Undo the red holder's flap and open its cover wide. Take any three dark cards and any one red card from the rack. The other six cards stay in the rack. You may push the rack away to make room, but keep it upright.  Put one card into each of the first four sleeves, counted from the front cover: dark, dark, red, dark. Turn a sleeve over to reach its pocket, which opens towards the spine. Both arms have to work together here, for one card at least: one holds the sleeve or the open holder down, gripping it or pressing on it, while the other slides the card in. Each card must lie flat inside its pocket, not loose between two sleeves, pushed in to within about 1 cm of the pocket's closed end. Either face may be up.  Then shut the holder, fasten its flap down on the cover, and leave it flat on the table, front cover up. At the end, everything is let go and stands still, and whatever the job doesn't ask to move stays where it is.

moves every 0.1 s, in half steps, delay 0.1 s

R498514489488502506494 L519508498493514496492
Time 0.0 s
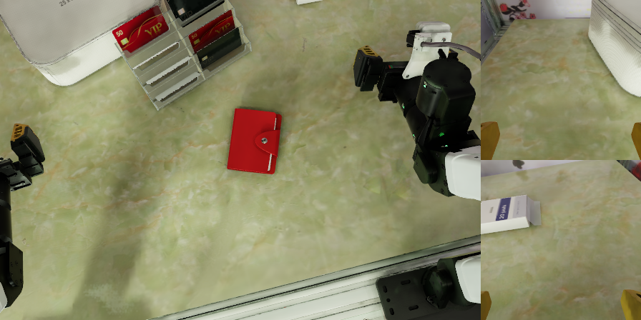C578 R560679339492545589600506506093 L397675300467540586594504534093

R499526477477504511494 L537514498484528490492
R499518467471506520487 L572488525486548489479
R497494467473510529489 L598452554494562488483
R493470468475512535484 L626430585505574489477
R493462468477516538490 L653436593505582487485
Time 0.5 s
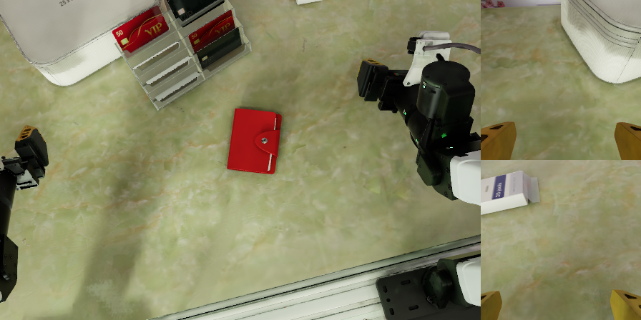C578 R560682334490556583599514502075 L406674304485547587599500517066

R495464468477516538486 L670462591501584486478
R497470469477518536491 L671490585495584487486
R500476475478516532494 L657510575495578487486
R500476484483514529500 L644512570497574487493
R502478492487512522500 L610516556499562487500
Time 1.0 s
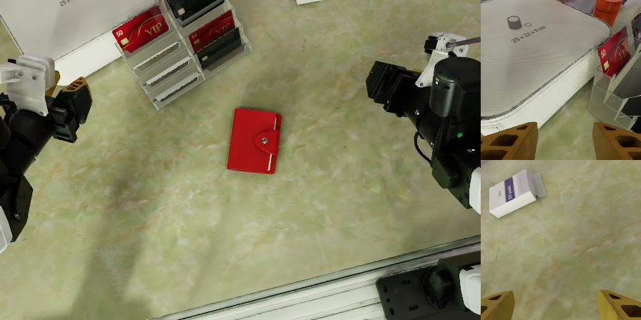C578 R558676328485562577594532492059 L434668324530544584595492470037

R500482498492510517500 L585520542500552490500
R501482502495508511500 L554520523500538492500
R503480507500506508500 L537518511499528494500
R502476509503504507500 L526508502501520496500
R502474511505504505500 L520500501500516498500
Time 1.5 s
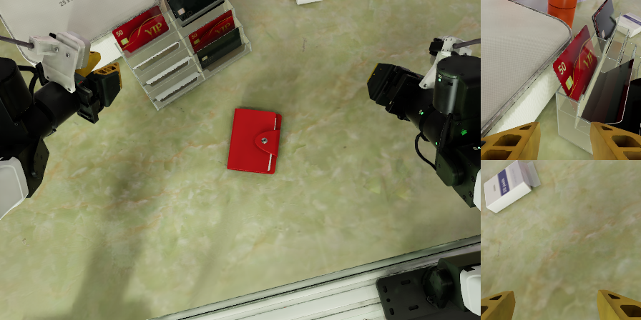C578 R558677326484567573592537486058 L444673331550543575586486450035

R502476511505504505500 L516494504502512499500
R501484506 L514494503502510499500
R501494502 L514496503500510500500
L514498503500510500500
L512498503500508500500
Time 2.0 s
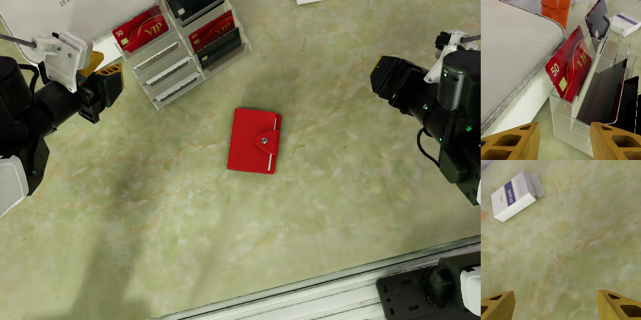C578 R559674328483565574590540485058 L445673331553542574584486447035

L508504500
L507506497
L504504499
hold
hold
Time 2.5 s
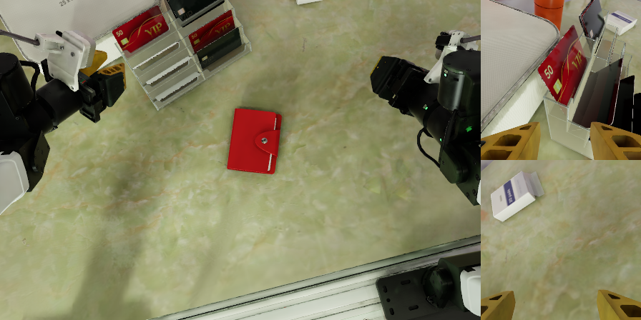C578 R559674328483565574590540485058 L447673331555543572582486445035

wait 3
L503506503498506501500
L507512504493512504500
L509510514495514505500
L508506518497514505500
L509510512497512503500
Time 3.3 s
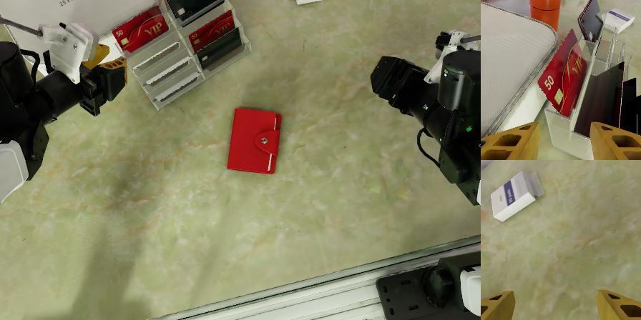C578 R559674328483565574590540485058 L447673334558544569580487441035

L513512507498510501500
L514516503496508499500
L513516505496508499500
L510510500498508500500
L507506497500506500500
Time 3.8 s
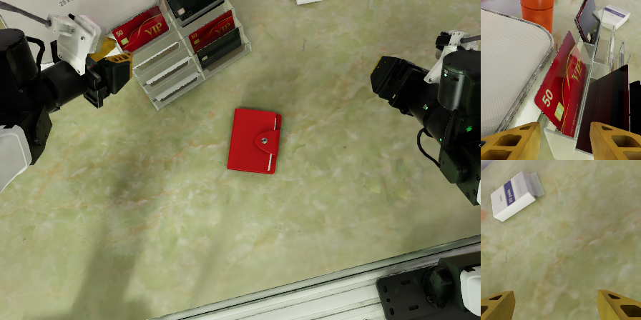C578 R559674328483565574590540485058 L450674336561545565576488437035

L507504489500508498500
L509504486500512498500
L511506480501514496500
L511506478499516496500
L509508478499514496495
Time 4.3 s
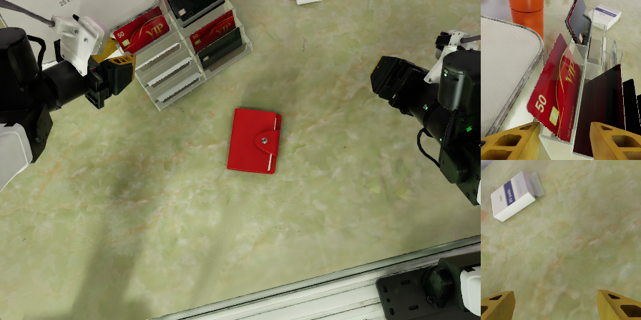C578 R559674328483565574590540485058 L451674335565543563573489432035

L507510479497512495495
L502510482497508497500
L500512484495506497500
L500512490495506497500
L501512494495504497500
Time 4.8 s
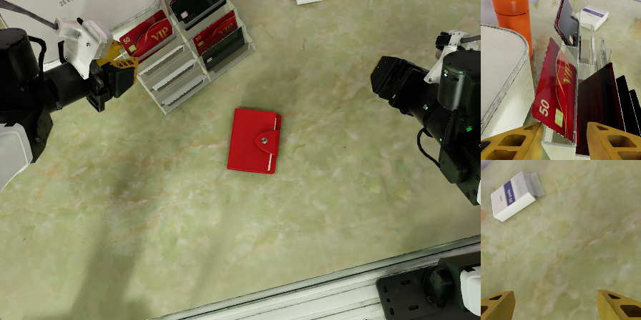C578 R559674328483565574590540485058 L453674334569542559569489428030

L500512500497504497500
L499510504
L497506503
L498504500
L499504498
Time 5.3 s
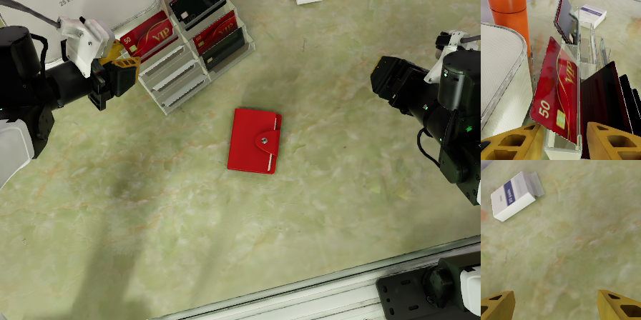C578 R559674328483565574590540485058 L453675335570542558567488427030

L497504497
L497504497496502499480
L497504497496502499480
L497506497496502499489
L497506497498500500489
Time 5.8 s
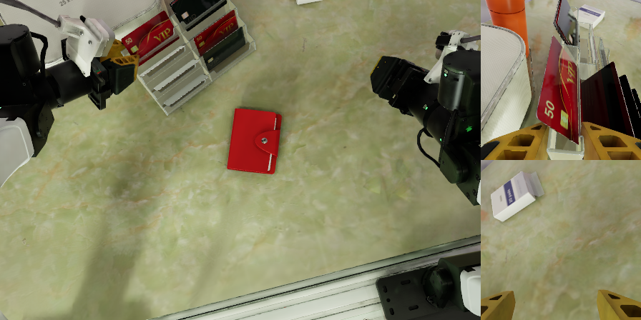C578 R559674328483565574590540485058 L454675335571542557567487427022

L499504496500500500489
L499504496
L499506496
L499504496
L501504496
L501504496
L499504496
L499504496
L499504498
L499504498
L498504500
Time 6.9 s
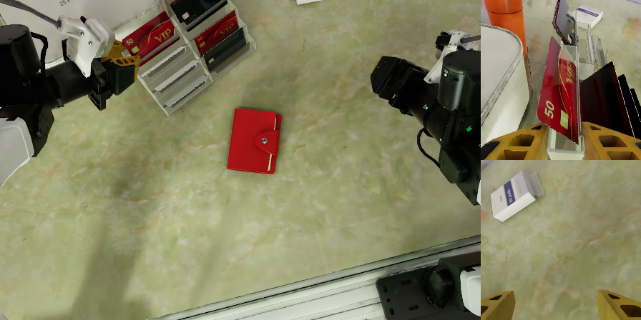C578 R559674328483565574590540485058 L454675334571541556566487426022

L498504500
L498504500
L498504500
L499502498496498501490
L499498496
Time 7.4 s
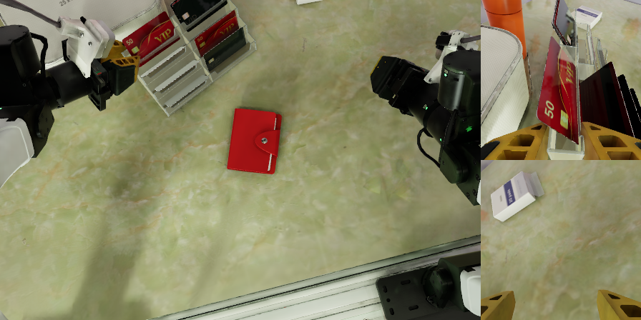C578 R559674328483565574590540485058 L454675334572541556566487426022

L503494495494502501490
L509488496494504501490
L521486499494510501490
L530480503496514501490
L541480508498518501490
L557484513498522501490
L564486515498524500490
L565484513499522498490
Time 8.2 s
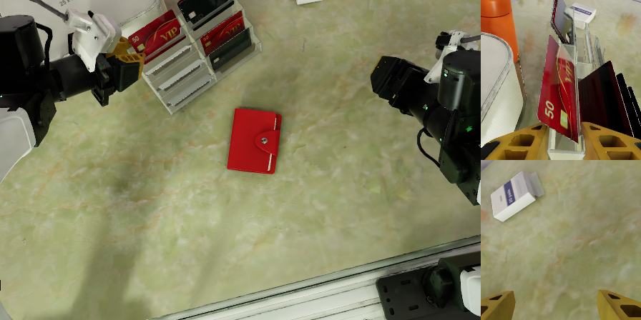C578 R559674328483565574590540485058 L458674335574543551561487422021

L553484510499518498490
L537482509500512498490
L533482510500510498490
L533480510500510498490
L536480512502510499490
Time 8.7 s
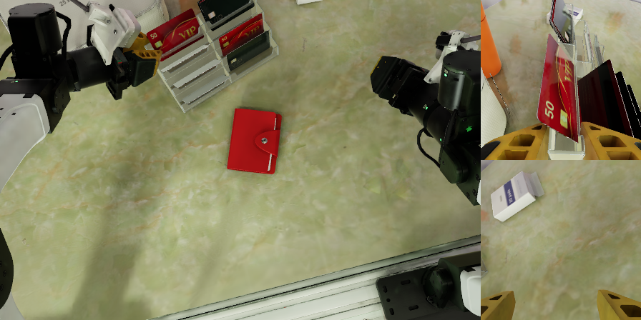C578 R559674328483565574590540485058 L463675337578544545556486418021

L539480511502510499490
L533480510502508499490
L530480511503508497490
L528480513503508497490
L525480514503506497490
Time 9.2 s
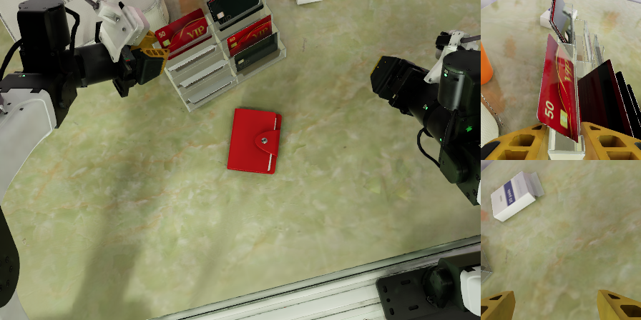C578 R559674328483565574590540485058 L466675337579544543553486416021

L524478512503506497490
L522478511502504499490
L522478511502504499490
L520478511502504499490
L520478511
L517480508
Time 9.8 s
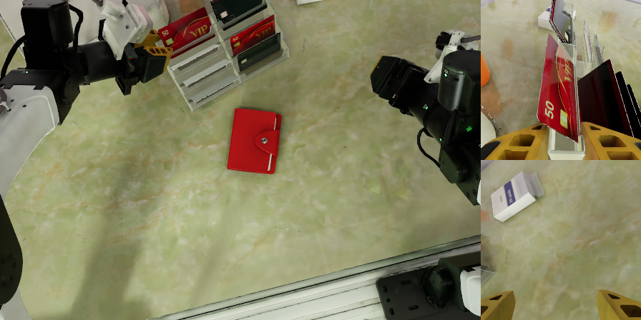C578 R559674328483565574590540485058 L468675338580544542552486416021

L509480506
L501482506
L498482508
L498482508505500497490
L498484508505500497490
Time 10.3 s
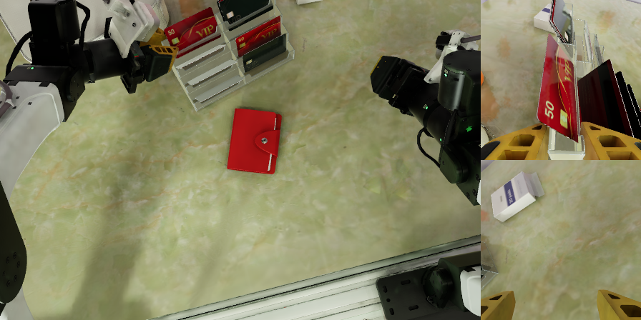C578 R559674328483565574590540485058 L470674338580545540551485415021

L499484506505500497490
L499486506505500497490
L499488504
L499488504
L501488504505502497490
L501488502505502497490
L501488502505502497490
L502490500
L502492500
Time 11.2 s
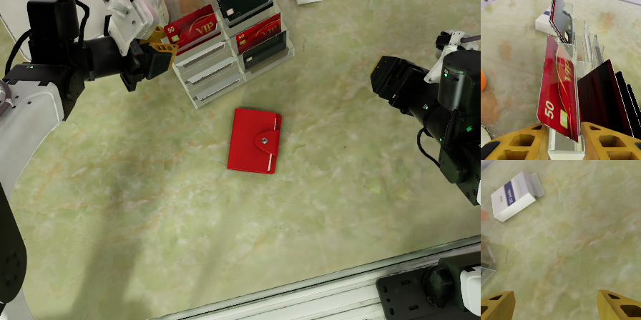C578 R559674328483565574590540485058 L470673338580544541551486415021

L502494500
L500496500
hold
hold
hold
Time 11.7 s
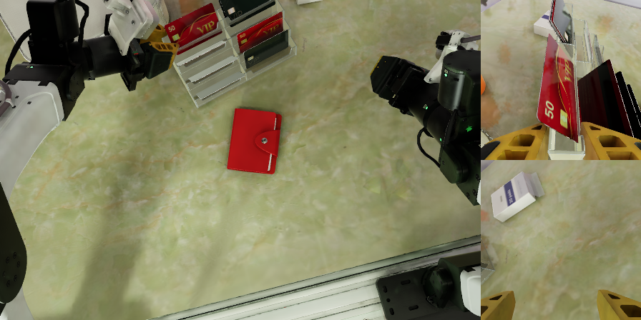C578 R559674328483565574590540485058 L470672339581542540550486414021

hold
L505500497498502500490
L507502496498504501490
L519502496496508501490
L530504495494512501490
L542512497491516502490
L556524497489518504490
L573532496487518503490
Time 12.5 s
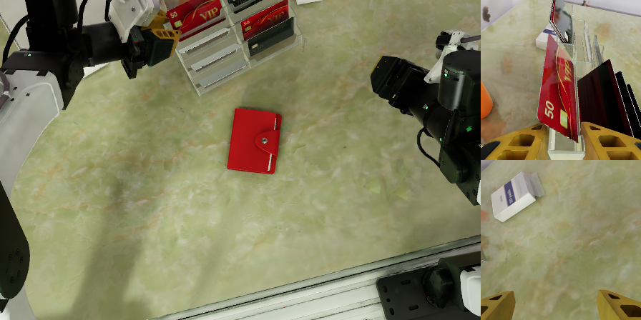C578 R559674328483565574590540485058 L473667342583540540547490412021

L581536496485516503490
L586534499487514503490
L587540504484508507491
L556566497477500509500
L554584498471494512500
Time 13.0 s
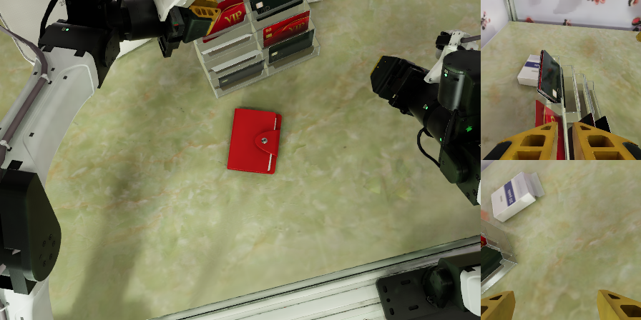C578 R559674328483565574590540485058 L490660346589534532535496406010

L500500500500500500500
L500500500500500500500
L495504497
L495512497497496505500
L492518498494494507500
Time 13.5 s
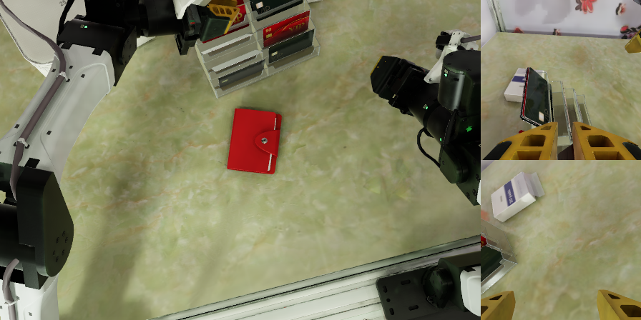C578 R559674328483565574590540485058 L496658345591530527530496405010

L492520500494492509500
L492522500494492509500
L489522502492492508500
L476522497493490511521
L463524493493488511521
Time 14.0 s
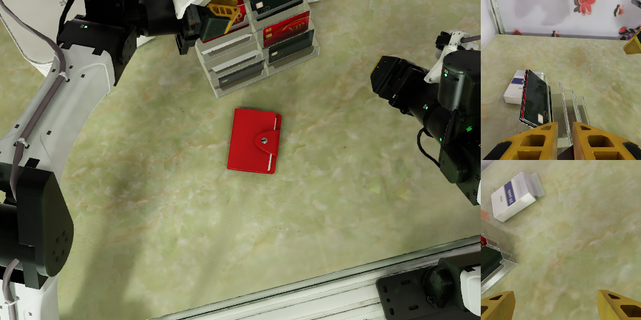C578 R559674328483565574590540485058 L496658345592530527529496404015

L438532486491482512512
L414536482487476513500
L411534486489474514500
L420538492491474514500
L438542494491476514500
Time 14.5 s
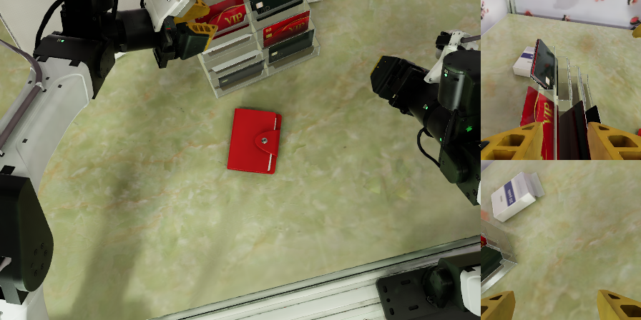C578 R559674328483565574590540485058 L485663342587536534539491408031

L452546495491478512500
L458542496491480510500
L467526501496484509500
L473520502496486507500
L479518501497488505500
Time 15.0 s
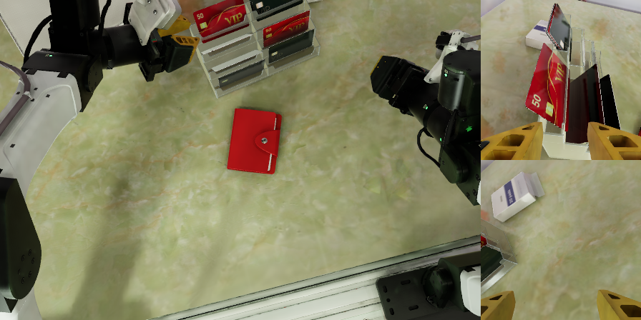C578 R559674328483565574590540485058 L478670341582543539548488413031

L482522500495488505500
L482526498493488504500
L484526500493488504500
L484524498495490505500
L488524499495490505500
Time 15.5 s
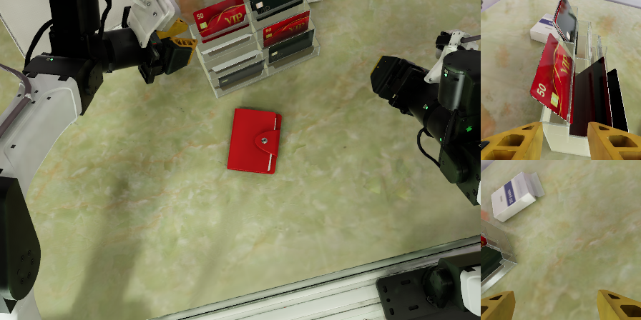C578 R559674328483565574590540485058 L477672341580544541551487415031

L490526498495492505500
L492522498495492505500
L492520498495494503500
L493520496495494503500
L495520497495496503500
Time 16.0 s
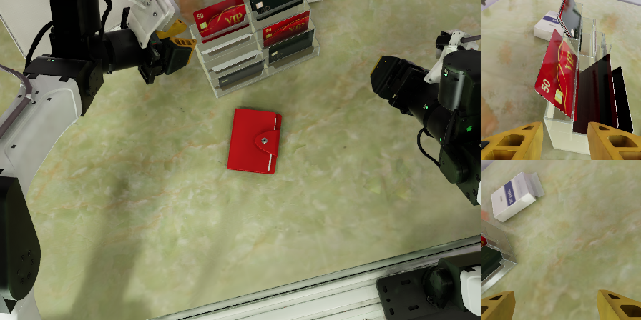C578 R559674328483565574590540485058 L477673341579545542552487416031

L495520495495496503500
L493520494495496503500
L495518495495496503500
L497512497
L498504501
hold
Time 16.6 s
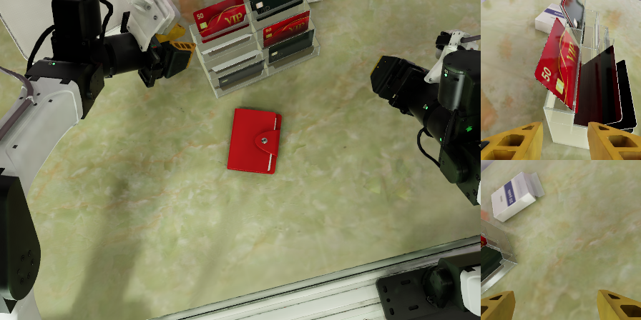C578 R559674328483565574590540485058 L476675341577547542554486417031

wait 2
L506498501503506497500
L514494503504512493500
L517496508506514493500
L520496513506518491500
L522506513504518493500
L523524507499518494500
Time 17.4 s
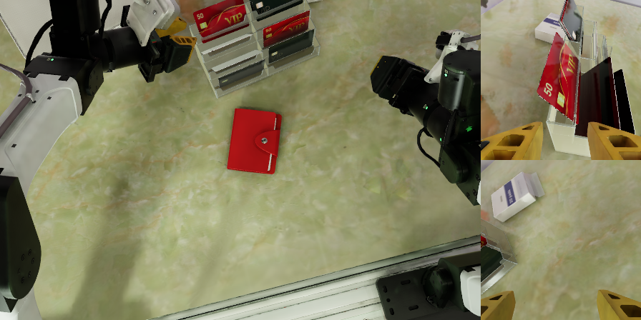C578 R559674328483565574590540485058 L477672343579544542552488415031

L524534503497518495500
L526536502497518497500
L521530499495514497500
L516528493494512499500
L514528491492510498500
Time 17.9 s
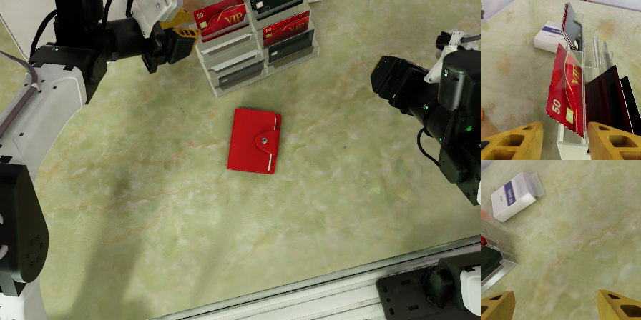C578 R559674328483565574590540485058 L478672346582541540548490413031

L514528491492510498500
L514528491492510498477
L515530489492510498477
L510524490492508498488
L509518490492506498488
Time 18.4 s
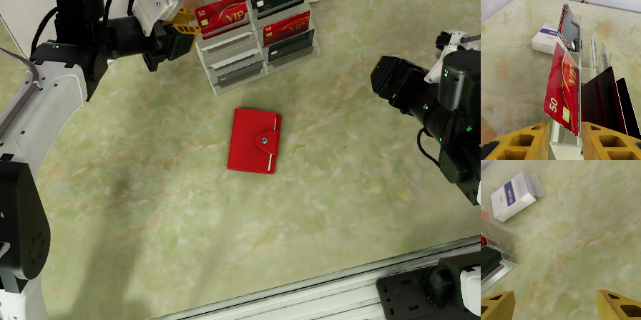C578 R559674328483565574590540485058 L479672346583540538546490412022

L507512489494506499488
L507508489495504497490
L507504485495506497490
L508500481495506495490
L509498479495506495490
L510496476495506495490
L510496476495506495490
L510496476495506495490
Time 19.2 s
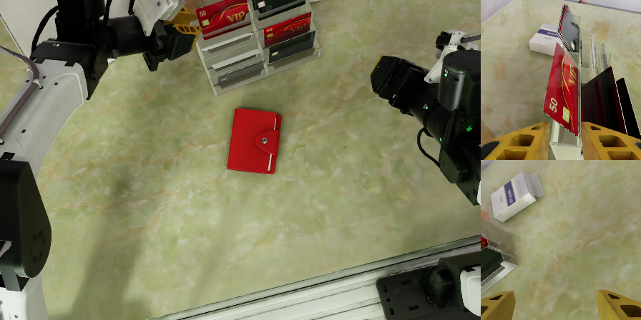C578 R559674328483565574590540485058 L480672346584540537545490411022

L507498477495506495490
L507498477495506495490
L506498481495504497490
L504498484494502499490
L502498490
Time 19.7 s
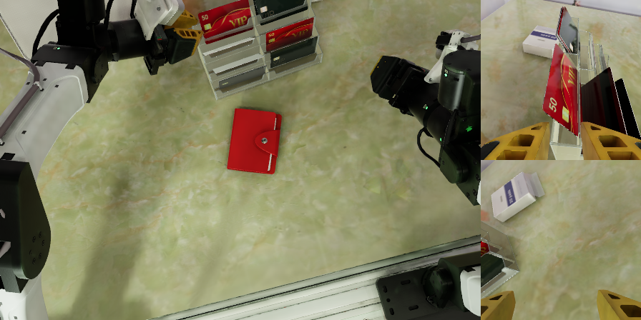C578 R559674328483565574590540485058 L480672344585538535542489410022

L503496495
L503496497
L503496497
L503496497
L500496498
hold
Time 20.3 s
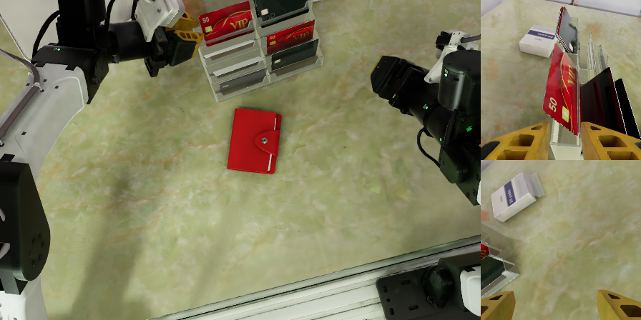C578 R559674328483565574590540485058 L481672343586538534541488410022

L499496504
L499496504
L499496504
L499496504
L499496506502498500514
L499496506502498500509
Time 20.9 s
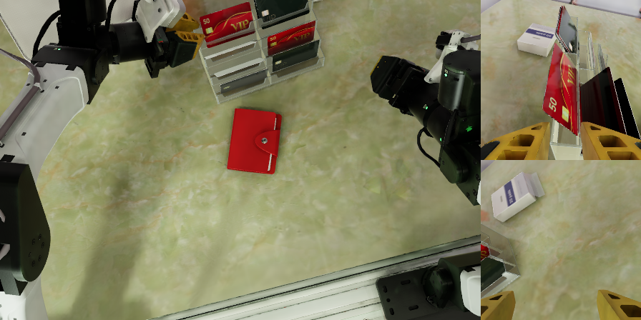C578 R559674328483565574590540485058 L481672342586539533541486410022

L497498503504500501506
L494496507508500502500
L494502507507502504500
L497506505507504504500
L501510506509506506500
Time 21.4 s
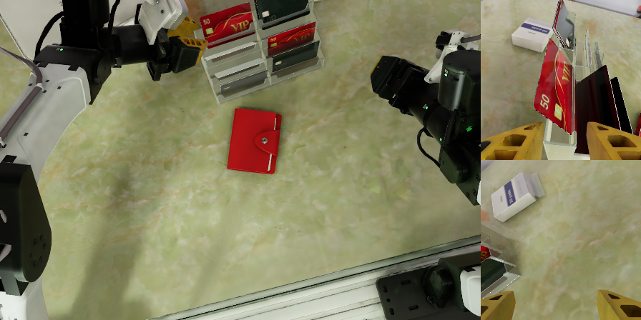C578 R559674328483565574590540485058 L482673341586541531541482411030

L503514507509508506500
L506514512511510505500
L507518514511510505500
L507520516512508503500
L503528513508506502500
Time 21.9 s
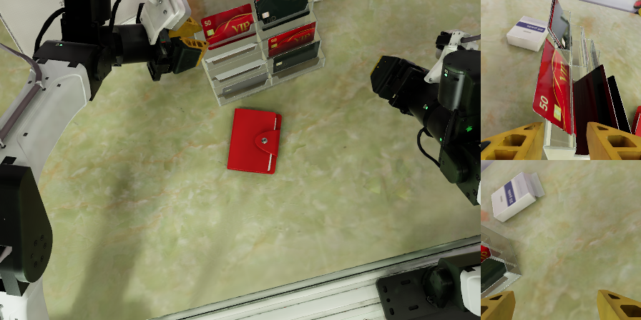C578 R559674328483565574590540485058 L482672340586542529539484409030

L499532512506504501500
L499532512506504501500
L499532512506504501479
L499532512506504501479
L500528510506504501489
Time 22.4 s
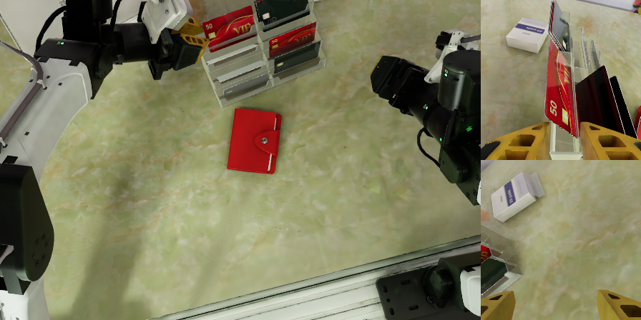C578 R559674328483565574590540485058 L483672340586542529538485409021

L498528510503502503489
L494528507503500505489
L492528506503498505490
L492528506503496507490
L492526506503496507490
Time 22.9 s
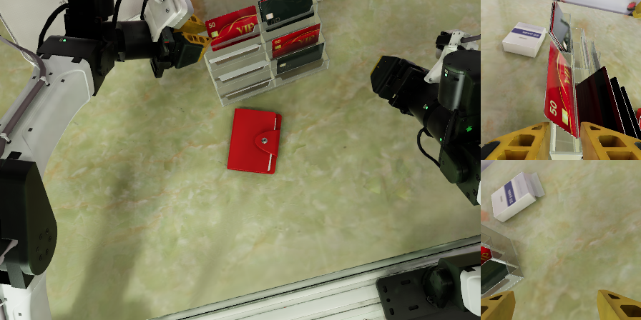C578 R559674328483565574590540485058 L484672341588540527535485408021

L492524506503496505490
L492516506
L492508506504496501490
L492502506
L490494506506496499490
L492496506506496499490
L492496506504496499490
L493496504
L493496504
L493496504
L493496504
L493496504
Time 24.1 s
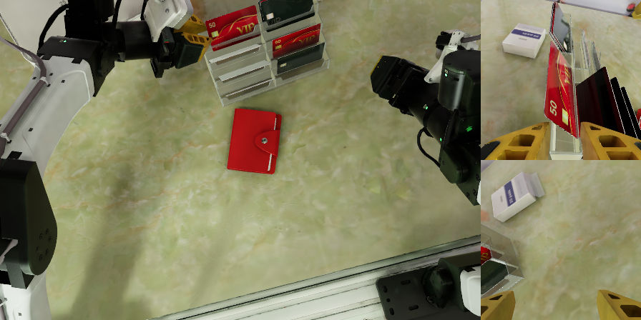C578 R559674328483565574590540485058 L484672341588539527535485407021

L495496503
L495496503
L495496503
L495496503
L495496503
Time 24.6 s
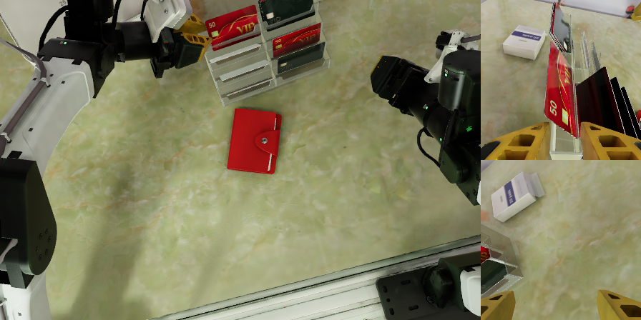C578 R559674328483565574590540485058 L484672341589538527535485407021

L495496503
L495496503
L495496503
L495496503
L495502503503496505490
L496506501503496507490
L496508499502496509490
L497512497502496511490
L497514495500496510490
L499518494500496510490
L499518494500498510490
L500518492500498510490
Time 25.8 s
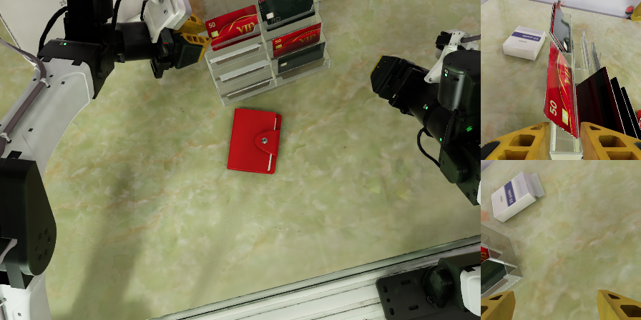C578 R559674328483565574590540485058 L484672341589537527534485407021

L492518490500498510516
L485518486500500510516
L477512484498498510512
L478490491
L478484491494496501500
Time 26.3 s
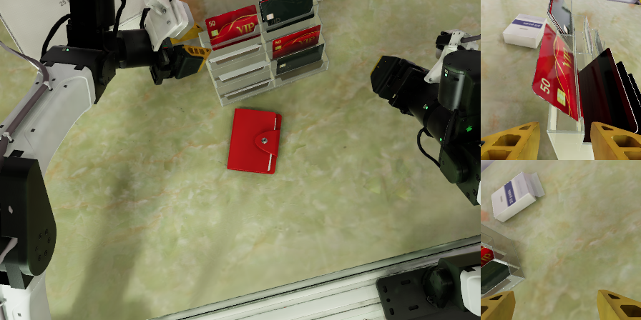C578 R559674328483565574590540485058 L483677340587541528535490407036

L472482489492494500500
L472484489490494500500
L473482494488492499500
L478480497487490501500
L480478499487488501500
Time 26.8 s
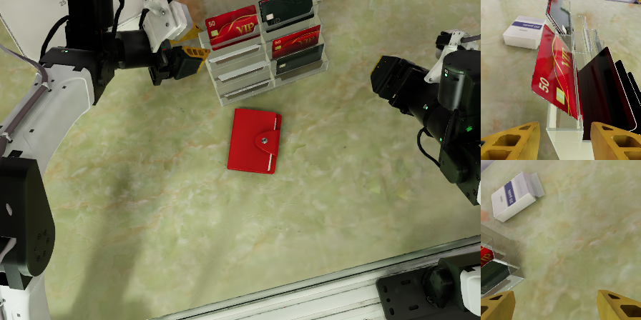C578 R559674328483565574590540485058 L482677340587540529535492407036

L482476500487488501500
L482476500487488501500
L482476500489488502500
L482474500490488500500
L482474498490488500500
L482474498489490502500
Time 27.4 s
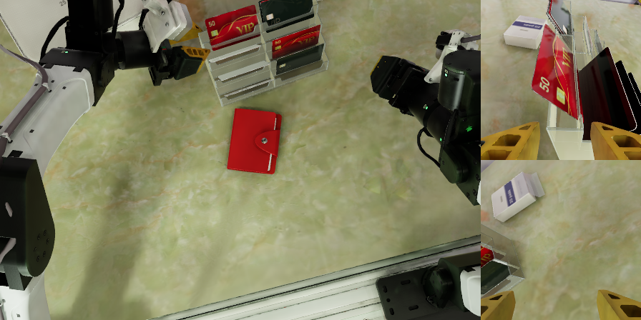C578 R559674328483565574590540485058 L482677340587541529536491407036

L484476500492492500500
L488476499494496499500
L496474499
L507470497
L511470498505504495500
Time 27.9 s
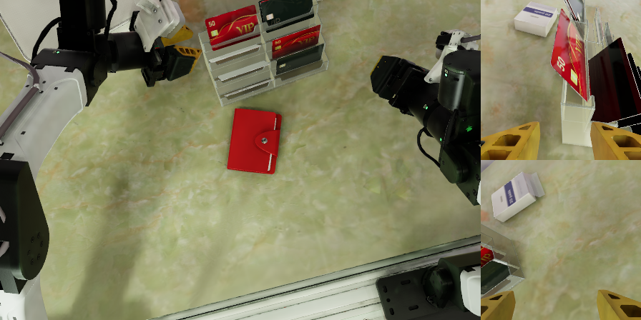C578 R559674328483565574590540485058 L478677340583545532542486410036

L510474500505504495500
L510484500505504497500
L510492500503504497500
L510492500503504497500
L508494502
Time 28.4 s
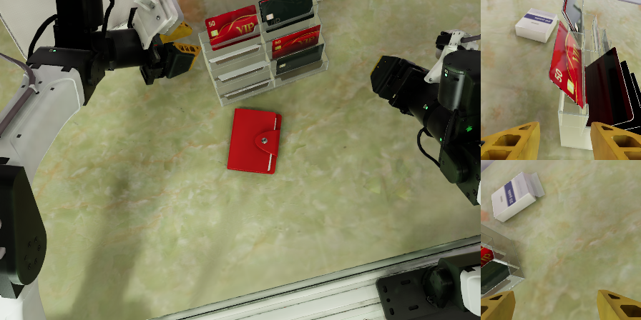C578 R559674328483565574590540485058 L479675340584544532542486410036

L505494503
L503496503
L503496505
L501498504
L501500504
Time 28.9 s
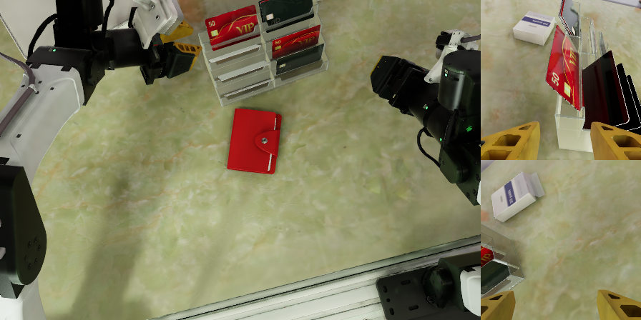C578 R559674328483565574590540485058 L479674340585543532541486410036

hold
hold
hold
hold
L500504500
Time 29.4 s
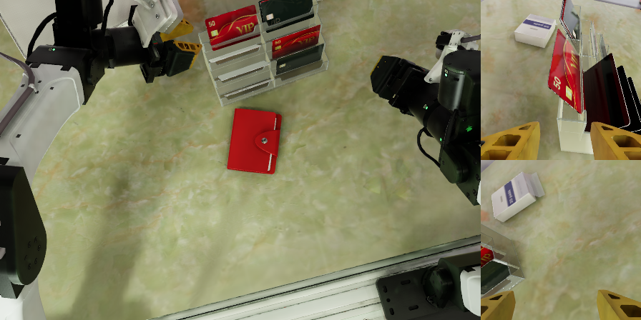C578 R559674328483565574590540485058 L479673340585542532541487410036

L500504500
L500506498
L505508497500502502496
L510508494498504501500
L513510495498506500495
L518512494498508500500
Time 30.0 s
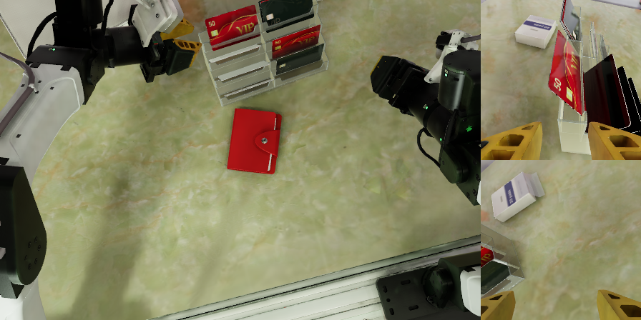C578 R559674328483565574590540485058 L479673340585542532541487410032

L518518494498508501500
L518526494496506501500
L518536494493506503500
L518544494491506502500
L517544496491506502500
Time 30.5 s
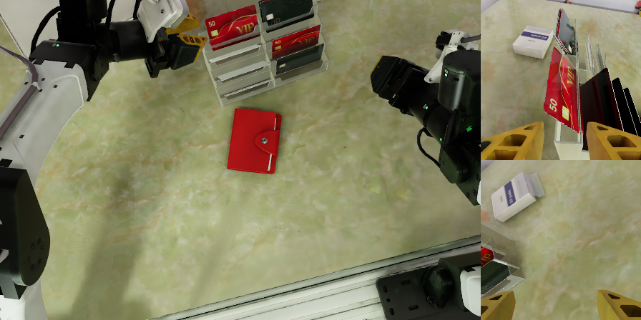C578 R559674328483565574590540485058 L482670341586540532538490408030

L518548494491504502500
L512544493491504502500
L508542492491504502500
L506540493491502502500
L503538495491502502500
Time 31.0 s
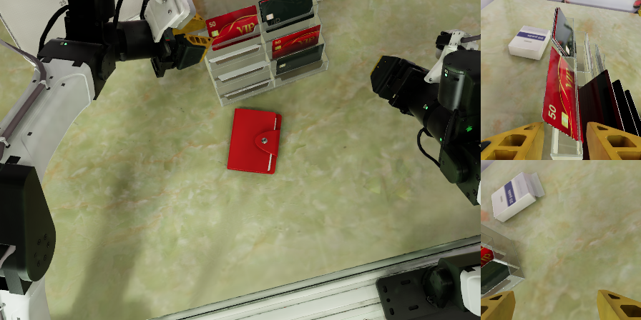C578 R559674328483565574590540485058 L484671341586540530537490408030

L504538493491502502500
L504538493491502502500
L504534493491502502500
L504522493493502503500
L501510494
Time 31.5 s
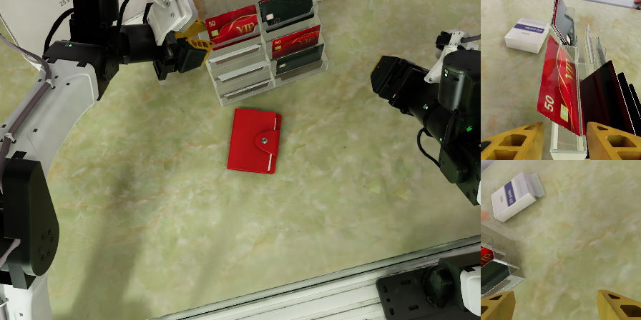C578 R559674328483565574590540485058 L484675341586541529537487408030

hold
hold
hold
hold
hold
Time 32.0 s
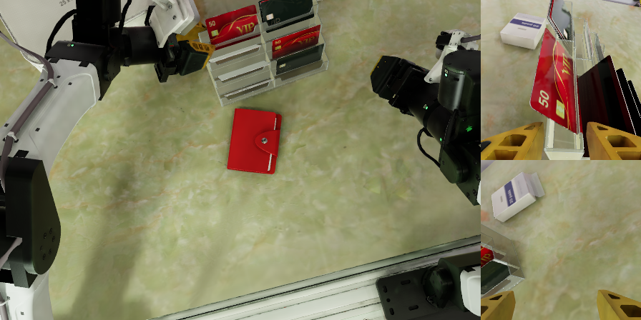C578 R559674328483565574590540485058 L485676340586542527536486408030

hold
hold
L500498502502500500479
L500498502502500500479
L500498502502500500489
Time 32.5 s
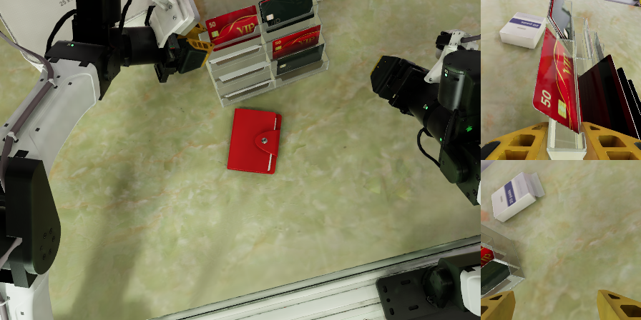C578 R559674328483565574590540485058 L485676340586543527536486408021

L500498502502500500489
L500498502500500500489
hold
L500490502500500498490
L500484502
L500476502503500497490
L500468502
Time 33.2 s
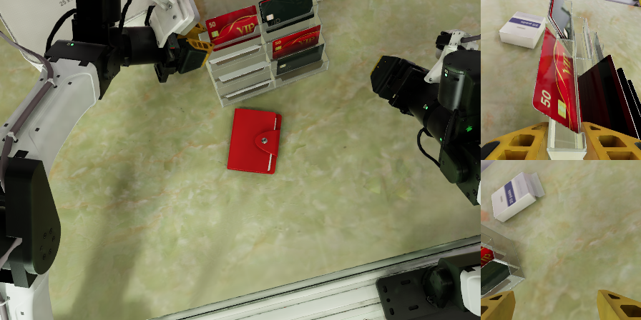C578 R559674328483565574590540485058 L485676340586543527536486408021

L500470502
L500470502
L500470502505500495490
L500470502505500495490
L500470502505500495490
L500470502505500495490
L500470502505500497490
L500472502
L500472502
L501472502
L502472500
L502474500
L502476500
L502482500
L502492500
hold
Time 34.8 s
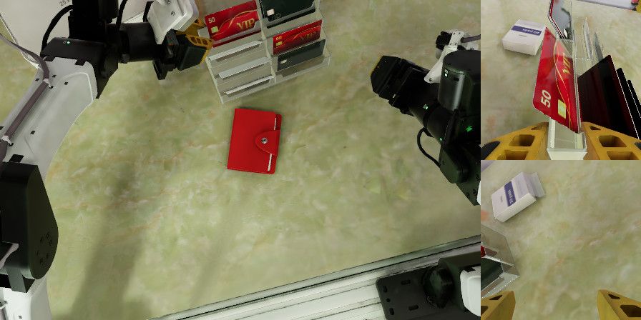C578 R559674328483565574590540485058 L485673340586542528536487408021

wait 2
L504502501
L507502504499500498490
L515502507
L522502511
L537500519
L550502524
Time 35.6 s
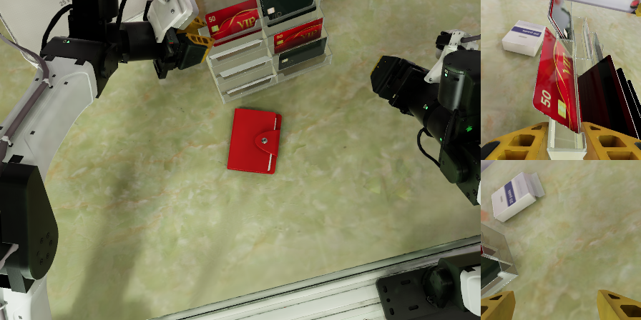C578 R559674328483565574590540485058 L485671341587541528536485408021

L561510528
L565528529
L566548534495494505490
L568562536492490506490
L571562539492484508490
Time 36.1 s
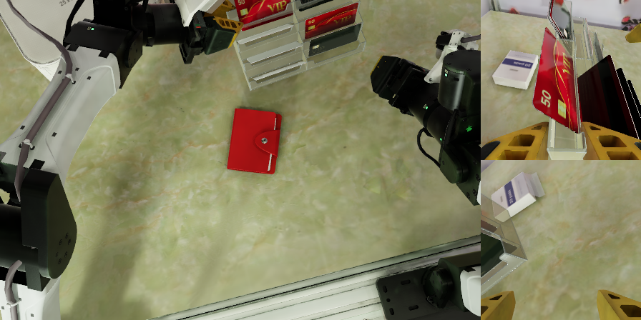C578 R559674328483565574590540485058 L498664343589537526532487406021

L574556542494482507490
L576548542499478506490
L578546545501474506490
L576546542501470506490
L578546545503466505490
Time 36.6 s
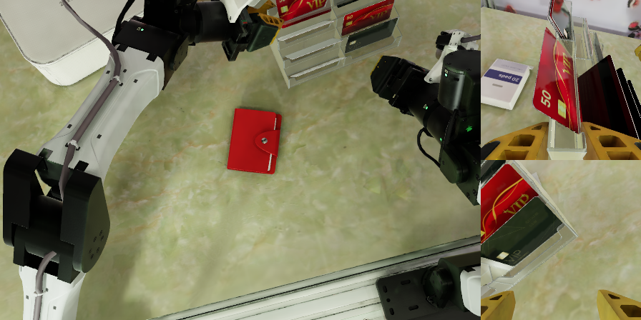C578 R559674328483565574590540485058 L514666345587539528537484409021

L574544544503464505490
L572542543505460505490
L566540542505460503490
L562536543507458504490
L556532542510460502490
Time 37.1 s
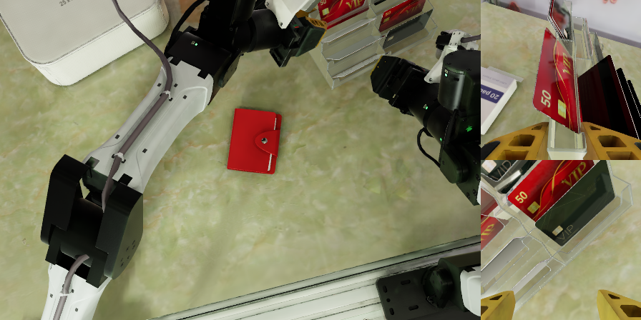C578 R559674328483565574590540485058 L530668345583542537548482414021

L550530542510460502490
L529526544512466501490
L523526542512470501490
L519528541514472501490
L515526542514474501490
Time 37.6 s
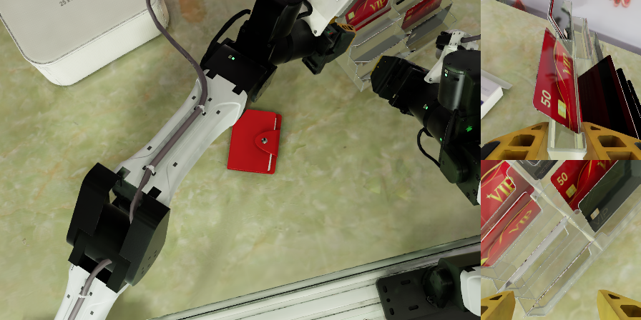C578 R559674328483565574590540485058 L539669344578544545557481420021

L516532537514478503490
L515534534512482503490
L511536533512482503490
L505542532511484505490
L501546533509484504490
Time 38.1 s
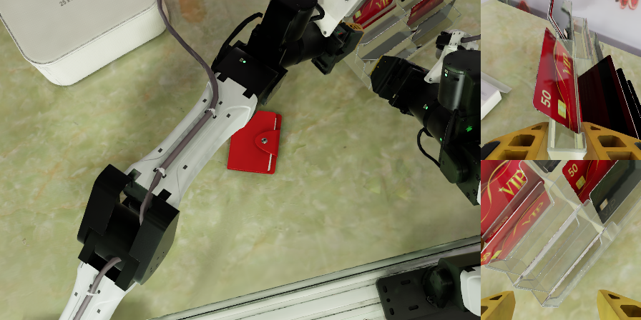C578 R559674328483565574590540485058 L542670345576544548560482422021

L501546533509484504490
L501544533509484504490
L499540531509484504490
L501534531511484505490
L501530531512486503490
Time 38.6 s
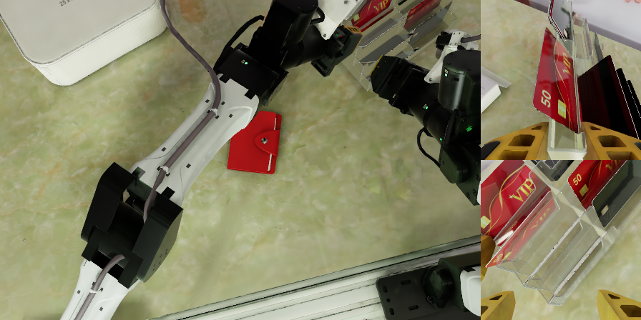C578 R559674328483565574590540485058 L542673345575545548561482423021

L501530529512486503490
L500530529512486503490
L500530529512486503490
L500526527510486502490
L497518522509488504490
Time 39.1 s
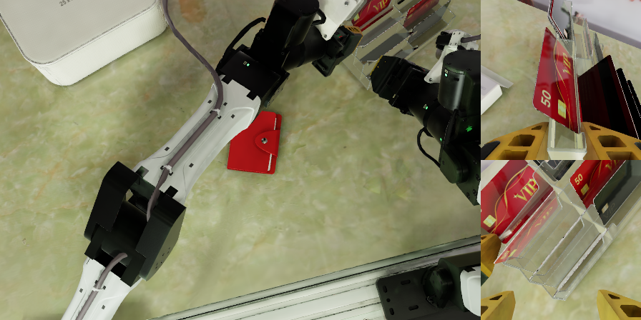C578 R559674328483565574590540485058 L543675347574544550562483423021

L492514517505490503490
L491512512501492504490
L492510508501496504490
L493510504
L494510501
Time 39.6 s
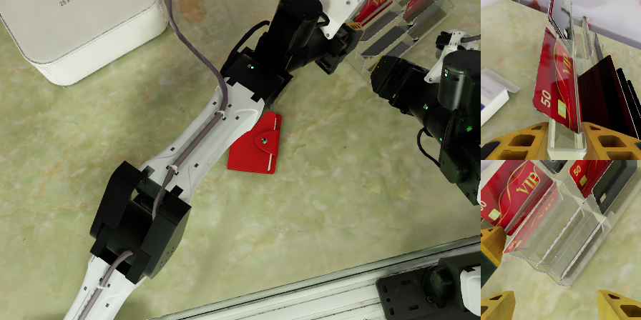C578 R559674328483565574590540485058 L543676349572543555565485425021

L494510499
L494510499
L496510499
L496508499
L497508497
L497508497
L499508498
L499508498
L499510498
L499498498502500500514
L498490500505500497508
L482494488500498498500
L464498471492496500500
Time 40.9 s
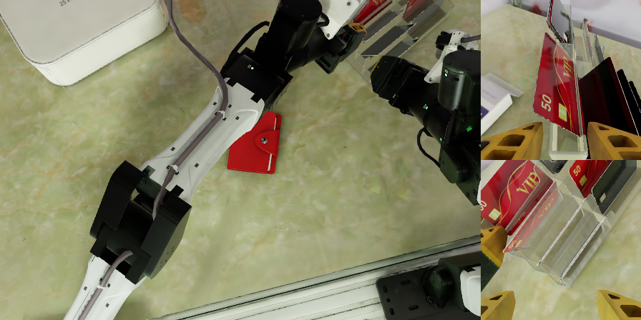C578 R559674328483565574590540485058 L543676349572541556565489424030

L460486468488490499505
L461482475485484501505
L458482470486478499513
L454470459486472497510
R499508494496498499500 L449452443489468493514
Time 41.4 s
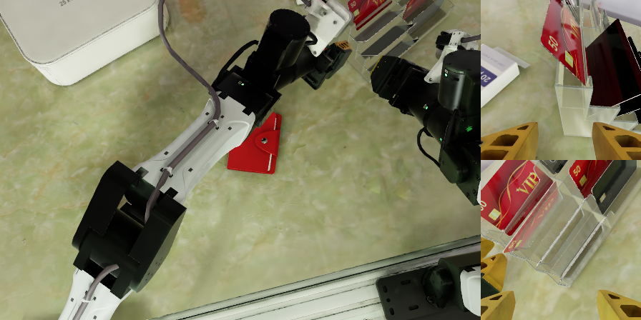C578 R559674328483565574590540485058 L535682344566547558569491429040

R499514487492498498500 L450434439494464490509
R499518477482498500500 L455432426496462489514
R499520467473498500500 L455444420496460489509
R484510461463498502500 L445458411496456491515
R468494460460498505500 L435466407498452491510
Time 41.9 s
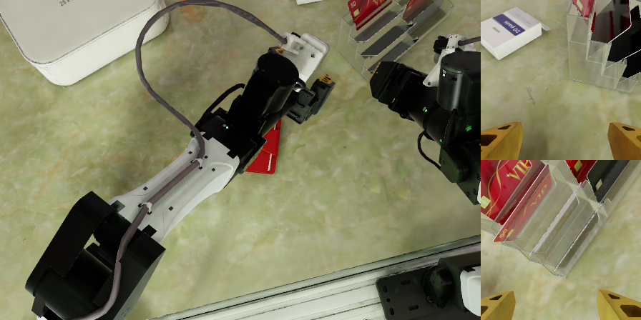C578 R559676325483570569591539483058 L524680329552552568582493443062

R434492450452494503500 L427472399500446490516
R405504433442492503500 L424472394505442489511
R382528415431488494500 L423480388507444487517
R378546406425490487500 L422488384511444488511
R379558400426490475500 L430498394511450488507
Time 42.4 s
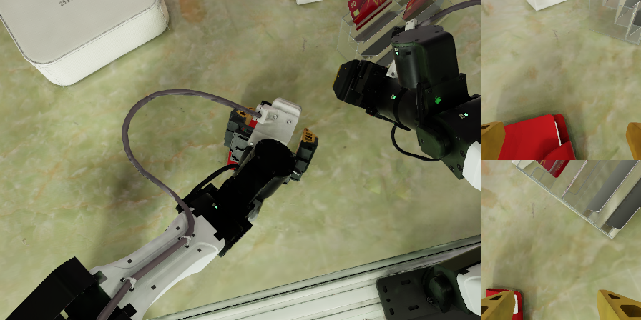C578 R539672319474584548591538484058 L511683306530554579593499465088

R384560406432490466500 L440504404513456489500
R404560418441492462500 L455506430511462488500
R422560431452494460500 L461508448511468488500
R453556446461496462500 L472504469507474487500
R473552457469498464500 L476512480505478489500
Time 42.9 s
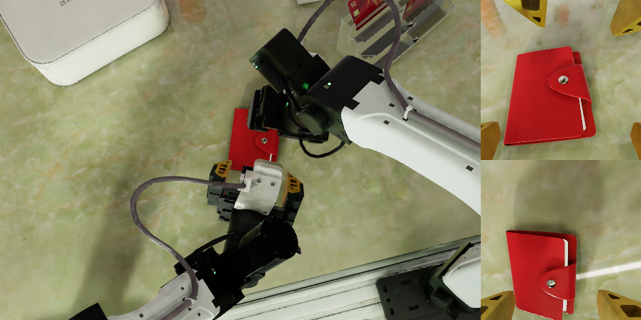C578 R509682307480597514597521488058 L504687289516549586598504480092

R499544467477500468500 L480512487500484492500
R513536472482502473500 L482516488497488493500
R524526477485502476500 L481522485495490497500
R525518479488502479500 L483522486495490497500
R525514481490502481500 L483524486493492496500
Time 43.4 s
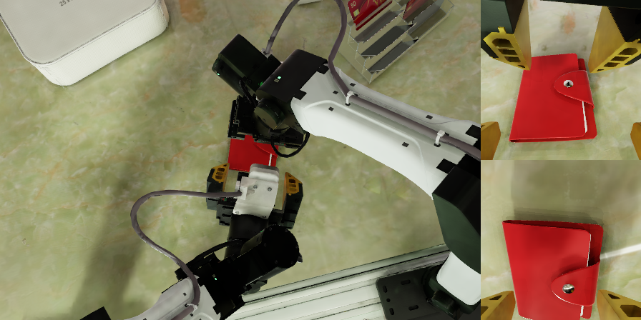C578 R504687305488599505599512488058 L504685289513545589599501485092

R525514481492502482500 L483524486492492498500
R525514481492502482500 L485522486492494498500
R523514481491502484500 L490516490494496499500
R522512483493500484500 L492514492
R520508486494500488500 L493512496
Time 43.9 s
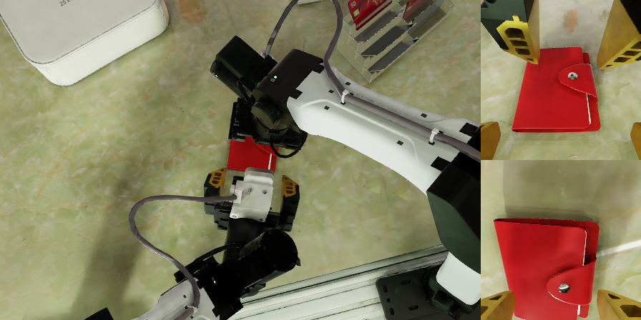C578 R505688304492600503599509488058 L502687287512546588599498488092

R512504493496500493500 L495508497
R507500497 L497506497
L498504500
L498500500
hold
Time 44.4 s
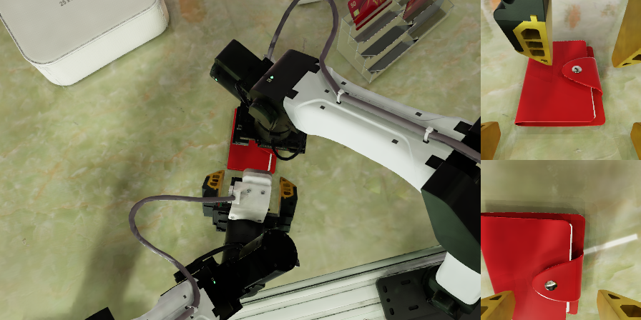C578 R507689302496600501599504487058 L502688287511547588599499488092

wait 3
R498506501502500500500 L504502509
R496512501501502502500 L507508514502502499500
R498518500 L508514520
R498524500 L511512525
R498528500 L513504532505502495500
R500530498 L514496536506502491500
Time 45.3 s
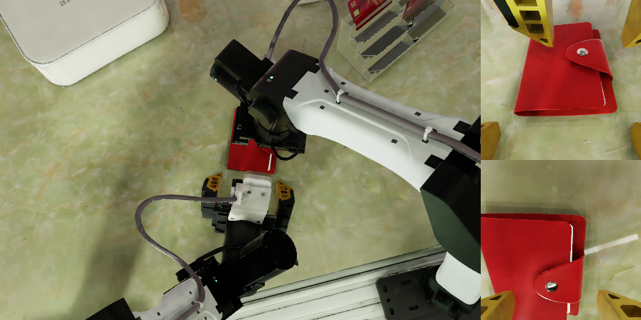C578 R507689302496600501599504487058 L500694286509549587599503488092

R500528498 L519490535507502489500
R502526499 L519494531504502491500
R503528497500502500500 L520498529504504493500
R503526497 L516500526501504494500
R503522497 L513504525501504494500
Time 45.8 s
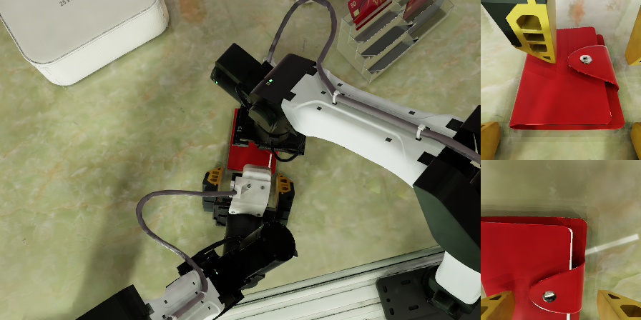C578 R507692302496600501599504487058 L501694289509547588599502489092

R502518499 L511508523
R502516499 L511510523
R503514497 L510510519
R503514497 L507510514
R502512499 L507510512
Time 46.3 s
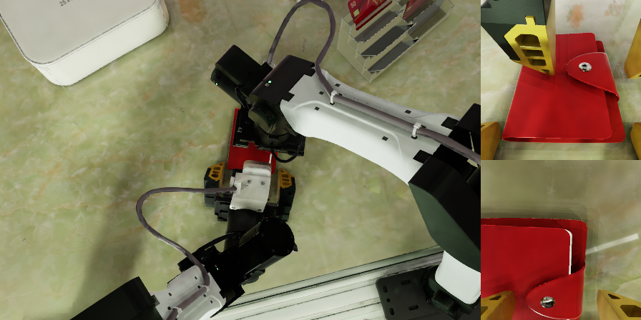C578 R507693302496600501599504486058 L501695291510546588599500489092

R498506501 L507510512
R500504500502500500495 L506510512496504501495
R500504498500500500495 L506510512496504501495
R502504499500500498494 L504510509496504501494
R505504497499500498494 L503508503496504501494
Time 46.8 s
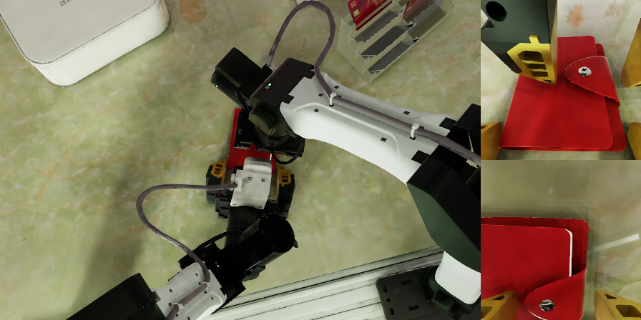C578 R507694302496600501599504487053 L502695293510545589599500489087

R507504497499500498494 L502508499498502501494
R507504497499500498494 L505508497498504501494
R505504497499500498494 L505508497498504501494
R505504497499500498495 L505508497498504501495
R505504497499500498494 L505508497498504501507
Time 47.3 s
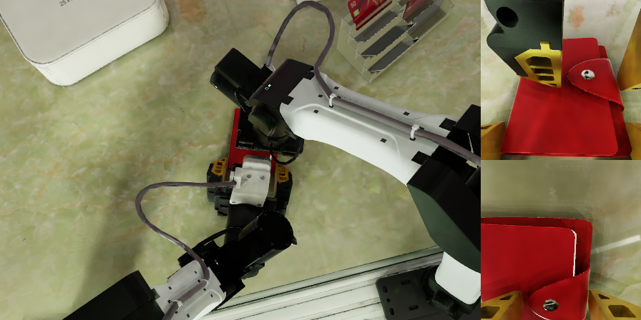C578 R507694302495600502599505487045 L501695293509545589599500490083

R503504497499500498494 L505508497
R503504497499500498495 L505508495
R501506496498500500494 L505508495
R502504499498500500495 L505508497
R502504499498500500495 L505508497
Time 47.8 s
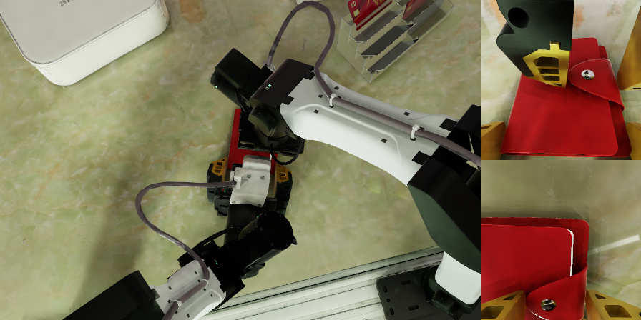C578 R507694302496600502599504486041 L501695293509545589599500490083

R501504496498500500507 L505508495
R501504496 L505508495
R501506496 L505508497
R501504496 L505508497
R503504497 L505508497
R503504495 L505508497
R503504495 L505508495
R503504495 L505508497
R503506495 L505508497
R503504495 L505508497
R503504495 L505508497
R503506495 L505508497
R503504495 L505508497
R487500501501498521500 L505508495
R472494506507494543500 L505508497
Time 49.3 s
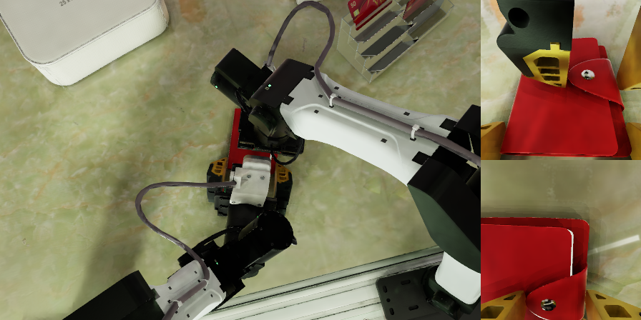C578 R507694302496600502599505486041 L501695293509545589599500490083

R472490506506494553500 L505508495
R472488508505494557500 L505508497
R474486506505492557500 L505508497
R474484506507492559500 L505508495
R489492502505494550500 L505508497
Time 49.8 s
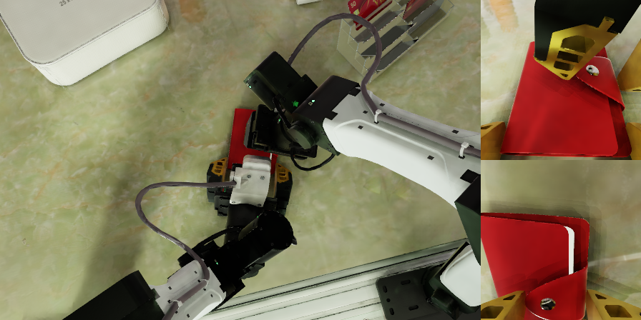C578 R507692302471595507594530487042 L501695293509545589599500490083

R503498495501496541500 L505508497
R505504489496494526514 L505508495
R506508483493492513514 L505508495
R504492501495492505505 L505508497
R501470521499492506500 L505508497
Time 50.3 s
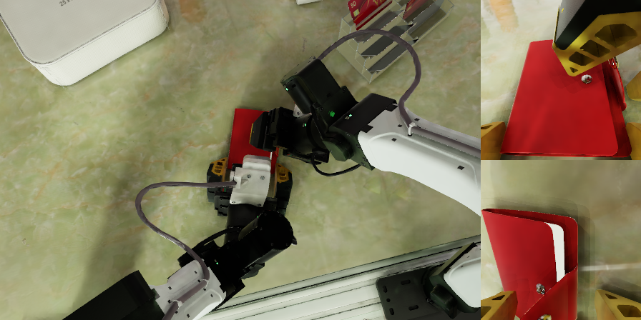C578 R509693301454588508587547486054 L501695294510545589599500489083

R500466535499492506500 L505508497
R493458550503492507500 L505508495
R483462556504492509500 L503508495
R477464556506492512500 L503508497
R472474543506492512500 L503508495
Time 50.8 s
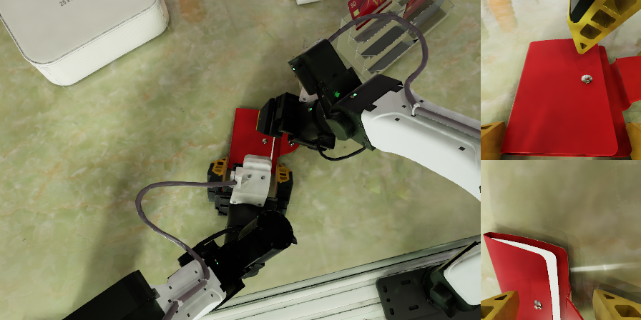C578 R511692308456589508588545484052 L502695294510545589599500489083

R469478528504492511500 L503508495
R465480517504490511500 L503508495
R464486512504490511500 L503508497
R466486513504490511500 L503508497
R471486512504492511500 L503508495
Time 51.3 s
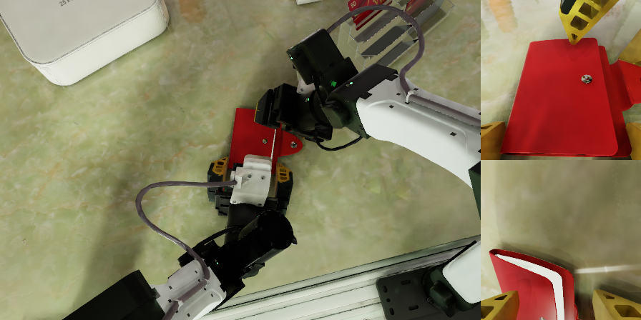C578 R511693310456589508588545484052 L502695294510545589599500489083

R473486512504492511500 L501508496
R473486512504492511500 L501508496
R473486512504492511500 L501508494
R473486510504492511500 L501508494
R477486509502492509500 L501508494
R480486508503492507500 L501508494
R484488507503494507500 L501508494
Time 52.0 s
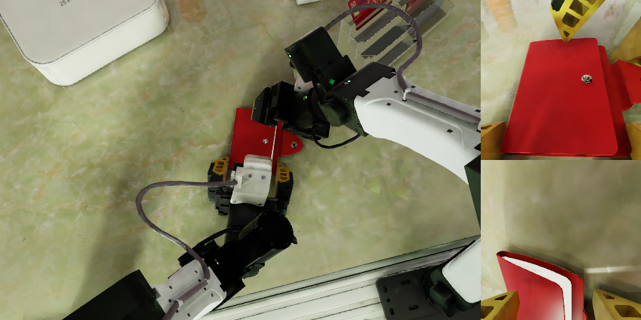C578 R509693311454588508587547485052 L502695294510545589599500489083

R487488503503494505500 L501508494
R487488503503494505500 L501508494
R489488504503496505500 L501508494
R491488504 L501508494
R493488504 L501508494
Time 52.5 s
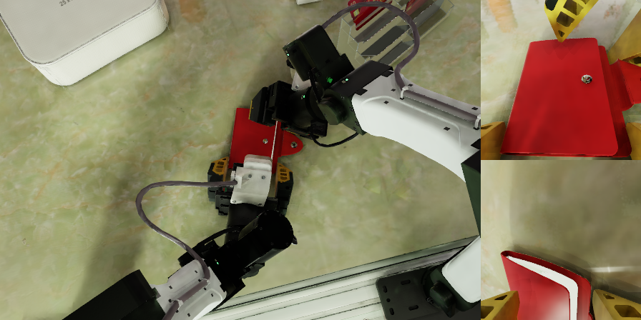C578 R508693311453588507587548487052 L502695294510545589599500489083

R493488504 L501508494
R493488504 L501508494
R495490505 L501508494
R499494504 L501508494
R501496504 L501508496
R501496504 L501508494
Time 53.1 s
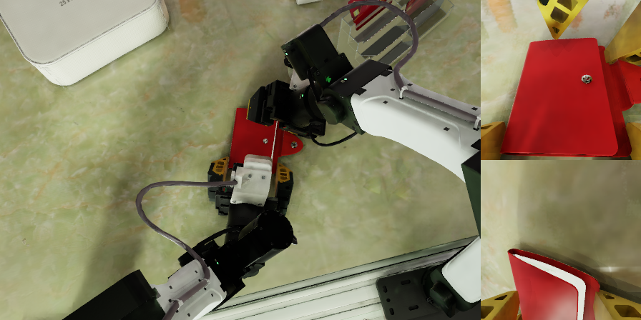C578 R507692312451587507586549488052 L502695294510545589599500489083

R501496504 L501508494
R501496504 L501508496
R501496502 L501508494
R501496502 L501508494
R501496502 L499508494
R501496502 L499508494
R501496502 L499508494
L499508494
L499508496
L499508494
L499508494
L499508494
L499508494
L499508494
L499508494
L499508494
L499508494
R498502501 L499508494
R493502504500502500500 L499508494
R488502506 L499508496
R487502505 L499508494
R483506502 L499508494
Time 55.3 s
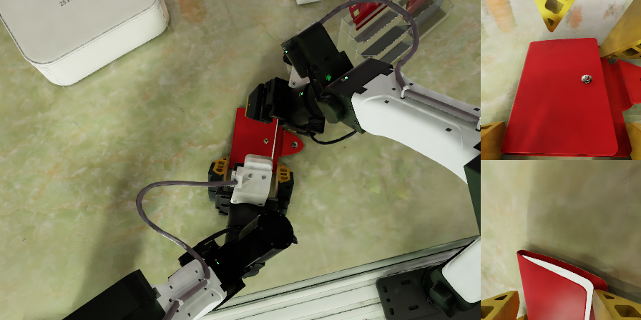C578 R506690313450586508586550488052 L502695294510545589599500489083

R482510500 L499508494
R484510500 L499508494
R484510500 L499508496
R486510499496500501500 L499508496
R486512497494500501500 L499508494
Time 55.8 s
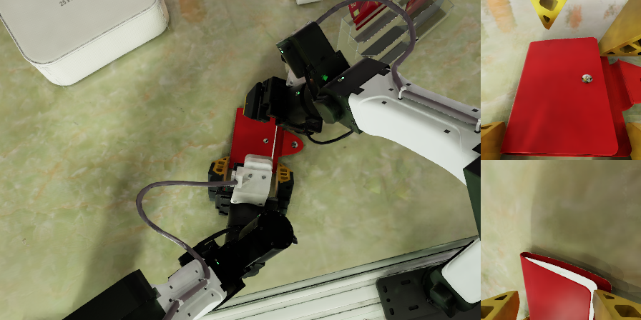C578 R506690313452587509586549488052 L502695294510545589599500489083

R484502496495498503500 L499508494
R482488498496498507500 L499508494
R480478497498498510500 L499508494
R479472495497498514500 L499508494
R475462494498498516500 L499508494
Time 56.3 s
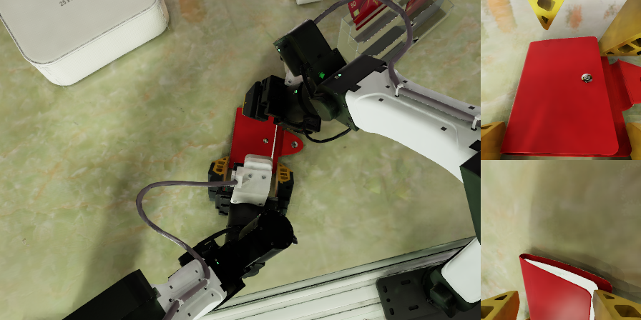C578 R505690313453588509587547486052 L502695294510545589599500489083

R469450491500498518500 L499508494
R461442491501498521500 L499508494
R453434489501498523500 L499508494
R447436488501496521500 L499508494
R454446487500496516500 L501508494
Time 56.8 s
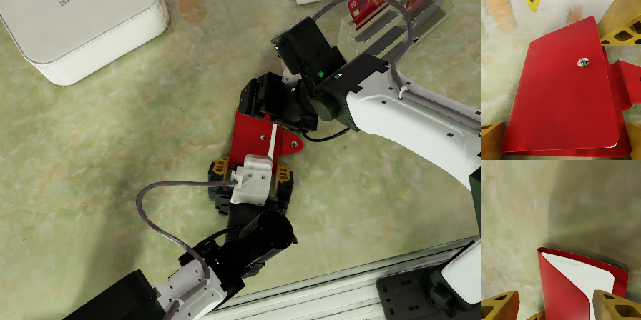C578 R502685313449586509585551486052 L502695294510545589599500489083

R472464489500500510500 L501506494
R483476492499500506500 L499506494
R488480491 L499506496
R491482494 L501506496
R499488494 L501506496
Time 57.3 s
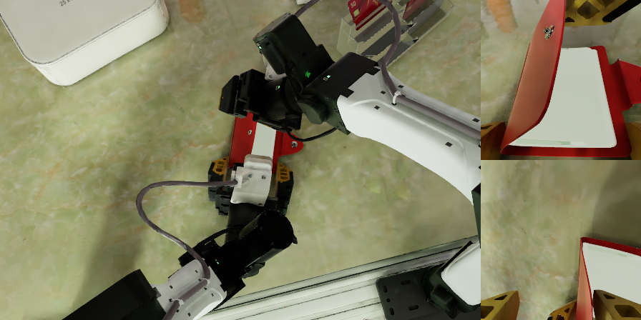C578 R495680312445583509582556489052 L502695294510545589599500489083

R506492493 L501506494
R508494494 L501506496
R508494494 L501506494
R508494494 L501506496
R506494493 L501506494
R506496493 L501506496
R506500493 L501506496
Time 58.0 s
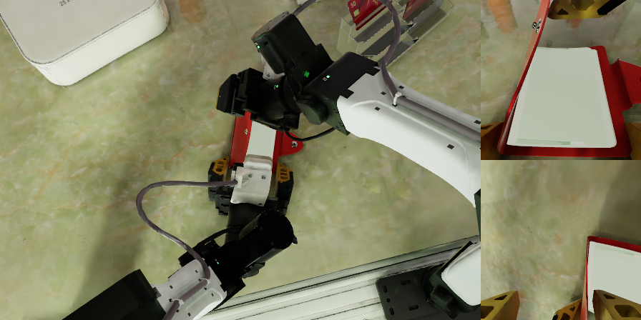C578 R494678312444582510581557489052 L502695294510545589599500489083

R508504494 L501506496
R506506493 L501506494
R506506493 L501506494
R503506495 L501506494
R503504497 L501506496
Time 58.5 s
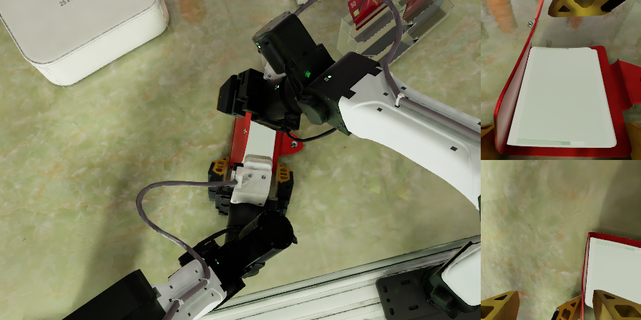C578 R495678311444582509581557489052 L502695294510545589599500489083

R502504499 L501506496
R502504499 L501506496
R502504499 L501506494
R502504499 L501506494
R502504499 L501506494
R502504499 L501506496
R500504498 L501506496
L501506496
L501506496
L501506496
L499508494495502503514
L498512491495502505510
L497502493495500505507
L491492496495498505500
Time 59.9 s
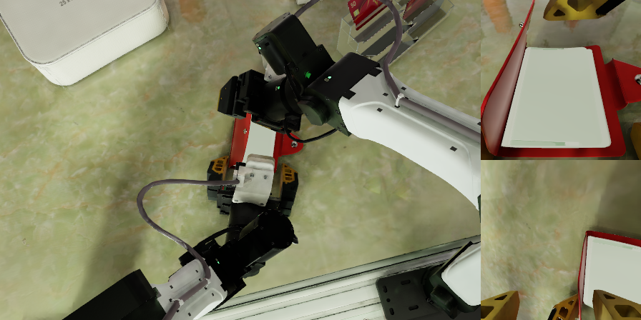C578 R495678311444583509582556488052 L503695294512545588599500487092

L488484497495498503500
L486474497495498503500
L476470497494494507500
L466468496494488509500
L462468495495480511500
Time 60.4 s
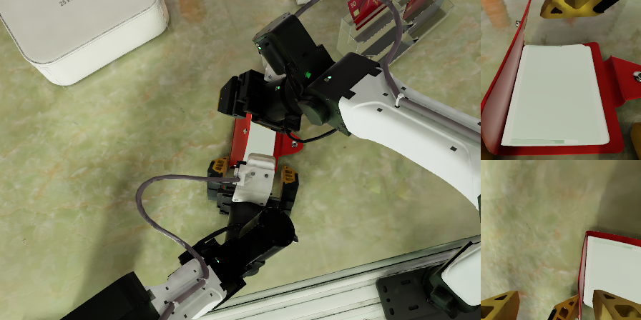C578 R495678311444583509582556488052 L503694293512549586599500486092

L460468495497474514500
L459468492496468516500
L453466491497464520500
L460458495502466517500
L469450499507470514500
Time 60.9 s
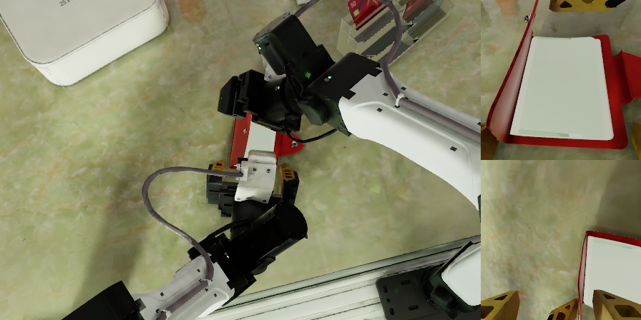C578 R495678311444583509582556488052 L502694292504556583600504493092

L469458501510476510500
L471464501512480509500
L470470503513482507500
L472470504513484507500
L474470504513486507500
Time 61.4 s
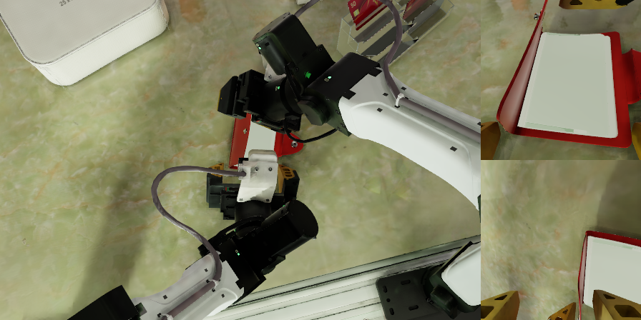C578 R495678311444583509582556488052 L501694292497558581600506499092

L474470504514486509500
L474470504514486509500
L476470505514486509500
L476470505513488507500
L478470505513488507500
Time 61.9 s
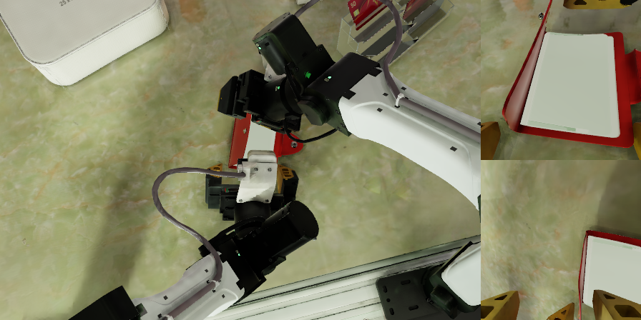C578 R495678311444583509582556488052 L500694291496557582600508500092

L482472506511490505500
L486474507510492502500
L490476508508494500500
L494476507509496498500
L501478506507498496500
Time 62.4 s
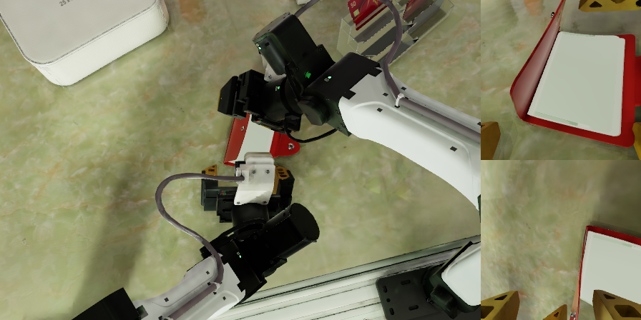C578 R495678311444583509582556488052 L498693291490555583599513504093

L505482505506500493500
L507488506504500493500
L507494504501500494500
L510496502
L508498502
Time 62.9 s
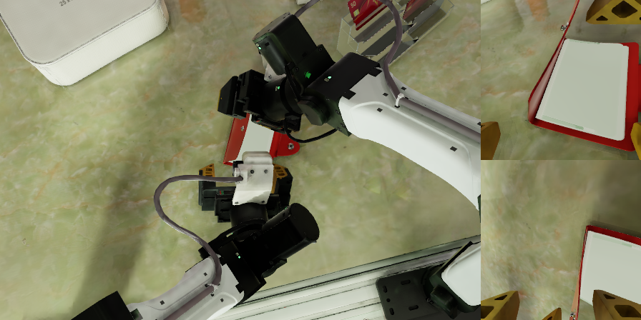C578 R495678311444583509582556488052 L497691292489554584599513505093

L507496504
L507498504
L508498502
L508496502
L507496504
L507498504
L507498504
L508498502
L506498501
L506498501
L505498503
L504498501
hold
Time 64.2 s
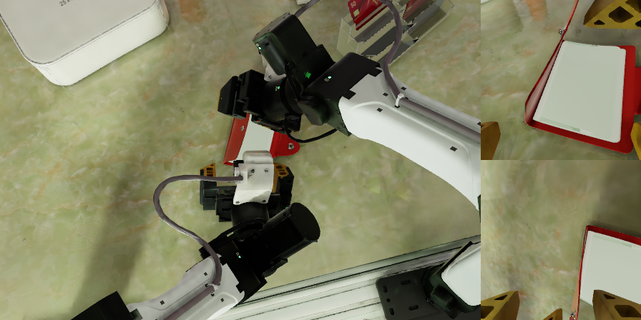C578 R495678311444583509582556488052 L498690292489553584599511505093

hold
hold
L501500504502510499500
L506498510503518497500
L492502508502518500500
L475506509501514504500
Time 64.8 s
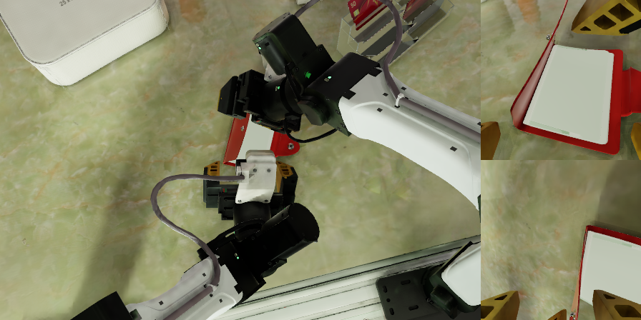C578 R495678311444583509582556488052 L500690292495553585600508501093

R501500504500504500500 L473512508501510504500
R502500511500510500500 L483520504501508504500
R486500515500514500500 L488528499501506506500
R473500520500518500500 L489538495498504508500
R457500525500516500500 L483542492495502511500
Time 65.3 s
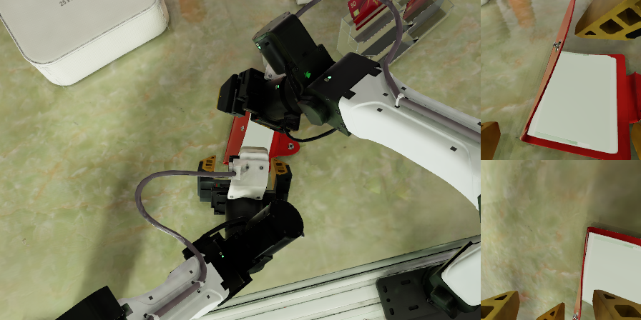C578 R494678312444582510581557485052 L498690294499551586600505497093

R442496528502512500500 L479544491493502513500
R435492532505508503500 L478546489493502515500
R435494532507506506500 L480544489493502515500
R440506529505504503500 L478544489493502515500
R444516528505504503500 L478544489493502515500
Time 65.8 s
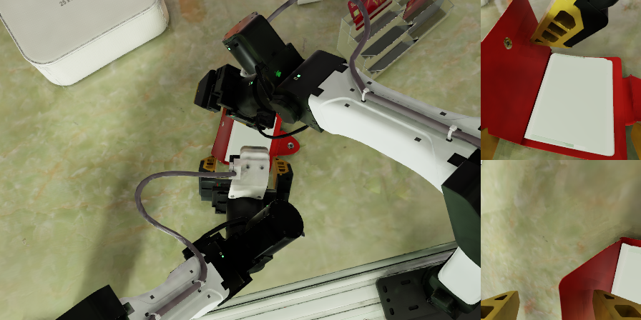C578 R485680314445582511580557482052 L499690294500550586600505497093

R453520524505504503500 L481538492493502513500
R462520522505504503500 L489520495496502507500
R468518521 L492514498496502507500
R464524521 L492514498496502507500
R464530521506502501500 L494512499496502509500
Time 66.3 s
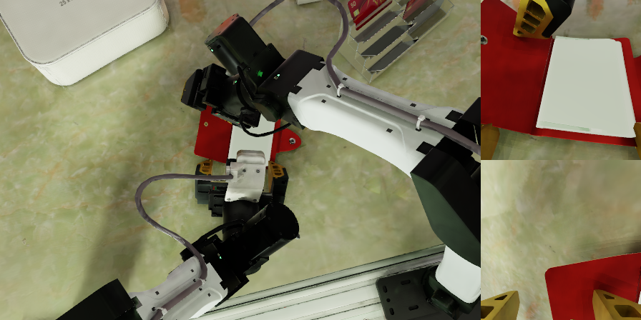C578 R480684315445582511580557481052 L497693294499552586600506498094

R465534519506500501500 L495512497495504511500
R475544511502500499500 L491516494494506515500
R481552502499500494500 L490518490492506519500
R486536499500500492500 L490502490492506519500
R495512495498498489500 L493486488492506517500
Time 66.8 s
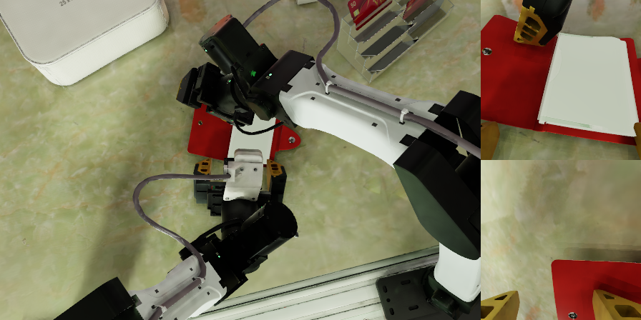C578 R478688317445583512580556480052 L496693294498551586600506498093

R504474501500500492500 L499472487491508512500
R509454506500502490500 L503458486490510508500
R527456500500500482510 L506448491487520503495
R542458495500498473510 L510438500488528497495
R567466493501498469529 L484436517492526492494
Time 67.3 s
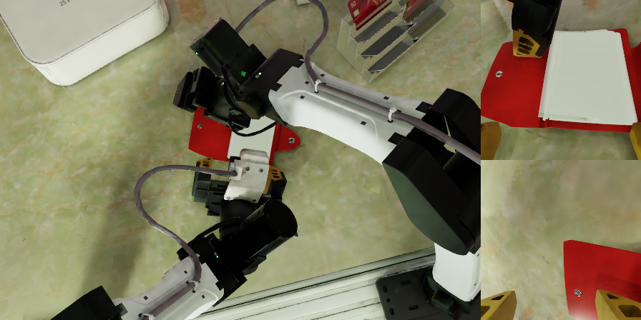C578 R478688316450586509584550480059 L496692293501556583598515489090

R586468493501498467524 L457438525496524489494
R596472491501498467513 L436446526499522487494
R583478497500500473500 L463450520501518486494
R579496494498500475508 L474448525508516481494
R575508487495500476508 L477446528513514478494
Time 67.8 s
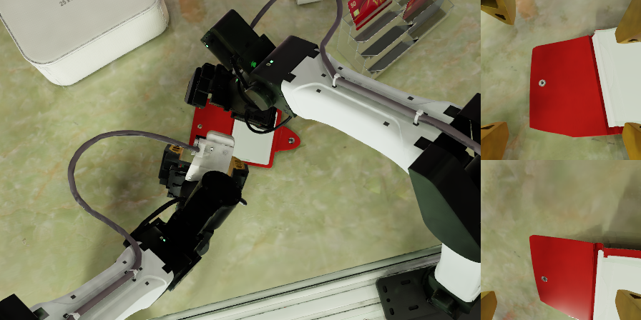C578 R489686315463592509590538480087 L483689297507563577596517477079

R573512484495500476500 L467450527515512479494
R564504488497500479500 L470444530517508479494
R554502490496500481500 L487446528519508480494
R541500491497498485500 L498448524519506480494
R537500490497498487500 L499452520517504481494
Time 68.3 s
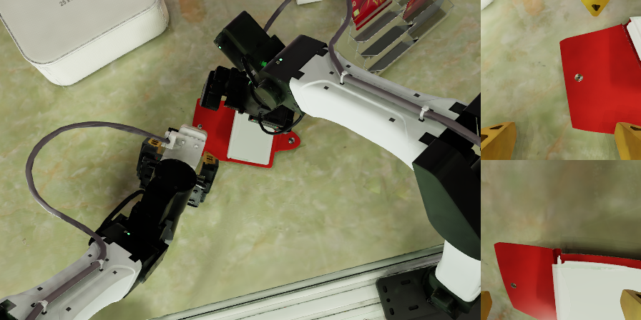C578 R495689315470595508593531479092 L473691299511564576595516472068

R537502490497500487500 L499454520517502481494
R537504490497500485500 L501454521514500483494
R537506490495500485500 L502456519514498483494
R537506490495500485500 L506456518514498483494
R537506490495500485500 L507462514514498483494
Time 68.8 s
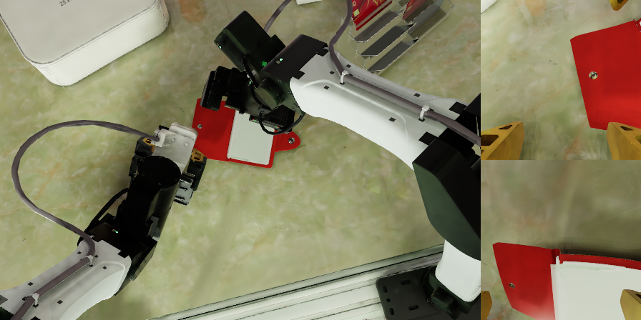C578 R495689315470595508593531479092 L469692300513564576594516471057

R537506490495500485500 L507466512512498484494
R537506490495500487500 L507470512512498484500
R535506490495500487500 L509468514512498484500
R525502489496500491500 L511468513512498484500
R510498490 L511468513511498486500
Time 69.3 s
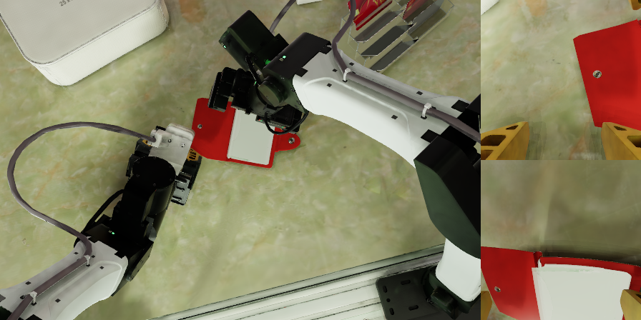C578 R500690314475597507594526478092 L468692300514563576594515470051

R499494496 L512468511509498486500
R497494495 L512470511509496486500
R497494495 L512470511509496486500
R497494497 L510470510509496486500
R496494499 L508474508507496487500
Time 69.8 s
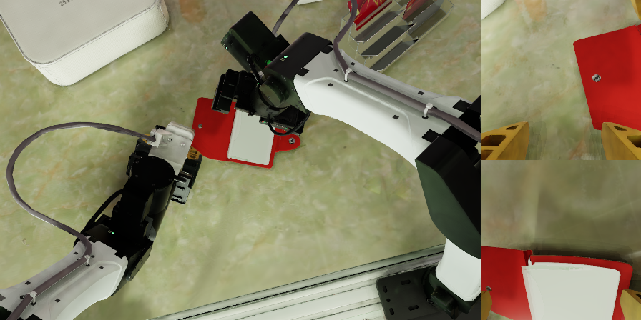C578 R501691314477597506595524478092 L469691301515562577594515470051

R494496501 L507478506506498491500
R494496501 L505482505504498493500
R493496503 L503484503
R495496503 L502490500
R495498503
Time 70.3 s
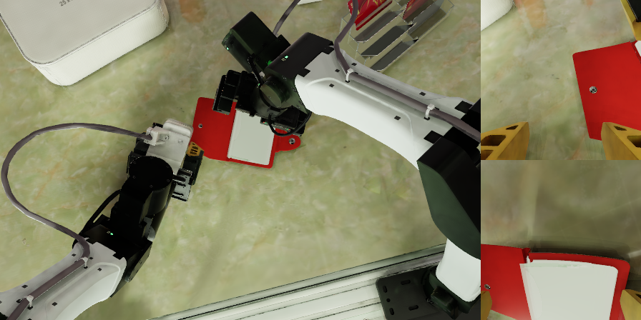C578 R501690313477597506595524478092 L470688302517559579595510472051

R495498503
R495498503 L500504498
R495498503 L500504498
R495498503
R496498501
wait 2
L499504498
hold
R502506500497498493500 L501510506502498500500
R506510501495496485500 L504516511504496499500
R497512512496496483500 L503526513504494499500
R489516520498496483500 L500536510
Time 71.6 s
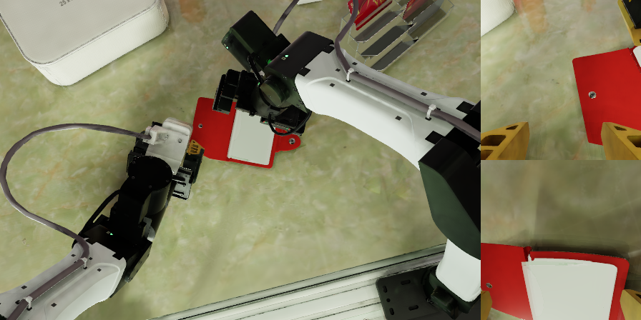C578 R501689314477597506595523478092 L470688303517557580596510472051

R495530513498496483500 L495542505500496502500
R506536501495496485500 L494544501497496503500
R509536498495496485500 L492536500
R508536500497498487500 L492526500
R508540500495498487500 L494518501
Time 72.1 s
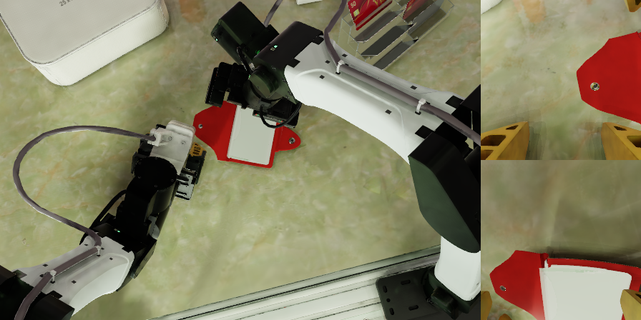C578 R499688316479598506595522479092 L470693303517559579596510472051

R508540500495498487500 L494516501
R509540498495498487500 L494518501
R509536498496498489500 L492518500
R502532500496498489500 L492516498
R495530503496498489500 L492514498
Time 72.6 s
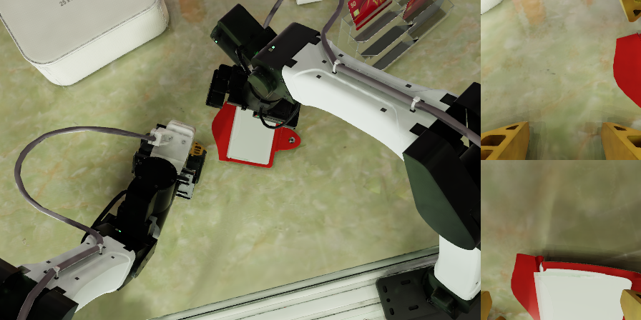C578 R499690316480598505596521479092 L471694304517558580596509473051

R489530504496498489500 L493514496
R485528505496498489500 L493514494
R488526506496500489500 L493512494
R491526504496500489500 L494512492
R495528503496502489500 L493512494
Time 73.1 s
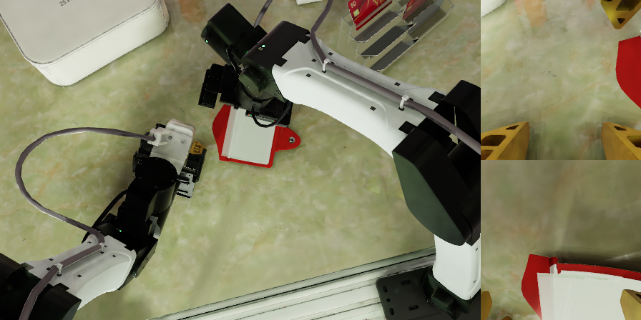C578 R495690316480598505596521481092 L470694304517557581596509474051

R497528503496502489500 L493512494
R495528503496502489500 L493512494
R493528504496502489500 L496512493
R495528503496502489500 L496512493
R500530502496502489500 L495512495
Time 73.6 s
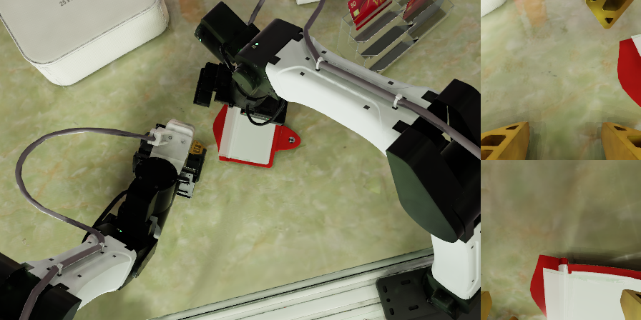C578 R493690317480598505596521482093 L470694304516557581596509474051

R497528503497502493500 L493512494
R492528506499502496500 L496510493
R494518509501500504500 L497510493
R494508509503500513500 L497508495
R499498506505500524500 L496514491495500503500
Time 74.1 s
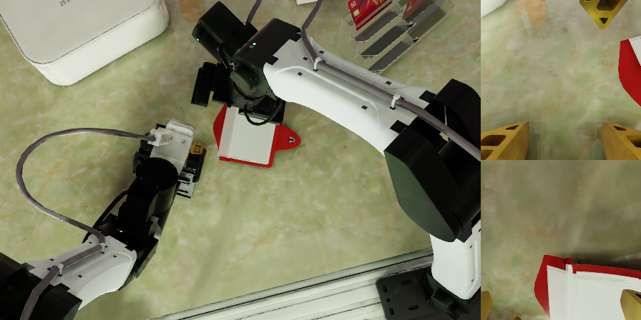C578 R493690317479598506596521482093 L470694304516557581596509474051

R497486503506498534500 L493520488493500504500
R510490502505500532500 L494510488493500504500
R513492505504500526500 L494504488493500504500
R513496505504500519500 L494500488493500504500
R507498504503498515500 L494498488493500504500
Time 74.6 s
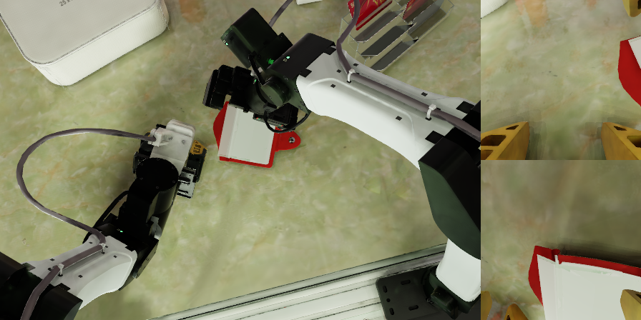C578 R497689315467594507592534481093 L470694304516557581596510474051

R501498506503498513500 L494492488493500504500
R496500507502498509500 L496486491493500503500
R494500507503498507500 L497480493
R496502507503498505500 L501474496498502500500
R496502507 L504468499
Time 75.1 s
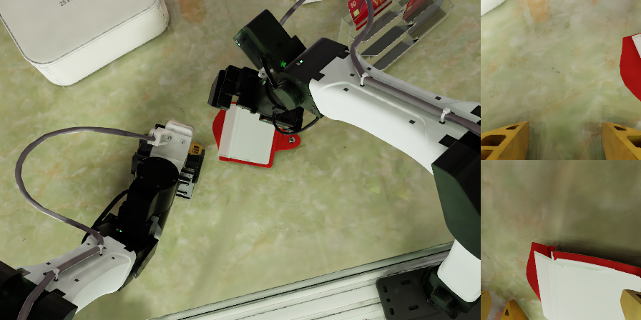C578 R498688315463593508590538481093 L470694303514559580596511475051

R496502507 L506466501
R496502507 L508468502505504497500
R497502505 L511468505505504495500
R499504504 L511468507507504496500
R500504502 L511466507507504496500
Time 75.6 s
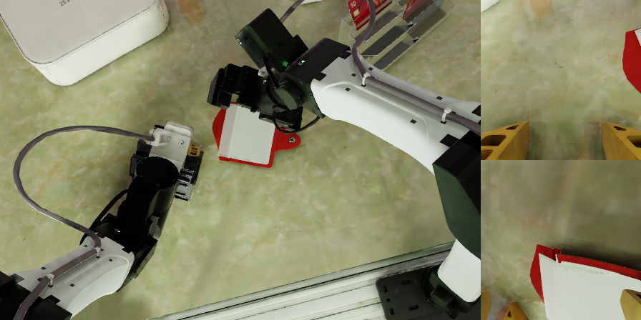C578 R497688316461592509590540482093 L469694302513561579596512475051

R502504500 L511468507507504496500
R502504499 L511468507507504496500
R500504498 L510470510508504494500
R500504498 L511470513510502494500
R500504498 L513472513510502492500
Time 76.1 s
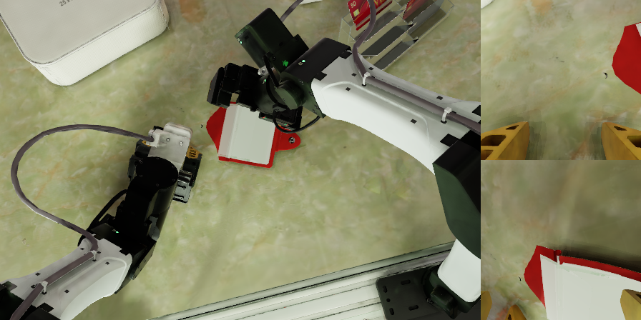C578 R497688316460591509590541482093 L468693301512563577596513475051

R500504498 L515474514510504492500
R500504498 L513478513510502492500
R500504498 L511480513508502494500
R500504498 L511480513508502494500
R500504498 L509482512508502494500
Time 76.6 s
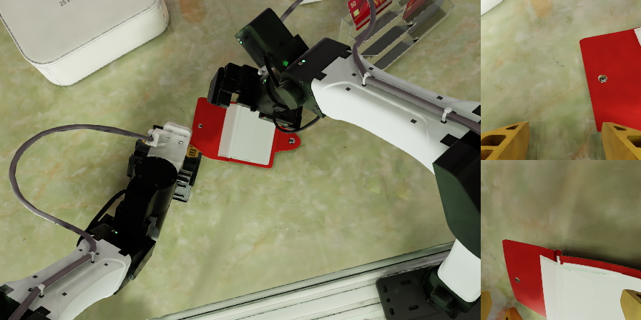C578 R497688316460591509590541482093 L468692302513562578596512475051

R500504498 L508486510507500496500
R500504498 L506490508
R500504498 L503494505
R500504498
hold
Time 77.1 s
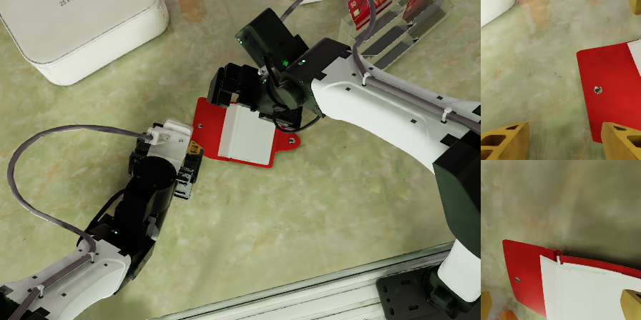C578 R497688316460591509590541482093 L469690303514559580596511475051

hold
R520512492494502480500
R538522486488504462500
R530518493489504458500
R522512501495502460500
R519512498495502468500
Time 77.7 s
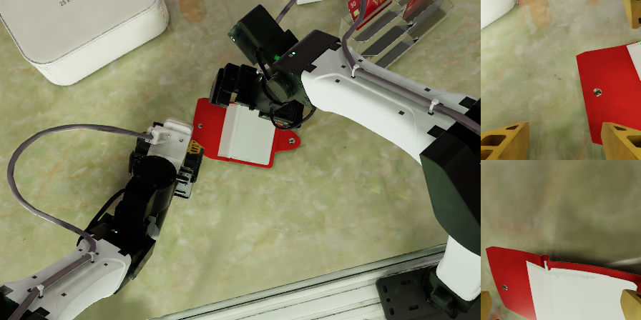C578 R499690316470595506593531480093 L470690303514558580596511475051

R519512496498502473500
R519512498499504479500
R515514499498504481500
R513512499498504483500
R513510499499504485500
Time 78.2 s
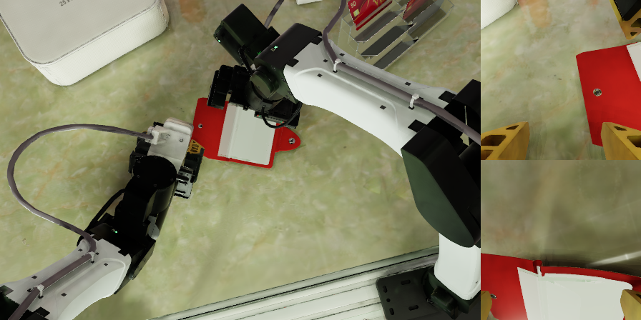C578 R499691316479598504596522481093 L470690303515558580596511475051

R513510499501502488500
R513510499500502490500
R513506499500502492500
R511504498500502492500
R511504498500502492500
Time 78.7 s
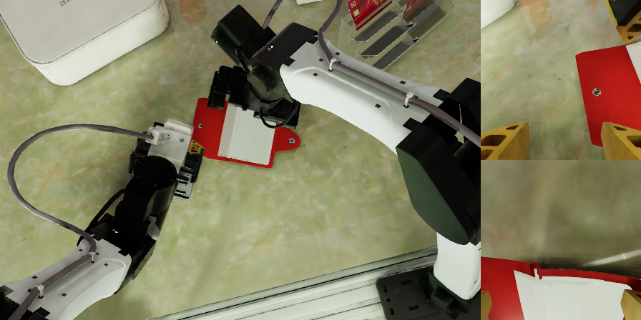C578 R499692316481598504596519480093 L470690303515558580596511475051

R509502498499502494500
R502496500
R497492503
R495492503
R495494503
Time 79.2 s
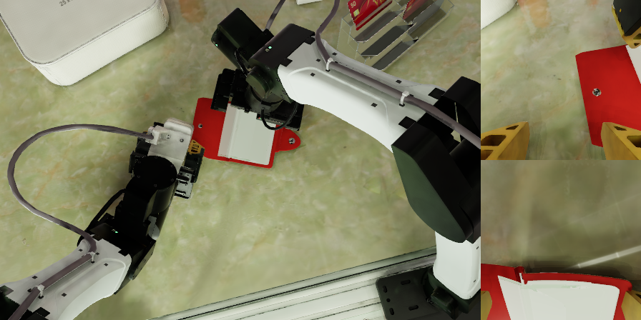C578 R501694316485599503597515479093 L470690303515558580596511475051

R496494501
R498496501
R498496501
R498496501
R498496501
R498496501
R496498501 L500506502500502498500
R496498501 L501510506
R496500501 L503518507
R496502499 L501524506
R496502499 L499530506
R496502499 L497532505500502498500
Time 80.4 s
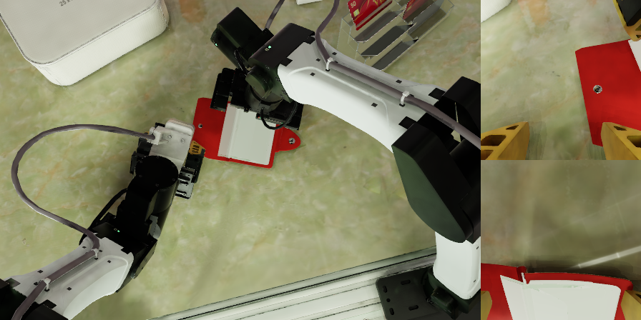C578 R501693316485599504597515479093 L470692303514559579596511474051

R496502499 L497524503
R498502500 L498516500
R492502500 L497516497
R488502499 L497516497
R485504501 L497516497
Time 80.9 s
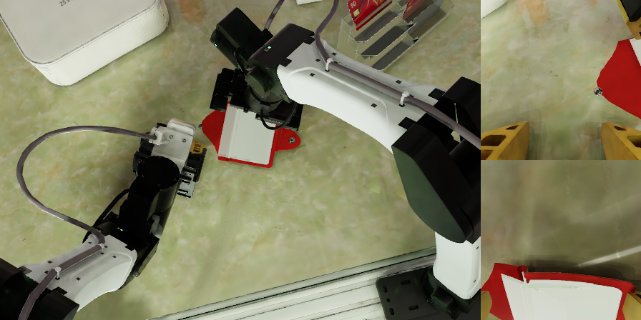C578 R501693315485599504597515479093 L470693304515558580596511475051

R483504502 L495516497
R480504506 L495516495
R481508504 L493514494
R481510502 L494514492
R482510500 L494514492495502503500
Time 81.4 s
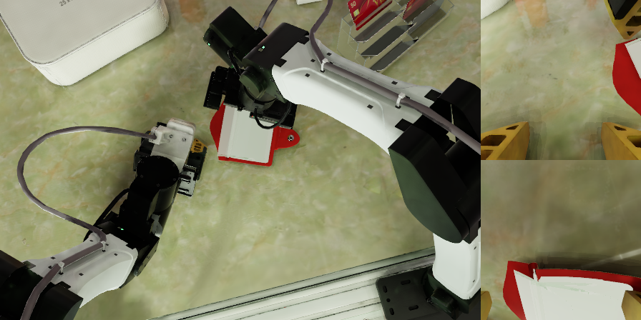C578 R498692316484599505596517479093 L471694305516557581596510474051

R482510500 L494514490495502505500
R482510500 L494512490495502505500
R478510499 L494512490495500505500
R476508498 L494512490495500505500
R478508497 L494512490495500505500
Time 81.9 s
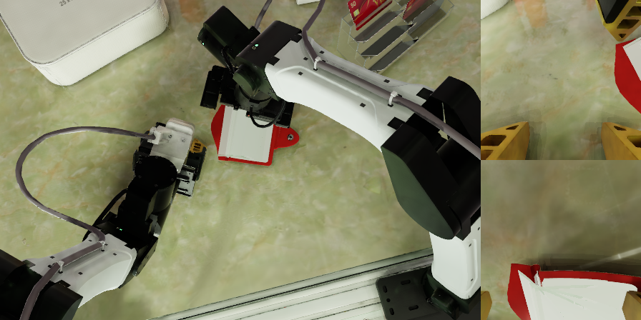C578 R497693317486599505597514479093 L470694305517556581596509474050

R478506499 L494512492495500505500
R471504501500498508500 L496512493495500505500
R464504504501496513500 L496512493495500505500
R466494504503496521500 L496512493495500503500
R466484506505494530500 L496512491495500503500
R468474507509494541500 L494516488493500504500
R470464507511494552500 L493520486490500506500
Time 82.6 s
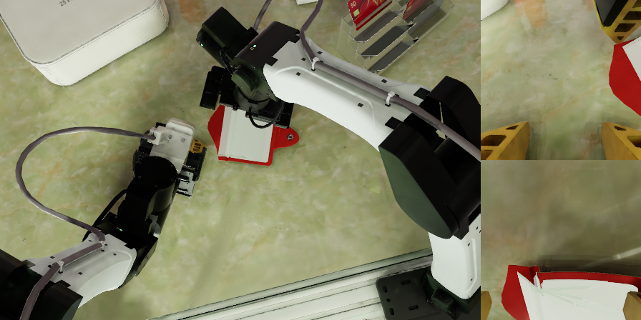C578 R497693317485599505597515479093 L470694305517556581596510474050

R482466500507494549500 L493512486490500506500
R489474493505494540500 L495506487490500506500
R496482491503494531500 L495500487491500504500
R500486490501494523500 L495498487491500504500
R500490490500494516500 L496492489493500504500
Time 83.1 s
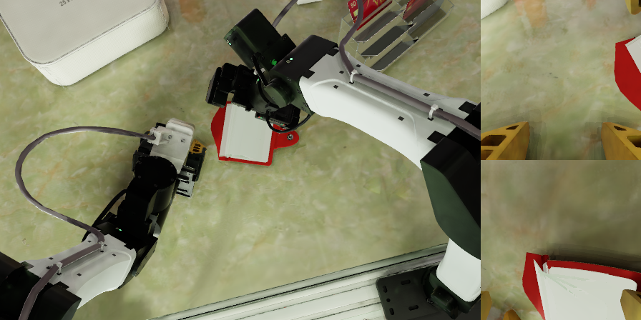C578 R497689316467594510592534479093 L470694304516557580596510473050

R498494489497494512500 L499486494
R498496491498494510500 L501480496498500501500
R498496491498494508500 L504474501
R498496491498494508500 L505470503502500499500
R500496492498494508500 L506466508
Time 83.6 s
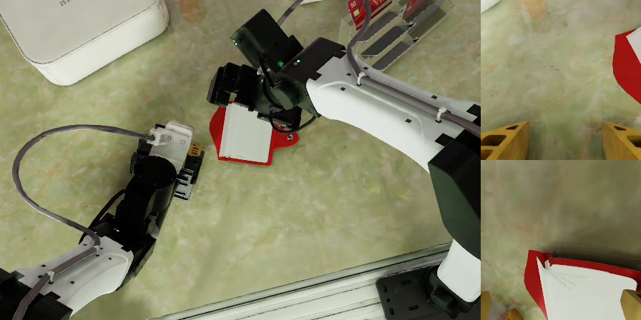C578 R497688316464593510590537479093 L469694303515560578596511473050

R500496492499494506500 L508468508505500495500
R499496494499496504500 L508468510507500496500
R499498494 L509468512508500494500
R499500496 L509468512508500494500
L509468512508500494500
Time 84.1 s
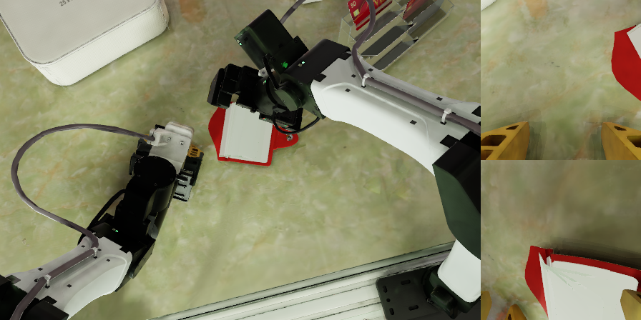C578 R497688316461592510590540482093 L469694302515561578595512472050

L509468512508500494500
L509468512508500494500
L509470514510498494500
L510472517510498494500
R503500503 L510472517510498494500
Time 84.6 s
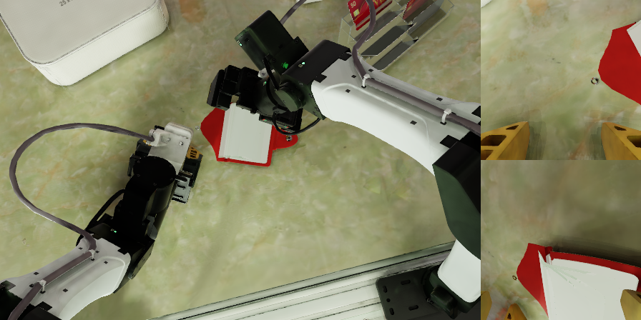C578 R497688315460591508590541482093 L469694301514563577595512472050

R503500503 L512472517510500494500
R503500503 L510474517510500494500
R503500503 L509480514508500494500
R503500503 L506486510507500496500
R503500503 L506488508505500495500
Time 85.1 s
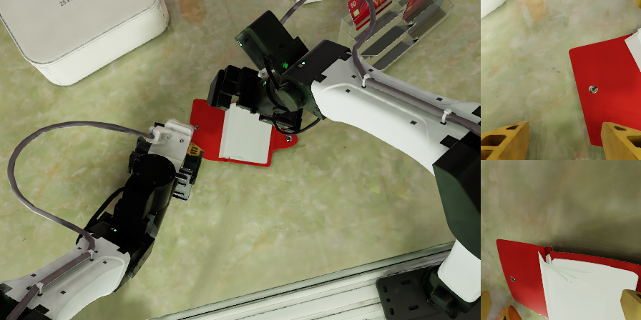C578 R497688315460591508590541482093 L469692302515561578595512472050

L504488507505500497500
L504490507505500497500
L503492507
L503494505
hold
hold
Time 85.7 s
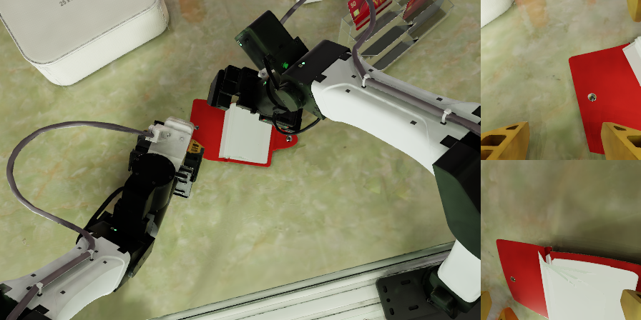C578 R497688315460591508590541482093 L470690304516559579596511473050

hold
hold
hold
hold
hold
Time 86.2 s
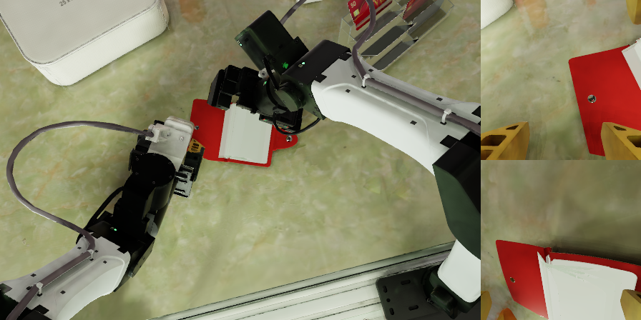C578 R497688315461591509590540482093 L470690304516559579596511473050

hold
hold
hold
hold
hold
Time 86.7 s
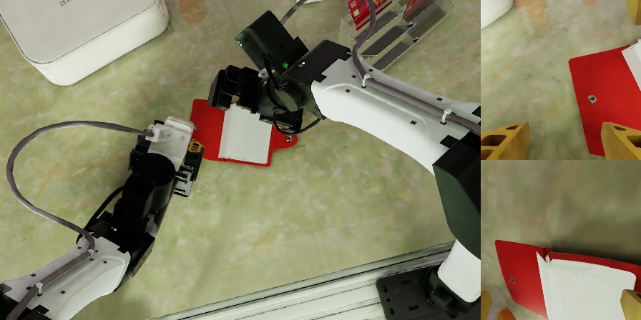C578 R497688315461592508590540482093 L470690304516559579596511473050

hold
hold
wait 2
R516512493493498478500 L496502499502494499500
R534524485488494454500 L494502501505488497500
R515526499488492452500 L491512502503488497500
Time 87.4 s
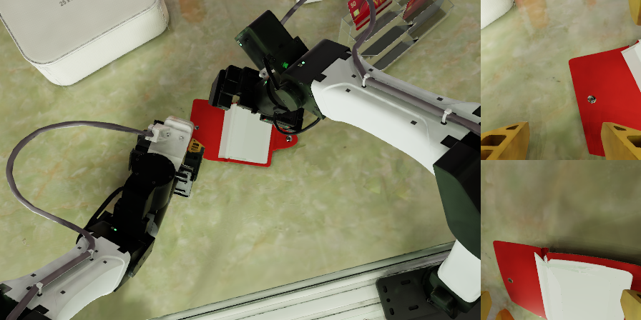C578 R498687315464593508591537481093 L470690304516558580596510474050

R494540507490490455500 L492526500502490500500
R496546501491490467500 L489544493497494503500
R508540494493494476500 L489562487492496506500
R516534491493496484500 L489552485492496506500
R511534498494496488500 L489538485494498507500
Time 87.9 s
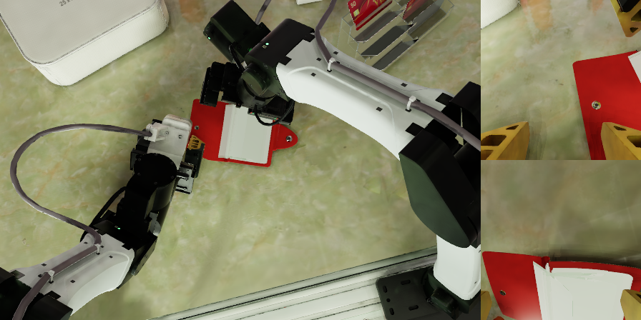C578 R497689317480598506596521483093 L470692305514557581597508477050

R505536497494496490500 L489528485497498505500
R505540497494496490500 L489526485497498505500
R505538497494496490500 L487530485494498507500
R507536497494498490500 L488532483494498507500
R499534498494498492500 L488530483494498507500
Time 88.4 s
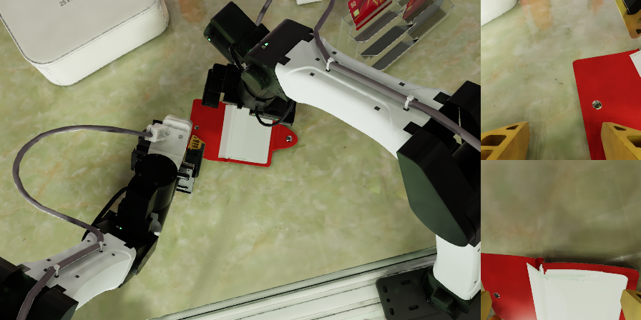C578 R497689317481598506597519483093 L470693305514556581597508477050

R492534498494498492500 L491522486495498505500
R486532499494498492500 L494518488495498505500
R480530499496496493500 L494518490493500504500
R482528500496498493500 L494516490493500504500
R485528501496498493500 L494516490493500504500
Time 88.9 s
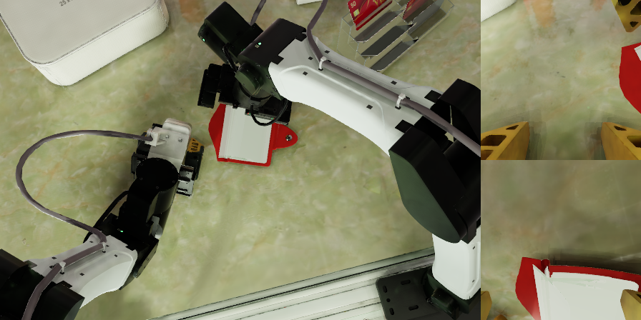C578 R495690317482598505597519484093 L469694305513556582597509478050

R488528499496500493500 L494516490493500504500
R490530500494500492500 L494516490493500504500
R488530499496500493500 L494516490493500504500
R485530501495500495500 L494516490493500504500
R490530500495502495500 L494516490493500504500
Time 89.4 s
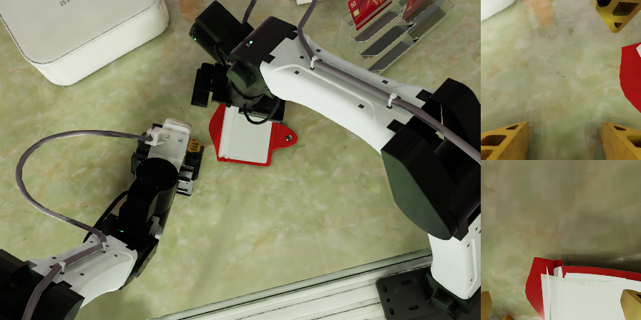C578 R493690317482598505597519486093 L469694305513556582597509478050

R492530500495502495500 L496514493495500503500
R494530499493502494500 L496512493495500503500
R494530499493500494500 L496512493495500503500
R483520502497498503500 L496512493495500503500
R473510508500498510500 L496512493495500503500
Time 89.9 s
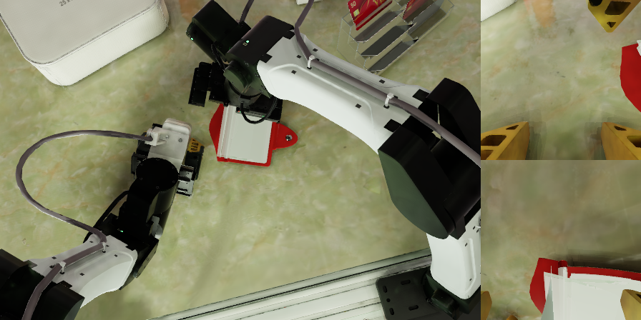C578 R492690318482598505597519485093 L469694305513556582597509478050

R485502505501498521500 L496512493
R498494501501498529500 L496512493
R502490499502496535500 L494518488493500504500
R504480499504496538500 L491522486490500506500
R508484502504496534500 L491510486490500506500
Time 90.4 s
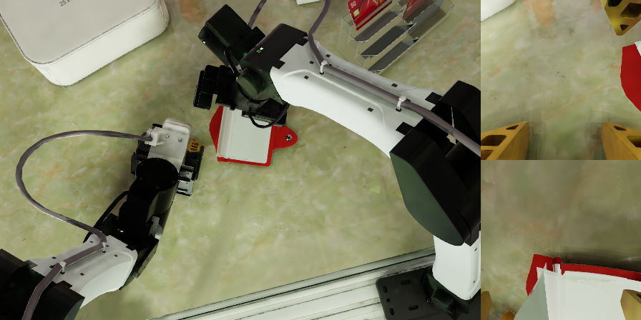C578 R494690316474597505595526485093 L469694305513556582597509478050

R515486497503498530500 L493498486490500506500
R506488499503496523500 L496482489493500504500
R497490503504496517500 L497464493495500503500
R493494504504494511500 L501466496
R491494504504494511500 L505466503
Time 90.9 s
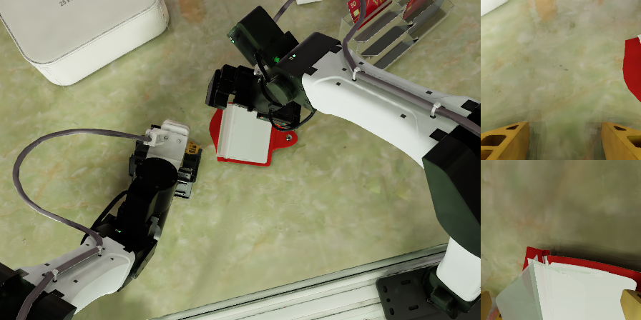C578 R497689315465593506592536483093 L468694303511559580597510479050

R491494502504494511500 L508466508507502497500
R493494504504496511500 L510466510507502497500
R493496504502496509500 L510466510507502497500
R493496504503498505500 L510466510507502497500
R495498503 L511466513509502496500
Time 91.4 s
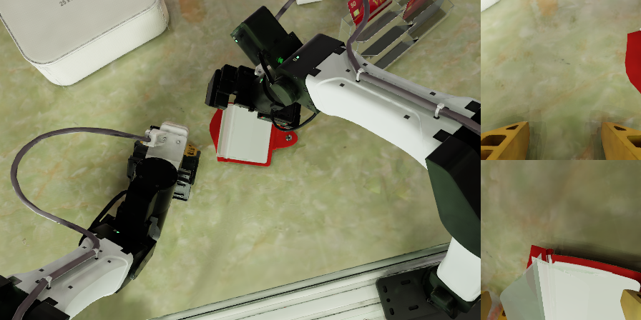C578 R496688316461592506591539485093 L467694302510561578597511479050

L513466515510502494500
L514468518512502494500
L514468520512502494500
L514470520512502493500
L514470520512502493500
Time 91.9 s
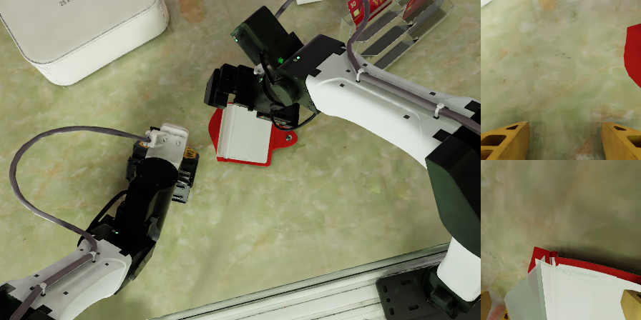C578 R496688316460592507591540486093 L467694301509563577597512478050

L512472519512502493500
L512458519512502493500
L512446517512500493500
R518506492494502490500 L509452514510500494500
R532512485492504482500 L506474508505500495500
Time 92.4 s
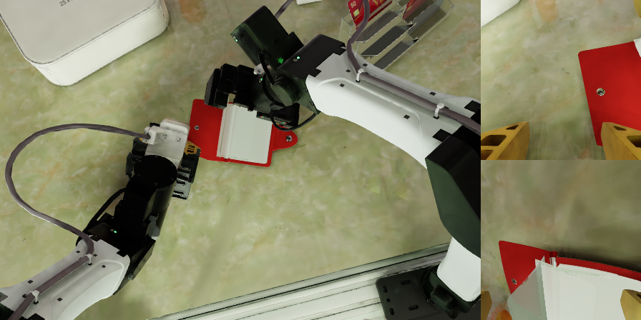C578 R496688316460592507591540486093 L468688303511559580597511478050

R541516481491506477500 L500498500
R525514489492504472500 L499506498
R511510498495502470500 L499504498
R498506508497502469500 L500502500
R501522504497502470500 L500504498
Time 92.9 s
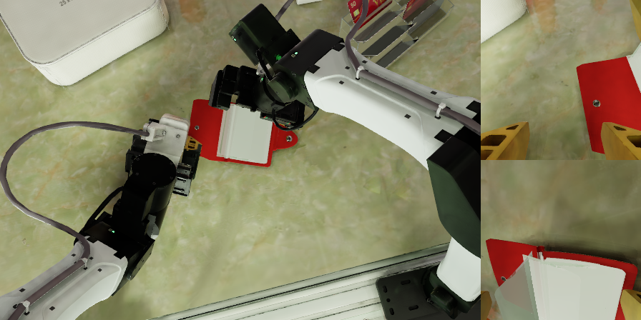C578 R498687316467594506593533485093 L469686303512558581597511478050

R514536493491504469500 L501508496
R525542489488506471500 L499512494
R522538495490506473500 L498516491
R517532496493504478500 L498518491
R511530496494504480500 L496518493
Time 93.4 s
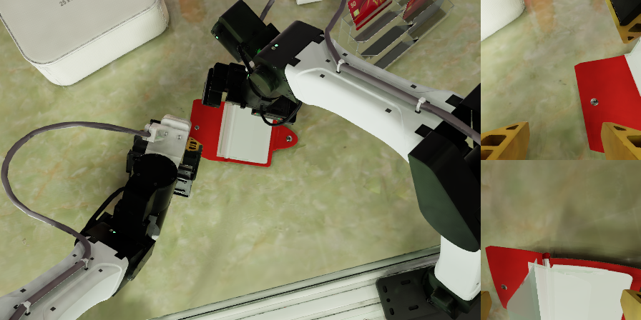C578 R497688316475597506596525486093 L469686303512558580597511478050

R509530496494504480500 L496518493
R507528497494504482500 L494518492
R509528498493504484500 L493516494
R513526497493504484500 L493516494
R513526497495504485500 L495514497
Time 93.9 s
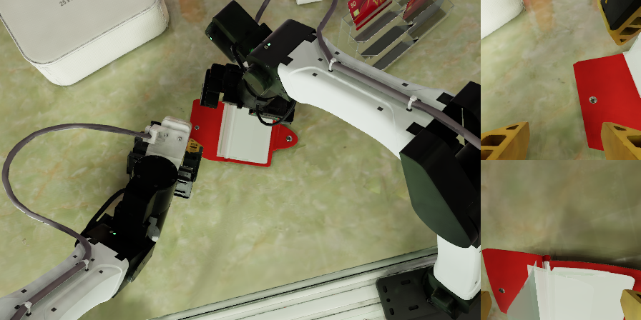C578 R496689316478597505596523486093 L469687302512558580597511477050

R513526497495504485500 L496512499
R511526496495504487500 L496510499
R511522496494504488500 L498504500
R509512496496504491500
R504502499
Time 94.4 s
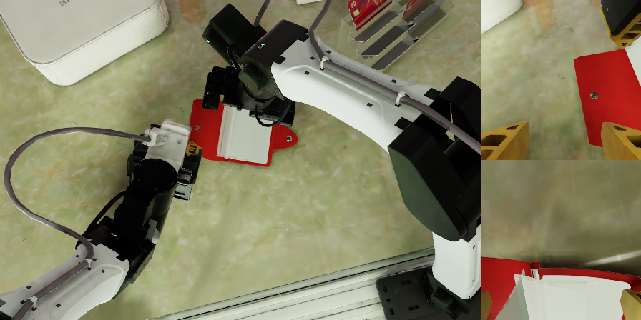C578 R498692316483599503597517484093 L469688302512558580597511478050

hold
hold
hold
hold
hold
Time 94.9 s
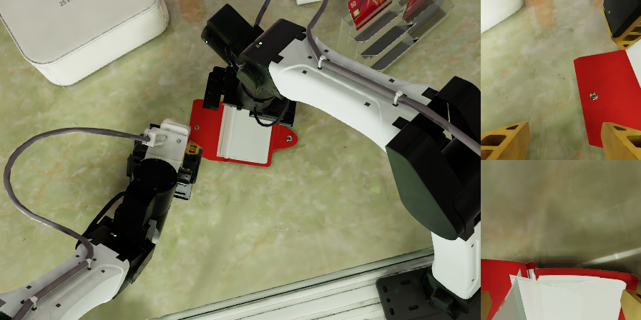C578 R498692316485599503597515483093 L469688302512558580597510478050

L499506504
R498502501501498502500 L502510509
R498504500 L505512513502500500500
R498508500 L508506518
R499512498 L508502520507500496500
R499514496 L508500520509500496500
R499514494 L506506518507500497500
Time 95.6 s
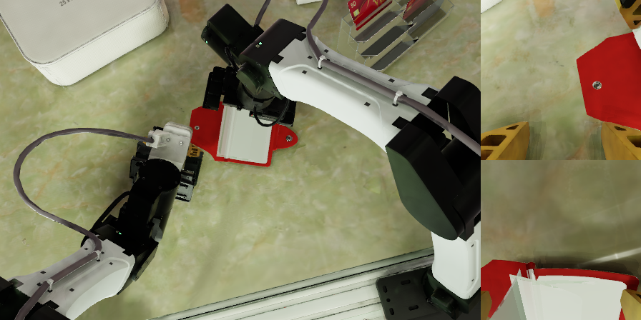C578 R498692316485599503597515483093 L469693302511560579597511478050

R502514492 L504512511502500499500
R501512496 L503512507
R500510498 L501512502
R500510498500500502500 L500512500
R500506498 L498512500
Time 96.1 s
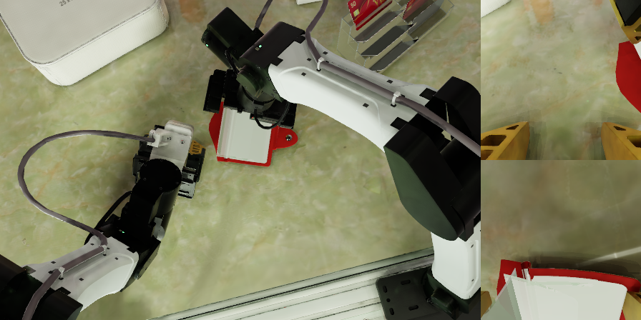C578 R498693315485599503598515484093 L470694304512557581597510478050

R494504499 L498512500
R490504500 L500512500
R484504500 L500510498
R479504501 L499510498
R475504502 L497512495495502503500
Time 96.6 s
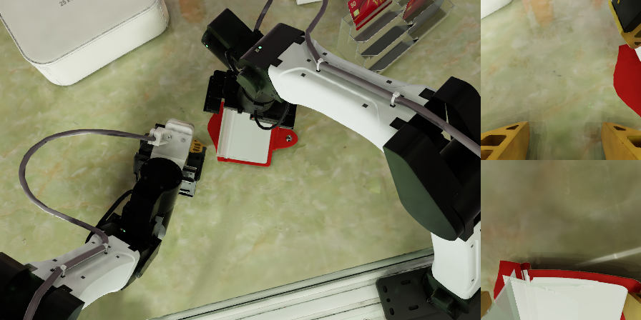C578 R498693315486599503598515484093 L470694304512557581597509479050

R472502504 L497510495
R468502505 L497510495
R464500506 L497510495
R461500507500498508500 L497510495
R459498507502498511500 L497510495
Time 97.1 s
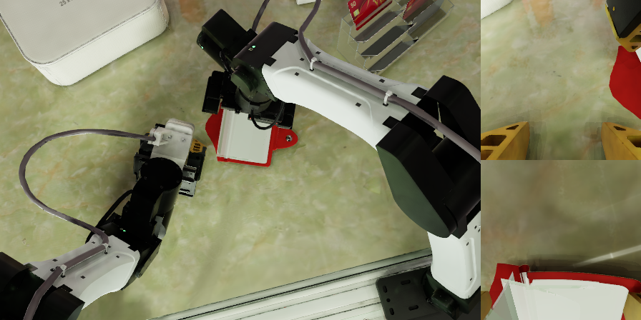C578 R498694315489599503598511483093 L470694304512557581597509479050

R461492507503498515500 L497510495
R461488507502498519500 L497510495
R459482509503498521500 L497510495
R457478509504498526500 L497510495
R459474509505498530500 L496516491493502504500
R459470509504498534500 L494520488490502506500
R443460516508496545500 L493510486490502506500
R425450522510494554500 L494498482490502506500
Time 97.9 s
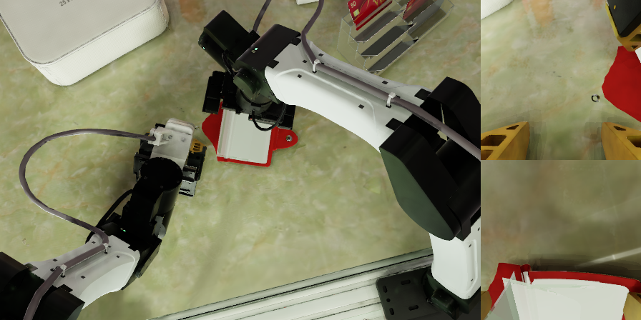C578 R498694315486599504598514483093 L470694304512557581597509479050

R434452518509494551500 L493490484493502504500
R443456514510494547500 L495484485493502504500
R452456512509494543500 L495484487
R457454509507494541500 L497482487497502503500
R466458504504494536500 L496480489
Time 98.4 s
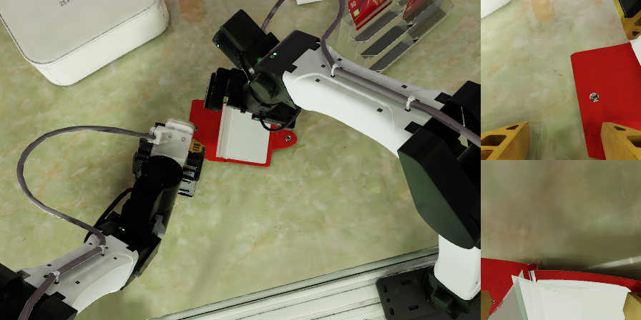C578 R497693316475597506595526482093 L470693304512559580597510478050

R471460501504494534500 L498476489
R478462499503494530500 L497472493502502500500
R478464499502494525500 L499472494
R478466499501494521500 L499472496
R476466497502494519500 L500472498
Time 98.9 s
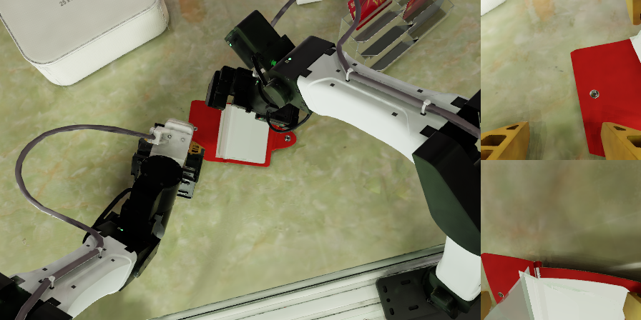C578 R497691316467594508592534482093 L469693303511560579597511478050

R478466497502494517500 L499472498
R478466499502494517500 L500472498
R478468499500494516500 L500472498
R482468500501496515500 L502474500507502497500
R489474502504496509500 L501478502507502497500
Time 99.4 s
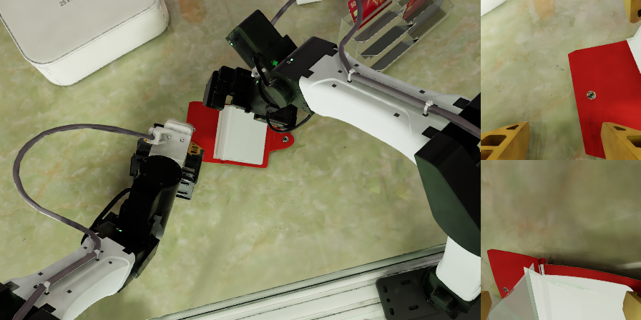C578 R495690315462592506591538483093 L469692302511561579597511478050

R493480503505498505500 L502488500
R499492504 L502494500
R503502505 L504496501
R503506503 L503494503
R504506501 L503494503
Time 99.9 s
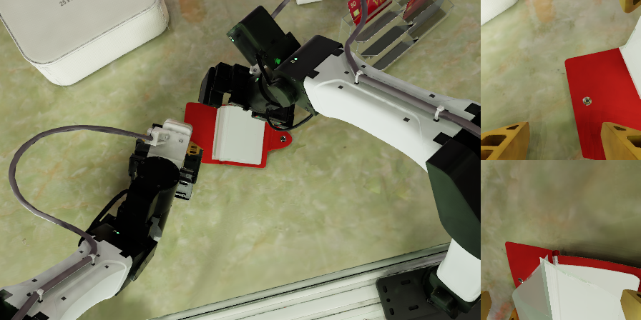C578 R493687316458590507589543485093 L469690302511560579597511478050

R504506501 L503494505
R503504503 L503494503
R503504503 L503492505
R504504501 L503494505
R502504500 L503494503
L501496502
R502504500
R502502500
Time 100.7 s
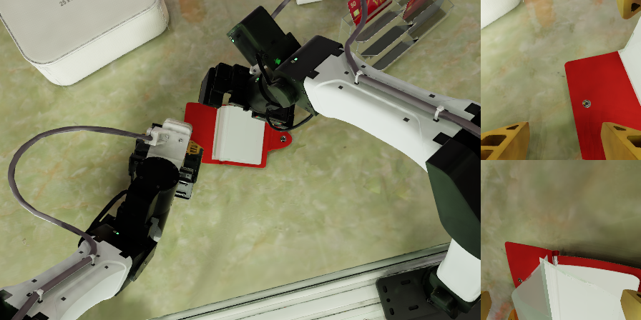C578 R493687316458590507589543485093 L469690303512559580597511478050

R502504500
R502504500
R504502501
R502502500
R486498497499494504500 L493500494500494500500
R471492493500490510500 L486502489500490498500
R471486493499490514500 L481504483499490498500
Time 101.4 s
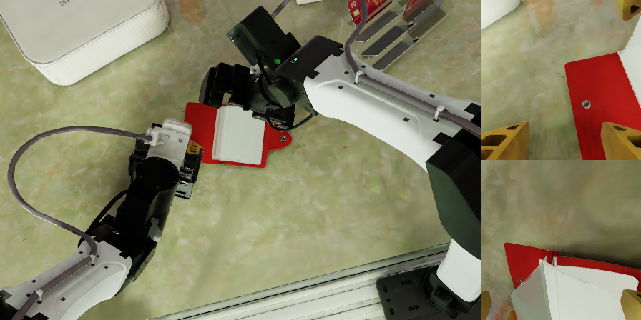C578 R494687316458590508589543486093 L469689302512559580597511478050

R468478495500492516500 L480506481498488500500
R466474496500492518500 L484502488500490500500
R464468496500494518500 L487502495500490500500
R462464497500496518500 L494500501502492499500
R460458497500496518500 L495496503503492497500
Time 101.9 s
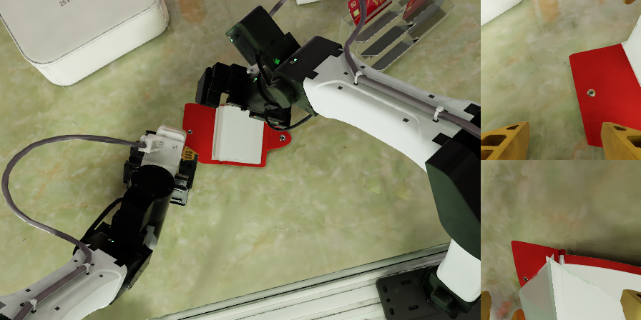C578 R492686315455589507588546488093 L467690300510559580597511480050

R450450503501498521500 L495502503503494497500
R441440507501498523500 L496512501502494499500
R427438512503500523500 L494520501500494498500
R423442513503500523500 L494528501500494500500
R424464509500500516500 L491542496495494503500
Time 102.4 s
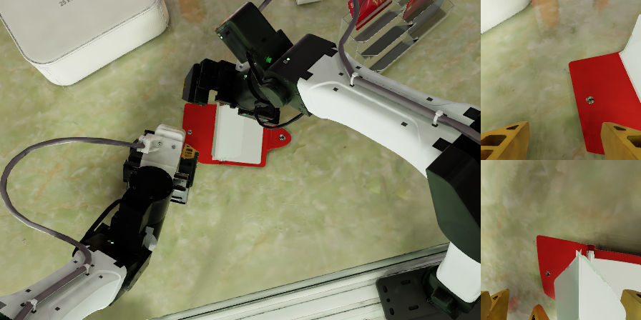C578 R485681316450586508585551490093 L467688301511556582598509480050

R426486508497500512500 L488554491491494504500
R435508507494500507500 L488546491491494504500
R445522506493502503500 L489536493493494503500
R455524508494502499500 L491528496495494503500
R457522509 L491528496495494503500
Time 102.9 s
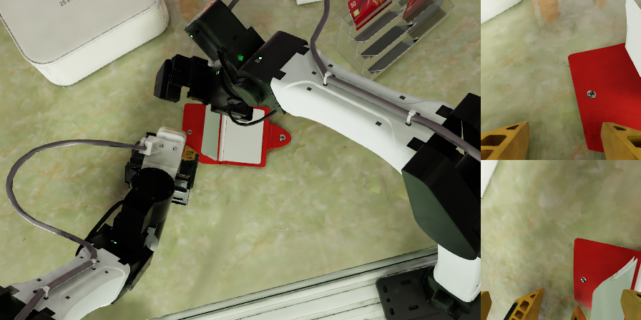C578 R475679316446584508584554492093 L467691301511557582598510480050

R465526508497502495500 L489528493493494503500
R474534504496504493500 L489526495493494503500
R477540503494502490500 L491520496496494501500
R480544499494502490500 L494512499
R501552486490502483500 L491516494495496503500
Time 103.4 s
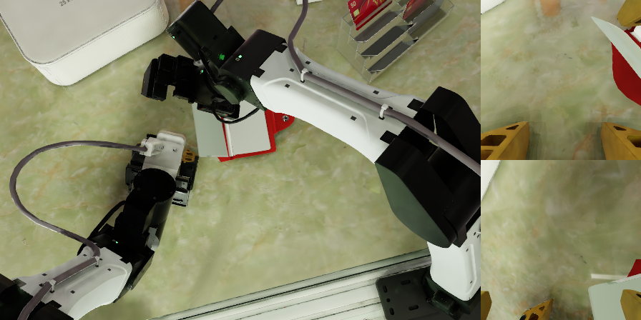C578 R471682318448585508585552492093 L467694300510558581598510481050

R522560474485502476500 L489522487490496506500
R524542477486502470500 L491506488490496506500
R522522483487500466500 L491490488490498506500
R518512484488500471500 L494476490492498506500
R519506488491500475500 L497466493495500505500
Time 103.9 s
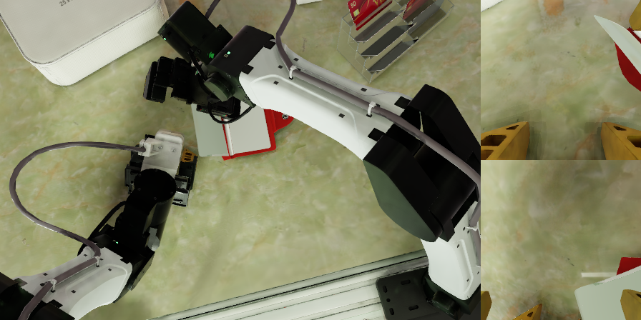C578 R472684318457590507590543490093 L466694299508559580598510483050

R527510490492500480500 L504460501
R525516491492500482500 L509460504502502500500
R520516492493500484500 L511460507
R513512497494500488500 L511464507
R515514497496500489500 L511468507
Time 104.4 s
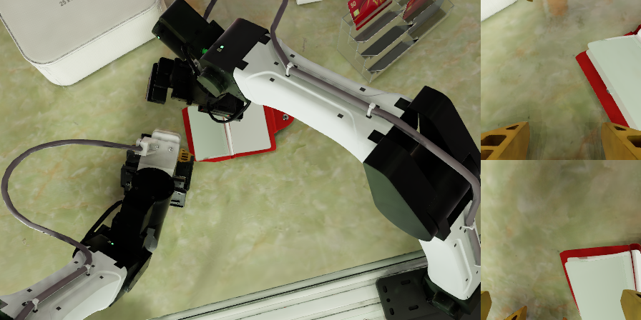C578 R474683317464593506592537490093 L465691299507560580598511484050

R519514498496500489500 L511472507
R523514497494500488500 L509474504
R524514495494500488500 L509474504
R520514492494498490500 L511474505
R516512493496500493500 L511476505
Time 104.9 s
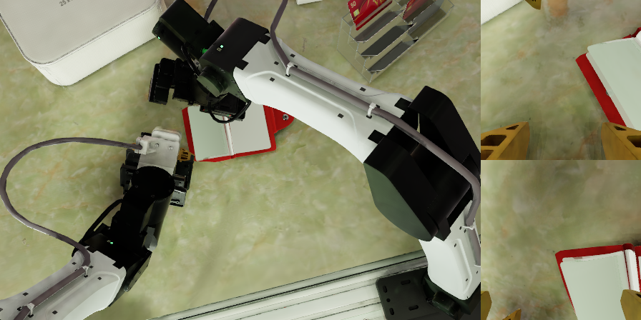C578 R475683317466594506593535490093 L465689299507560580598511484050

R515512495496500493500 L508488502
R516512493496500493500
R516512493494500492500 L499504498
R513512495496500493500
R511510496495500495500
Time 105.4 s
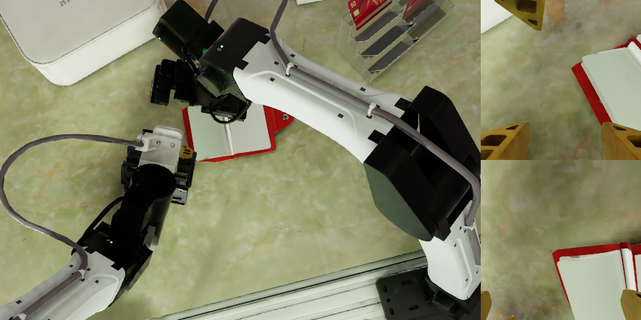C578 R476684316467594505594533490093 L466687300507559580598511483050

R506508499
R504508501
R500506502
R498506501
R498504501
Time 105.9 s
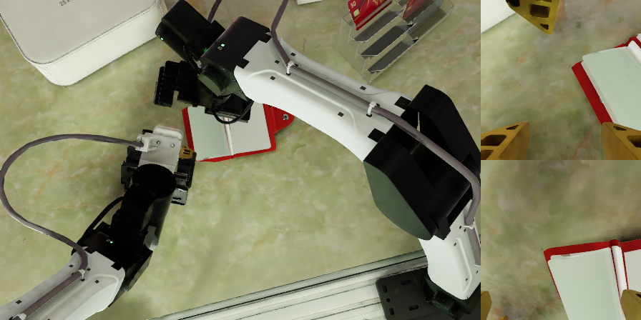C578 R478685316469595504594531490093 L466687300507560580598511483050

R496498501
R496496501
R496494501
R496494501
R496494501
R496496501
R499504496500478498500
R500512490501454494500
R497520493501450494500
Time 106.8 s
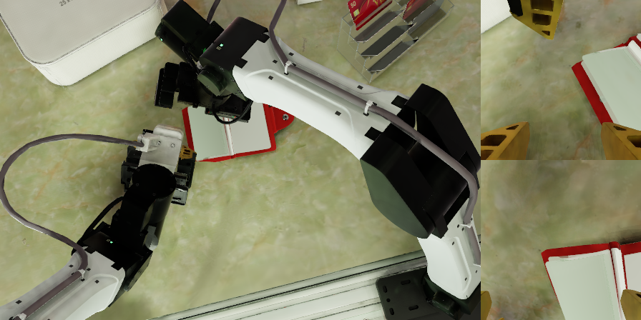C578 R477685316470595503595530494093 L466687300507560580598511483050

R497526495500454492500
R501522496497468493500
R503516495497480495500
R512510493497490497500
R516508493496494499500
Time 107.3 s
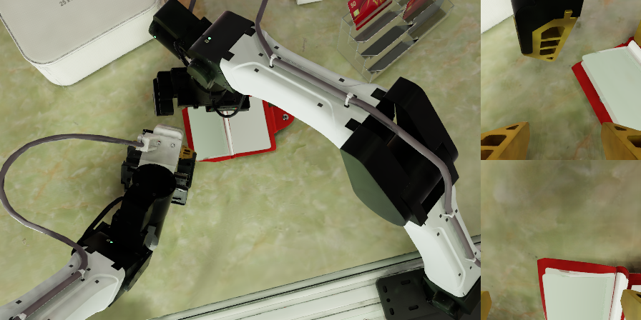C578 R477689316474597499595526515093 L466687300507559580598511483050

R522508493494496499500
R527510488492498498500
R528498484492498498500
R522482483494498501500
R522466485496496501500 L501506494498502500500
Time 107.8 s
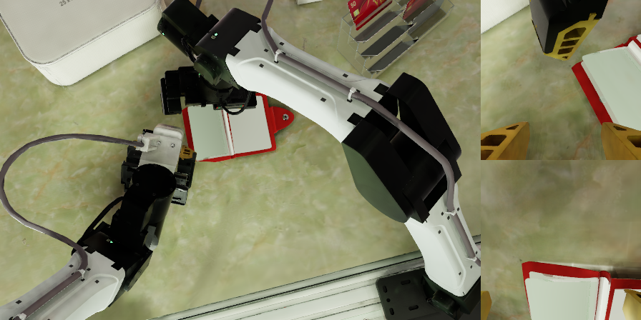C578 R480691317476597498596524516093 L466687300507559580598511483050

R524454485498494501500 L502514490494502499500
R536440488502484500500 L505520481482506496500
R543426491506478499500 L504528472473506492500
R579412504511472496500 L509524471460508485495
R612408512514468493500 L510520474452506479495
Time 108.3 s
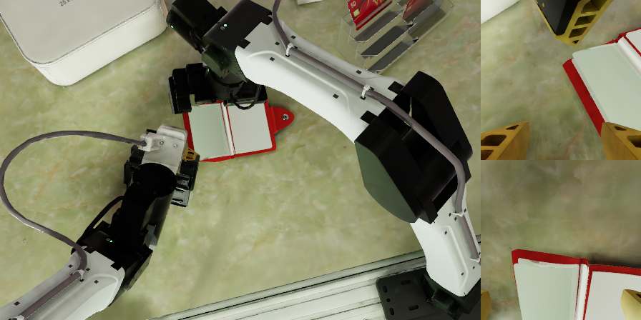C578 R485687318477597497595523522093 L468688299512563577597508478049

R643412519513466489500 L512518476441502472494
R661420523514466485500 L515522469431502468494
R664434519512464482500 L519530461421500461494
R665442515508462481500 L522536456411498457494
R663450515506460481500 L526546459406496454494
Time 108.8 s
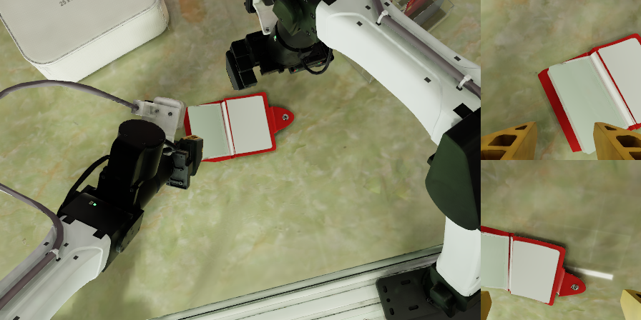C578 R511673326482598502591516538093 L473682303529574560595482476039

R663452515506460481500 L528556459400494452494
R662460517506460481500 L522560460404492455495
R660462518506460481500 L518554465409490457500
R647476522506466483500 L511552463420488463500
R634484523506470485500 L507552463429490469500
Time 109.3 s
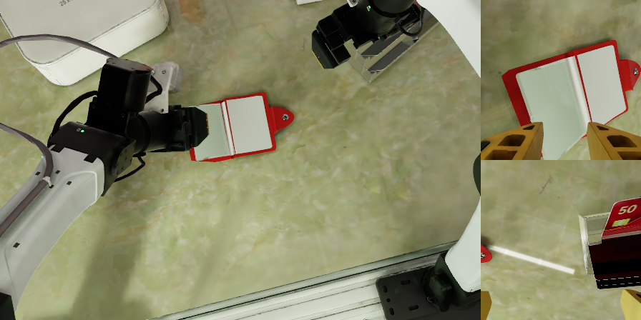C578 R543668335491600503585506553093 L479683308551580531586449492031

R599496517505474489500 L501550459441492478500
R572508510502478490500 L497546460452492485500
R537518500500482492500 L495542460461494491500
R520526494496486493500 L494538462466496496500
R510526492495490495500 L494538464469496499500
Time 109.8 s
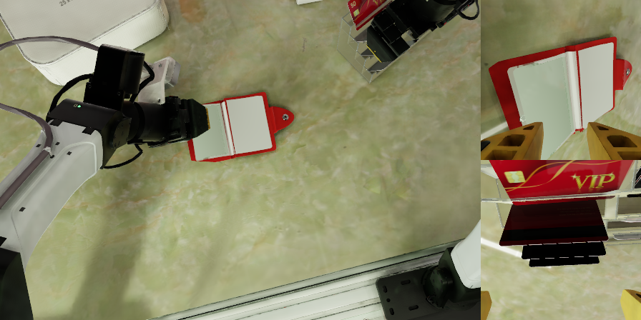C578 R560668339497600504579500562093 L480685308559578519579439503031

R506524491497494497500 L492538465471496500500
R506522493 L492540465471496500500
R505518495 L492540465471496500500
R505514497 L491536469475496500500
R505514495 L491522475482498500500
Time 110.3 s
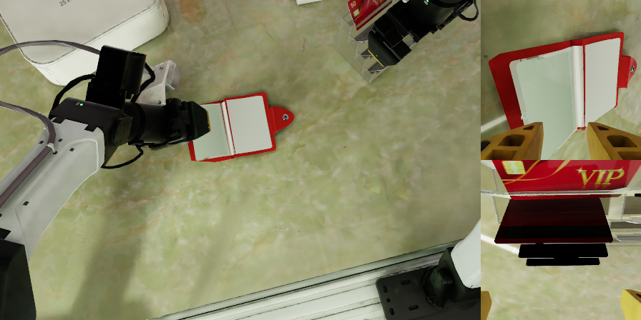C578 R561670338498600503577500564093 L480687306560579515579439508031

R503510497 L496510483490500500500
R502504499 L498504489
L499504494
hold
hold
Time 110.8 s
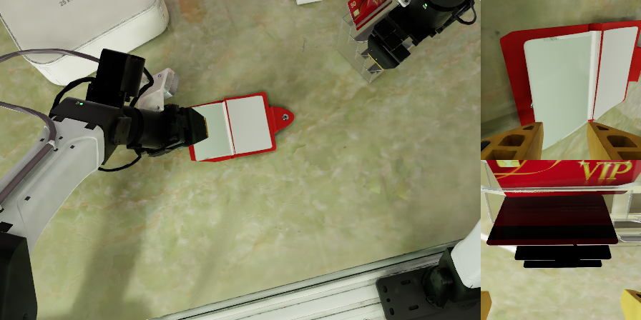C578 R561672338498600502577500564093 L479689304560579511578439512031

hold
R500496500
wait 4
R497504505
R495514513502500500500
R494522517
R492530519
R493530515
R492534508
R492534506
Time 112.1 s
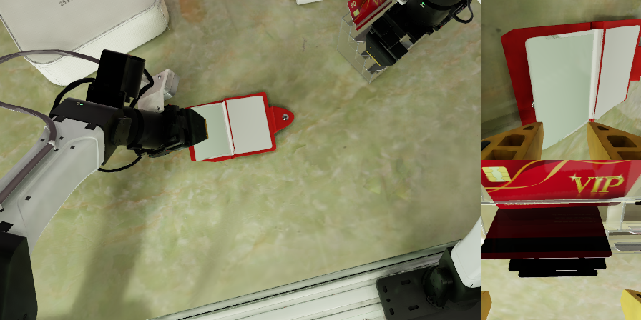C578 R561673340498600505577498564093 L479689304560579510578439512031

R491536504494498499500
R491532504
R491526502
R491520504
R490518506
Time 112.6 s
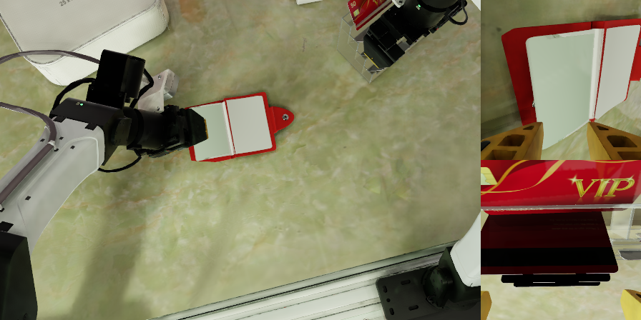C578 R561676340499600503577499564093 L479689304560579510578439513031

R490522508
R490524508
R488522507
R488522507
R488520506
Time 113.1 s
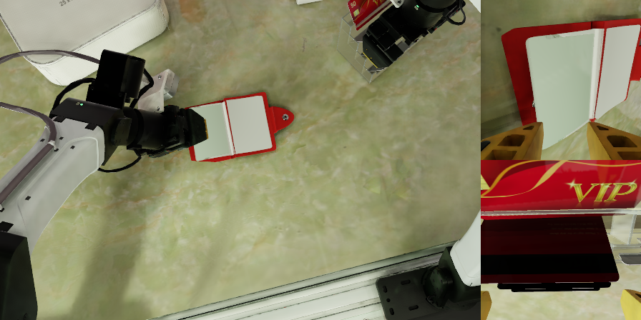C578 R561678341499600503577499564093 L479689304560579510578439512031

R491518504
R491518502
R491516502
R491516502
R492514500
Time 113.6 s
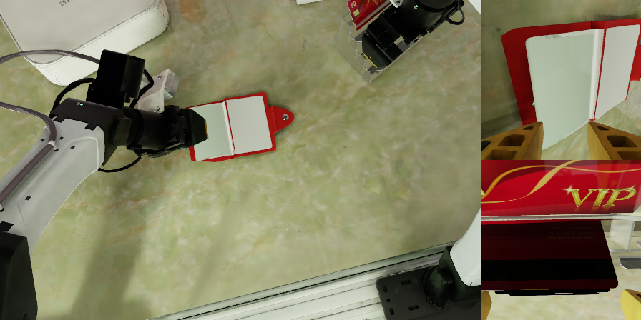C578 R561679341499600503577499564093 L479689304560579510578439512031

R494508501
R496502501
R500498502
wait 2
R500500500500502500495
R500498500500502500495
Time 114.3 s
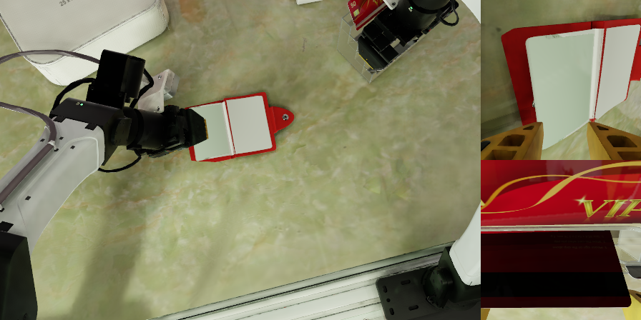C578 R560680341499600502576500565092 L479689304560579510578439512031

R500498500500502500492
R500500500500502500492
R500498500500500500492
R500500500500500500493
R500500500500500500495
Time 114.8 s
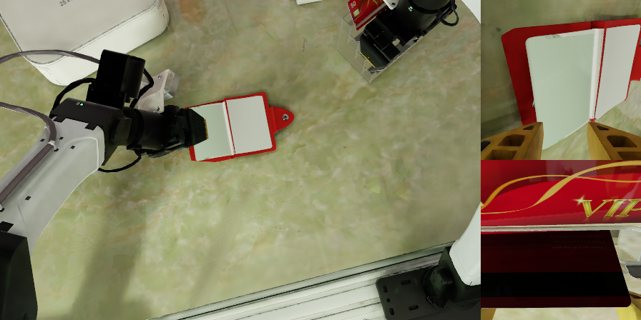C578 R560680341499600502576500565084 L479689304560579510578439512031

R500500500500500500495
R501500496498500500506
R501500494
R505488487
R508478481494500499500
R512460474
R518442467
R519426470498500500500
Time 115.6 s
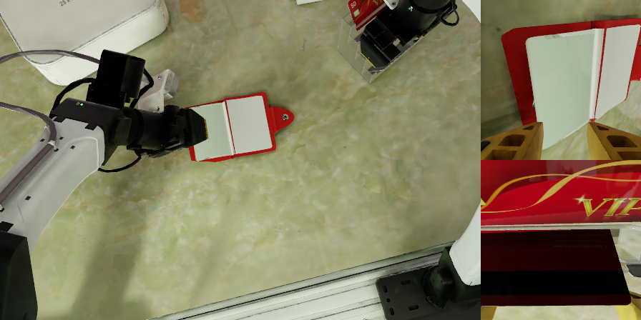C578 R560680341499600501576500565084 L479689304560579510578439512031

R521412472504500501500
R519420478
R516434485506498501500
R511452488
R509462488
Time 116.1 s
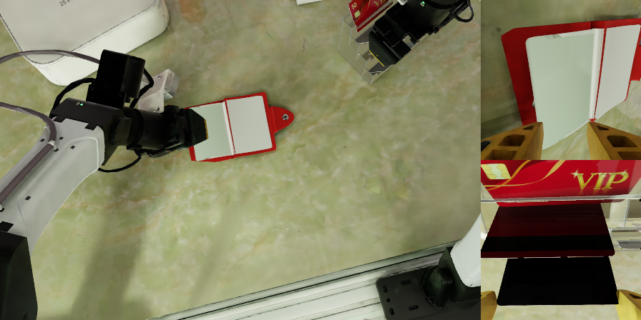C578 R561673339499600501577500564084 L479689304560579510578439512031

R509464490
R509464490
R508466494
R505472497
R502486499
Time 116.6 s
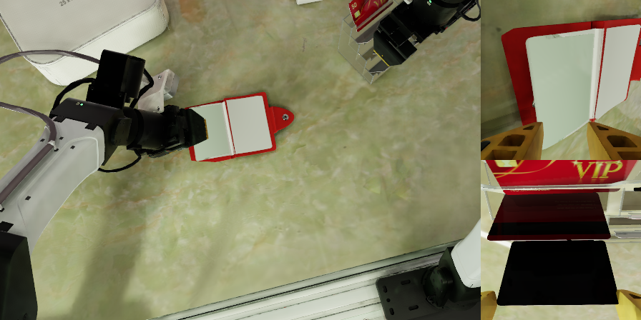C578 R562669338499600502577500564084 L479689304560579510578439512031

hold
R500506498
R498506500
R498506500
R498506500
R498506500
R498506500
R500506500
R500506500
R500506500
R494494490504490509500
R488482481508480518500
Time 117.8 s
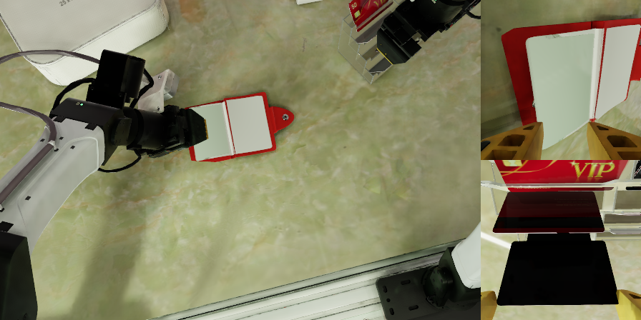C578 R563668337499600503576499565084 L479689303560579510578439512031

R467470455518468531500
R444456442527458541500
R400470434532448548500
R366488440535442553500
R337516452533438555500
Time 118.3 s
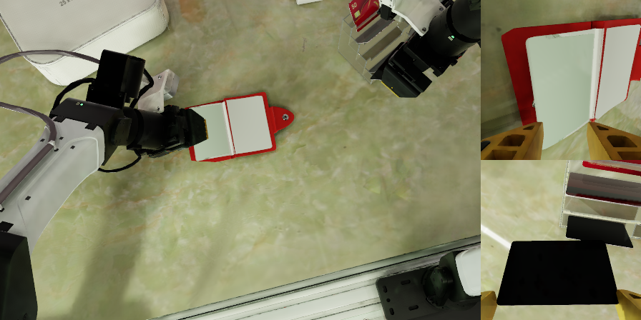C578 R557664323482598507562506578084 L479689303560579510578439512031

R320528462532434557500
R319530475534436557500
R318530480534438557500
R323530486534440557500
R328532489532440557500
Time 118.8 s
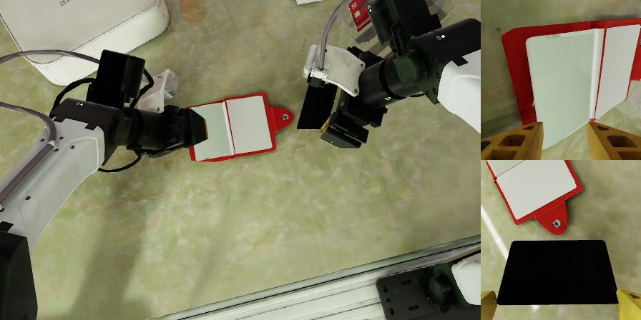C578 R528674309454589503525509596084 L479689303560579510578439512031

R347548495523444551500
R366562496514448544500
R396556505510458537500
R418542510509466533500
R439524517510476527500
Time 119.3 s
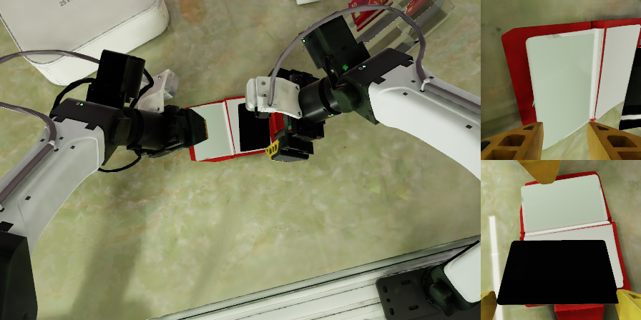C578 R506686306437577492494505600084 L479689303560579510578439512031

R449512523509482525500
R456496523510486521500
R463490518508488518500
R469488511507490516500
R472490508505492513500
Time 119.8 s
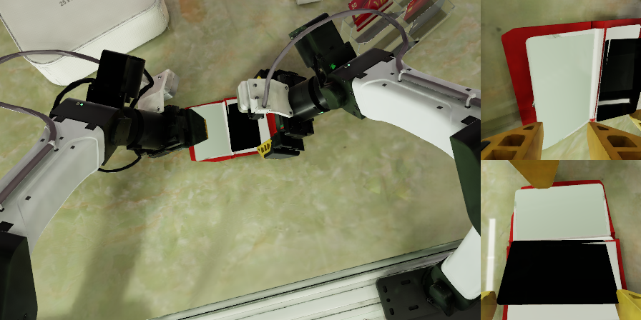C578 R502690308433574490487502599084 L479689303560579510578439512031

R473492508503492513500
R473492508503494513500
R478494507504494511500
R485496503503496507500
R492498500
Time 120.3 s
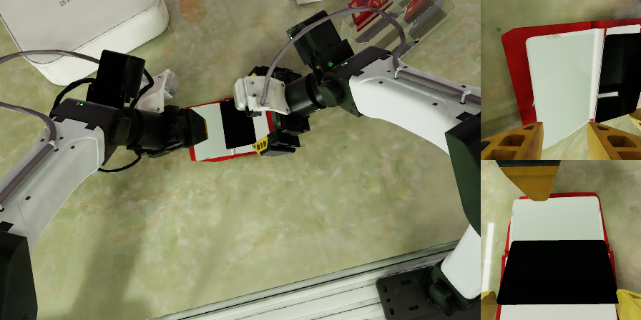C578 R500689309430571489485500599084 L479689303560579510578439512031

R496498501
hold
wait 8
R502506499499500496500 L499504504500498500500
R500510498499500494500 L499510506502496500500
R500514498500500492500 L495516505
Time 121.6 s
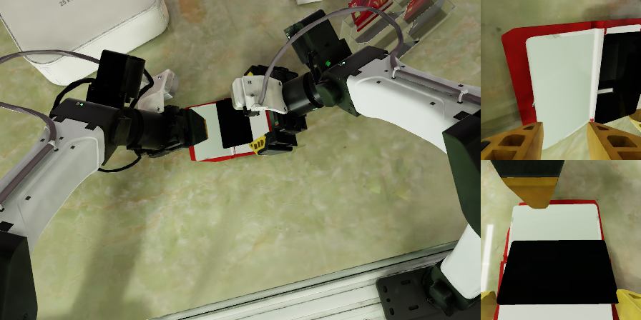C578 R498688309429570489484499599084 L479690303560579510579439512031

R503516497500500490500 L494520507
R504514499500502490500 L495514511
R506512499500502490500 L495512513504496499500
R504512499500502490500 L493516511502494499500
R504512499500502490500 L492518508502494499500
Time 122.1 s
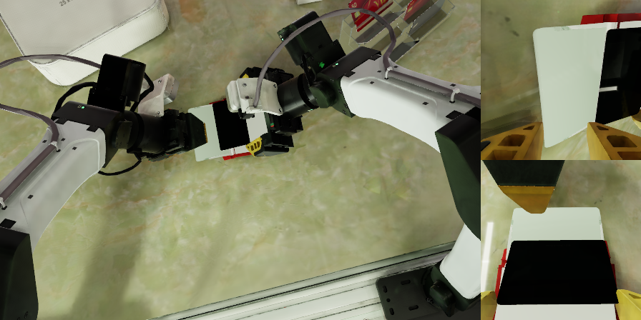C578 R497689309430571488482499598084 L478692302559580509579440513030

R506512499498502491500 L496516509
R508510500498502491500 L498510510
R510510500498502491500 L498510510
R513508499497502493500 L498510510
R513508497497502493500 L498510510
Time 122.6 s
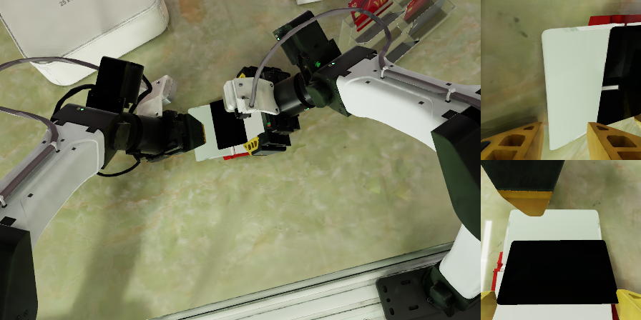C578 R496690309431571489482498598084 L478693302560580510578440514030

R511508496497502493500 L498510510
R509506498 L498510510
R507506497 L498506508
R506504499 L498506508
R507506497 L498508508
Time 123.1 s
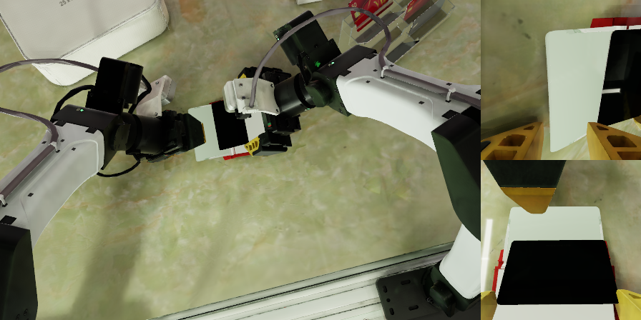C578 R497690309432572489482499598084 L478693302560579510578439515030

R507506497 L498506508
R505506497 L498506508
R505504497 L498506508
R505504497 L498506508
R505504497 L498506508
R505504497 L498508508
R503504497 L498506508
R503504497 L498506508
R503504497 L498506508
R505504497 L498506508
R502504499 L498506508
R503504497 L499506506
R503502497 L499506506
R502502499 L499506506
R502502499 L498506508
R504504499 L499506506
R507506497 L498506508
R507508497 L499506506
R507510496 L498506508
R507510496 L499506506
R508510494 L499506506
R507510496 L499508506
R507510496 L498506508
R507510496 L498506508
R507510496 L499508506
R507510496 L499506506
R505510495 L499506506
R505508495 L499506506
R503506497 L499506506
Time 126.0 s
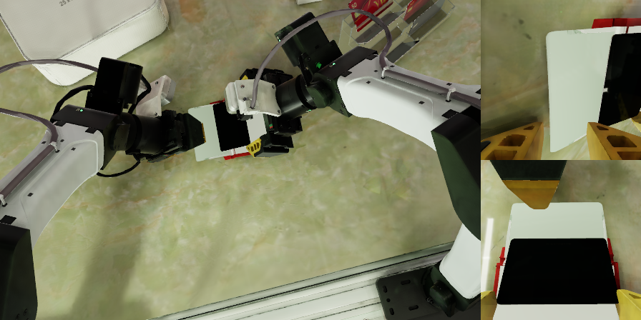C578 R498691309432573488482499598085 L478693303560579510577439515030

L499506506
L499506506
L499506506
R494500499 L499506506
R487498501502500500500 L499506506
R482498500501500504500 L499506506
R479498503503502507500 L499506506
R477502503500502508500 L499508506
R475504500498502510500 L499508506
R469502501498502510500 L499508506
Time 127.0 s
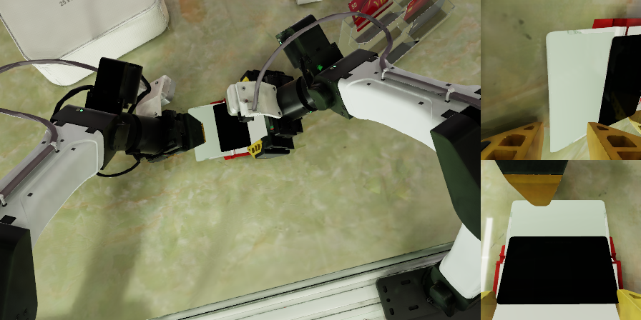C578 R498692308432573489482499598085 L478693303561579510577439515030

R463502500498502510500 L498506508
R459500501498502510500 L499506506
R453496499498502510500 L499506506
R452490501499502512500 L499506506
R452490501499502514500 L499506506
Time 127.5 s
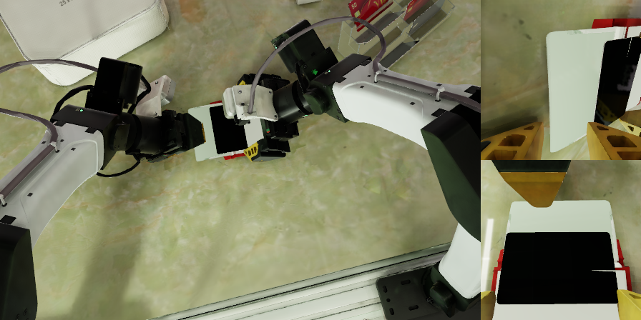C578 R496693307432572488482500598085 L478693303561579510577439516030

R452492501497502514500 L499506506
R455492500497502514500 L499506506
R461494501497502512500 L499508506
R465494502497500512500 L499508506
R460484505500500518500 L498508501501500504500
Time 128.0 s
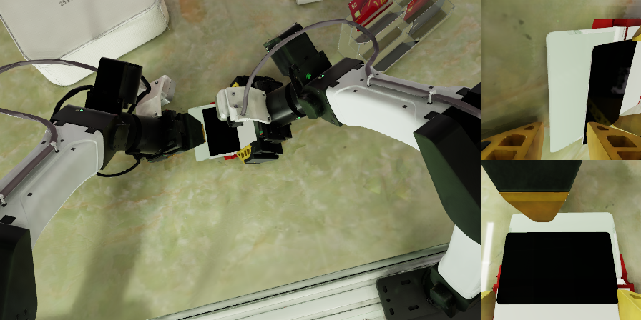C578 R493693307431571488482500598085 L478693303561579510577439516030

R451474509502498525500 L497510497499500506500
R457470510500498535500 L496496501499500504500
R462468512499498541500 L495484503501502504500
R462468512499496541500 L495482503
R464466512500496545500 L492476508503500505500
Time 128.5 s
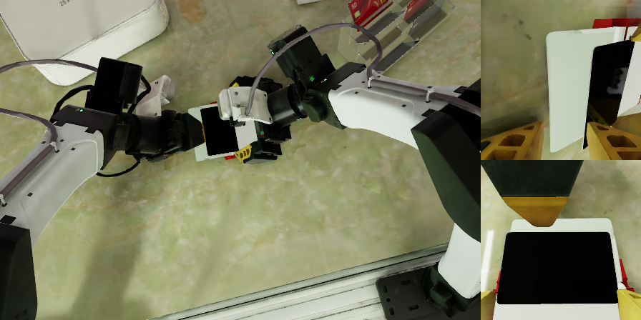C578 R493693307425565487483499598085 L478693303561579510577439516030

R466464513499496547500 L489470514
R466464513501498541500 L491468514
R473468512501498533500 L491470514
R477474511502498527500 L491472510
R481478510500498525500 L494472507
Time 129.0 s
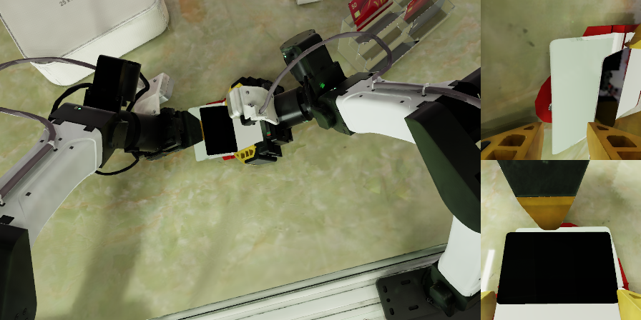C578 R492693306417554486483500599085 L477693304560579511578439516030

R484482507498498524500 L497472505
R488486506495498521500 L497472505
R487486505496498518500 L497474505
R487486505497498514500 L497478503
R487486505499498512500 L500482500
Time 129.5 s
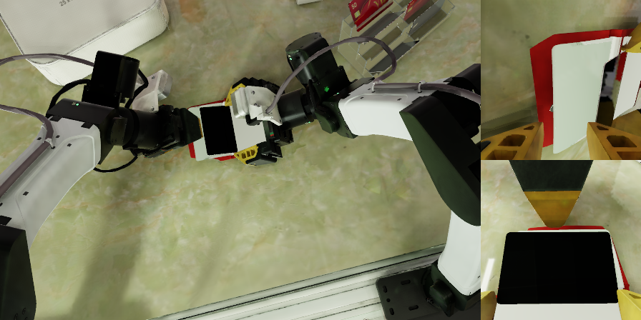C578 R492693306413548485483500598085 L476691304558580511579440516030

R487486505498498510500 L504484501
R487486505498498510500 L504484501
R487486505498500508500 L503486503
R488486506498500508500 L503490503
R490486506 L504496501
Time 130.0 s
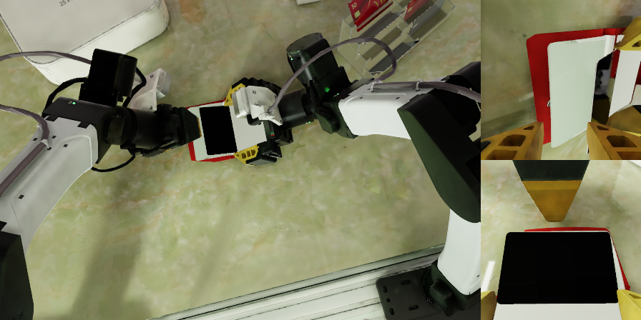C578 R492693306412545484482500598085 L476690304558580511579440515030

R492488506
R494488507
R495488505
R495488505
R495490505
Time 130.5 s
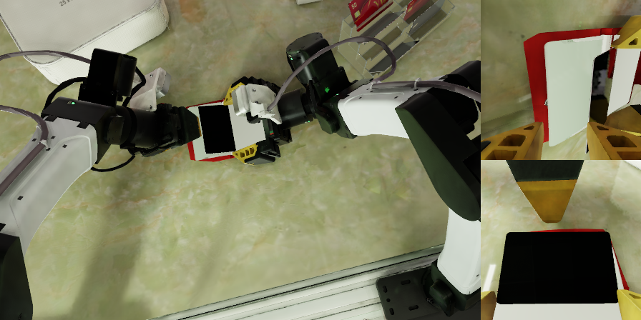C578 R491693306412544484483501599085 L476689304558580512579440515030

R497490505
R497490505
R495490505
R495490505
R497490503
R500494502
R500496500
R499496498
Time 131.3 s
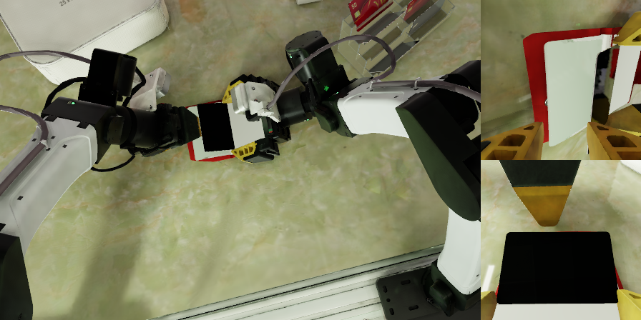C578 R491692307411544485483501599085 L476689304559580512579440515030

R499496498
R499496498
R500496500
R500496500
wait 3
R516508493502500476500 L504502501504500493500
R533518489501502453500 L507502504505502487500
R540512495504502439500 L507510497503502486500
R542502495507504436500 L501518494503500488500
R543500493507502436500 L497520495502500492500
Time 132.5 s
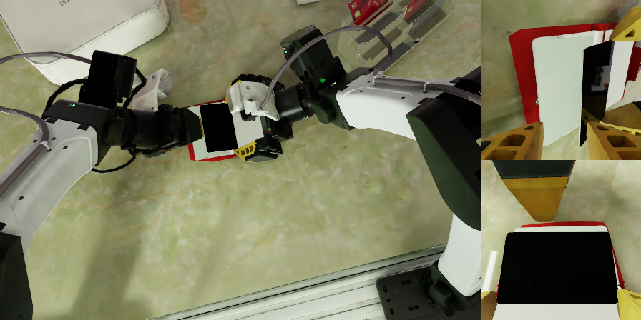C578 R492692308419556485483501599085 L478689304563577511576436513030

R547500490507502436500 L494516499
R549500493507502436500 L494510507
R551496493507502436500 L493510504
R553492494509504436500 L493512504
R555488492509502434500 L491512502
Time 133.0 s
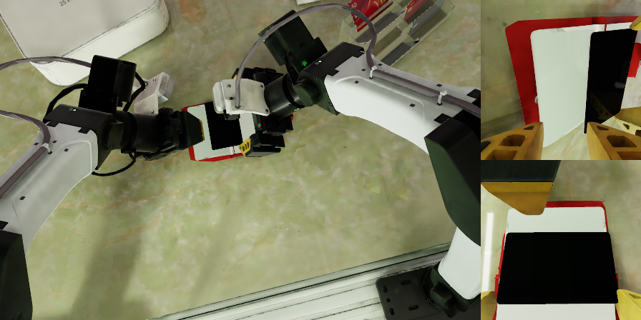C578 R495690309439579489483500599085 L478690303565576511574435513030

R539482499511502443500 L493510504
R523474505513500454500 L495510503
R524488503510500465500 L499512504
R531508497504502472500 L501516502
R537524492497504477500 L502522499
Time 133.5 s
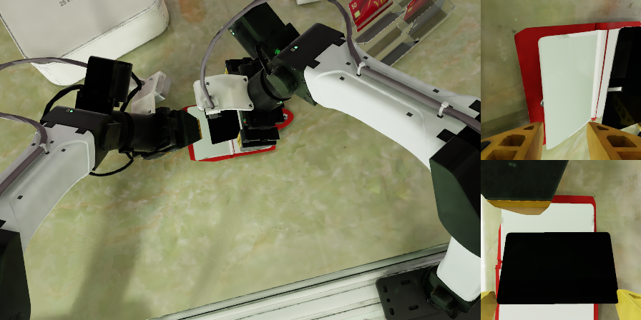C578 R494684310456590496481495598085 L477690304565575513574434513030

R535526492497504479500 L501528496
R530524493498504483500 L501530494
R528522492498502483500 L501526494
R527522492498502483500 L501524494
R527522492497502485500 L501524494
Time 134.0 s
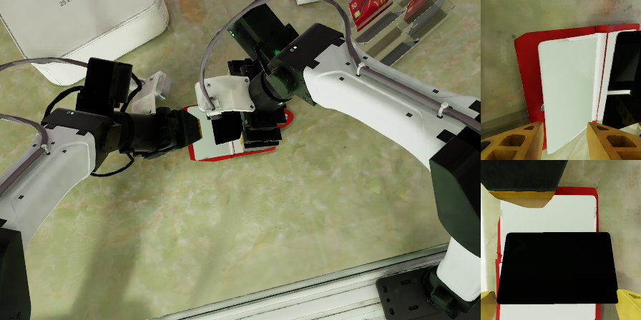C578 R495685310459591496481496598085 L477691304565575514574433512030

R527522492495502485500 L499524494494500501500
R527522492495502485500 L499524494494500501500
R525520491495502485500 L499520494
R518518492496502489500 L501512494
R513514495497502493500 L501510494
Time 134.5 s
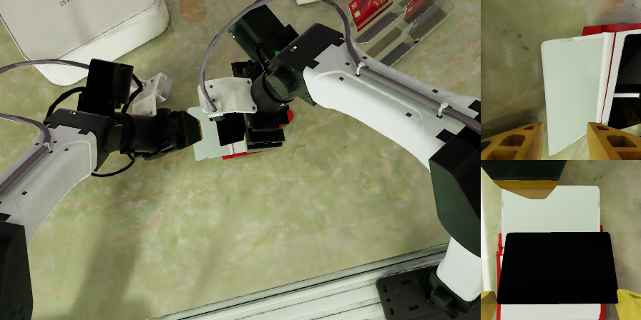C578 R498686310463593496482497598085 L477692304565575513574433512030

R507510496 L501510494
R505508495 L501510496
R503506495 L501510496
R500504498 L499510496
L499510498
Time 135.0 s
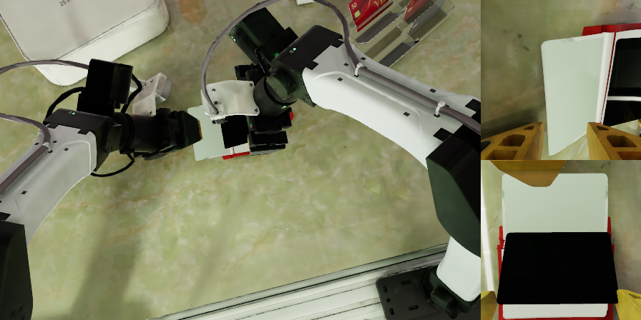C578 R499687309465594496482498598085 L477692304566574513573433513030

L497510497
L497510497
L497508497
L497508497
L497508497
L497508497
L497510497
R496500501 L497510497
R496502501 L497508497
R494502501 L497508497
R494502501 L497508497
R494502501 L497508497
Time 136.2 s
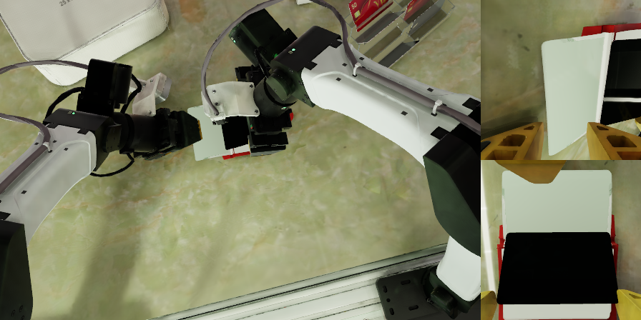C578 R499688309466594495482499598085 L477692304566574513573433513030

R492504500 L497508497
R492504500 L497508497
R494506501 L497510497
R494504501 L497508497
R494502501 L497510497
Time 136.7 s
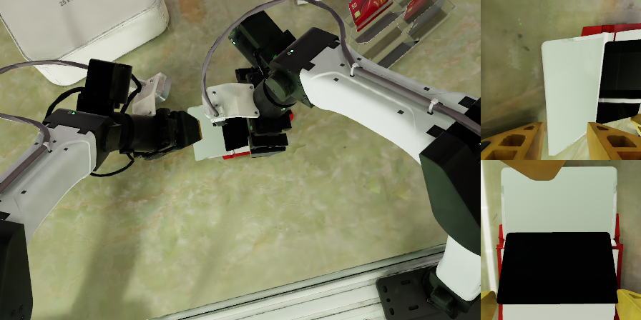C578 R499690309466594494482500598085 L477692304566574513573433513030

R493500503 L497510497
R491498502 L497508497
R491496504 L497508497
R491496504 L497508497
R493496503 L497510497
R493496503 L497510497
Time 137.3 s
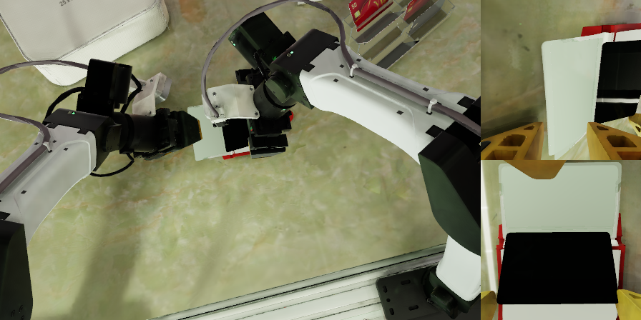C578 R499690309466594494482500598085 L477692304566574513573433513030

R493496503 L497510497
R495498503 L497508497
R495498503 L497508497
R498498501 L497510497
R498498501 L497510497
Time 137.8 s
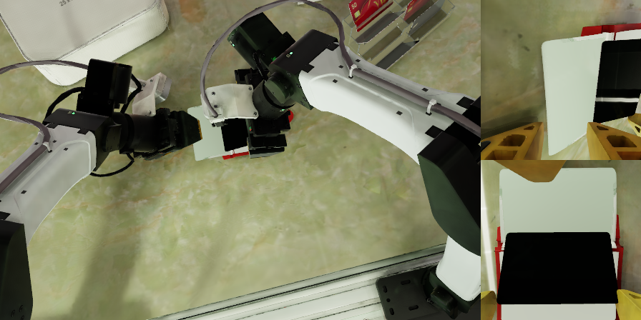C578 R499690309466594495483499598085 L477692304566574513573433513030

L497510497
L497510497
L497508497
L497508497
L497510497
L497508497
R491496502500498508500 L497510497
R485496503498498516500 L497510497
R485496503498498516500 L497508497
R485496503498498518500 L497508497
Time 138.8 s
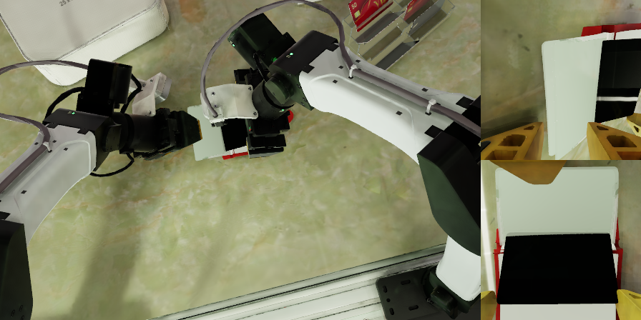C578 R498690309464593495483499598085 L477692304566574513573433513030

R485494501498498518500 L497508497
R485494501497498520500 L497508497
R484494500499498520500 L497510497
R487496501500500516500 L497508497
R488496499501500515500 L497508497
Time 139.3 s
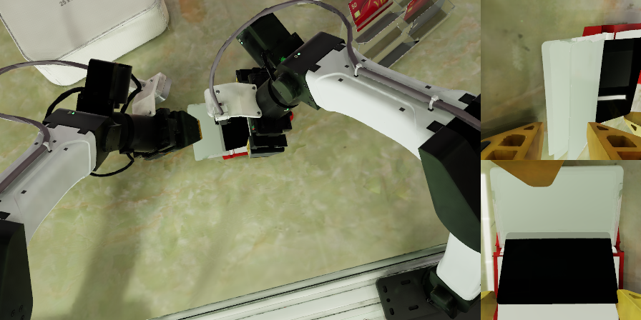C578 R498691309459591493483500599085 L477692304566574513573433513030

R488496499501500513500 L497508497
R488494499502500511500 L497508497
R488494499502500509500 L497508497
R488494499501498506500 L497508497
R488494499501498506500 L497508497
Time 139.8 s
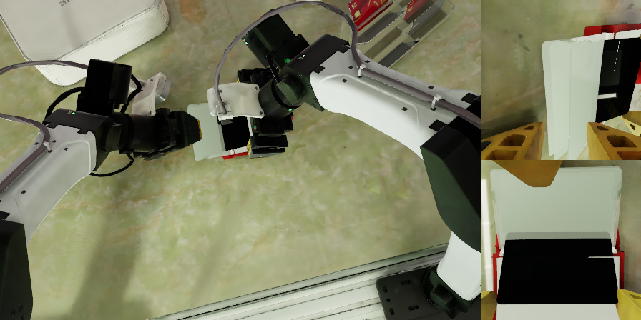C578 R498691309456589493483500599085 L477692304566574513573433513030

R488494499501498506500 L497508497
R488494499501498506500 L497508497
R488494499501498506500 L497508497
R488494499501498506500 L497508497
R490494500501498506500 L497508497
R490494500501498506500 L497508497
R490494500501498506500 L497508497
R490494500501498506500 L497508497
R499498498500500500500 L497508497
R509504498497500493500 L497508497
R513506499498500491500 L497508497
R515506499496500489500 L497508497
R520502501498500491500 L497508497
R524498503498500491500 L497508497
R525492506499498496500 L497508497
R525486506500498502500 L497508497
R526482502499498504500 L497508497
R528478502501500506500 L497508497
R529476500 L497508497
R526476502 L497508497
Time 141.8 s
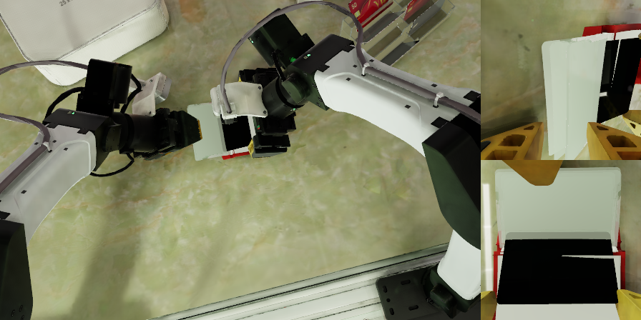C578 R499692309453588491482501598085 L477692304566574513573432513030

R521476505 L497508497
R521478505 L497508497
R521478505 L497508497
R521478505 L497508497
R520480503 L497508497
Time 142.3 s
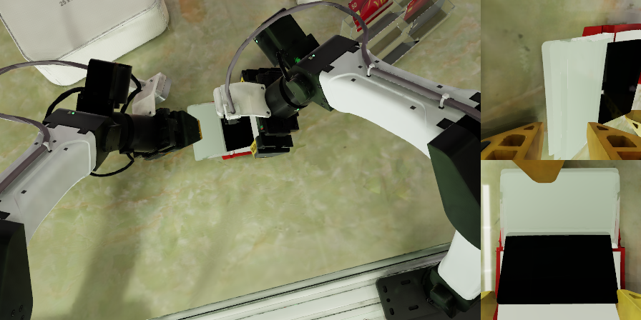C578 R500691309452587491482500598085 L477692304566574513573432513030

R514482501 L497508497
R508488500 L497508497
R506496499 L497510497
R504502501 L497508497
R504502501 L497510497499500506500
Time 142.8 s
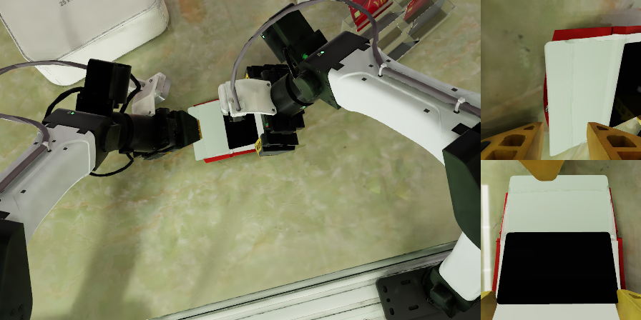C578 R501688309452587492483499598085 L477692304567573513572432513030

R501502502 L499506498
R501502502 L499506498
R501502502 L499506498
L499506498
L499504498
L499504498
L499506498
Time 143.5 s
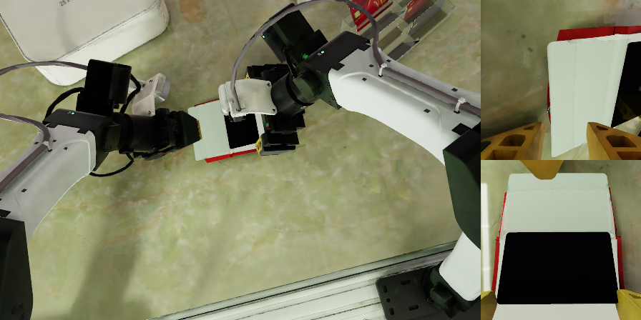C578 R502688309452588493482498598085 L477693304567573513572432513030

L499506498
L499504498
L499506498
R494504501 L499506498
R489506502500502498500 L499506498
R487508501 L499504498
R485512501 L499504498
R485514503499502498500 L499504498
R482516500 L499506498
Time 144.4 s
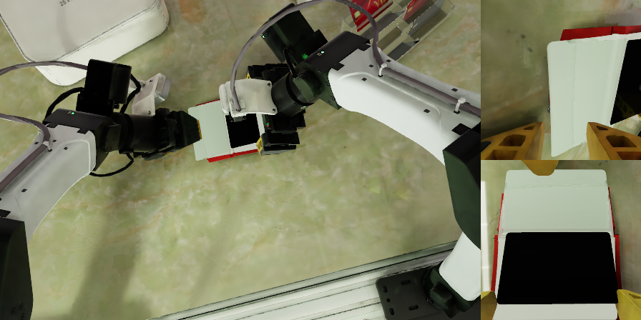C578 R502689310453588494483498599085 L477693304567573513572432513030

R482518498 L499506498
R480522497497500497500 L499504498
R482522496 L499504498
R484522496 L499506498
R492520498 L499506498
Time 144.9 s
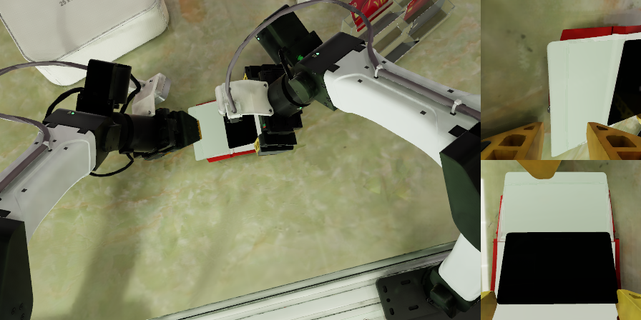C578 R501689309455589495483497598085 L477693304567573513572432513030

R495520497495500497500 L499504498
R499520498 L499506496
R502518499495500495500 L499504498
R502518500 L499504498
R502516500 L499504498
R502518499 L499504498
R502518499 L499506496
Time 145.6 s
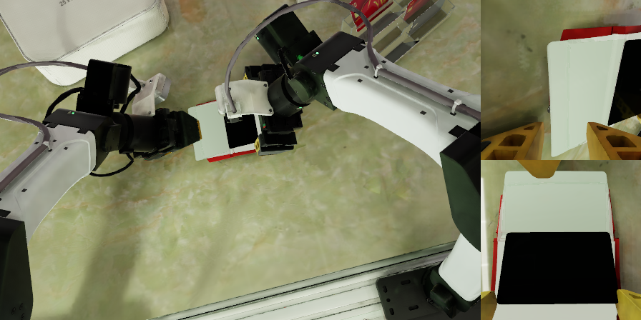C578 R501688309455589495483497598085 L477693304567573513572432513030

R500514498 L499504498
R500510498 L499506498
R498506500496500499500 L499506496
R496502501 L499504498
R489502502497500503500 L499504498
R482504500 L499504496
R478506497496500507500 L499504496
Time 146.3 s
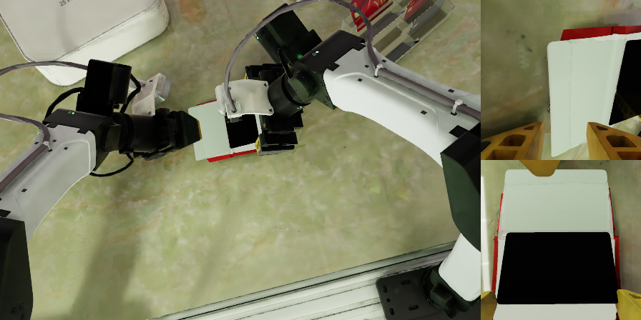C578 R502688309456590494483498598085 L477693304567573513572432513030

R477508495496500507500 L499504498
R479510495494500507500 L499504498
R481510495494500507500 L499504498
R480510497495500505500 L499506496
R480510497495500505500 L499504496
R480508497494500507500 L499504498
R480510497494500507500 L499504498
R480508497497500505500 L499504496
R484508498 L499504498
R488506499 L499504496
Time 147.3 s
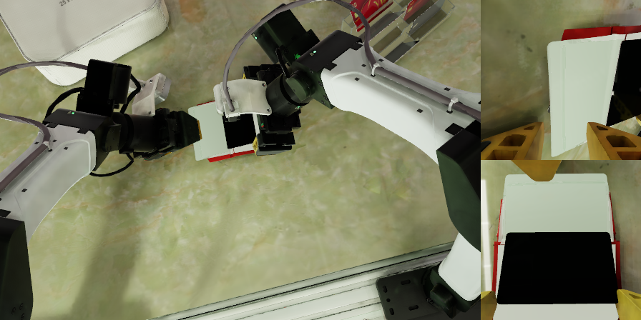C578 R500689309455589493483499599085 L477693304567573513572432513030

R494502501 L499504498
R496500499 L499504496
L499504498
L499504498
R496502501 L498492491497500505500
R495504503 L497480487494500507500
R496506501 L496470491497500505500
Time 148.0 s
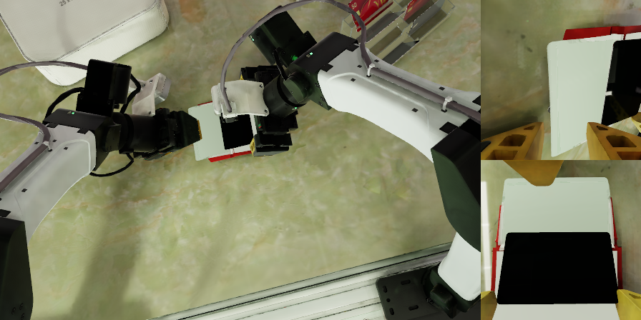C578 R499690309454589493483499599085 L477693304567573513572432513030

R498508500 L497460497
R500508500 L499452498501500506500
R502508499 L498452500
R505510495 L500452500
R507510496 L500452500
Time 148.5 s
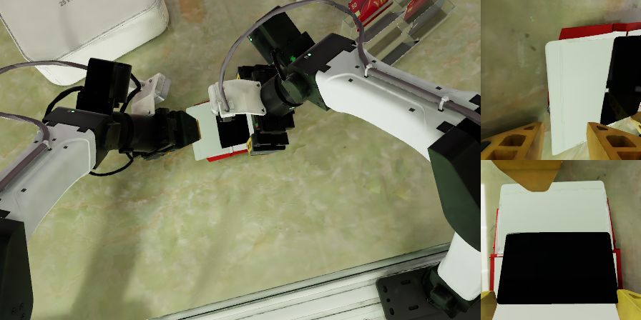C578 R498690310452588494483498599085 L476693304565575512573433514030

R510510494 L502452500
R510510494 L502452500
R510510494 L503452503
R510510494 L504456507507502496500
R510510494 L506468510507502496500
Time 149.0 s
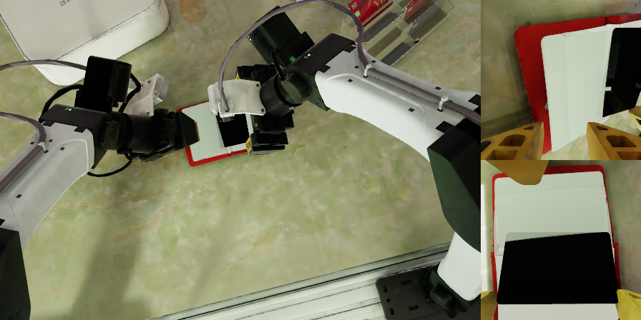C578 R498690310452588494483498599085 L476690303563577511575436516030

R510508494 L506484508505502495500
R509508496 L503496503
R507504497 L503500503
R506504499 L509500506
R504502499 L512500509
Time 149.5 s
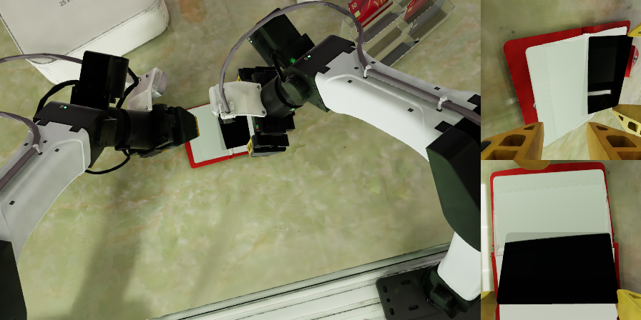C578 R498690309453588493483499599085 L476687304564576513575435514030

R504502499 L514502509
R504502501 L518506510
R504502501 L519512508
R504502501 L517514508
R504502501 L511518507
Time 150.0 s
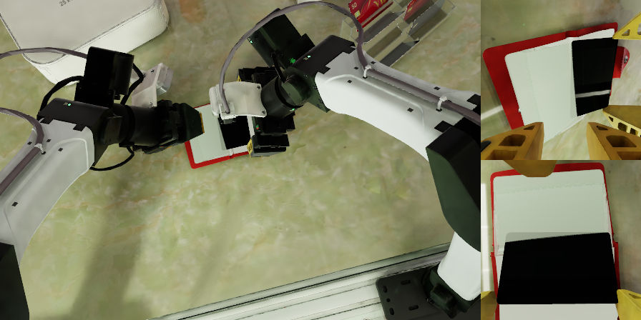C578 R498691309453588493483499599085 L479685305564575513575434511030

L505520505
L503522505494498499500
L501524504494498499500
L501524502494498499500
L502524500494498499500
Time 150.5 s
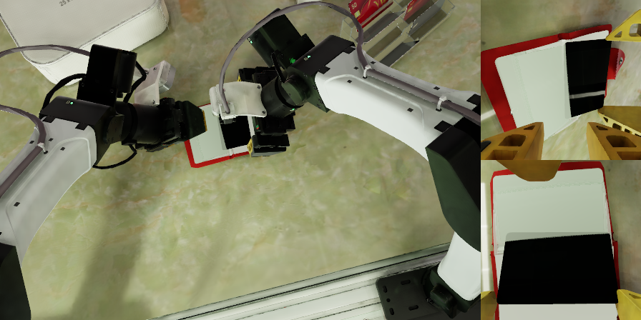C578 R498691309453588493483498599085 L479685306564575513574434511030

L501518502
L501508502
L501500504
L501498504
L501500504
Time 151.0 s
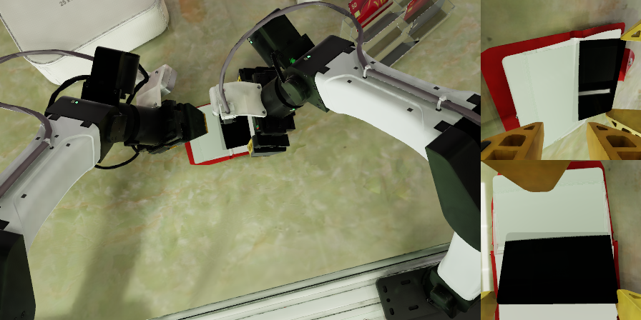C578 R498691309453588493483498599085 L480687305565575511574434514030

hold
hold
hold
hold
hold
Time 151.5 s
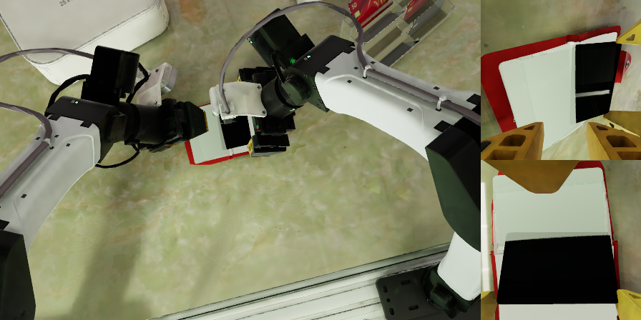C578 R498691309453588493483498599085 L480687306565575512574434513030

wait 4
L503504503501494496500
L511504507504488491500
L510510502502488490500
L509512496502490492500
L508506502504496493500
L508506502505498495500
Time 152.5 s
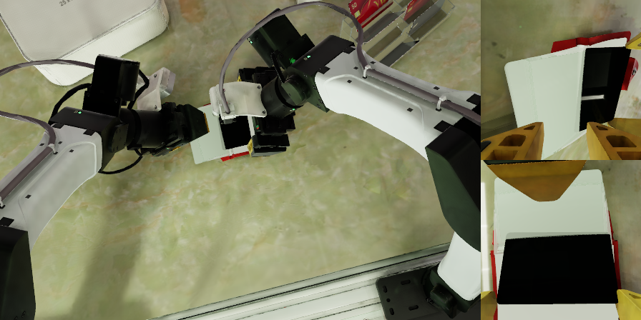C578 R498691309453588493483498599085 L480690306567573516571431517030

L505512497
L504518493500500500500
L502518492
L500520490
R501500496 L494518488
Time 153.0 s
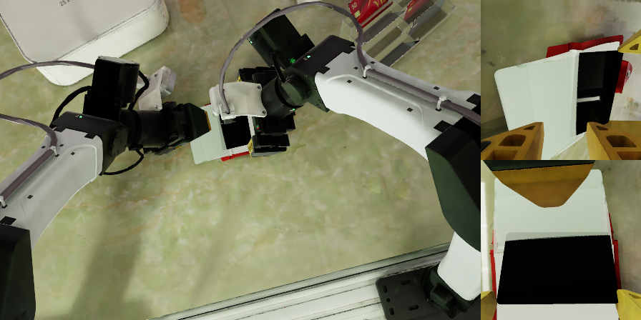C578 R498691309454588493483498599085 L481690307569570518568429516030

R503500495498498500500 L491518486
R507500496499496498500 L487518485497500505500
R511498496499494496500 L483518484495500505500
R513494499499494494500 L479518483495500505500
R513492499499492494500 L480518481495500505500
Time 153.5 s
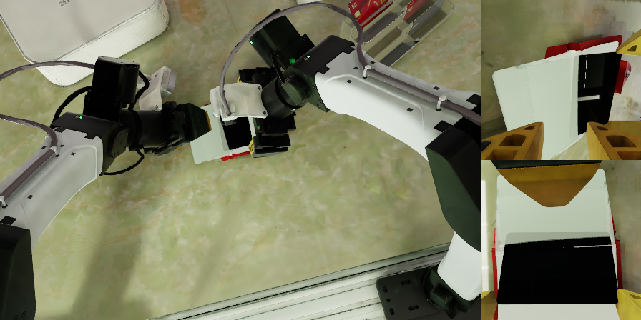C578 R499691309454589493481498598085 L481690307569570518568428515030

R514490503499492494500 L478520479492500506500
R517492506500494492500 L479522475490500506500
R508488510502494499500 L479510477492500508500
R499482514503494505500 L479500477492500508500
R502486511500498508500 L480488479494500507500
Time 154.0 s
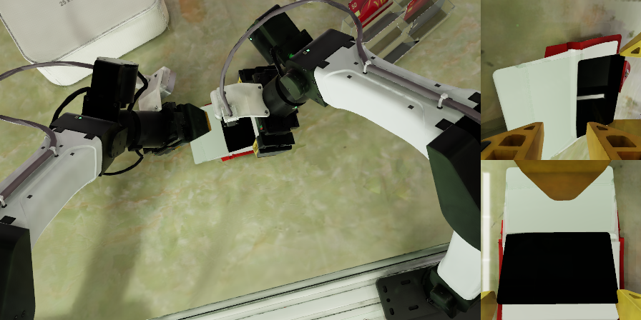C578 R500690309457590491476499597085 L481690307570569518568428515030

R506488510497500512500 L479480483496500507500
R507490506497502514500 L481478483496500507500
R500490502497502512500 L475478484499500506500
R491494494498500508500 L473480485
R484494490498500508500 L468482487
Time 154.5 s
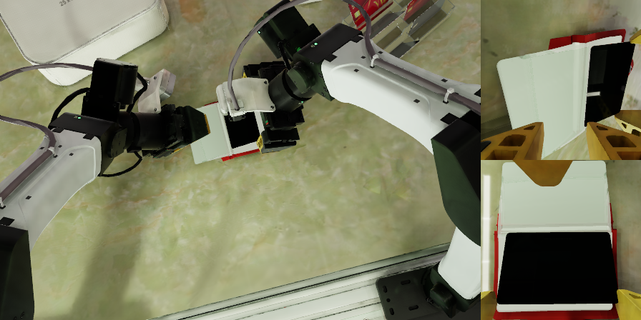C578 R502690310455589490477499597085 L481690306569570516568429516030

R481494492499500506500 L467482484501498506500
R485494494499500506500 L473482484
R481494492499500506500 L479480485
R479494491499500506500 L482478490
R481494494499500506500 L484478490
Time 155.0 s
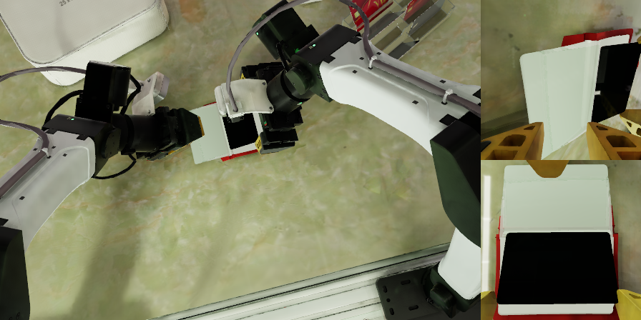C578 R501690310455589490476499597085 L478690305569571516568429518030

R482494496499502506500 L484478490
R486494499499502506500 L487480495
R487496501499502506500 L488490497
R487496501499502506500 L492502498
R487494501499502506500 L497506497
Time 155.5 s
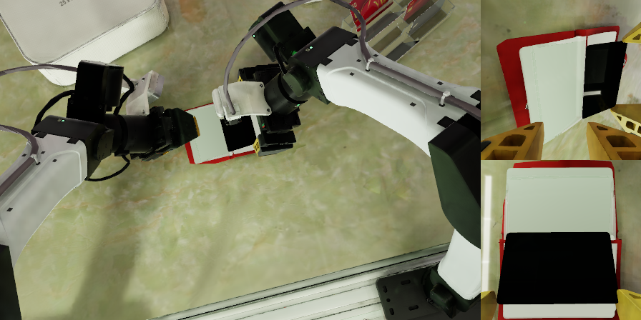C578 R500690309455588489475499597085 L477687304568571517569430516030

R490496500499502506500 L498504500
R492496500
R494498499
hold
hold
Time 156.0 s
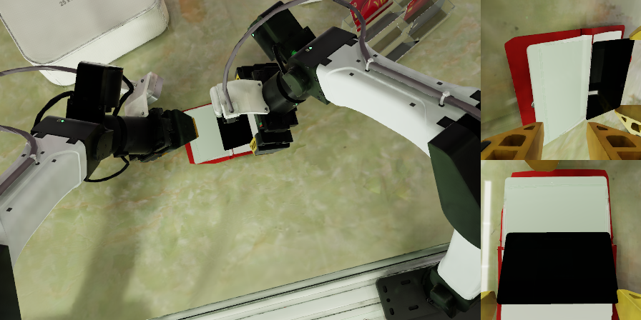C578 R498689309452587490476499597085 L476687303567572517570431517030

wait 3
R504502501
R508502502
R510502502
R510502502
R508504500
R506506499
R509508498
R509510498
R509510498
R509510498
R509510496
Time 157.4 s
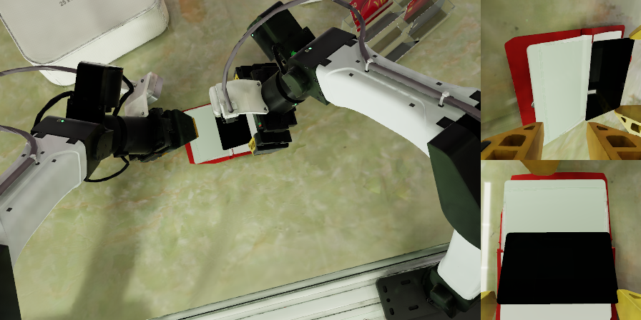C578 R498689309452587490476498597085 L476687303567572517570431517030

R509510496
R509508498
R508506500
R508506500
R506506499
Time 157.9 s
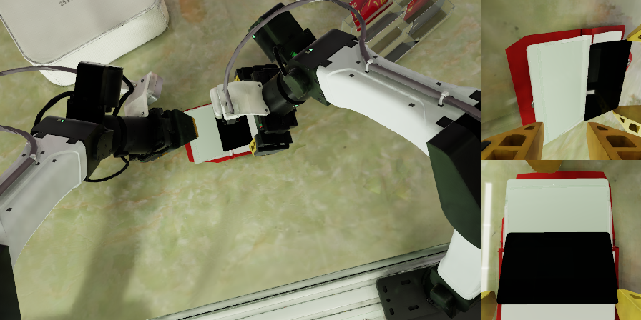C578 R498689309451587489476499597085 L476687303567572517570431517030

R506506499
R504502501
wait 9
R497500503
R495500505
R491500504
R487500503
R485502503
R483502502
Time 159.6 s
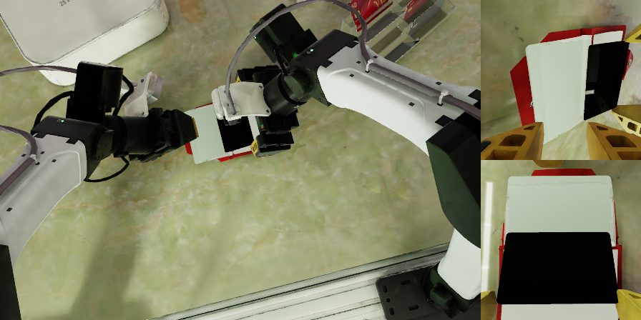C578 R499690309451587489475499597085 L476687303567572517570431517030

R481502504
R481502504
R477496501
R471488500
R473488500
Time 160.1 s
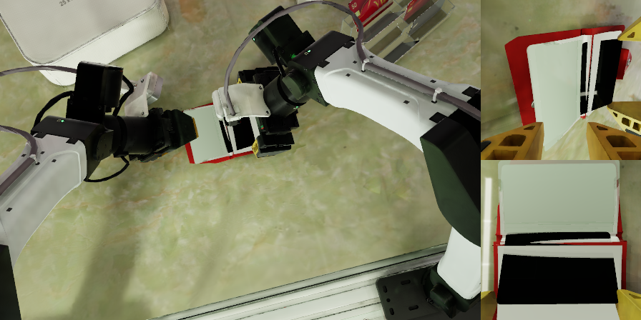C578 R499692309454588489476499597085 L476687303567572517570431517030

R473488500
R475488502
R477488503
R475488502
R475488502
R479488501
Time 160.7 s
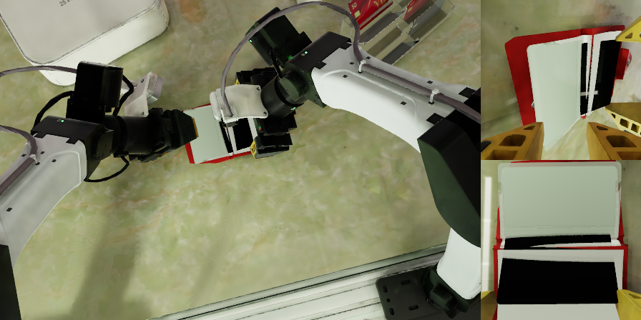C578 R498692309454588489476499597085 L476687303567572517570431517030

R485488503
R491488504
R491490502
R493492503
R494492501
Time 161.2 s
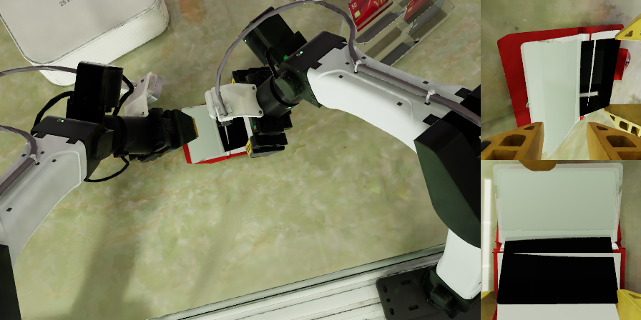C578 R497692309454588489477499597085 L476687303567572517570431517030

R494492501
R496494501
R496494499
R496494499
R496496499
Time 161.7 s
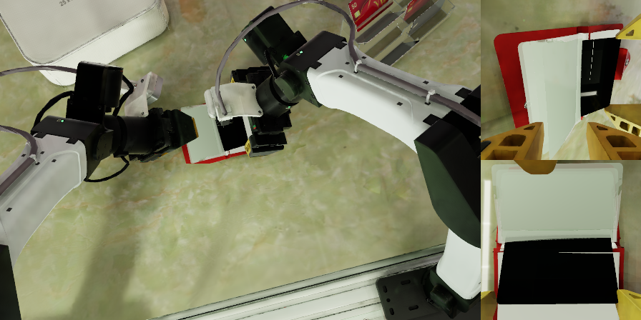C578 R496692309453588489476499597085 L476687303567572517570431517030

R498496500
hold
hold
hold
hold
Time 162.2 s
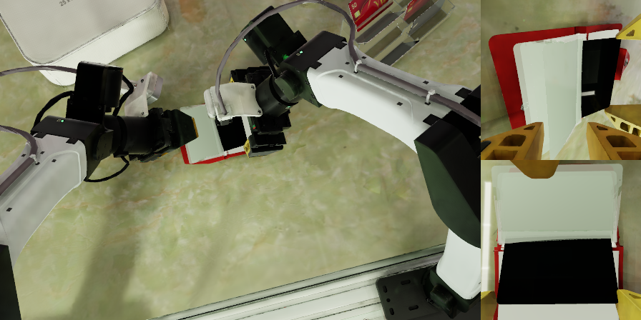C578 R496691309452587489476499597085 L476687303567572517570431517030

hold
R504494501500500502500
R506488501499498504500
R509486504498498508500
R511484505500498510500
R517486506500498510500
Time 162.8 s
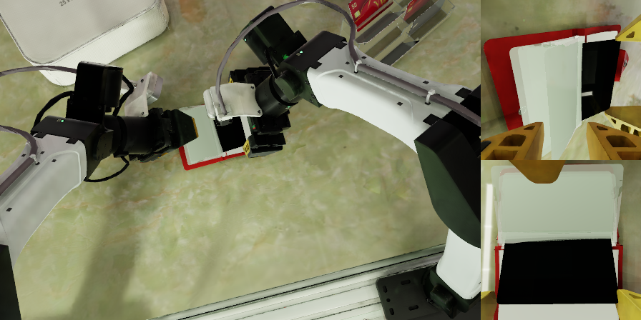C578 R496691309451586488476500597085 L476687303567572517570431517030

R523490507500500510500
R528492504500500510500
R531496501498502508500
R527498498499500506500
R515500495
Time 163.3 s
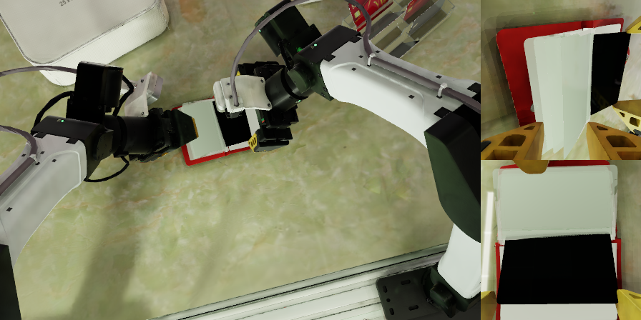C578 R498690311446583487477500597085 L476687303567572517570431517030

R508500492
R503500488
R501502488
R499504485
R497504487
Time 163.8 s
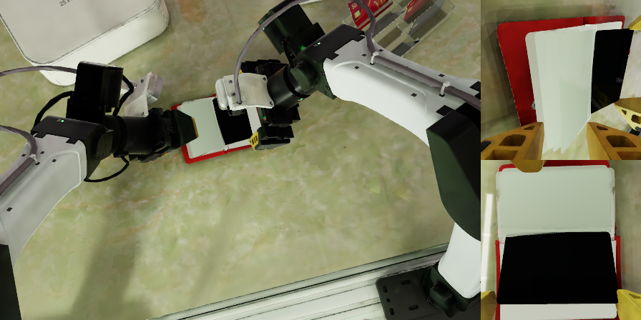C578 R498690311445583488477499597085 L476687303567572517570431517030

R499504485
R503506486
R507506489
R509506490
R509506490
R509506490
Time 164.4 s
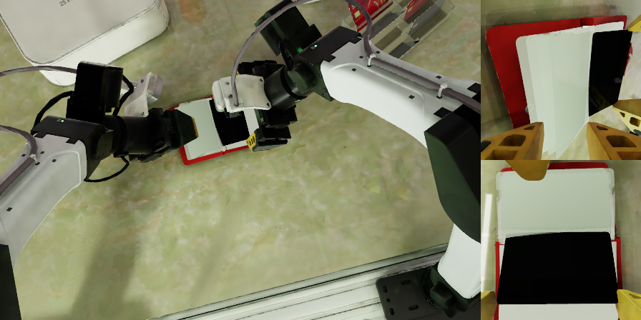C578 R497690311445582488476498597085 L476687303567572517570431517030

R508504492
R506500493
R503498497
R502496499
hold
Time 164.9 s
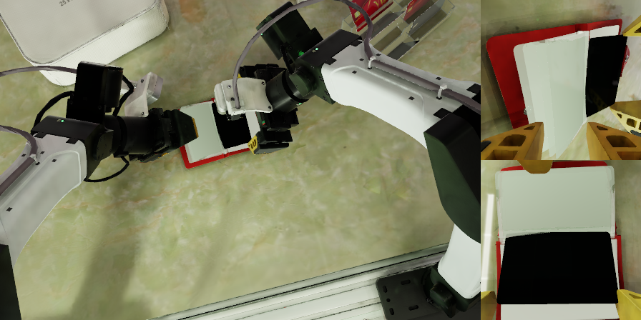C578 R498691310445583487477499597085 L476687303567572517570431517030

hold
hold
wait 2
R500504500 L506492512502496499500
R498506500 L510486521502490499500
R498510500 L512496519502490499500
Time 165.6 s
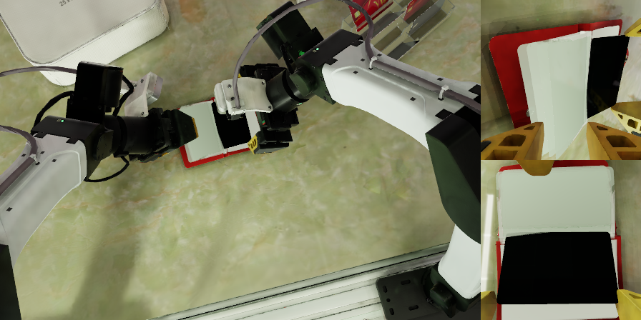C578 R498690310445582488477499597085 L476687304567572517570431518030

R496512499 L515506514502494500500
R494514499 L511508513506496501500
R492514498 L509508512508500502500
R490516498 L509500514510500502500
R490516498 L511500515512502503500
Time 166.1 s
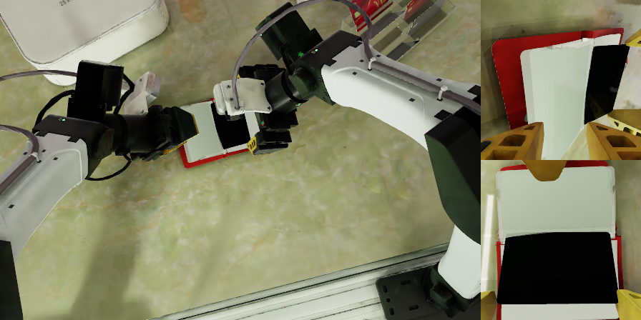C578 R497690310445582488477499597085 L476688304567572518568431524030

R492516498 L511504515512502503500
R496516501 L509510514512502503500
R498516501 L509516512512502503500
R498516501 L509518512510502502500
R498516501 L508522508510502502500
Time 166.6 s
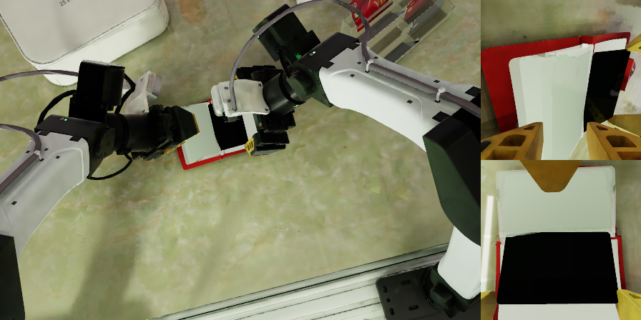C578 R496690309444582488477499597085 L476689305567572518568430523030

R500516500 L507524504507502504500
R502516500 L508518502507502504500
R500514500 L506518499505500503500
R500510498 L507516497505502503500
R501506496 L507514497505502503500
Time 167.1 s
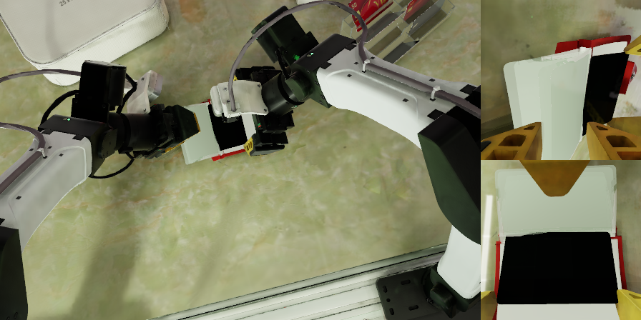C578 R496692309444582488477499597085 L476691306568571519568430522030

R509504498 L507516496505502503500
R513502499 L507516496505502503500
R518500500 L505516495
R520498501 L504516493
R522496501 L502516492
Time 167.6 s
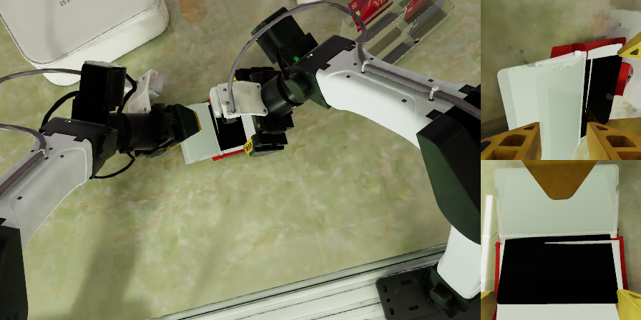C578 R496692309444582488477499597085 L477690307569570521567428520030

R526494504 L502516490499500506500
R528494502 L500516490497500505500
R529492499 L500516490497500505500
R526488496 L500516490496500507500
R521480497 L500516490496500507500
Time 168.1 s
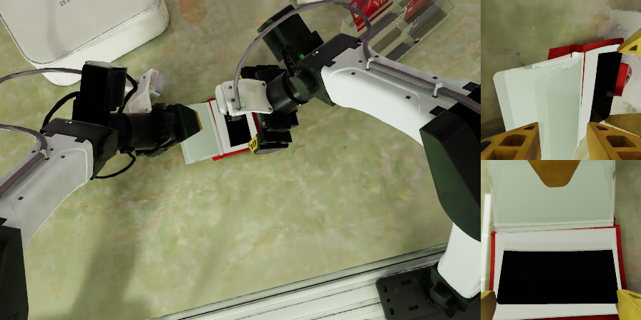C578 R498693310445582489478498597085 L477690307569569521567428519030

R519476498 L499516487494500507500
R519470498 L498518483492500506500
R517470498 L498510483492500506500
R517470498 L498502483492500506500
R515470499 L499492485495500505500
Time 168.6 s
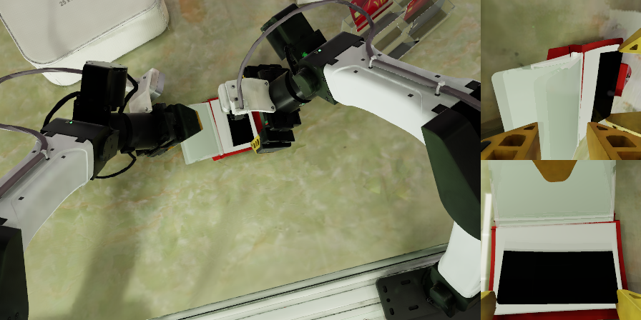C578 R499693311445582488477499597085 L477690307569569521567428519030

R513470499 L499486485497502505500
R513470499 L501484488497502505500
R513470499 L495484485497502505500
R510472502 L490484481
R503478503 L486484480
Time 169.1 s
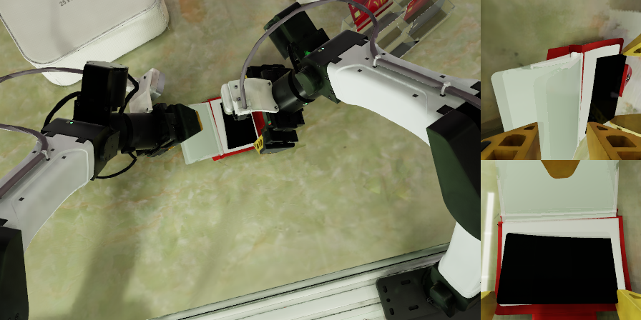C578 R501691310445583487477500597085 L478690307568570522567428519030

R499486504 L483482478
R495492503 L477482474497500505500
R495496503 L477482474
R497496503 L478482479
R498498501 L483480486
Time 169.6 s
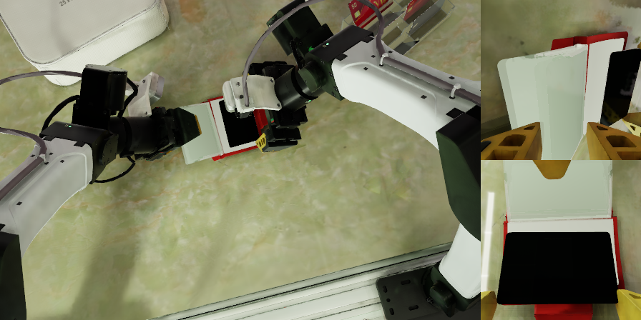C578 R501689310445583487476499597085 L477691305568571521568429519030

L485480486
L485480486
L485480486
L488480491
L490480500
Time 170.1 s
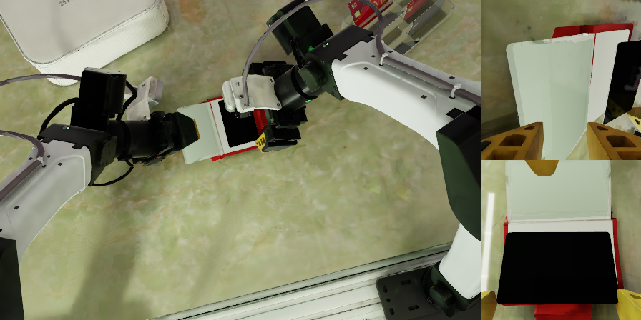C578 R501689310445583487476499597085 L476690303567572519569431520030

L495484505
L498490508
L501494506
L503494507
L503494507
L503494507
L503494507
L503494507
L503494507
L503494507
L503494507
L503494507
R499502498499500496500 L497496503
R495502497500498492500 L492498500502502499500
R490500500500496490500 L486500497
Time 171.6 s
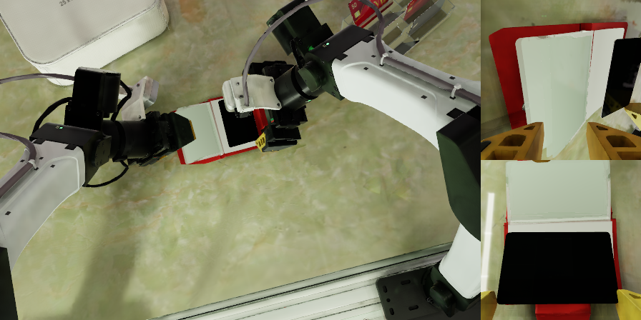C578 R501689311445582488476499597085 L474689303566573519570431520030

R490502500501496488500 L485502493
R491512494499496487500 L488502489
R494520488497496485500 L491504486
R496526491497498485500 L492506482497504497500
R502528492497500487500 L496508481495504497500
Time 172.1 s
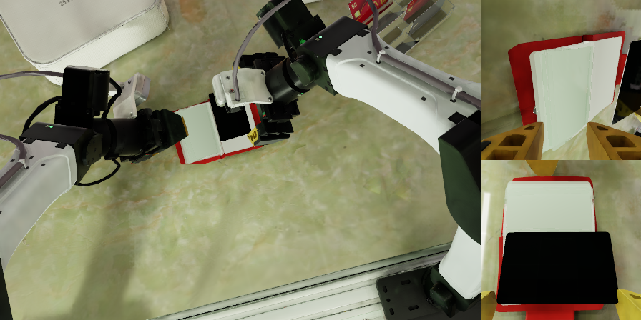C578 R497684312444582489474495596085 L471688304566572522570431519030

R506532493495500487500 L499510479495504497500
R510534492495502487500 L501510478494504499500
R510534494495502487500 L503510478492504498500
R510534494495502487500 L503510478492502498500
R508534492495502487500 L503510478492502498500
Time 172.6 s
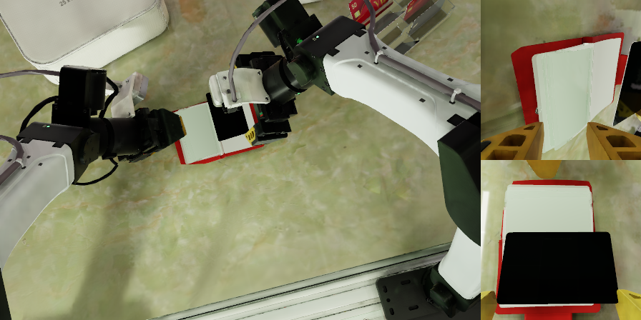C578 R496684312445583490473494596085 L471688304566572522570430518030

R508532492494502488500 L501510480492502498500
R506526493494502490500 L502508482494502499500
R505514497495502495500 L501506488
R502506499 L500504492
hold
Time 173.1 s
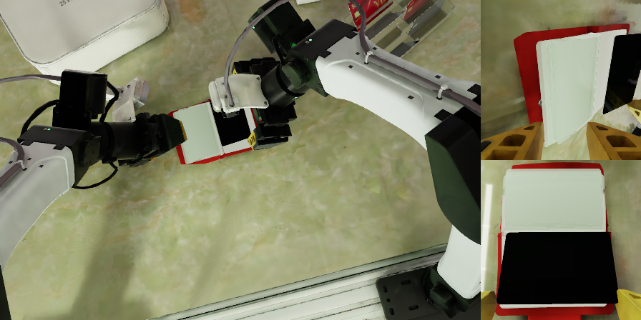C578 R497688311450586488474498596085 L471689302567572520569430519030

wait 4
L509494506
L516486512498496500500
L527484518
L533482526500496500500
L540482532
L541490534504498501500
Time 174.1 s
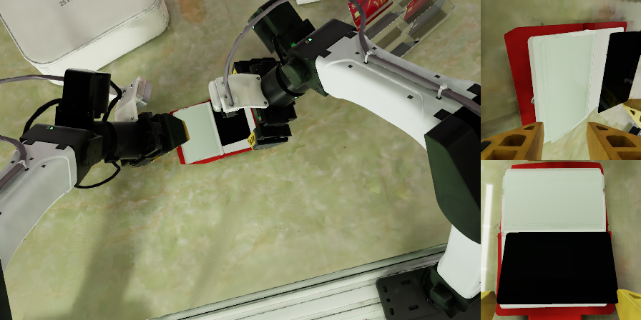C578 R497688311450586488474498597085 L473687302568571519568430520030

L533502528
L527514527
R498498501 L517522524
R496498501501498502500 L512526527
R494498501501498504500 L510530529503496505500
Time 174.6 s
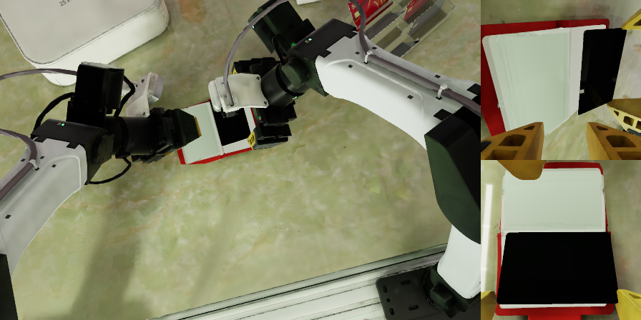C578 R497688311450586488474498597085 L477685303569570518568429519030

R495502497499498506500 L508534527
R493504496499498506500 L507534524
R491504494498498508500 L505532524
R491506494498498508500 L501532521503498505500
R494508492498500508500 L498534516
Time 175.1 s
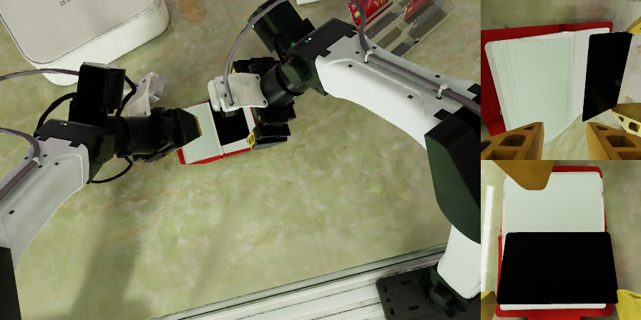C578 R497688311449585487474498596085 L478687304569570519568429519030

R494510490498500508500 L494534515
R496514489496500507500 L493532513
R498514489497500505500 L493532513
R498512491 L489532512
R498512491 L489532512
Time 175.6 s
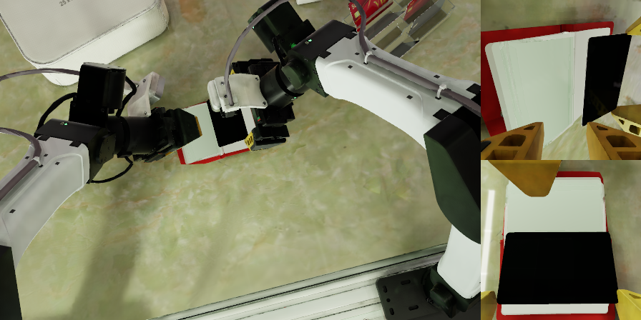C578 R496688311447584487474499596085 L478687304569570518568429518030

R500512492 L489532512
R500512492 L491532510
R499510494 L494532509
R499504498 L494532509
L494532509
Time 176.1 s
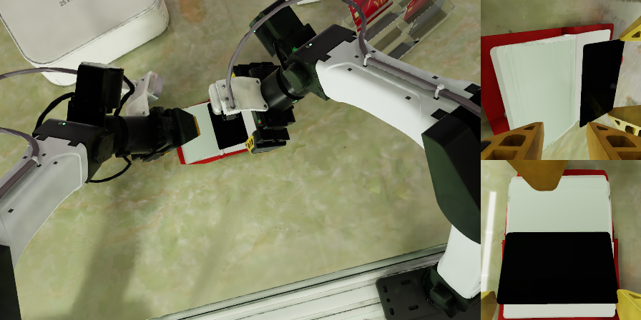C578 R496689310446583486474499597085 L477687304568570519568429518030

L496528509
L496518509
L496510507
L497510505
L497510503
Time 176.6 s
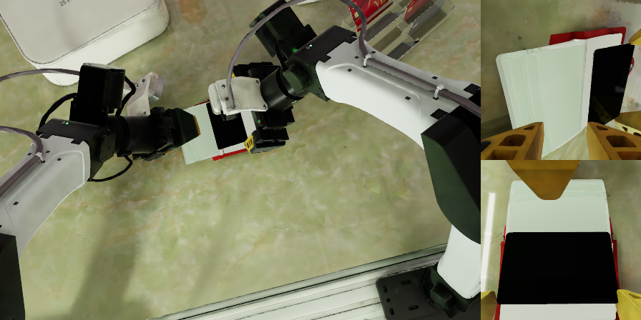C578 R496689310445583486474499597085 L477690305568570519568429518030

L498510501
L498510501
L498508500
L498508500
L498508500
L498508500
L498508500
L498508500
L498508500
L498508500
L498508500
R502502500 L498506500
R504504501 L498506500
R506506501 L500504500
R506508501 L500502500
R501508502
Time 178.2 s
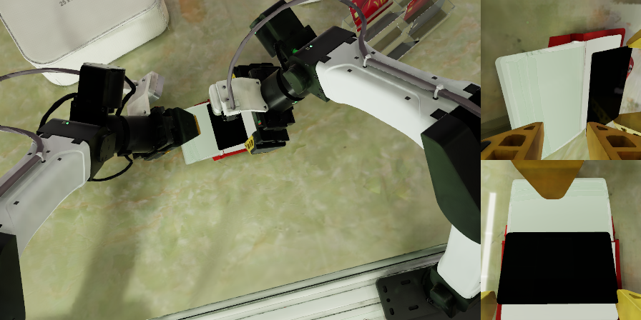C578 R496690309446583486474499597085 L477690305568570519568429518030

R498506501
R495506503
R493506503
R491506504
R488506506
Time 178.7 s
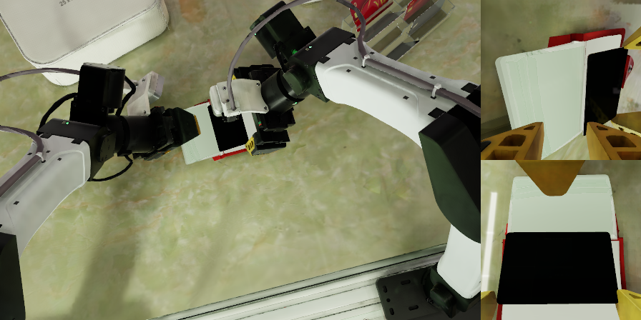C578 R496690309446583485474500597085 L477690305568570519568429518030

R490502508
R490502508
R490500508
R490500508
R490502508
R490502508
R492500508
R492500506
R494500507
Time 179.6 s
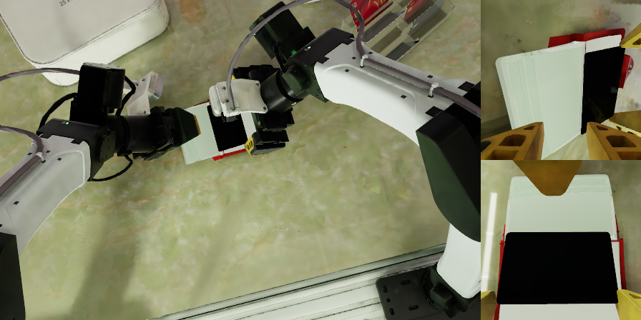C578 R496691309446583485474500597085 L477690305568570519568429518030

R495500505
R497500505
R499500504
R499498504
R501498504
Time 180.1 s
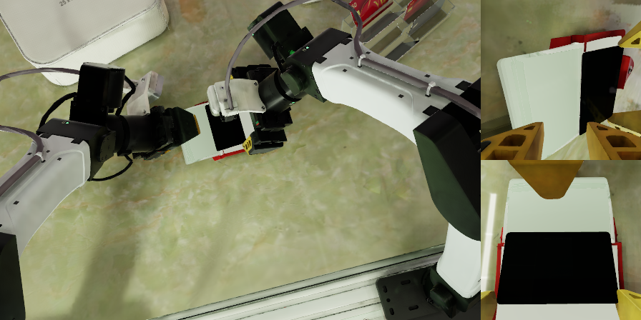C578 R495691310445582485474500596085 L477690305568571520568429518030

R501498504
R501498502
R503498503
R503498503
R503498503
R504498501
hold
R500498502
R496500501
R494500501
R490500498
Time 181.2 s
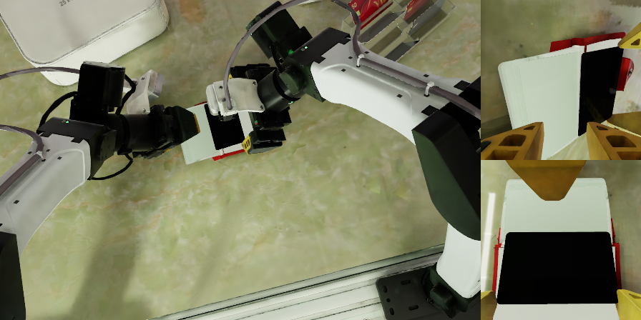C578 R495691310446583486474499597085 L476690306568571520569429518030

R488502497
R487502495
R485502494
R485502494
R487502495
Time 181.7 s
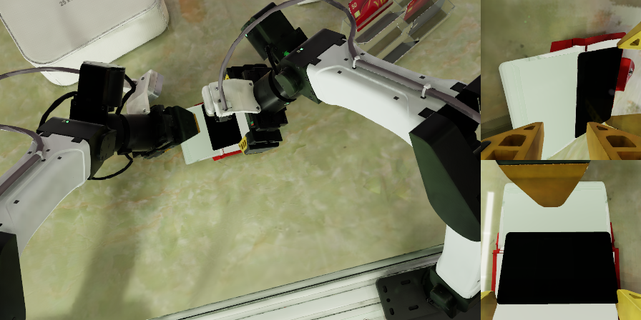C578 R493691310446583487474499597085 L476690306568571520569430518030

R491502496
R492502498
R494502499
R494502499
R494502499
R495502497
R495502497
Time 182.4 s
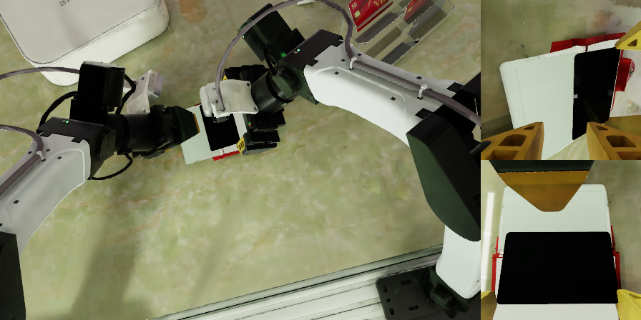C578 R493691310446583486474499597085 L476690306567571520569430518030

R497500497
R497500497
hold
hold
hold
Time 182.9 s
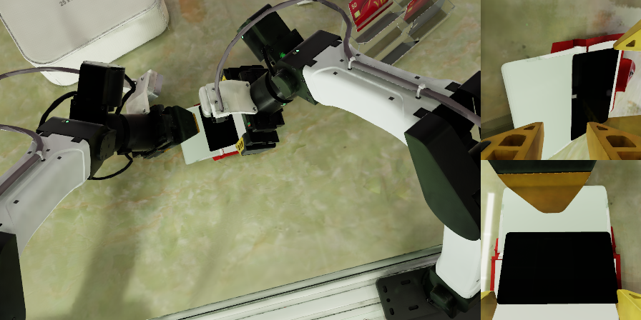C578 R492692309446583486474499597085 L476690306567571520569430518030

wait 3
R494498499499498504500
R490498498499498506500
R486500497498498508500
R484500496498498510500
R482500496497498512500
R481500494497498512500
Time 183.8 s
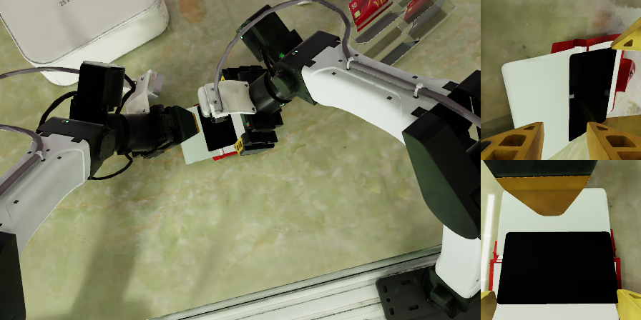C578 R491692309445582486474499597085 L476690306567571520569430518030

R481502492497498512500
R480502489497498512500
R482502490497498512500
R482502490498498510500
R484500490498498508500
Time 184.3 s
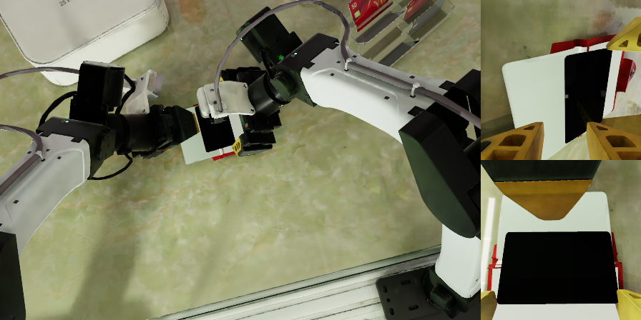C578 R490693309443581485474499597085 L476690306567571520569430519030

R488498491498498508500
R492498492499498506500
R493498494
R495498495
R495496495
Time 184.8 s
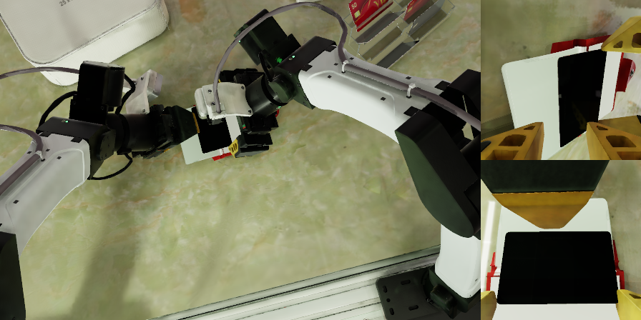C578 R489693309442580485474499597085 L476690306567571520569430518030

R497496495
R497496495
R499496496
R499496496
R499496496
R499496496
R500496498
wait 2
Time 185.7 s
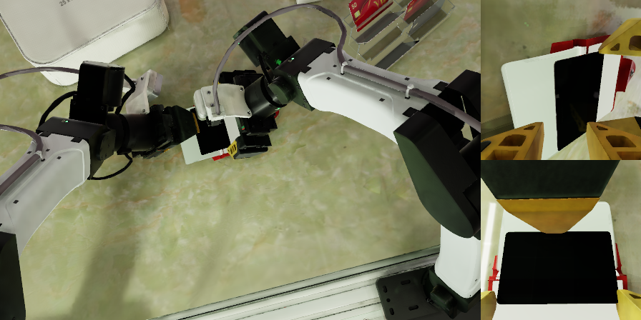C578 R489693308441579484473499596085 L476690306567571520569430518030

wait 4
L499496496498500500500
L499490494
L501484496
L501478496
L501478496
L501480496
L501480496
L501480494
R501498502 L494480490
R499496504500502500500 L487480487
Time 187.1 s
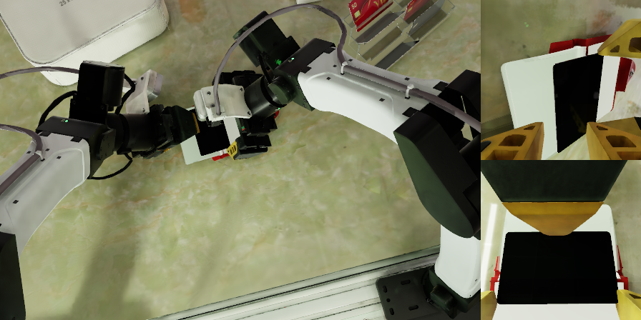C578 R488693308440579484473499596085 L476690306567572520569430519030

R499496504500502502500 L483480486
R499498506501502504500 L483480486
R499498506 L482480488
R499498506501502504500 L482480490507502497500
R497500505501504504500 L479480491507502497500
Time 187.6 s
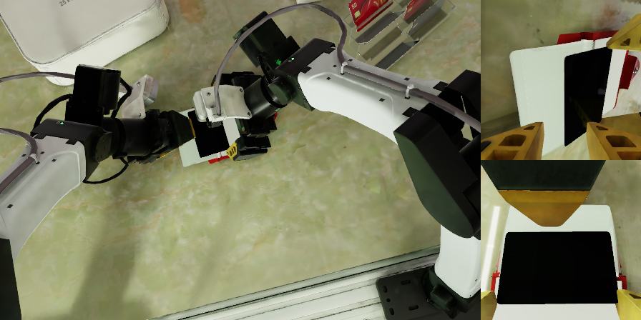C578 R488692307439577482472500596085 L474690303566573518570431522030

R499500506501504504500 L481480494507502497500
R499502506501504504500 L486478499507502497500
R501502506501504504500 L493476503509502496500
R506504508 L499472506511502496500
R506504508 L499472506511502496500
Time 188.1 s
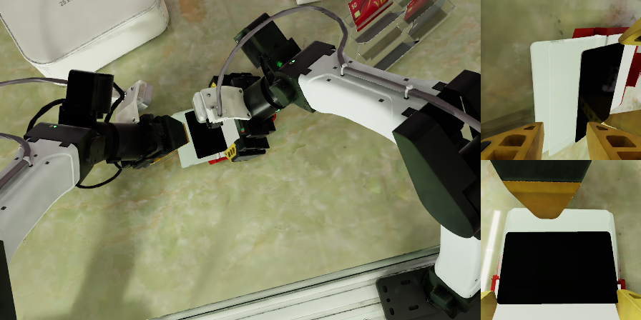C578 R487692306437575481471499596085 L472691302566574517570432523030

R508502508 L499472506511502496500
R508504508 L498474510511502496500
R508504508 L501476513511502496500
R509504506 L502482511509502496500
R507504504 L504488507505502495500
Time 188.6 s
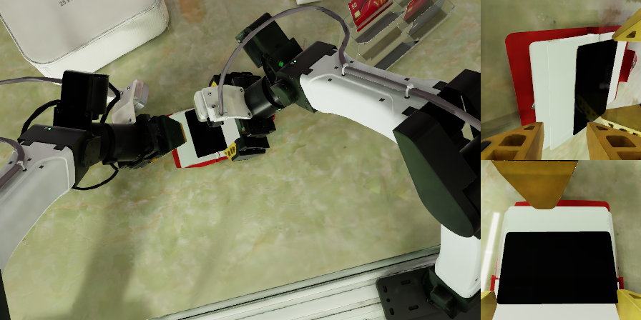C578 R487692307436574481471499596085 L471689301566573519570432522030

R505504503 L505492505
R505502503 L505494503
R503502503 L505494503
R503502503 L505496505
L503496505
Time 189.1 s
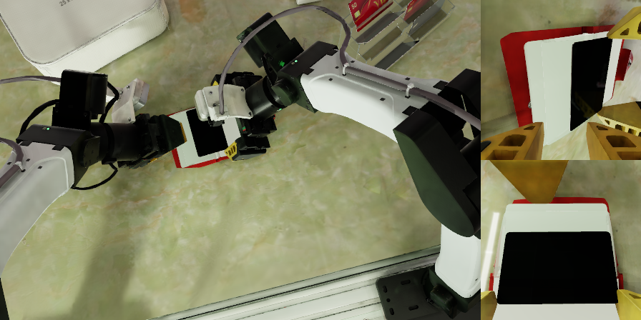C578 R487692307436575482473500596085 L471688301567572518569431521030

L503496505
L501498506
L501498506
L501498506
L501498504
hold
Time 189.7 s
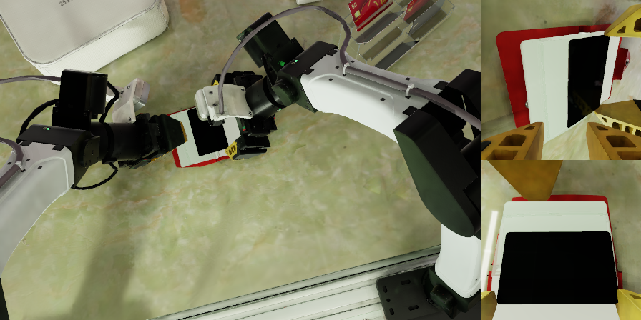C578 R488693307437575483473499596085 L471688302567572519569430520030

hold
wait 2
L496506499502502500500
L492510498
L490516498
L488522497
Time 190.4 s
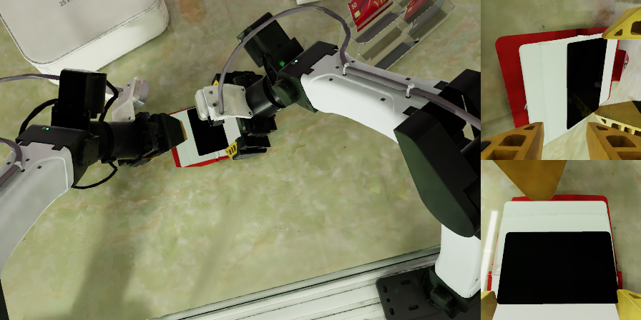C578 R488693308437575483473499596085 L471687302567571520569430519030

L492530492
L494536488
R500500500 L498546483494502501500
R502500500500502500500 L498550481491502502500
R498500500500502498500 L498548481491502502500
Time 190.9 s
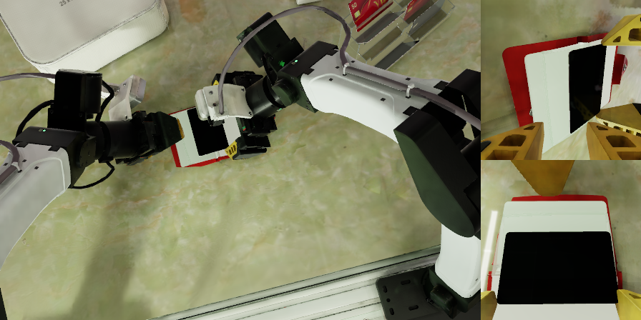C578 R488692308437575483473499596085 L470688303567570522569429517030

R495502497501502496500 L498546483491502502500
R493504494499502494500 L498540483491502502500
R489504493499502494500 L498538483489502502500
R487502495501502494500 L498538481489502502500
R482500496501502494500 L498540481489502502500
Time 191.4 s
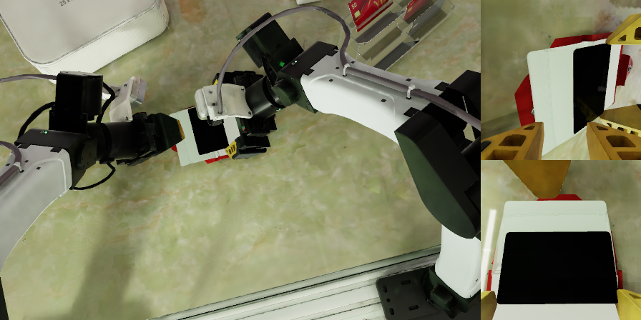C578 R488693308438577484475499597085 L470689303568570522569429516030

R479500495501502494500 L498534483491502502500
R474500496 L498520489494502501500
R472500496 L500514490
R470500497503500497500 L500512492
R474500498 L500512492
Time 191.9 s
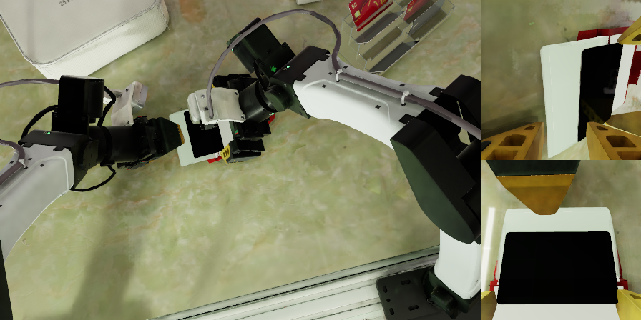C578 R486693306440579486476499597085 L470692302568570520568429517030

R473500500 L500512492
R475502500 L499512494
R474502498 L497510493
R472502498500496502500 L497510493
R474502498 L497510493
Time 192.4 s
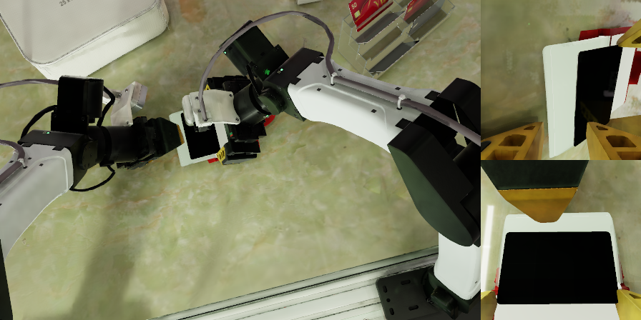C578 R484692306441580487476499597085 L470692302568570520568429517030

R476502498 L497510493
R474502498499496504500 L497510493
R474504498499496504500 L497510493
R476504498499496506500 L497510493
R480504499499496506500 L499508494
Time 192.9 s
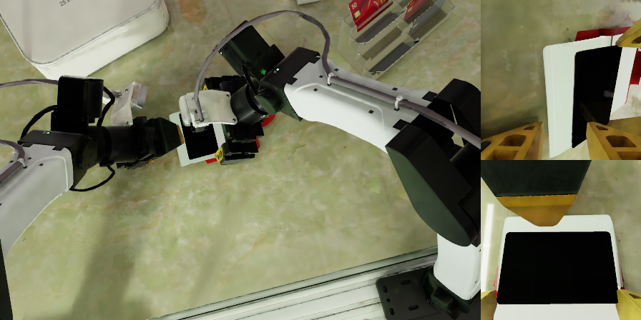C578 R483692306443581487476499597085 L470692302568570520568429517030

R487502501499498506500 L497510493
R489502502 L497510493
R494500501 L499508494
L499506496
L499506496
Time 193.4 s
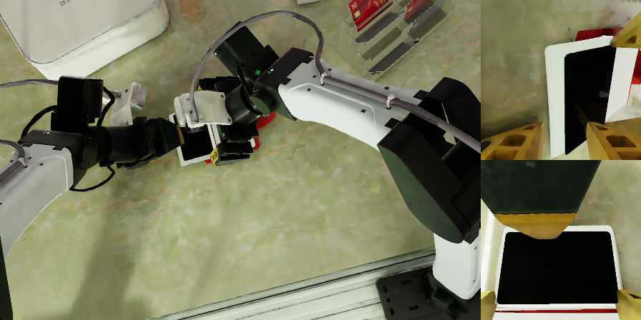C578 R481693305441580485475499597085 L469693302568570520568429518030

L499506498
L499506498
L499506496
L499504496
L501504496
L501504496
L501504496
L501504496
L501504496
L501504496
L501504496
L501504496
L501504496
L501504496
L501504496
L499504496
L499500496
L499496494
R492496500501498504500 L499492494
R483488504502496511500 L499488494495502503500
R485488505499498520500 L499482498497502503500
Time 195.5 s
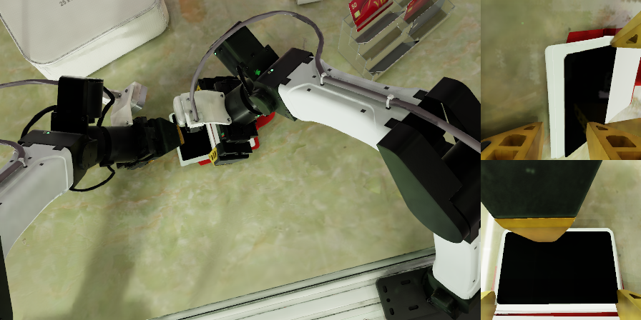C578 R481693305440579485475499597085 L469693302568570520568429518030

R487488505498498528500 L500476500
R488488506496498534500 L500478498
R489484504496498536500 L501480496
R489482504495498538500 L498476500
R491480504495500538500 L497470503
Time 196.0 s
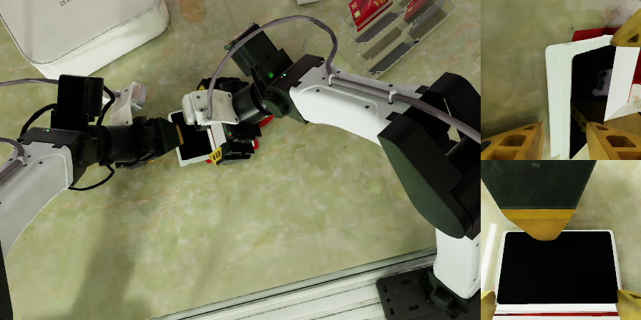C578 R481693305430569482474498597085 L469692302567572519569430518030

R493486503495500530500 L497470503
R495490503495500519500 L497472503
R500496502495500513500 L499472506
R504500501493502511500 L499472506
R506502501494502509500 L499472506
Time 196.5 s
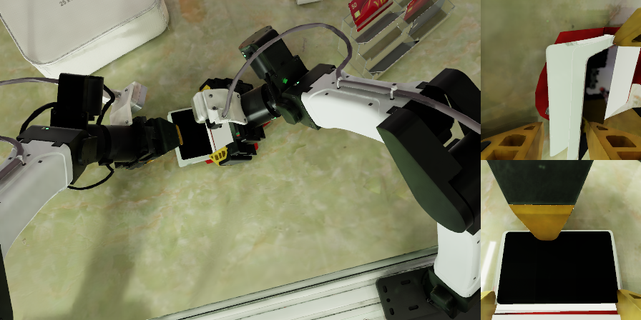C578 R481693305421559481475497597085 L469692302567572518570431519030

R504502501494500507500 L497474505
R504502501495500503500 L497474505
R506502501 L499476506
R506502501 L500478508507500497500
R505502503 L500478508507500497500
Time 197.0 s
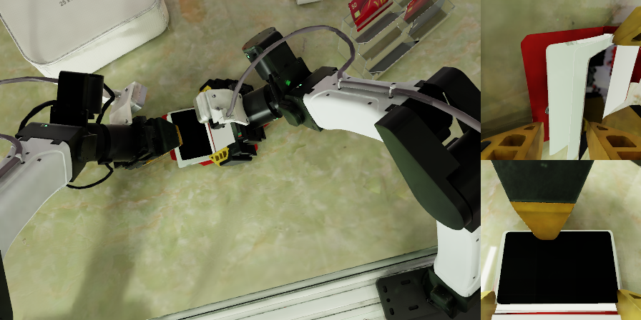C578 R480692305419555480474497597085 L469692301566573516570432520030

R507504504 L502480509507500497500
R508504502 L502484509507500496500
R506506499 L504486509507500496500
R503508495 L504488511507500496500
R504508493 L504490509507500496500
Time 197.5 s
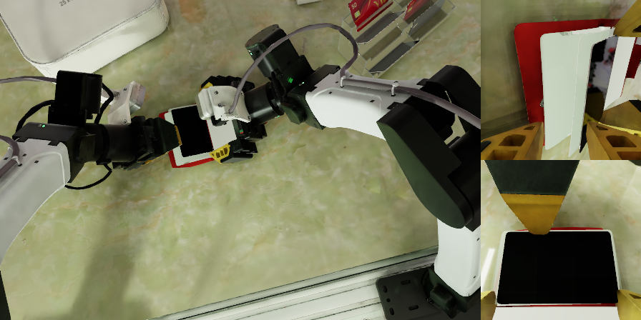C578 R481692306418554481475497597085 L469690301566573516571432520030

R503508495 L504494507
R503508495 L503494507
R503508495 L503496507
R503508495 L503496505
R503508495
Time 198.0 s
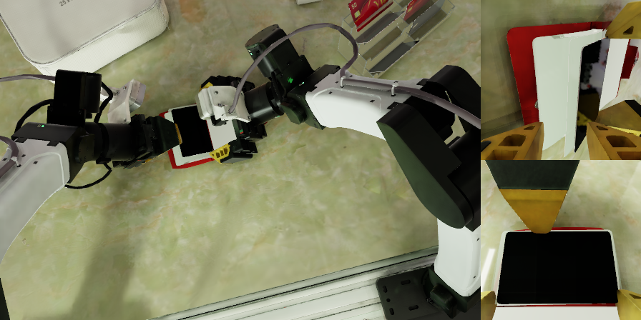C578 R481692306418554481475497597085 L469689301567572517570431518030

R503506495
R503506495
R503506497 L499504498
R502506499 L499504498
R504504501
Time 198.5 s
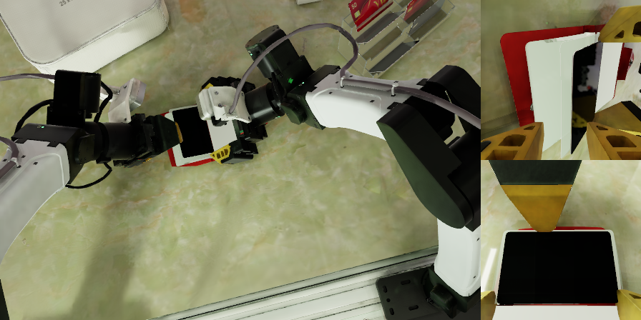C578 R481692306419555480475498597085 L469689302568571518569430517030

R502504500
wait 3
L504500507498502501500
L511498515
L518498519
L524500520
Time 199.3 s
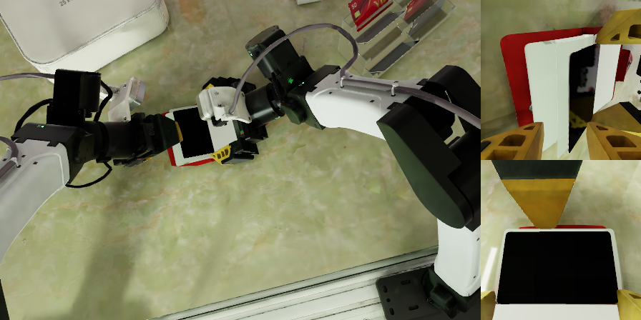C578 R481693306419555480476499597085 L469688303568571519569430517030

L526510512493504503500
L531518509493506503500
L526524504491504502500
L524524502493504503500
L522524501493504503500
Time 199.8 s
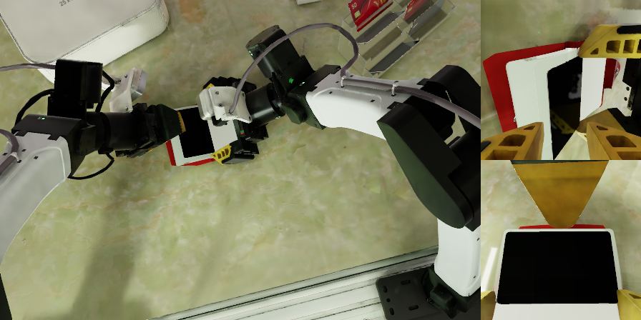C578 R482693306419555480476499597085 L471686306568571520569429517030

L522524501495506503500
R502502499498500500514 L522524501495506503500
R504504493498498500509 L522524501495506503500
R512492494498498500506 L520520501495506503500
R514482491 L516506500
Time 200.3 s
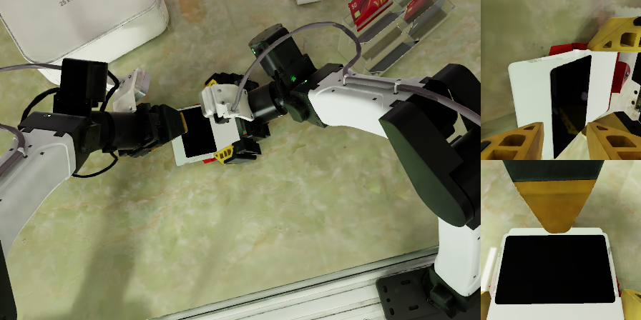C578 R483693307419556481477500597092 L472689306567572518570431518030

R522474495497500495500 L503510486491500504500
R527468498496502493500 L487518475483496510500
R541462499491510484500 L502496484486496517500
R552458498487518475500 L515470499488496524500
R573442511487528466500 L520456513495494521500
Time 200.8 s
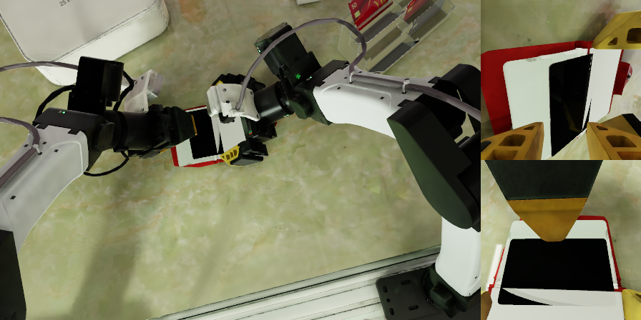C578 R486693306422559480479505598092 L476689305565575514572433517030

R591430523488536462500 L515454516496492518500
R606422537489542458500 L508472510495488513500
R613418545487544458500 L510480510493488511500
R616416549488546456500 L518492512496490509500
R619412552488546454500 L523504516496490509500
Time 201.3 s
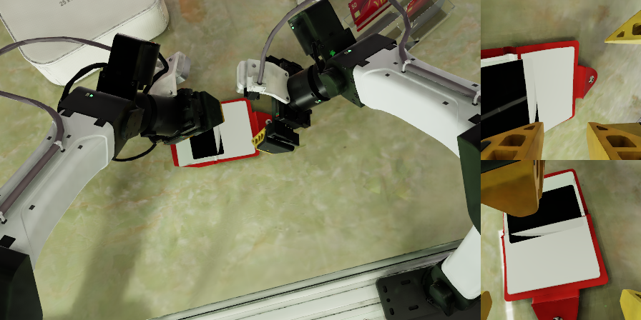C578 R503684312435576491503515599092 L487680308563576515575435514030

R630412549487546452500 L518522512496494509500
R637412548487548450500 L512534511496496509500
R645414548485550447500 L480522508499498504500
R649416547484552445500 L453506508504498499500
R648426551484552445500 L409500502510496494500
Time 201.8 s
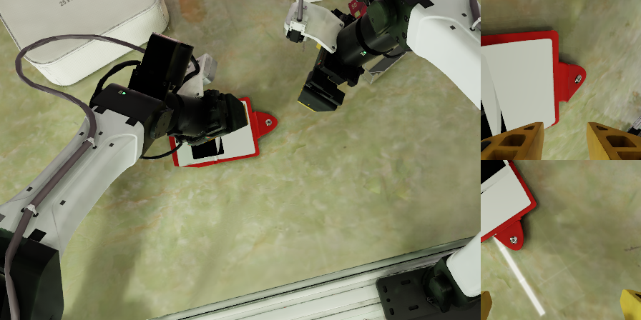C578 R526671326458591502537515592092 L495682307563577511576436514030

R648446551480554446500 L374502494510494490500
R635472546479552448500 L363502491511490488500
R624482543483548451500 L377490500515490487500
R595496532487540458500 L422488500517496490500
R574506525488534464500 L451492499514500493500
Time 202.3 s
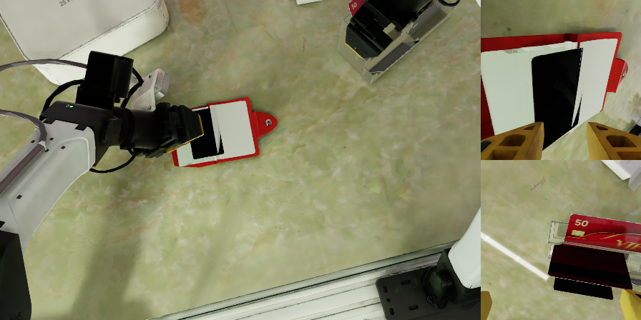C578 R549665342486599505567506574092 L477688304566574512572433520030

R550512507490524473500 L471486500513500497500
R535512500490518479500 L475482502513498499500
R524500493495512487500 L472482504510498500500
R518490494498508491500 L472482506510498500500
R515486495499506494500 L472480506510496500500
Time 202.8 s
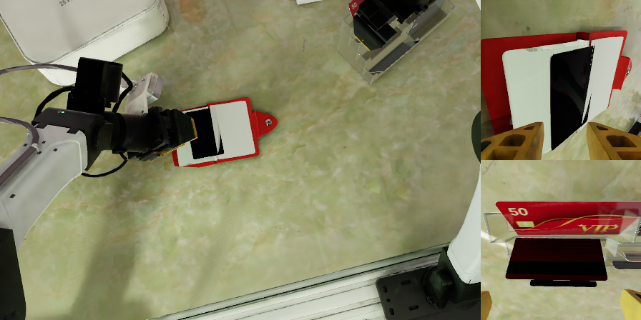C578 R555669344498600500575501566092 L475689303568573512570431518030

R513486495499504494500 L472480506508496500500
R513486495499504496500 L474482504508496500500
R512486494499504496500 L483486504506498499500
R509486496 L494496499
R508486500
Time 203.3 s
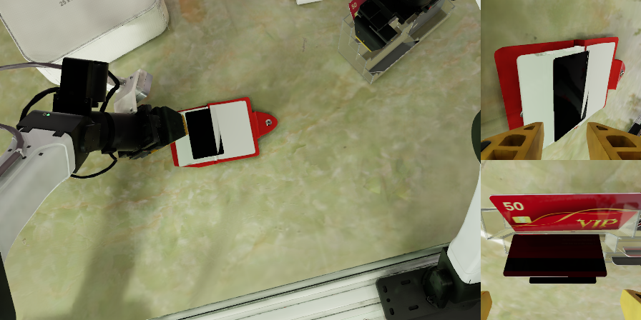C578 R556669343500600499576500565092 L472687304568572517570430516030

R506488501
R503492503
R502496500
R500496502
hold
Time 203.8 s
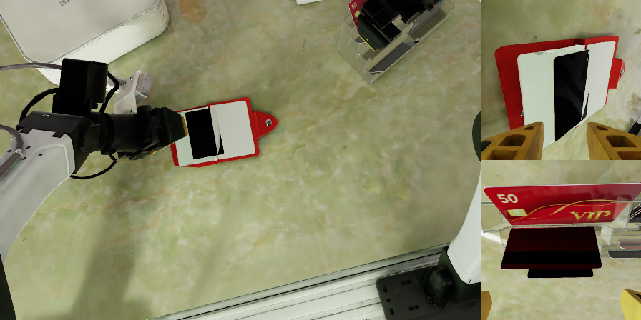C578 R557668343501600499576500564092 L472687304568572516570430516030

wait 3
R487484501508486510500 L497504493500504500500
R476470498516474520500 L495508487500510500500
R439466478522460530500 L491510486498510501500
R407466458526450539500 L487512487496508501500
R367486445529440544500 L487512487494506501500
R337506442528434546500 L491512488491504502500
R322528445528432548500 L494514488491502502500
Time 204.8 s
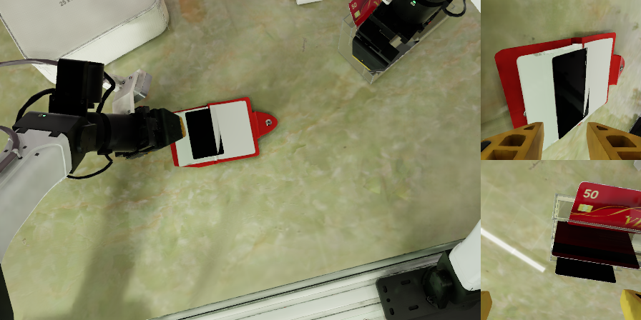C578 R548665334488599505561504579092 L471687304569571516570429510030

R323536451526436549500 L496514489489500502500
R325538458528438549500 L496512489489500502500
R323536459529440552500 L496512489489500502500
R324536455527438551500 L496512491491500502500
R326538452525438551500 L497510495494500501500
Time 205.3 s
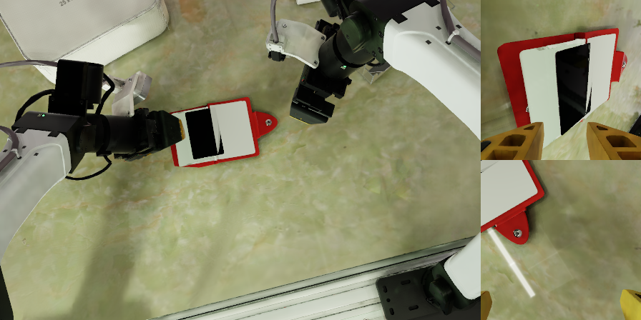C578 R519676319466594502526508596092 L471687303569571515571430511030

R340540455522442548500 L498508500
R355556452514444544500 L497506503
R385564457508452537500 L499504504
R407564460505458530500
R431546470504466526500
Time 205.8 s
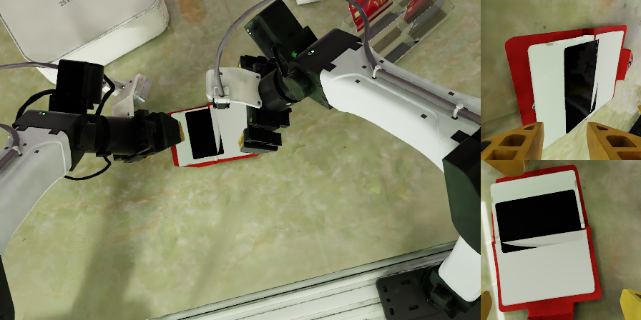C578 R495685310449586495495503600092 L470688302568572513571430513030

R448534476503472521500
R466522480502480519500
R473516484500484516500
R477512482501486515500
R480514481499488512500
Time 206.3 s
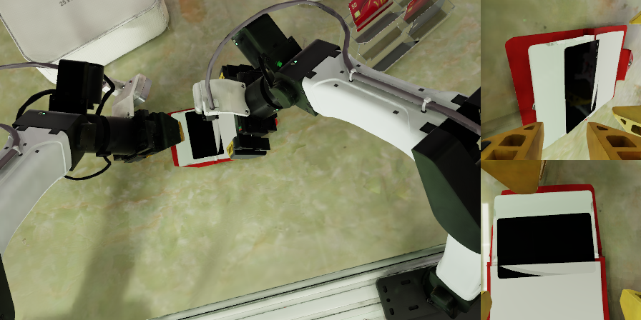C578 R490689309445583492486500599092 L470688302568572513571430513030

R482516479500488510500
R484516480498490510500
R486514482498490508500
R488508489499494506500
R493500496
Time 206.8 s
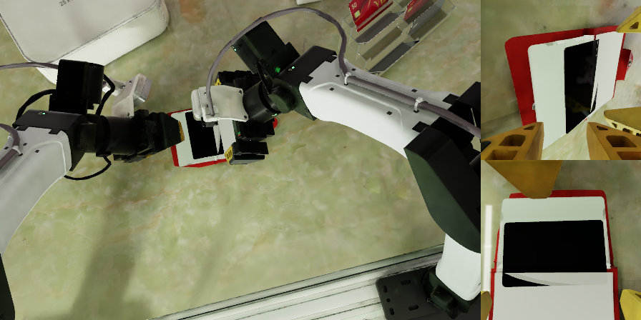C578 R488691307443581489482500598092 L470688302568572513571430513030

R496498499
hold
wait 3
R500504498
R499506498
R499508498
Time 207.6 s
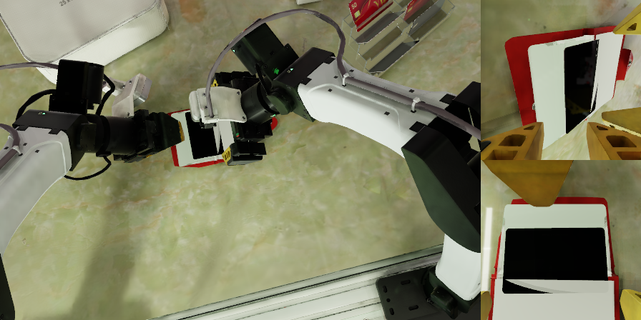C578 R487691306441580489481500598092 L470688302568572513571430513030

R499512498
R498514500
R496514501
R496512501
R494512501
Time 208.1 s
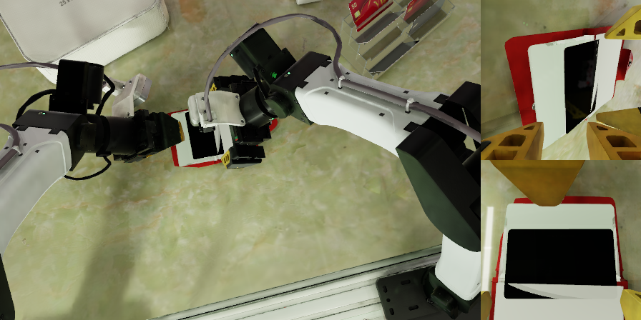C578 R486693305441580488480500598092 L470688302568572513571430513030

R497510503
R499508504
R501506504
R501506504
R501506504
R501506504
R501506504
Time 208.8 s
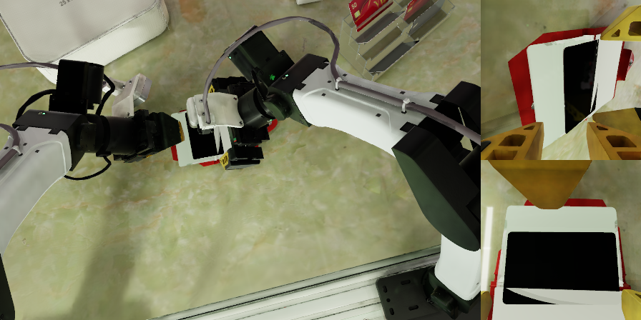C578 R486693305441580488479499598092 L470688302568572513571430513030

R501506504
R501506502
R501504502
hold
hold
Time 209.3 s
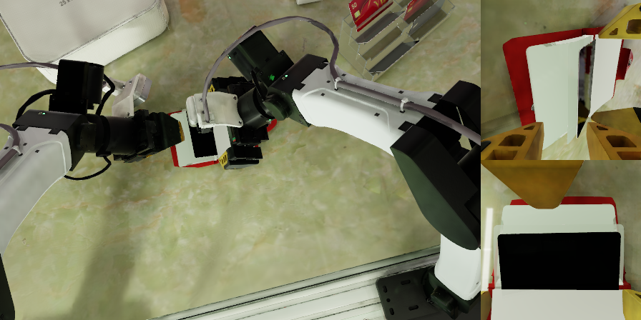C578 R486694305441580488481500598092 L470688302568572513571430513030

hold
R497498503500500508500 L507502504
R491494504500498516500 L514504509500498500500
R491494502499498522500 L518504510
R489494502498498524500 L520502513
R492494500499498522500 L525500514
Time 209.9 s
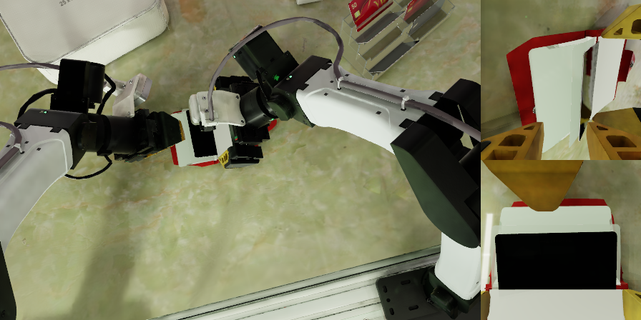C578 R485694306437576488481500598092 L470689303568572512570431514030

R492494500499498522500 L527498516
R496498499500498518500 L521498515
R500502498499498514500 L514498511
R503504497500498510500 L510500510
R503504497499498506500 L508500510
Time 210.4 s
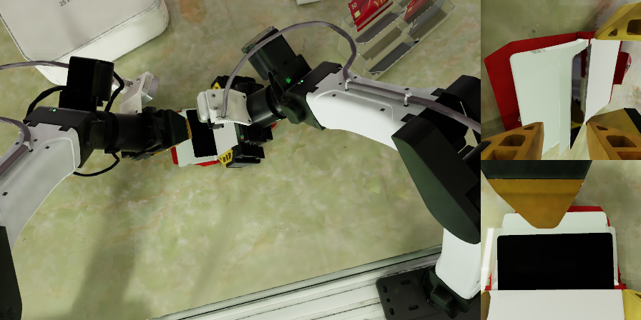C578 R485693306429569487482500598092 L473689303569572512570430514030

R503504497 L508500510
R503504497 L508500508
R503504497 L506500508
R503504497 L503502507
R503504497 L499502506
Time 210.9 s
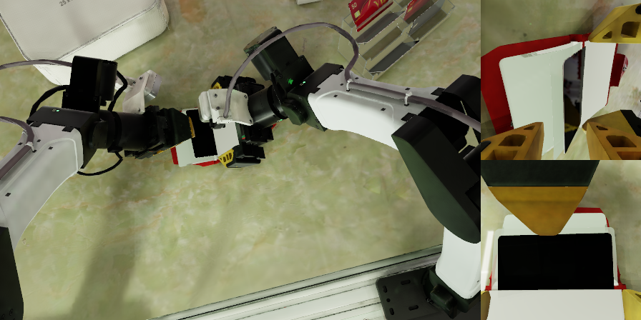C578 R485693306427568487482500598092 L474689304569571513570430514030

R501504496 L497502503
R501504496
R503504497
R503504497
R503504497
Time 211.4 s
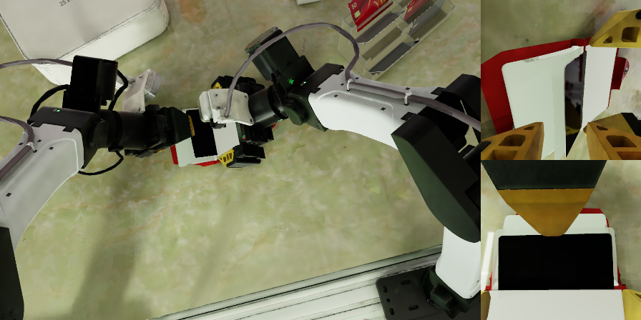C578 R485693306427567486481500598092 L474689305568572514571430514030

R503504497
R503504497
R503504497 L506500501
R503504497 L513500505
R503504497 L519500505
R503504497 L521500505
R503504497 L520500503
R503504497 L518502502
R503504495 L514498503
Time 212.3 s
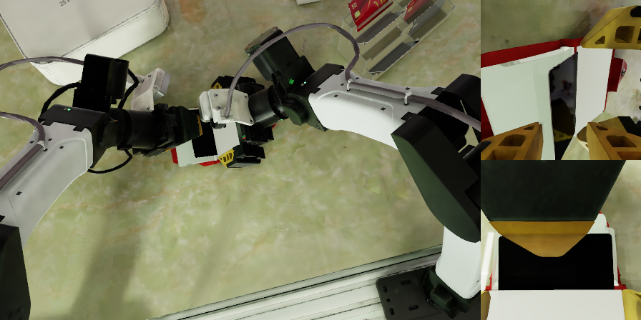C578 R485693306427567486481500598092 L478689305568572513571431513030

R506506493499500498500 L512494503
R506498493 L509490504
R508490494 L511486505
R514486485496498493500 L508490502498500500500
R522482476490494490500 L505492497496500501500
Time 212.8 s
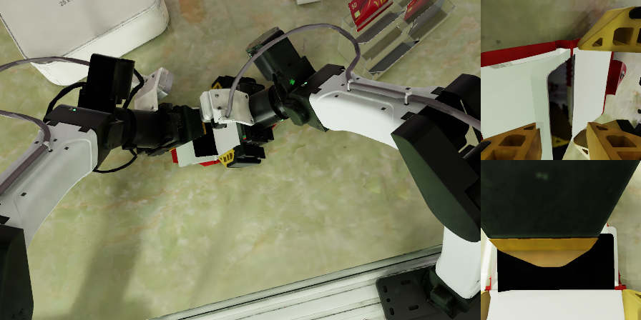C578 R485693306426566486481499598092 L479689305567573514571431515030

R540446489494498490500 L512484494493498504500
R554408504496504491500 L516480491491498510500
R562404506491514486500 L528474492491498514500
R558404514491520484500 L534468496492498519500
R566398527495528478500 L541472499494498517500
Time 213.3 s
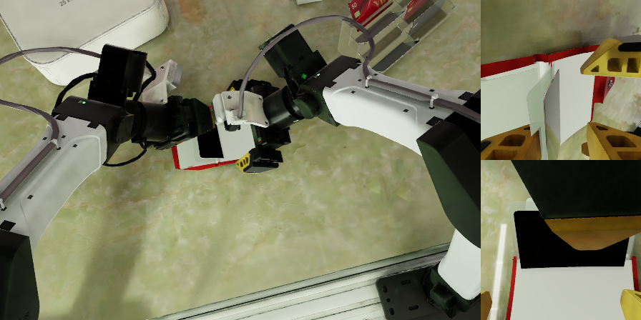C578 R494690303433572482481507598092 L483686308565575514574434514030

R579392541496536472500 L543478502495498513500
R598382566497548467500 L541496499492498508500
R613380578498554465500 L535514498490498506500
R627390581495560460500 L531528489488500506500
R636402577494562455500 L530532484491504504500
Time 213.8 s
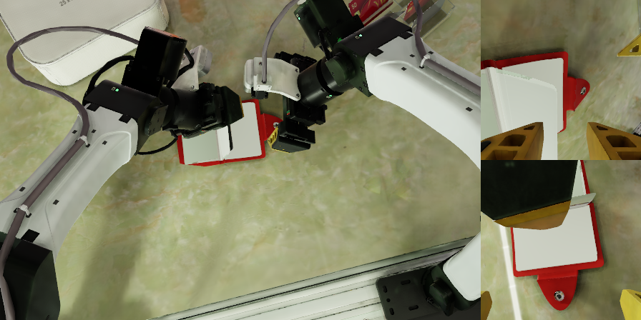C578 R511680311446584491504514599092 L494681310562577515577437511030

R643410574492564453500 L502516482494506499500
R645416573491564451500 L473500482499508494500
R647430575489566450500 L424492480503506488500
R647448575487568450500 L385490473504504484500
R636464568487564452500 L374484477506498483500
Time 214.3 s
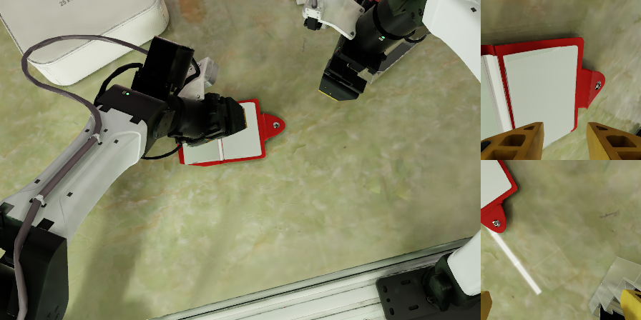C578 R536670329471596502542511590092 L492688307562578509577437513030

R625466564490562455500 L393474485512496482500
R598472554494554462500 L440476486514502483500
R578476545497548467500 L471486483509506486500
R553478529500536475500 L493482486509508488500
R535476518502528482500 L496478489509506490500
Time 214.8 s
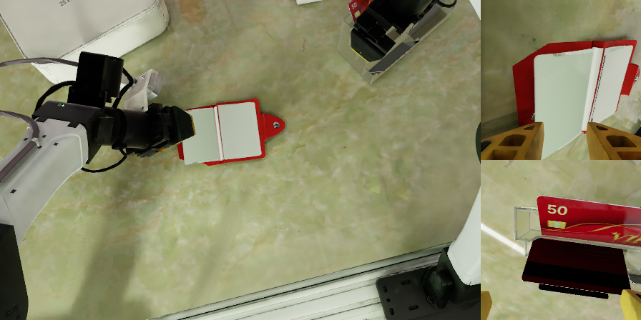C578 R553672342494600498568505574092 L474690305565575512573434517030

R522470509505522489500 L494480490508504492500
R519468506504518491500 L494480490506504493500
R517468506506516493500 L494478490506502493500
R515468506506514493500 L492478490505502495500
R515468506505514495500 L494480492505502495500
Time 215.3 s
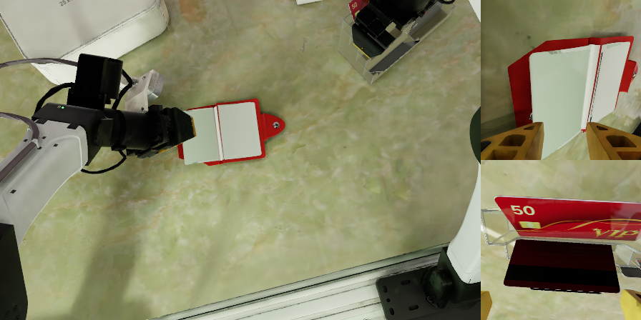C578 R555673343499600498572502570092 L475690304567573512572432515030

R513468505505512495500 L497480497505502497500
R511470507507510497500 L500488498
R509478506504508499500 L501498496
R505484503504504499500 L501502496
R503486503 L501504496
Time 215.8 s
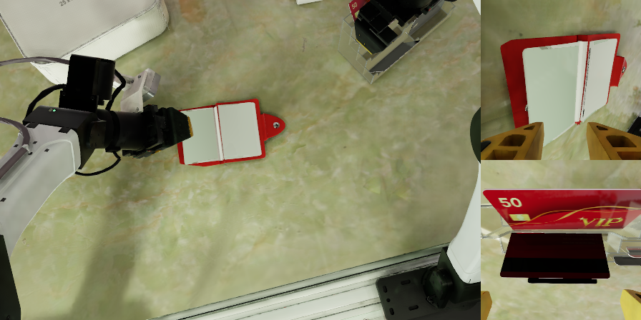C578 R557670343501600498575500566092 L474687304568572513571430512030

R500490502
R500490502
R498490501
R498492501
R500492502
R500492502
R500492502
R500492502
R498492501
R498496500
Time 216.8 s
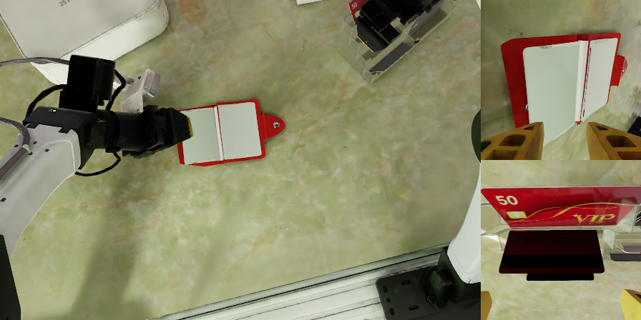C578 R557669343502600499576499565092 L474687304568572513571430512030

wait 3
R500504500
R500504500
R500504500
hold
R500504500
hold
R497510505
R494516509500502500500
R493522513
R491526514
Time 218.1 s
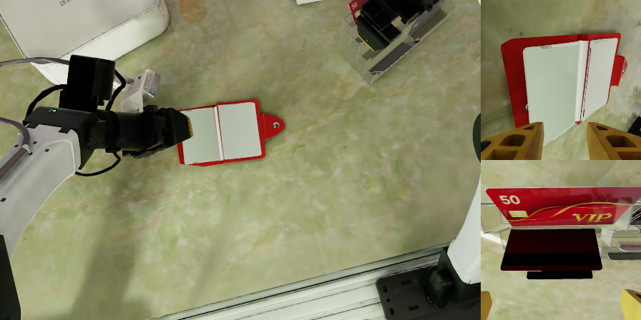C578 R557668344501600500575499566092 L474687304568572513571430512030

R489532514
R489538512
R490538510
R492538506494502501500
R493536504494502501500
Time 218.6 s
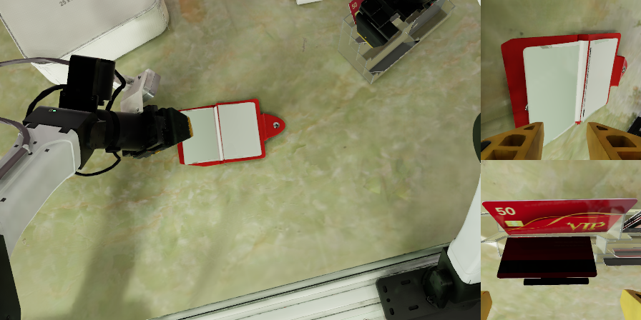C578 R557669345501600503575497566092 L474687304568572513571430512030

R493538504494502501500
R490540506494502501500
R488542506492502500500
R491542504492502500500
R493536504494502499500
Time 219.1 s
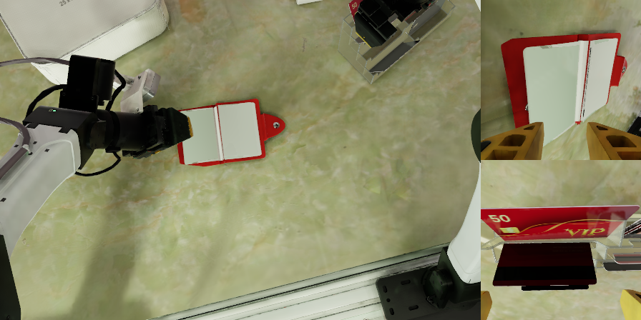C578 R557671346501600503575498566092 L474687304568572513571430512030

R491532504
R491530502494504499500
R492530500494504501500
R494528501494504501500
R494526501494502501500
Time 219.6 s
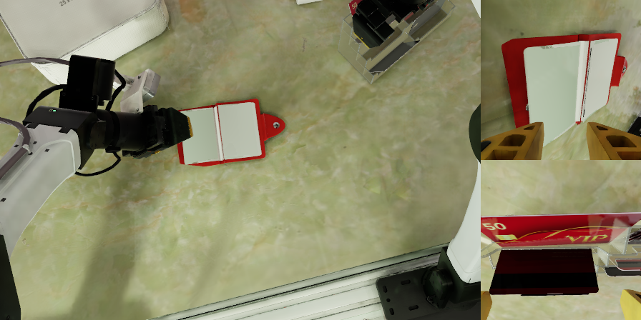C578 R556672347501600503576498565092 L474687304568572513571430513030

R494526501494502499500
R494526501494502499500
R494522501
R494512501
hold
hold
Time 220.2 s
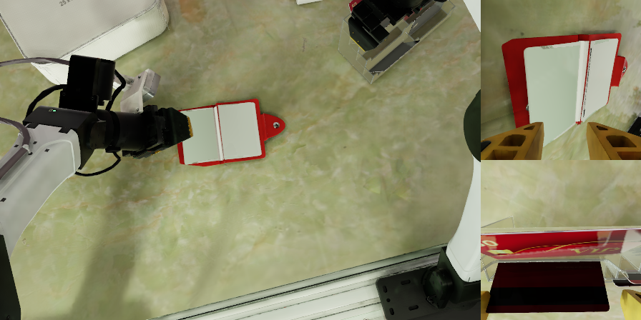C578 R556675347502600500576499565092 L474687304568572513571430513030

hold
hold
hold
R500500500
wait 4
R500500500500500500495
R500500500500500500495
R500500500500500500492
R500500500500500500492
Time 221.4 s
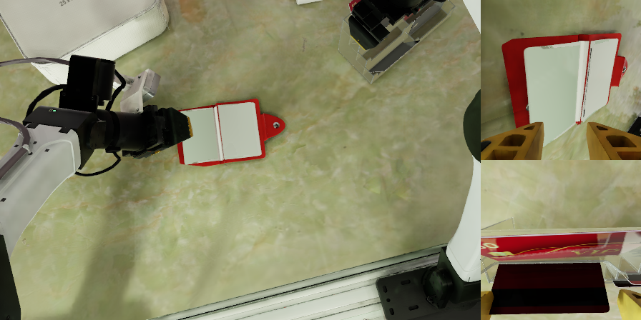C578 R555675347502600500576499565087 L474687304568572513571430513030

R500500500500500500492
R500500500500500500493
R500500500500500500495
R500500500500500500495
R501500496498500500506
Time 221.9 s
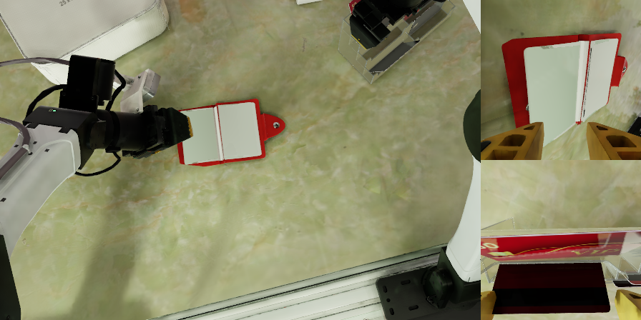C578 R555675347502600500576499565084 L474687304568572513571430513030

R502500492
R505490487496500499500
R509478479494500499500
R514460475494500499500
R518442467494500501500
R520424468496500499500
R518408473502498500500
R519416480
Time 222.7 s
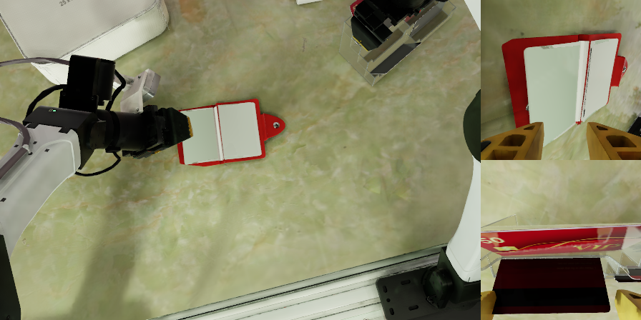C578 R556674345502600497576500565084 L474687304568572513571430513030

R516428483
R516444485
R513452489
R512454491
R512454493
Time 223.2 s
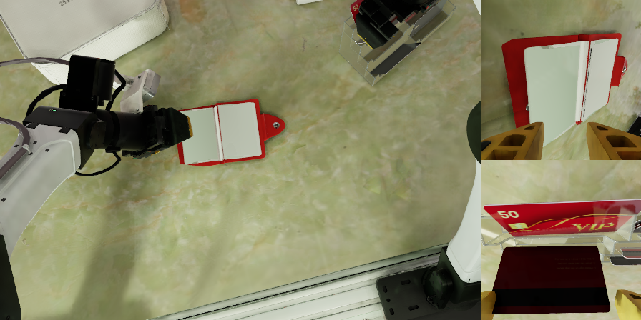C578 R556669344502600498576500565084 L474687304568572513571430513030

R512460493
R508470494
R503488497
hold
R500508502
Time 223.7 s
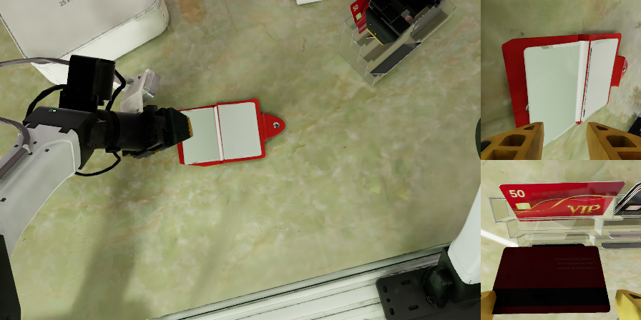C578 R558663343501600500576499565084 L474687304568572513571430513030

R500508502
R500508502
R500508502
R500508502
R500508502
R500508502
R500506502
R500506502
R496502501504494507500
R491498502511486515500
R482494479515476524500
R472480463523470534500
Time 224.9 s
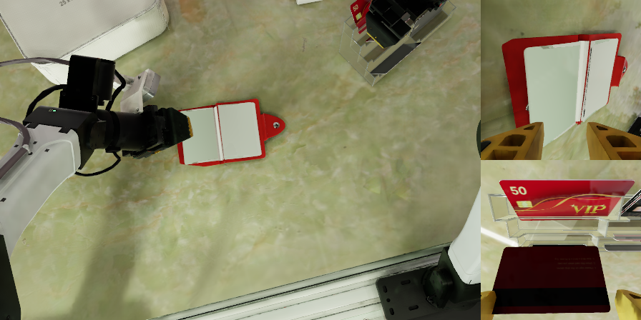C578 R558665341500600499574501568085 L474687304568572513571430513030

R448470451529464542500
R425472450536458547500
R396490451537452552500
R374504448538446556500
R348516446539440560500 L499500498
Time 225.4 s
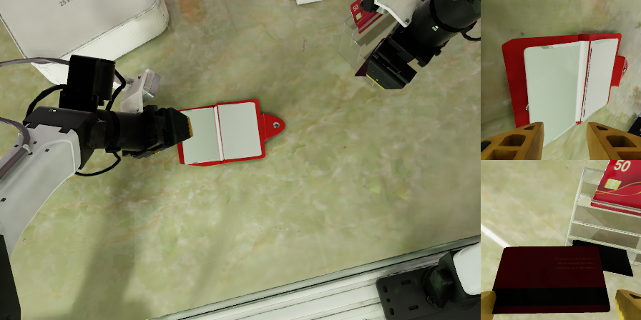C578 R551665326478597506557508581085 L474687304568572513571430513030

R336520446541438563500 L499500496500502500500
R332522453539440562500 L505504497500506500500
R332522461539442562500 L508506500500508500500
R340524473536446558500 L513508505500510500500
R349526477533448555500 L515504514502512499500
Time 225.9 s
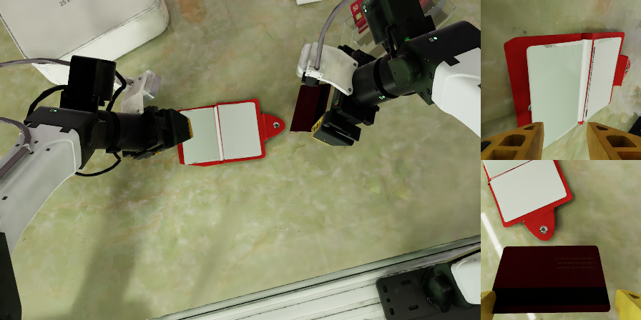C578 R525675310448586503522509597085 L474688303568572512571431513030

R364530485526454549500 L515498514505510497500
R380548487517458541500 L512498509507508497500
R403546492511468533500 L512500503505508497500
R418536498510474529500 L512502503505508497500
R436522504509480525500 L512506501503506497500
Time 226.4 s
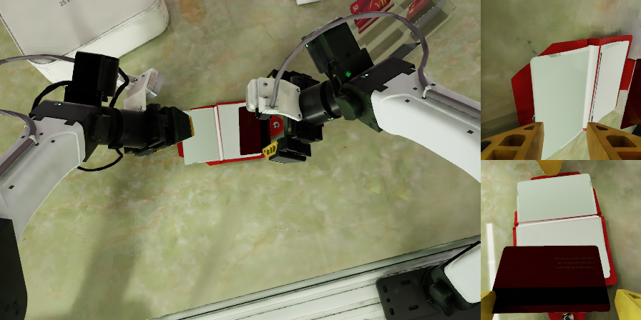C578 R505685306433574495496503600085 L474690305568573511572431512030

R447516506507484522500 L512506501503506497500
R455506506506488518500 L510504500503506497500
R458496505507490516500 L510504500503506497500
R461494501505492513500 L510504500503506497500
R461494499503492513500 L510504500503506497500
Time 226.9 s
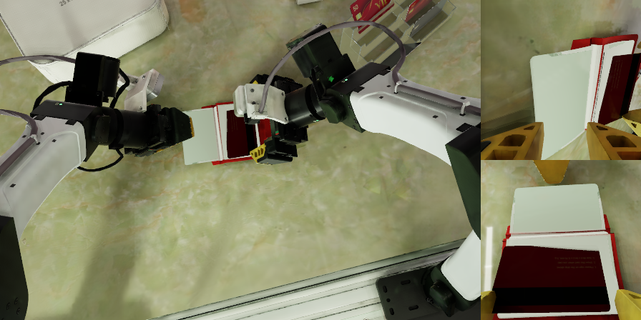C578 R499690306430571492490501600085 L474691305568573510572431512030

R467494501504494511500 L510504500503506497500
R473492502504494511500 L510504500503506497500
R477492501502496511500 L510504500
R477490503502496511500 L508504502
R479492503502496511500 L506504501
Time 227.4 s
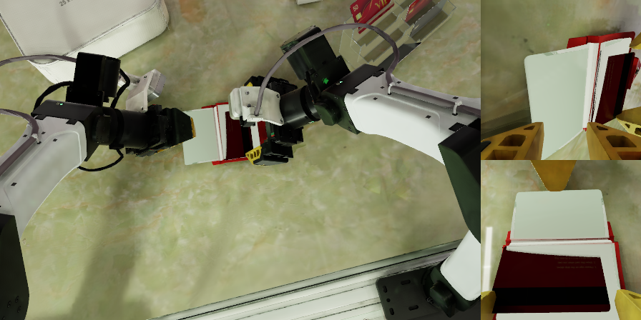C578 R498691306429570492489501599085 L475691304570571509571430510030

R479492503502496511500 L504504501
R481490502502496509500 L502504500
R484490500502498509500 L500506500
R489492502 L498506501
R496496501 L498504500
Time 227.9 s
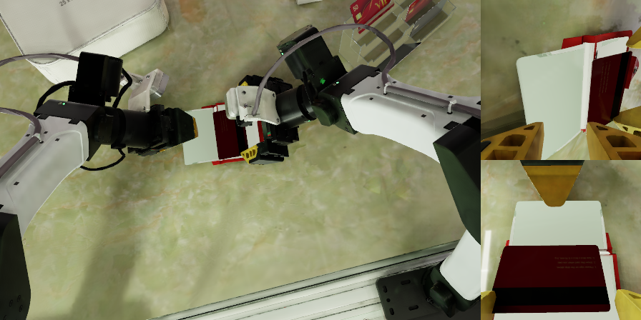C578 R495690306427568491487499599085 L476691305570571509570429509030

L498504500
R502502499 L498504500
R505504497 L498504501
R504504499 L498504501
R504502499 L498504501
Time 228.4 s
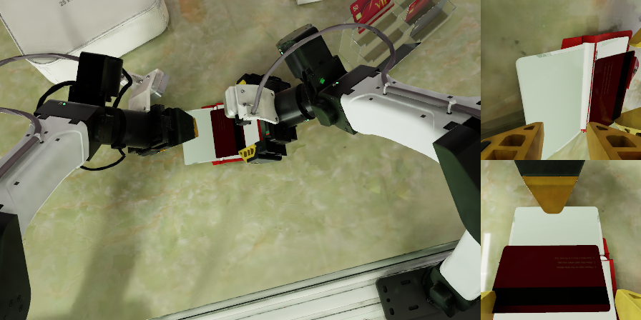C578 R495689306426566492487498599085 L476691305570571509570429509030

R502504499 L498504500
R503504497 L498504501
R502502499 L498504500
R502502499 L498504500
R502506499 L498504500
R502508499
R500510498 L498502500
R500514498 L500502500
R499514498
R499514498
R497512495
R497510495
R495512495
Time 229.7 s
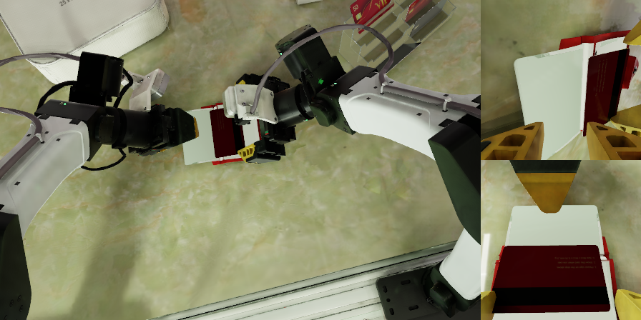C578 R494690307426566492488499599085 L476691305570571509570429508030

R497512493499500496500
R499512496
R501510496
R502510499
R502510499
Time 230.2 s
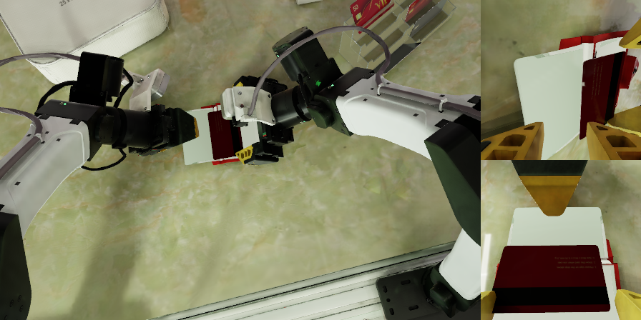C578 R493691306426566491487499599085 L476691305570571509570429508030

R502510499
R502508499
R502506500
R502504500
R502504500
hold
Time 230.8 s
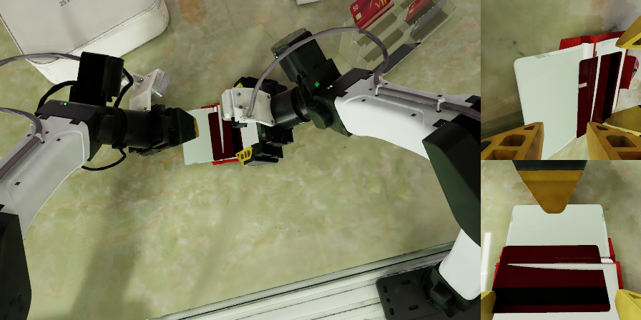C578 R493692306426567491487499599085 L476691305570571509570429509030

hold
R498502500
R496502499500500502500
R494502501
R492502500
R490502500
R486502499
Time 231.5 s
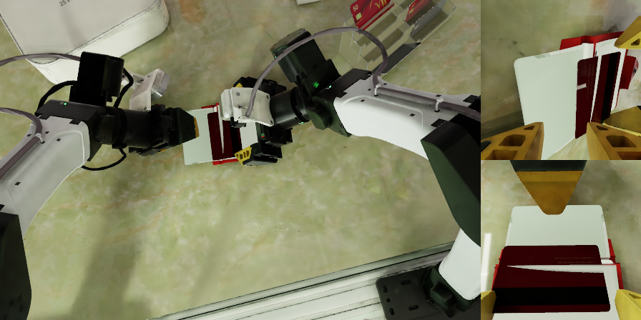C578 R493692306426567491488500599085 L476691305570571509570429509030

R486502499
R486502499
R488500499
R488500499
R487500501
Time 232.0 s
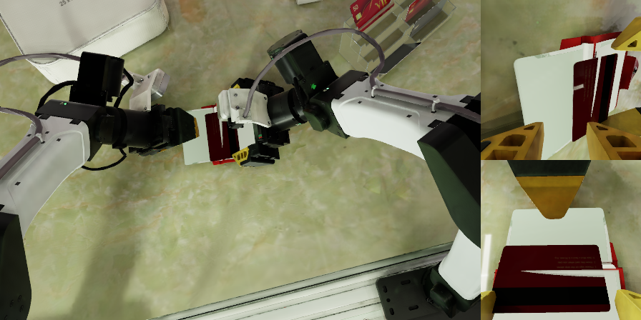C578 R492692306426567491488500599085 L476691305570571509570429509030

R487500501
R487500501
R490500500
R492500500
R496498501
R496496501
R498496501
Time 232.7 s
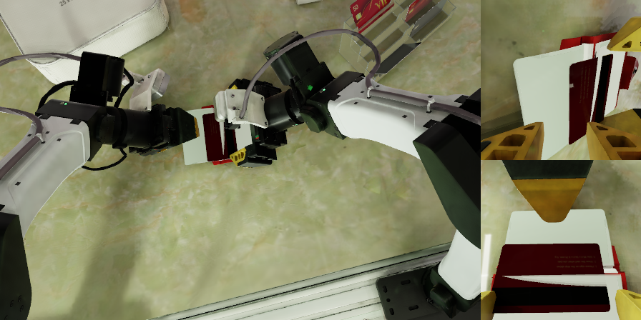C578 R491693305426567491488500599085 L476691305570571509570430509030

R498496501
R498496501
R498496501
R498496501
R498496501
R500496502
R498496501
hold
R496496501
R494498501500498500500
R490498500 L499502498
R490496500499500498500 L497502495498500501500
R488496499 L497498495
R488494499499500498500 L497492495
R492494500 L499486498
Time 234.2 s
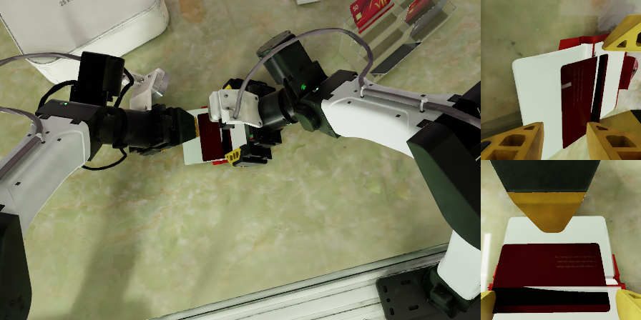C578 R489693306427568491487500599085 L476690305570571509570429509030

R498494500 L498482500502502500500
R500494500 L489482495
R502494500 L480484489
R502494500 L476486488
R502494500 L473488485502500500500
R502494500 L473492484
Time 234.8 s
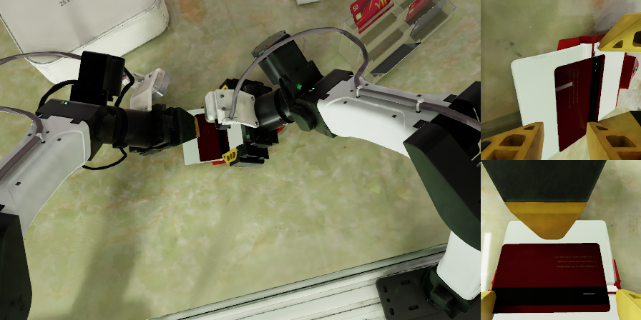C578 R488693306427568491487499599085 L476690305570571509571430507030

R502494500 L471494483
R502494500 L473502485
R502496500 L475508486
R502496500 L475516484
R502498500 L473522482496498501500
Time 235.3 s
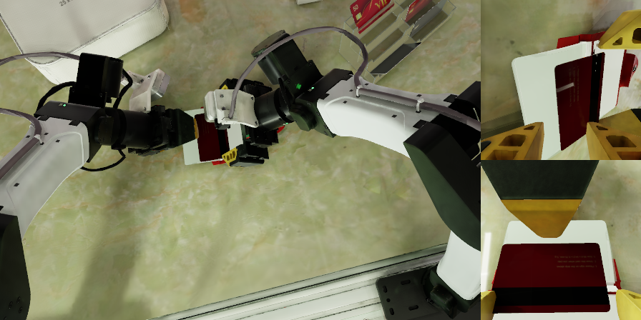C578 R488693305428568490487500599085 L476690304571570510570429506030

R498498500499502498500 L473522482495498503500
R494498499 L473522482495498505500
R490498498 L473522482495498505500
R486498497501502496500 L473522482495498505500
R484498498 L475522482494498507500
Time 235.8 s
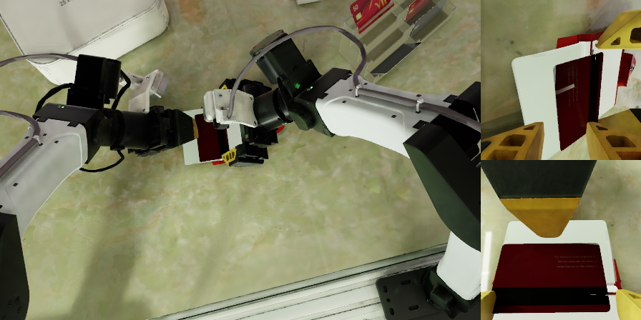C578 R487692305428569490487500599085 L476690304572569510569428506030

R482500496501500496500 L475522482494498507500
R482500496501500496500 L473522482494498507500
R478502497501500494500 L475522482494498507500
R476502497 L475522482494498507500
R472502496503500497500 L475522482494498507500
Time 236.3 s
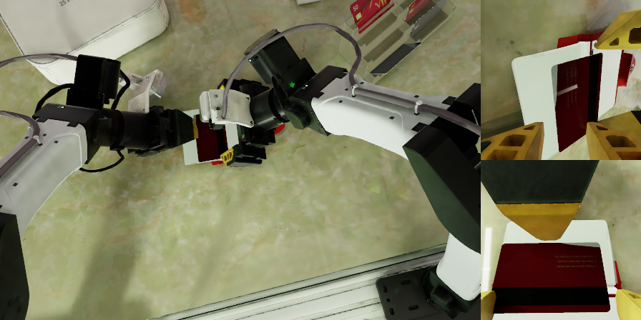C578 R487692305432572491488501599085 L476690304572569510569427506030

R470504495 L475522482494498507500
R468504495 L475522482494498507500
R466504496501498502500 L475522482494498507500
R464502496 L475522482494498507500
R464502496 L475522482494498507500
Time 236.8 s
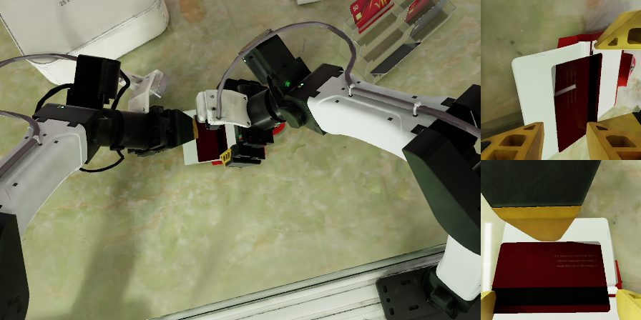C578 R487693305434575491488501599085 L476690304572569510569427506030

R468500495503498505500 L475522482494498507500
R478498499503498507500 L475522482494498507500
R481498502503498507500 L475522482494498507500
R481498502503498507500 L475522482494498507500
R481498502503498507500 L475522482494498507500
R484498500503498507500 L475522482494498507500
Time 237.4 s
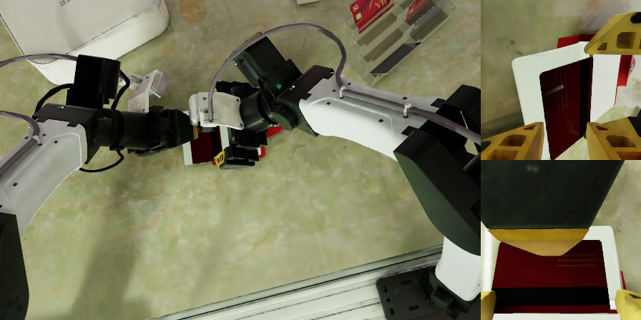C578 R484693304435576491488501599085 L476690304572569510569427505030

R487496503503498507500 L475522482494498507500
R493496503 L475522482494498507500
R493496503 L475522482494498507500
R493496503 L475522482494498507500
R493496503 L475522482494498507500
R493496503 L475522482494498507500
R493496503 L475522482494498507500
R495496503 L475522482494498507500
R495496503 L475522482494498507500
R496496501 L475522482494498507500
R495496503 L475522482494498507500
R493496503 L488510491494498507500
R491496502 L502498500494496507500
R491494502 L500498500494496507500
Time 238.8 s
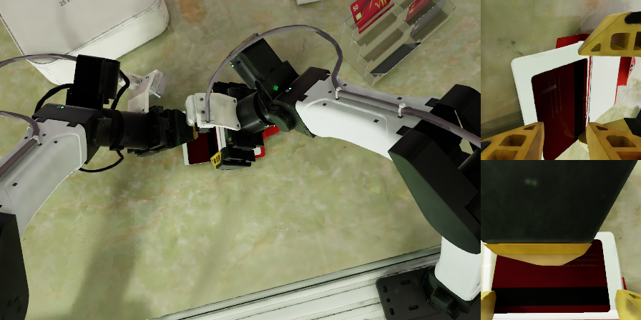C578 R483694304434575491488501599085 L476690304572569510569427506030

R489494504 L496498501494496507500
R491494502 L495500495493498504500
R491494502 L494502488491500504500
R491496502 L494486492493500503500
R493496503 L495476495496500501500
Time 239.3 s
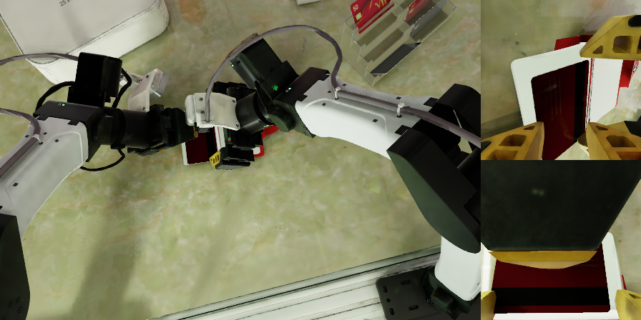C578 R482694304433574491487501599085 L475690305570571510571430508030

R495496503 L495468497498500500500
R497496503 L496462499
R500496502 L498464500
R501496502 L498464500
R503496503 L500464500503500495500
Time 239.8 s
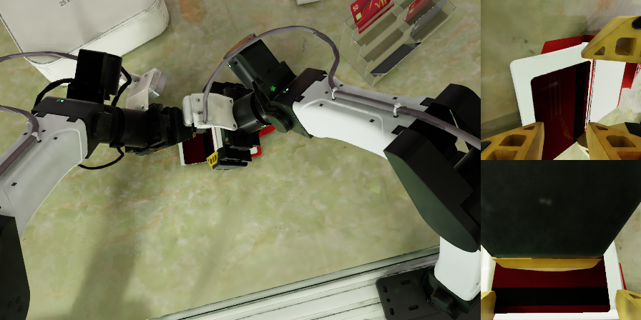C578 R481693304432573490486500599085 L474690305567573509573432510030

R505496503 L502464500503500495500
R503496503 L502464500503500495500
R503498503 L502464500503500495500
R503496503 L502464500506502493500
R505498503 L501466502506502493500
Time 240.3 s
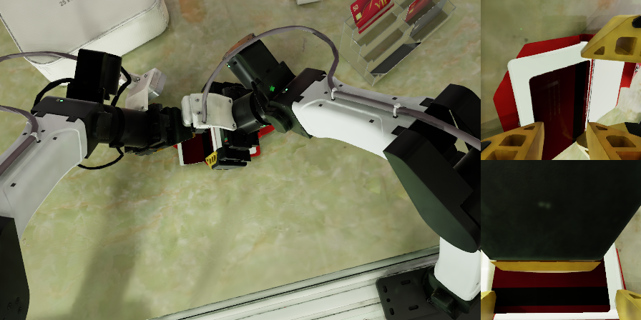C578 R480693304432573490486500599085 L474690304567574509573432510030

R510504500 L498476501506502493500
R515508497497502495500 L494486501505502495500
R515510495497502493500 L494490501506504493500
R514510493497502493500 L492494498505502495500
R514510493497502495500 L486498497505502495500
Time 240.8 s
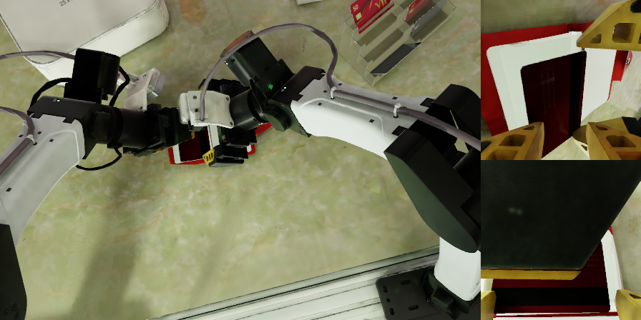C578 R479692305431572491486498599085 L474688304567574508573432510030

R514510493497502495500 L484498496503500495500
R514510493497502495500 L486498497503500495500
R512510491497500495500 L490496498503500495500
R510508492 L494496499503502495500
R508504494 L495496497503502495500
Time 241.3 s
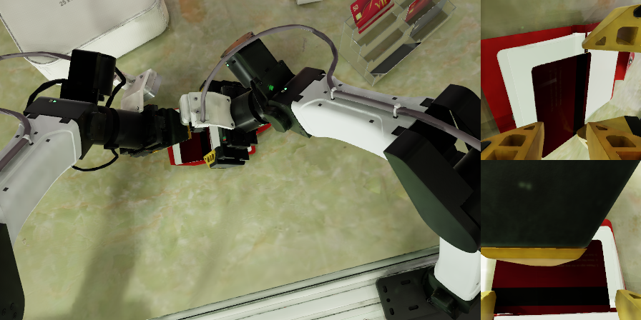C578 R480692305432572491486499599085 L473689303567574509573433510030

R507504496 L495496497503502495500
R507504496 L497496497503500495500
R505504497 L500494502503500495500
R505504497 L503494505
R505504497 L503496507
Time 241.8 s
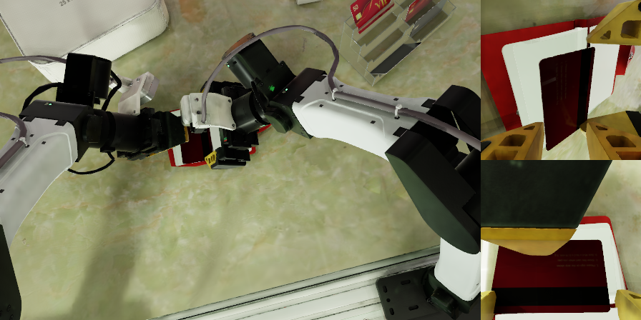C578 R480692304432573491486499599085 L472688302568573508572431510030

R502504499 L501498506
L501500506
L501500506
L501500506
L499500504
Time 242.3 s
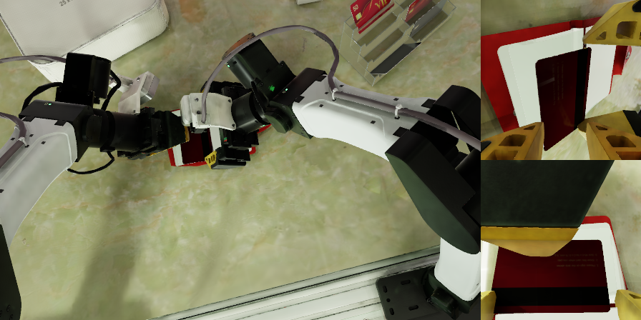C578 R480692304432573491486499599085 L472688302569572508571430510030

hold
hold
hold
hold
L488504497502494500500
L478506497502486500500
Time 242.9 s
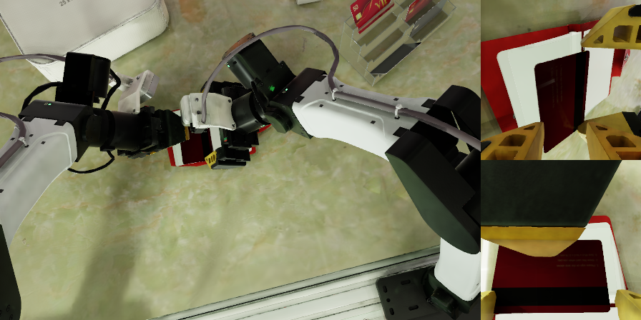C578 R480692304432573491486499599084 L472688303569572509571430509030

L477510495502486500500
L479512501500488500500
L488514506502492500500
L495516505
L499518504
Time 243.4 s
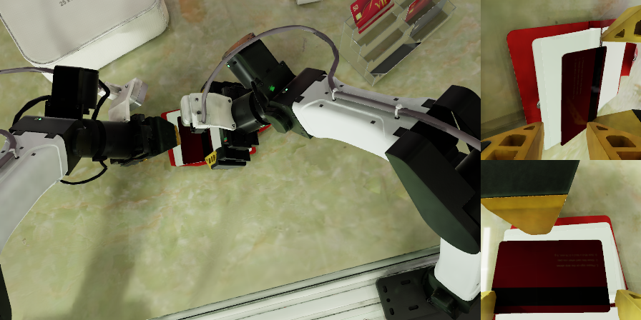C578 R481692304432573491486499599084 L469690301569571514570430512030

L499518506
L499520504496496501500
L498526500493496503500
R502502499 L499526496491496502500
R505504495499498498500 L499526496491496502500
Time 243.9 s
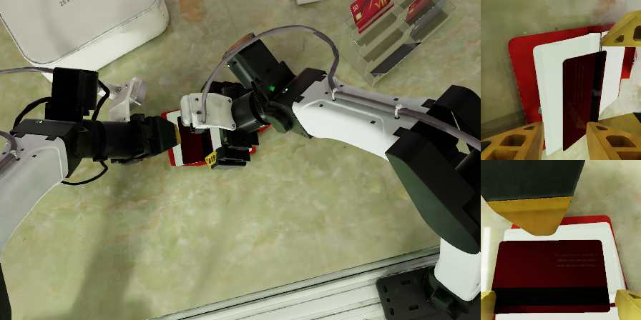C578 R481692304432573491486499599084 L469690302569570516570429510030

R503504497499496496500 L499526496489496502500
R502504499499494496500 L499526496491496502500
R500506500499492494500 L499526496491496502500
R498506501501490496500 L499526496491496502500
R492504508502492499500 L499524496491498502500
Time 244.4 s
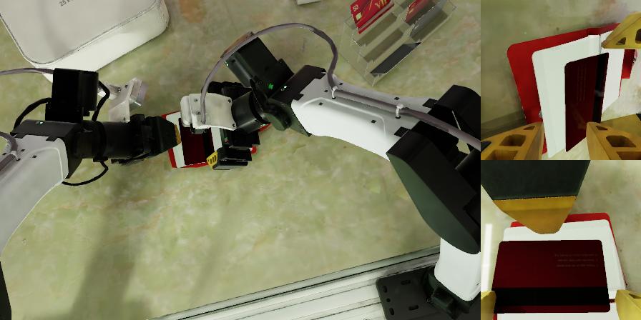C578 R481692304434574489484500599084 L469691302569570516570429511030

R485504511502492500500 L499522496491498502500
R481506510501494504500 L499516496493500503500
R480508508501496506500 L501514496
R478506507500498508500 L501514496
R476506507500498508500 L501512496
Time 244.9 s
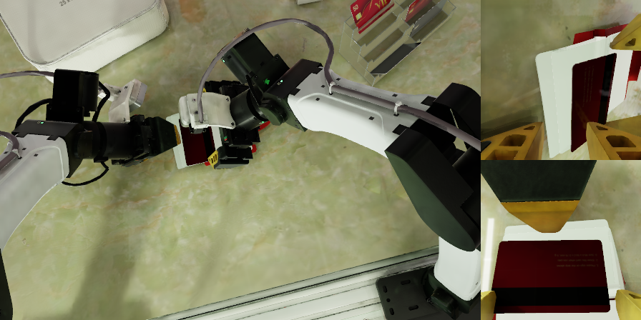C578 R481692304436576488481500598084 L468692302569570515569429513030

R474506506500498508500 L499512498
R474508506500498510500 L499512498
R475506509500498510500 L499512498
R475504509500498510500 L499510498
R475504509500498510500 L499508494
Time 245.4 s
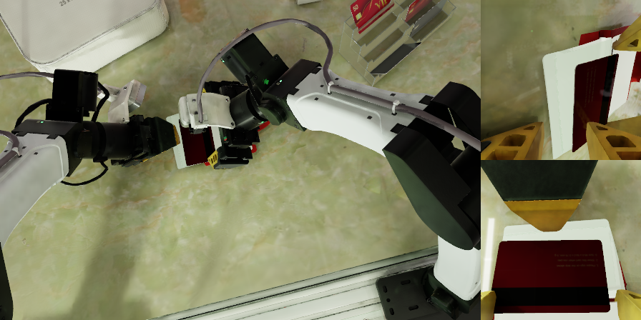C578 R481693304436576487481501598084 L468693302569570515569429514030

R475504509500498510500 L500508492497500503500
R477504509500498510500 L500500492
R477502509502498511500 L500494492
R480502508502500509500 L500492492
R484500507503500507500 L501486496
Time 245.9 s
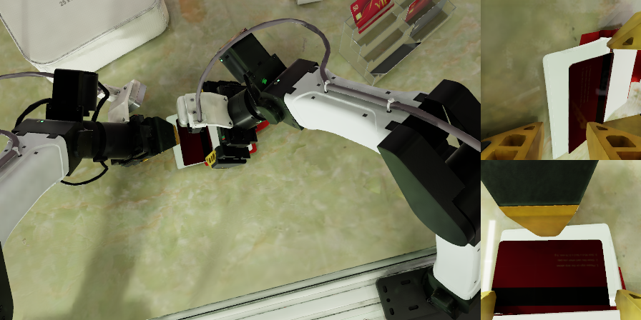C578 R480693304435575486480501598084 L468693302569570515569429514030

R488498507 L500480498
R490498506 L500474498
R494496507 L500474498501500504500
R494496507 L502474499
R496496507 L502474499
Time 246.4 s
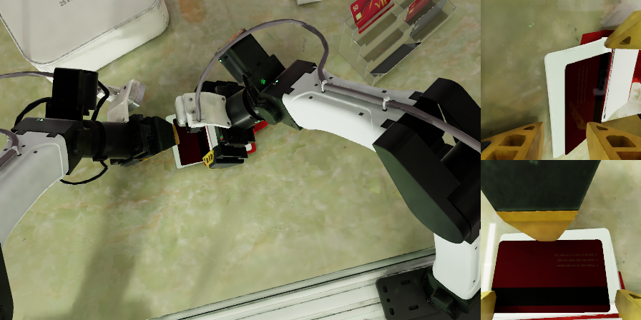C578 R479694304434573486480501598084 L467693302569571514570430515030

R497496505 L502474499
R497496505 L502474499
R497496505 L502474499
R499498506 L504474499
L505476503
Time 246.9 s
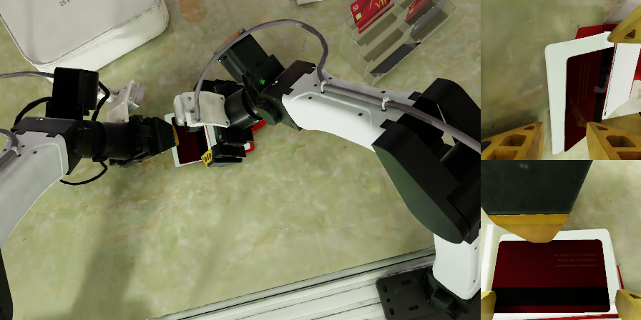C578 R478693305433573487481499598084 L467692301567573513571432516030

R504500499 L504482507505502497500
R505500495 L503488507
R505500495 L501494504
R505500495
R505500495
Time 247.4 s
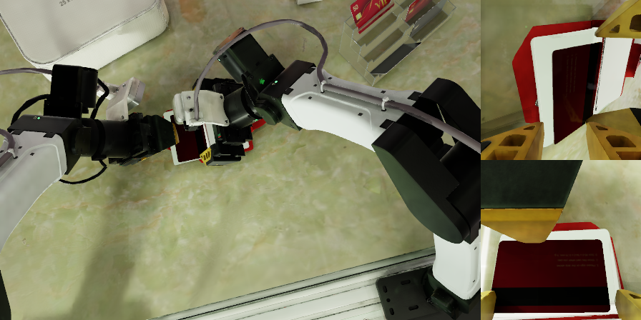C578 R478693306433573488481498598084 L468690302567573514571431515030

R505500495
R505500495
R505500495
R505500495 L499504504503498497500
R503500495 L497510505505494497500
R503500495 L497518503504494499500
R505500495 L498524501
R503500495499498498500 L498528500
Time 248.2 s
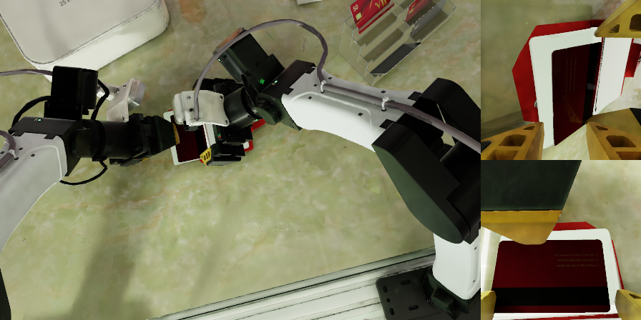C578 R478693306433573488481499598084 L468690301568572515570431514030

R501498496498496500500 L496532499498496500500
L497530497
R499498498500494502500 L497530497
R496498499500494502500 L499530496
R496498501499494504500 L497530495
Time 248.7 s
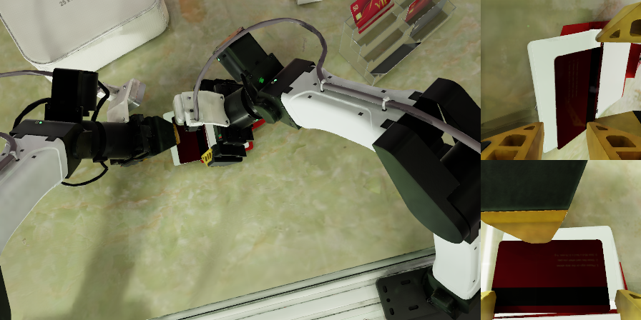C578 R478693305434574486480500598084 L468691302568572516570430514030

R494498501 L497530495
R490500500 L497530495
R486500497 L497528495
R484500498 L497526495
R484500500 L497524495
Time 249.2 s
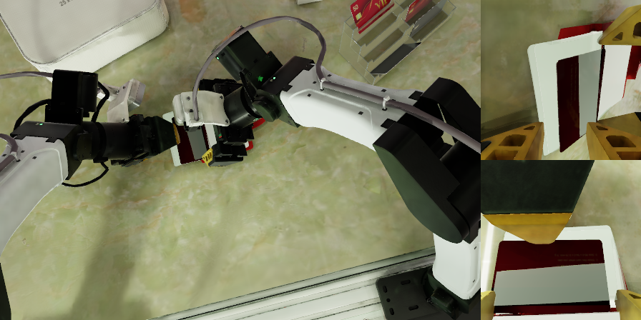C578 R479693305435574486479500598084 L468691302569571517569429514030

R484498500 L497524495
R484498500501498506500 L495524495497500505500
R484498500501498506500 L495524495498500508500
R484498500501498506500 L494524492496500507500
R484498500501498506500 L494526488494500509500
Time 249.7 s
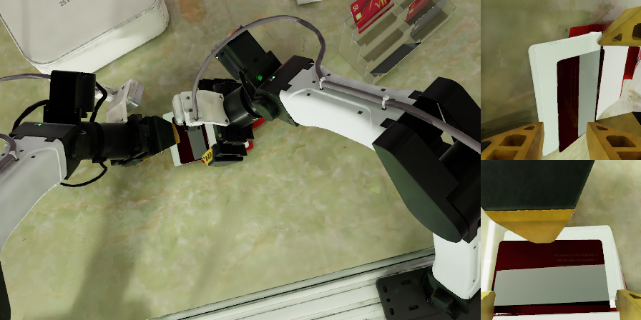C578 R479693305435575485479501598085 L468691302570569517567428515030

R484498500501498506500 L494516488494500509500
R484498500501498506500 L494510488494500509500
R484498500501498506500 L493504488494500509500
R485498501501498506500 L494498490494500509500
R485498501501498506500 L494494492496500509500
R487498501 L495488495498500508500
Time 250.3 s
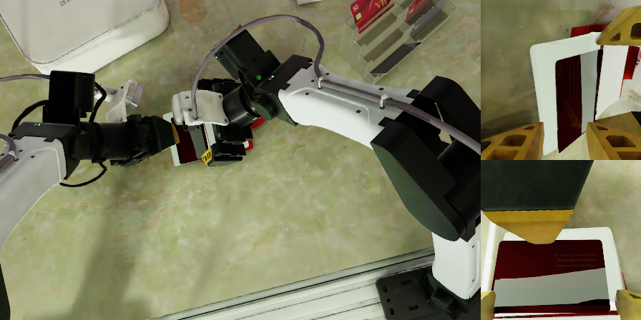C578 R478693305435574485478501598085 L468691302570569517567428515030

R489496502 L497482497500500508500
R491496502 L499482498500500508500
R493496503 L499482498500500508500
R495496503 L499482498500500508500
R495496503 L499482498500500508500
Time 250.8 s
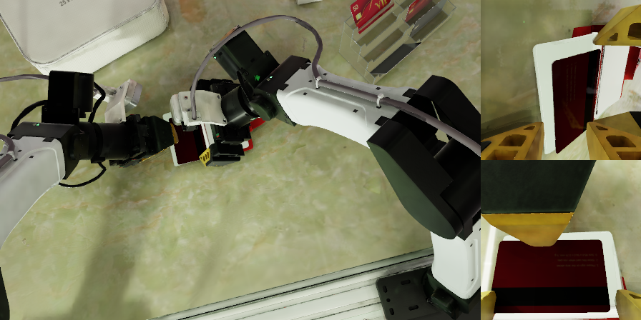C578 R477694305434573484478501597085 L467691302570569517567428516030

R495496503 L499482498500500508500
R496496501 L499482498500500508500
R500496502 L500482498
R503498503 L504484499
R507498504 L508486500
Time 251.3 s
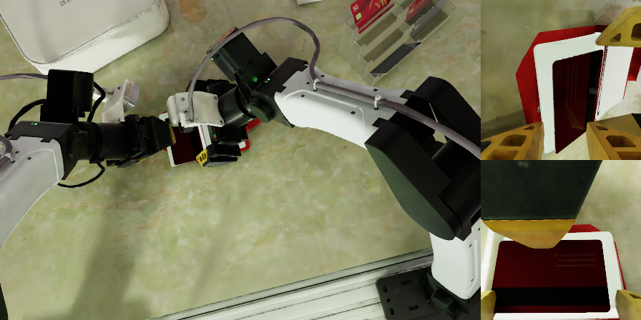C578 R476693305433572484477499597085 L466691302566573517571432517030

R509500504 L510486500501504494500
R509500504 L510488502501504494500
R509500504 L508488502502502492500
R508500502 L507490504504502493500
R508500500 L503492503503502495500
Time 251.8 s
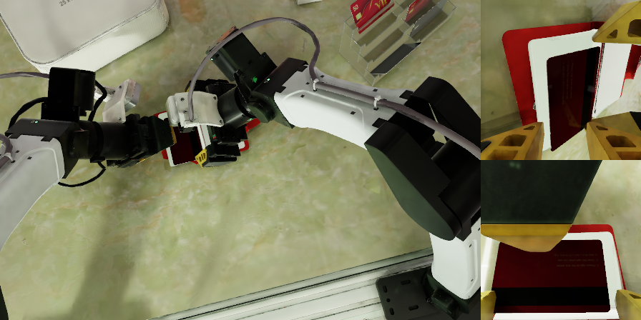C578 R475693305432572484477499597085 L467690301566573515571432517030

R508502500 L499496506
R507502497 L494500507
R507502497 L492500506
R507502497 L492500506
R507502497 L495500505
R507502497 L497500503
R507502497 L497500503
R507502497 L497500503
R507502497 L497500503
R507502497 L497500503
R504500499 L497500503
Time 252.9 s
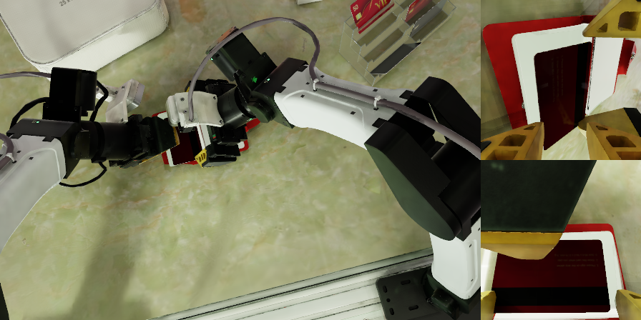C578 R475693305432572484477499597085 L468689301568572515570430516030

L497500503
L497500503
L497500503
L497500503
L497500503
R501498502502500499514 L493502504502498500500
R501498502502500499506 L490504508502496500500
L486504507502494500500
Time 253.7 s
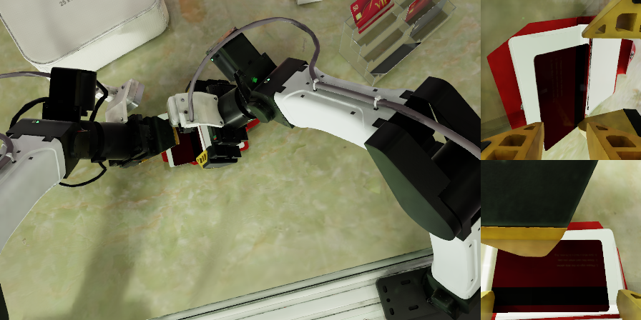C578 R476693304433573484477501597089 L468689301568572515570430516030

R497496503 L486506507500494500500
R501496504 L485508503500494502500
R505498505 L485510501498494501500
R505498505 L488510497498494501500
R503498505 L493512496
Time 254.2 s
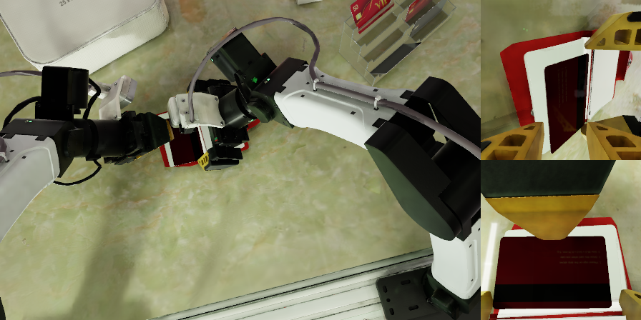C578 R476694304434573484477501597091 L465689303568571518569430516030

R503498503 L495512495
L496512491
L496512491494496501500
L496512491494496501500
L496512489494496501500
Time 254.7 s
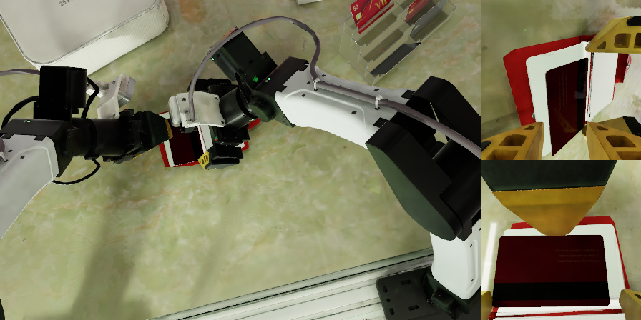C578 R477693305434573484477501597091 L465689304568571519569430516030

L496512491494498501500
L497508493
R500504498
R500504498
R500504498 L501502496
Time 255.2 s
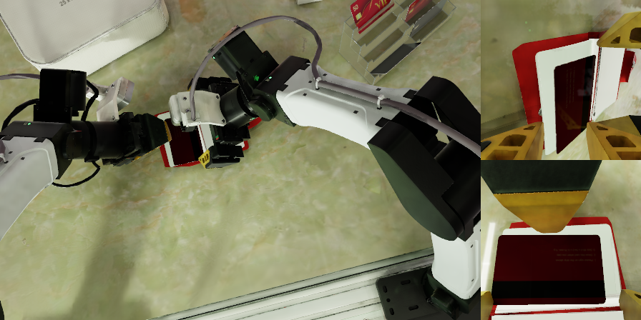C578 R477693305434573484477500597091 L465690303567572519569430518030

R500504498
R500504498
R500504498
R500504498
R500504498
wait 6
L503504497502500500500
L503508495
R500502498 L504514491
R503504497498498500500 L505516495
R503504497499496498500 L506516499
R501506496499494496500 L506518501506498499500
R499506498499494496500 L505514503
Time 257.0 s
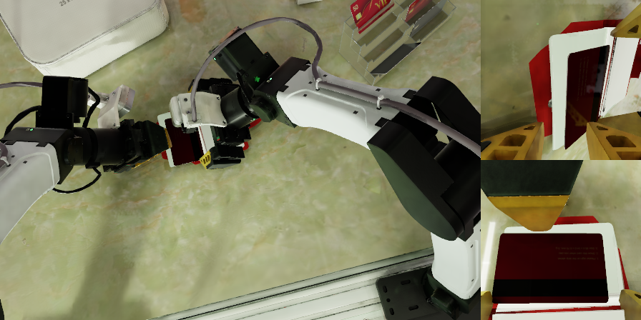C578 R477694305434573484476499597091 L464692300567572517569431520030

R496506501499494494500 L505510505
R496506501499496496500 L504508507
R496506501497496495500 L503508507
R497510497497498495500 L504508507
R497512497496498493500 L503508507
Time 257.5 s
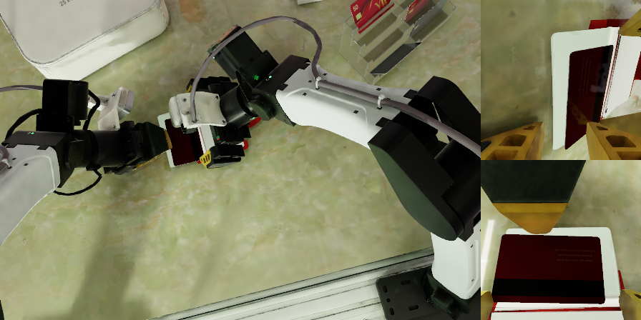C578 R477693305434573484474498597091 L464693300567572518569430521030

R496512499495498495494 L503508507
R498512500495498495494 L503508507
R499514498497498495490 L503508507
R502514492495498495493 L503508507
R503510495 L503508507
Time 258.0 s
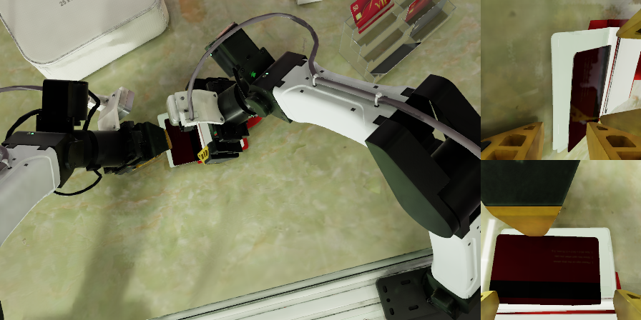C578 R476693305435574483474499596080 L464693300567572518568430521030

R502504499 L503508507
L503508507
L503508507
L503508507
L503508507
R500502500 L503508507
R502504499500500498500 L503508507
R502502500 L503508507
L503508507
R501498502501502496500 L503508507
R499496504 L503508507
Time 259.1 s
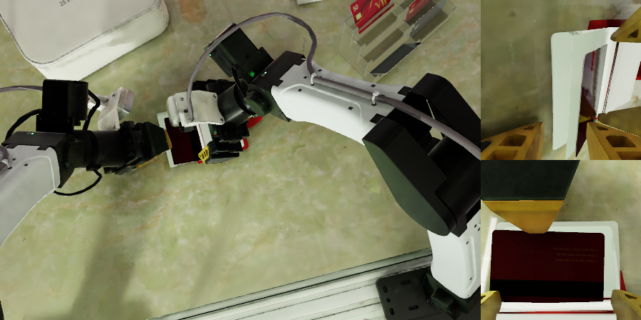C578 R476694305436574482473500596078 L464693300567572518568430521030

R497498503 L503508507
R495498505 L503508507
R493498503 L503508507
R491498502 L503508507
R494498501 L501510502501502502500
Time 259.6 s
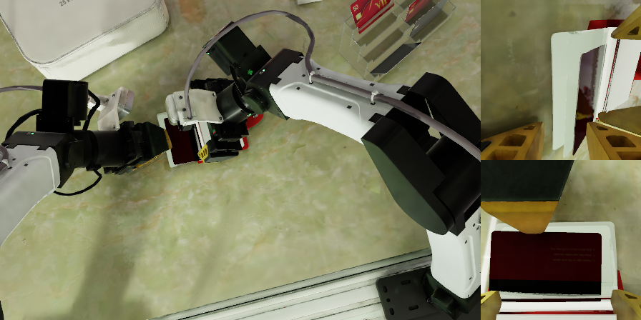C578 R476694306437575482473500596078 L464693300567572518568430521030

R496496501 L502510500
R498496501 L502502500
R498496501 L502496500
R496496501 L502492500
R498496501 L501486502
R498496501 L503480503
R498496501 L503474507504502501500
R498496501 L502470509506502501500
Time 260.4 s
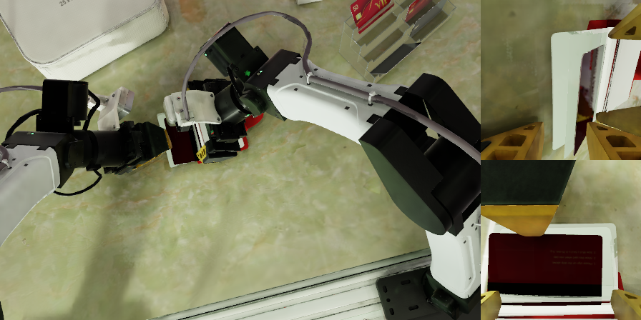C578 R476694306437576483474500596078 L464693300567572518568430521030

R500496502 L502470509506502501500
L504472509506502501500
L504474509506502501500
L504476509
L504476509
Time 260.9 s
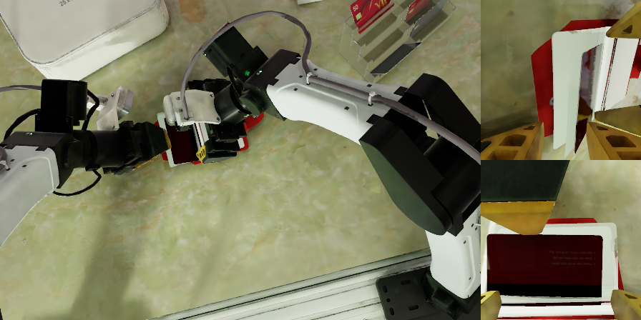C578 R476694306437576483474500597078 L464692300567572518569431521030

L504476509
L504478509
L503486505
L504496501
L503502497
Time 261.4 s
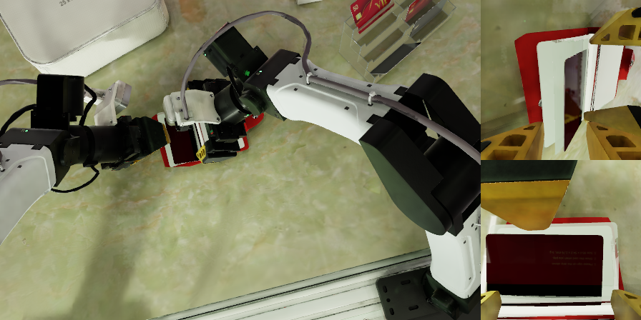C578 R476694306437576483474500597078 L464689301567572520569430520030

L502502499
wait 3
L501504506501500494500
L502506511503500488500
L507506514503500488500
L514508518503500488500
L520510519502502490500
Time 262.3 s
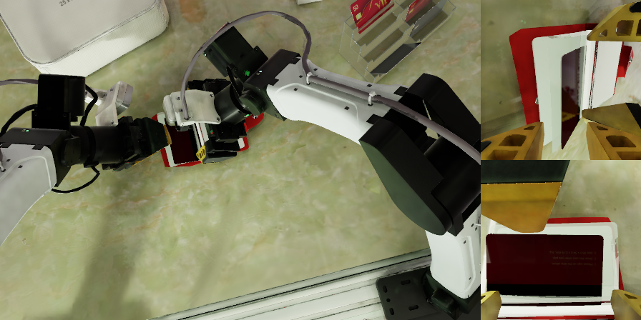C578 R476694306437576483474500597078 L465688301568571520568429519030

L522512521502500492500
L519514515498500491500
L514516509498500491500
R500500498 L510518509497500493500
R503500497500498500500 L511518507497500493500
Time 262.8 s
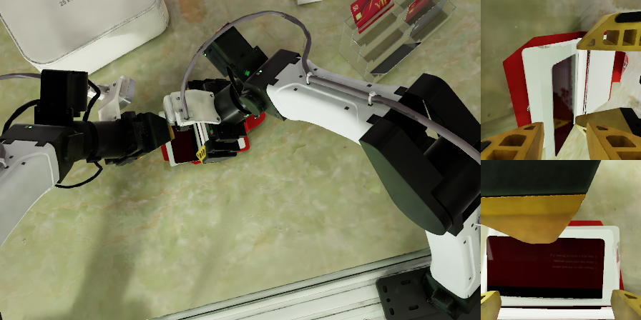C578 R476694306437576483474500597078 L466688303568570521568429517030

R503492495 L511516507497500493500
R504486493499498498500 L511516507497500493500
R509472496499498498507 L510512509497498493500
R513462499500498500507 L508506508499496494500
R515454506502502500512 L516498510
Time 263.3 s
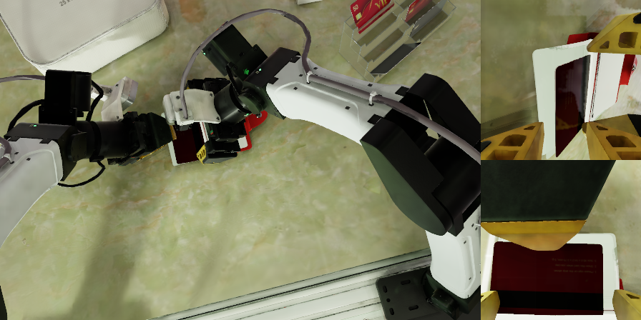C578 R476693305438577482474502597083 L467690303569570519567428519030

R514448511504504501508 L522494509500498498500
R532454503502514492500 L525496506498498501500
R550462495500522484500 L523496505495498505500
R595466487496534472500 L514498503491496510500
R637474482492544463500 L504502499489494514500
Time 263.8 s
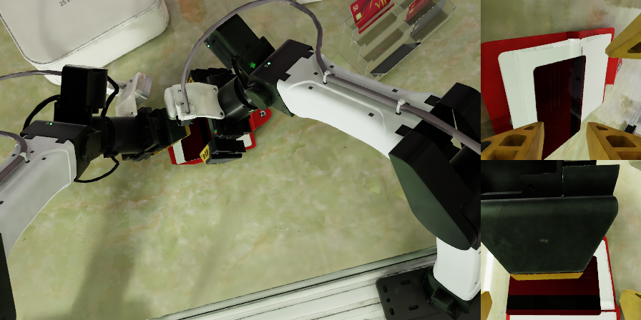C578 R479684305439578486478501598092 L473688305571567519565426517030

R668482494489552458500 L505498497487492520500
R679486506490556457500 L510494494484492525500
R681494517490556457500 L515488497484492527500
R681500517488554456500 L518486500485492527500
R680504519486552456500 L520494503488490526500
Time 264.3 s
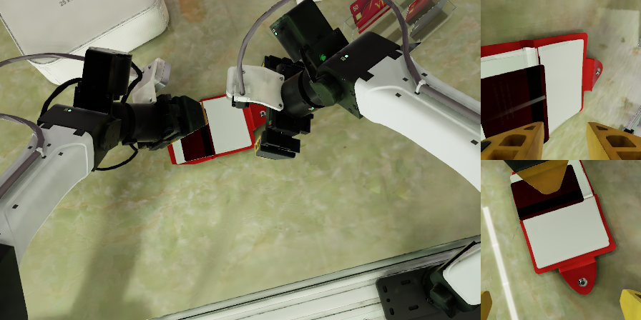C578 R507676308452588500510505599092 L481682308568571519569429516030

R680506519484552455500 L522506503488490526500
R677508523482552455500 L524524503486492524500
R675504526483552457500 L522536503487492520500
R668498539485552458500 L511544496488496518500
R663498548487552460500 L502544490491498514500
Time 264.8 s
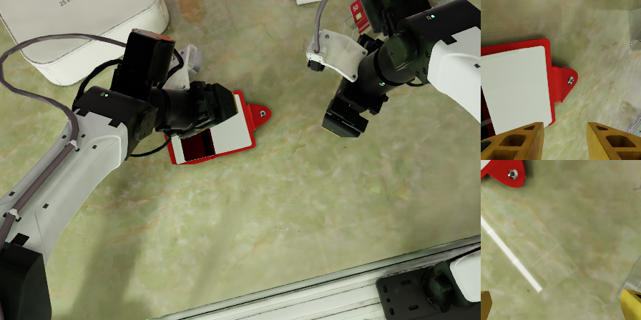C578 R539675317473596506545507589092 L492680311564574518573433515030

R646510552482552461500 L474526488494500509500
R632526551480550463500 L449510482499502506500
R597536543479540468500 L403502474502500500500
R570536535482532473500 L364500465503498497500
R544534522484522480500 L355494471506494493500
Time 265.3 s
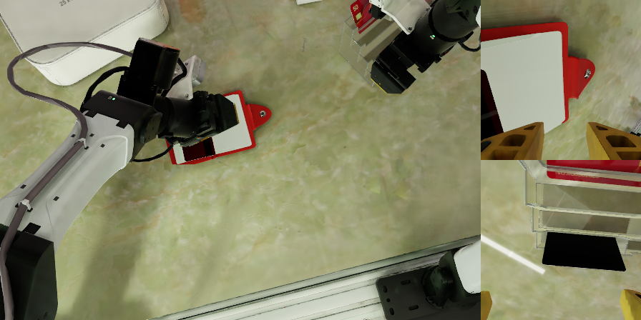C578 R561675332491599507570501571092 L489686307565575513573434517030

R530532513486516482500 L371486480512492493500
R525526500487512487500 L421494478512498494500
R522522493489510487500 L452502475507502497500
R520520486488506489500 L475496482506504499500
R519518488490506490500 L480490489508502502500
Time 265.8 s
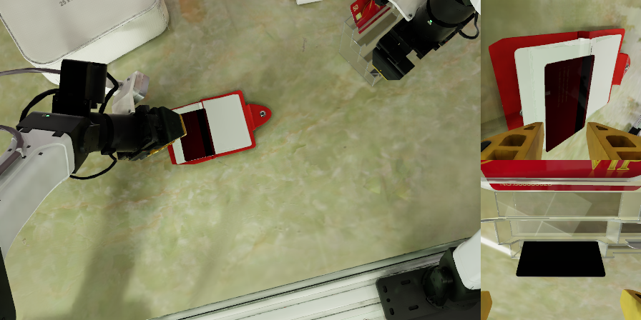C578 R563677336496600505575500567092 L471688304567572517569431521030

R517518490490504491500 L478490491506500501500
R517518490490504491500 L478492491
R514518491492504492500 L478490491
R512512493495502495500 L476492490
R509504496 L479490493
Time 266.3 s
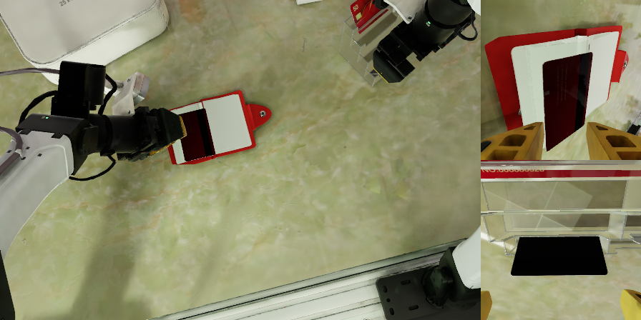C578 R565679335499600502576499565092 L471688304568571517568430520030

R505502495 L487490495
R503502497 L495496495
R499502496 L498504491
R499502496 L498508491
R499502496 L497506493
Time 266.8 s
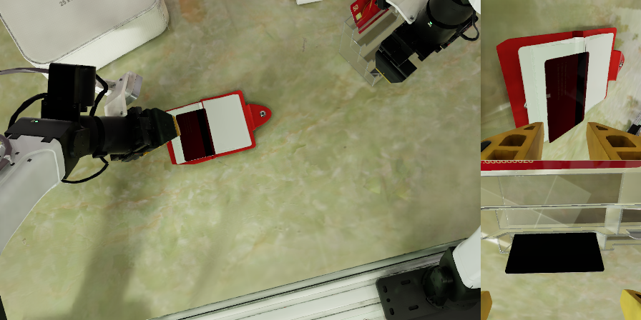C578 R566679335500600502576499565092 L469686304568571519568429517030

R499502496 L499504496
R499502496 L499504498
R499502496 L499504498
R499502496
hold
hold
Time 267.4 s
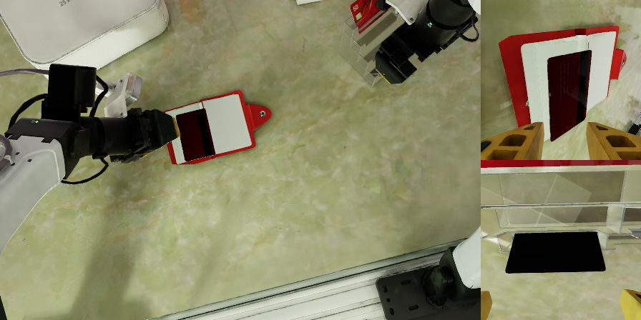C578 R566679334500600501576499565092 L469686303568571519569430518030

hold
hold
hold
R482480498506488512500 L494508501
R467464492513476524500 L488516499500502500500
R421454476521460536494 L488516499
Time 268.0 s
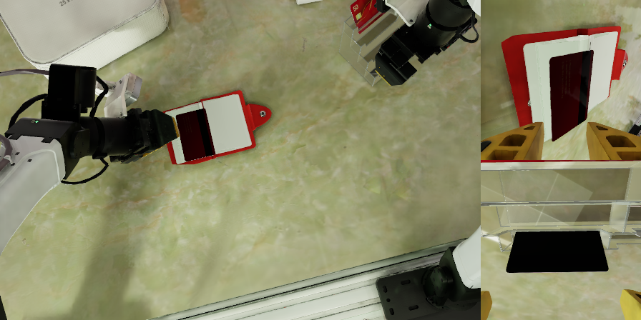C578 R565680333499600500575500566092 L468687303567571519569430518030

R378442468529450544494 L490514498
R338452473534444549488 L495514497
R310468479533440551491 L497514495
R303486481531442552491 L497514495
R305494484529444552495 L497514495
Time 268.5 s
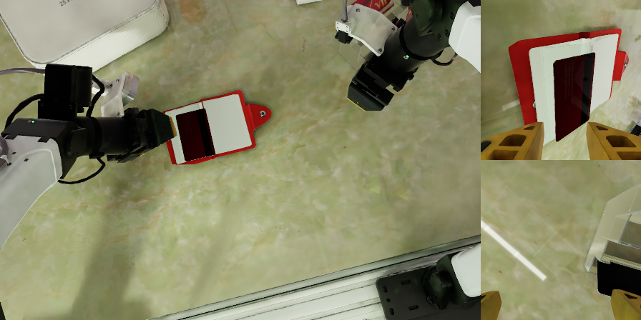C578 R544675322478597503551509586078 L467687304567571520569430517030

R304492486531444554493 L497514495
R299490489532444557495 L499514496
R302500485528442558494 L501512496
R305512482524440557500 L503510497
R320530479517442551500 L502504499
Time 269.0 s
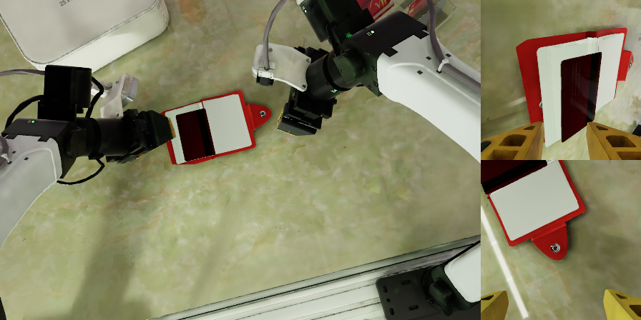C578 R510678313453588500514507599067 L467688303567572519570431517030

R335534476515444549500
R362530483514452544500
R382520493513456542500
R412506506512468538500
R431498515511476533500
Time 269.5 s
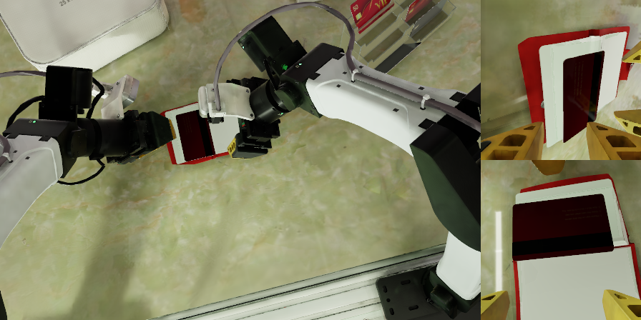C578 R490691306441579485484507598066 L467689303567572518569430518030

R447484516512484527500
R453478516511488523500
R460478515508490520500
R460478513508492518500
R462480514506492518500
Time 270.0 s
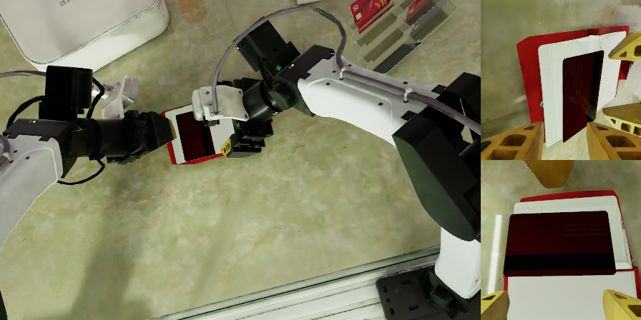C578 R487692306438576483478505598066 L467689303568571518569430518030

R464480514506494518500
R469482511507494514500
R478488505504496509500
R487494501503498505500
R496498501
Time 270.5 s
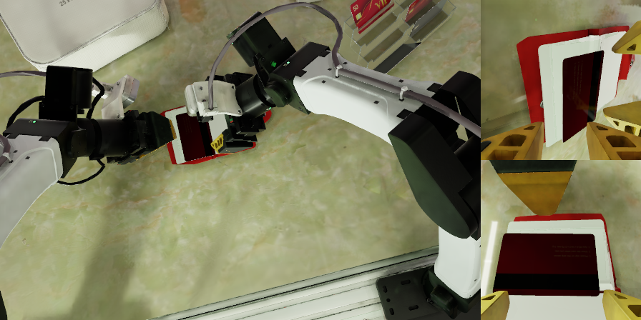C578 R482690308433572483476500597066 L467689303568571518569430518030

hold
R502504499
R502504499
R502504499
R504504499
R502504499
R504504499
R504504499
R502504499
R505508497499500496500
R507510497499500494500
R505512495502500492500
R503512495502500492500
R503512497502500492500
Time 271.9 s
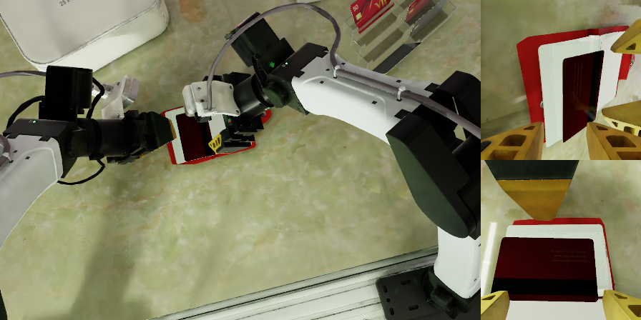C578 R481690307432572483475499597066 L467689303568571518569430518030

R506514499499502494500
R508514500499502494500
R508514500499502494500
R508512502
R508510502
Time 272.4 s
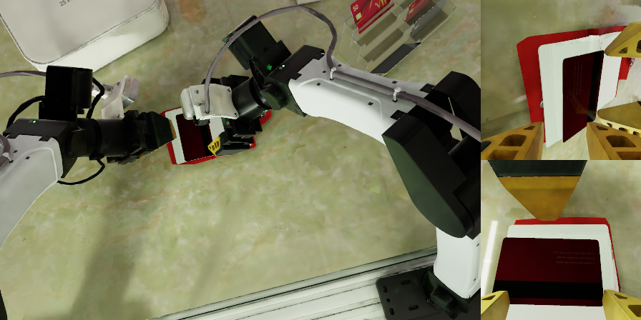C578 R481691307433572482474500597066 L467689303568571518569430518030

R508510502
R506508501
R506508501
R506508501
R506506501
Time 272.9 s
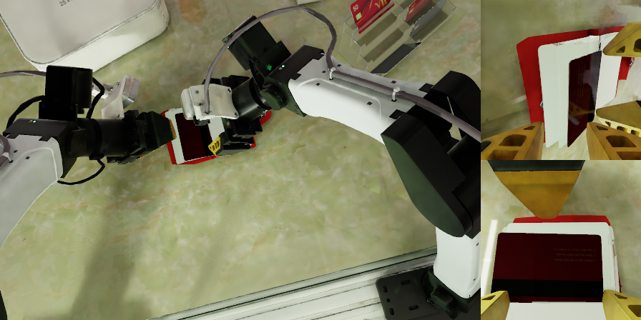C578 R481692307434573483475500597066 L467689303568571518569430518030

R504504499
R502502499
hold
R503500497
R503500497
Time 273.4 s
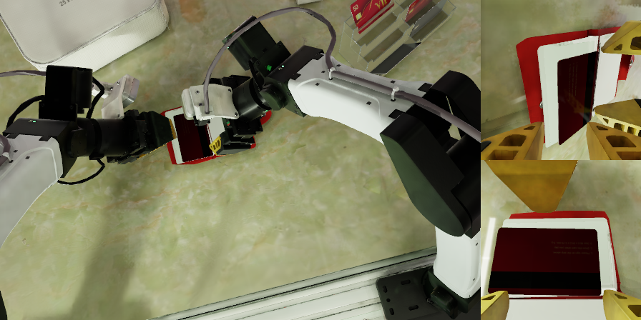C578 R482692307435574484475499597066 L467688303568571518569430518030

hold
R499498498
R497498497
R495498497
R493500496
R493500496
R491502496500502498500
R490504498
R490504498501502496500
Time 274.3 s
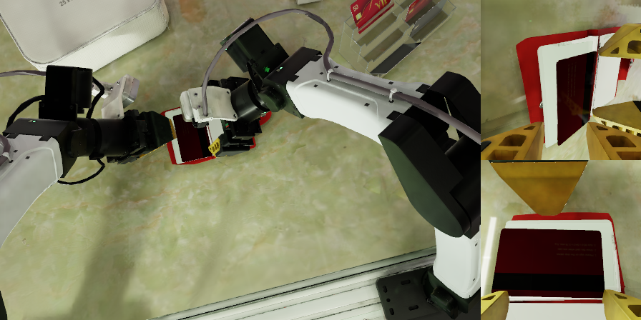C578 R481693306435574483475499597066 L467688303568571518569430518030

R492504500
R493504503
R491502504501502496500
R489504504
R489504504
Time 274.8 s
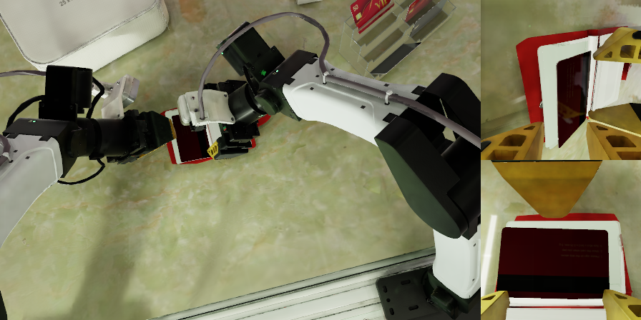C578 R481694306436575483474500597066 L467688303568571518569430518030

R493504503
R495502503
R497502505
R497502505
R497500503
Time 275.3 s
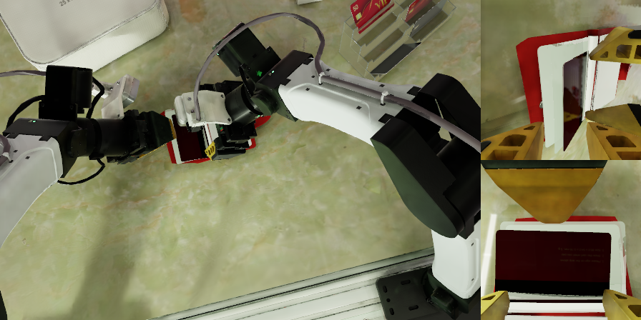C578 R480694306437576483474500597066 L467688303568571518569430518030

hold
hold
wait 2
L505502503500500500494
L510504509500500500494
L514506511
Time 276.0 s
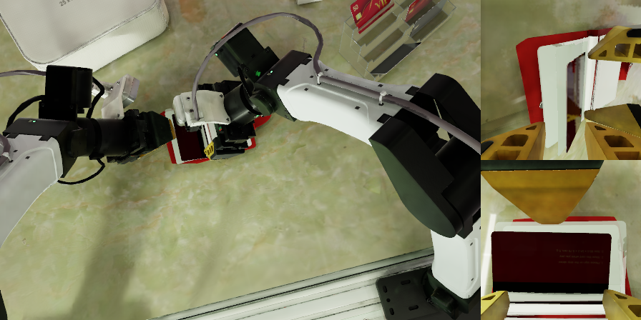C578 R479694306437576484475500597066 L467689303568571518569430518026

L519506508
R495494503501500504500 L519502506
R489490504500500508500 L523500505500502500500
R489488504499498514500 L521500505
R491488504497498520500 L517502506
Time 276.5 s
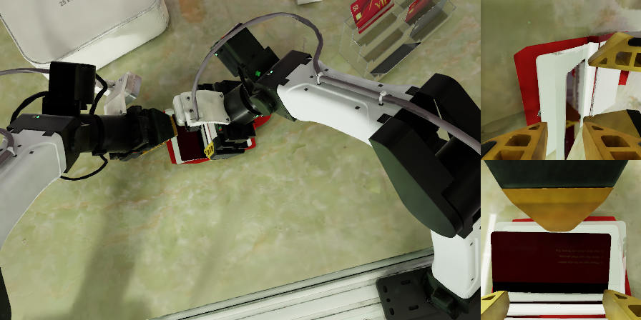C578 R479694306437576484475500597066 L468689305568571518569430519024

R491486502496498526500 L518502504
R492486498495498530500 L521502505
R503494495492498527500 L526500504
R508496494492498525500 L528500504
R507496489494496519500 L521500505
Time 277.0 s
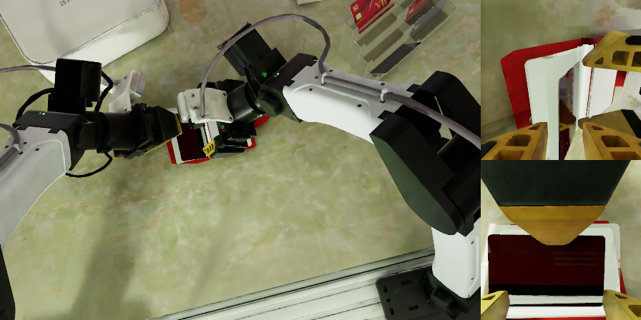C578 R479694306431571483476499597066 L470689305568571517569430519024

R507496485493496513500 L517500506
R513488487493496511500 L513500507
R519476490496494509500 L510500509503498503500
R532472493496494509500 L519500508
R542472495496494507500 L524500510
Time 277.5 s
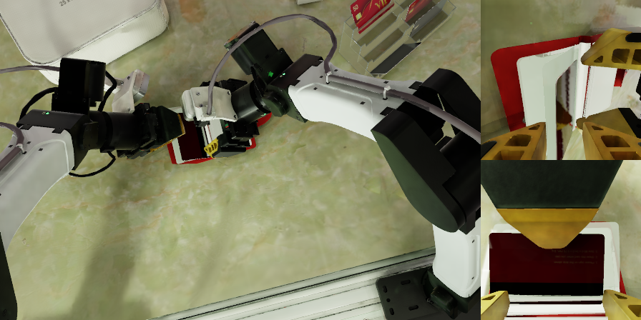C578 R480694307428568482476500597066 L471689305568571516568430520024

R539470493498494508500 L524498510
R539470493499496506500 L524496512505500503500
R535470492499496506500 L520496513505500503500
R531468491501496506500 L517496514505500503500
R528468492500496508500 L518498512
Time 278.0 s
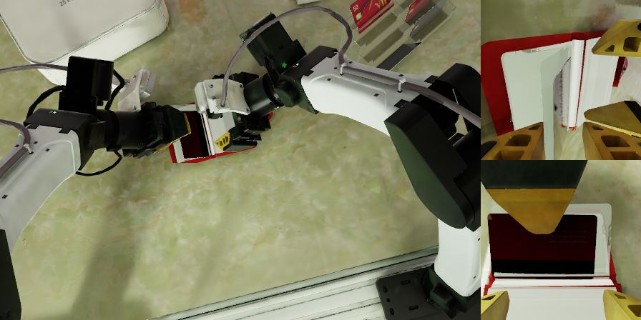C578 R484693309428567482477501597066 L473688306568571516569430520024

R523466489502496509500 L515500507
R517466490502496511500 L519498506503500503505
R511466486502494511500 L523496507505500503505
R507466487502494511500 L522494509505502503500
R505466487502494511500 L519496508505500503500
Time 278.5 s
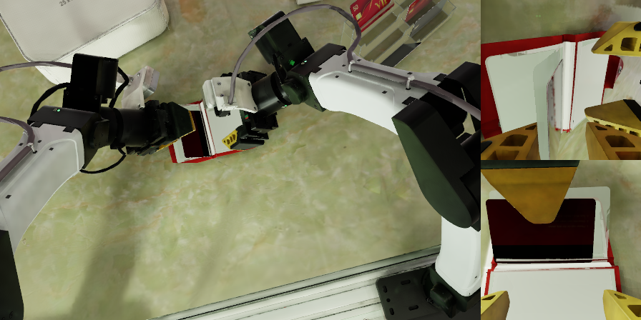C578 R487693310429568483478502597066 L475688306568571516569430520029

R505466487502494511500 L512498509505500503500
R505466487502494511500 L509502506
R502468490502494511500 L509502506
R501478494502496509500 L509502504
R499492494 L509500506
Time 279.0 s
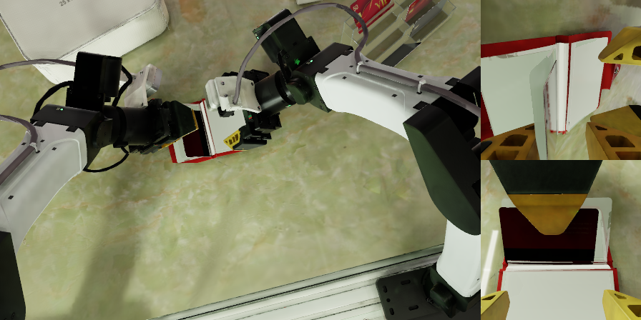C578 R488689309427565482476500597066 L476687307568572516569430519029

R501500496 L507500506
L503498507
L501498504
hold
hold
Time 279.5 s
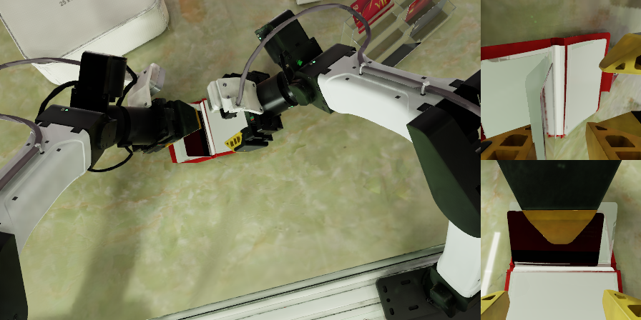C578 R488689308426564481475500597066 L477687307567572517570431518029

hold
hold
R514500501500498502500 L509492504501502494500
R526498502499496504500 L517484506502502490500
R530498503499496504500 L521480509503502488500
R529498500 L523478507504504484500
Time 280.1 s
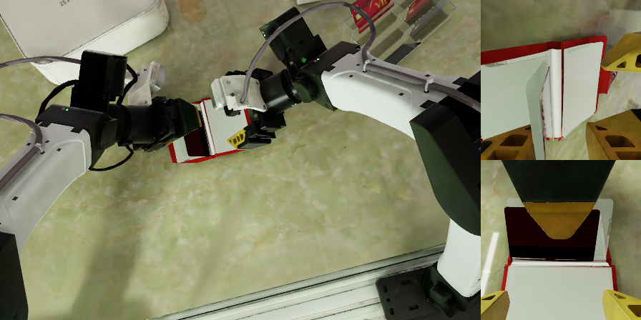C578 R490688309425563481475499597066 L478687308567572518569430518029

R523496497499498504500 L521476505504504484500
R519496496 L519478505504504484500
R518496500497500503500 L520478503504504484500
R516496502 L520478503504504484500
R515498499498500501500 L518480500503504486500
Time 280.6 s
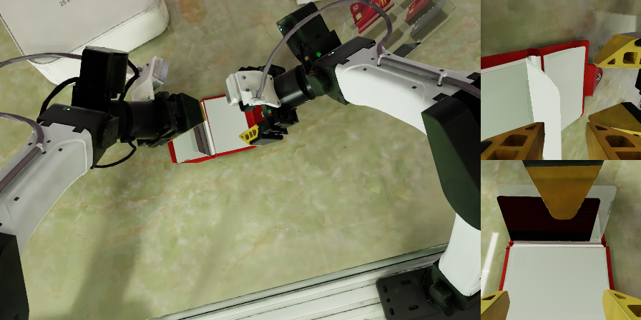C578 R494688311424562481475499597066 L480684310571567520566426516029

R509498496 L516484493502504484500
R506500493 L513488489498504481500
R504498493 L509490486498504483500
R504498493 L506496483497504487500
R503498495 L502500482496502491500
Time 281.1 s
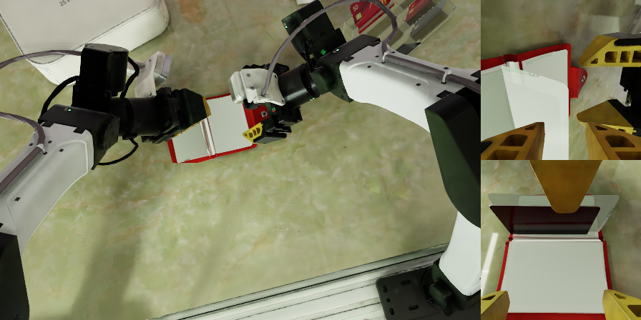C578 R496688311424562482475499597066 L482682311575562521561422513029

R501498494 L502502484496502493500
R501498494 L500502484496502493500
R501500496 L499498487497502495500
L500496492
L501494496
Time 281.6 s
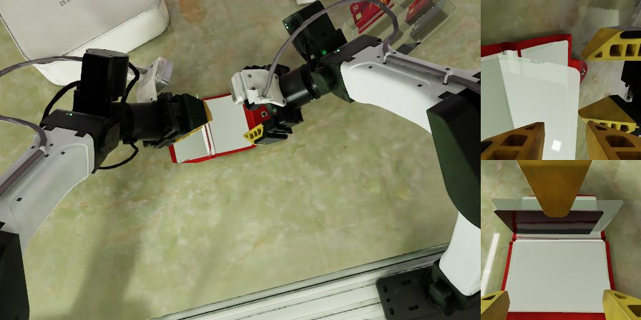C578 R496688311424562481475499597066 L483683309577561519559420515029

L500494500
L500494500
L498494501
L498496501
L498496501
L500496502
L500496502
L498496501
L500496500
L498498501
L498500501
L498502501502500500495
L496506499502500500495
L498504500
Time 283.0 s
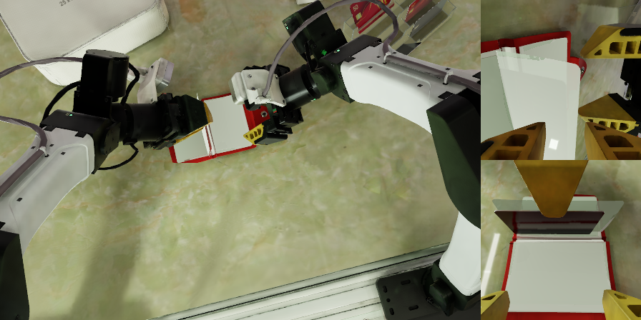C578 R496688311424562481475499597066 L483683308578560518558420515026

L498504501
L497502503
L497504503
L497506503
L497508503
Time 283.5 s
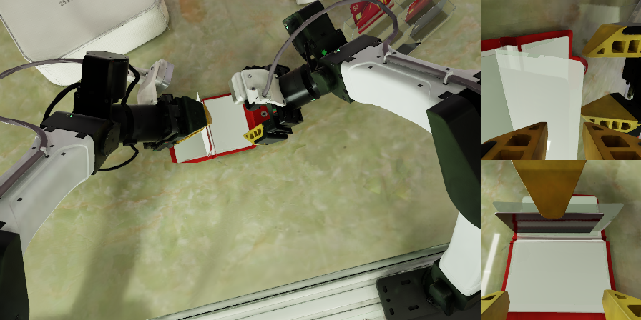C578 R496688311424562481475499597066 L483683308578560519558420515025

L495510503
L495512503
L496514501
L496516501
L496514501
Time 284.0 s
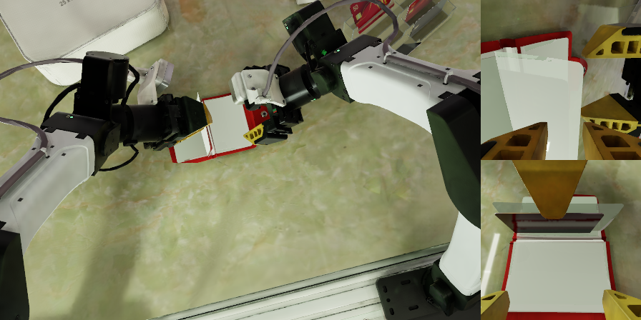C578 R496688311424562481475499597066 L483683308578560519558420514025

L496514501
L494514499
L494516499498500501500
L496510499
L498506500
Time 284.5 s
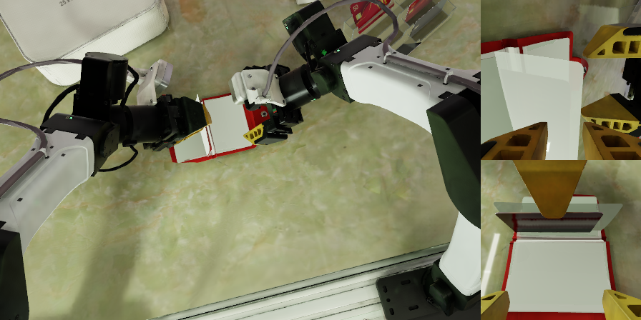C578 R496688311424562481475499597066 L483683308578560519558420514024

L500502500
L501496502
L501496502
hold
hold
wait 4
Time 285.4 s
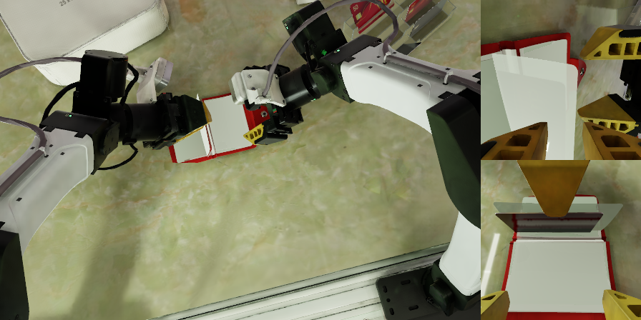C578 R496688311424562481475499597066 L483682309578560519558420514024

L500504498
L500504498
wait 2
L498504501
hold
L498506501502500500500
L500508500
L498510500
L498512500
L498514500
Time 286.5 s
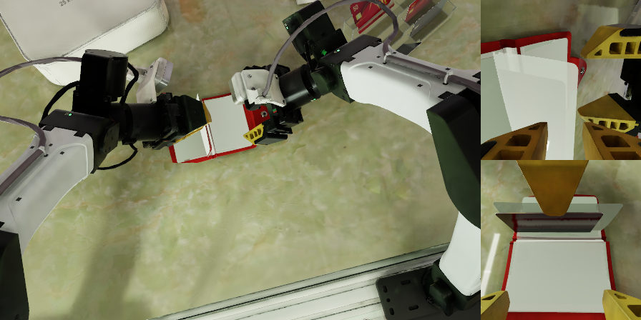C578 R496688311424562481475499597066 L483683308578560519558420514024

L498516500
L498518500
L496520499
L496520499
L496524499
L496526499
L494528499
L495528497
L495528497
L495528497
L495528497
L495530495
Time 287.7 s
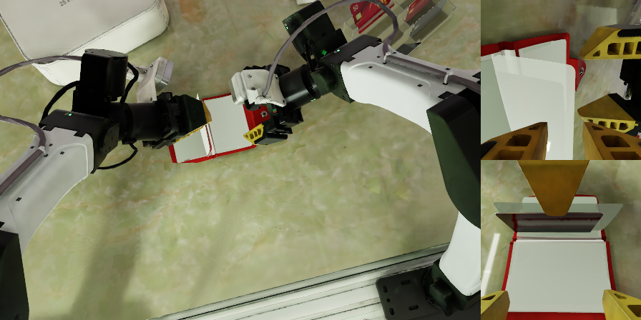C578 R496688311424562481475499597066 L483683309578560519559420513024

L495526495
L497514495
L501502496
L503496497496500501504
L503492497
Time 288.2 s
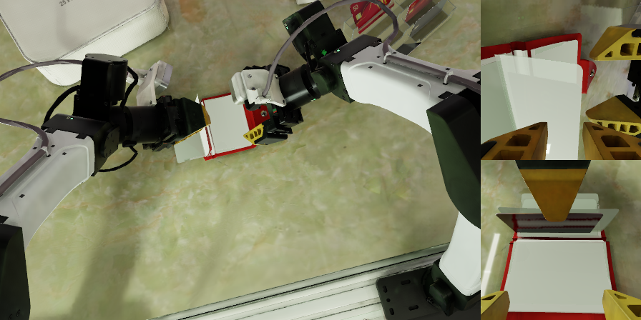C578 R496688311424562481475499597066 L482685308578560519558420513025

L504486499498500500505
L506482499
L506482499
L506482499
L506482499
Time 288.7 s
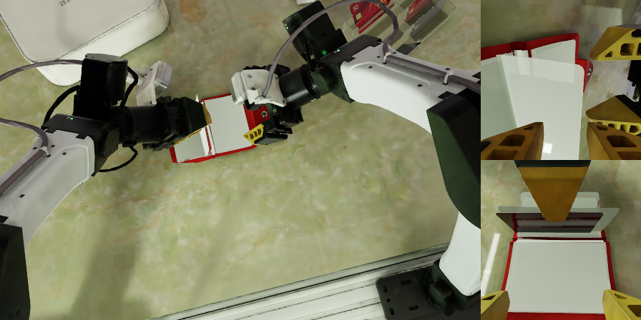C578 R496688311424562481475499597066 L482685308578560519558420513030

L506482499
L504482501
L503482503
L503484503
L502486500
L502488500
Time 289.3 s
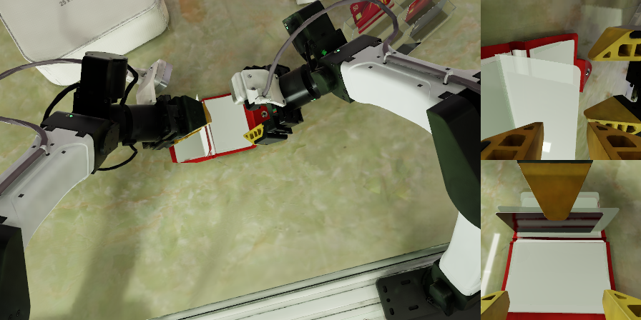C578 R496688311424562481475499597066 L482684309578560519558420515030

L502488500
L501488502
L501490502
L501494502
hold
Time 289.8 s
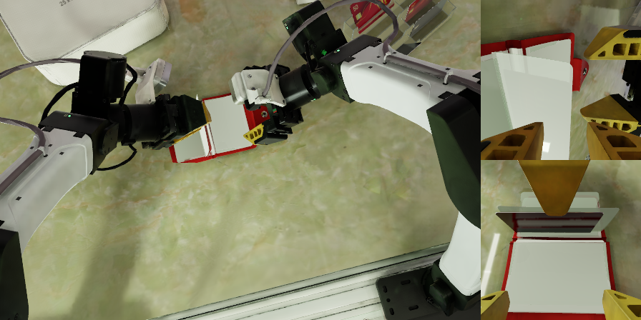C578 R496688311424562481475499597066 L482683309578560519558420515030

hold
hold
R528504486491512484500 L508500500496500509506
R554510471483524465500 L516502502492498519506
R607492465477540449509 L527506506492498525500
R647466468477554439509 L530516505490498526500
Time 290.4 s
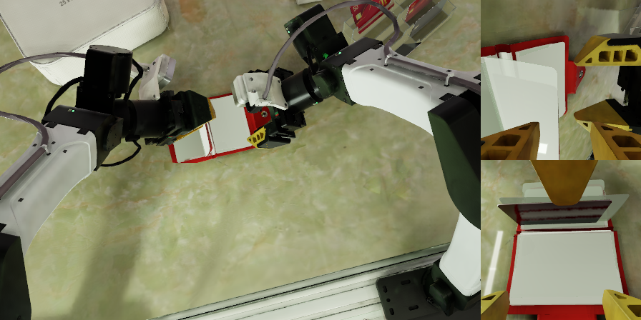C578 R499690308427566481479505598068 L484681310575563519562422514036

R676446495482564436511 L524534502487496528500
R689450509483568432506 L520550501485496529500
R695468516477570429509 L519566498484496527500
R696476521474572426506 L521576499482498525500
R689470542478572427509 L507574489481498518500
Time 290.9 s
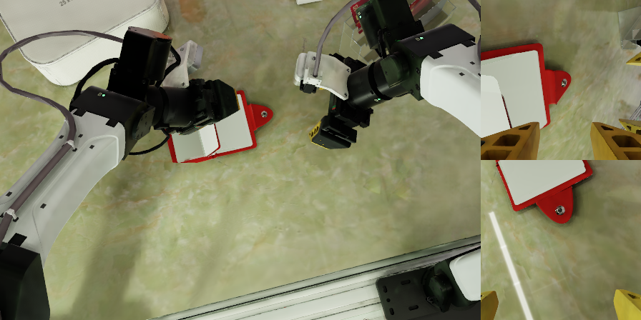C578 R530681312450586498522515596084 L493679312567572519571431512036

R685462553484574428506 L495566485480498514500
R665474559484570435500 L485540486486498509500
R649494559481566438500 L483518492490500506500
R612514550479554448500 L470512489494504501500
R580516543483544457500 L456506486499508498500
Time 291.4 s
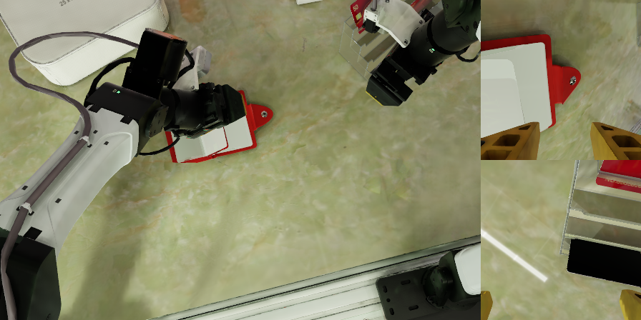C578 R558676328483598506564506577092 L494681311563576516574435515036

R549512528487530468500 L423506478499506494495
R532508520491522475500 L391504473500502490495
R525504506494514480500 L386512470498500489500
R521500497495510485500 L400520471498500489500
R518498494495506487500 L441530470498502491500
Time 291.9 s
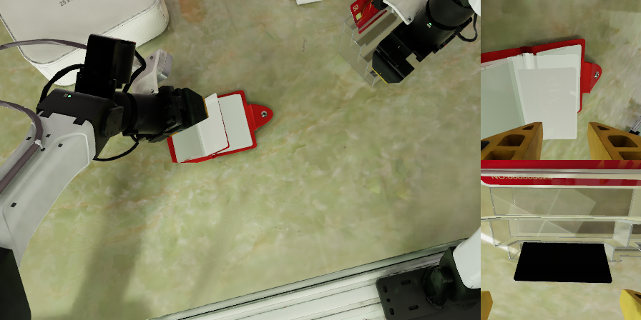C578 R564679335495600503574502567092 L478681310565574518573433516031

R516496493496506489500 L469534466496504493500
R513496495496504489500 L489524475497506493500
R513496495496504489500 L494512488502506492500
R512498494496504491500 L493506494504504493500
R509500496497504493500 L493506496502504492500
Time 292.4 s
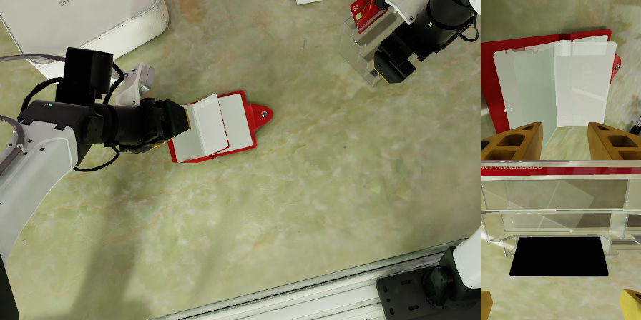C578 R565679335498600502576500565092 L473684306565574516572433518031

R507502496 L491508496501502494500
L491508496501502494500
L493510496
L499508498
L502504500
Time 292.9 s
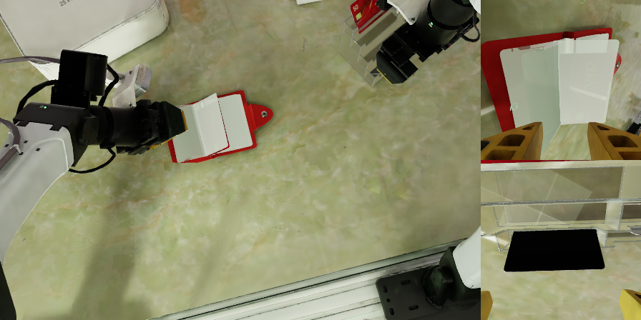C578 R566679334501600501577499564092 L472685305567572516570431517031

L502504500
L500506498
L499506498
L499506498
L499506498
L499506498
L499504498
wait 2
L510492500492494519506
L520480503482488535506
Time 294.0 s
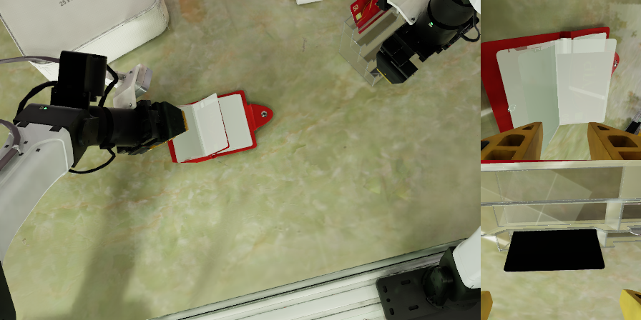C578 R566679334501600501577499564092 L472685305568572516570430516032

L545476517483488545506
L575478521485494546500
L582508519487496540500
L573540513484496535500
L543554502484492527500
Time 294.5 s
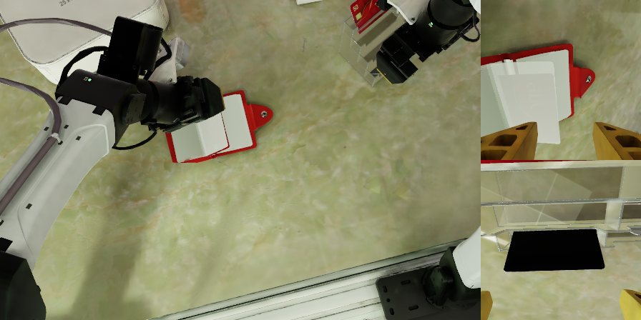C578 R566679334501600501577499564092 L486678312555582516581443514039

L523550499487490520500
L511542498491490514500
L514538503493492513500
L520542501493494511500
L526540502496496509500
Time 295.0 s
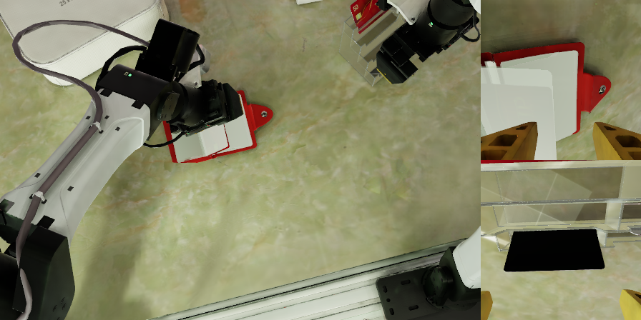C578 R566679334501600501577499564092 L491686312548587512585451519039

L525526506498496508500
L524516512501496506500
L523508516503496507500
L525504518503496505500
L525504514503496505500
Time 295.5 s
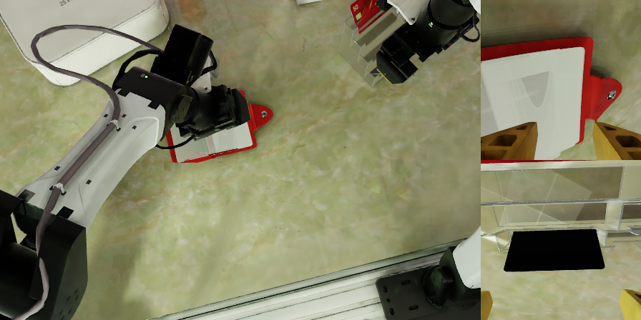C578 R566679334501600501577499564092 L494690311547588509586452520039

L524506512503496507500
L524508512503496507500
L525508514503496507500
L520508511501496504500
L515506507499496504500
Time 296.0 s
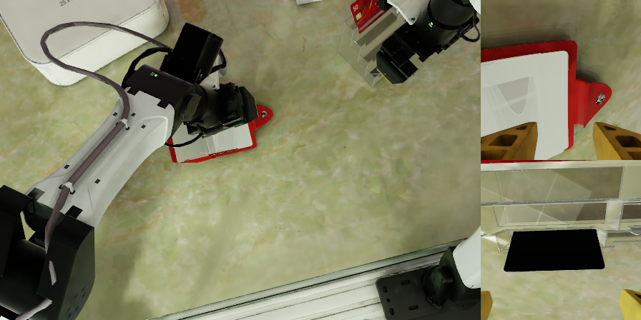C578 R566679334501600501577499564092 L497690312547588510586452519039

L513496505
L513486505501496502500
L515474506502498499500
L518468504503500495500
L506458499505504489500
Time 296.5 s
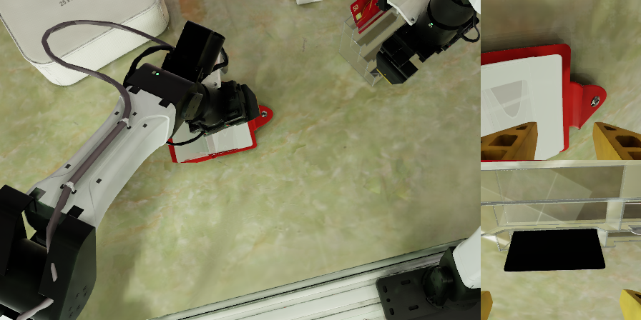C578 R566679334501600501577499564092 L497689312547587510585452519039

L495448497508508483500
L456440486510508476494
L414434482513506470494
L386436488517500469493
L386444494522498468500
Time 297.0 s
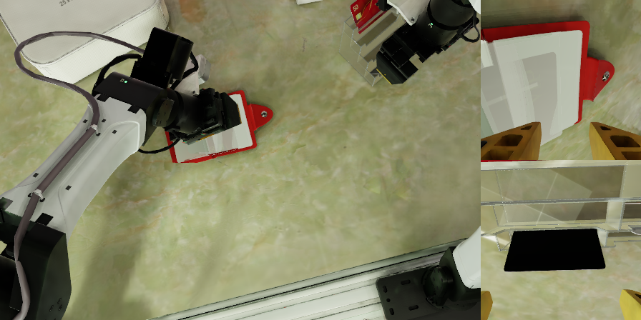C578 R566679334501600501577499564092 L488686308556582508580443519033

L414468492520500474500
L439486488517502479500
L473492492514504485500
L493488496513504489500
L505478505512504493500
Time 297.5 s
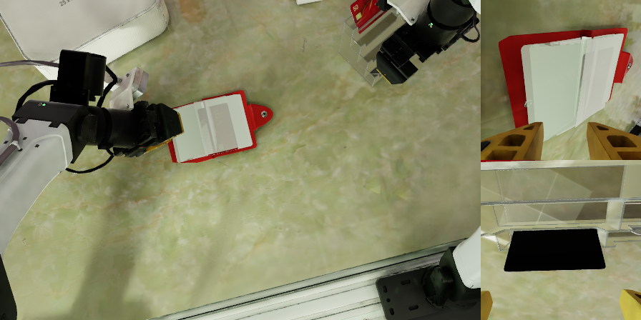C578 R566679334501600501577499564092 L470687304565575513572434522030

L508474508512504494500
L506472510511502496500
L504474509509502498500
L504474507509502498500
L504474507509502498500
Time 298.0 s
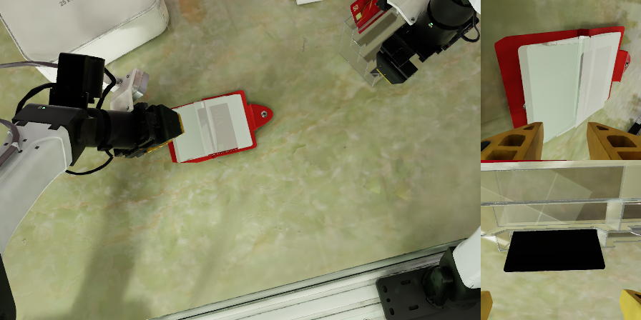C578 R566679334501600501577499564092 L470687305567573514570432519030

L503476507507502497500
L503482505506502499500
L501492504
L501496502
L501498502
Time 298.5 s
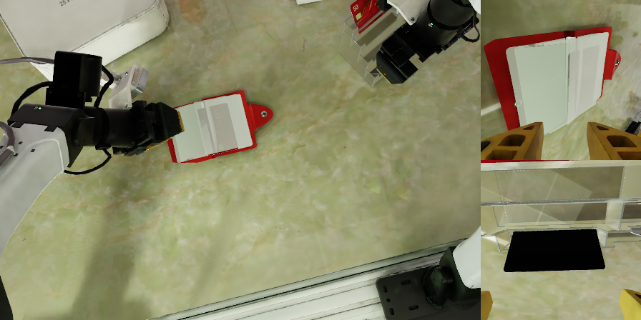C578 R566679334501600501577499564092 L471684305568572516570431517030

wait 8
L509508504493496521500
L519518506484492542500
L533524508483494547500
L537538498479494546500
L523564489475492539500
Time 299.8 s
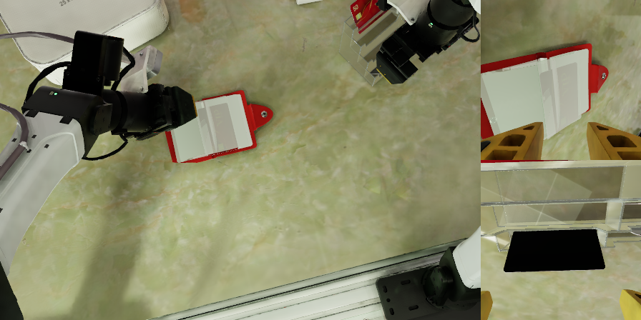C578 R566679334501600501577499564092 L477678311559578520578438511030

L513582487472490533500
L498584481474490525500
L490576479475492519500
L483568478478492513500
L480566479481492512500
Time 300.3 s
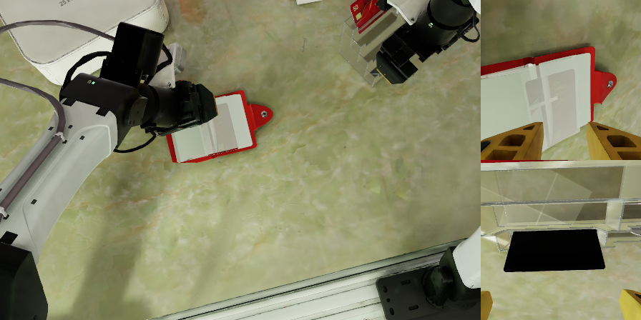C578 R566679334501600501577499564092 L482682312550585518584448513030

L479566477481492512500
L474572471479492512500
L476570470477494511500
L480566471479494512500
L484560474479494512500
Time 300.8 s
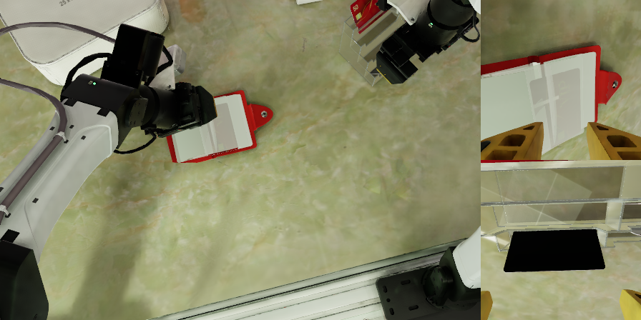C578 R566679334501600501577499564092 L481683311549585517585449514030

L483558476479492512500
L489558477479492512500
L493558478479492510500
L497558479479492510500
L500558482479494510500
L504556482481494510500
L506554483481494510500
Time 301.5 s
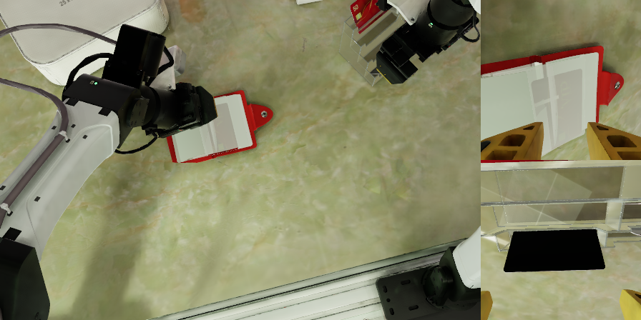C578 R566679334501600501577499564092 L482684311549586517585449515030

L506548483481494510500
L507546487483494510500
L507548487483494510500
L506552483483494510500
L504556482481494510500
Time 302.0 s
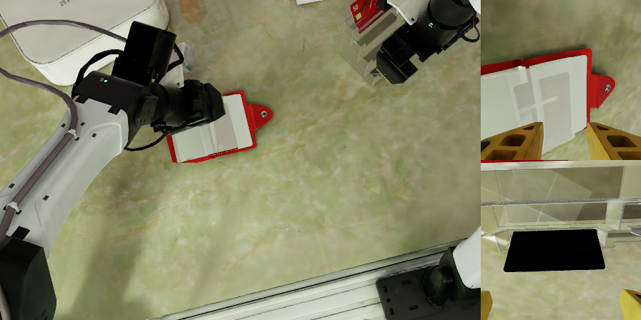C578 R566679334501600501577499564092 L485683312549585517585449514030

L504558482481494510500
L502558484481494510500
L500556484483494510500
L500552484483496510500
L500550482484498509500
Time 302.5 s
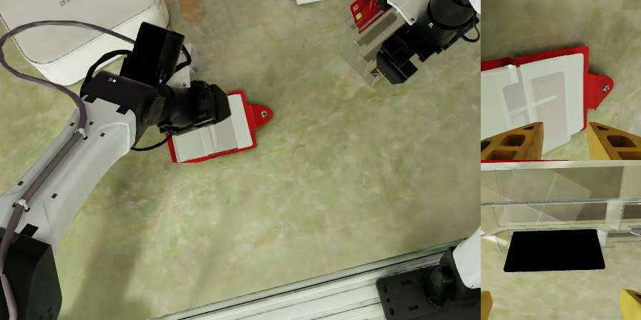C578 R566679334501600501577499564092 L487684312549586516585449515030

L492536482485498503500
L482522479486498497500
L476514478491502488500
L473508475494506480500
L443506472498504473500
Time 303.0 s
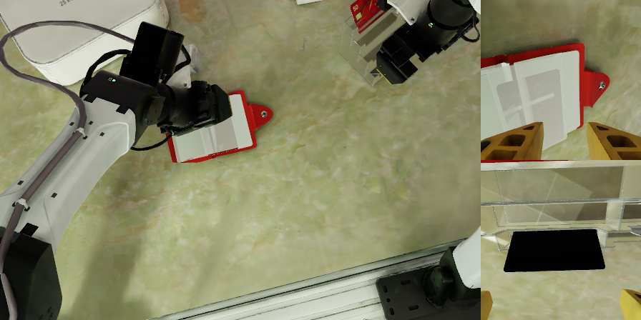C578 R566679334501600501577499564092 L487684311552584514583446515030

L425498477503500468500
L425504477505498470500
L439512480504496474500
L470518481503500480500
L488520481499502485500
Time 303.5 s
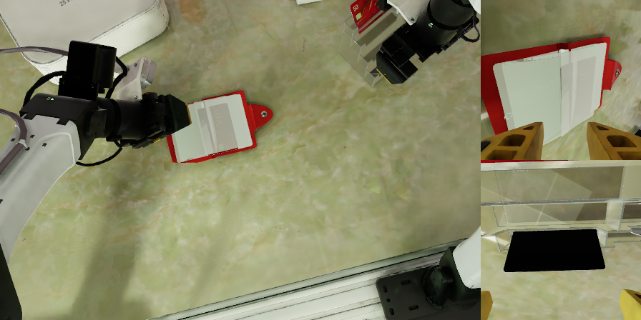C578 R566679334501600501577499564092 L472684308563575517573434517030

L497514485500502490500
L498512489499502494500
L496512489
L494512488
L494512488
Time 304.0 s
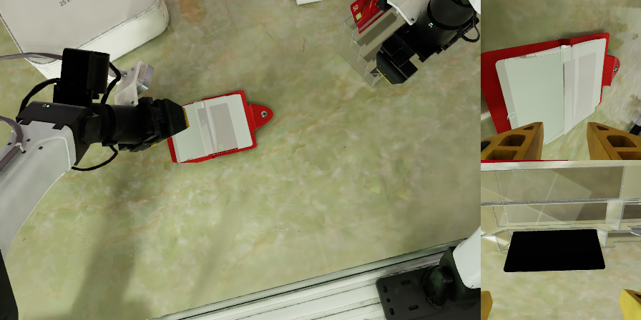C578 R566679334501600501577499564092 L472685307567572517571431515030

L494514488
L494512490
L496508493
L499504498
L500504498
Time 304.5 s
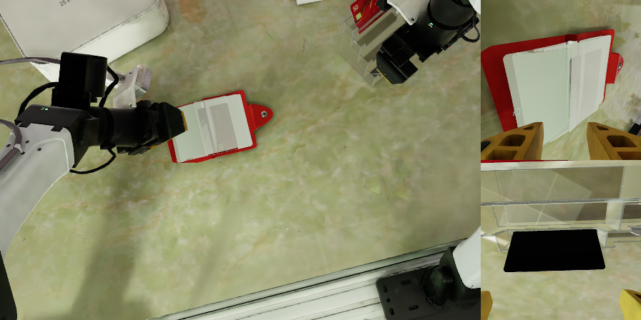C578 R566679334501600501577499564092 L472686306568572516570431516030

hold
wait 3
L504508493485494531511
L506514485471490563511
L523506497470490577517
L541502501472494578512
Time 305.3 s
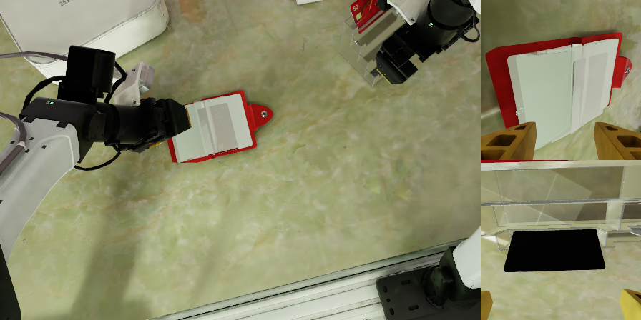C578 R566679334501600501577499564092 L473684307558580516578440518043

L527532490468490575515
L504560472462486575509
L509566479468488567513
L527556500479494557509
L518546500486494542505
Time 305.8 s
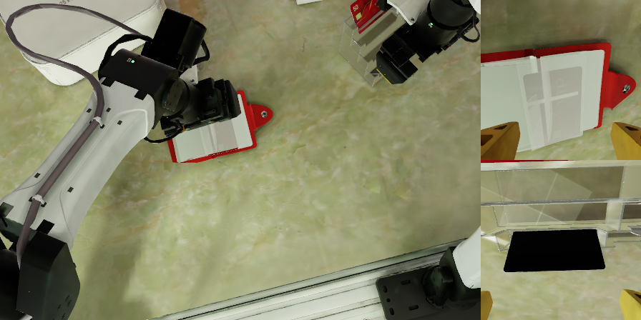C578 R566679334501600501577499564092 L486684312529595509593470519066

L496544489488494532500
L473544475485492527500
L470544479487492522500
L474546480487492520500
L474550480487492520500
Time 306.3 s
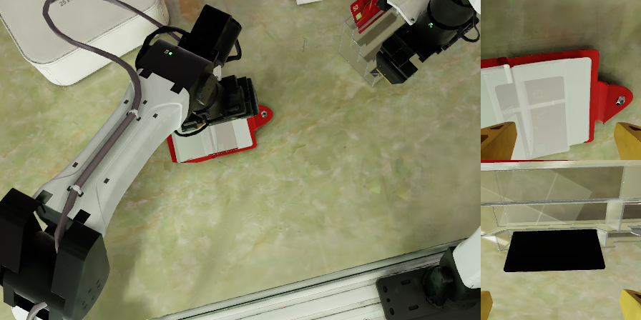C578 R566679334501600501577499564092 L490686313522597509596477518069

L474552480487492520500
L474552480488492518500
L475548482488494518500
L477544482488494518500
L478536487490494516500
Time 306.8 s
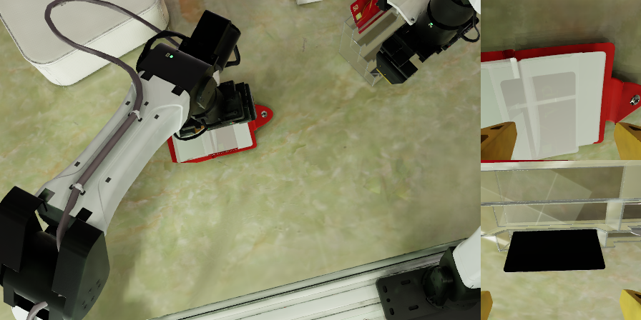C578 R566679334501600501577499564092 L489688311520598507596479519069

L480532489490494516500
L480530489490494516500
L481526492492494517500
L481526492492494517500
L481526492492494517500
L482526490493494515500
L482526490493494515500
L484524490491494512500
L488518491491496510500
L493508494494498507500
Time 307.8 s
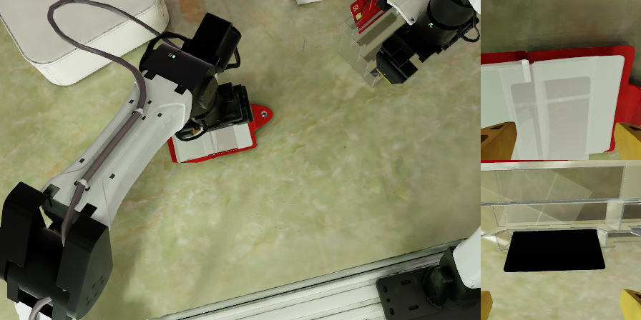C578 R566679334501600501577499564092 L487691311515599505596484521069

L499500496
hold
hold
hold
hold
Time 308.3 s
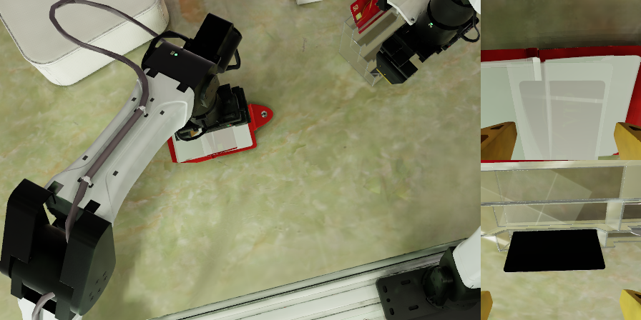C578 R566679334501600501577499564092 L486691310512599503597487523069

hold
hold
hold
hold
hold
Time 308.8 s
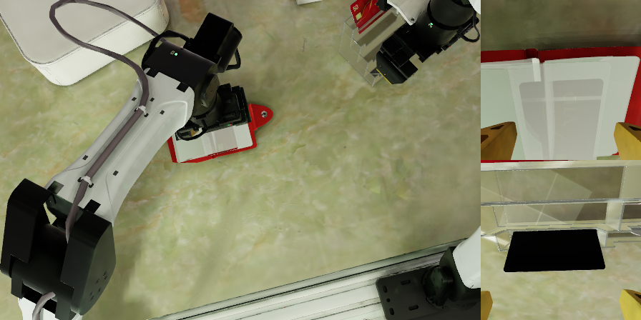C578 R566679334501600501577499564092 L486691310512599503597487523069

hold
L501504502502500499500
L501506502
L500510500
L498514500
L498514500
L500512500
L500508502502500499495
L498508501502500499495
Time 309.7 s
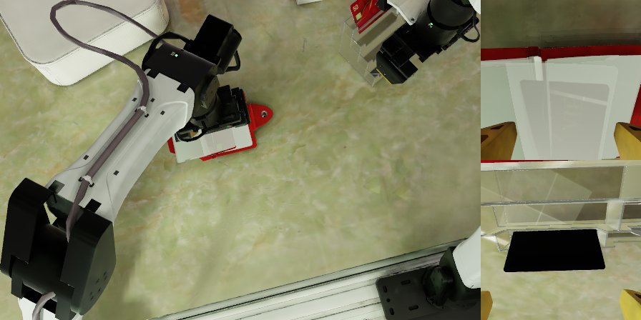C578 R566679334501600501577499564092 L486692310512599502597488523068

L497506503502500499494
L498502501
L498502500502500499495
L496502499
L494502499
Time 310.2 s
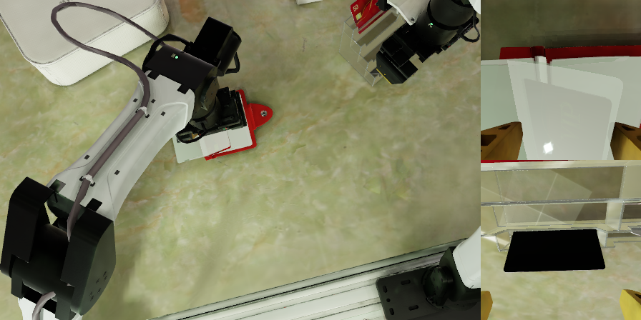C578 R566679334501600501577499564092 L485693309511599502597489523059

L495502497500500498500
L493496494
L491492494500500502500
L489490493
L489486495499500504500
L486484491497500505500
L481480485494500507500
L476472486495500511494
L473462485494500515494
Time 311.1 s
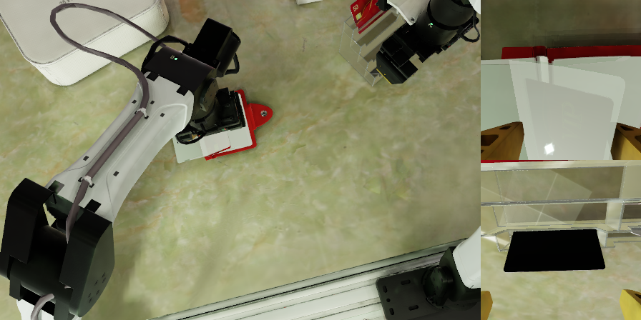C578 R566679334501600501577499564092 L485693309510599503597489523057

L473454492497500514488
L476452497499502514488
L474458496500502510488
L471464493500502508488
L469470491498502508488
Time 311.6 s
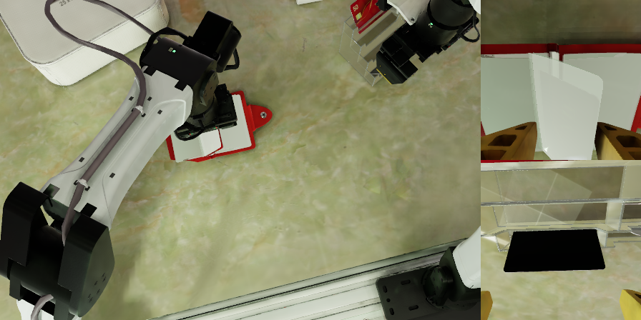C578 R566679334501600501577499564092 L483689309506600502597493523037

L466470488498502508488
L460470487498500508488
L462470487499500506491
L468468488
L477462493
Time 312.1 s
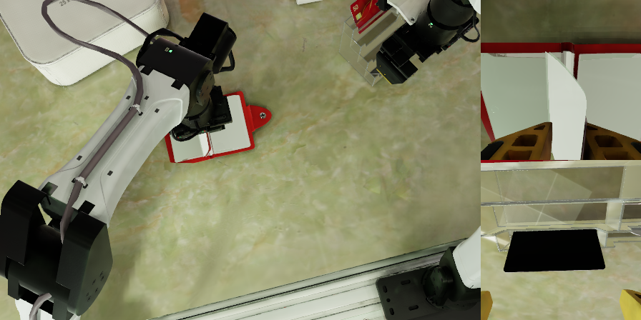C578 R566679334501600501577499564092 L481690308504600500597496524018

L481460494
L483460494
L483460494
L485464494
L489476495
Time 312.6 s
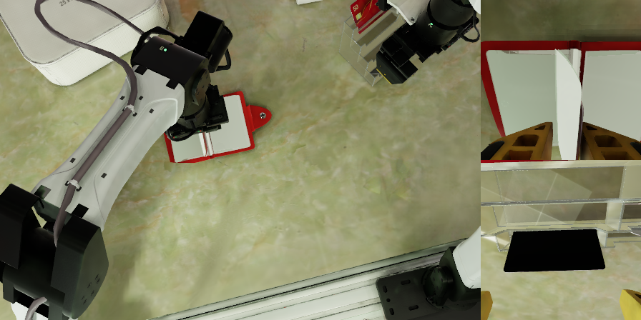C578 R566679334501600501577499564092 L479687308504600501597496523017

L493494494
L497506495
L499508498
L500506500
L502506500
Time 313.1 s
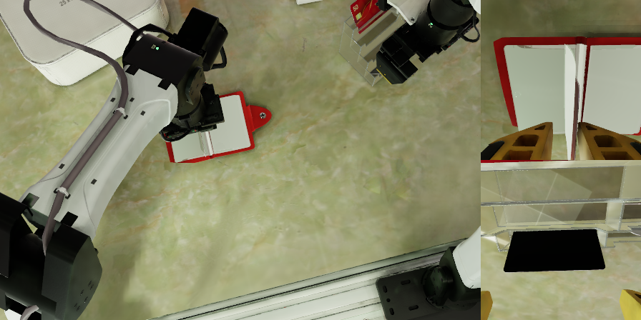C578 R566679334501600501577499564092 L478685307503600501597497523017

L502506500
L501506502
L501504502
L501504502
L501504502
L501504502
L501504502
L501504502
L500504498497500505494
L497504495495500511494
L504504499495502513493
L514508503497502512500
L512510501498502510495
L514510493496502507495
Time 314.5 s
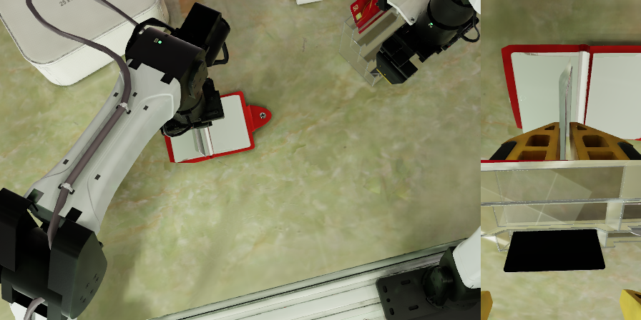C578 R566679334501600501577499564092 L477684309499600502597500523005

L510510490496500507500
L508510492495500505500
L507512489495500505500
L507510487495500505500
L507506487495500505504
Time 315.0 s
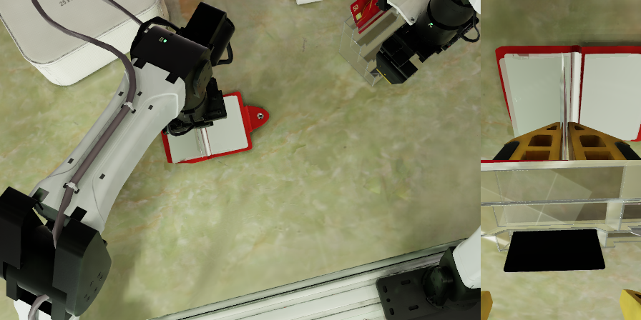C578 R566679334501600501577499564092 L478684309498600502598502522003

L509500488495500503500
L513498489495500503500
L517496490495500503500
L518494492
L520496492
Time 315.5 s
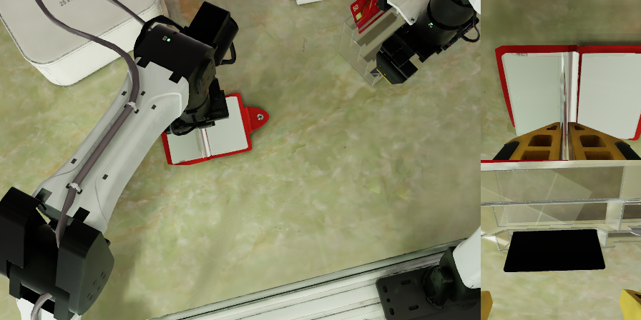C578 R566679334501600501577499564092 L478683309496600501598503522003

L518500492495498505500
L518502492495498505500
L518504492494498507500
L516506491494498509500
L518508494496498507500
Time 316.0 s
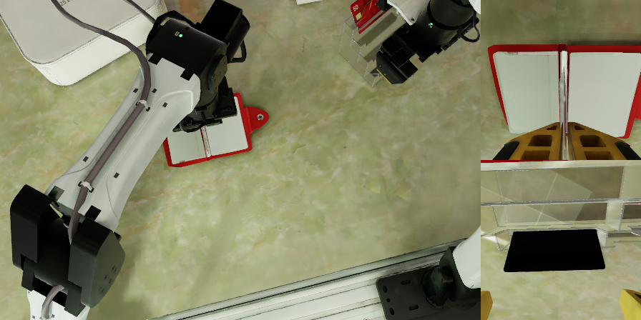C578 R566679334501600501577499564092 L481683309494600500597505522003

L519510496496500507500
L515508495
L513508495
L522508501501500494500
L533508510505500489500
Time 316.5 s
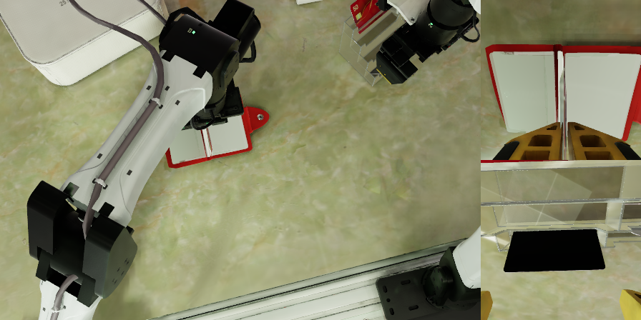C578 R566679334501600501577499564092 L482683310491600499597509522003

L544508512507500477516
L556506517510502467516
L565502521514502456525
L572486527518504449515
L574464534525504438515
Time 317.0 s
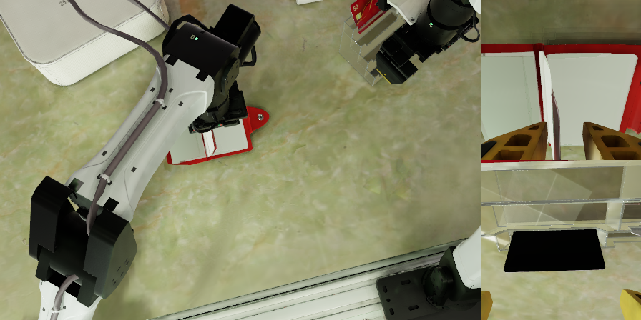C578 R566679334501600501577499564092 L486689309499600498598502522028

L580446543533504430508
L568442542534504426500
L555446546534504424500
L539462538530502433500
L531476528526502440500
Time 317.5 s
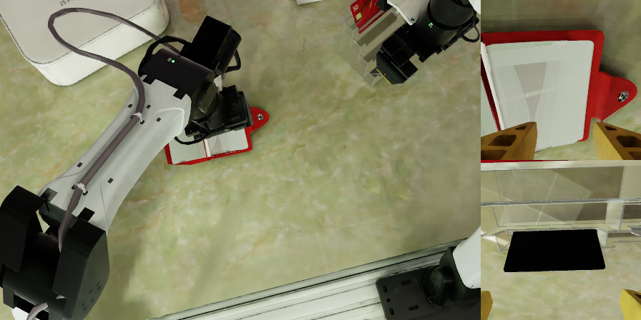C578 R566679334501600501577499564092 L492690309528596503593472523040

L532478522521506452500
L532480513517508461500
L525462516516510467500
L510442517517510469500
L493436511520514468494
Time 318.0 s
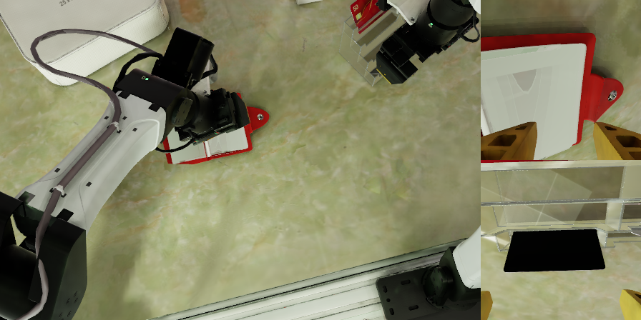C578 R566679334501600501577499564092 L493691309546589507586454522040

L480432508523516464494
L444434501525512461493
L416440501528508459500
L410456498525502461500
L421470502527500465500
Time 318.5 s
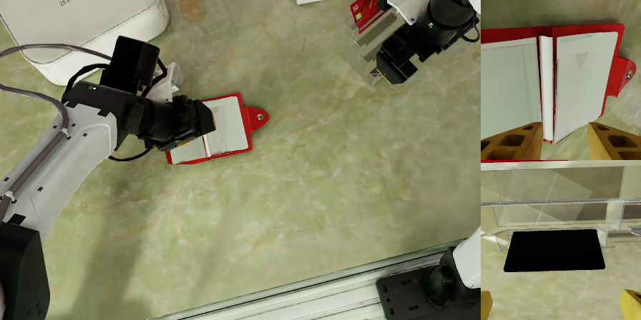C578 R566679334501600501577499564092 L478689305557582508579443523031

L464476506525504471500
L494476507524508477500
L513464515525510481500
L516462518524510483500
L514462518522508485500
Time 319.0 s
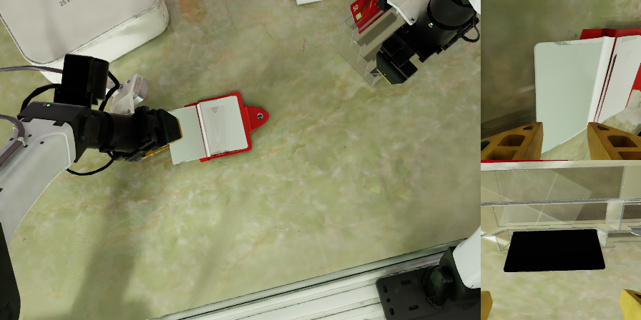C578 R566679334501600501577499564092 L469691303563577510574437524031

L512462517520506486500
L513464515520506486500
L511464515519506488500
L509466514517504490500
L507472514512502493500
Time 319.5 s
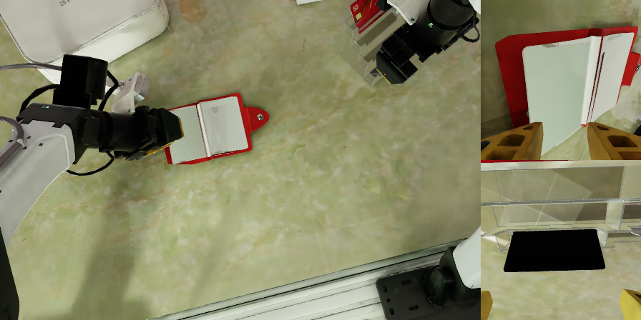C578 R566679334501600501577499564092 L470689304566575512572433519031

L504484509507502496500
L501496502
hold
hold
hold
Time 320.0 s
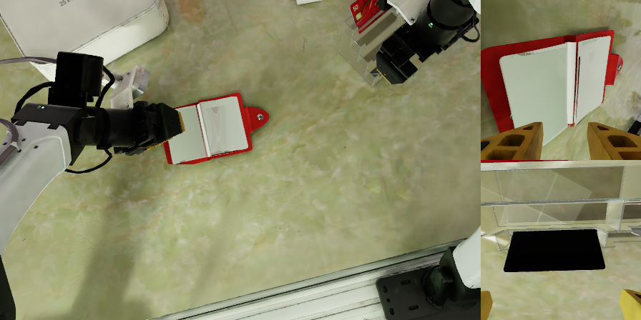C578 R566679334501600501577499564092 L470686305568572515570430515031

R495508505500498500500
R492514508500496498500
R494514509
R492522508
R492526508498496500500
R492528508
R493524504
R494516507
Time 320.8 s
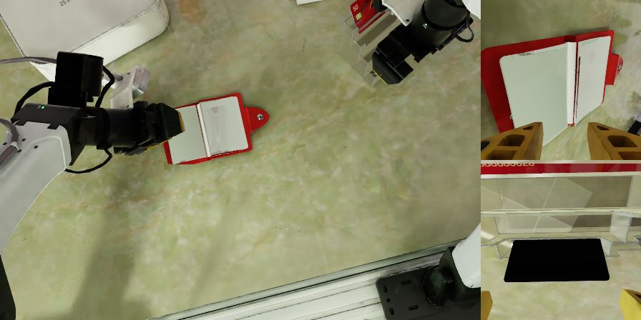C578 R565681335501600500576499565092 L470686305568572515570430515031

R494516507
R494518507
R494520507
R494520509
R494520507
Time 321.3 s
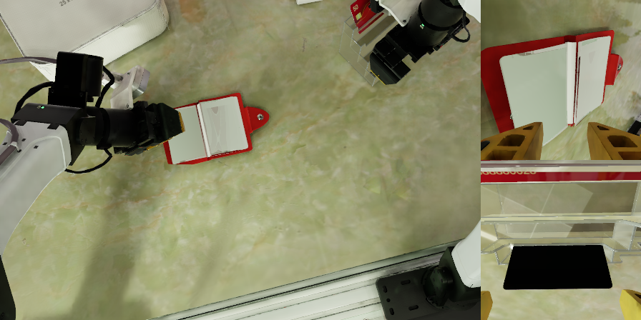C578 R564682335501600500576499566092 L470686305568572515570430515031

R495522505
R495518505
R495516503
R498516501
R498516501
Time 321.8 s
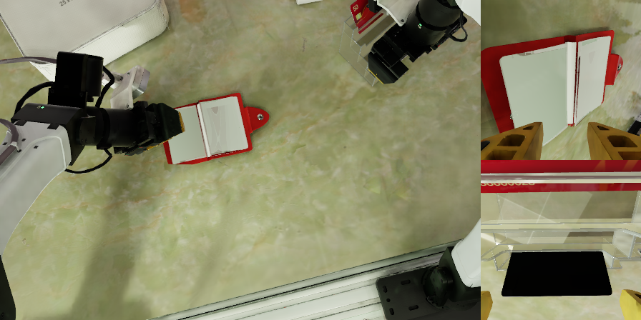C578 R564683336501600501575499566092 L470686305568572515570430515031

R498516501
R498514500
R498508500
hold
hold
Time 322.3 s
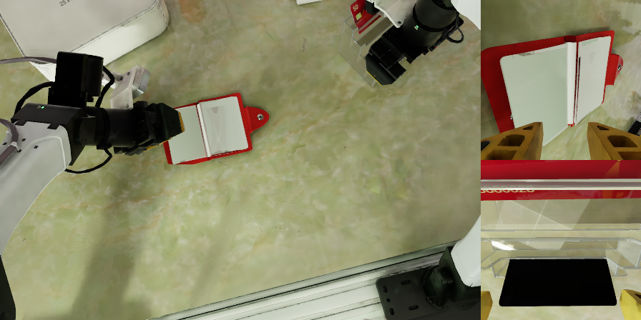C578 R564685336501600500575499566092 L470686305568572515570430515031

hold
hold
hold
R502502499
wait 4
R502500500500500498495
R502500500500500498495
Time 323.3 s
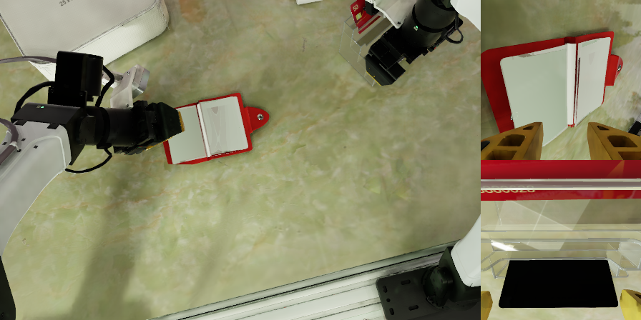C578 R564685336501600500575500566091 L470686306568572515570431515031

R502500500500500500492
R500500500500500500492
R500500500500500500492
R500500500500500500493
R500500500500500500495
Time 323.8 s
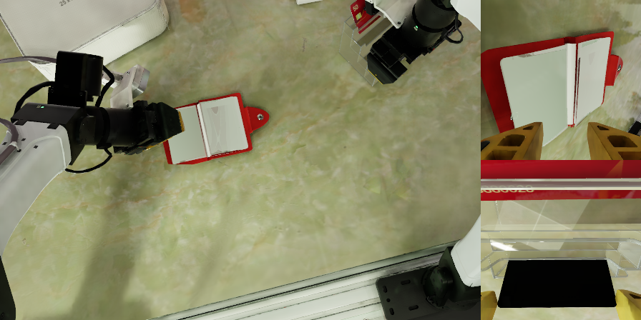C578 R564685336501600500575499566085 L470686306568572515570431515031

R500500500500500500506
R501500496498500500500
R502500492496500499500
R505488487
R509476479494500499500
R512458474494500499500
R515440469494498499500
R517422469496498499500
R520406476502500500500
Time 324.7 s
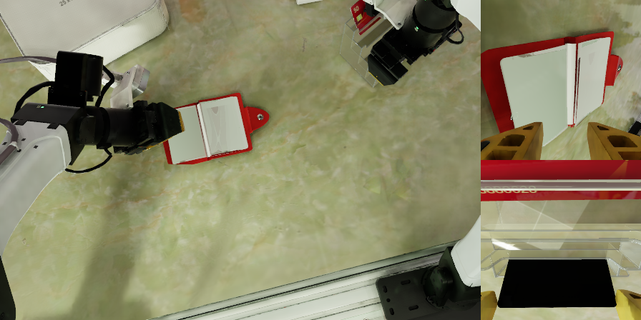C578 R564685335501600498574500567085 L470686306568572515570431515031

R517412488
R514428493506502499500
R508446494
R508454494
R505456497
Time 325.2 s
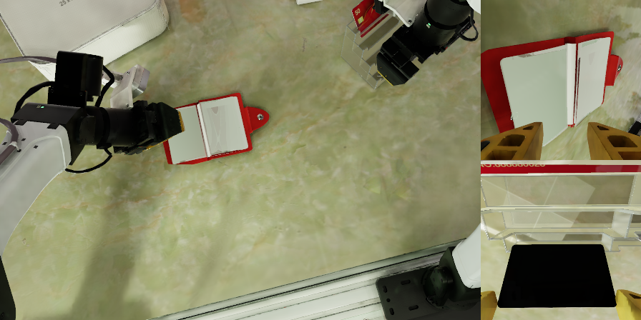C578 R566679333501600497575501566085 L470686306568572515570431515031

R504456499506500501500
R504460501506500501500
R504470499
R502486499
hold
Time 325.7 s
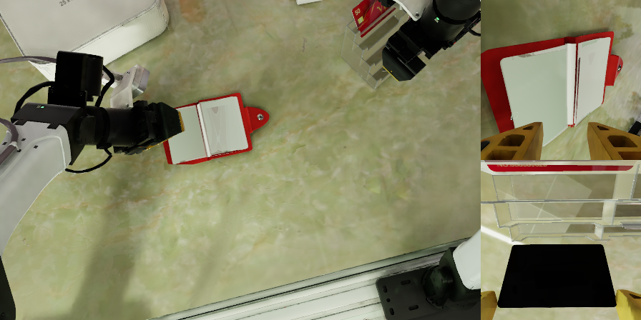C578 R566673333501600500575499566085 L470686306568572515570431515031

R500504500
R500504502
R499504504
R499504504
R499504504
R500504502
R500506502
R498504501
R498504501
R492494490504490509500 L498502500
R484482480508480518500 L496504499
R452470450518468531500 L492508498500500498495
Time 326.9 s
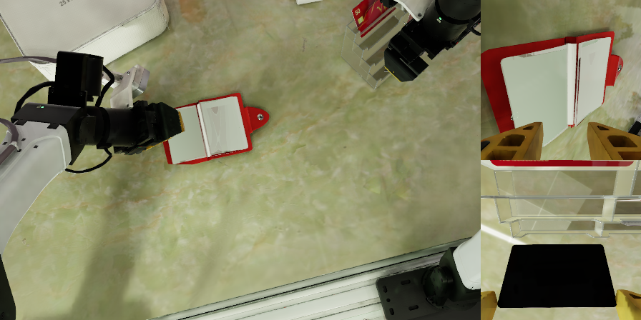C578 R566672332501600499573500568085 L470686306568572515570431515031

R417458423525460541500 L491510496500500500495
R370468423528450546500 L493508494
R334484437530442550500 L498506491
R308512452527438551500 L502506492
R304526461525440551500 L502506492
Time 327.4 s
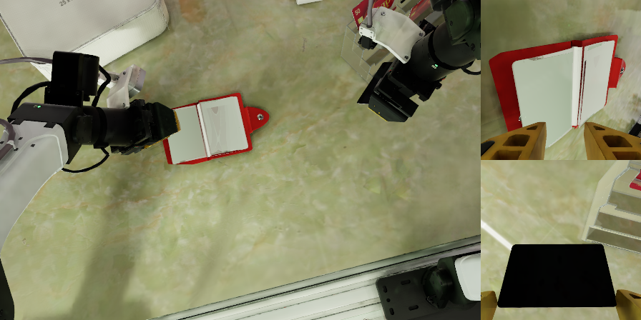C578 R550667316479598507552505585085 L469687306567572516570431516026

R303528471525442553500 L502506492
R302522479526442555500 L500506492
R305530482522440554500 L502506492
R308544480516438553500 L502506492
R329562483510442545500 L500506492
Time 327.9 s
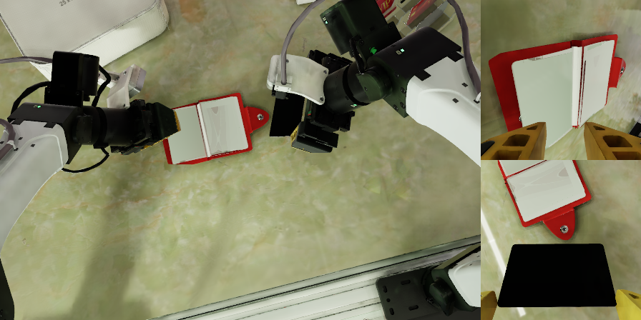C578 R515673308452588503514504599085 L469687306567572516570431515026

R347566487507446541500 L502504492
R381552501508456537500 L501502496
R401534518508464535500
R426514526509474531500
R443506526508480527500
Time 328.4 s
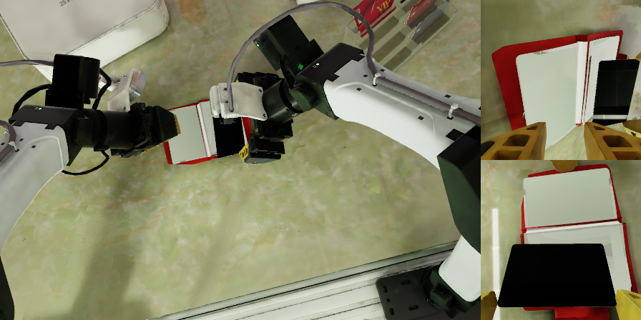C578 R494687306441580488486504599085 L469688305567572515571431516026

R462504512504486519500
R472502504503490515500
R479498501501494513500
R479498501501494513500
R481500502499496512500
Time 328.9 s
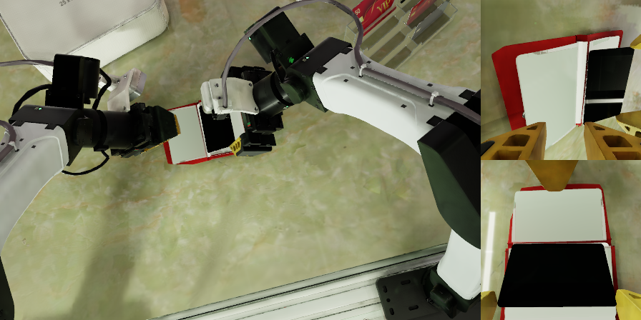C578 R491688308438577487480501598085 L469688305567572515571431516026

R481500502499496512500
R484500500500496508500
R490500500501498506500
R494498501
R496498499
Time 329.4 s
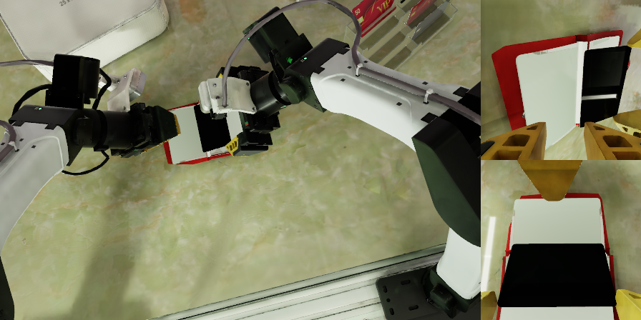C578 R488688309435574486478499598085 L469688305567572515571431516026

hold
R501502496
R503502497
R503502497
R503504497
R503504497
R503502497
R503504497
R505506497499500496500 L501504502
R509508498499502494500 L501508504502500499500
R507510497500502490500 L501514502
R503512497499502487500 L500518500
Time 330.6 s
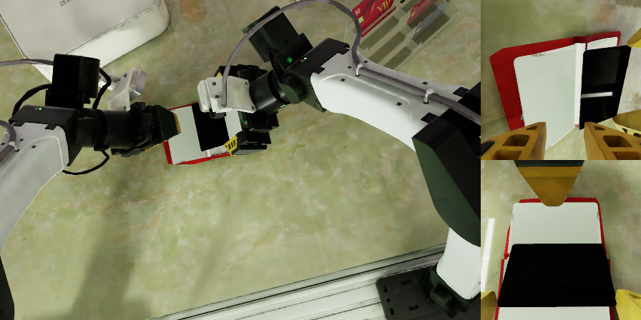C578 R488687309434574486478499598085 L469688305568572516570430515026

R499512498501502486500 L500522500
R493510496501500486500 L500522500
R494508499501502488500 L500516500
R500508502500504490500 L500516500
R505510503498504489500 L500516500
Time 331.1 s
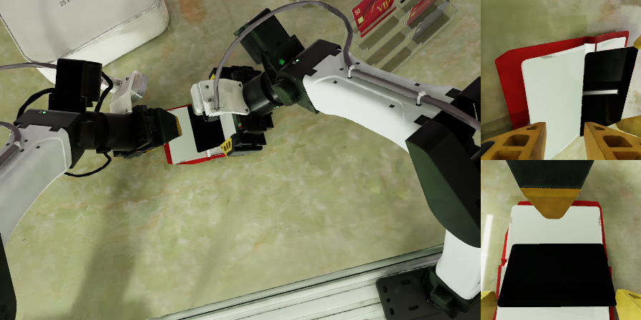C578 R486688308435575487477497597085 L469690305568572516570430515026

R505510503498504489500 L499514498
R506512501498504491500 L499512498
R506510501498504491500 L499510498
R506512499498504491500 L499508498
R507512497498504491500 L499508498
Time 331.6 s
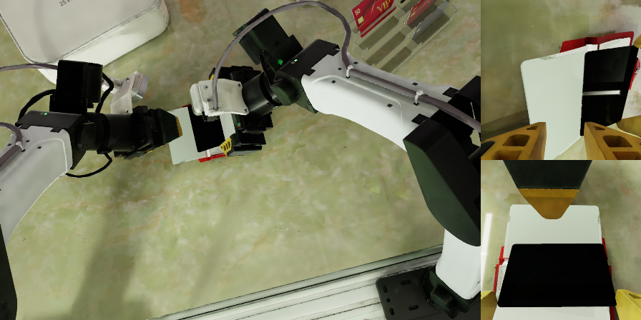C578 R486689309436576487477497597085 L469691305568571516570430514026

R507510497498504491500 L499508498
R509510498498504491500 L499508498
R509510498498504491500 L499508498
R509510498496504491500 L499506498
R507508497496504493500 L499506498
R504506499497502495500 L499506498
R502504499 L499506498
L499506498
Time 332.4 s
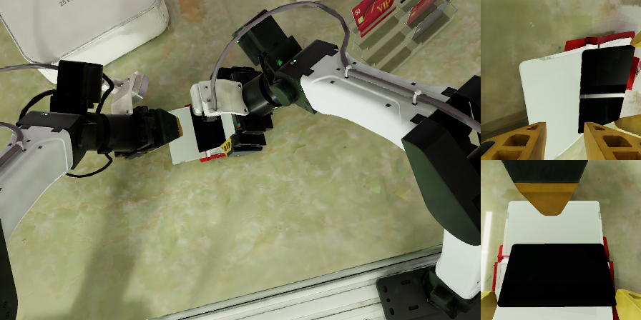C578 R487690309438577488478498598085 L469691305569571516569429514026

L499506498
L499506498
L499506498
L499506498
L499504498
R502502499 L499504498
R503502497 L498502500
R503502495
R503504495
R501504494
R501506494
R501506494
R501506494
R501506494
R501506494
R503506495
R503506495
R503506495
R503506495
R504508493
R504506493
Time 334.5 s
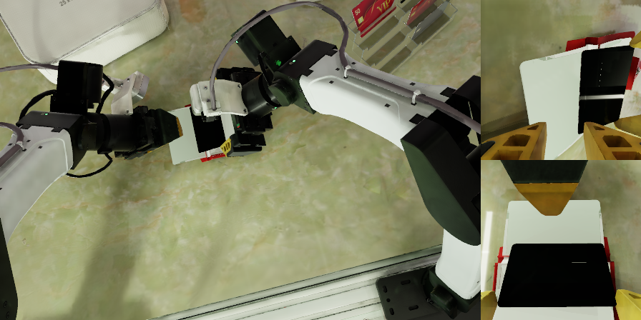C578 R486690309438577488479499598085 L469691305569571516569429514026

R504506493
R506506493
R504506493
R503506495
R508506494500500492500
R510504490499500485500
R508500492501500486500
R510498492502500482500
R507492496502498482500
R504486499504498484500
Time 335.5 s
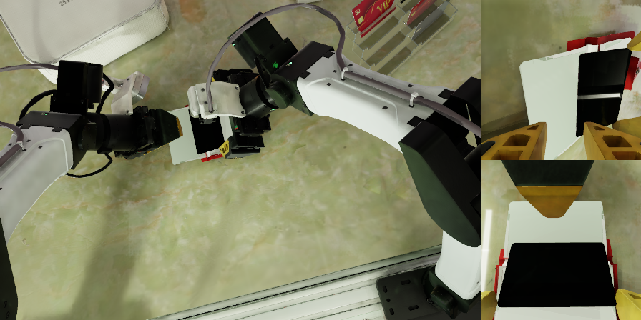C578 R486690308440579488479498598085 L469692305569571516569429514026

R504488499503498488500
R506490499500500492500
R506492499499500494500
R506494499
R506494501
R506494501
R506496499
R506496499
R506496499
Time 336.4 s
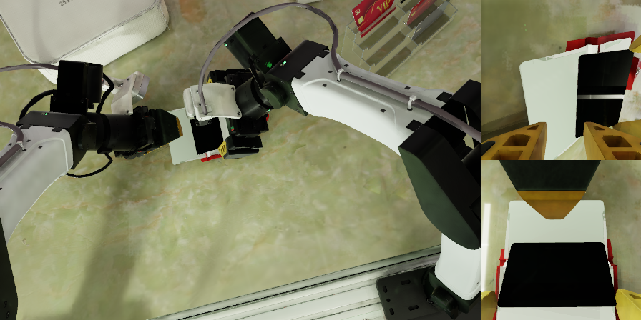C578 R486690308443581489478498598085 L469691305569571516569429514026

R506498499
R506498499
R504498501
hold
hold
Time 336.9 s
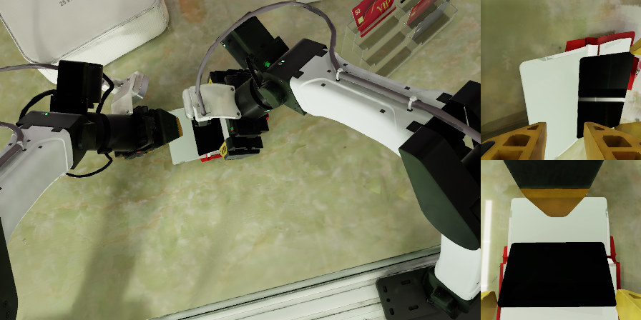C578 R486689307445583489478499598085 L469691305569571516569429514026

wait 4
R495498503
R493500503
R491500504501500504500
R490500506
R486500507500500508500
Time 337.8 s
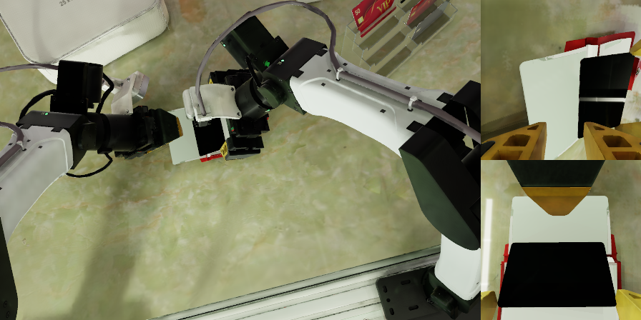C578 R486689307446583488478499598085 L469691305569571516569429514026

R484500507500500510500
R482500506499500512500
R478502505499500514500
R479504501499500514500
R482508500496500516500
R482508498497500514500
R482508498497500514500
R484508498497500512500
R484508498497500512500
R486508499497500512500
R486508499497500512500
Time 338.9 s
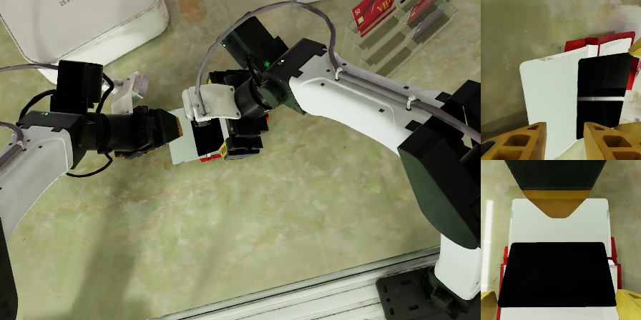C578 R486690307444582488478499597085 L469691305569571516569429514026

R488506499498500510500
R490504500498500508500
R491502502
R493502504
R493502503
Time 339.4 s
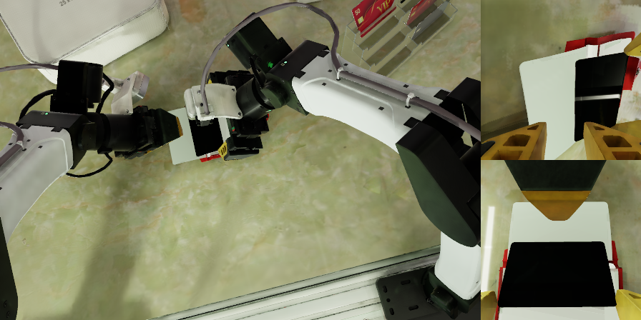C578 R485690307441580487477500597085 L469691305569571516569429514026

R495502503
R495500503
R496500501
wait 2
R491502502 L500502500
R485502501502502499500
R482504500
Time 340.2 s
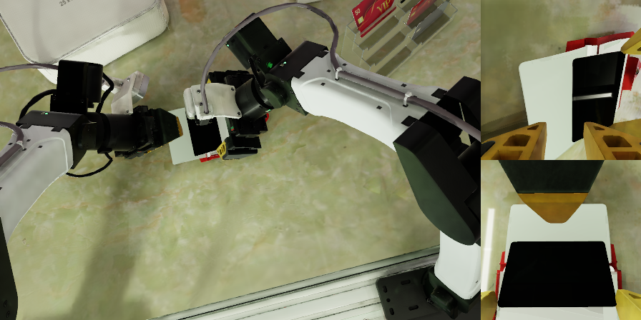C578 R485690307440579486478500598084 L469691305569571516569429514026

R476504498
R474504498502502499500
R474502496
R474500496
R472498496
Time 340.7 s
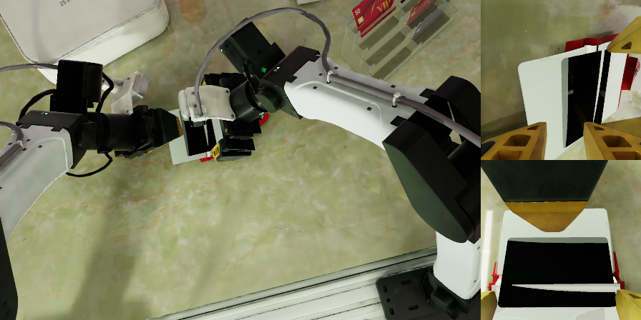C578 R482692307440579488479500598084 L469691305569570516569429514026

R470500495
R468500495
R466502494
R464502494
R463504491
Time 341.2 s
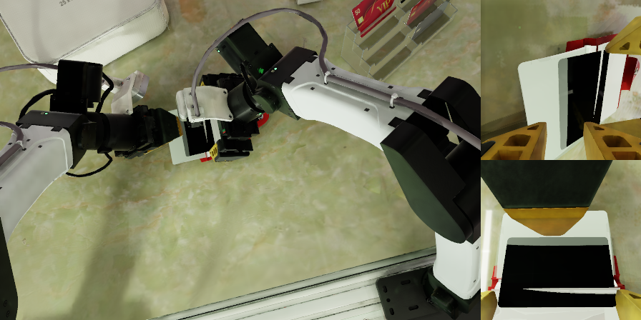C578 R482692307440579488479500598084 L469691305569570516569429514026

R461506491500498502500
R463506491
R463504491
R463504491
R463504491 L500500500
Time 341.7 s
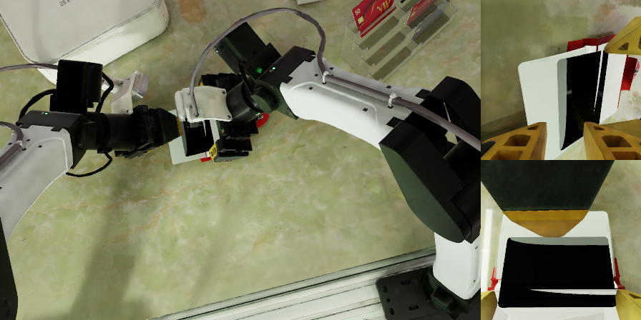C578 R481693307441580488479500598084 L469691305569570516569429514026

R463504491
R465504492
R465504492
R465504492
R465504492
R465504492
R465504492
R465504492
R465504492
R465504492
R465504492
R465504492
R465504492
R479502493500498500500
R489502495
R497502495500498498500
R503502497
R507502497
R505500497501498494500
R505500495501498494500
R505498497502498492500
R503496495502498490500
R501494496502498490500
R499492498502498490500
R499492498504498493500
R499492498504498493500
R499492498503498495500
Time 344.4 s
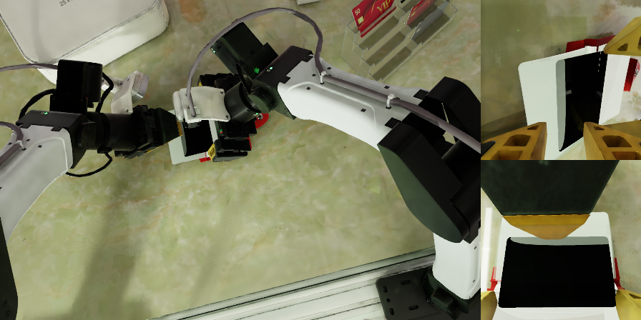C578 R481693307442581488479500598084 L469691306569571516569429515026

R499492498501498494500
R497492497501498494500
R497492497501498494500
R495492497501498494500
R493494496501498494500
R491494494
R491494494
R491494494
R491494494
R491494494
R491494494
R491494494
R491494494
R491494494
R491494494
R491494494
R491494494
R491494494
R491494494
R491494494
R497492495
R502492499
R508490500
R512490501
R512490501
R512490501
R512490501
R510490500
R508490500
R508490500
R508490500
R506490499
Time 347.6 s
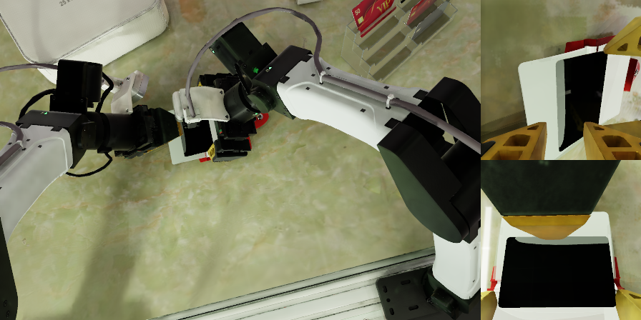C578 R481693307443581488479500598085 L469691306569571516569429514026

R505490497
R504492499
R502492499
R502492499
R502492499
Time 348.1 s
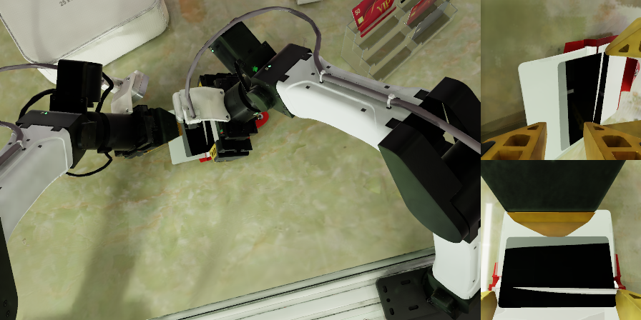C578 R482692307444582488478499597085 L469691306569570516569429514026

R502492500
R500492500
R496494501
R496494501
R496494501
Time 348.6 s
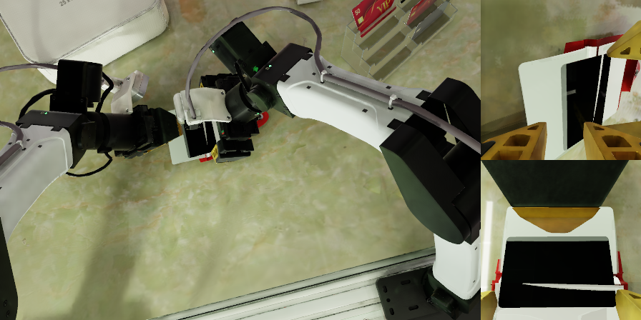C578 R482692307445583487477500597085 L469691306569571516569429515026

R496494501
R496494501
R496494501
R494494501
R491494502
R487494501502502500500
R487494501
R485496503
R483496504
R481496504
R479496503
R477496503
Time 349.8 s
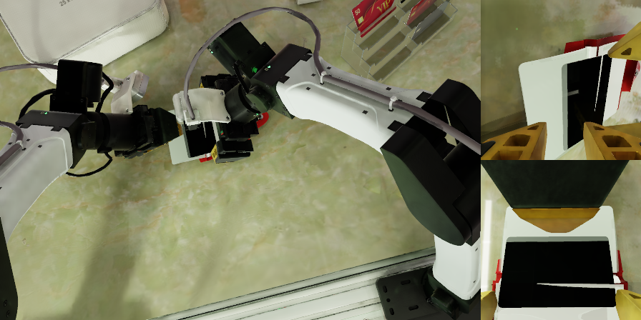C578 R483692307446583488478500598085 L469691306569571516569429515026

R475496502
R473498502
R471498501
R471498501501500506500
R471498501501500506500
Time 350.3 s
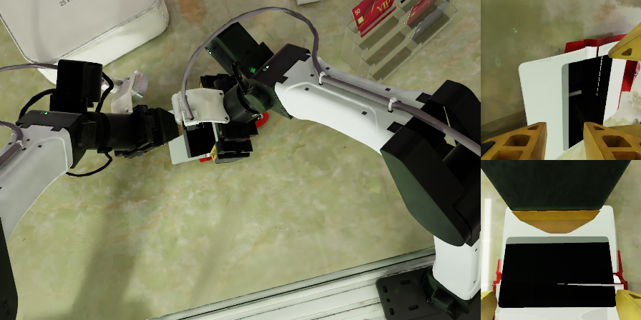C578 R482692306447584489479500598085 L469691306569571516569429515026

R471498501501500506500
R471498501501498506500
R471498501500498508500
R475500500498498508500
R475500500498498508500
R475500500498498508500
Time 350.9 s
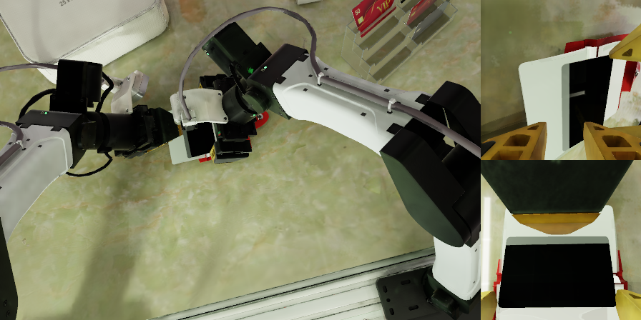C578 R482692306448585489479500598085 L469691306569571516569429515026

R475500500498498510500
R477500501500498510500
R477500501500498510500
R478500499500498510500
R478500499500498510500
R477500501500498510500
R477500501500498510500
R477500501500498510500
R477500501500498510500
R477500501500498510500
R489502502500498510500
R501502502500498510500
R501502502500498510500
R500502500500498510500
R500502500500498510500 L501502496498500501500
R500502500500498510500 L499502494496500501500
R500502500500498510500 L499492494
R502502500500498510500 L497482493
R502502500500498508500 L501472496
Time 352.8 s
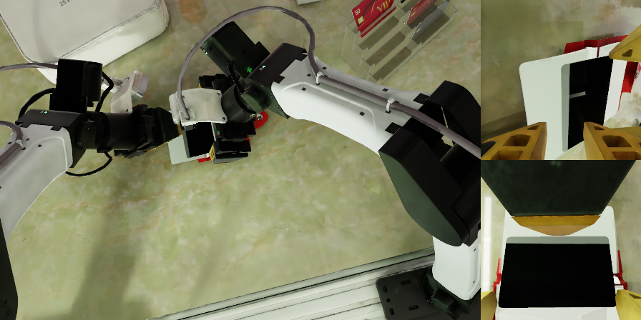C578 R482692306448585489479500598085 L469691306568571516570430515026

R504502501501498506500 L502462499500502498500
R506502501 L504462499
R510502502 L506462499503502495500
R511502505 L508462500506502493500
R511502505 L508462500506502493500
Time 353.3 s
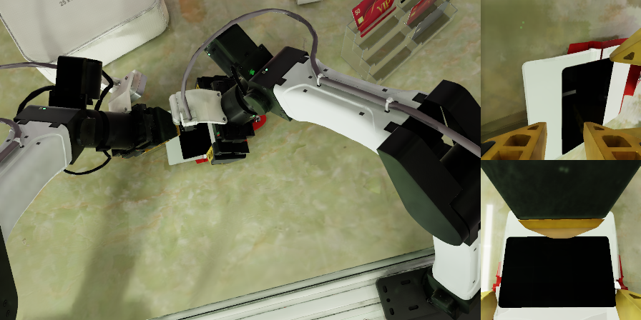C578 R481692306444582488478500598084 L468691305566574515572432517026

R510500502 L508462502506504493500
R508502500 L508462502508504494500
R508502500 L504466499508504494500
R508502500 L503470497510504492500
R508502500 L501476496510504492500
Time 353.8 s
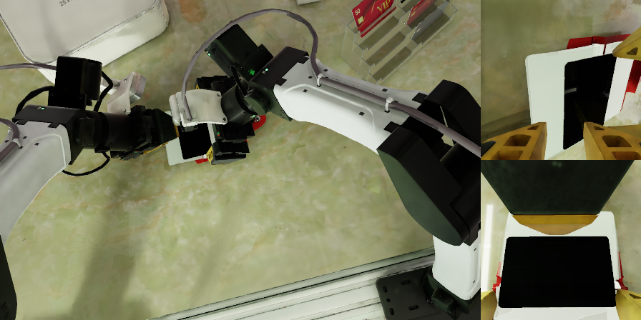C578 R480692306444582487478500597084 L468691304565575513572434518026

R510502500 L499484494510504492500
R508502500 L499486496508502492500
R508502500 L497484497510502492500
R508502500 L494482501510500490500
R508502500 L494484501510500490500
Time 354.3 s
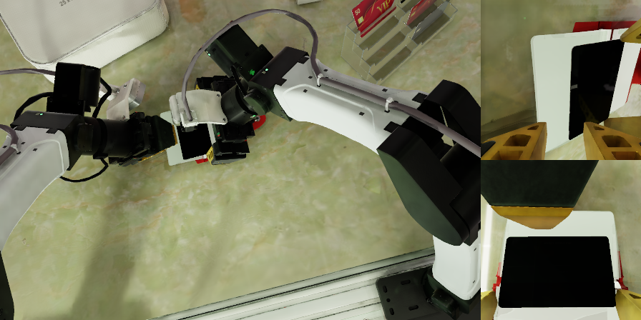C578 R480692306444582487477499597084 L467692301565575512573434518026

R508502500 L497482505510500490500
R508502502 L502482511510502490500
R506502501 L505478513512502491500
R505502503 L505478515512502491500
R503502503 L505478515512502491500
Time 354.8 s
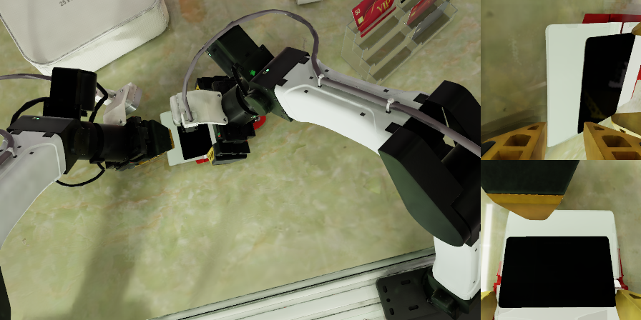C578 R481692306444582488477499597084 L466692300565575512573434519026

R503502503 L505478513510502490500
R503502503 L507480512510502492500
L508486510508502494500
L505492505505502495500
L503498503
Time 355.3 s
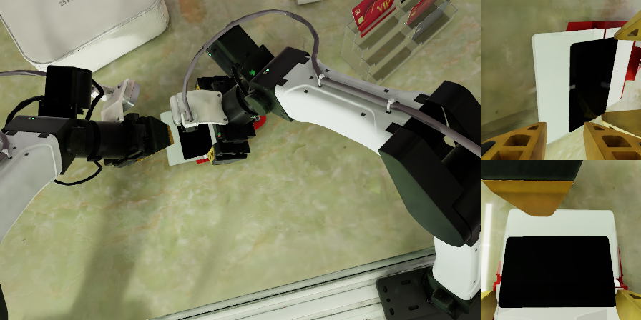C578 R481692306444582488477499597084 L466690301567573514571431516026

hold
hold
hold
hold
hold
hold
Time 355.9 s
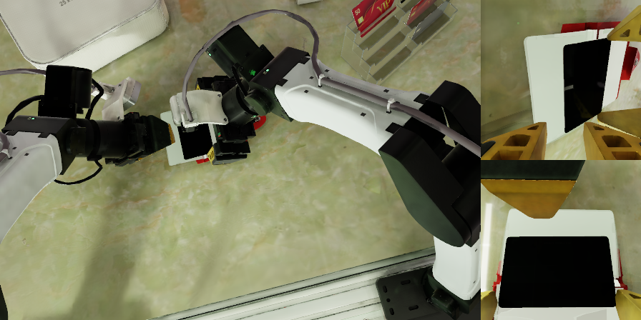C578 R481692306444582488477499597084 L466689302568572515570430515026

hold
hold
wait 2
L494506501
L489508502502504500500
L489514502
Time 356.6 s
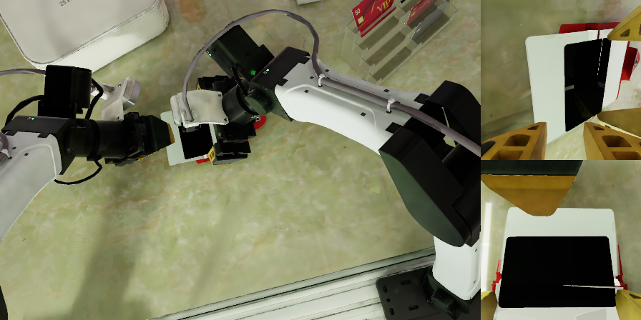C578 R481692306444582488478499597084 L466689302568572515570430514026

L496518501
L500524498
L503530497
L503536495494500499500
L504540493492500500500
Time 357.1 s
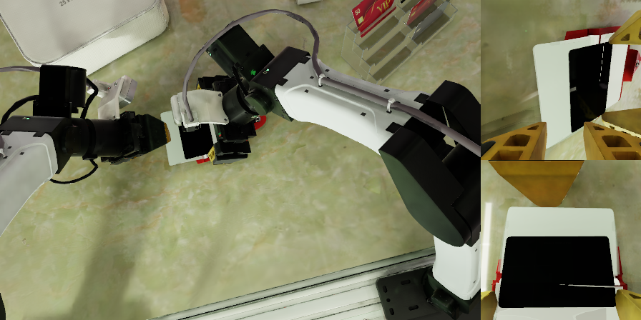C578 R481692306445582488478499597084 L465690303568572516571430511026

L504536491492500500500
L504530493492500500500
L504524493492500498500
R500500500499502498500 L504524493492500498500
R500500502 L504524493492500500500
R500500502499504496500 L504524493492500500500
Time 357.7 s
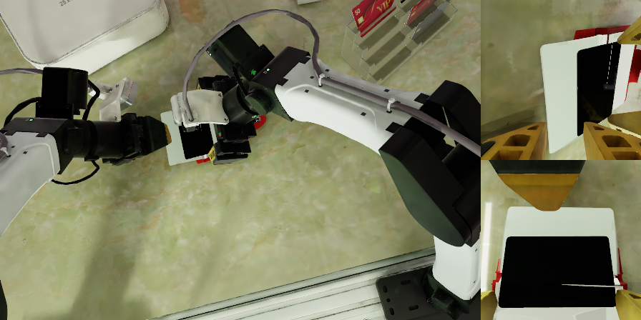C578 R481692306445582488478499597084 L465692302568572516571430512026

R498498501499504496500 L503520495494500499500
R497498503501506496500 L503510497
R493498503 L503510497
R491496502 L503510497
R487496503 L501510496
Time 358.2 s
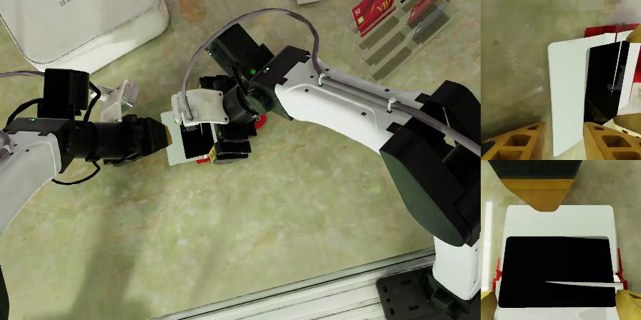C578 R482692306446583488479500598084 L465693302569571515570430513026

R483496502 L499510498
R481496502 L499510498
R477496501 L499510498
R473496502 L499510498
R469496501 L499510498
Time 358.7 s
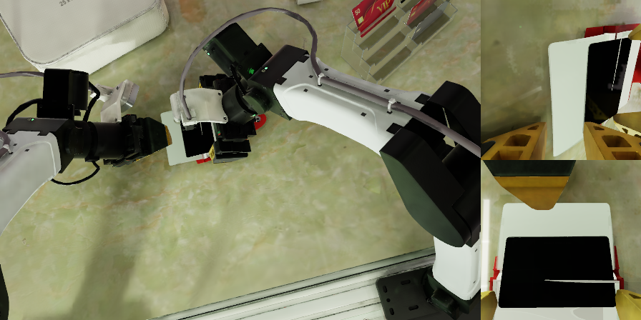C578 R482692307447584490480499598084 L465693302569571515569429513026

R467498501501502506500 L499510498
R466502498498500510500 L499510498
R464502498497500512500 L499510498
R460504497497500514500 L499510498
R458504496496500516500 L499510498
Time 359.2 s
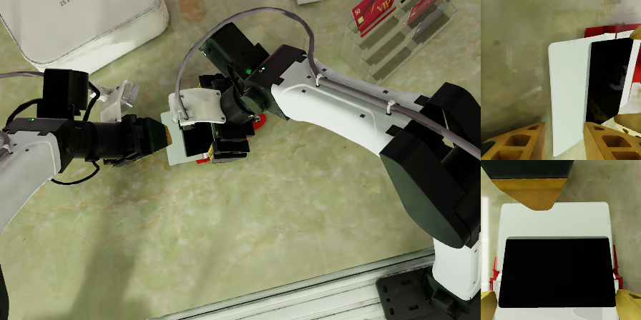C578 R482692307449585491481499598084 L465693302569571515569429513026

R454504495496500516500 L499510498
R454506494496498518500 L499510498
R452508493496498518500 L499510498
R454508494496498516500 L499510498
R454508494496498516500 L499510498
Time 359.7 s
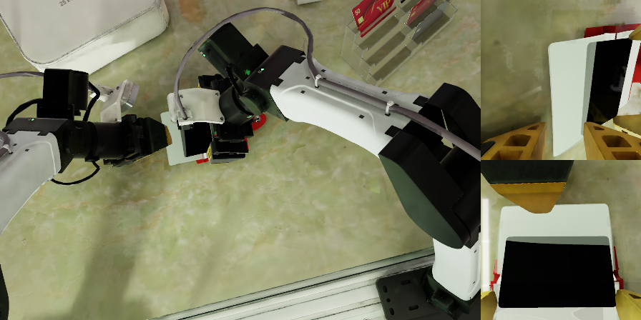C578 R481692306449585491482500598084 L465693302569570515569429513026

R454508494496496518500 L499510498
R454508494498496518500 L499510498
R458508494496496516500 L499510494495500503500
R462506495496498516500 L498512491493500504500
R462504495498498516500 L498502489493500504500
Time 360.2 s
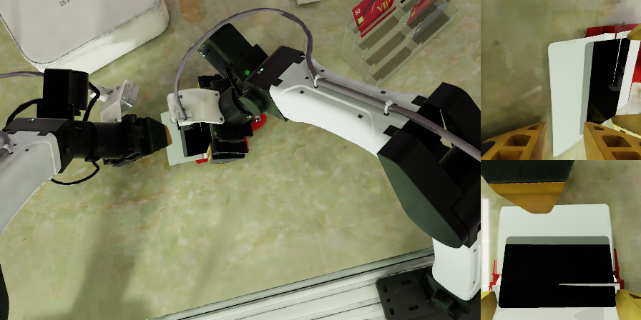C578 R481692306449585491482500598084 L465693302569570515569429513026

R462504495498498516500 L498494489493500504500
R464504496498498516500 L498488491495500505500
R464504496498498516500 L497484493
R464504496498498516500 L499478496
R464504496498498516500 L499472498497500503500
R464504496498498516500 L498466500
R464504496499498514500 L498466500499500504500
R466504496499498514500 L500466498
R474502498499498512500 L502466499
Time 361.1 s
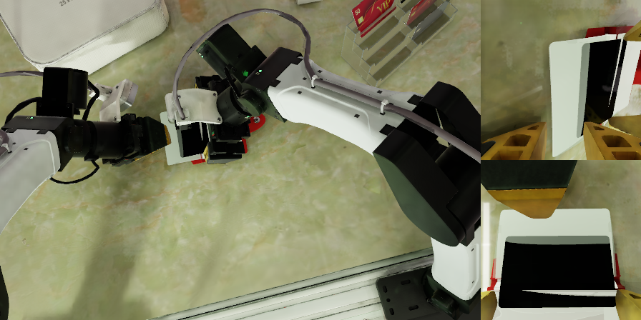C578 R480692306447584490482500598085 L464693302569571514570430514026

R474502498499498512500 L502466499
R474502498500498510500 L502466499
R476500498500498510500 L502466499
R476502497500496510500 L503468497
R488500499501498506500 L504470499
L505472505506500499500
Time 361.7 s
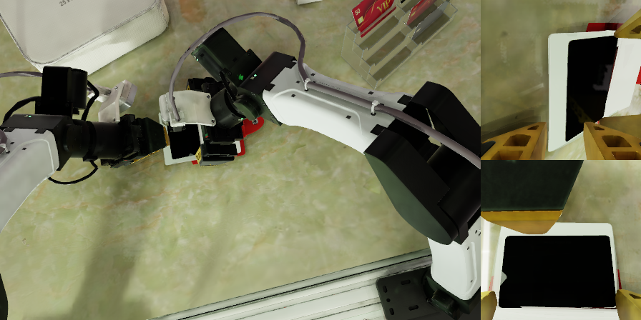C578 R476693306443581489481500598085 L464692301568573513571431516026

R509496504 L503484507
R511496505 L501494504
R511498505
R510498502 L499502504
R508496500
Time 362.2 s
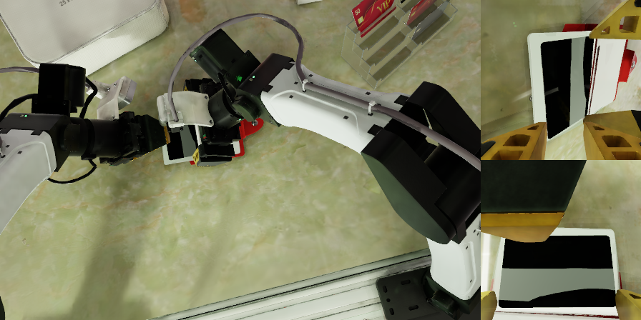C578 R475693305442580488481500598085 L465688302568572514571431514026

R508498500
R508498500
R506498499
R506496499
R506496499
R506496499
R506496501
R503496503
R501496502
R501496502
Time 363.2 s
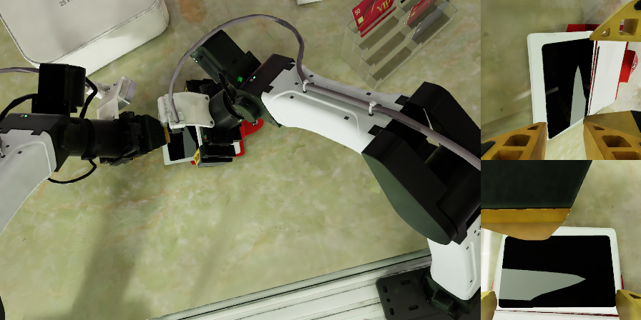C578 R475693305442580488481500598085 L465688302568572514571431514026

R501496502
R501496502
R499498504
hold
hold
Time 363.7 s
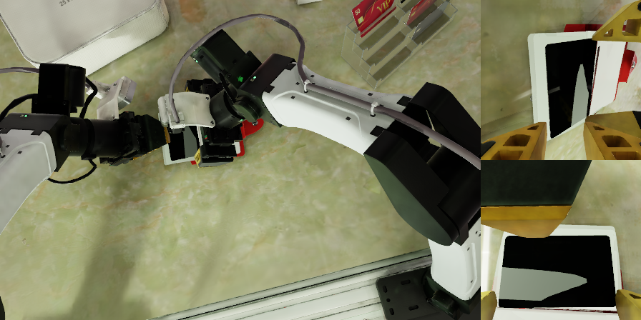C578 R476693305442581489481500598085 L465688302568572514571431514026

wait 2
L496508499500506500500
L494514499502510499500
L494520499502510499500
L498530491498508500500
L498534491496506499500
L497534493
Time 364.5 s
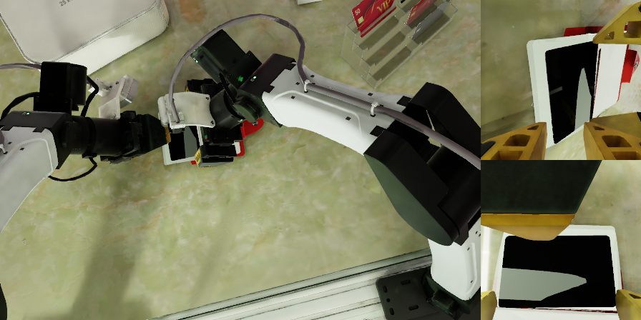C578 R476693305442581489481500598085 L465690302568572513571431511026

R499498504 L498538491
R497498505502502500500 L496538489496504499500
R497498505 L497532487
R497500505504506501500 L497530487
R495500503504506501500 L497530487
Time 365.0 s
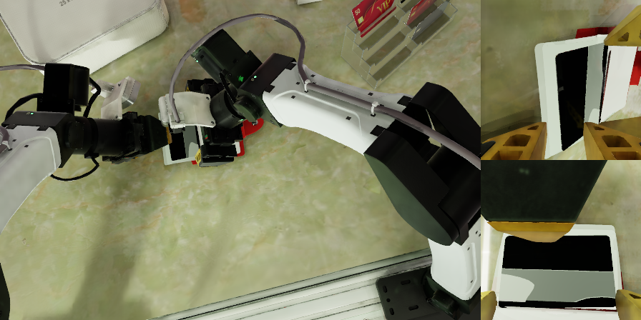C578 R476693305443581489481500598085 L465692303568572513571431510026

R495500503504506501500 L497530487
R491502502503506503500 L497530487
R490504500503506503500 L497530487
R486504499501506502500 L497530487
R485504501501506502500 L497528487495502503500
R484504500 L495528487495500505500
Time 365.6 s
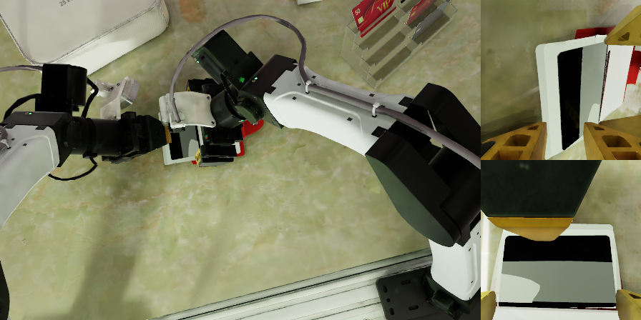C578 R476693305442581490482500598085 L465692303570570513569428510026

R483504502501504502500 L495528487495500505500
R481504502 L497528487494500507500
R480504499 L497528487494500507500
R480504499 L497528487494500507500
R480504499 L496528489494500507500
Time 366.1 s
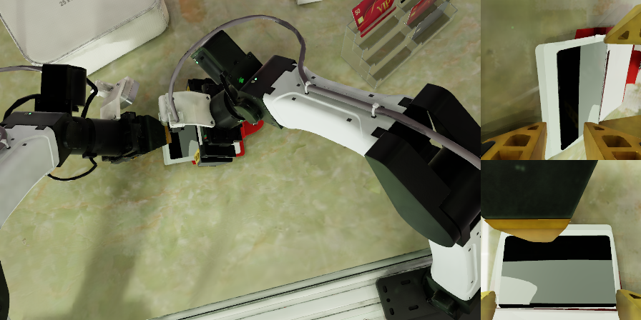C578 R476693305442581491484500599085 L465692303571569513569428510026

R480504499503502505500 L497528487494500507500
R477502501503500507500 L497528487494500507500
R475498502504500511500 L498528483492500506500
R472492504502498517500 L497530479490500506500
R474492504501498523500 L495518478490500506500
R475492502500498529500 L495506478490500506500
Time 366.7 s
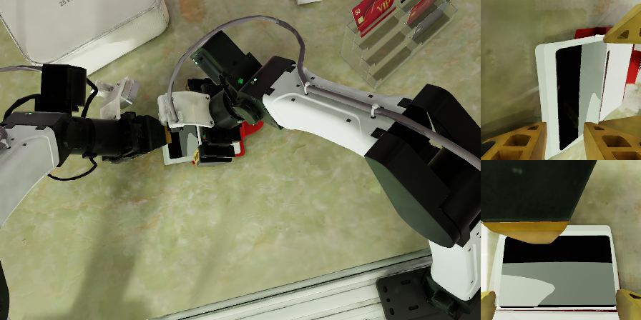C578 R475693306442581491484499599084 L465692303571569513569428510026

R474490498501498533500 L494494482492502506500
R476486498501496533500 L493486484492502506500
R478484499500496529500 L495482487494502507500
R478480499500496529500 L494480492494502507500
R480478499499496531500 L491478496495500505500
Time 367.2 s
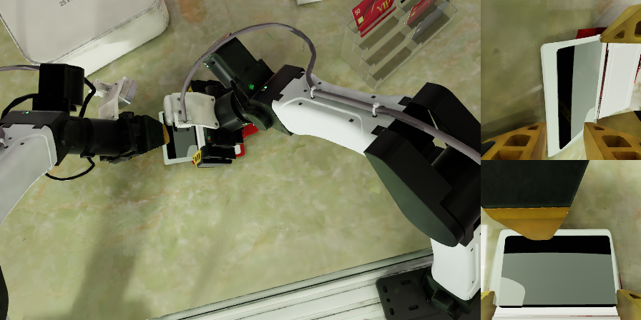C578 R475694305434575491485499599084 L464692303570570512569429510026

R480478499500496529500 L490478500497500505500
R484482498500496525500 L489482502
R488488497499496522500 L491484502
R495492497497496520500 L491484504
R495492497496498516500 L491486502
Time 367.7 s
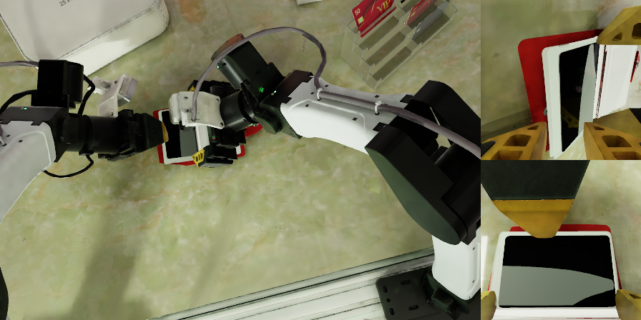C578 R475694305427568490485498599084 L463691303569571512570430508026

R495494497497498512500 L490488500495498503500
R495494497498498510500 L490488498493498503500
R495494497498498508500 L490486498494498501500
R495494497498498508500 L492486498
R495494497498498508500 L491486496
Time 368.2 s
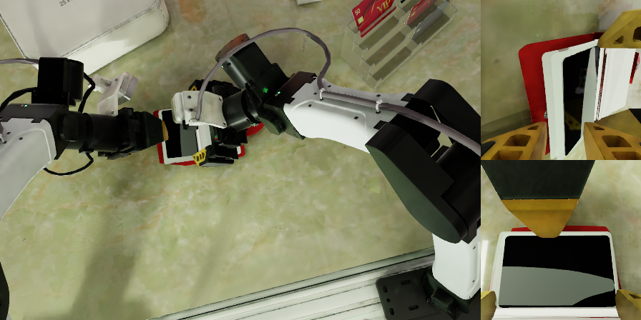C578 R475693306426566490485499599084 L463691304569571512571430508026

R495494497499498506500 L493486496
R495494497 L495490497
R495496497 L499490498
R495496497 L500492500
R497498497 L500492502
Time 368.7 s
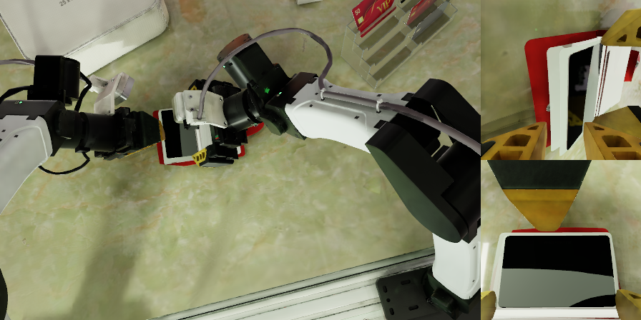C578 R475693305424564489485499599084 L462690303569572510571430511026

R497498497 L501492502
L501492504
L501494504
L501494504
L501494504
L501494504
L501494504
L501494504
R495496503500500508500 L501494504
R493490504500500516500 L499494504502498500500
R493490503500500518500 L505492505
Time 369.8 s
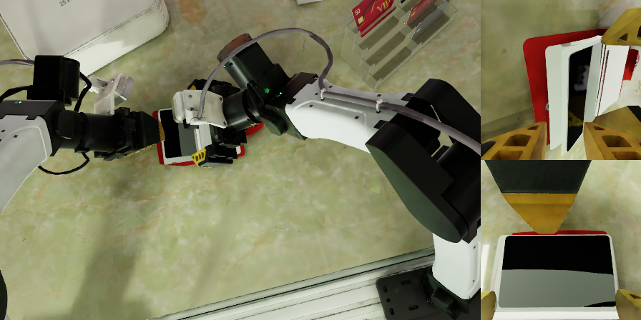C578 R474692305423563489485499599084 L462690303569572510571430511026

R495492503500500518500 L510490509502496500500
R501498506498500516500 L516494510
R505506505497502512500 L522498509
R505508505496502507500 L524500510
R503508505 L528502511
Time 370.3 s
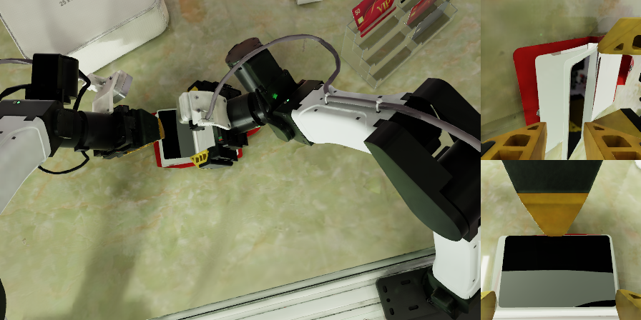C578 R474691304418555488484498599084 L463689304569572511571431513026

R503510505 L526502510
R503512505 L524502512
R503512505 L524504510502502500500
R505514505 L524504510
R505514505 L521504509
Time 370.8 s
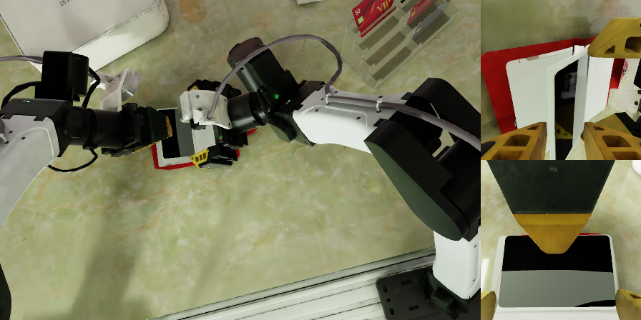C578 R474691305417554488485498599084 L466688305568572511571431512026

R504514501 L518506504
R502516499 L516508504
R502514499 L516508502
R505516495497500495514 L518506502
R508516492497498493509 L518506502
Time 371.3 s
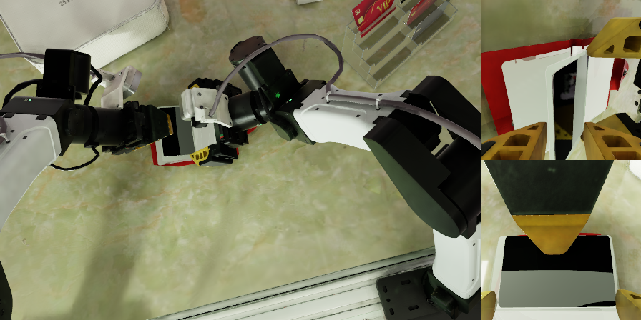C578 R474691305416553488485498599086 L466688305567573512572432512026

R516504493497498493506 L518506502
R524490493497498495500 L510506500
R531482497497500493500 L504508501
R537472498497502493500 L500508500495498497500
R556464490497506485500 L506508499494498499500
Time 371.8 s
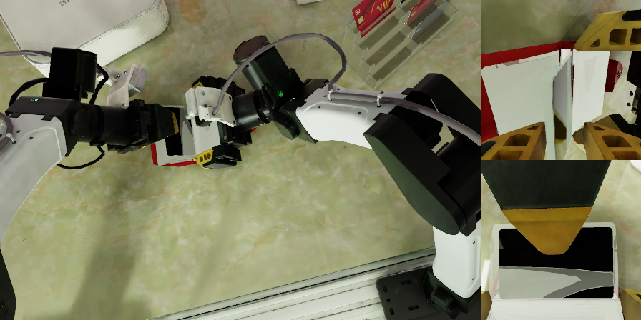C578 R476692306416553487486501599092 L468687306568572512572431510026

R568456481496508481500 L513506499
R597440481496516474495 L519500498
R622432489497522470495 L523494499498502500500
R650432508498530465492 L515494499500502500495
R664440519496534462492 L504496501502502500495
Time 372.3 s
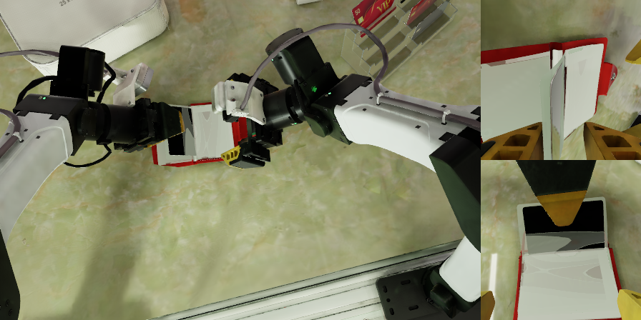C578 R491683305421560493496505600087 L471687306569572511571430511025

R670456527493536457492 L492504498500500500492
R675470526490536455492 L486512497500500502492
R671480531488536454492 L486510497500500502492
R666472545490536455492 L491510496500500502493
R662466556490536455492 L491512494500500502495
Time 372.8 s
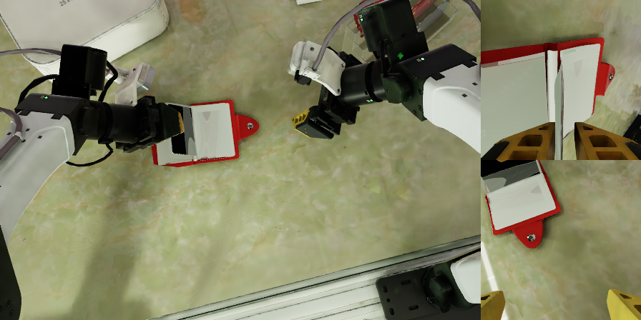C578 R522676316435575511525508596072 L472687306569572511571430511011

R661466560488536454492 L491510496500500502495
R659480557482536455492 L491512494498500501495
R660498553474536453492 L491512494
R652510552468536454492 L491512494
R647510555467536455492 L491510494
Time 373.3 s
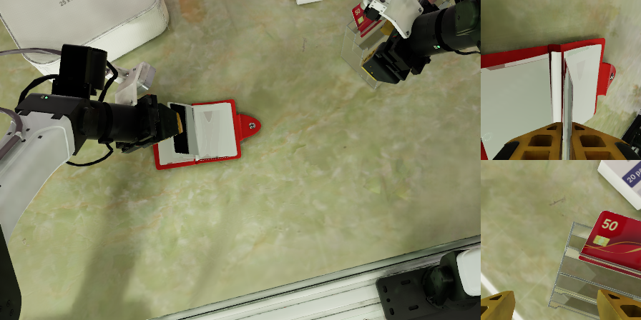C578 R552672336458587524553503584057 L472687306569571511571430511003

R629508554469534458495 L491508494500500502506
R615510551468532462500 L493508494
R589510543471528467500 L495508495
R568512536474524471500 L495506495
R546508515475520476500 L495506495
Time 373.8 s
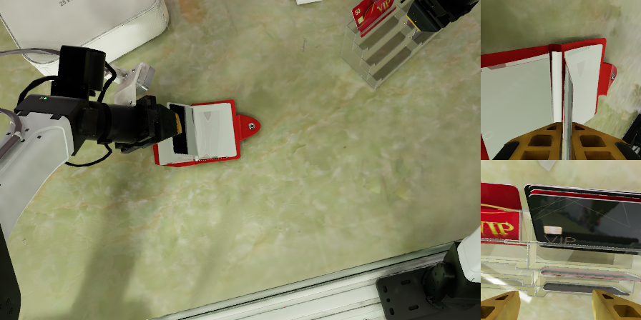C578 R573676355480596521570499571051 L471687306569571512570430510003

R530504503478516481500 L495506495
R520502492481512483500 L495506495
R514504493483508486500 L495506495
R510502490485506486500 L497506495
R511502488489504487500 L497504497
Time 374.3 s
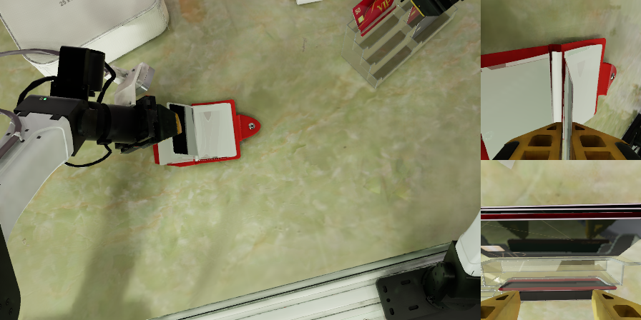C578 R576677361486598516575500566051 L471687306570571512570429509003

R512502482489502487500 L497504497
R512502484491502488500 L497504497
R510502484490500490500 L497504497
R508500483490500490500 L497504497
R506498485492500492500 L497504497
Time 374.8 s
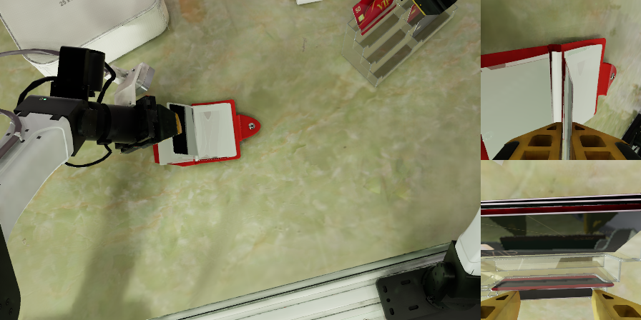C578 R577678361489598515576499564050 L471687306570571512570429509003

R501492486495500495500 L497502497
R498490489 L497504497
R499492494 L497502497
R499490498 L497502497
R500490500 L497502497
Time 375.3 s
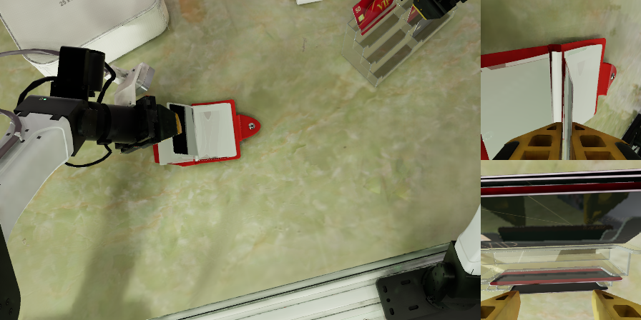C578 R578679359492599511576499564050 L471687306570571512570429509003

R500490502 L497502497
R500492502 L499502498
R499492504 L499502498
R499492504 L499502498
R500492502 L499502498
R500492502 L499502498
R500492502 L499502498
R500492502 L499502498
R500492502 L499502498
R501494502 L500502498
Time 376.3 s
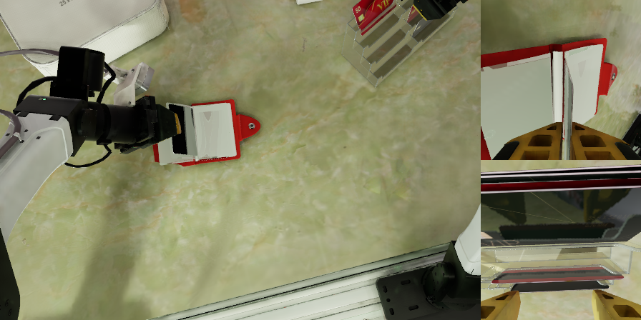C578 R578679359492599511577499564050 L471687306569571512570430510003

R501494502
R501494502 L500504498
R500496502
hold
hold
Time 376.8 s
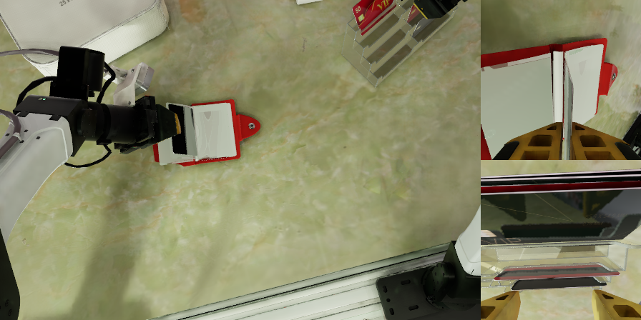C578 R578678359492599512577499564050 L471687306569571512571430510003

hold
hold
R501506504500496500500 L489512487486498534500
R501512506500494500500 L477520476476496566500
R500516510502492500500 L479514477473496588500
R501520513502492500500 L491508477475498591500
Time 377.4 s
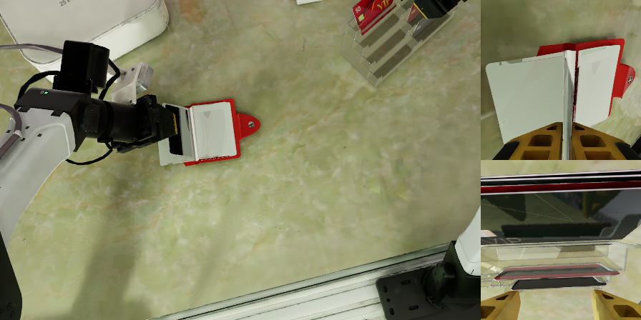C578 R578678359492599512576499564050 L469688306556582510581443513003

R500528510502492500500 L507494485480500579500
R500536508500492500500 L513492489481500572500
R500542502498494501500 L511492486481500565500
R499550494494494501500 L510492484482498560500
R497548493494494501500 L526494496487498546500
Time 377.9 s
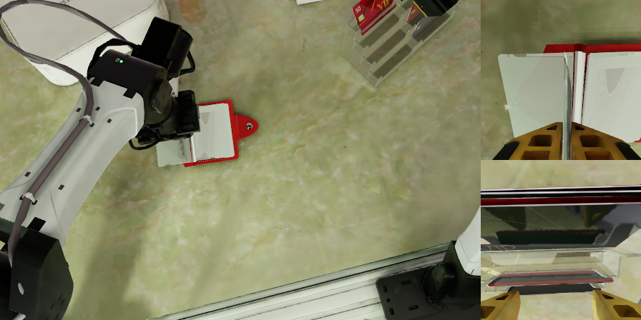C578 R578679360492599514575497566050 L472687306507600503599493514003

R499540498496494501500 L543496508494500536500
R504534493496494501500 L540498505494500517500
R512532484496494501500 L534500504
R514530476494494501500 L542500506499498487517
R518522475496494501500 L552500506498498483517
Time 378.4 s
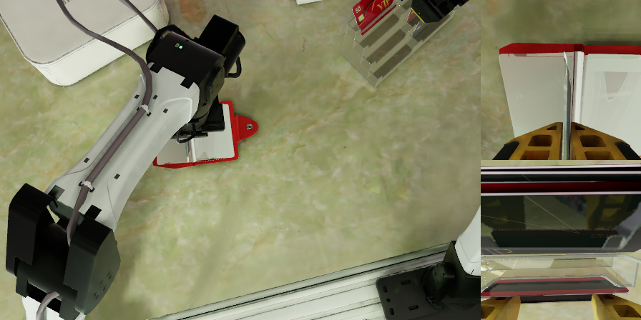C578 R578682359492599512575498566050 L474687306482598499598518513006

R524514469494496501500 L561498512501500480531
R529514455489498502500 L572492517505502477521
R526498459490498500500 L592488527511506463511
R522482466490498498500 L610488540514508450500
R520482468485496494519 L610478540517508426500
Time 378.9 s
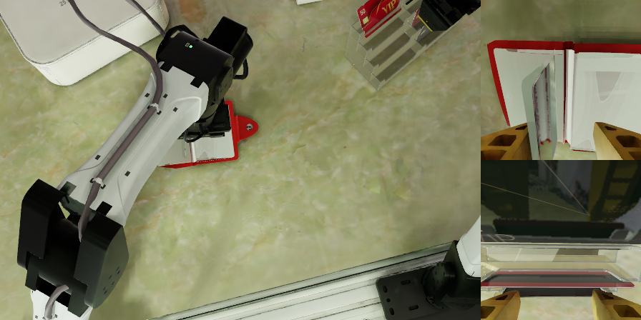C578 R581681356492599512575498566050 L476688306482598498598518513040

R521484464480496489519 L609464544522508406500
R526484469480496487534 L602456540524508395500
R529492472479496485524 L598426555532506386500
R522504474478496487513 L588436553533506393500
R518516477478496489500 L581454548531508402500
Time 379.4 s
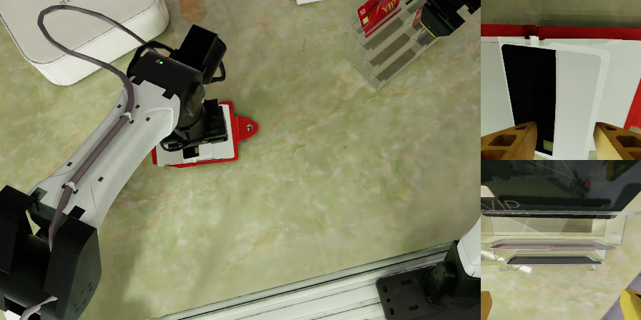C578 R584675354497600509575496566092 L480692304514599498598486517040

R512530476479496493500 L580466537525512420500
R507538477479496495500 L580476529520514433500
R505542479480496497500 L572462527517516442500
R505542481480496499500 L562444525520516447500
R504536484484496500500 L554434523523522446495
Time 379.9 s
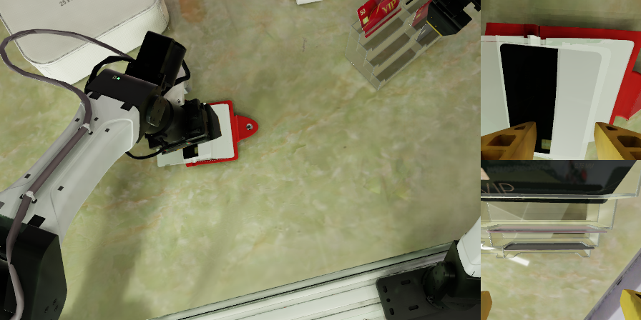C578 R585674353501600506575495566092 L480690304537593502591464520041

R502522490490498500500 L546424521525526446495
R501504496 L509428512525526444492
L468432507527520447494
R500496502 L440438511529514447492
L435442522534510448495
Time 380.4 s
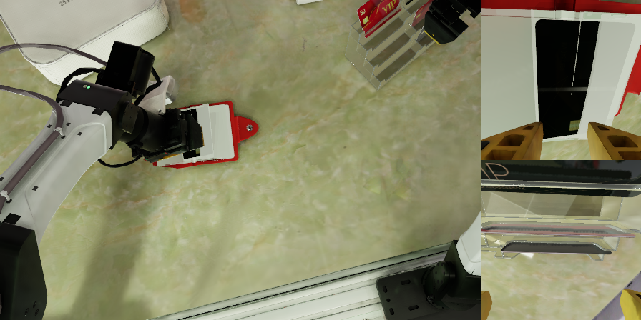C578 R586678351502600499574499568092 L473692299548588498586453518030

L460450530538510451500
L478458532539508456500
L502462535537510463500
L515460540536510467500
L521460542533508475500
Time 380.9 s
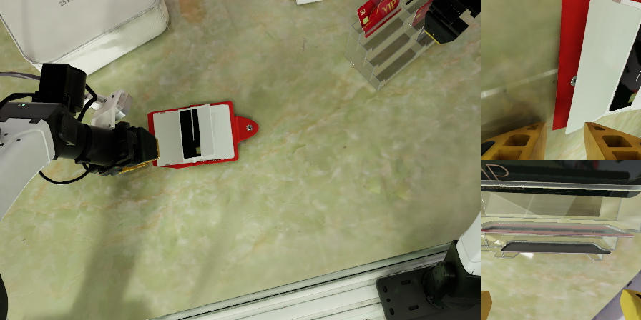C578 R586678351502600499574499568092 L459694296559580501579442520026

L521460542532508477500
L521460542529508480500
L521460542529508480500
L521460542529506480500
L521460542529506480500
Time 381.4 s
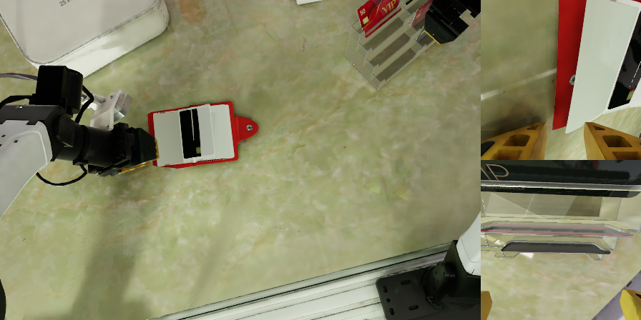C578 R586678351502600499574499568092 L459693295561579501578440519026

L522462540527506482500
L521462536522506483500
L520464529518504484500
L515466522514502485500
L512470517509500488500
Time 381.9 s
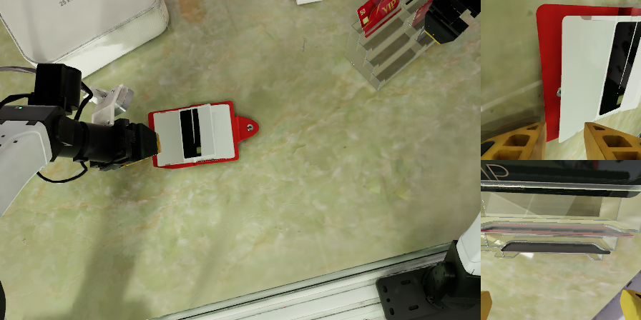C578 R586678351502600499574499568092 L460692298564576506575435512026

L507476512506500493500
L504488507
L501496504
hold
hold
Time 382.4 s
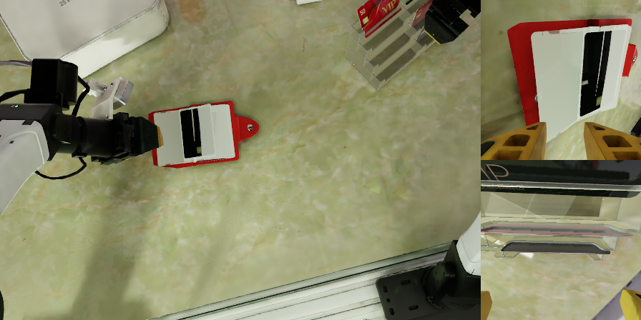C578 R586678351502600499574499568092 L462689301568573509572431509026

hold
L499502498
L499504498
L499504498
L499504498
L499504498
L499504498
hold
R491496522514502509495 L491508488486494515495
R479490545528504519495 L483512476472490531495
R472492549537504527492 L502504482468492548492
R468492540540506532492 L525492489468496560492
R473488527534506528492 L556492499474502568492
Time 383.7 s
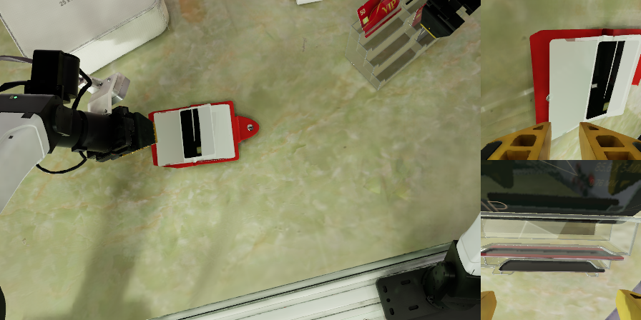C578 R583680354496600506574499567084 L461687302558581507580442515018

R480484526533506524492 L564506498477500573493
R486484525528506519492 L555536492478498571494
R491488521523506516492 L542556489480496569495
R493492521518506512492 L526560485484496560495
R494496519514506509492 L515556487490496551500
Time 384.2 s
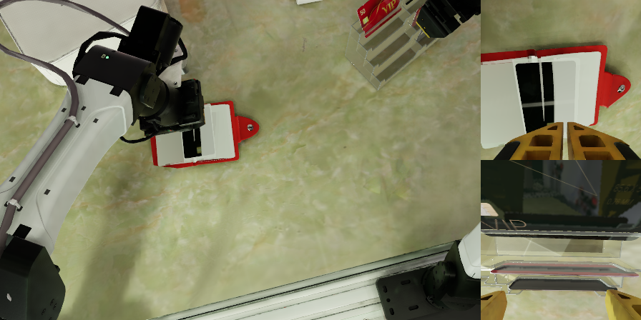C578 R580681355486598516575500566069 L479681309528596506595471510001

R492498517513506507492 L499552485491496539500
R491504512511504507492 L491548486491496531500
R492506508509504506492 L485550486491496522500
R492504508507504506492 L487554485490498518500
R494506509507504506494 L490556481488498516500
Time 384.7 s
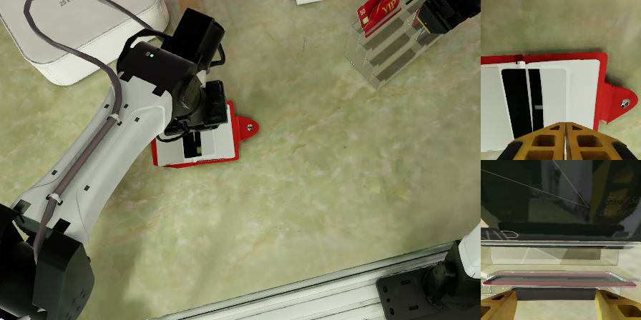C578 R580682356485597518575500566054 L483684309515599507598484512000

R496510507507504504500 L492560480488500516500
R496510507507502504500 L498560481489500514500
R494508507505502503500 L503560480489500514500
R495508505505502503500 L508558481491500514500
R496508507505502503500 L510556484491502512500
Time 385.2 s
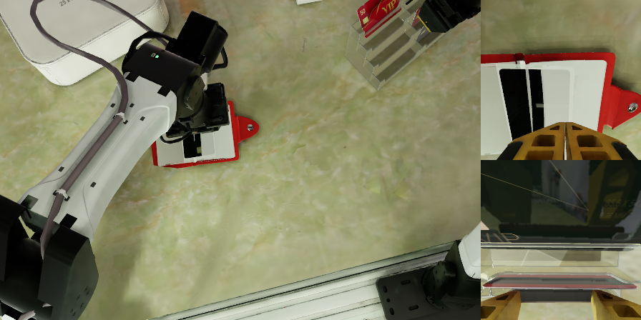C578 R580682356484597518576500566050 L483687309513599505598486513000

R497508505505502503500 L509552488493502513500
R497508505505502503500 L508546492493500511500
R495508505505502503500 L509540496496500509500
R497508505503502503500 L511538498496502509500
R497508505 L504536491493502511500
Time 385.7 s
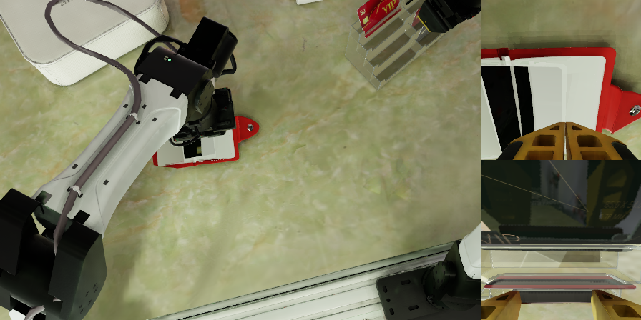C578 R579682357484596521576499565050 L485689308512599504598487513000

R498504500 L499538485491502512500
R499502498 L503524486492502508500
R499502496 L513510495495502505500
R499502496 L514502493496502499507
R499502496 L509504486493504494507
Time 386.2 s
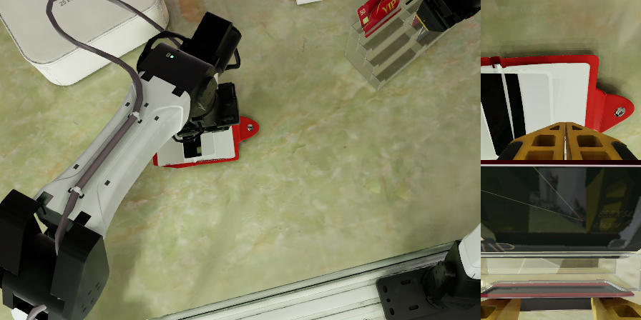C578 R579683358483596522576498565050 L487687310514599507598485512000

R499502496 L497510477492502492510
R499502496 L489504475492500490507
L491502477494502492500
L492494492
L496494499
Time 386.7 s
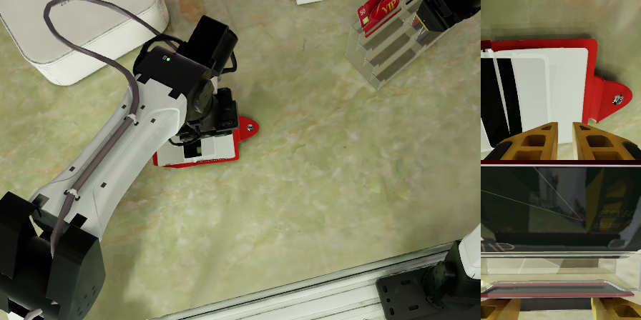C578 R579683358483596522576498565050 L487687307518598502597482513010

L497500497
L497500497
L497500497
L497502497
L497500497
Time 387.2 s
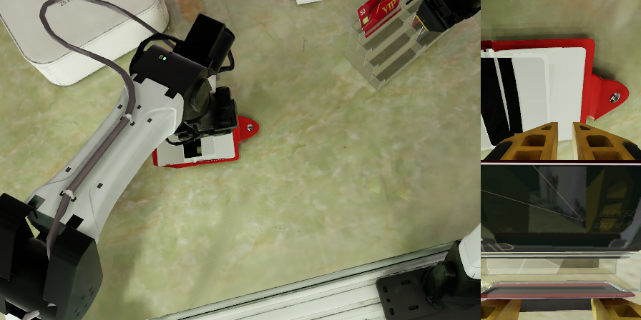C578 R579683358483596522576498565050 L487686307519598502597480512010

hold
hold
hold
hold
hold
R502502499 L487498503505504489511
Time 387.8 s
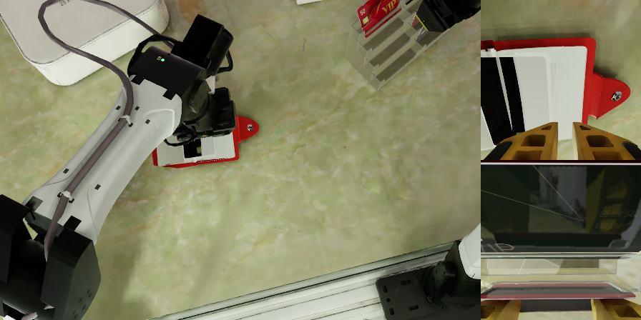C578 R579683358483596522576498565050 L487686307520598502597480511010

R505502495 L472494508508508475511
R506502491 L457494509509508469512
R509502488 L456494512509506469506
R512502484 L463504510508504473506
R515502479 L469514503505502477500
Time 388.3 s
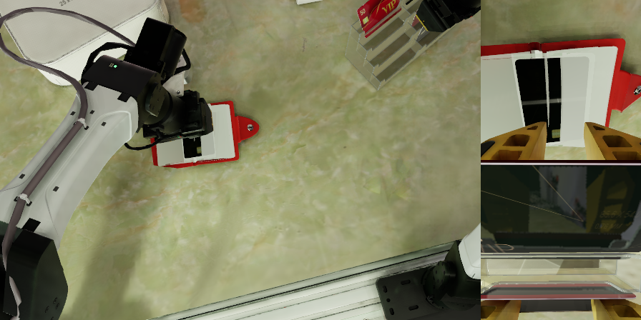C578 R579683358483596522576499565050 L477686306531595504594468511027

R518502477 L482520500504502484500
R520502476 L495520503504502491500
R522498476 L509516506504504493500
R524496475 L511514505503504495500
R527496473 L512516503
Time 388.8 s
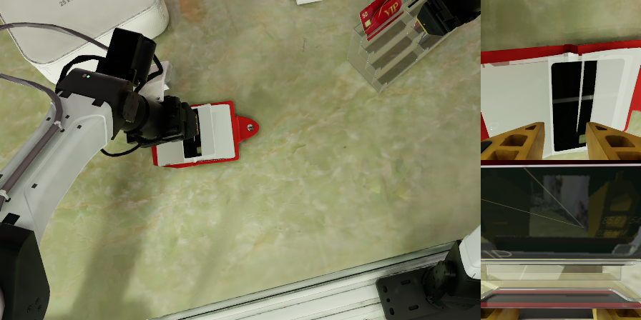C578 R580684356481596521577501564050 L472690306538592505592462511029

R527496471 L511518498
R526498467497498493500 L515516499496502499500
R525498465496498493500 L519514498
R522492466492498490500 L523510499
R522484466489498487500 L525508500
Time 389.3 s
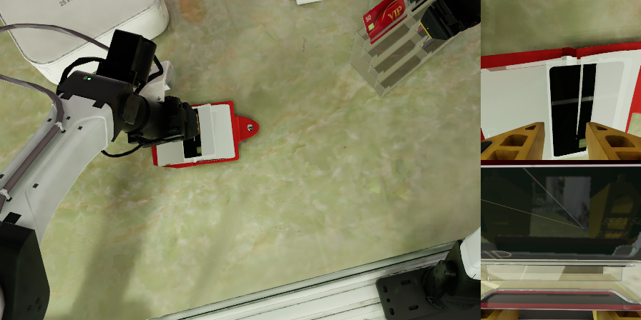C578 R581684355480596521577502564050 L473690306538592506592461511029

R522476468487498485500 L528506502
R523470470486498482500 L532506503
R525470471484498480513 L534506504
R526474467482498479513 L531510501
R528480467479496477529 L529514500
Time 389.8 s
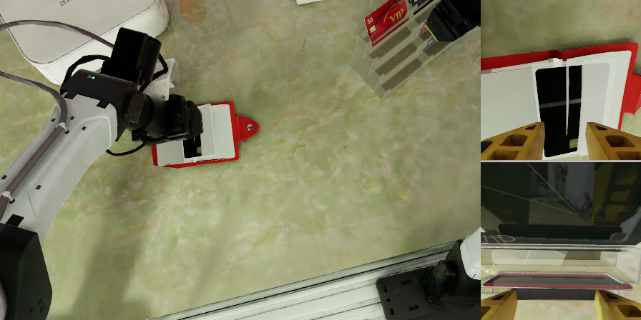C578 R583681351486598515578502563059 L475689307539592507591461509029

R531482470475496474522 L527516500494498501500
R530486478479496475520 L525516500494500499500
R525490481481496477509 L523518497494500499500
R519496482484496482505 L515514497495500497500
R515498487487496485500 L509512498495500495500
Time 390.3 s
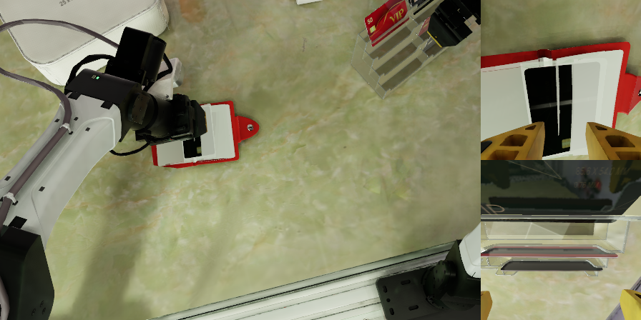C578 R587678350495600505578501563092 L476689307539592507591460509029

R513500489491496488500 L507508496494502490500
R510498490494496490500 L506504493494506488500
R510496492496496491500 L498496489497510479500
R510496494498496491500 L487490487499512471500
R510496494498496491500 L465488482502508466500
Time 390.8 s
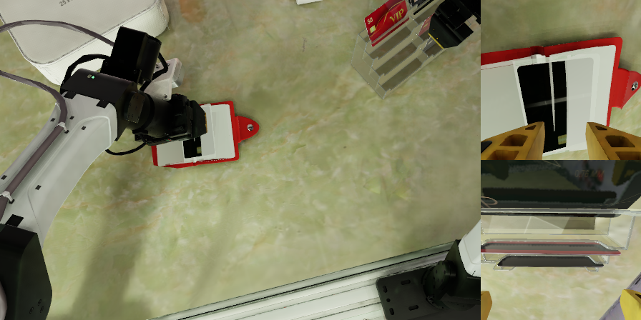C578 R588679349498600501577501563092 L476688306545589505589455507029

R507496496497498493500 L458482486506506466500
R505496497 L459480491507504469500
R502496499 L476482497508504473500
L487492493505504477500
L492498492505504481500
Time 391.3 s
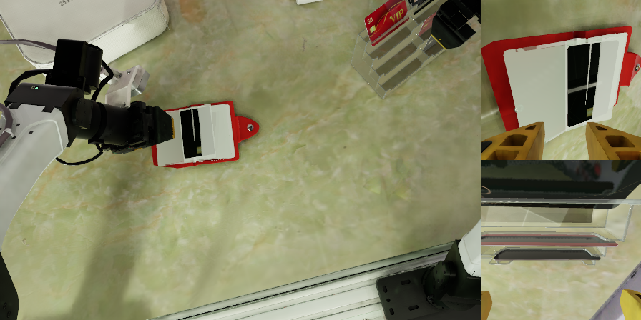C578 R589678348502600500577499564092 L465687303559581506580441508029

L492500492504502484500
L491498496503502486500
L492498498503500486500
L496496499503500488500
L499502496500500490500
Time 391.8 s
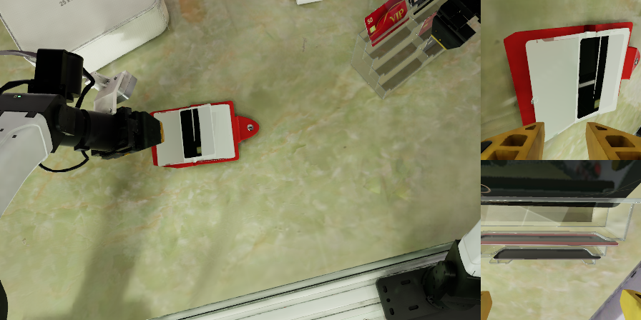C578 R589678348502600500577499564092 L462687302564577508576436508029

L501504494500502490500
L501504494500502490500
L503504497500502492500
L504502499499502494500
L508500500
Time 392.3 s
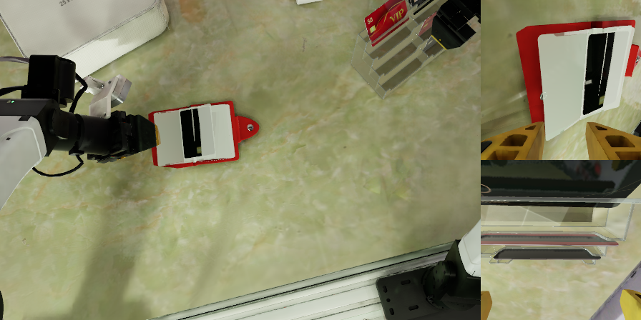C578 R589678348502600500577499564092 L460688301566575508574434508029

L508502500
L509502498
L508502500
L506502499
L504504499
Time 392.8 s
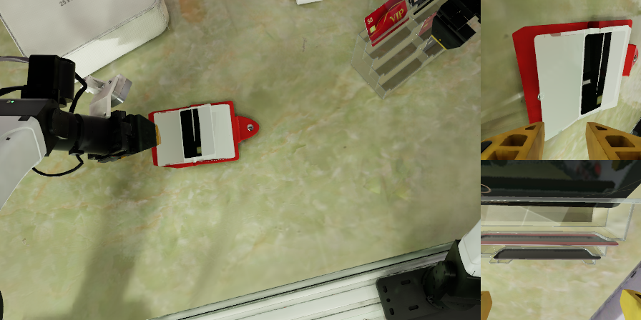C578 R589678348502600500577499564092 L461688301567574508573433508029

L504504499
L502506499
L502506500
L502506500
L500506500
R491496521514500509495 L493512494488494516500
R480492541528500519495 L486518489478490534500
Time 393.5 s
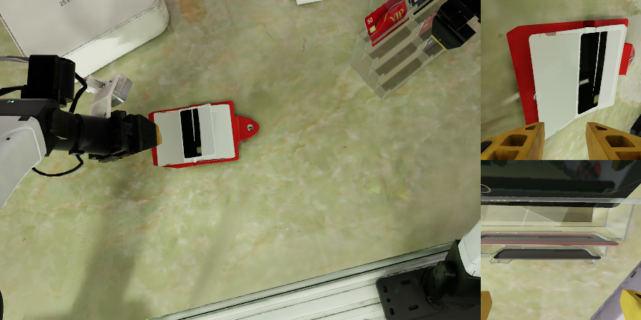C578 R589678348502600500577499564091 L461687301568573508573432507029

R472492541537502525492 L501514502478490550500
R466490533543502528492 L524506510479492563500
R472478524541502526492 L542508512483494564500
R479466528540504522492 L543516508486494562500
R487472528535504518492 L526526502487490555500
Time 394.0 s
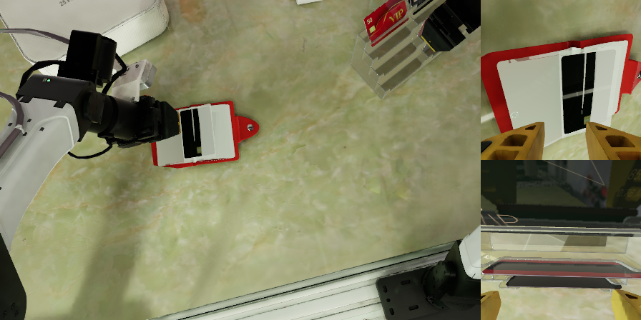C578 R583682349490599509577502564078 L469686306549587506587451507029

R497476524528504513492 L511530498491488549500
R498482524524504510492 L495526495491488539500
R496486526521504507492 L489520495495490530500
R493490523517502506492 L484518496495490521500
R493494521515502506492 L485518494496492518500
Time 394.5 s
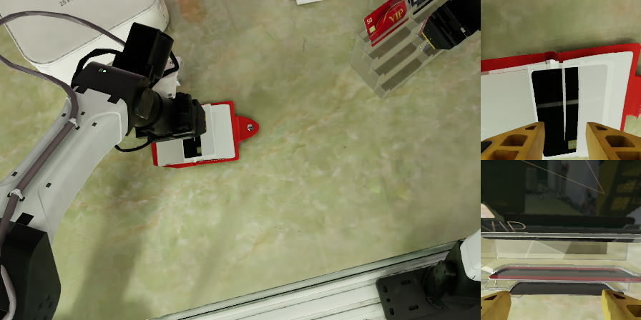C578 R583682350486598515577501564063 L475689307532595506594468508029

R493498521515502506492 L487522493494492515500
R494500519515502506492 L490524491493494515500
R494502517513502505494 L492522492495494513500
R494506515511502505500 L492516492495494513500
R496506516511502505500 L495510495497492512500
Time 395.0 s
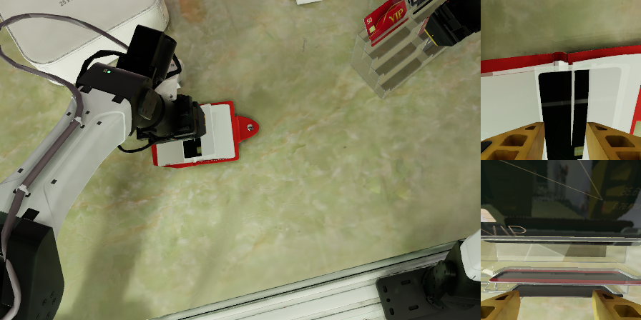C578 R582682350485598517577501564051 L475691307530595505595470509029

R496506516511502505500 L499510496497494512500
R498504516511502505500 L501510496495494511500
R496504516511502505500 L503510497495494511500
R499504514511502505500 L502506499497494512500
R500504510511502505500 L502502499497494512500
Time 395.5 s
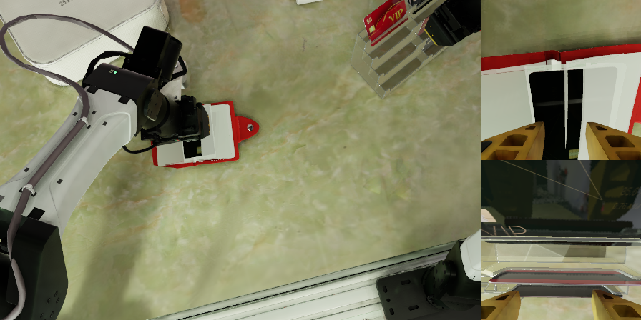C578 R582682350485597517577500564050 L476692306529595504595470509029

R503504507509502504500 L504498499497494512500
R503506505509502504500 L504498499497494512500
R506506501507502504500 L503502497495494511500
R508506500506502501500 L499506494495494513500
R509506496 L499508494495492513500
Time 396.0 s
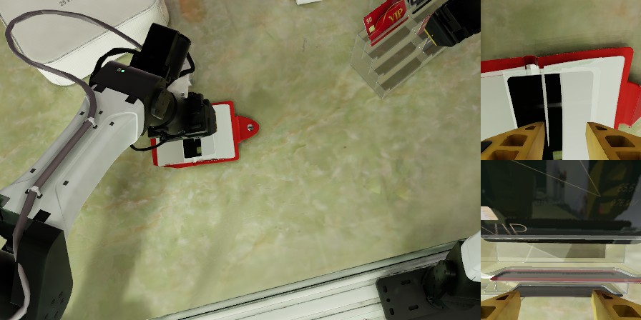C578 R582682350483597520577500564050 L479690308530595506595469508029

R512506493 L500508492495492513500
R512506494 L499506494495494513500
R512506494 L499506496495494511500
R512506494 L495508495495494513500
R512506494 L492508492495494513500
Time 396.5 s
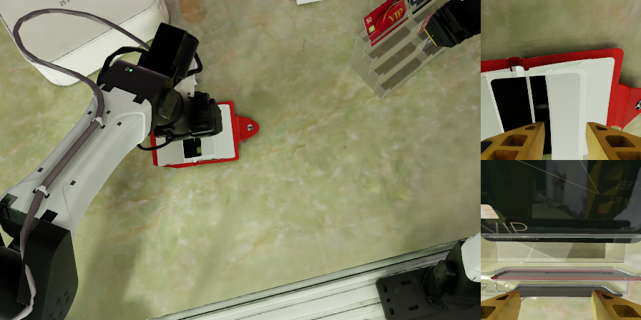C578 R582682350483596521577500563050 L482690308530595506595470509029

R512506494 L492508492495494513500
R512506494 L490508491495494513500
R510504494 L489508493495494511500
R510506494 L489508493495494511500
R510504494 L491506494495496511500
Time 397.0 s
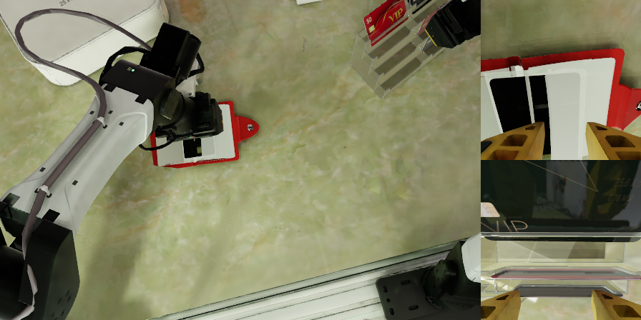C578 R582682350481596523577500563050 L482691308529596505595471509029

R509504496 L491506494496496507500
R509504496 L493504494497498505500
R509504496 L495504495
R509504496 L497502497
R509504498
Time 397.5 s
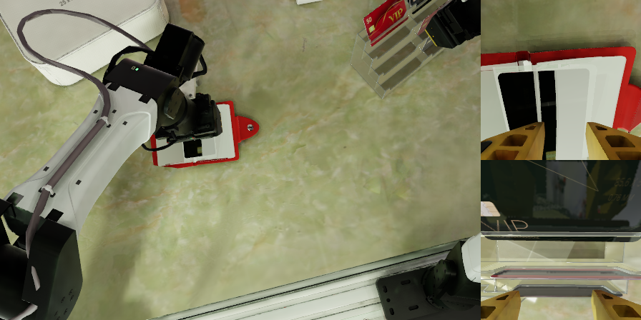C578 R582682350481596523577500564050 L481691307525597504596475512029

R509504498
R509504498
R509504498
R507504497
R507504497
R507504497
R512502494491502494516 L493496494498500508518
R515502489484504488516 L486490491496500516518
R510500490480502487521 L491490496497500520532
R499498496479500491513 L500490502500502518523
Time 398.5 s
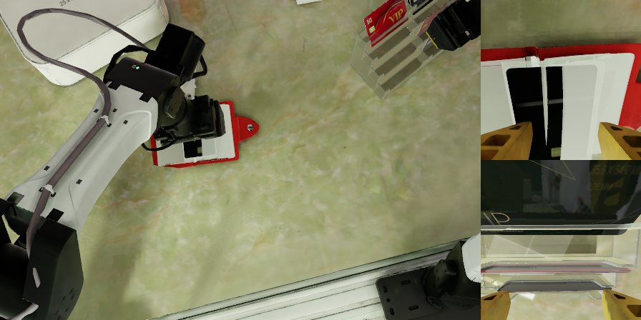C578 R585682350486597522578497562068 L480691306521598502597479512052

R489494502485500494514 L501496502501502513512
R482482508490498498508 L496502499502500511500
R478476515496498499512 L492504498501498506500
R474476523498498500508 L494504501
R471480520 L496508501
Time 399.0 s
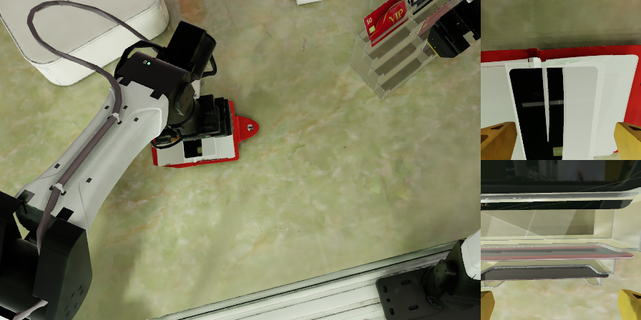C578 R588684349493599512579498562090 L480691307515599502598485511069

R471482518 L496510499
R474484516503500507500 L496512499
R473486518504500507500 L496514499
R473488518504500507500 L496512499
R473490518504500507500 L496512499
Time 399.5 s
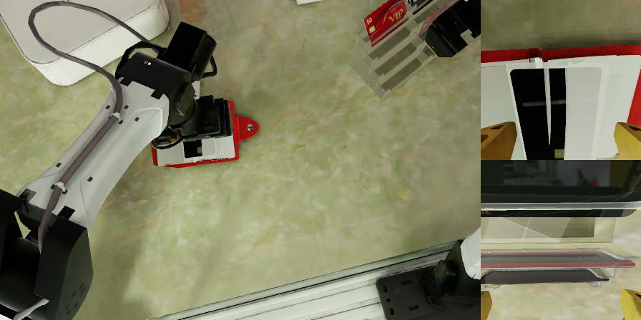C578 R588685349495599511578497562092 L479692306514599502598486511069

R474494516504500507500 L498510501
R474496516503500507500 L498508501
R474496516503500507500 L499508504
R474496516503500507500 L499508504
R474494516504500507500 L501504506
R473492518504500507500 L501500506
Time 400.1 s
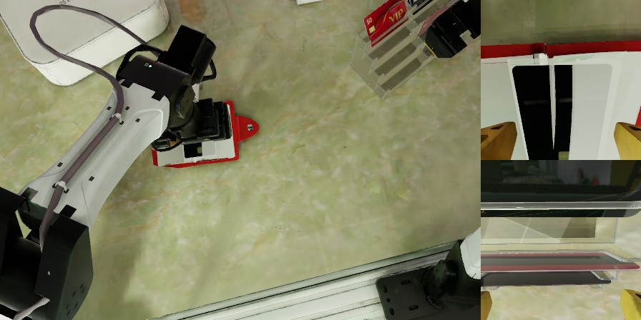C578 R588685349495599510578498563092 L479693305513599501598487511069

R476490517504500507500 L503498507
R482490516504502507500 L501498504
R487488513505502505500 L501498504
R492490508503502505500 L501498504
R495494505 L501498504
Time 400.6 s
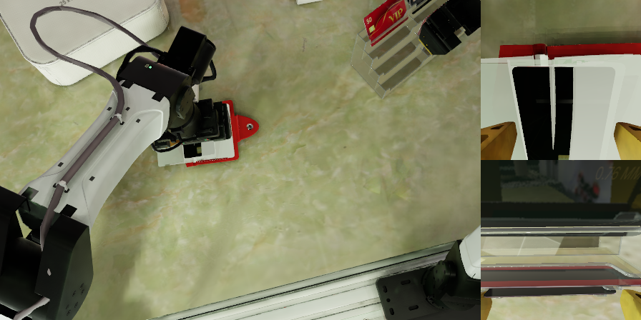C578 R586685350494599511578498563092 L479694305513599501598487512069

R495496503 L501498504
R496498501 L501498504
L501498504
L501498504
R499502496 L501498504
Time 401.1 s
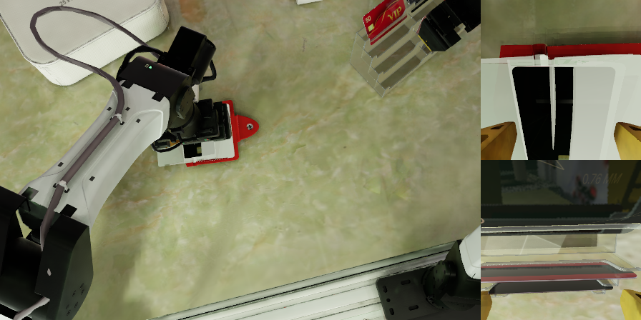C578 R585684351492599512578498562092 L479694305513599501598487512069

R499504496 L501498502
R501504496 L501498504
R499504496 L501498504
R499502496 L501498504
R499502496 L501498502
R501502496 L501498502
R501502496 L501498502
R501502496
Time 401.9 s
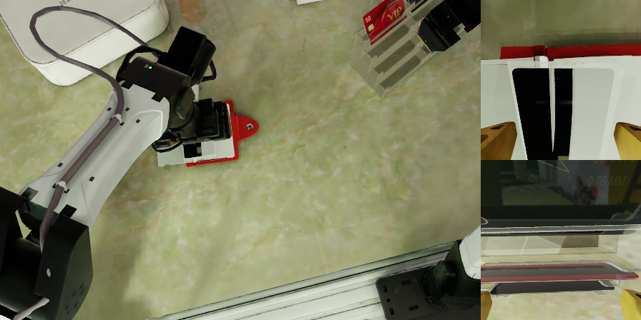C578 R585684351492599512578499562092 L479694306513599502598487512069

R501502496
R500502498
R497500505507498506500 L506496499
R493496513516496512500 L512496501
R493494511520494513500 L514494501499502498500
R493490511522494513500 L518494500499502496500
R498476518526496512500 L521492499497502495500
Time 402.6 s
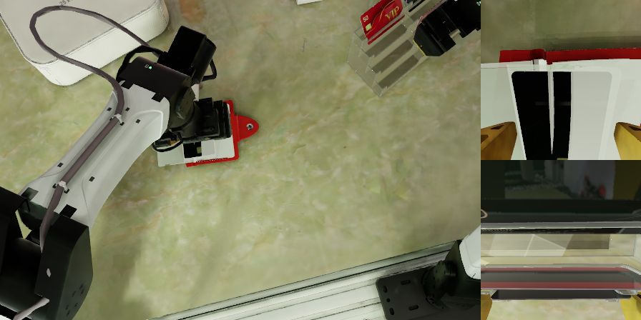C578 R583687350488599511578502563093 L479694306513599503598486512069

R501464523530496511500 L521490499497502493500
R504460517529496509500 L525488500
R505462513525498508500 L527486500
R505462513521498505500 L531486499
R507462516520498503500 L531486499
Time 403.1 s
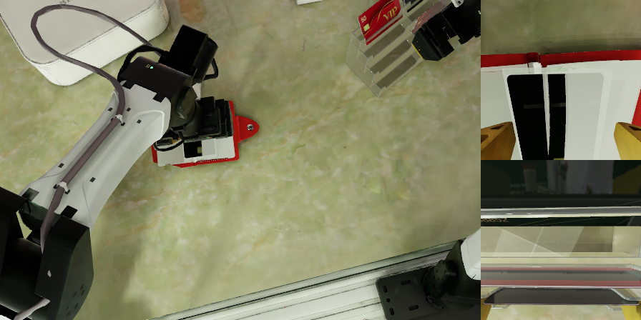C578 R582688350482597517578504563093 L480693307514599504598485511069

R507464514518496500500 L528492494495500497500
R507466512518496500500 L527496492492500498500
R506466512516496500500 L523502489490500498500
R507470514516498500500 L521502490490500498500
R507476516515498499500 L517502488490500500500
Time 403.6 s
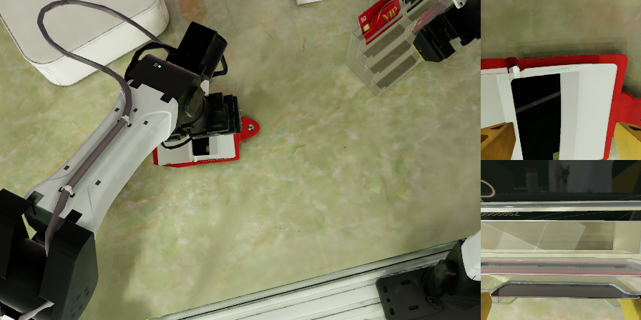C578 R582687349480596518577504564093 L483691308516599507598484510069

R509478514513500499500 L513502487490500500500
R509478514513500499500 L511504486490500500500
R509478514513500499500 L509504486490500500500
R509478514513500499500 L509504486490500500500
R509478514513500499500 L509504486490500500500
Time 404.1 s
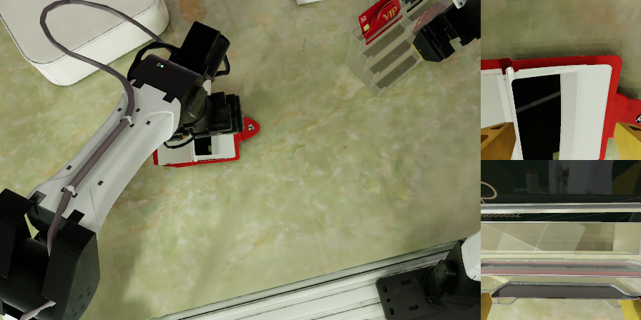C578 R582687349480596519577503564093 L484691309516599507598484511069

R507478512511500498500 L509504486490502500500
R506482510509498498500 L504502484490502500500
R503492505 L500500484492500500500
L497500485494500501500
R500504498 L496500489
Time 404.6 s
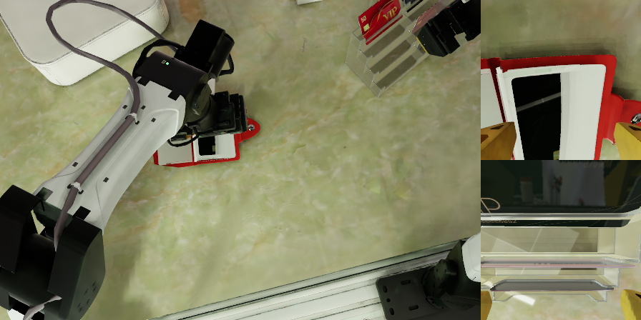C578 R583684351481595524577499564093 L486691308516599504598483511069

R501504496 L497500493
R501504496 L497500497
R500504498
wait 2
R499498496 L494494501500502498500
R499492494496502499500 L490488500501502494500
R499486496498502500500 L486482499502502492500
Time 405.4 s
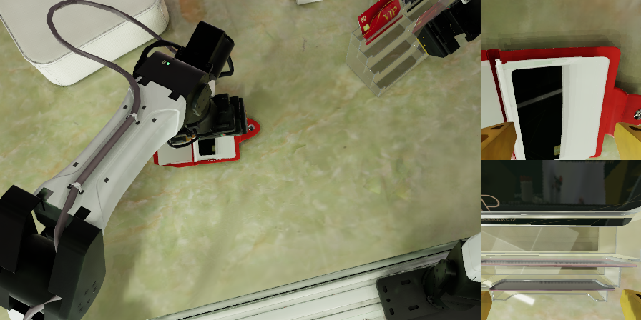C578 R583684351481595524576499564093 L486692307516599503598483511069

R500480500 L482476498502502490500
R503482495497502497500 L484466500504504484496
R505484487493504496500 L485458505507506479500
R505484489488504491495 L488448509510510467492
R501484494484504488495 L493440515514516458492
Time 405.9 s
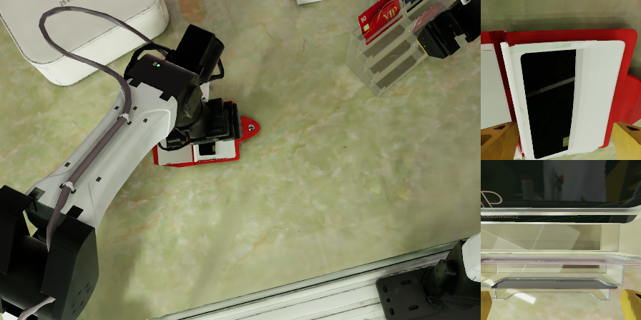C578 R583684350480595523576500564092 L484692304521598498597479511064

R500484500481504483492 L463442516519512445492
R499494498477506482492 L435448514521510435492
R490512498475504484492 L414460509525504434492
R488526499475504486492 L412466515531500435492
R494528499478504489492 L440478513533500446492
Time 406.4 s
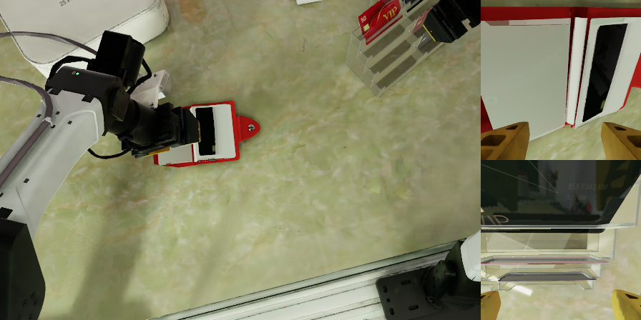C578 R583678353487597521576497564078 L470689300548587496587453515049

R499524496484504490492 L460484511533502456492
R504524491485506493492 L482484514530504468492
R502528490487504493492 L494480517528506476492
R502532490487504493492 L499472522526504484492
R501536488485504494492 L501472523525504487492
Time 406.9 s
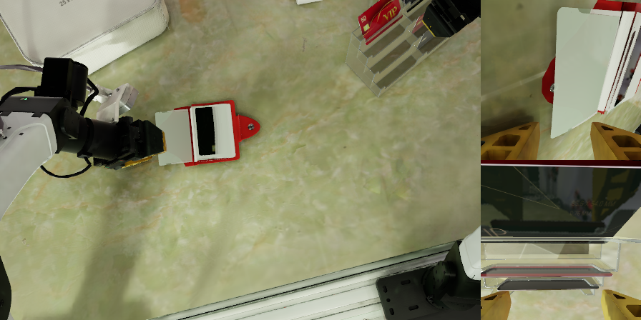C578 R582679354489598518576497565063 L462692298564577501576437516034

R501536488485504494494 L501472523523504491493
R500534490485504494500 L499472522522504493500
R500534490487504495500 L497472520520504492500
R500530492487504495500 L497472520520502494500
R501530488487504495500 L496476518517502496500
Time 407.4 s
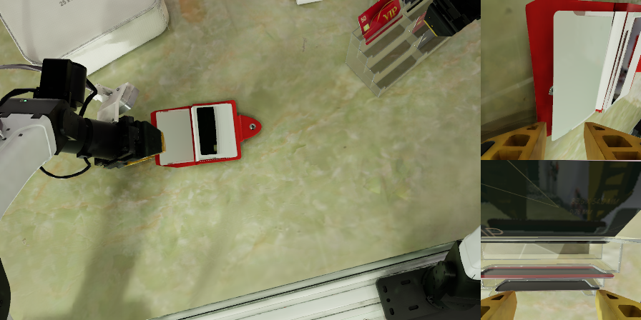C578 R582680354489598517576497564056 L462691299566575503574434513026

R504526484489502495500 L497482514513500497500
R506516483491502496500 L498492508507500497500
R508516481493502496500
R509516479493502496500 L499504498
R507514479493500496500 L499504498
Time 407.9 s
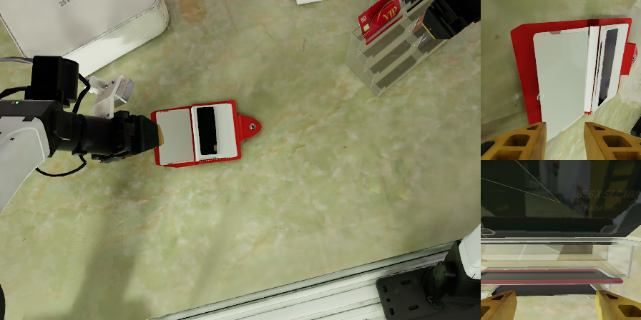C578 R582682353490598515577498564056 L462688301568573508573432507026

R508512475493500496500 L499502498
R511514472493500496500
R513514468490502498500
R516514467488502497500
R515514462486502497500
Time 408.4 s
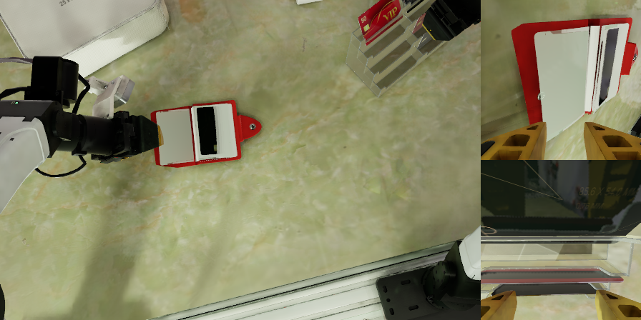C578 R583682353490598517577497564056 L462689301568573508572432508026

R516514458484502496500
R516508458483502494500
R513500462481500494500
R515492462479500491500
R517484463480500489500
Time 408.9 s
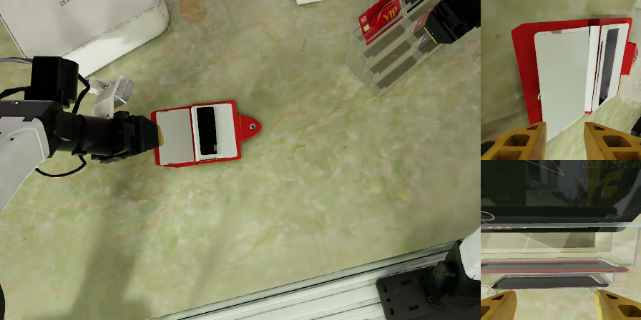C578 R583683351490599514577499563056 L462689301568573508572432508026

R519478472482500488517
R520478474483500486517
R522480474483500486529
R524482477481500483521
R519490480483498486511
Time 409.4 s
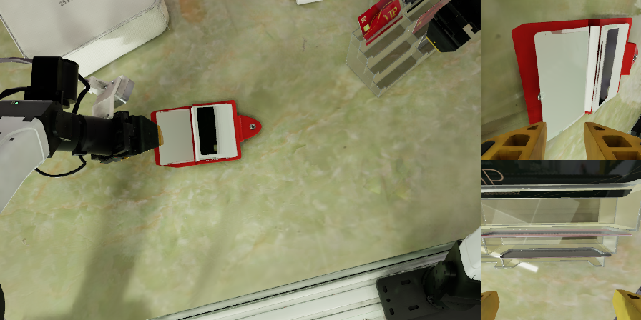C578 R586679347495600507578499563087 L462689301568573508572432508026

R516500483484498488500
R510510482483498492500
R507512485485498493500
R505510489489498495500
R504506491491498496500
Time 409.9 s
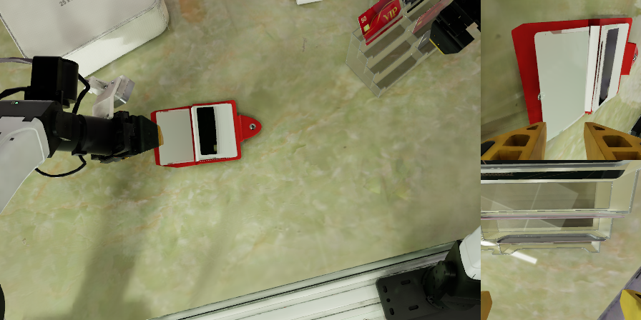C578 R588677346499600504578498563092 L462689301568573508572432508026

R504506493493498496500
R501504494495498497500
R501502496
hold
hold
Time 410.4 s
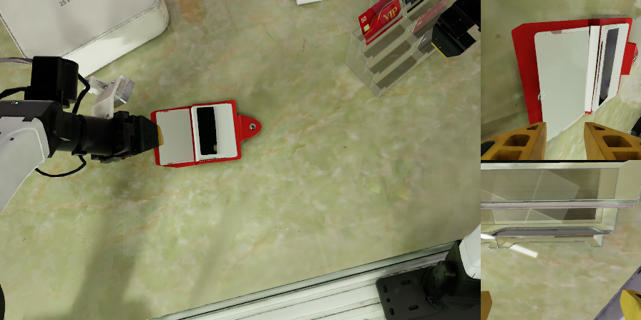C578 R589678345501600500578499563092 L462689301568573508572432508026

hold
hold
R486494525516500512495
R472486551531502524495
R459488560542500530492
R448488564548498534492
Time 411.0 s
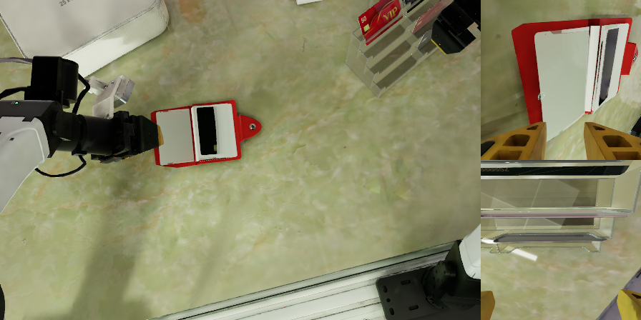C578 R587678347498600504577499563087 L462689301568573508572432508026

R456488547542498530492
R463478543541498526492
R475470537536500521492
R485470531531502515492
R487474530526502512492
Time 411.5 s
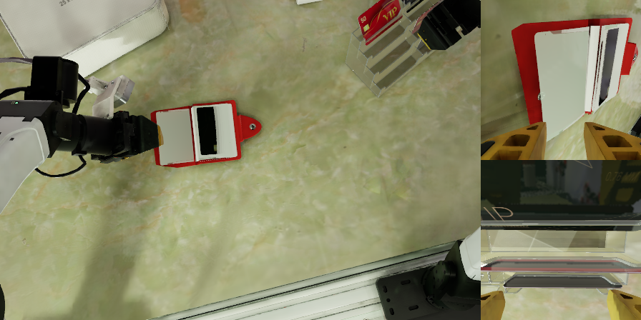C578 R582683350486598514577502564072 L462689301568573508572432508026

R485482527522502511492
R485488527521500509492
R485492527519500508492
R486496524517500508492
R489498522517502506492
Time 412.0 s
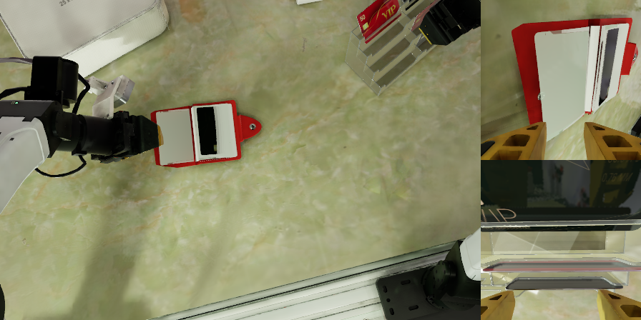C578 R581683352483597518577501564057 L462689301568573508572432508026

R491502521515502506492
R492506519515502506492
R494508517513502505492
R494512515511502505492
R494512515512502503492
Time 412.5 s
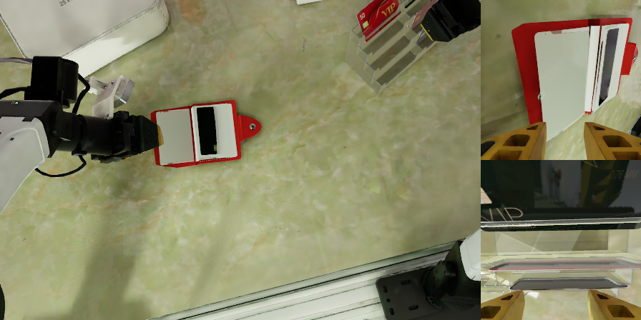C578 R580683352482596519576501564043 L462689301568573508572432508026

R494512515512502503492
R496512516512502503492
R499510514510502502492
R501510513510502500492
R504510509510502500492
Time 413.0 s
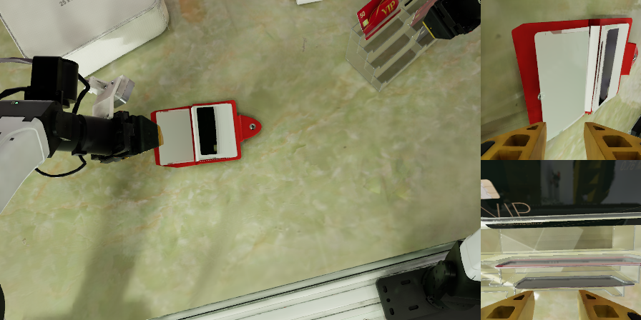C578 R580683352481596520576502565028 L462689301568573508572432508026

R506504508510502500492
R506494508510502500492
R509490506510502500492
R511486505510502500492
R514484503510502500494
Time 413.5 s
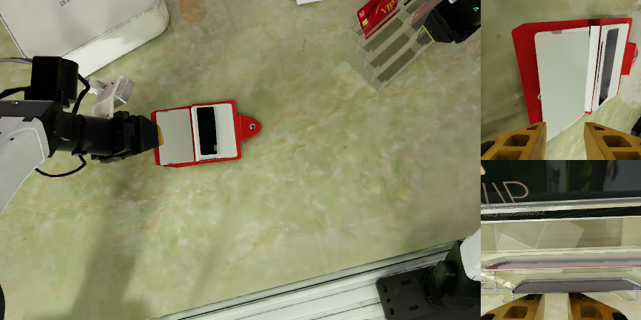C578 R580686351481596519576502565013 L462689301568573508572432508026

R516480504512502501500
R513478507512502501500
R508474510514502501500
R505470513514500501500
R505470513514500501500
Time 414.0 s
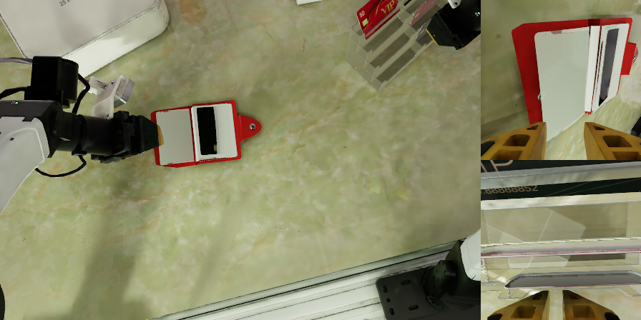C578 R581688350481597518577503564007 L462689301568573508572432508026

R505470513514500501500
R504472511512500501500
R502478511510500500500
R499488506506500501500
R498498501
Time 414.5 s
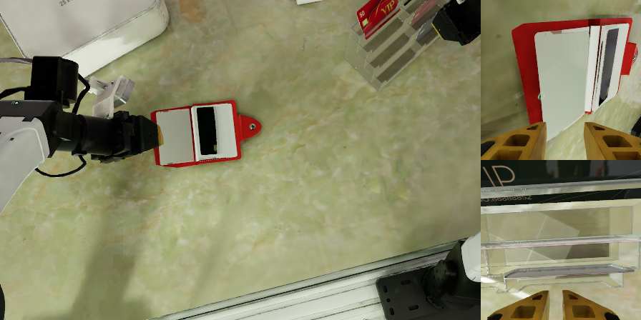C578 R582684351482595524577499564007 L462689301568573508572432508026

R496504499
R496502499
hold
hold
hold
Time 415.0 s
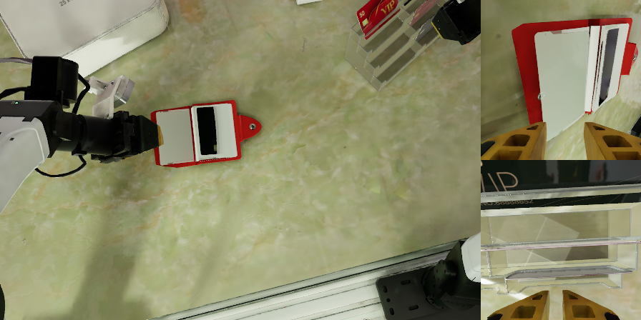C578 R582684351481595524577499564007 L462689301568573508572432508026

R500496498498496501500
R502492499496492501500
R507484506496492501500
R510478517
R504484519498496500500
R493500513494498501500
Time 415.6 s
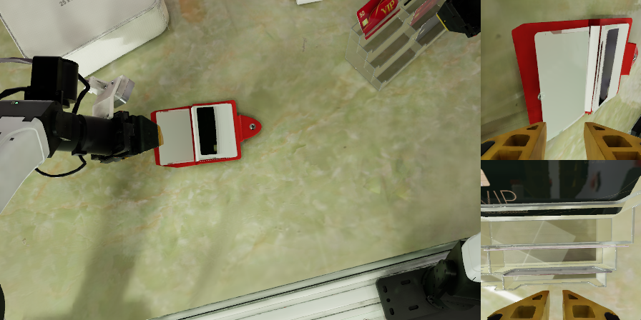C578 R583680354481594528575496566007 L462689301568573508572432508026

R486516507489498502500
R481518510487498501500
R478520513489498502500
R476524513489498502500
R477528509489500502500
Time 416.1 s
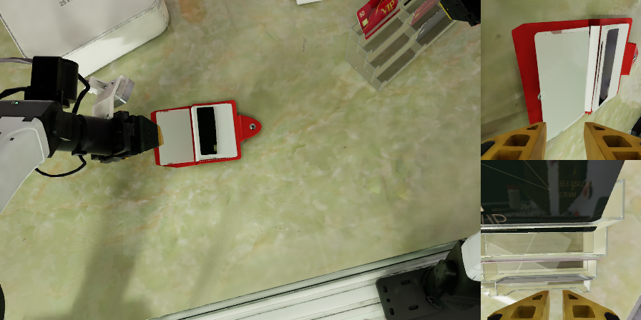C578 R582678358481594529575495566007 L462689301568573508572432508026

R479530510489500502500
R484530507489502502500
R488530506490502500500
R491530504492502500500
R491530504492502500500
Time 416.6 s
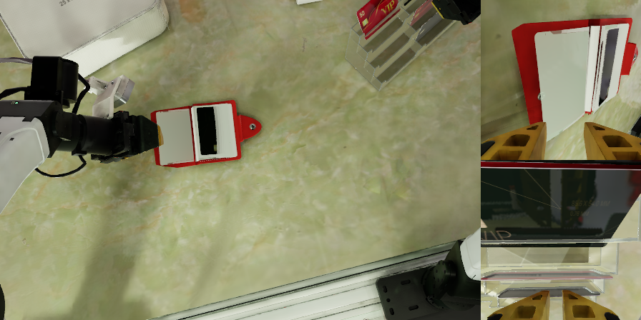C578 R580680358480594528574496567007 L462689301568573508572432508026

R491532502490502500500
R492536500490504500500
R492534500490502500500
R492532500492502500500
R494530499492502500500
R497532495492502500500
R500532492492502500500
R502532490492502500500
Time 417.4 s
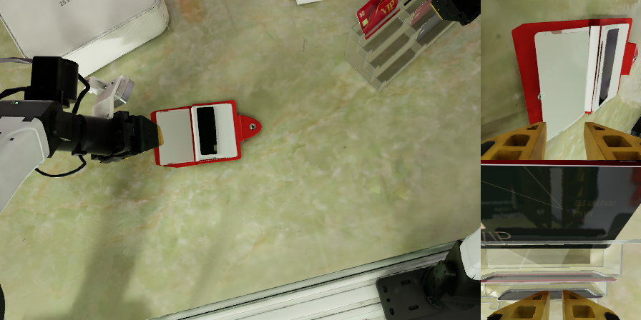C578 R580680358480594527574497567007 L462689301568573508572432508026

R501530488492502500500
R502524490494500501500
R504522491494500501500
R507518489
R507518489494502499500
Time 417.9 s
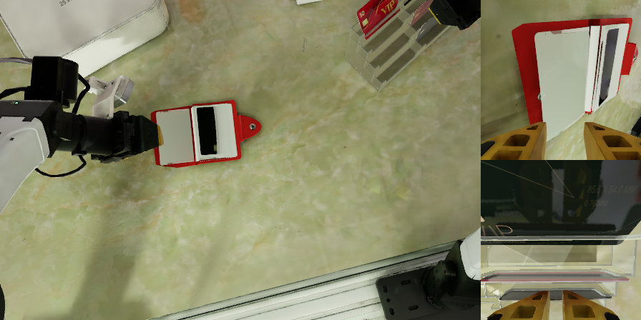C578 R580682357479594525574498567007 L462689301568573508572432508026

R507518489494502499500
R507518489495502497500
R507518489493502496500
R507518489493502496500
R507518489493502496500
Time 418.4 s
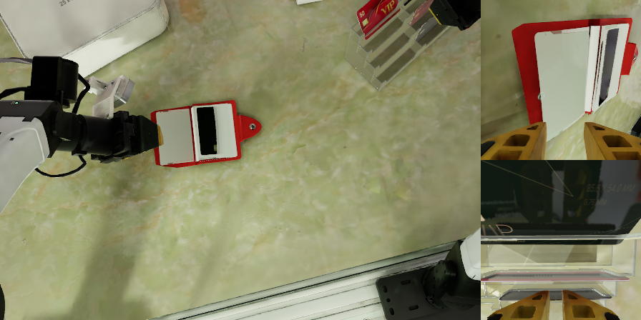C578 R580682357478594526574498567007 L462689301568573508572432508026

R507518489493502496500
R507518489493500496500
R505518489492500498500
R504516491494500499500
R504516493
R506516493
R506516493
R503514495
R503514495
R504514493
R504514493
R504516493
R504516493
R504516493
R506512491
R509510488
R511510486
R512508484
R514510483
R517510479495500497500
R518510477493500496500
R520508476493500496500
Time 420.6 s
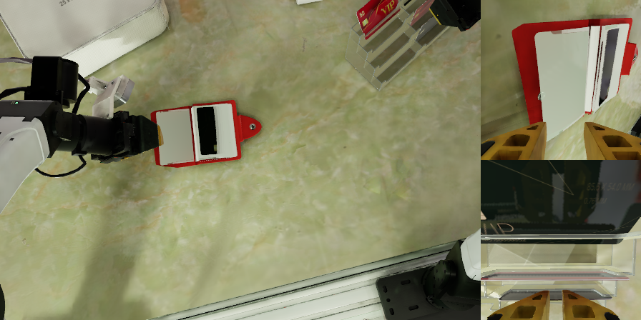C578 R580682357477593527574498568007 L462689301568573508572432508026

R520510474491502496500
R523508472491502496500
R520508474491502496500
R518508475491502496500
R516510477491502496500
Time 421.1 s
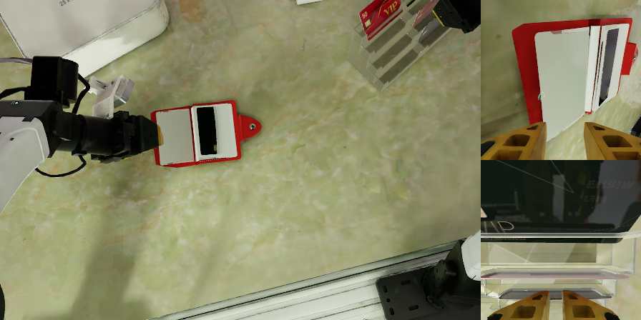C578 R581682356477593528574498568007 L462689301568573508572432508026

R514508476491502496500
R514510476491502496500
R514510476491502496500
R514510476491502496500
R514508476491502496500
R514510476491502496500
R514510476491502496500
R514508476491502496500
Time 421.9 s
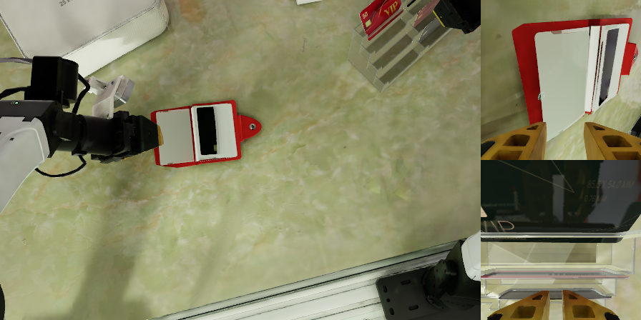C578 R581682356477593528574498567007 L462689301568573508572432508026

R514508476489502495500
R514508476489502495500
R514508476489502495500
R514506475489502495500
R514504475489502495500
R514502475489502495500
R514500475489502495500
R514498475489502495500
R514496475489502495500
R516494475489502495500
R516494475489502495500
R514494475489502495500
R514494476489502495500
R514494476491502496500
R511494478491500496500
R508494483493500496500
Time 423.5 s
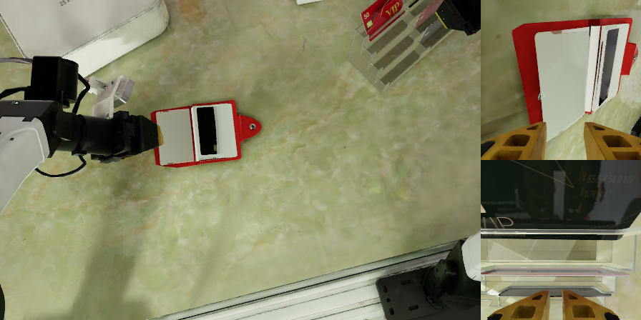C578 R584682354480595525575498567007 L462689301568573508572432508026

R491488504
R481484518509496504500
R482484525511496505500
R486484524511498505500
R488484524511498505500
R488484524511498505500
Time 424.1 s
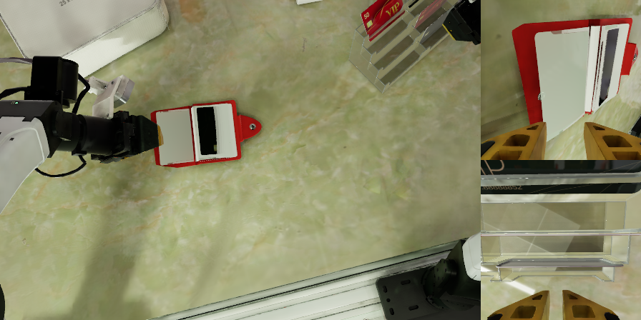C578 R586684350482597519575501566007 L462689301568573508572432508026

R491486521509498504500
R494488515507500504500
R500492510506500501500
R501496506
R501496502
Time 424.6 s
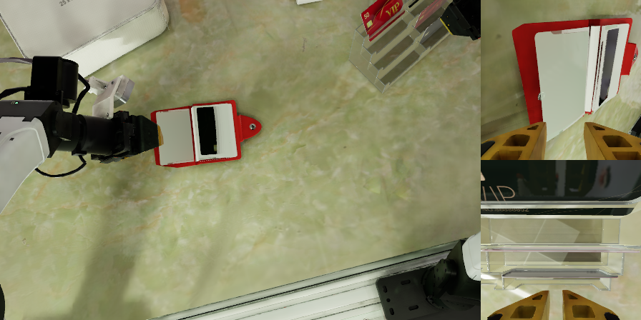C578 R584682352480595522575500567007 L462689301568573508572432508026

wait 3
R500498502
R497498505
R494498509500502500500
R491498510
R491502510
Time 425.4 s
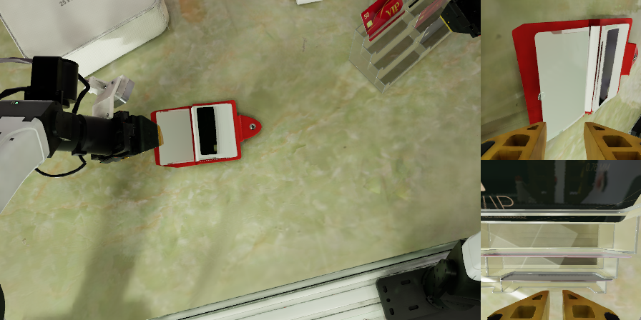C578 R584681353480595524574499567007 L462689301568573508572432508026

R492508508
R495510505
R496514501494504501500
R499518498494504501500
R500520498494504501500
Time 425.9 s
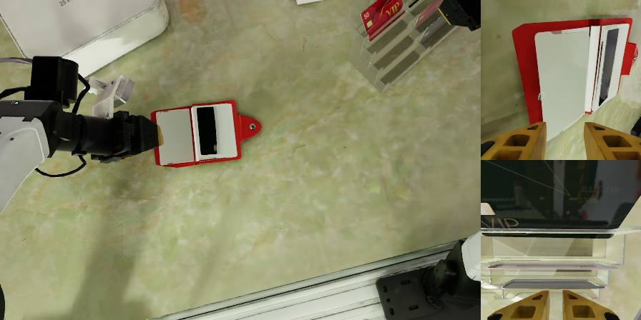C578 R583679355480594526574497567007 L462689301568573508572432508026

R500524498494504501500
R500526498494504501500
R500528498494504501500
R500530498494502501500
R499532496494502501500
R499536494492502500500
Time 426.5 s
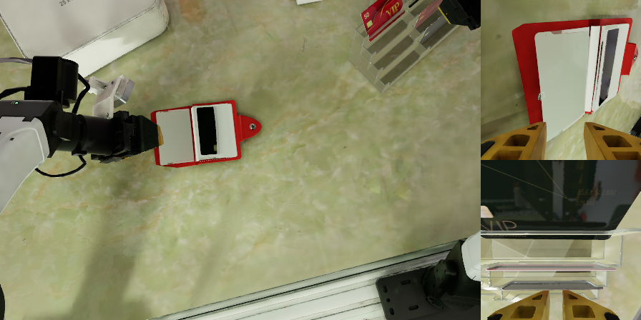C578 R583679356480594527574497567007 L462689301568573508572432508026

R500536492492502500500
R498536489490502500500
R498536489490502500500
R498536489490502500500
R500536490490502500500
R500536490490502500500
R500534490492502500500
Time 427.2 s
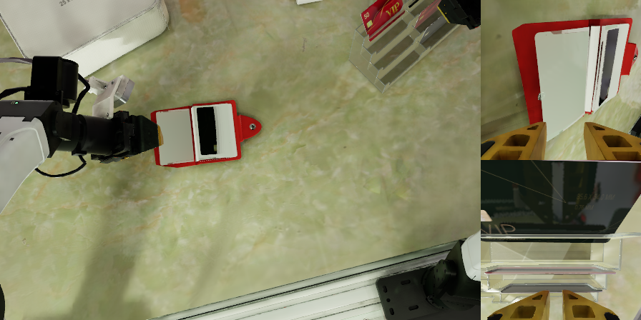C578 R582680356480594527574497567007 L462689301568573508572432508026

R502526490494502501500
R502514492
R502510492
R502510492
R502510492
R502510492
R502510492
R502510492
R502510492
R502510492
R502510492
R502510492
R502506490
R500500490494502499500
R500496492
R499490494496500499500
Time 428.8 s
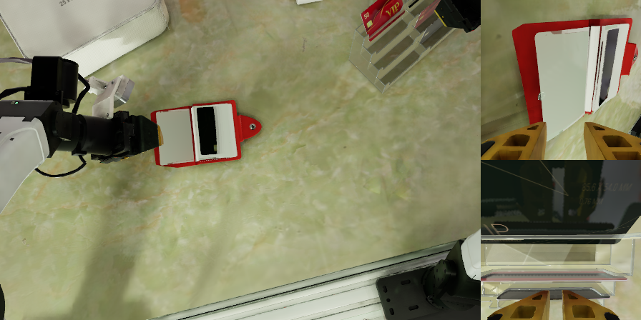C578 R582682356480595525575499566007 L462689301568573508572432508026

R501490494498500500519
R501490496499500498519
R502492492496500499528
R500492490496500499518
R501492488496500499526
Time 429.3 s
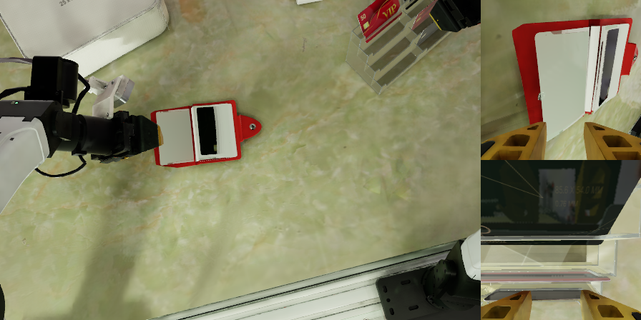C578 R583682357480594526575497566038 L462689301568573508572432508026

R501492488496500501517
R499494485494498501526
R500494484494498501517
R500494482494498501526
R500496482494498501517
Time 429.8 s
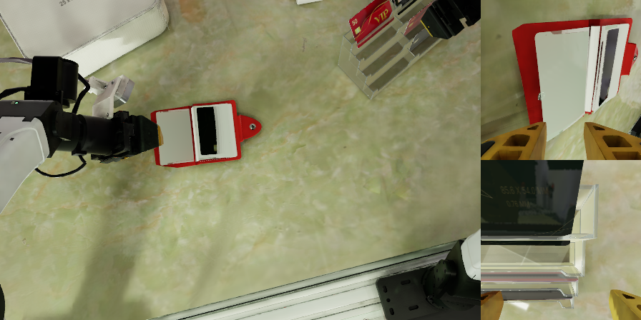C578 R583682357481594527576497565080 L462689301568573508572432508026

R500496482494498501509
R500496484494498501500
R499496485
R498494489
R499498494
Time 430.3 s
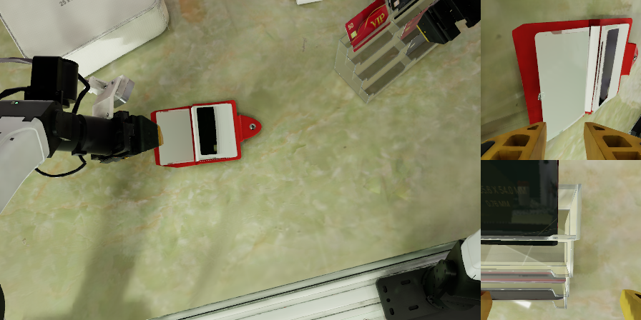C578 R583682356480595525576499566092 L462689301568573508572432508026

R500500498
R501502504
R503504507
R503506507
R503508507
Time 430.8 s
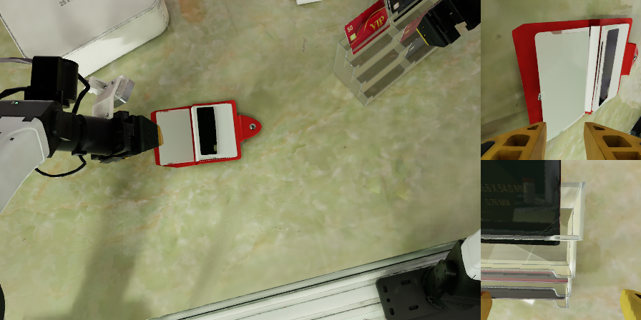C578 R582682354480595523575501566092 L462689301568573508572432508026

R503512507
R503514507
R502514509
R502514509
R502514509
R502512509
R504512509
R504512509
R502512509
R502514509
R502512509
R504512509
R502514509
R502512509
R502512509
R502504500
R499494494502500499500
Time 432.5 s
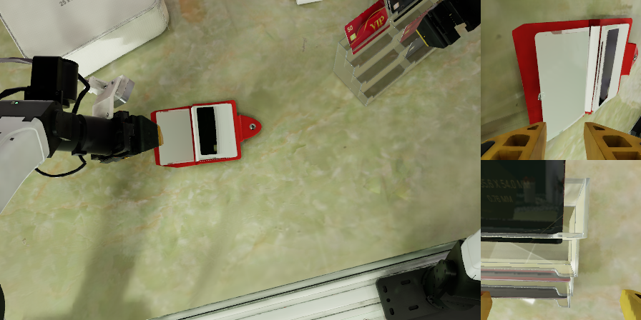C578 R582682354480595523575501566092 L462689301568573508572432508026

R499486494
R499478498
R501470502
R502460509507500497500
R504458519511500496500
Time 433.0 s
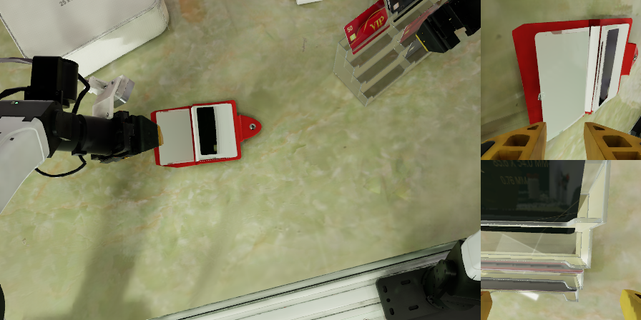C578 R582683351479596519575504566092 L462689301568573508572432508026

R506456528515500497500
R507456532517500496500
R506456534517500496500
R507456539519500496500
R509454541521502497500
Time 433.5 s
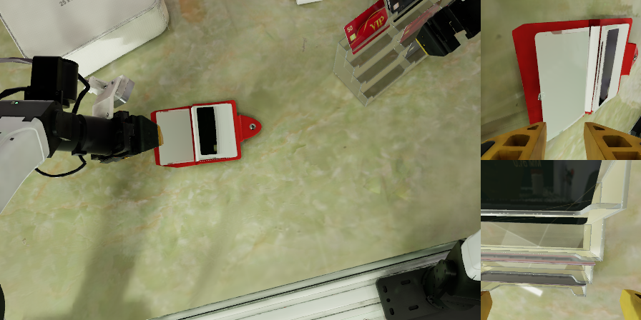C578 R582682350479596517575505565092 L462689301568573508572432508026

R501464529519502496500
R494472517517502498500
R490476510517502498500
R485480503515504497500
R485482505515504497500
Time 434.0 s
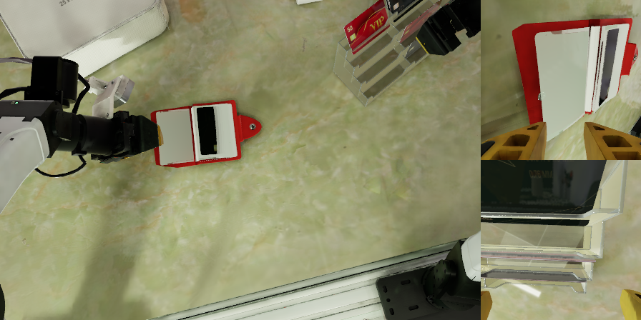C578 R581681349479596518575504566092 L462689301568573508572432508026

R486484509517506498500
R492482517517506498500
R494482517517506498500
R495480519517506498500
R493482515517506498500
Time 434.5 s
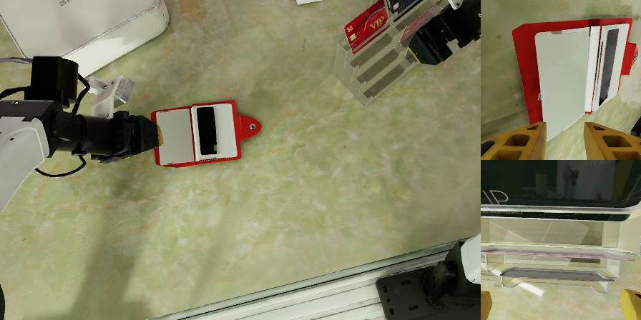C578 R578682345479596517575505566092 L462689301568573508572432508026

R494480517517506498500
R495484521517504498500
R500486527517504498500
R500488525515504497500
R501490523515504497500
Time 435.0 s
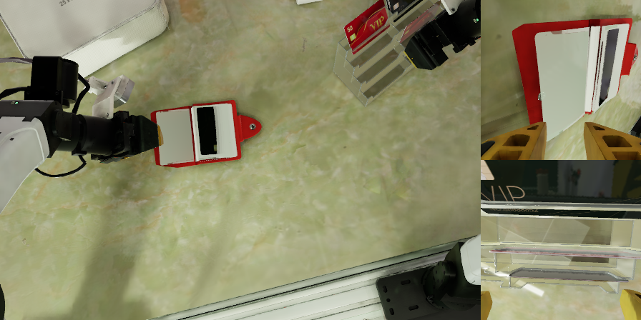C578 R576683344479596518575504566092 L462689301568573508572432508026

R501490523515504499500
R501488523515506499500
R502484527515506499500
R502482527515504499500
R502482525515504499500
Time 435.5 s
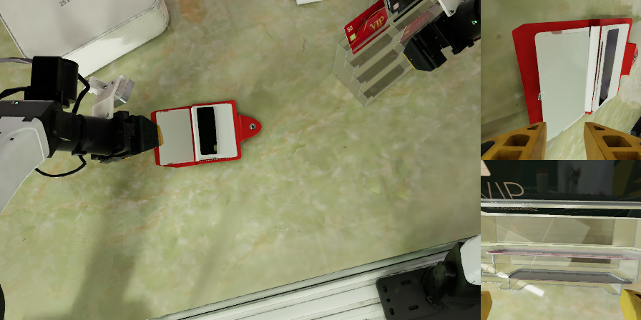C578 R576683344480596517575504566092 L462689301568573508572432508026

R502482525515504499500
R501484523513504499500
R500486516511502498500
R500492510506502499500
R499498504
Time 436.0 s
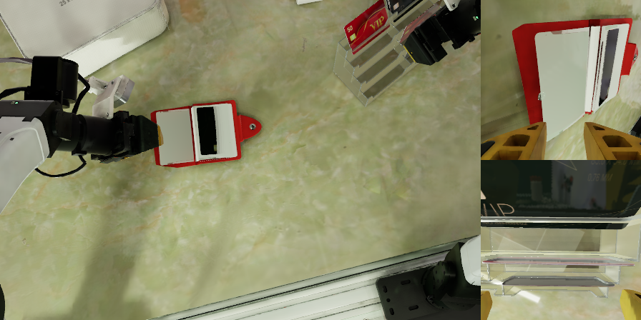C578 R577681347480595523576500565092 L462689301568573508572432508026

hold
R500504498
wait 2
R500504500
R500506502500502500500
R500508502
R497510503
R499510504
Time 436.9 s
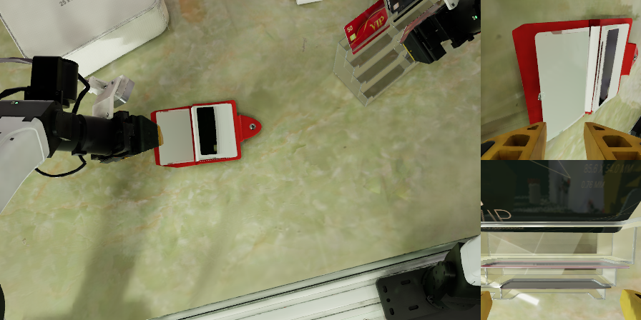C578 R576682347481595525577499564092 L462689301568573508572432508026

R500510502
R500512500
R500514500
R500512500
R500512500
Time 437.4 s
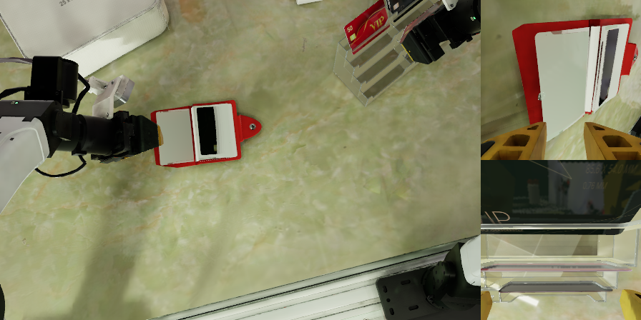C578 R576682348481595525577499564092 L462689301568573508572432508026

R500514498
R500512500
R500510500
R500508500
R500508500
R500508500
R500508500
R500508500
R500508500
R500508500
R500508500
R500508500
R500508500
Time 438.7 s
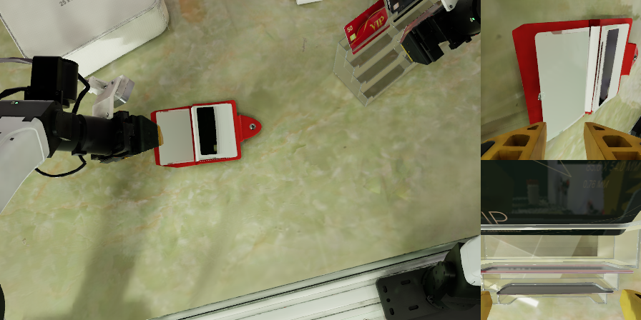C578 R576683348481595525577499563092 L462689301568573508572432508026

R500504500
hold
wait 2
R500500500498500500495
R500500500498500500495
R502500500498500500492
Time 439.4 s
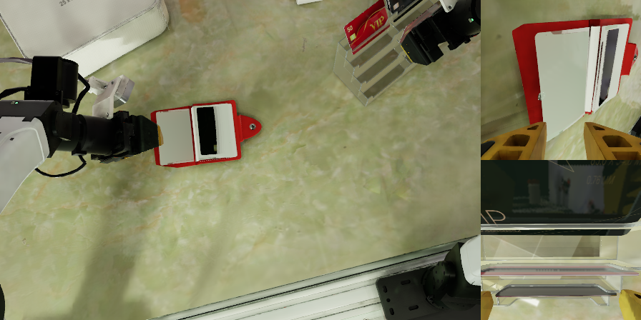C578 R576684347481595525577499564089 L462689301568573508572432508026

R502500500498500500492
R502500500498500500492
R500500500500500500493
R500500500500500500495
R500500498500500500495
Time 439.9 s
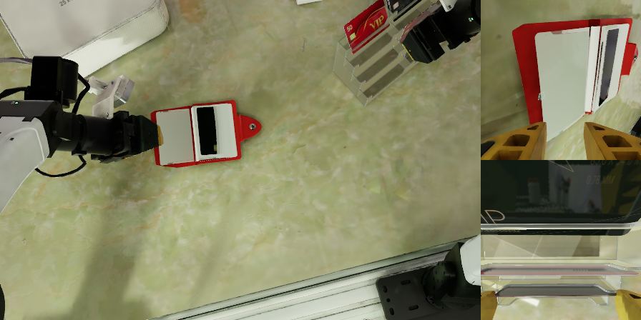C578 R576684348481595525577499564084 L462689301568573508572432508026

R500500498498500500506
R501500496
R501498496
R500496498
R502492499
R502490500
R502490500
R500490500
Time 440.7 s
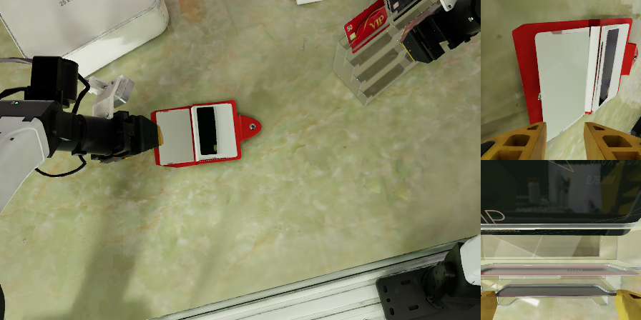C578 R576684348481595524577499563084 L462689301568573508572432508026

R500490498
R500490498
R502490499
R500490500
R500490500
R498492501
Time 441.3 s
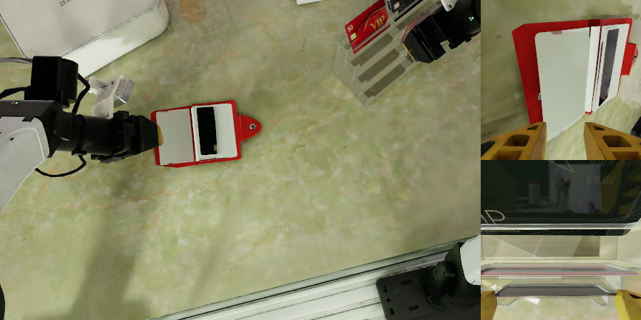C578 R577683348482595524577499563084 L462689301568573508572432508026

R498492501
R497492503
R497492503
R497492503
R497494503
R497494503
R497494503
R497494503
R498492501
R498490501
R496486501
R496484501
R495482503
R497480503
R497478505
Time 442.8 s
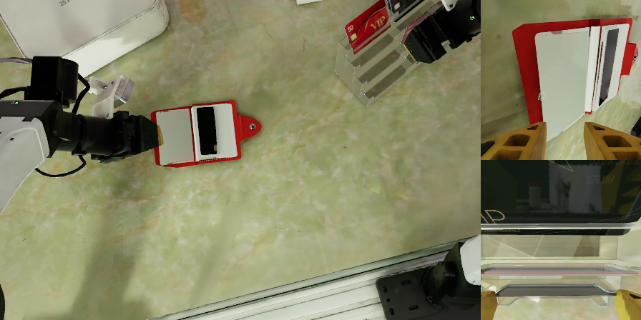C578 R577683347482596523577500563084 L462689301568573508572432508026

R497478505
R497480505
R497482505
R497486503
R497488503
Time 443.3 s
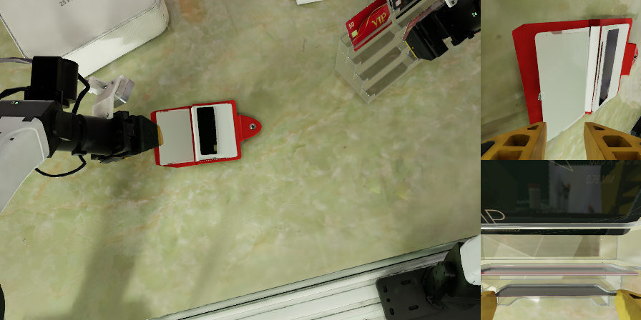C578 R577681348482596523577500563084 L462689301568573508572432508026

R497488503
R497488503
R497488503
R497490503
R497490503
R497490503
R498490501
R498494501
hold
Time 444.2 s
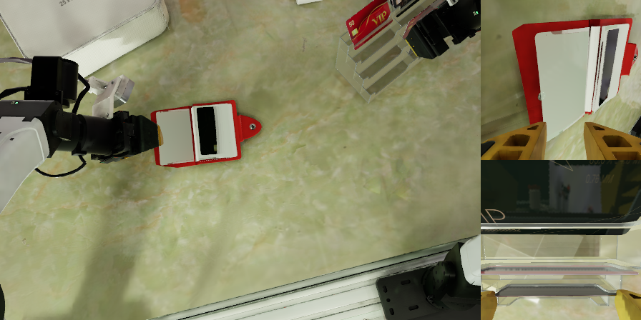C578 R577680348481595524577499563084 L462689301568573508572432508026

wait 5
R500504498
hold
hold
hold
R500506500 L506484510497490505500
R500508500500500500500 L510468521495478511500
R500512500 L556444533501472513495
R500514498 L602416548513472513495
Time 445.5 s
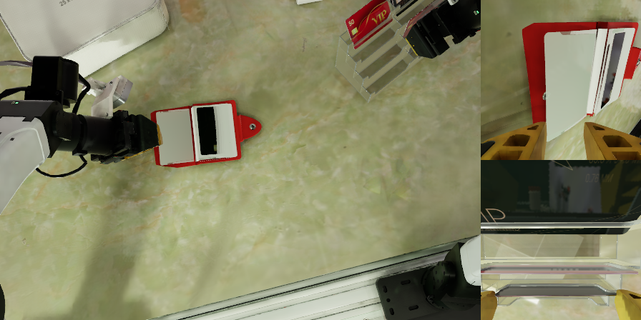C578 R576680348481595524577499563084 L462689301566575508574434515025

R500516498 L647408555523474507492
R501520496 L665416561526470502492
R501522496 L664436563524464495492
R501526496 L663446566523460489494
R503526497 L667454569523460481495
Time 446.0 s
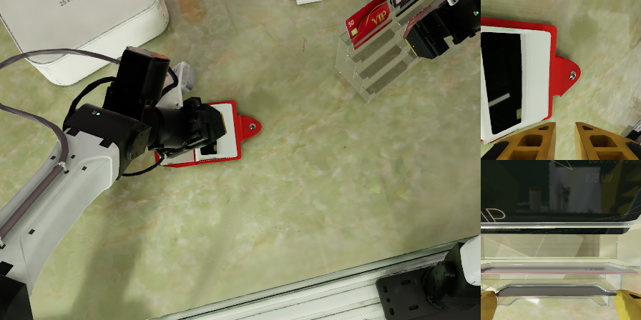C578 R576680348481595524577499563084 L491678304561577519575436517012

R503528497 L670468572520460476500
R502526499 L671488566515462471495
R502522499 L670492564514464464495
R502518500 L661492560515468460500
R504518501 L651490557514472458500
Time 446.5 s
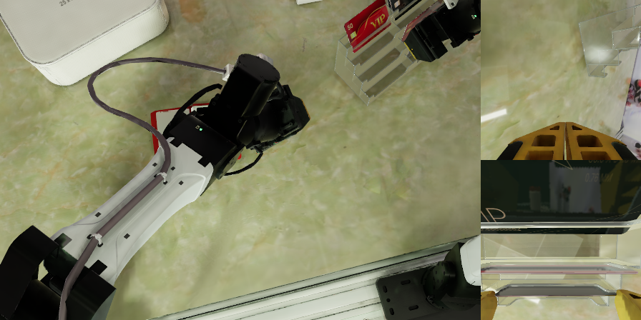C578 R576681347481595524577500563084 L525678310566568533564427524000

R502518500 L623490553513476462500
R502518499 L600490548512480466500
R502516500 L567490540510482474500
R502512500 L548490534511486478500
R501508502 L531484526510490484500
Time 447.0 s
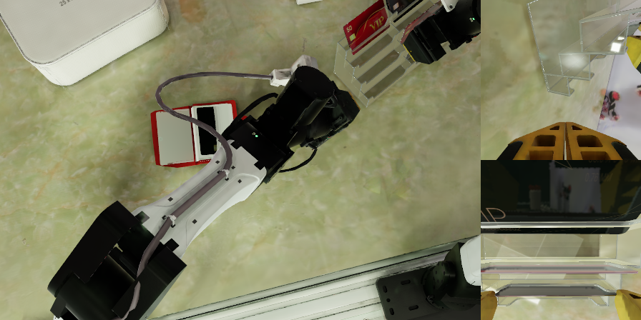C578 R576683347481595524577499563084 L543683315572557539550418529000

R500508500 L526480520511492486500
R500506498 L523478518511494488500
R500506498 L523478518512494491500
R499506498 L521482515512494493500
R499506498 L521482515510496492500
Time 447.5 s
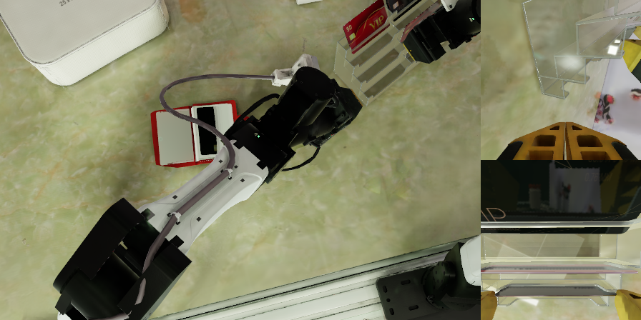C578 R576683348481595525577499564084 L544683316573555541547417530000

R500506498 L518486510510496492500
R500504498 L513490507507498496500
R500506498 L505494505
R499504498
R500504498
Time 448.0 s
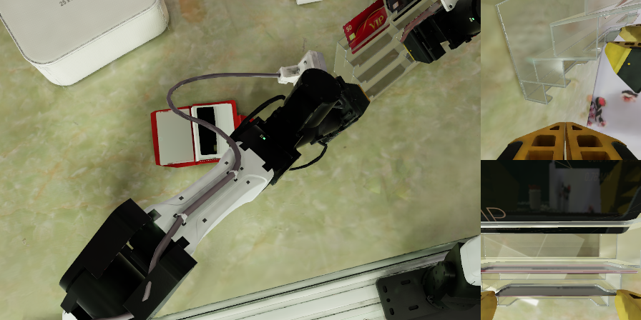C578 R576683348481595525577499564084 L547681318573551545543414527000

R500504498
hold
hold
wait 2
L496504509498482500500
L492506517498464500500
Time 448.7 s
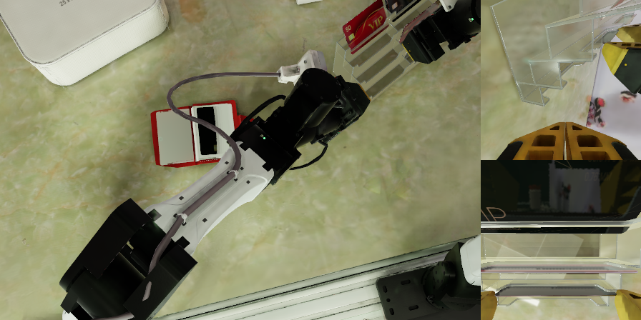C578 R576683347480595525577499564084 L547680318573551546543414527000

L494510515498456500500
L498512510498454500500
L496516507498454500500
L491516510498454500500
L498510508498460500500
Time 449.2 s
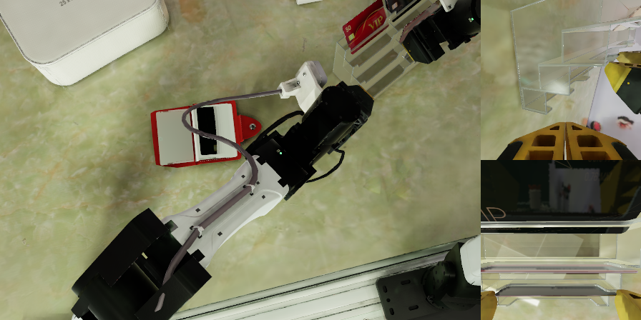C578 R576683347480595525577500564084 L548682319561552560537414536000

L505504505500466498500
L507504506500476500500
L504510507498484501500
L499514512497490503500
L497518514495494505500
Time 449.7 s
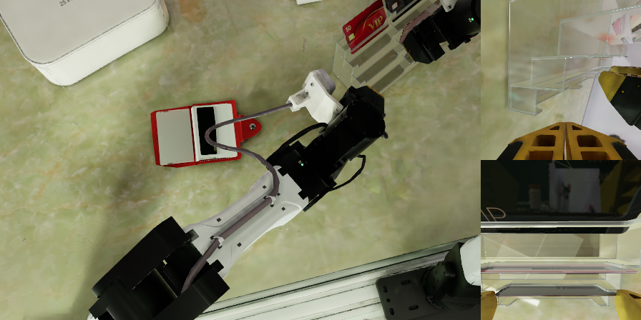C578 R576683347480595524577500564084 L551682320553548570529412539000

L495522511494496507500
L496524509492496508500
L496526509492496508500
L498524510494496507500
L492524506494496507500
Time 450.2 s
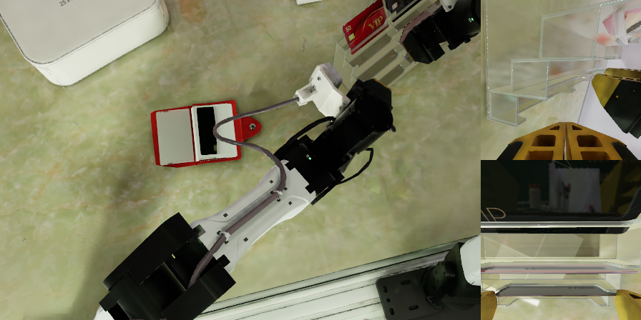C578 R576683347480595524577500564084 L554681323553547571527412538000

L487526501492496508500
L483524502492496508500
L480520506494496509500
L480520508494496509500
L478522507494498509500
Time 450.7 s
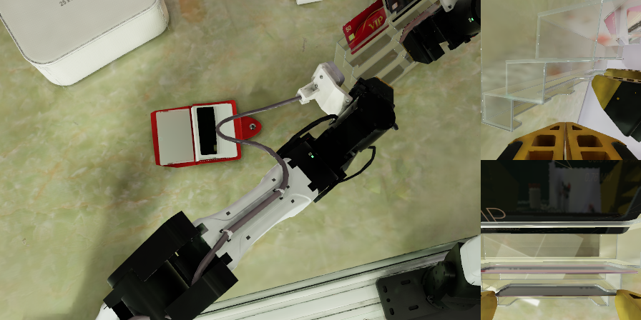C578 R576683347480595524577500564084 L555681324553547571527412538000

L478522507494498509500
R498500500500496500500 L475524509494498509500
R499500498500494500500 L473522512494498509500
R501500496500490500500 L472522516494498509500
R503500497500488500500 L472522514494498509500
R503500497500484498500 L475522511494498509500
R503498495500484498500 L480522506494500509500
R506498493500484500500 L481522504494500509500
R508498494500484500500 L481522504494500509500
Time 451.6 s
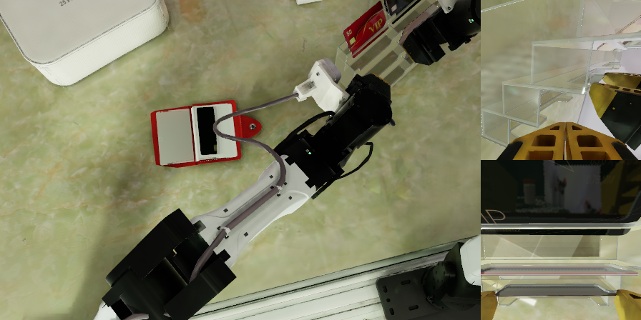C578 R576684347479595524574499567084 L554681325552547571526412539000

R510498492500484500500 L481522504494500509500
R510498492499484498500 L480522506494498509500
R512498493499484498500 L480520506494498509500
R510498490499486498500 L480518508496496507500
R511498488499488498500 L481512510499496506500
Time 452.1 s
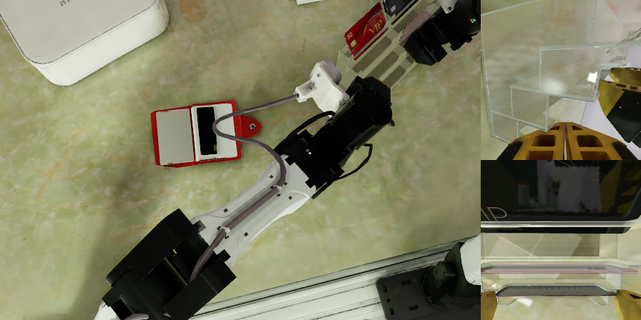C578 R576684348478594524571499571084 L554683324553549569528413540000

R511498488496490499500 L481510512499496504500
R509498488 L490504508
R509498490 L503500497
R506498493 L513500489
R503498497 L515498487
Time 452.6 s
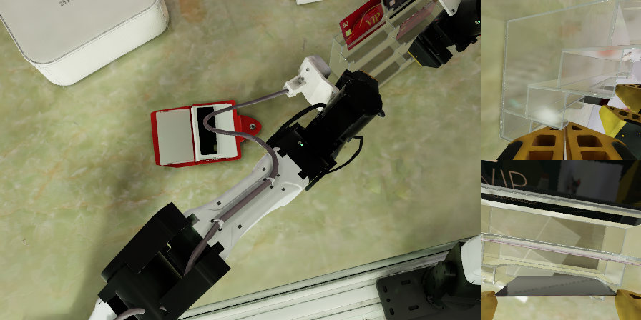C578 R577683347478595522567498574084 L549684327550551570529414542000

L515500487
L510498490
L510500492
L510498492
L508498494
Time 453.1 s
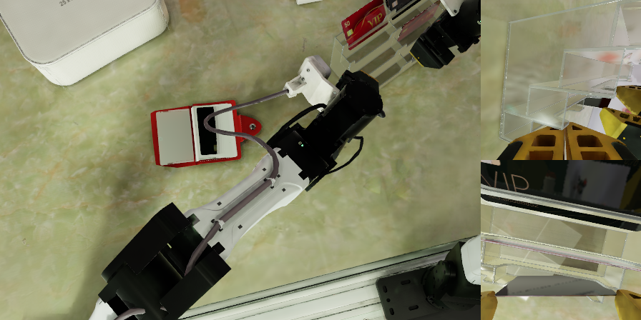C578 R577683346478595521567499574084 L550684327550551570530414542000

L508498494
L505498497
hold
hold
L501496502
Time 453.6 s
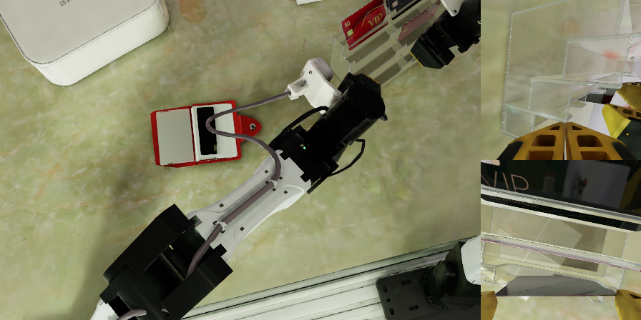C578 R577683346478595521567499574084 L550685326550551570530414542000

L501496502
L502496500
hold
hold
hold
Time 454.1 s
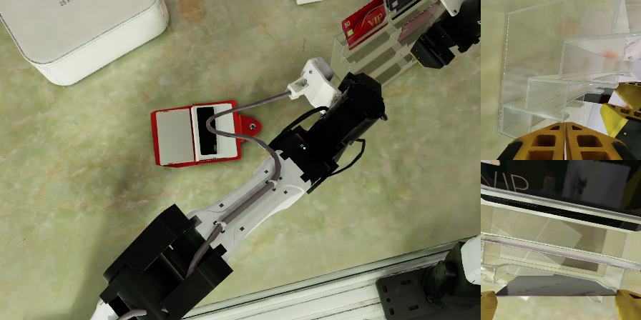C578 R577683346478595521567499574084 L551684326550551570529414541000

hold
R497498505507504504500 L502494490
R495496511514508509500 L506486483502502499500
R496496509516512512500 L497480469500506500500
R499496504518514512500 L491464461502508500500
R498496501518514512500 L478458454498514508505
R498496501520514511500 L472456451494518515505
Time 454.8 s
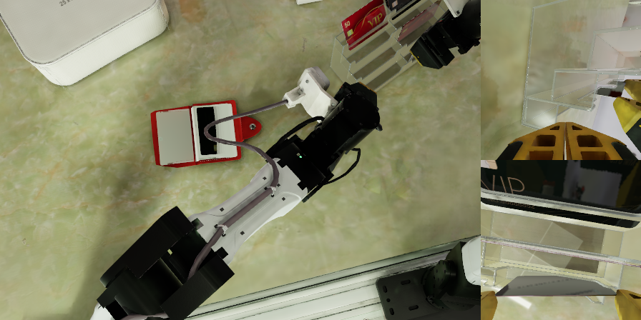C578 R577683346474593526570500572084 L549687322550552569531415542000

R498496501518514512500 L471450456495528523507
R498496501518514512500 L471444458494536534507
R498494500518516512500 L429430459493546539508
R496494499518516512500 L387424457490552545506
R496494499518516512500 L341430459486554544508
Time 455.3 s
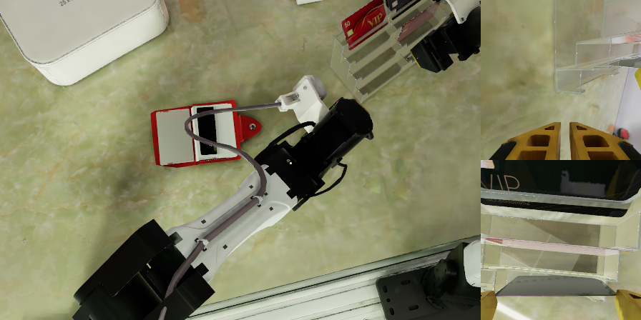C578 R578683346470589535575499566084 L543686313552564556553424538007

R496494499518514512500 L320436462483554539506
R497496493514514511500 L317458449481556530507
R497500485512512511500 L324476435478560524500
R497500487508510508500 L328486425476562513507
R497500487505508505500 L332482426478562505505
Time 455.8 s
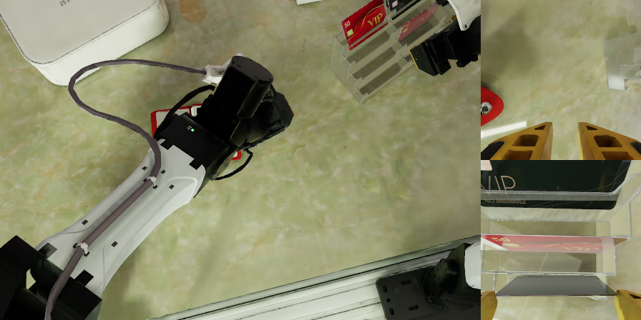C578 R578683346468584543579499561084 L508680311549579537576441527019

R496500489501506502500 L335480431483556494506
R496500489 L341478434485550484500
R497500487501504502514 L360482439488542479500
R497500487501504502509 L377484447492534473500
R496498491501504502506 L413488451494528474500
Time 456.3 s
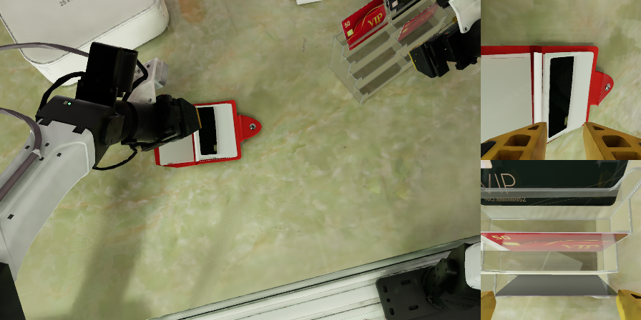C578 R578684344467584543580500560089 L474683307556581518580442514025

R499484506506502499500 L440494457496522474500
R500480508508500500500 L472502461493518478500
R501486504504500499500 L490510463490514481500
R500486502 L500514465487508485500
R500484500 L501514467487506487500
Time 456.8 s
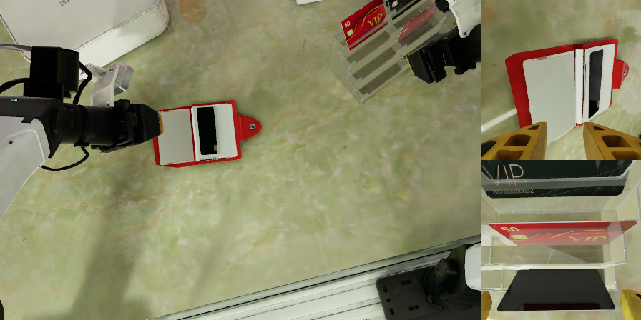C578 R577684343467584544581501559092 L462685305564576515576435505025

R500476500 L500512471486502489500
R500470500 L500514473486502491500
R504470493495500497500 L499506477488500491500
R507472489491500494500 L500498482492500490500
R509478488484500488500 L499492485494500490500
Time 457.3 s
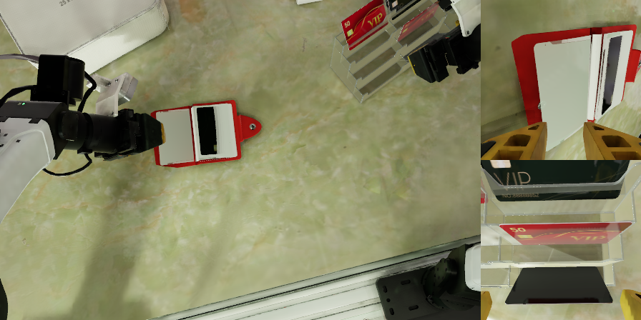C578 R577681342467584544581501558092 L462689302565576510575435507025

R511484488477500482500 L499488485494500490500
R513492487472500477500 L499486487494500490500
R514500483469500476500 L499486487494500490500
R512514476463498475500 L499488487494500492500
R512524474459500474500 L501490488493500494500
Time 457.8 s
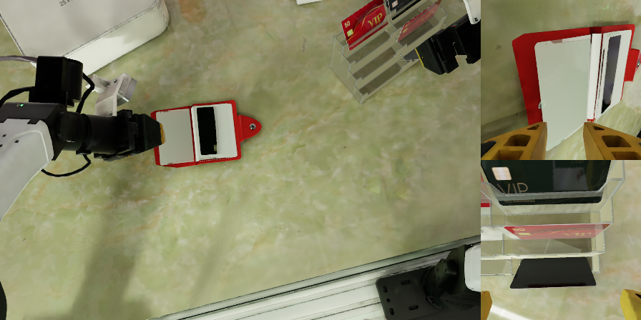C578 R579675342475589538582499557092 L462689302566574511574433507025

R513530472455500473500 L503494488495500497500
R513528470455500473500 L502494490
R515526469455500473500 L499496494
R516524467455500473500 L499496494
R516524465455500473500 L499496498
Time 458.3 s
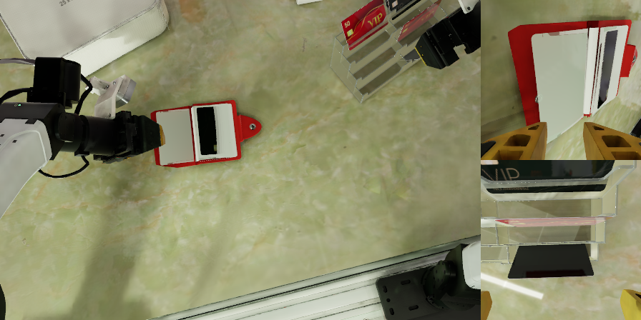C578 R580675342486596523582498558092 L463689301568573509572432508025

R516522465455500473500
R512522474460498476500 L500496500
R509520486464498477500
R507520485471498483500 L500496502
R508520481476498486500 L499496504
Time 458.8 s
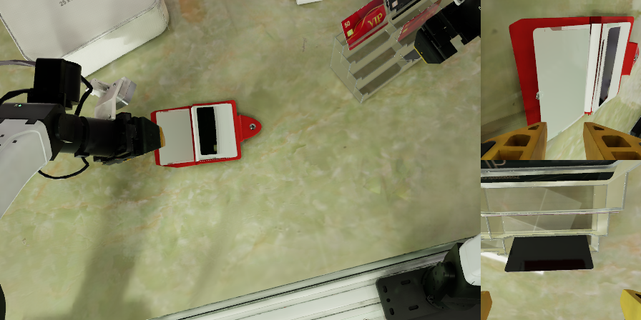C578 R580676342496599510581498558092 L463689300568573508572432509025

R510520476478498489500 L499494504
R509518478480498489500 L499494504
R508518481482498490500 L499496504
R508518483483498492500 L499496504
R505516487485498493500
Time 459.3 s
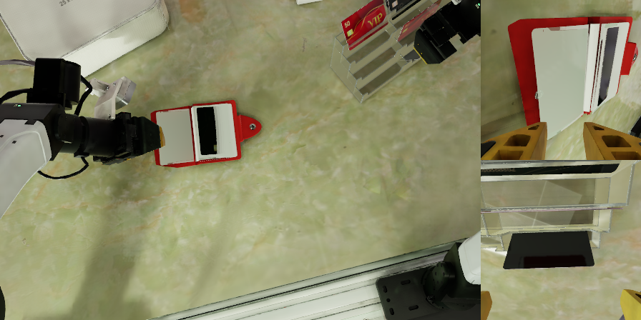C578 R581677341499600505582498558092 L463689300568573508572432509025

R503510488491498496500
R502502492
hold
hold
hold
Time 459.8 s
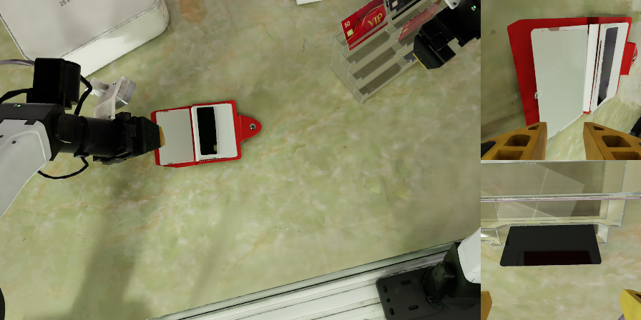C578 R582679339501600500581499558092 L463688300568573508572432508025

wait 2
R495506505
R491510510
R489516512
R487522513
R486524515
R486524515502500500500
R490520516
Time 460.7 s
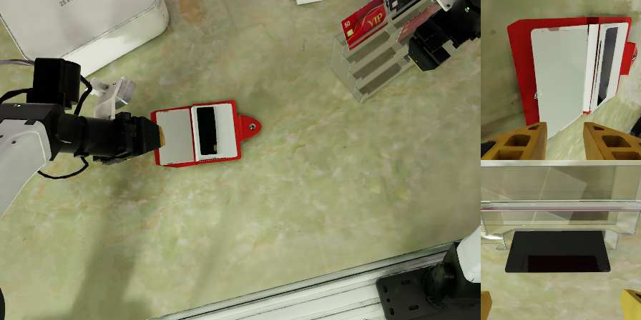C578 R580680339501600498580500560092 L463688300568573508572432508025

R494518517
R498514518506502501500
R498514518506502501500
R498516518506502501500
R496518518506502501500
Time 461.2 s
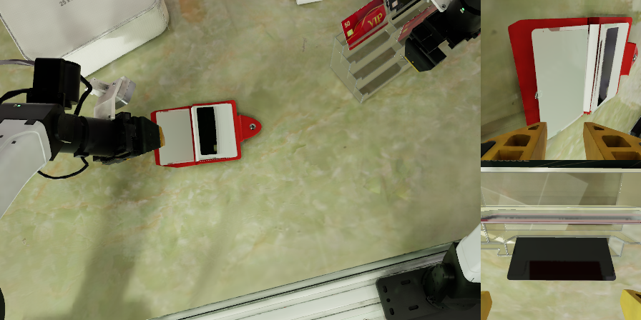C578 R579681339501600497580501560092 L462688300568573509573432509025

R496520518506502501500
R496520518
R494522517
R493522515
R493522513
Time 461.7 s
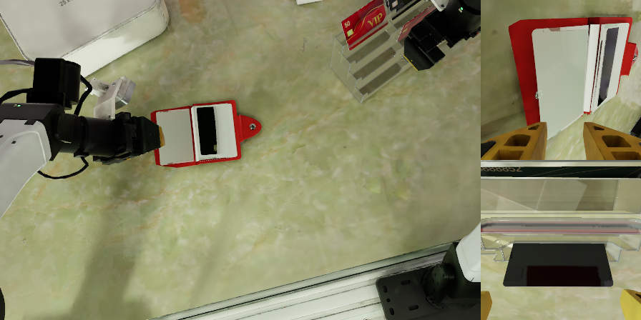C578 R579682340501600498580500560092 L462689300568573509573432509025

R495520513
R495518511
R496518509
R496518509
R496518507
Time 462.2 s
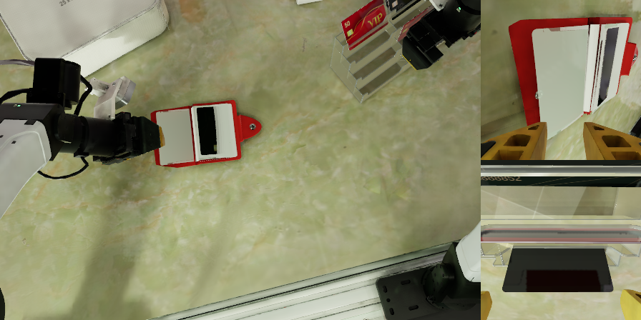C578 R578683341501600499580499560092 L462689300568573509573432509025

R497516505
R498512501
R498506501
hold
hold
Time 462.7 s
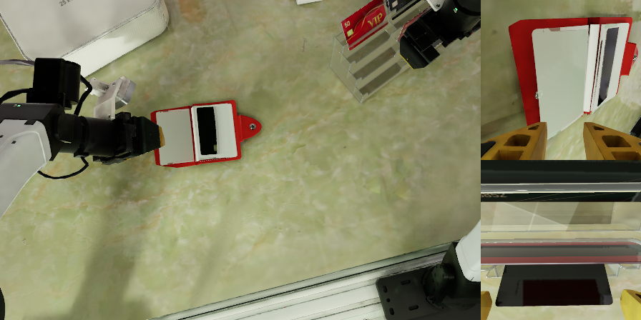C578 R578685342501600500580499560092 L462688300568573509573432509025

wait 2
R499502496
R499502494
R499502496
hold
R500496502
R500496502
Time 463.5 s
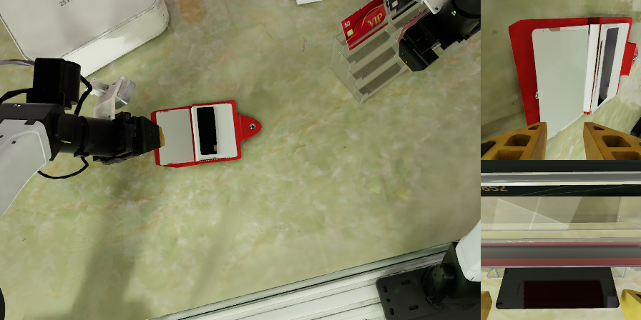C578 R578686341501600499580499560092 L462688300568573509573432509025

R500496502500500500495
R500494502500500500495
R500494502500500500492
R500496502500500500492
R500494502500500500492
R500496502500500500493
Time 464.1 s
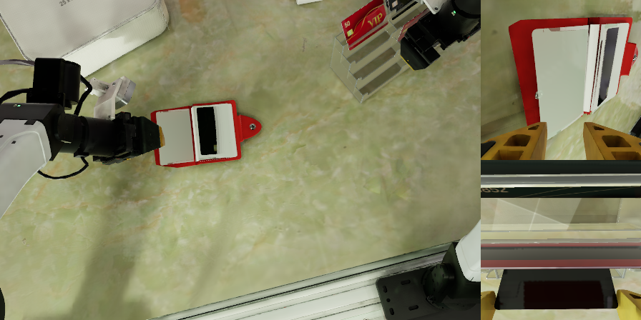C578 R578686341501600499580499560085 L462688300568573509573432509025

R500496502500500500495
R500496502500500500495
R500496500500500500506
R500496498
R501490496
R503484495
R503480486496500499500
R505474481494498501500
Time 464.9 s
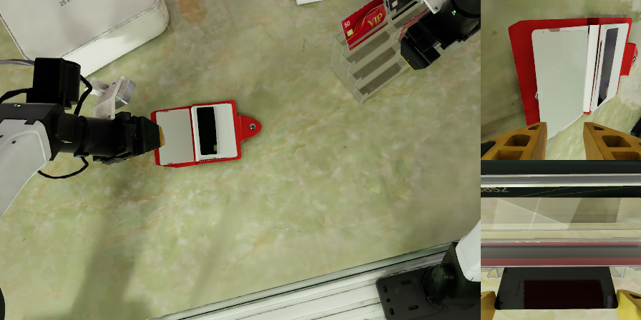C578 R578685341501600499580499560085 L462688301568573509573432509025

R510458476
R513444472
R516430477502498500500
R517418481506498499500
R515426487508500500500
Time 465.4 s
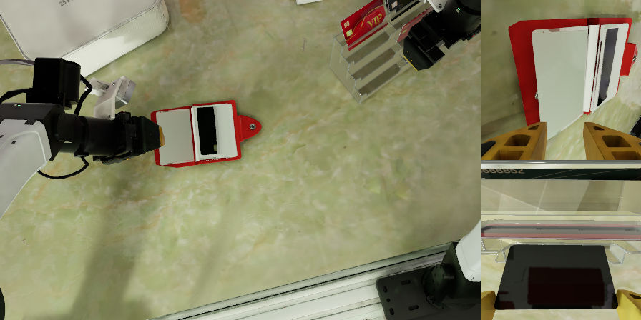C578 R578682339501600496580501559085 L462688301568573509573432509025

R513442489508498500500
R511462488
R511472488
R510472490
R510472492
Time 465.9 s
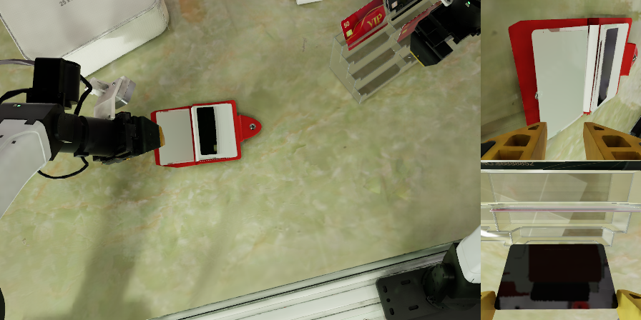C578 R579677339502600498581500559085 L462688301568573509573432509025

R510476492
R506484493
R501494496
R499504496
R499508498
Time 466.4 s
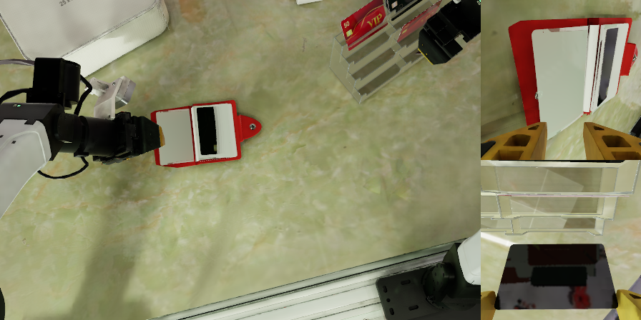C578 R580672338502600501580498560085 L462688301568573509573432509025

R499506498
R499506498
R499506498
R499506498
R500506498
R500506498
R500506500
R500504500
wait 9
R498514510
R494524517504502501500
R491536521
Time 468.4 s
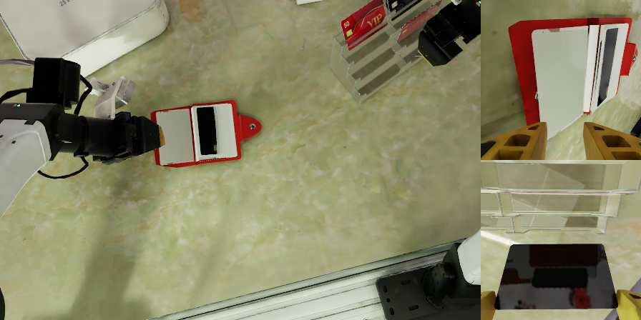C578 R580673338502600500580499560085 L462688301568573509573432509025

R489546522
R489548522502500500500
R489544522
R489534520502502500500
R488526518
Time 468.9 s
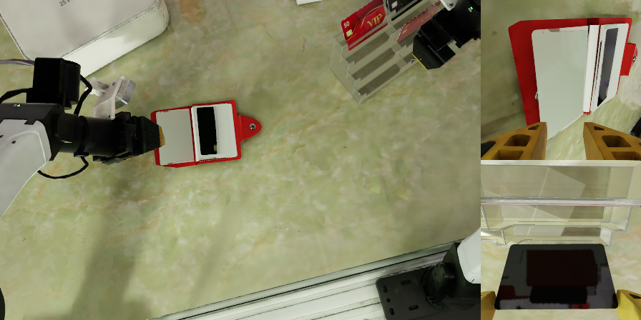C578 R580679339502600499580499560085 L462688301568573509573432509025

R488524516
R490524516
R491524514
R491526512
R490526510
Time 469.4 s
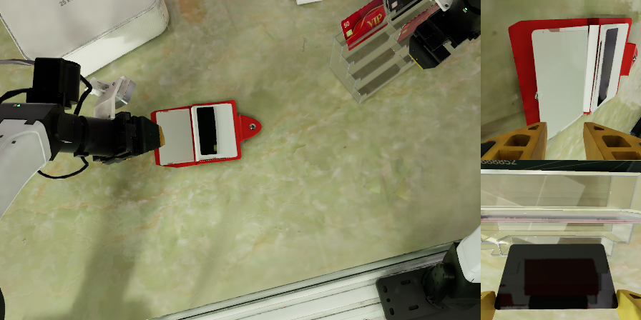C578 R580681340502600500580499560085 L462688301568573509573432509025

R490522510
R491518512
R491516512500502500514
R491514510500502500509
R491512510500502500506
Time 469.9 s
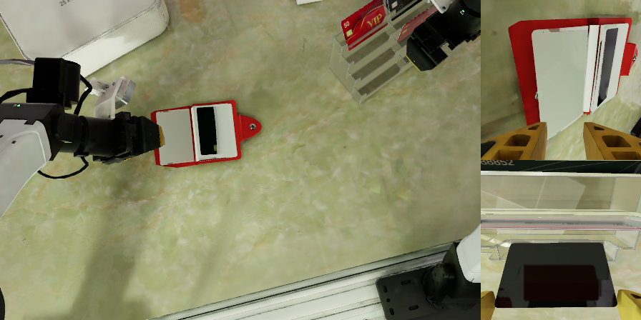C578 R579683340501600499580499560089 L462688301568573509573432509025

R491510510
R493506513
R497502512
R500498510
R500494510
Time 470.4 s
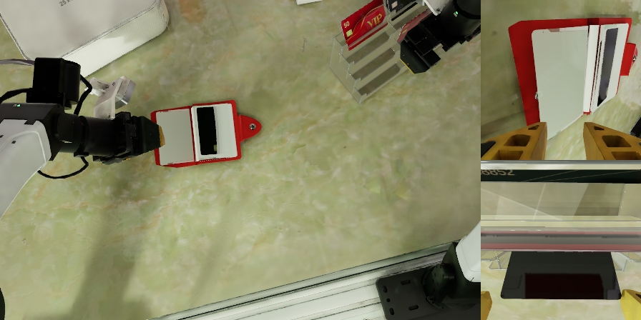C578 R578685340501600498580500560092 L462688301568573509573432509025

R502494511
R500494508
R501500504
R500504500
R500506500
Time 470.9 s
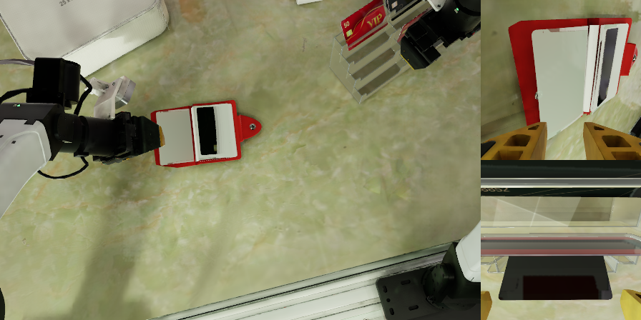C578 R578684342501600500581499559092 L462688301568573509573432509025

R500506500
R498506500
R498506500
R498506500
R498504500
R499504498
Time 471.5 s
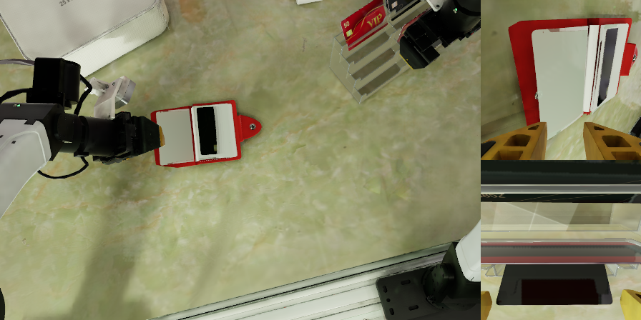C578 R578685342501600500581499559092 L462688301568573509573432509025

R499504498
hold
R499502498
R501502496
R501502496
R501502496
hold
R501502496
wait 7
R500502498500500500495
R500502498500500500495
R500502498500500500492
R500500500500500500492
R500498502500500500492
R500498502502500500493
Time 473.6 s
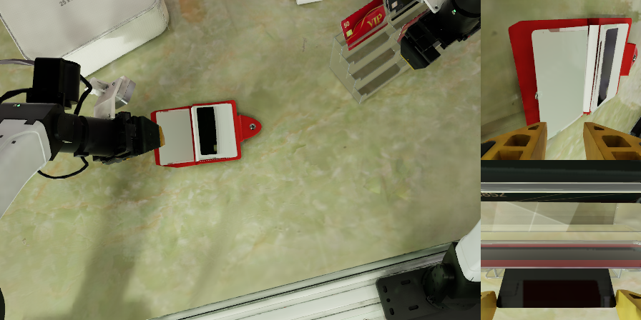C578 R578685341501600499580499559084 L462688301568573509573432509025

R500498502502500500495
R500498502500500500495
R500498500500498500506
R500498498
R501492496
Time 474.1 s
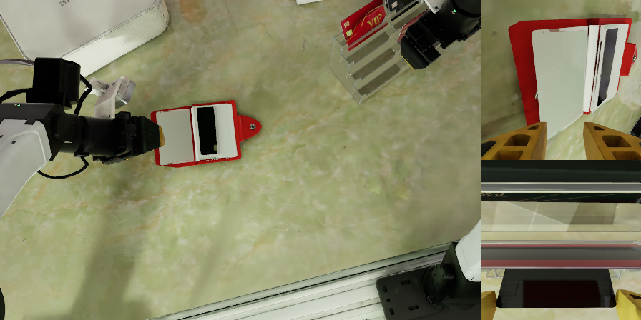C578 R578685341501600499580499559084 L462688301568573509573432509025

R501488494
R503482488498498501500
R504476482496498501500
R505458477
R509440469
R513422472498498500500
R516406477502498500500
R516414485
R512432491
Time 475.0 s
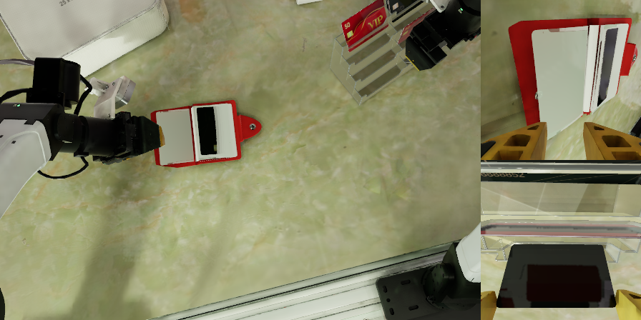C578 R579680339501600498581500559084 L462688301568573509573432509025

R509450490
R507460489
R506460493
R505460495
R505462497
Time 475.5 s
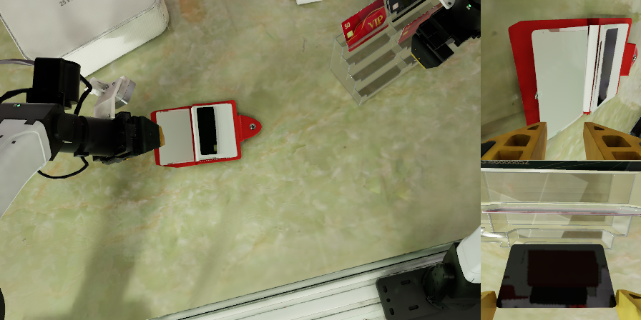C578 R580677338501600497580501560084 L462688301568573509573432509025

R502472499
R500488498
R500500498
R500506498
R500506500
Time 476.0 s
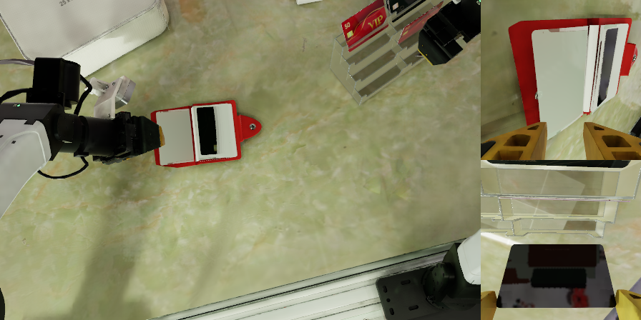C578 R580672338501600499580499560084 L462688301568573509573432509025

R500506502
R500506502
R500504502
R500506502
R500504502
R500504502
R500504502
R496494491505494505500
R492482480508486510500
R465466447515476516500
R437448426522470519500
R395450422526462522500
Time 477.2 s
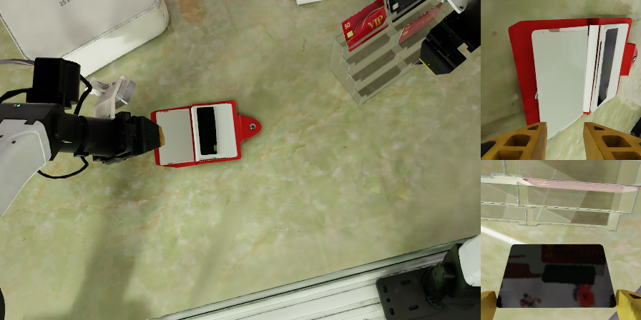C578 R579671332497600500577502564084 L462688301568573509573432509025

R363460434528458523500
R340484447525454526500
R336500454522458528500
R334504462520460527500
R330504471522462530500
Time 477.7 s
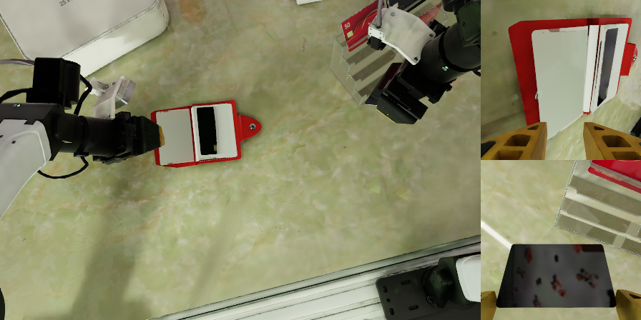C578 R553664315482598508554503584084 L462688301568573509573432509025

R327506476521464532500
R327510476519464533500
R324514480519464535500
R320518481517462535500
R321534485513460534500
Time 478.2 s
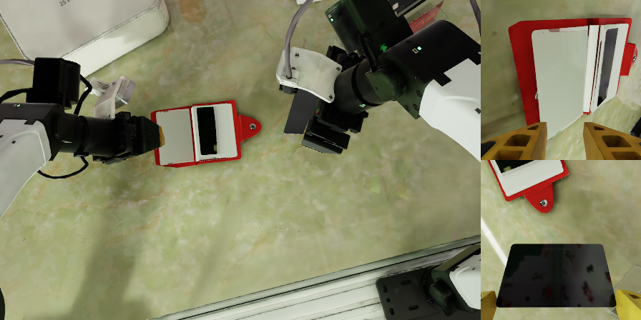C578 R521665307464593509525500597084 L462688301568573509573432509025

R324550488509458533500
R340556498507460530500
R353552507507462530500
R380540522510468529500
R401532528510472527500
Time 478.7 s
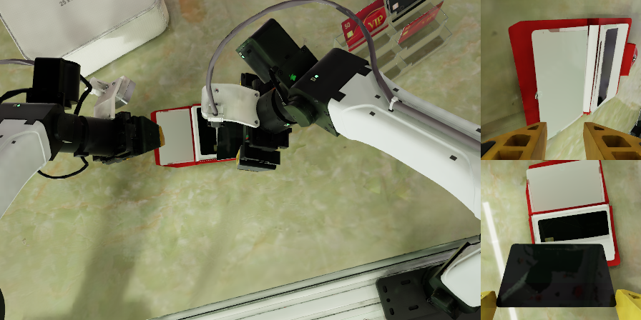C578 R494678302452588497500503600084 L462688301568573509573432509025

R428524528509478523500
R442522528508484518500
R456518521507488514500
R464514514507492512500
R470514507506494512500
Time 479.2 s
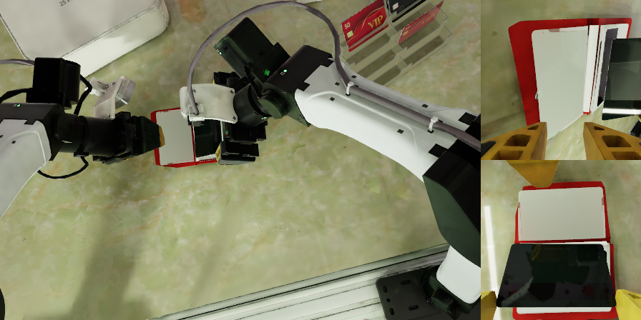C578 R486684305447585494491502600084 L462688301568573509573432509025

R472516504504494509500
R477516503502494509500
R480518499503496507500
R480514499503496507500
R480512499503496507500
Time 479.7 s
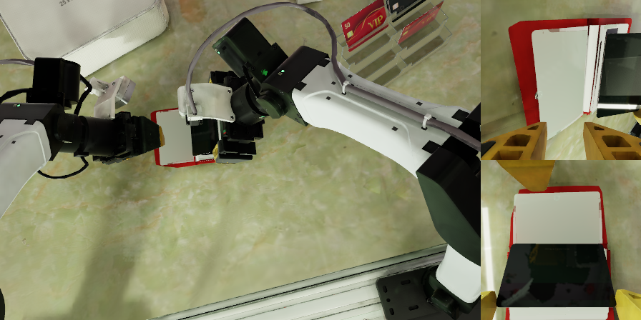C578 R485685306446584495490500599084 L462688301568573509573432509025

R484514498501496504500
R484514498501496504500
R488512499
R490508498
R493504496
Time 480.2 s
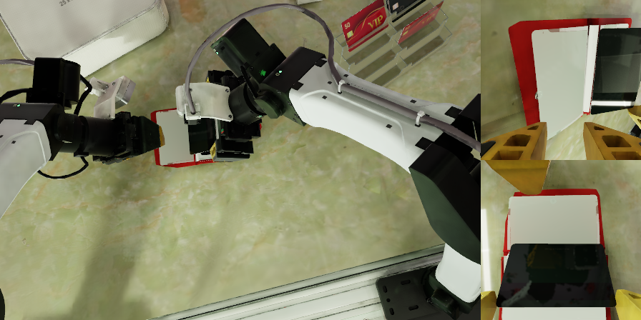C578 R484686306445583495489499599084 L462688301568573509573432509025

R497502495
R501504496
R503504497
R505504497
R505504497
R503504497
R502502499
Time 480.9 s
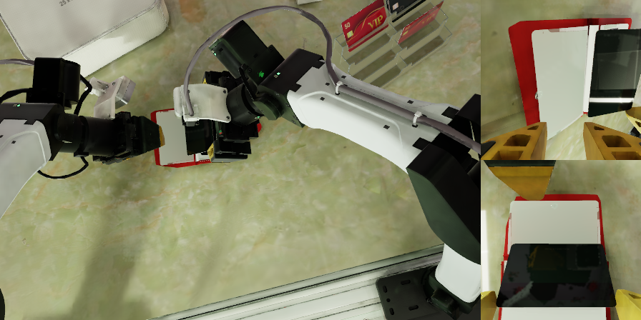C578 R483686306444582495488498599084 L462688301568573509573432509025

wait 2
R502504499501500496500 L500506502
R502508499499502494500 L501512504
R499510498500500492500 L501518504
R499508498502500492500 L501524502
R498504501502502492500 L500530502
R499496506504502493500 L500536500
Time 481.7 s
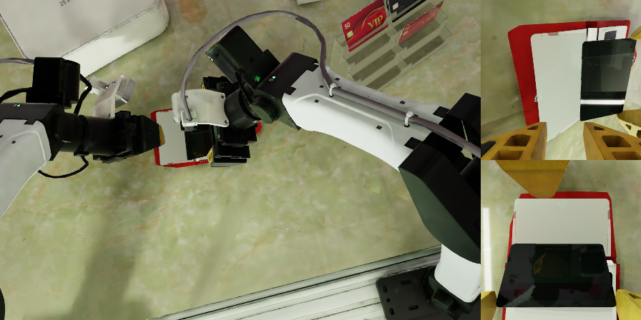C578 R482688304445583493487500599084 L462688301568573510573432508025

R500496510504504493500 L501542494
R499494512505504495500 L500548490492502500500
R499490514505504495500 L499548485492502500500
R499492514505504497500 L500544484490500500500
R499494514505504497500 L499538485492500500500
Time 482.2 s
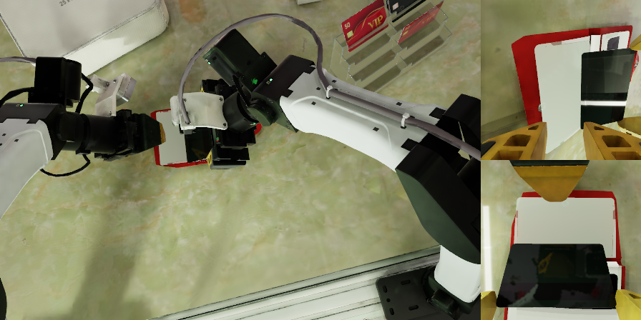C578 R482689304446584493486500599084 L462690302568573511573432507025

R499498512 L499536485492500500500
R500500508 L499536485492502500500
R499504506 L500536484492502500500
R499504506 L501530486492502500500
R499504504 L500518490
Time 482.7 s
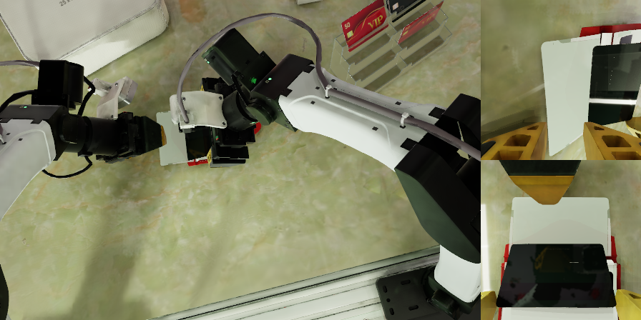C578 R482689305447585494487499599084 L462692302568573510573432508025

R499500506 L502514490
R499500506 L502514490
R499500506 L502514490
R499500506 L500514492
R499500506 L498514491
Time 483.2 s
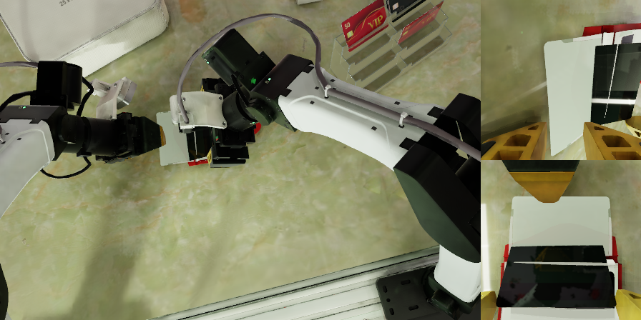C578 R482689305447585494487499599084 L462692302569572510572431508025

R499500506 L500514492
R499500506 L500514492
R499500504 L498514491
R499500504 L500514492
R499500504 L500514492
L498514491
L498514491
L500514492
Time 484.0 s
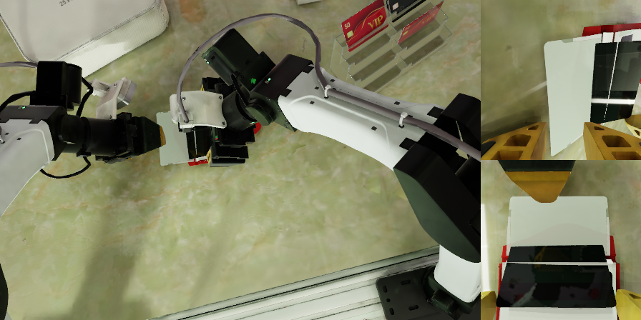C578 R482689305447585495488498599084 L462692302569572510571430507025

L500514492
L498514491
L500514492
L500514492
L498514491
R497500497497498503500 L500514492
R490500498497498505500 L500514492
R488500497496498509500 L500514492
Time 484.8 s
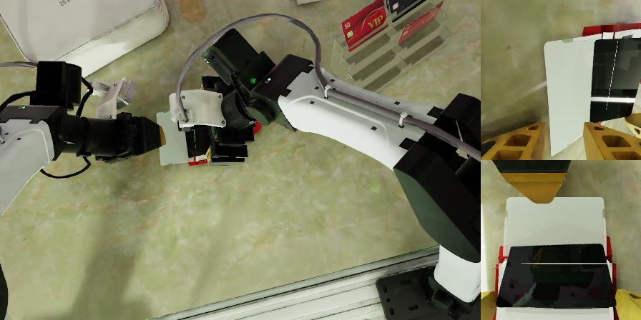C578 R482689306447585496488497599084 L462693302569572510571430507025

R486500497495498511500 L498514491
R486502497495498513500 L498514491
R485502494494496517500 L498514491
R486504491494496517500 L500514492
R490504490494496517500 L500512492
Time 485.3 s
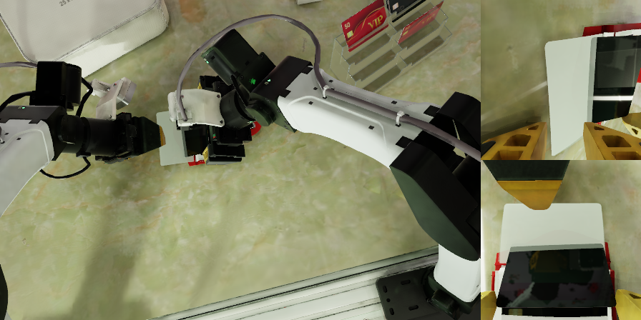C578 R480690306444583496489497599084 L462693302569572510571430507025

R490504490494496517500 L500512492
R490502490494496517500 L500512492
R490502490494496515500 L500512492
R490502490494496515500 L500512492
R490502490494496515500 L500512492
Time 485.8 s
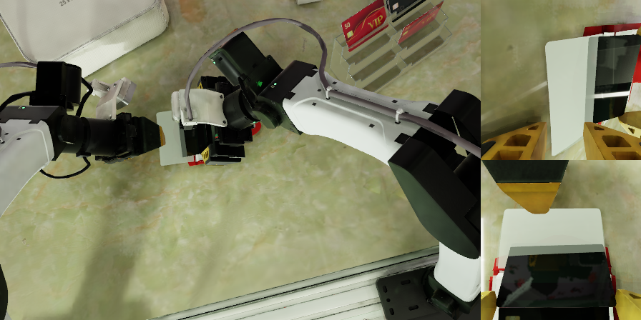C578 R480690306439579495489497599084 L462693302569572510571430507025

R488500491494496515500 L500512492
R490504490495496513500 L500512492
R493506488495496513500 L500512492
R493506488495496511500 L500512492
R493504488496496509500 L500512492
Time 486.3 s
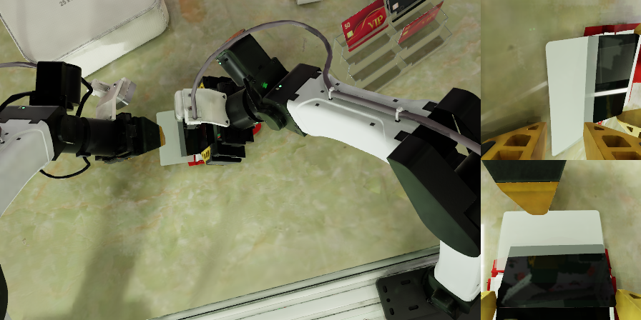C578 R479691306435576495489498599084 L462693302569572510571430507025

R494504488494496507500 L500512492
R494504488494496507500 L500512492
R494502488495496505500 L500512492
R494502488495496505500 L500512492
R494502488495496505500 L500512492
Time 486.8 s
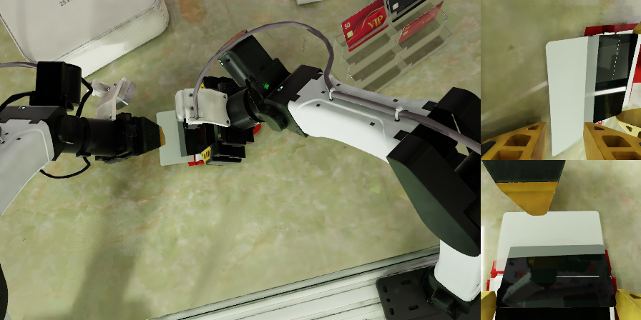C578 R479691306434575495490498599084 L462693302569572510571430507026

R494502488497496505500 L500512492
R494502488497496503500 L500512492
R496502489 L500512492
R496500491 L500512492
R496500489 L500512492
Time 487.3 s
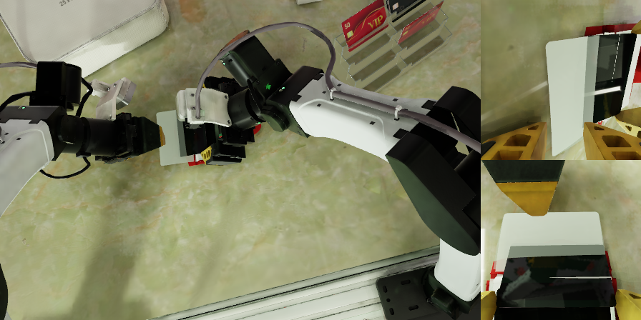C578 R479691306433574494490498599084 L462693302569572510571430507026

R496500491 L500512492
R496500491 L500512492
R496500491 L500512492
R496500491 L500512492
R496500491 L500512492
R496500491 L500512492
R496500491 L500512492
R500500490497498497500 L500512492
R503502488497498495500 L500512492
R505500489497498493500 L500512492
R507500487497498493500 L500512492
R509500488498498491500 L500512492
R509498488498498489500 L500512492
R509498488498498489500 L500512492
R511494488498498489500 L500512492
R511494488498498489500 L500512492
R509494488498498489500 L500512492
R509494490498498489500 L500512492
R509494490498498489500 L500512492
R509494490498498489500 L500512492
R509494490500498490500 L500512492
R509494490500498492500 L500512492
R509494490500498492500 L500512492
R509496490497498493500 L500512492
R508496492 L500512492
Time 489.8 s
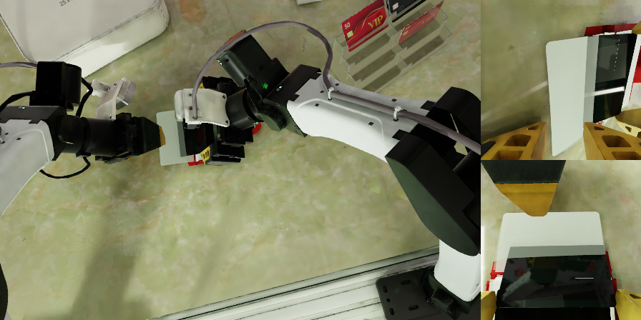C578 R479691306434575495489498599084 L462693302569572510571430507026

R508496492 L500512492
R508496492 L500512492
R508496492 L500512492
R508498492 L500512492
R506498493 L499512494
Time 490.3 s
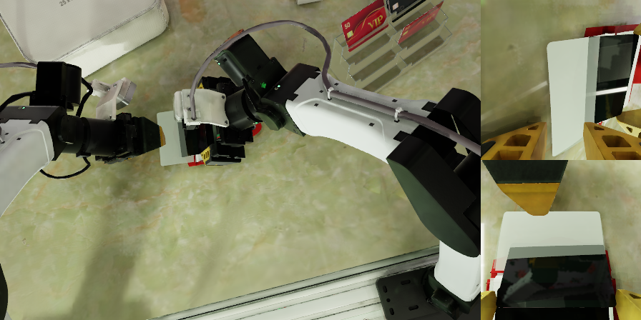C578 R479691306436577494489498599084 L462693302569572510571430508025

R503500495 L499508494
R503502497 L499508496
R499498512 L499508496
R499498514503504505500 L501508496
R499498514503504505500 L501508496
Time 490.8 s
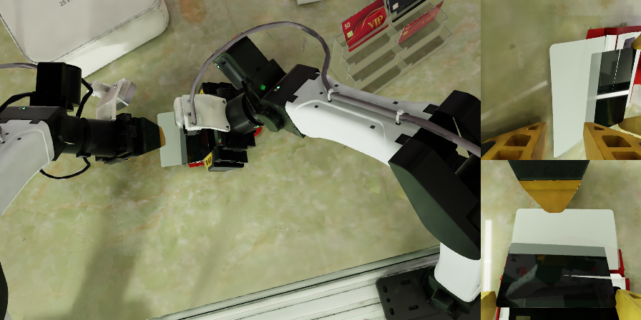C578 R480691303437577491486501599084 L462693302569571510571430508025

R499498514503504503500 L499508496
R498498510 L499508496
R498500508 L499510496
R498500508 L499508496
R498500508 L501508496
R498500508 L501510496
R498498508 L499508496
R498498508 L499508496
R498498510501504502500 L499508496
R498498510 L499508496
R498498510 L499508496
R498498510 L499508496
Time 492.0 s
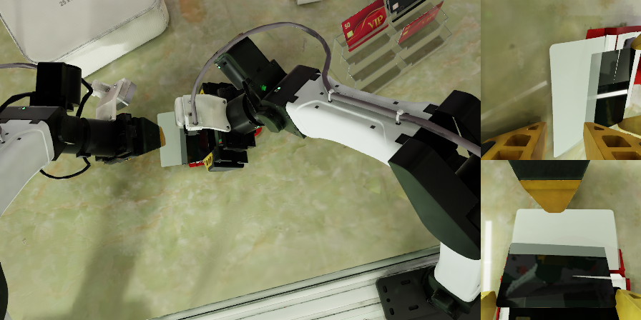C578 R480691303437577491486501599084 L462693302569571510571430508025

R498498510 L501510496
R498498510 L501508496
R498498510 L499508496
R498498510 L499510496
R498498510 L499508496
R496498507 L501508496
R498498508 L501510496
R498498508 L499508496
R498498508 L499508496
R496498507 L501508496
R498498508 L501510496
R498498508 L499510496
R498498508 L499510496
R496498507 L499510496
R496498507 L499510496
R496498509 L499508496
R496498509503502503500 L499510496
R496498509 L499508496
R498498510503502505500 L501508496
R497498512503502505500 L501508496
R497498512503502505500 L499508496
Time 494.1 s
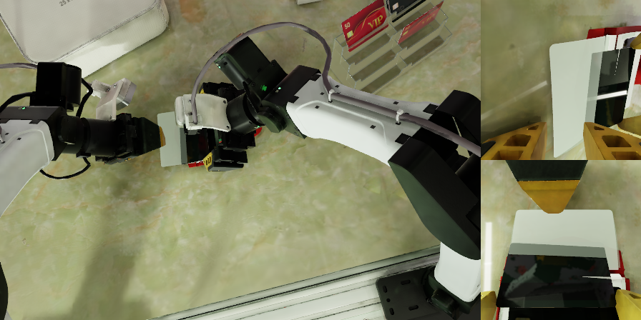C578 R480691303436577491487501599084 L462693302569571510571430508025

R497498512 L499510496
R498498510 L499510496
R498498510 L499508496
R498498510 L501508496
R501498506 L499510496
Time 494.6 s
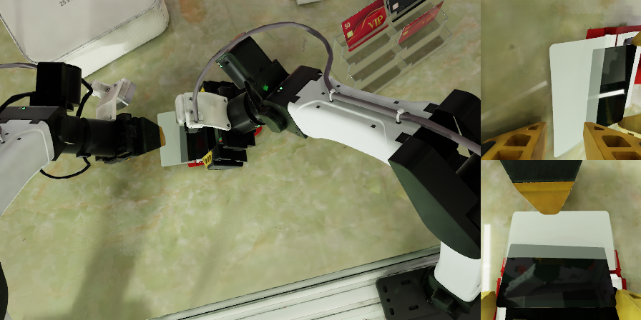C578 R480691305435575492489500599084 L462693302569571510571430508025

R501502496 L499510496
R501502496 L499510496
R501502496 L499508496
R501502496 L499508496
R500502498 L499508496
R500502498 L499508496
R500502498 L499508496
R501502496 L499508496
L499508496
L499508496
R501502496 L499508496
R495502497501498502500 L499508496
R488500497503498507500 L499508496
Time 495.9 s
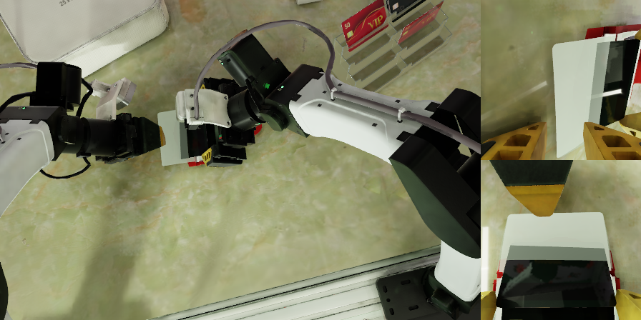C578 R480690305434575493489500599084 L462693302569571510571430507025

R488500497503498507500 L499508496
R486502497503498507500 L499508496
R482502496500498508500 L499508496
R479504495500498508500 L499508496
R477504493500498510500 L499508496
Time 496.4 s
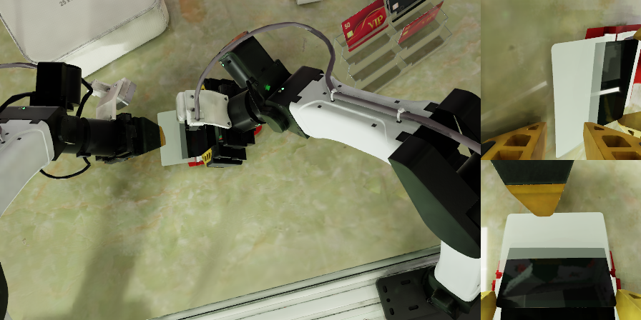C578 R479691305434574493489499599084 L462693302569571510571430507025

R475506492500498510500 L499508496
R476504490498498508500 L499508494
R478502491498498508500 L499508494
R479502493498498508500 L499508494
R481502495498500508500 L499508494
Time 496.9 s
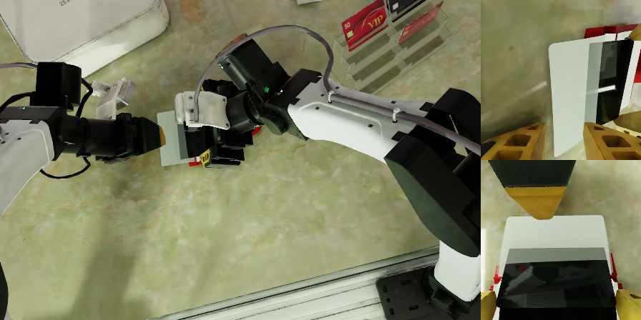C578 R479691305433574494489498599084 L462693302569571510571430507025

R481502494498500508500 L499508494
R481502494499498506500 L501508494
R484502496499500506500 L501508494
R484502496499500506500 L501508494
R484502496499500506500 L501508494
R484502496 L501508494
R484502496 L501508494
R484502496 L501508494
R484502496 L501508494
R484502496 L501508494
R484502496 L501508494
R484502496 L499508494
R489502495498500501500 L501508494
R491504496499500498500 L501508494
R489500495 L501508494
R486498497499500496500 L501508494
R484494498 L501508494
R480492497 L501508494
R478492497500500498500 L501508494
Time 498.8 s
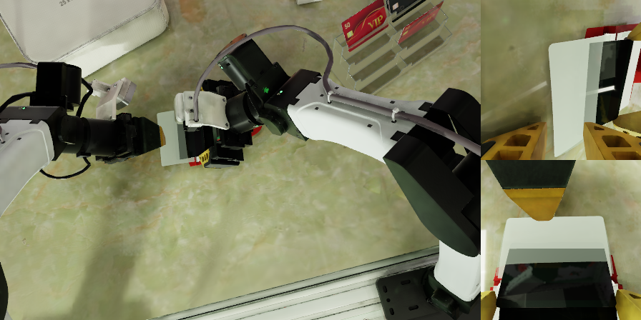C578 R478692305432574494489499599084 L462693302569571510571430507025

R478494499 L501508494
R476496497 L501508494
R474496496500500502500 L501508494
R476496497 L501508494
R476496497 L501508494
R476496497 L501508494
R474496496 L501508494
R474496496 L501508494
R476496497 L501508494
R474496496 L501508494
R476496497 L501508494
R476496497 L501508494
R474496496 L501508494
R474496496 L501508494
R476496497 L501508494
R476496497 L501508494
R480496497 L501508494
R484494498501498504500 L501508494
R490496498 L501508494
R497496497501498506500 L501508494
R497496497501498506500 L501508494
R500496498501498506500 L501508494
R506496499501498506500 L501508496
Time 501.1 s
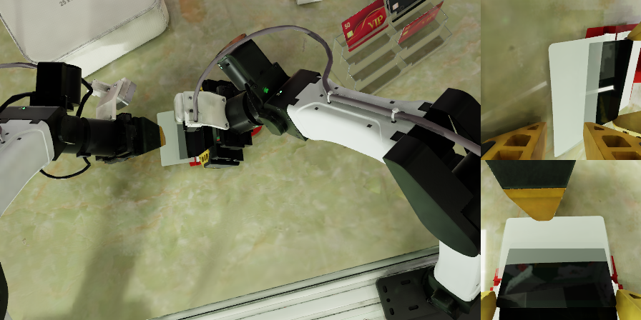C578 R478692305432573494489499599084 L462693302569571510571430507025

R504496499500498508500 L501508494
R505496495498498508500 L501508494
R507496496499498506500 L501508494
R509496496 L501508494
R511498496499498504500 L501508494
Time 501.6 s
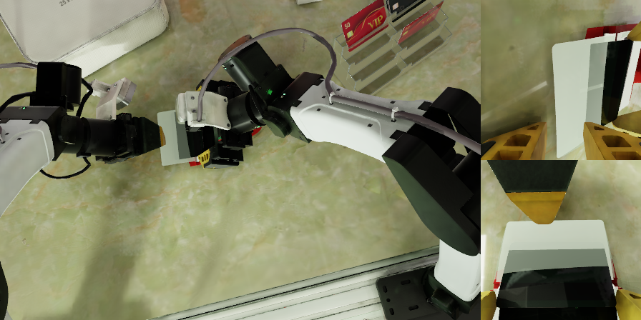C578 R478691305429570493489498599084 L462693302569571510571430507025

R513500497 L501508494
R513500495 L501508494
R513500495 L501508494
R513500495 L501508494
R513500495 L501508494
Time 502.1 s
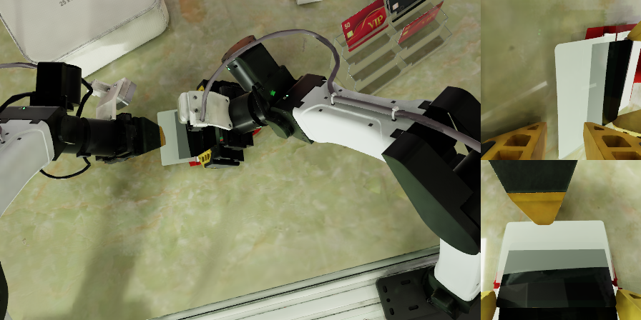C578 R478691305427568493489498599084 L462693302569571510571430507025

R513500497 L501508494
R513500495 L501508494
R513500495 L501508494
R512500494 L501508494
R512500494 L501508494
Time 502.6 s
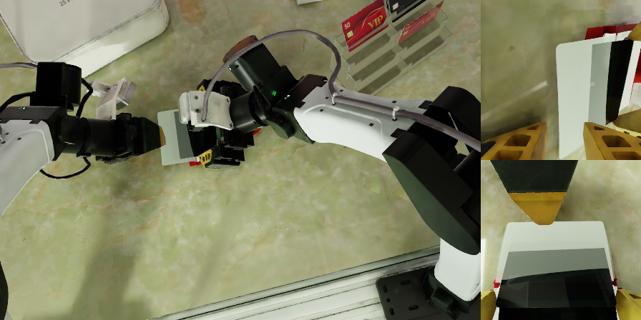C578 R478691305427568493489497599084 L462693302569571510571430507025

R510502494 L501508494
R507502489495500497500 L501508494
R505502489495500497500 L501508494
R505502489493500496500 L501508494
R505502489493500496500 L501508494
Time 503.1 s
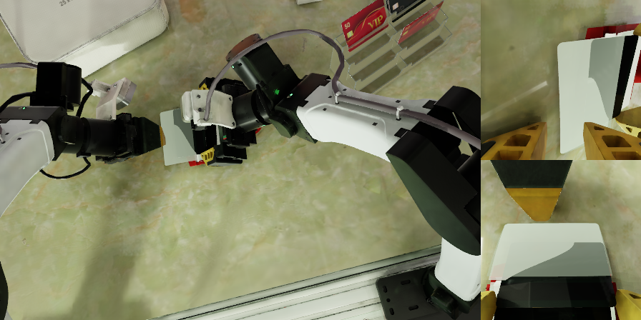C578 R479691306427568495489496599084 L462693302569571510571430507025

R502502490495500497500 L501508494
R502504492 L501508494
R499504494 L501508494
R499504494 L501506494
R499504494 L501506494
R499502496 L501508494
R499502496 L501508494
R501502496499500498500 L501508494
R501504496497498495500 L501508496
R501502496 L500508492495500503500
R500500498 L501508488493500504500
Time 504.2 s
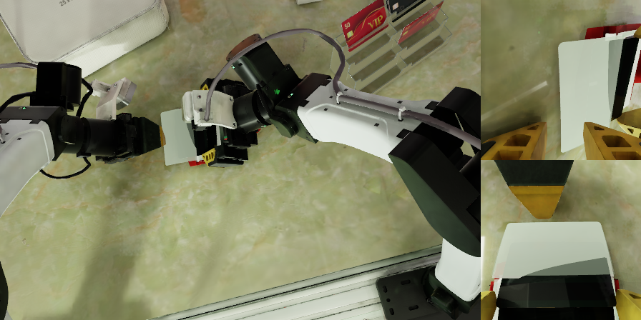C578 R480691305428569494489497599084 L462693302569571510571430507025

L501496488493500504500
L501484488493500504500
L500472490495500503500
L501462494
L501460494497500503500
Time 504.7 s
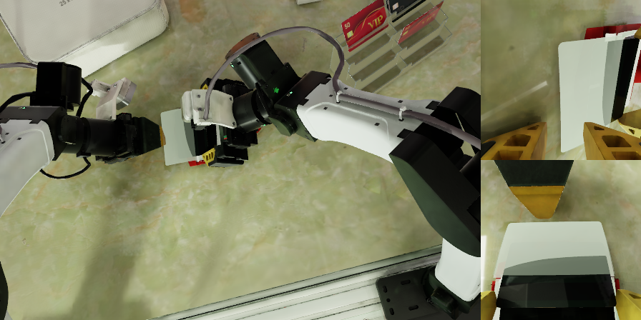C578 R480691305428570493489498599084 L462693302569571510571430507025

L501462496
L499462498498496501500
L506462501
L512462503
L514462503
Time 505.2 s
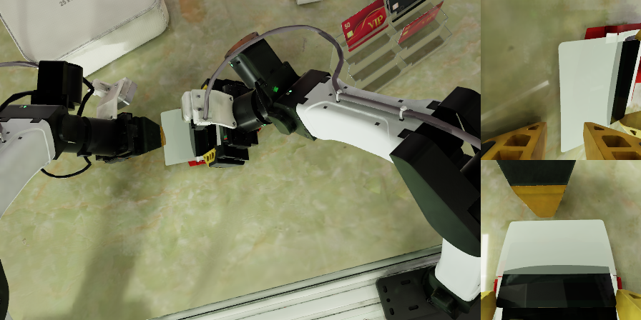C578 R480691305429570492489499599084 L462693302568572509572431508025

L518464504
L523468505
L527470506500500498500
L530472505
L530472505
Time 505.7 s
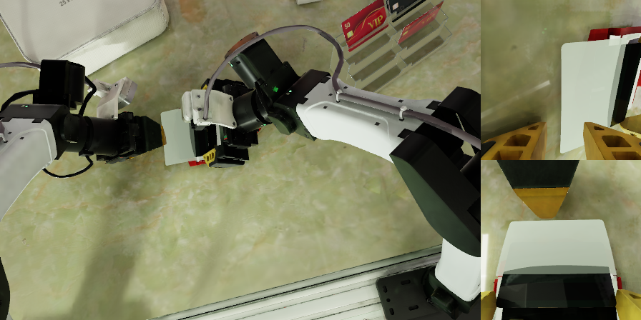C578 R480691305429570492489499599084 L462693302567574509573433511025

L530472505
L530470505503504497500
L530470505503504497500
L530470505503504495500
L528472504503504495500
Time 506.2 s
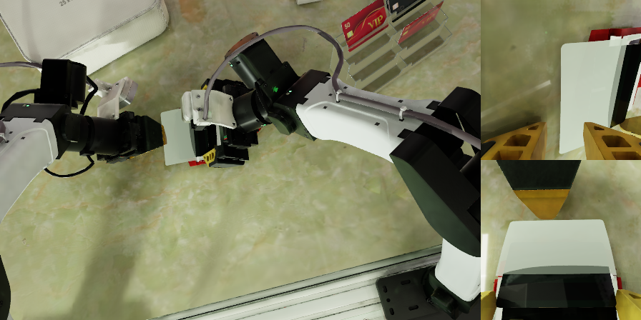C578 R480691305429570493489499599084 L462693302566575509574434511025

L528472504503504495500
L528470504503504495500
L528470504503504495500
L528470504503504495500
L528470504503504495500
L528470504503504495500
L528470504503504495500
L520466501503504495500
L515460495501506494500
L509456496503504495500
L503450497503504495500
L505450497503502495500
L505450497503502495500
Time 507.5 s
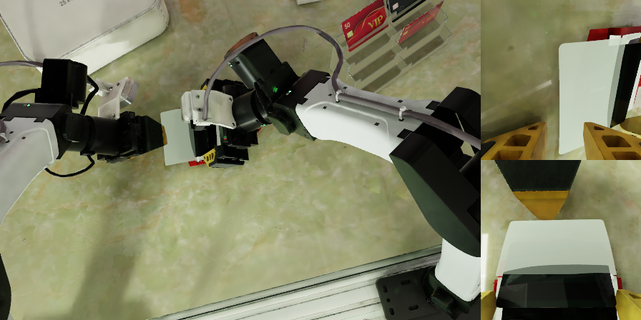C578 R480691305429570493489499599084 L462693302566575509574434510025

L504450499501502494500
L504450499501502494500
L505450497501502494500
L504450499501500494500
L504452507506500493500
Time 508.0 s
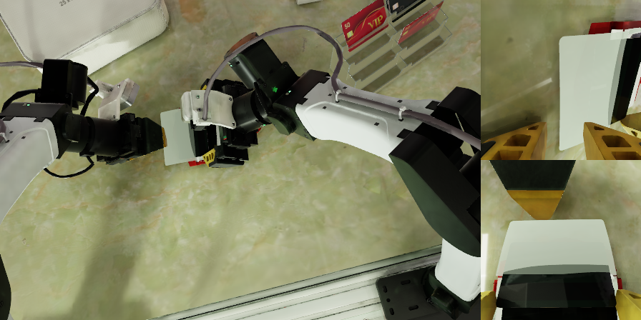C578 R480691305429570493489499599084 L462693301566575507574434511025

L504454517510498494500
L511464523512498493500
L515474522510500494500
L515478522510500494500
L517480522510498494500
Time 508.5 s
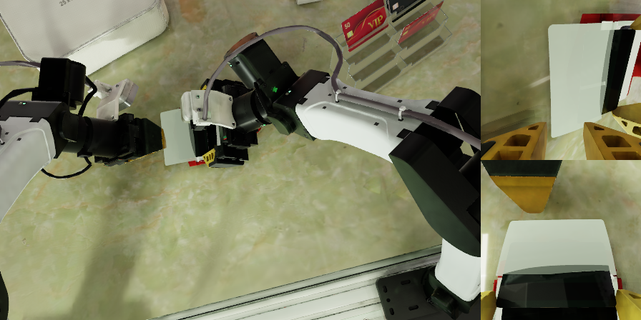C578 R480691305429570493489499599084 L463690300566575506574434511025

L517486522510498494500
L515490522508498494500
L515494522508498494500
L513492524510496494500
L511492525510496494500
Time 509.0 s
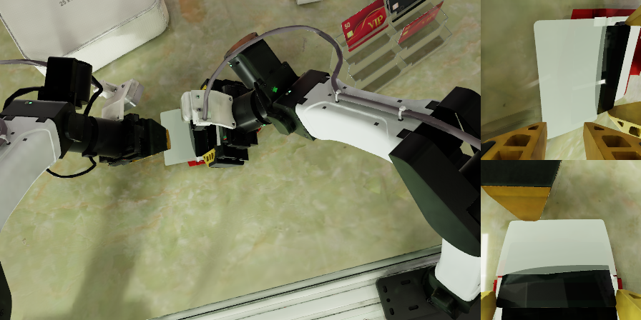C578 R480691305429570493489499599084 L465690299566575505575434510025

L509492525510496494500
L507494524508496494500
L507494524510496494500
L507494524510496494500
L507494522508498494500
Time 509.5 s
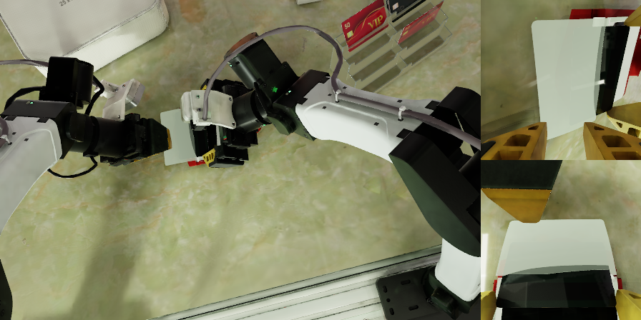C578 R480691305429570492489499599084 L465690300566575505574434511025

L507494516507498496500
L504496511505500495500
L503498507
hold
hold
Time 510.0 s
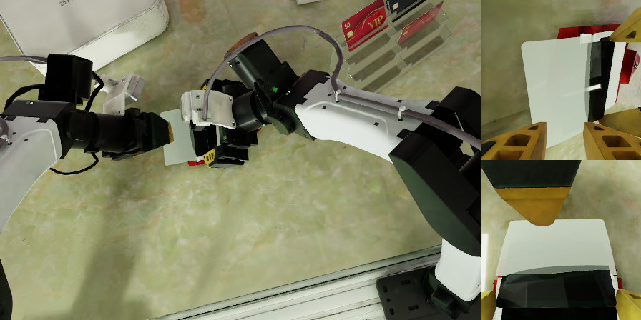C578 R480691305429570492489499599084 L466689302568573509573432509025

hold
L499504498
L499504498
L499504498
L499504498
L499504498
L499504498
L499504498
L500508502
L503512505
L503514505
L504514507
L504510507
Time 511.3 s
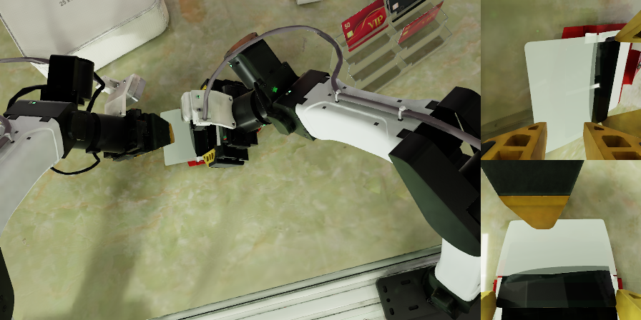C578 R480691305429570492489499599084 L466691302568573508572432509025

L504510507
L505512505
L503514503
R503504497500500498500 L504512501
R507506496499500496500 L504510499
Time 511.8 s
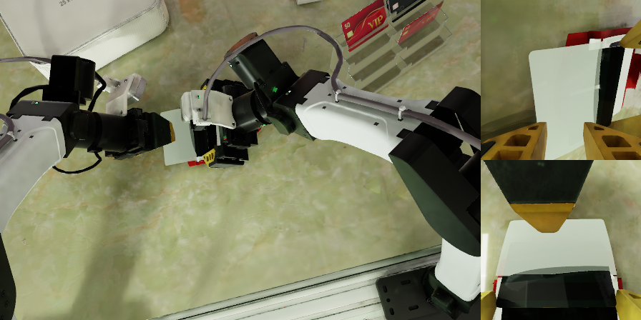C578 R480691305429570492489499599084 L466692303568573509572431509025

R500504498501500494500 L504510499
R492502498502500492500 L503510497
R488502497502500492500 L503510497
R482500498502500492500 L503510497
R482500498502500492500 L503510497
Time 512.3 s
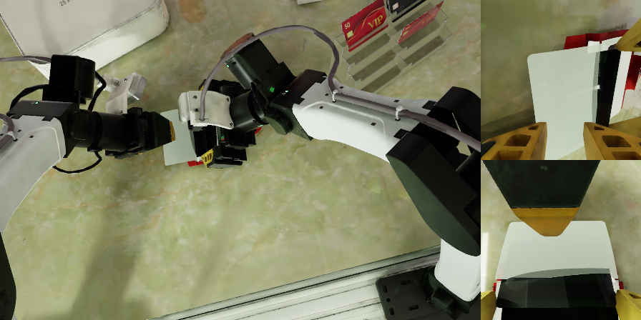C578 R479691305430571492488499599084 L466692304568572509572431508025

R482500498501500494500 L503510495
R482500500 L503510495
R480500499 L501510494
R478500499 L501510494
R476502498 L501510494
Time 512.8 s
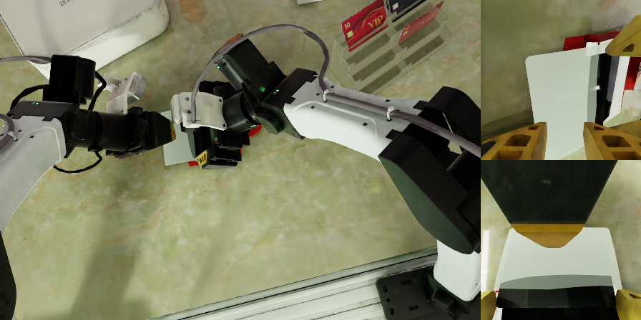C578 R477692304432573491487500599084 L466692304569572510572431508025

R476500498 L501510494
R474500498 L499510494
R478498499 L499510494
R480498499 L499510494
R484498498 L499508494
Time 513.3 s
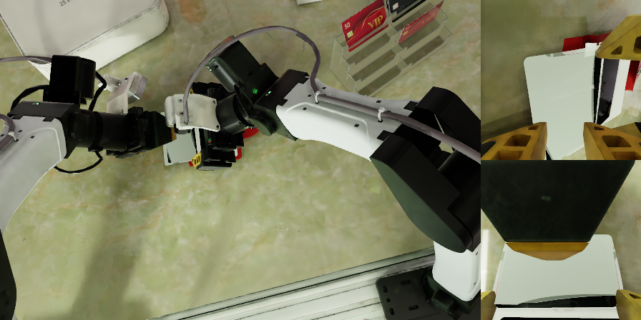C578 R475692304433573492487499599084 L467692304569572510571430508025

R486496499 L499510494
R486496499 L499510494
R486496499 L499510494
R488496499 L499510494
R490496500 L499510494
R490496500 L499510494
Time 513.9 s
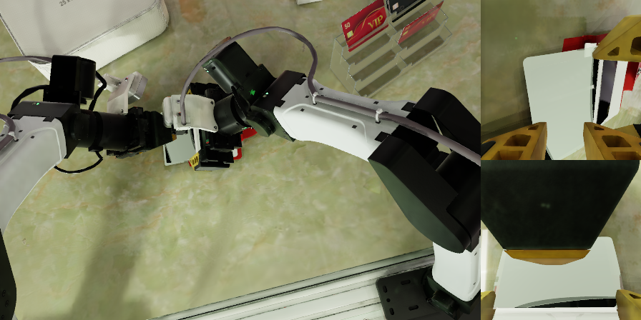C578 R474693304433574492487499599084 L467692304569572510571430507025

R490496500 L499510494
R492496500 L499510494
R492496500 L499510494
R492496500 L499510494
R492496500 L499510494
R492496500 L499510494
R492496500 L499510494
R492496500 L499510494
R492496500 L496502491495500505500
R494496501 L491496488493500504500
R496498499 L489488487493500504500
R498498500499502504500 L486482491493502504500
L482476490495502505500
L478470491494502507500
L468468488496500509500
L460466489497500512500
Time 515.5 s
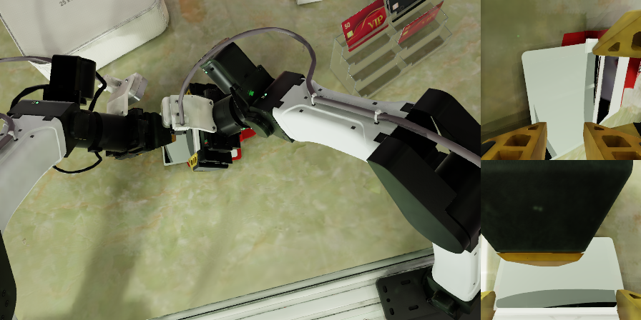C578 R474693304433574492488500599084 L466692303568572508572431508026

R500496502 L457464492499500514500
R498492501501500506500 L450460493500498516500
R498490501500500510500 L448462492502498517500
R498488501499500514500 L448462492502496517500
R498486501500498516500 L452462493505496515500
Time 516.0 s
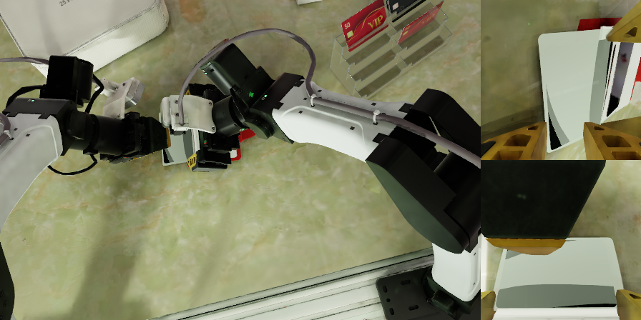C578 R473693304432573493489500599084 L464692301565576505575435509026

R500482502500498516500 L454460494505496513500
R501480502498498516500 L464454498506498508500
R501478502498496518500 L467454501507498506500
R504478501498496516500 L471458501507498504500
R510480502498498516500 L474462504507498504500
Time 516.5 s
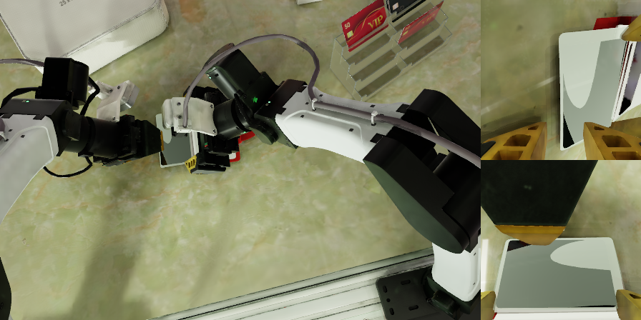C578 R472693303428569492489500599084 L461693300561579504579439510026

R510482502499498512500 L474466504507496504500
R510482502500498510500 L474472504507496504500
R510482502499498506500 L475476502507496504500
R510482502 L475480500505496503500
R510482502 L475480500505496503500
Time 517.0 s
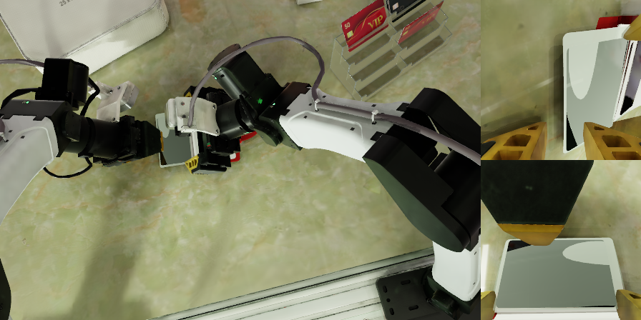C578 R472693303425566491488500599084 L461693299561579505579439509026

R510482502 L475478500505496503500
R508484502 L475478500505496503500
R508484502 L475478500503496503500
R506486501 L475478500503496505500
R504488501 L475478500503496505500
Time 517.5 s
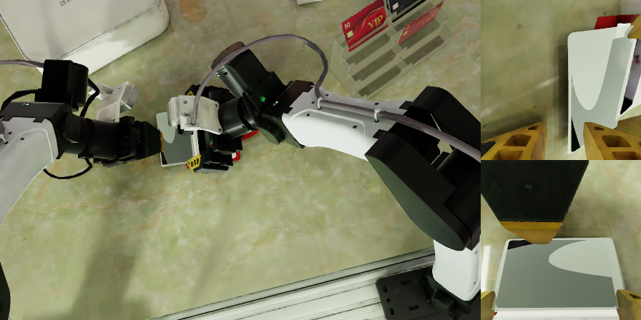C578 R473692303424564490487500599084 L461693299561579505578438509026

R502490500 L475480500503496505500
R500492500 L481478502
R498494500 L495478503
R498496501 L506482501
R498498501 L508488502
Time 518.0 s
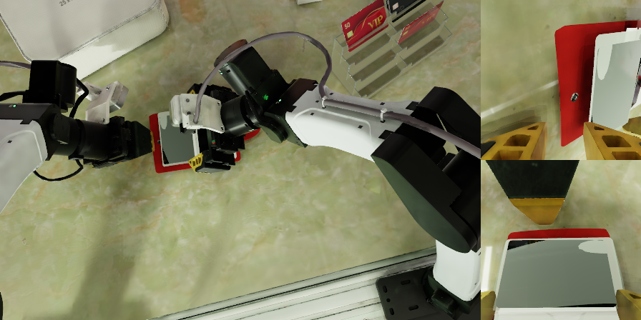C578 R474691303424564490488501599084 L457692299559581507580441510026

R496498501 L507492504
R496498501 L507494506
R496498501 L507494506
R497498503 L504494507
R497498503 L504494507
R497498503 L503494507
R497498503 L503494507
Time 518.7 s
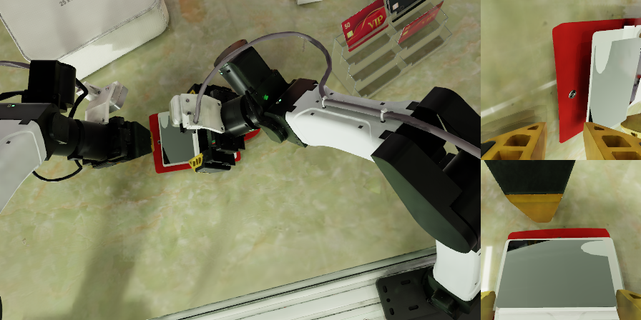C578 R474691303424564490488501599084 L457691299559581507580441510026

R499498504 L503496505
R499498506 L503496503
R499498504
R497498503
R497496503 L504500501501500494500
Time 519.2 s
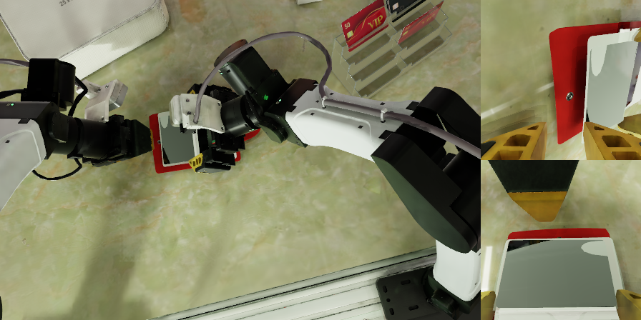C578 R474691303424564490488501599084 L457691300559580508580440510026

R497492505503502503500 L505502503504500491500
R499492506 L502506499502500490500
R499490506503500505500 L501514496502498490500
R499494504 L497518493501498494500
R498494501 L496518493
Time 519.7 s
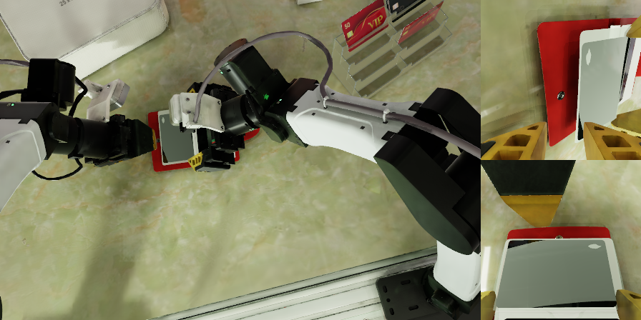C578 R474690303424564491488500599084 L459690299563577507577437509026

R498492500 L493516496
R498490500503500507500 L492514498
R498490500503500507500 L492514498
R500492500 L492514498
L492512498
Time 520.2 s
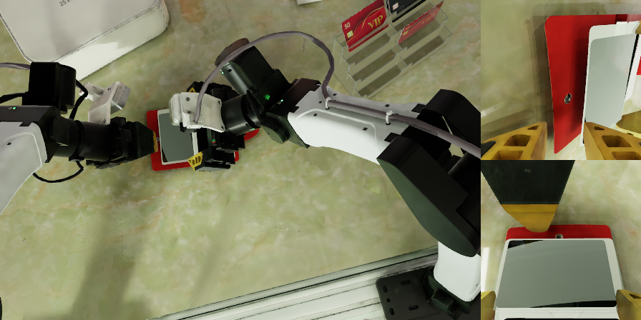C578 R474689303423564491488499599084 L459691299564577508576436509026

L496508501
L498506500
L500504500
hold
hold
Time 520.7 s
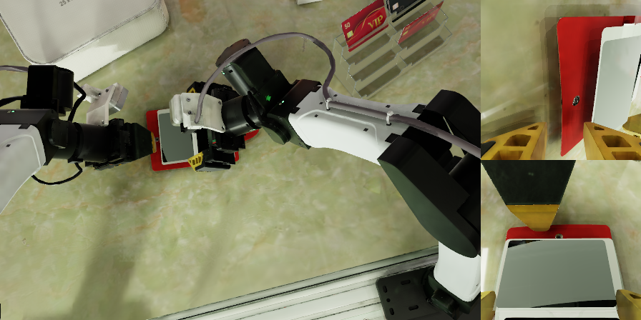C578 R474689303423563492488498599084 L458692299564577509576436509026

hold
hold
hold
hold
hold
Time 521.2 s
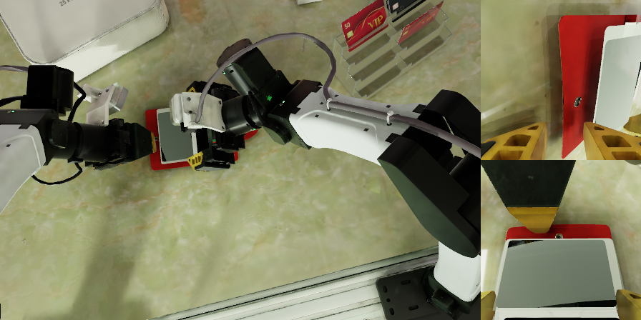C578 R474689303422562492488498599084 L458692299564577509576436509026

hold
hold
L502502499498500501508
L504500499496500501508
L506498499498500501508
L508496502
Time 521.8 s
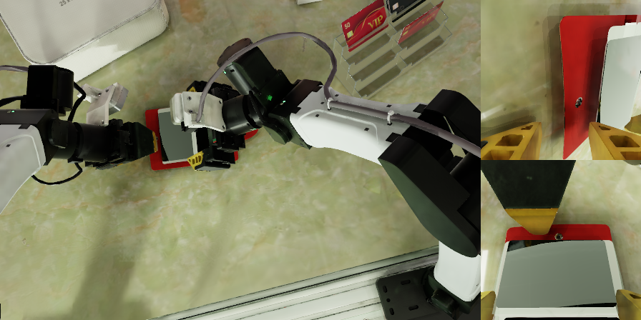C578 R474688303422562492488499599084 L458692299564577509576436509034

L512494503498500501506
L511492505
L513490507499500504505
L514488509
L520488511
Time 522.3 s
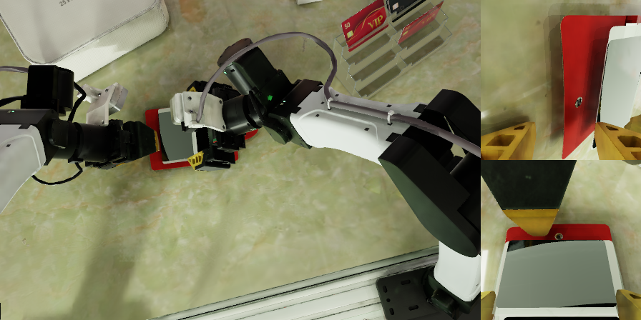C578 R474688303422562492488499599084 L458692299564577509576436510042

L522490513
L524494514
L524494514
L519494515
L517494514501500506500
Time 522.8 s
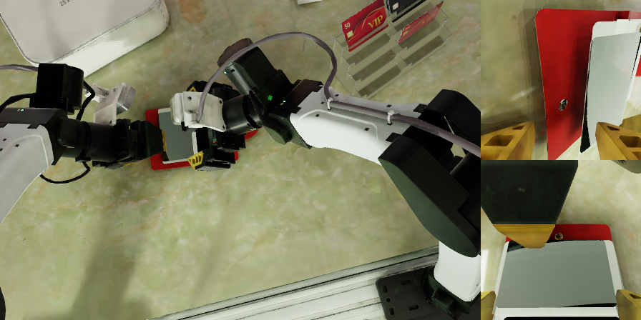C578 R474688303422562492488499599084 L462691299564577507576436511043

L513492515503500507500
L512490517504502509500
L509492516504502509500
L507492516504500507500
L506494512503500507500
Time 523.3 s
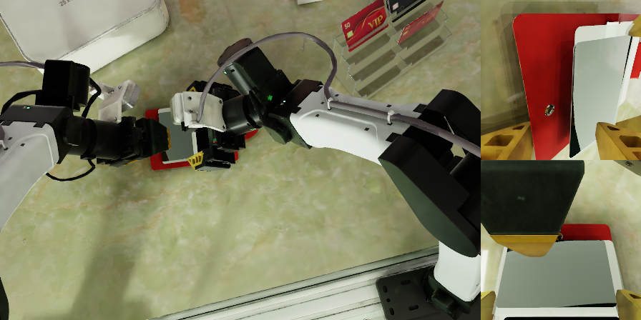C578 R474688303422562492488499599084 L463690300563577508576436510043

L504496509501500506500
R503504497499498498514 L504496509503500507500
R504506493499498498509 L506496510503500507500
R512494494499498498506 L504496507
R519484496 L503496507
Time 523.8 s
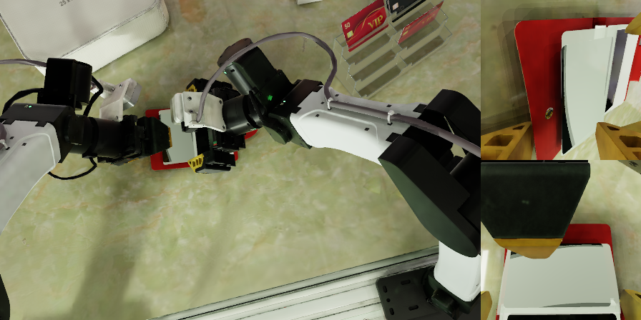C578 R474688303422562492488499599092 L464690300562578508577438510043

R529476500491508494500 L498498501497498503500
R536480504482516490500 L497502495495498503500
R546498505463534483500 L503490495495498503500
R549516499446550475500 L512480493495500503500
R552528496435560471495 L518470494
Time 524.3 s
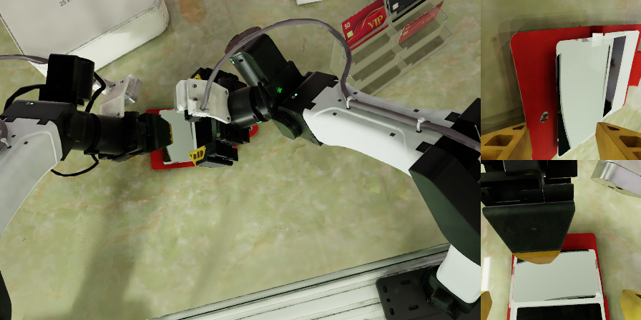C578 R476680305421561494495504600092 L464690301560580509579439510043

R554532496431566468495 L521464497
R557532501430570467492 L520464494
R561530504430572465492 L518464494
R561528504430574465492 L518464494500500498500
R559528503432574466492 L519462496
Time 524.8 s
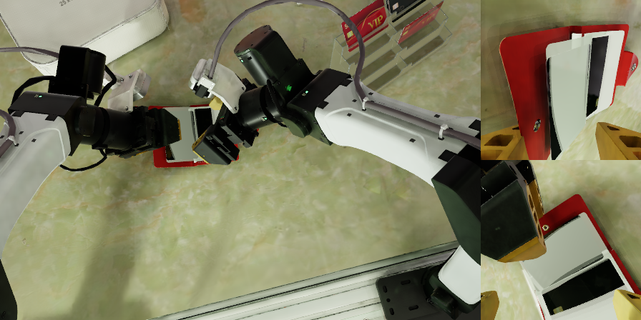C578 R482680304427568496531539587081 L468687302559580507580440511043

R554522504432574466492 L513466495
R554518506434574466493 L507472496
R551512510436574467492 L501478494
R548504513438574467494 L501480494
R543498520447566471492 L501480494
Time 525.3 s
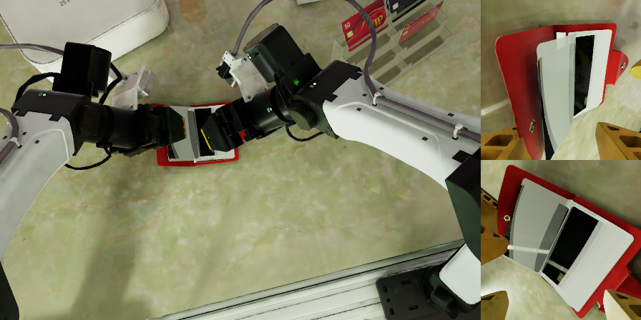C578 R489682304436577494566559546067 L470685302559580508579440510043

R537496525454558475494 L501480496
R530502519470540481500 L501482496
R526510512481526483500 L500488498
R521516505487514485500 L500494498
R519516506493510486500
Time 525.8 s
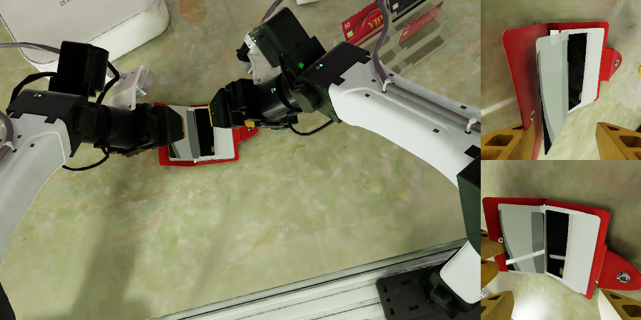C578 R492680307439579493578561515060 L470682302560580508579440510043

R517516508495508487500
R516514510497506487500
R514514509498504489500
R511514505498504491500
R508518500497502493500
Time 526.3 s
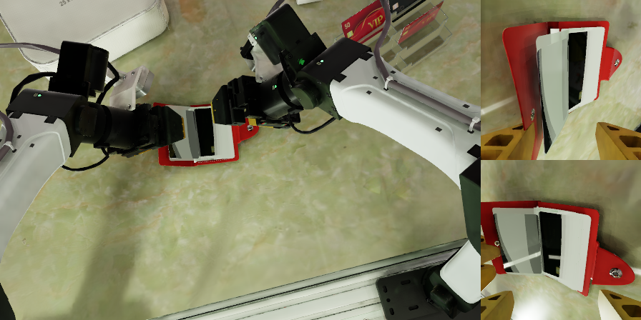C578 R493679308442581494580559511060 L469682302559580508579440510043

R504516499
R500514498
R500510498
hold
hold
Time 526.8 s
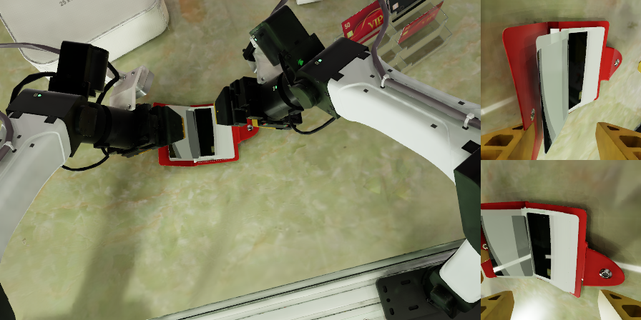C578 R494682308444583494582556510060 L469682302559580508579440510043

hold
R506502501 L514494503500500500495
R512504501 L525488506500500500495
R520506501501498502495 L537486509500500500495
R527510498501498502495 L543490508
R530514493501496502493 L544498506
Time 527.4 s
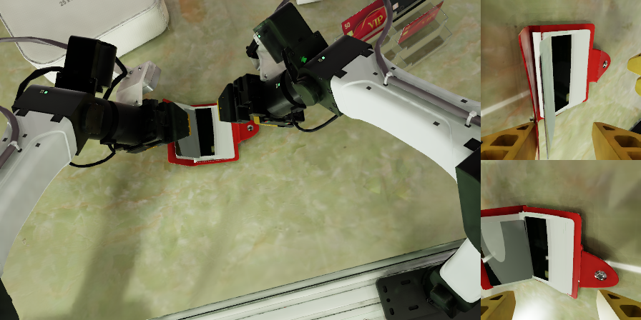C578 R496682309444583494582556508056 L474679303560579508579439509037

R529512490501496502495 L541508508500498502500
R524504493503494505494 L537518507500498502495
R522500495504494507500 L535526508500498502495
R522498495506494508495 L531532515
R520498494506496510500 L527536518
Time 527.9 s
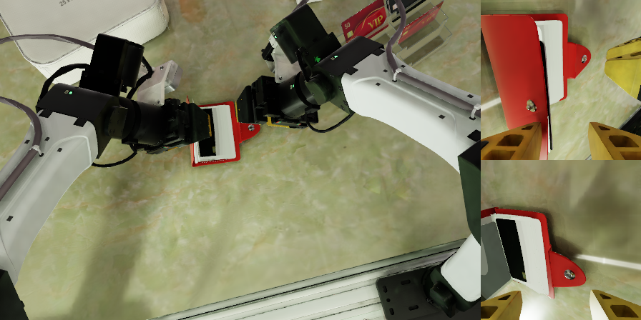C578 R502686310447584494584554506047 L482677301561579506578438509032

R512496494508494510495 L524542522503496505500
R504494499507494512500 L521548523503496505500
R499494498509492512495 L519554523503496505500
R499496498507494512500 L517556522503498507500
R497496495506494512500 L510552521503498507500
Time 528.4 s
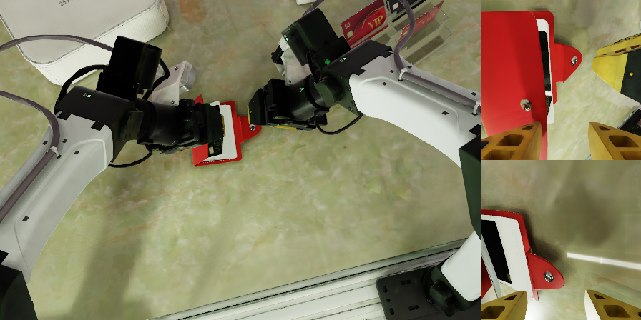C578 R506689310447585494584553506039 L487678302562578507577437509032

R497498493506494510500 L508554520503498507500
R500502492504494509500 L508552520503498507500
R502506490502494509500 L508552518503498507500
R500502492502494509500 L507554516503498507500
R498500491502494509500 L505556515503498507500
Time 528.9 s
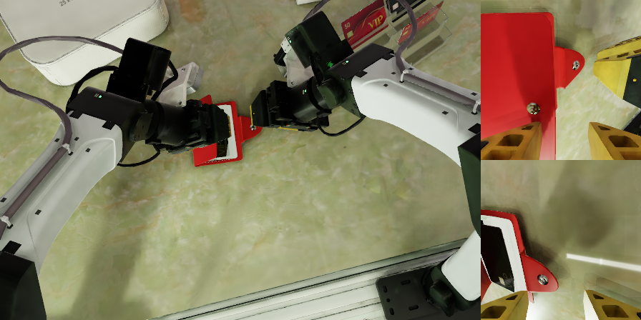C578 R506690310447584495584554506039 L489681302562578506577437509032

R496498491503494507500 L503556513501498506500
R496500489503494507500 L500554510500498508500
R496500489503494507500 L498552510500498508500
R496500489503494507500 L498548510501498506500
R496496491501496506500 L498548510501498506500
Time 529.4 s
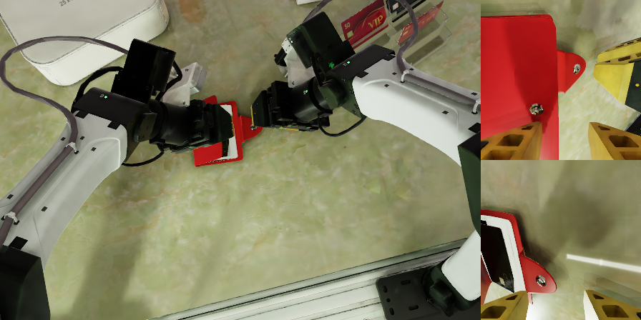C578 R507691310446584494584554507039 L490682303562578507577437508032

R495492497503496507500 L498548510501498506500
R494490501503498505500 L497542505498498508500
R498492501 L496528501
R498492501 L496514499
R500492500 L497506497
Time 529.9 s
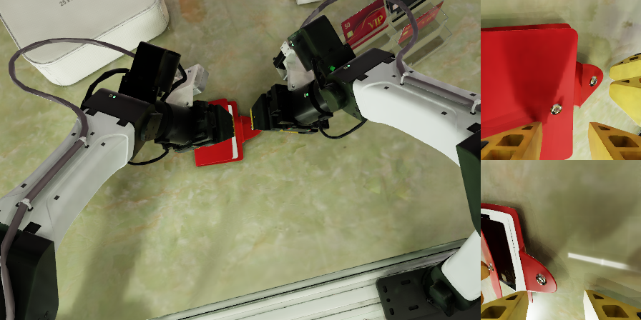C578 R506691309444583493582556509039 L490687304560580507579439509032

R500494500 L499504496
R500494500 L499504496
hold
hold
hold
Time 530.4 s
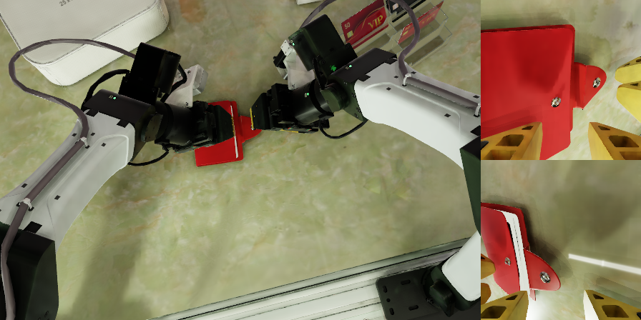C578 R506690309444582494582557509039 L489688304560580508579440509032

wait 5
R496504499 L496498493500498498495
R492508500500498500500 L491496488500498498495
R490510500 L487492485502498499492
R487514501 L487478493507498497492
R484514500 L484478490507498497492
R482516500 L482478490507498497492
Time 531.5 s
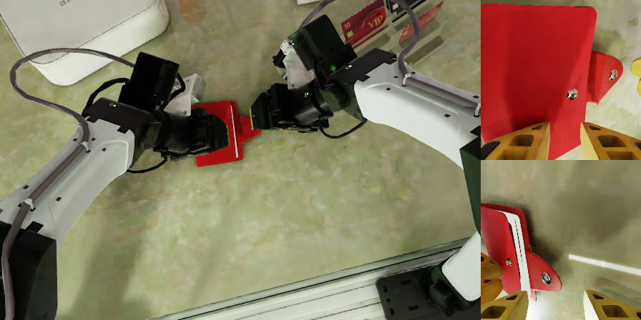C578 R505690309443582495582557510039 L488691301559580506580441510020

R482516500 L482480490505498497492
R484516500 L482480490505500497494
R483518502 L479482491505500497495
R483518502 L478482489
R487518505 L480480489
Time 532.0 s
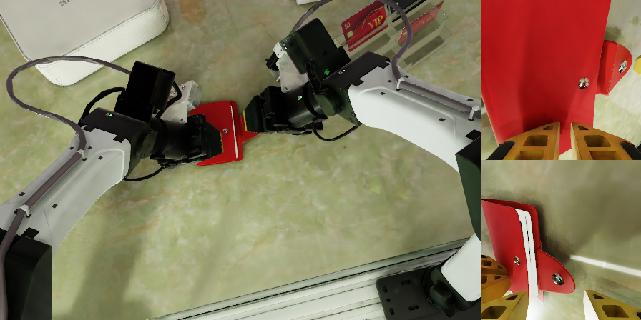C578 R503690308443582494581558511039 L487692299559580507579440510007

R490518508 L480482487504500499495
R494520509 L478484487502500499495
R494520509 L480482489
R494520509 L481482492
R494520509 L481482494
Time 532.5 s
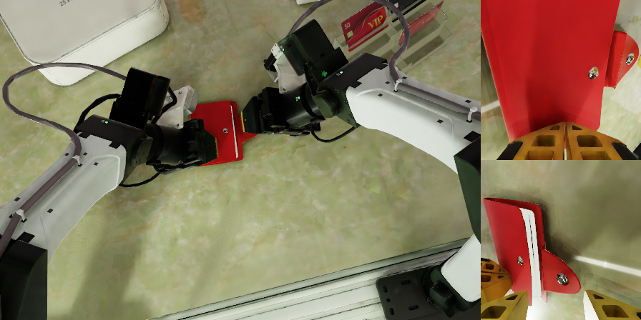C578 R502690307442581494581558511039 L486692297560580507579439511000

R496516509 L483482494504500501506
R495508511 L483482494
R495498511 L482482496
R496496507 L482482496
L486482499
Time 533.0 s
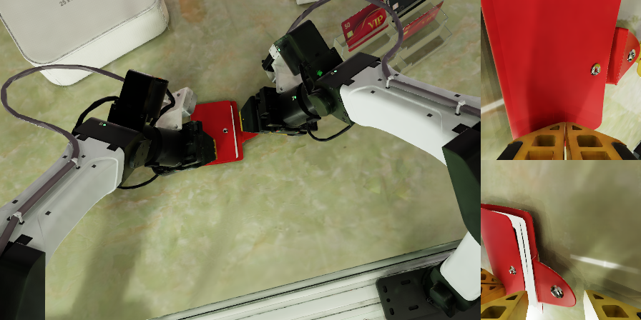C578 R501692308443582494582557510039 L485692297560580507579439511000

L491482502
L497486505
L501492504
L501496504
L501498504
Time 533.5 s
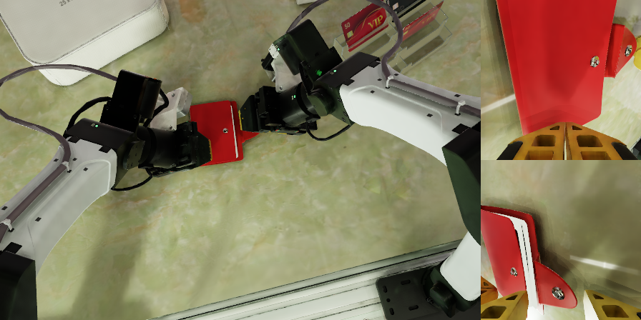C578 R501692309444582494582557510039 L483691296560580508579440510000

L501498504
L501496504
L501496504
L501498504
L501496504
L501496504
L501498504
L501498504
R499500498 L501502506
R494500499 L501508506
R494500499 L499514506
L498520501
L498520500
L500520500
R504502499497500497500 L500520500
R505502497495500497500 L500520500
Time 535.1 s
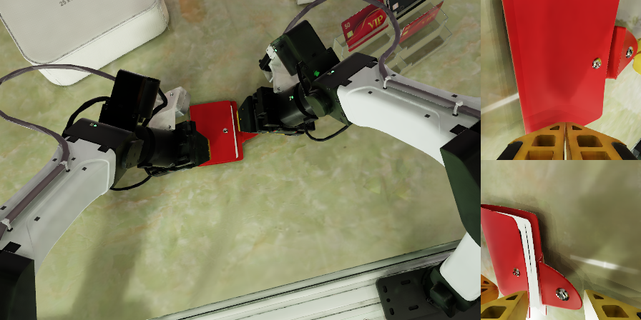C578 R500692308443582494582557510039 L483691296560580508579440510000

R501492494 L500520500
R500484490 L500520500
R494476490 L500520498
R490468491498502500500 L499520496
R483464492 L499520496
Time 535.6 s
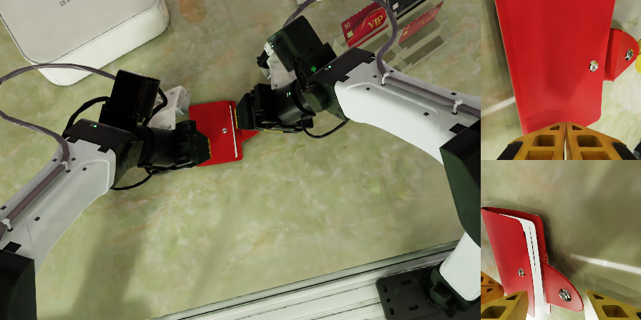C578 R499690309444583493582556509039 L483691297560579509579439509000

R479462491 L499516496
R475460494 L500508498
R470462495501500502500 L500506498
R471472493 L500506498
R473482492 L500506498
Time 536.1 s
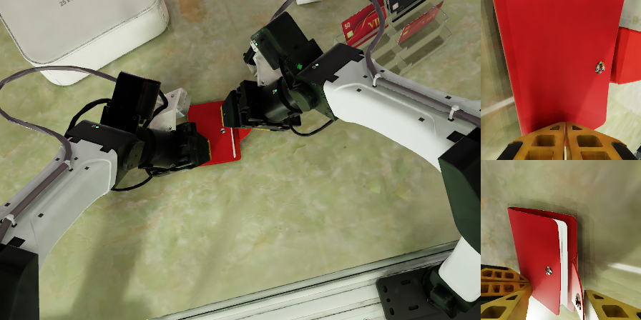C578 R494686309444582494582557510039 L483692297560580509579440510000

R478490491 L500504498
R483498492 L500504498
R487506495499502498500 L500504498
R488510497 L500504498
R486512499 L500504498
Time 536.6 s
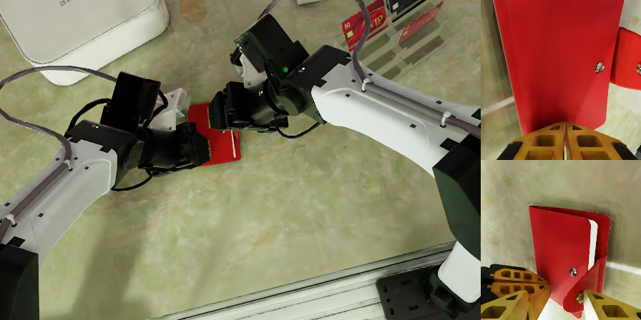C578 R489684307443582494582557510039 L483692297560580509579439510000

R484512498 L500504498
R482516498 L500504498
R482518498 L500504498
R482520498 L500504498
R486522499 L499504498
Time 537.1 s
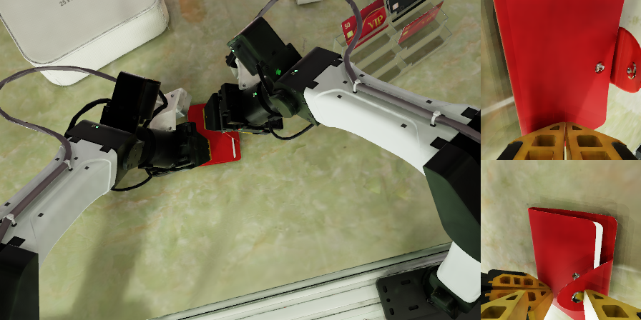C578 R487686307444583494582556509039 L483692297560579509579439510000

R490524498 L500504498
R495522497 L500504498
R498512500 L500504498
R498512500 L500504498
R498512500 L500504498
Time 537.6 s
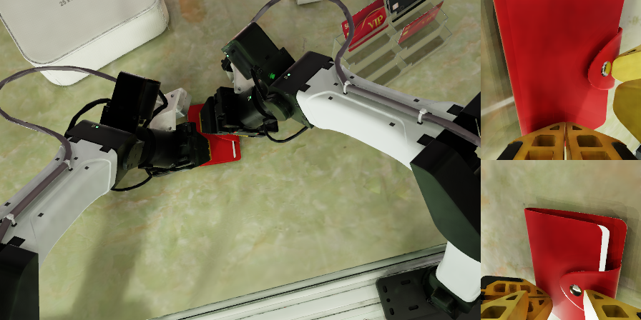C578 R486688306444583493582556509038 L483692297560579509579439510000

R498512500 L500504498
R498512500 L499504498
R500512500 L499504498
R508514494499498498500 L497506493496500501500
R513516489497498495500 L496508489493500503500
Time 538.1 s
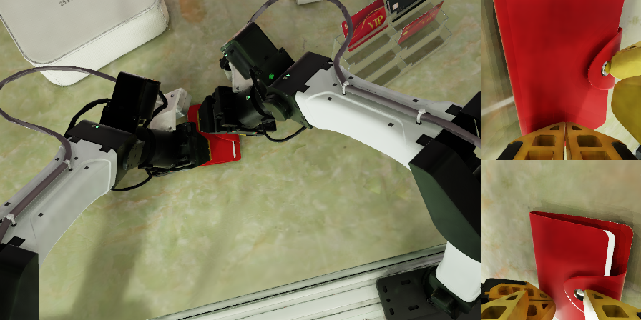C578 R485688307443582494582557509038 L483692297560579509579439510000

R513504489495498495500 L494494488493500503500
R515490489495498495500 L493478488493500503500
R514476491497498497500 L490466490495502503514
R514462493499496498500 L490452491498502501505
R518458494 L485448493497502503506
R518456492 L481448494
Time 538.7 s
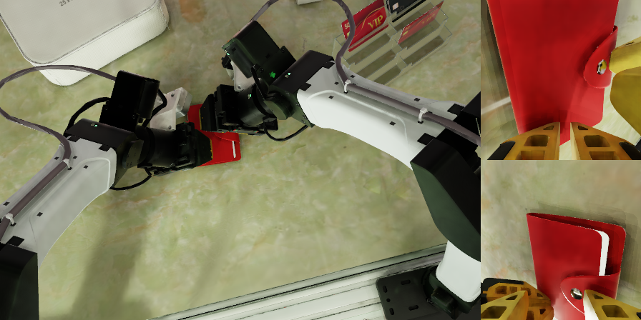C578 R486688307444583494582556508038 L483692296561579507578439509006

R517454498 L484442500501500502506
R516450500503496505500 L483440502502498500510
R516448502505496505500 L484436507504498501510
R519448505505498505500 L482434508504496501506
R518452502503498505500 L484436509506496501500
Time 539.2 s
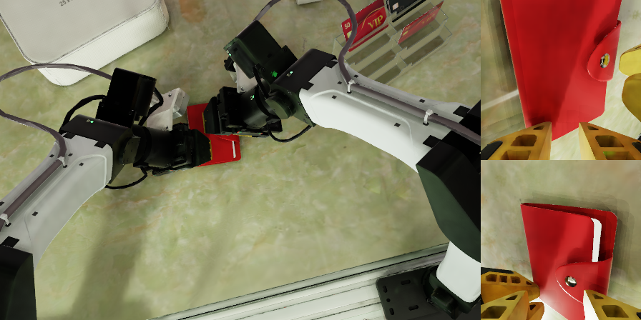C578 R487687306446584492583555509038 L481691296560580505579440510019

R516458500 L490436508506498499500
R513462497 L494438509508498500500
R511464496 L496438509509498498500
R511464498503496505500 L496438509509498498500
R511462498503496505500 L496436509509498498500
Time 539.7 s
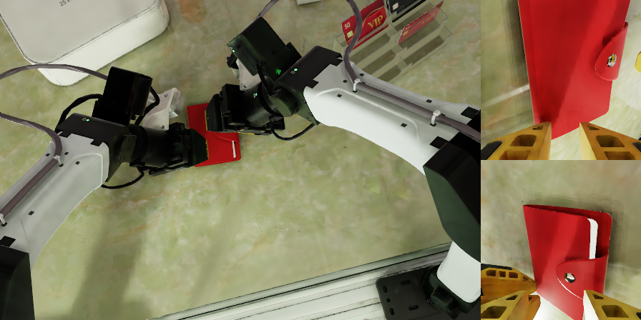C578 R488686307446584493583555509038 L480691295559580505580441512020

R509466498503498505500 L498442510509500498500
R505478495 L501458506507500497500
R501494494 L500482498
R501504494 L499500494
R501506496 L499504496
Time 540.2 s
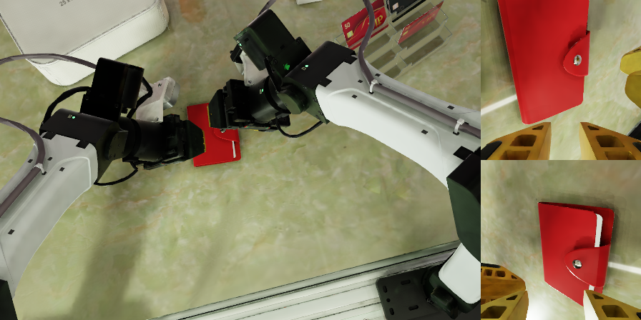C578 R490680307444582494582557511038 L480683297560580509579439509020

R500506498
R500506500
R500506500
R500506500
R500506500
R500506500
R500506500
R500506500
R524492487497498497508 L484486482496502501514
R547476474495496497508 L465470463494504501514
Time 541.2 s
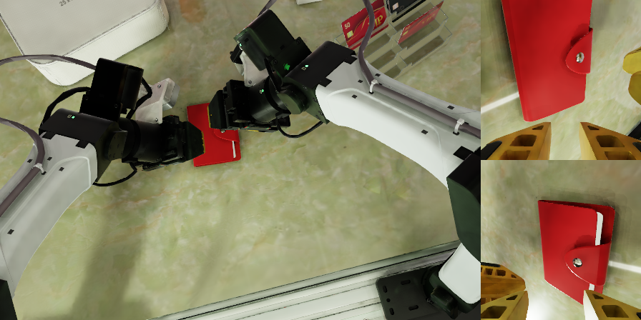C578 R490680307444582494582557511040 L479683297560580508579440510023

R545476475495496497505 L467470464494504501508
R549454472497496497511 L464456459494504499515
R549444472500496500511 L464454453492506498514
R561440467498496500517 L457450447490506498521
R568438464498496500512 L452442448492504498514
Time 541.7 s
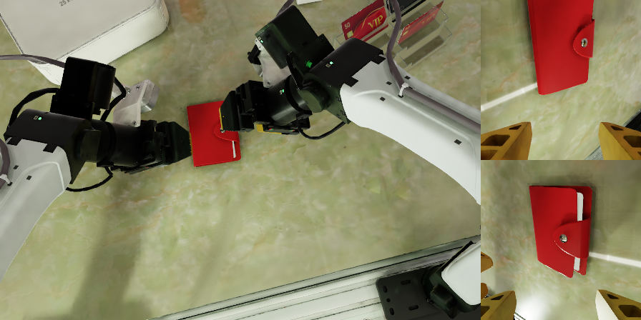C578 R498675304445583492582556510059 L471676293559580508580441510050

R568440464496496499517 L454438448494504499522
R567444460497494497511 L456436449494506499515
R563444467498498500516 L458434461499504498522
R559442475502500500511 L456432476503500497514
R540460478500498500506 L473450482501500496508
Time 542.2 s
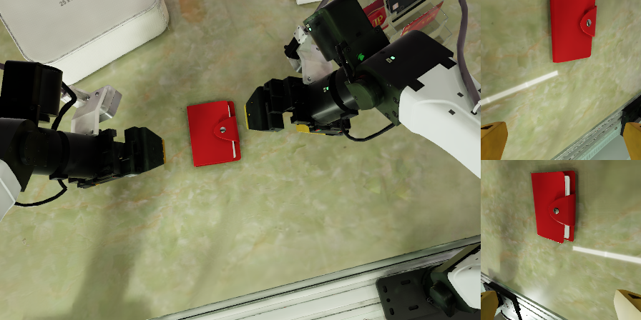C578 R509663301444582494582557510086 L460665288558581508580441510085

R523478481 L491468484
R510492484 L506484483497504495500
R505492489 L509488486497504495500
R502492492 L509488490
R501490494 L509488490
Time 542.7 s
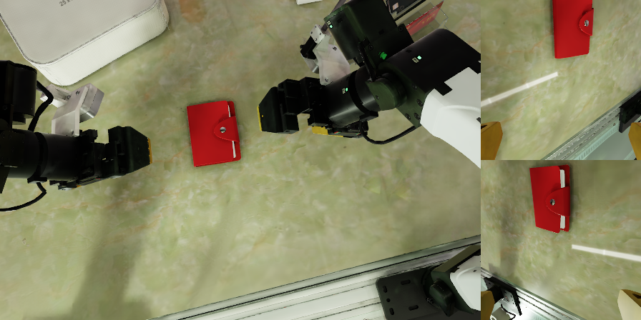C578 R513660299444583494582556510089 L457661287558581509580441510089

R501490496 L506490493
R500490498 L505490497
R500490500 L504492499
R498490501 L502496500
R497490503
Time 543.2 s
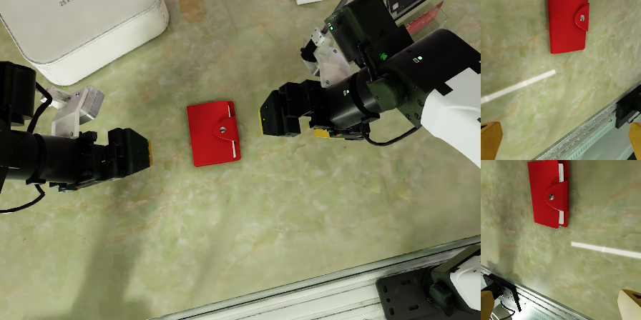C578 R514660298445583492582556510089 L458660286560580508579440510089

R497494503
R497496503
R499496504
R499498504
hold
hold
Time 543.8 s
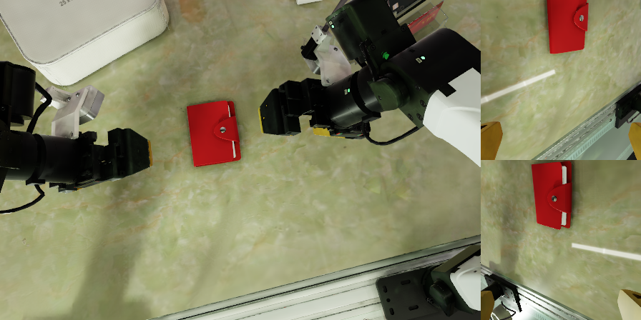C578 R513659299444582493582557511089 L458660286560580508579439510089

hold
hold
hold
hold
hold
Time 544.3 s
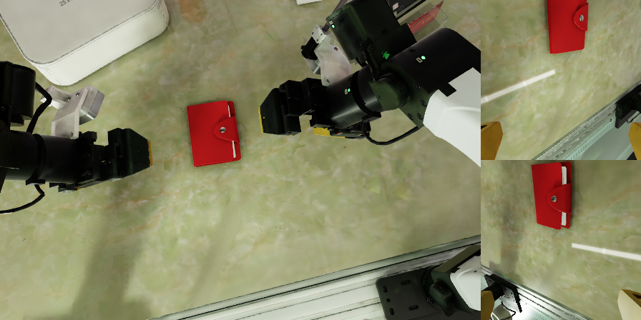C578 R514659299444582493582557511089 L458660286560580508579439510089

hold
hold
hold
hold
hold
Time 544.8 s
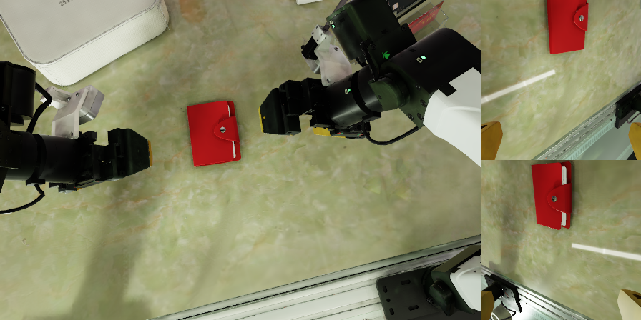C578 R514659299444582493582557511089 L458660286560580508579439509089

hold
hold
hold
hold
hold
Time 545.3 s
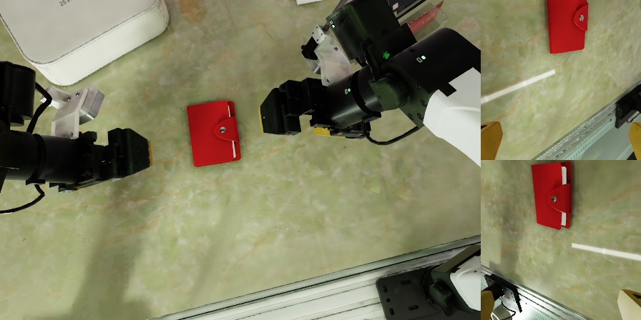C578 R514659299444582493582557511089 L458660286560580508579439509089

done
